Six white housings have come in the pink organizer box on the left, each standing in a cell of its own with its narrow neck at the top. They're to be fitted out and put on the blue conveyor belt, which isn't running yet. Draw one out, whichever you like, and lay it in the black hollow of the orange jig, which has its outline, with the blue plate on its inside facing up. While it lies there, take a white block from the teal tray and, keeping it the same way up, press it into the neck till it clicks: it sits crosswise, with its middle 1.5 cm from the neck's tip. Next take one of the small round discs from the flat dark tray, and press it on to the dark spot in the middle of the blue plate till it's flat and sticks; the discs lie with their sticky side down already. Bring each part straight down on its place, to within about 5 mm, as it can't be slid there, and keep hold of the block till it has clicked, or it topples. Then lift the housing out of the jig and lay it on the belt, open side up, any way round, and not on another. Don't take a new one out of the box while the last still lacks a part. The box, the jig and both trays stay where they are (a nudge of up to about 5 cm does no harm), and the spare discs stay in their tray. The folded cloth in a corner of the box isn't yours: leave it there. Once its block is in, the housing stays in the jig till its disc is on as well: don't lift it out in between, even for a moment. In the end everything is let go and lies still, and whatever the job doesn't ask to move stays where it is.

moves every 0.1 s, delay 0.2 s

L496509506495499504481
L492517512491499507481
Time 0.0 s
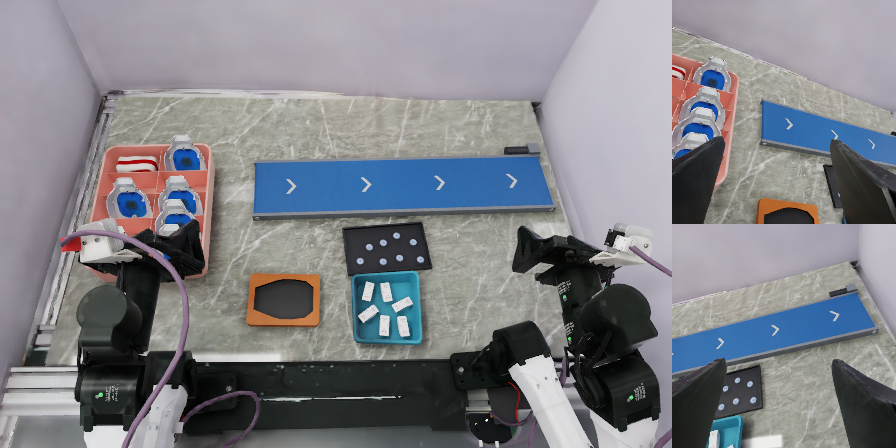C560 R588670346504501600597524496087 L438668345500496600591458498087

L484538527479499515486
L480556538469501521500
L480568546462507524500
L479571546460510524500
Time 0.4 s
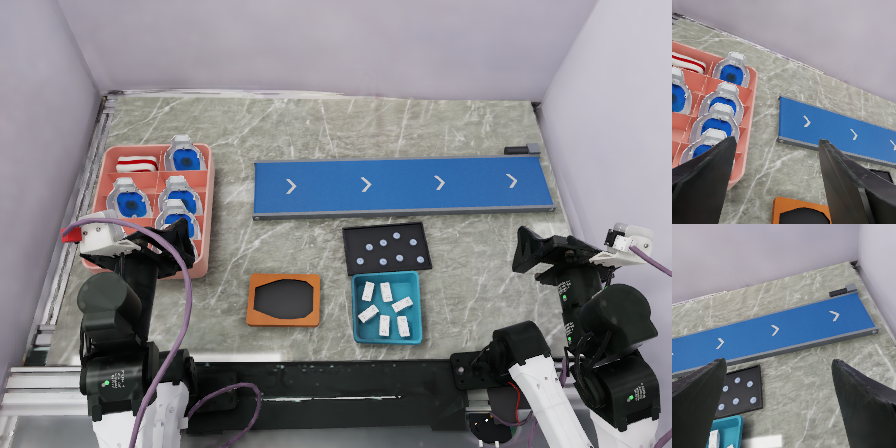C560 R588670346504501600597524496087 L433674350494507600593463509069

L476564543464512523500
L474552542469513521500
L479529536480513516500
L483512531489512512500
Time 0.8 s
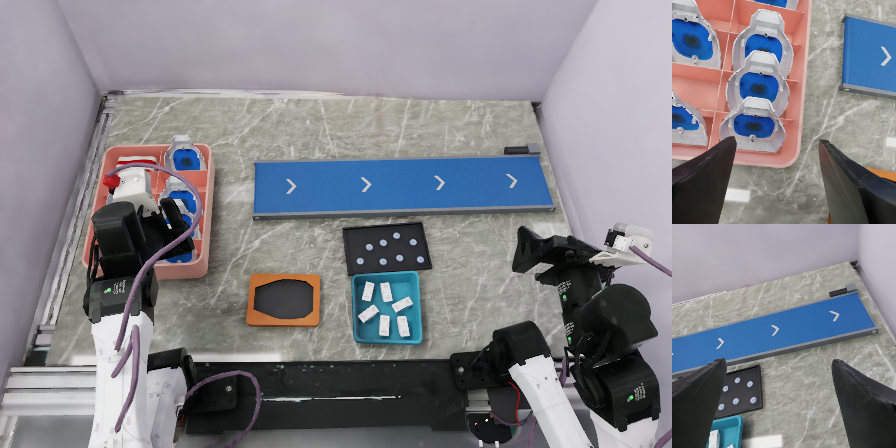C560 R588670346504501600597524496087 L426702363495554584598486515069

L489493521500509509500
L494482516506506506500
L498480512508505504500
L499480511508503502500
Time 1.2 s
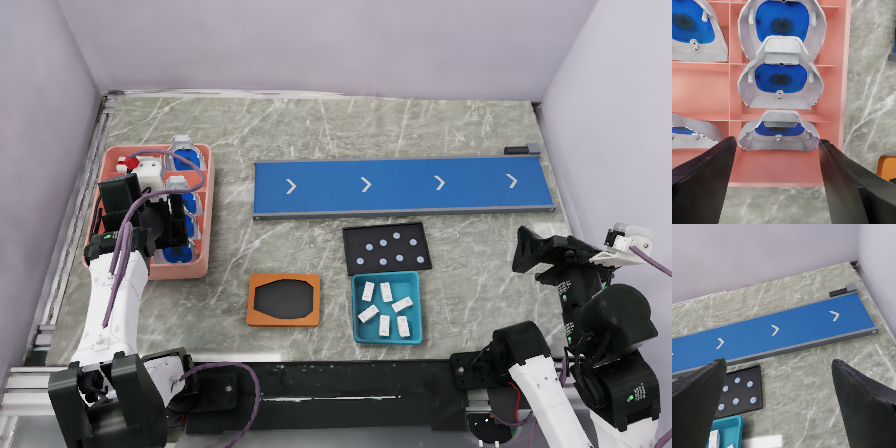C560 R588670346504501600597524496087 L421713369496571570600498508069

L499481511507503502500
L499481511507503501500
L499482510507502501500
L500488507505502501500
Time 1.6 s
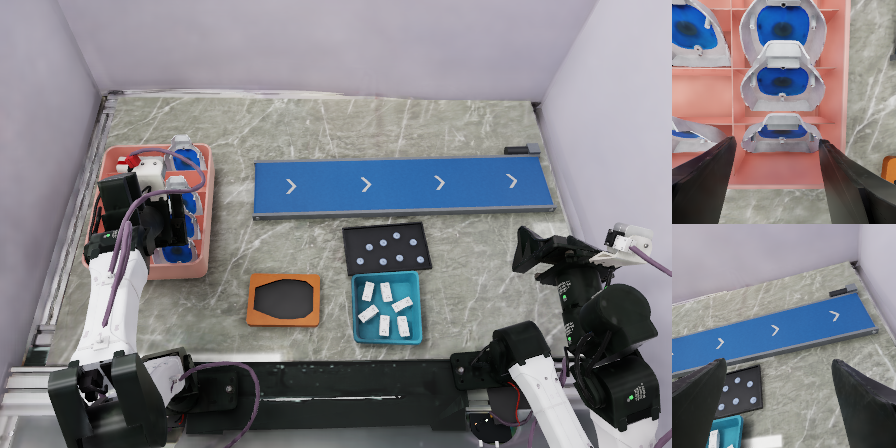C560 R588670346504501600597524496087 L421712370496571571600499506069

L501495502
L501498500
hold
hold
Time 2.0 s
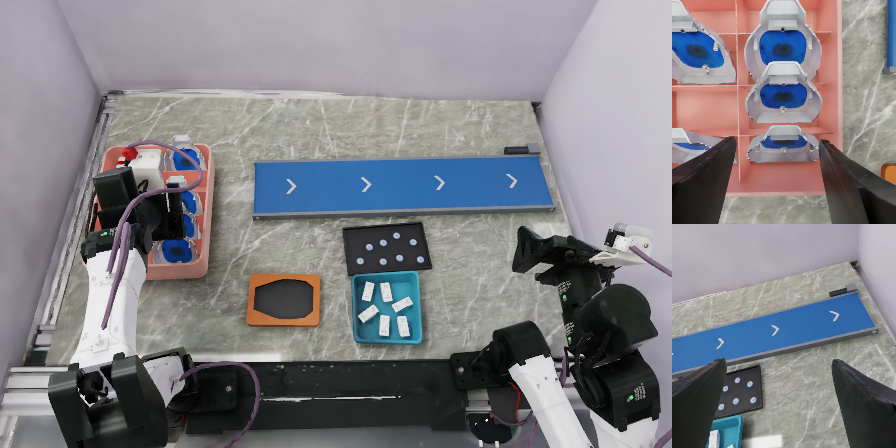C560 R588670346504501600597524496087 L421708372497566575600500504069

hold
L502508499503498500500
L503514500505497500500
L503520499506496500500
L503526498504496499500
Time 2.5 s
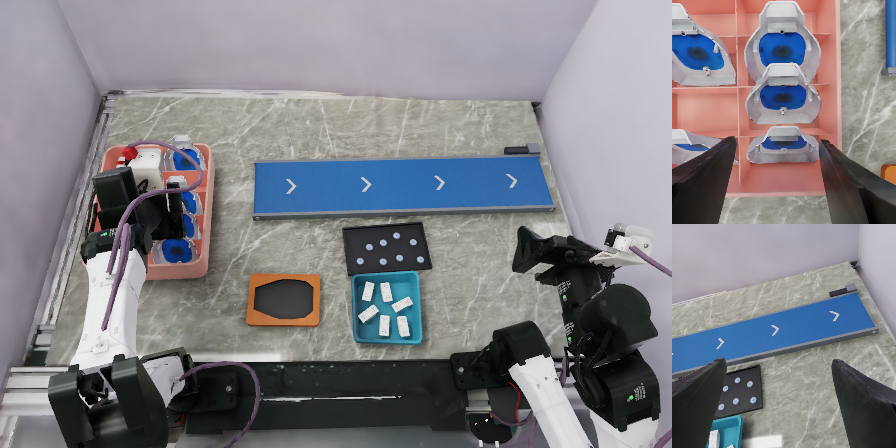C560 R588670346504501600597524496087 L421708373497566575600501504069

L502524499503495499500
L501517500503495499500
L500514500502496499500
L499514499501496499500
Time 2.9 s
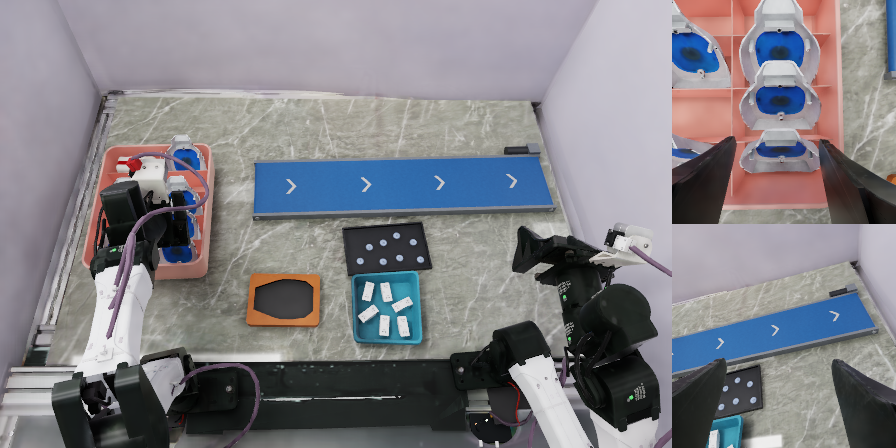C560 R588670346504501600597524496087 L422712373496560580600501505069

L499518498499496499500
L499522496498497499500
L499521495497497499500
L499519495497497499500
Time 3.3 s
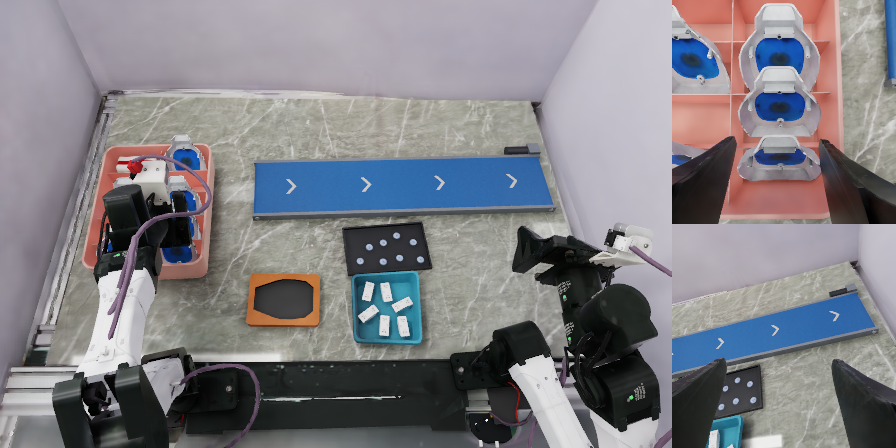C560 R588670346504501600597524496087 L422713374495557582600501505069

L499516496496497499500
L499516495496497499500
L499517495496497499500
L499516495496497499500
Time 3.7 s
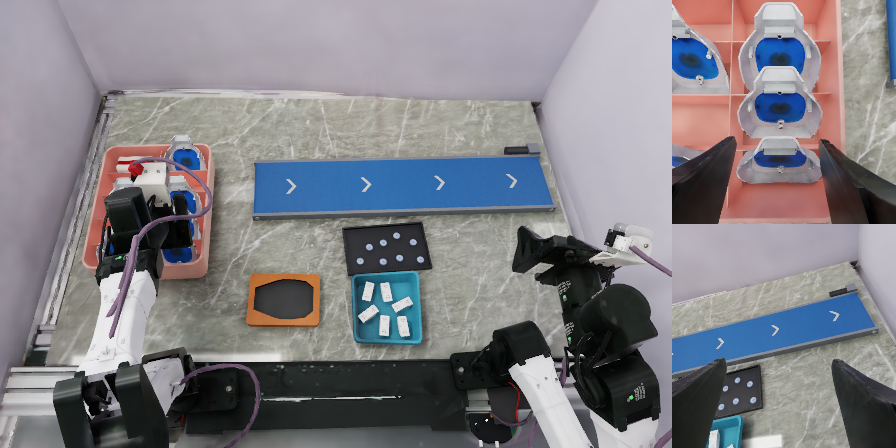C560 R588670346504501600597524496087 L422714374495556583600501505069

L500515495496497499500
L500510496497498499500
L501504498
hold
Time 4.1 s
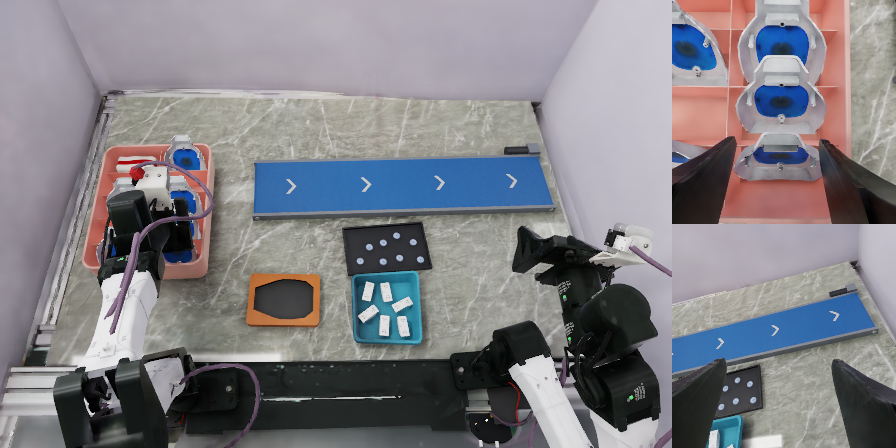C560 R588670346504501600597524496087 L422717373494559581600501507069

hold
hold
L500500500500500500460
L500500500500500500460
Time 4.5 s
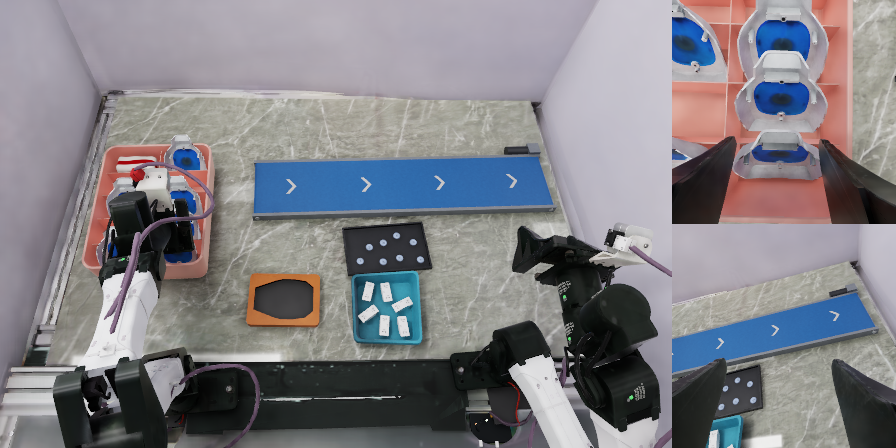C560 R588670346504501600597524496087 L422718372493559580600500508069

L500500500500500500460
L500500500500501500460
L500500500500501500460
L500500500500500500460
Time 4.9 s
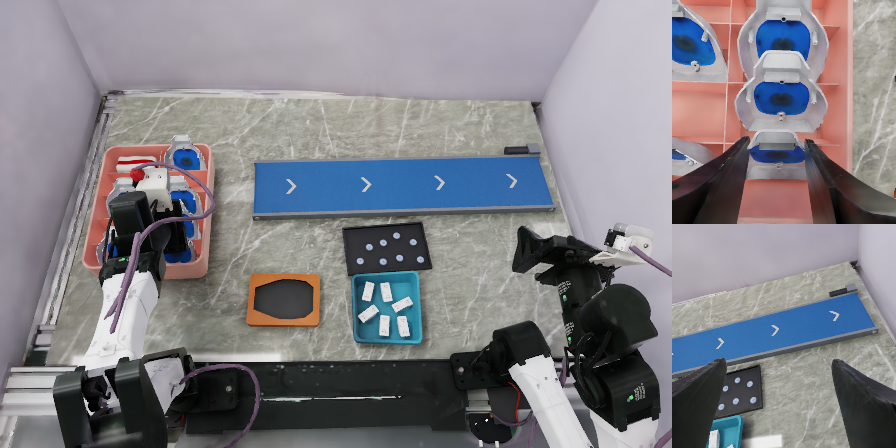C560 R588670346504501600597524496087 L422718372493559580600500508046

R497503506495500499460 L500493501
R494506512489499499460 L500486503499501500490
R488515526476498498460 L500469506497501500490
R482520536466496498480 L500452509496501500490
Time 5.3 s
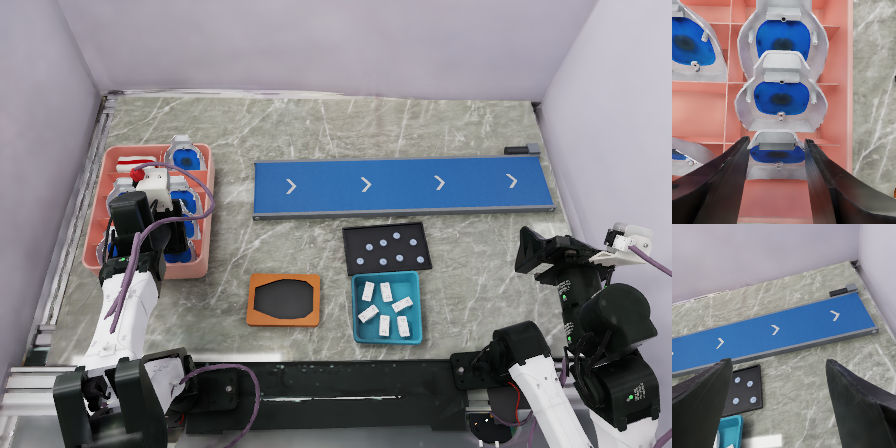C560 R588671346505502600597523495063 L422718372493559580600500508046

R479525541461497499484 L500437511490500500490
R479530541459498501493 L500436506484500499490
R482536537459500503500 L508456492475495491490
R484537533460502505500 L516477478469491483490
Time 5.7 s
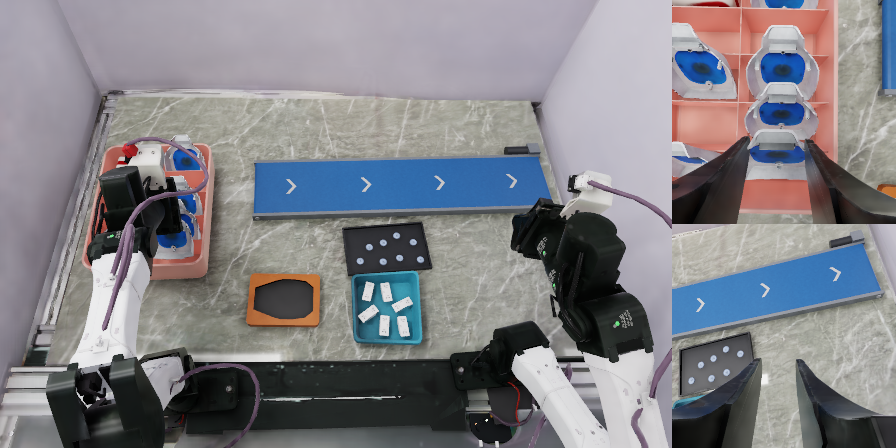C560 R583679359503539592598515490029 L421703377494561579600501507046

R487541530460504506500 L531510460466482471490
R488545528460505507500 L542529450465474462490
R489550523459507508500 L550541445466465459490
R490551519460509508500 L555542446466460458490
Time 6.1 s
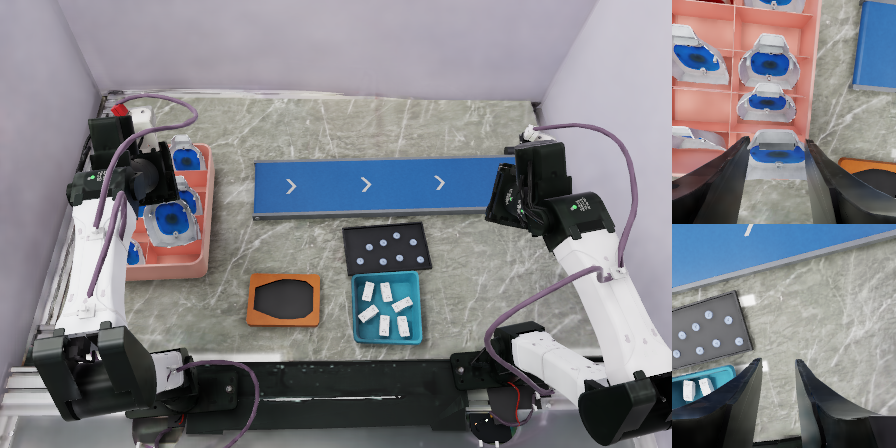C560 R578695371504578563598508483029 L425694377498576564598489517046

R492551514461510508500 L557545448465456462490
R493553509462511507500 L557542450465452465490
R495540502470510506500 L556539453464449471490
R496525498478508505500 L554537454463446476490
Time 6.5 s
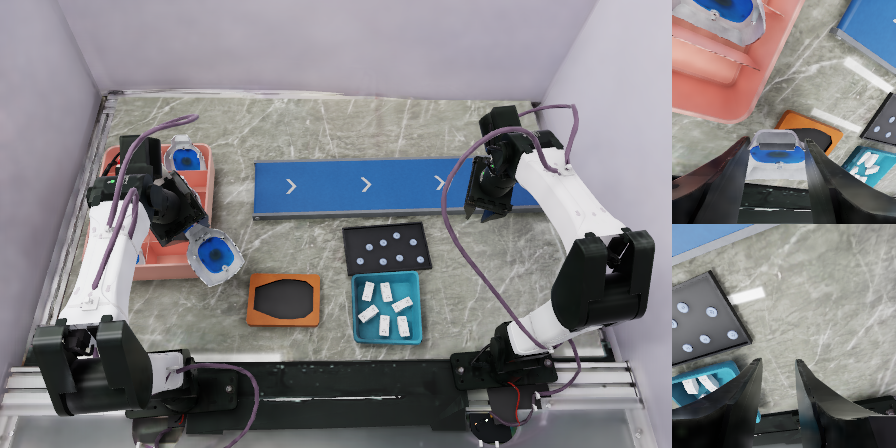C560 R576715379503597522596503474029 L440708363510591540578468554046

R497505496488506503500 L551537457464445482490
R499492497495504502500 L548540458463445487490
R500489498498503501500 L536535466468454492490
R501489497499503501500 L526528475474462496490
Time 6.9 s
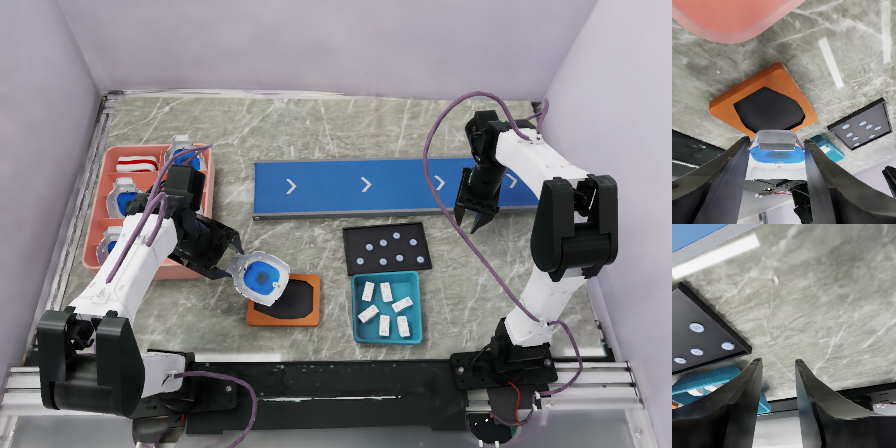C560 R574727380501600499595499468029 L456720351517597516539478589046

R501490497499503501500 L514514488485473498490
R501490497499503500500 L507505494491483498490
R501491498 L503500495494490498490
R500492498 L501499494494494499490
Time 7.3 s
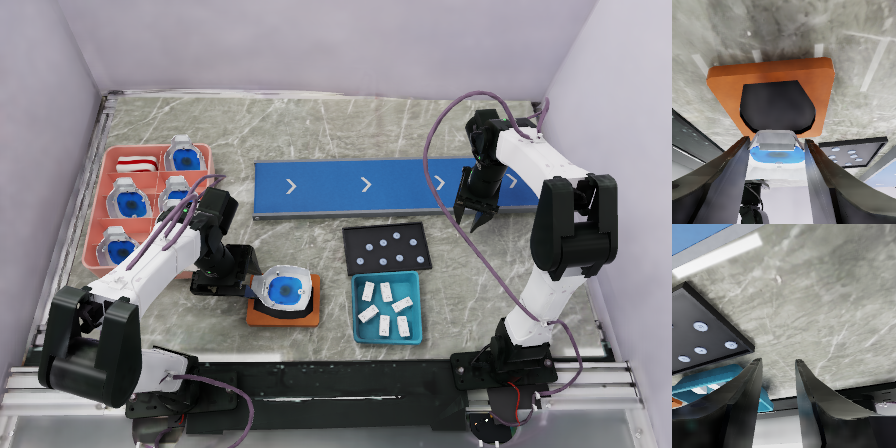C560 R574726380500600498594500467029 L464729345518598501508497600046

R500495498 L501500492494497499490
R501497499 L500500491494498499490
R501498500 L500499491495499499490
R500498501 L499499492496500499490
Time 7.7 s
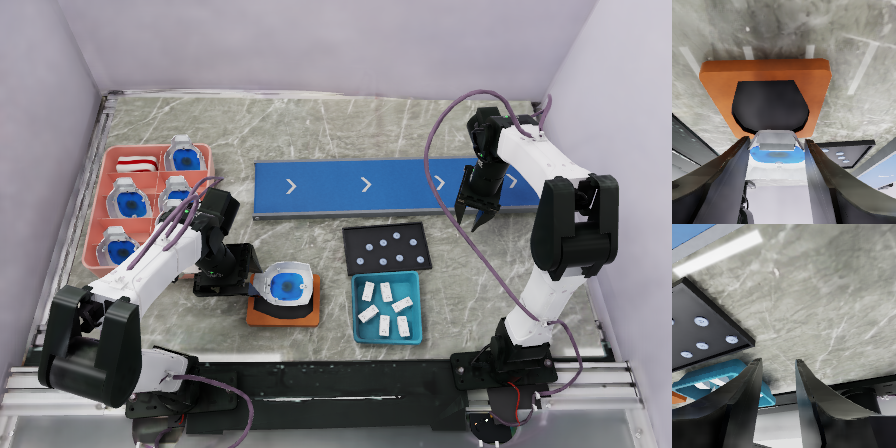C560 R574725379500600497594499465029 L465729345518598502502498600046

R500498501 L499499494497500500490
R500498501 L499499496
L500499498
hold
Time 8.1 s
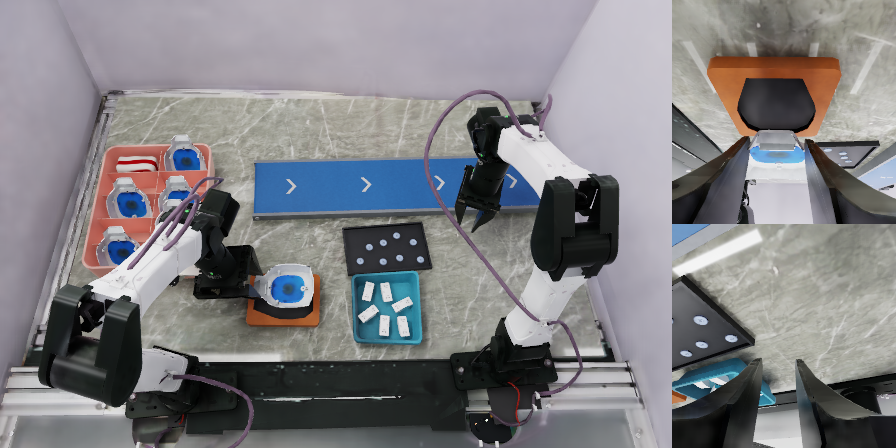C560 R574724379500600497594499465029 L465729344519598499501501600046

hold
L500499502
L500499502
L500499502
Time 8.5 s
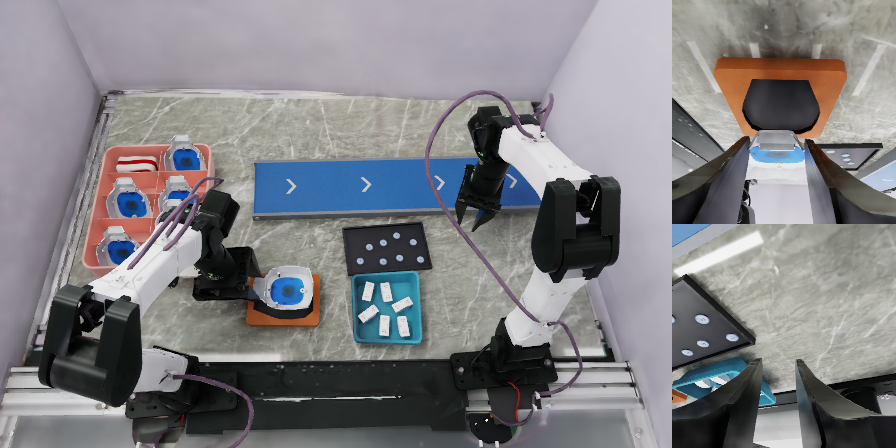C560 R574724379500600498594499465029 L465729343519598497501502600046

L500499502
L500499502
hold
L500509501
L500516501
L499522501
L499525500500499501490
L499523501
L500518502
L499516502
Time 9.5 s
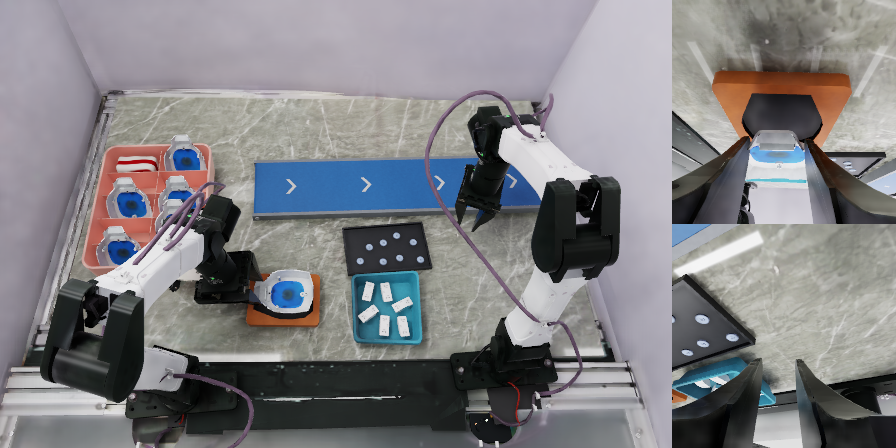C560 R574724379500600498594499465029 L465734343519598497501503600046

L499516501
L498517500
L498517500
L498515500
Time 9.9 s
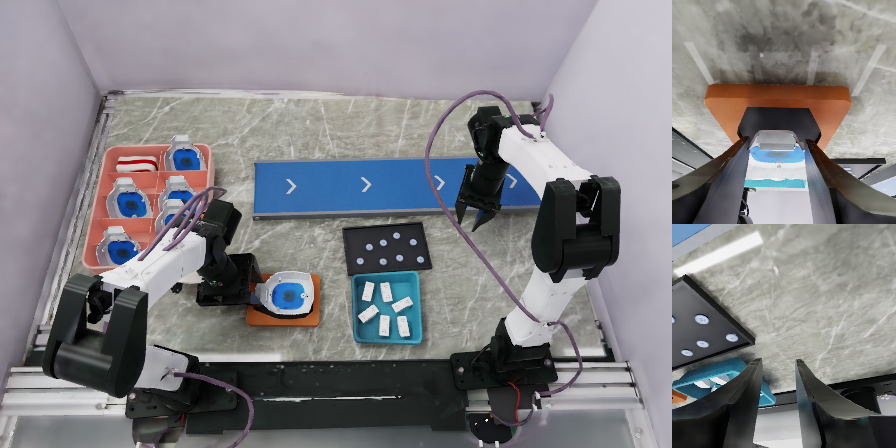C560 R574724379500600498594499465029 L465737343519598498501502600046

L499511500
L499509500
L498507500
L498507499
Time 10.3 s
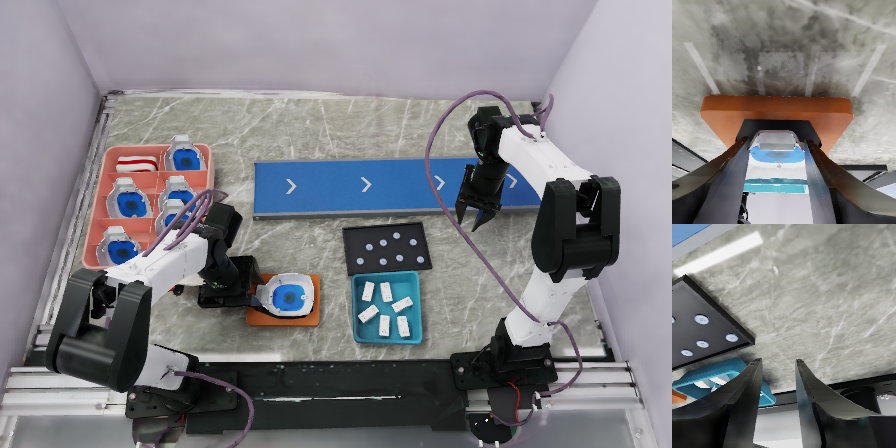C560 R574724379500600498594499465029 L465739343519598498501502600046

L498507498
L498507498
L497507498
L498505499
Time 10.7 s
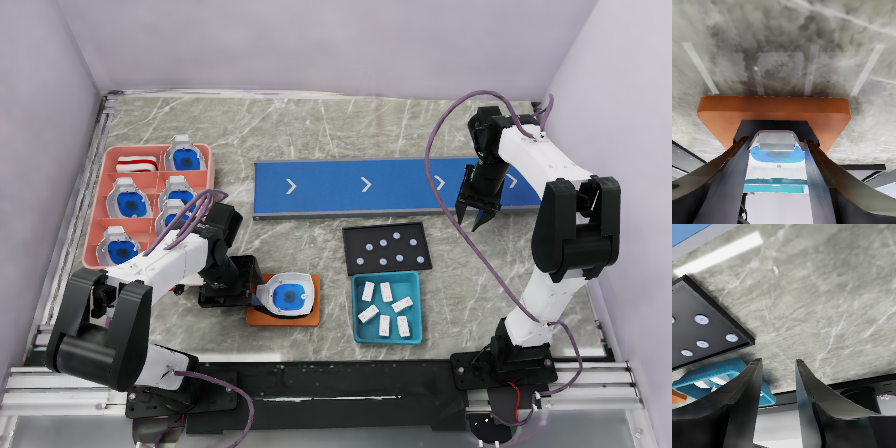C560 R574724379500600498594499465029 L465739344519598499501501600046

L498502500
hold
hold
hold
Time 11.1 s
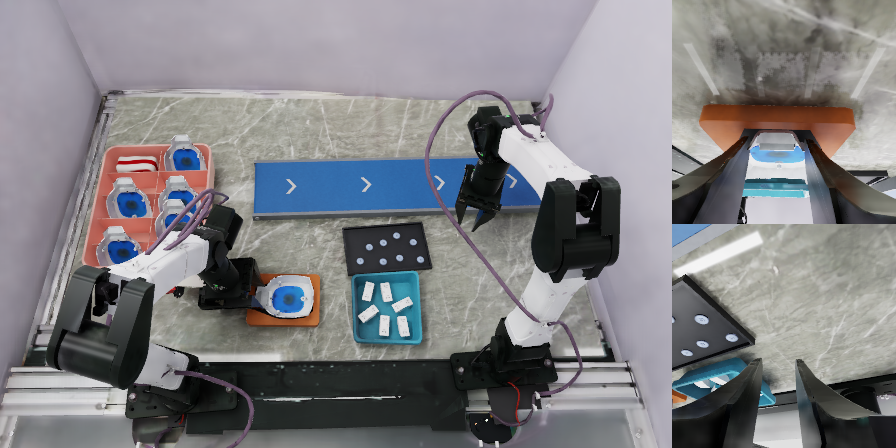C560 R574724379500600498594499465029 L465741343519598498500502600046

hold
L500500499500500500523
L500500499500500500523
L500500499500500500522
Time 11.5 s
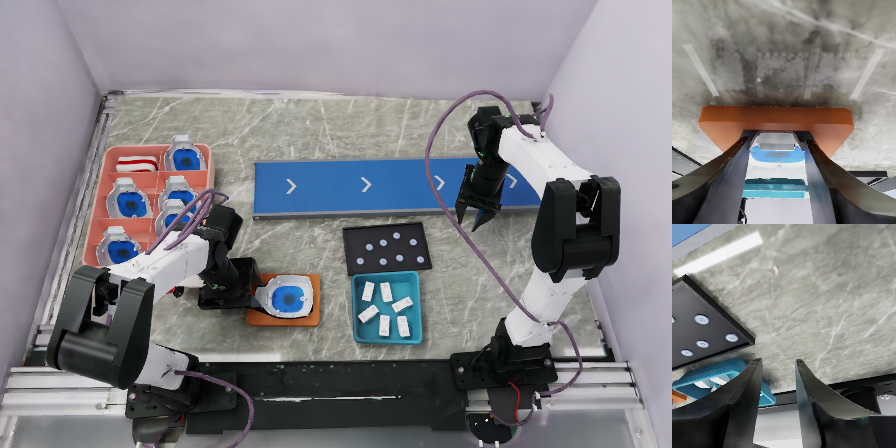C560 R574724379500600498594499465029 L465741343518598498500502600046

hold
hold
hold
hold
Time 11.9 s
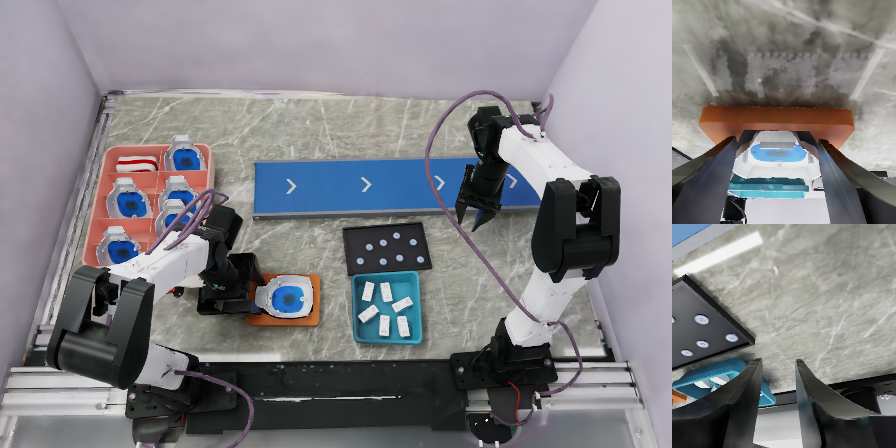C560 R574724379500600498594499465029 L465741343518598498500502600067

L500487500
L500475500
L506454500501504500500
L512438500501508500500
L531446495502523502464
L547464485501536505464
L561486476501549508473
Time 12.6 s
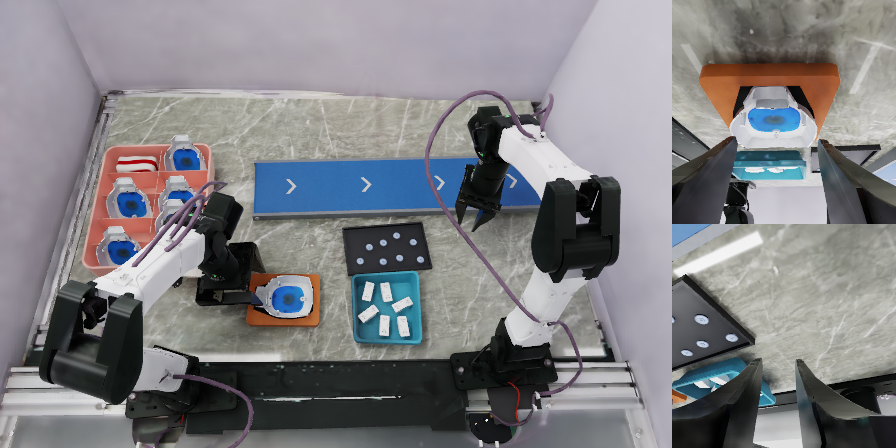C560 R574724379500600498594499465029 L467729345519598502504498600063

L567498476502555509500
L570501482505558508500
L572500487507560506500
L573501488507562506500
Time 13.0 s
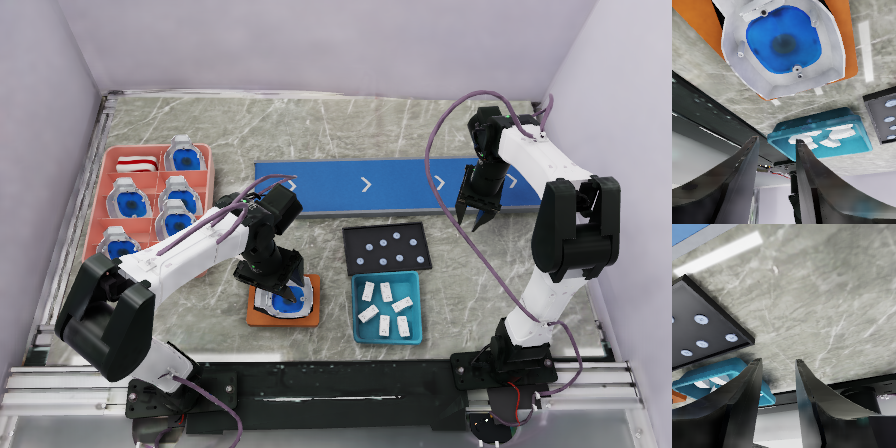C560 R574724379500600498594499465029 L487723339514599495548498588032

L572503488507563506500
L568509487507563507500
L563514487506562507500
L546518490505550507500
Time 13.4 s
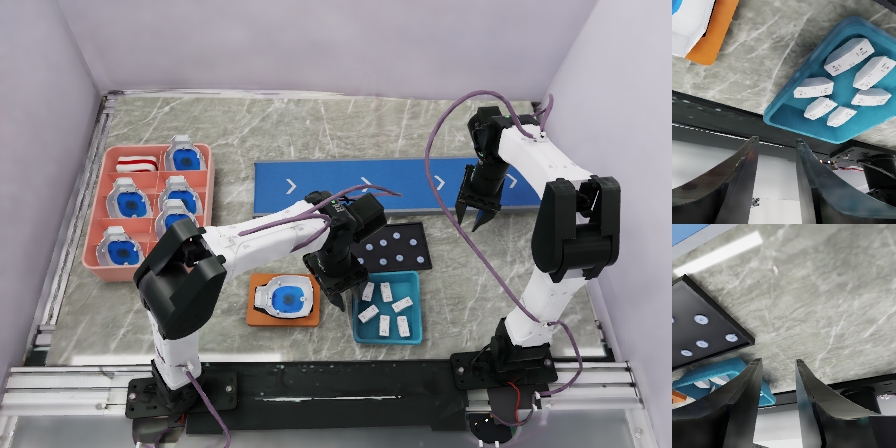C560 R574724379500600498594499465029 L513725336508600495589495545032

L530520493504540507500
L509513497503525506500
L500504500502515504500
L497498503502509502500
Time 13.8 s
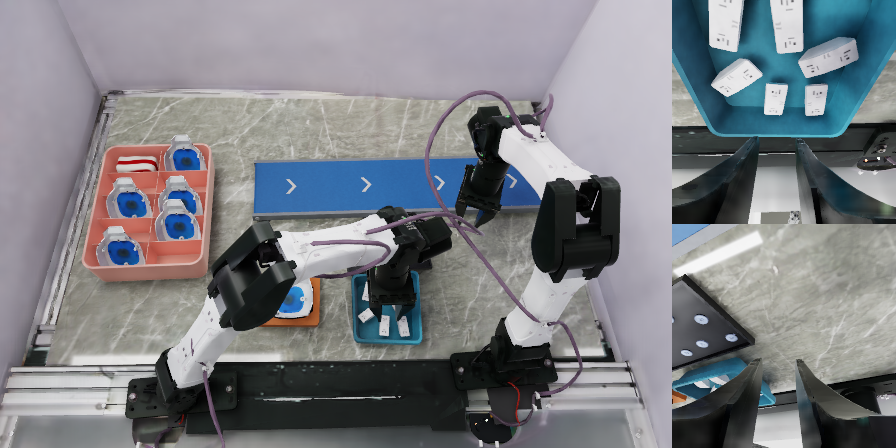C560 R574724379500600498594499465029 L530731332502600497600498500032

L499497502502506501500
L500496502502505501500
L501496502501504501500
L501497502501503501500
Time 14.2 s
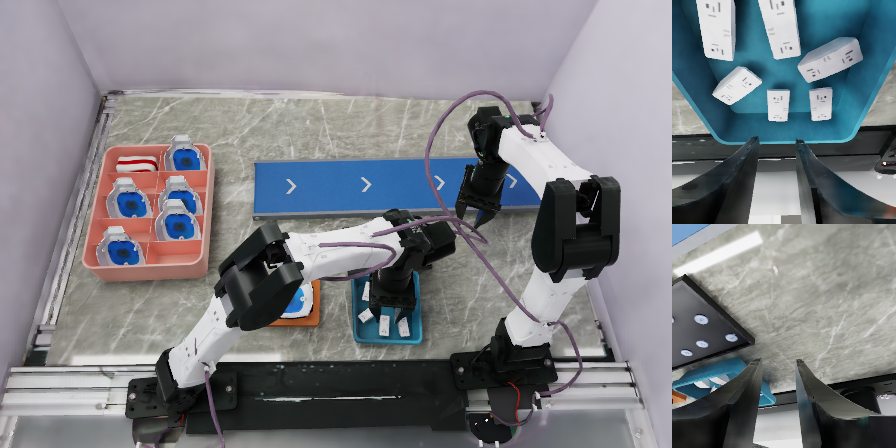C560 R574724379500600498594499465029 L529732332499600497600500493032

hold
L498503499
L498504498
L500503498
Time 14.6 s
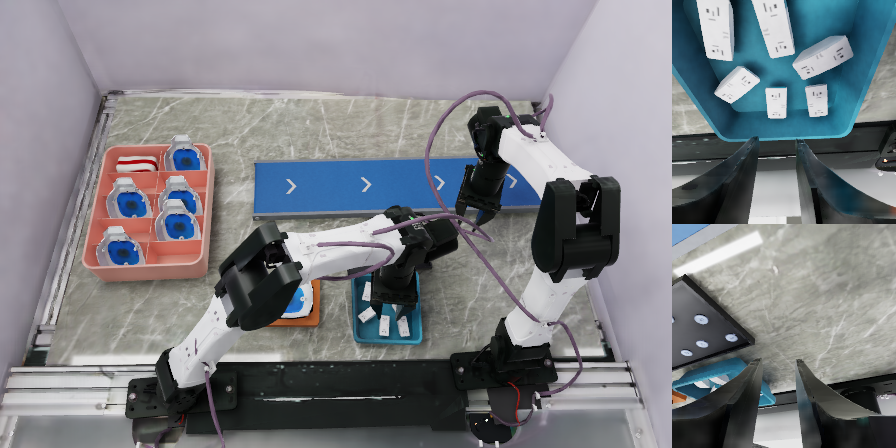C560 R574724379500600498594499465029 L530731333500600499600500490032

hold
hold
hold
hold
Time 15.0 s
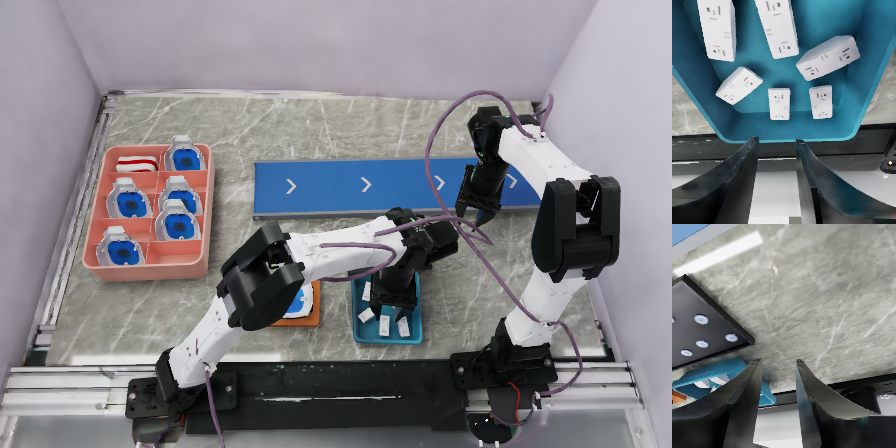C560 R574724379500600498594499465029 L529732332498600498599502490032

hold
L500510501
L500518501
L500524501500499500500
L500524501
L501517502
L503509503
L503504503
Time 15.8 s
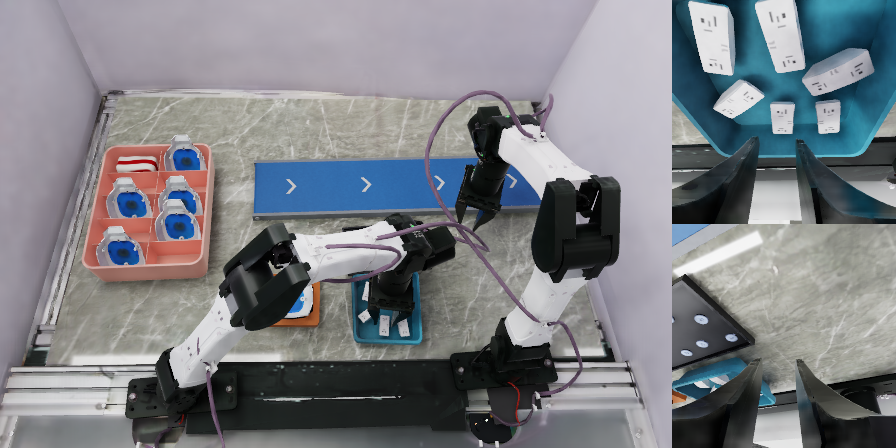C560 R574724379500600498594499465029 L529737332497600498599503490032

L501503502
L500503502
L500503502
L500508501
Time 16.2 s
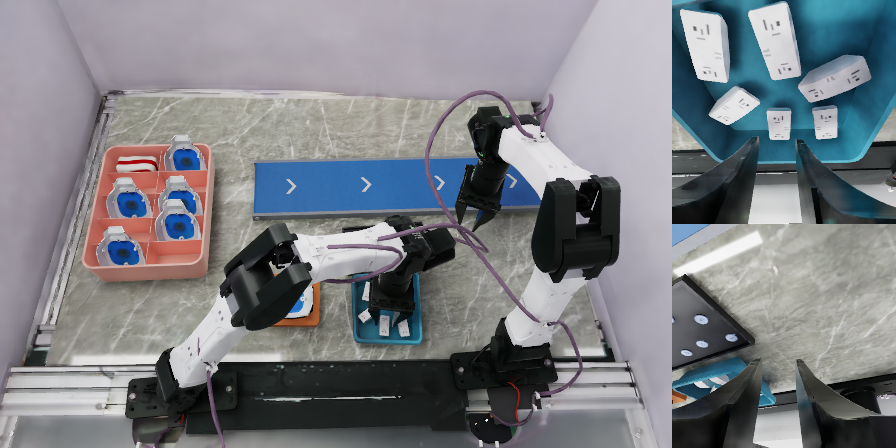C560 R574724379500600498594499465029 L529737332498600498599502490032

L499510501
L499512501
L500511502
L501511502
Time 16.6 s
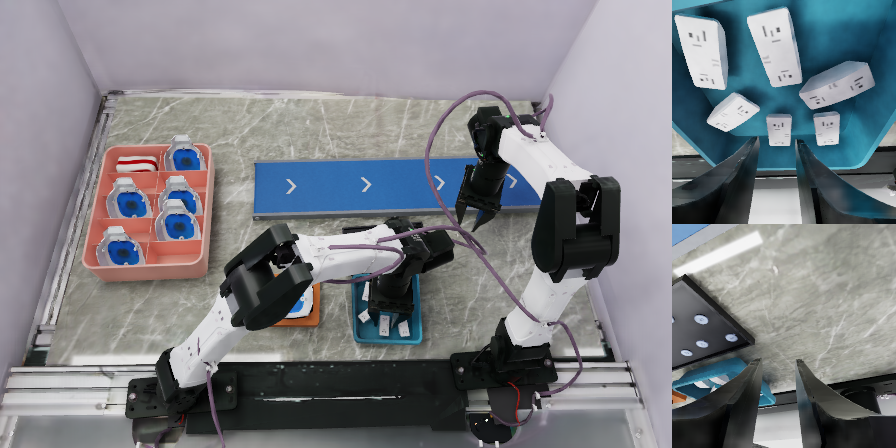C560 R574724379500600498594499465029 L529739332498600498599502490032

L501512502
L500512501
L500509502
L500506502
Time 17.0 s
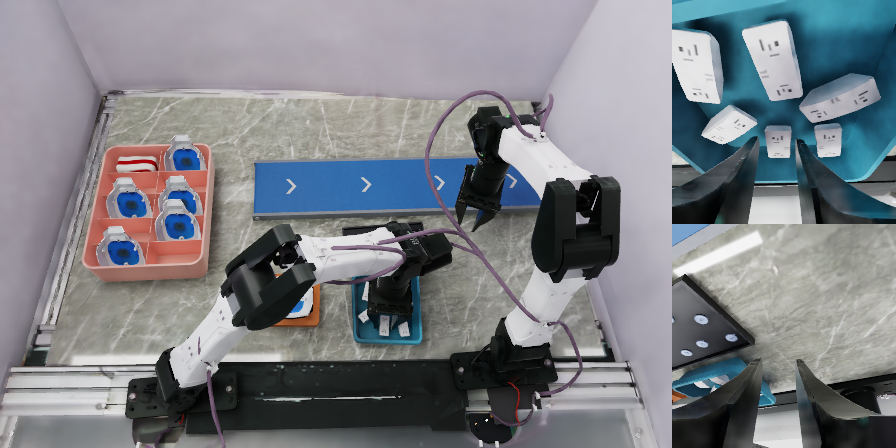C560 R574724379500600498594499465029 L529742332498600498599502490032

L500504502
L500504501
L500504501
L500504502
L500504502
L500504501
L500504500
L500504500
L500503500
L500503500
L500503500
L500503501
L500500501500499500487
L500497500500499500487
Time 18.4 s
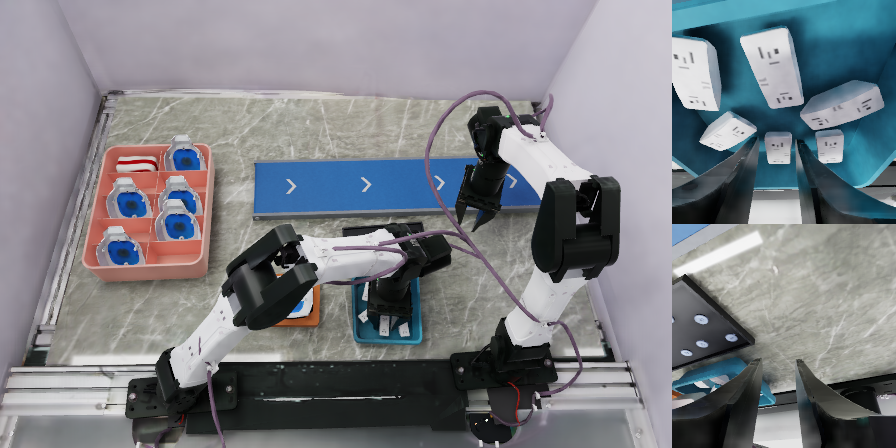C560 R574724379500600498594499465029 L529743332498600498599502490032

L499497500500499500471
L497497500500500501480
L497497500500500502483
L497497499500500502483
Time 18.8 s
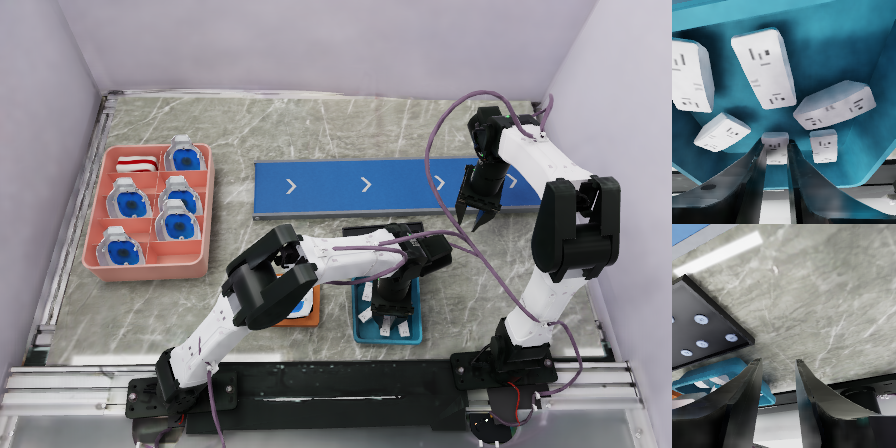C560 R574724379500600498594499465029 L530743332500600498599500490018

L497497499500500502483
L499471501
L501444502
L504435503
L503437501
L477455500498499501490
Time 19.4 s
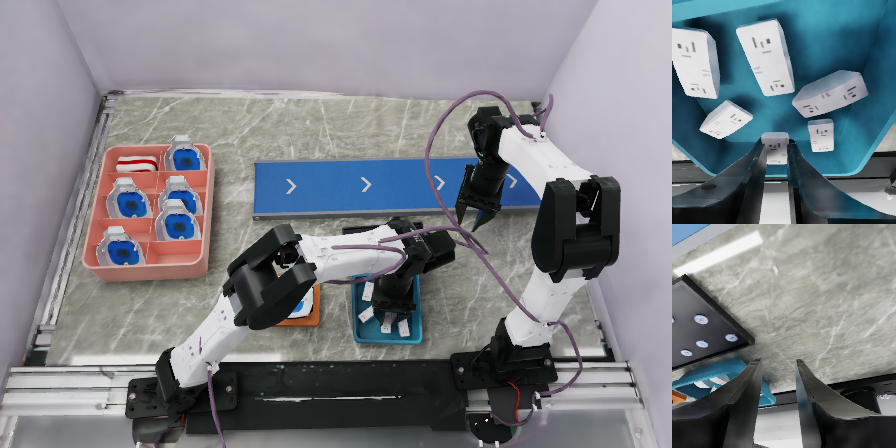C560 R574724379500600498594499465029 L532737333499600499599501490018

L455466501497498503490
L431473506498497501490
L421467514500497496490
L418469518502498492490
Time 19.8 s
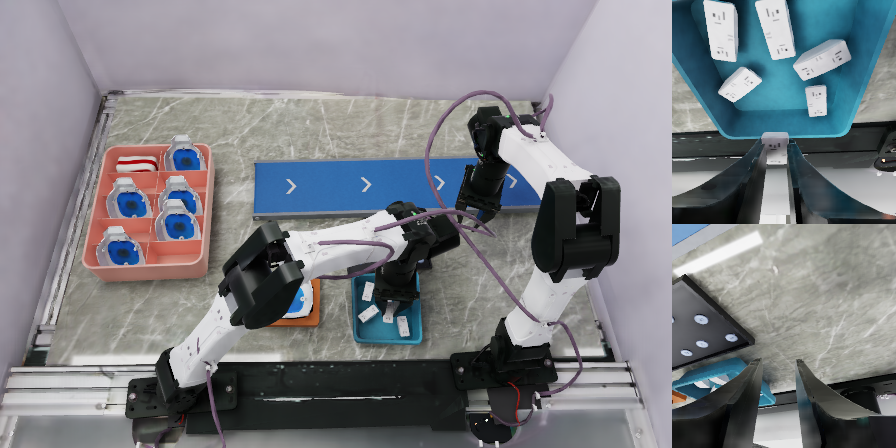C560 R574724379500600498594499465029 L527729334497600498600503492018

L424475521503500490490
L427487520503501490490
L428495519502502492490
L429508517502503493490
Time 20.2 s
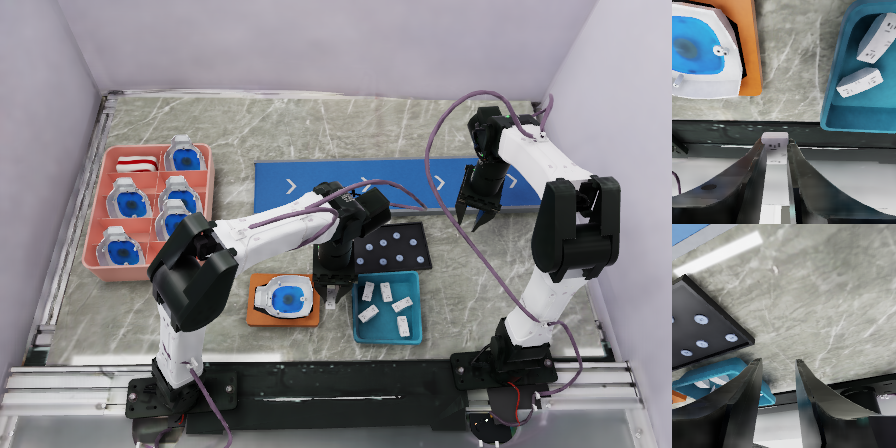C560 R574724379500600498594499465029 L499724339496600497600504500018

L433517517502504493490
L450519514503506493490
L467517512503507493490
L489505510504508492490
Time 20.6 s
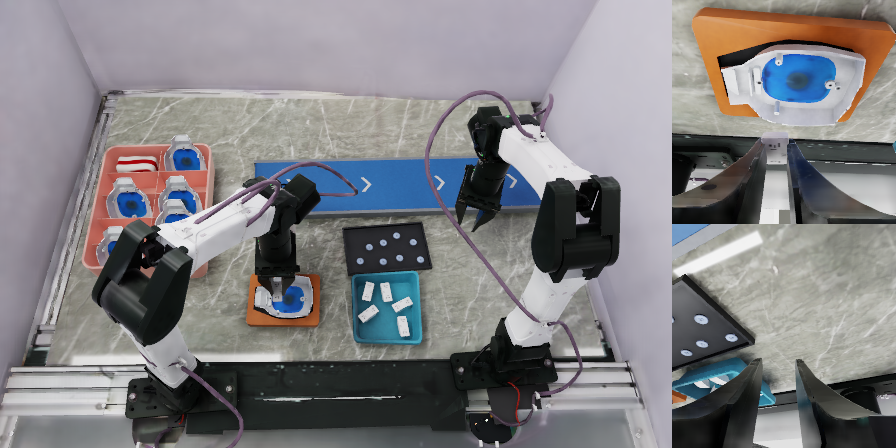C560 R574724379500600498594499465029 L473729344497600495600503506018

L502497508505507492490
L507492505504506493490
L507491502503504494490
L507491500503503494490
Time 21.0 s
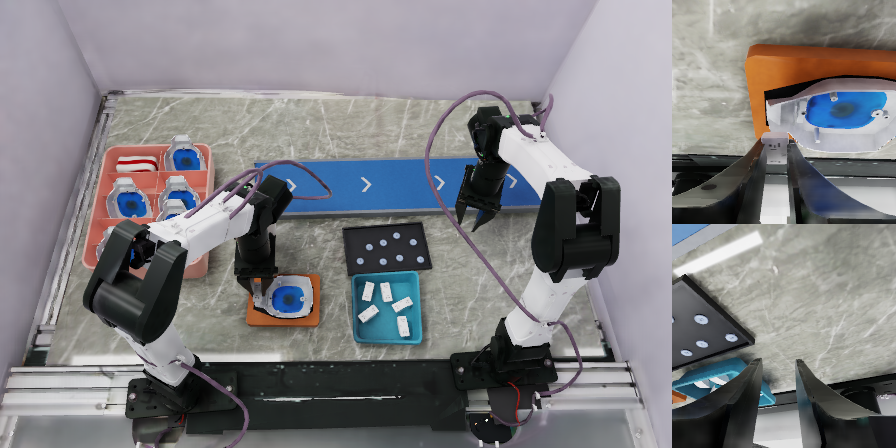C560 R574724379500600498594499465029 L466734346498600495600502503018

L506490500502503495490
L505491500502502495490
L504494500501502497490
L502497500
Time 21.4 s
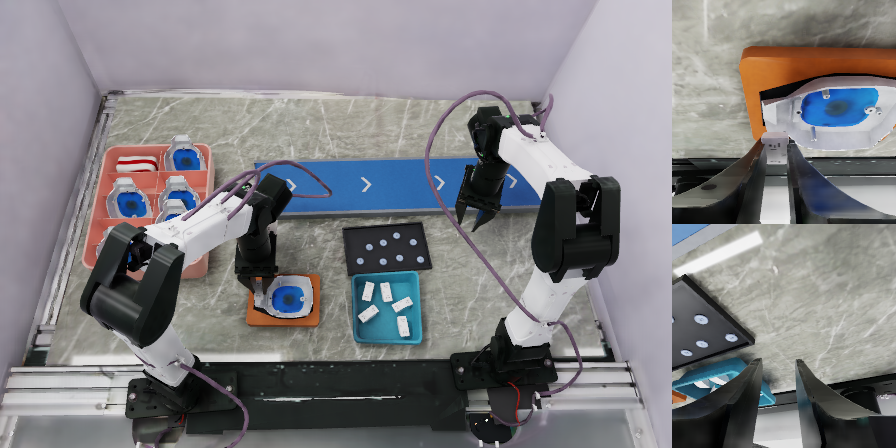C560 R574724379500600498594499465029 L467733347501600498600499501018

hold
hold
hold
L500505501
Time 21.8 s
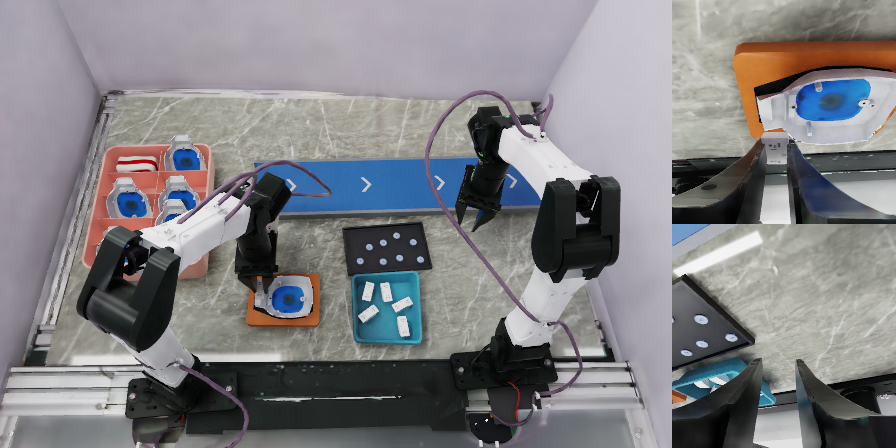C560 R574724379500600498594499465029 L468732347503600498600496500018

L499509502
L499512503
L499513502
L499515500
L498517499
L498518499
L498519499
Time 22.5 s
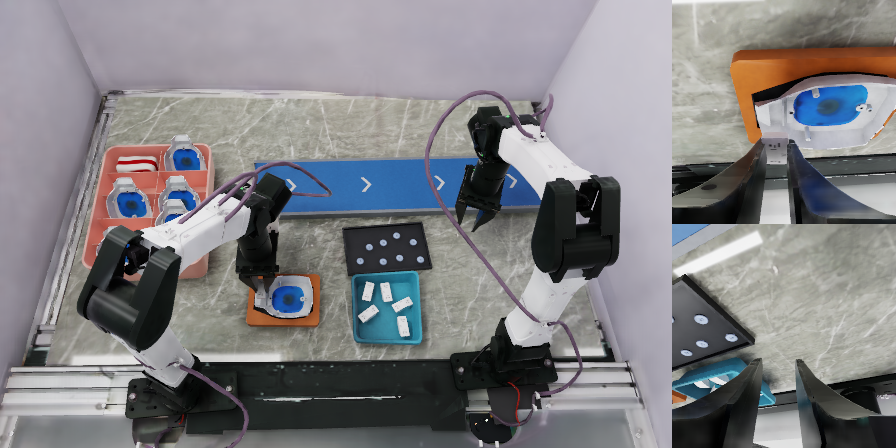C560 R574724379500600498594499465029 L468733347504600500600496499018

L499516500
L499513500
L499510500
L498509499
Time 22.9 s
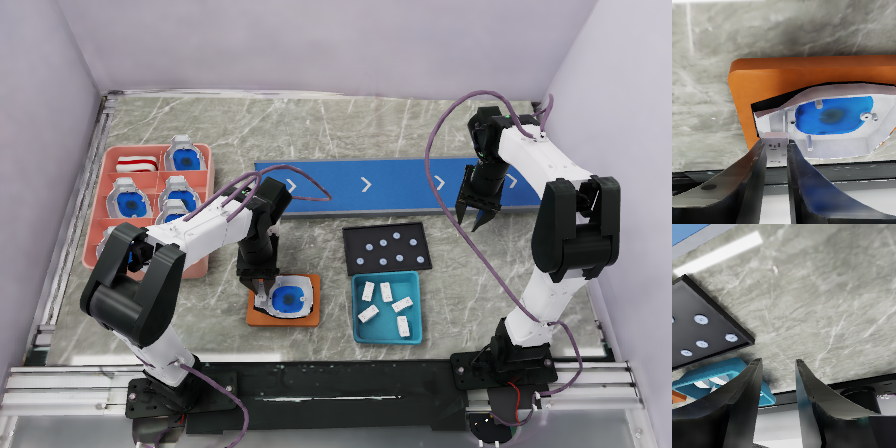C560 R574724379500600498594499465029 L468736347504600499600496499018

L498509498
L497508498
L498505499
hold
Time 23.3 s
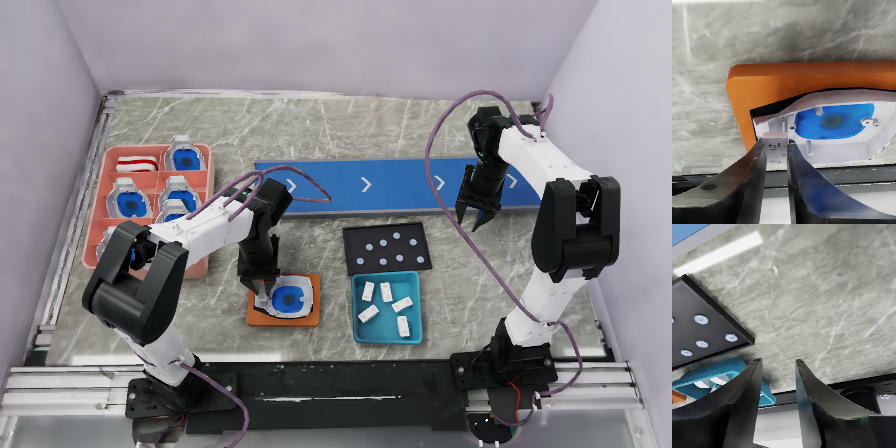C560 R574724379500600498594499465029 L468738347504600499600496499018

hold
hold
hold
hold
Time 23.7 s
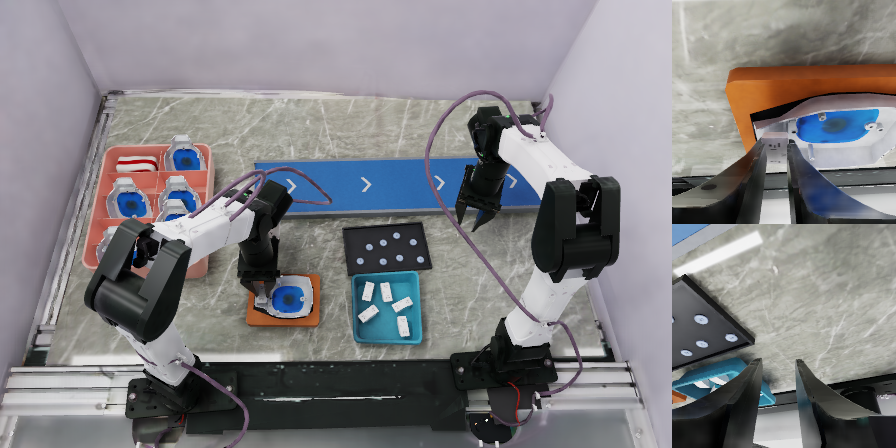C560 R574724379500600498594499465029 L468739347504600498600496499018

L498506500
L497513500
L496517499
L497518500
L499519500
L499525499
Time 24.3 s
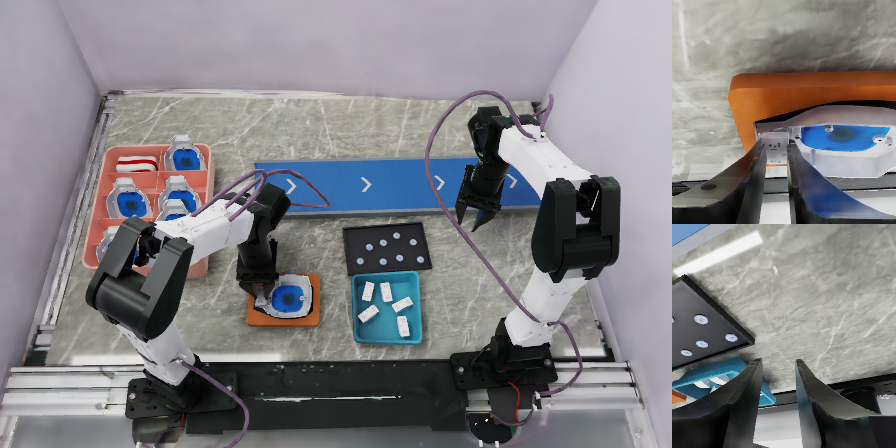C560 R574724379500600498594499465029 L467741347503600497600497500018

L499525499
L499520499
L498520499
L499508500
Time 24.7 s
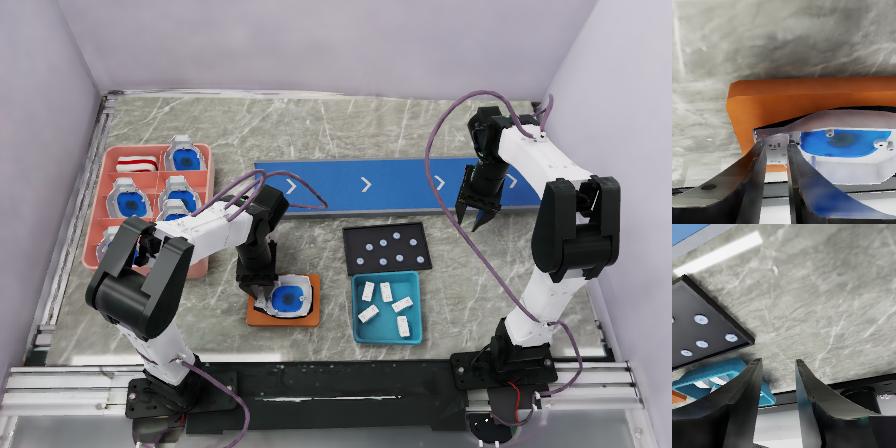C560 R574724379500600498594499465029 L467742347505600497600495500018

L499497502
L499498502
L499498502
L499498502
L499498502
L499498502
L500498501
L499498501
L499498502
L499498502
L500499501
hold
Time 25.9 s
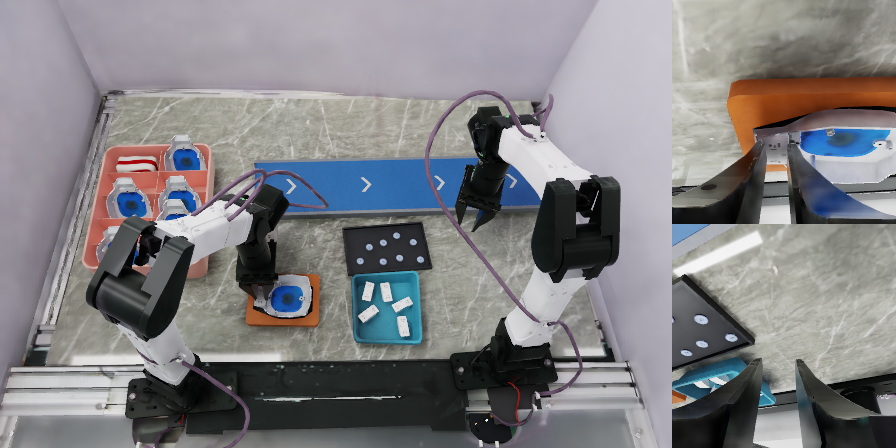C560 R574724379500600498594499465029 L467742347504600497600496500018

hold
hold
L501499500500500499514
L500498501
L500498501500500499506
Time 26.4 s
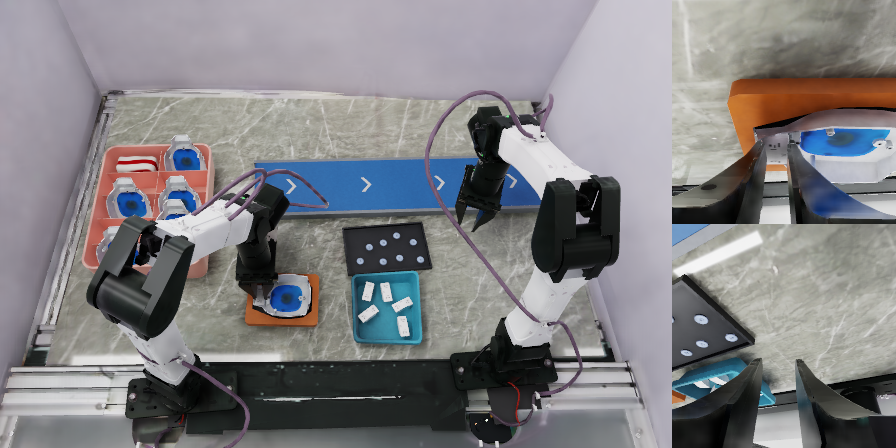C560 R574724379500600498594499465029 L467742347503600498600497500018

hold
L500499500500500499495
hold
hold
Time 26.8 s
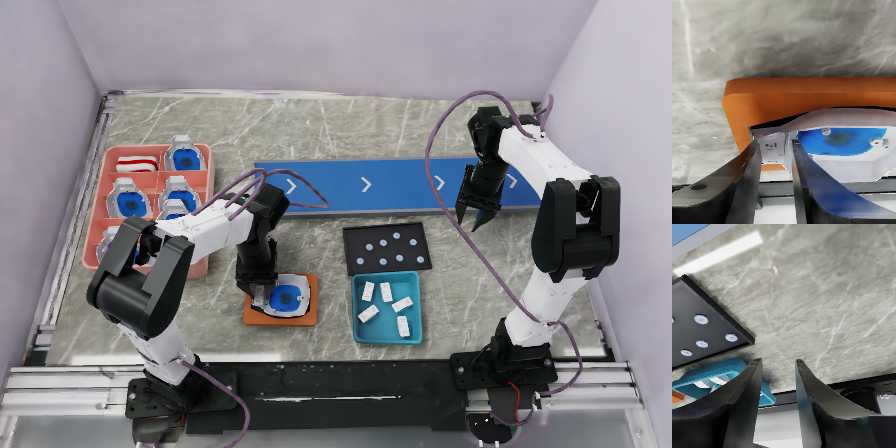C560 R574724379500600498594499465029 L467742347503600498600497500025

hold
R493501502 L501479500
R486502503 L501460500
R468505505501500501500 L501448501
R452507509 L500445499
R440510513 L495456495500499500500
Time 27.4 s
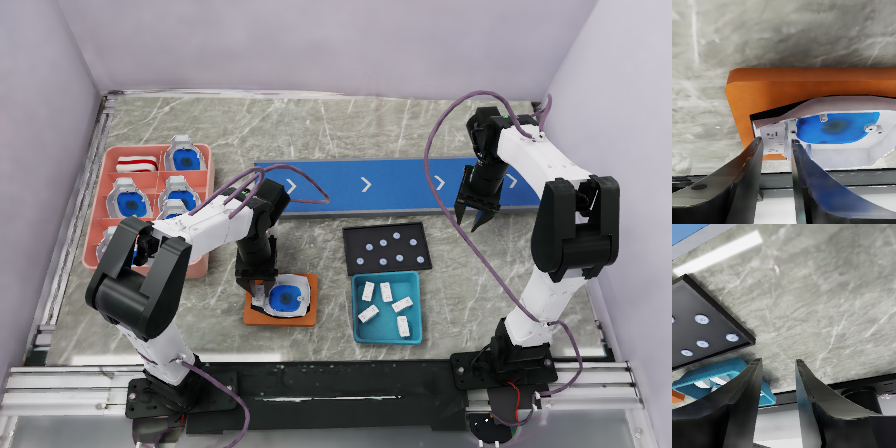C560 R573724379500600497594499465029 L467737348503600498600497500025

R436511518504502501500 L490467493499499500500
R438512521504504502500 L478465504508499496540
R441513521504504502500 L467458517517498492540
R453510519504505502500 L457450532528498490534
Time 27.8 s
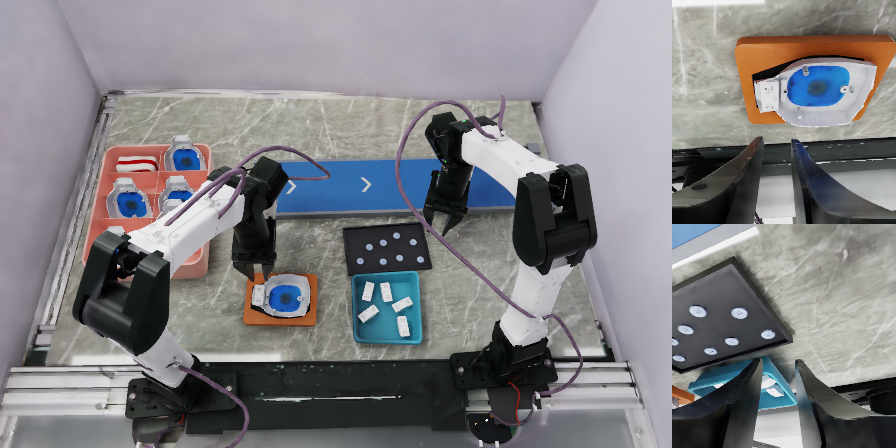C560 R557729379502600494595497470029 L467723350505600501600495500029

R463507516503505502500 L454448540533499490506
R477500512503504502500 L454455546536501493500
R486496512504504502500 L454461553538502496500
R491495509503503502500 L451471559538502501500
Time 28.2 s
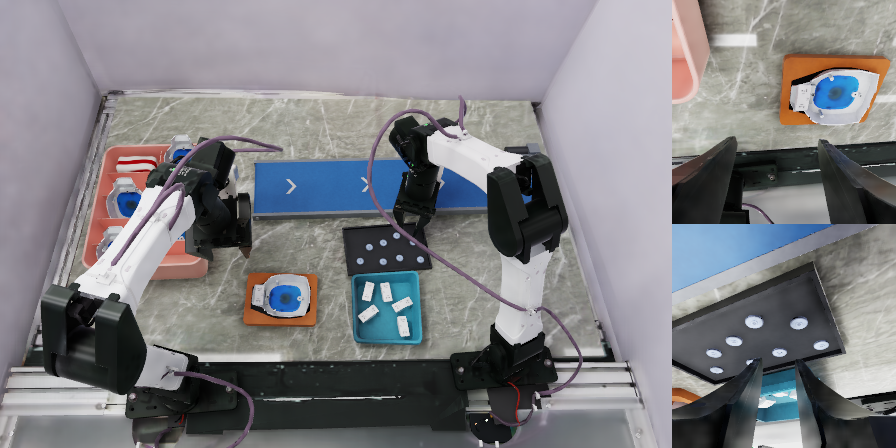C560 R545734381503600494595496469029 L454711355510597521599489505067

R492495508503502502500 L449479563538502506500
R493495508503501502500 L449498562534501510500
R493495508503501502500 L451511561531501513500
R493496506503501502500 L462514553526501511500
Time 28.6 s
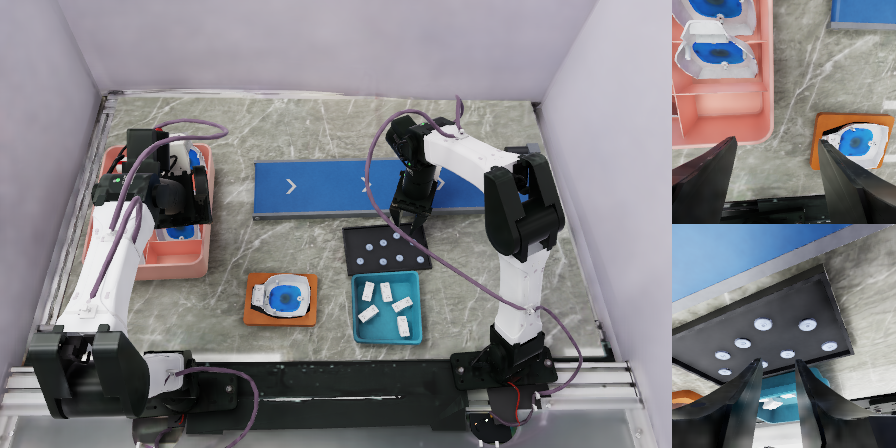C560 R543734382502600495594496467029 L435702370506584554599489506067

R495498504 L472512546523501510500
R496499501 L484503536518502507500
R498499501 L492497526514502504500
L495493519510501503500
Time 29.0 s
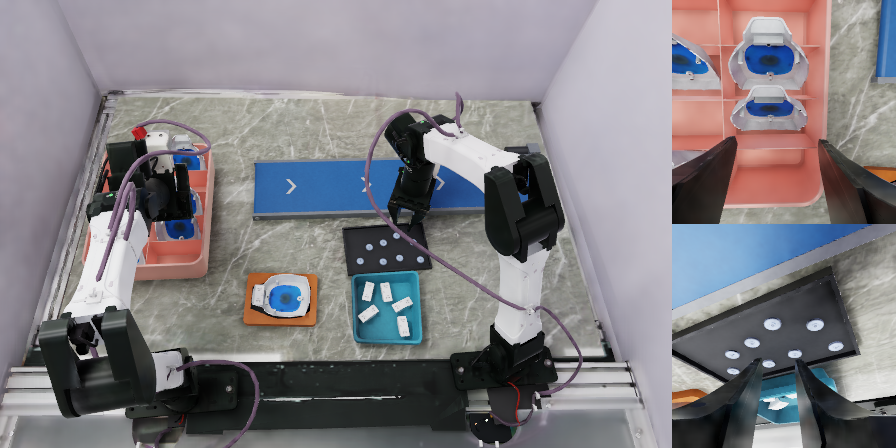C560 R542733384501600497594498466029 L423709380498574567600497506067

L497495514508500501500
L498498511506500501500
L498499509505500500500
L498500508504500500500
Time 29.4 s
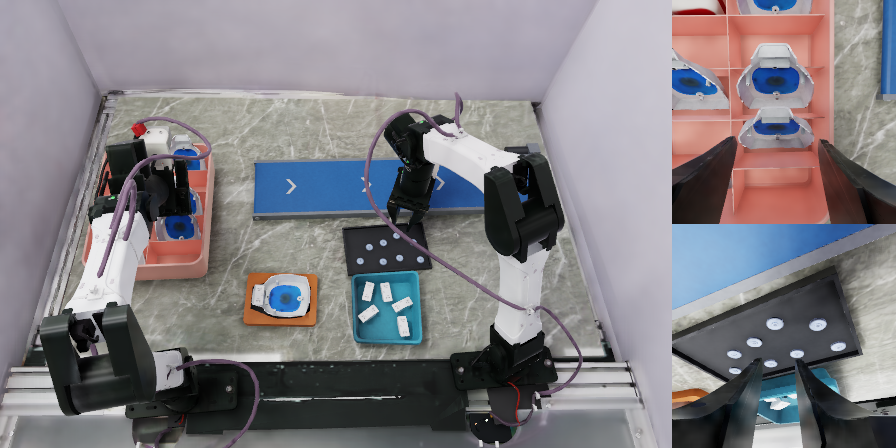C560 R542733384501600497594498466029 L422708384497569572600500504067

L499500505
L500500504
L501499502
hold
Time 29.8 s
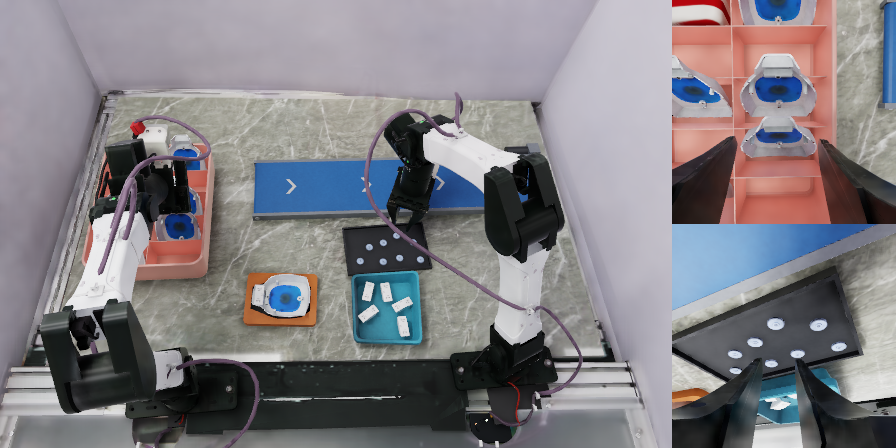C560 R542733384501600497594499466029 L421708386496567574600500505067

hold
L502500499
L502501499
L501501498
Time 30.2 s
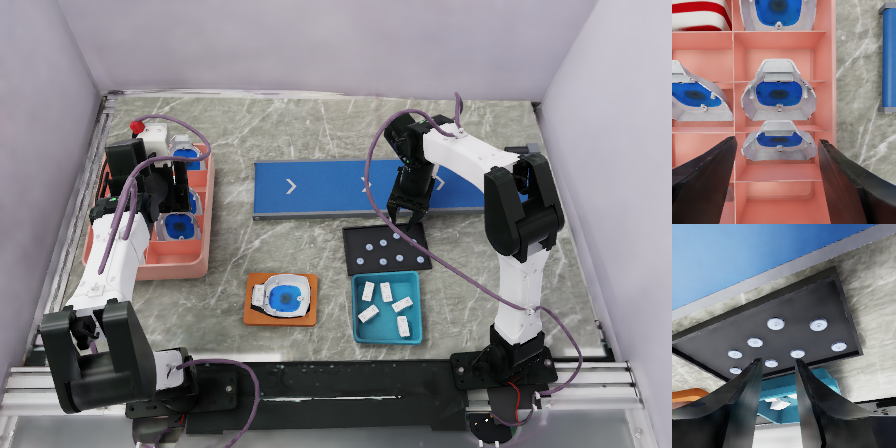C560 R542733384501600497594499466029 L421707386496566575600500505067

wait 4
R499510500
R498517501
R498523501
R499528498
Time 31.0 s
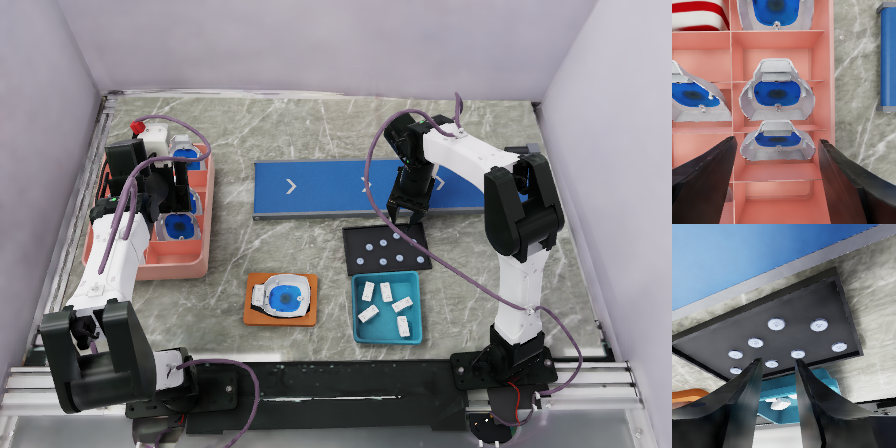C560 R541733384500600498594499466029 L422707386497566575600500504067

R500530494496500498500
R501526492496500498500
R501519492496500498500
R502514491497500498500
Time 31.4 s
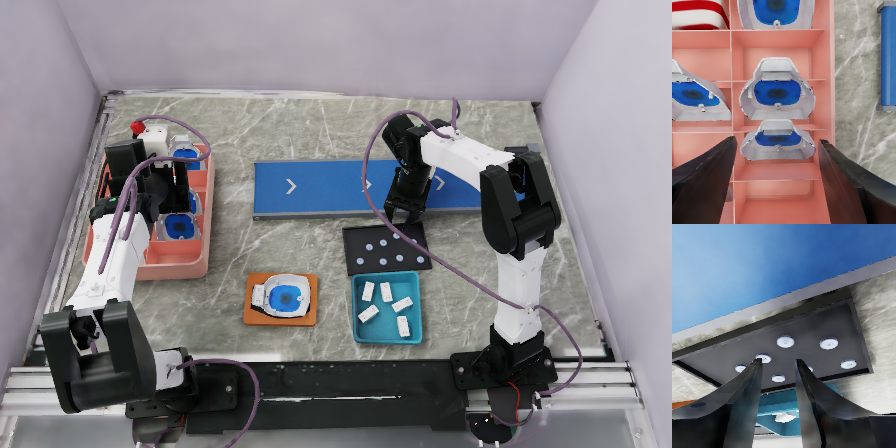C560 R540737386499600500594501466029 L422708386497566575600500504067

R502512491497500498500
R502512490496500498500
R502512490496500498500
R503511490496500498500
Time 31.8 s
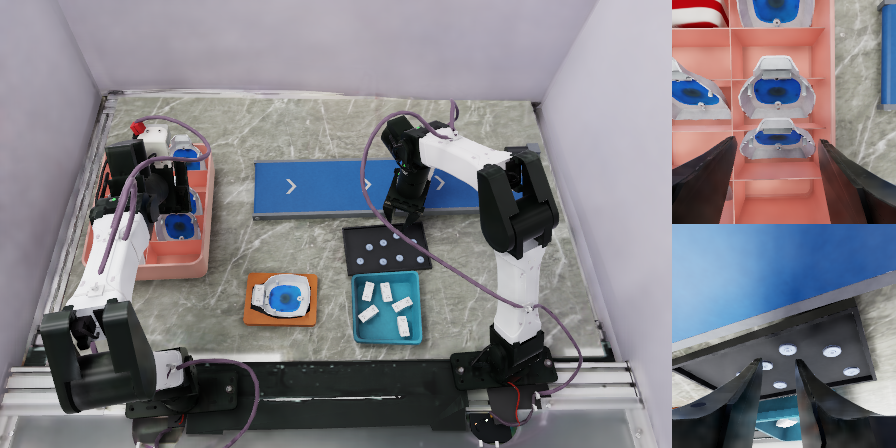C560 R540739387499600501594501466029 L422708386497567575600500504067

R502511493497500499500
R501510497
R500509500
R499509501
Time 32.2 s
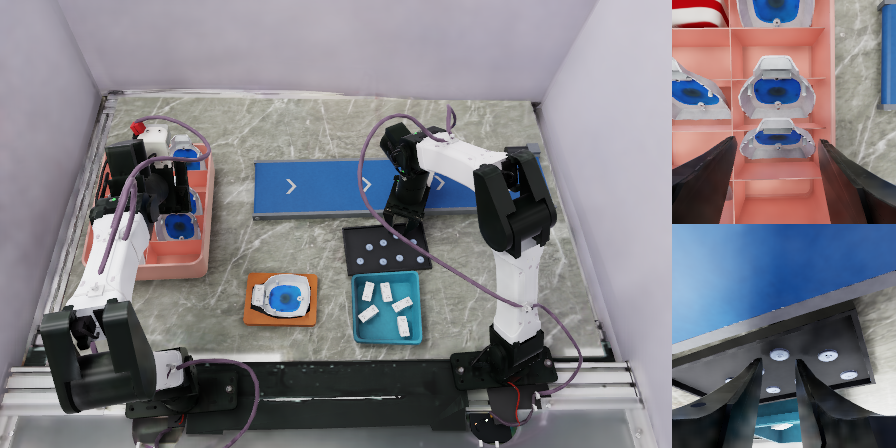C560 R541742384501600497594498466029 L422708386497567575600500504067

R499509501
R500508501
R500508501
R500508501
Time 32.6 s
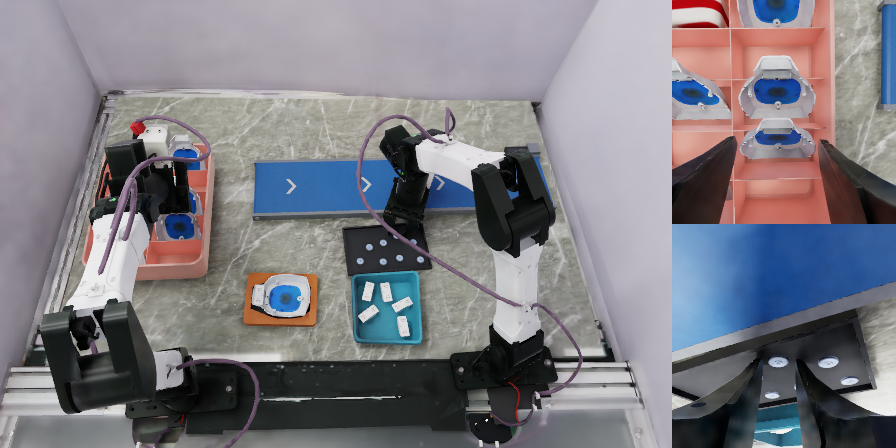C560 R541743384501600497594498466029 L422708386497566575600500504067

R500508501
R500508501
R500508501
R500508501
R500508501
R499508501
R500508501
R500508501
R500508501
R500508501
R500508501
R500503501501500500488
R500498500501500500488
R501498500500500500474
R502498500500500499482
R502498500500500499486
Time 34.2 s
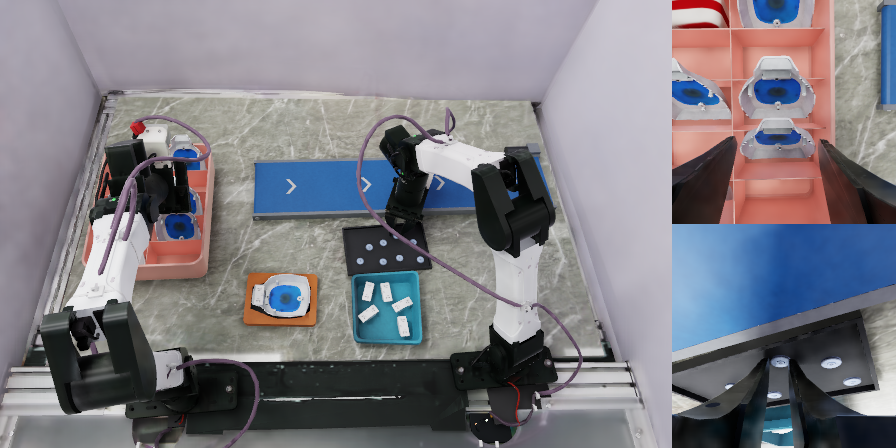C560 R540743384500600497594499466016 L422708386497566575600500504067

R502498500500500499486
R502498500500500499486
R500471503
R499444505
R495438506
R493441504
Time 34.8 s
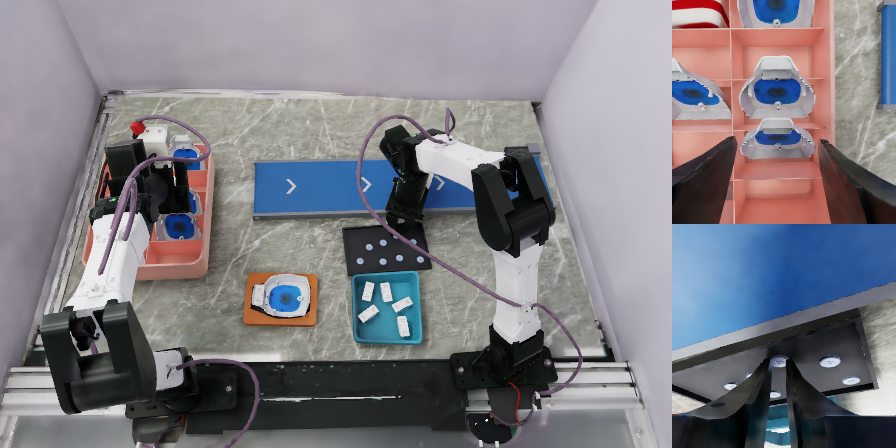C560 R540743384500600497594499466014 L422708386497566575600500504067

R478460482501501500490
R461471465
R442476455503502501490
R431477451504502502490
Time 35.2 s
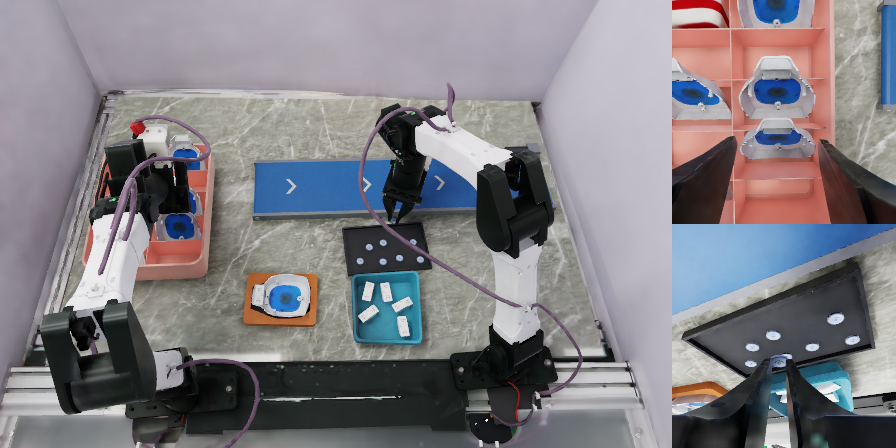C560 R536730385501600496594498467014 L422708386497566575600500504067

R430480452504505503490
R431483455504507503490
R430486459503508503490
R427490460502508502490
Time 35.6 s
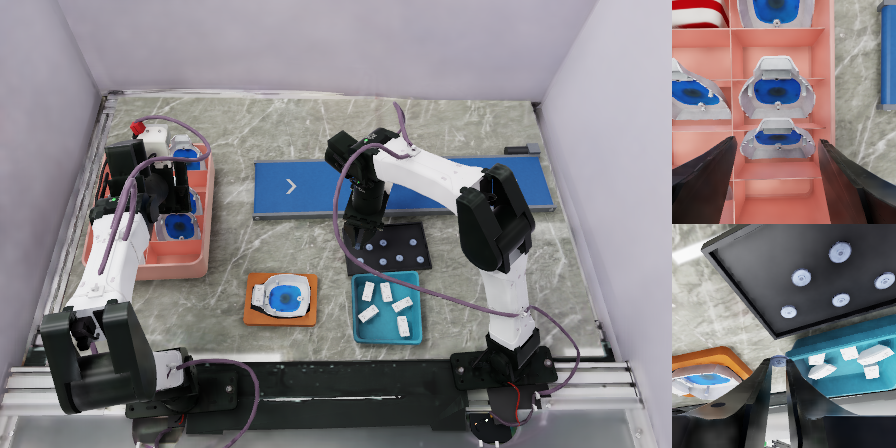C560 R515728367502600496596497471014 L422708386497566575600500504067

R430506460500508500490
R435519458499508498490
R452521468499508497490
R464516478500507498490
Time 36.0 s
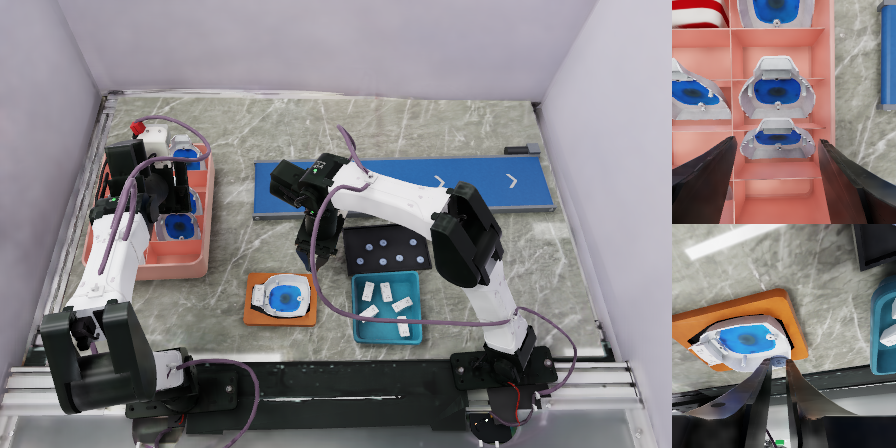C560 R492728353499600499595500470014 L422708386497566575600500504067

R481505493501507500490
R491496502501506501490
R497492506501504501490
R497491507501503501490
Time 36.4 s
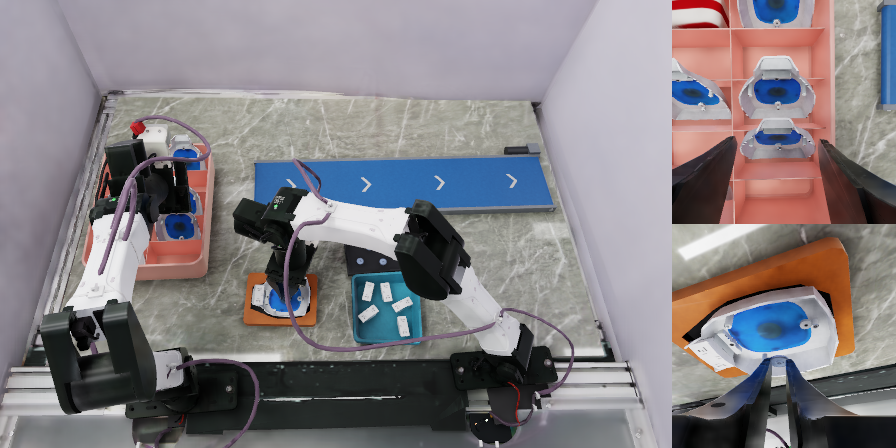C560 R481736343503600497594497467014 L422708386497566575600500504067

R498491507
R498492506
R500495505
R502498505
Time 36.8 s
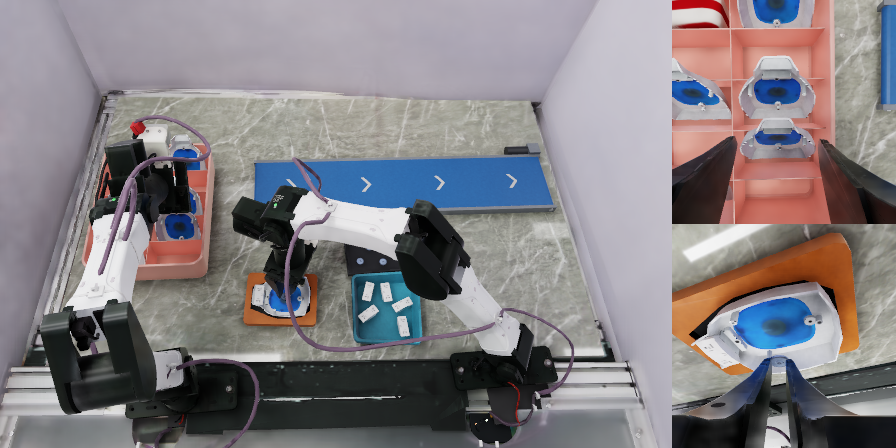C560 R480734344502600497594498465014 L422708386497566575600500504067

R502500504
R501500503
hold
hold
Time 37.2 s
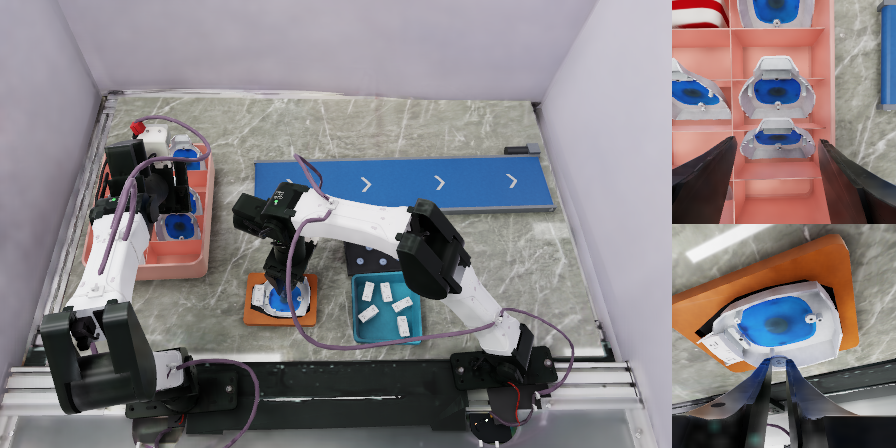C560 R481733345502600497593498464014 L422708386497566575600500504067

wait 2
R499505500
R499509501501501501490
R498511502
R499511501
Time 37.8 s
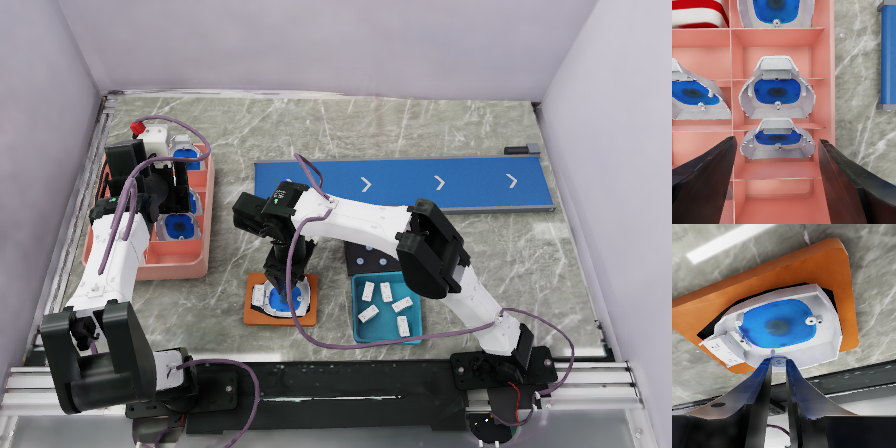C560 R481733345502600498593497464014 L422708386497566575600500504067

R500512500
R501514499
R502516499
R502517499
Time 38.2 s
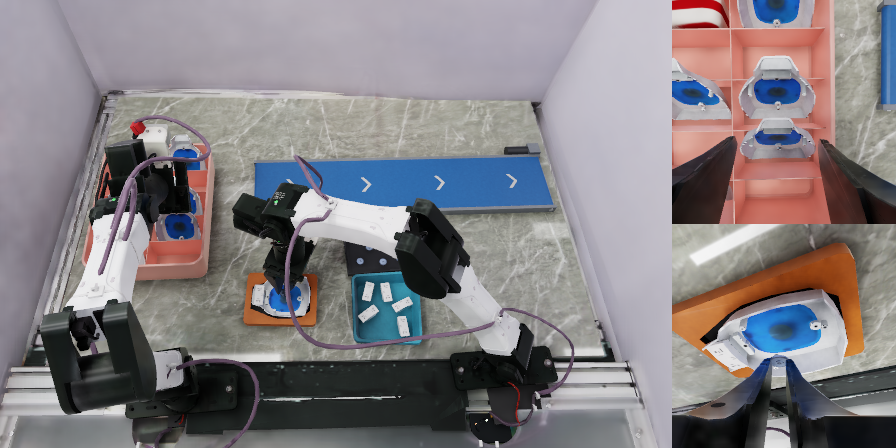C560 R480735346501600499593498463014 L422708386497566575600500504067

R502515499
R502512499
R502508499
R503507499
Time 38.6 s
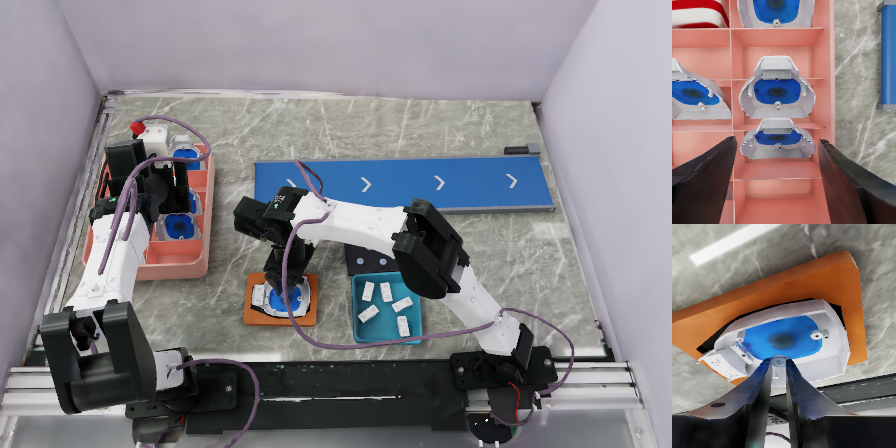C560 R480737346501600499593498463014 L422708386497566575600500504067

R503506499
R501503499
hold
hold
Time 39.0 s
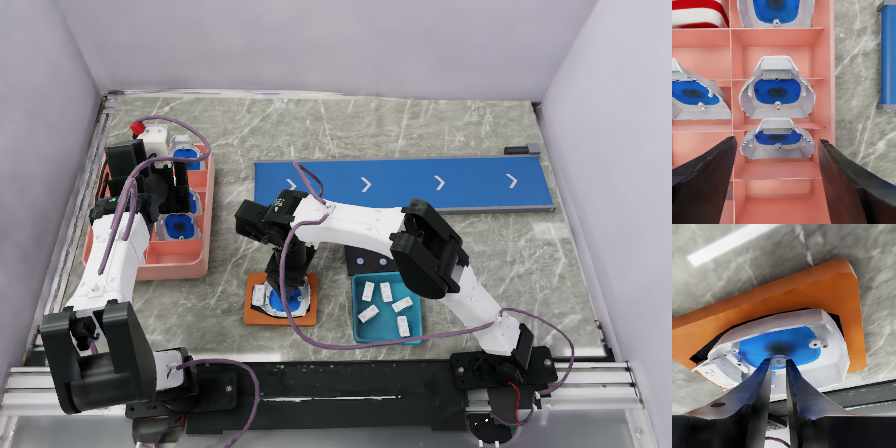C560 R481739345502600498593498463014 L422708386497566575600500504067

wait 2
R500505500
R500511499
R501518499
R502523499
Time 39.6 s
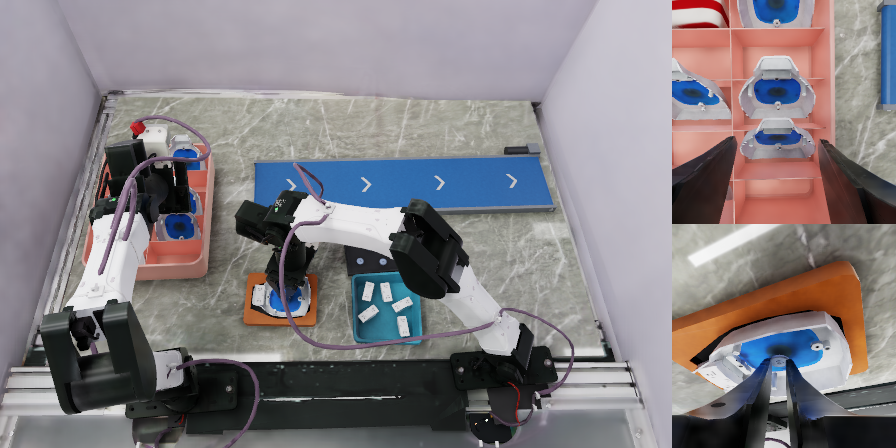C560 R480740345501600498593498463014 L422708386497566575600500504067

R504535498
R505545498
R505547498
R505546498499500496490
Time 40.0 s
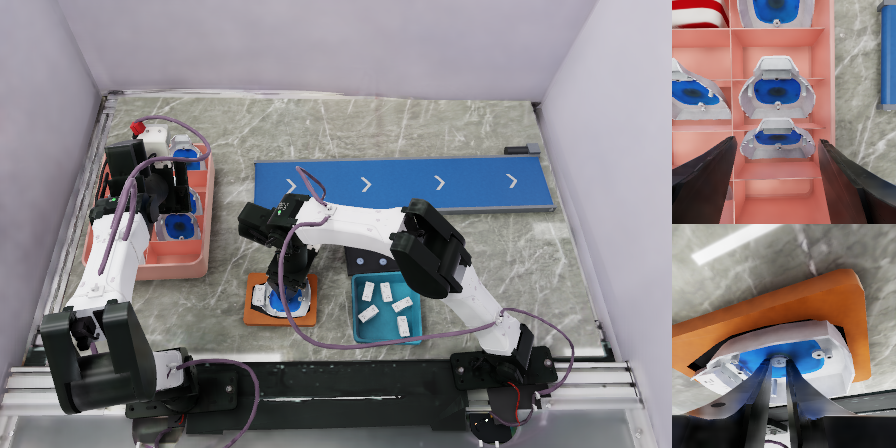C560 R480742345499600499593501463014 L422708386497566575600500504067

R505546499499500494490
R503522501500500494490
R501497501500500494490
R500498501500500494490
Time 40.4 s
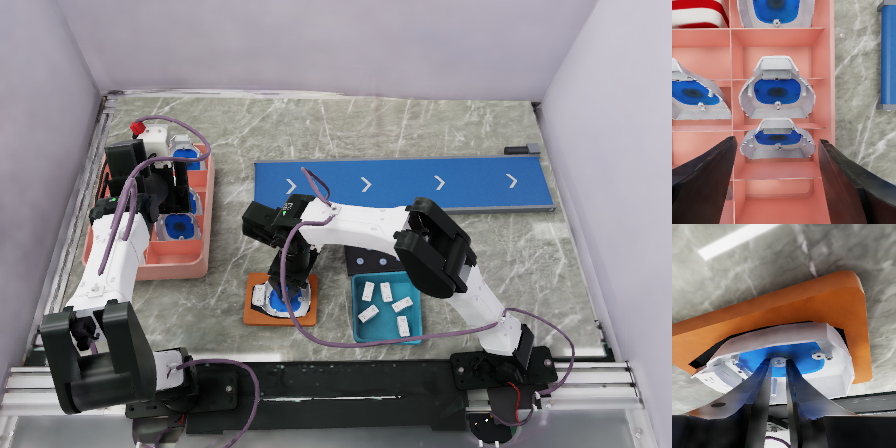C560 R480742345496600498592503462014 L422708386497566575600500504067

R501499502501500495490
R501500501501500496490
hold
hold
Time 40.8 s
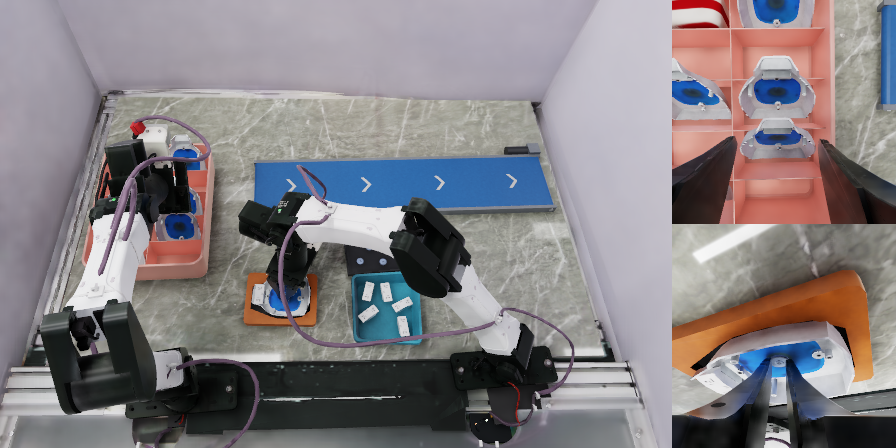C560 R480742346499600497592500461014 L422708386497566575600500504067

hold
hold
hold
hold
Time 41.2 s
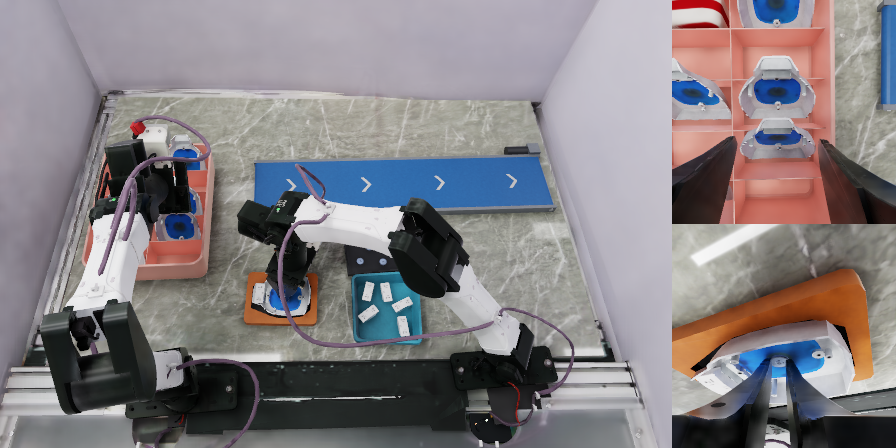C560 R480742346501600498592498461014 L422708386497566575600500504067

hold
hold
hold
hold
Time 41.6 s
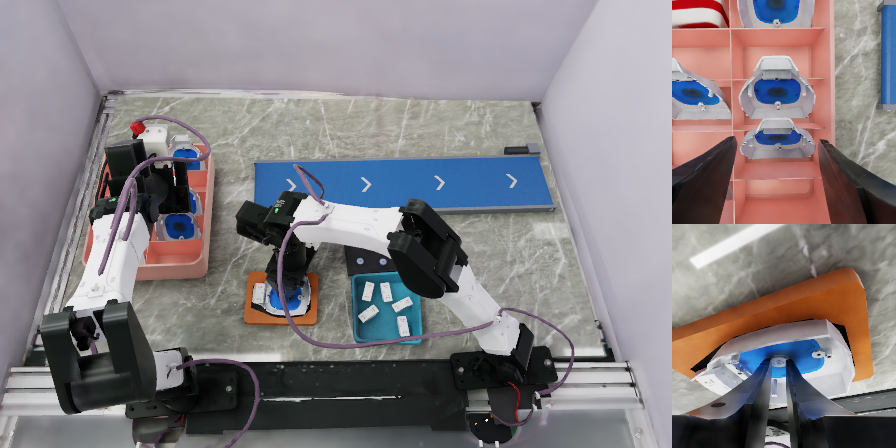C560 R480741346502600499592498462014 L422708386497566575600500504067

R500500499500500501514
R500499499500500500505
R500499499500500500511
hold
R499499499500500501505
hold
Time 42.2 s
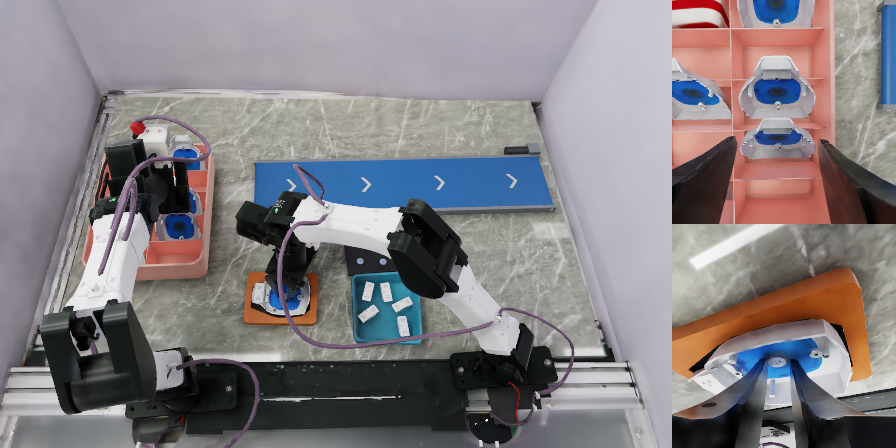C560 R481741346502600498592497461022 L422708386497566575600500504067

R498499500
hold
R499479499
R499458499
R499446499
R499439500
R504450498499495500500
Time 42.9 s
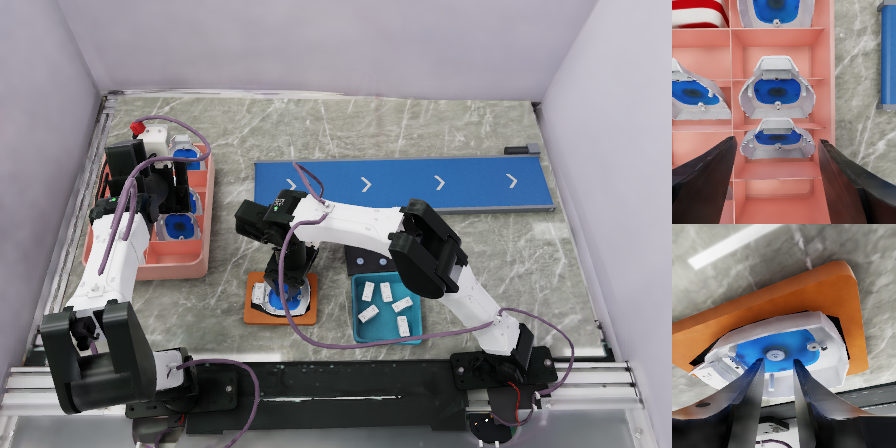C560 R481740346503600498592497461025 L422708386497566575600500504067

R507461496499491500500
R502474495500475502540
R498485494502460505540
R491489495504447508530
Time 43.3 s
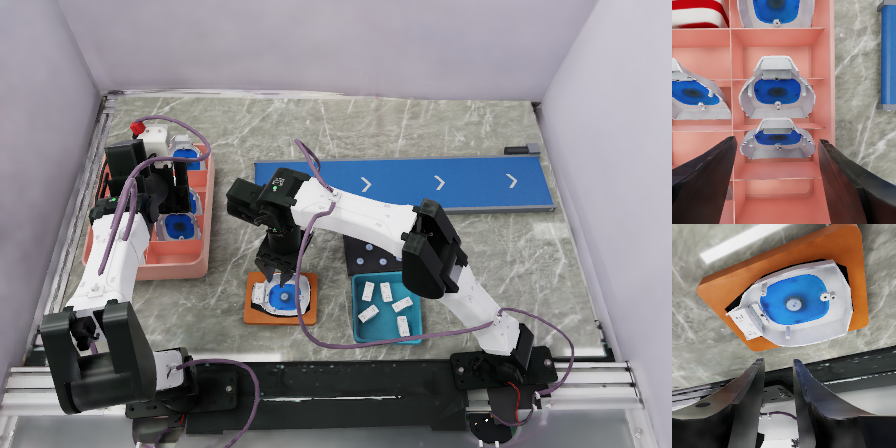C560 R477725347498600500593502464030 L422708386497566575600500504067

R487494495506440510500
R482496497507436512500
R479496498509434513500
R476495499511433514500
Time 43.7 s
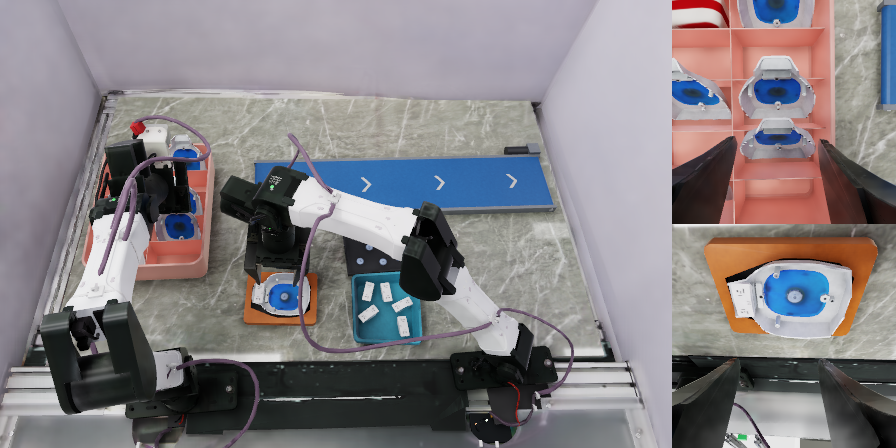C560 R477722346493600502600507505065 L422708386497566575600500504067

R475495500513433515500
R474496501514434515500
R473497502516434515500
R474506502517436514500
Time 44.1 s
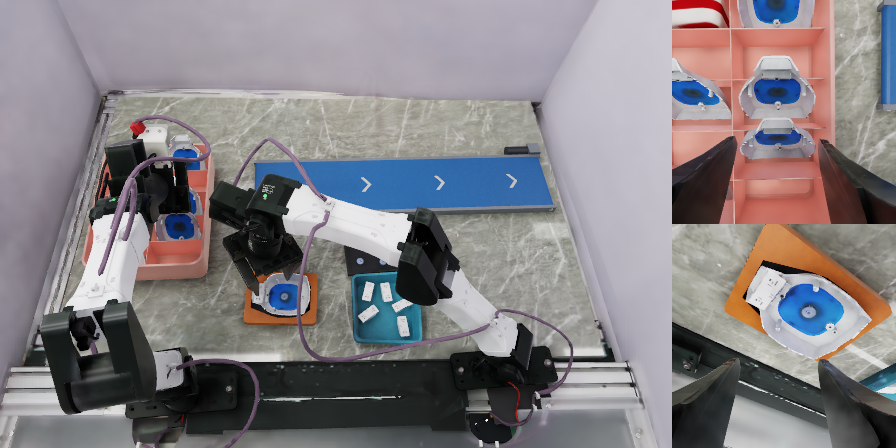C560 R473723345482598503579512560065 L422708386497566575600500504067

R476515501518438513500
R479512501515449512500
R478501502513459514500
R478484504509473515500
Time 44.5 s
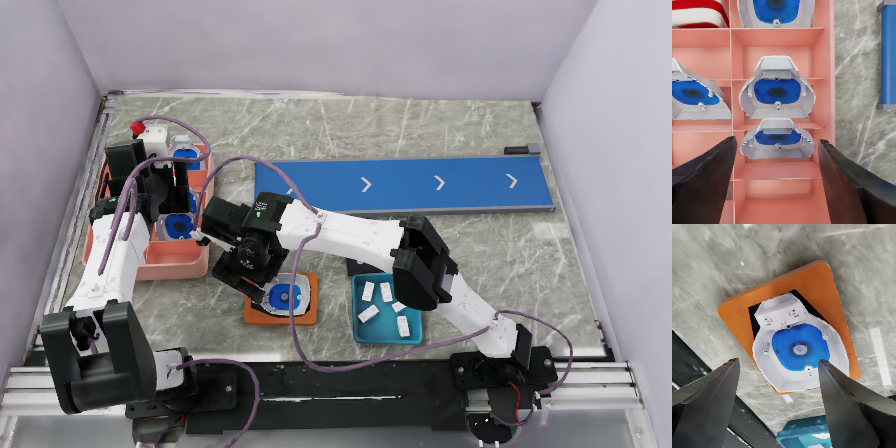C560 R469730345475597502534507594065 L422708386497566575600500504067

R481478505506483514500
R484473503503489513500
R487472501502492511500
R489473500501494510500
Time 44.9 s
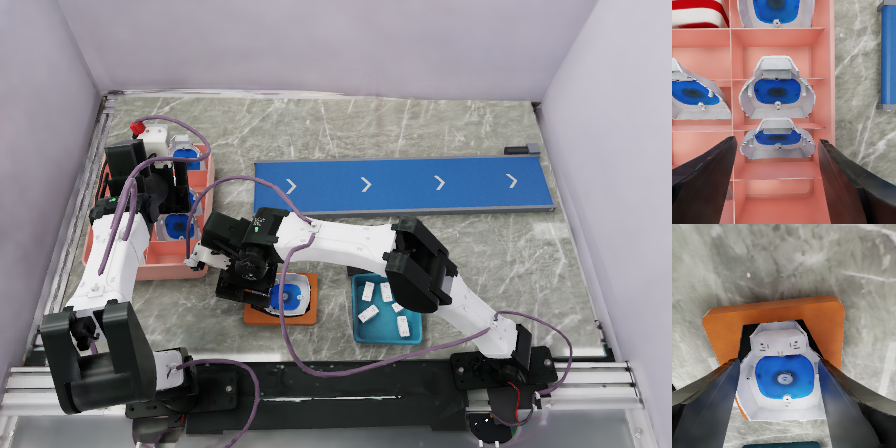C560 R467736346471596502511501599065 L422708386497566575600500504067

R491474500500495509500
R492476499500496508500
R494482500500497506500
R497493500500499503500
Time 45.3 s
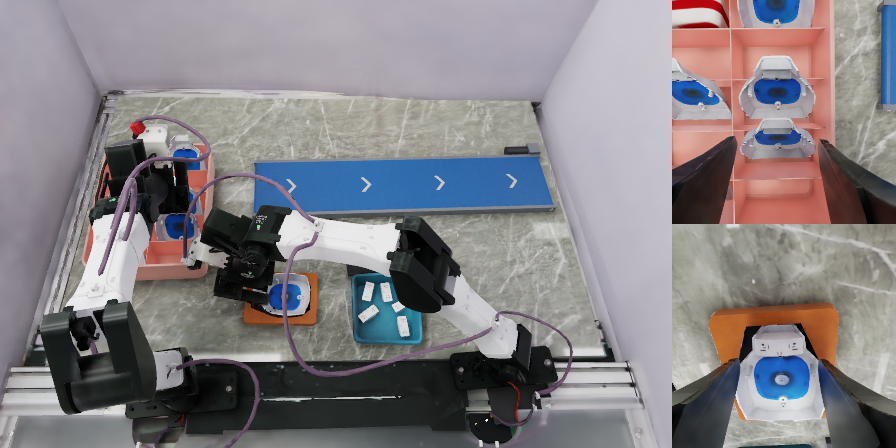C560 R465732346466594502506500600065 L422708386497566575600500504067

R500503501
R502508501
R502507501
R501506501
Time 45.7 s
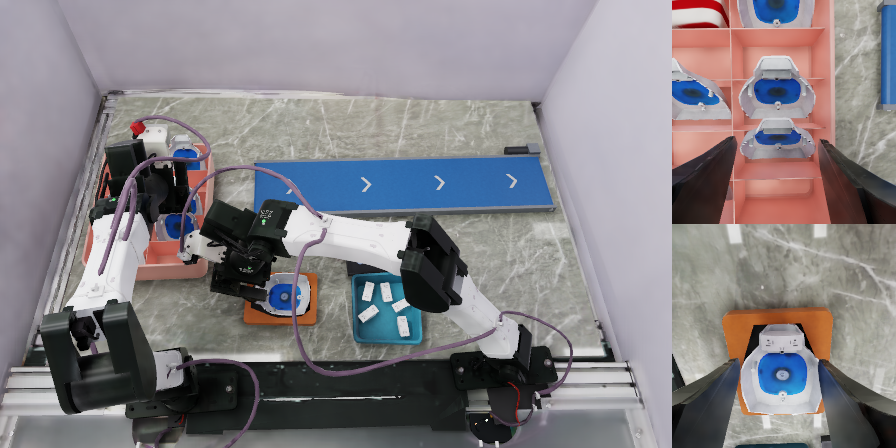C560 R463727346461592501504500600065 L422708386497566575600500504067

R501506500
R501506501
R501506500
R501505500
R501505500
R501505501
R500514501 L500508503503499500500
R500521501 L499514504505499500500
R499527501 L499519505506498501500
R498526502 L498515506507498501500
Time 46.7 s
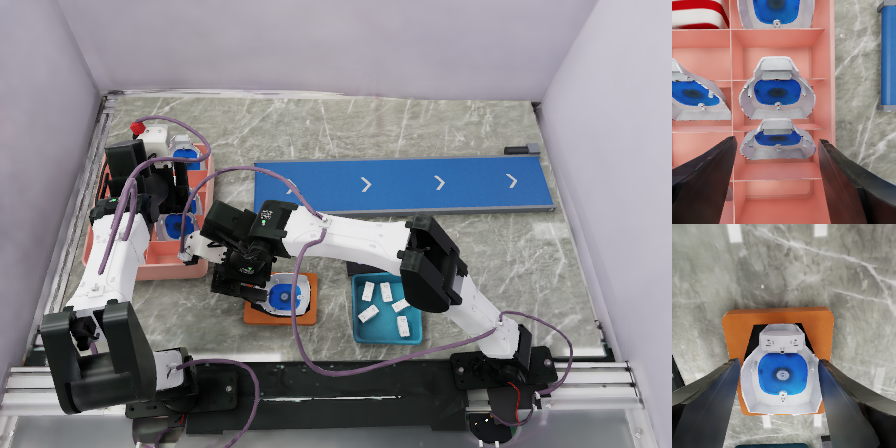C560 R464728346461592501504500600065 L422709386497566575600500504067

R496521502 L498507510508498501500
R495515502 L497503510508498501500
R496512502 L498503508506498500500
R497512502 L498506506504498500500
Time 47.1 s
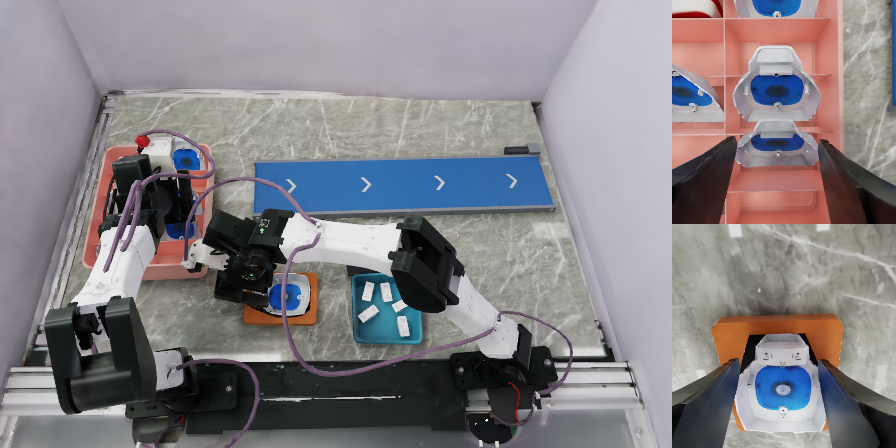C560 R464735345463593501504501600065 L422715386496563577600500505067

R498513501 L499508504
R499514501 L499510503
R499512501 L499510503
R499509501 L499508502
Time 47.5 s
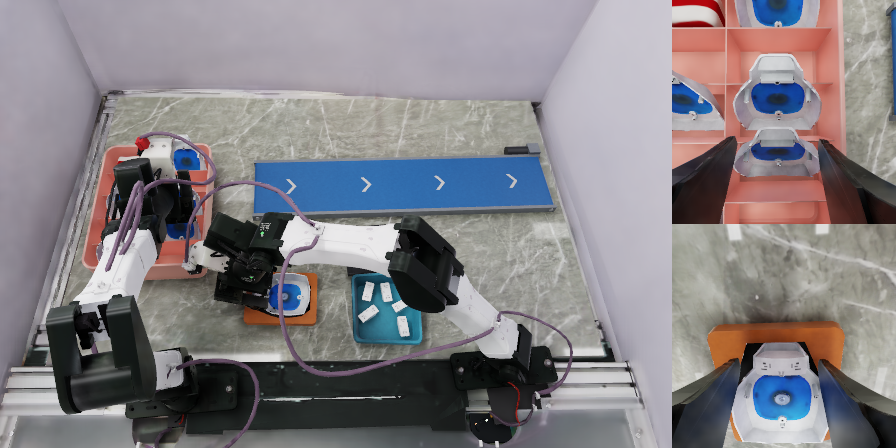C560 R463737346462592501504500600065 L421716387496560580600500505067

R498507501 L499505502
R499505501 L499504502
R499505501 L499504501
R500505500 L499504501
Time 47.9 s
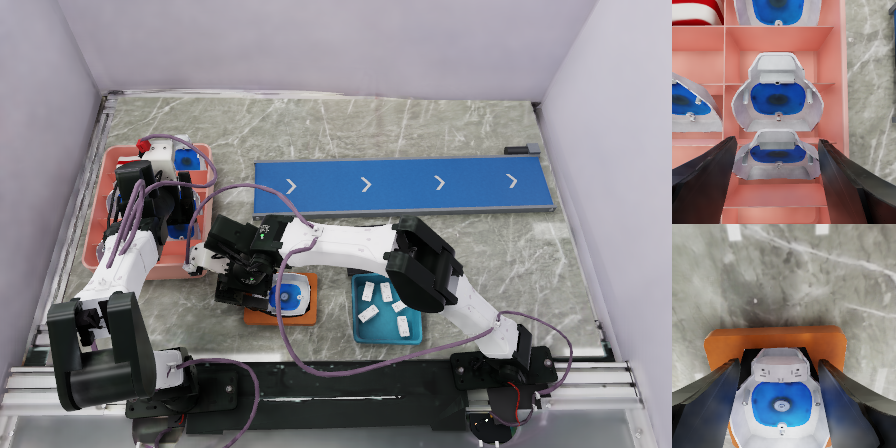C560 R463739346462592501504500600065 L421717387495560580600500505067

R500505500 L500504500
R500504500 L500503500
R500503501
R501502501
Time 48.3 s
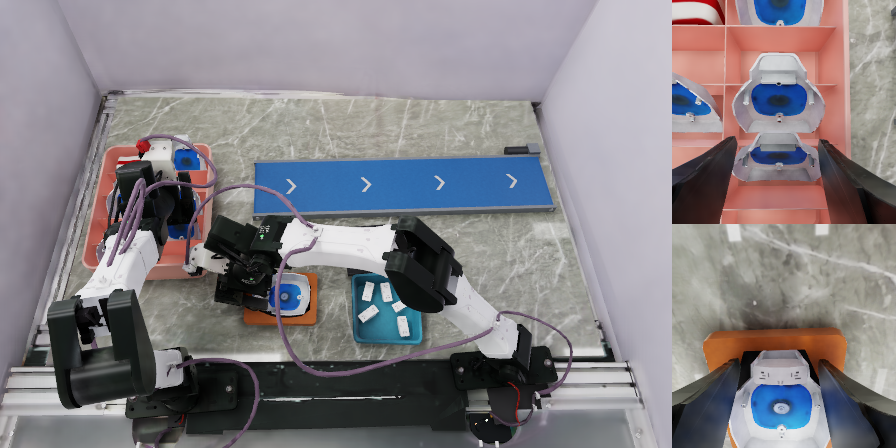C560 R463739346462592501504500600065 L421718388495560580600500506067

hold
hold
R500501500499500499460 L500500500499500500460
R500501500499500499460 L500500500499500500460
R501501499499500499460 L500500500499500500460
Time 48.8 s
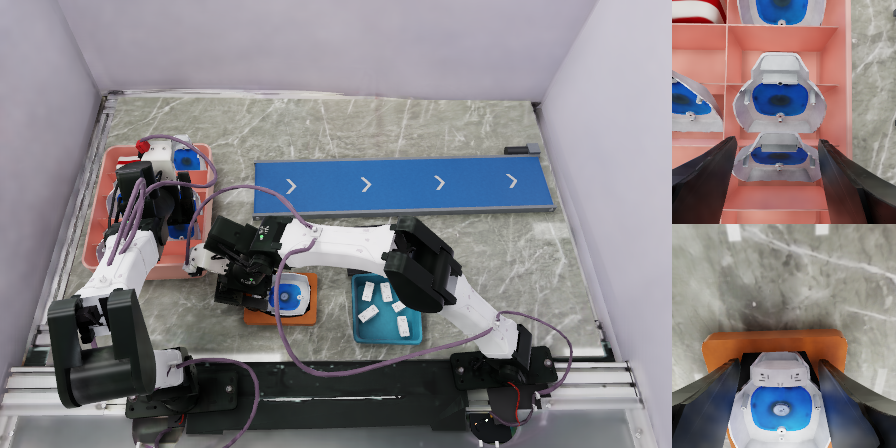C560 R463740346462592501504500600061 L421718388494560580600500507063

R501501499499500499460 L500500500500501500460
R501501499499500499460 L500500500499501500460
R501501499499500499460 L500500500500501500460
R500492499 L501495501
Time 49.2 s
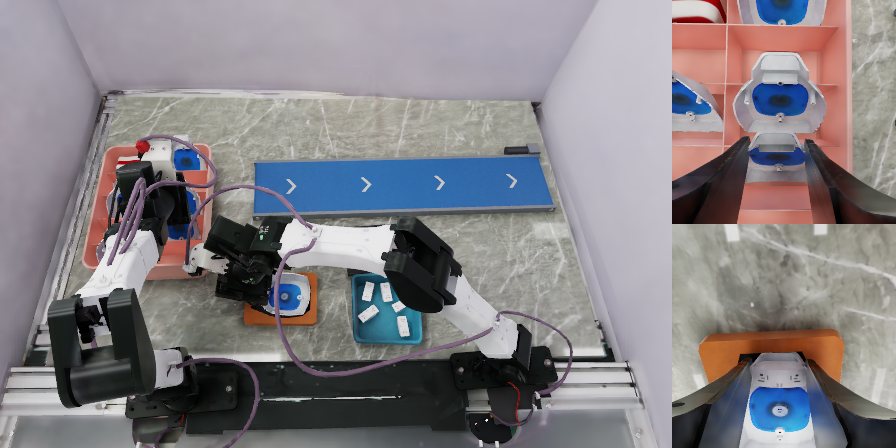C560 R463740346462592502504500600045 L421718388494560580600500507046

R499484499 L501490502499501500490
R497465500 L501481504
R494447501 L501471506497501500490
R497440514500503502490 L500460508497500500490
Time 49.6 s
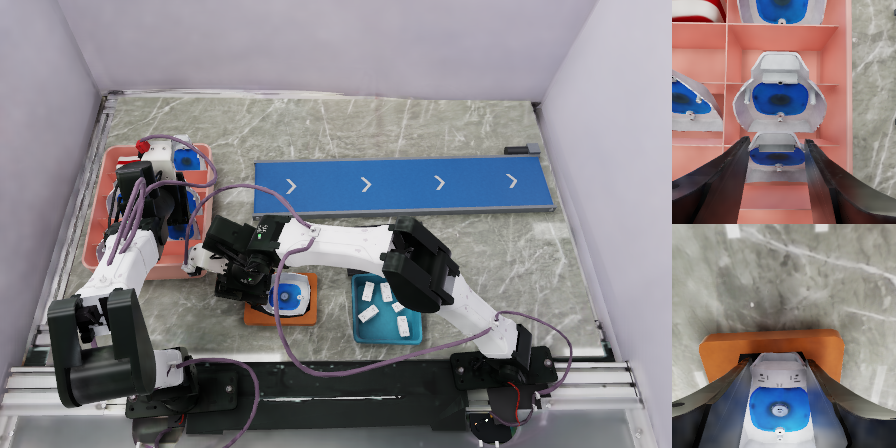C560 R463740346464593501504500600045 L421718387494561579600500507046

R504444525500505503490 L499455508496500500490
R522465546499511500490 L500456504491500500490
R535483564499515498490 L502459499485500499490
R543492576499518498490 L507467491481498494490
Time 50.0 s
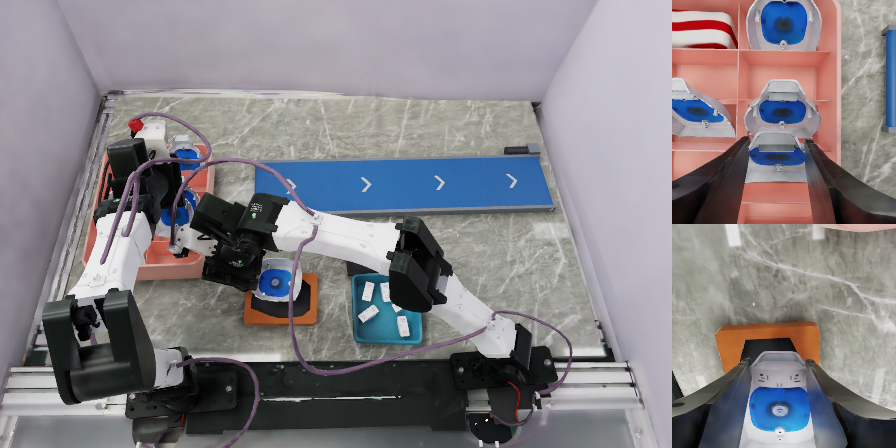C560 R460725350461592502506500600045 L420706391494562579600500507046

R545492578500519500490 L513475482479495490490
R545488573501518501490 L520490469477490484490
R546488568502517502490 L526498462477487479490
R549488563502517502490 L533508456478481474490
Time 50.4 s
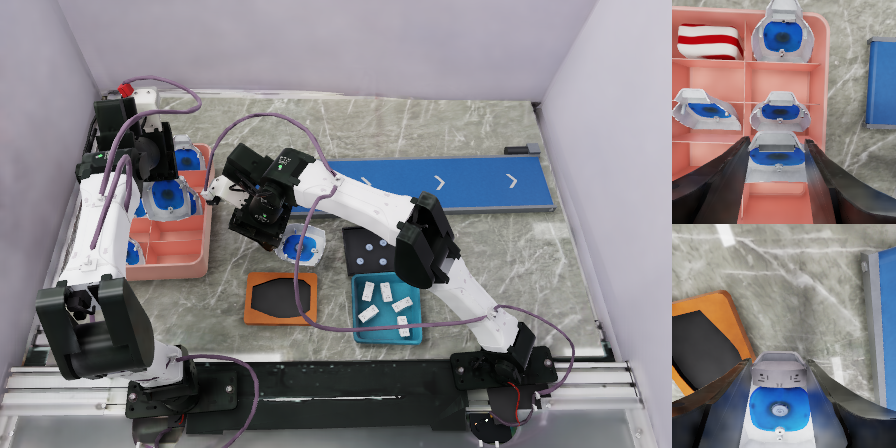C560 R472725373465593508526502597045 L420694393495571571599497510046

R552488562502517502490 L537512453479477470490
R555485561503517502490 L542517452480473469490
R557481560504517504490 L545519451481471469490
R560481557504517503490 L546522449480468471490
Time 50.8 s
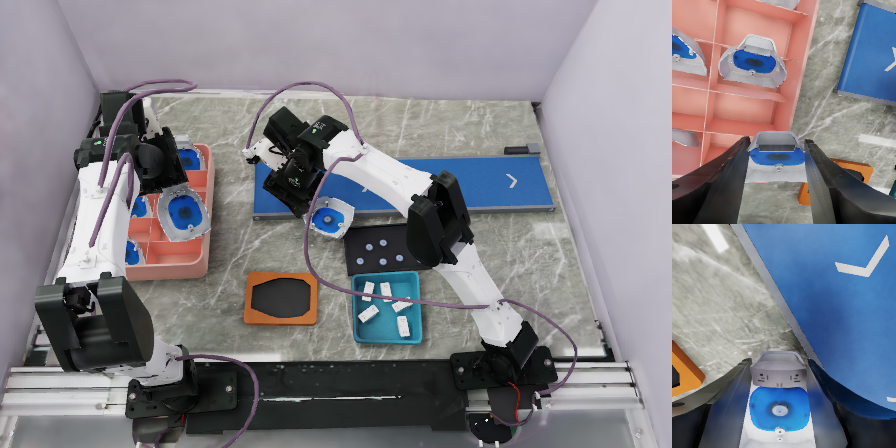C560 R488727394469594513544502590045 L427697383501584555594480529046

R563481554505517503490 L545522450479467472490
R565478550506517503490 L543523453478465475490
R567478547506517503490 L542525453477464476490
R570476543506517503490 L542527453475463480490
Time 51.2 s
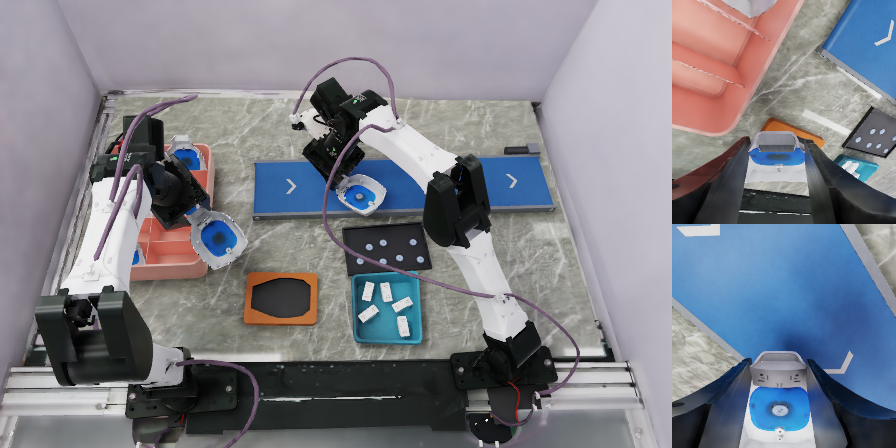C560 R508728411473595518562503579045 L439705371509591540574467558046

R571471542508517504490 L541528453475462482490
R574470538508517503490 L539530455474462486490
R575469534508517503490 L536532456474462489490
R576466530509517503490 L532532460476464492490
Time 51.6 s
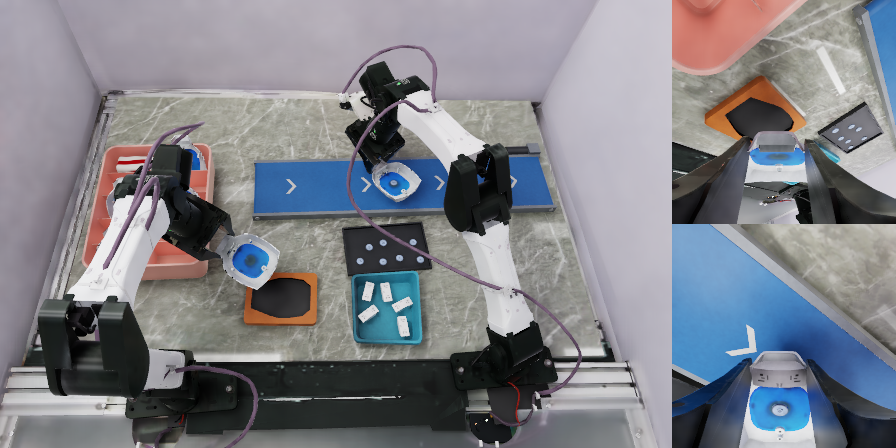C560 R531731424478595521576503565045 L451715359514596523546473585046

R577465527510516502490 L528530464478466494490
R579465522510516502490 L522524472482472496490
R580464519510516501490 L517519480487476497490
R580464514510517501490 L511511488491484498490
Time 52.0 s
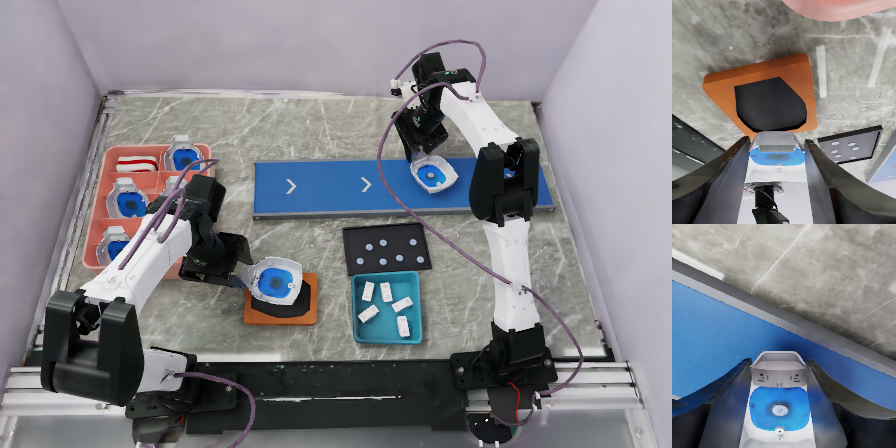C560 R556732432483595524588504548045 L460726347515599505518492598046

R581465511510517500490 L507507491494489498490
R581466505510516500490 L504503492495494498490
R582465501510516499490 L503501492496497498490
R579469497510516499490 L503501490496499498490
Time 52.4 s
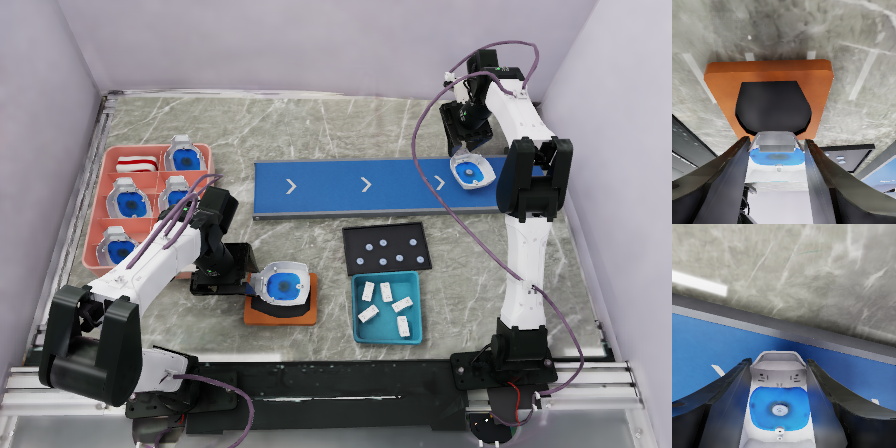C560 R582732436488595528596504529045 L463729346515599502502498600046

R577471495510515498490 L503501490496500498490
R558474496510511498490 L502501490496500499490
R542475498510507498490 L501500492497500499490
R520472502510502497490 L500500493
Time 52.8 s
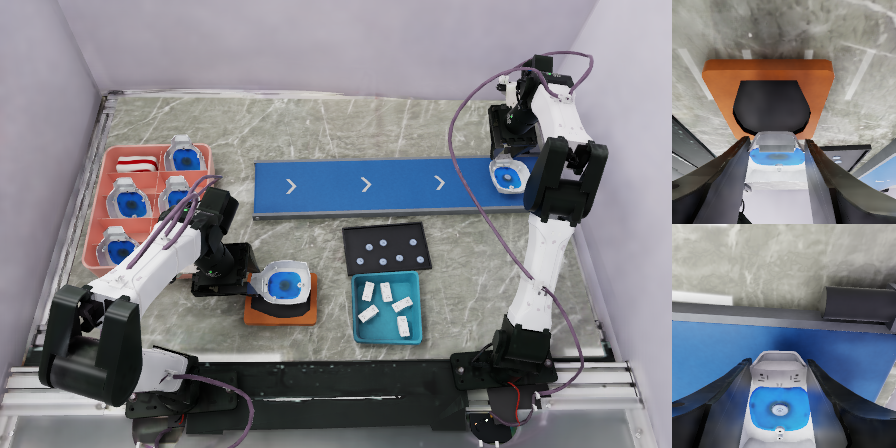C560 R607733433494595529600504509045 L464729345516599501500499600046

R506468506510499497490 L499500495
R500464508510498497490 L499499497
R500463508510498497490 L499498499
R499463508510498497490
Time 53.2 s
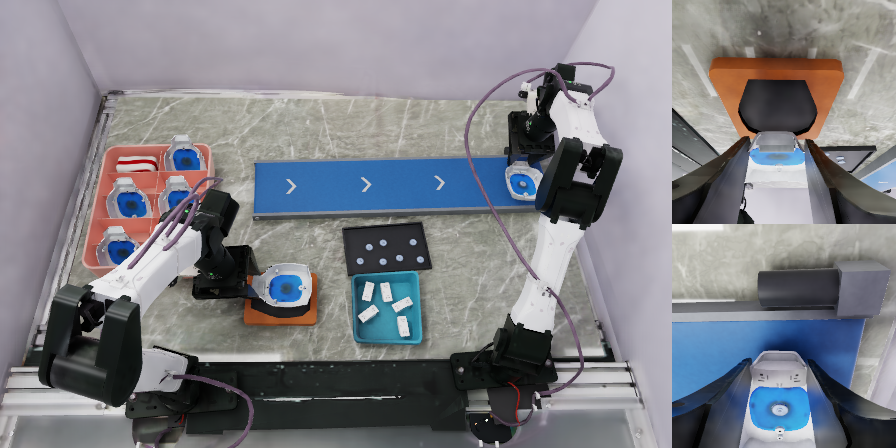C560 R615735431496596529600504502045 L464730344517599499500501600046

R499463508510498497490
R499465507510498497490
R499471506508498498490
R499483503505498498490
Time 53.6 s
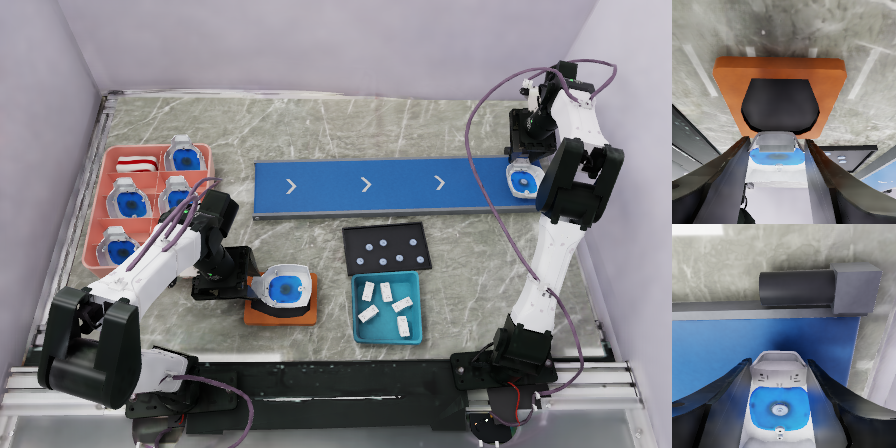C560 R615732432496595532600503502045 L464729343517599499500501600046

R498496502
R499506500
R499508498
R500508498
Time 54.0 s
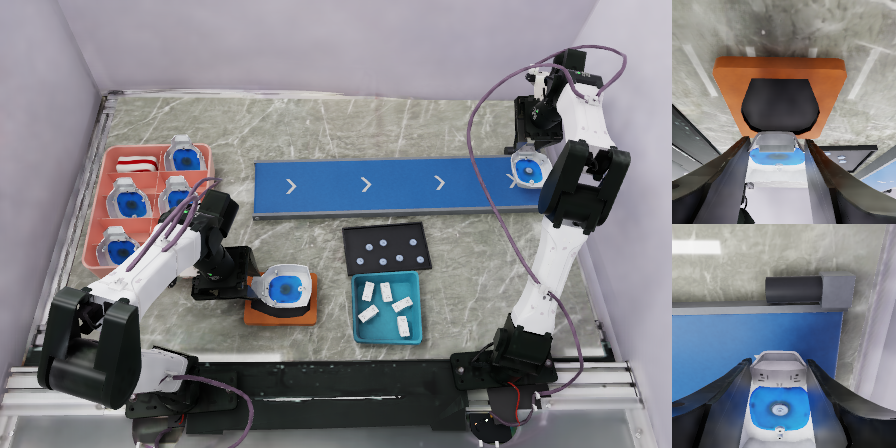C560 R615724434498592539600500504045 L464729343517598499500501600046

R501507498
R501506499
R501506499
R501505500
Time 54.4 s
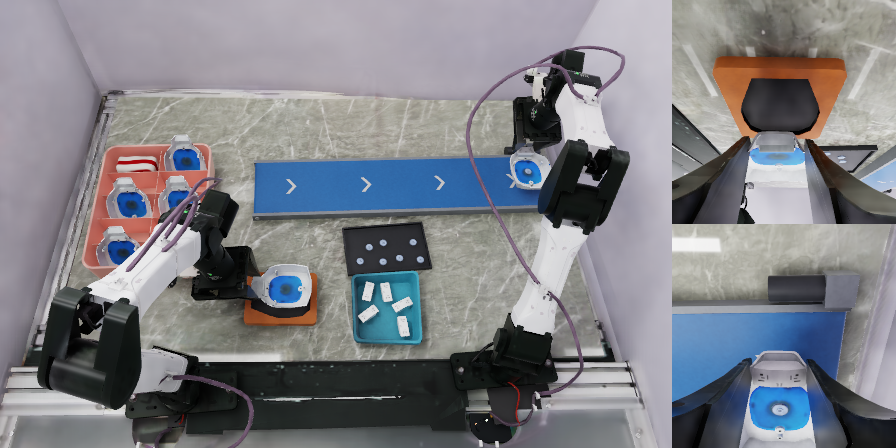C560 R615725433498592539600501505045 L464729343517598499500501600046

R501505500
R501504500
R501504500
R502512502 L500509501
R503518503 L500517501
R503522504 L500523500
R503522503 L500525500
R504517503 L500522503
R504512503 L500517505
R504509503 L500515504
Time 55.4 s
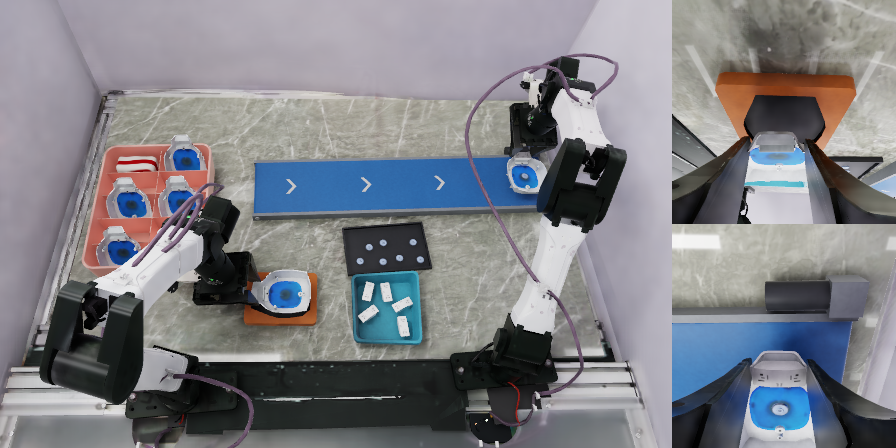C560 R615730434497593537600501505045 L464733342517599497500503600046

R503510502 L501514503
R502512501 L500515501
R502514500 L500515501
R502512499 L500514501
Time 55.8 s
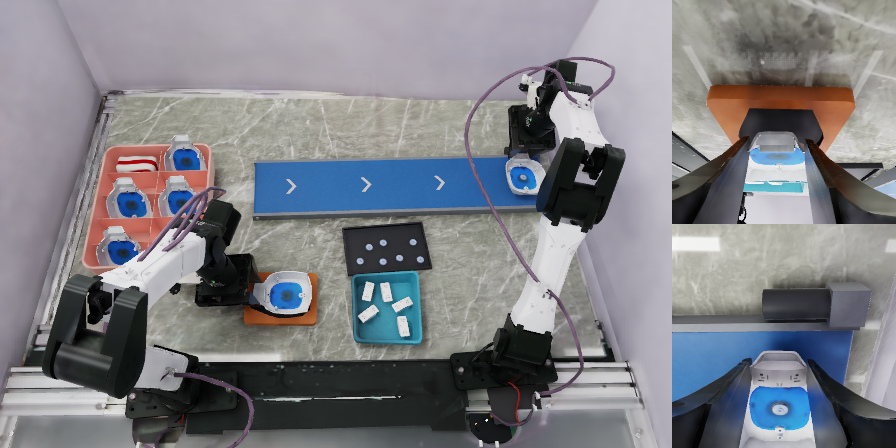C560 R615733435498592538600501505045 L464737343517599498500502600046

R503508500 L500510501
R503505500 L500508501
R503503500 L499506500
R502503500 L499506499
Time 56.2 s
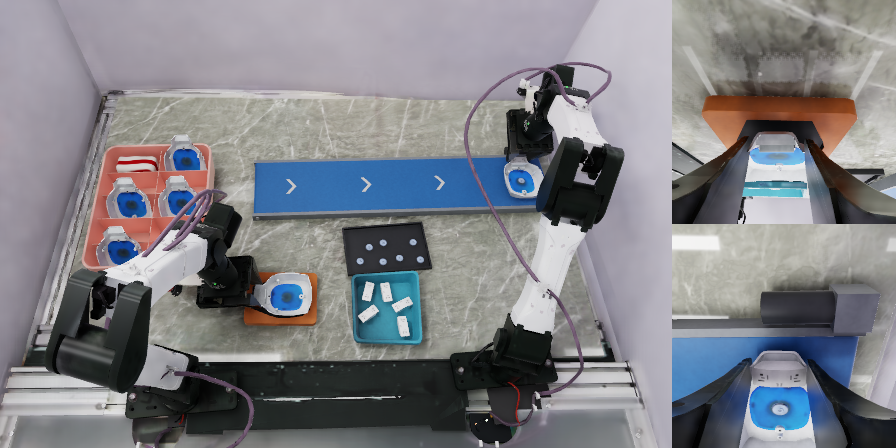C560 R615736434497593538600501505045 L464739343517598499500501600046

R502503499 L499506499
R502503499 L499506499
R501502499 L499505499
R500502499 L500504500
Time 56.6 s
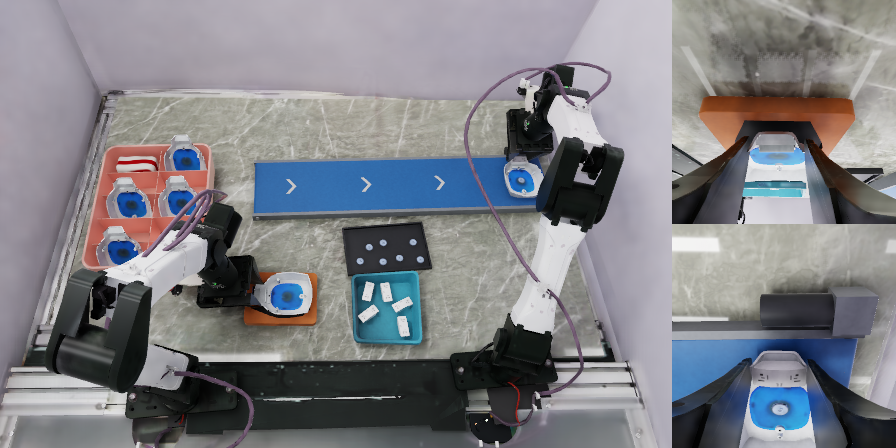C560 R615736435498592538600501505045 L464740344517598499500501600046

R500502499
hold
R500502499
hold
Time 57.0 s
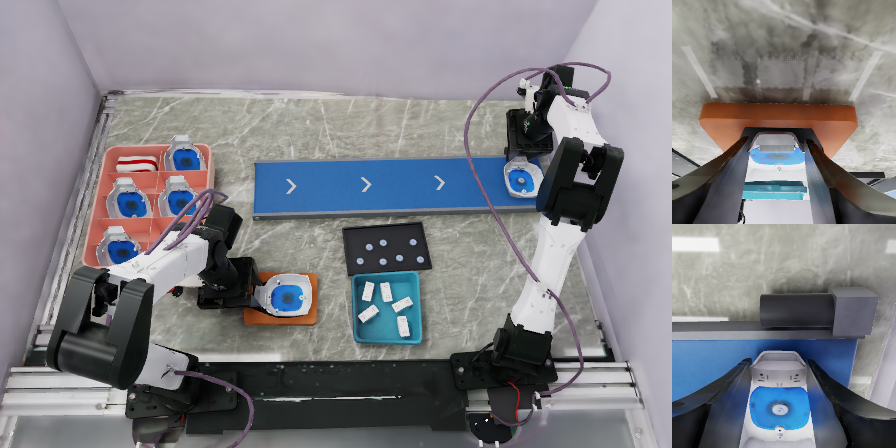C560 R615736435498592538600501505045 L464741344517598499500501600046

hold
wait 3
R501501499499500501519 L499500499500500501523
R500501499499500501519 L499500499500500501523
R500501499499500501519 L499500499500500500522
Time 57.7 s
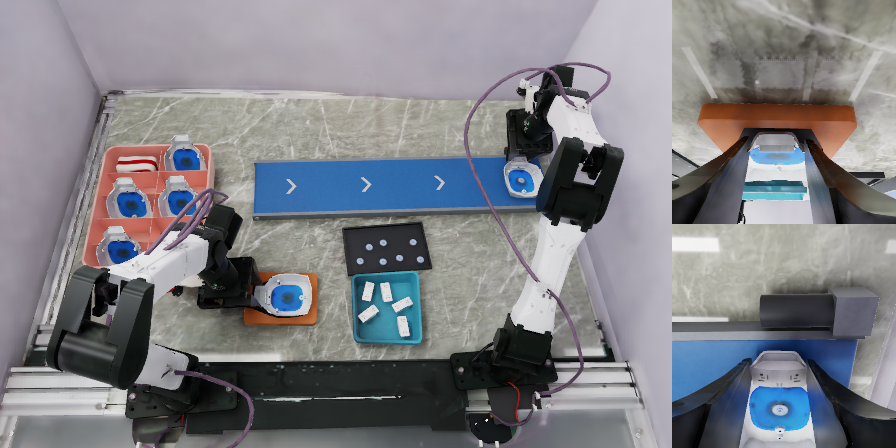C560 R615736435498592538600501505045 L464741344517599499500501600046

R500498500
R500494500
R501494500
R500494500
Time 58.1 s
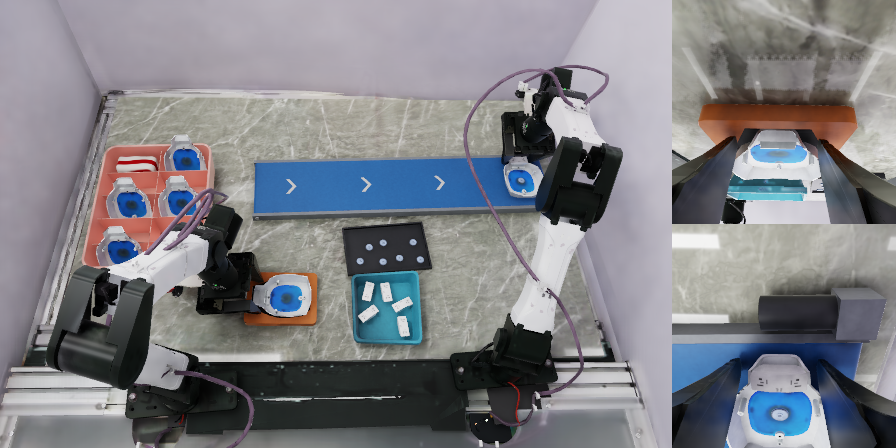C560 R615738434497593537600501505063 L464741343517599499500501600067

R501482500 L500488500
R500470500 L500477500
R498451498501501500500 L505456501500503501500
R495438495500502500500 L511438503501506501500
R482445476496505503465 L530444504502518502464
R469453460492508505465 L546461498501528504464
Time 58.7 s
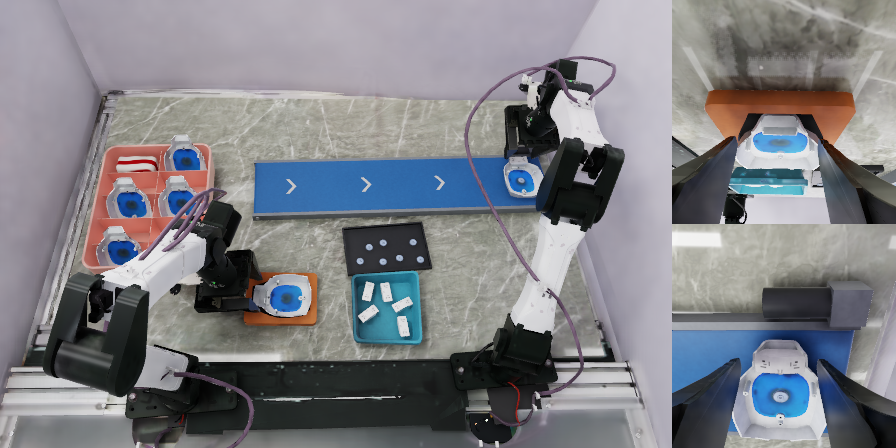C560 R615731434497593536600502505063 L464735344517599499501501600067

R455473439486512506474 L563484494500540506473
R445480430484514506500 L571497496501546508500
R439486427485515505500 L576501502503549507500
R441489429486517503500 L578500507506551506500
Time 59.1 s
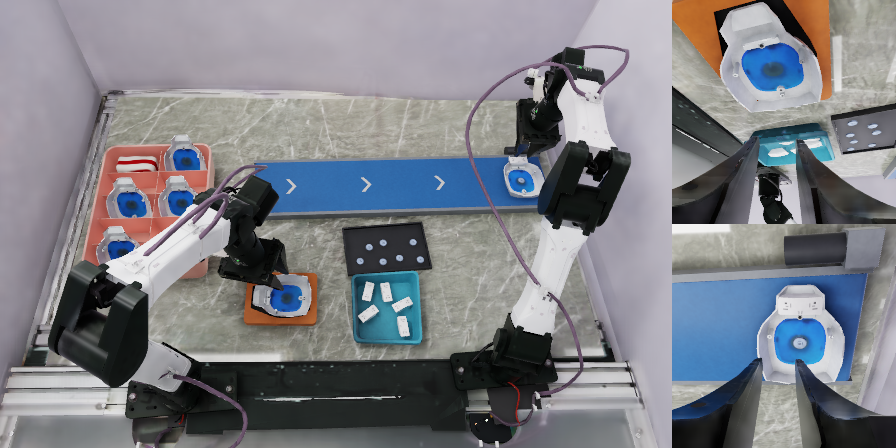C560 R609721424494596528600507499029 L480723345515599497531498595032

R445493430486519500500 L578500508506552505500
R448495432486520498500 L577502507506553506500
R451505434487520496500 L573509505505552507500
R453514435487519494500 L568514503504551508500
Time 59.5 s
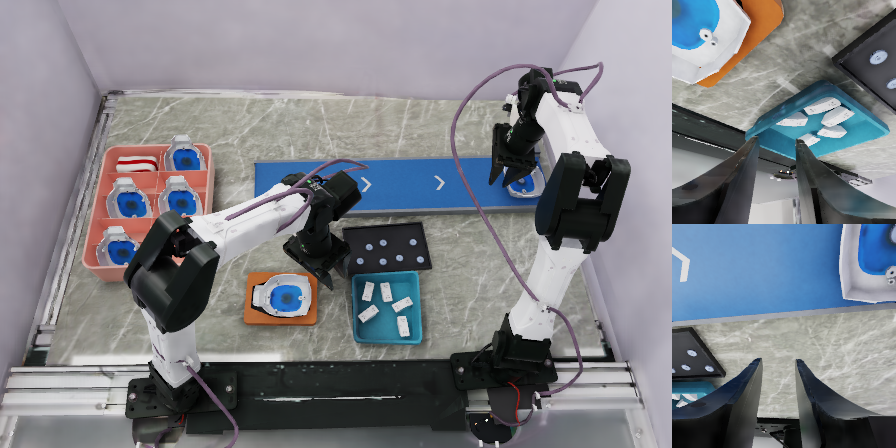C560 R591719402491599511599510487029 L507725348509600496573496568032

R465518448490517494500 L548519501503541508500
R475518464494515493500 L530519500502532507500
R488511484499511494500 L508511498501519506500
R496504496503508495500 L499501500501511504500
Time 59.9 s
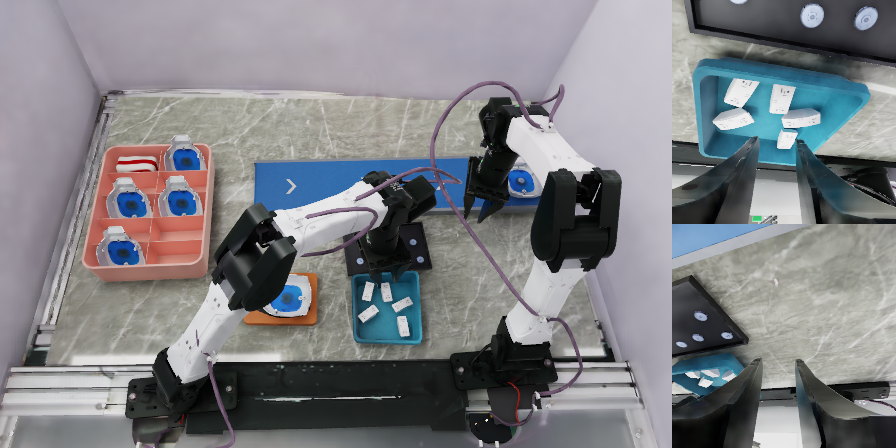C560 R576723382495600496596504474029 L530731350504600498596497527032

R500498501504505496500 L497496501501505503500
R501497501504504496500 L499495501501503502500
R501497499503503496500 L501495502
R501497499503502496500 L501497502
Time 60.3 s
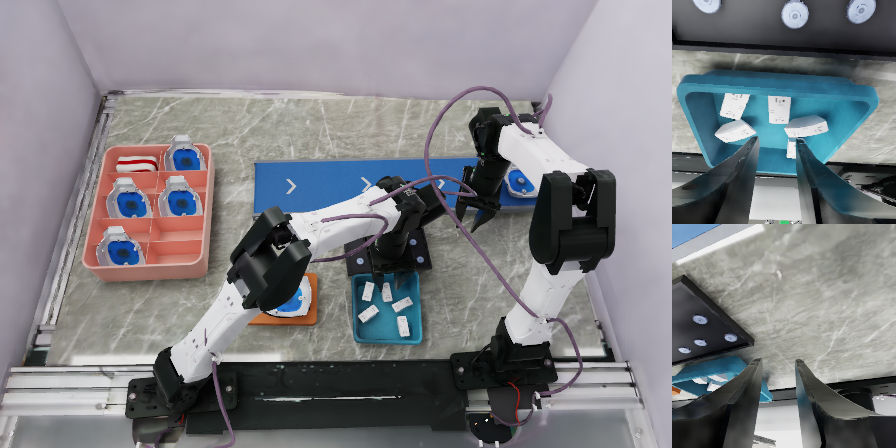C560 R574726380496600494595502468029 L531733349500600497599501515032

R501497498503502497500
R500498499
hold
hold
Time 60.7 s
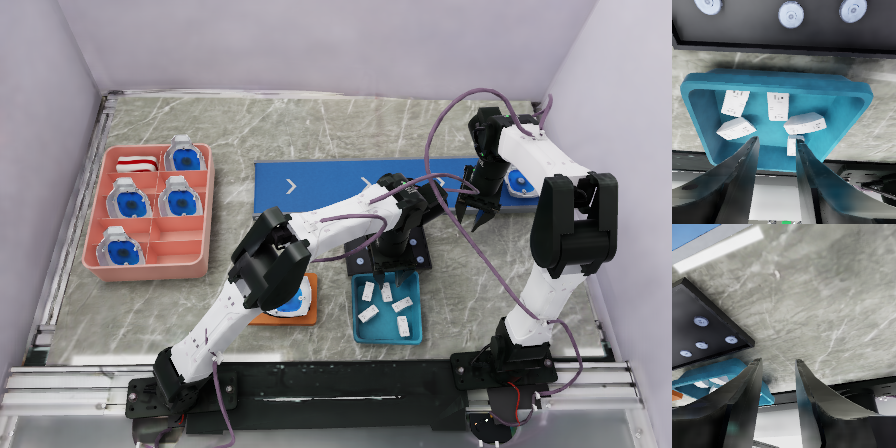C560 R574725380499600496594500466029 L531732350499600498599501514032

hold
L502499499
hold
hold
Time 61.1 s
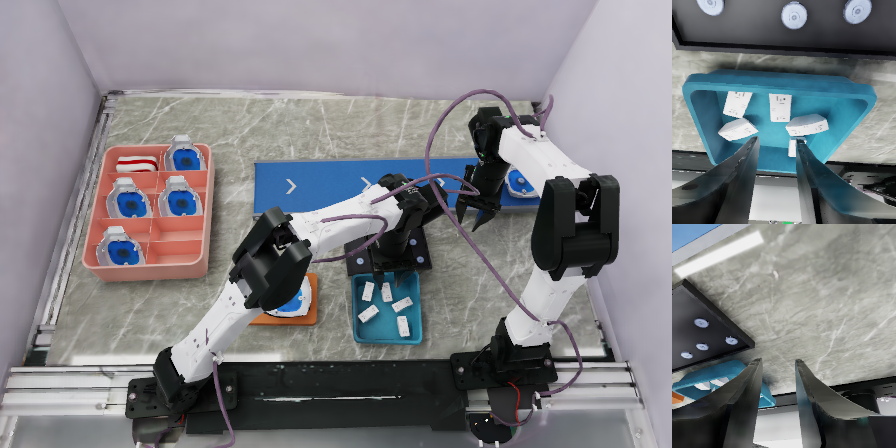C560 R575725380500600498594500465029 L531732350498600498599502514032

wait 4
L500509501
L500517500
L500522499
L499525499500500500500
L500519500
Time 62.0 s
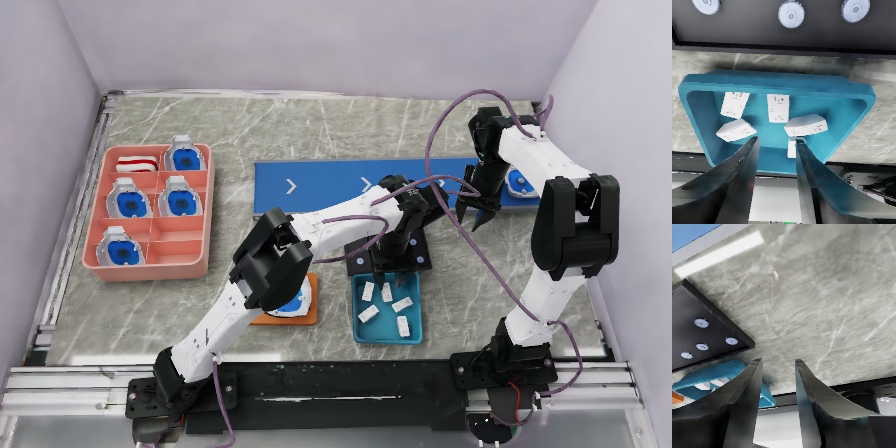C560 R575725380500600498594500465029 L531734349498600498599502514032

L501514500
L501510500
L500508500
L499508499
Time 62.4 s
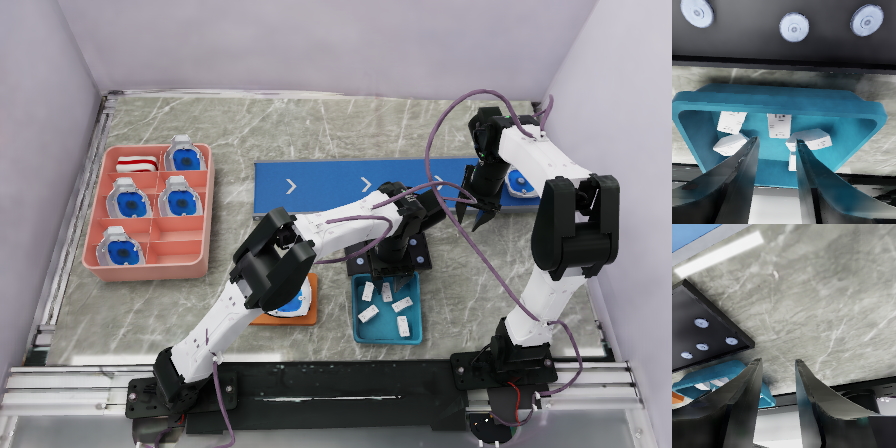C560 R575725380500600498594500465029 L531737349499600498599502514032

L498508498
L498507498
L498508499
L500508500
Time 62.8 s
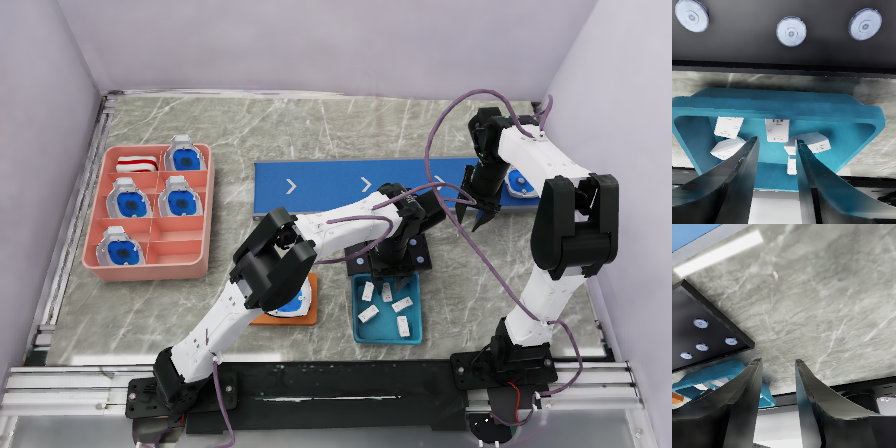C560 R575725380500600497594499465029 L531739349499600498599502514032

L500510500
L501510500
L500510500
L500510500
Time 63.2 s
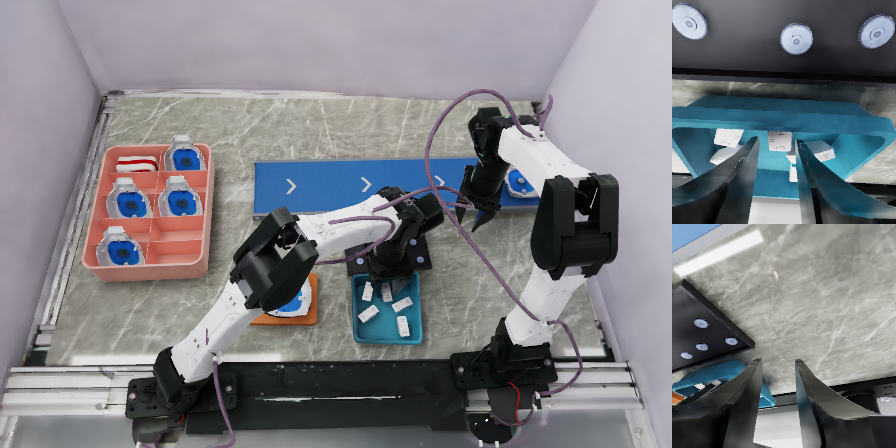C560 R574725380499600497594500465029 L531741349498600498599502514032

L500507500
L501504501
L501503501
L501503501
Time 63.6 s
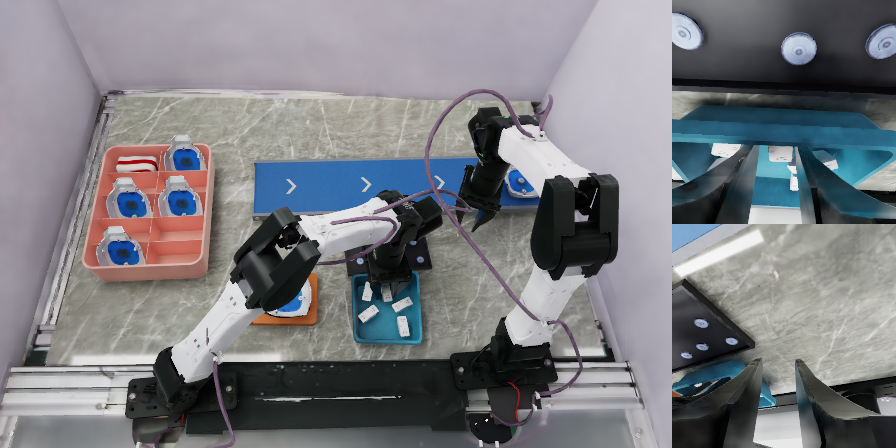C560 R574725380499600497594500465029 L530743349498600498599502514032

L501503501
L501503501
L501503501
L501503501
L501503501
L501503501
L501503501
L501503501
L501503501
L501503501
L500500501500500500487
L500497501500500500487
L499497500500500500472
L495497500499500502480
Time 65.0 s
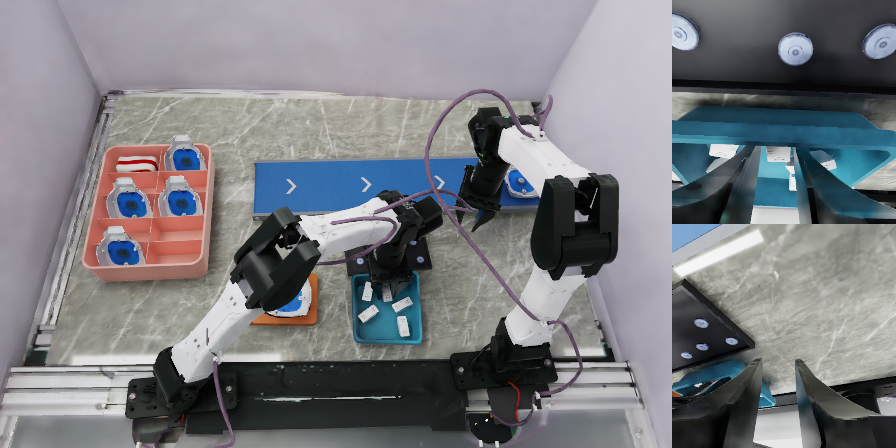C560 R574725380499600497594500465029 L531743349500600498599501514025

L495497500499500502483
L495497499499500502483
L495497499499500502483
L498470501
L500444502
L501435503
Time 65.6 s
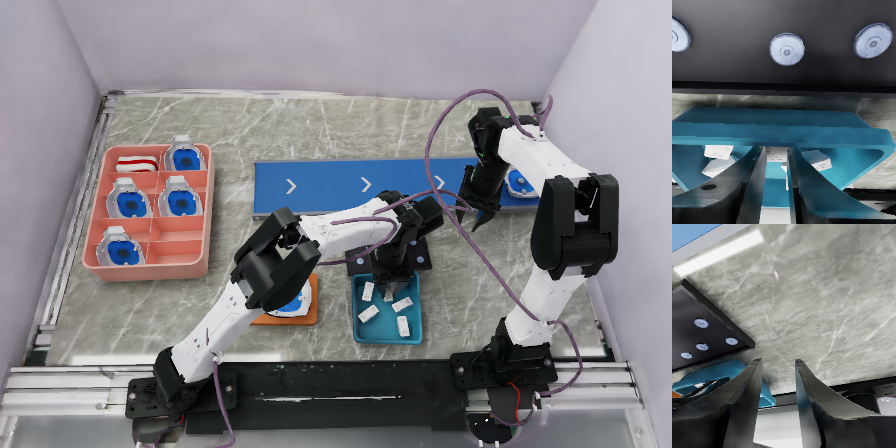C560 R574725380499600497594500465029 L532743349500600498599500514018

L497433500
L471447493499501502490
L448461489497502504490
L423469488498504502490
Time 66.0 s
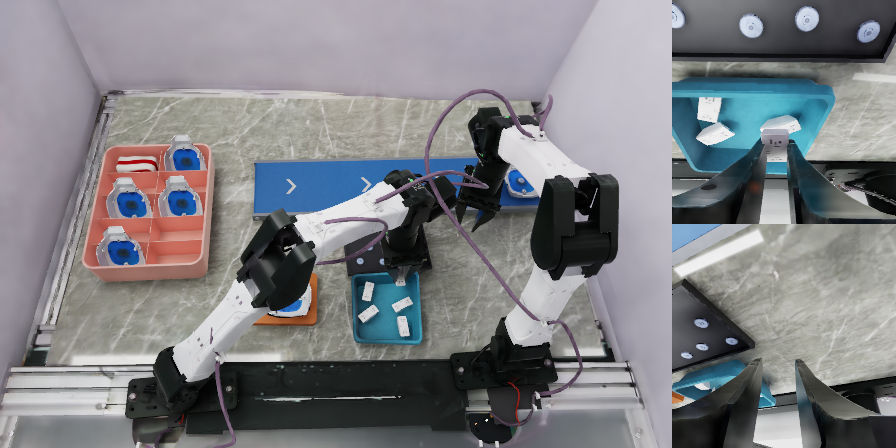C560 R574725380499600497594500465029 L536730353503600501599497514018

L415460494501505496490
L415458501505505490490
L421464504506507488490
L423479502506508489490
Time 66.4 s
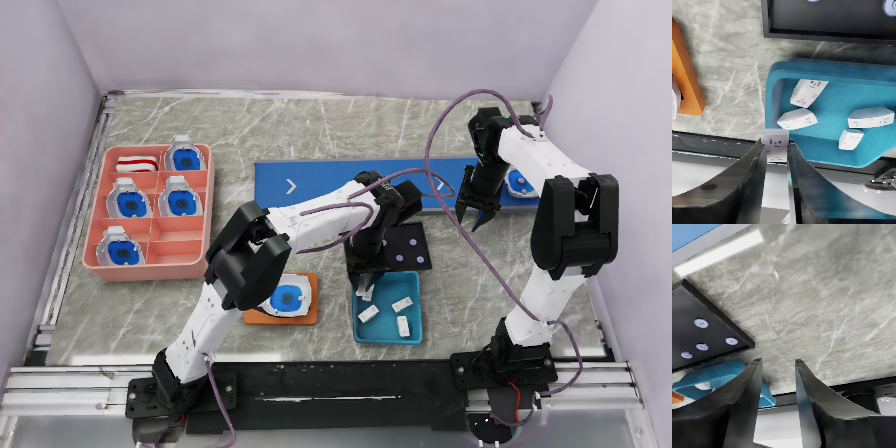C560 R574725380499600497594500465029 L513729347492599493599508511018

L422490499504510491490
L423504497503510493490
L426513498503510493490
L445515499504510493490
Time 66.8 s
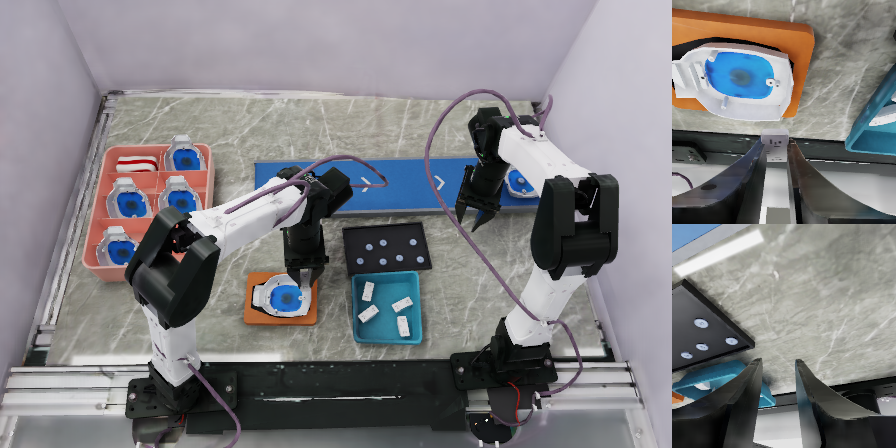C560 R574725380499600497594500465029 L486726347497600495600503509018

L462514500504509493490
L485503503505508493490
L498495504506507493490
L504489504505505493490
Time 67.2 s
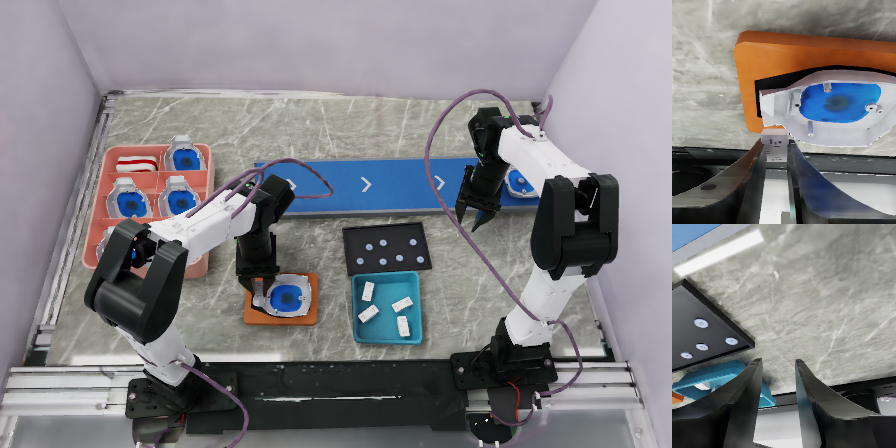C560 R574725380499600497594500465029 L466734345497600493600503505018

L504488502504503494490
L504487499503502494490
L504487498503501495490
L503488497502500495490
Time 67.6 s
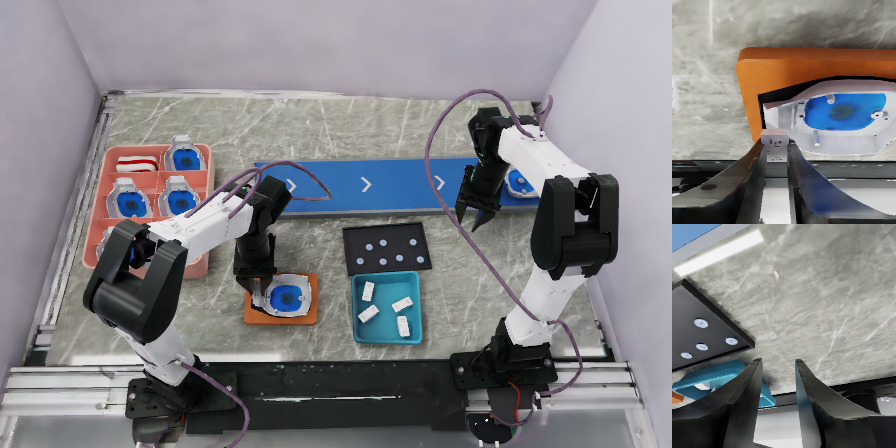C560 R574725380499600497594500465029 L466735347499600496600501500018

L502492497501500497490
L500498496
L498502496
L498502496
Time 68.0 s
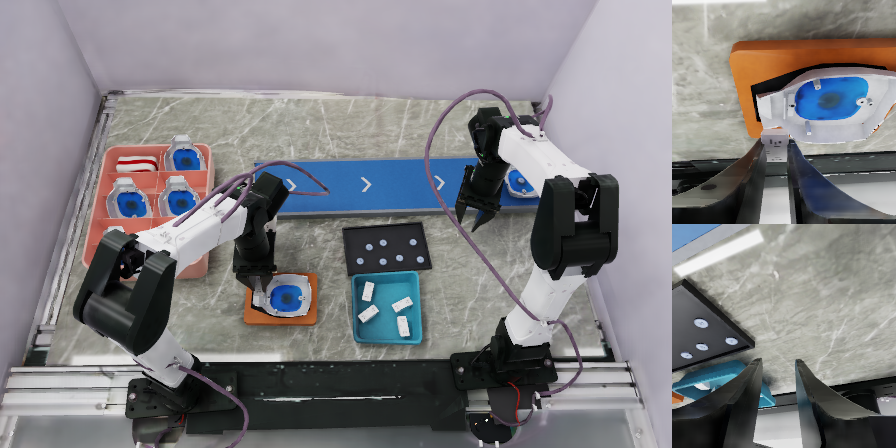C560 R574725380499600497594500465029 L467732347504600500600496500018

L498501498
L498501499
hold
hold
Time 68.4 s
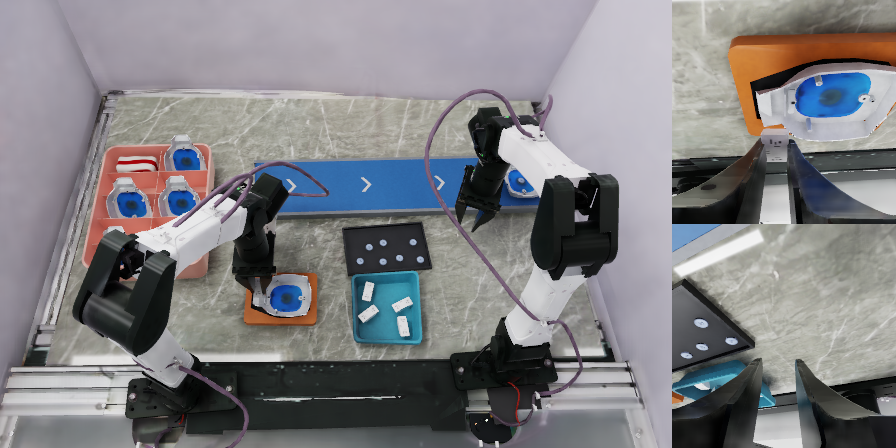C560 R574725380499600497594500465029 L467732346504600499600496499018

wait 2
L500506502
L500511502
L500514503
L500513504
L502511507
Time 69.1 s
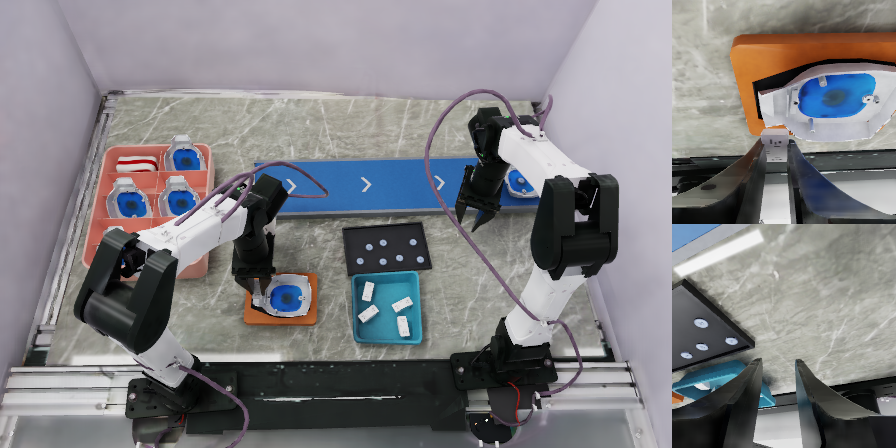C560 R574725380499600497594500465029 L466732346503600498600497500018

L503510507
L503511507
L502512506
L502509506
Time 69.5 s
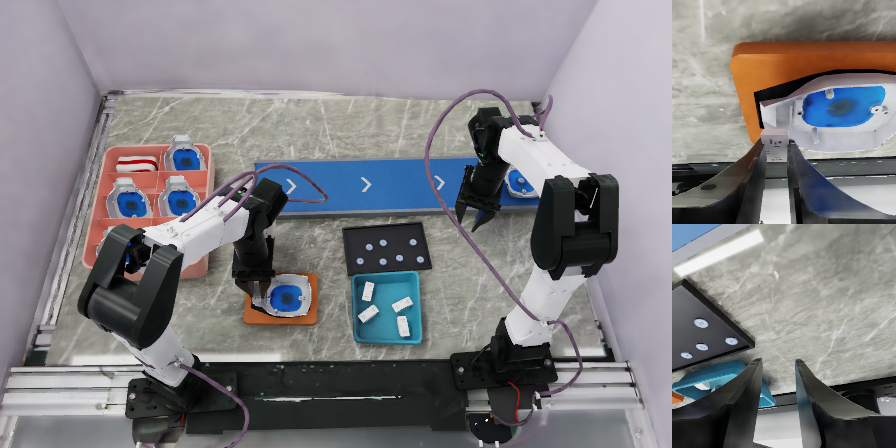C560 R574725380499600497594500465029 L466736345503600496600497500018

L502506506
L503504506
L503503506
L502502504
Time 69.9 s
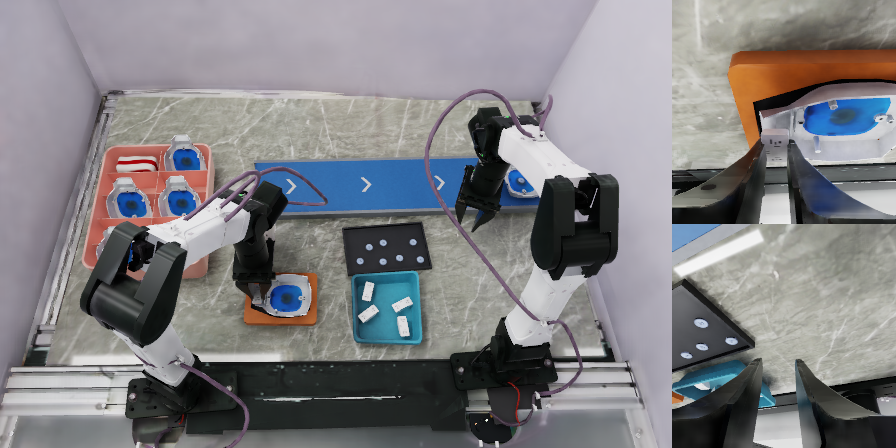C560 R574725380499600497594500465029 L466738345503600496600497500018

L501502503
hold
hold
hold
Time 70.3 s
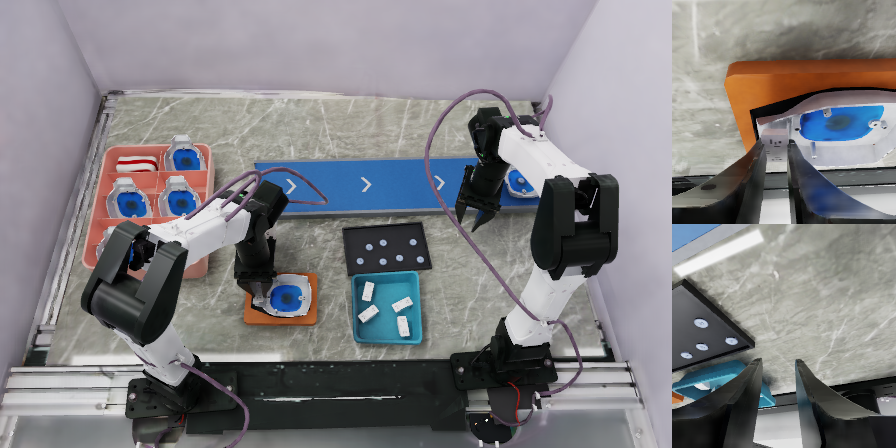C560 R574725380499600497594500465029 L467739347504600498600496500018

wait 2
L499506499
L498513498
L498517498
L499517499
L500520500
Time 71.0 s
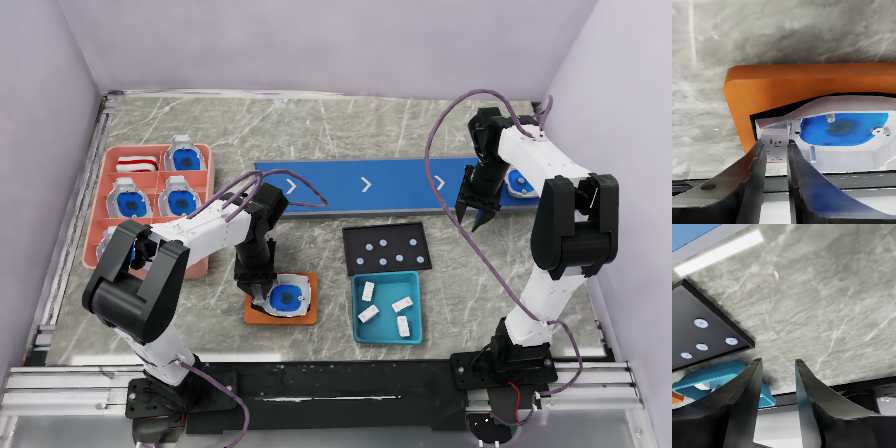C560 R574725380499600497594500465029 L466740346503600498600497500018

L499525499
L499525499
L499521499
L499520499
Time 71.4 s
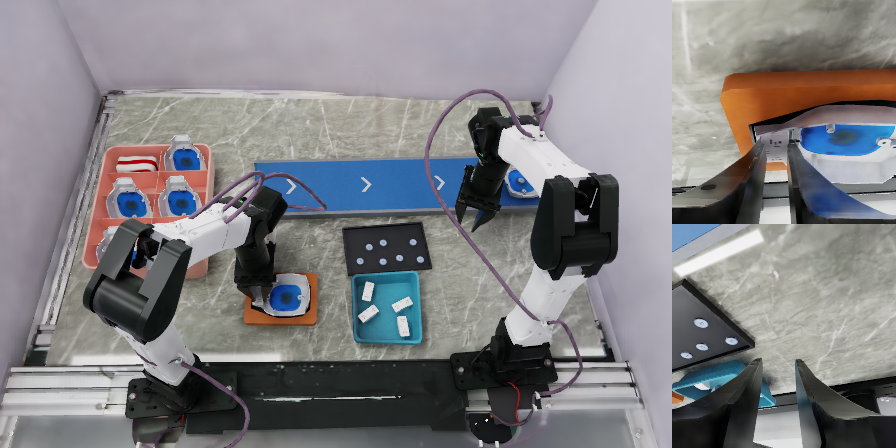C560 R574725380499600497594500465029 L466742346504600498600495500018

L499509500
L500498501
L500498501
hold
L499499502
L500499502
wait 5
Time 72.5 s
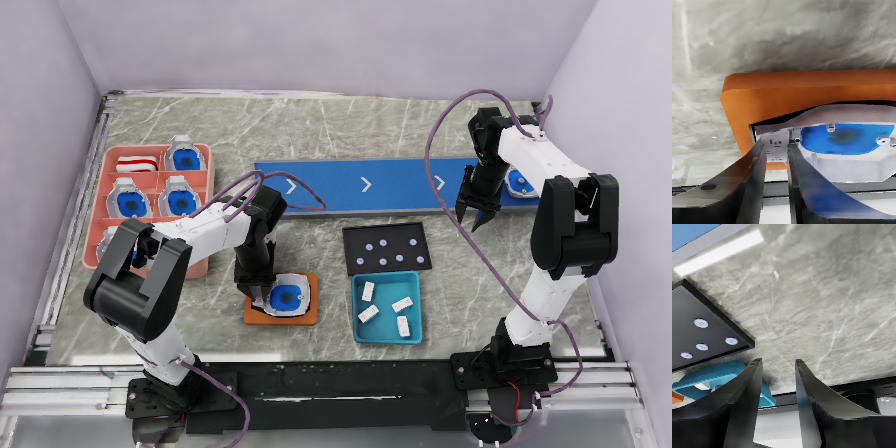C560 R574725380499600497594500465029 L466742346505600497600495500018

hold
hold
hold
hold
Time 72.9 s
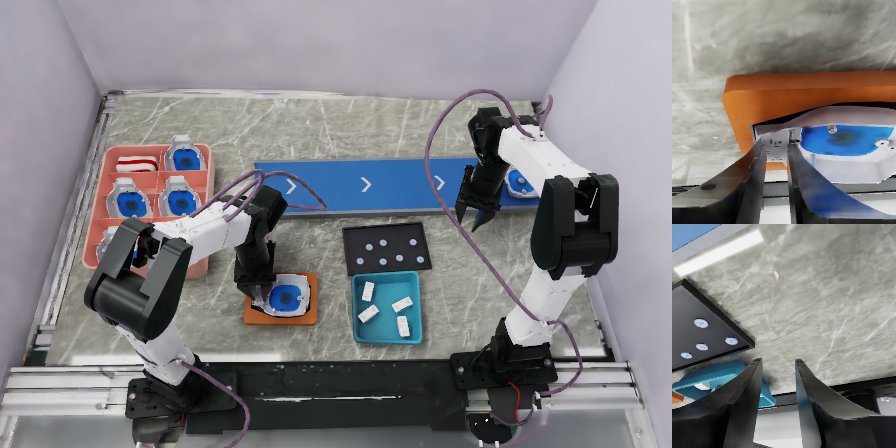C560 R574725380499600497594500465029 L466742346504600498600496500018

L500499500500500500514
hold
L500499500500500500506
hold
L502499499499500499495
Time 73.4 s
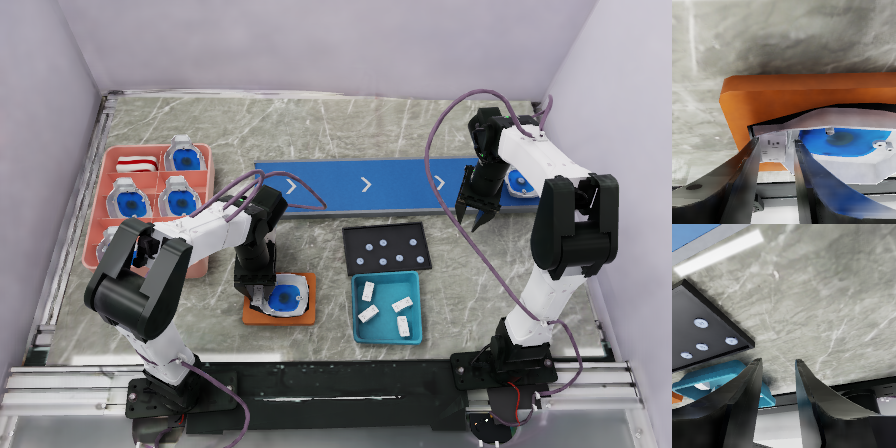C560 R574725380499600497594500465029 L466742347503600498600497500029

L502499499
L502499499
L502499498
R493501498 L501478499
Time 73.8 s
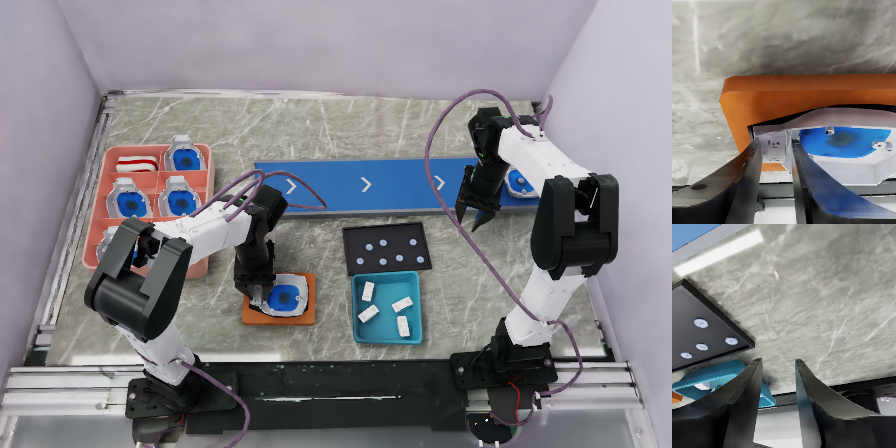C560 R574725380499600497594500465029 L466742347502600498600498500025

R486501497 L501458499
R468504493501500500500 L501447500
R455506490 L500445497
R445509489502503501500 L494454496502500498500
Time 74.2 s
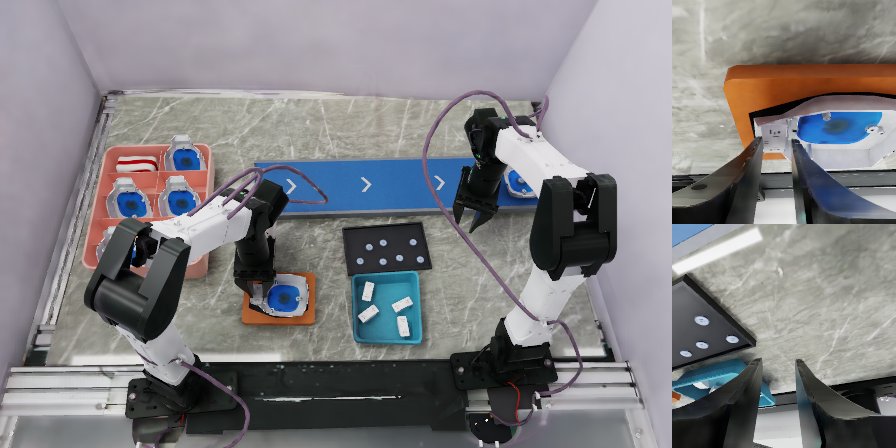C560 R572726379499600496594499467029 L466737348502600498600498500025

R442510491503505501500 L488463498502500498500
R444512494503507501500 L474464516511499494540
R446516495502508501500 L462460536520499491540
R458516498501508501500 L452457552529499490533
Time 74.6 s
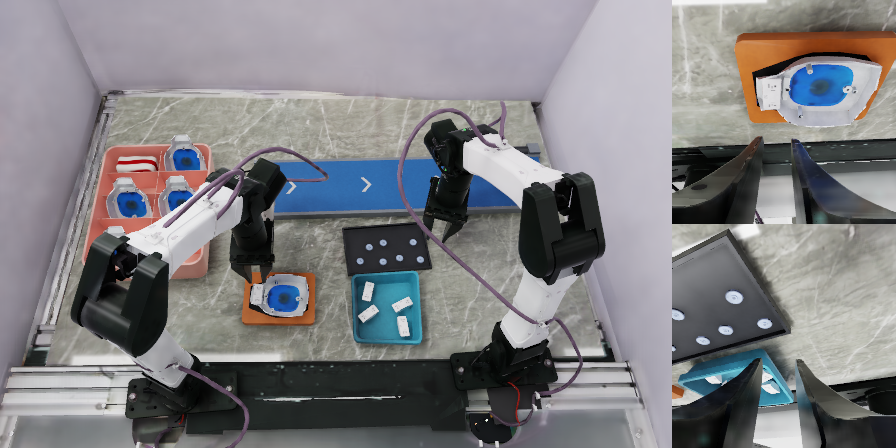C560 R556728374500600496596498472029 L466724349504600501600496500029

R469514500501508500500 L451456561534501491506
R482507504502508501500 L453461568537504495500
R490502506502507501500 L453465573538505498500
R495500507502505501500 L452470577539505503500
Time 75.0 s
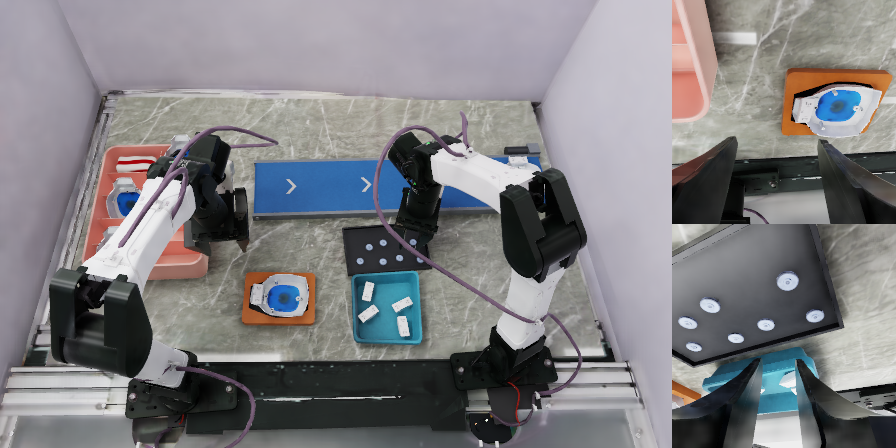C560 R544733370501600495596497471029 L450713361509597523599489508067

R496500507502504501500 L450471581540504506500
R497500506502504501500 L450479582539503510500
R497500507502504501500 L450488582537501513500
R497500506501503501500 L459500569530501512500
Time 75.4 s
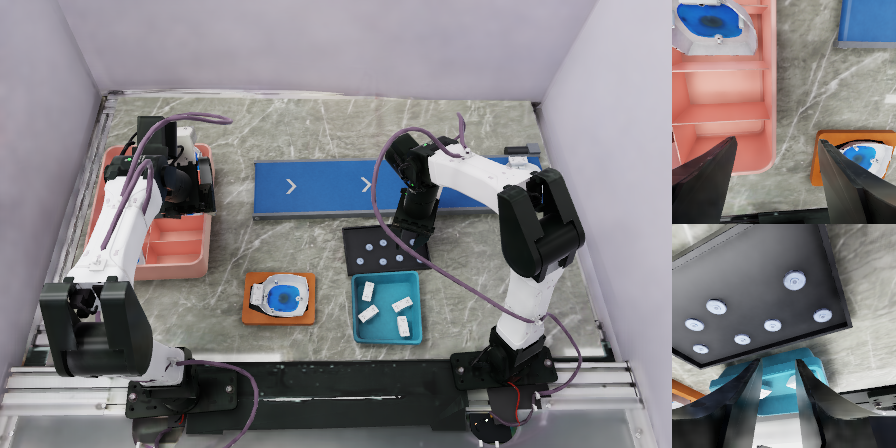C560 R543733370501600496595498468029 L434707379507586550599489506067

R498500505 L468508553524501511500
R498499504 L479503535518501509500
R498497504 L486495525514501507500
R498496504 L491490518511501505500
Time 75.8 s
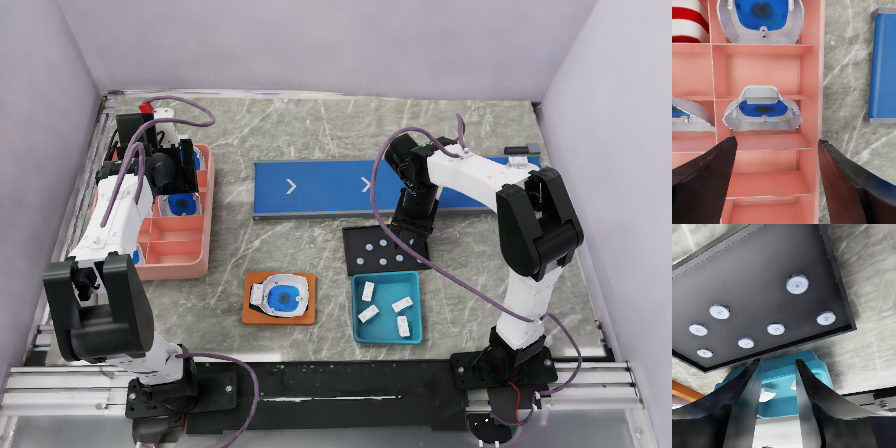C560 R543734371501600496594498466029 L424710395500574567600495505067

R499497502 L492491513509501504500
L493494510507500503500
L493495509506500503500
L494496507505500503500
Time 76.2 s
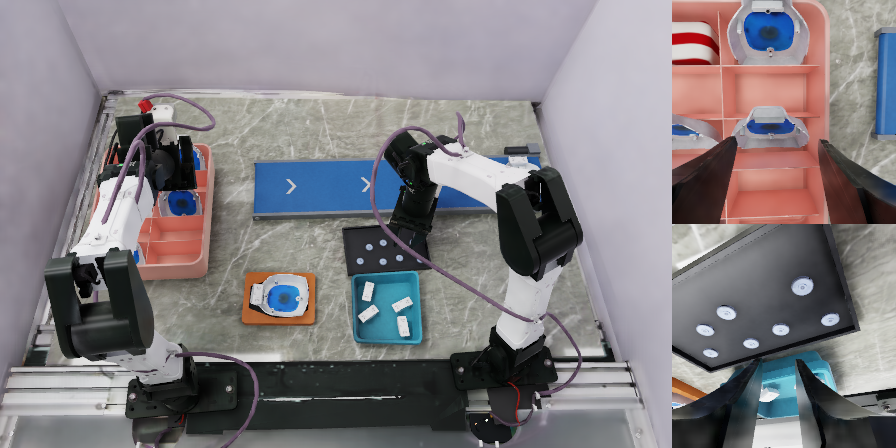C560 R542733372500600497594499466029 L422709398498570571600498504067

L496498505504500502500
L498499503
hold
hold
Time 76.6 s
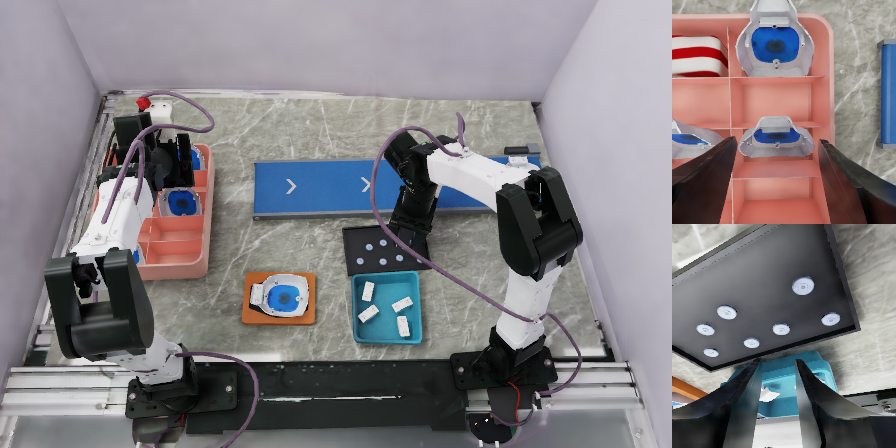C560 R542733372500600497594499466029 L421708400497567574600500504067

hold
hold
hold
hold
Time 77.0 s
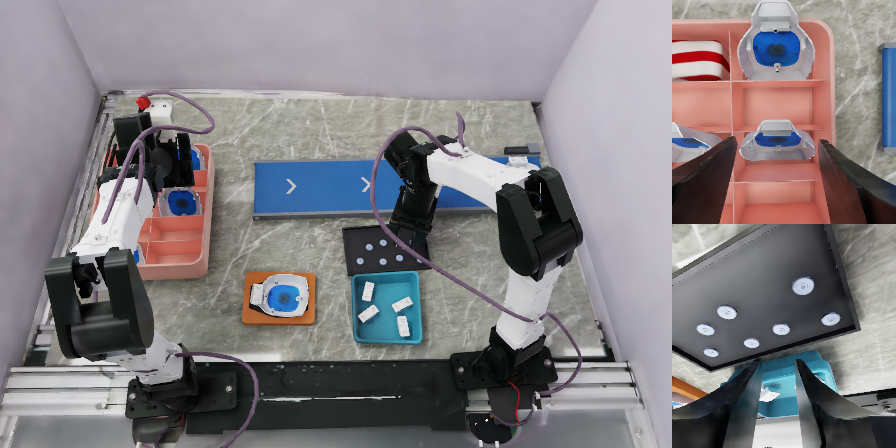C560 R542733372500600497594499466029 L421708401497566575600500504067

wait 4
R501508499
R501515499
R501521499
R501523498
R501522499
R501522499
R501520499
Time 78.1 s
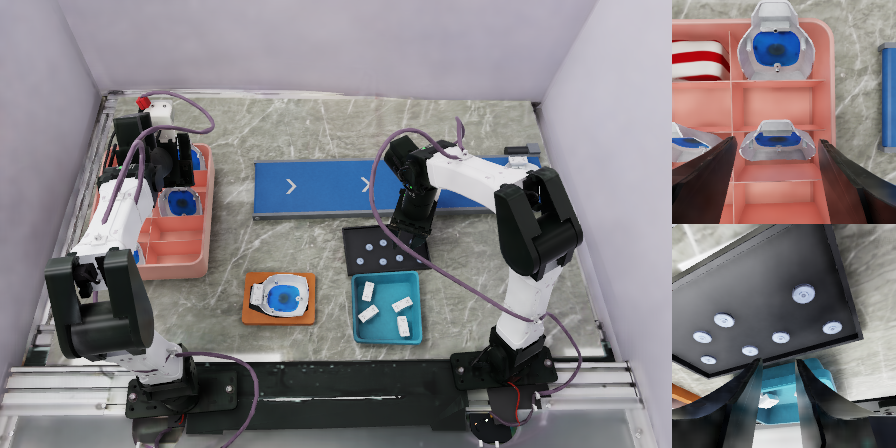C560 R542736372499600498594500466029 L421708401497566575600500504067

R501517498
R501513498
R502511497
R503511496
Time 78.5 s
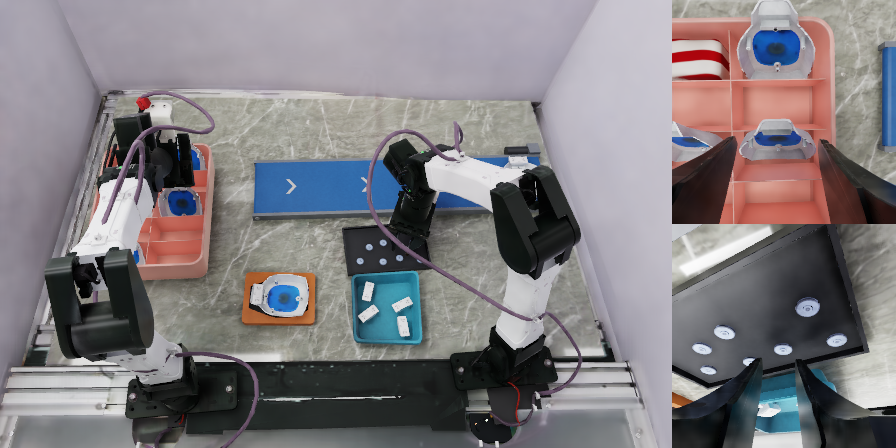C560 R541739372499600499594501466029 L421708401497566575600500504067

R503511496
R502510496
R501509497
R501508499
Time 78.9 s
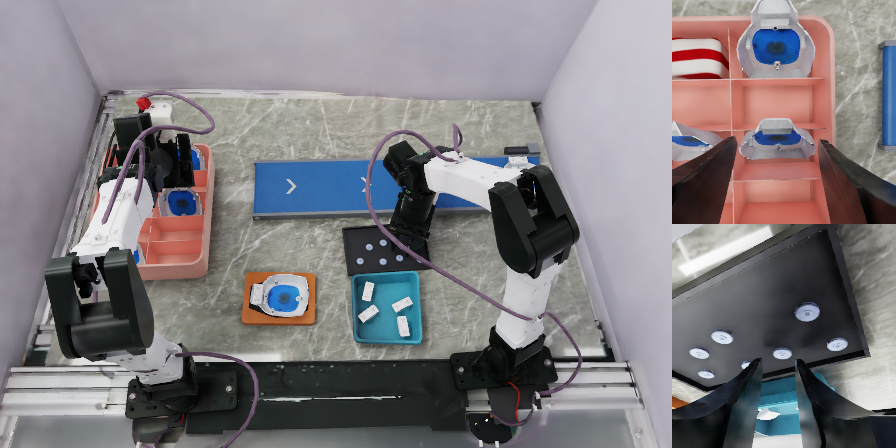C560 R542740372500600498594500466029 L421708401497566575600500504067

R500508500
R500507501
R499505501
R500504501
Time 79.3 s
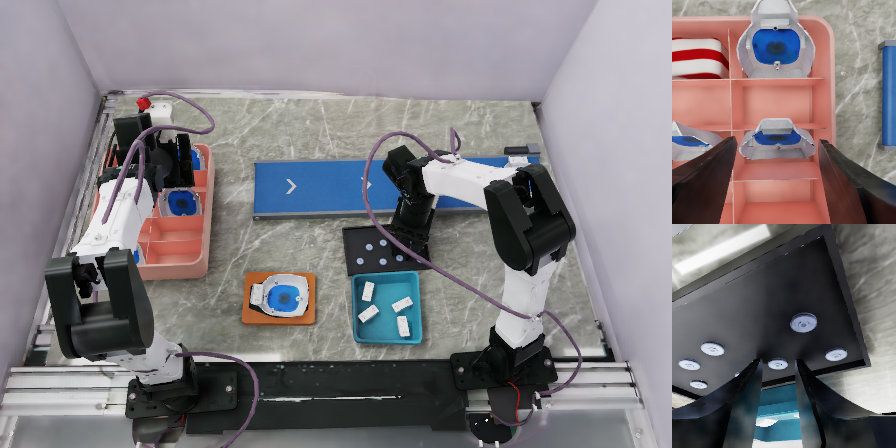C560 R542743371500600496594499466029 L421708401497566575600500504067

R500504501
R500504501
R499504501
R499504501
R499504501
R500503501
R500503501
R500503501
R500503501
R500503501
R500503501
R500501501501500500488
R501500500501500500488
R501500500501500499473
R502500500501500499481
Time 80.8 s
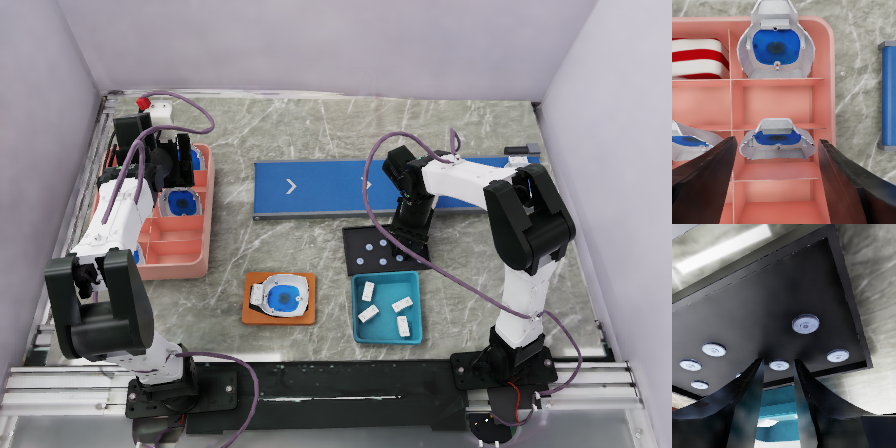C560 R542743371500600496594499466023 L421708400497566575600500504067

R501500501501500499486
R502500501501500499486
R502500501501500499486
R500473503
R498447506
R496440506
R494438507
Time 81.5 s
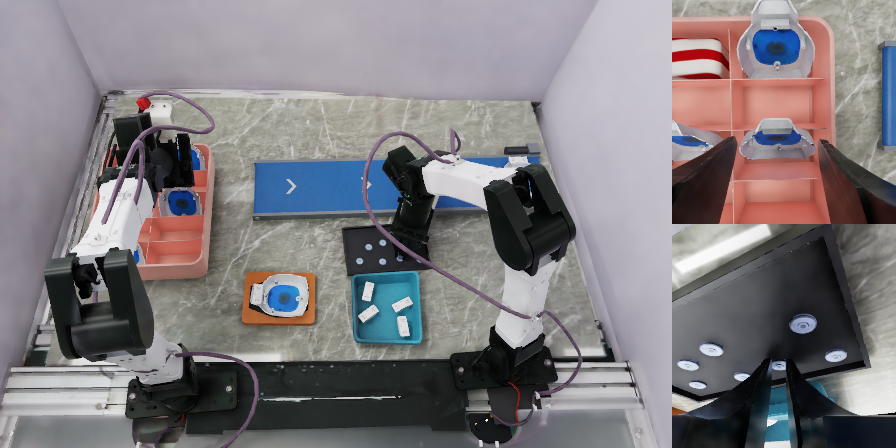C560 R542742371500600496594499466014 L421708400497566575600500504067

R479452491502501500490
R463463476
R441469467501502500490
R428472465503504501490
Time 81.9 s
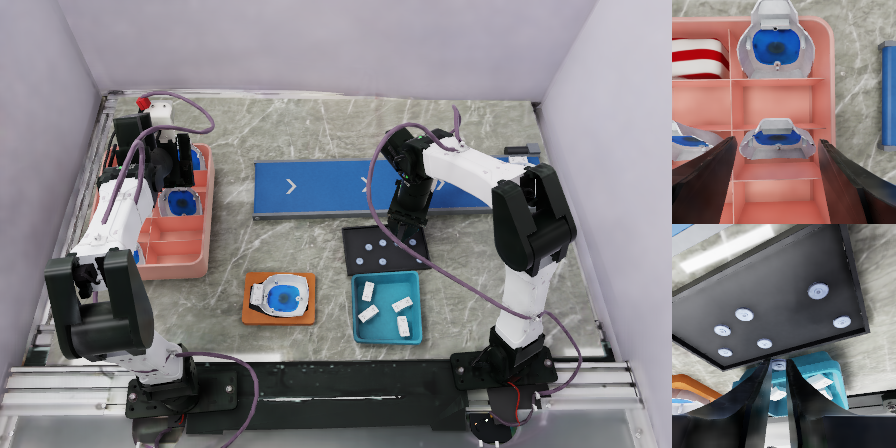C560 R538732374500600497594499466014 L421708400497566575600500504067

R424477468502507501490
R425485468501509500490
R426492469499510499490
R428494467499510498490
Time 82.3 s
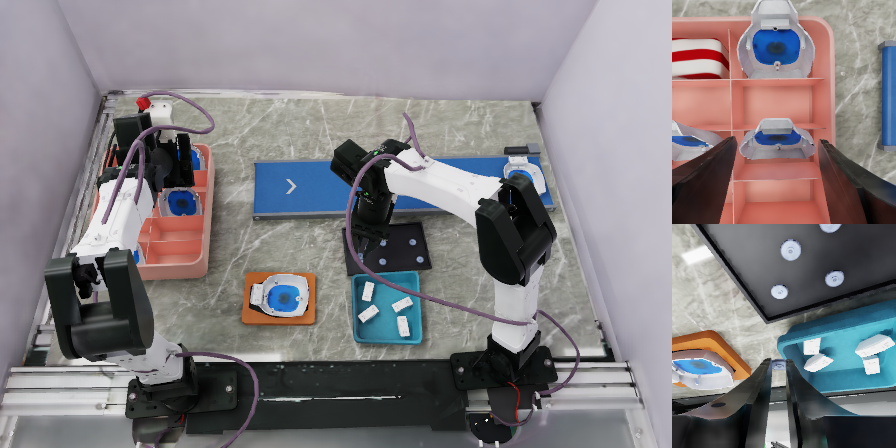C560 R516727363498600500595502470014 L421708400497566575600500504067

R430500469499510498490
R433507469499509497490
R451509476499508497490
R467508482499508496490
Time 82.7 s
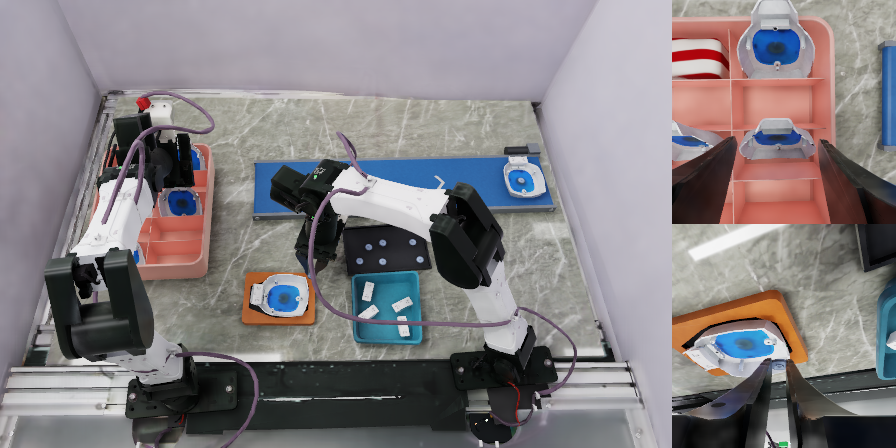C560 R491730353498600499595502468014 L421708400497566575600500504067

R487499491500507497490
R495489498500506499490
R500484501501505500490
R500483501501503500490
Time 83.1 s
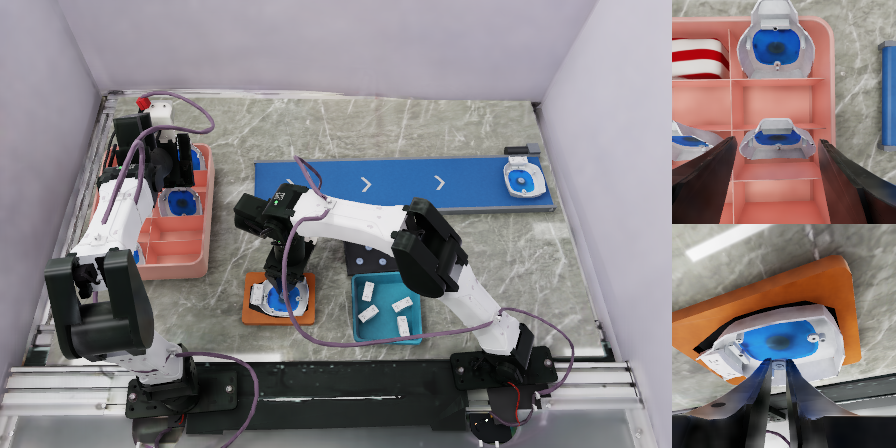C560 R480737346501600497594498465014 L421708400497566575600500504067

R500483501
R501483501
R501486501
R502490500
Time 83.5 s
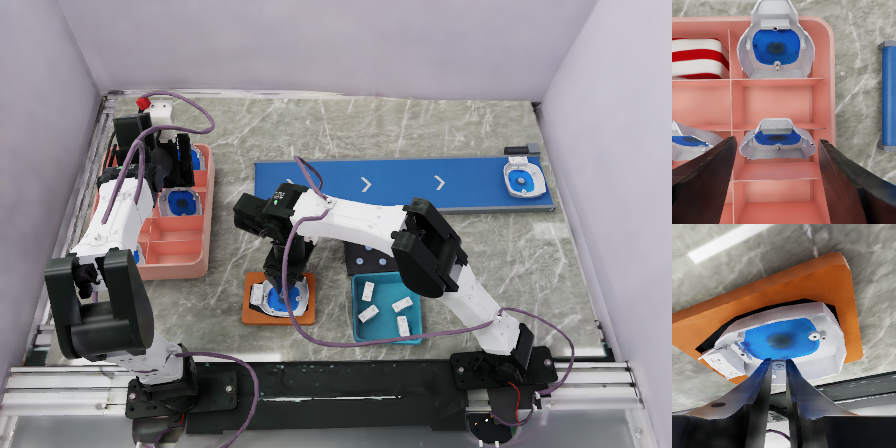C560 R480736347501600497593498463014 L421708400497566575600500504067

R502493500
R500493501
R499494502
R499495501
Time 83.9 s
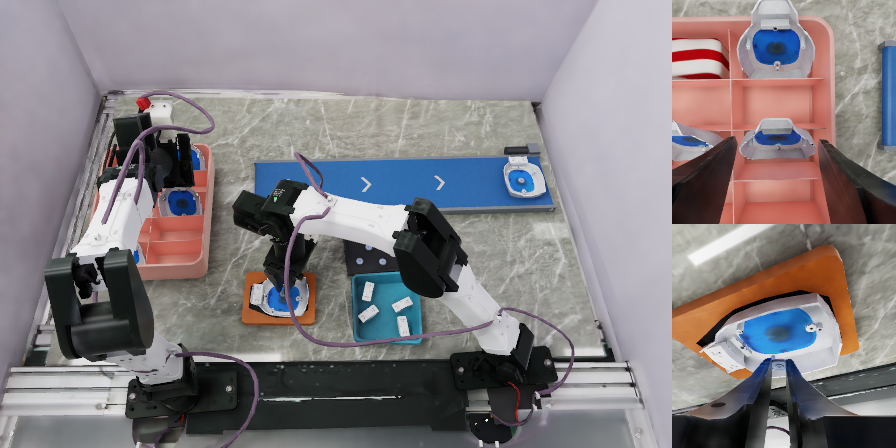C560 R480734346502600497592497462014 L421708400497566575600500504067

R498495501
R498496501
R498496501
R498496501
R498496500
R498498500
hold
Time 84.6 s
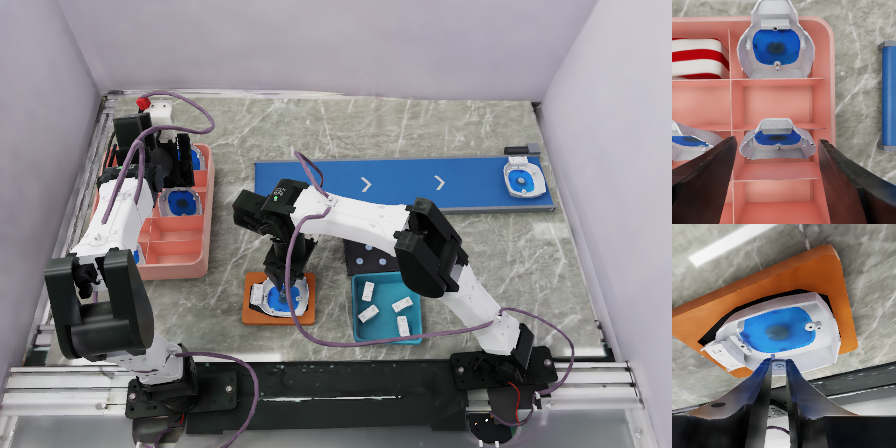C560 R480734347502600498592497461014 L421708400497566575600500504067

hold
R500502500
R500502500
R501502500
hold
R501502500
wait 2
R500507500500501499490
R500511500
R500515500500502499490
R501516500499503498490
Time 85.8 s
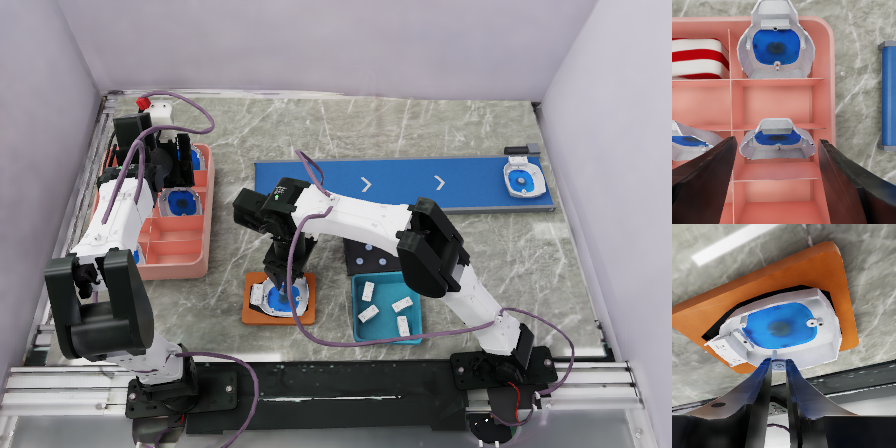C560 R480733347501600498592498461014 L421708400497566575600500504067

R503518499499503498490
R503518499499502498490
R503520498499502497490
R503519499499502497490
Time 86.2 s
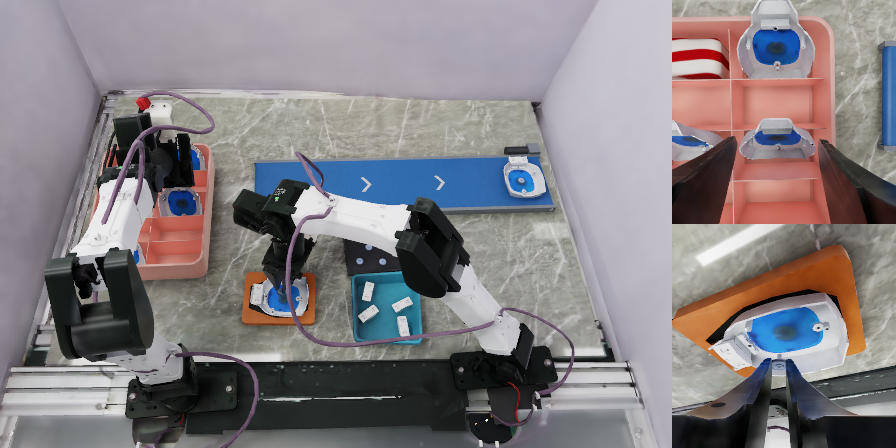C560 R479734347500600499592500461014 L421708400497566575600500504067

R502516499499502498490
R504516499499502497490
R505515498498501497490
R505513498498501497490
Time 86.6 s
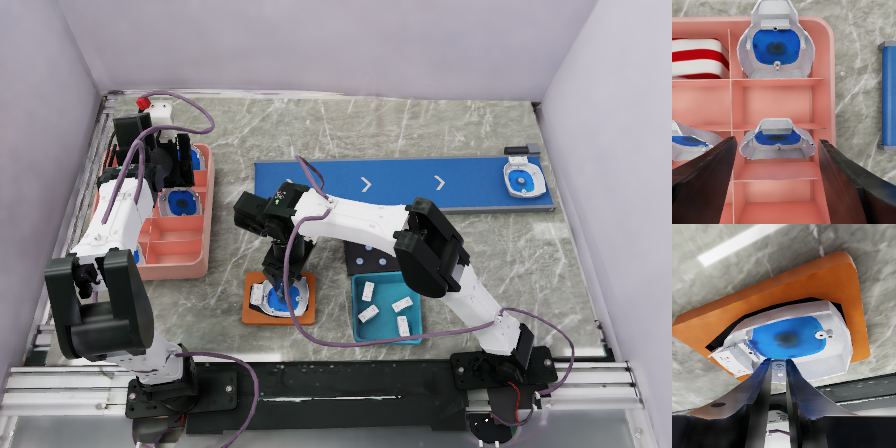C560 R479736347499600499592501460014 L421708400497566575600500504067

R505513498499501497490
R505513497498501496490
R504511497498501497490
R503508499
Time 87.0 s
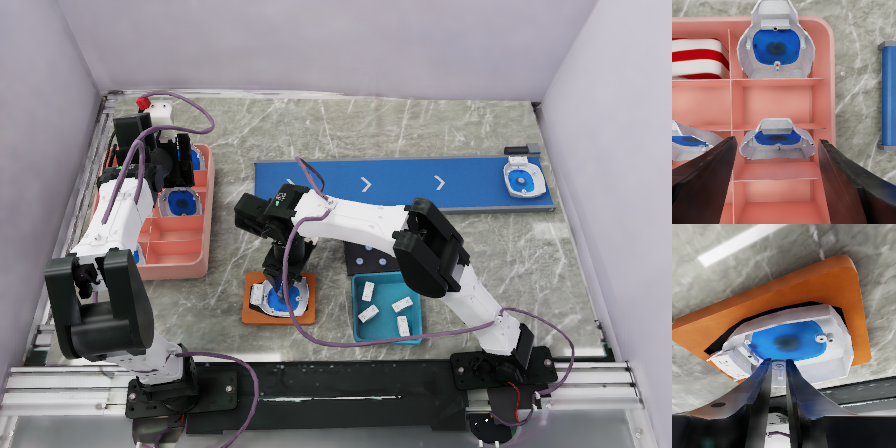C560 R479737347499600499592500460014 L421708400497566575600500504067

R502508499
R502508499
R502507499
R501505499
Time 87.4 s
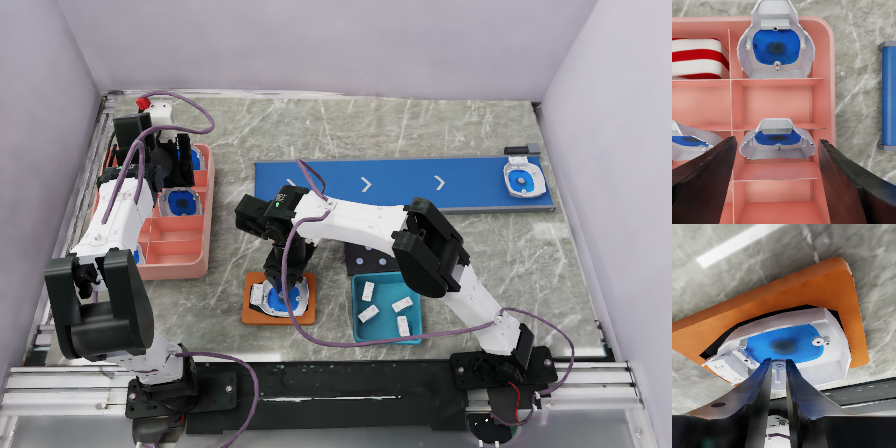C560 R480738347500600498591499459014 L421708400497566575600500504067

hold
hold
hold
R500505500
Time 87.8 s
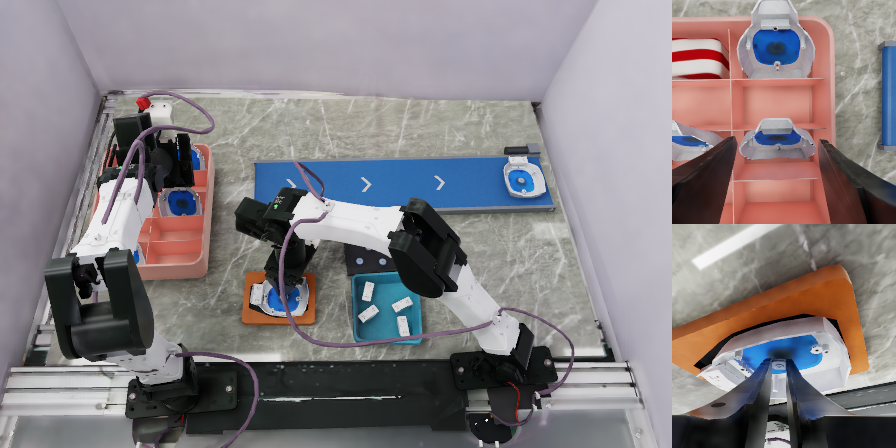C560 R480740347502600498591497459014 L421708400497566575600500504067

R499511500
R501518499
R502524499
R504536498
R505546499
R506548500
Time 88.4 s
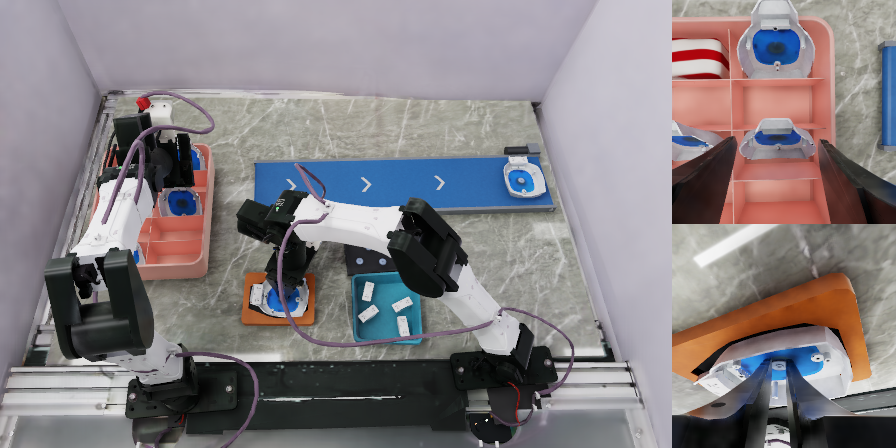C560 R480742347500600497591499459014 L421708400497566575600500504067

R506547500501500496490
R506547500501499494490
R504522501501499493490
R501498502501499493490
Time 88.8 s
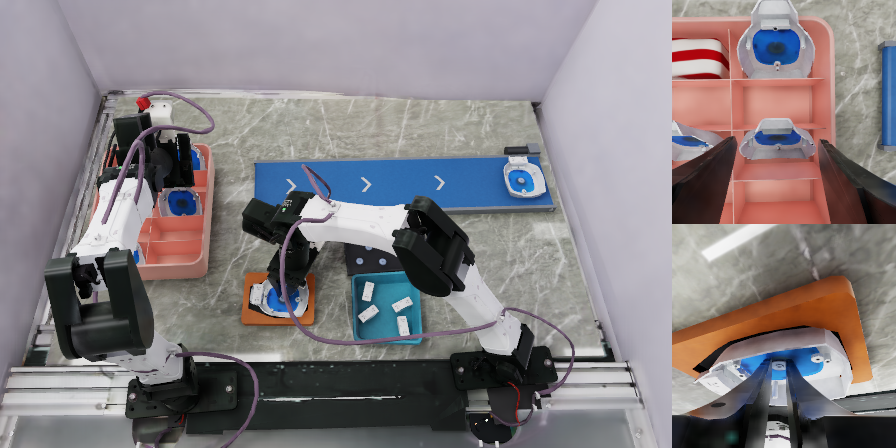C560 R480742346496600497591503458014 L421708400497566575600500504067

R502499502502499493490
R502500502502499494490
R502500502503499496490
R501500503503499497490
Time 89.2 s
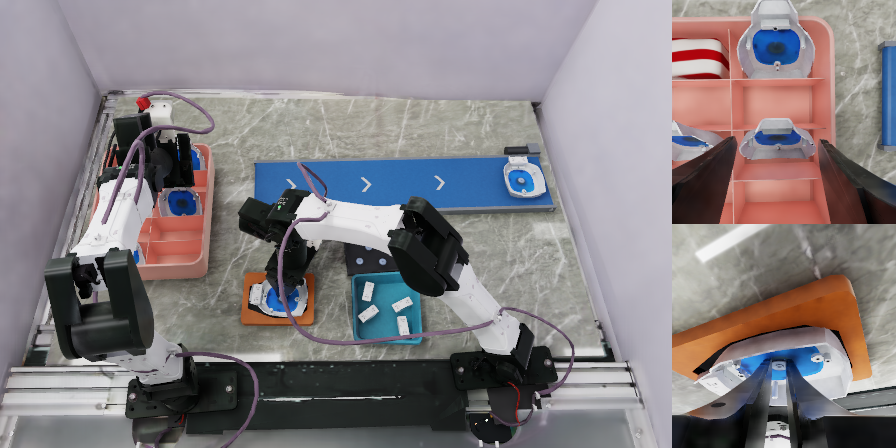C560 R479742347499600495591499458014 L421708400497566575600500504067

R501500503503499498490
R501500502503499498490
R501500502503499498490
R501500502
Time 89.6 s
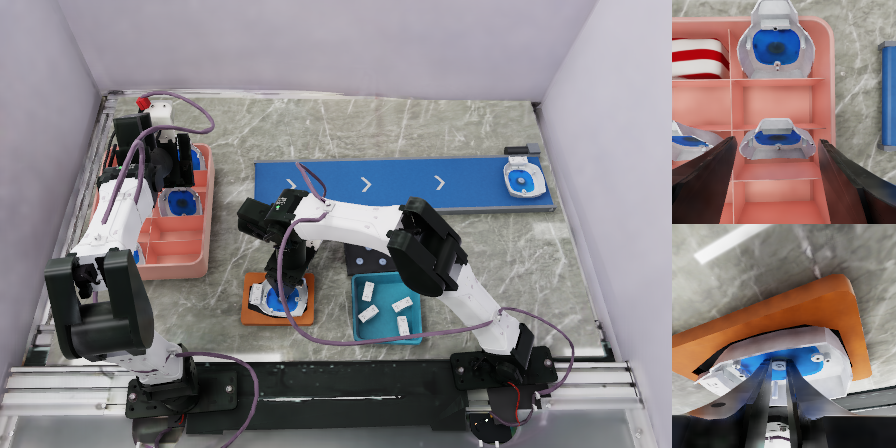C560 R480742347500600496591498458014 L421708400497566575600500504067

R501501502
R501501502
hold
hold
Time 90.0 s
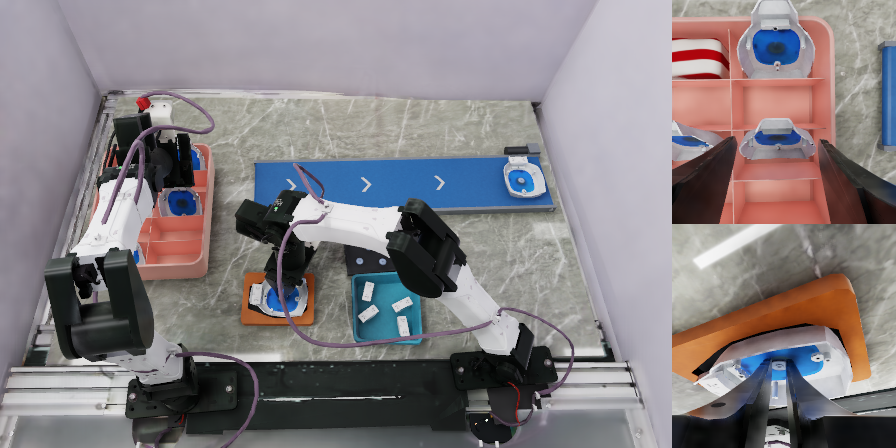C560 R480741347501600498591498459014 L421708400497566575600500504067

hold
R500500501500500500514
R500500500500500500505
R500500500500500500511
hold
R499500500500500501505
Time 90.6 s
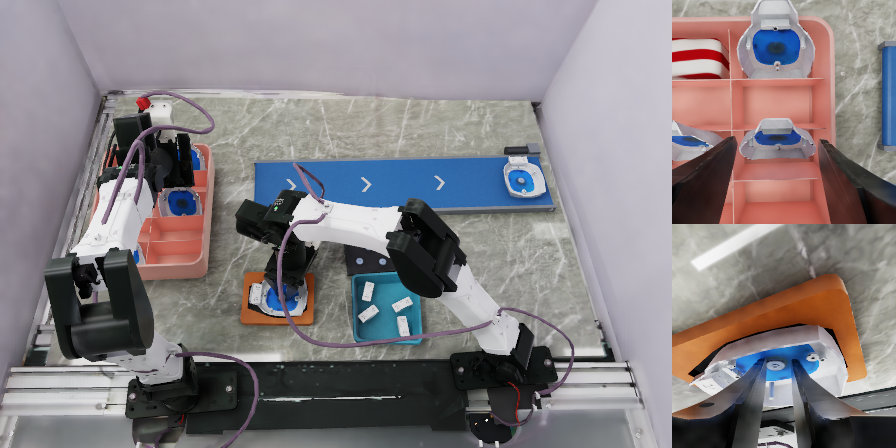C560 R480741347502600498591497459022 L421708400497566575600500504067

R498500500
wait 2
R498480500
R498459500
R498447500
R500441497
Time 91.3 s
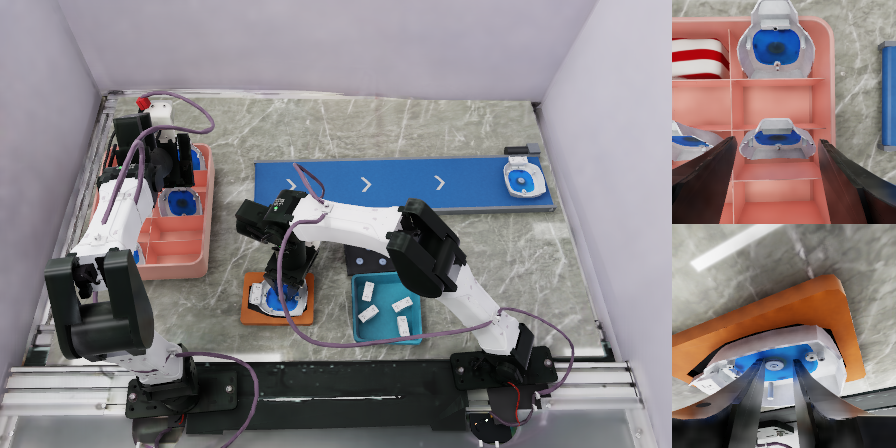C560 R480741347502600498591497459025 L421708401497566575600500504067

R505453493498496500500
R508464491497491499500
R503476490499475502540
R496482491500460505540
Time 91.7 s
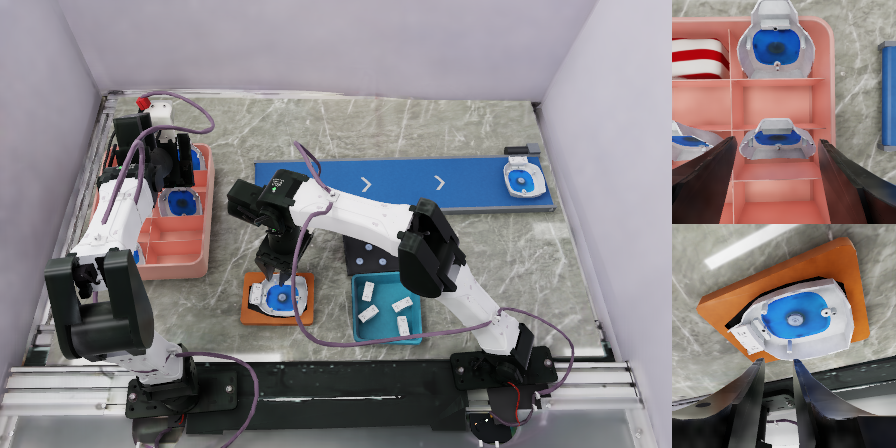C560 R477727349499600501591502460025 L421708401497566575600500504067

R489488491503447508530
R485491490504440510500
R483492487506436511500
R479489488508434513500
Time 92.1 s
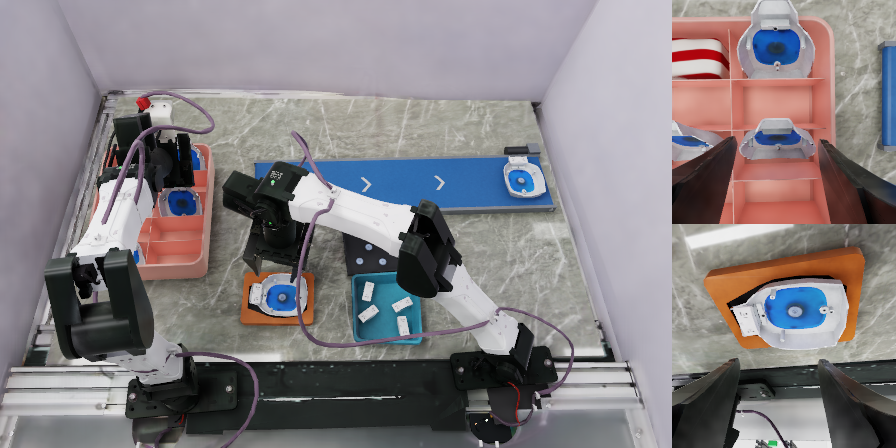C560 R476724349495600503599505489065 L421708401497566575600500504067

R475488490510433514500
R473489492511433515500
R472490493513433515500
R472492493514434515500
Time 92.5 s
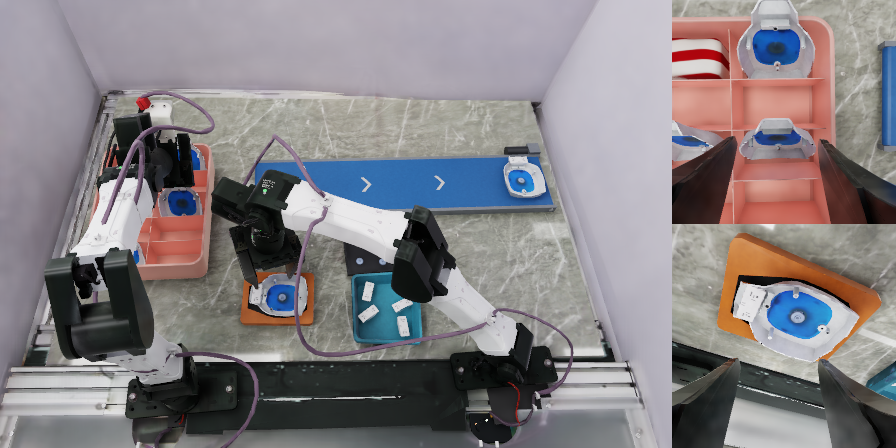C560 R473724348487599505589510545065 L421708401497566575600500504067

R472500494516436515500
R473509493517437514500
R477506493514448513500
R475491495512458516500
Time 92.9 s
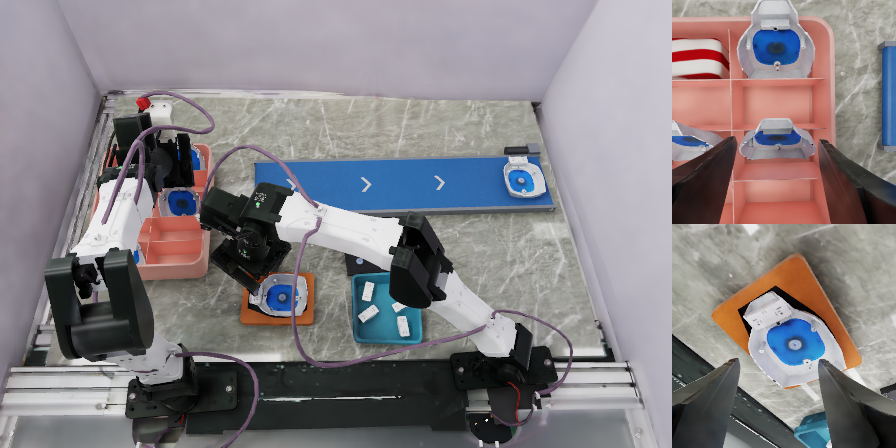C560 R469726348477597506555508583065 L421708401497566575600500504067

R474474497508472517500
R477467497504482516500
R481467496502489514500
R485469494500492512500
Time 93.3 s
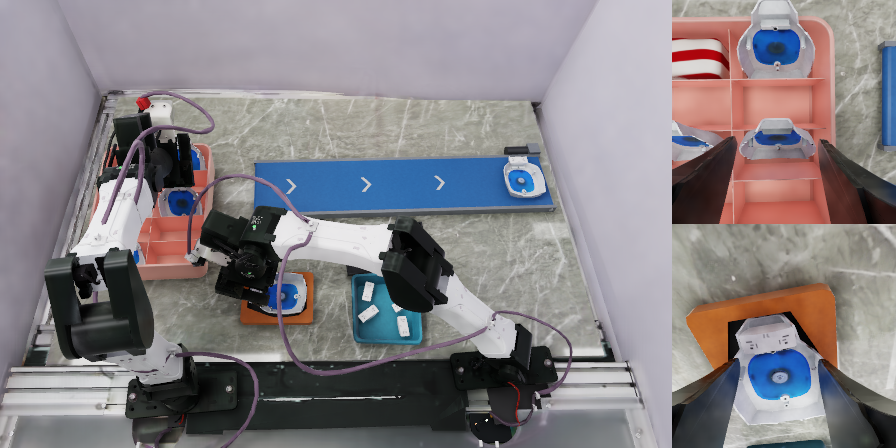C560 R467737348473596505516500599065 L421708401497566575600500504067

R488470493499494511500
R489470492499494510500
R491472493499495509500
R492477494499497507500
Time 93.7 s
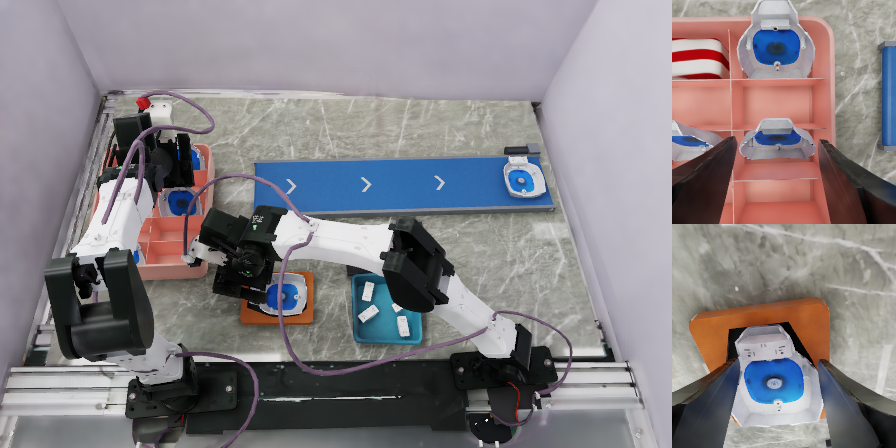C560 R465735348469595505511499599065 L421708401497566575600500504067

R495487496499498504500
R498498497
R500506499
R501506500
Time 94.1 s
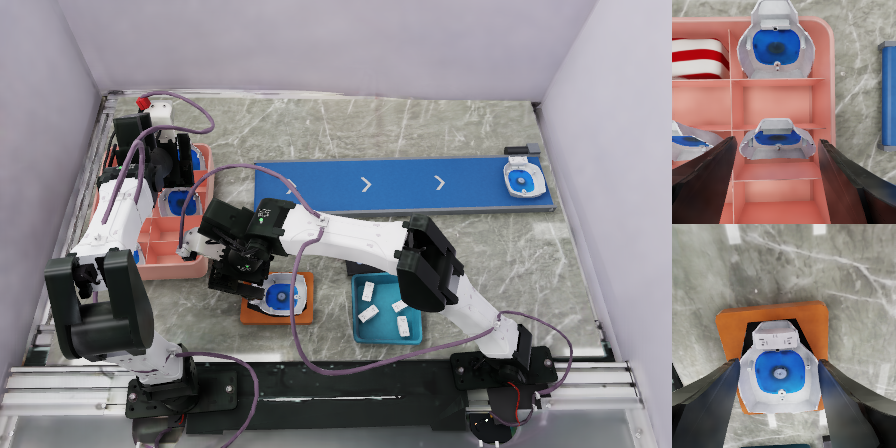C560 R463727347461592503507500600065 L421708401497566575600500504067

R501506501
R501506501
R501506501
R501506501
R501505501
R501505501
R501505501
R501504501
R501502501
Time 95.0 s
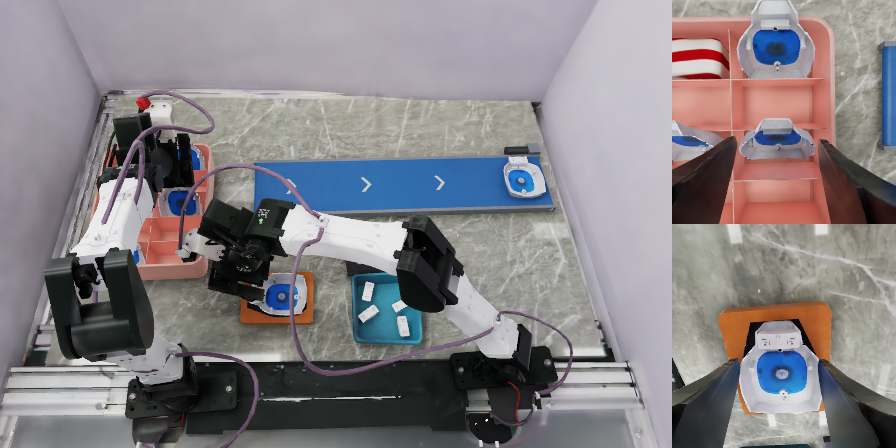C560 R463728346462592502507501600065 L421708401497566575600500504067

hold
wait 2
R498508500500499500500 L499508502502499500500
R497515499500498501500 L498514503505498500500
R496520498500497501500 L498519504506498500500
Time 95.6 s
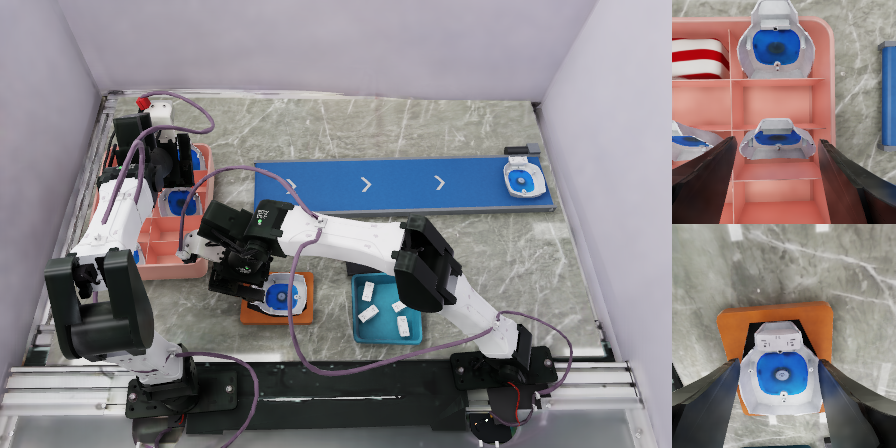C560 R463729346463593502507501600065 L421708401497566575600500504067

R496523498500496501500 L498525502505498500500
R497524498500496500500 L498520502504497500500
R498520498500496500500 L498515503504497500500
R498519497500496500500 L498516501502498500500
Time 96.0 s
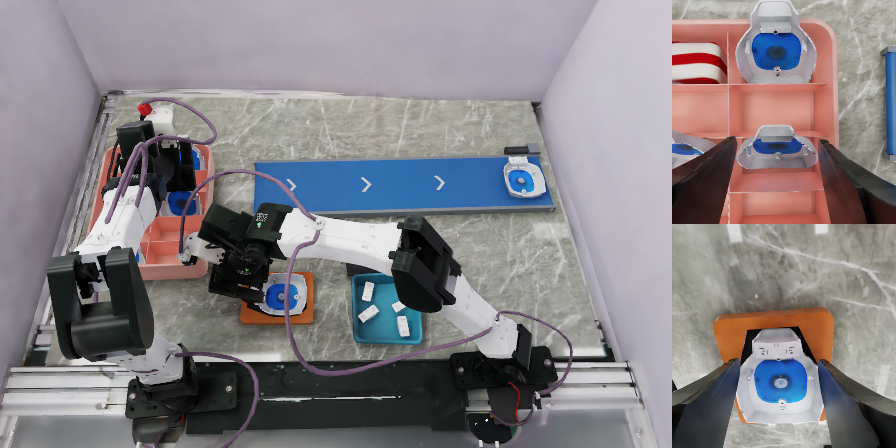C560 R462732347462592502506500600065 L421711402496562578600500505067

R500518497500497500500 L498519499
R500518496 L499523497
R501520496 L499525496497498500500
R500517497 L499526496496498500500
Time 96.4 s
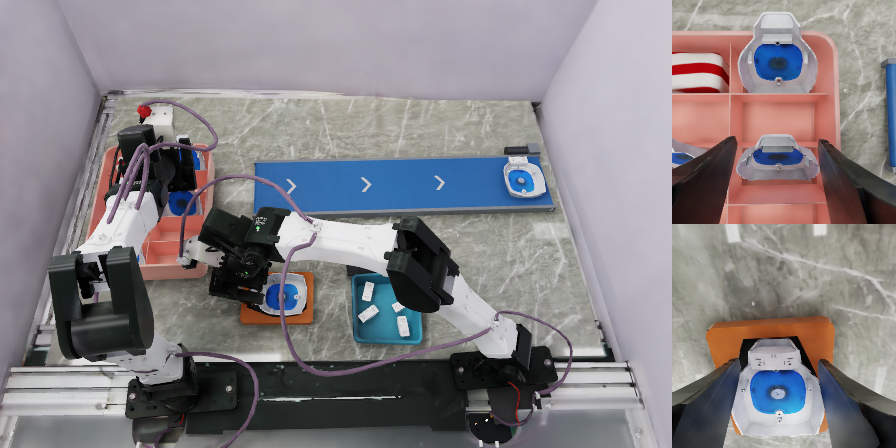C560 R461735347462592502505500600065 L420711403495558582600500506067

R500514497 L499524495496498500500
R500512497 L499521495496499499500
R501511497 L499519494496499499500
R502510496 L500519494496499499500
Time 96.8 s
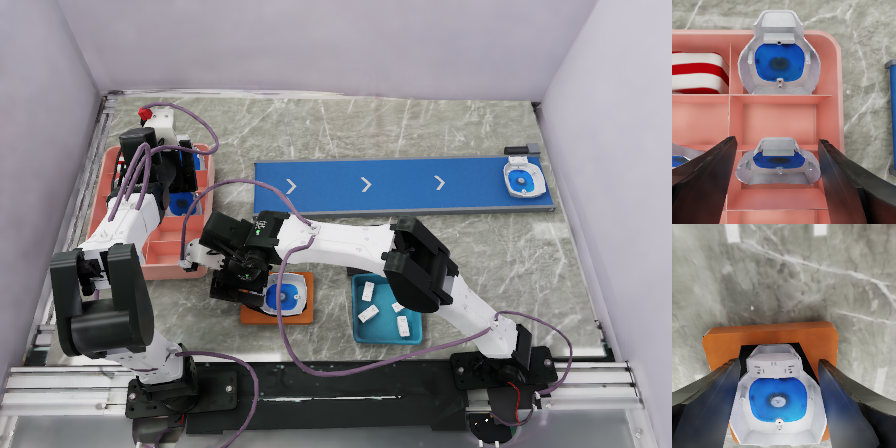C560 R461737347462592502505500600065 L420713404495557582600501506067

R502510496 L500519494496499499500
R502509496 L500518494496499499500
R500505498 L500512496497499500500
R499502499 L499504499
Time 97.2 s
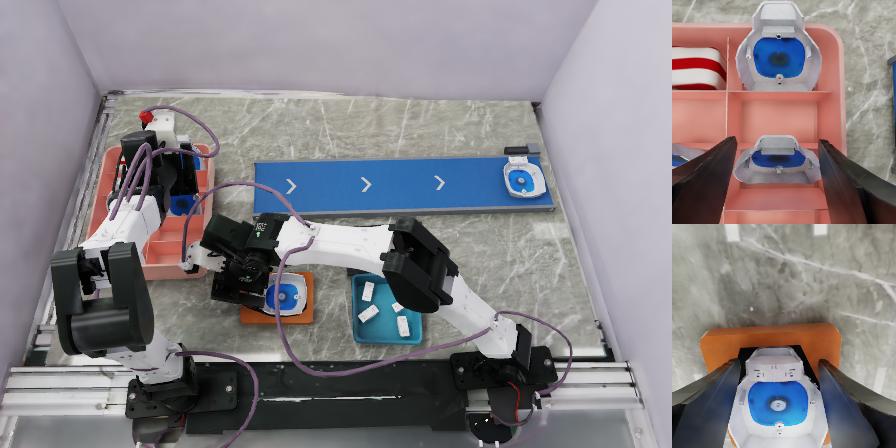C560 R462739346462593502504500600065 L420716403495559581600500506067

hold
L500498501
hold
hold
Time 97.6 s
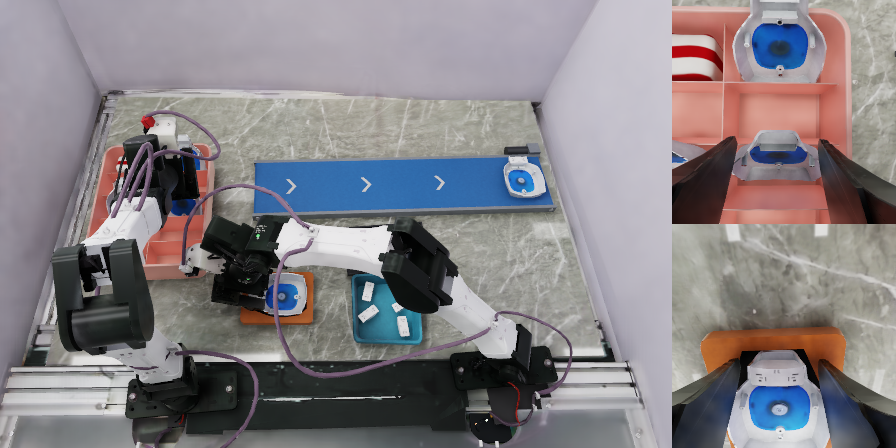C560 R461739346462592501503500600065 L420718402494560580600500507067

hold
hold
R501500500500500499460 L500499500500500500460
R501500500500500499460 L500499500500500500460
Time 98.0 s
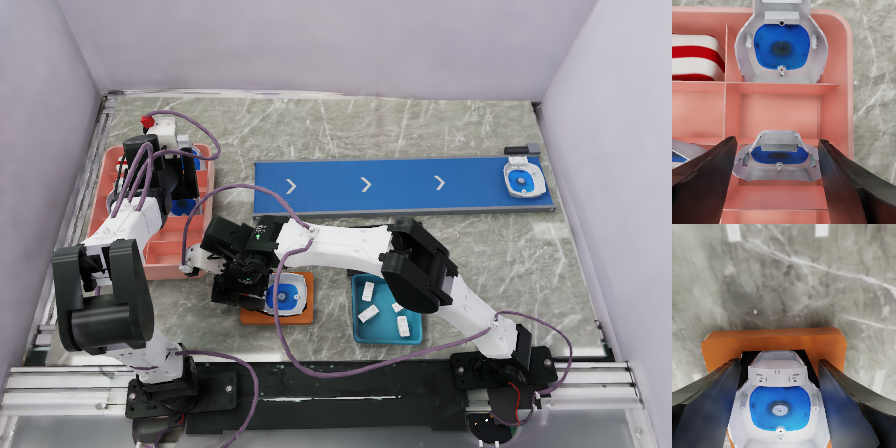C560 R461739346462592501503500600065 L420718402494560580600501507067

R501500500500500499460 L500499500500500500460
R501500500500500499460 L500499500500501500460
R501499500500500499460 L500499500500500500460
R501499500500500499460 L500499500500500500460
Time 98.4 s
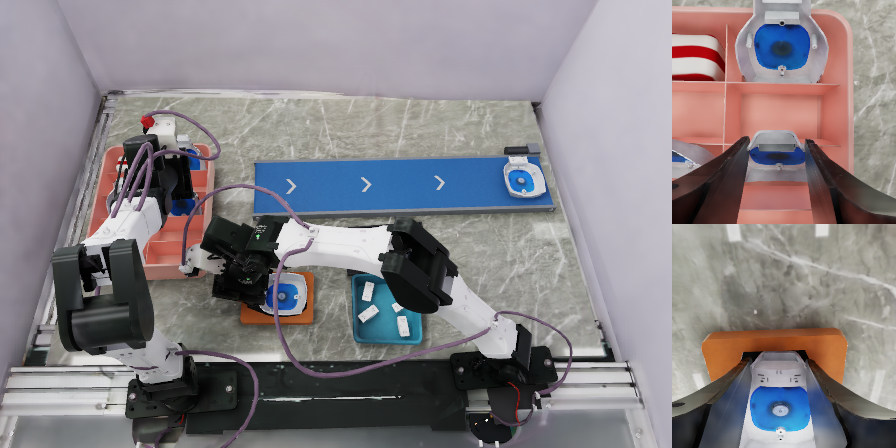C560 R461740346462592501503500600045 L420718402493560580600501508046

R500491500 L501494501
R499483501 L500488502
R496464502 L500479504499500500490
R493445503 L499469506498500500490
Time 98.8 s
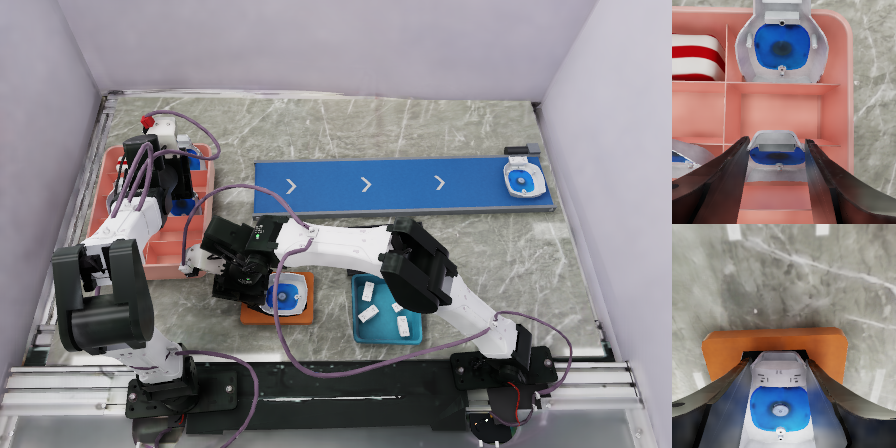C560 R462740346463593500503501600045 L420718402493560580600501508046

R497441516501504503490 L499457508497500500490
R506448527501507502490 L499454507495500499490
R525470547499513499490 L500455502489500499490
R536484566499519497490 L501460498483500498490
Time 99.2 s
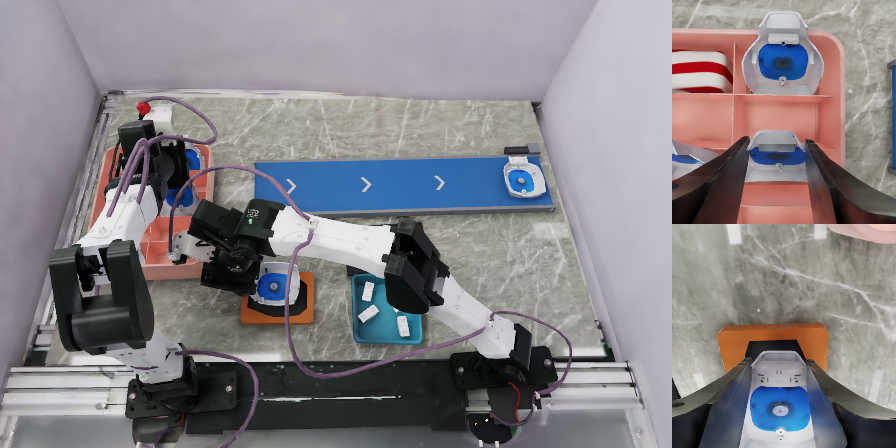C560 R458727347460592501503500600045 L419710405494561579600501508046

R544492581499523498490 L507475487477497493490
R546492585500525500490 L514489474474494488490
R547491579501525501490 L522506458472490481490
R548491572501524502490 L529513450472486477490
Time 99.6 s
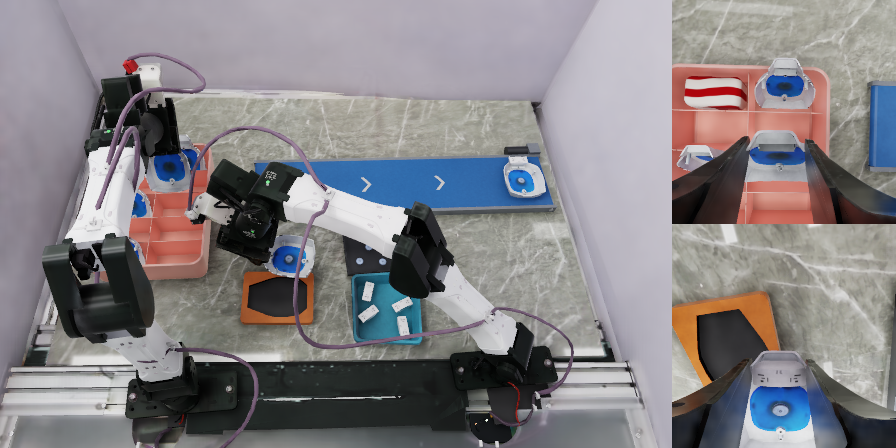C560 R467724365464593506518501598045 L419693409494566575600499509046

R552490567502524502490 L535521445474481473490
R554486567503525503490 L540524444476478470490
R557479567505526505490 L544526442478474470490
R559472567506526506490 L545526438478472470490
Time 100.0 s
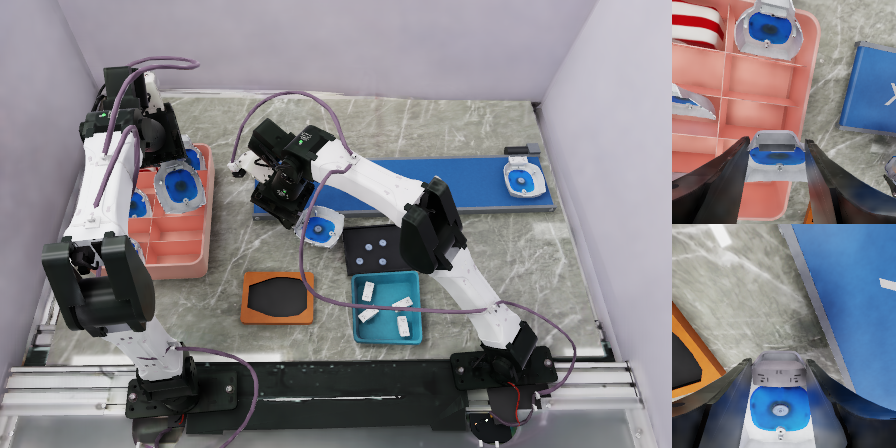C560 R483728386470595510539503592045 L424696398498582558596484525046

R562469564507526506490 L545523438478469472490
R564466561508525506490 L544521441479468474490
R568466555509525505490 L543523442478466477490
R571467551509525505490 L543525442476466478490
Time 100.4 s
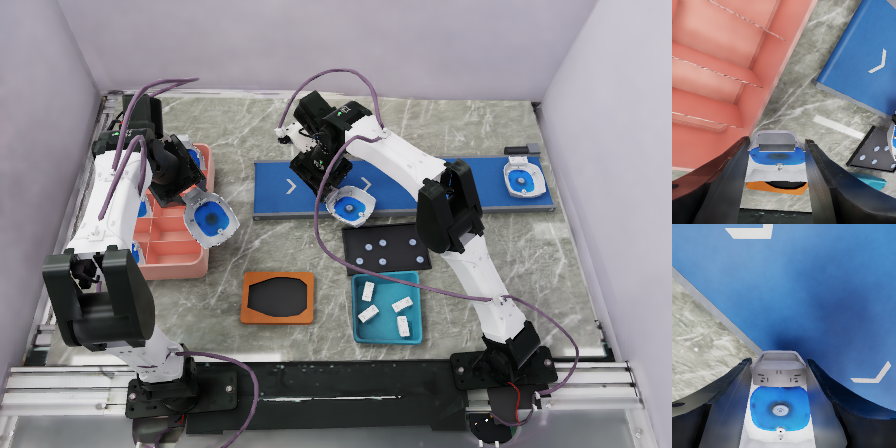C560 R502730405474595515560503580045 L435706382507591541579470553046

R574467547509526504490 L543525442475464481490
R575467546509526504490 L541525443475463483490
R578469541509527503490 L540526443474463486490
R581470536509526503490 L538528444474462489490
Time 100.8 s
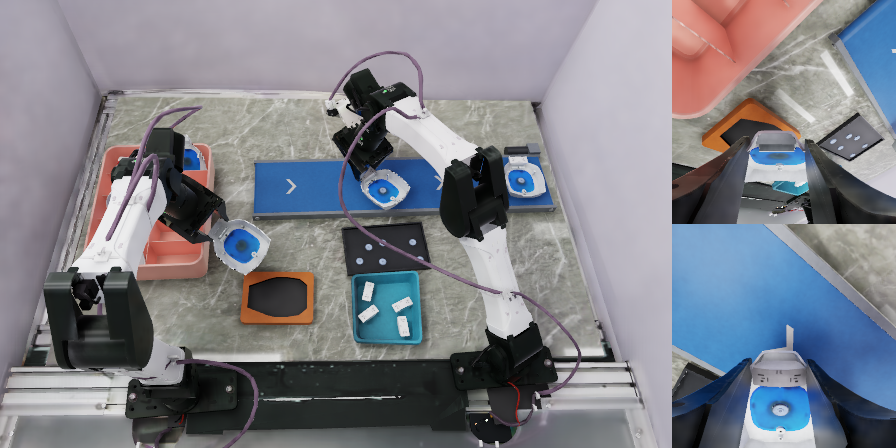C560 R521730417478595521574503567045 L445713369512595528557470577046

R583471530509526502490 L533528448475465491490
R584469527509526502490 L529527452477467493490
R585468523510527502490 L522523461481472495490
R586469519510527501490 L518519469484477497490
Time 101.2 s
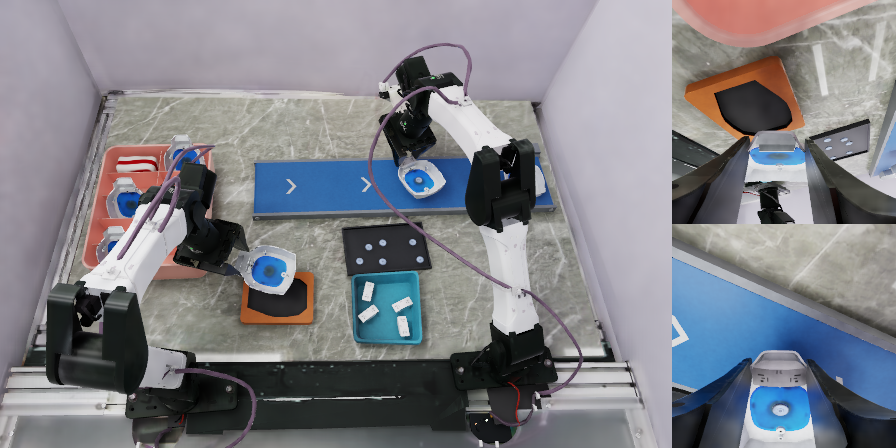C560 R548730428484595526590503544045 L458724353516598510524486596046

R585474513509526500490 L512511481490484498490
R582477510510525500490 L507505488493490498490
R564480507510520500490 L503502491495494498490
R548481505509516499490 L502501490495497498490
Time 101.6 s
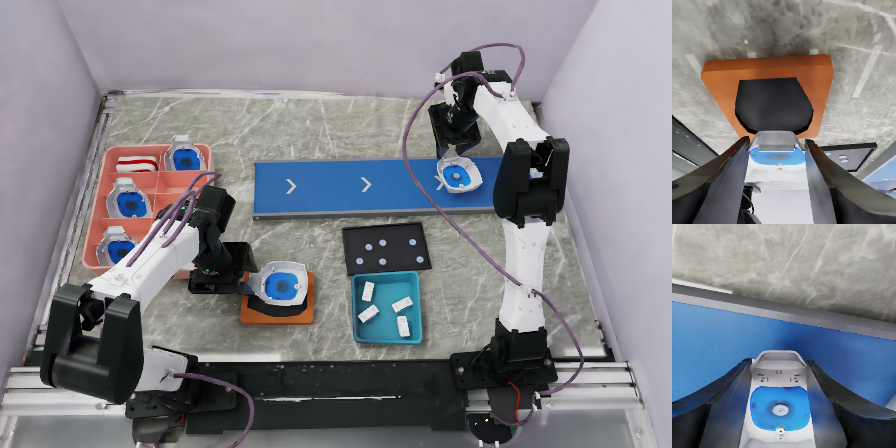C560 R574730432491595529598502522045 L462729346516599502504498600046

R526477507510510499490 L502501489495498498490
R511473509510506499490 L502501488495499498490
R504472508510504500490 L501501488495500499490
R504471507509504500490 L501500490496500499490
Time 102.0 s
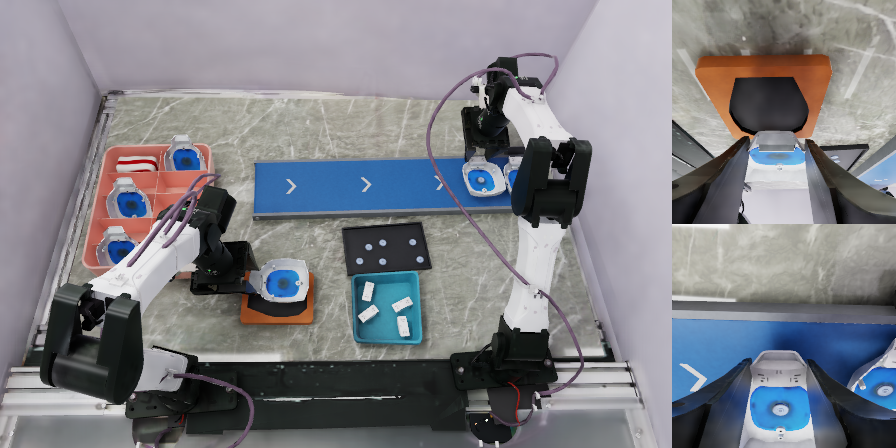C560 R589732431496595530600502508045 L463730346517599502500498600046

R504471507509504500490 L500499492
R503471506509504500490 L500500494
R503472506509504499490 L499500496
R502477505507503499490
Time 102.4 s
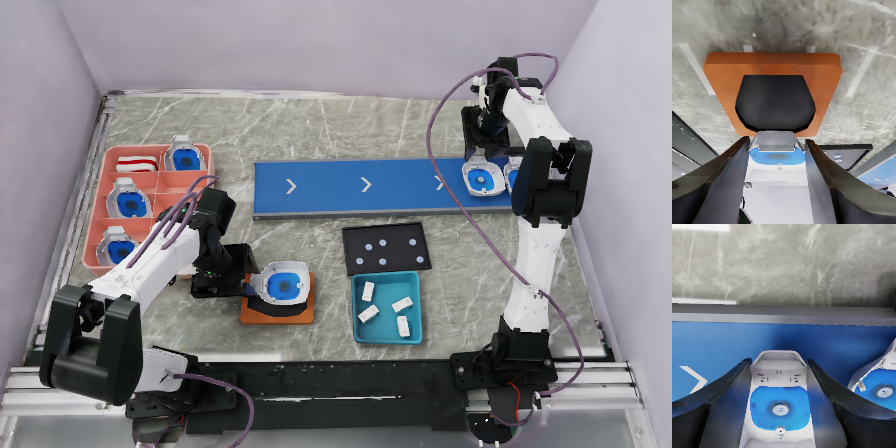C560 R589732432496595532600502508045 L463729345518598500499500600046

R502487504504502499490
R502499501
R501507499
R501507499
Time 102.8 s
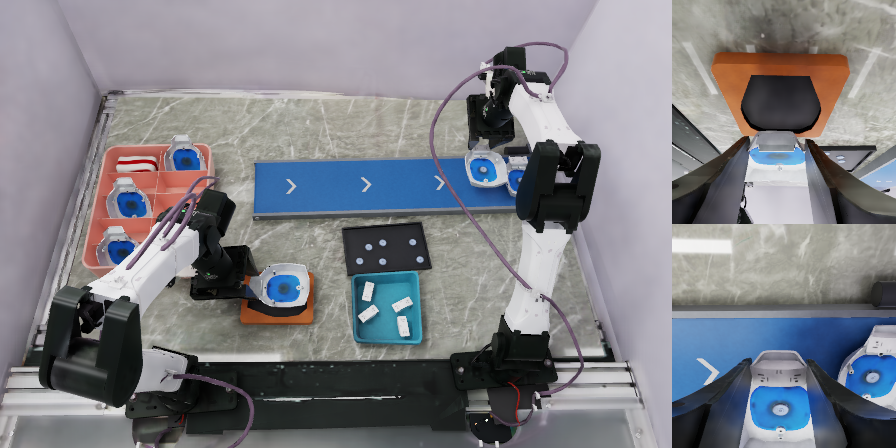C560 R589724434497592540600501505045 L463729344518598498499502600046

R500507499
R500507499
R500507499
R500507499
R500507499
R500507499
R500506499
R500505499
R500503500
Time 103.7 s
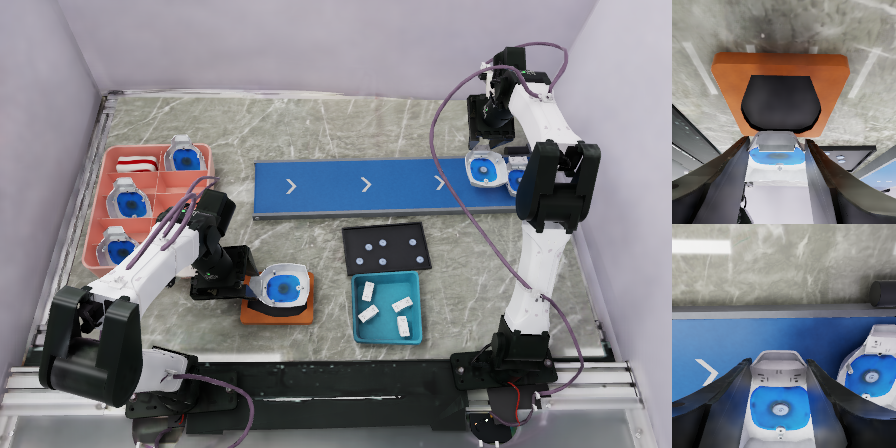C560 R589724434498592539600501504045 L463729344518598498499502600046

hold
hold
hold
hold
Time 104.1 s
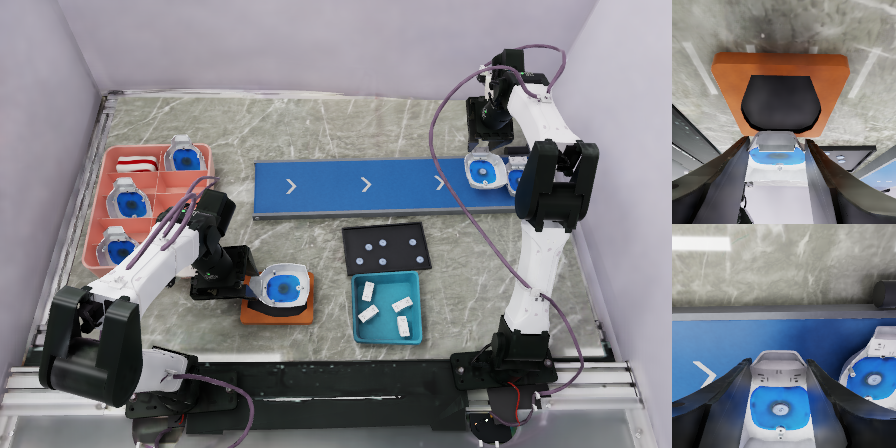C560 R589726433498592538600501504045 L463729344518598498499502600046

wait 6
R500505501 L499509501
R500511501 L499517501
R500515501 L498522500
R500519501 L498523502
R499520500 L499519505
R500517501 L499514507
R500516501 L500513506
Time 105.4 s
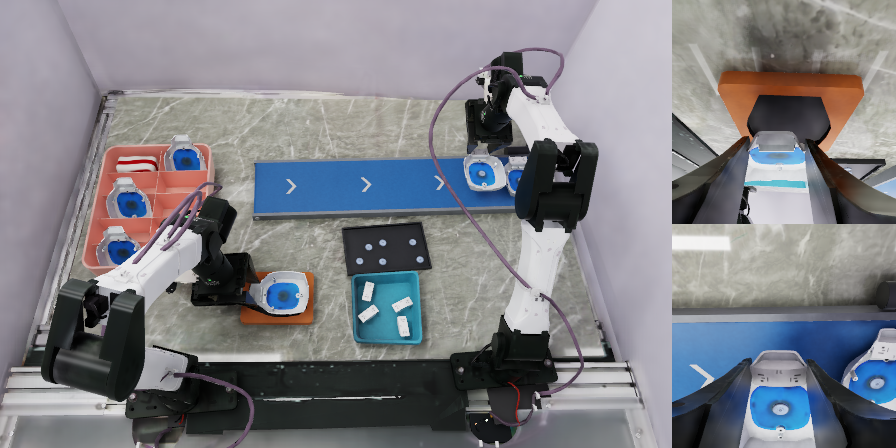C560 R589728433498593538600501504045 L463735342518598496500504600046

R500516501 L500512505
R499517500 L500513504
R500517500 L499513504
R500516500 L499511504
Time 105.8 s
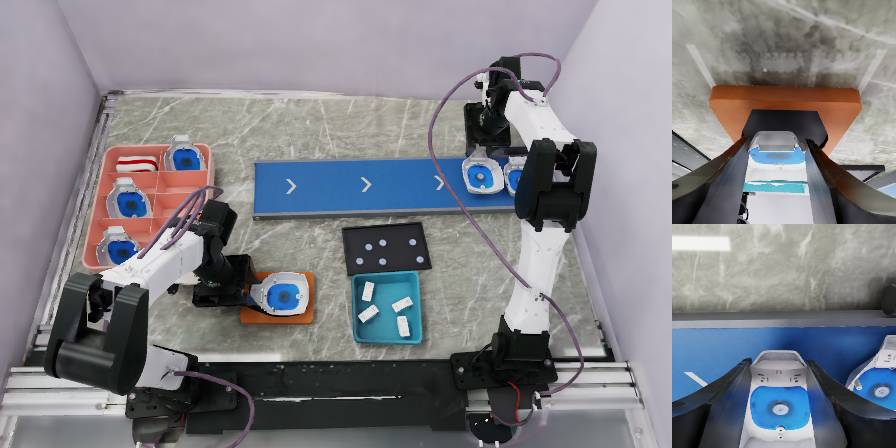C560 R589731433498592538600501504045 L463738343518598497501503600046

R500513500 L499508504
R499510500 L499505503
R500508500 L499504503
R500508499 L499504502
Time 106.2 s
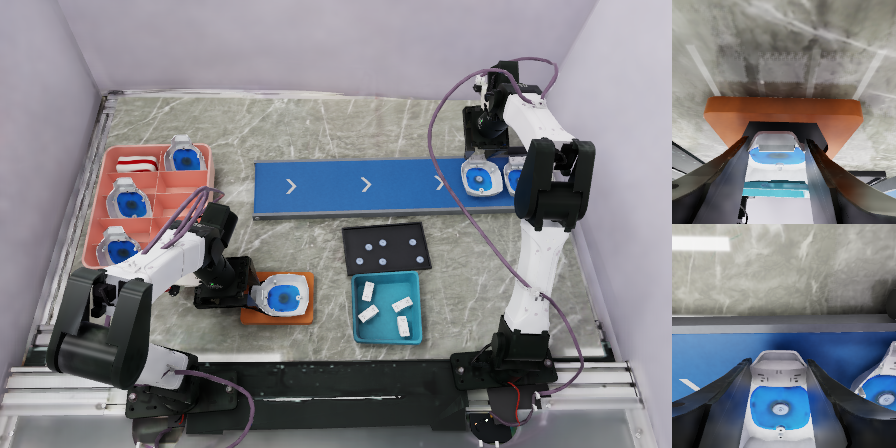C560 R589733433498592538600501504045 L463740343518598497501503600046

R500507499 L499504501
R500505499 L500503501
hold
hold
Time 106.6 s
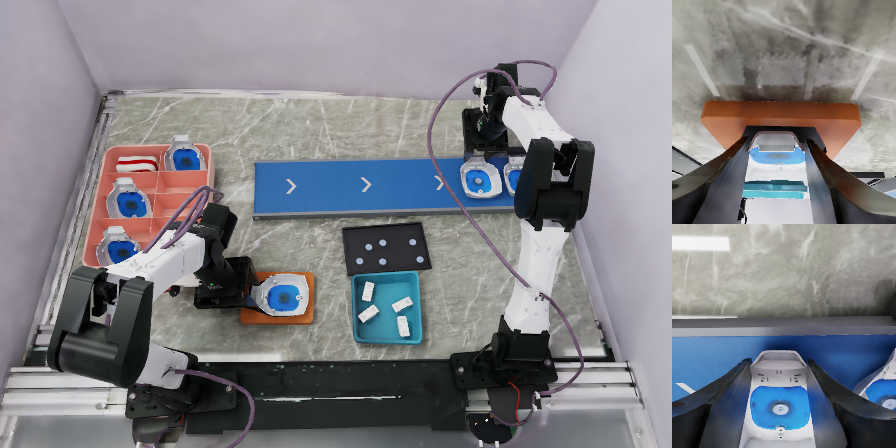C560 R589735433498592538600501504045 L463741343518598498500502600046

hold
hold
hold
hold
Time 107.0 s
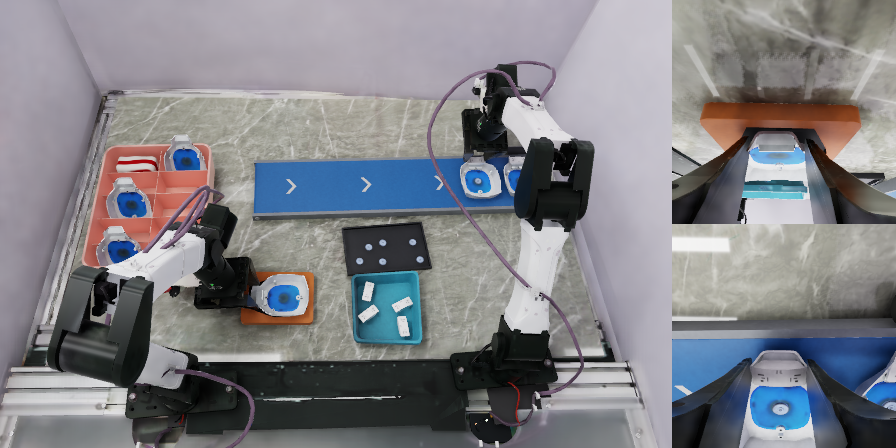C560 R589735433498592538600501504045 L463741343518598498500502600046

R500499499500500500520 L500500501500500501523
R500499499500500500520 L500500501500500501523
R499499499500500500519 L500499501500500501522
hold
L500498501
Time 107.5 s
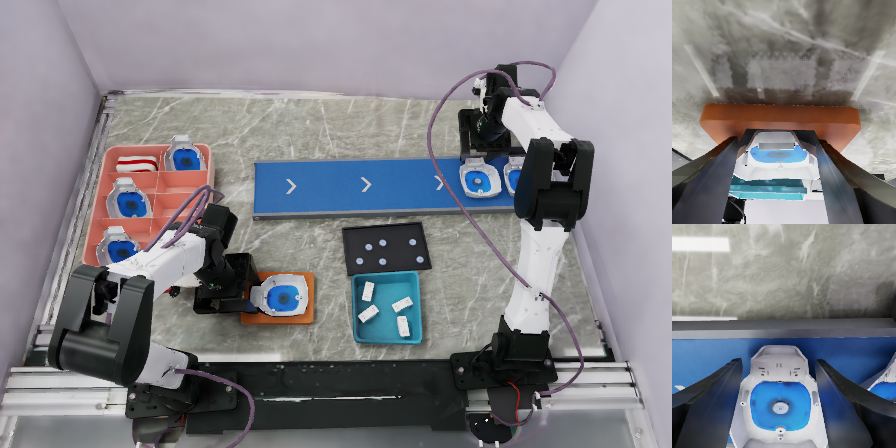C560 R589735433498592538600501504062 L463741343518598497500503600066

hold
L500498501
R500487500 L500487501
R500476500 L500475501
R499455495499501501500 L503455501501503500500
R497434492 L506439500502507500500
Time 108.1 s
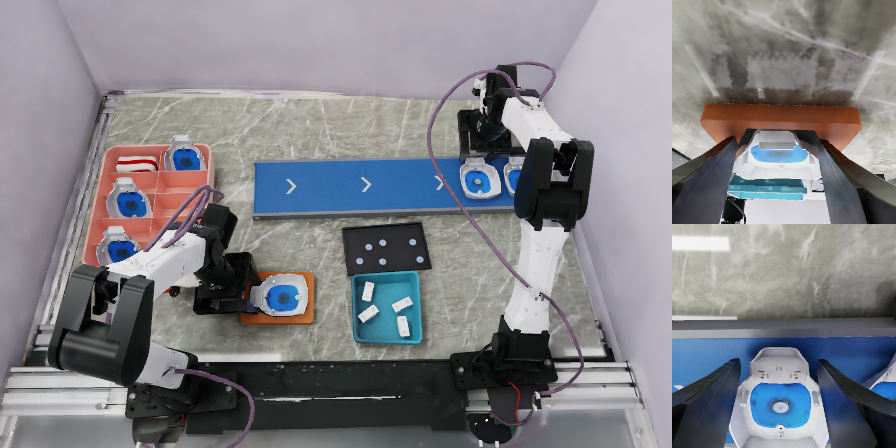C560 R589735433498592538600501504064 L463741343518598497500503600067

R492435474496505503465 L517447496503521501464
R486446452491509504465 L527463489503534503464
R481463427484514506473 L535486479501547505472
R475476414481517506500 L538498477501554506500
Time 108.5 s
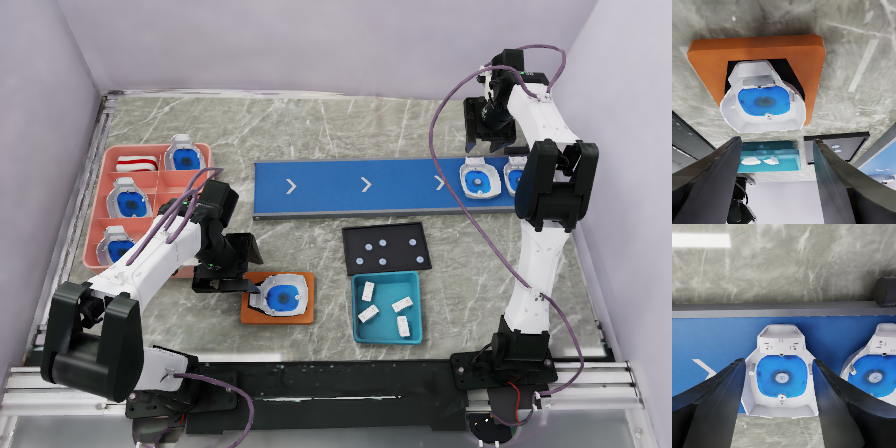C560 R589724431498593536600501503043 L466725348519598503508495600047

R472489406478519505500 L540501482503558506500
R472496406478521504500 L542500487505561505500
R474505411479522501500 L542499489506562504500
R476512415481522499500 L541500490506562504500
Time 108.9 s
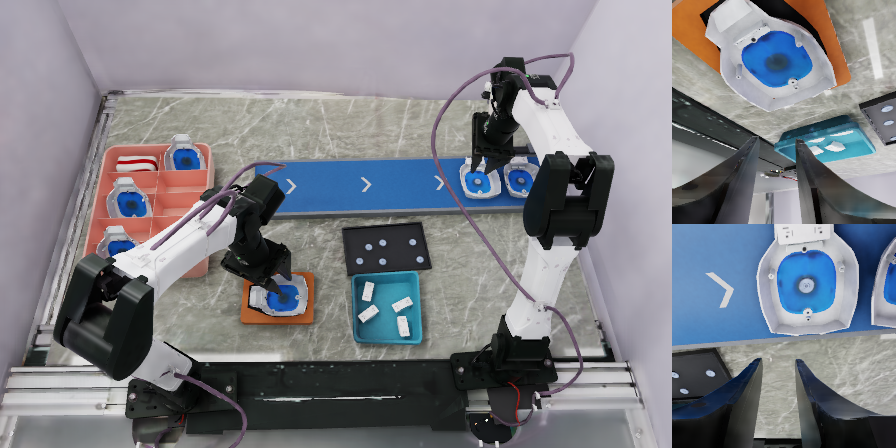C560 R584718412497597522600505492029 L478723343515599497549495587032

R482516434485518498500 L540501490505563504500
R487517452489515498500 L540501490505563504500
R494508476495511498500 L539502490505564504500
R498501490499508498500 L538502490505564504500
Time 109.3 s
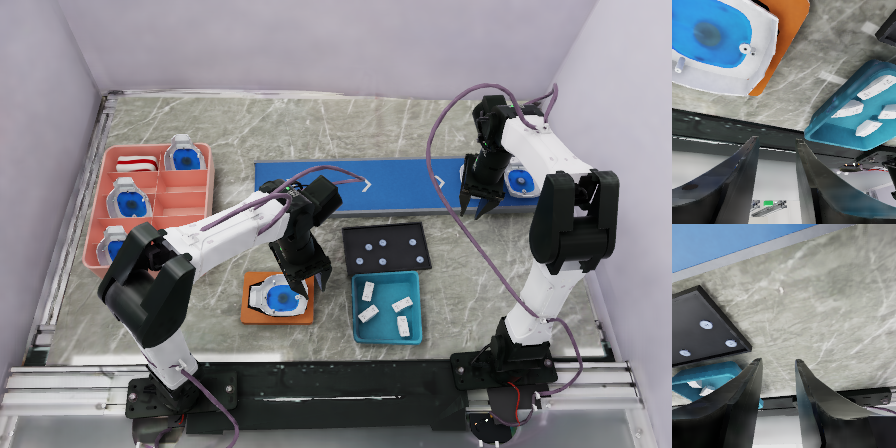C560 R576723384498600500597502474029 L495724342509599496593493537032

R499495498502505498500 L537502490504564505500
R499493499502503498500 L537503492504564505500
R499493497501503498500 L535509492503563506500
R499493496 L532515492503561507500
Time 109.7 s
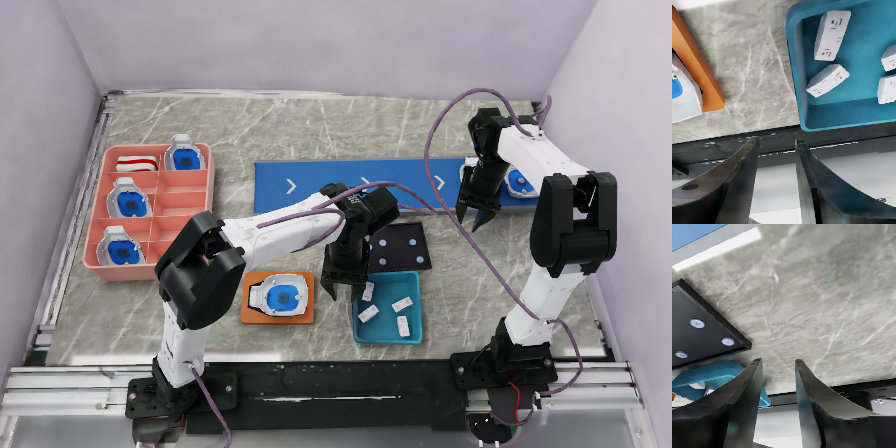C560 R575726380499600497595500468029 L511725340506600497597494478032

R499494496 L522517493502550506500
R500495496 L513517495501539506500
R501498496 L502509498500524504500
R501500497 L499501501500514502500
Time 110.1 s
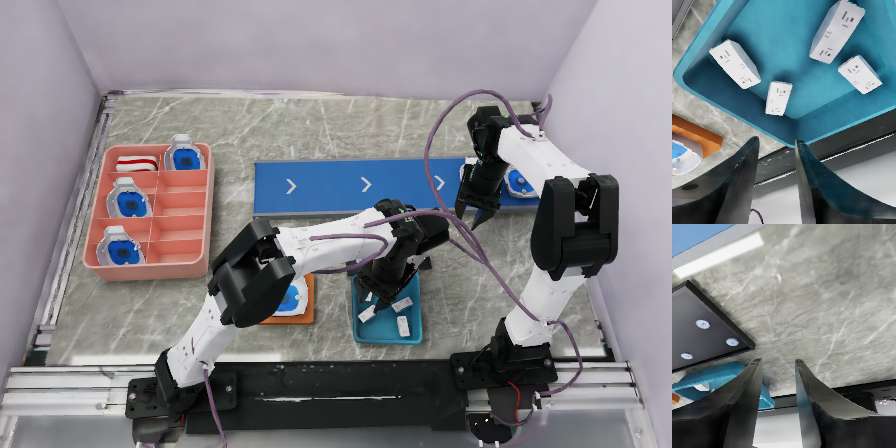C560 R574725381500600499594500466029 L523731338501600499572498431032

L498497501500508501500
L498496500500505501500
L499496500500504501500
L498496499500503501500
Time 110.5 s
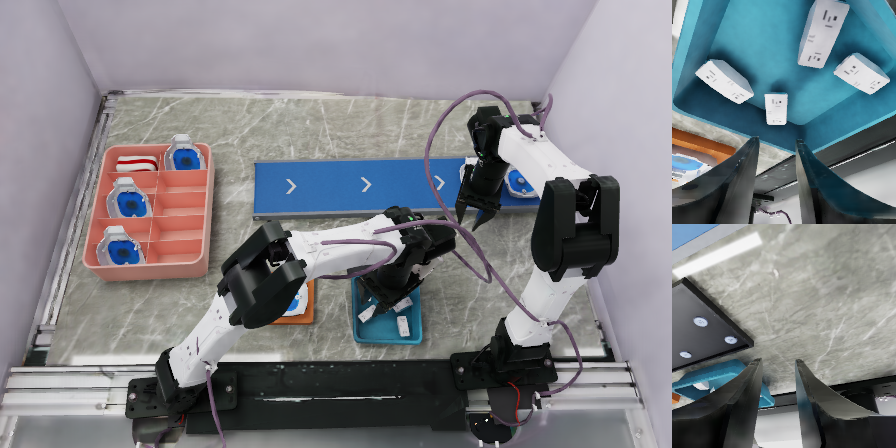C560 R574724380500600498594499466029 L524733338499600499562500421032

L499497499
L498499498
L499499498
hold
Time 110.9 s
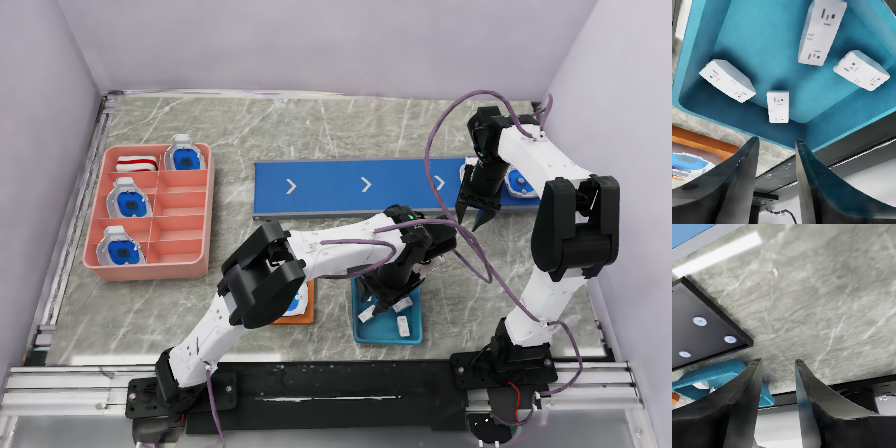C560 R574724380500600498594499466029 L524732338499600499560500420032

hold
hold
hold
hold
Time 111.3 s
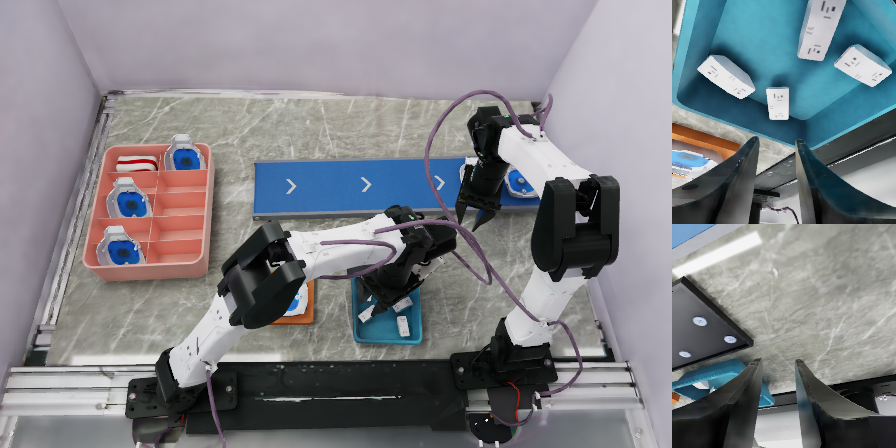C560 R574724380500600498594499466029 L523732338498600499559500419032

hold
L501509501500499499495
L502517502500499499495
L503523503
L501526503500498500500
L500523502
L499517501
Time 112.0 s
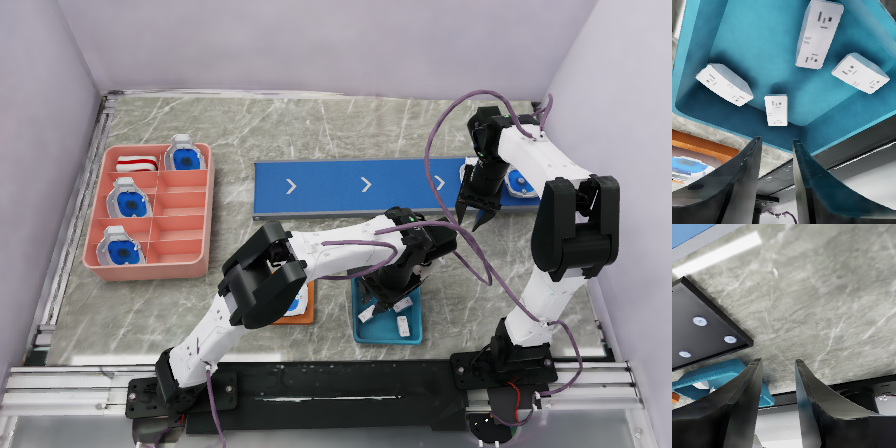C560 R574724380500600498594499466029 L524734338499600499559500419027

L499511502
L498509501
L497508501
L496508500
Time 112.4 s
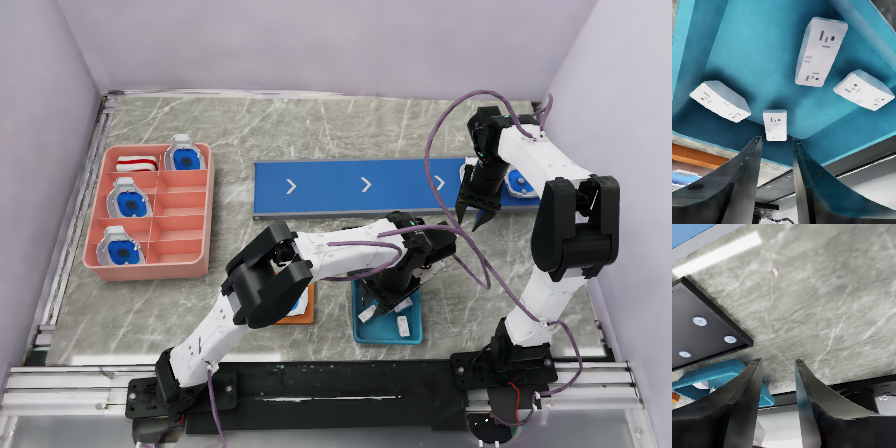C560 R574724380500600498594499466029 L525737338499600499559500419027

L497507501
L499508501
L500508501
L500510500
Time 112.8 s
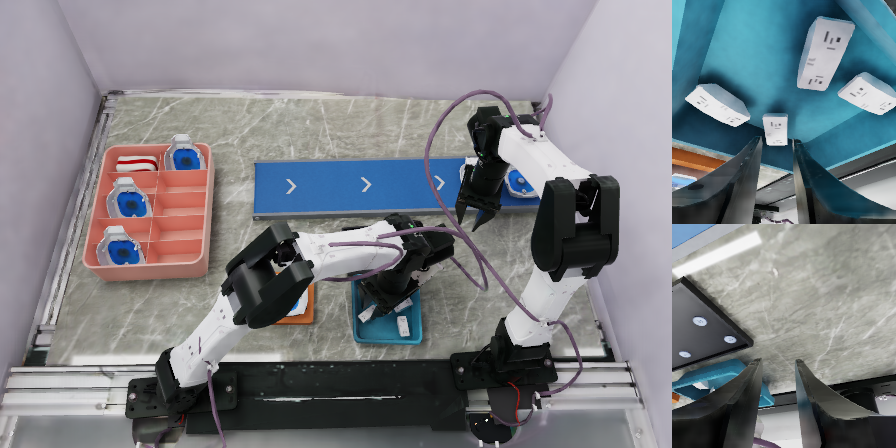C560 R574724380500600498594499466029 L524739338498600499559500420027

L500511500
L500511501
L501511501
L500508501
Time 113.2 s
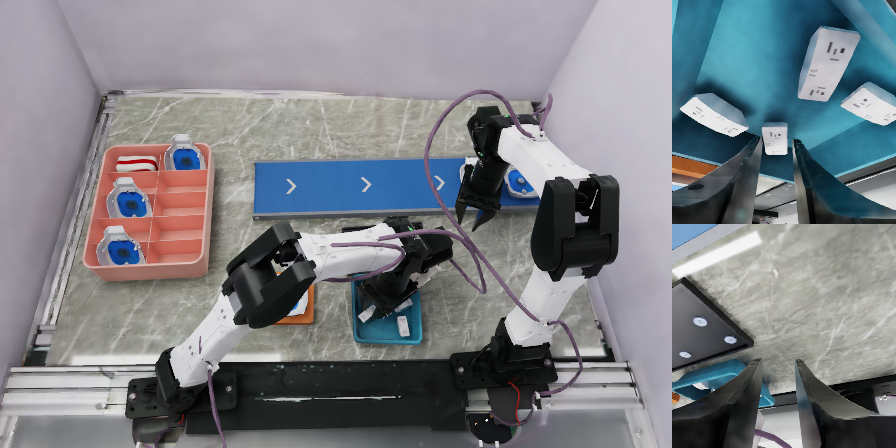C560 R574724380500600498594499466029 L524741338498600499560500420027

L501505500
L500503500
L500502500
L500503500
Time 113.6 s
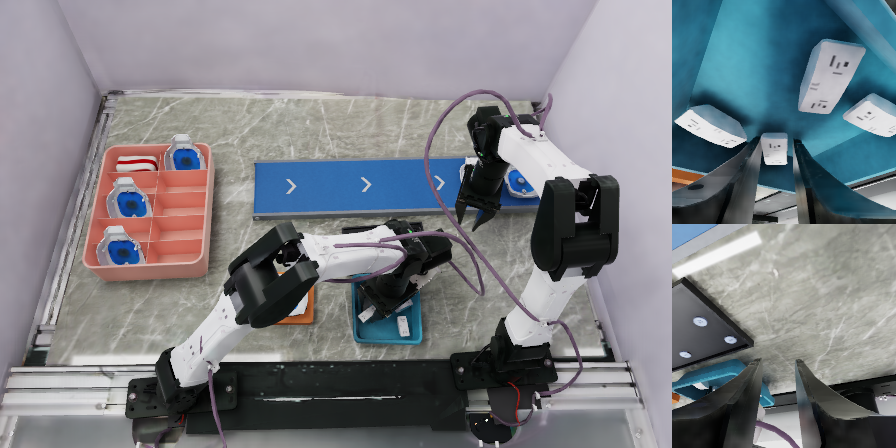C560 R574724380500600498594499466029 L524743338498600499560500420027

L500502500
L500502500
L500502500
L500502500
L500502500
L500502500
L500502500
L500502500
L500502500
L500500500499500500489
L500497500499500500489
L500497500499500500475
L500498500500500500482
L500497500500500500483
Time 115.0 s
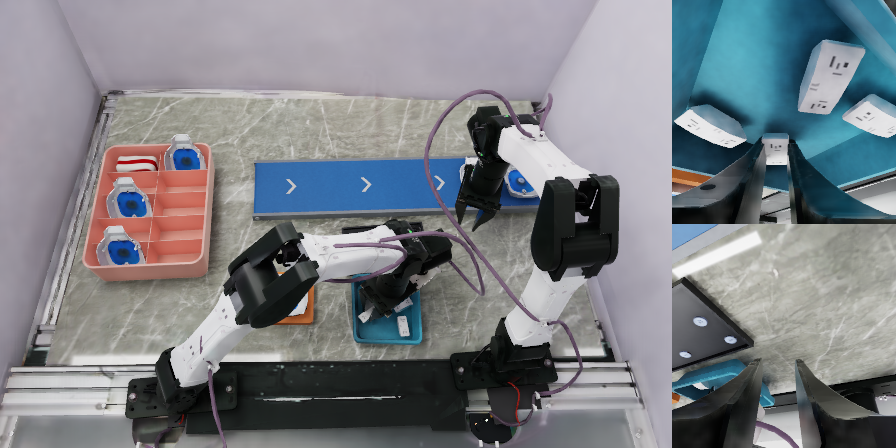C560 R574724380500600498594499466029 L524743338498600499560500420018

L500498500500500500483
L500498500500500500483
L502471501
L504445502
L506436503
L505437503
L480454500498494502490
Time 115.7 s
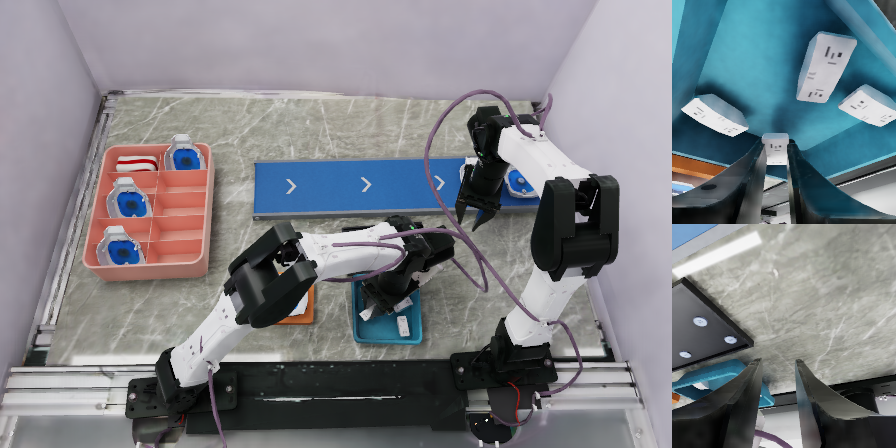C560 R574724380500600498594499466029 L526738339499600500560500420018

L458466499497487504490
L433473502496477503490
L421467508499469498490
L419467512502464494490
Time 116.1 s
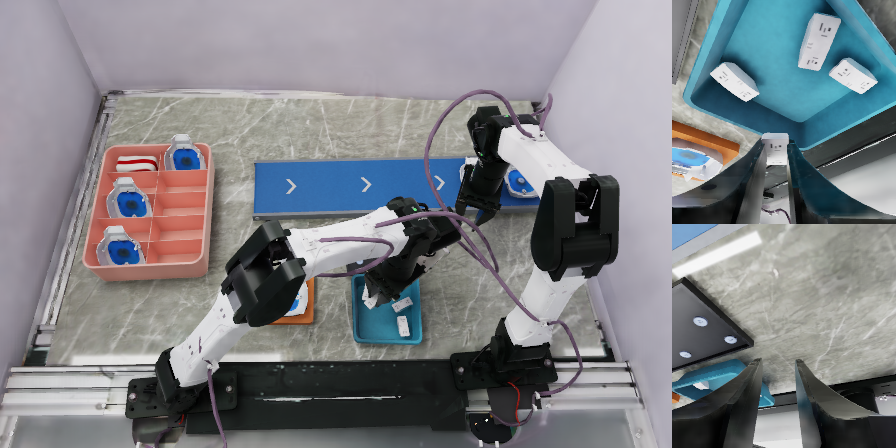C560 R574724380500600498594499466029 L523730340498600499565500424018

L425473515504462491490
L429485514504463492490
L430495513502463494490
L433507512501465495490
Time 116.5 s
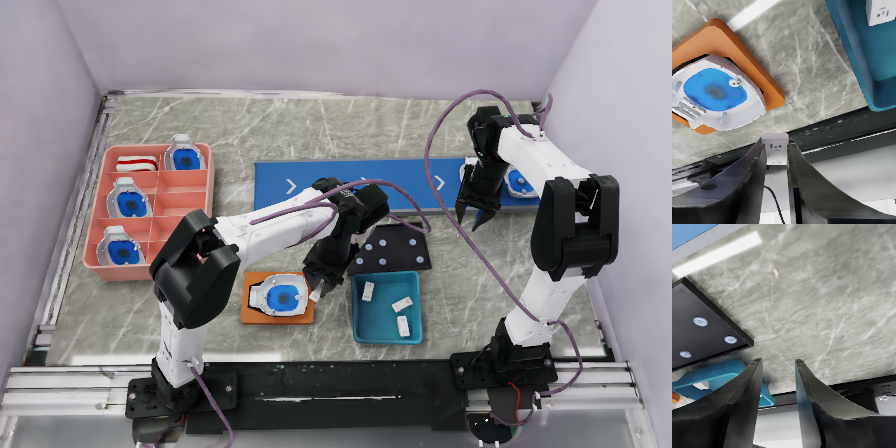C560 R574724380500600498594499466029 L494724343497600497588501452018

L436514512501467495490
L453517509502475495490
L469516508503483495490
L490506508504492494490
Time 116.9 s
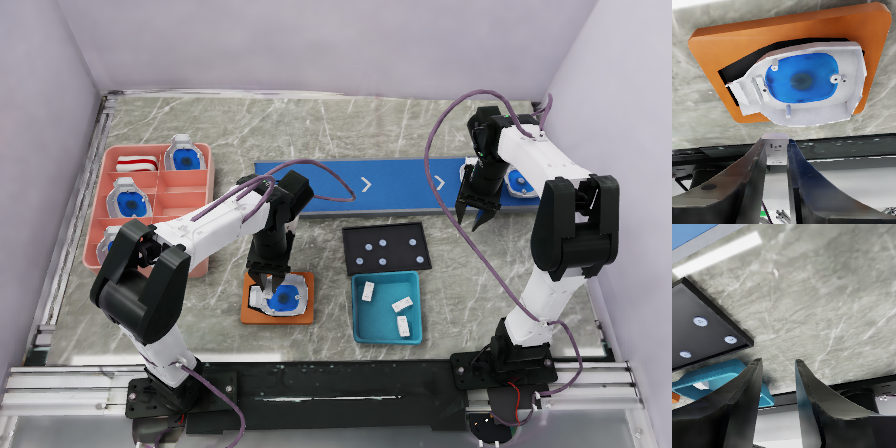C560 R574724380500600498594499466029 L470729345498600495599502489018

L502498507505498494490
L506492506504500494490
L506490503503500495490
L504490501502501496490
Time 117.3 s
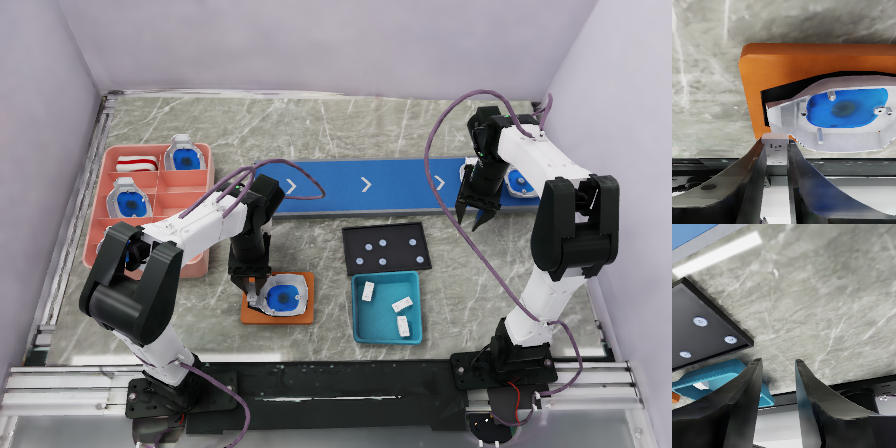C560 R574724380500600498594499466029 L464735347499600496600501500018

L503490500502501496490
L503490500502501497490
L501493499
L500496499
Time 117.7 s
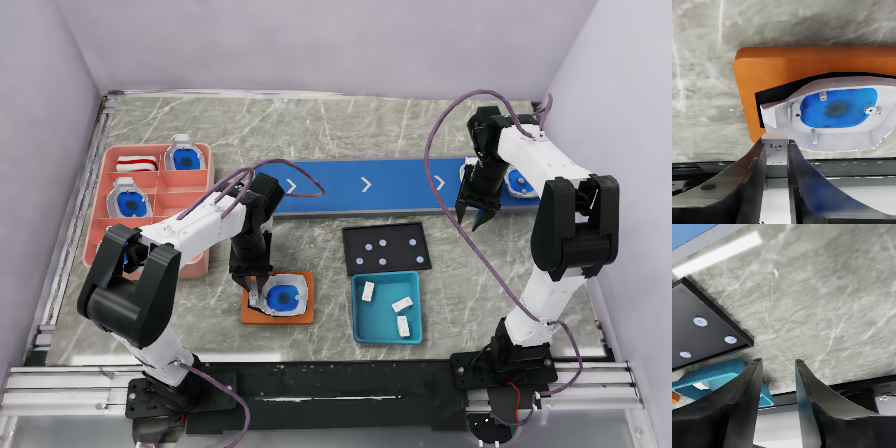C560 R574724380500600498594499466029 L465734347502600498600498501018

L499499498
hold
hold
hold
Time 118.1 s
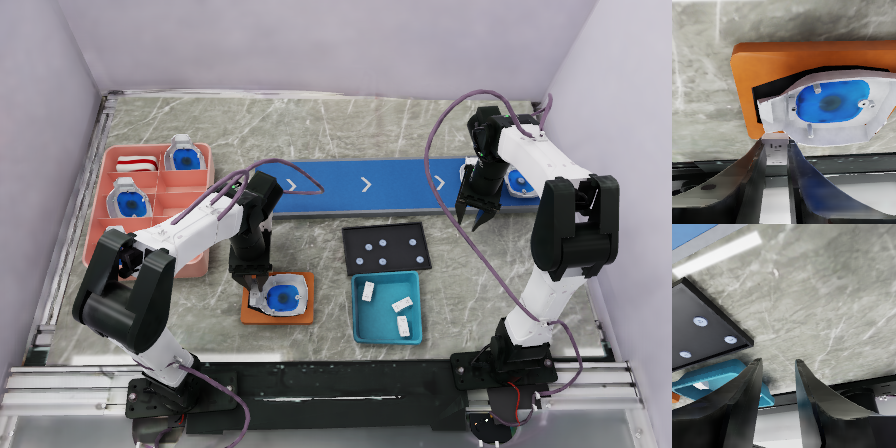C560 R574724380500600498594499466029 L465732347504600499600496501018

hold
hold
hold
hold
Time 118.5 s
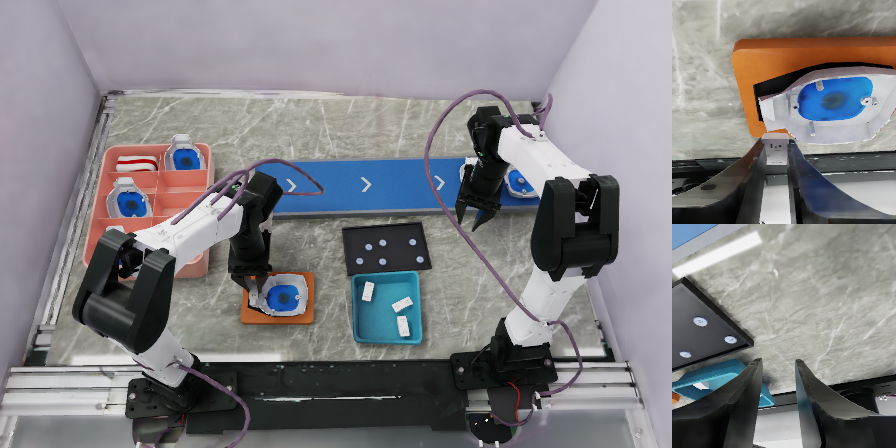C560 R574724380500600498594499466029 L465732347503600498600497500018

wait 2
L501505502500498500490
L501509503
L501512503500497500490
L501513504500496500490
L500514502500497500490
L500516500499497500490
L500518498
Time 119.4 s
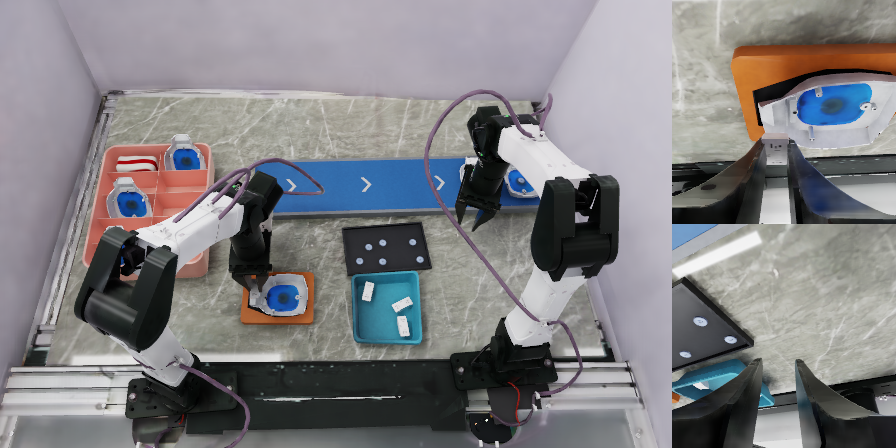C560 R574724380500600498594499466029 L465733348504600499600496500018

L499519497
L500516497
L500512498
L500509498
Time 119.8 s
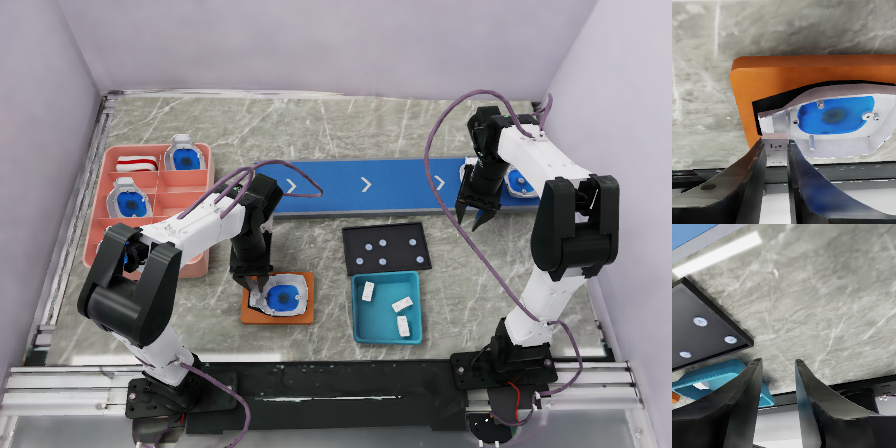C560 R574724380500600498594499466029 L465736348504600499600496501018

L500509497
L499509497
L499509497
L499508497
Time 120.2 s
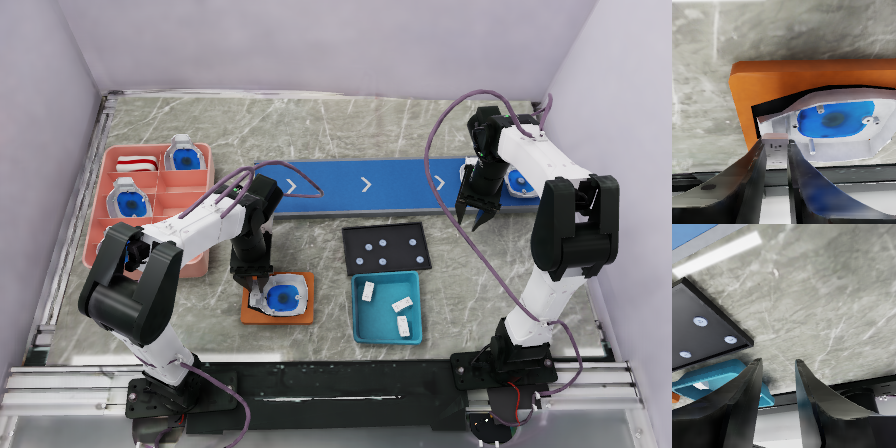C560 R574724380500600498594499466029 L465737349504600499600496501018

L500505498
hold
hold
hold
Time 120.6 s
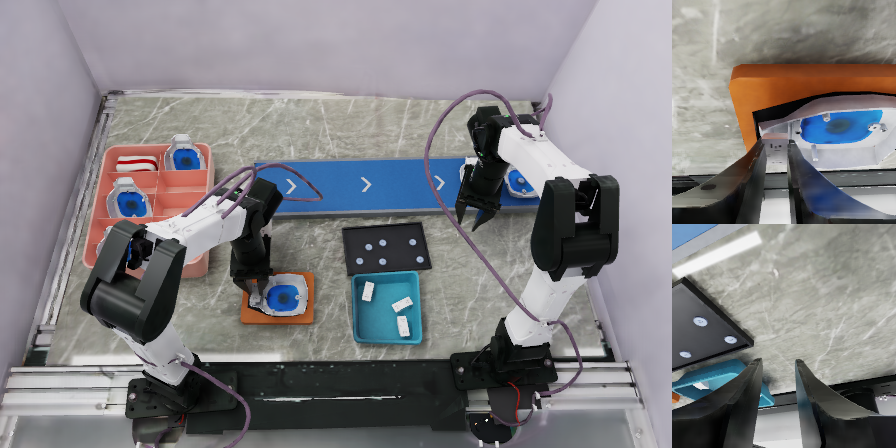C560 R574724380500600498594499466029 L465739348503600498600497503018

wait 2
L500506498
L499513497
L499517497
L500517499
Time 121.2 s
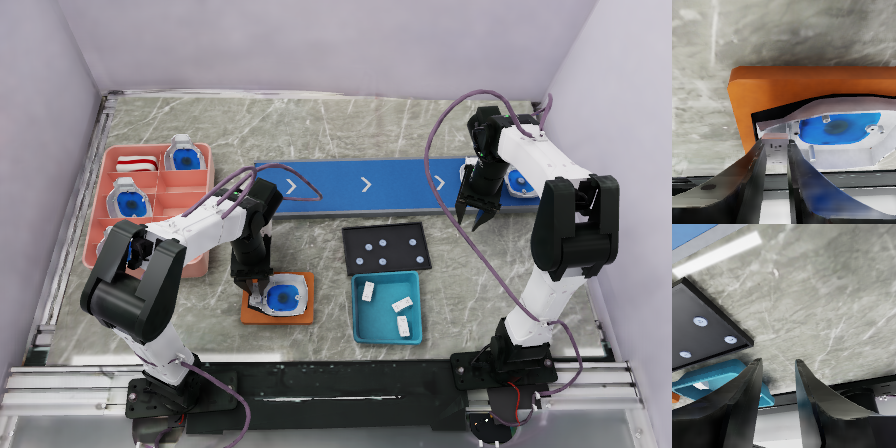C560 R574724380500600498594499466029 L465739348504600498600496503018

L500519501
L499525500
L499525500
L499520500
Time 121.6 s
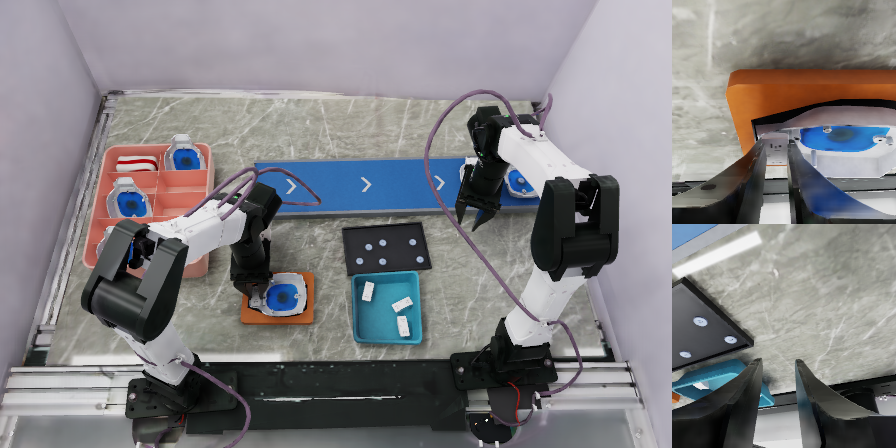C560 R574724380500600498594499466029 L464742347504600497600496503018

L500500500500500500490
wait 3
L502499500500500500514
L504497500
L504497500500500500506
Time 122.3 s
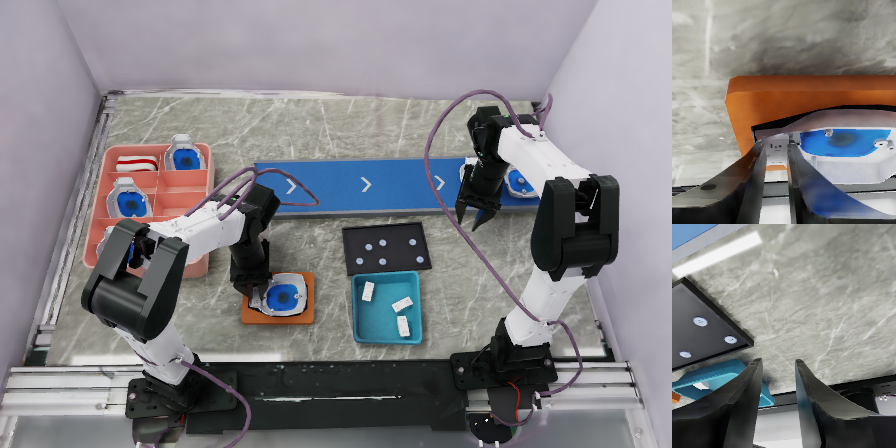C560 R574724380500600498594499466029 L465742347506600497600494504018

L503497501
L502498501501501501495
L502498501
L502498501
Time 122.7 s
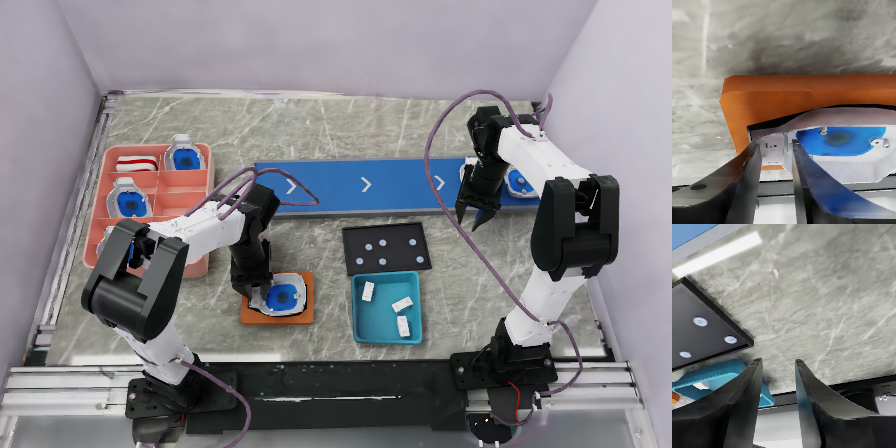C560 R574724380500600498594499466029 L465742347506600497600494506025

L502498501
R493500500 L502473501
R486501500501500501500 L501449502
R469503501 L500439503
R454504502 L498439501
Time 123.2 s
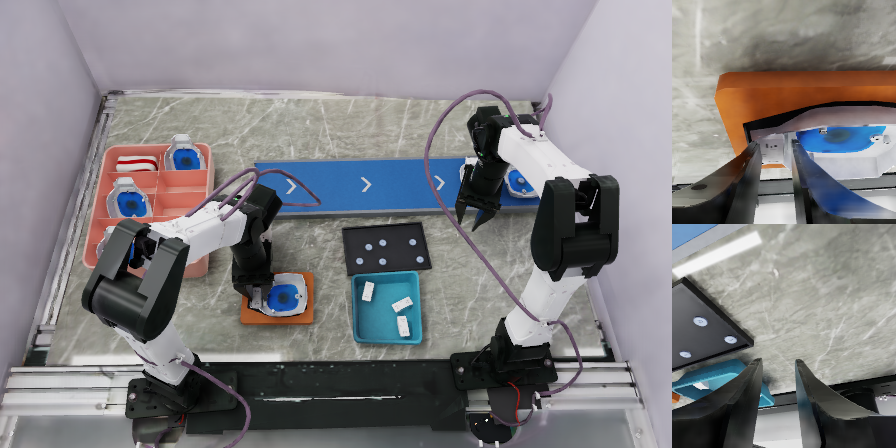C560 R574724380500600498594499466029 L466740346506600496600494505025

R443507503 L492454499501500501500
R439509506502504501500 L487466500500500501500
R439511507502505501500 L477468520506500499540
R440513507502507501500 L468465542515500496540
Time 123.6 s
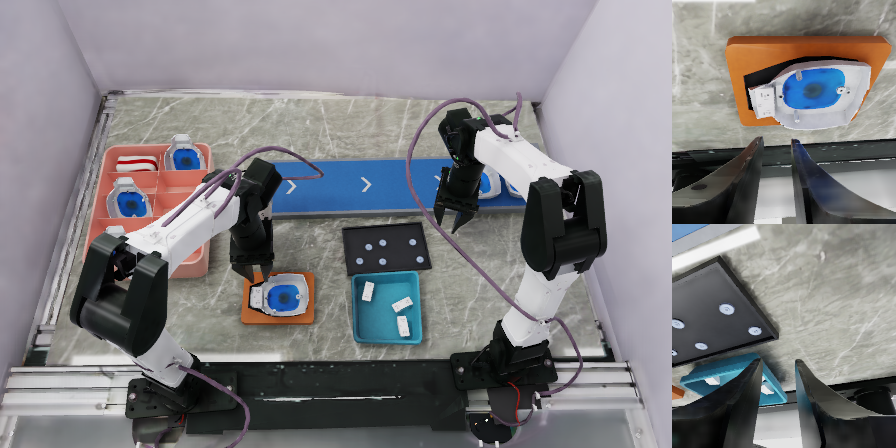C560 R561726379501600497596499471029 L467725349508600500600492504025

R442514508502507501500 L460462561522501494533
R444515507501507500500 L458461569527503494506
R456512506501507500500 L461463574529505496500
R467508506501507500500 L464464577531506497500
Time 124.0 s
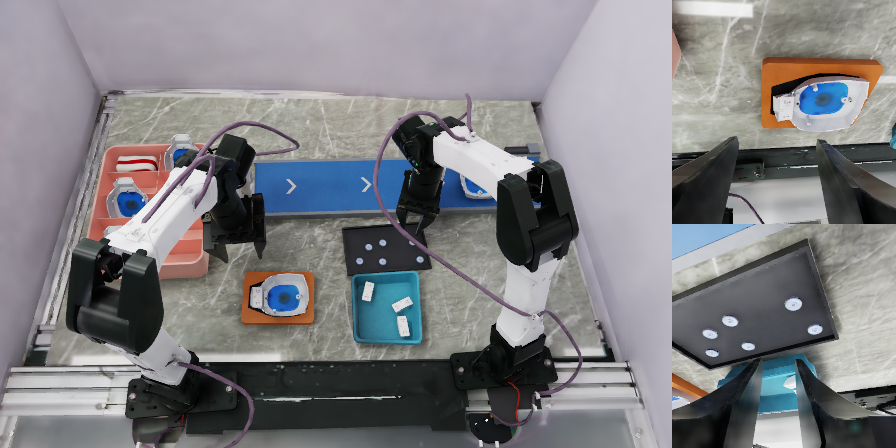C560 R544730379501600497596498472029 L458717360510599510599489509066

R483504504501506500500 L464468581531506499500
R492500504501506500500 L463473583530505501500
R496500503501505500500 L461478586529504504500
R497500502501504500500 L460478588530503505500
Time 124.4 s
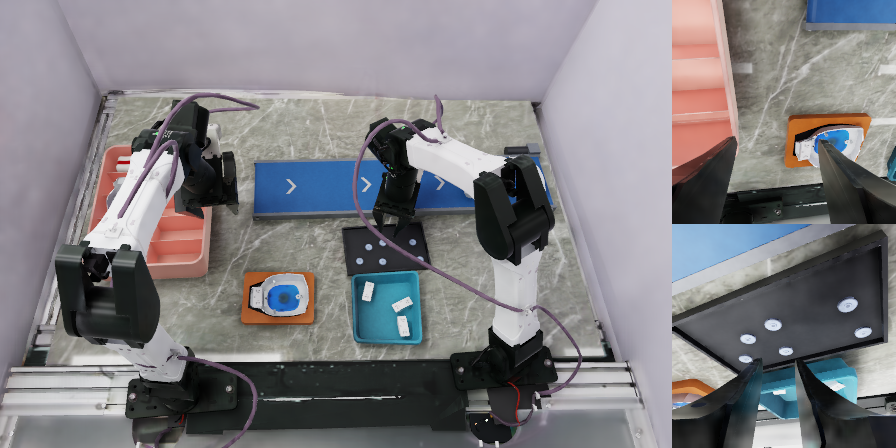C560 R534733380501600496595498470029 L446708380512593534599485507067

R497500502501503500500 L459478590530502508500
R498500501 L457477591530502509500
R498500501 L457486589529501511500
R498500501 L456494586528500513500
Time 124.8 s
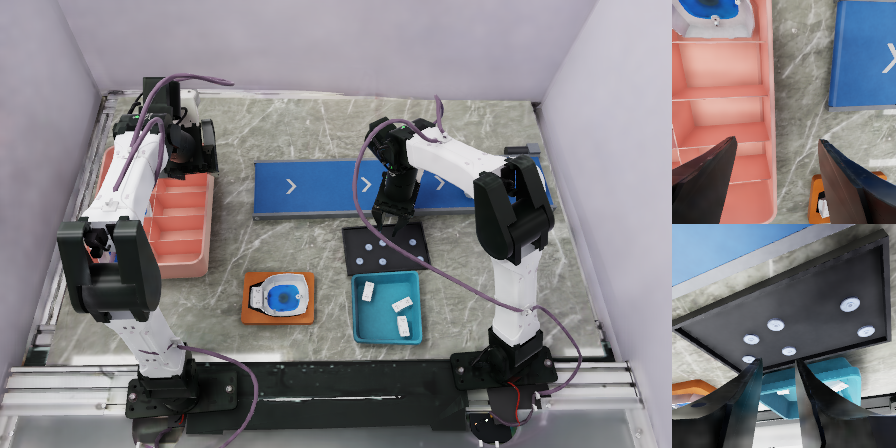C560 R534733380501600497595498468029 L434707402508585552599488505067

L463500570523499512500
L469500557520499511500
L478490540517499509500
L483480529515500507500
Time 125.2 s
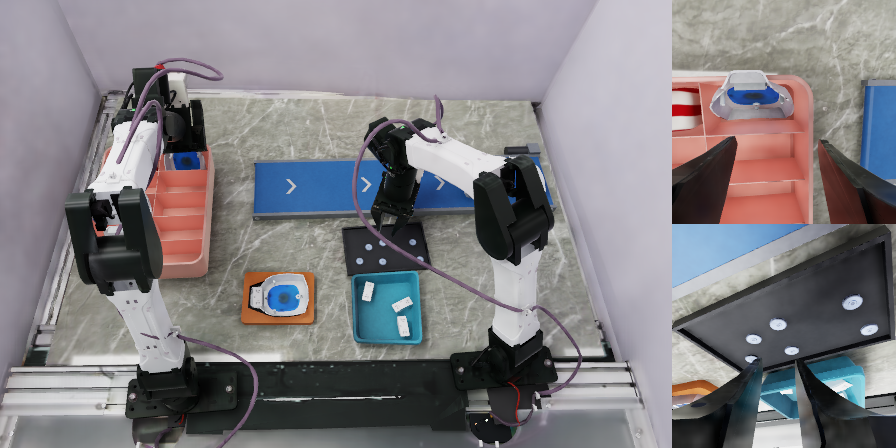C560 R533732380501600497594498466029 L425712421502576565600495504067

L486478521513500505500
L488481516510500504500
L488482514509499504500
L489484512508499504500
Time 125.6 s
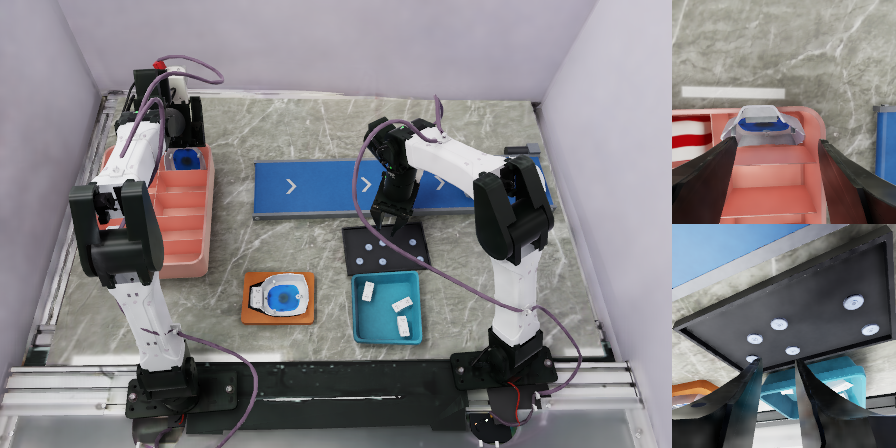C560 R533732380501600497594498466029 L422712426499572570600498504067

L490485511507499503500
L493487508505500502500
L497490505503500501500
L500494503
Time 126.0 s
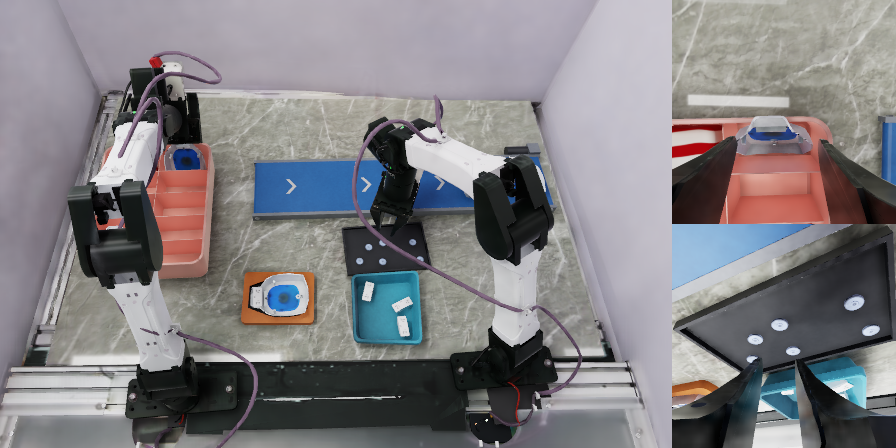C560 R533733380501600497594498466029 L420710428497568573600500504067

hold
L502502498
L502502498
L501502498
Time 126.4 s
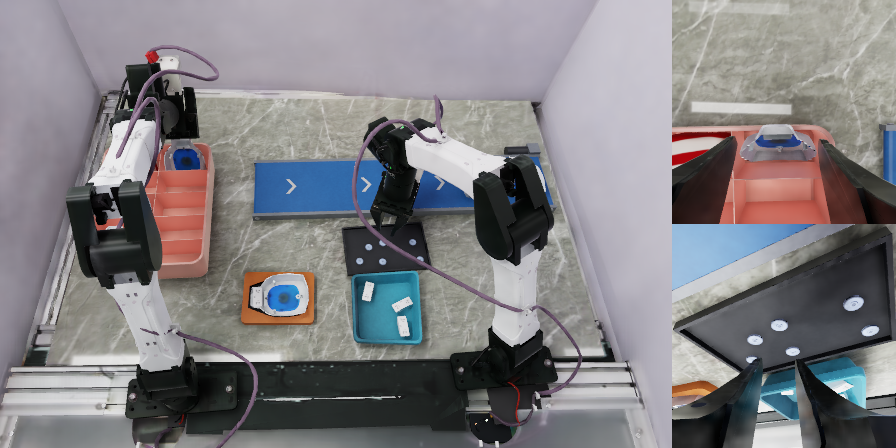C560 R533733381501600497594498466029 L419708430496566575600501504067

L501502498
L501502498
L501502498
L501502498
L501502498
L500502498
R500509500 L500502498
R500517500
R500522499
R501525497
R503523494
R502520494
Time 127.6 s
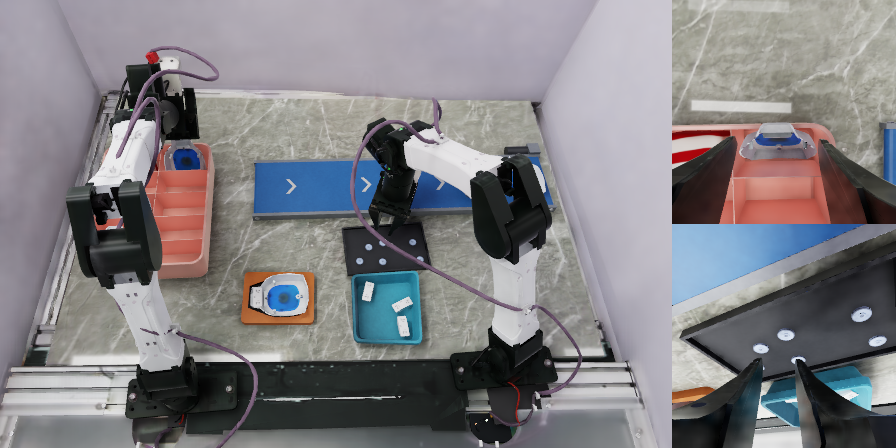C560 R532735382500600499594500466029 L419708430496567575600501504067

R502516494
R503512493
R503510493
R504508492
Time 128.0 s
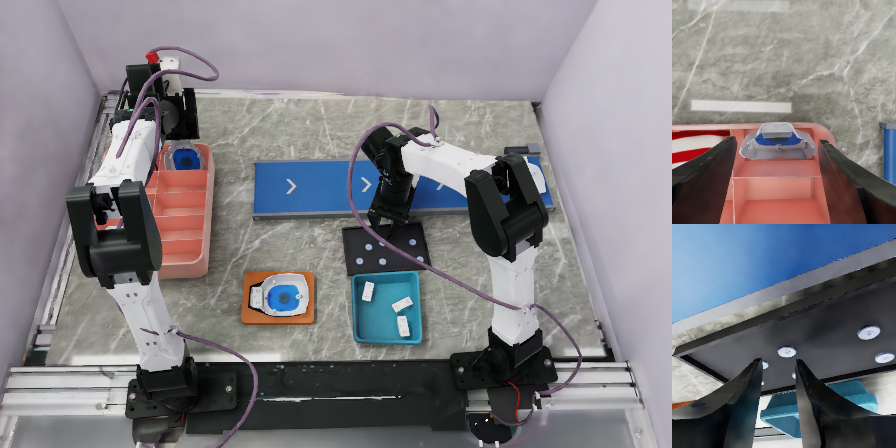C560 R532739382500600499594500466029 L419708430496567574600501504067

R504508492
R504508491497500498500
R505508491497500498500
R504509492497500499500
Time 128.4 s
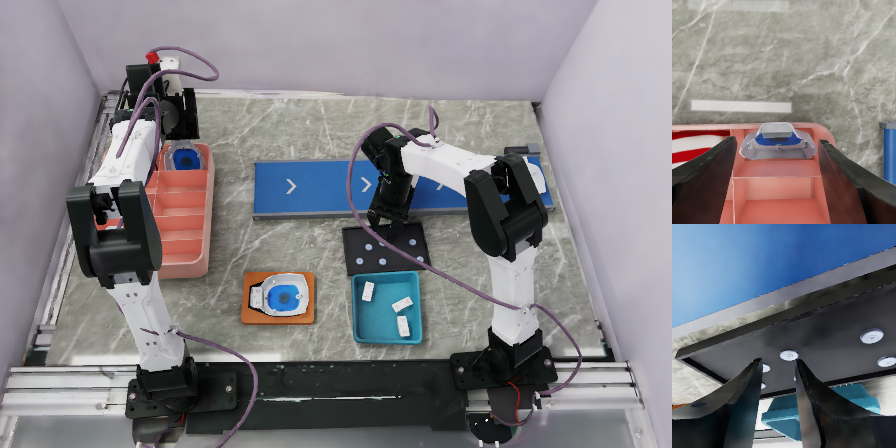C560 R532740383500600500594500466029 L419708430496567574600501504067

R503510495
R501510498
R500508500
R499505500
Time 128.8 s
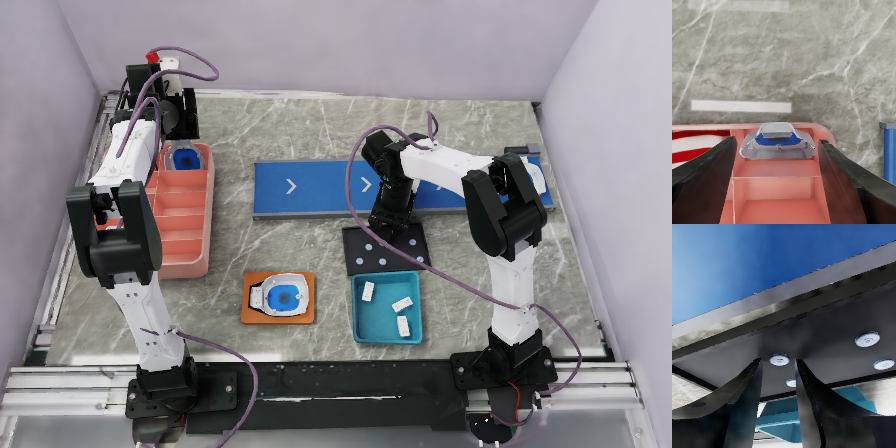C560 R533742380501600497594498466029 L419708430496567574600501504067

R499504500
R499504500
R500504500
R499504500
R500504500
R500504500
R500504500
R500504500
R500504500
R500504500
R500504500
R500504500
R500500500500500500489
R500497500500500500488
R501497500500500500474
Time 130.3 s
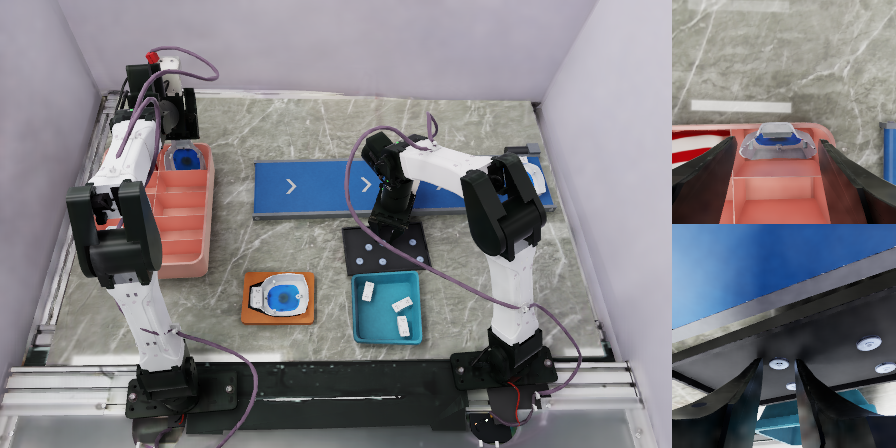C560 R533743380501600497594498466027 L419708430496567574600501504067

R503498499500500499481
R503497499500500499487
R503497499500501499487
R503498499500501499487
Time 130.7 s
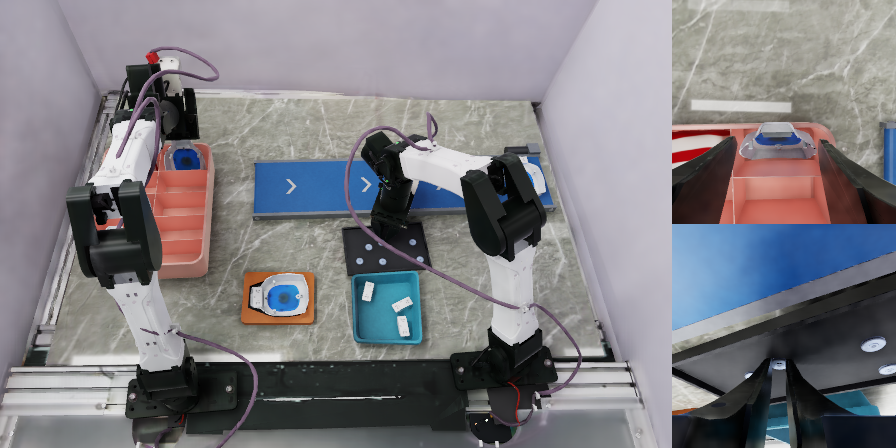C560 R532743380500600498594499466014 L419708429496567574600501504067

R501472502
R499446504
R497438506
R494438507
R482454488501499500490
R469465472
R448471460501498501490
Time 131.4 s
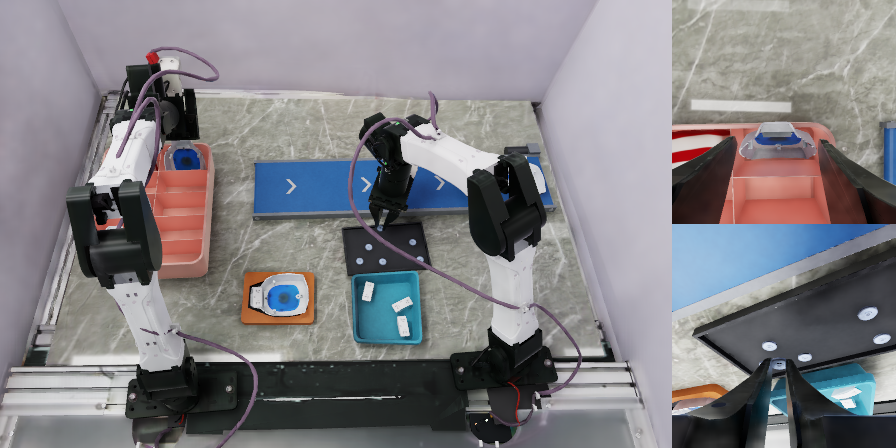C560 R531732384501600498594499466014 L419708429496567574600501504067

R435473457503499503490
R431476458503501504490
R431480459503503504490
R432486460501504503490
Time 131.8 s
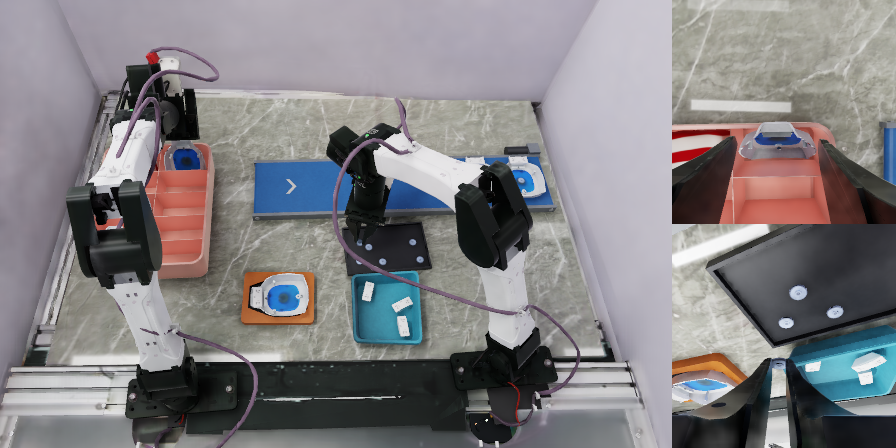C560 R516728371503600498596497474014 L419708429496567574600501504067

R433495459499505501490
R437507459498505499490
R440515461498505499490
R455515470498505499490
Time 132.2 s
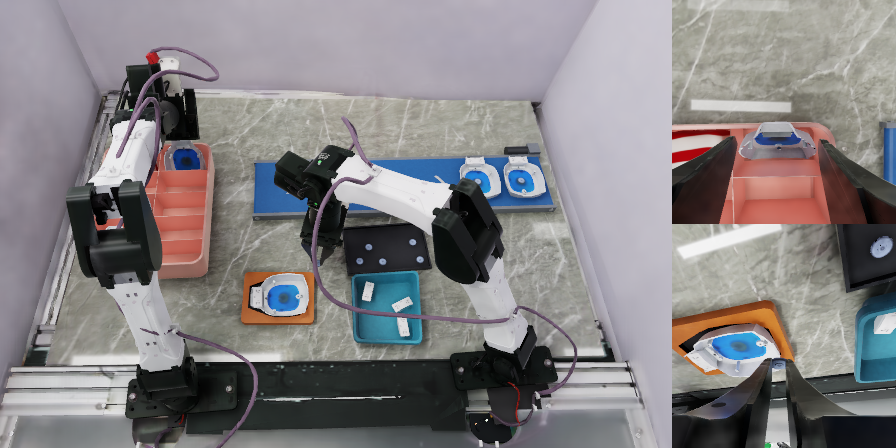C560 R494726357500600500597500477014 L419708429496567574600501504067

R467511479498505499490
R483501491499505500490
R492492498499505501490
R497488501500504501490
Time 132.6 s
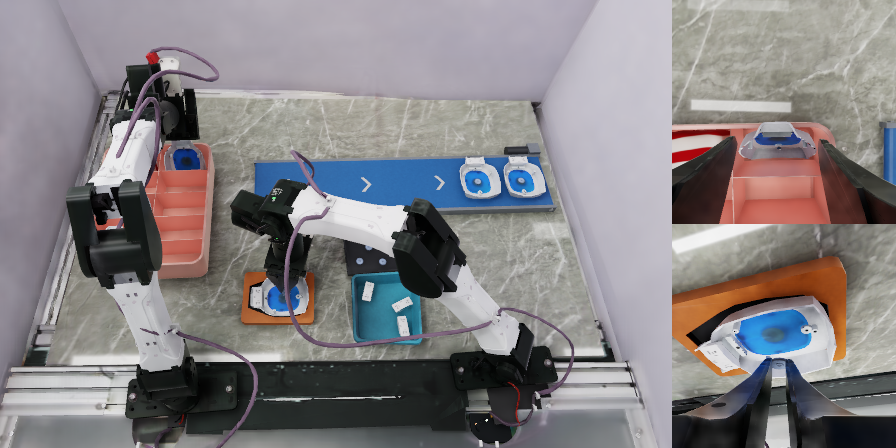C560 R480735346502600499597497477014 L419708429496567574600501504067

R498488502500503501490
R497488502500503502490
R498488503500503502490
R498489502
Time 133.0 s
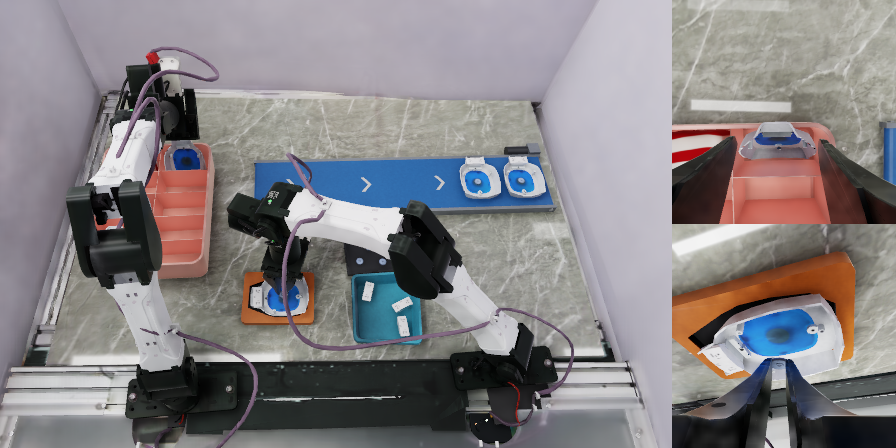C560 R480735346503600499597497475014 L419708429496567574600501504067

R499491501
R499494500
R500496500
R500497500
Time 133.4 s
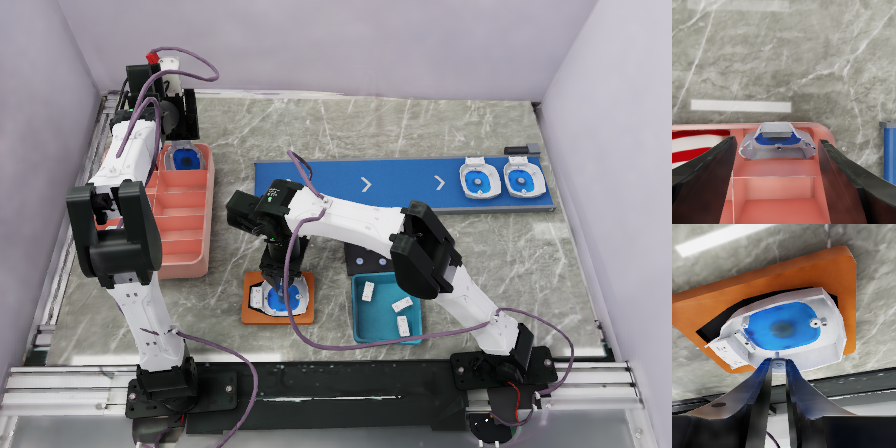C560 R479733346502600499596498474014 L419708429496567574600501504067

R500497500
R500497500
R500497501
R500498501
R500498501
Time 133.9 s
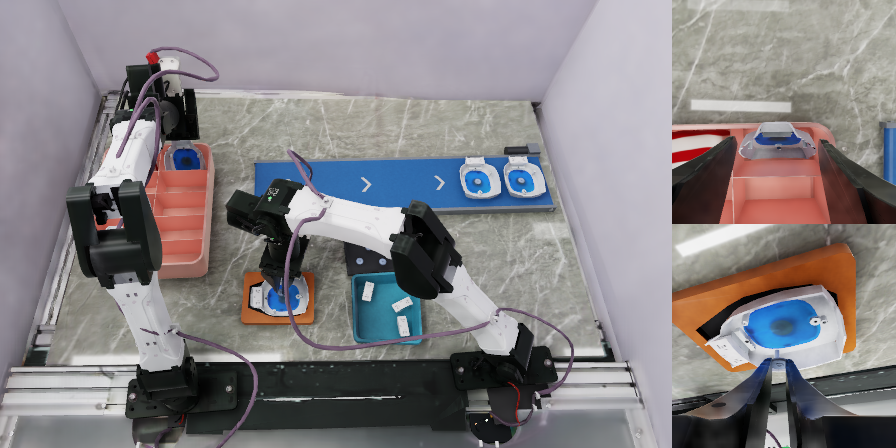C560 R479733346502600499596498473014 L419708429496567574600501504067

R500498501
R500498500
R499498500
R500498500
hold
R501503501
R501508501500501500490
R502512501
R502513501
R501514501
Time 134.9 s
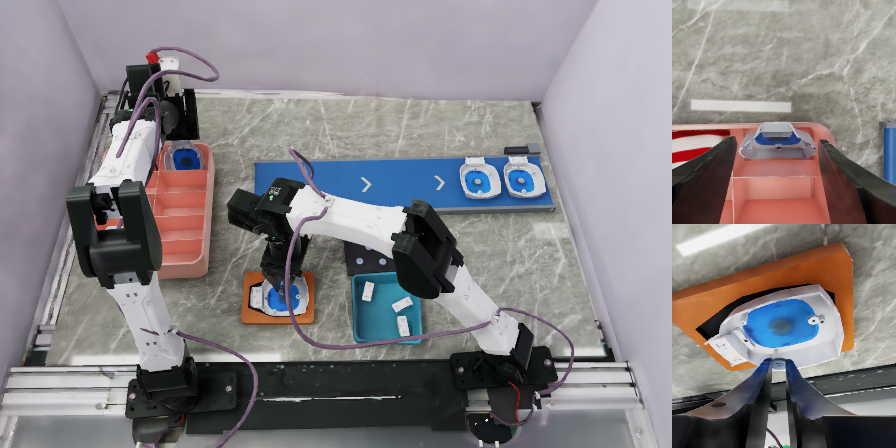C560 R479733346502600498596498473014 L419708429496567574600501504067

R500513501
R500514501
R500514500
R500512500
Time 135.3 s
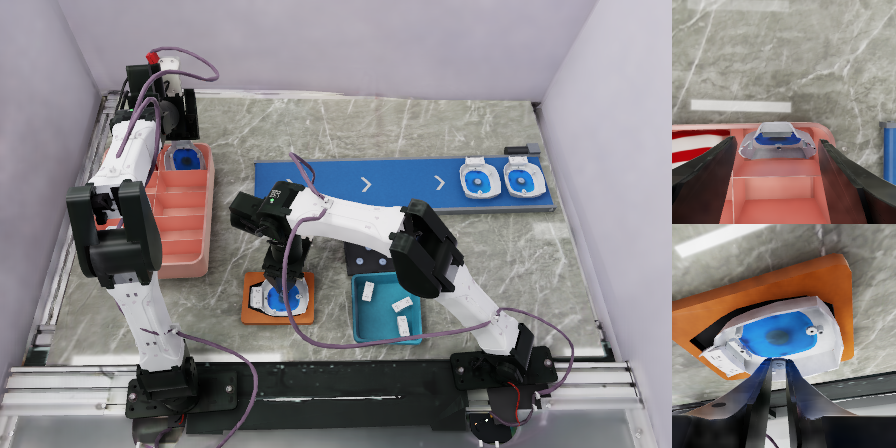C560 R480736347502600498596497473014 L419708429496567574600501504067

R499509500
R499506500
R500506500
R500506500
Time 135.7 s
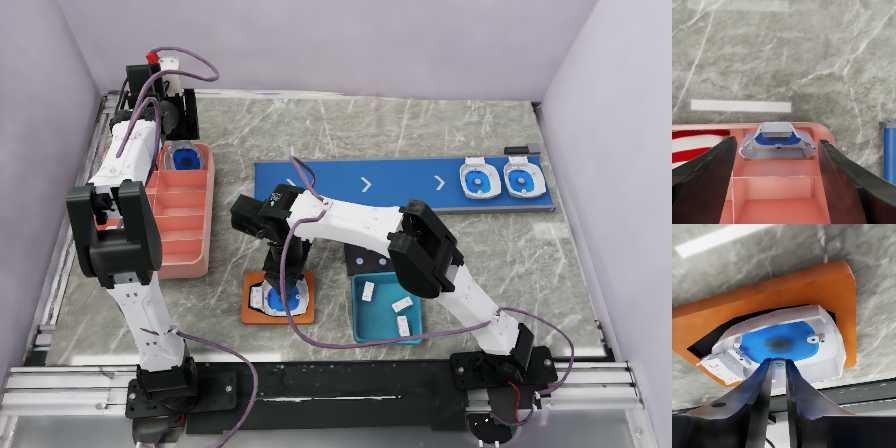C560 R480737347502600498596498473014 L419708429496567574600501504067

R501506500
R501506500
R501505499
R501504500
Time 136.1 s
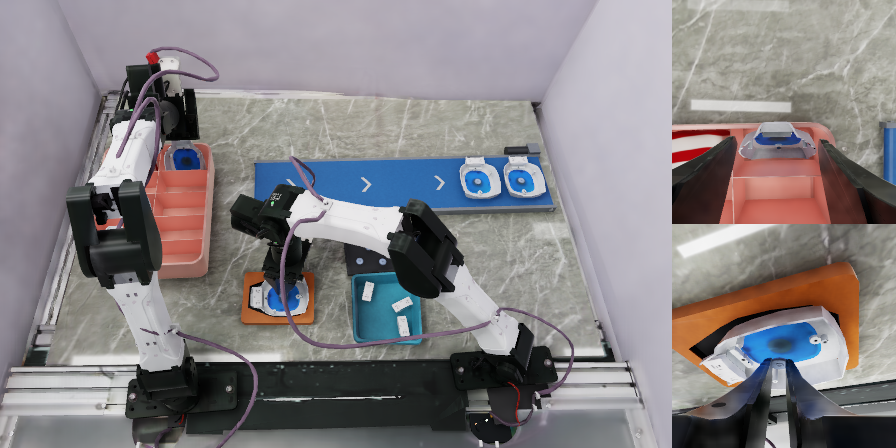C560 R480738347502600499596498473014 L419708429496567574600501504067

R501503500
R501503500
R501503500
R500502500
R500502500
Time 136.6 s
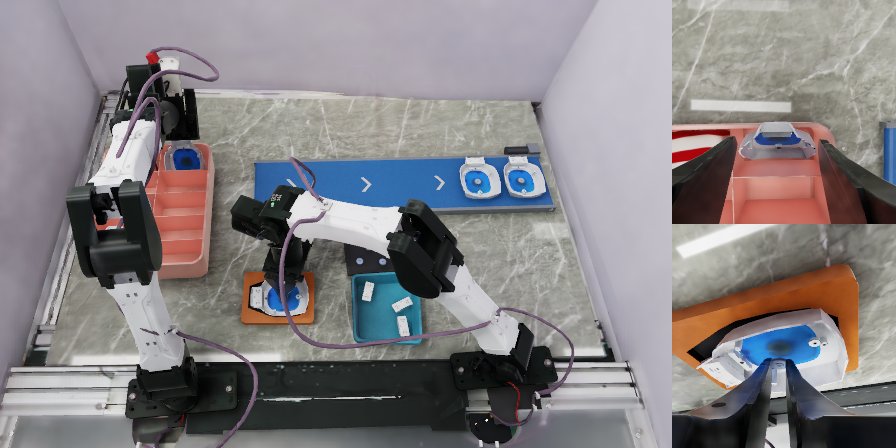C560 R480738347502600498596498472014 L419708429496567574600501504067

R500502500
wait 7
R499508500
R498514501
R500521500
R502527499
R506538498
R507545497
R507545498
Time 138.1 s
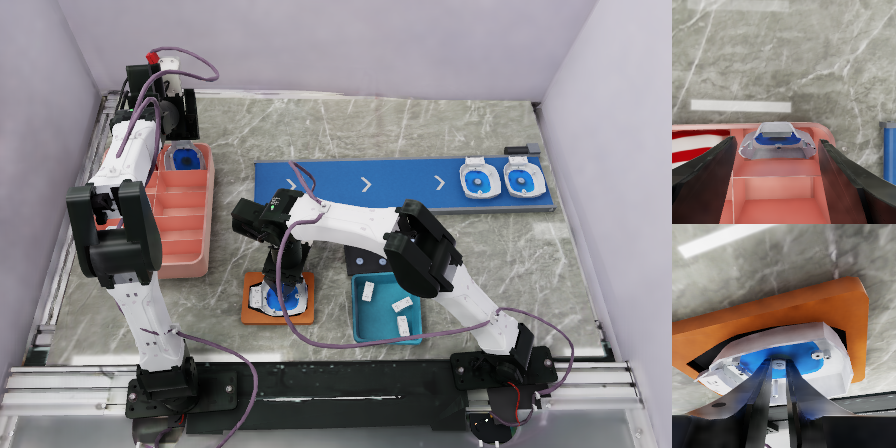C560 R479741347501600498596499472014 L419708429496567574600501504067

R507544498501500496490
R507544499501500495490
R505520500502499494490
R502495501502499494490
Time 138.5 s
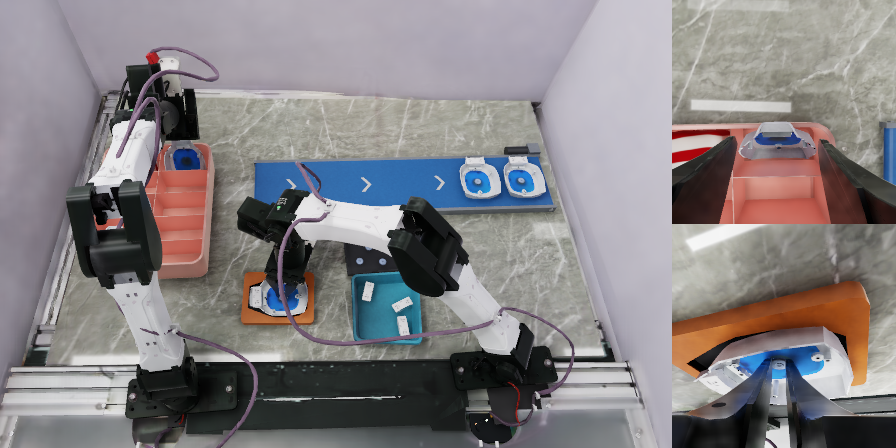C560 R479742347496600496596502471014 L419708429496567574600501504067

R502496502502499494490
R503497501503499494490
R505498499503499496490
R504498498502499497490
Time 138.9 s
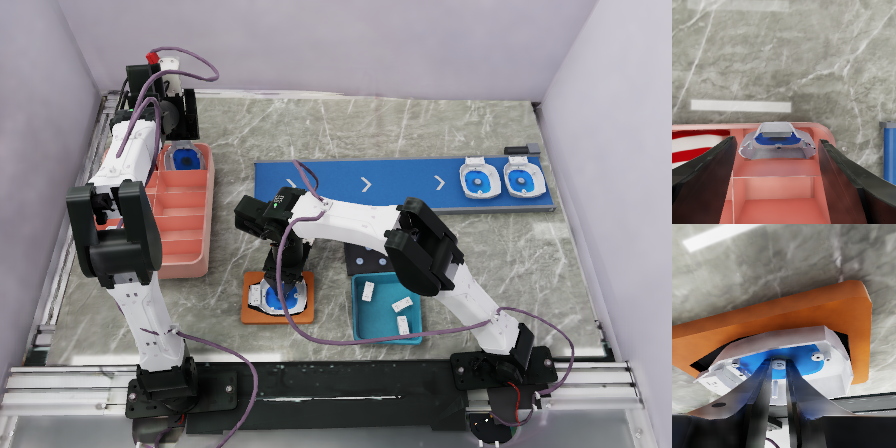C560 R478742348498600496596500470014 L419708429496567574600501504067

R503498498502499497490
R503498498502499497490
R502498498502499498490
R500498498
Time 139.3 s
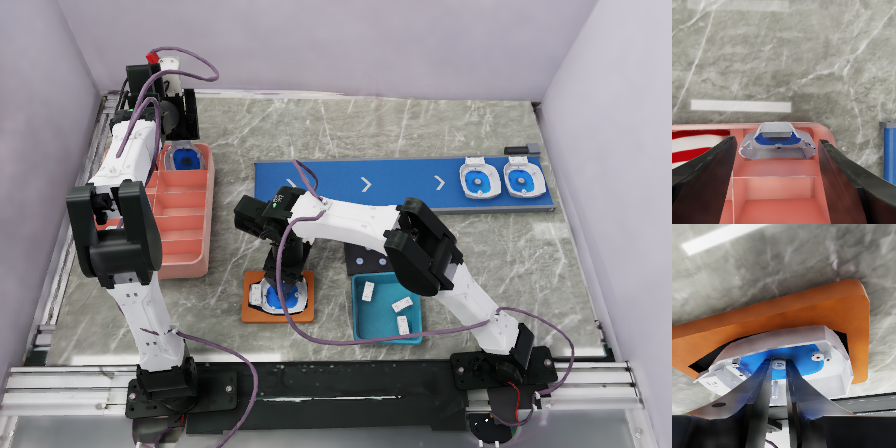C560 R479741348500600497595499470014 L419708429496567574600501504067

R499499498
R498499499
R498499500
R498499500
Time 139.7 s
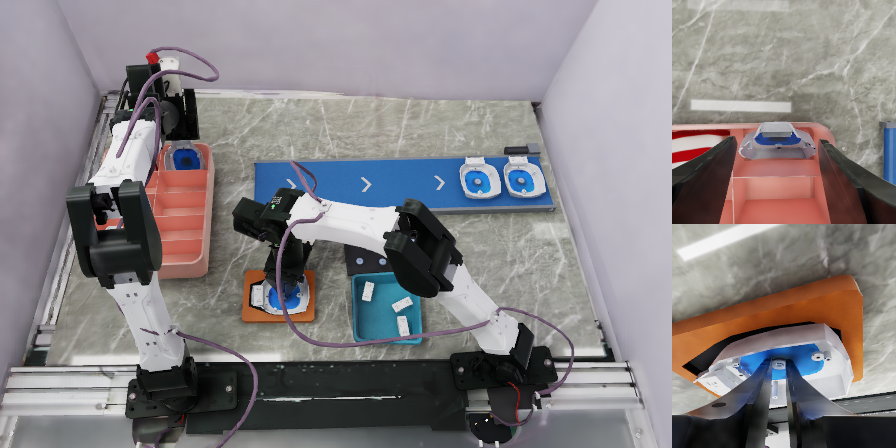C560 R480741347502600499596497471014 L419708429496567574600501504067

R498499500
R498499500
R498499500
R498499500
R498499500
R499498500500500501514
R500498500500500501505
R500498500500500501512
R500498500
R501498500499500500505
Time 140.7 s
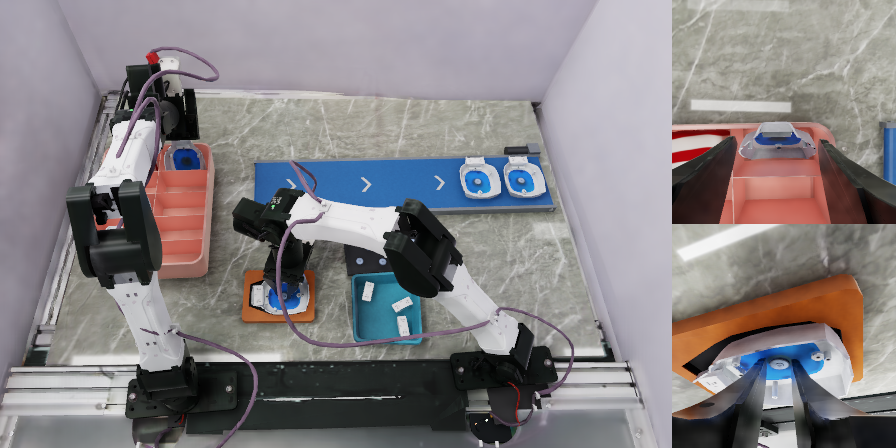C560 R480741347502600499596497471021 L419708429496567574600501504067

R501498500
R501498500
R500498500
R500477501
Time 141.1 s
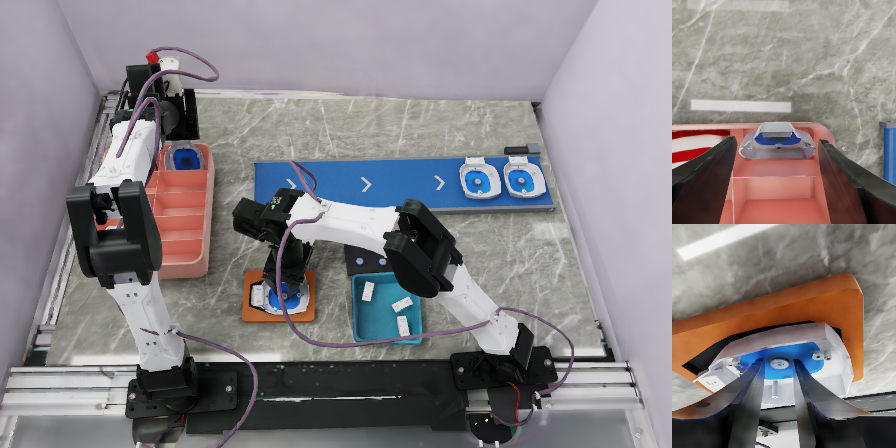C560 R480741347502600498596498471025 L419708429496567574600501504067

R500456501
R501446501
R506448499
R511463495499495497500
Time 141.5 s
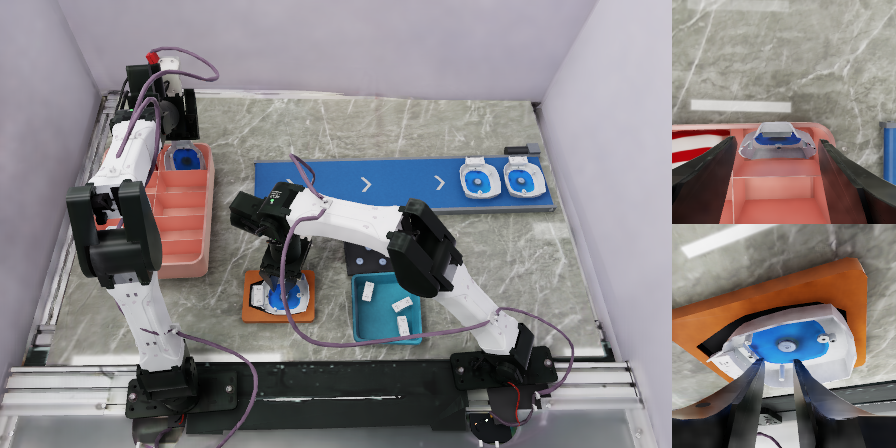C560 R477735348499600499596501471025 L419708429496567574600501504067

R512474494498491496500
R505487493500475499540
R498494493501460503540
R493504492504447505530
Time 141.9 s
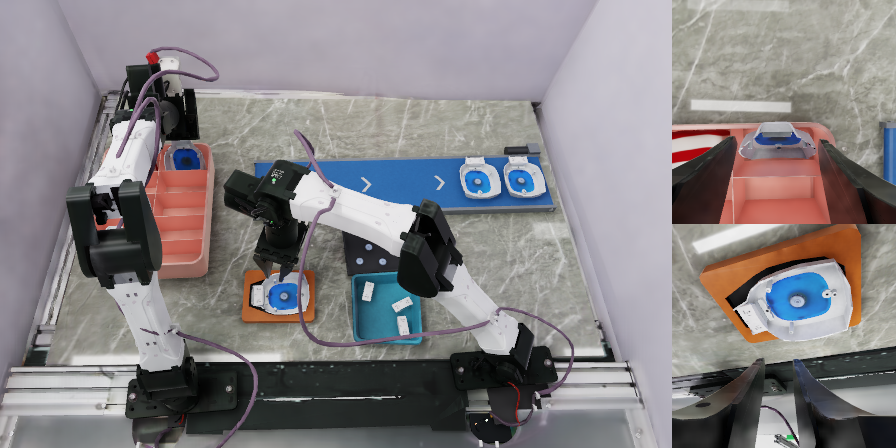C560 R476722349496600500596504472025 L419708429496567574600501504067

R489512490505440506500
R485513491508436508500
R480510494510435511500
R477509497512434512500
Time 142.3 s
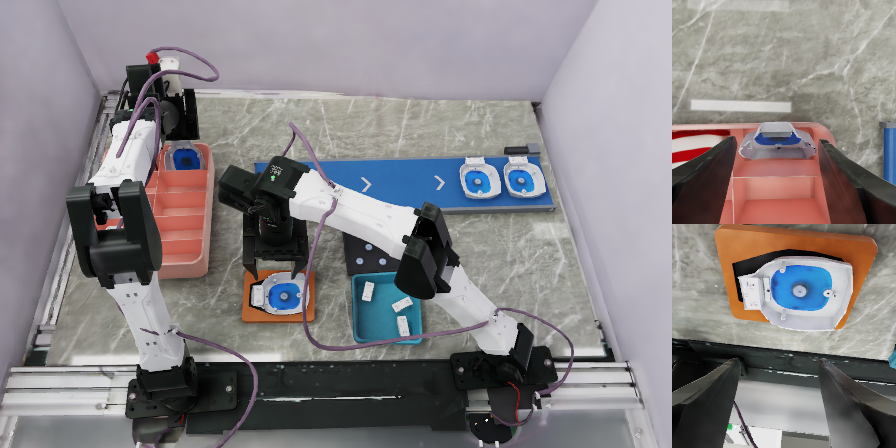C560 R476718347490599500598510515065 L419708429496567574600501504067

R476509498514434513500
R475510499516434513500
R474511499517435513500
R476520498518437513500
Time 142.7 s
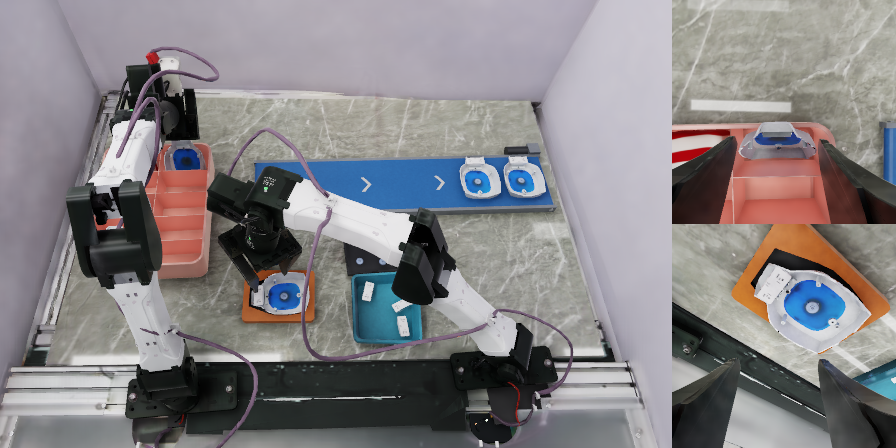C560 R472719345479598500572516568065 L419708429496567574600501504067

R477525498519439513500
R480522499517450513500
R477507501515460515500
R477491504511474515500
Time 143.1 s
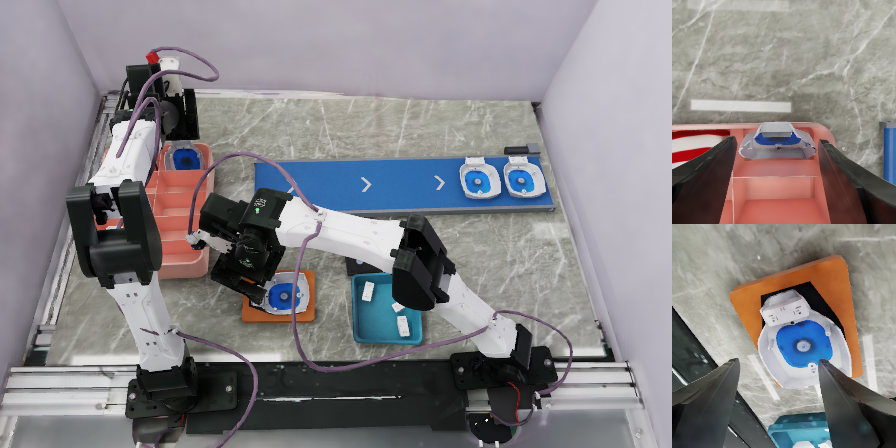C560 R469728344474596497524510596065 L419708429496567574600501504067

R480483504508483513500
R486483502505490510500
R490487500503493507500
R492488499502495506500
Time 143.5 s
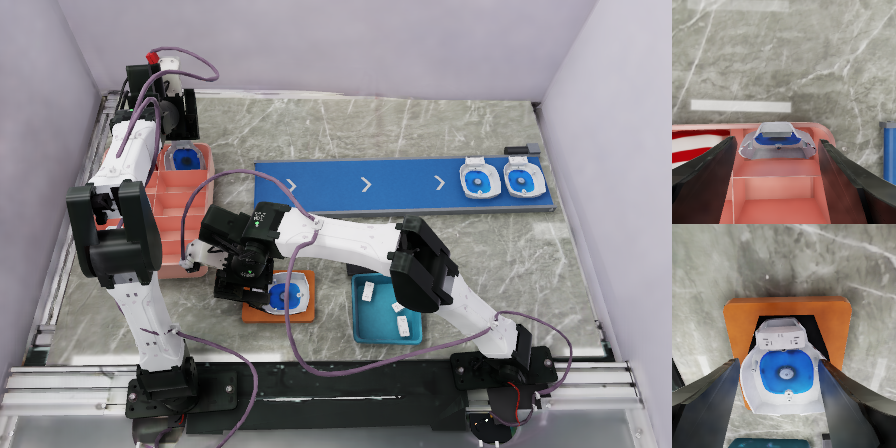C560 R465731345468595497500503600065 L419708429496567574600501504067

R493488498501496506500
R494489498501497505500
R496492498501498504500
R498497499
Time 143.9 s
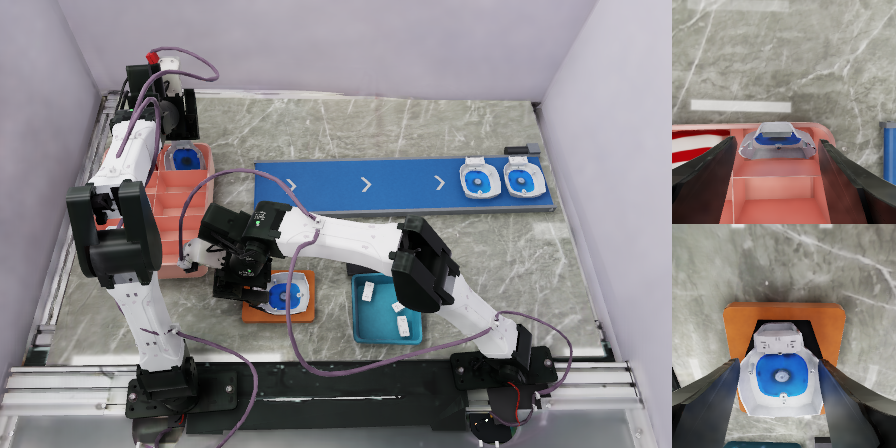C560 R464730345465593497496501600065 L419708429496567574600501504067

R500503499
R501506500
R502505500
R502505500
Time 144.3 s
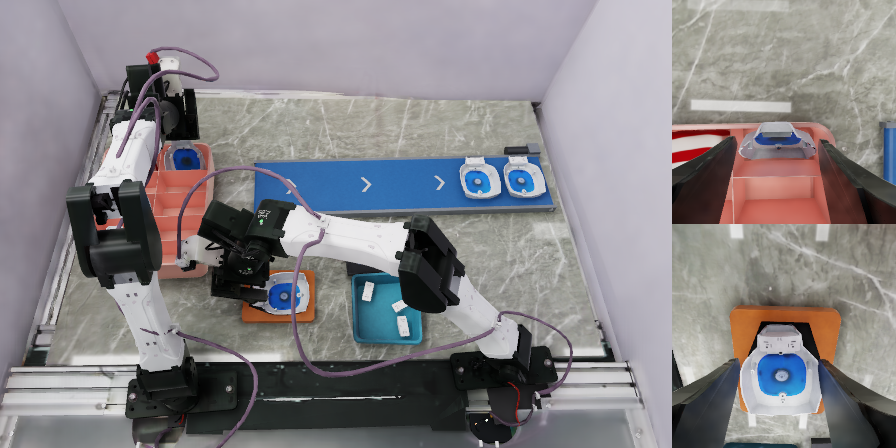C560 R463727345461592498494500600065 L419708429496567574600501504067

R502505500
R501505500
R501504500
R501504500
R501504500
R500513500499500499500 L500506501503499501500
R500520500499499499500 L499511502506498501500
R499525500 L498515502507497501500
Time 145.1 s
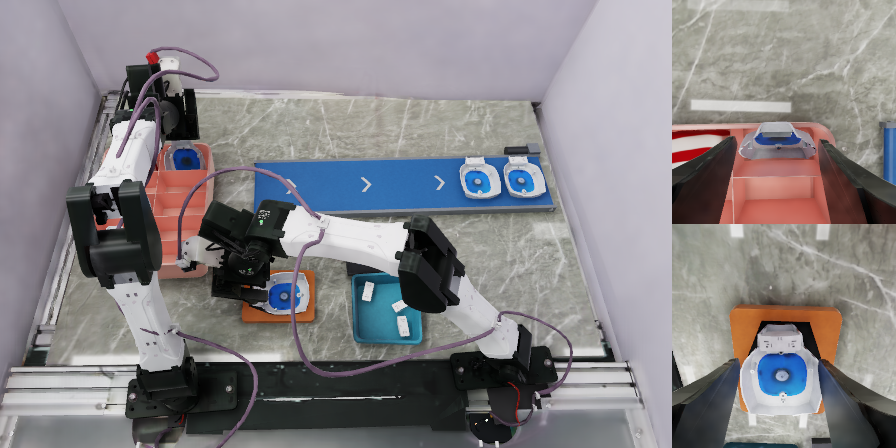C560 R463727345461592498494500600065 L419708430496567575600501504067

R498524500 L497509503508497501500
R496521501500498500500 L496497507510496501500
R496518501 L496492508510497501500
R496518501 L496492506508497501500
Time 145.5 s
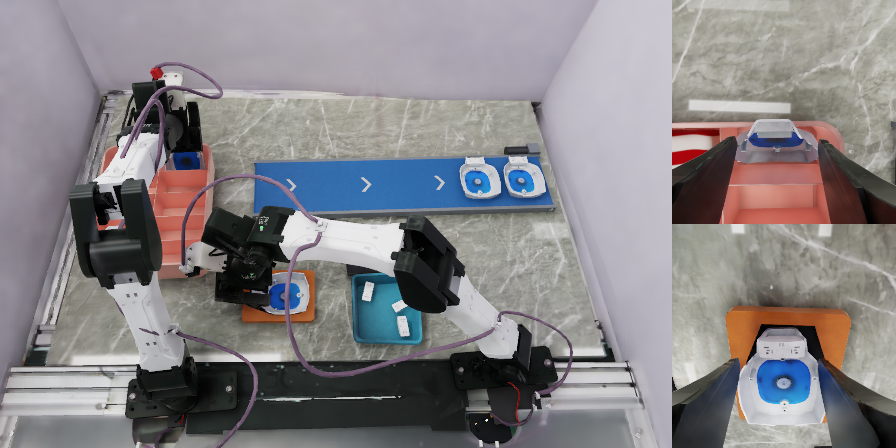C560 R464732344462593497494501600065 L419717429496566575600500505067

R498520501 L496494504506497501500
R499522500 L497497502504498501500
R499522500 L497499501503498501500
R499520500 L497500500502498501500
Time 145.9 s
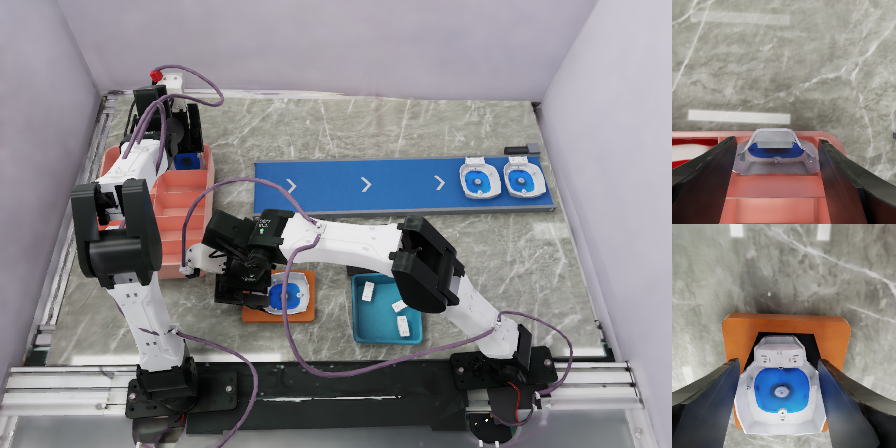C560 R463734344461592497494500600065 L419717430495561579600500506067

R499517500 L497499500
R499514500 L497498500
R500513500 L497498500
R500513500 L497498499
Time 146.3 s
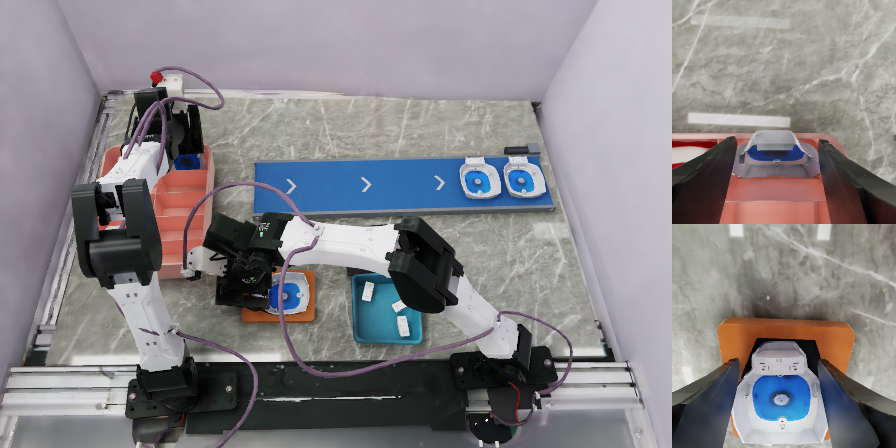C560 R463736344461592497494500600065 L419718430495560580600500506067

R501512500 L497498499
R501508500 L498499499
R501503500 L498498499
L499498500
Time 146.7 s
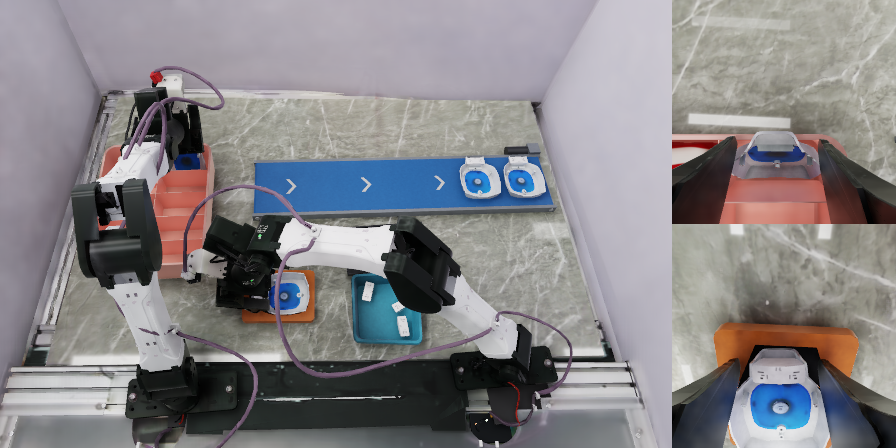C560 R463739344462592497493501600065 L419718430495560580600500506067

L500497500
L500497500
L500497500
L500497500
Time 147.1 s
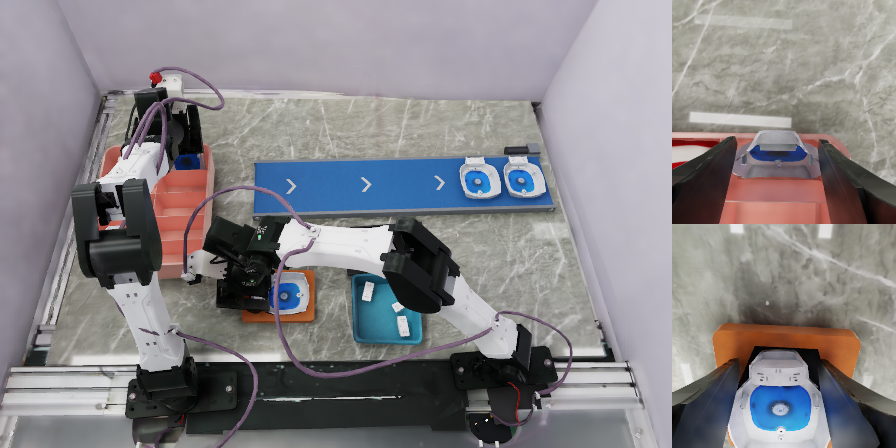C560 R463740344462593496493501600065 L419718430494560580600501507067

hold
hold
hold
hold
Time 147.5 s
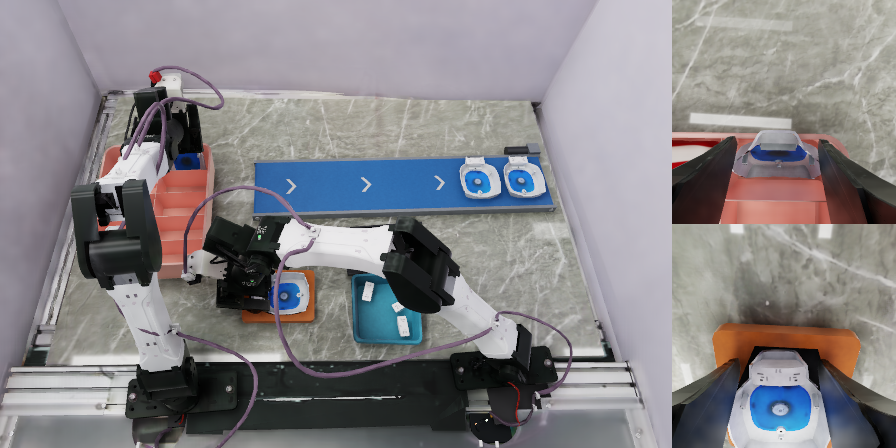C560 R463740344462593496492501600065 L418717430493560580600501508067

R500500500500500500460 L500501500500500500460
R500500500500500500460 L500501500500500500460
R501500500500500500460 L500501500500500500460
R501499500500500499460 L500501500500500500460
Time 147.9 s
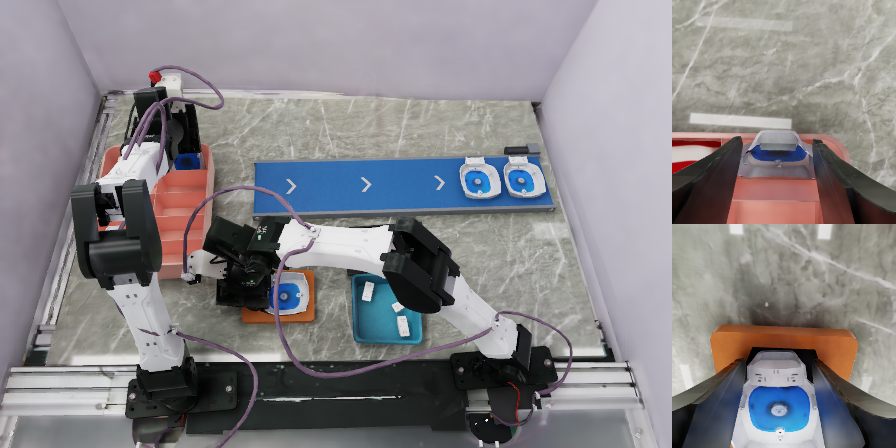C560 R462740344462592496492501600050 L418717430493560580600501508052

R501499500500500499460 L500501500500500500460
R501499500500500500460 L500501500500500500460
R500491500 L500494501
R499483500 L500488502
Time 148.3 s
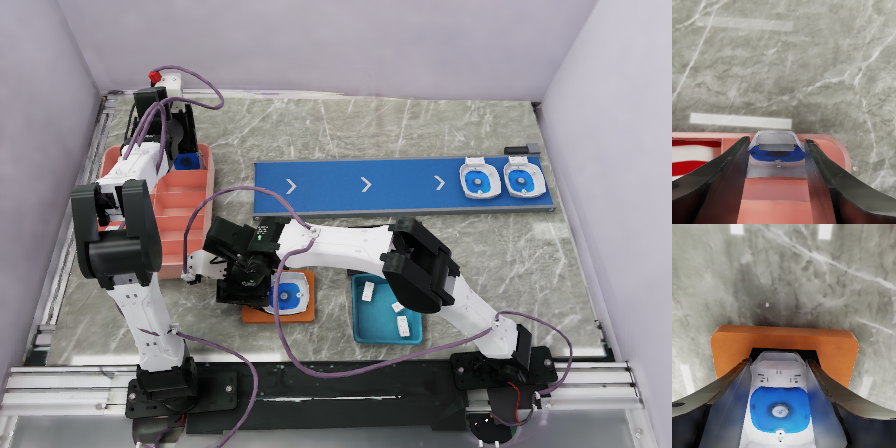C560 R462740344462592496492501600045 L418717430493560580600501508046

R497464502 L500473505498500500490
R494445503 L499457508496500500490
R494441516501505502490 L499441510491500499490
R503448528501509501490 L500439508486500499490
R522471547499517497490 L506457490478498494490
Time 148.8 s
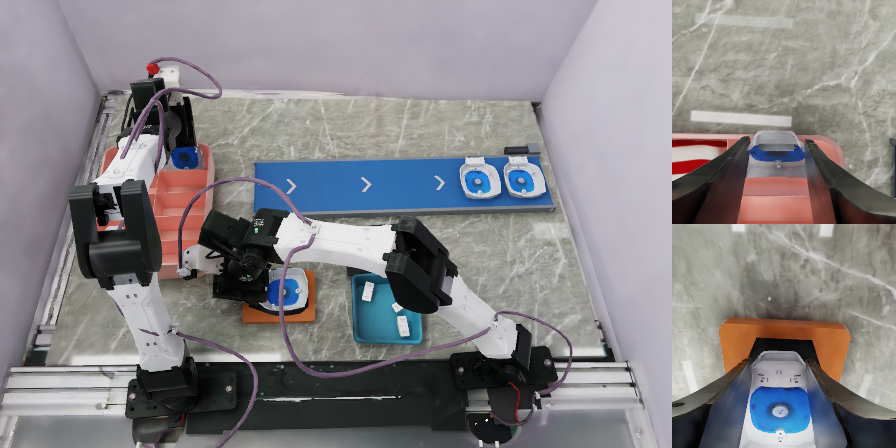C560 R461732345462592496492501600045 L418710432493560580600501508046

R535489567498524495490 L512484472470495488490
R545498580498530495490 L523513446466491479490
R547496584500532497490 L532523431467487473490
R547494579501532499490 L540529418471482468490
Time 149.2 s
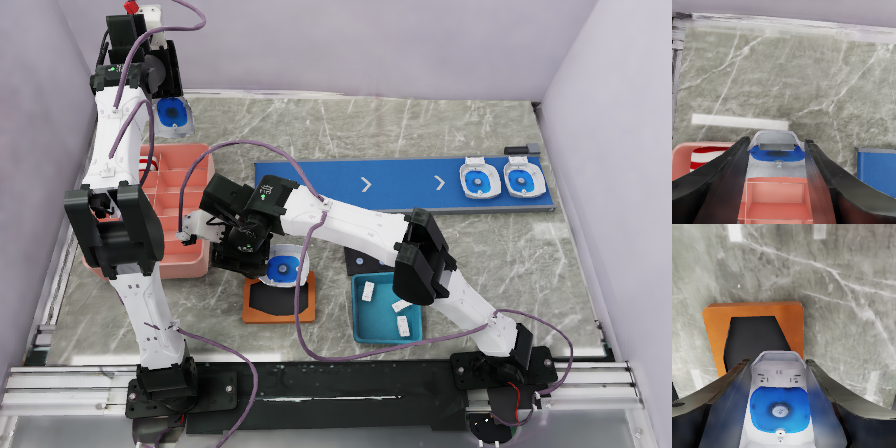C560 R464723357461592500504502600045 L418683435493562578599497511046

R549493572502531499490 L546519413477479465490
R551491568502531500490 L549509413482475465490
R552485569504532502490 L548504420485473466490
R556481569505532503490 L547513426483471468490
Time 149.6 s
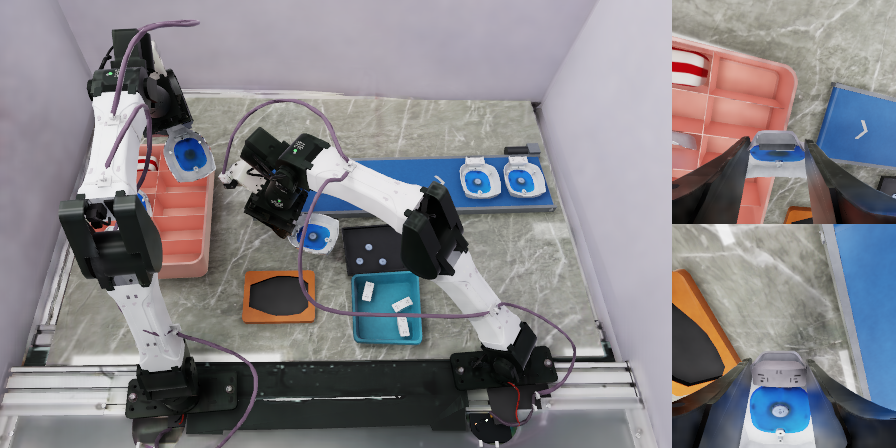C560 R480726380468594508533503594045 L426693413500582558592478532046

R559477568506533504490 L546525428478471469490
R563473564507533504490 L545535429474470471490
R564469561509533504490 L544539429472470473490
R567466557510532504490 L542541429471469476490
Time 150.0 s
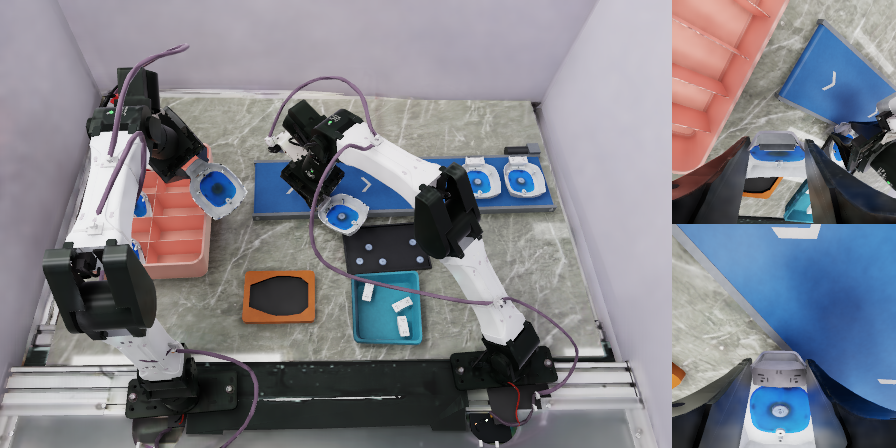C560 R498730399474596514559504581045 L437695390508587549571461558046

R569466554510532504490 L541541429470468479490
R573468550510533503490 L539543431469467482490
R576470547510533503490 L537546432467467485490
R579471542510533502490 L534550435467468488490
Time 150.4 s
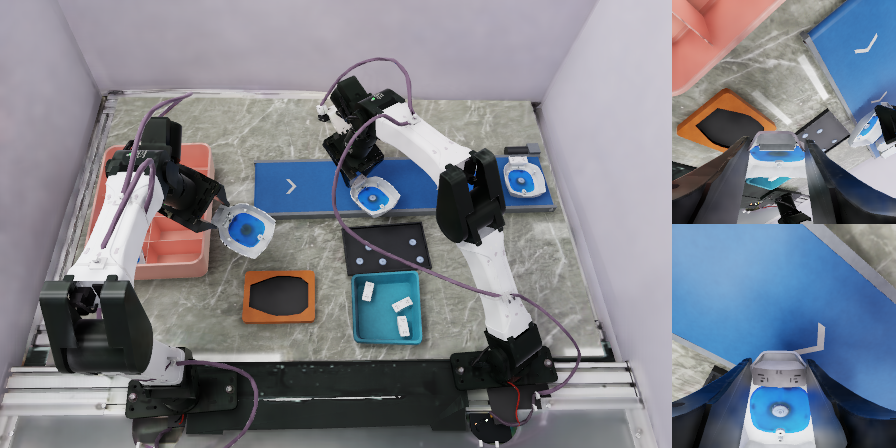C560 R519730414480595522580503560045 L448707370515594531544465583046

R580470539510533502490 L532553437467468491490
R579473534510532501490 L525545450472473494490
R578476530510532501490 L520536463478478496490
R562479523510526500490 L512519482486485497490
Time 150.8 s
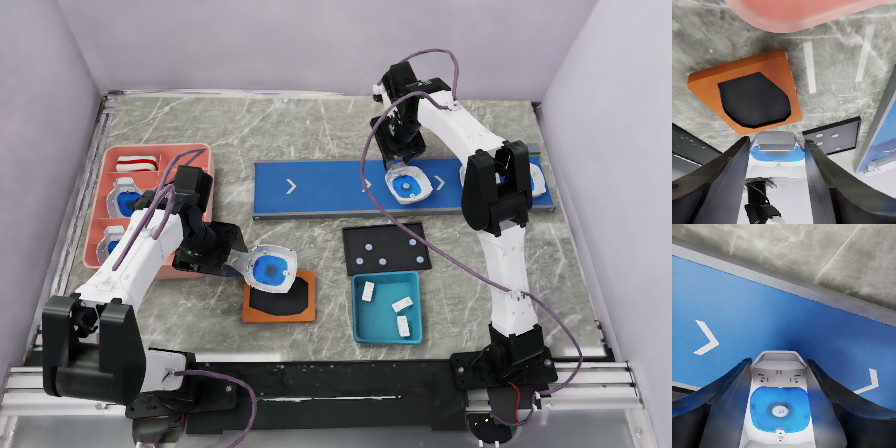C560 R542730425488595528594502533045 L458723351518598510516487598046

R546480518510521500490 L508509490491491497490
R524477514510513500490 L506503493493495497490
R510473512510508500490 L505503491493498498490
R503470511510505500490 L504503489492499498490
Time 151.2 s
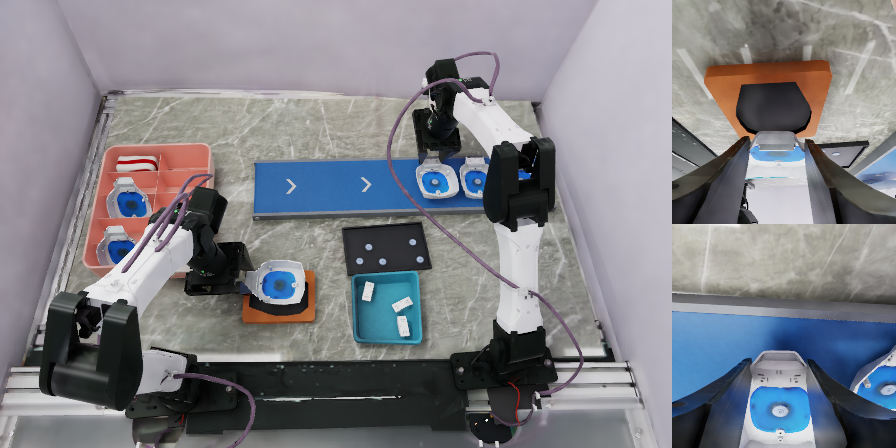C560 R562733429496595530599501510045 L461729346518598504501496600046

R503469510510505500490 L504503487492500498490
R503469510510504500490 L504503487492500498490
R503469509509504499490 L502504488493501499490
R503471508509504499490 L501504490494501500490
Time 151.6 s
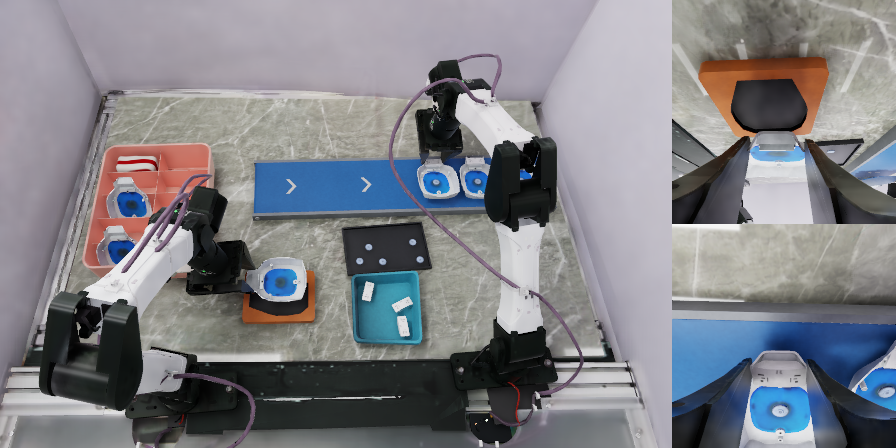C560 R562733430496595531600502508045 L461729347519598504499496600046

R503479506506503499490 L499503494496500501490
R502490505504502500490 L499501497
R500500503
R500505501
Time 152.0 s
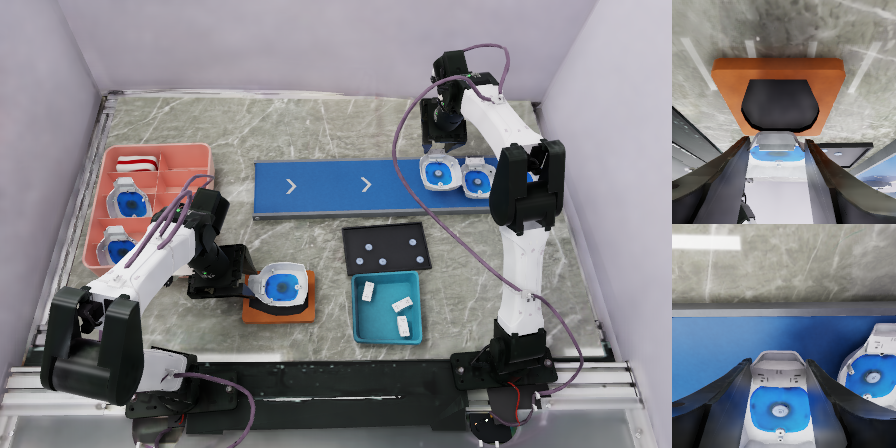C560 R563725431498592539600501505045 L462729344521598499500501600046

R500506501
R500506500
R500506500
R499505500
R500506499
R500505499
R500505499
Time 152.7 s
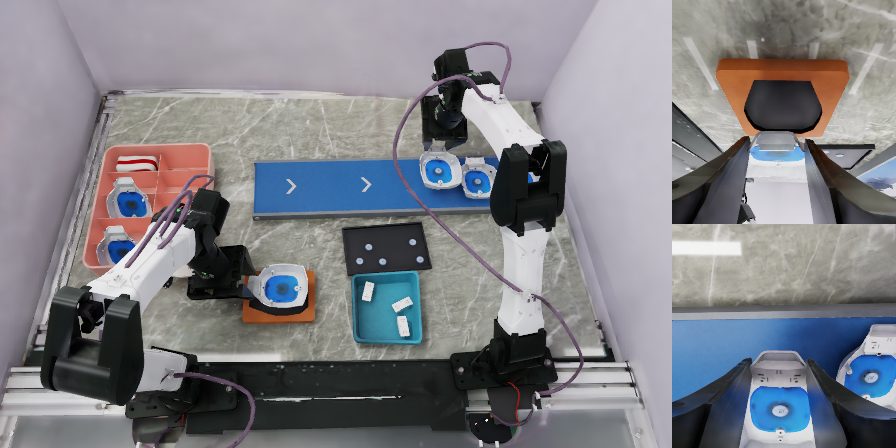C560 R563724432498592540600501504045 L462730344520598498499502600046

R499505499
R499513499 L500509502
R499519499 L501516502501499500490
R500524499 L501522502
R500525498497499499490 L501523502
R500522499 L502518505
R499517500 L502514506503499499490
R500516499 L502512506503499499490
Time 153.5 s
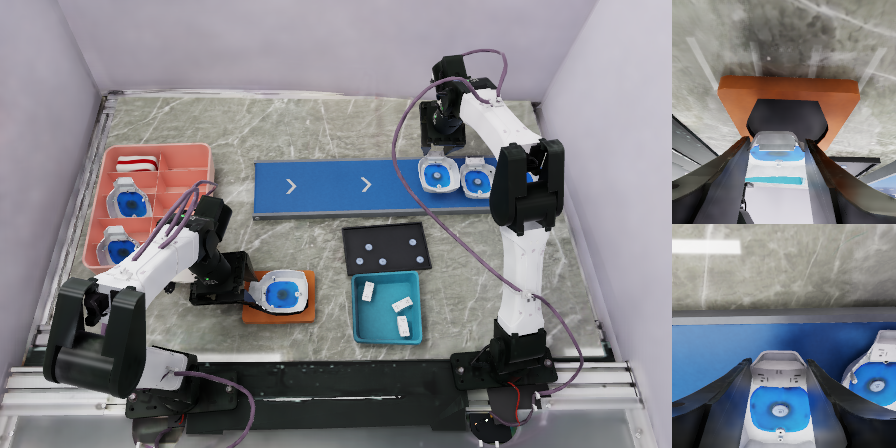C560 R563729432498592539600501504045 L462735343520598496499505600046

R500515498 L501512505503499499490
R500517498 L500512504
R500518497 L500512503
R500515498 L500510503
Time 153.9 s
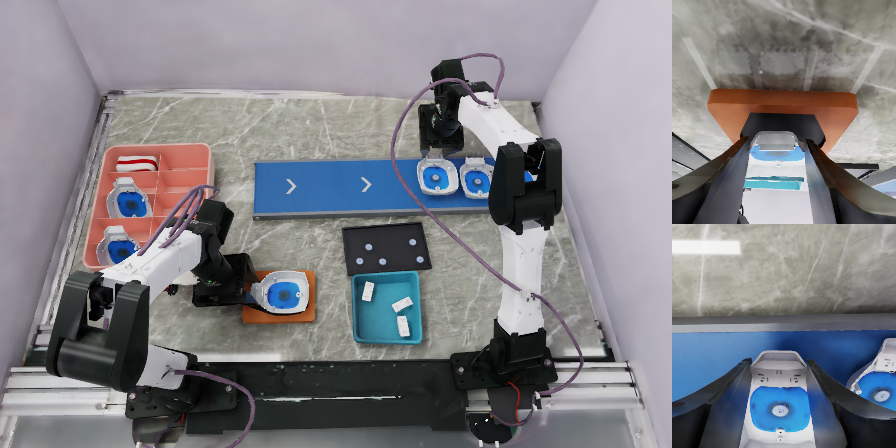C560 R563731432498592540600501504045 L463738344520598497498503600046

R500512498 L500507503
R500510498 L500504503
R500508498 L500503502
R500508497 L500503501
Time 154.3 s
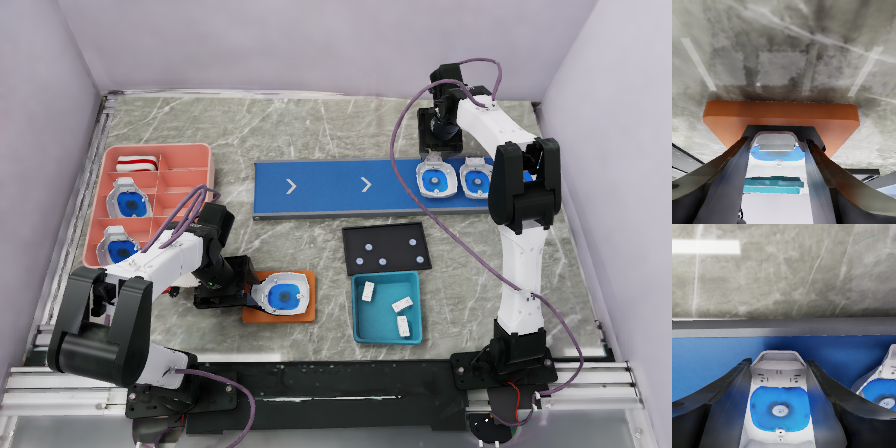C560 R563734432498592540600501504045 L463740344521598498498503600046

R500508496 L500503500
R500508496 L500501501
R500506497 L500500501
R500503499
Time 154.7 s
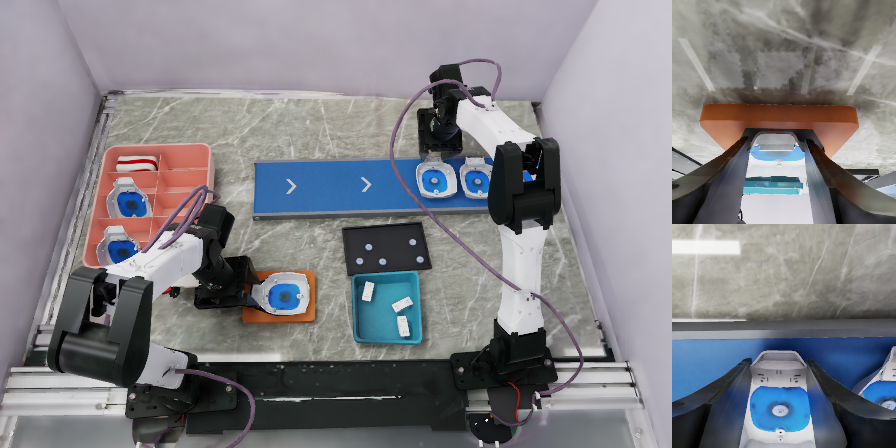C560 R563735432498592539600501504045 L463741344521598499498502600046

hold
hold
hold
R500499500501499500520 L500500500500500500523
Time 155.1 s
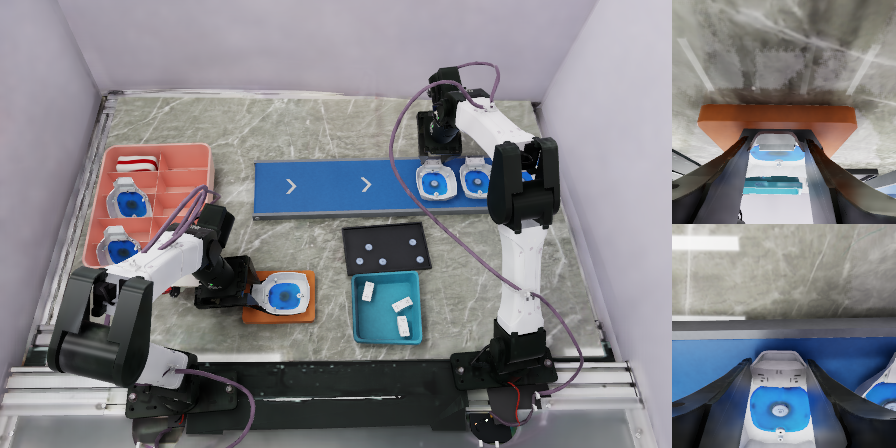C560 R563736432498593538600500504045 L463741344521598499498501600046

R500499500501499500520 L500500500500500500523
R500499500501499500519 L500500500500500500522
R500498500
R500496500
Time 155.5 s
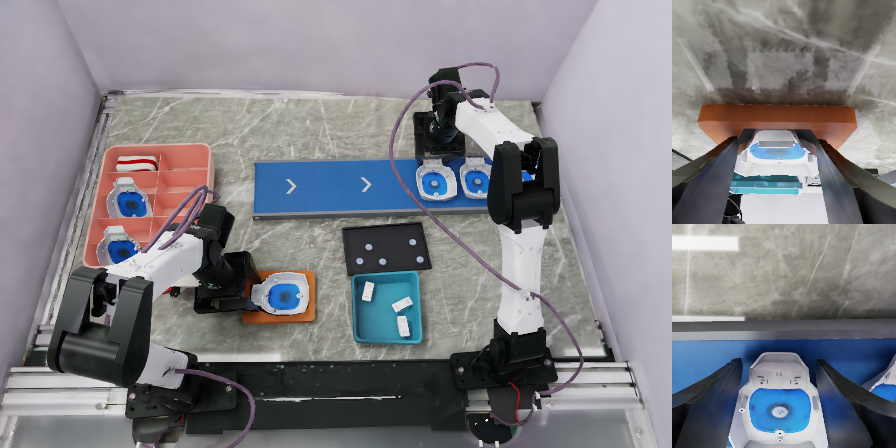C560 R563736432498592538600500505062 L463741344521598499498501600066

R499497500
R500497500
R499484500 L500489499
R499472500 L500479500
R501453495499501501500 L503458500500503501500
R501434493499502501500 L507438502501506501500
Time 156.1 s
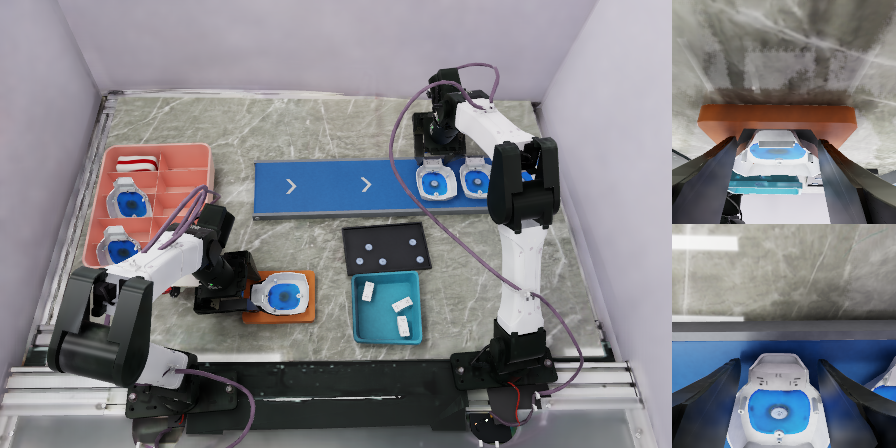C560 R563737431498593538600500505064 L463741344521598499498501600067

R505436474495506502465 L521443502503518502464
R509446453490509503465 L533459497504530504464
R515465427484514504473 L545482493504544507473
R518479413480517505500 L550495494504552509500
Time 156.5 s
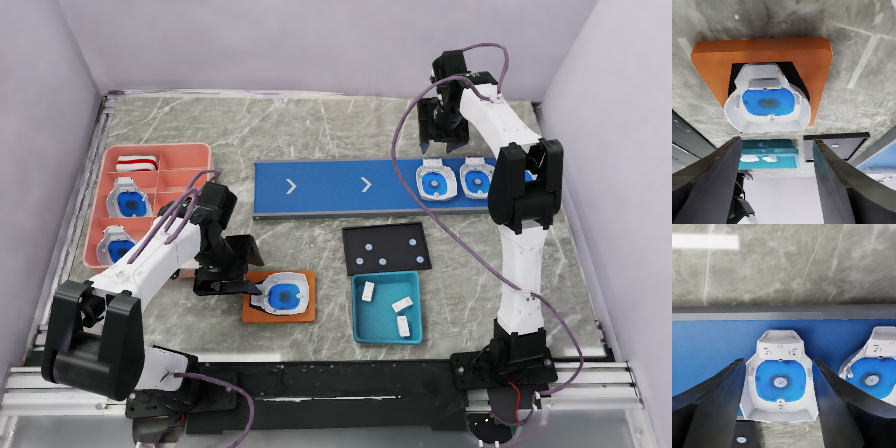C560 R564724430498593537600500505043 L467726348522598502505497600046

R519493406477520504500 L552500499506556509500
R521498408476522504500 L554499504509558508500
R520508413478523503500 L554499506510559507500
R518517416479522503500 L554499506509560507500
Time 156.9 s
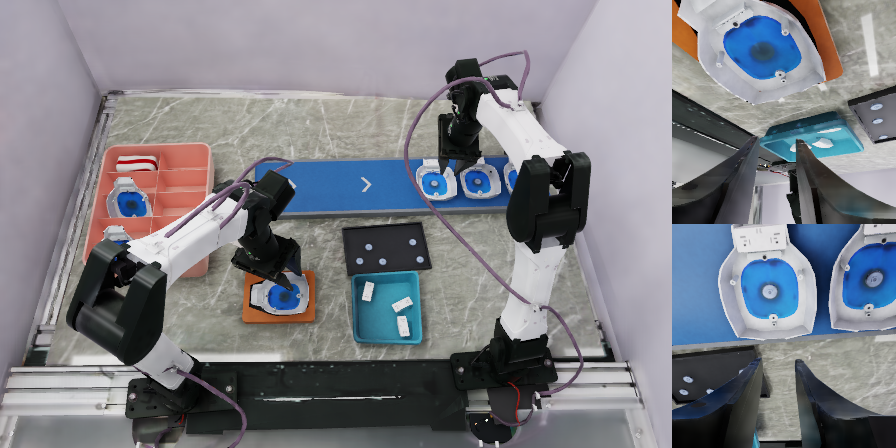C560 R567718410499597523600502496029 L483724346517598494545497589032

R513519433483519502500 L553501506509561507500
R509518452488515502500 L551502505508562508500
R504509476494511502500 L547509503507561508500
R502503489497508502500 L544514503506559508500
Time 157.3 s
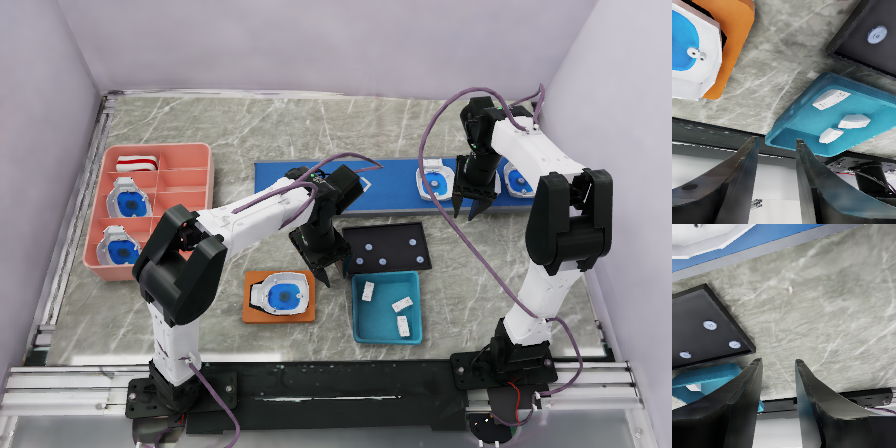C560 R573724384501600501597499477029 L506725349510599495589493544032

R501496498500507501500 L530517502505548508500
R501494499501506501500 L518516503504538507500
R501494498500505501500 L503507502504524506500
R501493497499505501500 L497498504503515504500
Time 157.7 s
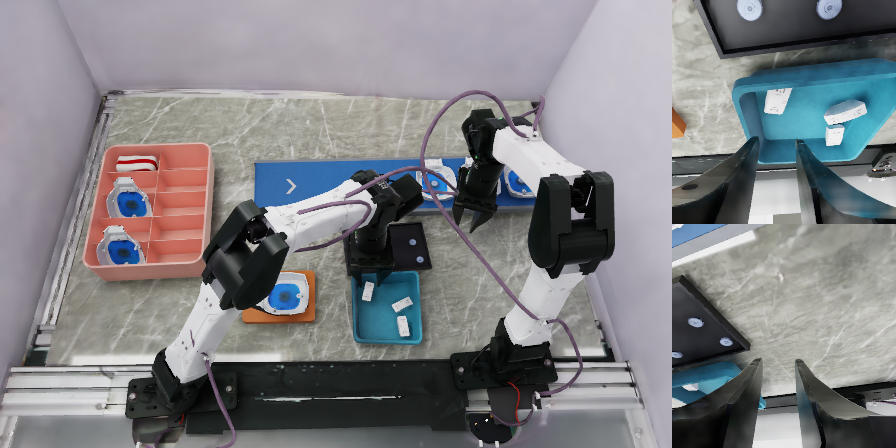C560 R573727380500600497596499473029 L522732350504600496600496495032

R501494496499504501500 L495493504503509502500
R501496496499503500500 L497493504503506502500
R501497497 L498494504503505501500
R500498498 L498494504503504501500
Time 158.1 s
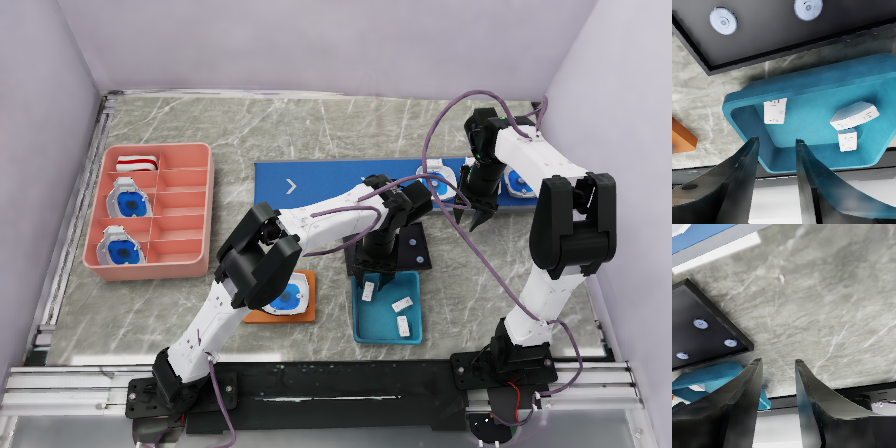C560 R574726380499600498595500469029 L523734350500600496598499481032

L499495503503503501500
L500496502
L500497500
hold
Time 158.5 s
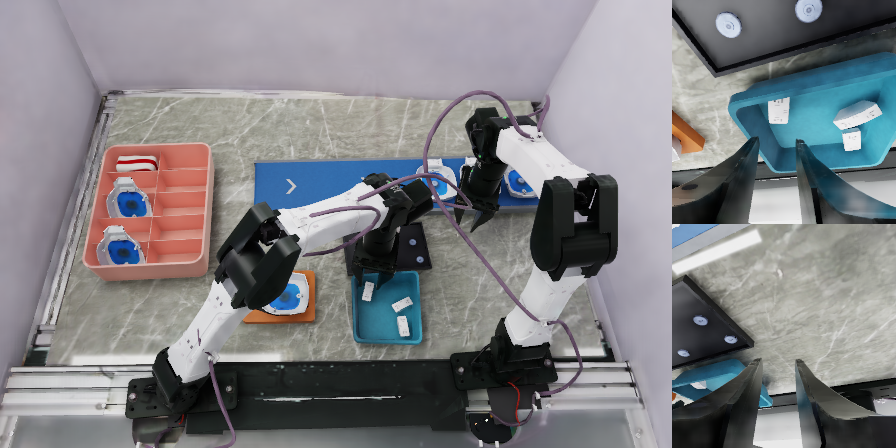C560 R574725379499600498595500468029 L522733351499600498598500478032

hold
hold
hold
hold
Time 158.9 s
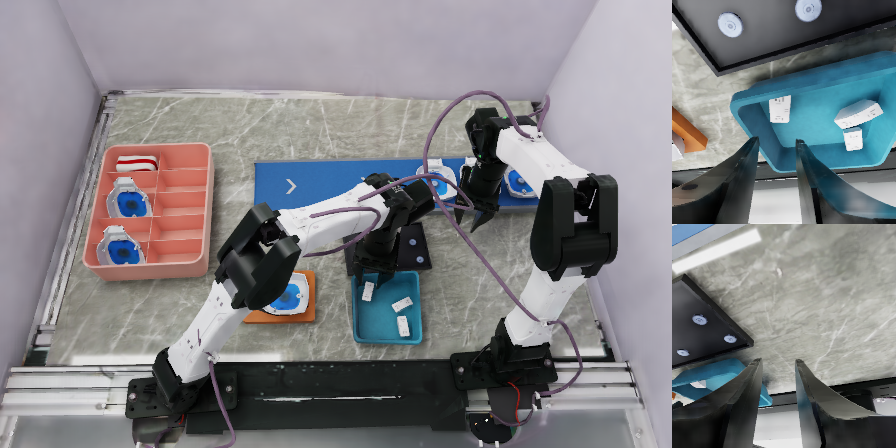C560 R574725379499600497595500468029 L522732351499600499597501477032

L501509500500500500500
L501516500500501500500
L500522499499502500500
L500526499
L500523500
L502518500
L501514500
L500512499
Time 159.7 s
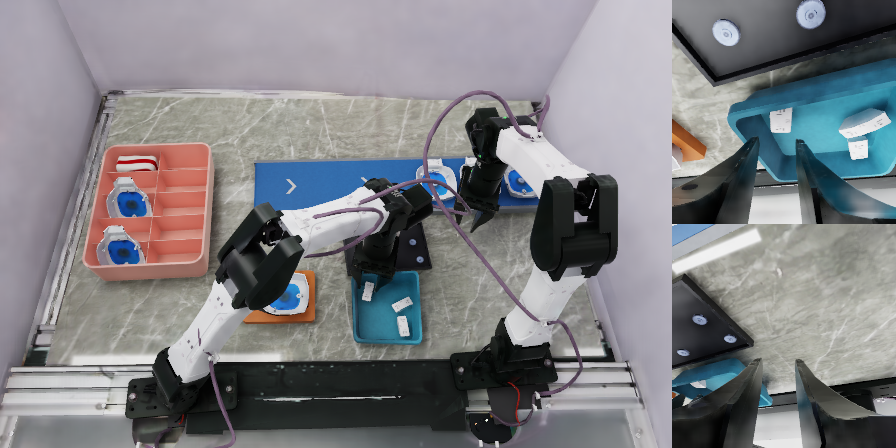C560 R574725379499600497595500468029 L522736350498600499597501476032

L499512499
L499512499
L499511499
L500511499
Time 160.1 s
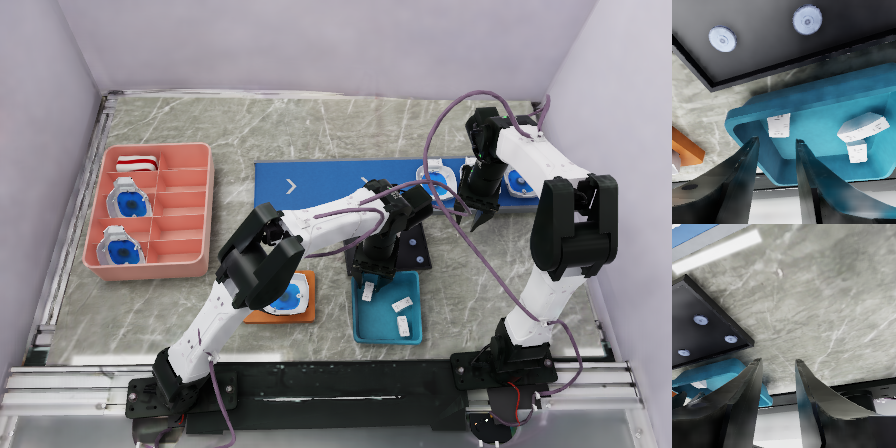C560 R574725380499600498595500468029 L522737351499600499597501476032

L500510500
L501509500
L501509501
L501509501
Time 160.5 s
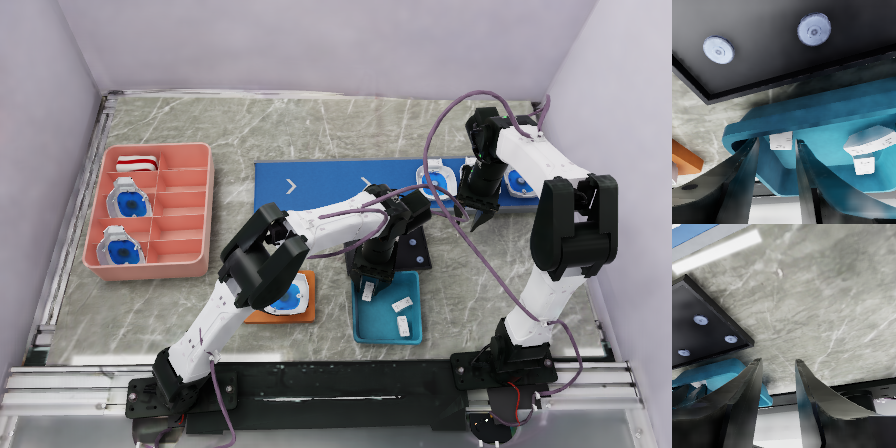C560 R574725380499600498595500468029 L522740350498600498597502475032

L500509500
L500507501
L501504501
L501503501
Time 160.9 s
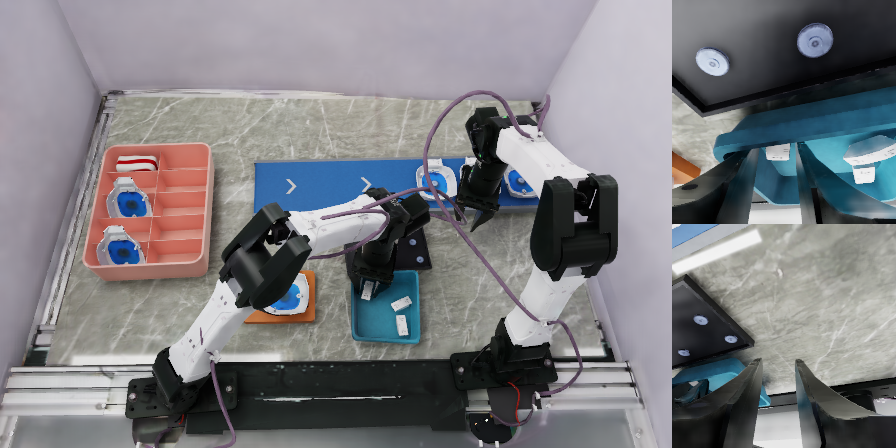C560 R574725380499600498595500468029 L522743350498600498597501475032

L501503501
L501503501
L501503501
L501503501
L501503501
L501503501
L501503501
L501502501
L501502501
L501502501
L501502501
L500500501500500500487
L500497500500500500487
L500497500500500500471
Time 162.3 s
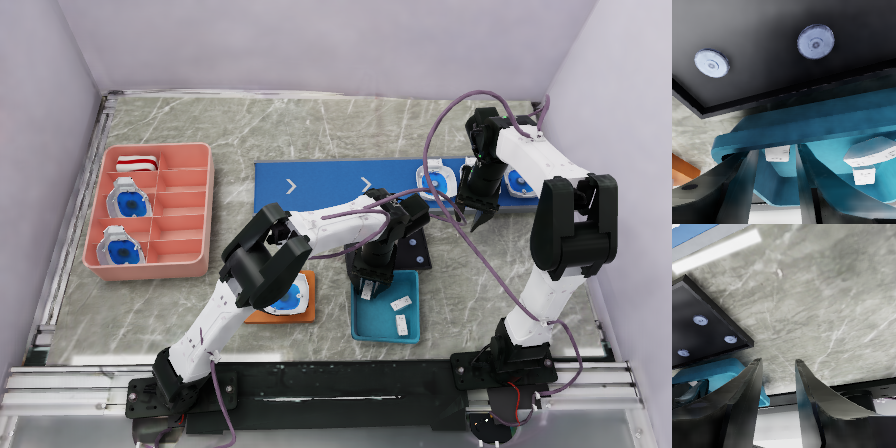C560 R574725380499600497595500468029 L522743350498600498597501475031

L498497500501500501479
L498497500501500501483
L498497500501500501483
L498497500501500501483
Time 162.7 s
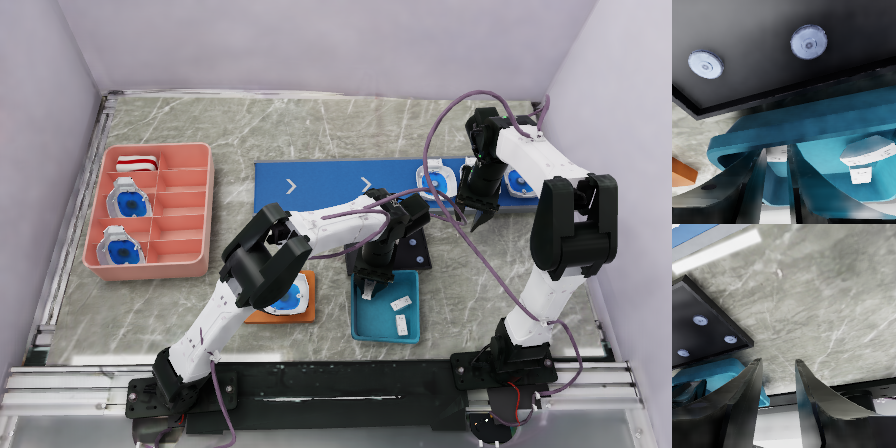C560 R574725380499600497595500468029 L522743350499600498597500475018

L500472501
L502446503
L503437503
L502434501
L480448494498498503490
L461459489497497504490
L436467488497493503490
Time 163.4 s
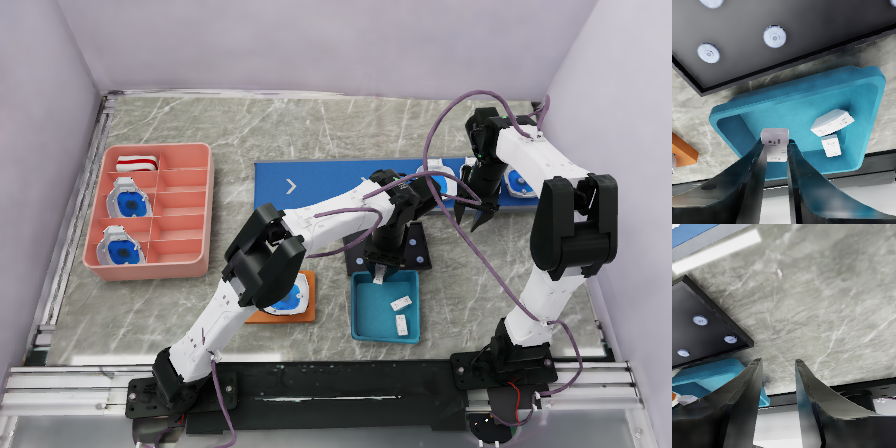C560 R574725380499600497595500468029 L527731354504600502597497475018

L421462489499491499490
L415460496502488495490
L421464501505488491490
L425477500505490492490
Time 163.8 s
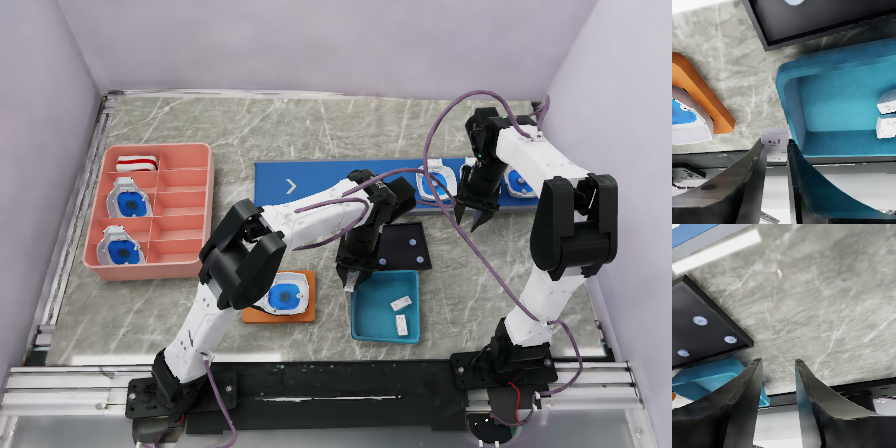C560 R574725380499600497595500468029 L508729349494600494598505481018

L426488497504491493490
L429503497503492495490
L433513498503493495490
L450515499502496495490
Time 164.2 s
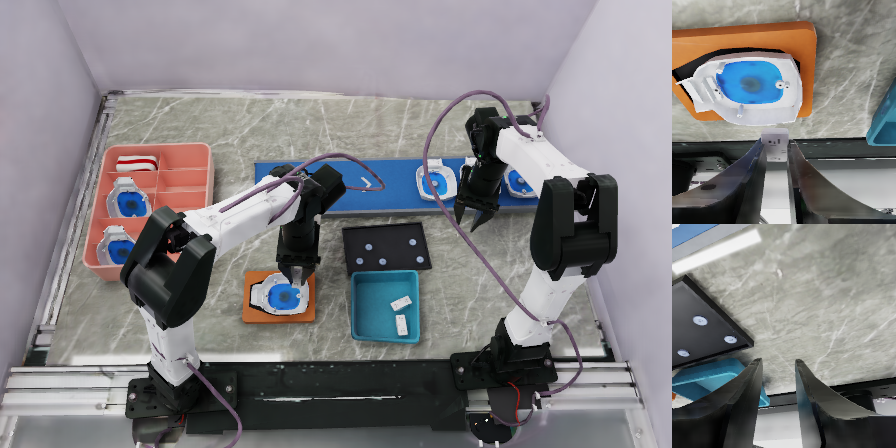C560 R574725380499600497595500468029 L483726348498600496600502496018

L466513500503498495490
L487501503504501494490
L499493503505503494490
L504486503504503494490
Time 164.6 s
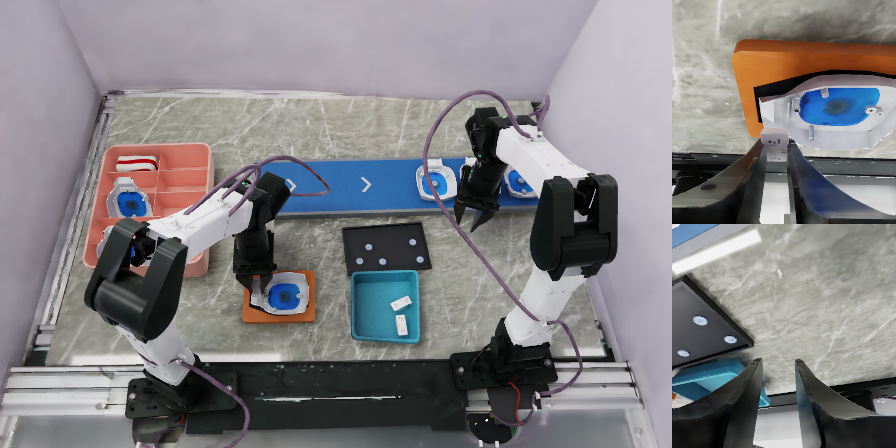C560 R574725380499600497595500468029 L465735347498600494600502505018

L504485501503502495490
L502485498502501496490
L502485497502501496490
L502486497502500496490
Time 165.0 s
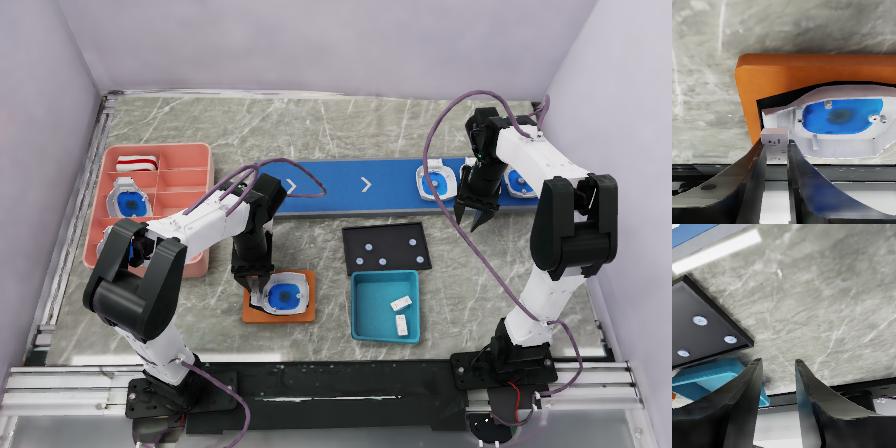C560 R574725380499600497595500468029 L465736348500600496600500503018

L501490497
L499496496
L499500497
hold
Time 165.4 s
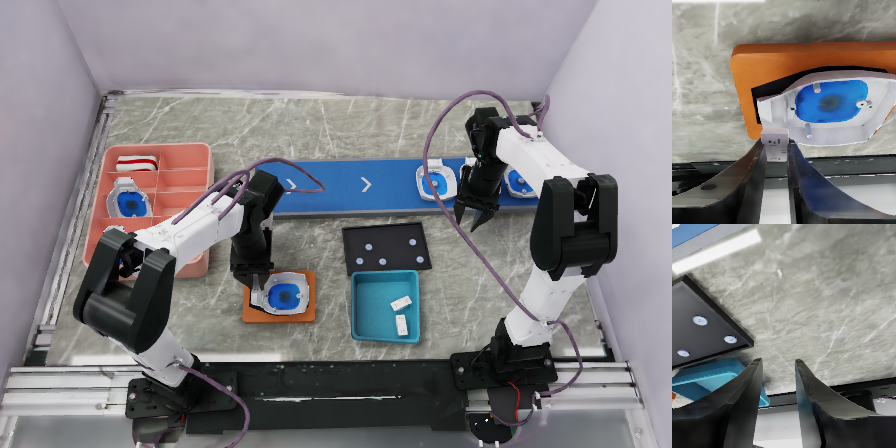C560 R574725380499600497595500468029 L466732348504600500600496502018

hold
hold
L500501502
L500501502
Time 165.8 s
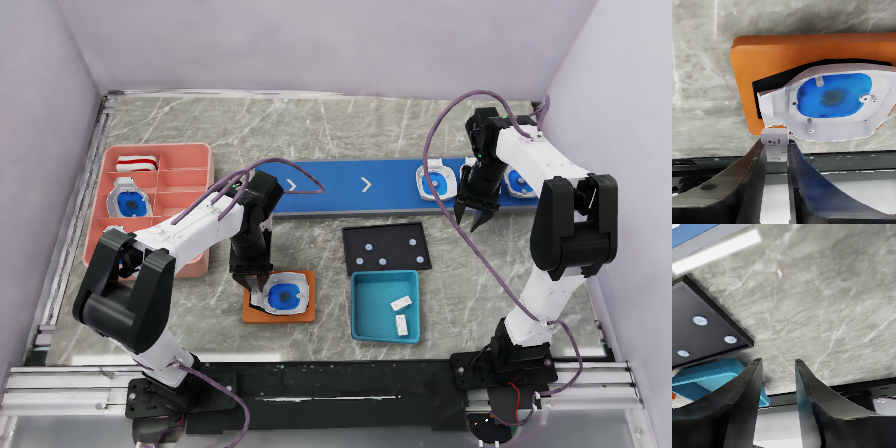C560 R574725380499600497595500468029 L465732347504600498600496502018

L500501502
L500501502
L500501502
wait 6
L501505502
L500510502
L500513503
L500512502
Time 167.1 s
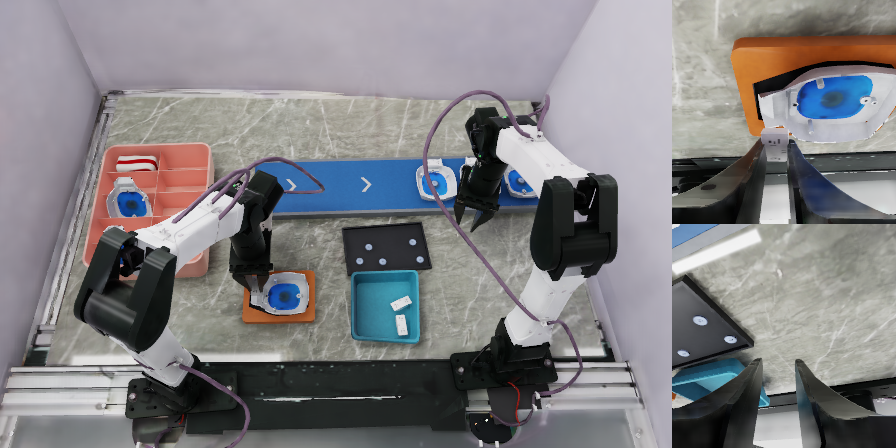C560 R574725380499600497595500468029 L465732347504600498600496502018

L499513499
L498514496
L497515494
L496516493
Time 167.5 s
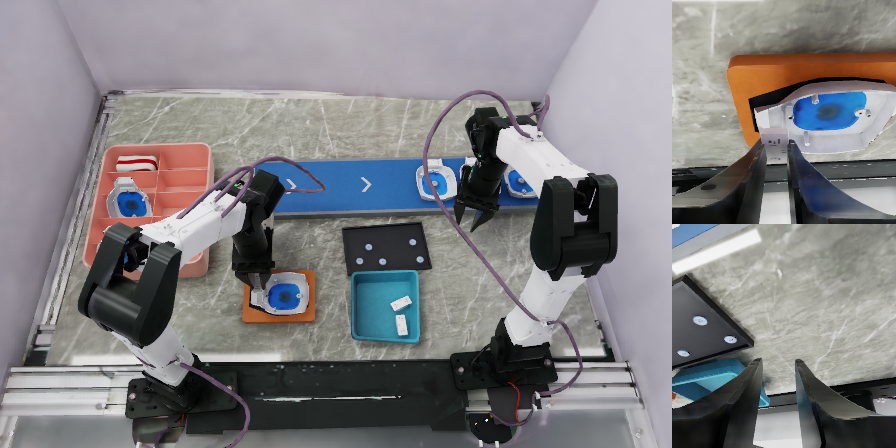C560 R574725380499600497595500468029 L466734349505600500600495503018

L497513494
L497510495
L497508495
L497507494
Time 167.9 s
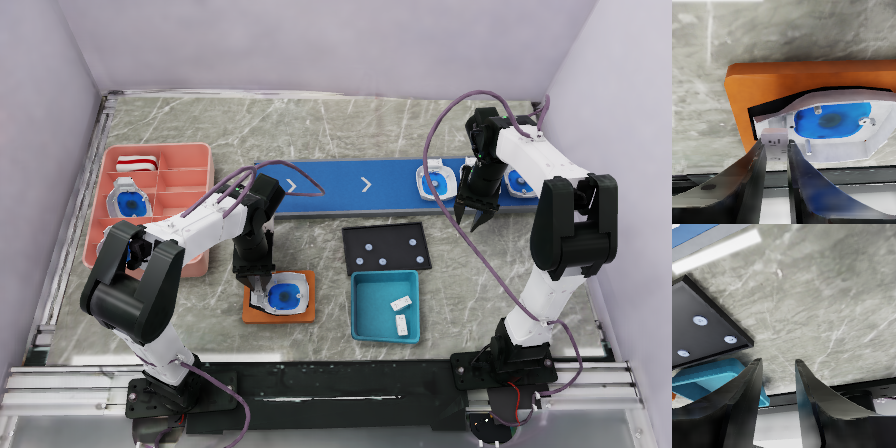C560 R574725380499600497595500468029 L466737349505600500600495503018

L496507493
L496507493
L496506493
L498503497
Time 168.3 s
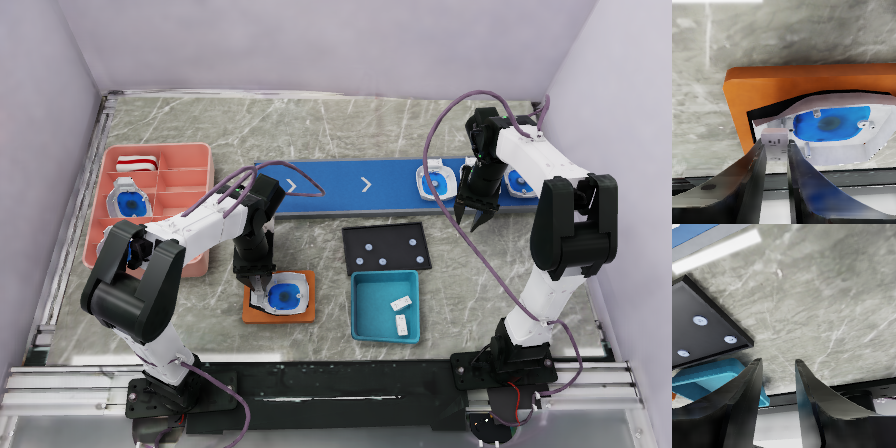C560 R574725380500600497595500468029 L466738349505600500600495503018

hold
hold
hold
L499507499
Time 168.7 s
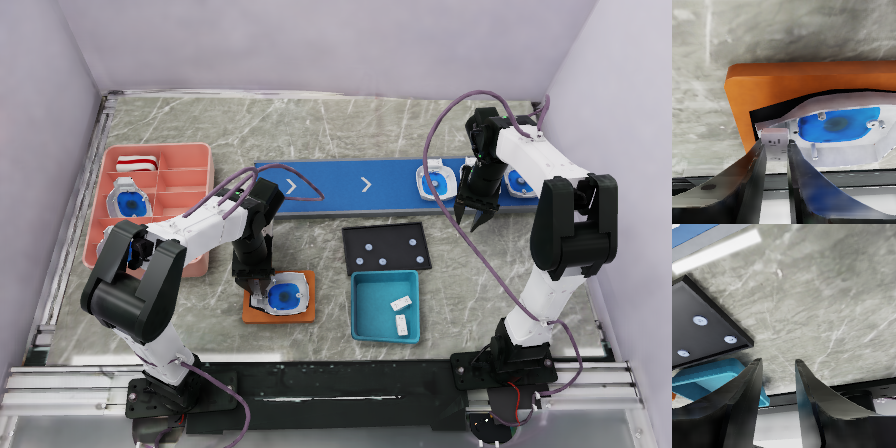C560 R574725380500600497595500468029 L466739348504600498600496502018

L498513497
L498517497
L499517498
L498520497
L498526496
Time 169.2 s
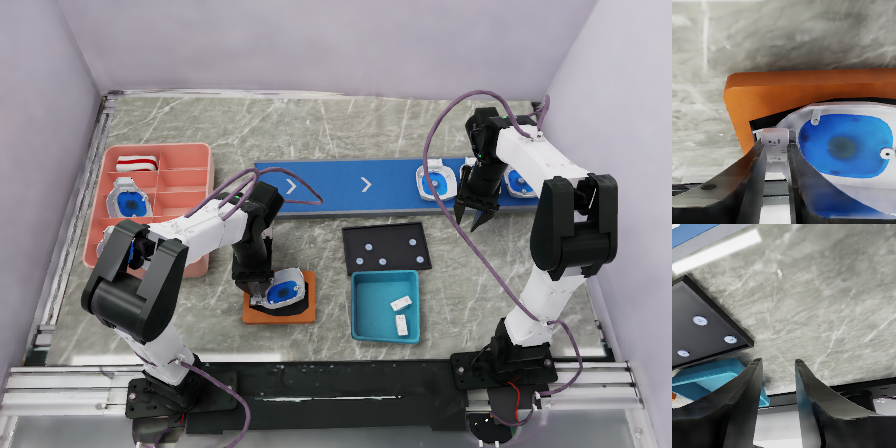C560 R574725380500600497595500468029 L465741348504600499600496502018

L498526496
L498526496
L499524498
L500513499
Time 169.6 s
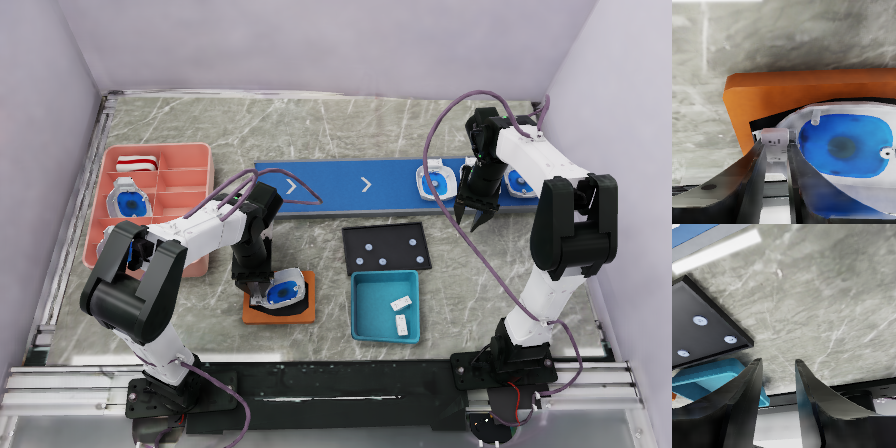C560 R574725380500600497595500468029 L465741348505600500600495502018

L501502500
L500503499
L500504498
L499504498
L499504498
L499504499
L500504498
L500504498
L500504498
L499504499
L499504499
L499504499
L500504498
L500504498
L500504498
L499504499
L499509498
L499514498
L498524496
L498532496
L498535495
L499533497
L499531498
L499531498
L499531498
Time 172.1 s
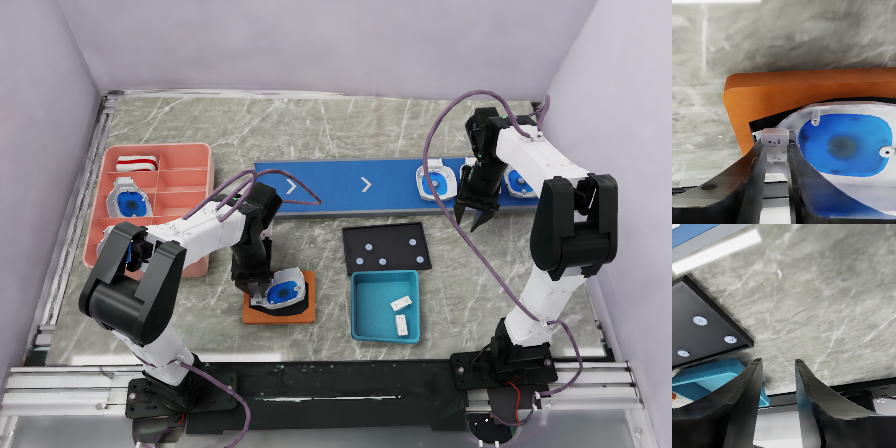C560 R574725380500600497595500468029 L465741348506600500600494502018

L500515500
L501499501
hold
L499503499498500502490
L499504499498500502490
L499504499498500502490
L499504499
L499504499
L499504499
L499504499
L499504499
L499504499
L499504499
L499504499
L499504499
L499504499
L499504499
L499509498
L499513498
L498528496
L497539495
L496545494
L498541497
L498541497
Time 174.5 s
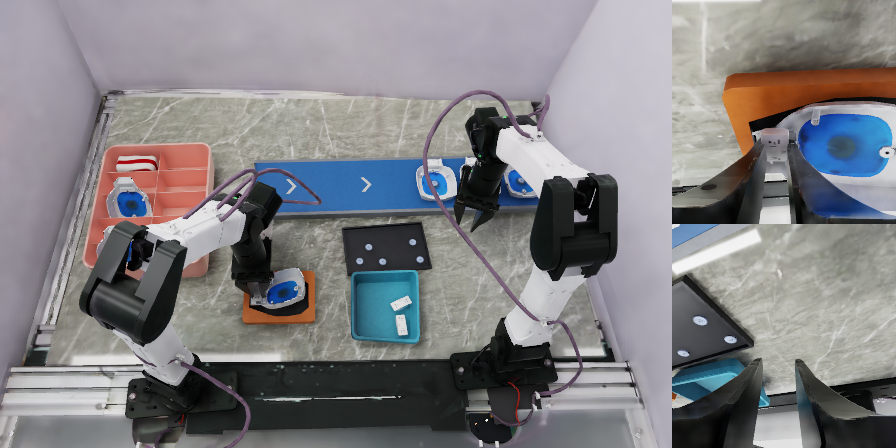C560 R574725380500600497595500468029 L465741348506600500600494502018

L498540497
L497540497
L499519500
L500498502
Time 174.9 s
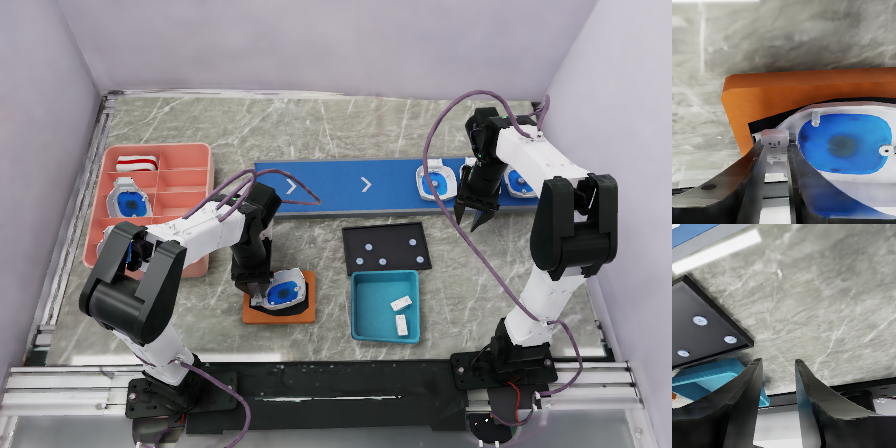C560 R574725380500600497595500468029 L466741347507600499600493502018

L500498502
L498502500499500503490
L498503500499499503490
L498503500499500503490
L498503500499500503490
L498503500499499503490
L498503500499499503490
L498503500499500503490
L498503500499500503490
L498503500499499503490
L498503500499499503490
L498503500499500503490
L498503500499500503490
L498502500499499503490
L498501500499499503490
L499499500
L499497500
L499495500
L499493500
L500491501
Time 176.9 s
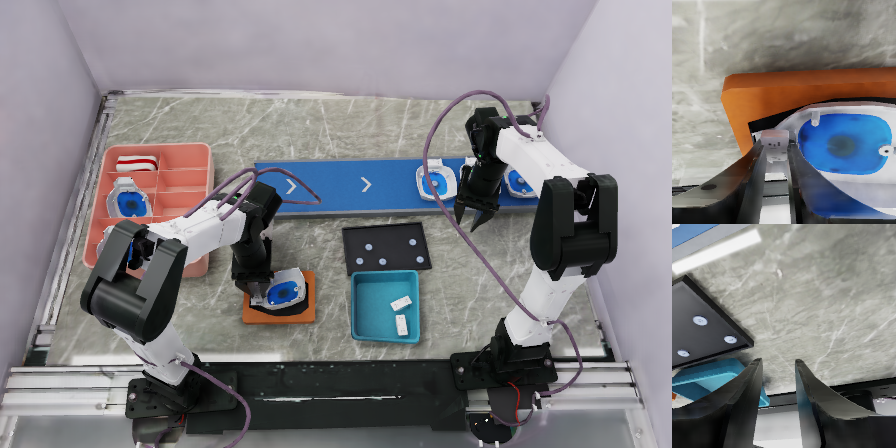C560 R574725380500600497595500468029 L466741347506600498600494502018

L500490501
L501487501
L501484501
L502480501
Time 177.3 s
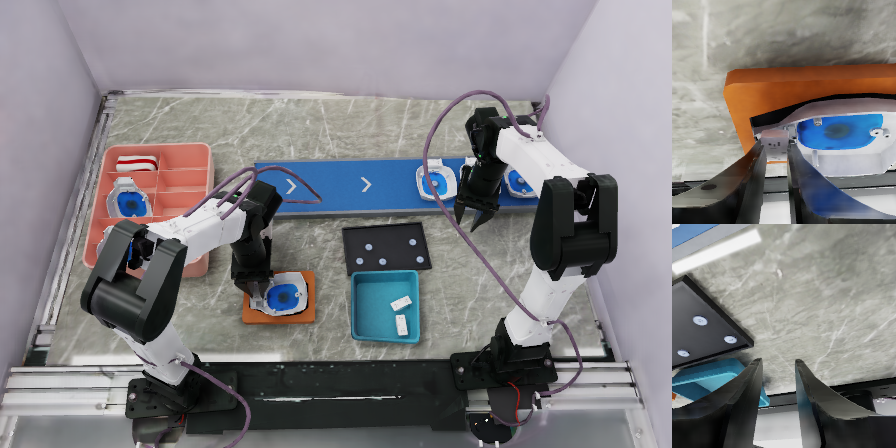C560 R574725380500600497595500468029 L465740347505600498600495502018

L502476502
L502477501
L502479501
L502482500
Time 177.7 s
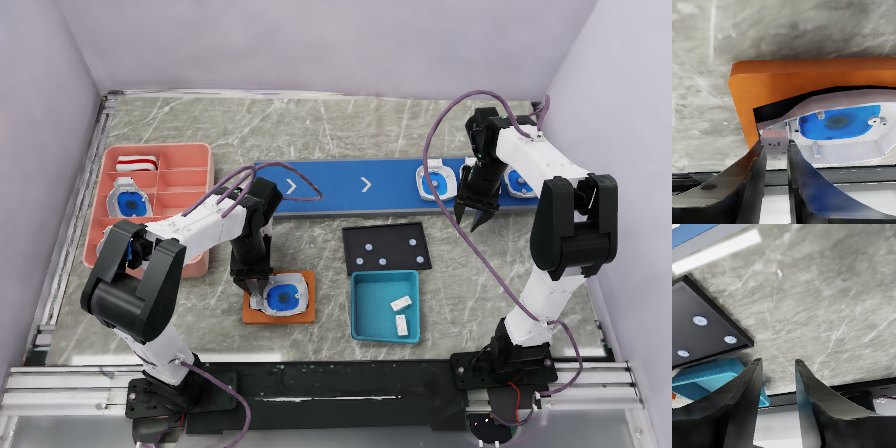C560 R574725380500600497595500468029 L465738347504600496600496502018

L503485501
L503486502
L504487503503500499490
L504487504503500499490
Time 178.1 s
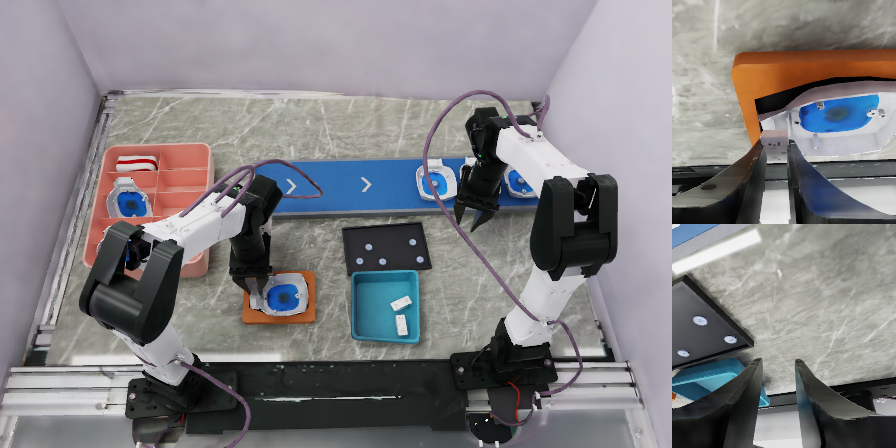C560 R574725380500600497595500468029 L465736347503600496600497502018

L504488503503500499490
L503492502
L500498499
hold
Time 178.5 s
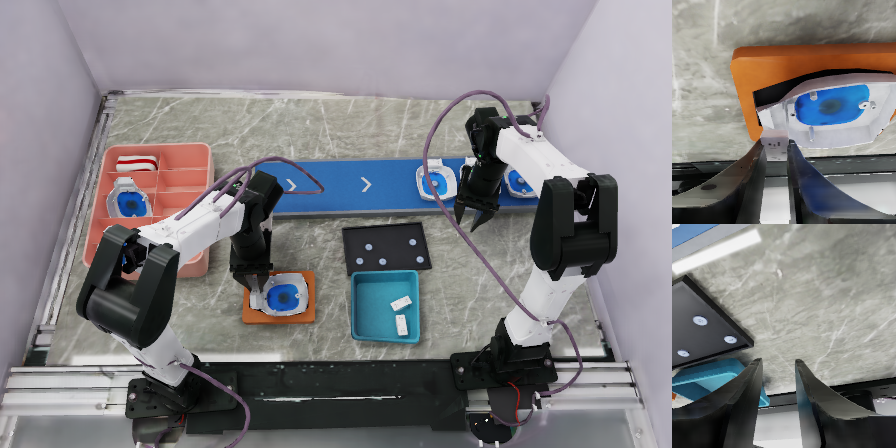C560 R574725380500600497595500468029 L465733348504600498600496502018

L499502499
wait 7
L499501496498495500490
L499500493496491500490
L498500489494487500490
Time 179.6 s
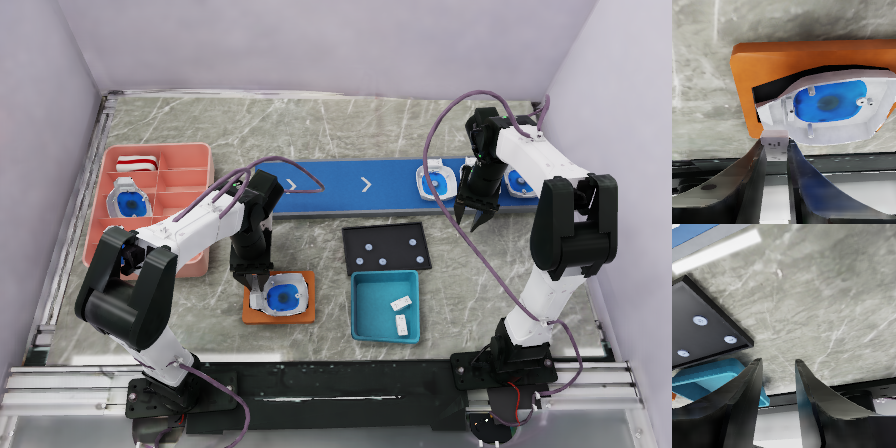C560 R574725380500600497595500468029 L465732348504600498600496502018

L497499485492485500490
L497505487493489500490
L498509489494492499490
L500512492496496499490
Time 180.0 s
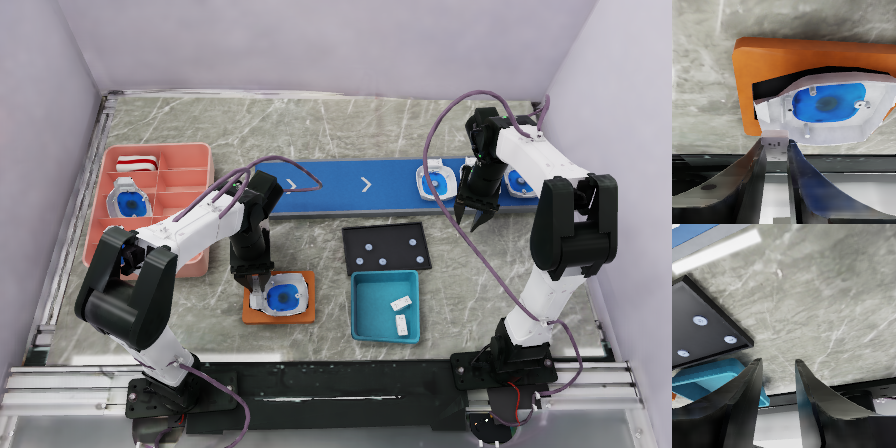C560 R574725380500600497595500468029 L465732347503600496599497512018

L501512494497497498490
L502512497498498498490
L503513499498498498490
L503514499498499498490
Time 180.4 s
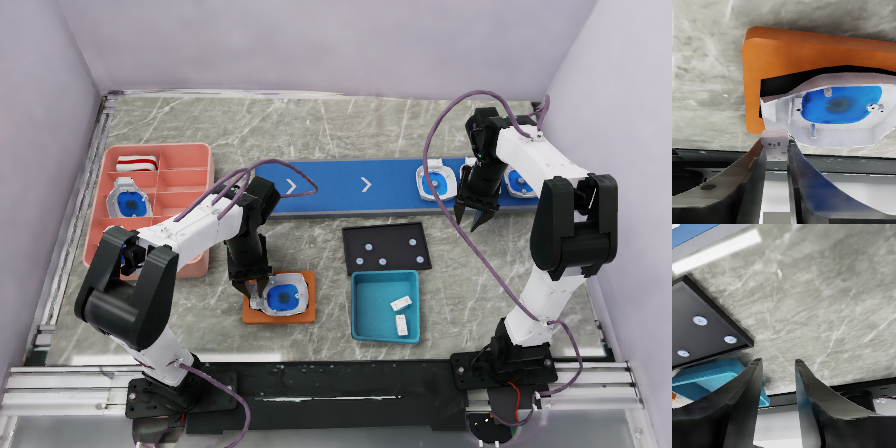C560 R574725380500600497595500468029 L464735344502600493599499516018

L502515499498499498490
L502512498498499498490
L502508499498499498490
L502506499
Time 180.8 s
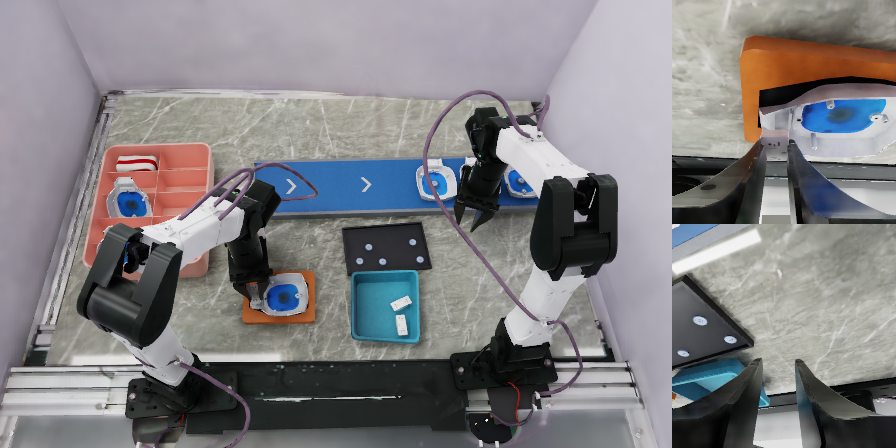C560 R574725380500600497595500468029 L464737344502600493599499516018

L502505499498499498490
L502505498498499498490
L502505498498499498490
L501504498
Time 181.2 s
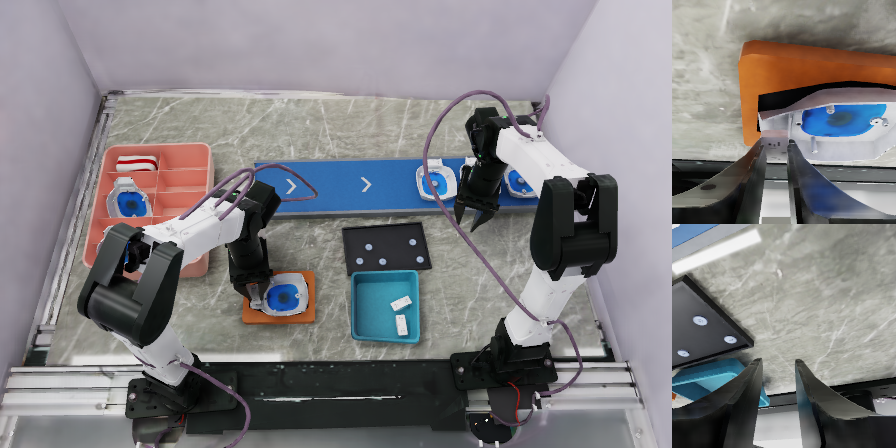C560 R574725380500600497595500468029 L465738344503600494599498516018

L501503498
hold
hold
hold
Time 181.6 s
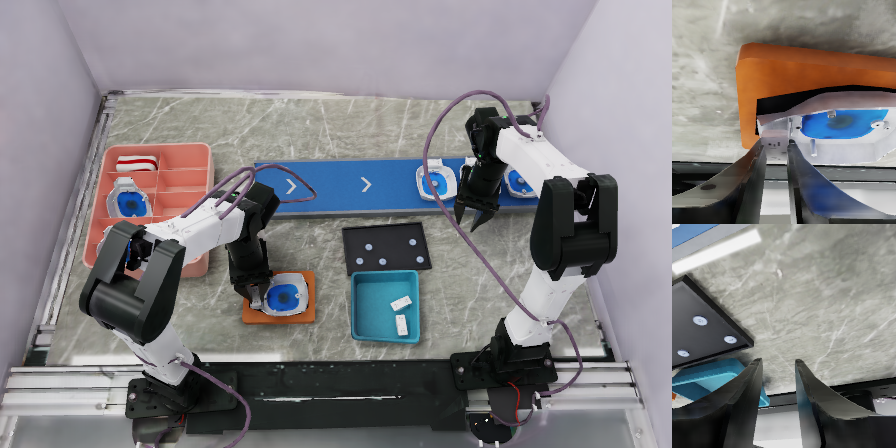C560 R574725380500600497595500468029 L465739344504600492599497517018

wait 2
L500506500
L499513500
L499517499
L499518500
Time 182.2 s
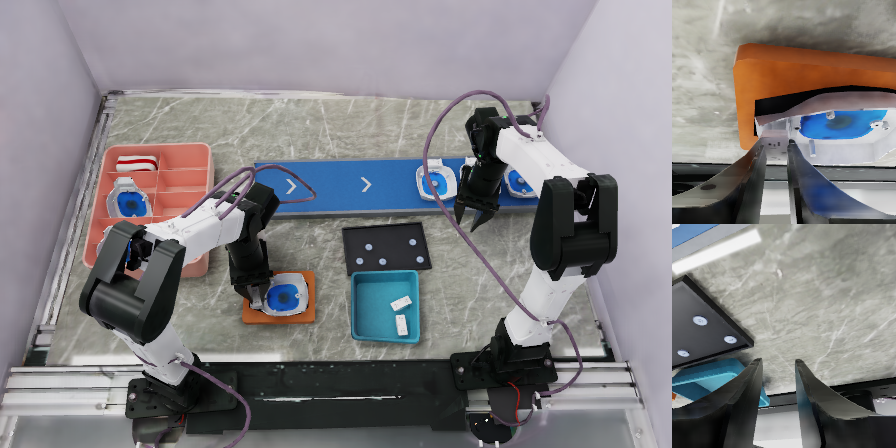C560 R574725380500600497595500468029 L465740344505600492598497517018

L499520500
L498526499
L498525499
L497521500
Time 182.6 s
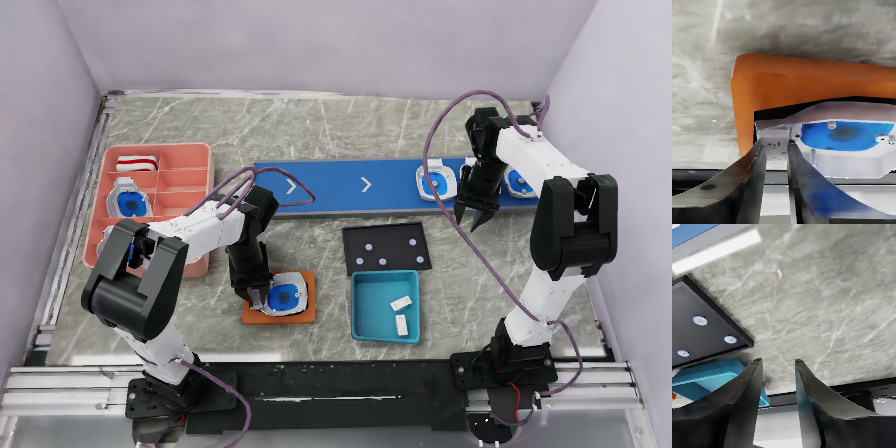C560 R574725380500600497595500468029 L465742343506599491598496518018

L497521500
L498509501
L499498502
L499498502
L499499502
L499499502
L499499502
L499499502
L499499502
L499499502
L499499502
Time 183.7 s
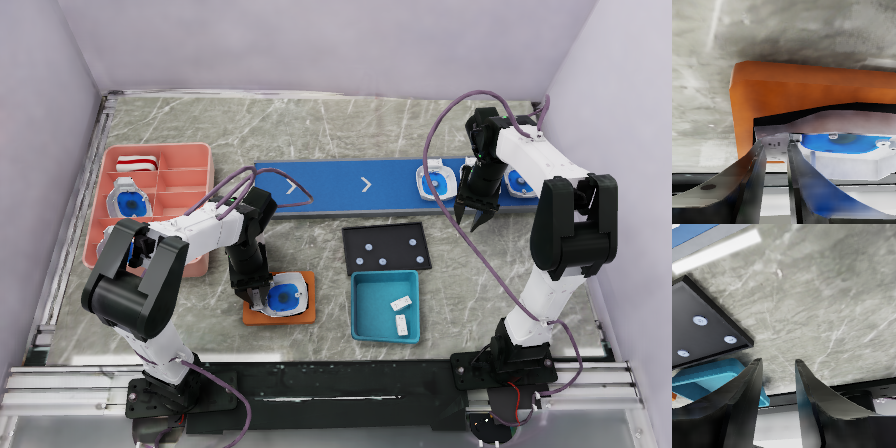C560 R574725380500600497595500468029 L465742343507599491598495519018

L499499502
L499499502
L499499502
hold
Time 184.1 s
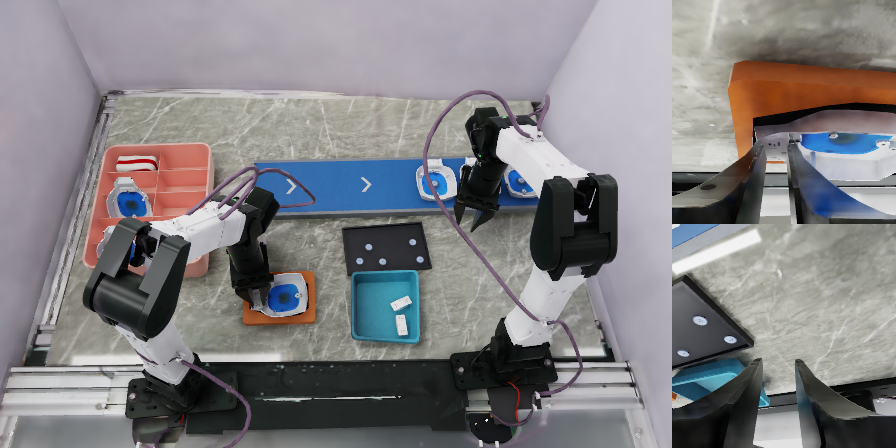C560 R574725380500600497595500468029 L465742343505599491598496518018

hold
hold
hold
L503498501500500499514
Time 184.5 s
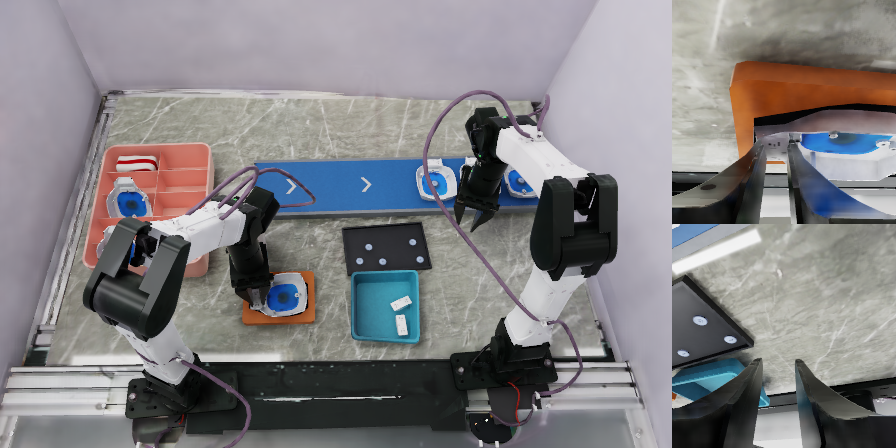C560 R574725380500600497595500468029 L465742344505600492598497518018

L505498500
L505498500500500499506
L504499499500500499495
L503500498499500499494
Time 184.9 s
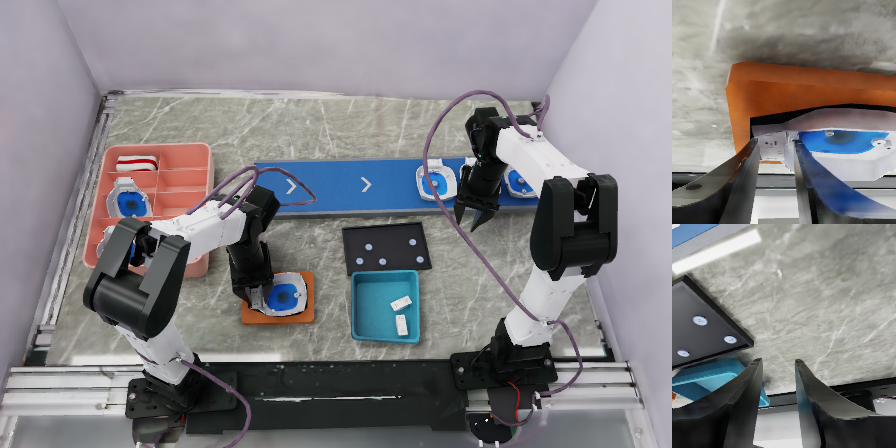C560 R574725380500600497595500468029 L465742344505600492598497517029

L503500498
L503499498
L503499499
R493500498 L503478499
R486501496 L502458499
R469502492 L501449499
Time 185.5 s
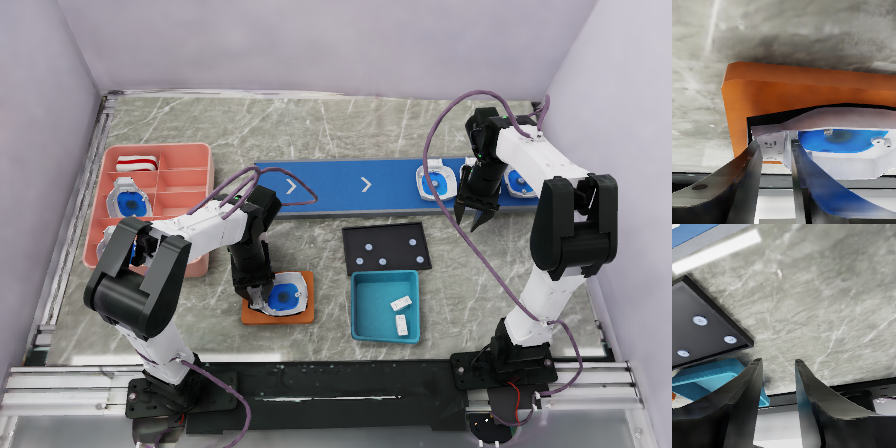C560 R574725380500600497595500468029 L466742345504600492598497517025

R453504488501500501500 L500447496
R443507485 L494457493501499499500
R440510484501503501500 L488466490500499498500
R440511486501505501500 L469467498506499493540
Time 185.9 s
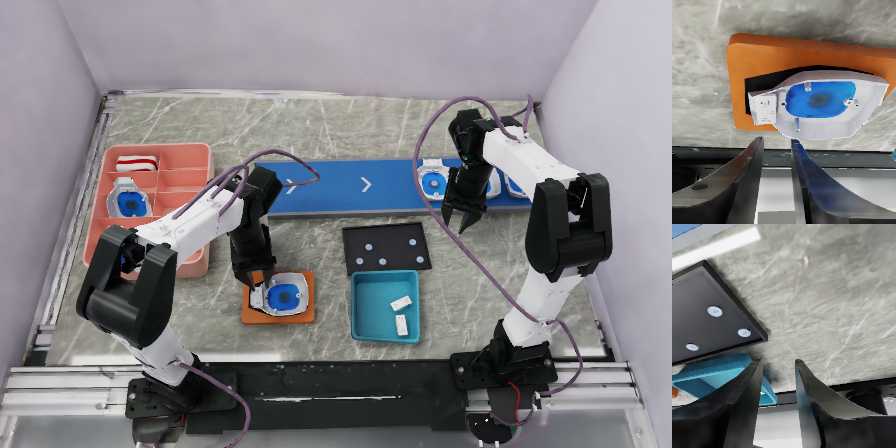C560 R565726378500600497596499472029 L467729348506600495598495517025

R440514487501507501500 L453463508514500487540
R442518487499507500500 L438460518523501485534
R444520489499507500500 L434462519528504486506
R455515494500507500500 L435470518530509491500
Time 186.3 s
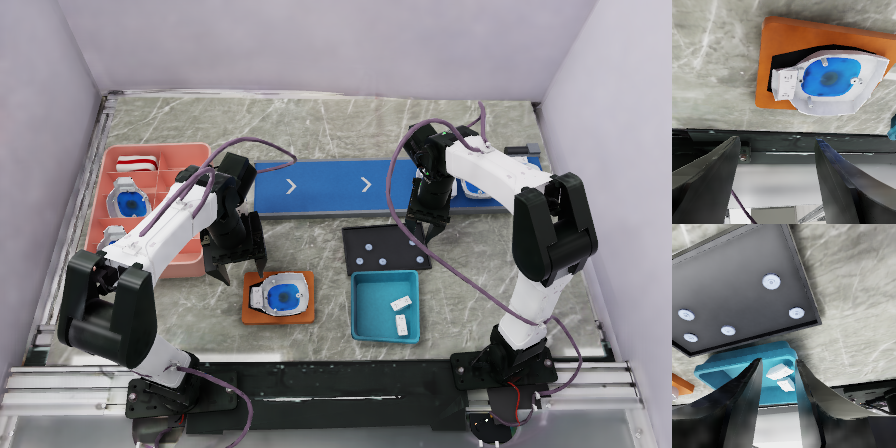C560 R547728372500600498597499474029 L457719349511599503597489523063

R465509500501507501500 L436476520531511494500
R478502505502506502500 L436481525533513500500
R487500506502505502500 L435482529535513505500
R492500504502504502500 L434484533536513511500
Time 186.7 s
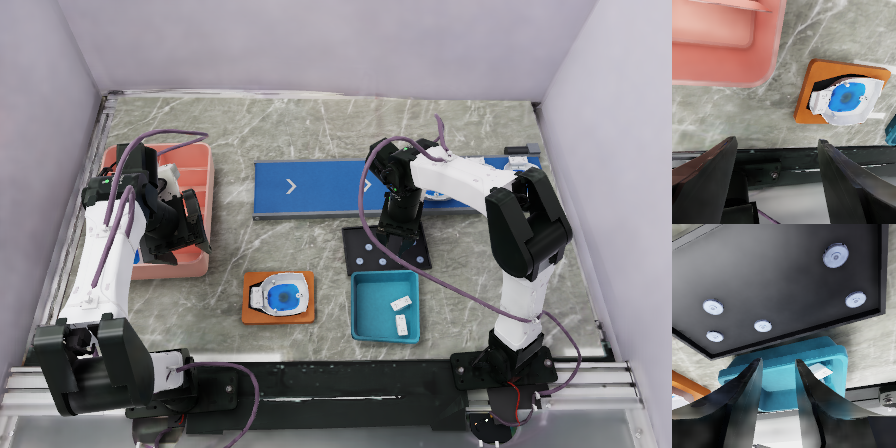C560 R535733368502600495596496472029 L434708354517594530594475523067

R493500503501503502500 L431485536537512516500
R493500503 L432494537535511521500
R494500502 L433501538533509525500
R494500502 L447506534527509523500
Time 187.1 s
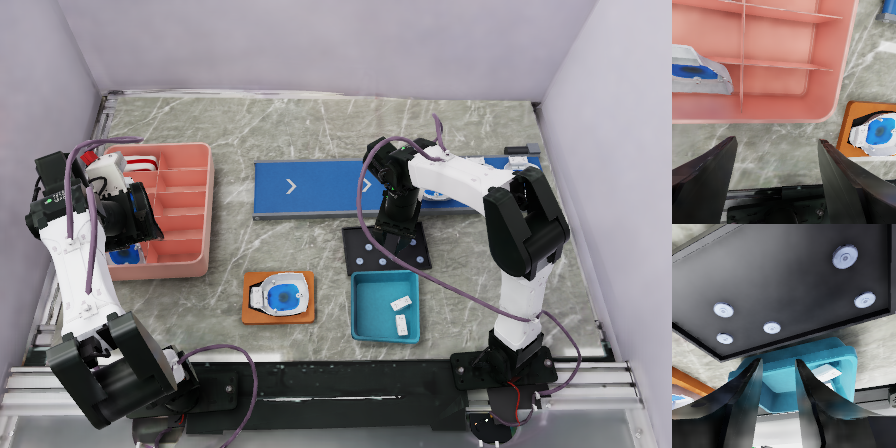C560 R534733369502600496595497470029 L413704360511583554596478515067

R495500502 L458506530522507520500
R496500501 L473500524517507515500
R498500500 L484497518513506510500
L492494513510505507500
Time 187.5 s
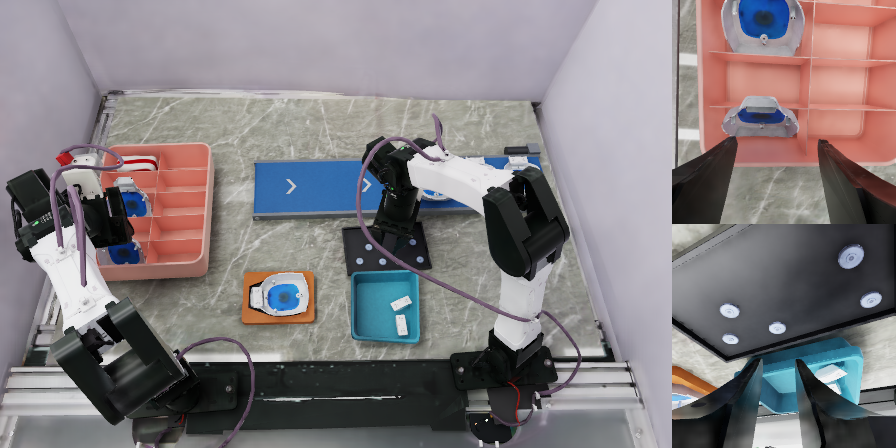C560 R533733369501600497595498468029 L398708366499573568599493509067

L495495510508504505500
L497497507506504503500
L498498506505504503500
L499499504504503502500
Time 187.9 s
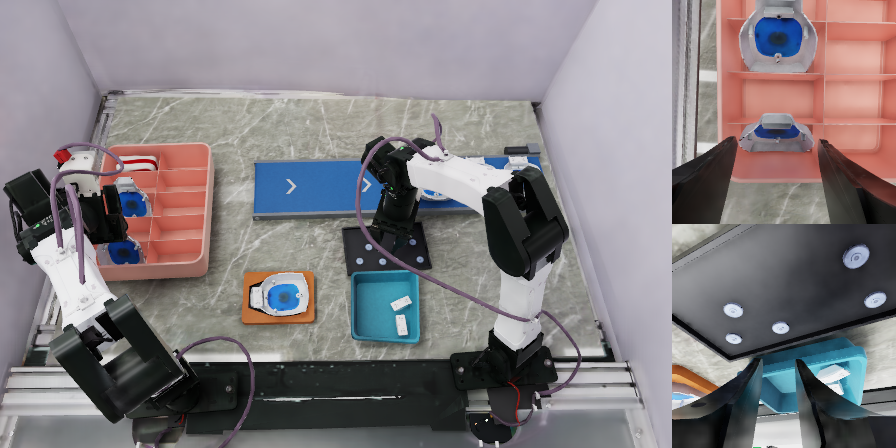C560 R532733369500600497595499468029 L395708369496569572600498507067

L499499503503502501500
L499498502
L499498501
hold
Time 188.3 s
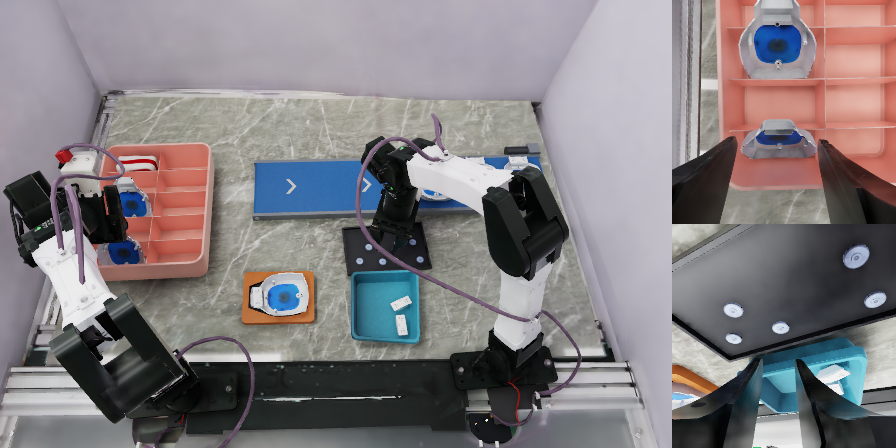C560 R532733369500600497595499468029 L395708370497567574600499504067

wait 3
R500508499
R500515499
R500521499500499499500
R502524497
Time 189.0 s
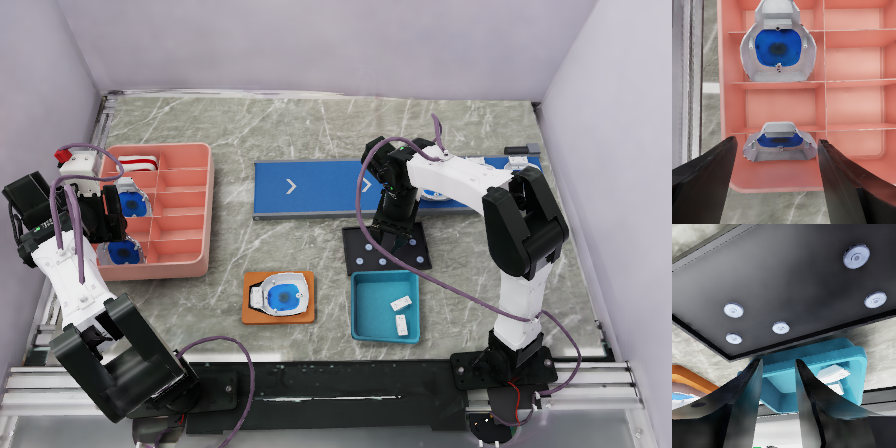C560 R532733370500600497595499468029 L395707370497566575600499504067

R503523496
R503520497
R503515497
R503512497
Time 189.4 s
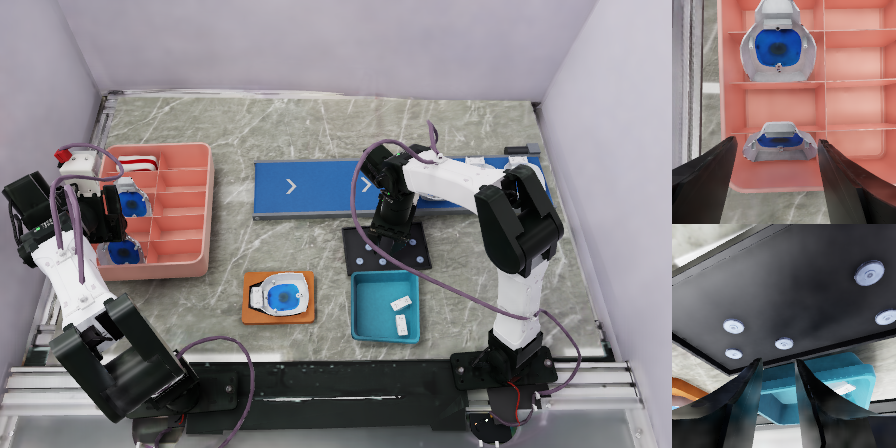C560 R532738370500600497595499468029 L395707370497566575600499504067

R504509496
R504508496
R505507495
R505507495
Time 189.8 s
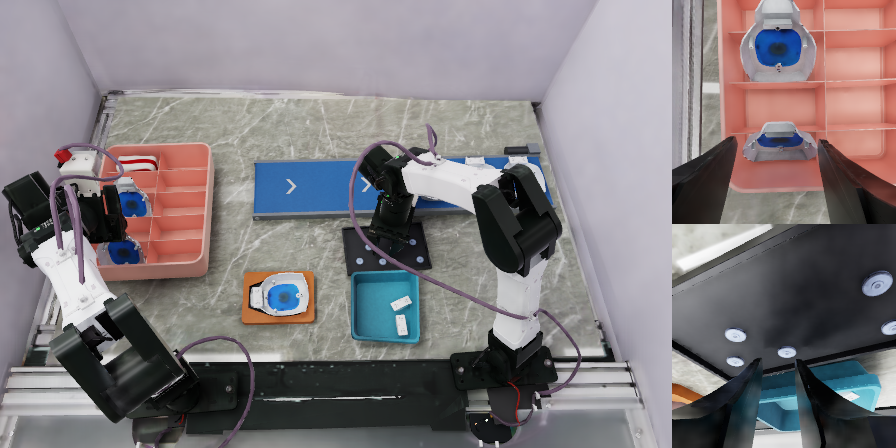C560 R531740370499600498595500468029 L395707370498566575600499504067

R505506495
R503507498
R502508499
R501509501
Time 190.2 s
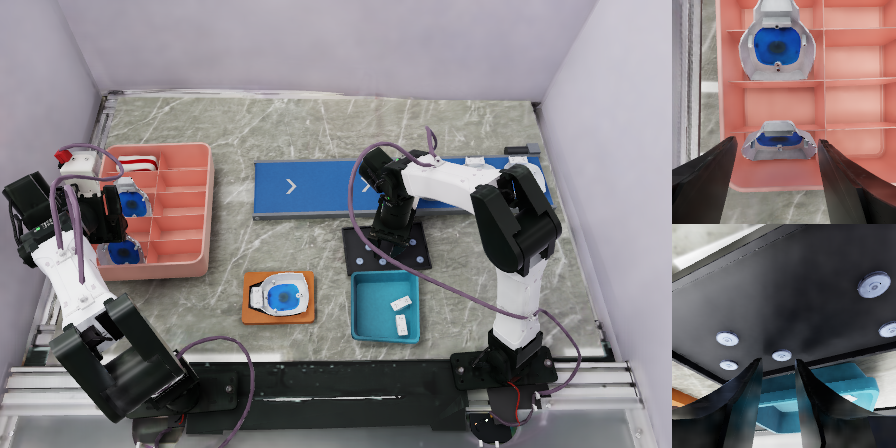C560 R532741369500600497595499468029 L395708370498566575600499504067

R501508501
R500504502
R500503502
R500503502
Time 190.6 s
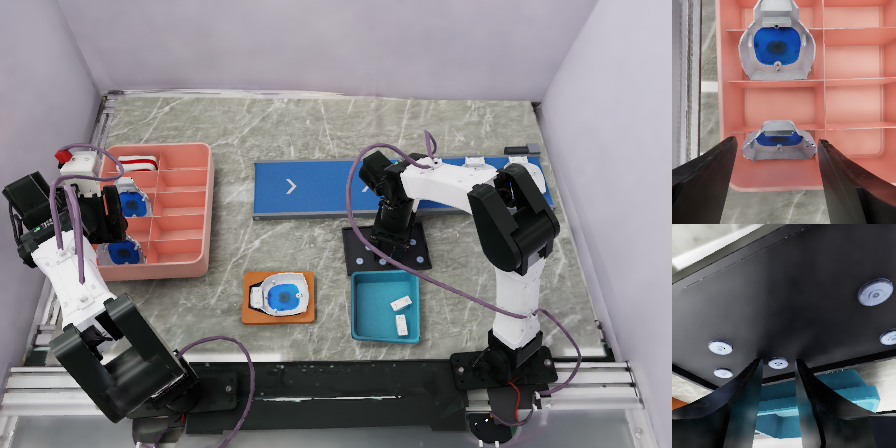C560 R532743368501600496595498468029 L395708370498566575600499504067

R500503502
R500503502
R500503502
R500503502
R500503502
R500503502
R500503502
R500503502
R500503502
R500503502
R500503502
R500501501501500499489
R500499500501500499489
R501499499501500499474
R503499499500501499481
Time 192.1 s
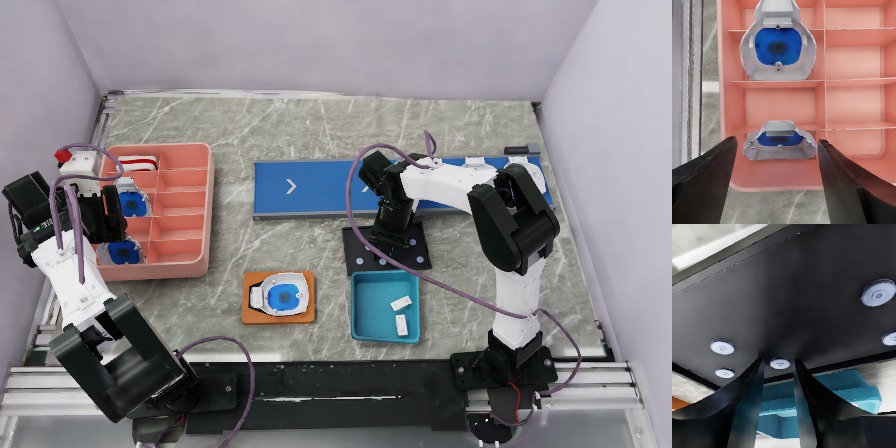C560 R532743369500600496595499469023 L395707370497566575600499504067

R503499499500501499487
R503499499500501499487
R503499499500501499487
R501472501
R499445503
R496438503
R491436504
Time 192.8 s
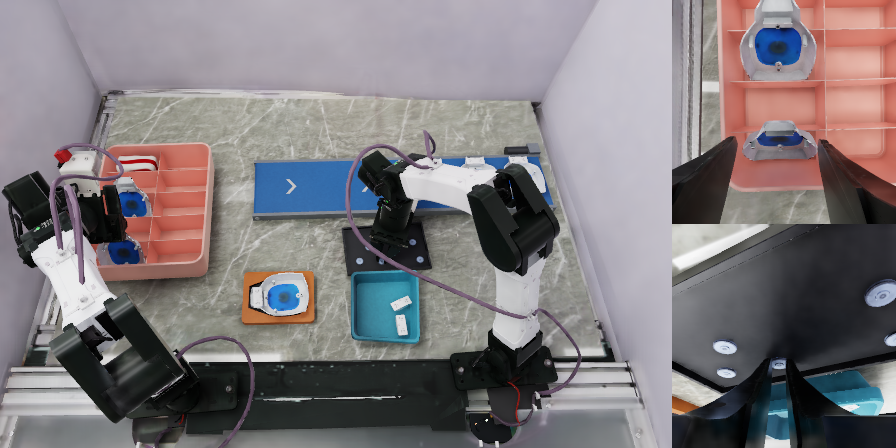C560 R532742369501600496595498469014 L395707370497566575600499504067

R475451487501500501490
R458461473500499500490
R437469464500498501490
R425474462501498502490
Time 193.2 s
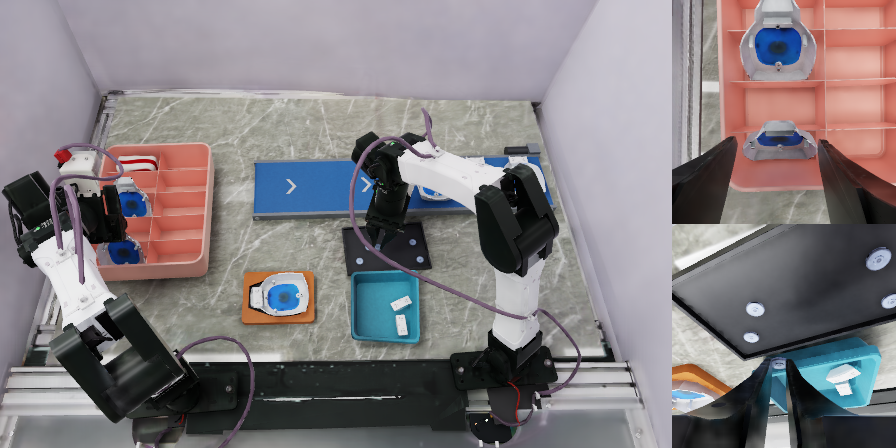C560 R527731370501600498595498470014 L395707370497566575600499504067

R424485463499501501490
R428493463497502499490
R431501466497503498490
R433507467497503498490
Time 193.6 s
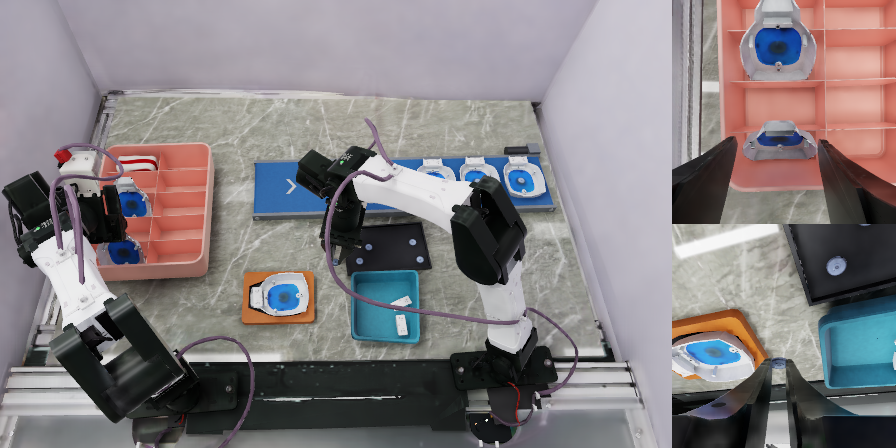C560 R503727359499600501598501479014 L395707370497566575600499504067

R450509474497504498490
R466508480497504498490
R487498490498505498490
R496488497498505500490
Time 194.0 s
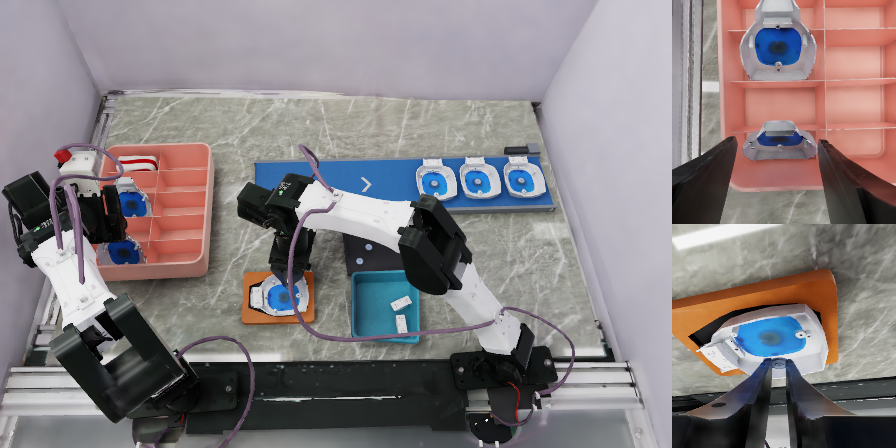C560 R481734348500600500598500482014 L395707370497566575600499504067

R500482501499504501490
R501482501499503501490
R501482501499503501490
R501482501499503501490
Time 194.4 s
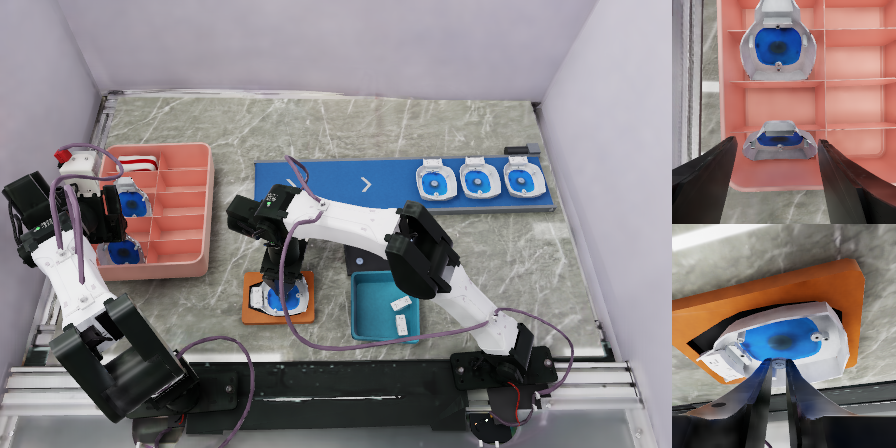C560 R479737346502600499598498480014 L395707370497566575600499504067

R501483501
R501487500
R502491500
R501493501
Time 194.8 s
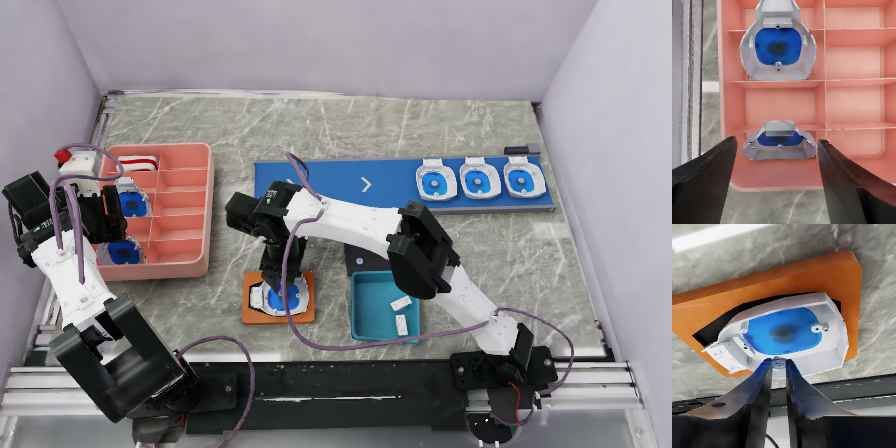C560 R479735346502600499598497478014 L395707370497566575600499504067

R500494501
R498494501
R498495501
R497495500
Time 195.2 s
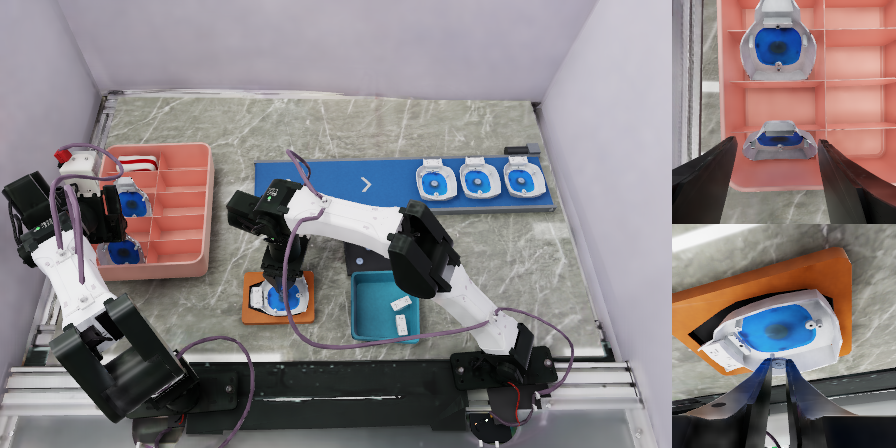C560 R480734346503600497597496477014 L395707370497566575600499504067

R498495500
R498496501
R498498501
hold
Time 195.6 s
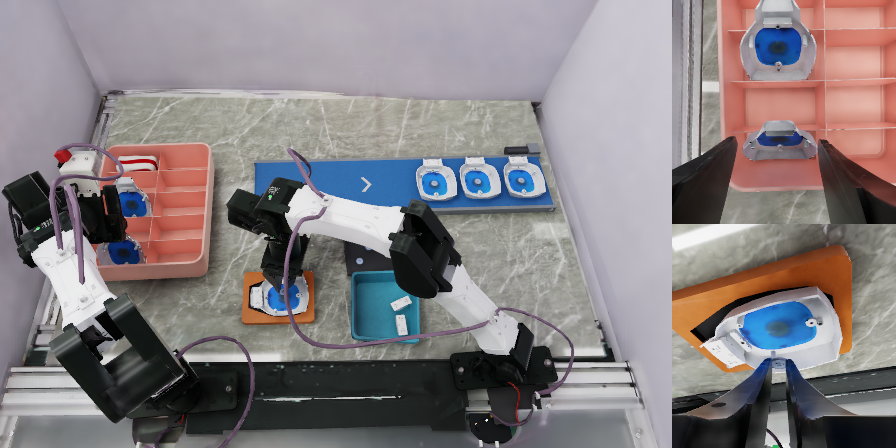C560 R480733346502600497597497477014 L395707370497566575600499504067

R499502500
R499502500
R499502500
R500502500
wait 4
R500507500
R500511501500501499490
R500515502
R501516501
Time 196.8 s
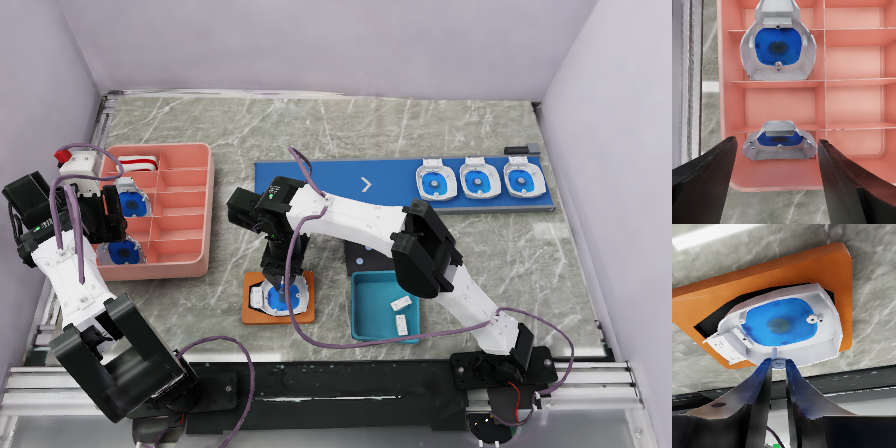C560 R479732347501600498597498477014 L395707370497566575600499504067

R503519500
R505522499499502497490
R506524499499502496490
R506524499499502497490
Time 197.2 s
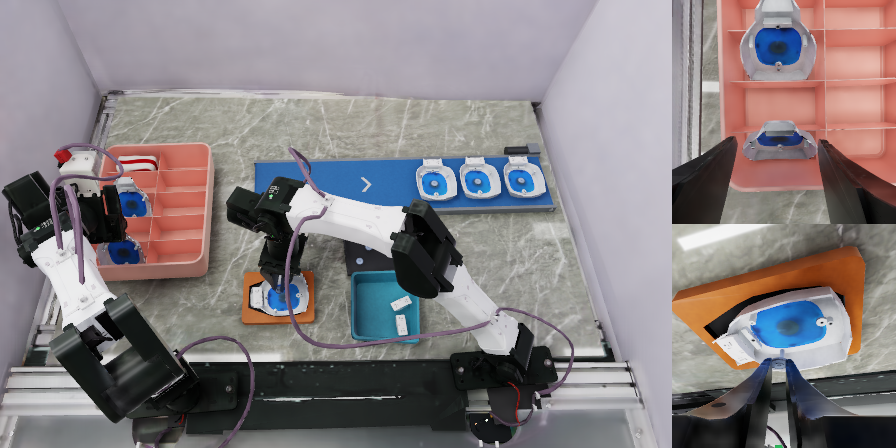C560 R478733347499600499597501477014 L395707370497566575600499504067

R504519500499502497490
R505517499499501497490
R504513500499501497490
R505513499499501497490
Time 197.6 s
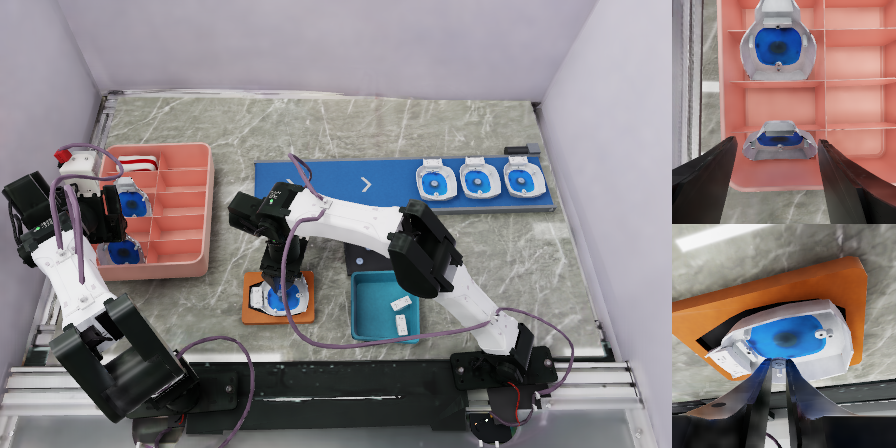C560 R478736347500600499597500477014 L395707370497566575600499504067

R505513499499501497490
R505513499499501497490
R506512499499501497490
R505510499499501497490
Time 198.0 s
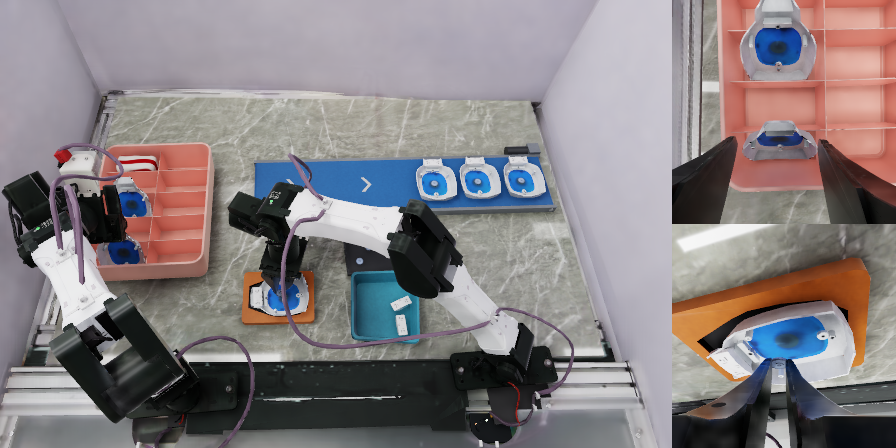C560 R478737347499600499597500476014 L395707370497566575600499504067

R503508500
R501505501
R501504501
R501504501
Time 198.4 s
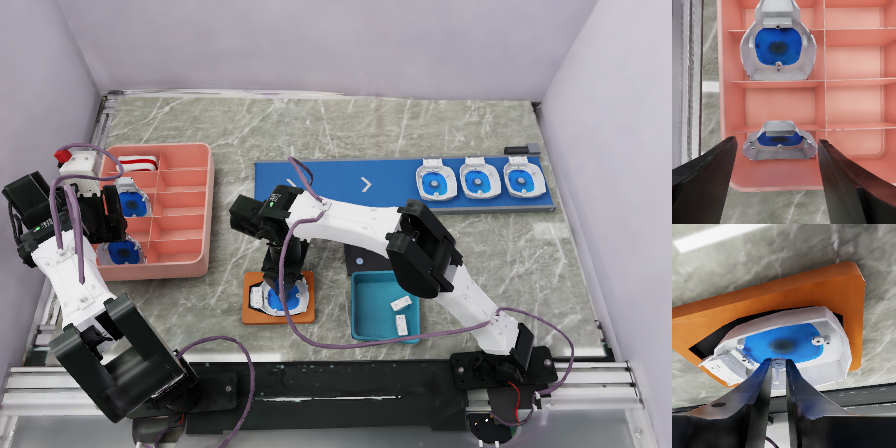C560 R479738347501600498597499476014 L395707370497566575600499504067

hold
hold
R499498501
R499498501
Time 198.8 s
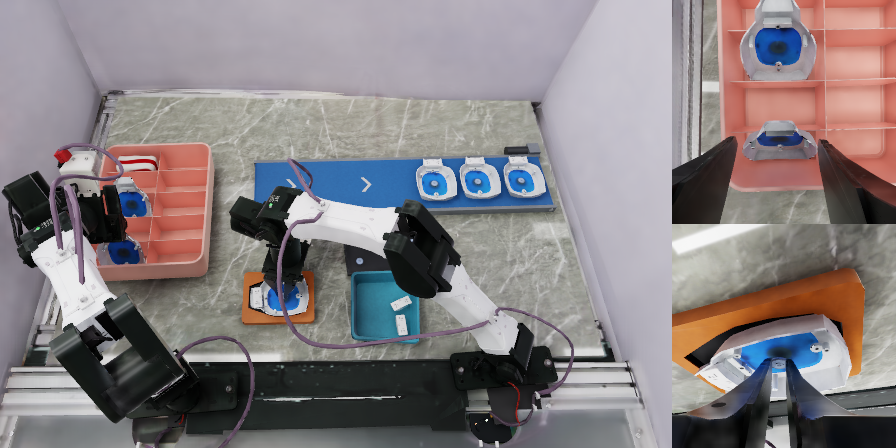C560 R479740347502600498597497476014 L395707370497566575600499504067

R498498501
R498498501
R499498501
R499498501
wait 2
R499505500
R500512500
R501519499
R504527498
R507540497
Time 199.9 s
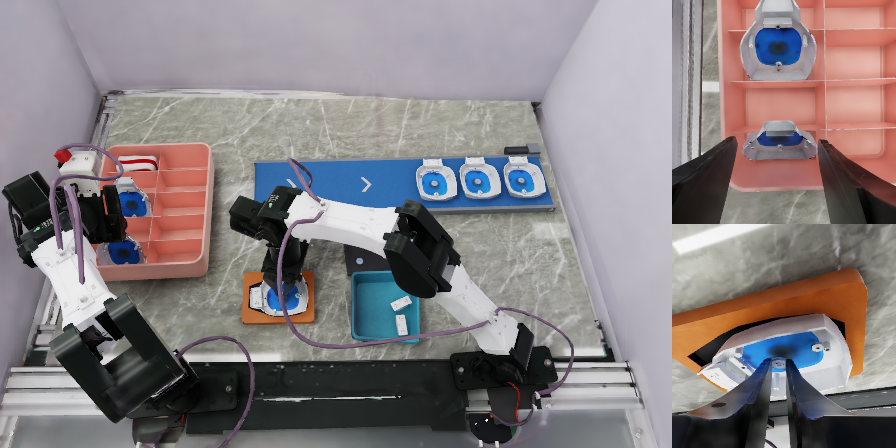C560 R479740347502600498597498475014 L395707370497566575600499504067

R508548497
R508548496
R508547496500499496490
R508547497500499495490
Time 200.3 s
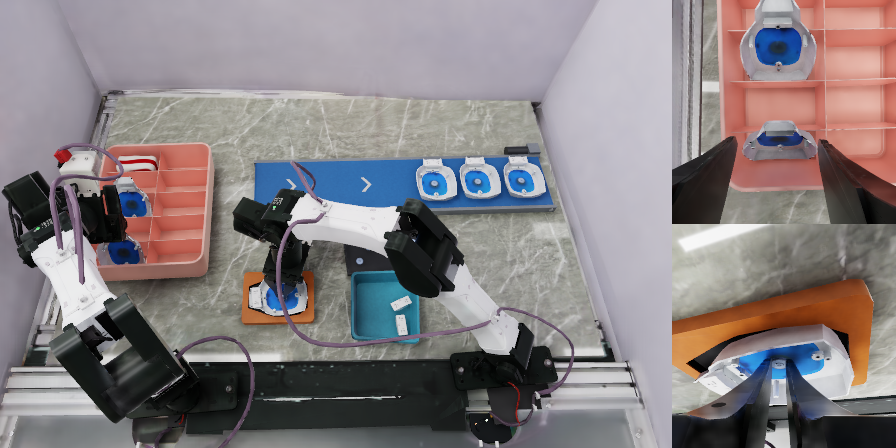C560 R479742347498600498597502475014 L395707370497566575600499504067

R505522498500499494490
R503498499500499494490
R503499499500499494490
R503500499500499495490
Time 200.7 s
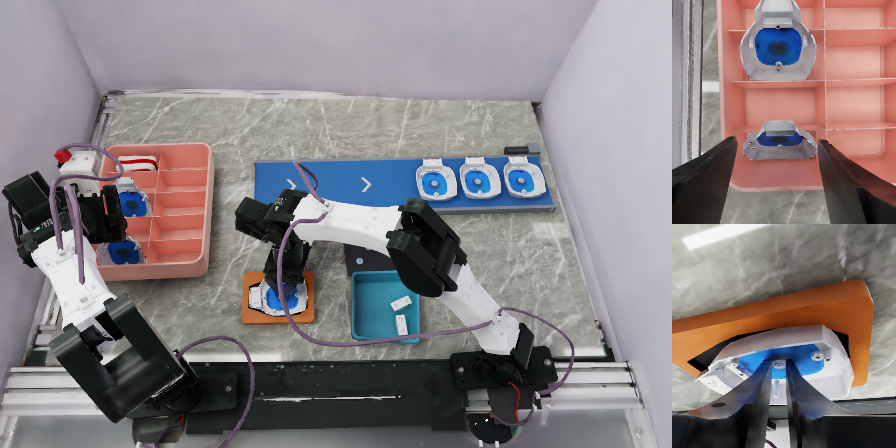C560 R479742347497600498597502475014 L395707370497566575600499504067

R505501497500499497490
R504501496
R503501496
R503501495
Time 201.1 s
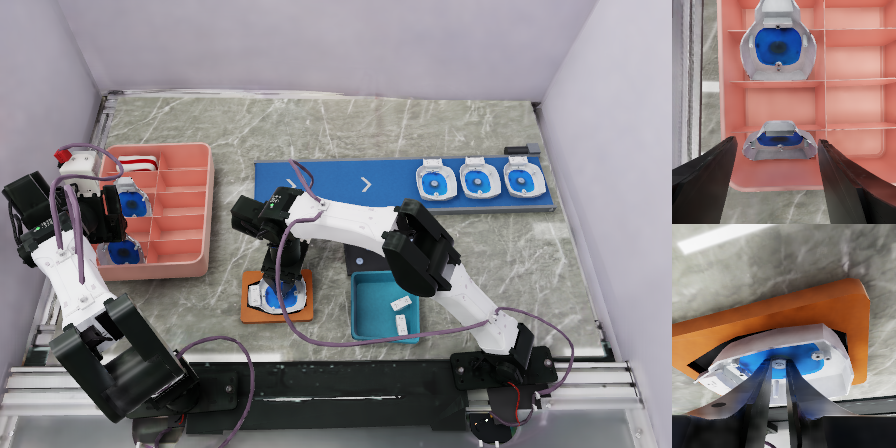C560 R478741348500600498597500475014 L395707370497566575600499504067

R504501496
R504501497
R504501497
R504501497
R504501497
R503501497
R503501497
R503501498
R503501498
R503501498
R503501498
R503501498
R502501499
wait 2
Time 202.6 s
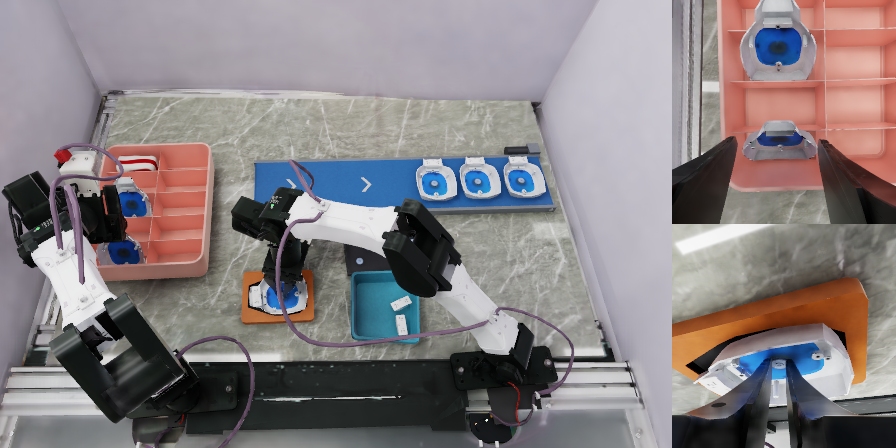C560 R479742348500600498597499475014 L395707370497566575600499504067

hold
R500500500500500499514
R500500500500500499505
R500500500500500499512
R496500501
R496500502500500501505
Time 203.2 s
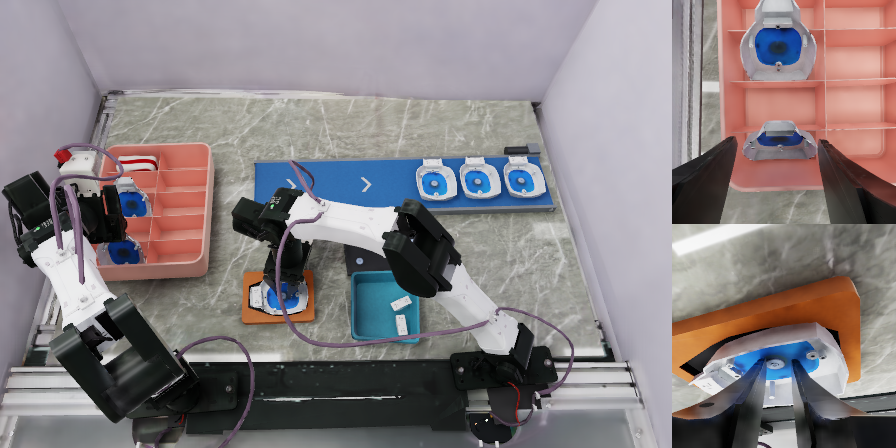C560 R480741347502600498597497475022 L395707370497566575600499504067

R494500502
R494500502
R494500502
R494479502
R494458502
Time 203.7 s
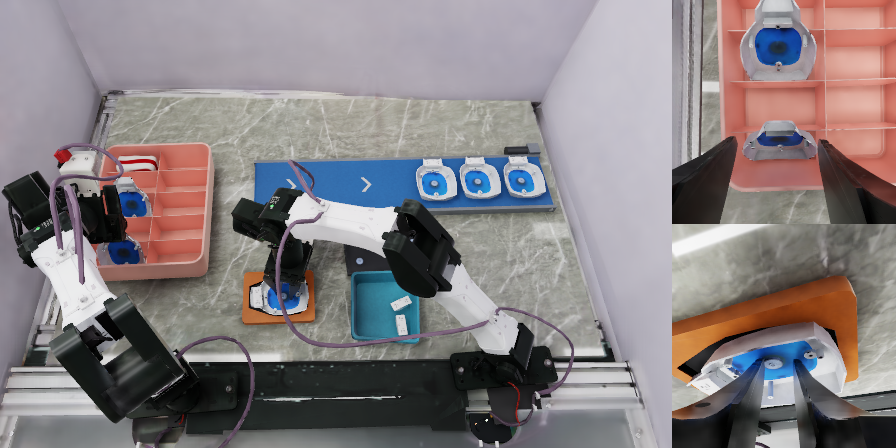C560 R481741347504600498597496475026 L395707370497566575600499504067

R495446502
R500443500
R504457497499496500500
R506469495499492500500
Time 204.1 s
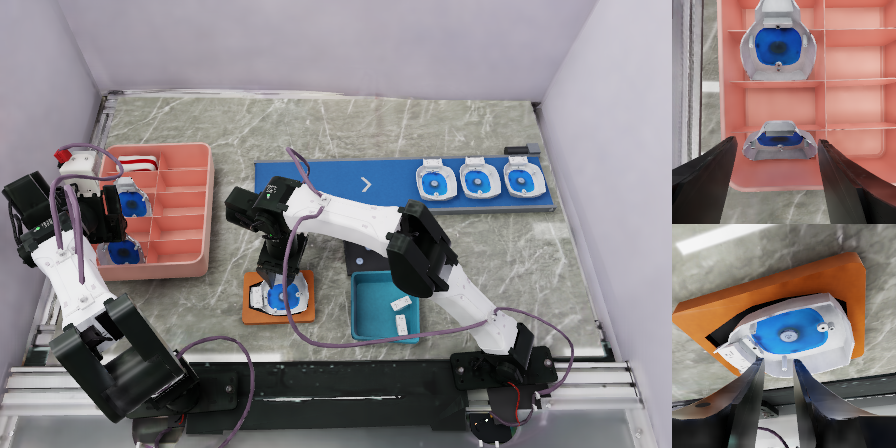C560 R477732348500600499597500475026 L395707370497566575600499504067

R501483494500476503540
R495491493501461506540
R487493494503448510530
R481493494504441513500
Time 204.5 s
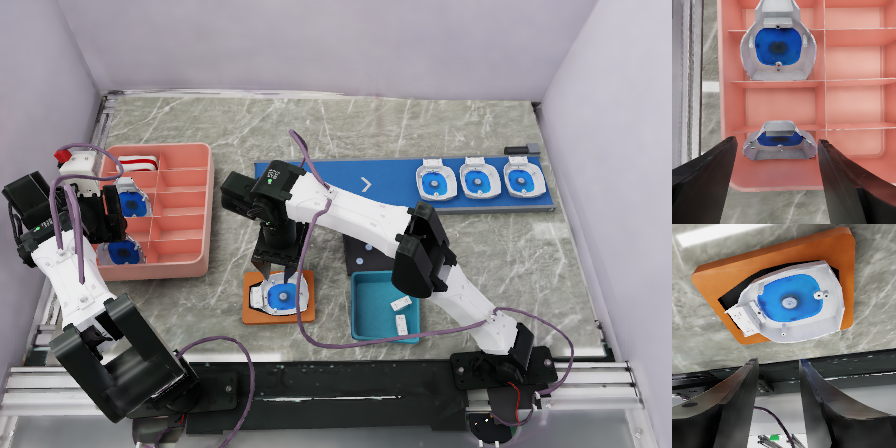C560 R477723348499600500599501485049 L395707370497566575600499504067

R480493494505438515500
R478492495507436516500
R475492496509436518500
R473493497510435519500
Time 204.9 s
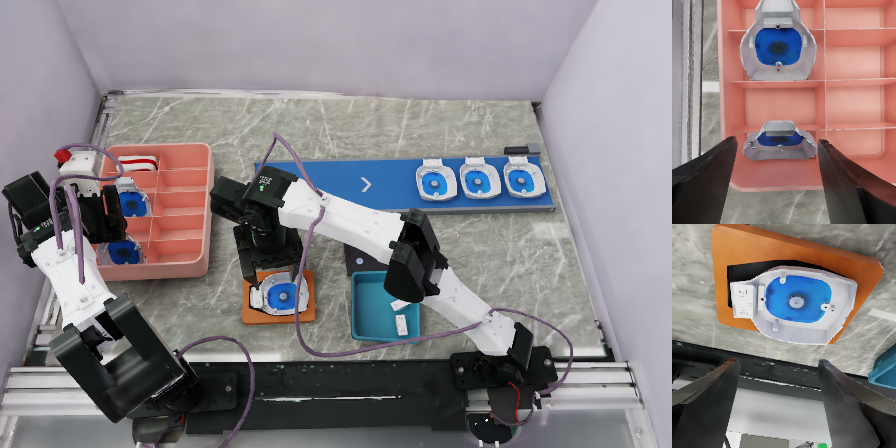C560 R475723346493600500593507535065 L395707370497566575600499504067

R471493498512435520500
R472494498513436520500
R472500498515438520500
R470499499516440522500
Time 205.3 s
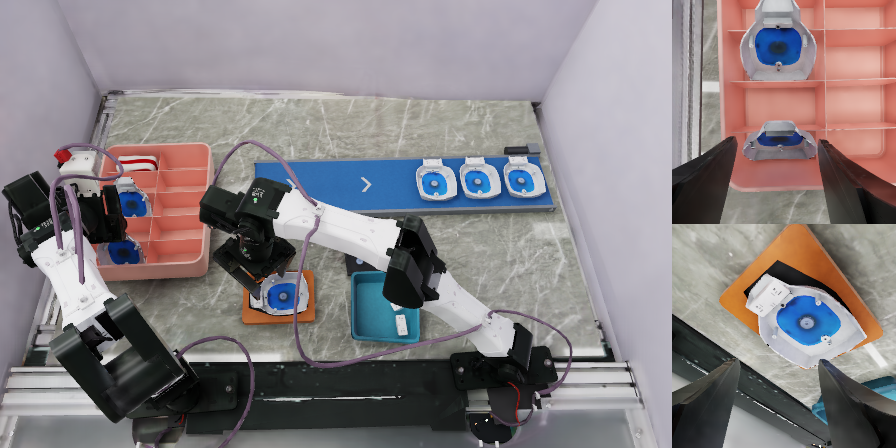C560 R471726345483599499558511581065 L395707370497566575600499504067

R470490500514450523500
R468482502512461524500
R471474504508475522500
R476471504505484518500
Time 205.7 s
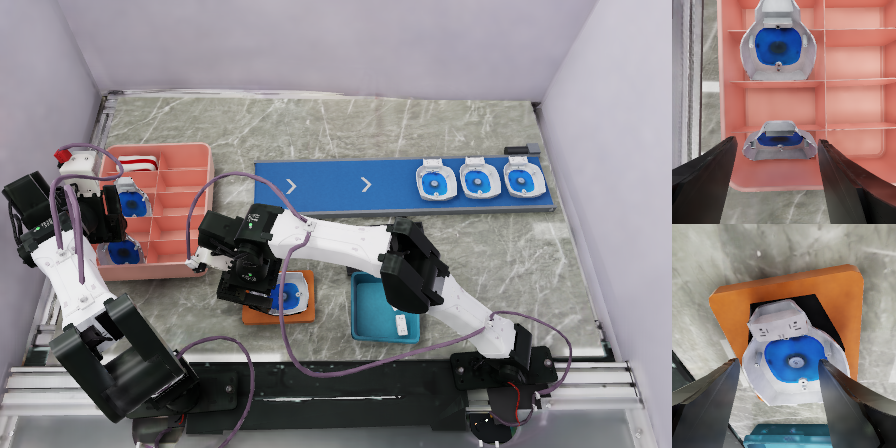C560 R470736343479598496509506599065 L395707370497566575600499504067

R480469503503491516500
R483469501501494514500
R485470500500496513500
R487470499500497512500
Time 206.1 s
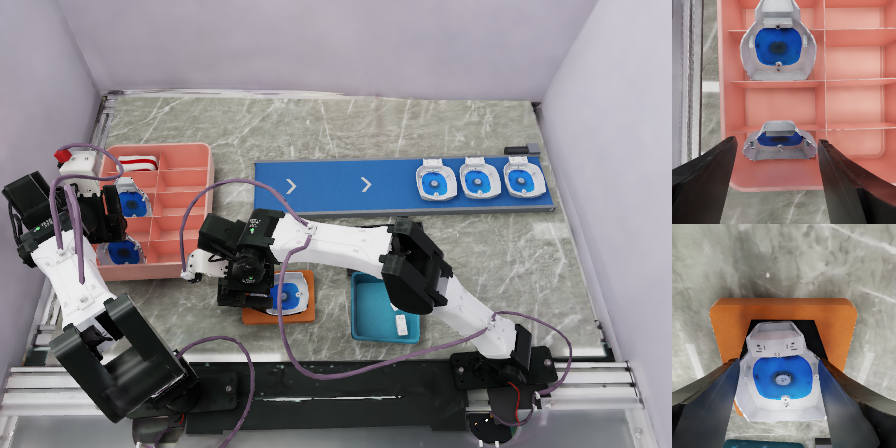C560 R466736344473596497494501600065 L395707370497566575600499504067

R488472500500497511500
R491477501500499508500
R495488501500499505500
hold
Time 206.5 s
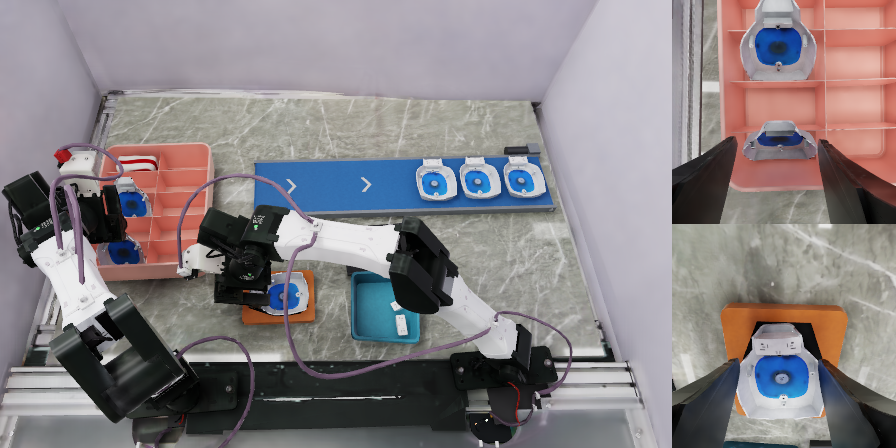C560 R464730344465594496491501600065 L395707370497566575600499504067

R501506501
R502506501
R502505500
R502505500
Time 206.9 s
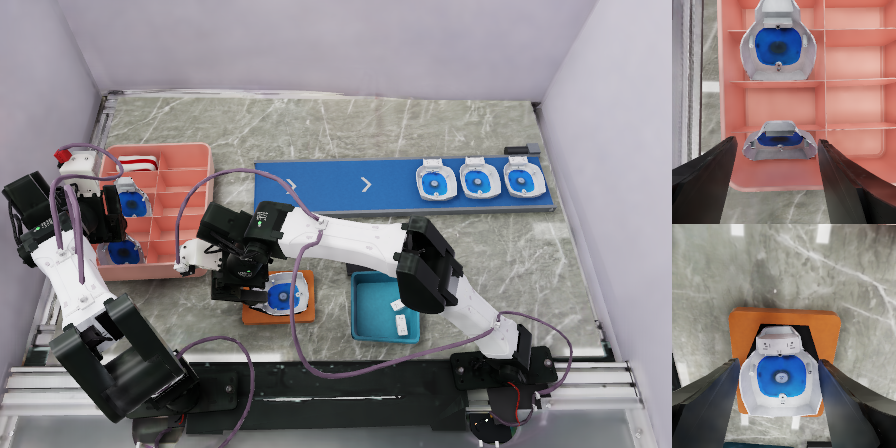C560 R462728344461592496490500599065 L395707370497566575600499504067

R502505500
R502505500
R502505501
R502504500
R502504500
R502513499 L500508502503499501500
R502521499499499498500 L500515503505498501500
R501525499500498498500 L501521503507498501500
R497520500 L502521502506497500500
R494518500500497502500 L501513503507498501500
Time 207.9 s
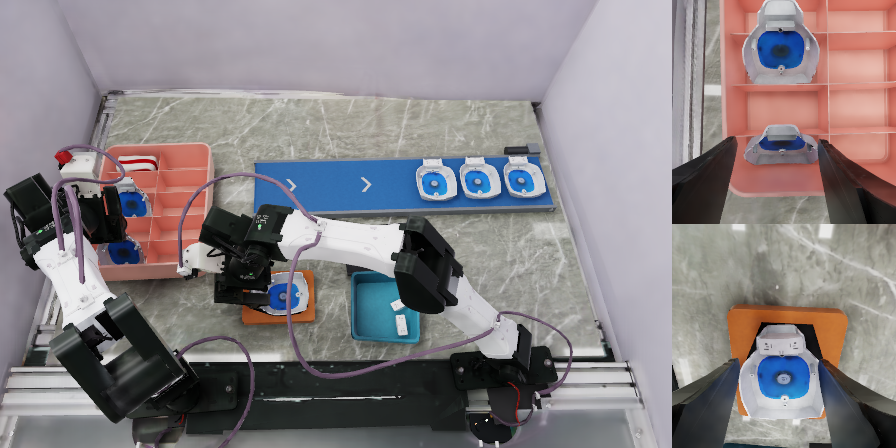C560 R464731343464593495490501599065 L395710371496565576600500505067

R494517501 L499506505508498501500
R495516501 L500505503506499501500
R494515500 L501507502504499500500
R495516500 L502509500
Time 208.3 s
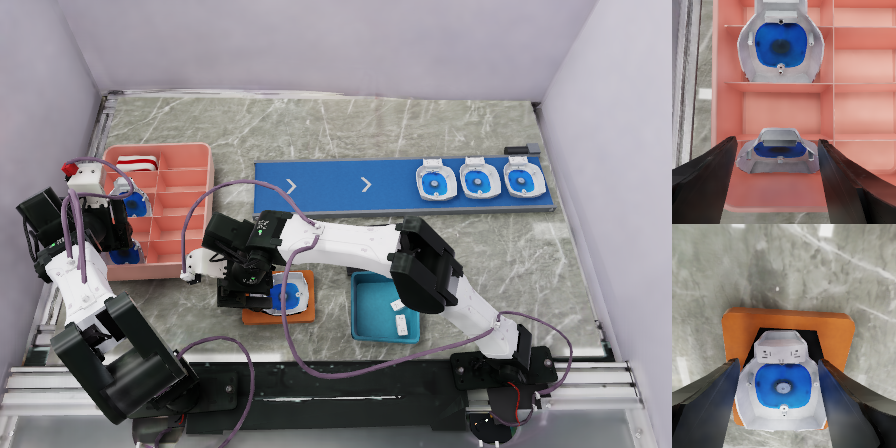C560 R464735343464593495488501599065 L395715371494562579600500507067

R496518500 L503511499
R497516499 L503512498
R497514499 L503509498
R497512499 L503507499
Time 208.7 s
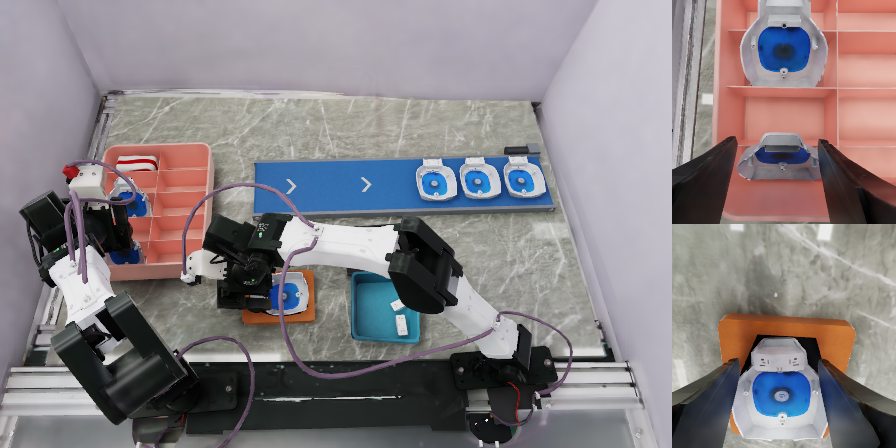C560 R463737343463593495488500599065 L394716372493560580600501507067

R496510499 L503507498
R497509499 L504508498
R498509499 L504508497
R498509499 L504508497
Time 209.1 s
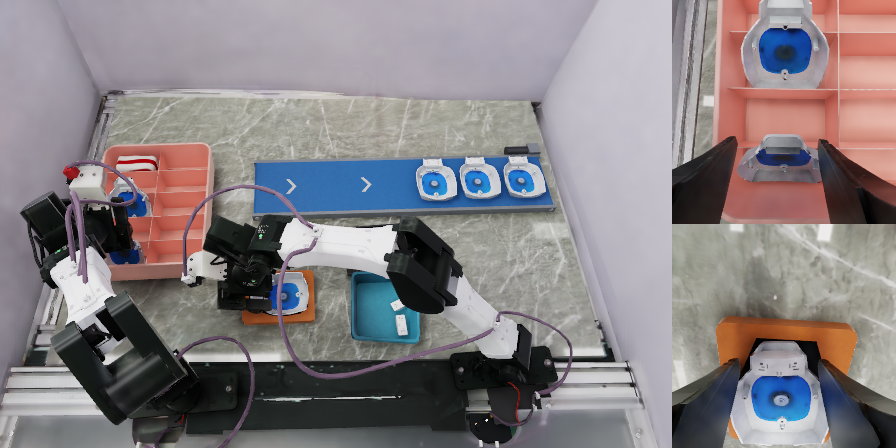C560 R463738343462592495488500599065 L394716372493559581600502508067

R499506499 L503505498
R499502500 L502502500
hold
hold
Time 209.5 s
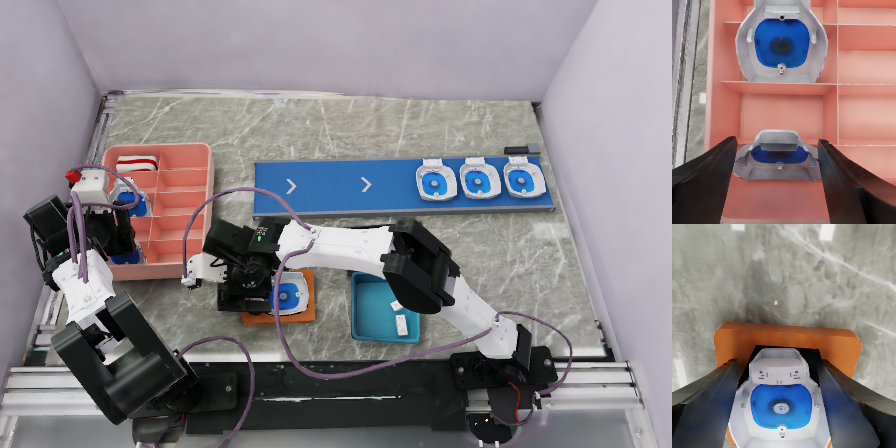C560 R463740343463593494487501599065 L395718371493560580600500508067

hold
hold
hold
R500501500500500500460 L500501500500500500460
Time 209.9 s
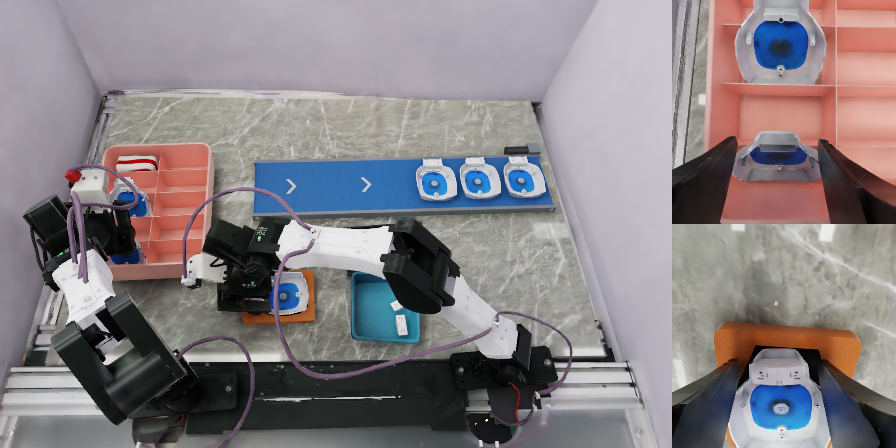C560 R463740343462593494487501599065 L395718371494559580600500508067

R500501500500500499460 L500501500500500500460
R501501499500500499460 L500501500500500500460
R501500500500500499460 L500500500500500500460
R501500500500500499460 L500500500500500500460
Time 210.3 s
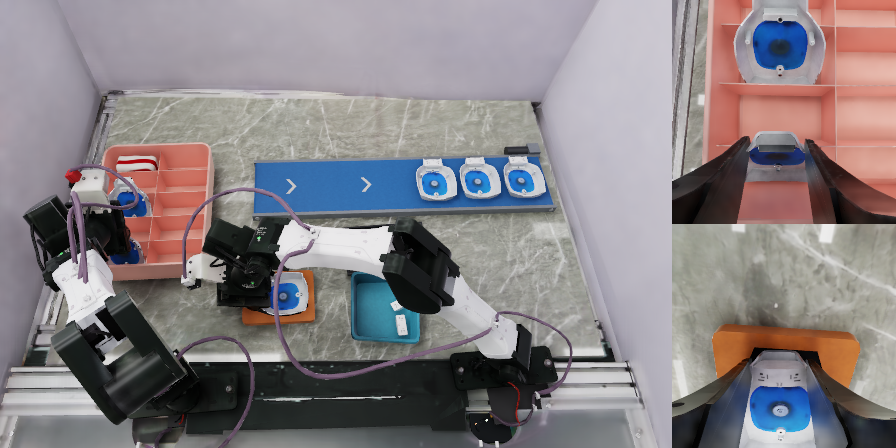C560 R462740343462592494487501599045 L395718372494559581600500508046

R501500500500500499460 L500501500500500500460
R500491500 L500494501
R499482501 L500488502499500500490
R497463502 L499472505497500500490
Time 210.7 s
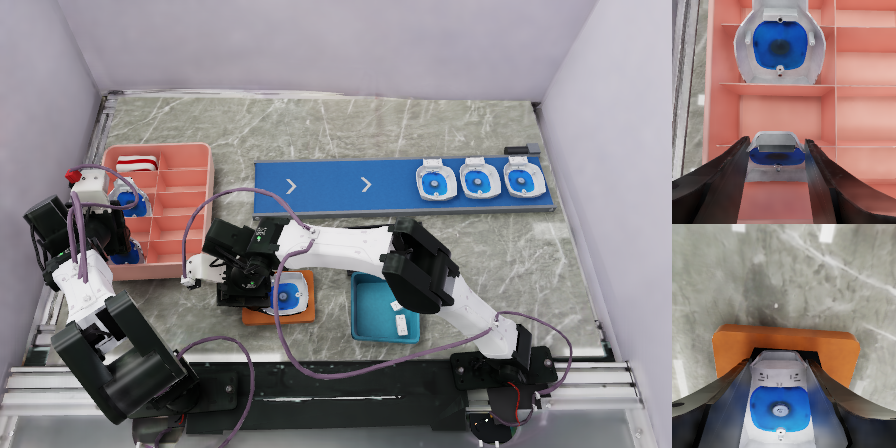C560 R462740343462592494487501599045 L395718372494559581600500508046

R495445503 L499456508496500500490
R499439517501506501490 L497440510491500500490
R507444529501512501490 L499438507486499500490
R525466551500522498490 L509452497478496493490
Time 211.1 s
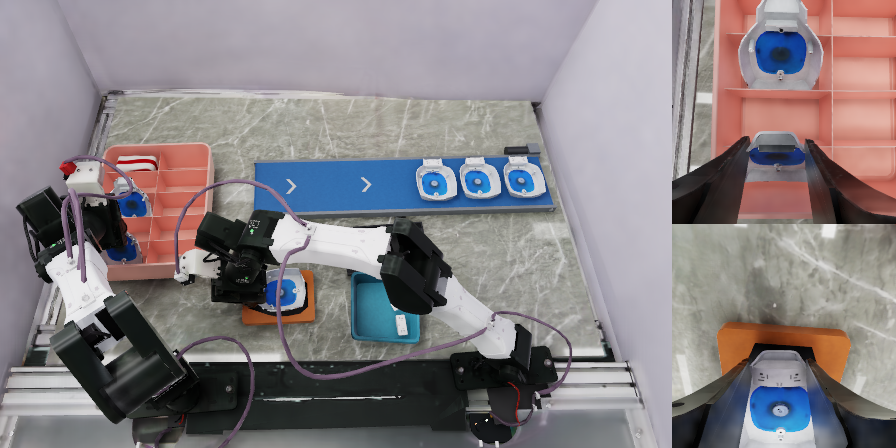C560 R460733344463593493487502599045 L394711373495560580600499507046

R539485570499531495490 L519467485471493487490
R547494582499538494490 L540495470469485474490
R548493586500541496490 L555514460469478464490
R548490581501541498490 L568530452469470459490
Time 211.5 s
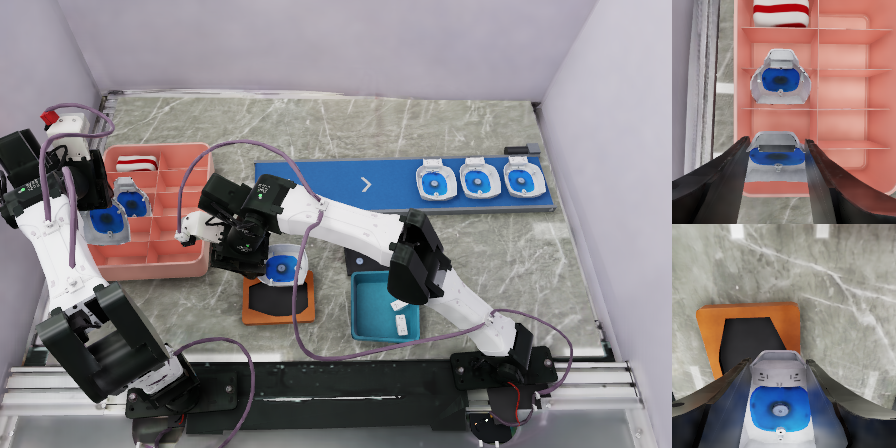C560 R464725357463593498503503600045 L395693379497569573600496508046

R547486576502540500490 L573534452468465458490
R550484573503540501490 L575536453467460462490
R554484571504541501490 L575532455467458467490
R559484569504541501490 L573530457466454473490
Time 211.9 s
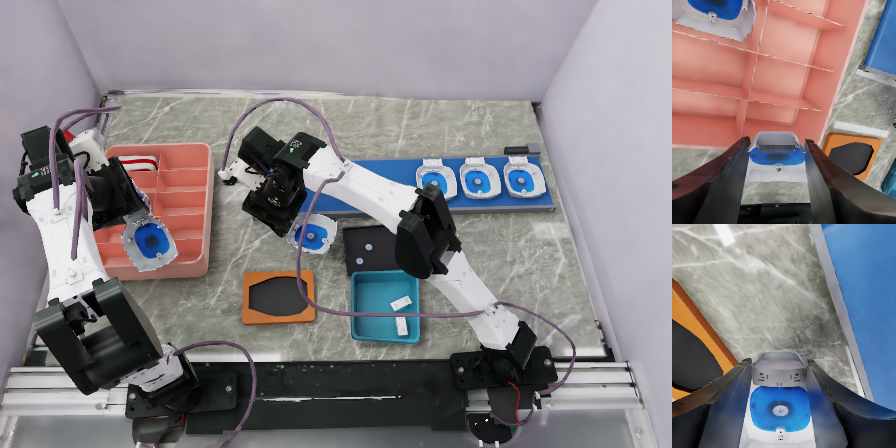C560 R479727382469595510539503592045 L413702369513585552587466535046

R562484568504542501490 L570529459465452478490
R565485564505542501490 L568531461464450484490
R568485561505542501490 L565532462463449490490
R571485557506541501490 L561534465465449496490
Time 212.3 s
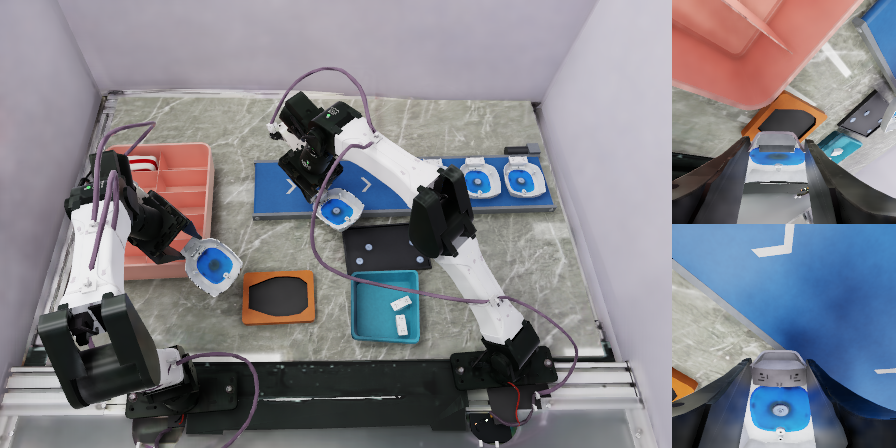C560 R496727402476595520570503571045 L437714358524593529557462573046

R573485554506541501490 L555535467467449501490
R575488549506540501490 L539530476475456505490
R574489545507539501490 L525524486482463507490
R560492534507532500490 L508514496489473507490
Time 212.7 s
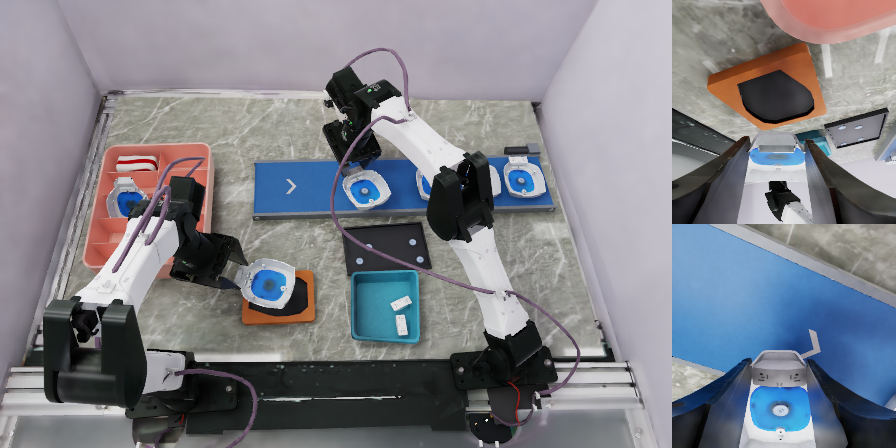C560 R517727419486595528592502540045 L459725346524597505523489597046

R545491525507526500490 L499507500494482506490
R523485516508516501490 L494503499497490505490
R508481510508510501490 L494502496497495504490
R502479507508506501490 L494501494497498504490
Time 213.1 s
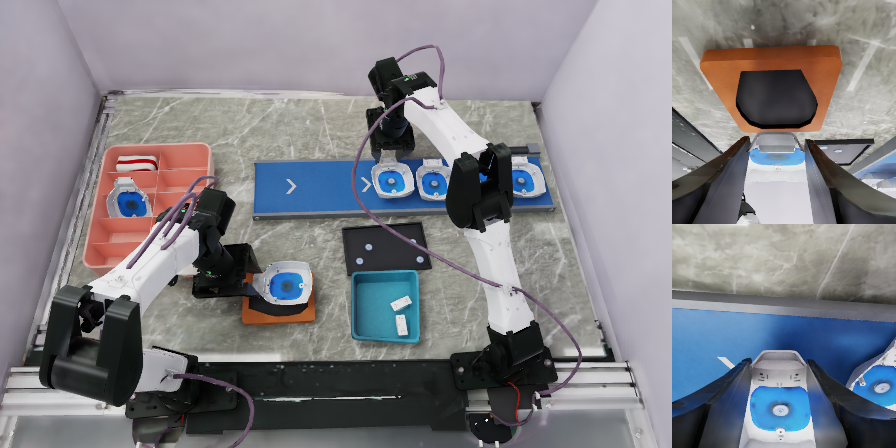C560 R536731428496595530599500512045 L465729345521598500499500600046

R502476507508505501490 L494501493497499504490
R502476506508504500490 L495501493497500504490
R502476505507504500490 L496500493498500503490
R502476504507504500490 L497500494
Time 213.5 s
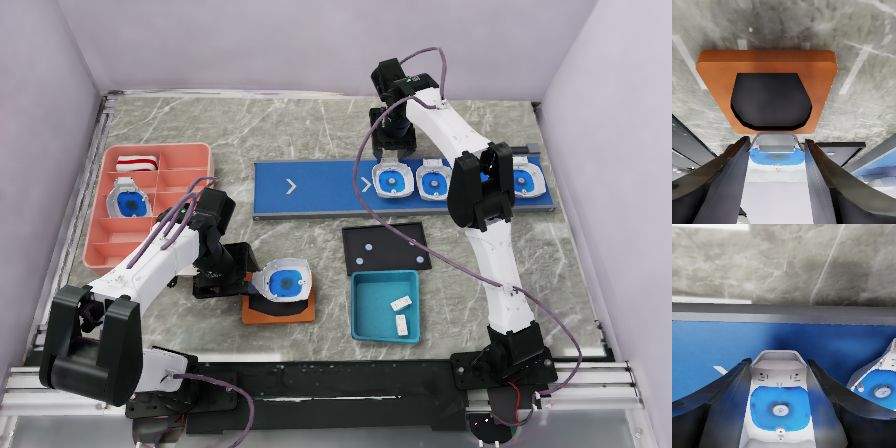C560 R537732429497595531600501508045 L464730346520598501495500600046

R501476504506503501490 L499499496
R500478503505501501490 L500498498
R499487502503500501490
R499497501
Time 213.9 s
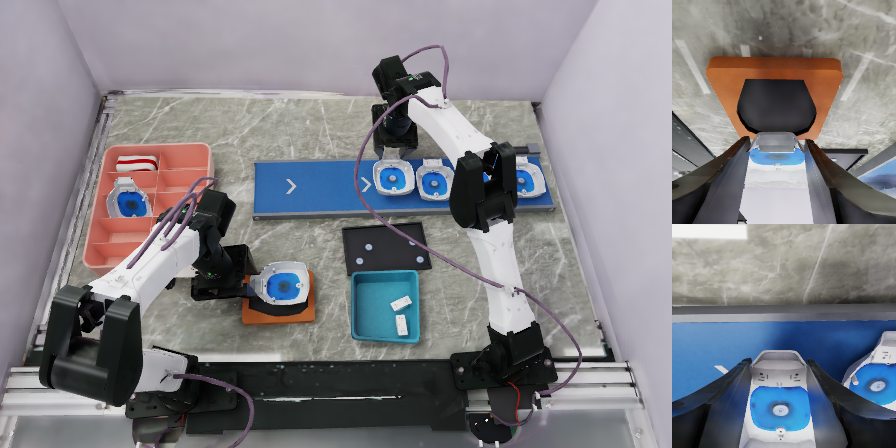C560 R537730430499594534600500505045 L463730345517598499495502600046

R499504501
R499506501
R499505501
R499505500
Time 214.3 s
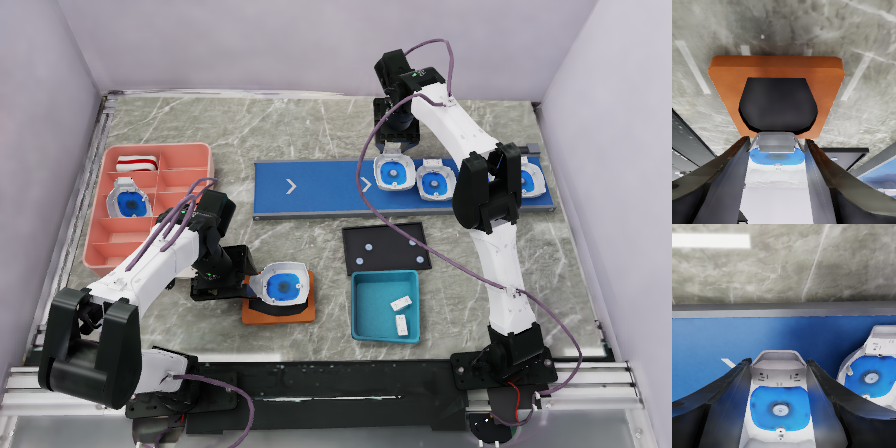C560 R537725430498593537600500504045 L463729344517598499495501600046

R499505500
R499506500
R499506500
R499506500
R500508498
R500508497
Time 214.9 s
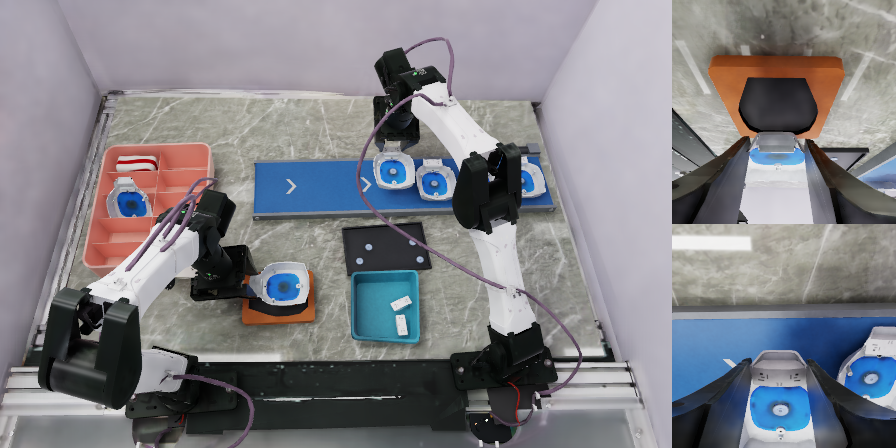C560 R537724431498592538600501504045 L463729344517598499495501600046

R500506497
R500504497
R500503497
R500502498
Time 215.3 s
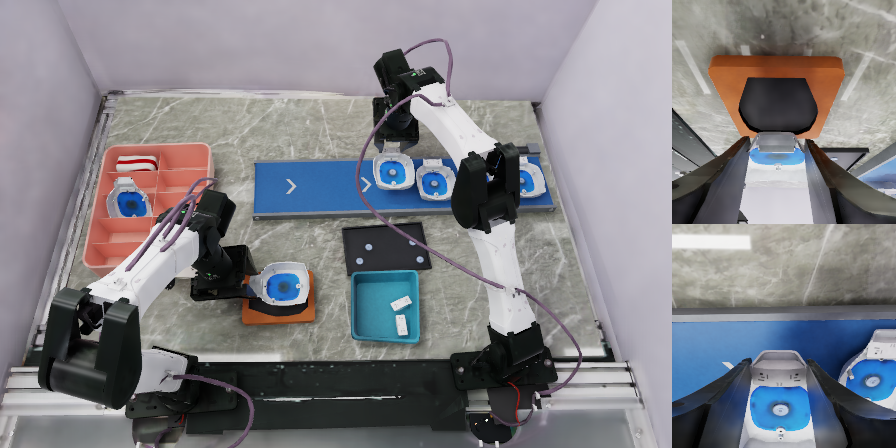C560 R537725431498593537600501504045 L463729344517598499495501600046

R500501498
R500501498
R500501498
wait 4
R501508499 L500509500
R500514499 L500517500
R500516501 L500522499500499501490
R498510505503500501490 L500523500
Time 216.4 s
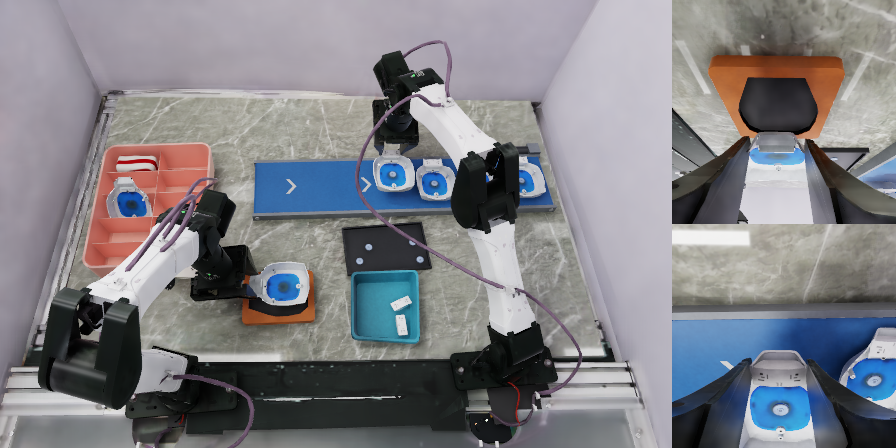C560 R537728430498594535600500505045 L463730344517598499495502600046

R496503509506500502490 L501520503
R496500510506500502490 L500516505
R497499509506500502490 L499514505
R497496510506500502490 L499514505
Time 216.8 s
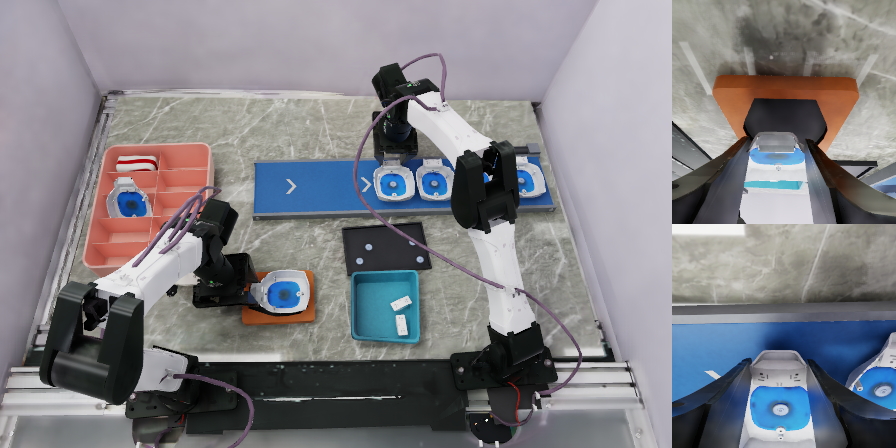C560 R538734428500595532600499505045 L463735342517599498496503600046

R497497510506500502490 L499514504
R497497509505500502490 L499515504
R497497509505500502490 L499513503
R497496509505500502490 L499510503
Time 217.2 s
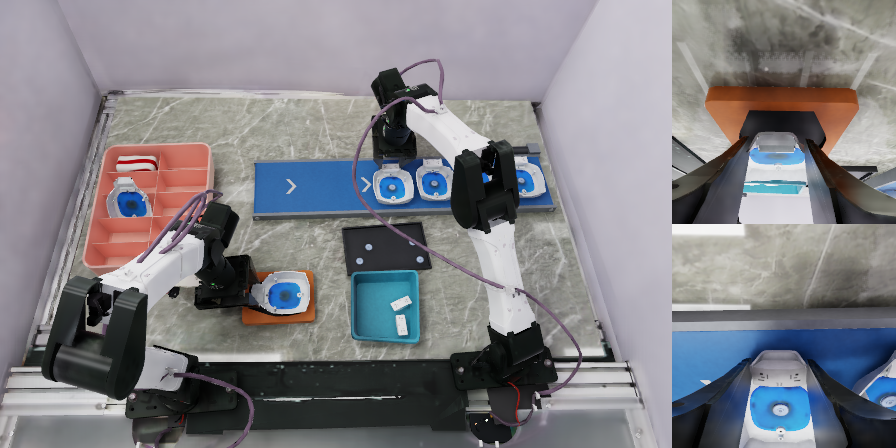C560 R538737428500595532600499505045 L463738343517598499496502600046

R497496509505500502490 L498507503
R497496508505500502490 L498506503
R497496508505500502490 L498506502
R497496509505500502490 L498506501
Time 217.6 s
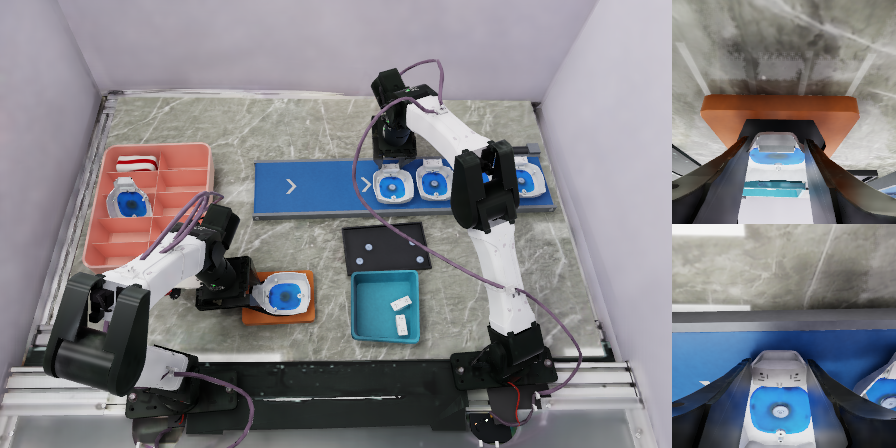C560 R538737428499595533600499505045 L463739343518598499496502600046

R498496508505501501490 L498505501
R498496508504501501490 L498503501
R499496506503501501490 L498501502
R499496504 L498501501
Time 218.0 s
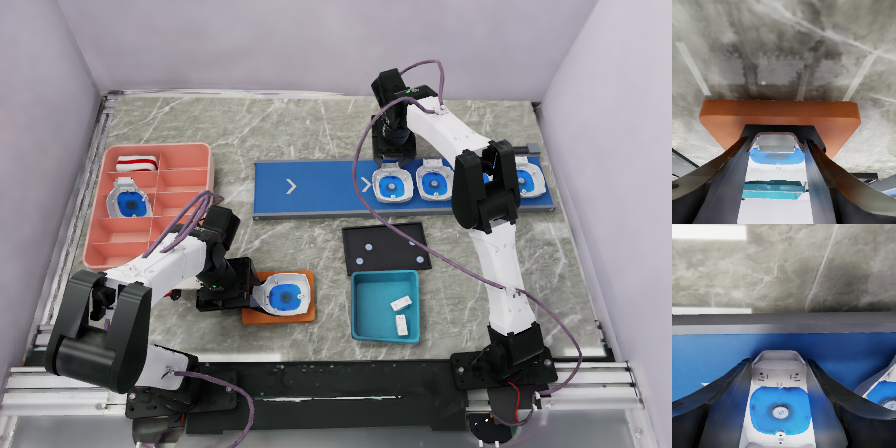C560 R538737429499594534600500505045 L463741343518598499495502600046

R501497501 L498501501
R502498497
R503499496
R503499496
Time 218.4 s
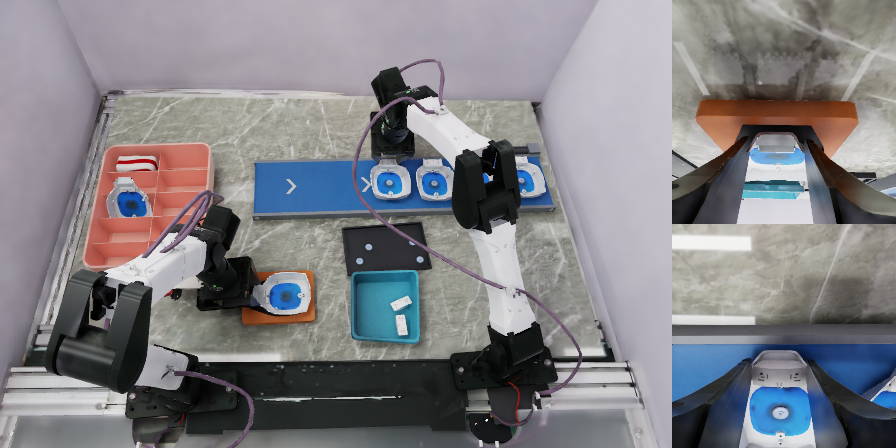C560 R537736431497592538600501505045 L464741344518598500495501600046

R503499496
R502499497
R502498498
R502498498
R502498499
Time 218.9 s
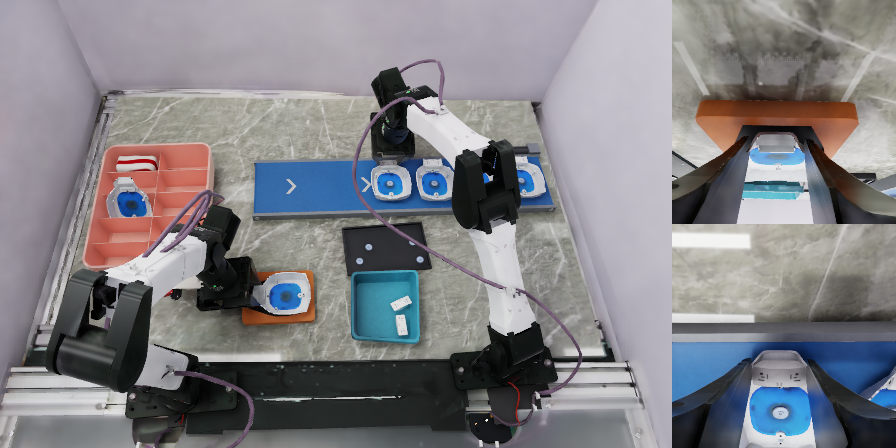C560 R537737431497593537600501505045 L464741344518598499495502600046

R501498500
R500498501
R500497502
R498497504
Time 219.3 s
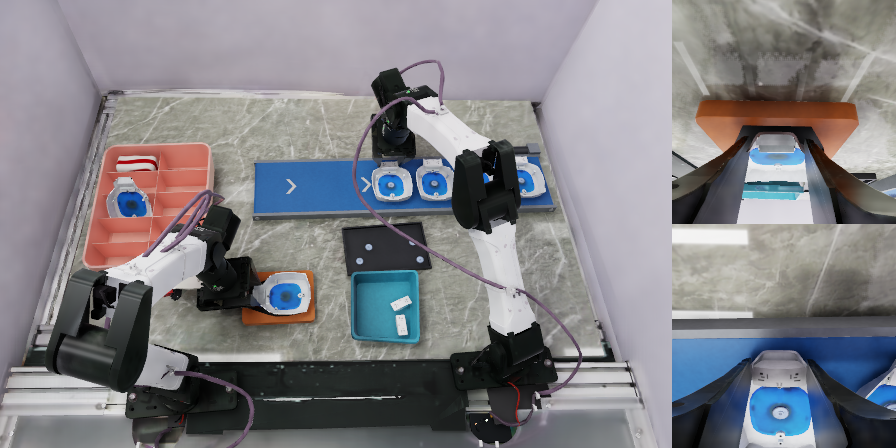C560 R537737429499594535600500505045 L463741344518598499495502600046

R498497505
R498497504
R499499503
R499500502
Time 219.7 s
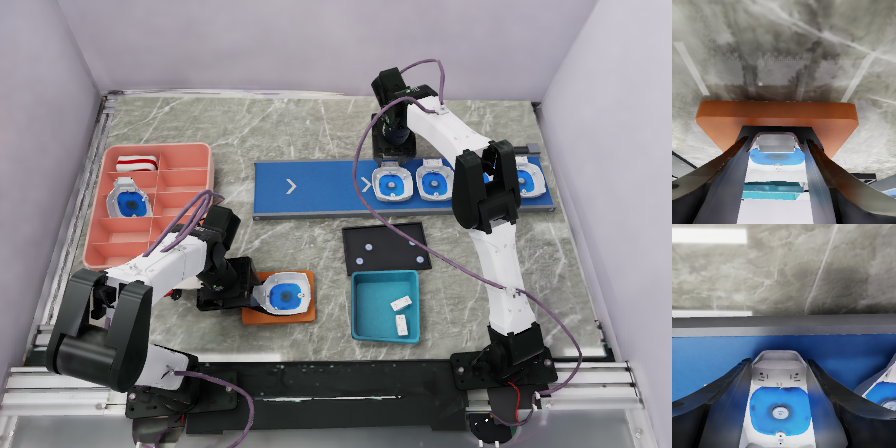C560 R538736429499593536600500505045 L463741344517598499495502600046

R499500502
R499500502501500500519 L500500499500500500523
R499500502501500500519 L500500499500500500523
R499500501501499500518 L501499499500500500522
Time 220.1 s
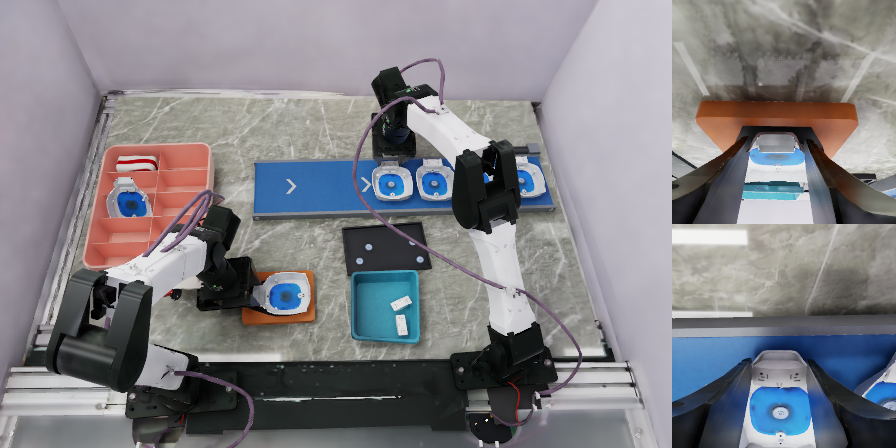C560 R537736430499593536600500504045 L463741344517599499495502600046

hold
hold
hold
R501501498
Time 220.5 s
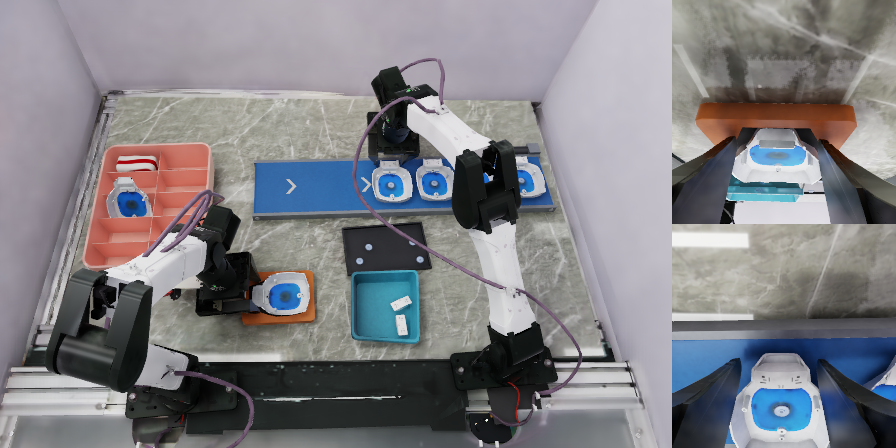C560 R537736430498593537600500504063 L463741344516599500495501600067

R501490498 L501489499
R501478498 L501478499
R503459495498500500500 L505458500501502500500
R505443492 L509440502502505500500
R517451474493503499466 L527446498502515501460
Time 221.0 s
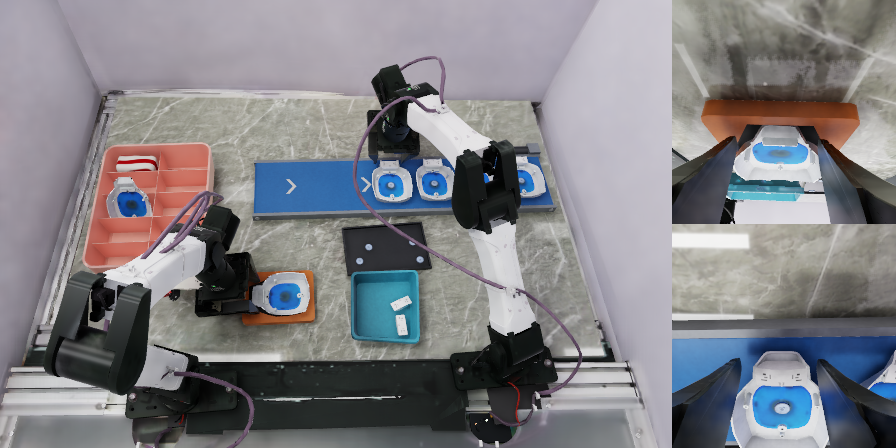C560 R537733431498593538600501504063 L463739343516599499494502600067

R529466456487506498466 L540461490501524503460
R543486435481509498474 L557483481499535505469
R551492426480512499500 L566495481500541507500
R556497424480514501500 L572500485502545506500
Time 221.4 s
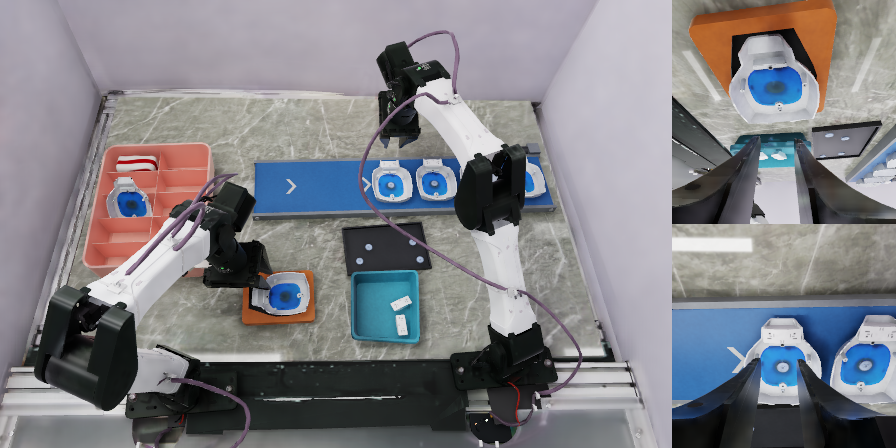C560 R539719427498593537600501503030 L472724344517599502511497599029

R555498428482515503500 L575500490505547505500
R550501429482515504500 L576500492506548504500
R548505427481515505500 L576501493506549504500
R544515429481515505500 L576503491506550504500
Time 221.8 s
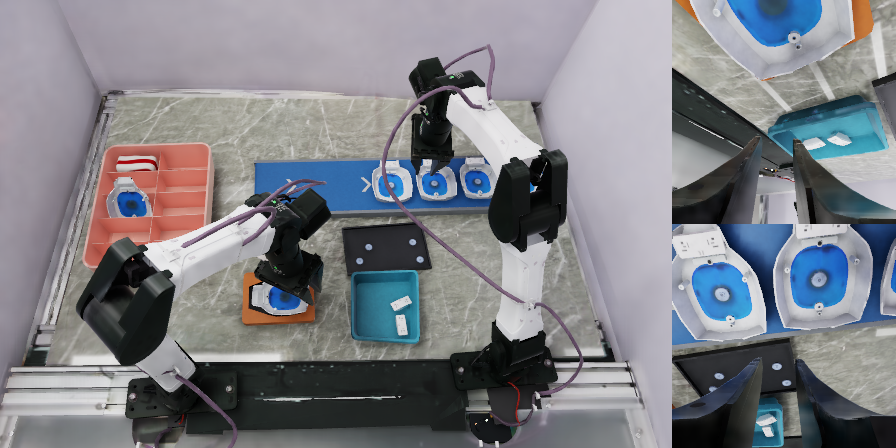C560 R555717407504598521600498491029 L495724338510599495553499585028

R542524430481514505500 L574505490505551505500
R532527444484511505500 L568510489504550505500
R521526459488509505500 L563516489504548506500
R509516479494505504500 L544519491503539506500
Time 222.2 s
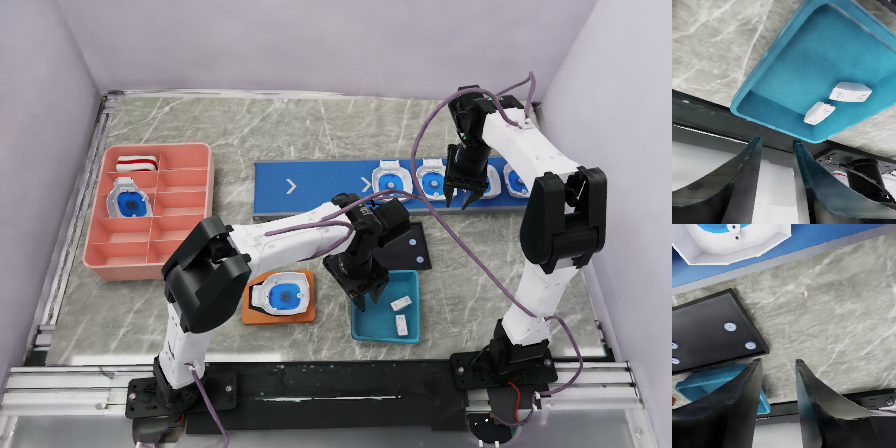C560 R570720387504600505597497478029 L522726336505600496586497551028

R502508489497503504500 L528519493503531506500
R499502493498501503500 L508512497502520505500
R499500493498501503500 L500503501502512503500
R500501491497501503500 L498498503501507501500
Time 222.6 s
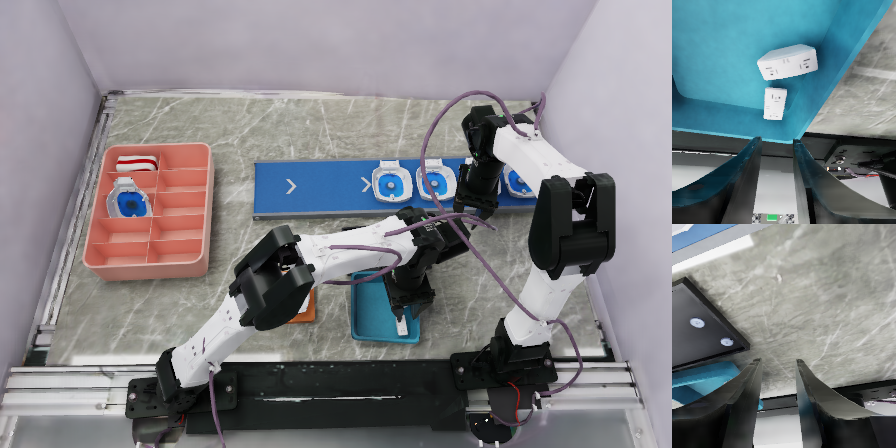C560 R574725381502600499596498473029 L539732333501600497598500517028

R500501490496501503500 L500497503501505500500
R500501491496501502500 L501497503501504500500
R501501493496501501500 L502497503501503499500
R501500493497501500500 L502498503
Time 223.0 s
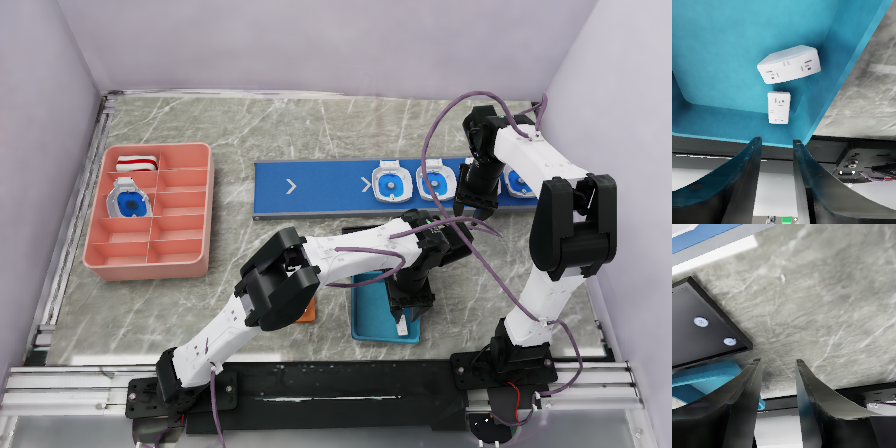C560 R574725381500600500596499472029 L538733332498600497599502512028

R501501494 L500501502
R501501496 L500502502
L500502501
hold
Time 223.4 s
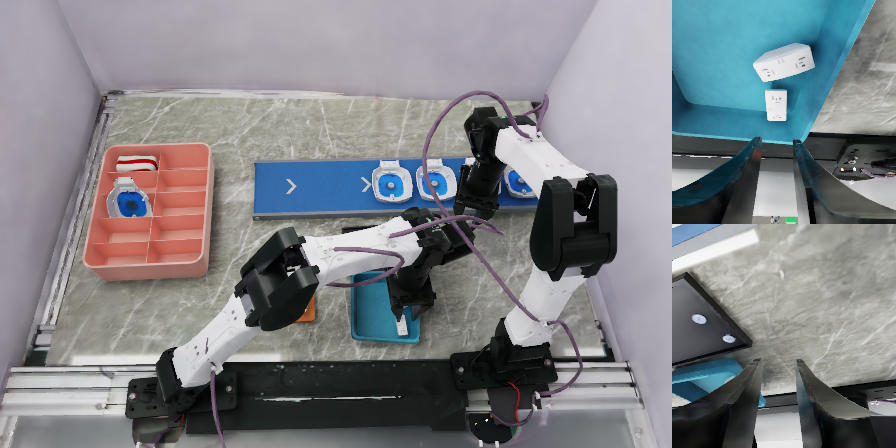C560 R574725380500600498596500472029 L538732333499600498600501509028

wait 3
L500509500
L499516500
L498522499
L498525499
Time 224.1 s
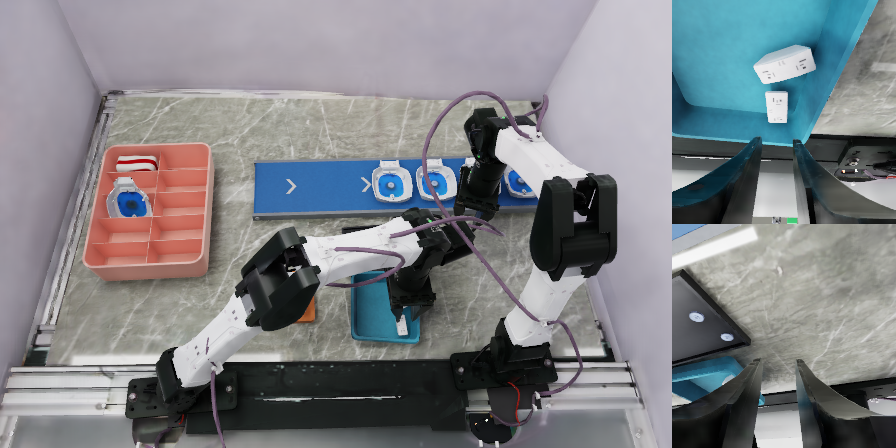C560 R574725379500600497596499472029 L538733333499600498600502509027

L500518499
L501512500
L501508500
L499507500
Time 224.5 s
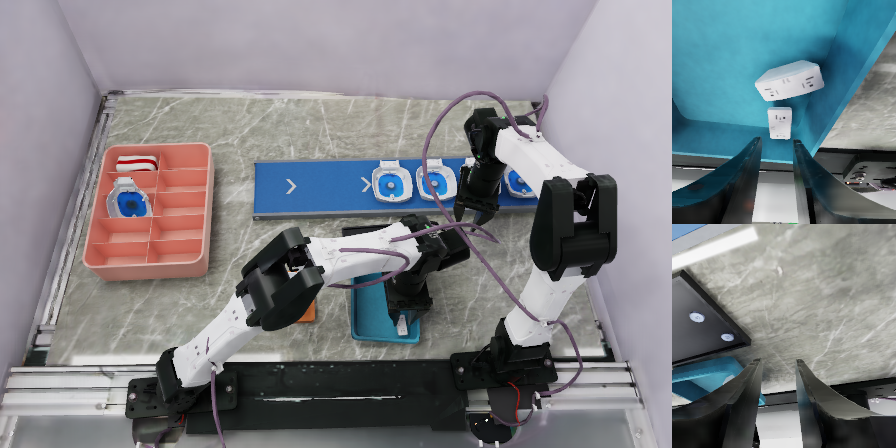C560 R574725379500600497596499471029 L538737333498600498600502509027

L498506499
L498505499
L499502500
L501504500
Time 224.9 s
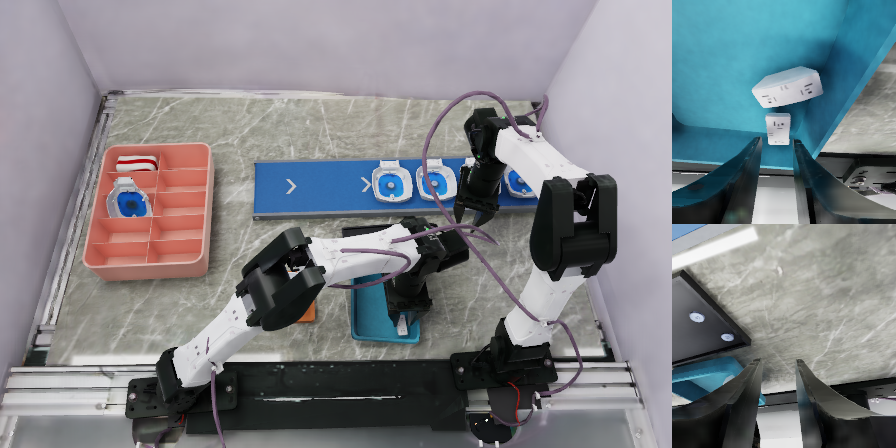C560 R574725379500600497596499471029 L537739332498600498600502509027

L500507500
L500509500
L500510500
L501510500
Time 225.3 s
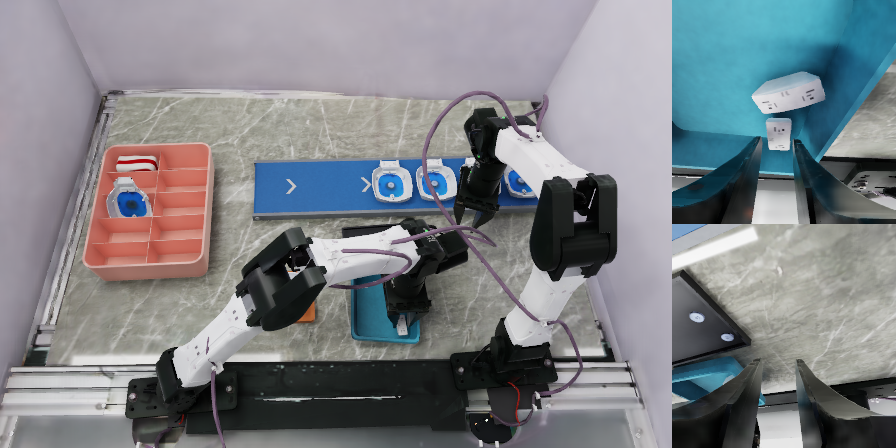C560 R574725379500600497596499471029 L538740332498600498600502509027

L500511500
L500509500
L500506500
L500503500
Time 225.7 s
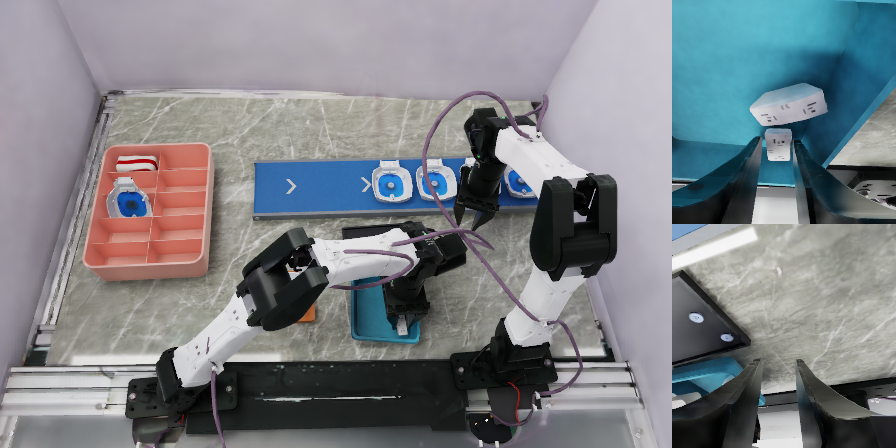C560 R574725379500600497596499471029 L537743332499600498600502509027

L500503500
L500503500
L500503500
L500503500
L500503500
L500503500
L500503500
L500503500
L500502500
L500502500
L500502500
L500500500500500500489
L501497501500500500489
L500497501500500501476
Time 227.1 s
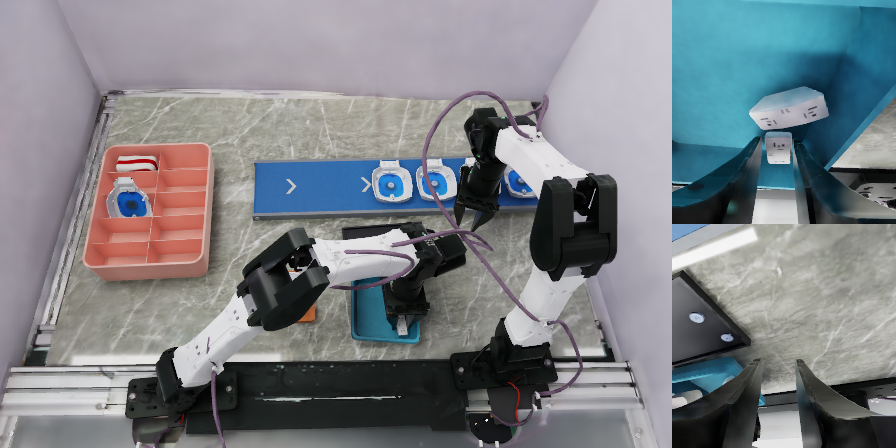C560 R574725379500600497596499471029 L538743332499600498600501509026

L497497500500500502482
L497497500500500502483
L497497500500500502483
L497497500
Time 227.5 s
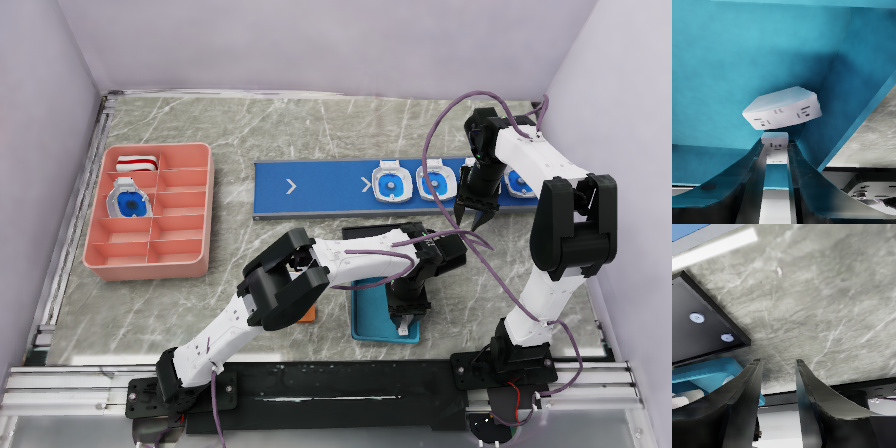C560 R574725379500600497596499471029 L538743333500600498600500509018

L500471501
L502445502
L504436503
L502433501
L478448499499500501490
L457462500498500502490
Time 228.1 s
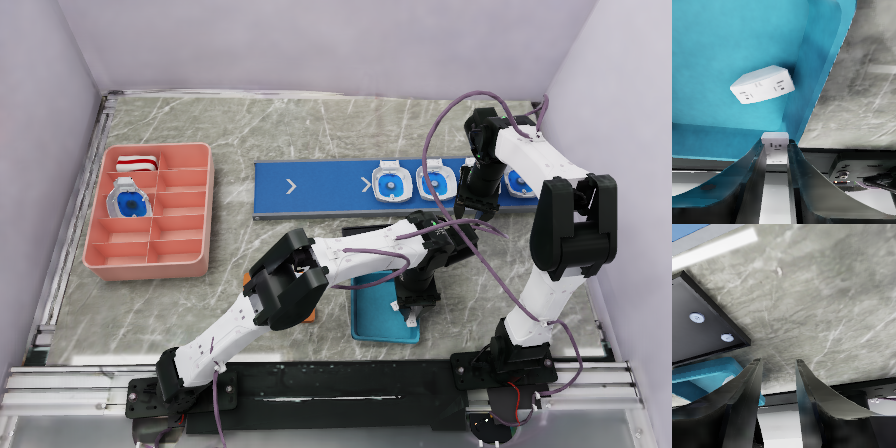C560 R574725379500600497596499471029 L542734335501600500600499509018

L433471504
L422462512501501496490
L423458519504502489490
L427462521506504486490
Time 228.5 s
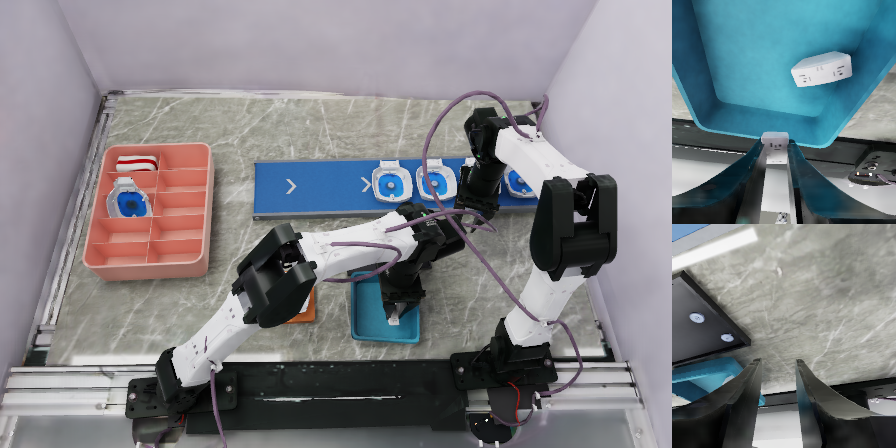C560 R574725379500600497596499471029 L528731334491599495599510510018

L430474520506506487490
L430485519505507490490
L428492518504507491490
L427493518504508492490
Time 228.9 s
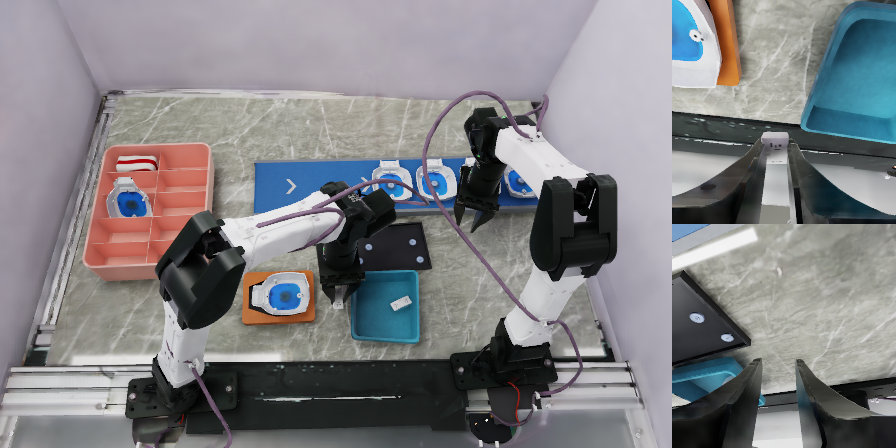C560 R574725379500600497596499471029 L502725339495600496599505513018

L430502517504508492490
L433511516504509492490
L450515512504509493490
L466514510505509493490
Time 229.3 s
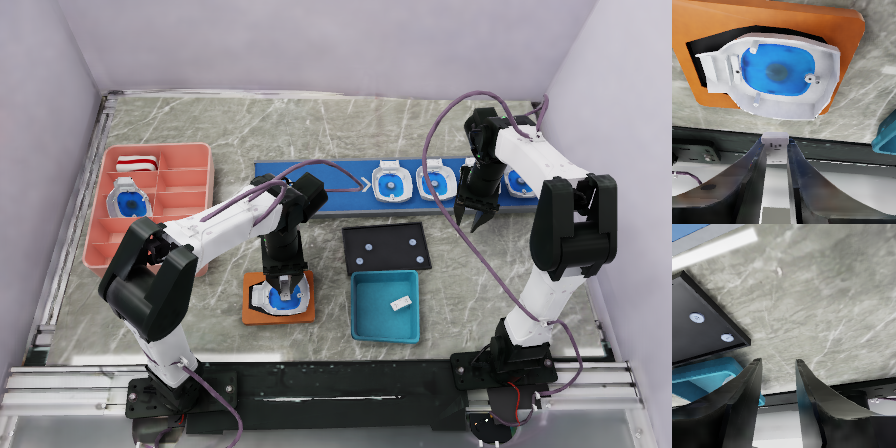C560 R574725379500600497596499471029 L480727344497600495599504514018

L488503509506509493490
L500495508507508493490
L505489507507506493490
L506488504506504494490
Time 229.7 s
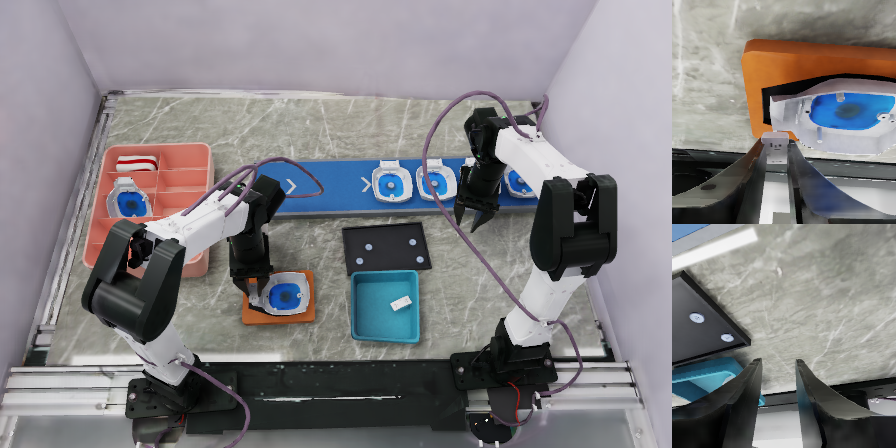C560 R574725379500600497596499471029 L464735346497600493599503510018

L505488502505504494490
L505488501504503494490
L504489501504502495490
L504493500502501496490
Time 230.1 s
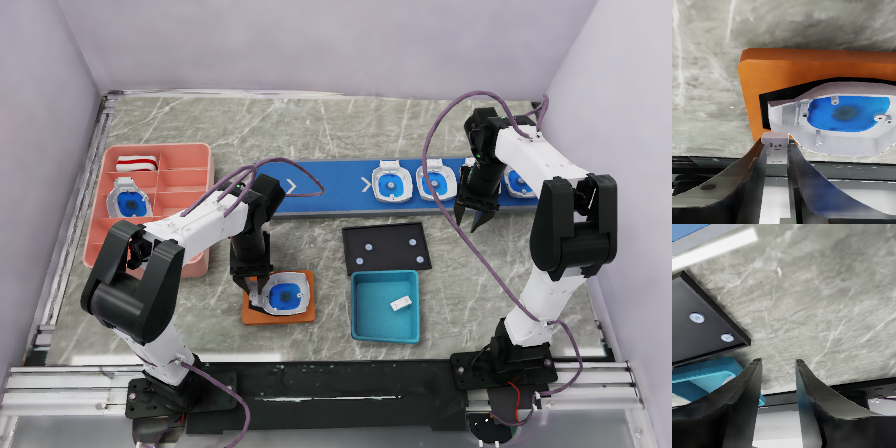C560 R574725379500600497596499471029 L464734347499600496600501507018

L503497499
hold
hold
hold
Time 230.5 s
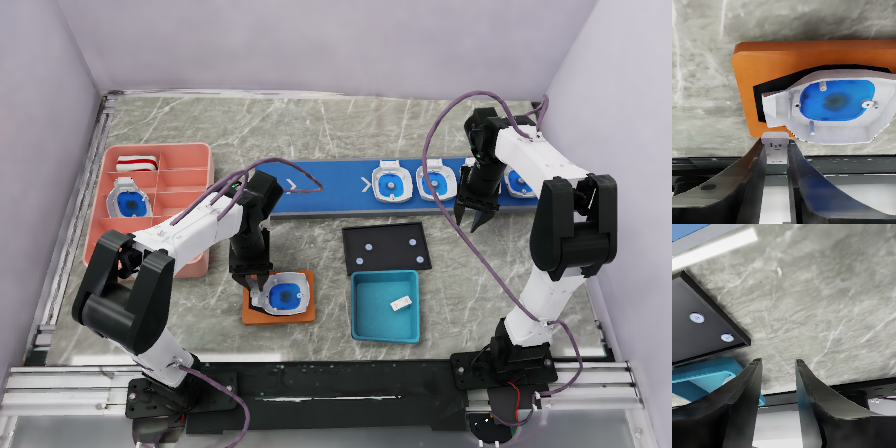C560 R574725379500600497596499471029 L465732347503600499600497505018

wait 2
L500507500
L501512500499501501490
L501515500
L502515502
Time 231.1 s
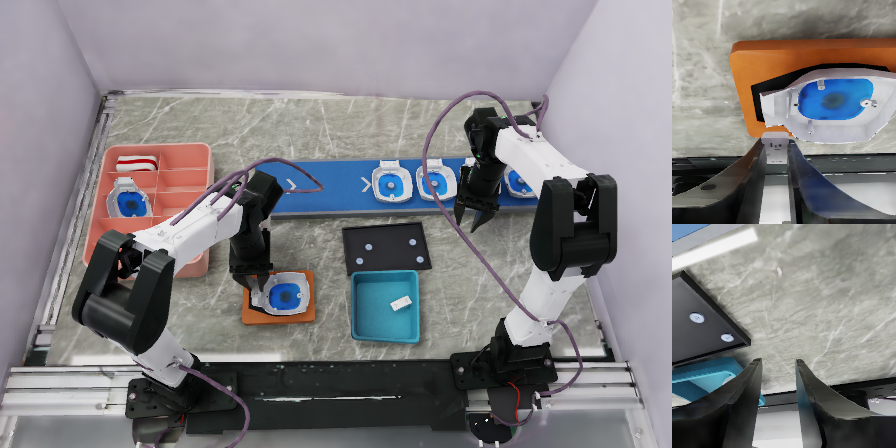C560 R574725379500600497596499471029 L465732347504600499600496505018

L501514503
L501513503
L501513502
L501513502
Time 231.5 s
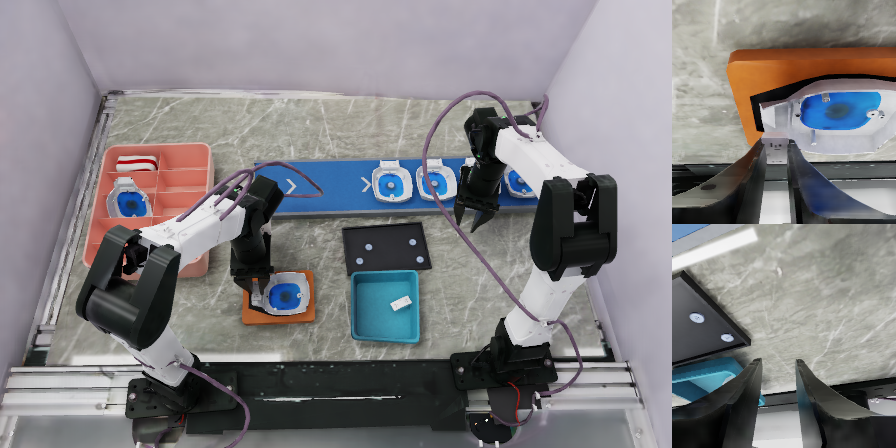C560 R574725379500600497596499471029 L465736347503600498600497505018

L501510502
L501507502
L501505502
L500504501
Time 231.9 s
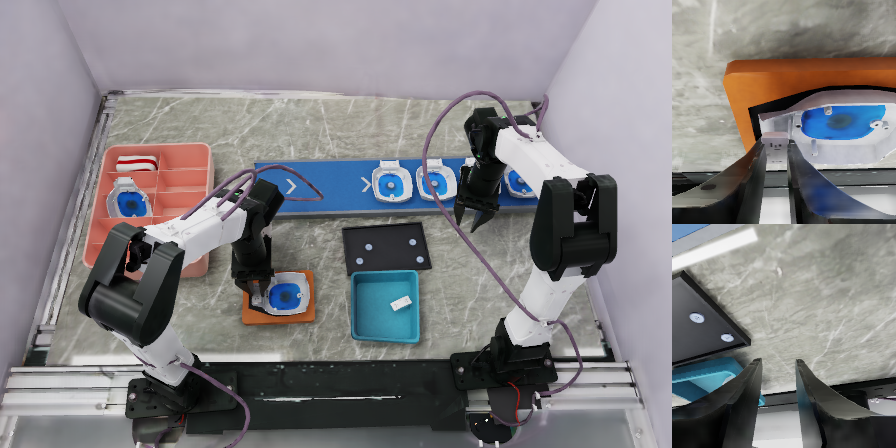C560 R574725379500600497596499471029 L465738347503600498600497505018

L500504500
L499502500
hold
hold
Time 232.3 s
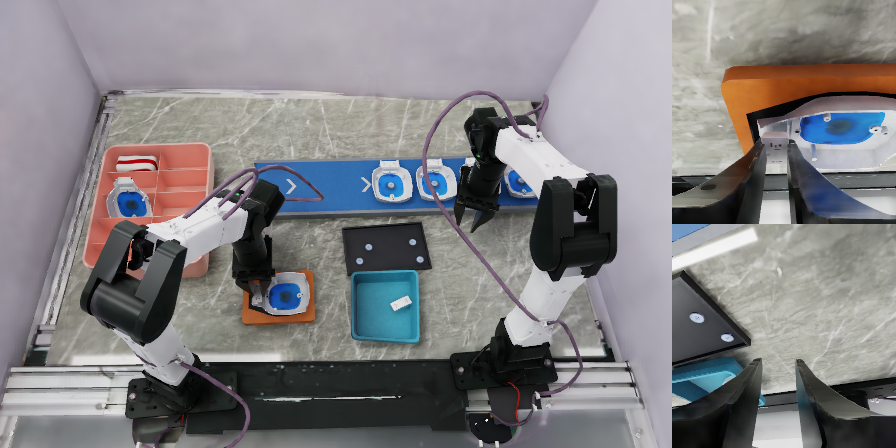C560 R574725379500600497596499471029 L466739347503600498600497505018

hold
L500507500
L500513500
L500517500
L500517500
L499522500
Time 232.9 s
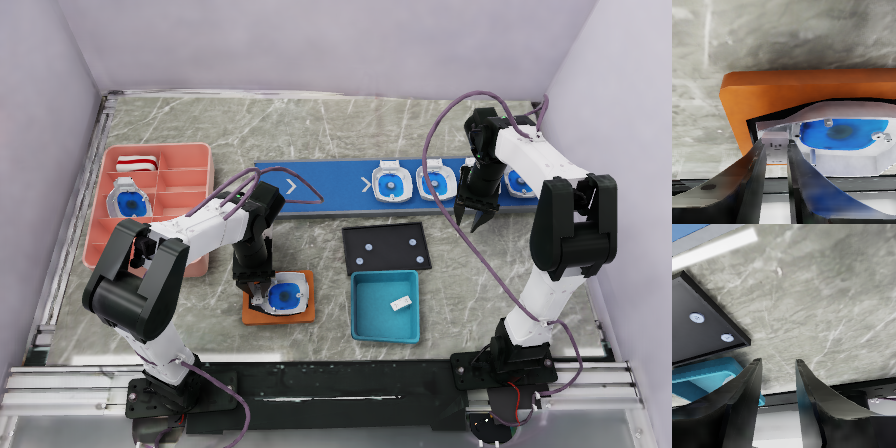C560 R574725379500600497596499471029 L465741347503600498600497505018

L499527499
L499527499
L500500500
L500500500500500500490
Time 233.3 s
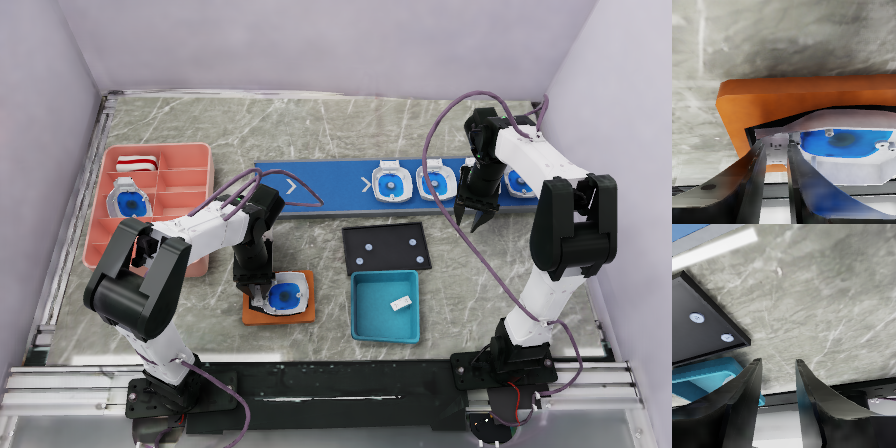C560 R574725379500600497596499471029 L466742347504600498600496505018

L501495500
L500496500
L502494501500500500514
L504493501
L504493501500500500506
L504493501500500500495
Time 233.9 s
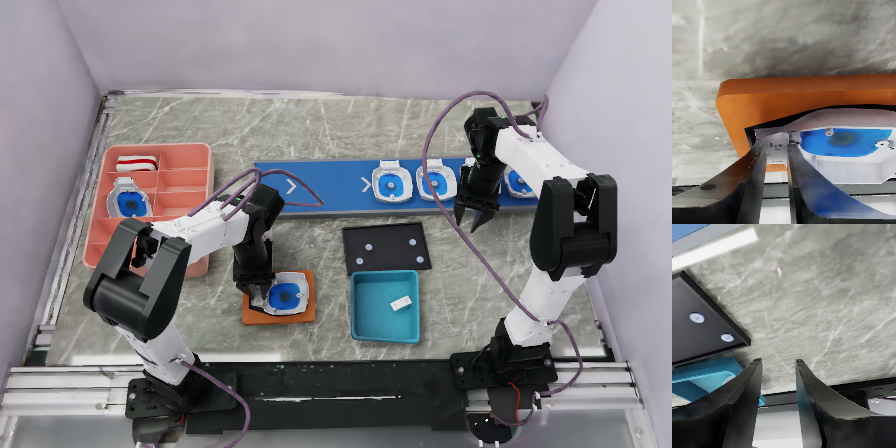C560 R574725379500600497596499471029 L466742347504600498600496504024

L503493502500499500495
L503493503
L503493503
L503493504
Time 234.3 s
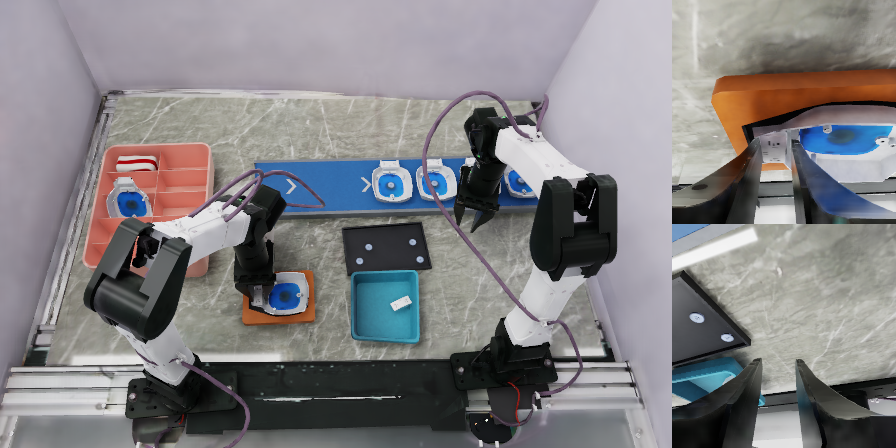C560 R574725379500600497596499471029 L466742346504600497600496503025

R492501500500504500500 L502470503
R485502501501509501500 L501448501
R467506502501520501500 L500441500
R452511502501530501500 L499443497
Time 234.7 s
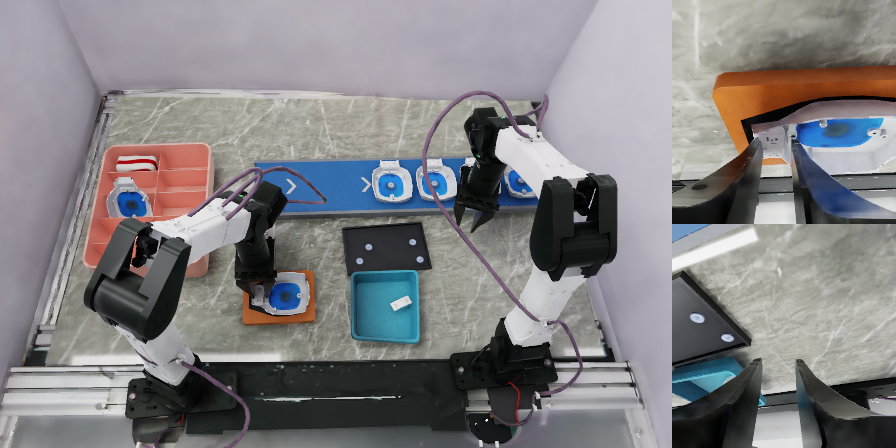C560 R574725379500600497595499470029 L467739348504600497600497503025

R442518503501536501500 L492456493500499500500
R441525503499540501500 L486466493500499499500
R454527502497535500500 L471464507507498495540
R467526501496529500500 L458457522515498490540
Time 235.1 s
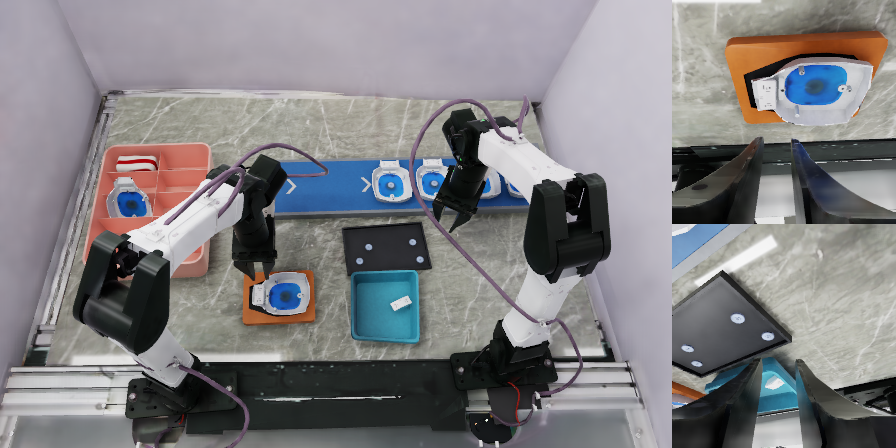C560 R561726380500600500587500451029 L468723350505600501600495503025

R481519499497520500500 L446451535523498488534
R490513499498513500500 L443449540528501488506
R495510497498508500500 L444454541529504491500
R496510495498504500500 L445458545531506493500
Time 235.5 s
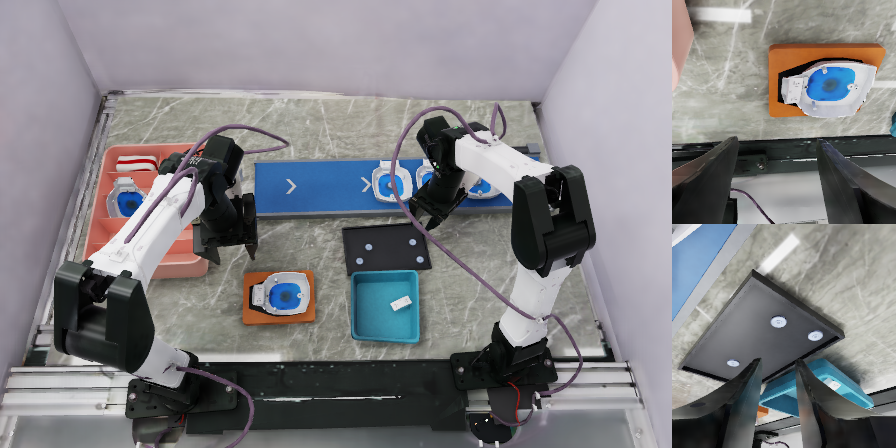C560 R551731381500600499572499431029 L454711356511598514599487510066

R497510494497502500500 L444464550532506497500
R497510494 L442467555534506500500
R498509493 L439472558534506505500
R498507494 L437477562533506508500
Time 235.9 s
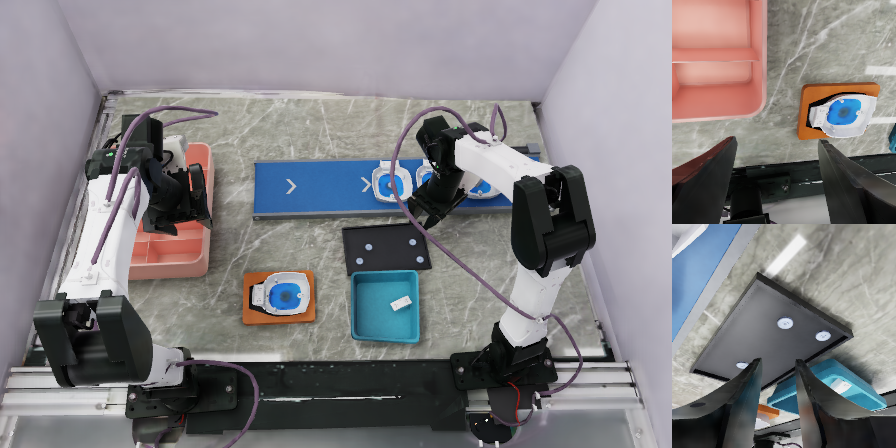C560 R551731382500600499569500427029 L435701366516592536597479511067

R499504496 L434486565531505511500
L432493567528504514500
L433506565526503516500
L434514563524502517500
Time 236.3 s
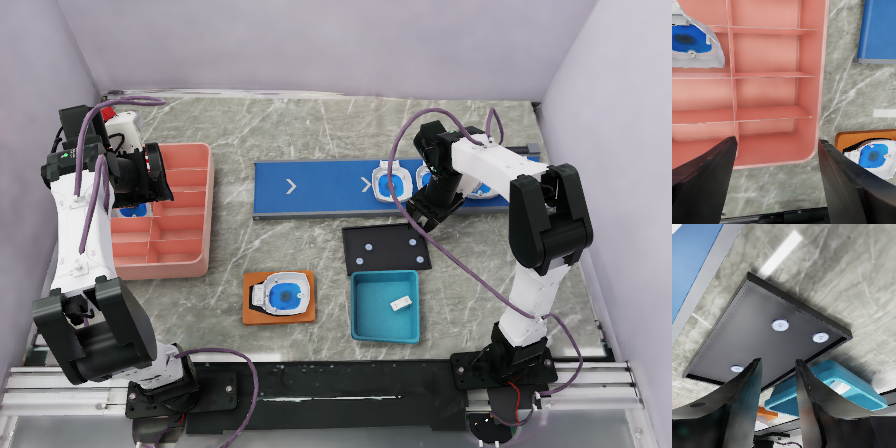C560 R550733380500600497569498427029 L416699379510582556598483507067

L447516553521502515500
L458519541517502513500
L475510527513502509500
L484499519512502507500
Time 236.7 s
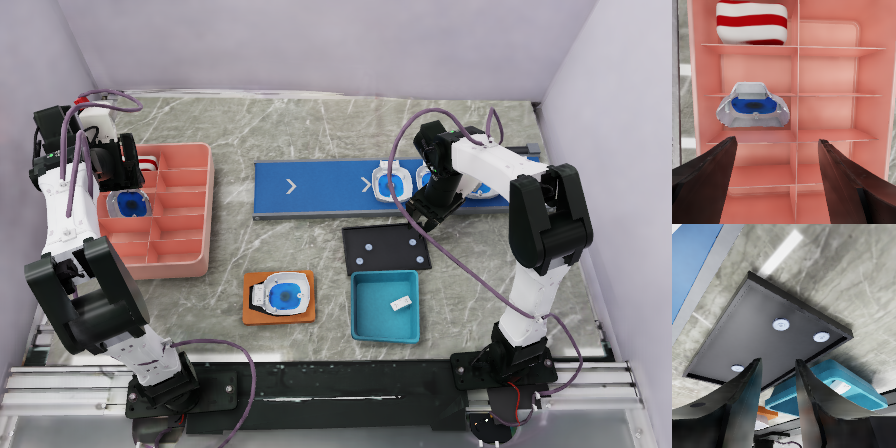C560 R550733380500600497569498427029 L399706393500574567600493507067

L489493513510502505500
L491493509508501504500
L493496506506501503500
L494497505506501503500
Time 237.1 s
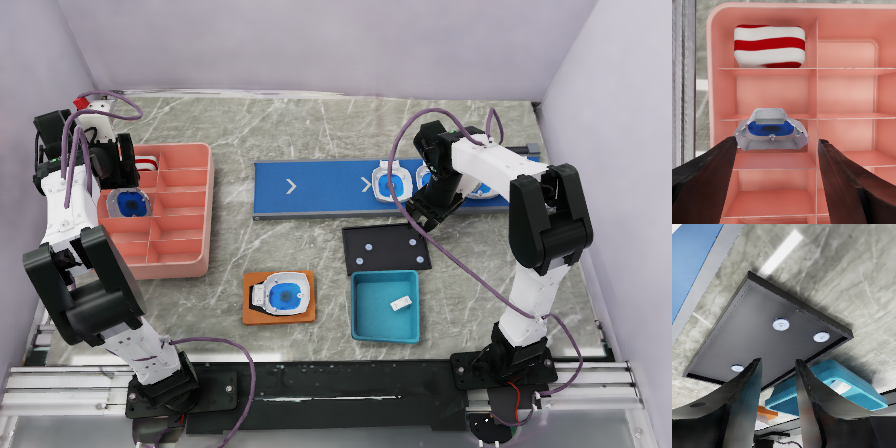C560 R550733380500600497569498427029 L395708398498570571600498506067

L495497504505501502500
L497496504504501502500
L499493504504501501500
L500494503
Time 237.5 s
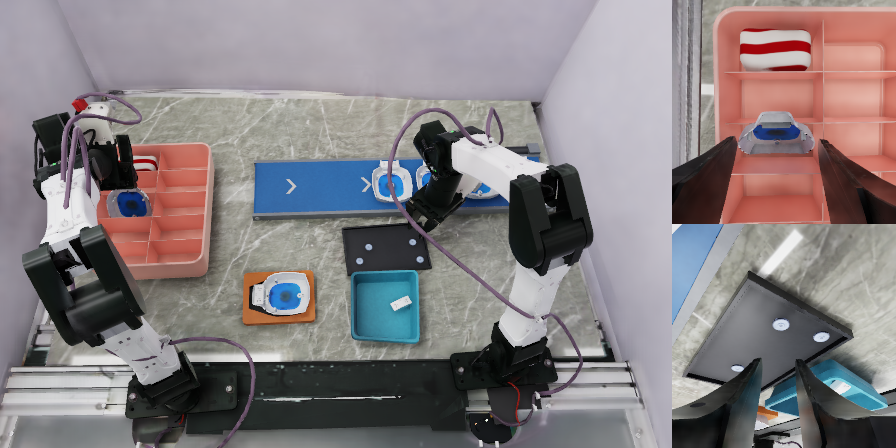C560 R550733380500600497569498427029 L394708398497568573600499505067

L501496501
L501498499
L501499498
L501499498
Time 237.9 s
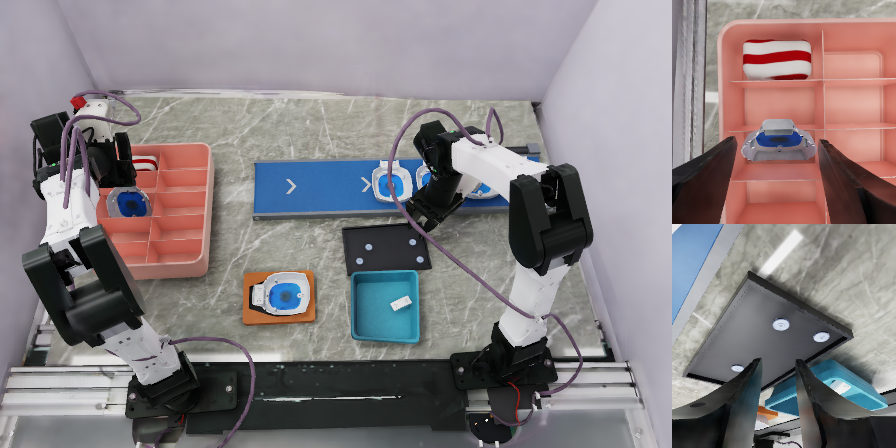C560 R550733380500600497569498427029 L393707400497566575600500504067

L501499498
L500498499
hold
hold
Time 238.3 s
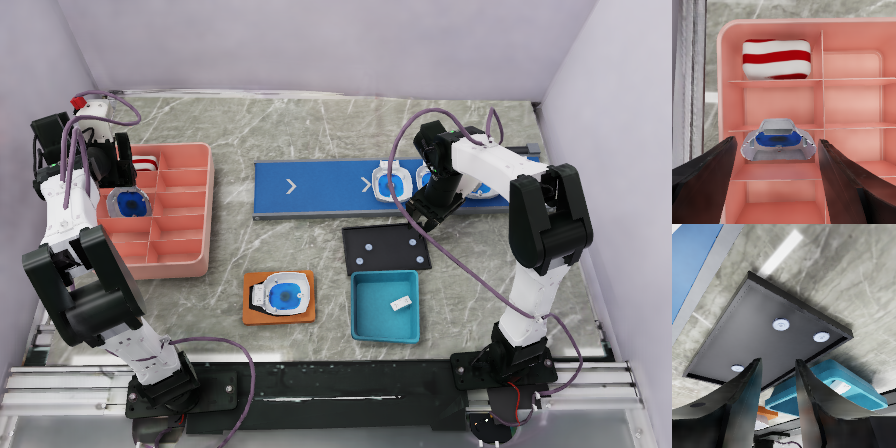C560 R550733380500600497569498427029 L394707399497566575600500504067

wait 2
R501509501
R501516501
R502521500501500500500
R502522500
R501518502
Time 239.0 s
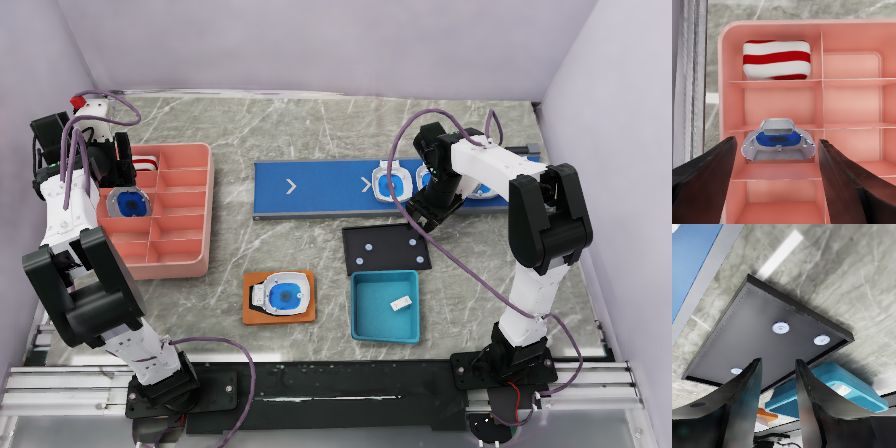C560 R550735380500600496569498427029 L394707399497566575600500504067

R500514504
R500511505
R500508503
R501505502
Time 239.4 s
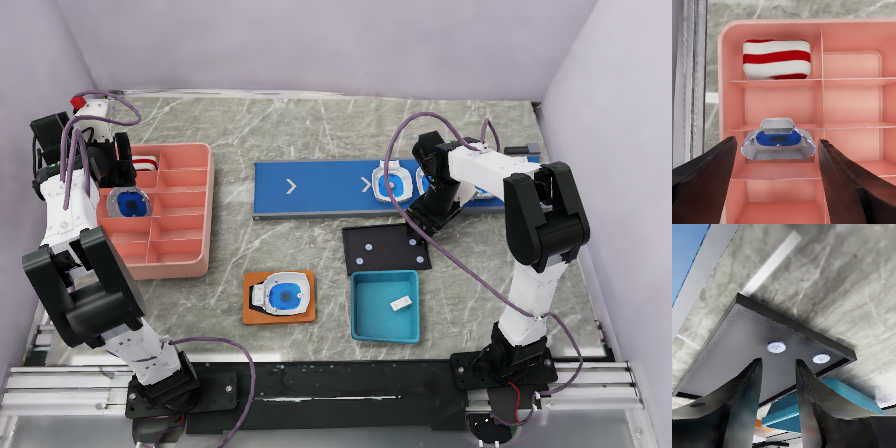C560 R550740379500600497569498427029 L394707399497566575600500504067

R501503501
R501503501
R502503500
R502502500
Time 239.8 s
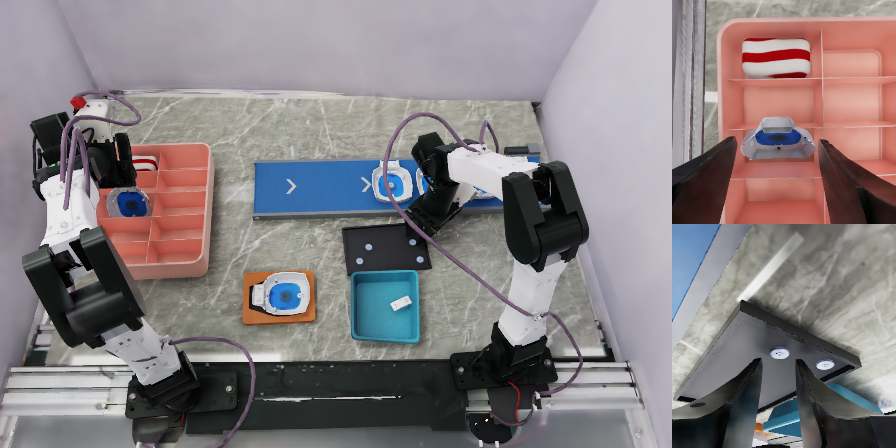C560 R550741380499600498569499427029 L394707399497566575600500504067

R502505500
R501507500
R501509501
R501508501
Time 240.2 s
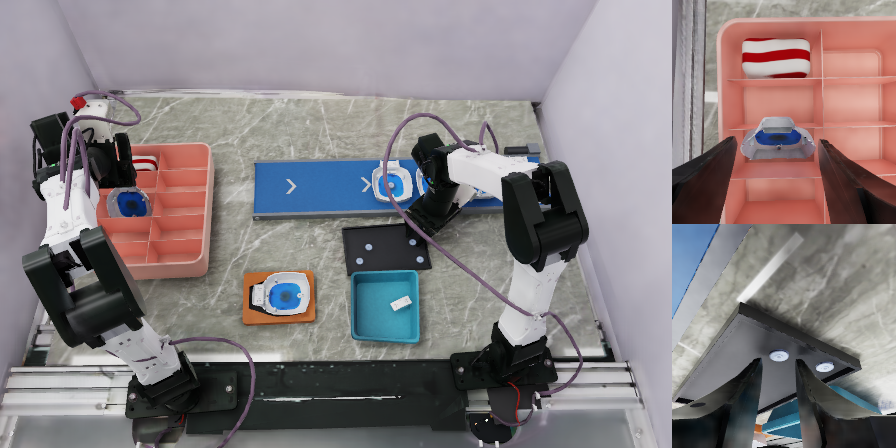C560 R550742380499600498569499427029 L394707399497566575600500504067

R501505502
R501504502
R501504502
R501504502
R501504502
R501504502
R501504502
R501503501
R501503501
R501503502
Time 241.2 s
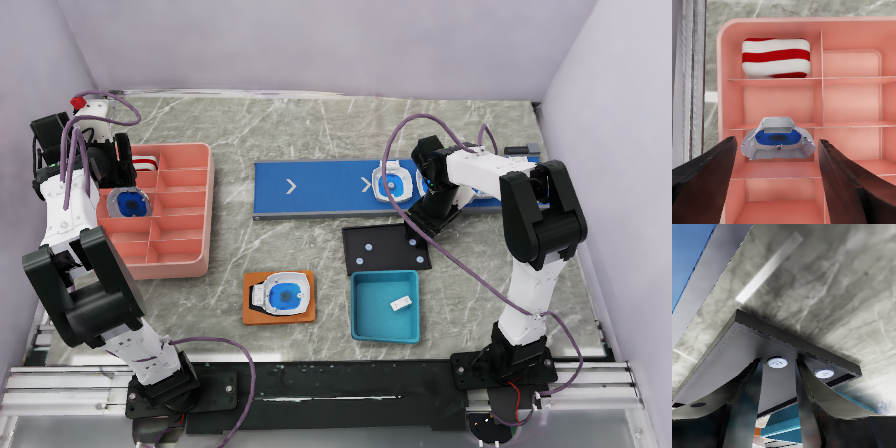C560 R550743380499600497569499428029 L394707399497566575600500504067

R501503501
R501503501
R501503501
R501501501501501499488
R500499500501501499488
R501499499501501499474
R501499500501501499481
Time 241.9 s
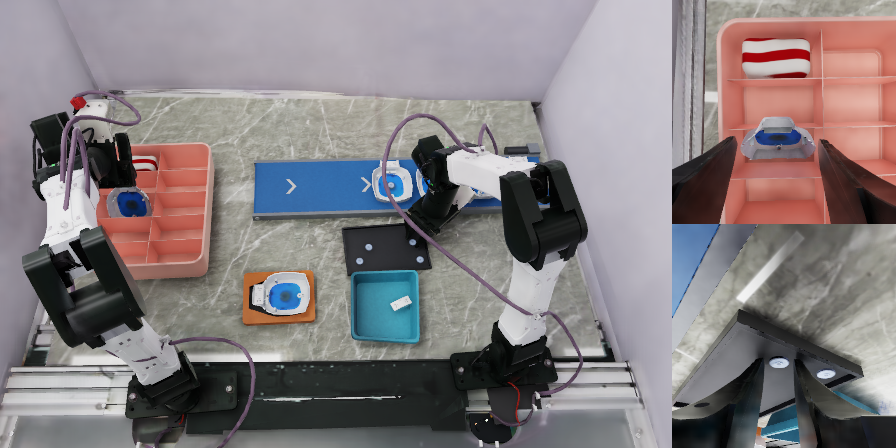C560 R550743380498600497569499428022 L394707399497566575600500504067

R501499500501501499487
R501499500501501499487
R501499500501501499487
R500473502
R498447505
R496439506
R494436507
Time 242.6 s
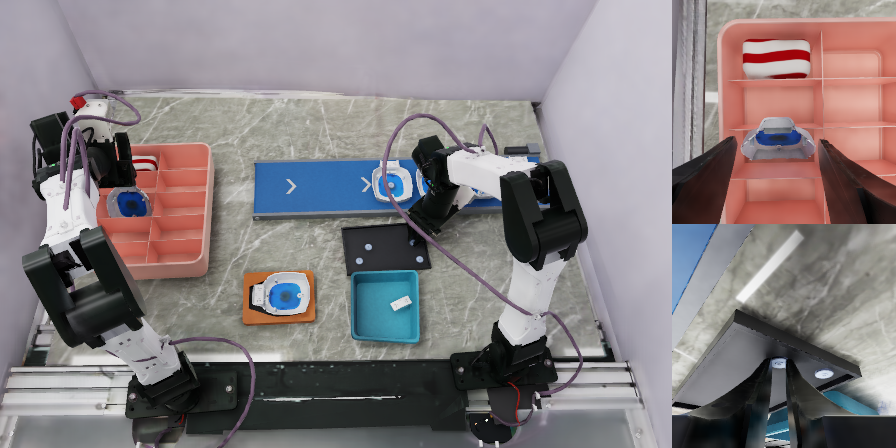C560 R550742380499600497569499428014 L394707399497566575600500504067

R478450489501496500490
R462462473500493499490
R441469463501489500490
R427470461503487501490
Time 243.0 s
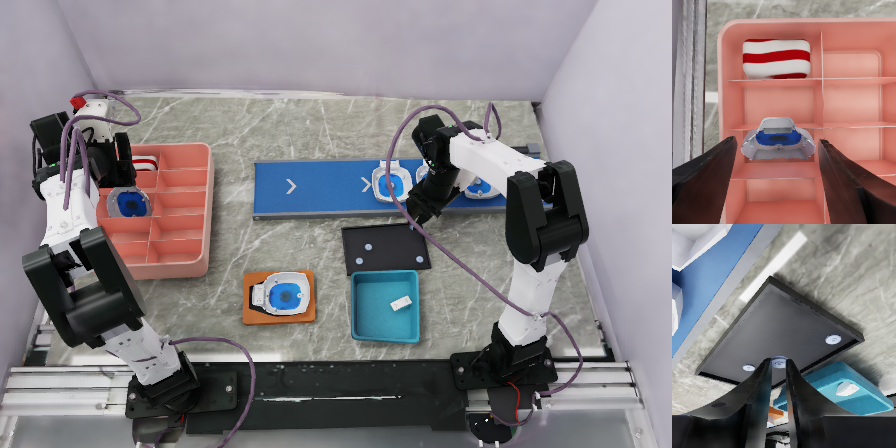C560 R548732383499600498570499429014 L394707399497566575600500504067

R424471463504488502490
R424473466504489502490
R425480465502490501490
R427488463500490500490
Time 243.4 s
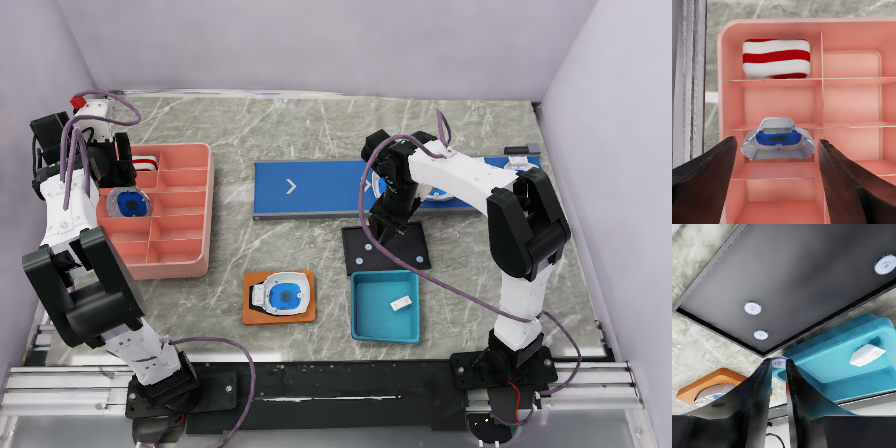C560 R526728370499600499582500443014 L394707399497566575600500504067

R428492462499490498490
R429492461499489498490
R431496463499489498490
R436504463499490498490
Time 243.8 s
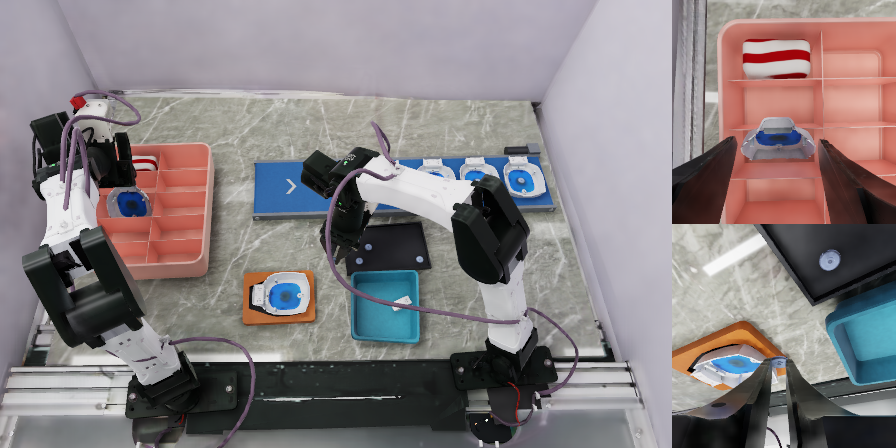C560 R505728361498600499590501455014 L394707399497566575600500504067

R454507469499493497490
R469506476499496497490
R486496486499499497490
R494487493
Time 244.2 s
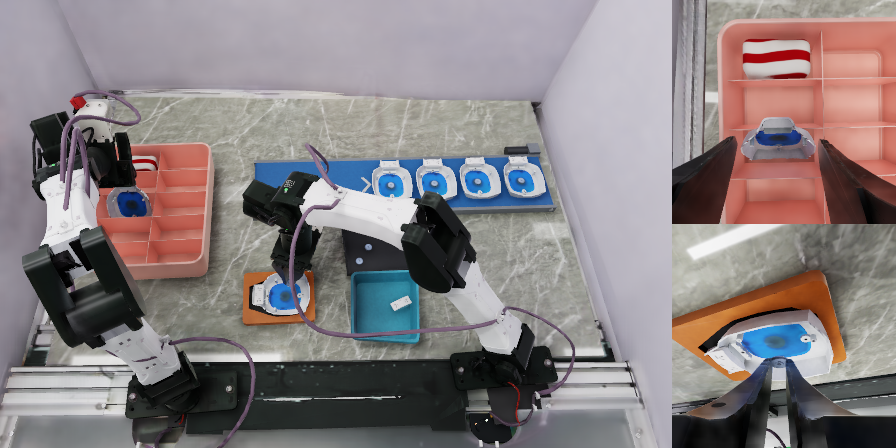C560 R482735350500600499595500470014 L394707399497566575600500504067

R498482496
R501482496
R501483496
R500483497
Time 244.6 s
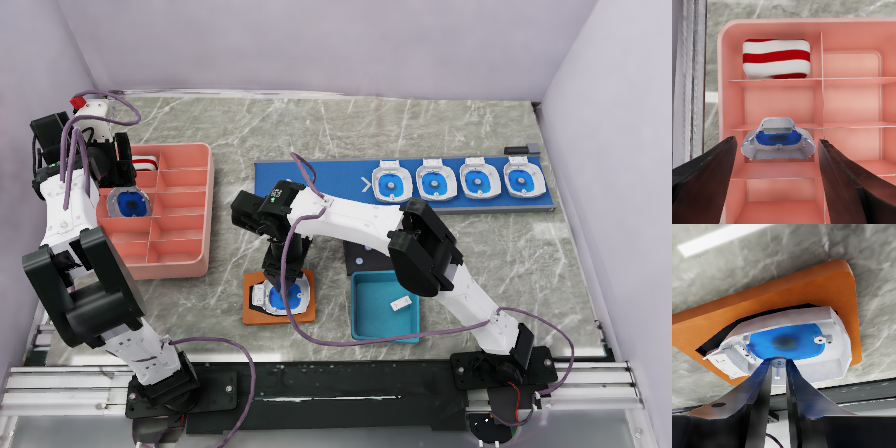C560 R479737348501600498596498472014 L394707399497566575600500504067

R500484498
R500488498
R501492498
R500494498
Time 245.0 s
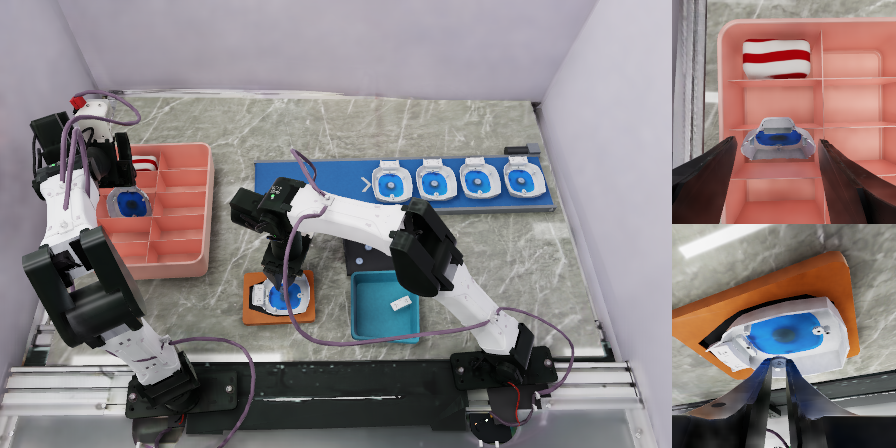C560 R479734348502600498595497470014 L394707399497566575600500504067

R499494499
R498494499
R497495499
R497495500
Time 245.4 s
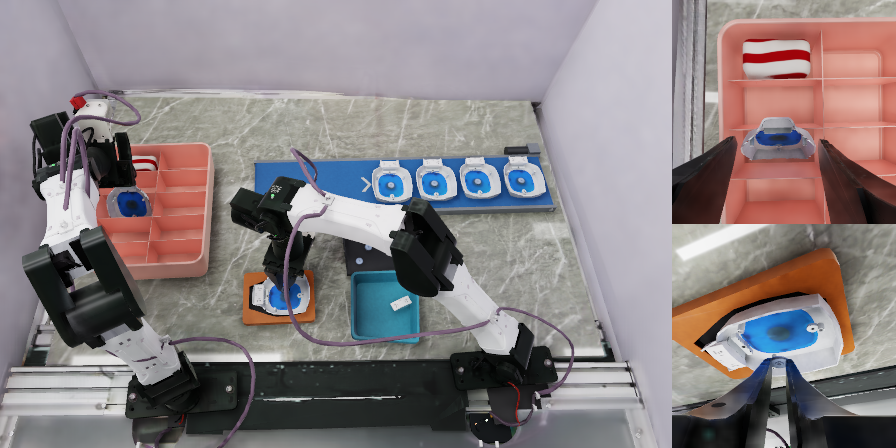C560 R480734347504600497595496469014 L394707399497566575600500504067

R498495500
R498495501
R498496501
R499498501
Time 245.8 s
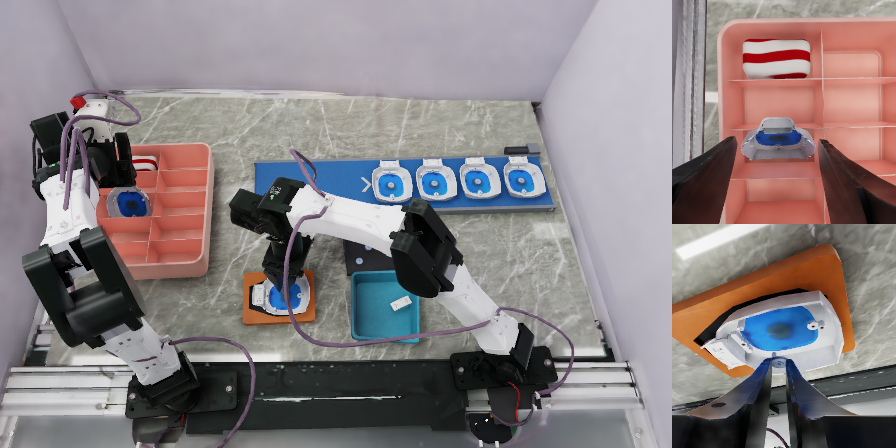C560 R480734347503600497595496470014 L394707399497566575600500504067

hold
R500503501
R500503501
R501503500
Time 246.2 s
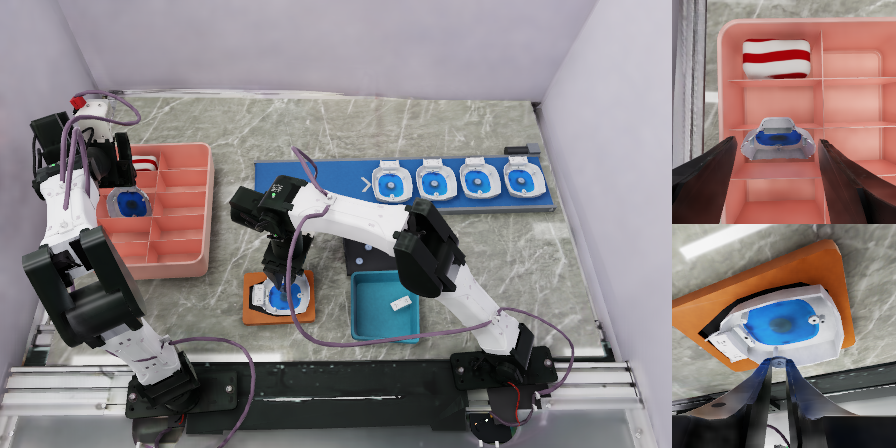C560 R480732347502600498595498470014 L394707399497566575600500504067

R501503500
R501503500
R501503500
R501503500
R501503500
R501508500
R502512499500502499490
R502516499
R503516499
R500512500
R499511500
R500512500
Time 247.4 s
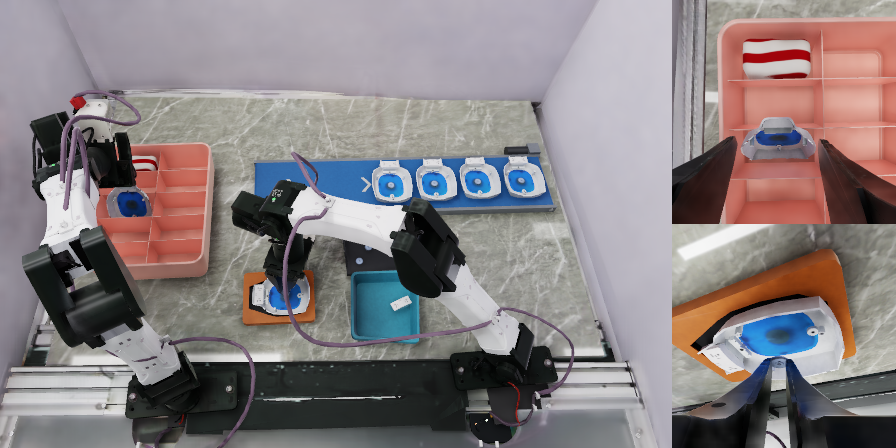C560 R480736347502600498595497470014 L394707399497566575600500504067

R501513500
R501510500
R501507500
R501506500
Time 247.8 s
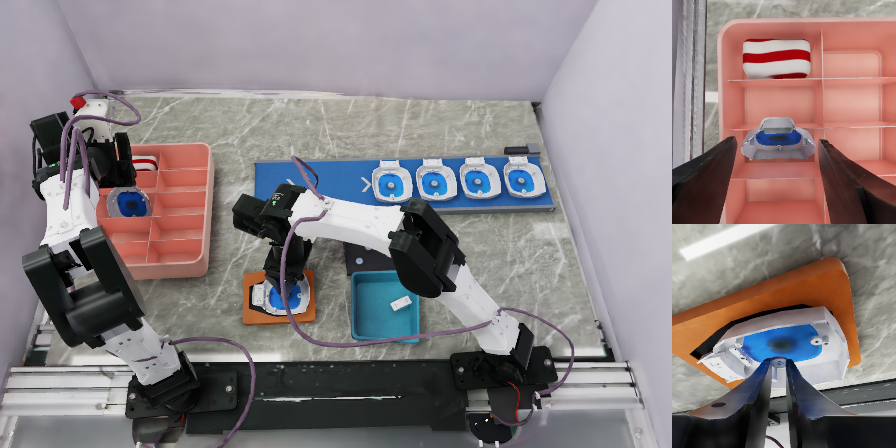C560 R480738347502600498595498469014 L394707399497566575600500504067

R502505499
R502505499
R502505499
R502505499
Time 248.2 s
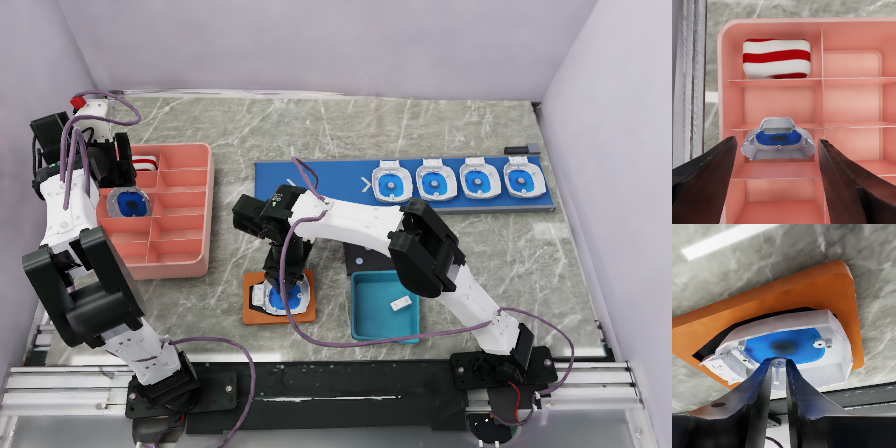C560 R480738347501600499595499469014 L394707399497566575600500504067

R502504499
R502504499
R502504499
R501503499
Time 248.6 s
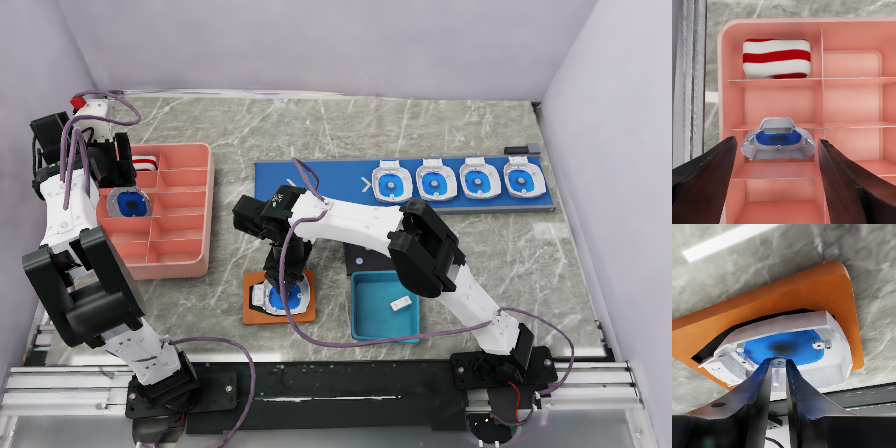C560 R480739347502600499595498468014 L394707399497566575600500504067

R501502499
hold
hold
R499508499
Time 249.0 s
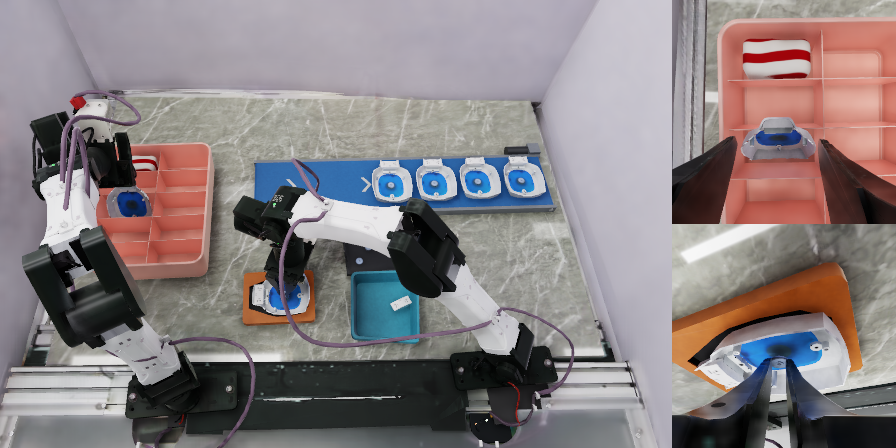C560 R480739347502600498595497468014 L394707399497566575600500504067

R499514499
R500521499
R501526498
R503538498
R504547497
R504549497
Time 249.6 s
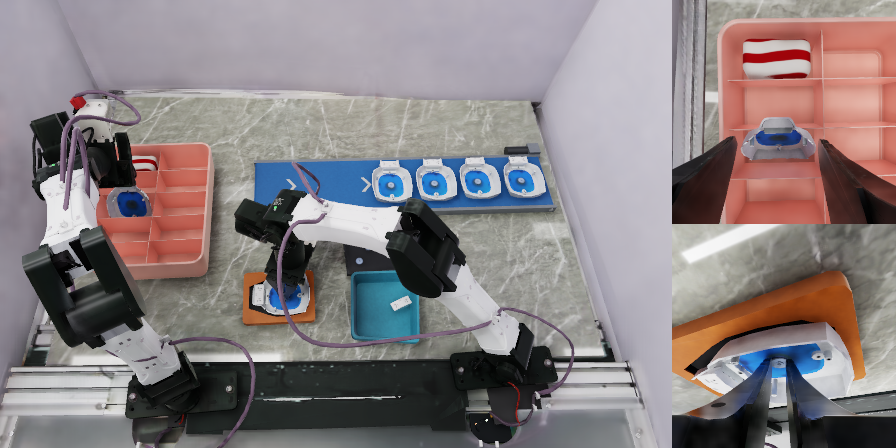C560 R480741347501600499595499468014 L394707399497566575600500504067

R505548498498500497490
R507547498498500495490
R505523499498500494490
R502499500498500494490
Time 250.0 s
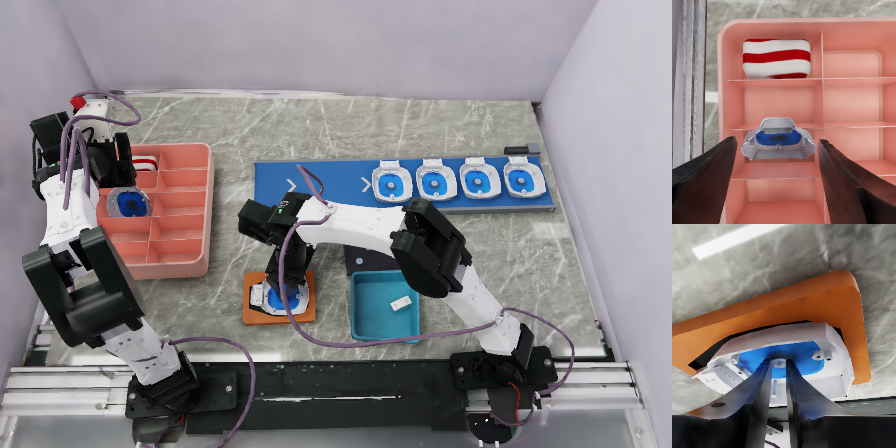C560 R479742347497600500595503468014 L394707399497566575600500504067

R502499500498500494490
R502500500498500494490
R503501500499500496490
hold
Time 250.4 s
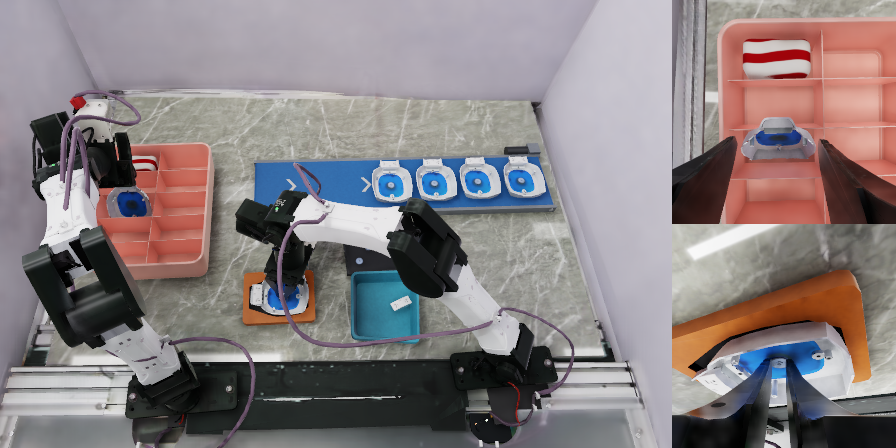C560 R479742347499600498595500468014 L394707399497566575600500504067

hold
hold
hold
hold
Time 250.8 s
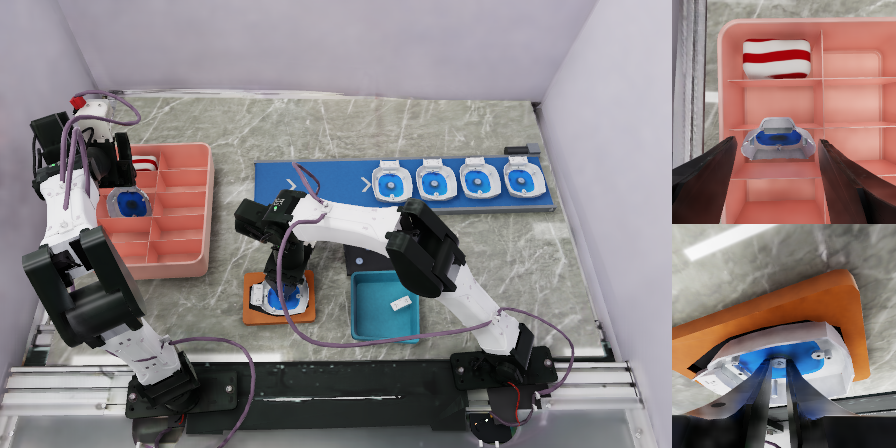C560 R480742347500600498595499468014 L394707399497566575600500504067

hold
hold
hold
R500501500501500500514
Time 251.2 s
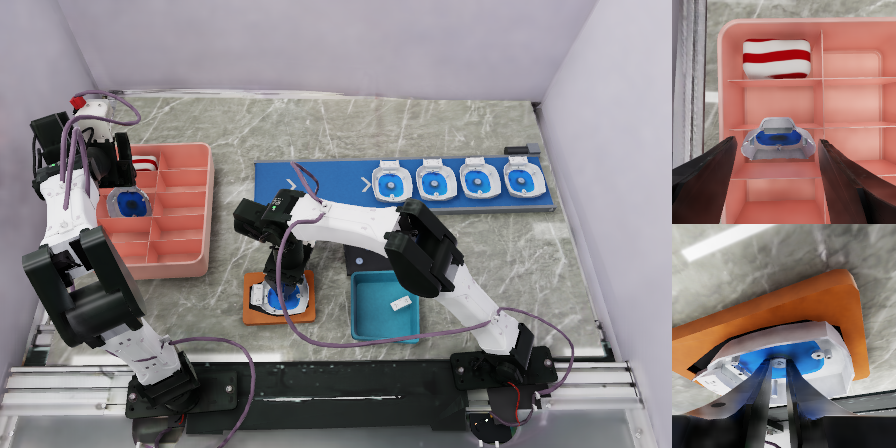C560 R480741347501600498595498468014 L394707399497566575600500504067

R500500500500500500505
R500501500500500500511
hold
R498501501501500501505
R498501501
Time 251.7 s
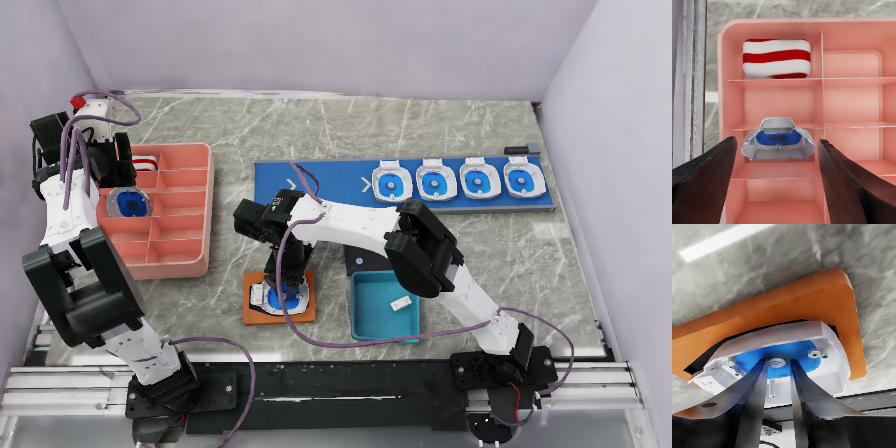C560 R480741347503600497595497468022 L394707399497566575600500504067

R498501501
R498501501
R498479500
R498458500
R498446500
R500441498
R506455495498495500500
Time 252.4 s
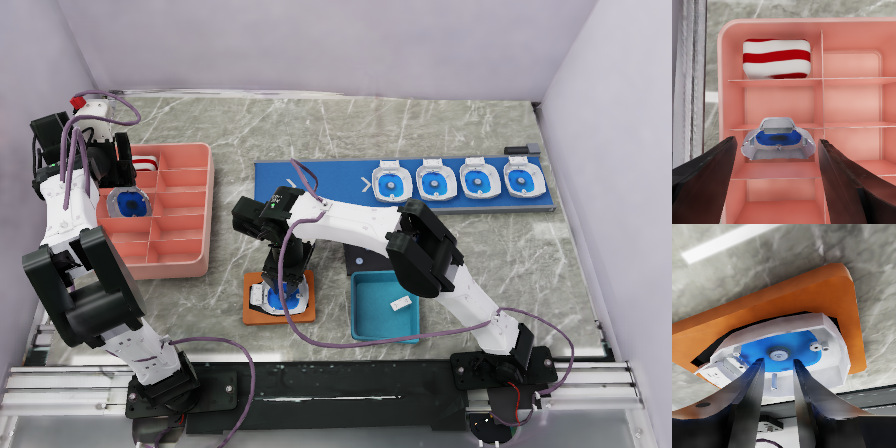C560 R479737348501600500595499468025 L394707399497566575600500504067

R509467492497490500500
R504480491499474504540
R496484491501459510540
R488484491505447516530
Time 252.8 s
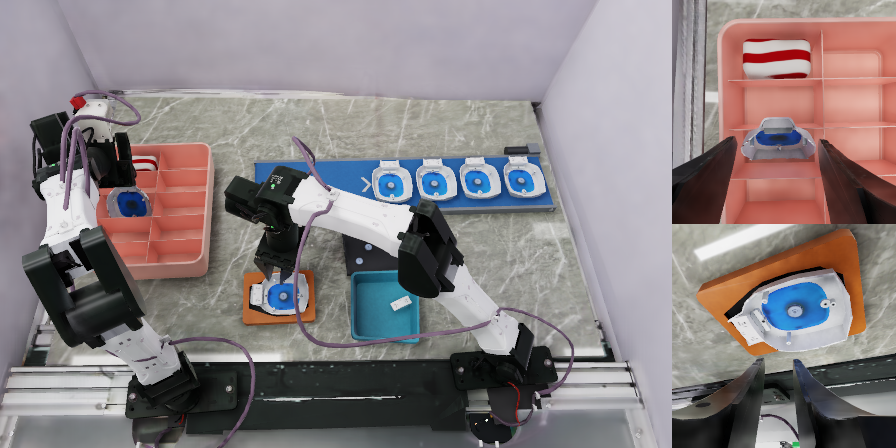C560 R477726349498600501596502471030 L394707399497566575600500504067

R482484491507440521500
R480483491510437523500
R477477492513435526500
R474472495517435528500
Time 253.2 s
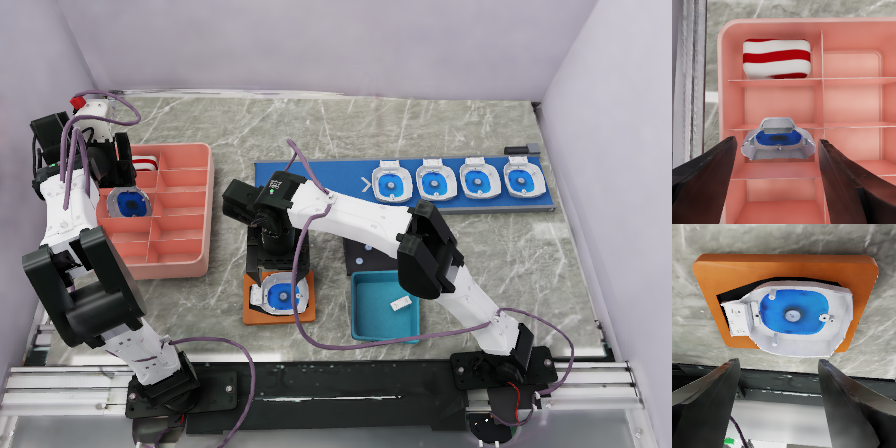C560 R477728347491600501599509512065 L394707399497566575600500504067

R472471496520435529500
R470472497523435529500
R469474497525436529500
R469483498527438528500
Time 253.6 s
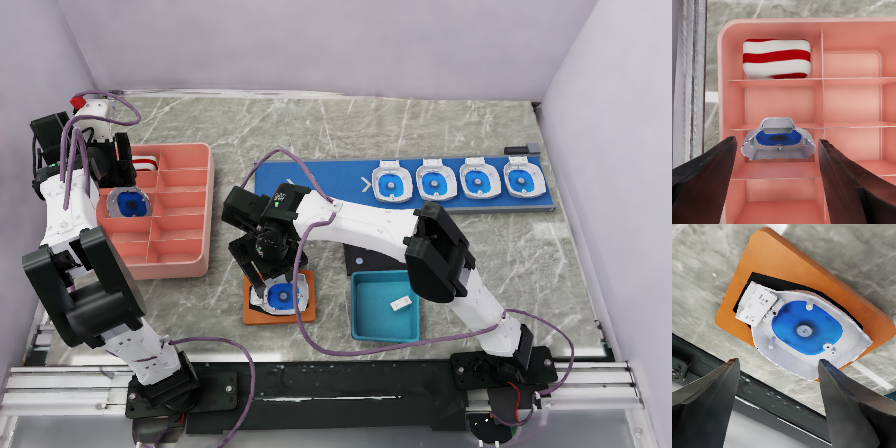C560 R473729346473596502574519564065 L394707399497566575600500504067

R468490498528441528500
R470490499524451525500
R471486500520461523500
R473476501514474520500
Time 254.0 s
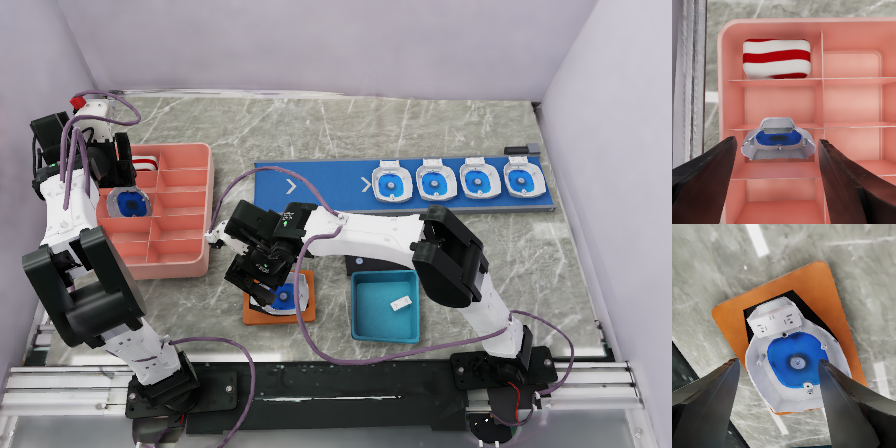C560 R470733345458591501528512595065 L394707399497566575600500504067

R478471500509482518500
R482468499505488515500
R485468498503491513500
R487470497502493511500
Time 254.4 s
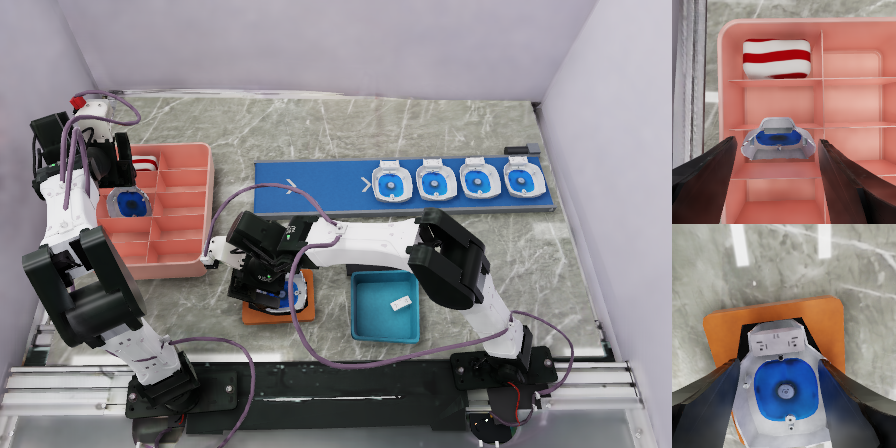C560 R467737346450587501506502600065 L394707399497566575600500504067

R489471496501494510500
R491473497500495509500
R494480497500496507500
R497492498500498503500
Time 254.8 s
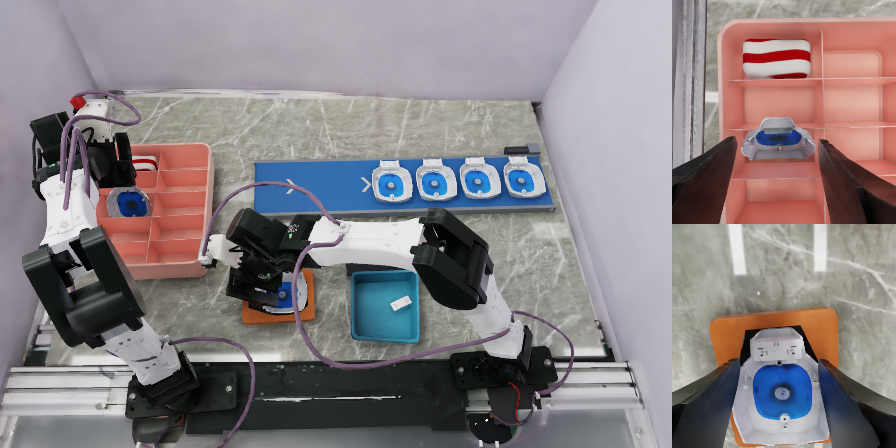C560 R464733346445583500501501600065 L394707399497566575600500504067

R501503499
R503509500
R503509500
R502508500
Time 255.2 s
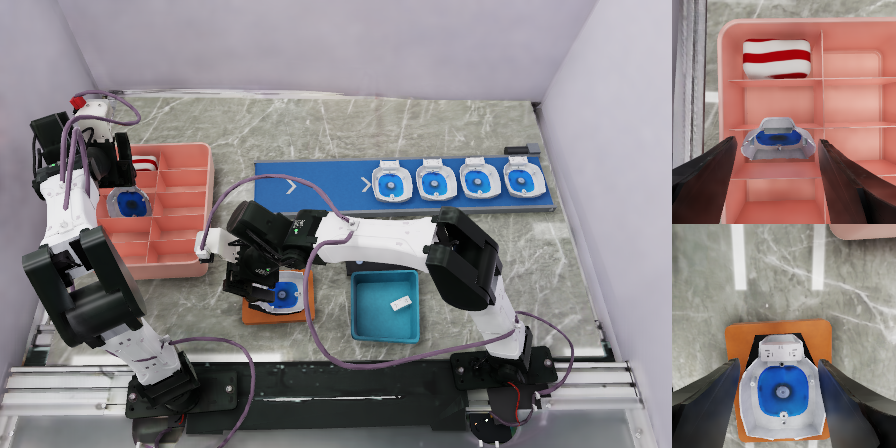C560 R462727345439580499498500600065 L394707399497566575600500504067

R502508500
R502508500
R502508500
R502507501
R502507500
R502507500
R501504501
hold
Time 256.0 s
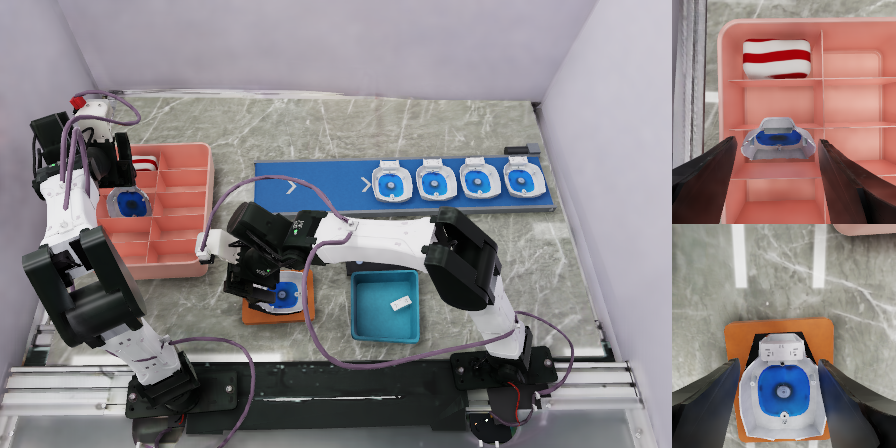C560 R463728345440580498498500600065 L394707399497566575600500504067

hold
R499498501
R499498501
R499498500
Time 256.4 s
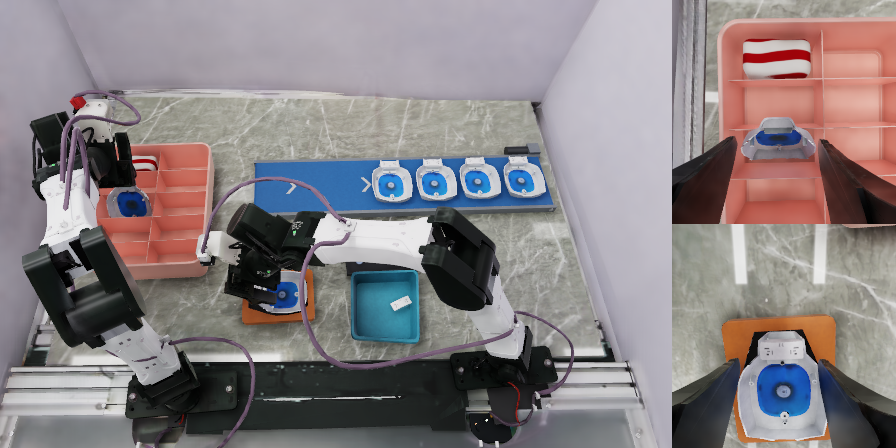C560 R463729345442581499498500600065 L394707399497566575600500504067

R499498500
R499498500
R499498500
R499498500
R499498500
R497506500500499501500 L500509502501499500500
R495512500 L500516503503499500500
R494516500499498501500 L500522504504498501500
R494520500 L500526503503498500500
R496520499499497501500 L499522504503498500500
R496515499499497501500 L498515506504498500500
R497513498499497502500 L500513504503498500500
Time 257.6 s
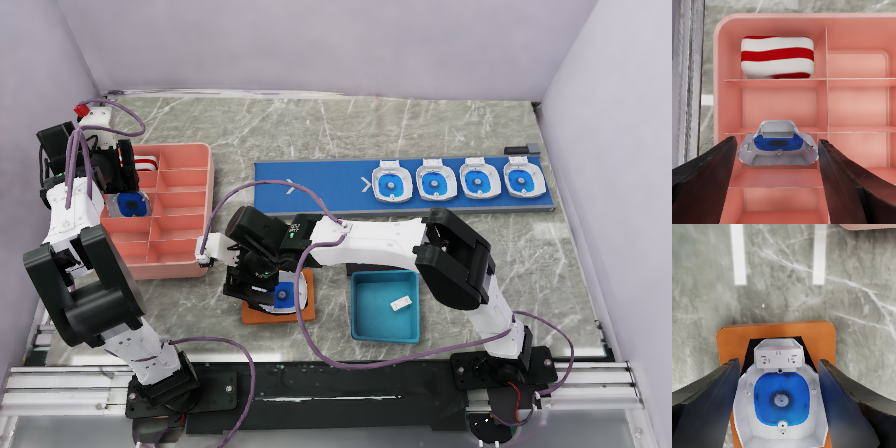C560 R462732346442581499498500600065 L393712400496564577600500505067

R497513499499497502500 L501513502
R498514498500497501500 L501514500
R499516498 L501516499
R500515498 L501516498
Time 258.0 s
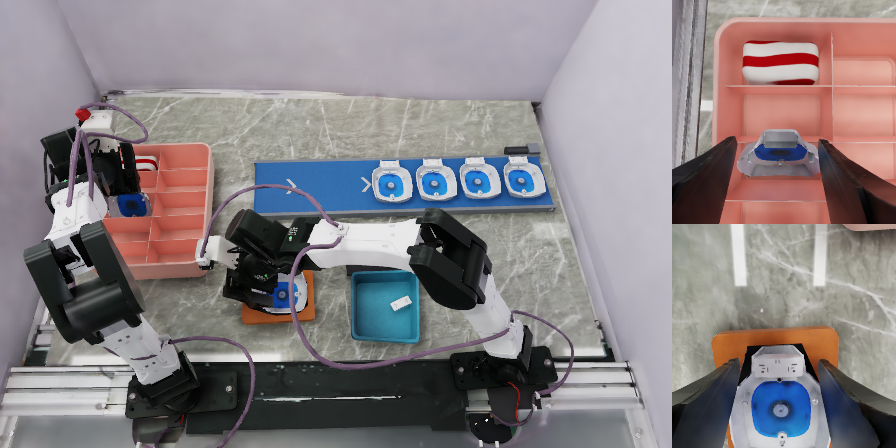C560 R461735346441581498498500600065 L393714401494561579600500507067

R501512498 L502513498
R500509498 L502510498
R500506499 L502508498
R500506498 L502508497
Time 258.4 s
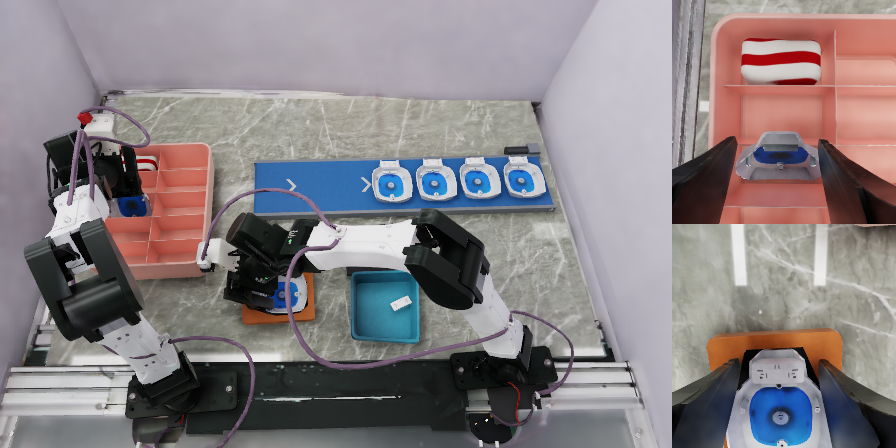C560 R461737346441581498498501600065 L393716401494561579600500507067

R500506498 L502508497
R500506498 L502508497
R500505498 L501505498
R500503499 L500502499
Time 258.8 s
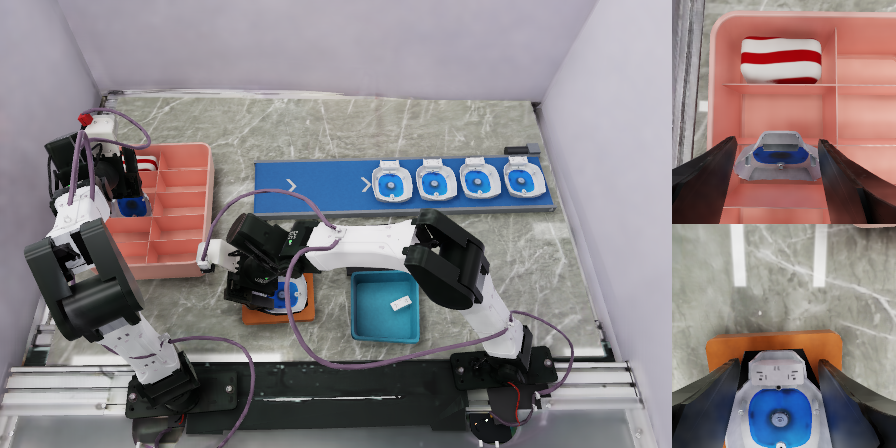C560 R461738346441581498497500600065 L393717401494561579600500507067

hold
hold
hold
hold
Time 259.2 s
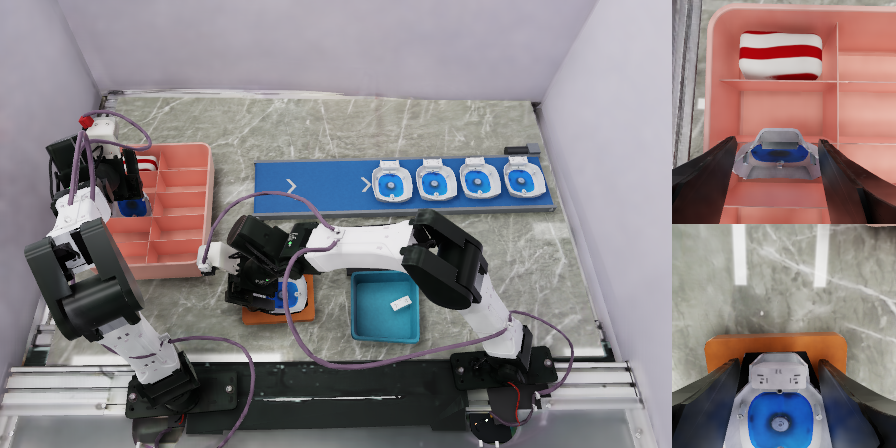C560 R461739345441581497495500600065 L393718401494562578600500508067

R501499500500501500460 L500500500500500500460
R501499500500501500460 L500500500500500500460
R501499500500501500460 L500500500500500500460
R500499500500501500460 L500500500500500500460
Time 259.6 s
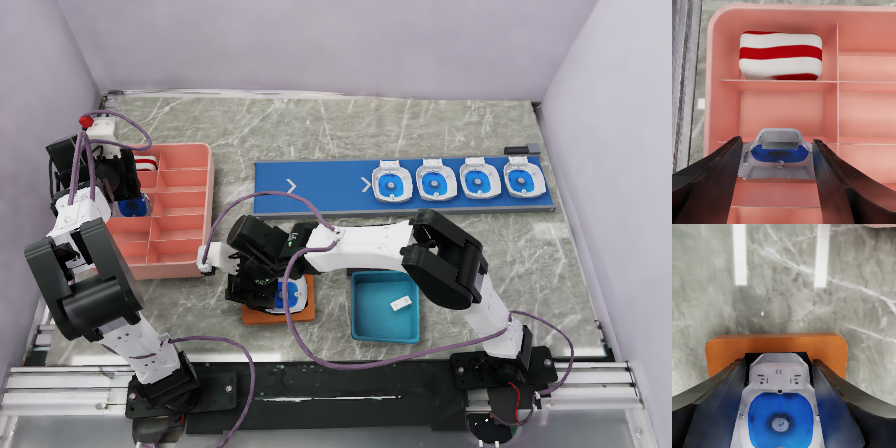C560 R461739345441581497495501600051 L393718401494562578600500508052

R500499500500501500460 L500500500500500500460
R501499500499501500460 L501500500500500500460
R500491501 L500493502
R499483501 L500487503499500500490
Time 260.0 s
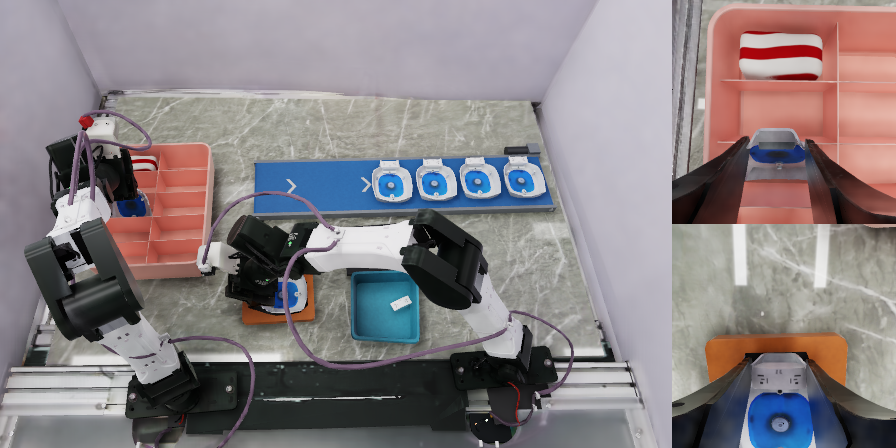C560 R461739345441581497495501600045 L393718401494562578600500508046

R496464502 L499471506498500500490
R494446503 L499454509496500500490
R493439516500506501490 L500439511492501500490
R496442528500512501490 L503437508485501499490
R511462549499523498490 L514450493478498492490
R523478569498533495490 L525465477472495486490
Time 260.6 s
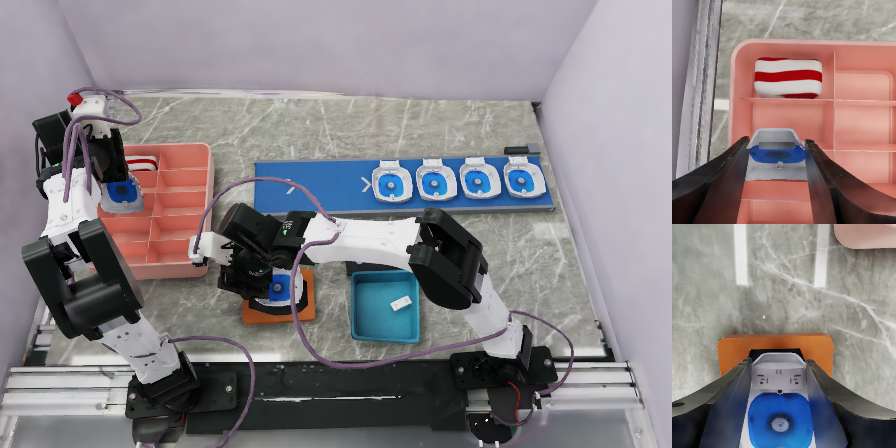C560 R459729346441580497496501600045 L390704405492562578600501509046

R532490586498541494490 L545489452472487474490
R536496592499544494490 L560503437474481465490
R539499588499545495490 L571515428475474461490
R541497583500545497490 L576513426478470460490
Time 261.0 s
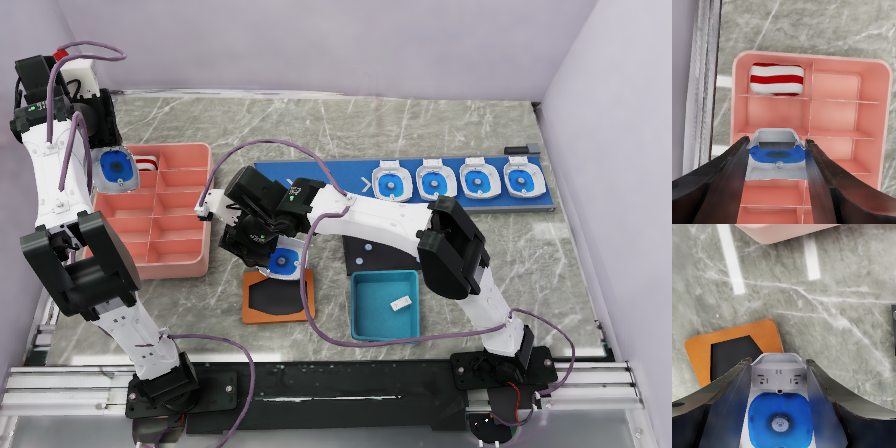C560 R463723364443582511522502598045 L395691405496574567599492514046

R543494580500545499490 L577509431480467463490
R546490580502545500490 L576510435481465465490
R550489579503545500490 L573515439479463468490
R554490577503545500490 L571521441476462470490
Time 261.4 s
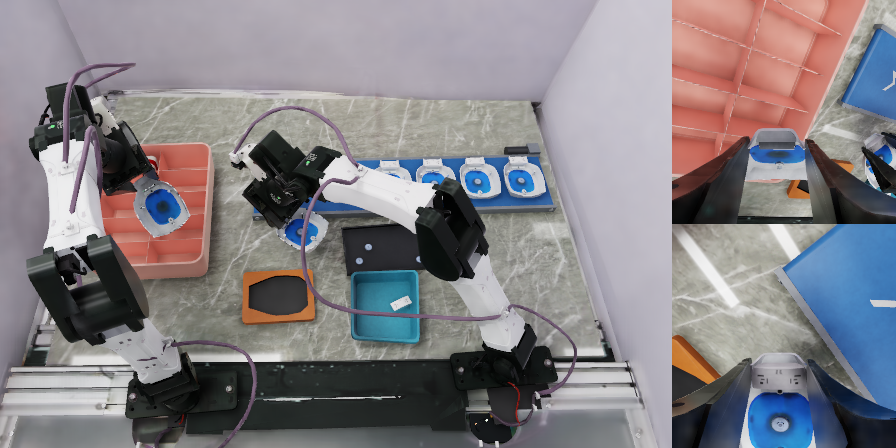C560 R475725387456584531559501581045 L414699385508587549583467545046

R559491574504545500490 L568526443474461474490
R563491571504545501490 L564530444472460478490
R565494566505544501490 L561534444470459483490
R566495562506543501490 L557536445469458487490
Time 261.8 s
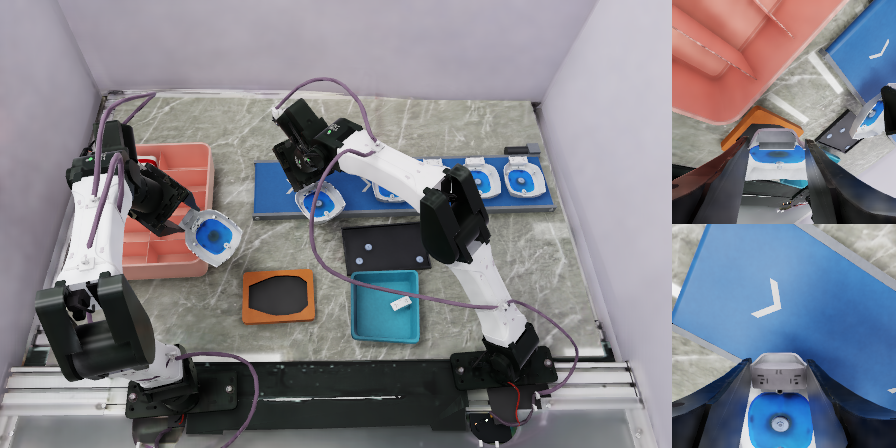C560 R489725409472584547586500551045 L436707368518592534554462575046

R553497548506535500490 L552540448469458492490
R541498536505527500490 L548543451470459496490
R524495522505517500490 L535536463476465500490
R513492513504511500490 L524528475483471502490
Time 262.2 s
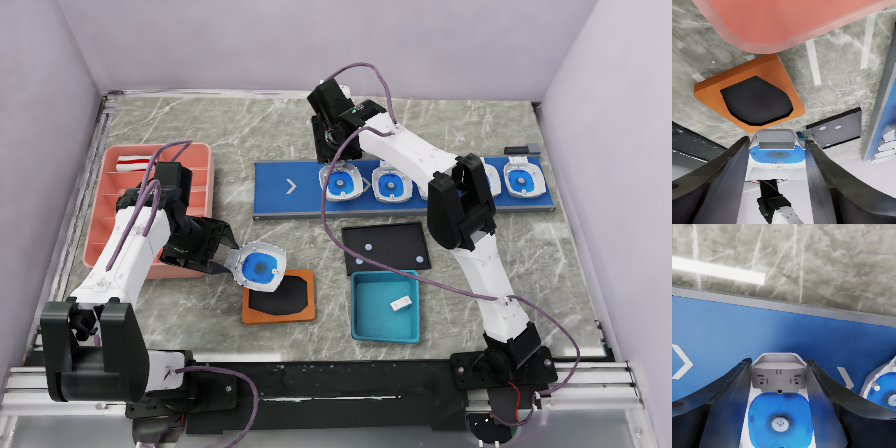C560 R506727425490582556598500517045 L455720352521597512522483596046

R507489509504507500490 L510513490491479502490
R506489508504506499490 L503506496495486501490
R505489508504505499490 L500501497497492501490
R505489508504505499490 L499500494497496501490
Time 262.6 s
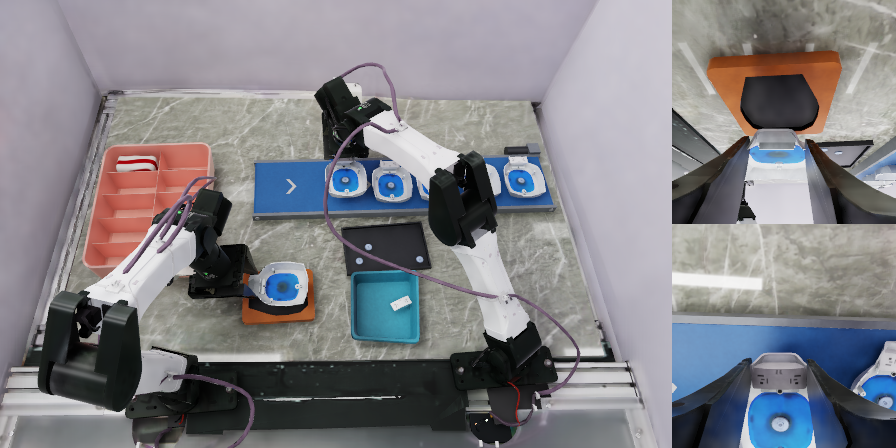C560 R510728428495582557600500509045 L463729345519598501500499600046

R505490507503504499490 L499501492496498501490
R504492505502503499490 L499501490496500501490
R503497502 L499500490496501501490
R502502499 L499500491496501501490
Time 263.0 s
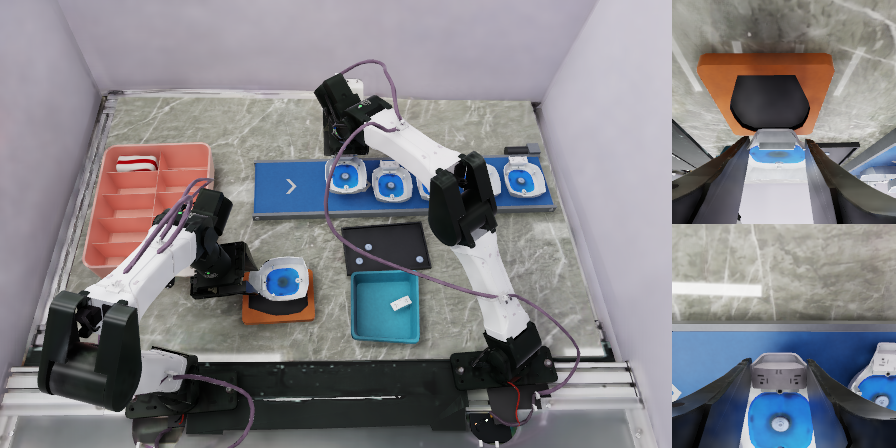C560 R510725429497580560600500506045 L463729346519598503493498600046

R501504498 L498500492497501501490
R500504498 L499500495
R499502499 L499499498
hold
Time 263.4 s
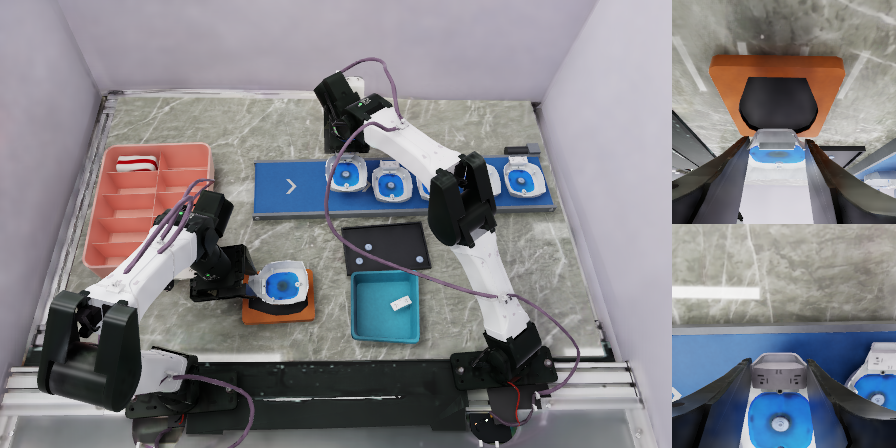C560 R511725430499580560600498504045 L463729344519598500493501600046

hold
hold
L500499502
L500499502
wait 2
R500507500 L500509501
R500513500 L500516501
R500518500 L499522501
R499520499 L500522502
R499518500 L500520505
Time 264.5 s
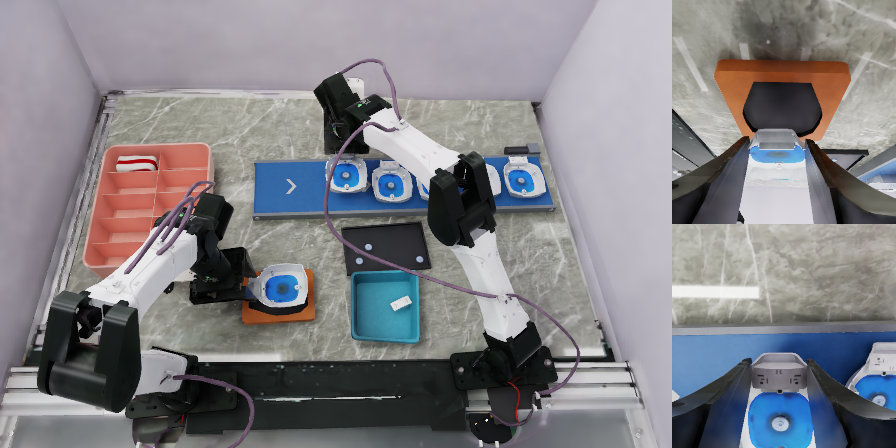C560 R511726430499580560600498504045 L462731343518598499493502600046

R498514501 L501516506
R499514501 L501514506
R499515500 L501513505
R500517500 L501514504
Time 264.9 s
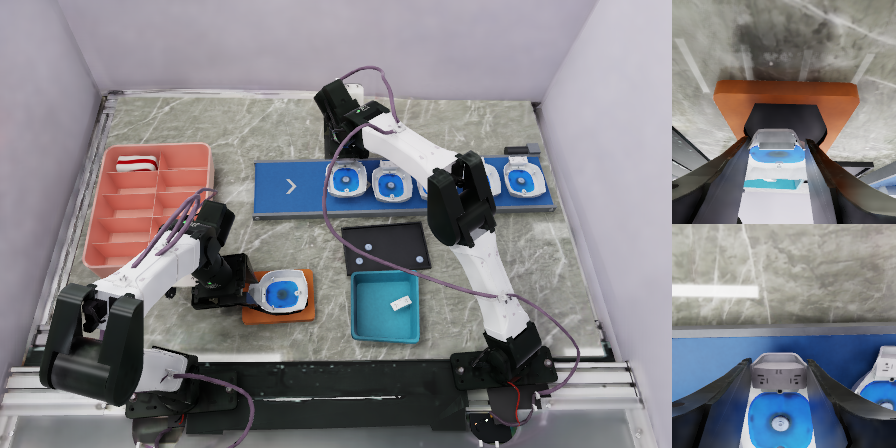C560 R511730430499580560600498504045 L462736343518598499494502600046

R499517500 L500515503
R499515500 L500513503
R499512499 L500510503
R500509499 L500507503
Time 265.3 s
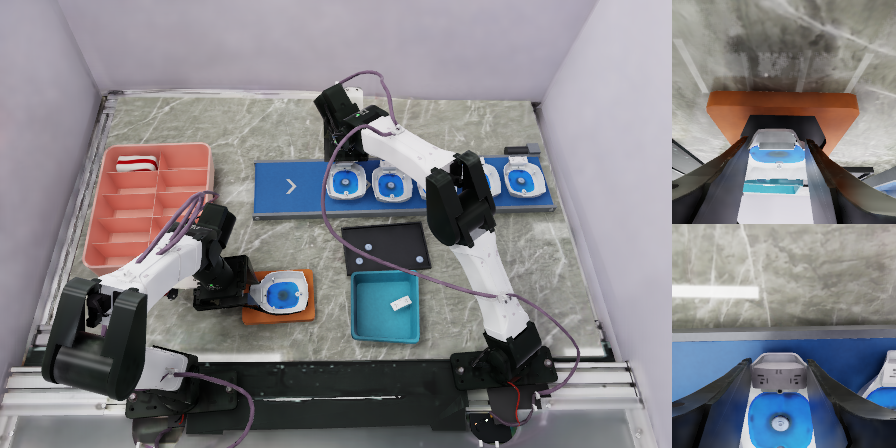C560 R511732430499580560600498504045 L463739343518598499494502600046

R500507499 L500505502
R501507499 L500505501
R501507499 L500505500
R501506498 L500503501
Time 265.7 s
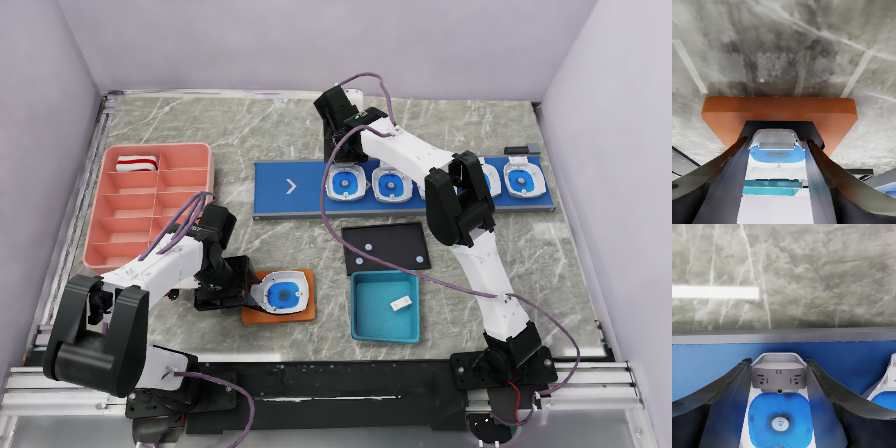C560 R510733430499580560600498504045 L463740344518598500494501600046

R499502499
hold
hold
hold
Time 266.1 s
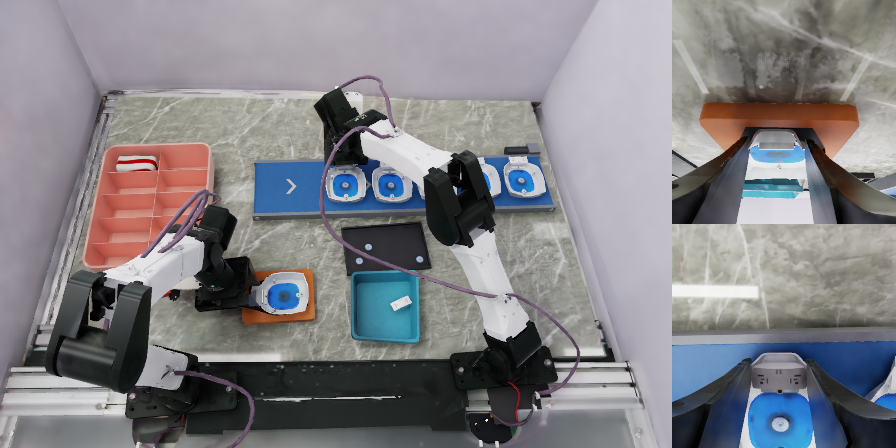C560 R511735429499580560600498504045 L463741344518598499494502600046

R500500500500499501519 L500499500500500501523
R500500499500499501519 L500499500500500501523
R500499499500499501519 L500499500500500501522
R499496499
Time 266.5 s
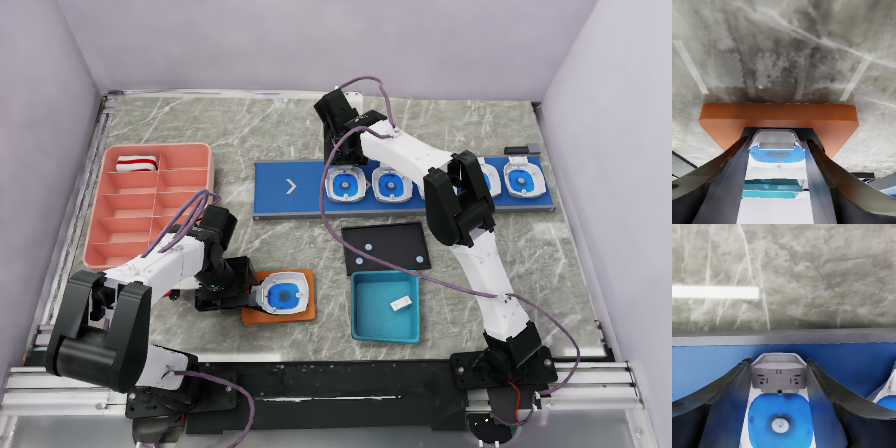C560 R511736430499580560600498505053 L463741344518598500494502600056

R499493501
R499493501
R500493501
R500483501 L500488500
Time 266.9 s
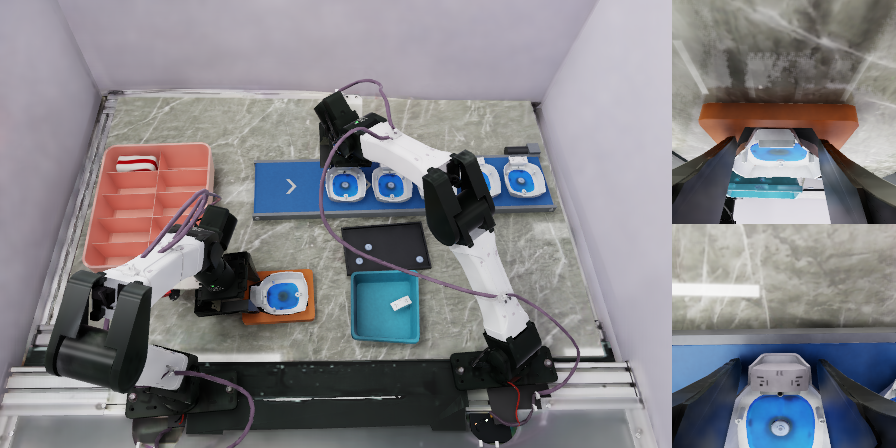C560 R511737429498581559600499505064 L463741344518598500494502600067

R500472501 L500477500
R504452498500500500500 L503456501501502500500
R507432496499501500500 L506441501502505500500
R522434483495503499465 L518449496503518501463
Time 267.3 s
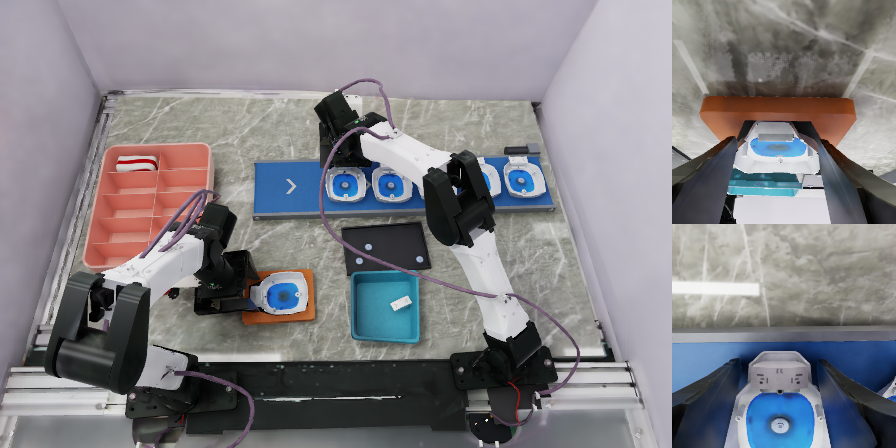C560 R510736429498581559600499505064 L463738344518598500494501600067

R538445469490504498465 L529465490502531503463
R558468452483507497473 L540487484502545505472
R570486443478509497500 L546498486504552506500
R574501438475511497500 L549501492507556505500
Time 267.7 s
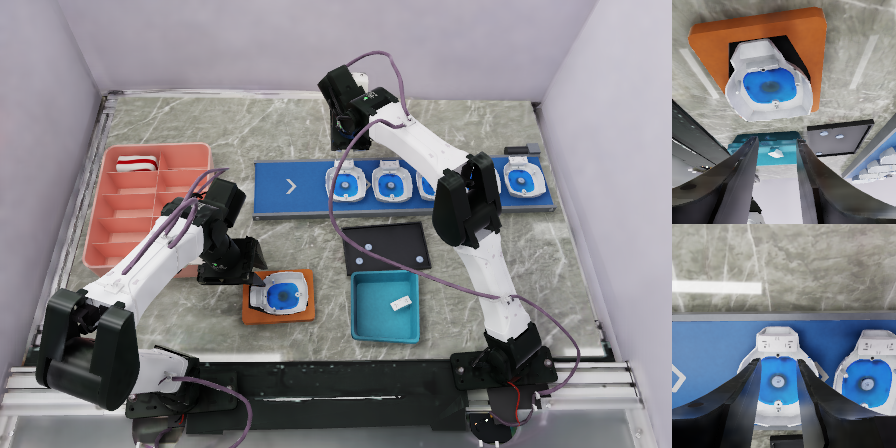C560 R514718426498582557600500505030 L469723346518598503511495599032

R572508437474511499500 L550500496509558503500
R567508437475512501500 L551499500511560502500
R565507436475512502500 L552500501511561501500
R564504436476512504500 L553501501511562501500
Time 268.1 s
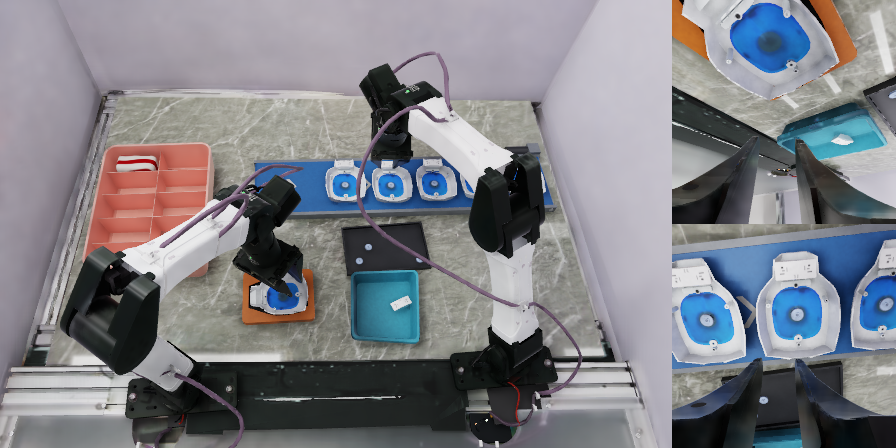C560 R536716411504592539600497495029 L485723343514599497561494579031

R563503436476512505500 L553501502511562501500
R560512437476512506500 L552502502511562501500
R557521439476511506500 L550502500510562502500
R543525449480507505500 L549503498510562503500
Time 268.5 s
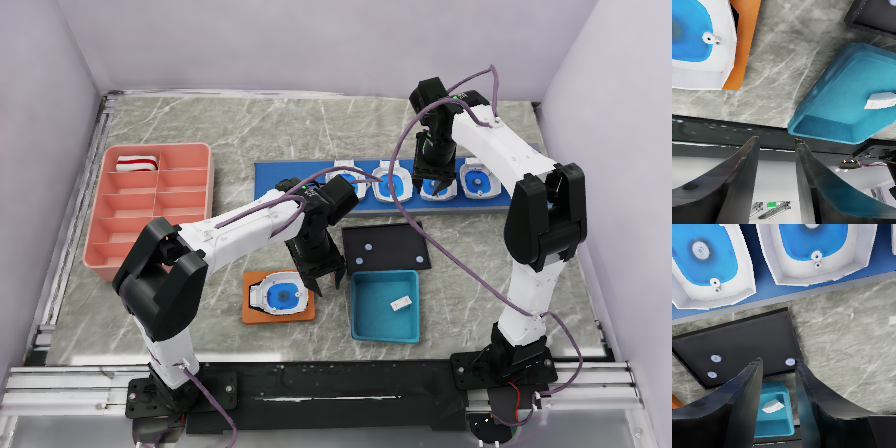C560 R556717395505598519598499482029 L502723343512599498594489531031

R530525459484504504500 L548504498509563504500
R514515475490500503500 L547505497509563504500
R504506486494498503500 L546505498508564505500
R500500493497498502500 L543511498508562505500
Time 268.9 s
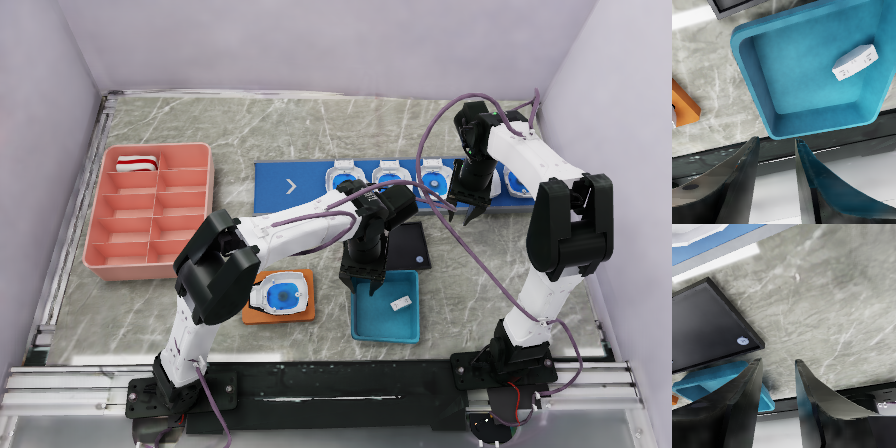C560 R570724381502600501596498471029 L520724343511599501596490473031

R501499494 L541516498507560506500
R502499494 L528519498506549506500
R502499493 L519519499504538505500
R502499493 L506512500503524504500
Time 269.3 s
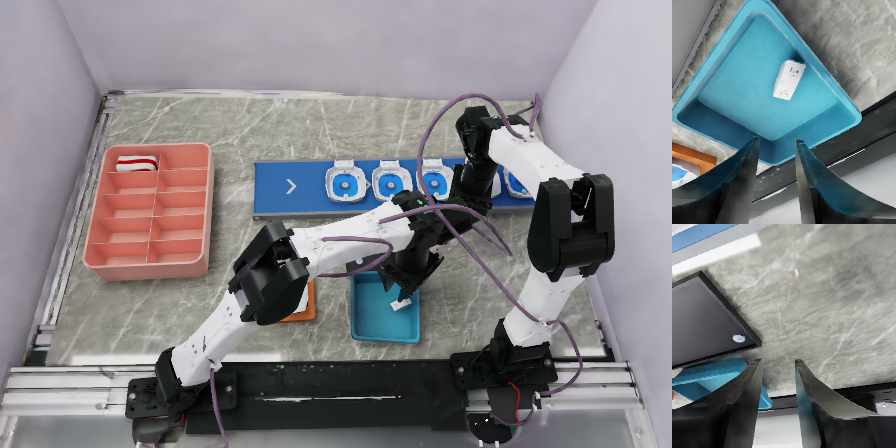C560 R570725380500600500596500472029 L537728343510599503566495425031

R502499493 L501503502502514502500
R501499494 L501499502502508500500
R501500495 L502498501501505499500
R501500497 L503498501501504499500
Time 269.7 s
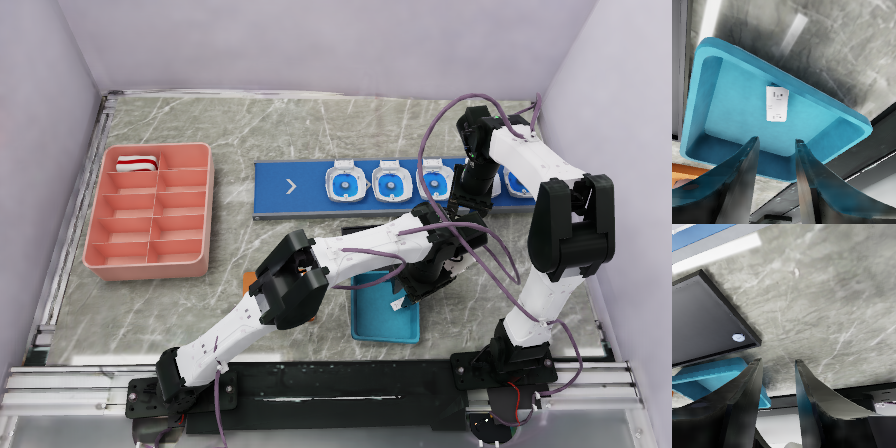C560 R570725380499600500596501472029 L539733343506600502547499412031

L503498500501503499500
L503498500
L503498499
L503499499
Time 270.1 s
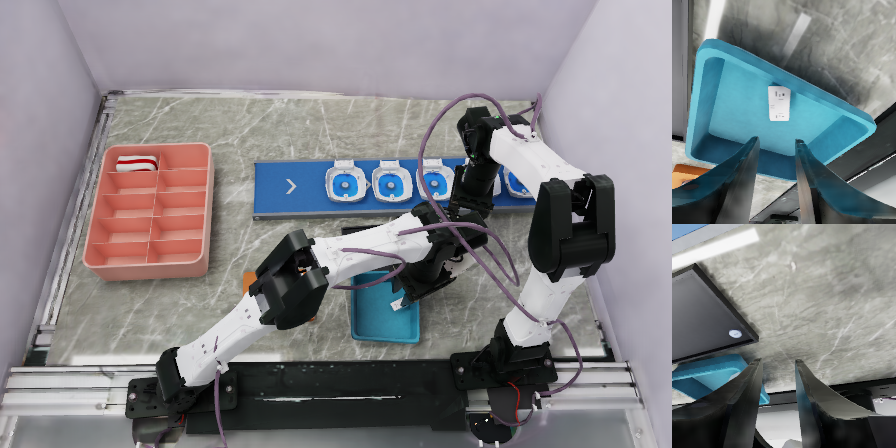C560 R571724379500600498596500472029 L539732343506600503545500410031

L502499499
hold
hold
hold
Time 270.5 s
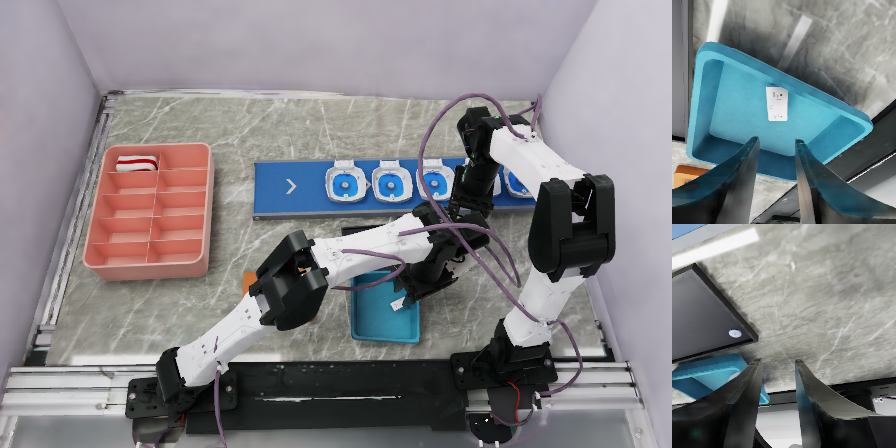C560 R571724379500600498596500472029 L540732343507600503543500410031

hold
L500510501502499496500
L501517502503499492500
L502521502505499490500
L510509506506499485500
L518493510507499483500
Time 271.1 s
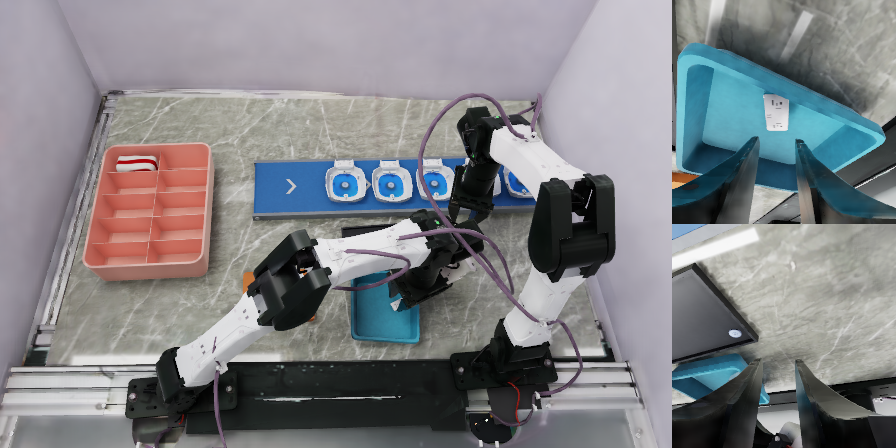C560 R571724379500600498596500472029 L538737342505600502543500410031

L519485509506499485500
L516484508505499489500
L510487506503499493500
L505488504502499495500
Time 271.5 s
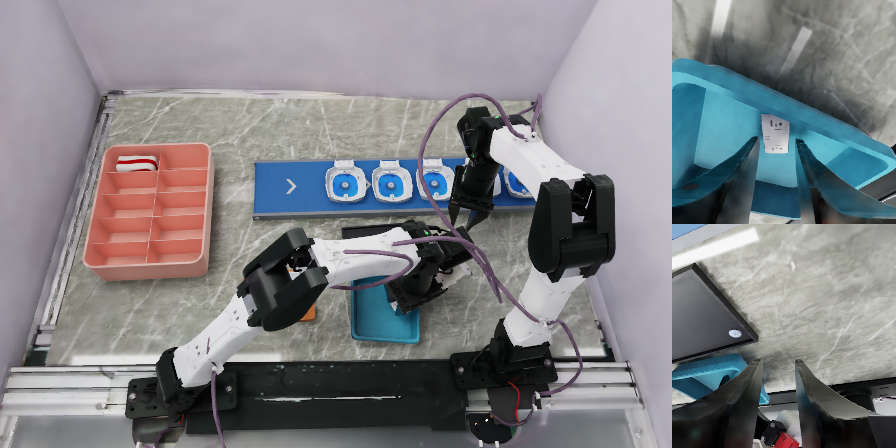C560 R571724379500600498596500472029 L539742342512599506543500410031

L504488503502499495500
L504489503502499495500
L502494502501499496500
L501501502
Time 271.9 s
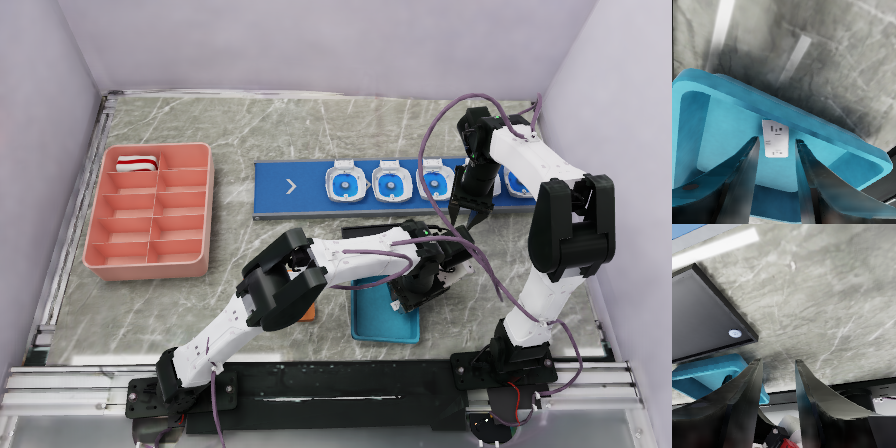C560 R571724379500600498596500472029 L540741343515599507543500410031

L499510501
L498515500
L498516499
L499516500
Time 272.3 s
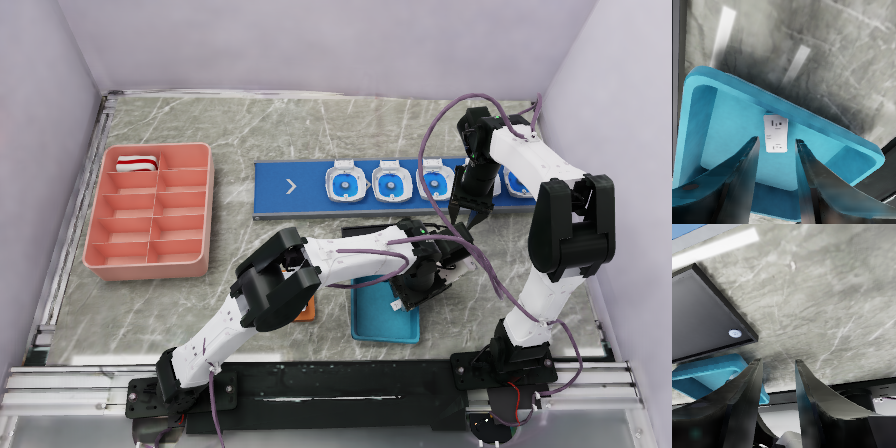C560 R571724379500600498596500472029 L541739343519598509543500410031

L499515500
L498512500
L498512499
L497512499499500503500
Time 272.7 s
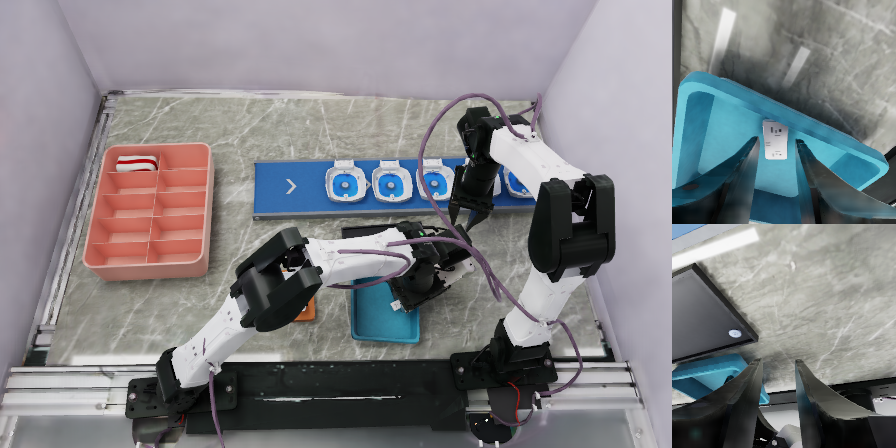C560 R571724379500600498596500472029 L541741343520598509543500410031

L497511499499500503500
L496511499499500503500
L496511499499500503500
L497511499499500503500
L497510499
L497509499
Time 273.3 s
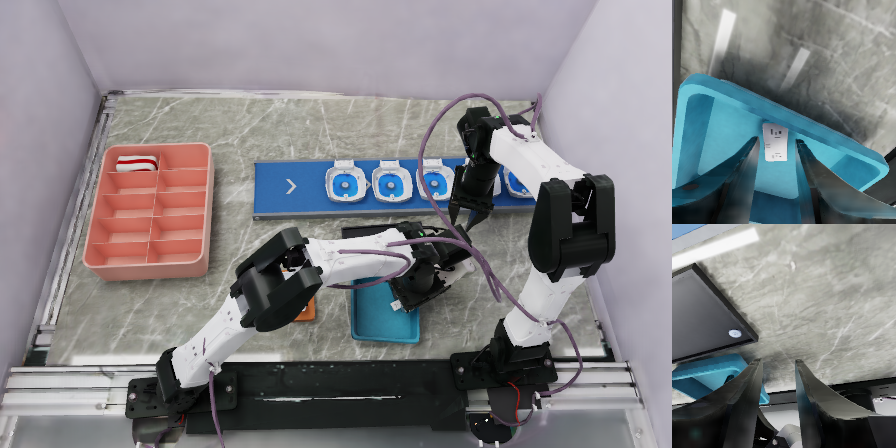C560 R571724379500600498596500472029 L541741343520598509543500410031

L498507499
L499503500
L499503500
L499503500
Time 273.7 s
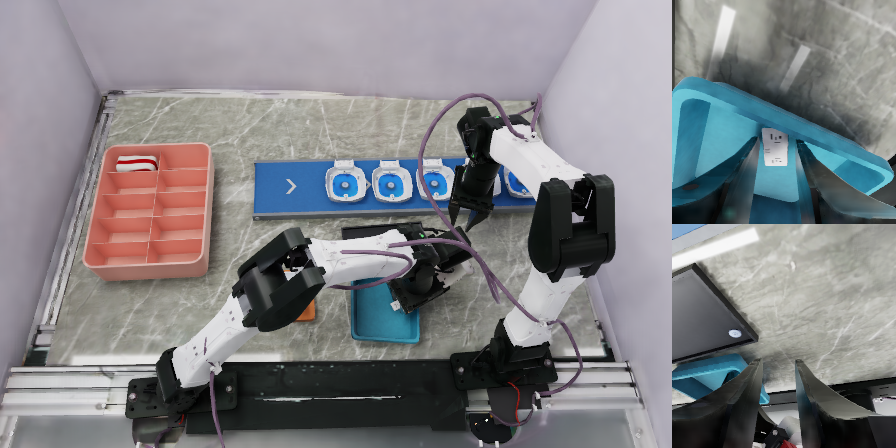C560 R571724379500600498596500472029 L541742343519598509543500410031

L499503500
L499503500
L499503500
L499503500
L499503500
L499503500
L499503500
L500500500500500500487
L500498500500500500487
L500498500499500500472
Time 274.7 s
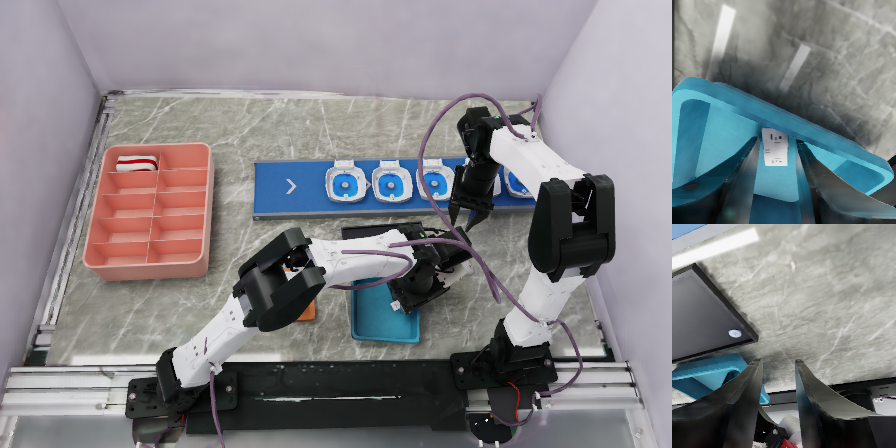C560 R571724379500600498596500472029 L541742343518598509544500410030

L500498499499500500480
L500498499499500500483
L500498498499500500483
L500498499499500500483
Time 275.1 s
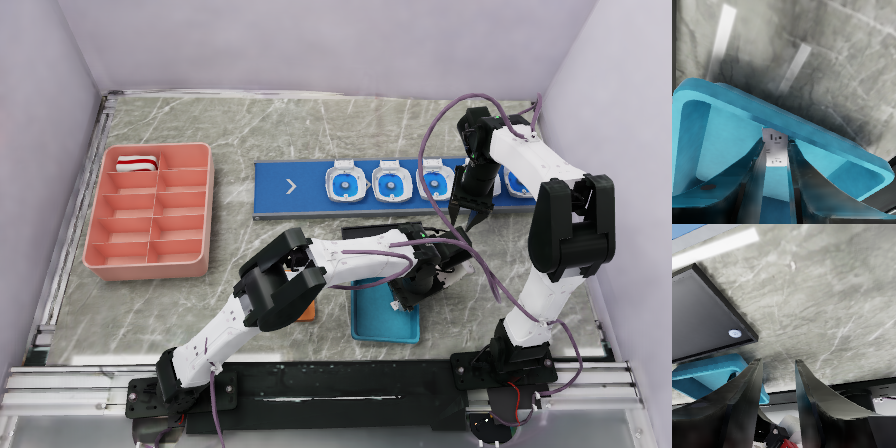C560 R571724379500600498596500472029 L541742343518598509544500410018

L503472500
L505445501
L506436501
L504433501
L480448499500492499490
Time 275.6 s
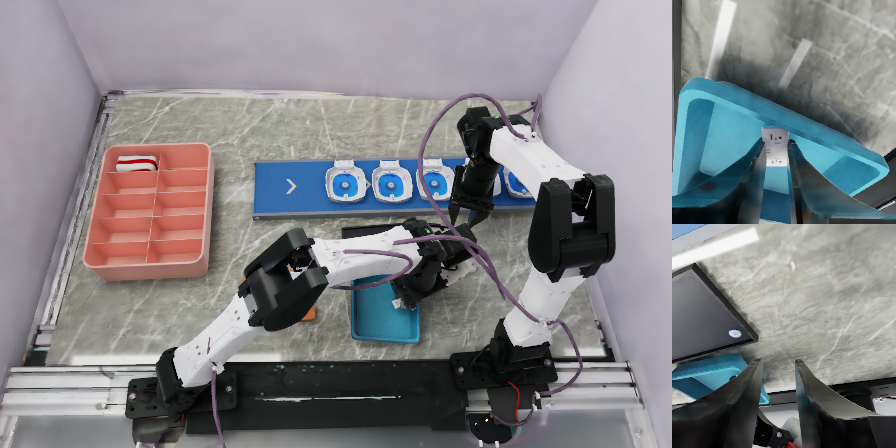C560 R571724379500600498596500472029 L543738344516598508544500410018

L458462498499485501490
L433470499499474500490
L422462504501465495490
L421458510505460489490
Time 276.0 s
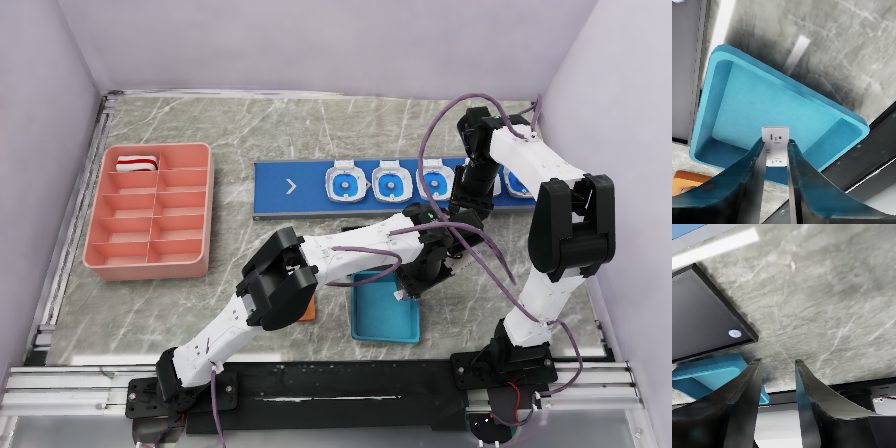C560 R571724379500600498596500472029 L538730343512599507548500412018

L428461513508458486490
L431473513508457487490
L430483511507457490490
L428490511506457491490
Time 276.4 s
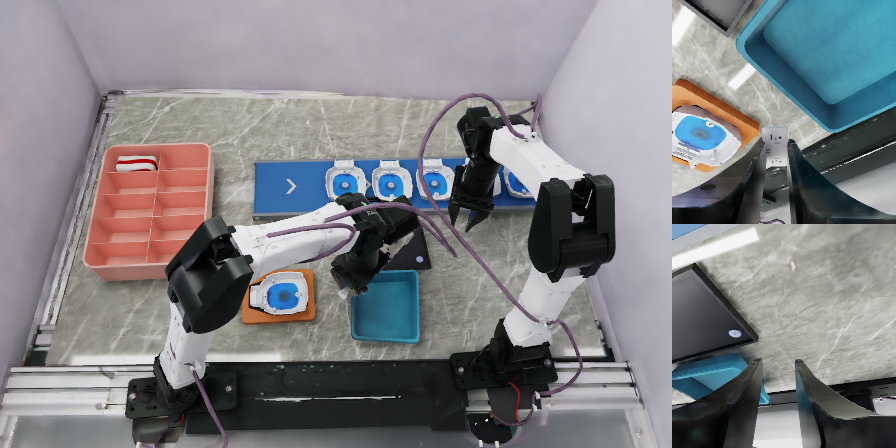C560 R571724379500600498596500472029 L509725343507599510576501435018

L426493510506458492490
L428501510507460493490
L431510510507462494490
L448516509506470495490
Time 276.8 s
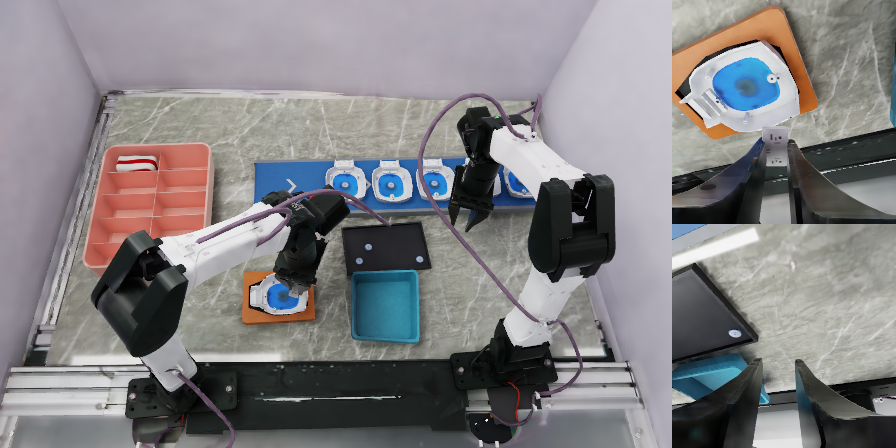C560 R571724379500600498596500472029 L483725345503599513596500472018

L464518509506478495490
L486508510507488495490
L499499509509494495490
L505492510509497495490
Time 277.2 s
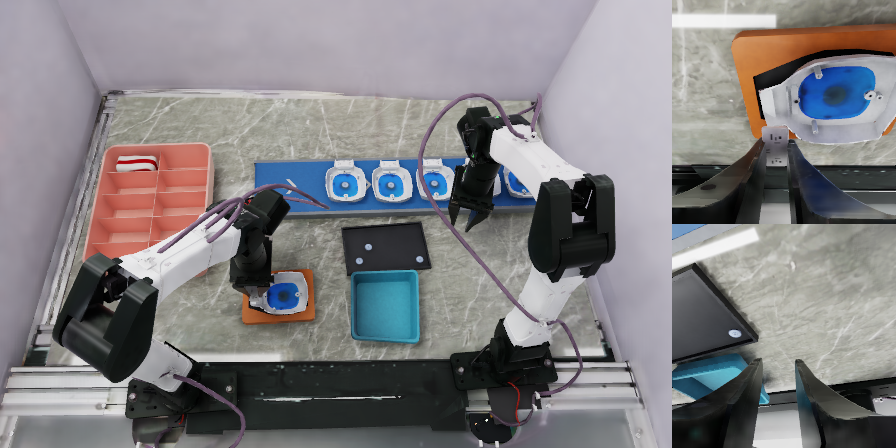C560 R571724379500600498596500472029 L465731345499599513600501502018

L505490508508498495490
L503491506507498496490
L503491504506498496490
L502492504506498497490
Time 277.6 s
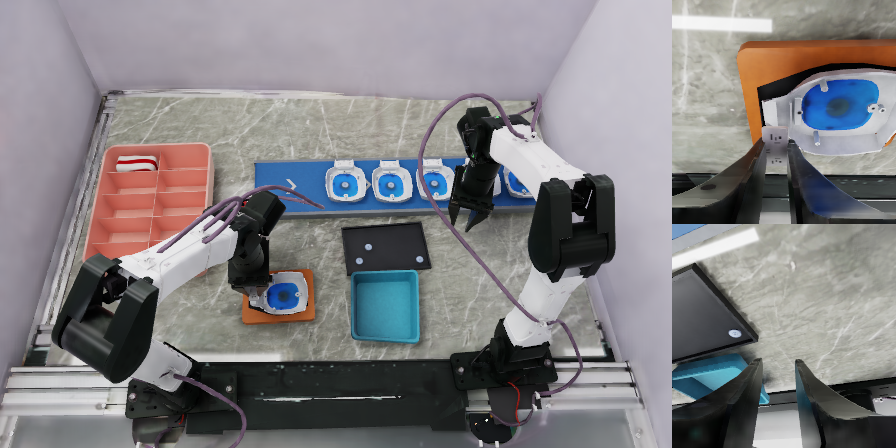C560 R571724379500600498596500472029 L464733346500599515600500505018

L501495503504499498490
hold
hold
hold
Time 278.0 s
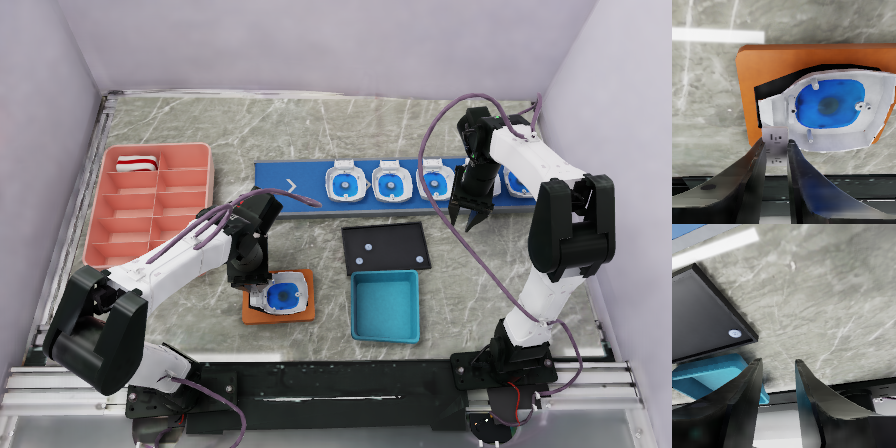C560 R571724379500600498596500472029 L465731347503598521600496507018

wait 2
L500506498499498501490
L500510498499497501490
L499513497499495501490
L500512497499496500490
L501512499
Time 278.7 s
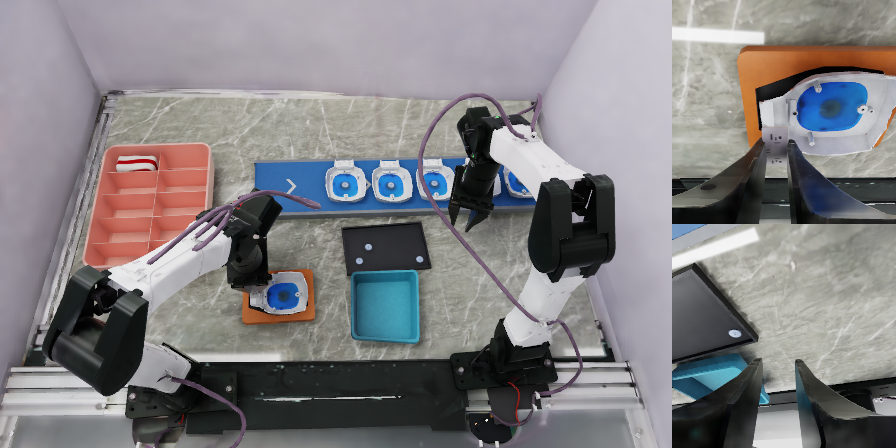C560 R571724379500600498596500472029 L464732347502598521600496509018

L502511500
L503511501
L502512501
L502509501
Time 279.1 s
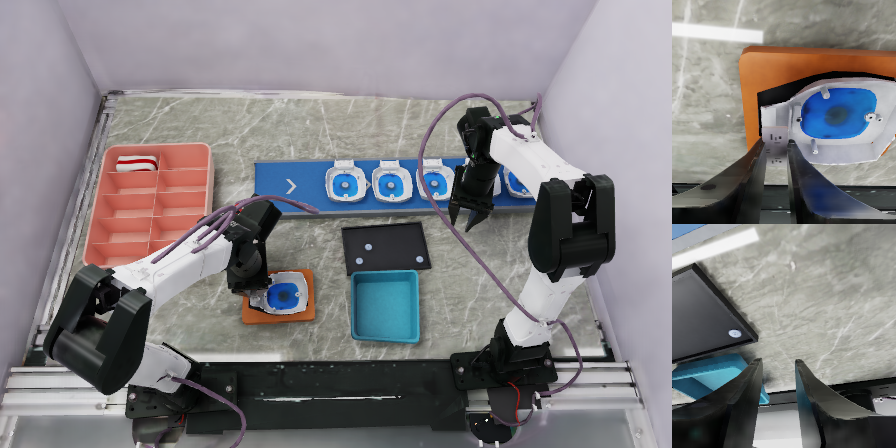C560 R571724379500600498596500472029 L464735346501598521599496512018

L502506500
L502503500
L502502500
L501502499
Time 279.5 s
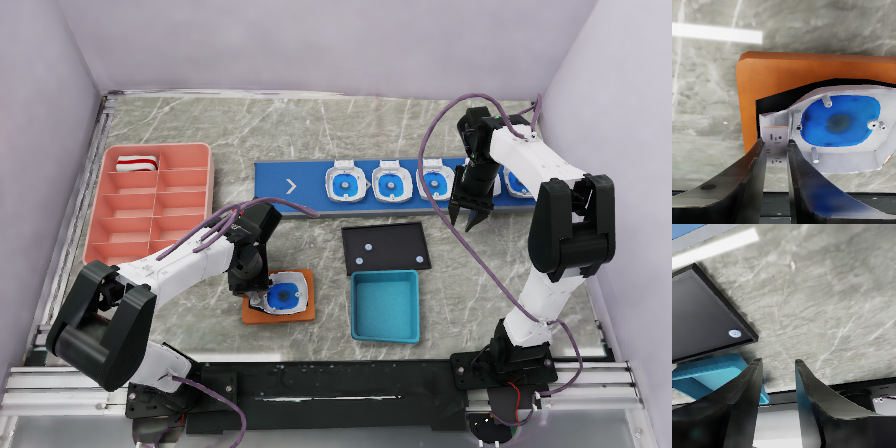C560 R571724379500600498596500472029 L464737346502598521599496512018

L501502499
L501502499
hold
hold
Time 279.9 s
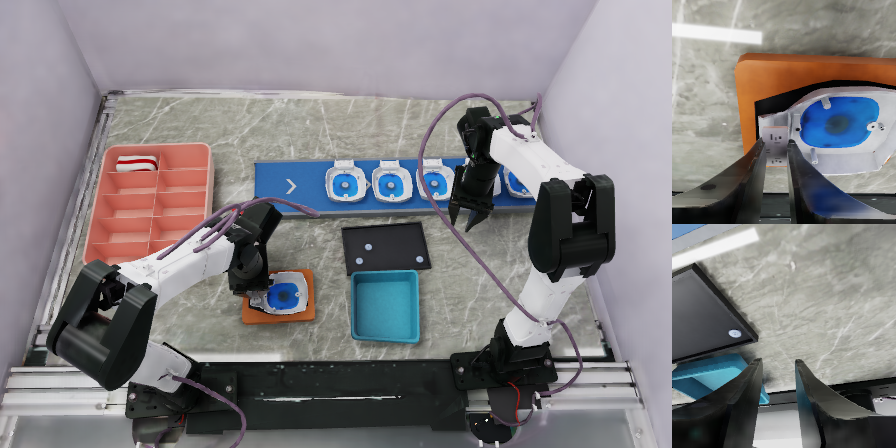C560 R571724379500600498596500472029 L464738346501598521599496512018

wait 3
L500506501
L501513501
L500517501
L499518499
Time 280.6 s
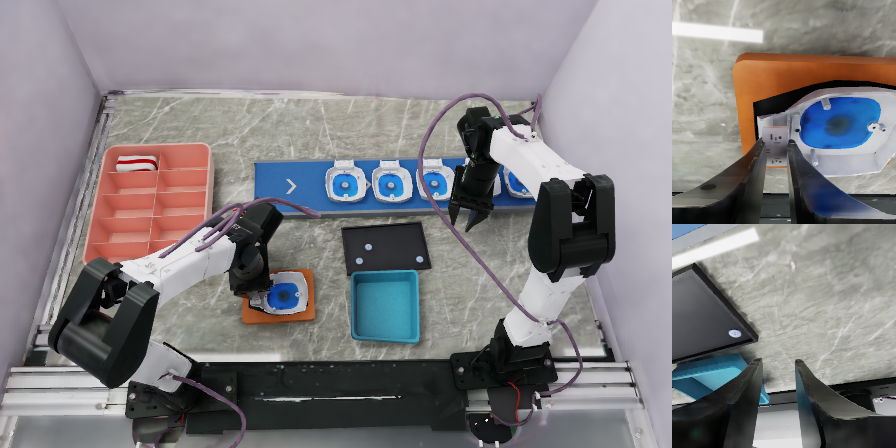C560 R571724379500600498596500472029 L465739346501598520599496512018

L499520499
L498525497
L497525496
L497520495
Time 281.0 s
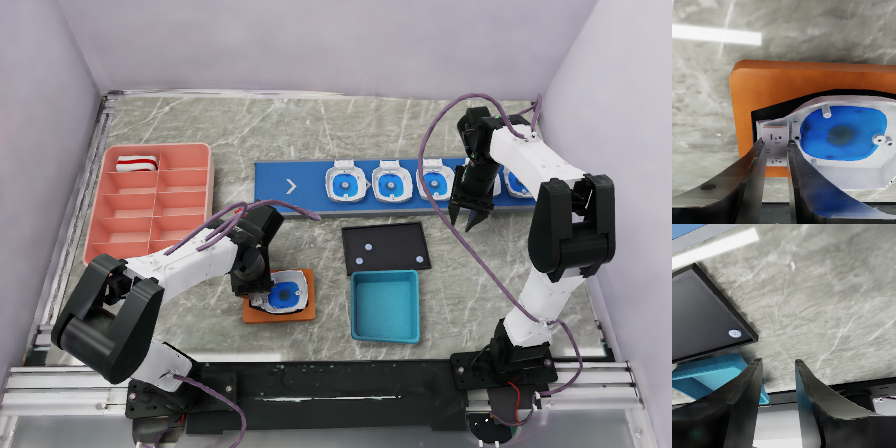C560 R571724379500600498596500472029 L465741347502598521599495512018

L495520493497500502490
L495509493497500503490
L495498493496500503490
L495498492496500503490
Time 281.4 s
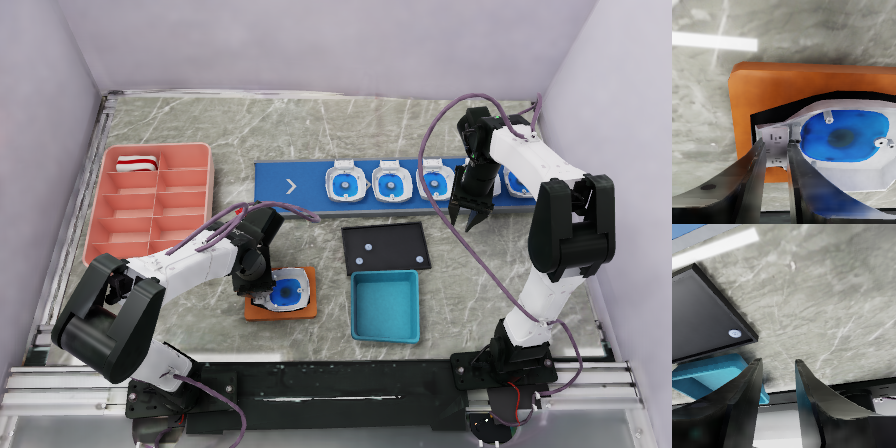C560 R571724379500600498596500472029 L466741348504597524599493511018

L495499492496500503490
L495499493496500503490
L495499494496500503490
L495499494496500503490
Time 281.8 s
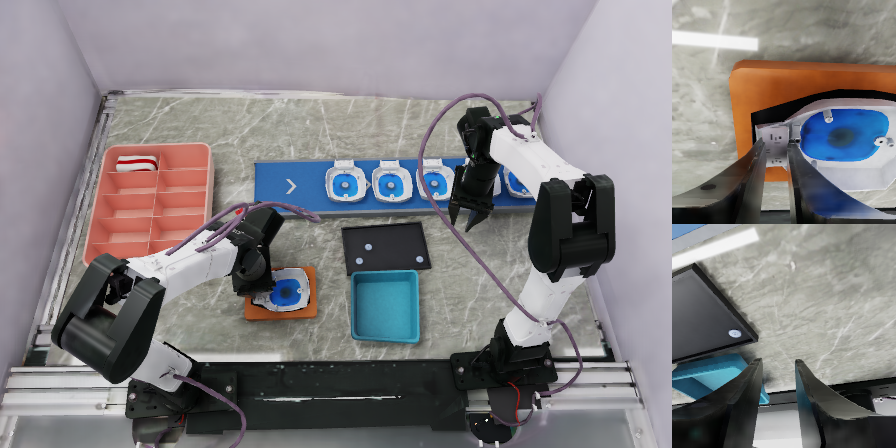C560 R571724379500600498596500472029 L466741348503597524599494512018

L496499494496500503490
L496499496497500502490
L497499497
L498499499
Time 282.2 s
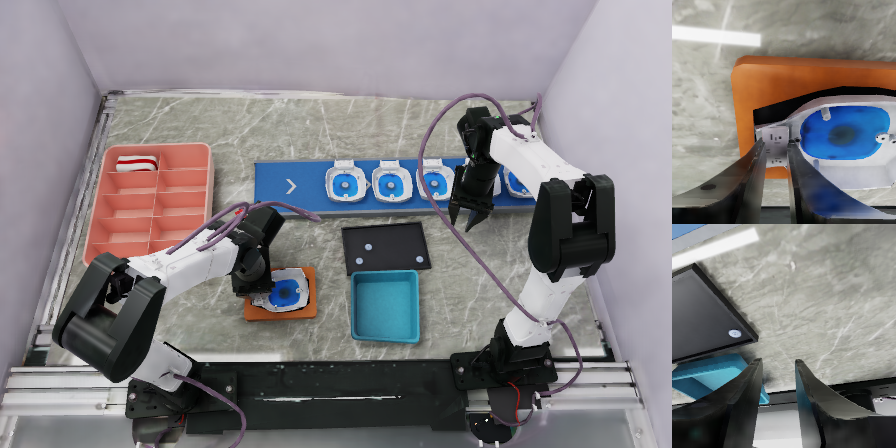C560 R571724379500600498596500472029 L465741347502598521599496512018

hold
hold
hold
L501500502
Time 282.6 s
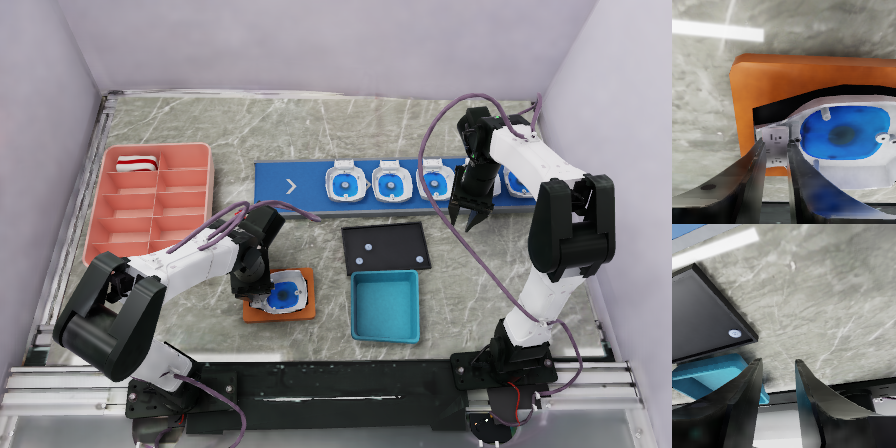C560 R571724379500600498596500472029 L465741346501598519599497512018

L501499502
L501499502
L501499502
L501500502
L501500502
L502498501501500499514
L504498500
L504498500501500499506
L504498500501500500495
L504498500501500499495
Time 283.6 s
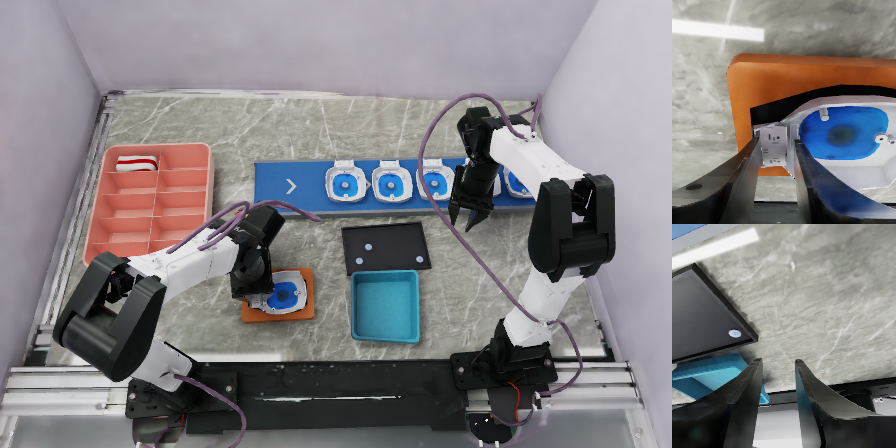C560 R571724379500600498596500472029 L465741346501598519599497512029

L504498500
L503498500
L503498500
R494500500 L503477500
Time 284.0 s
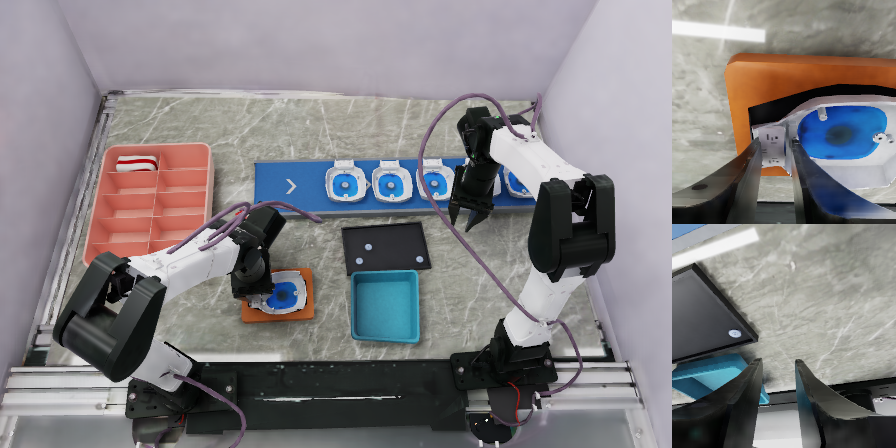C560 R571724379500600498596500472029 L465741346500598520599498512025

R487501500 L503455500
R471502499 L503446501
R457504499501500500500 L501448498
R445505500 L491463491
R441505502502502501500 L483473487495499503500
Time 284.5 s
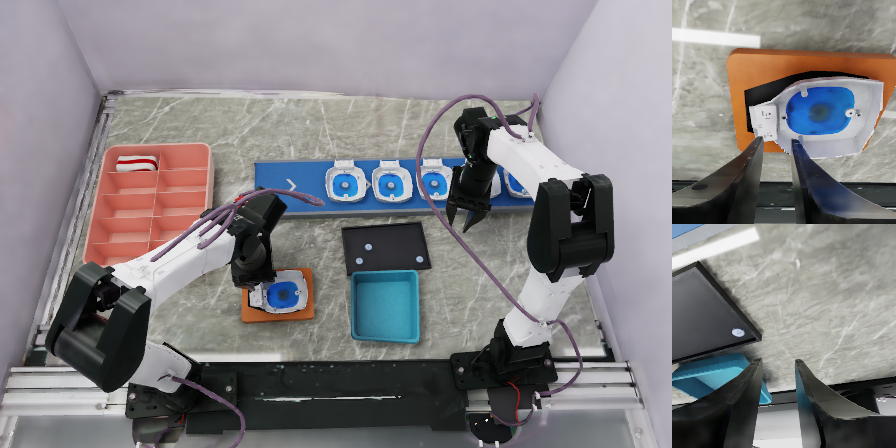C560 R568725378500600497596499473029 L467729349503597524599494512025

R441506505503504501500 L463470492498495502540
R441507506503504501500 L446463498501492501540
R440509505503504501500 L430459502504489501534
R439510506503504501500 L427460502504491502506
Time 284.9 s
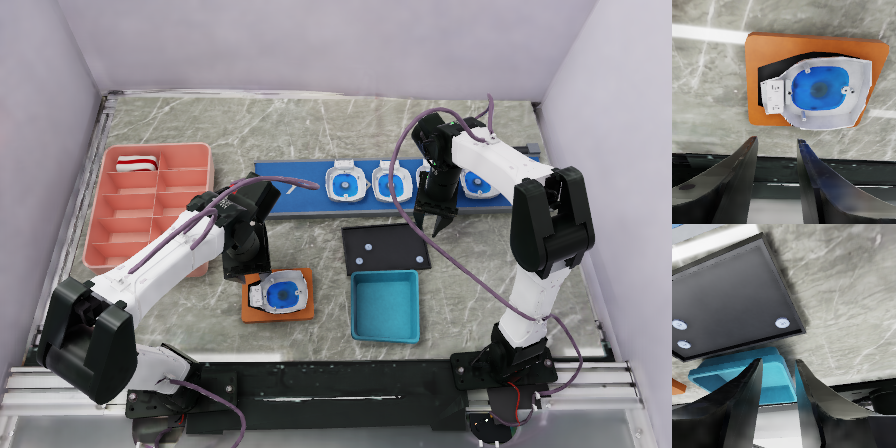C560 R554727377501600496597498476029 L464721348501597523599496513034

R442511505502504501500 L427466501502493503500
R445510505502504501500 L427470501500494504500
R457508504502504501500 L430481501499495504500
R468505503501504501500 L434489502499497504500
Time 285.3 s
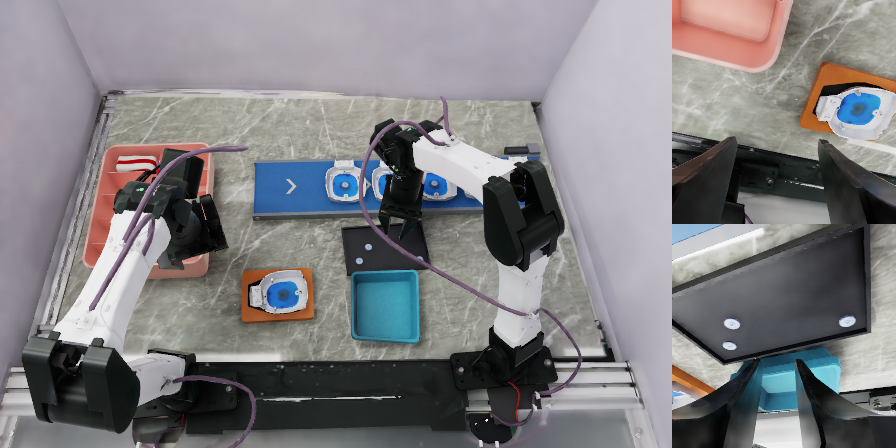C560 R537730377501600496597498476029 L441708351494595530594496533067

R481502502501504501500 L451501502498500503500
R488499503501503501500 L466506503498502502500
R491499501 L484505505500505501500
R492499500 L494502507502506500500
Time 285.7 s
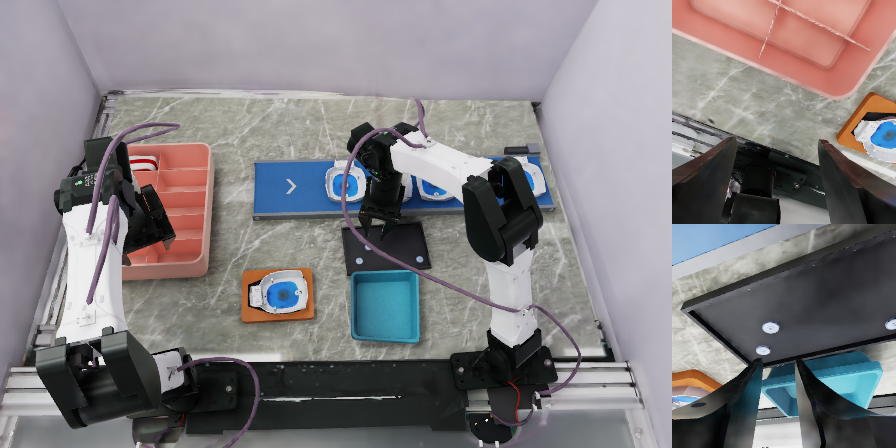C560 R527733378501600497596498474029 L419702351485595528589501546067

R492499500 L498501508503505499500
R493499500 L499501508503503499500
R493499500 L499501508503503498500
R495500500 L499501507503502498500
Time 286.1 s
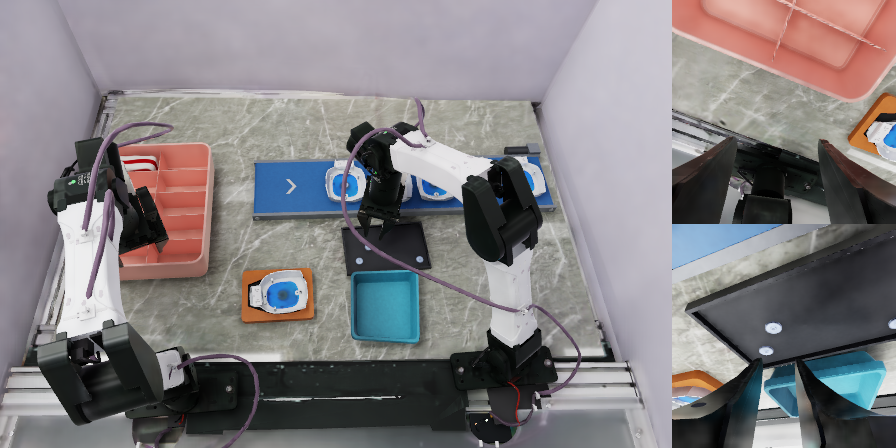C560 R526733378501600497596498472029 L415703350484595526590503544067

R498500499 L499501507502502499500
L500501505
L501501503
hold
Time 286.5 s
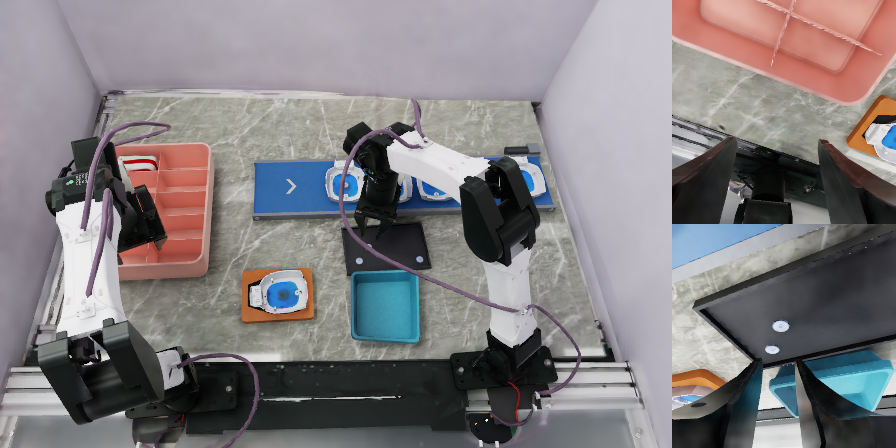C560 R525733378501600498596499472029 L415703351485595528590501543067

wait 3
R500509499
R500517499
R501522499
R501525498
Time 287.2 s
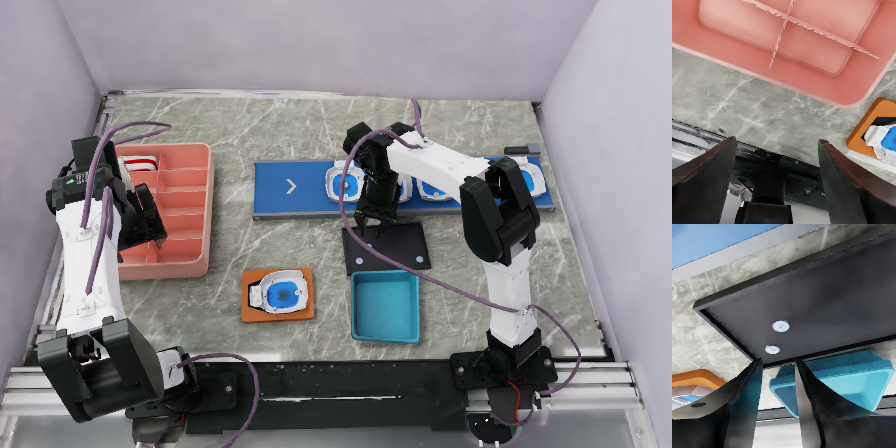C560 R525733378500600498596499472029 L415703352486595529591501542067

R501524498
R500520499
R500516499
R500512499
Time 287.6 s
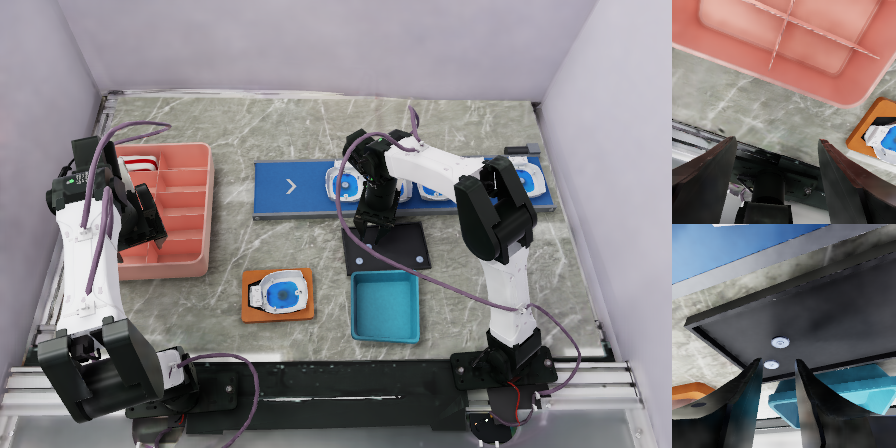C560 R525737378501600497596499472029 L415703352486595529591501542067

R501510498
R502508497
R502508496
R502507496
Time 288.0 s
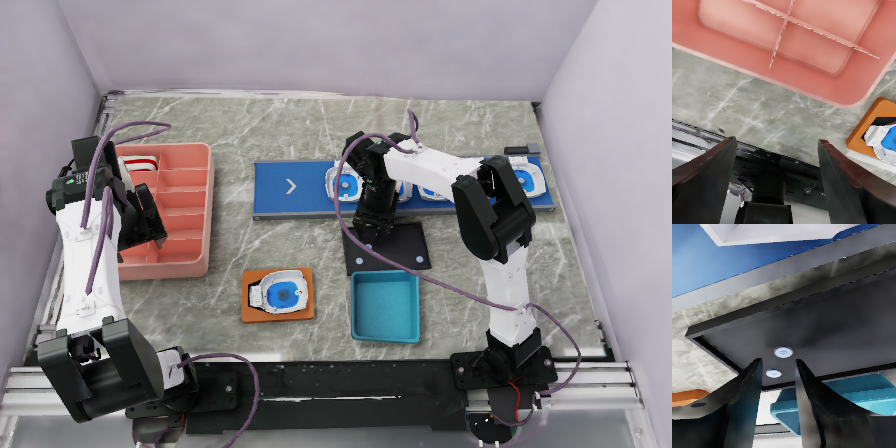C560 R524740378500600498596500472029 L415703352486595529591501542067

R502507496
R502509496
R501510498
R500510499
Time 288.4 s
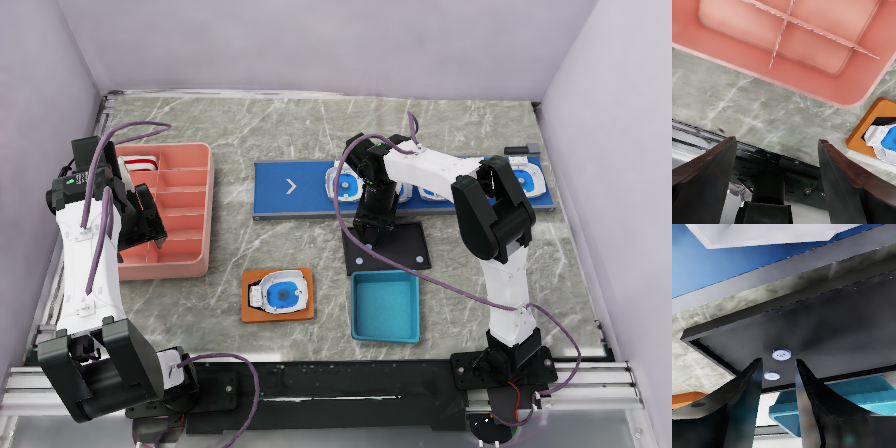C560 R525741378500600498596499472029 L415703352486595529591501542067

R499508500
R499505500
R499504500
R499504500
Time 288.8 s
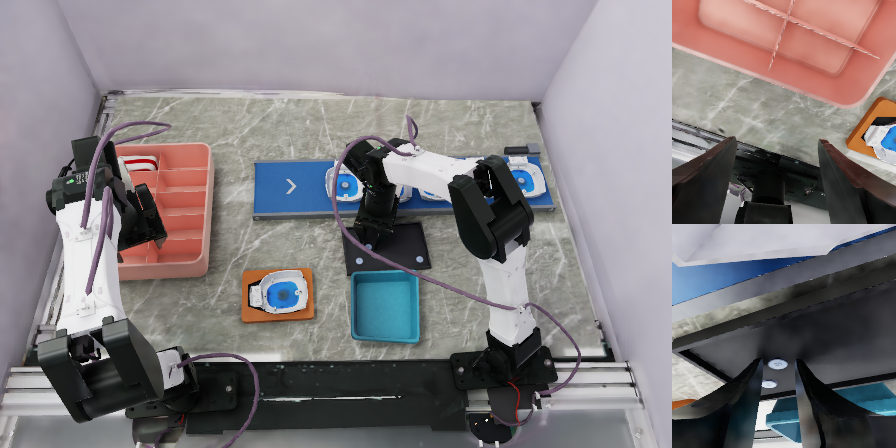C560 R525743377501600497596498472028 L415703352486595529591501542067

R499504500
R499504500
R499504500
R499504500
R499504500
R499504500
R499504500
R499504500
R499504500
R499504500
R500501500501500500489
R500497500501500500489
R501498500501500500474
R502498500501500499481
R501498500501500500486
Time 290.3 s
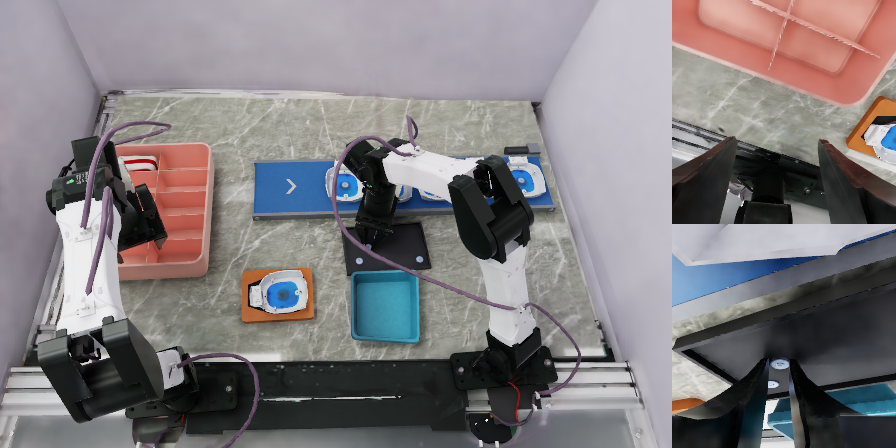C560 R525743377500600497596499472016 L415703352486595528591501542067

R501498500501500500486
R501498500501500500486
R499471502
R498445504
R495437505
R492436506
R478452486501499500490
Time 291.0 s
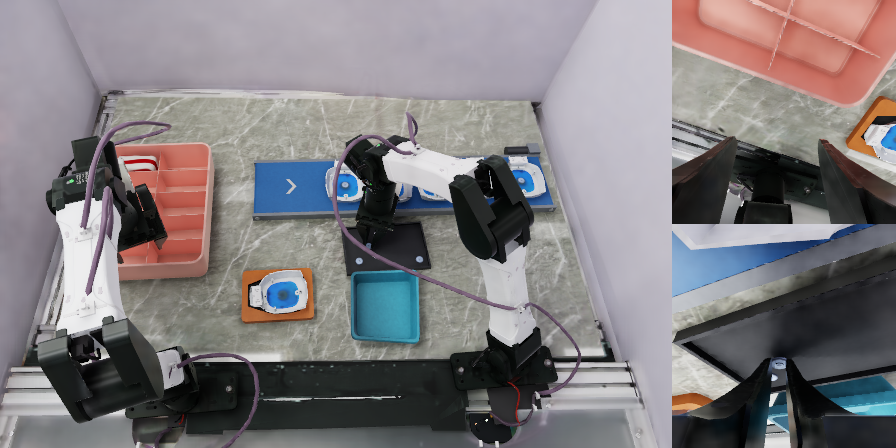C560 R524739378501600497596499472014 L415703352486595528591501542067

R466463468500498499490
R447471456501497500490
R436476452502497501490
R433482454502499501490
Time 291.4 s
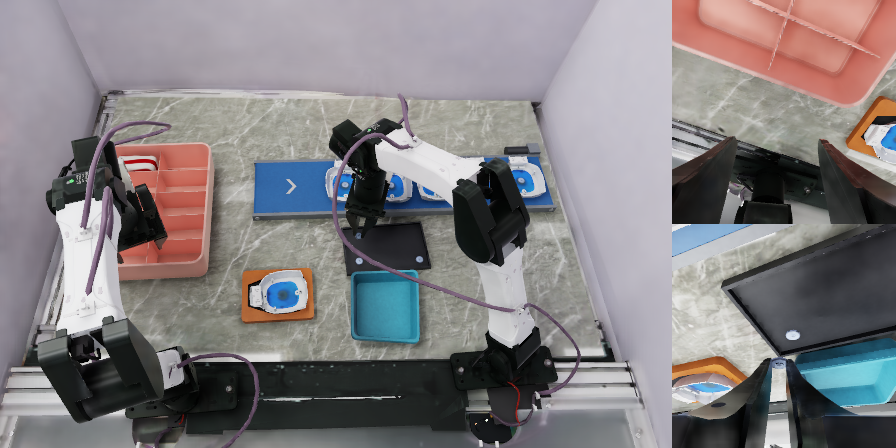C560 R518730377500600498596500473014 L415703352486595528591501542067

R434491457500501500490
R438506460499502497490
R442517460498502496490
R457517469499503496490
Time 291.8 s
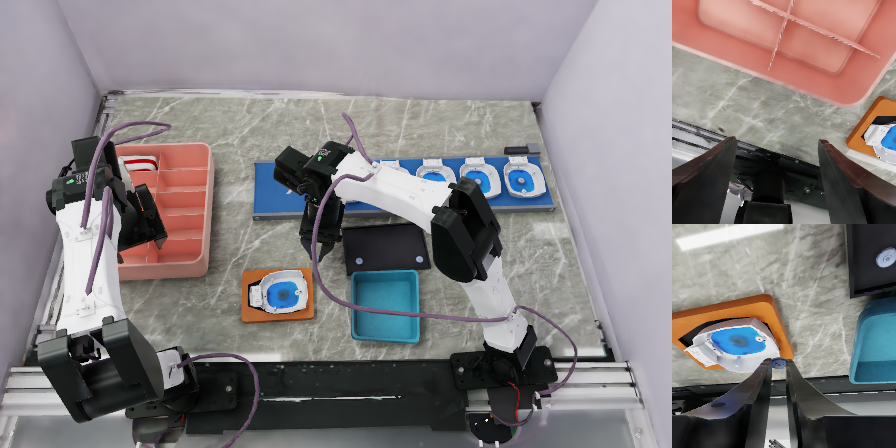C560 R493726359497600500598503482014 L415703352486595528591501542067

R471514478499503496490
R488503492500504498490
R496493502501504499490
R501489506501504500490
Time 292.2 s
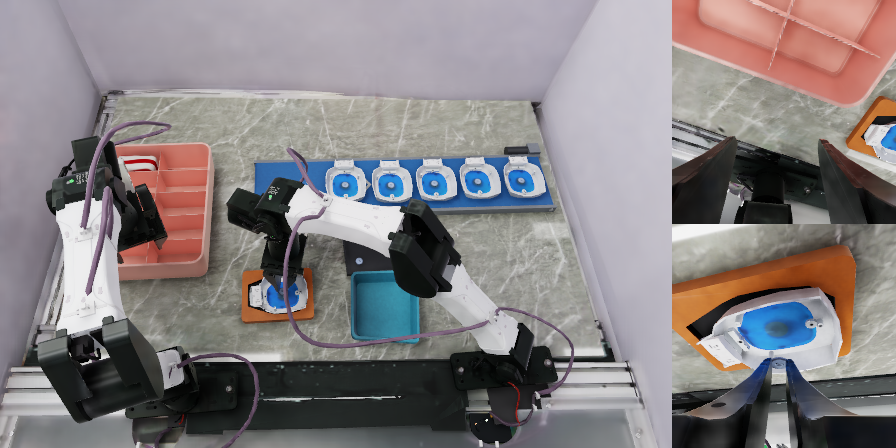C560 R479735347501600498599499484014 L415703352486595528591501542067

R501489506
R501489507
R501489507
R501490506
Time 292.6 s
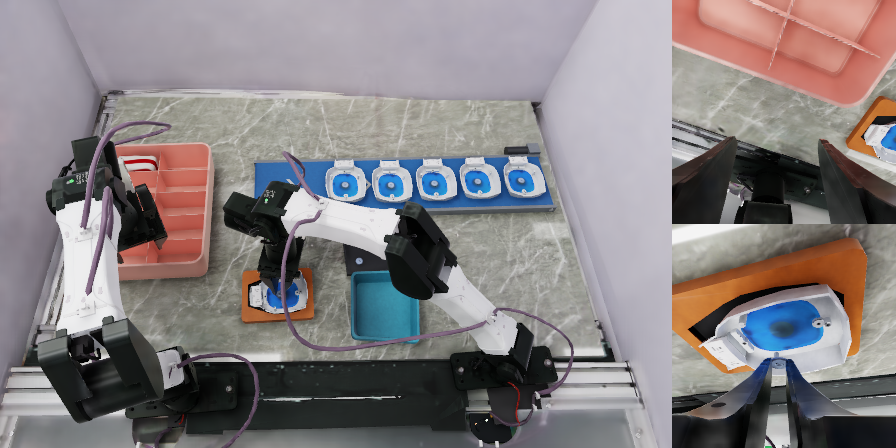C560 R478735346501600498598498482014 L415703352486595528591501542067

R503494505
R504498504
R503499502
hold
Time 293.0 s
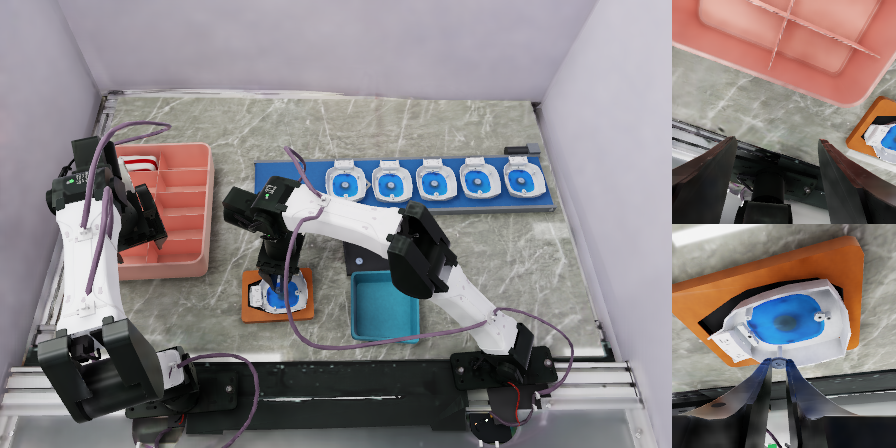C560 R478733347501600498598499481014 L415703352486595528591501542067

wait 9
R500504501
R500509501
R502512501
R503512501500501500490
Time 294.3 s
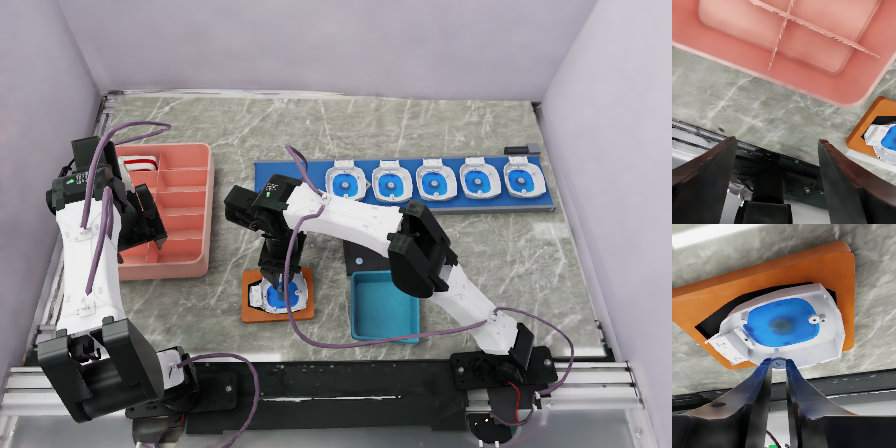C560 R478733348502600498598498480014 L415703352486595528591501542067

R502511502
R501509502
R500509502
R501510502
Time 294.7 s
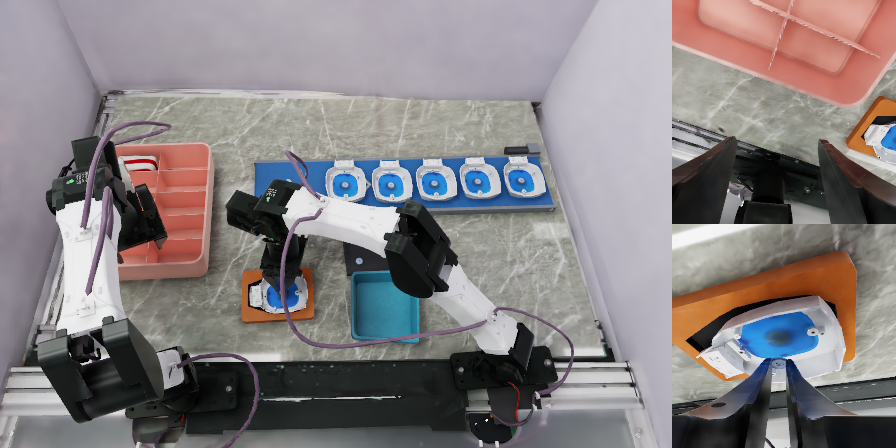C560 R479736347503600498598497480014 L415703352486595528591501542067

R501506502
R501503502
R501502502
R502501502
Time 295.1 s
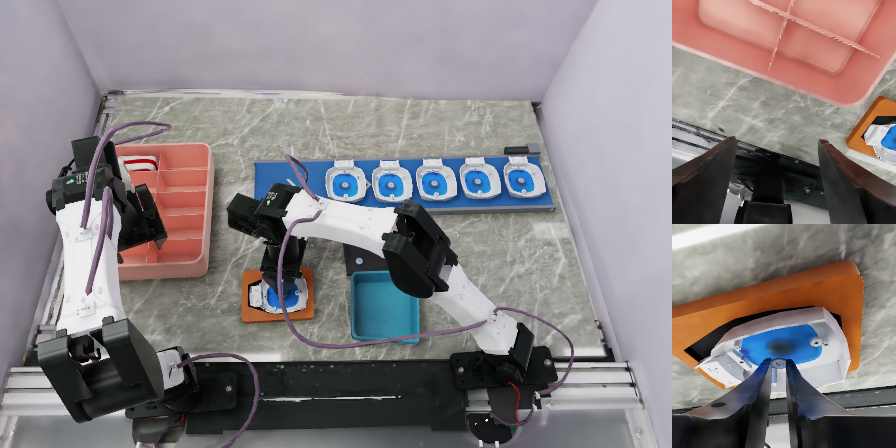C560 R479739348502600498598498480014 L415703352486595528591501542067

R502501501
R503501501
R503501501
R502499501
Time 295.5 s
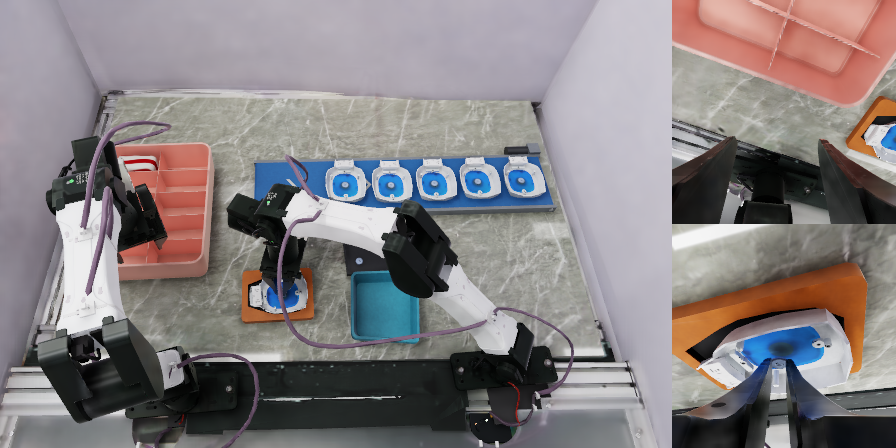C560 R478739348502600498598498480014 L415703352486595528591501542067

R501497501
R501497500
R501497500
R501497500
R500497500
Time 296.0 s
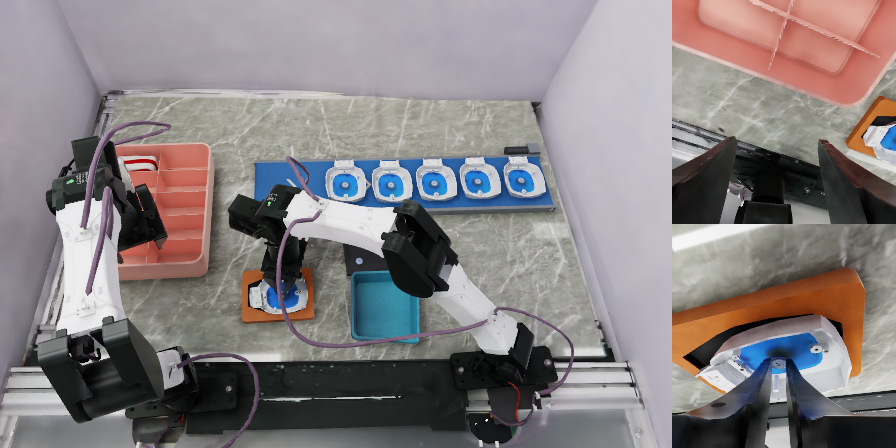C560 R479740348502600498598498480014 L415703352486595528591501542067

R500497500
R500498500
R500498500
hold
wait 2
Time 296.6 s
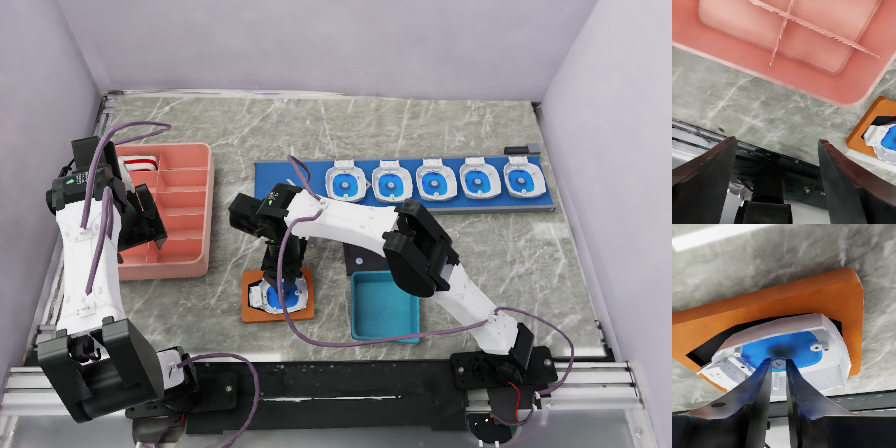C560 R479739348501600499598499479014 L415703352486595528591501542067

R500507498
R499513498
R500520498
R500524498
R502538497
R504549496
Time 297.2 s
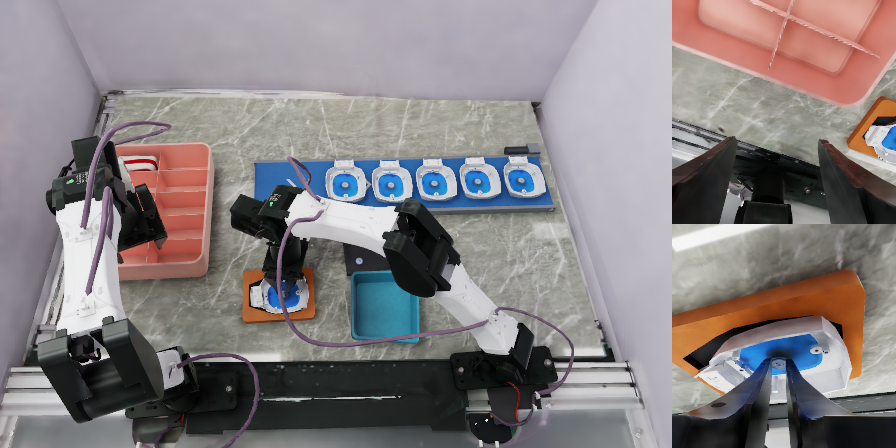C560 R479740348501600499598499479014 L415703352486595528591501542067

R504548496499500497490
R504546496499499495490
R504546496498499494490
R502522497498499494490
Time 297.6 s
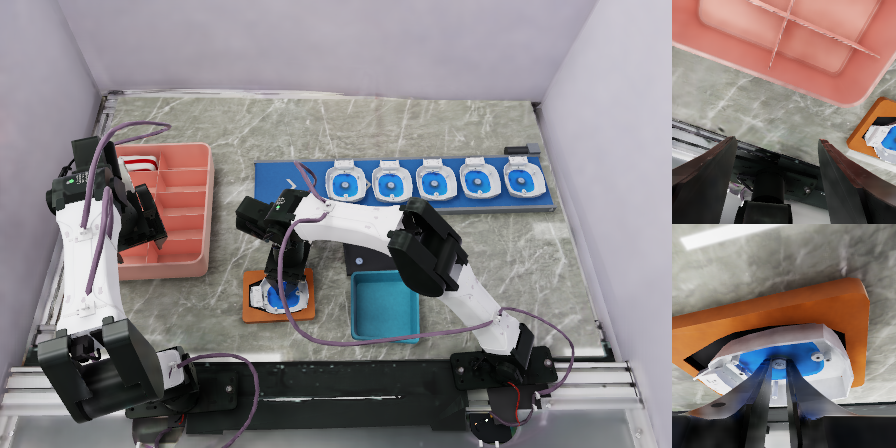C560 R479741348496600500598504479014 L415703352486595528591501542067

R499497499498499494490
R499498498498499494490
R499500498498499494490
R502507496498499495490
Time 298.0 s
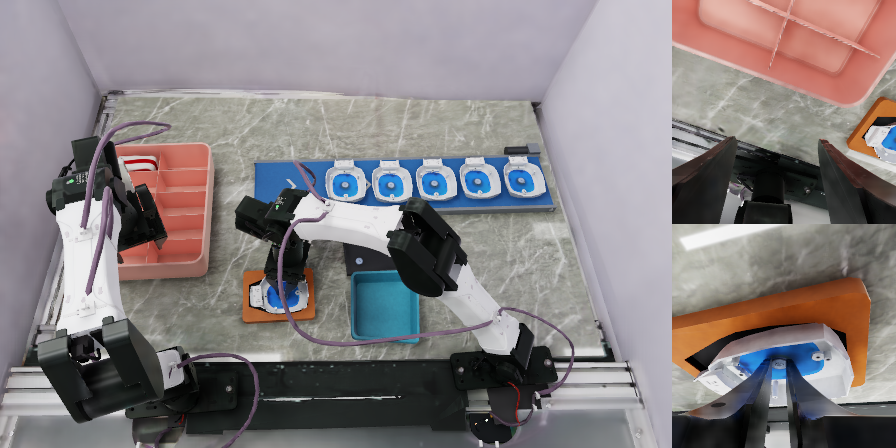C560 R479740348497600500598503479014 L415703352486595528591501542067

R503512495498499495490
R500513497499499496490
R498513498499499497490
R498512498
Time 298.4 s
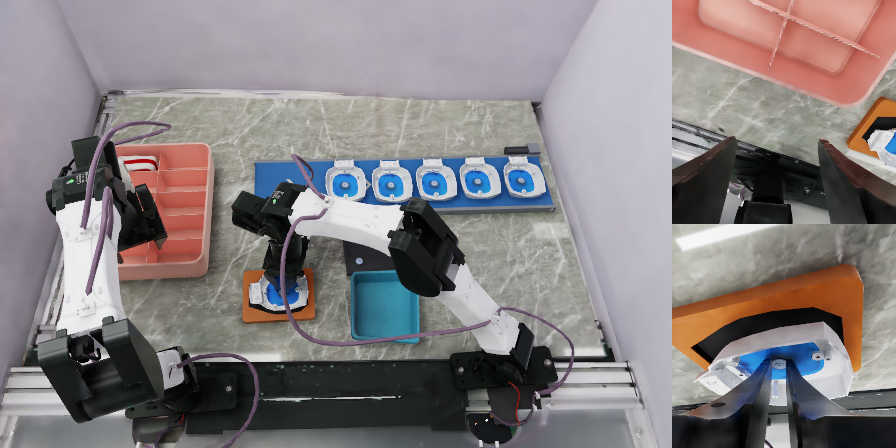C560 R479738348499600499598501479014 L415703352486595528591501542067

R498509499
R499504499
hold
hold
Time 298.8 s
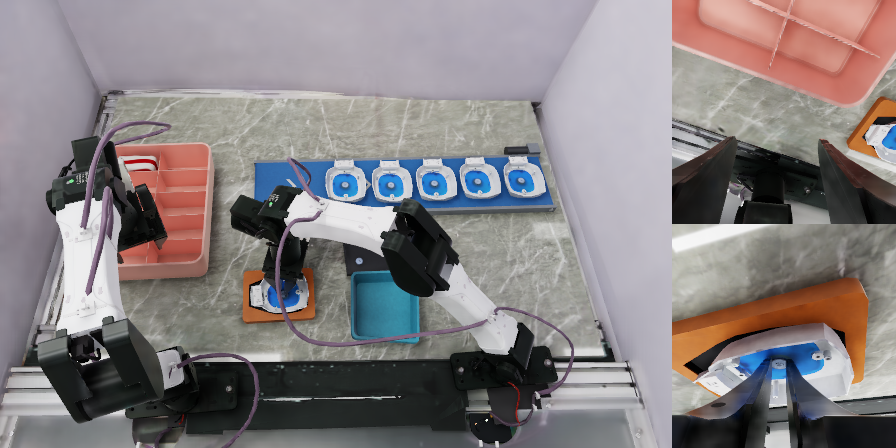C560 R479741349502600498598498479014 L415703352486595528591501542067

hold
R500499499500500500514
R500498500500500500505
R500498500500500500511
hold
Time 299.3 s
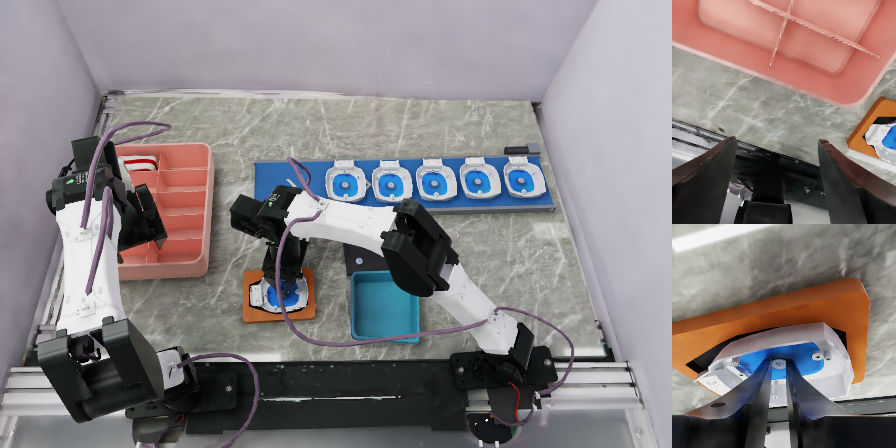C560 R479741349501600499598498479019 L415703352486595528591501542067

R501500499500500500505
R502501499
R502501499
hold
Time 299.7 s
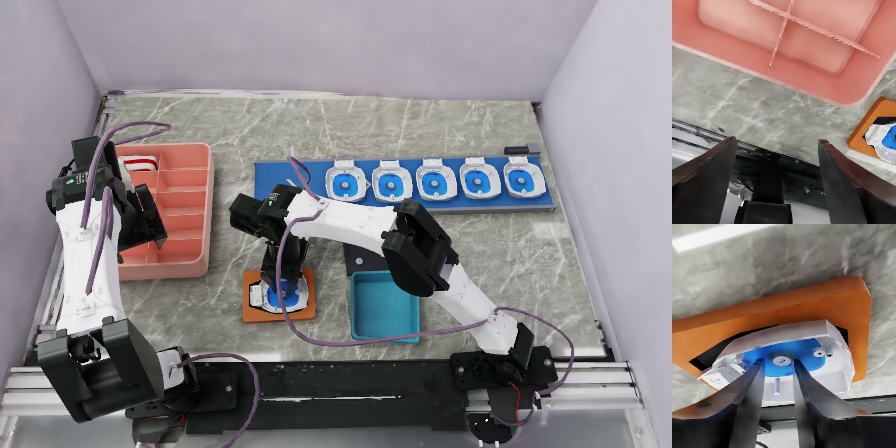C560 R479741349501600499598499479025 L415703352486595528591501542067

R501479499
R501457499
R501445499
R501443499
R505460496499494500500
R507474494498488501500
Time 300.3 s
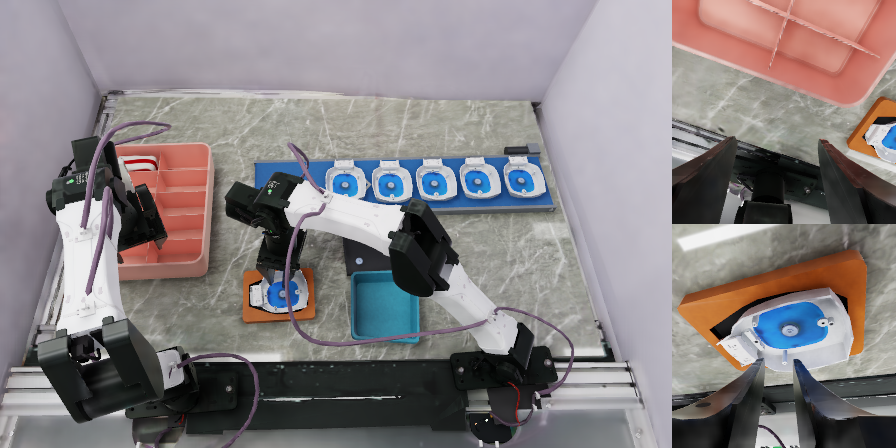C560 R477730350498600500598502479025 L415703352486595528591501542067

R500488492500473509540
R492494492503459518540
R485492492507448526530
R474481495511443535500
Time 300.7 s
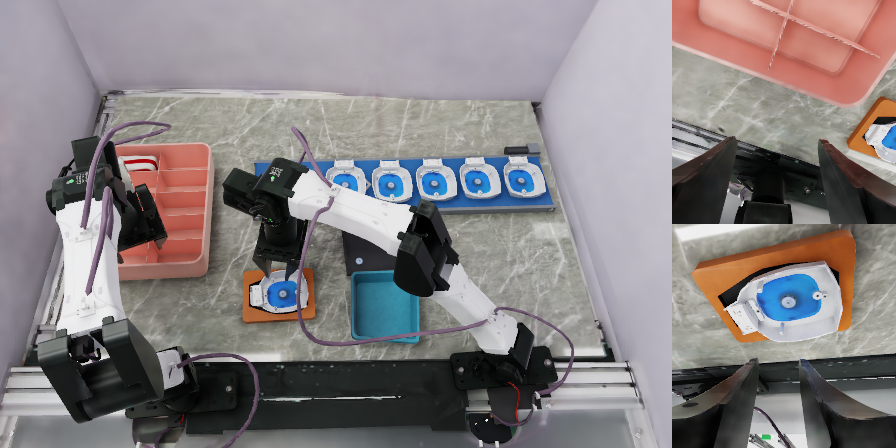C560 R478724349497600499599503489049 L415703352486595528591501542067

R466473499516440540500
R463473499520439542500
R463478498524439541500
R463481498527440541500
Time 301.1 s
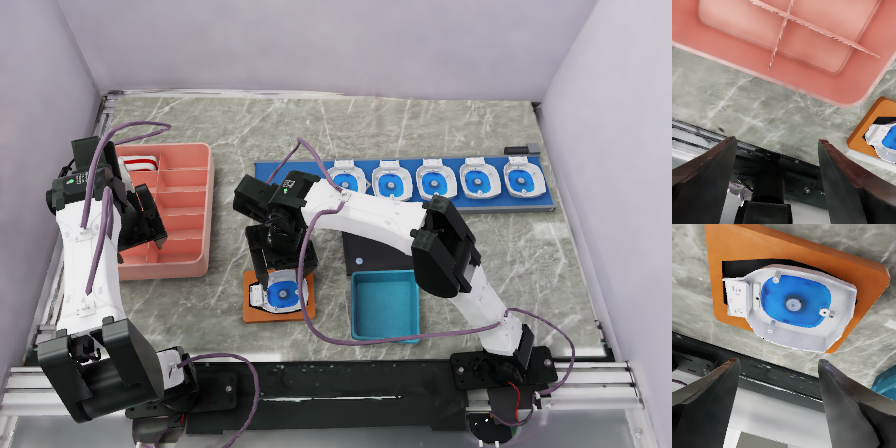C560 R478726346478597497591522536065 L415703352486595528591501542067

R461480499531441541500
R460477500534443542500
R460482501537445542500
R460487500539448542500
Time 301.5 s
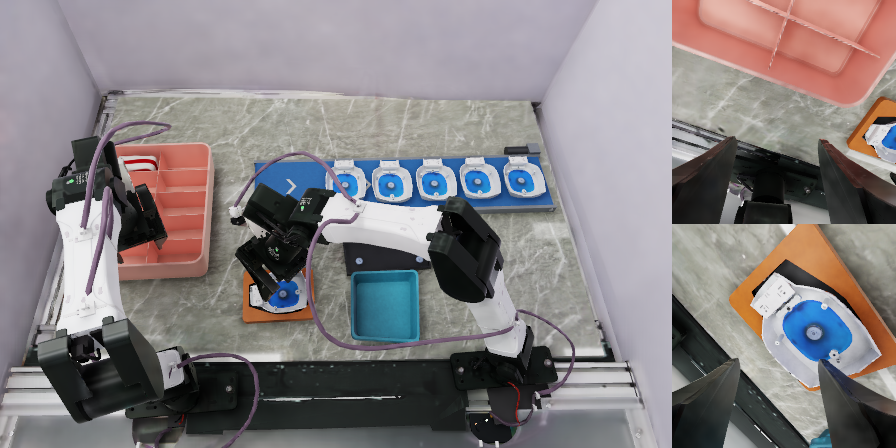C560 R474728345454588494552532579065 L415703352486595528591501542067

R463488501534457538500
R466485502529466533500
R469475503520477527500
R473470503514485522500
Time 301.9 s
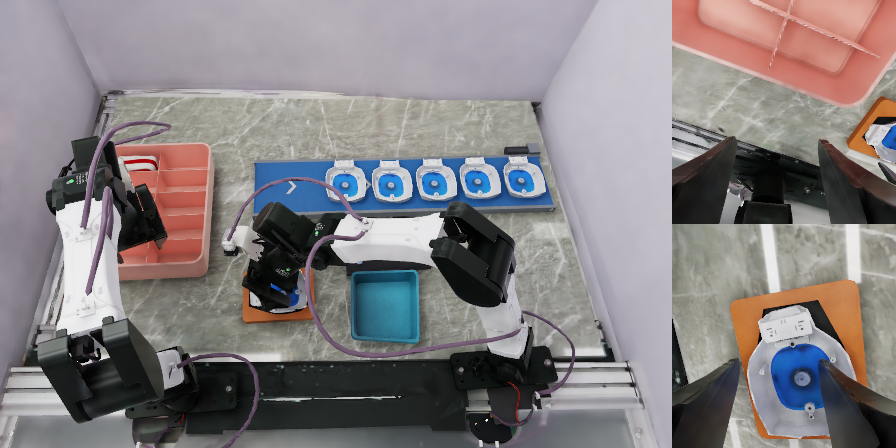C560 R470734344436576491505517598065 L415703352486595528591501542067

R479470501509490517500
R484474499506493514500
R488476498504494512500
R490477497503494511500
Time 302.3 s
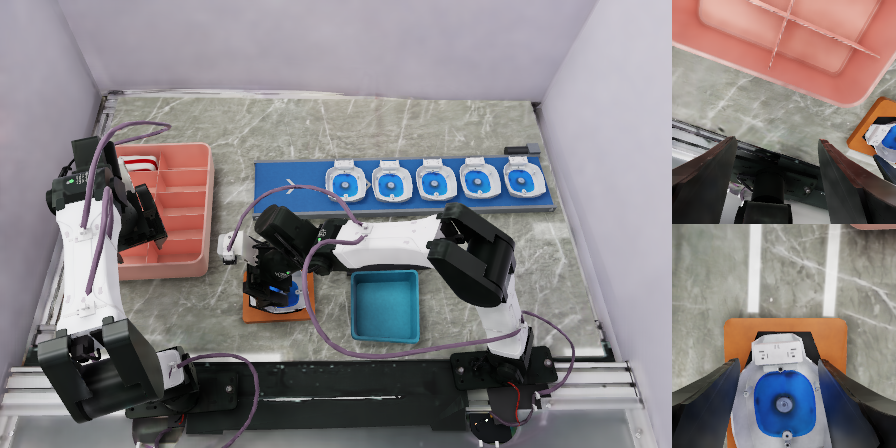C560 R465733345429569491492505600065 L415703352486595528591501542067

R491478498503495509500
R492481499502497508500
R494488500501499505500
R497497500
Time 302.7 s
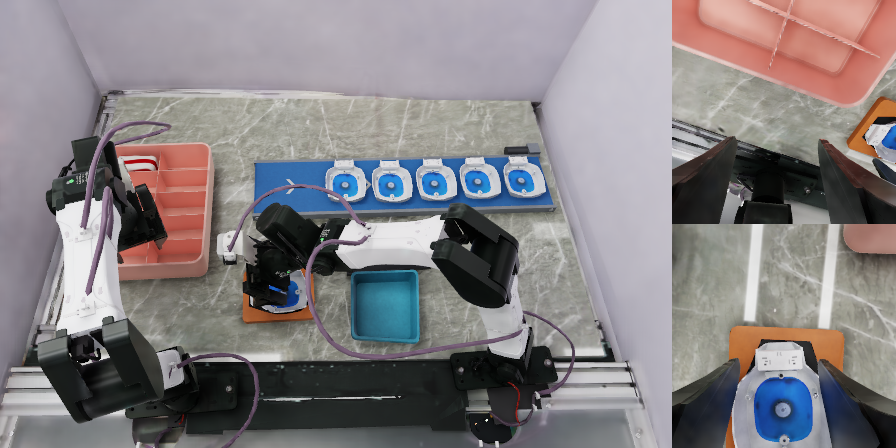C560 R464729345424564489488502599065 L415703352486595528591501542067

R501504500
R502507500
R503507500
R502506500
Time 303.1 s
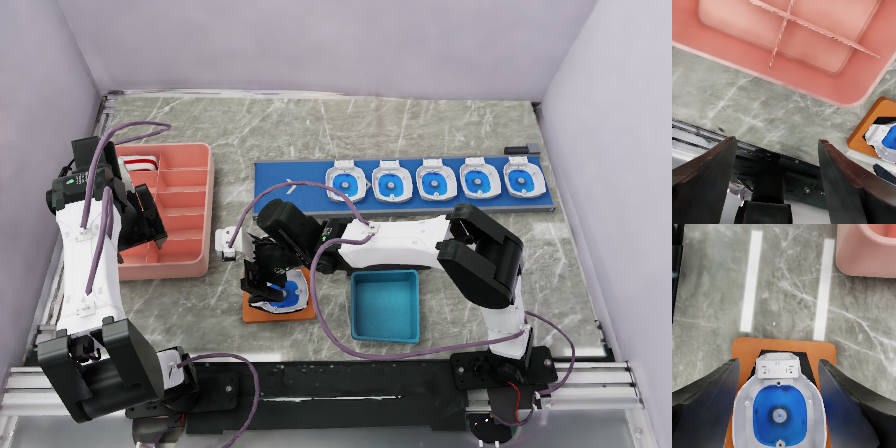C560 R462726345421561489486501599065 L415703352486595528591501542067

R502505500
R502505500
R501504500
R501505500
R501504500
R501513500500500498500
R500520499500499498500
R500526498
R498528499500498498500
R497525499
R496517500
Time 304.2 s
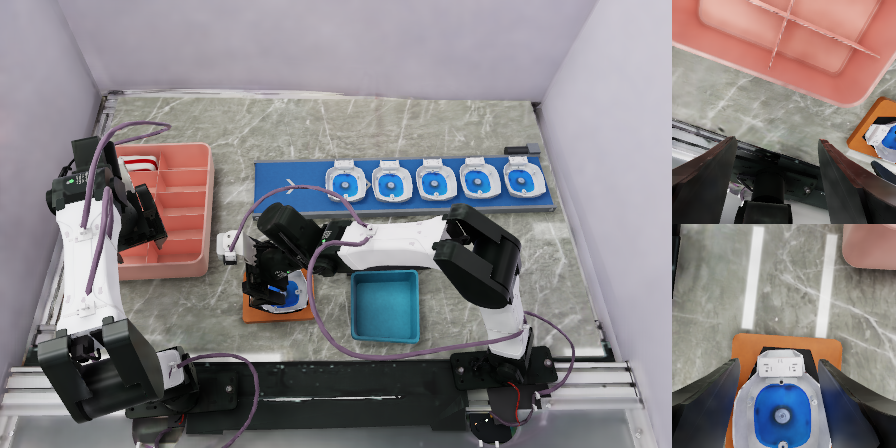C560 R463730344423562488486502599065 L415703352486595528591501542067

R496513501
R496512501
R496514501
R497516501
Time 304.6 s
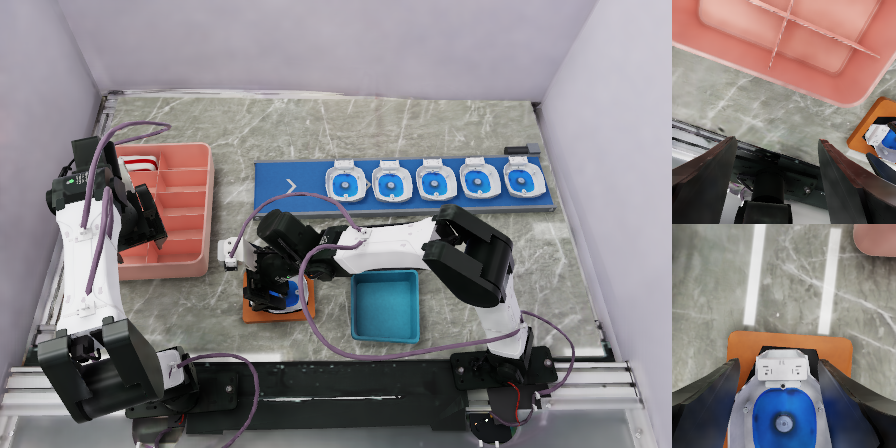C560 R463734344424563487486502599065 L415703352486595528591501542067

R498514501
R498511500
R497507501
R497506501
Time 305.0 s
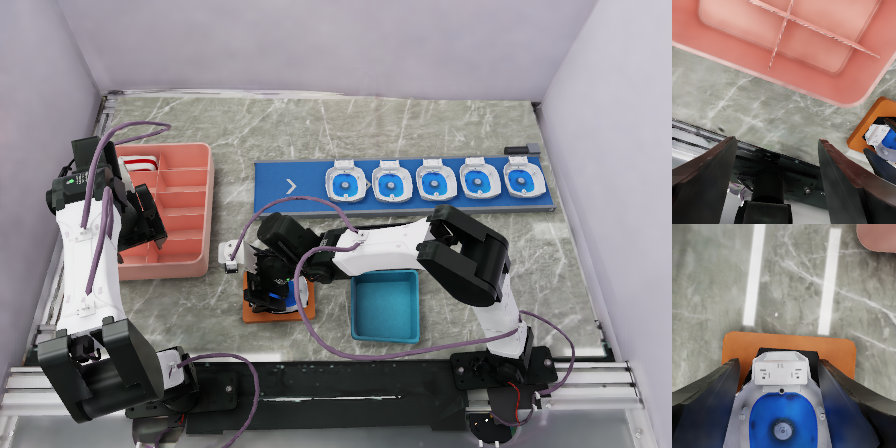C560 R463737344424563487486502599065 L415703352486595528591501542067

R497506501
R497506500
R498505500
R499503500
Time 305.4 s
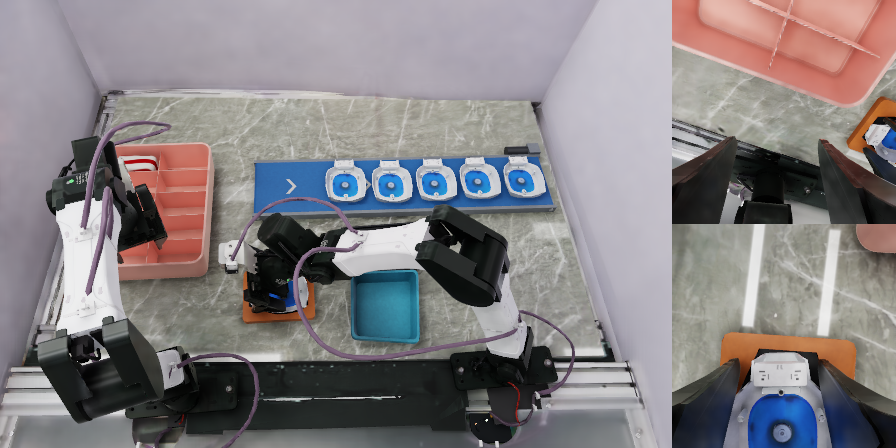C560 R462738344423563488486502599065 L415703352486595528591501542067

hold
hold
hold
hold
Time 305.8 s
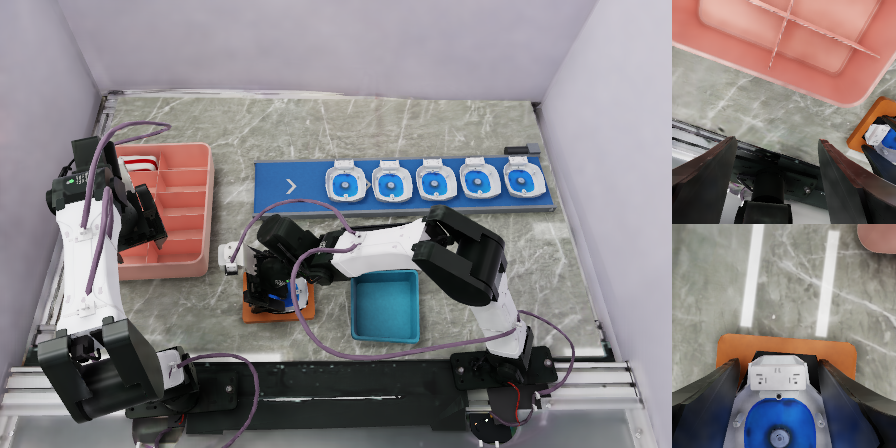C560 R462739344423563488485501599065 L415703352486595528591501542067

R500500499499499500460
R500500499499500500460
R501501500499500500460
R501500500500500500460
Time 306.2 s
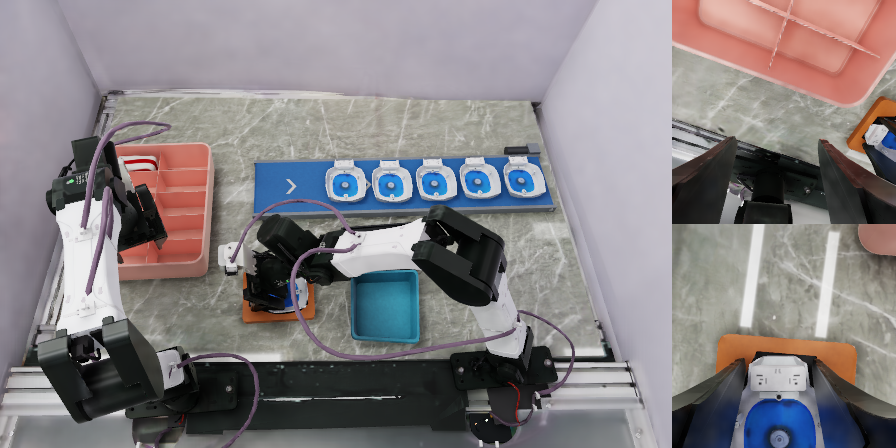C560 R462739344423562487484501599051 L415703352486595528591501542067

R501500500500500500460
R501500500500500500460
R500491501
R499482501
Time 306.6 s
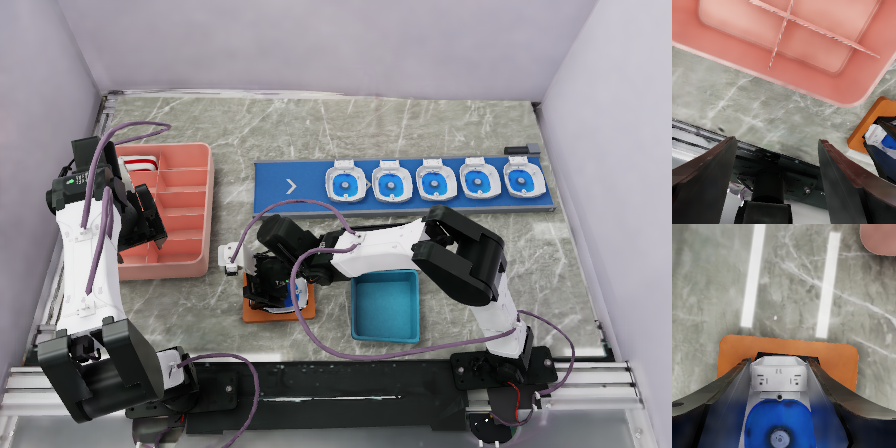C560 R462739344423562487484501599046 L415703352486595528591501542067

R496463502
R493444504500501499490
R489438521500509499490
R486436538501517500490
R492451563501530498490
R499469584500541495490
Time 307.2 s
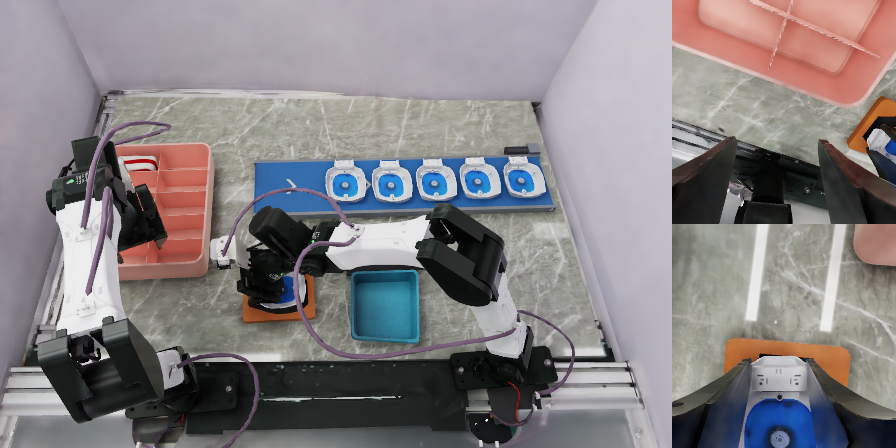C560 R460732345425565486485503599046 L415703352486595528591501542067

R508484600499550493490
R515498607498555492490
R525503603497557493490
R529497600499557496490
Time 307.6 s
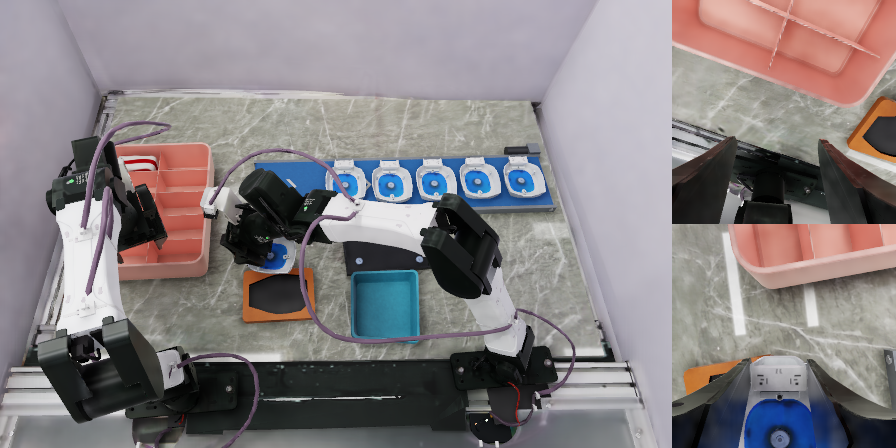C560 R456723366426566511516502599046 L415703352486595528591501542067

R534489598502557499490
R537483598504557501490
R545482596506558503490
R552483593507558504490
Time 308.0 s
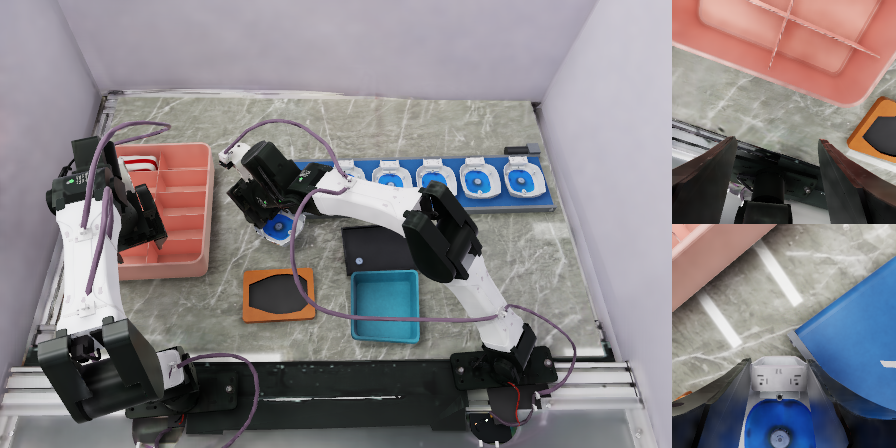C560 R462727392443571541560501580046 L415703352486595528591501542067

R555491582508554504490
R555497572509549504490
R543503551508538503490
R531506535507528502490
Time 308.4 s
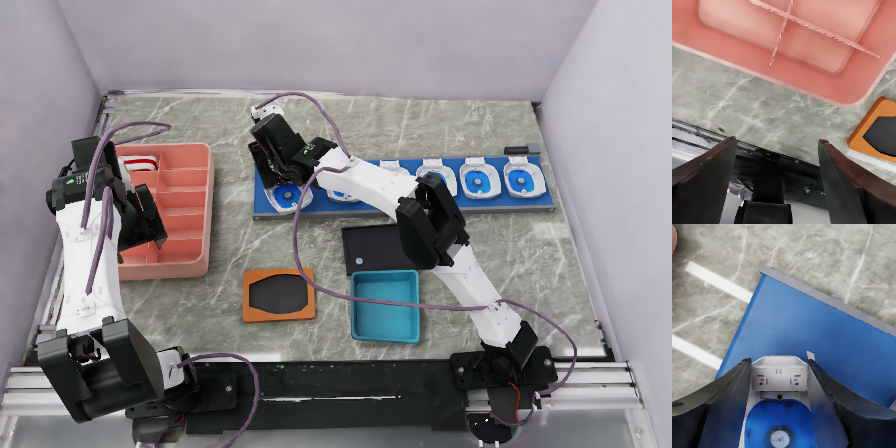C560 R473728417468568566590500544046 L415703352486595528591501542067

R517502522507518503490
R510497517507513503490
R506493515508509504490
R506495512507508503490
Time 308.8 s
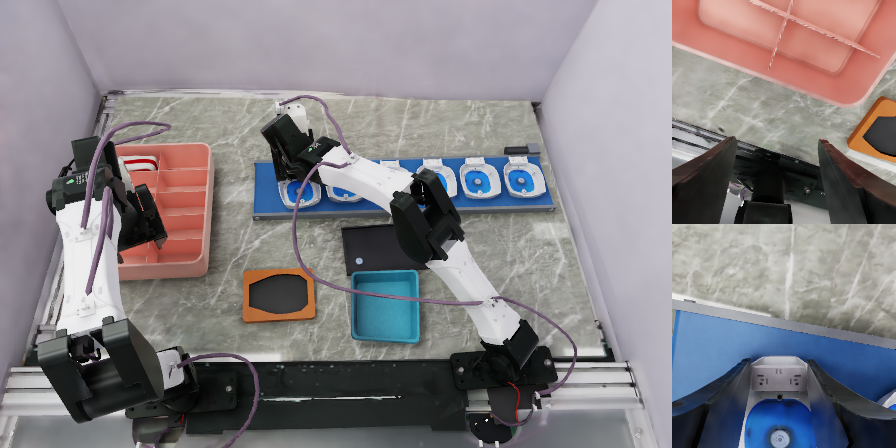C560 R481735424484568571597498524046 L415703352486595528591501542067

R507498510506507502490
R508498508504507501490
R509499506503507500490
R510499504502506499490
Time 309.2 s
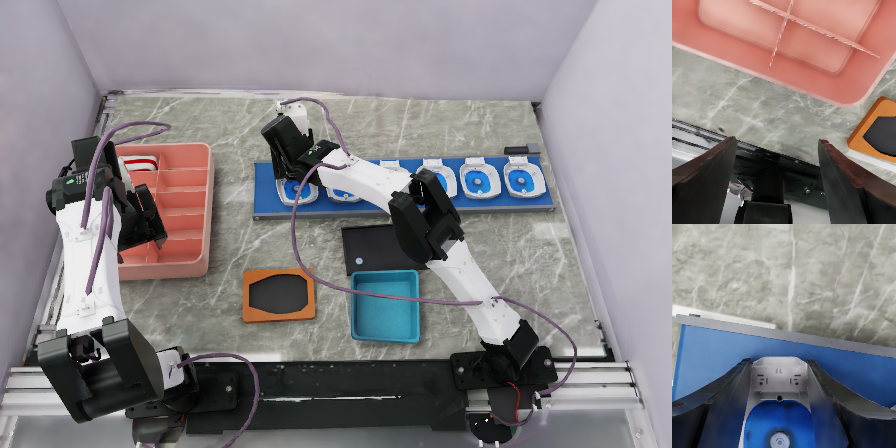C560 R480735427483564575598501521046 L415703352486595528591501542067

R510499504502506499490
R510499505502506499490
R510499504501506499490
R510499504501506499490
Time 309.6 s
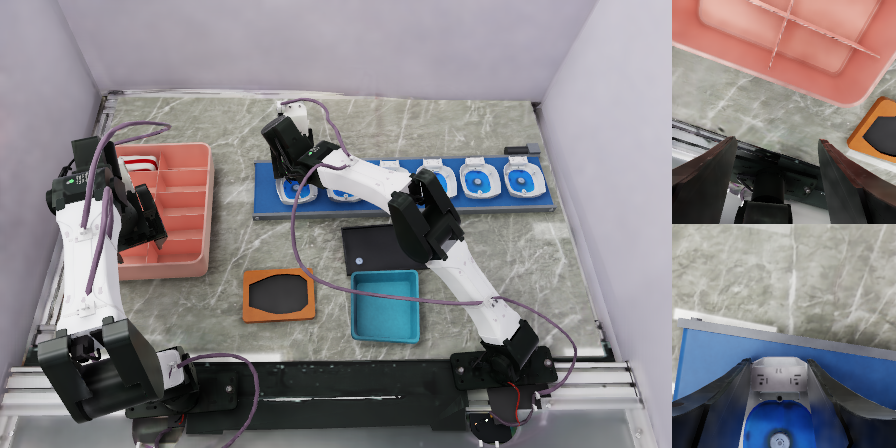C560 R480735427483563576598501521046 L415703352486595528591501542067

R510499503501506498490
R509499503501505498490
R507499502501503498490
R505499501
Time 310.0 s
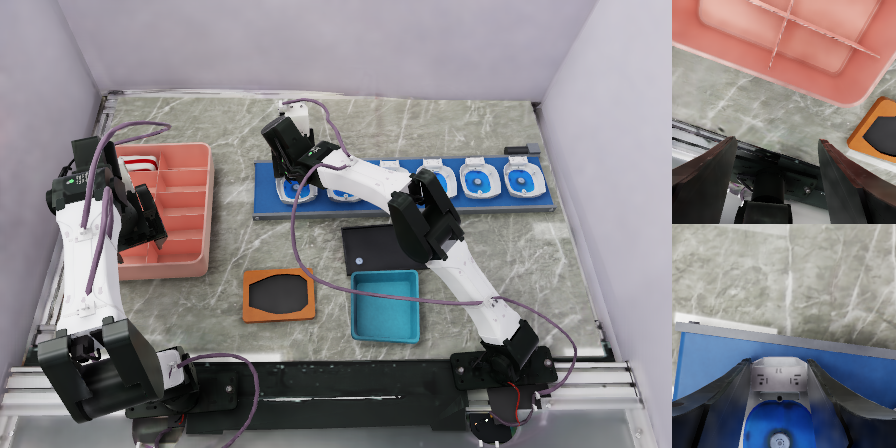C560 R480735427485563576598501518046 L415703352486595528591501542067

R503500501
R503500500
R502500500
hold
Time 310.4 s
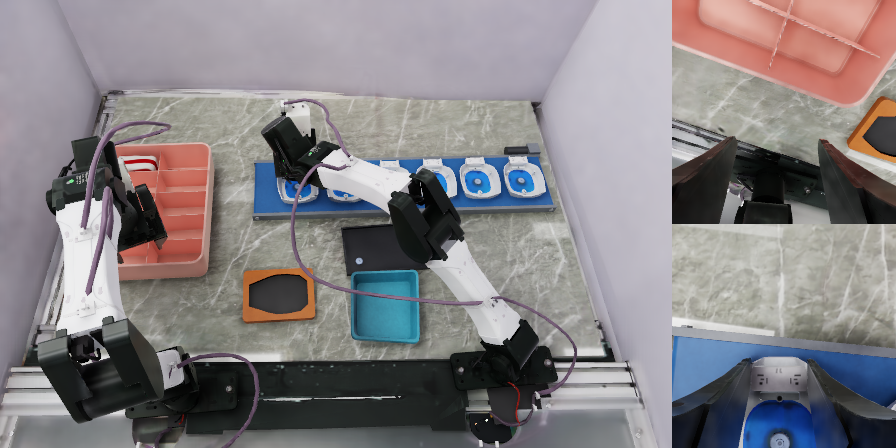C560 R481735428487562577599500516046 L415703352486595528591501542067

hold
hold
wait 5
R501500500499500499519
R501500500499500499519
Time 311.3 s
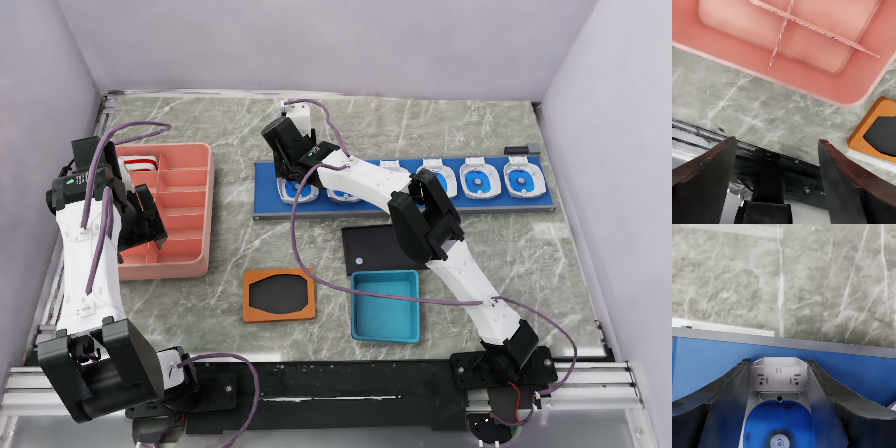C560 R481735428487562577599501516046 L415703352486595528591501542067

R501500500499500499518
R498497501
R495495501
R495495501
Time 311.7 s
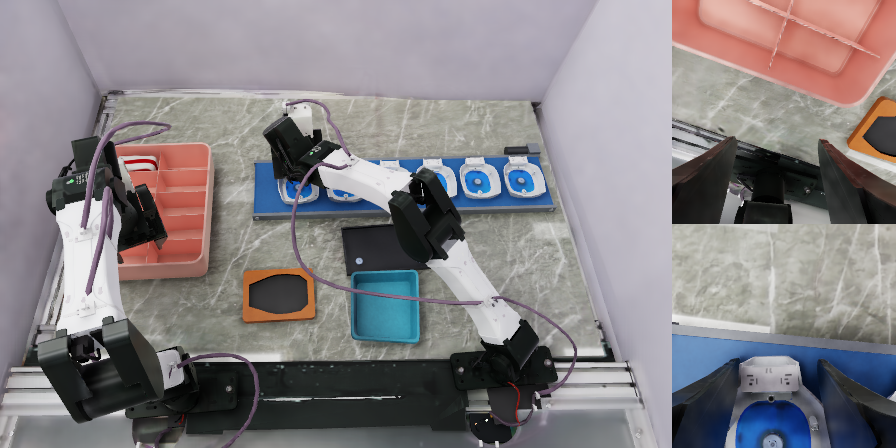C560 R483736427489564576599498515064 L415703352486595528591501542067

R495495501
R495482501
R495469501
R498447497
R502429494502499502500
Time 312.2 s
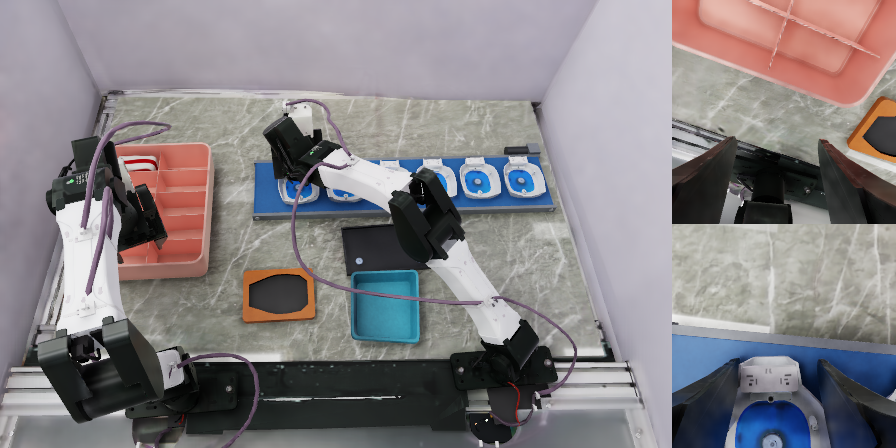C560 R483736427490564576599498515064 L415703352486595528591501542067

R514434480
R525437468502499503500
R525448466503499504500
R520460472504500505500
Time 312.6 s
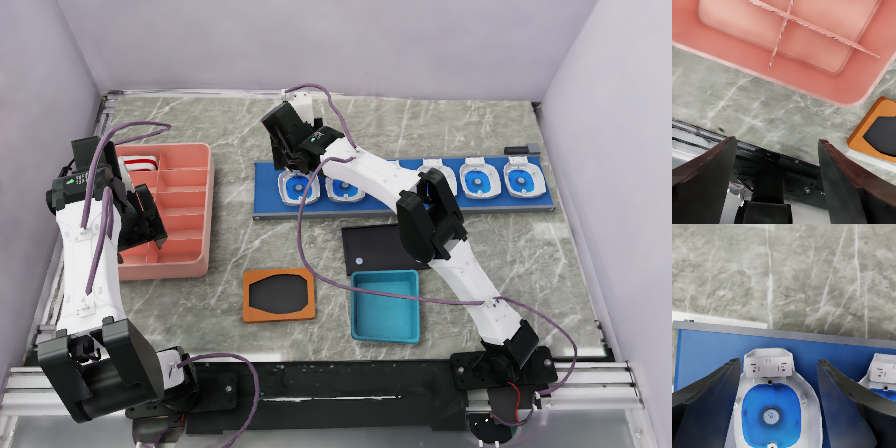C560 R486726425491566575599496515064 L415703352486595528591501542067

R504474488506500506500
R498489495504500505500
R494495499503500504500
R493492499503500504500
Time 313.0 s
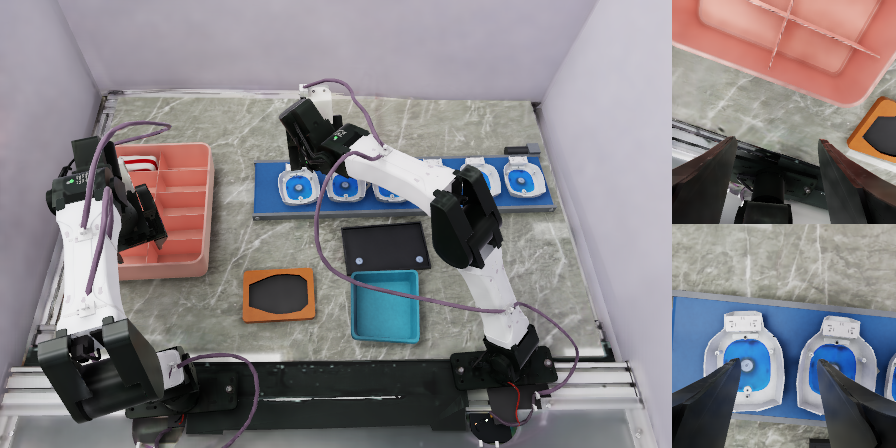C560 R494715417491565575599497515064 L415703352486595528591501542067

R492491499503500505500
R492491499503500505500
R493491499503500504500
R495491499502500503500
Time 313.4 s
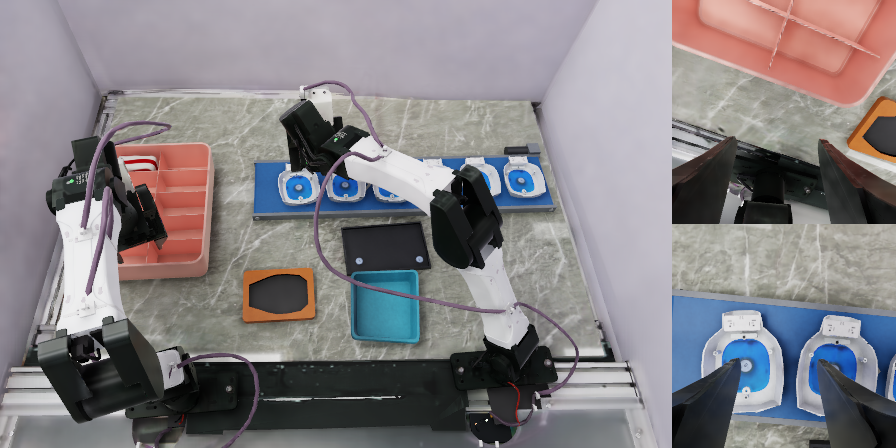C560 R494716418490565576599497515064 L415703352486595528591501542067

R496491499502500503500
R499492500
R500493500
R501495500
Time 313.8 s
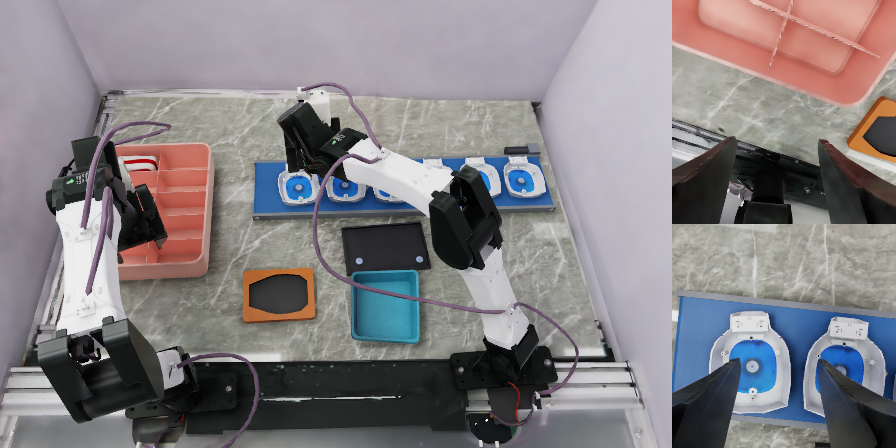C560 R492715417489563576599498516064 L415703352486595528591501542067

hold
R501502500
R501503500
R501503500
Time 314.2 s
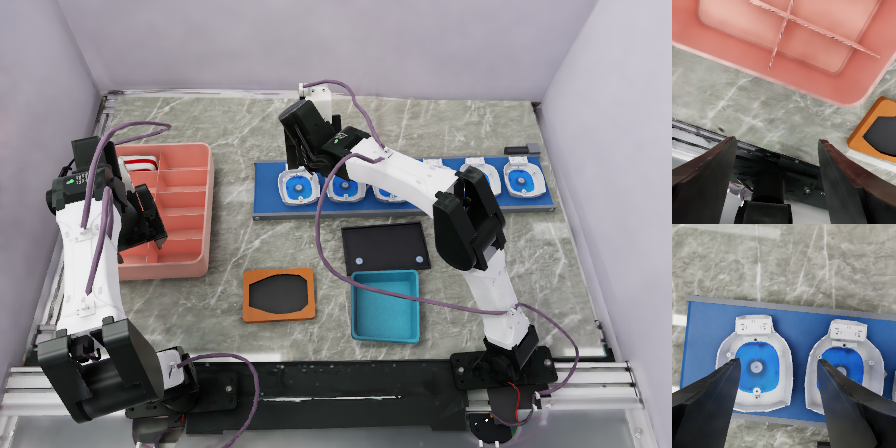C560 R492713417487562577599500516064 L415703352486595528591501542067

R501503500
R501503500
R501503500
R501503500
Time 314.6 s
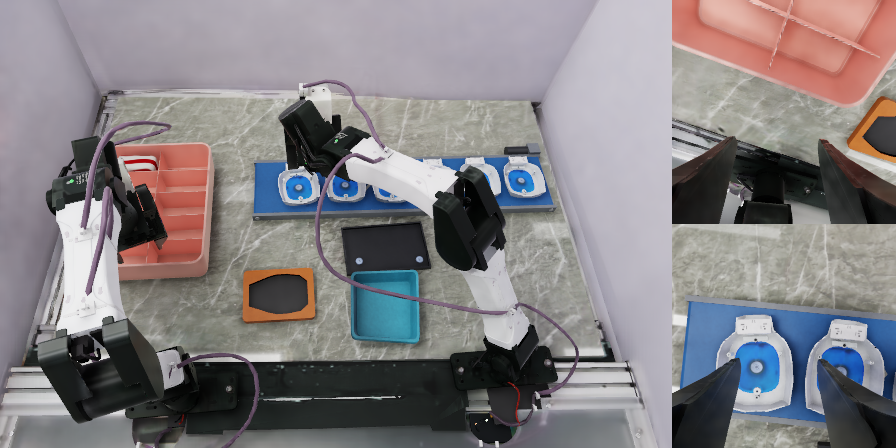C560 R492713417487562577599500516064 L415703352486595528591501542067

R501503500
R501503500
R501503500
R501503500
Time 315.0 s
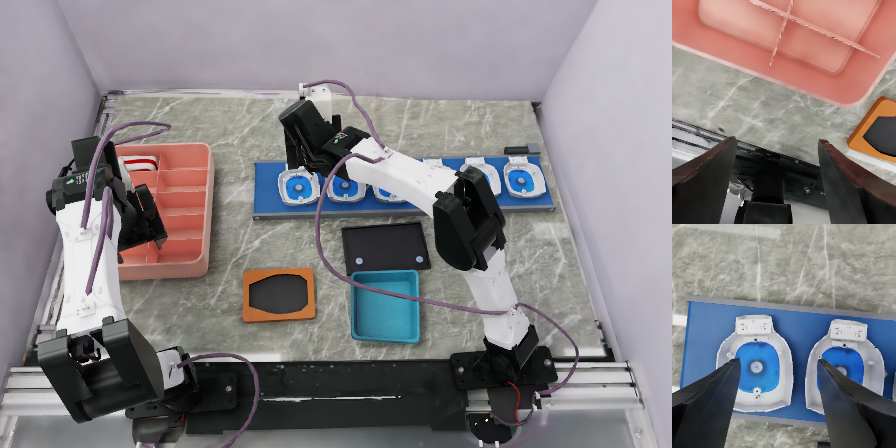C560 R492713417487562577599500516064 L415703352486595528591501542067

R501503500
R501503500
R501503500
R501503500
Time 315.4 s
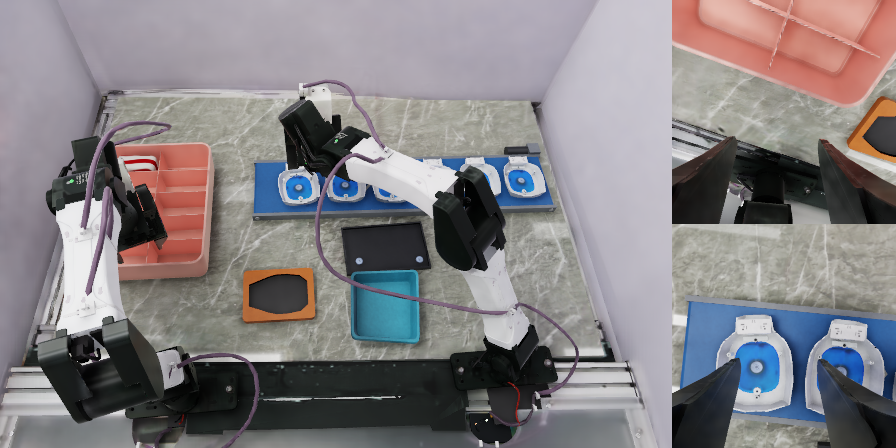C560 R492713417487562577599500516064 L415703352486595528591501542067

R501503500
R501503500
R501503500
R501502500
done
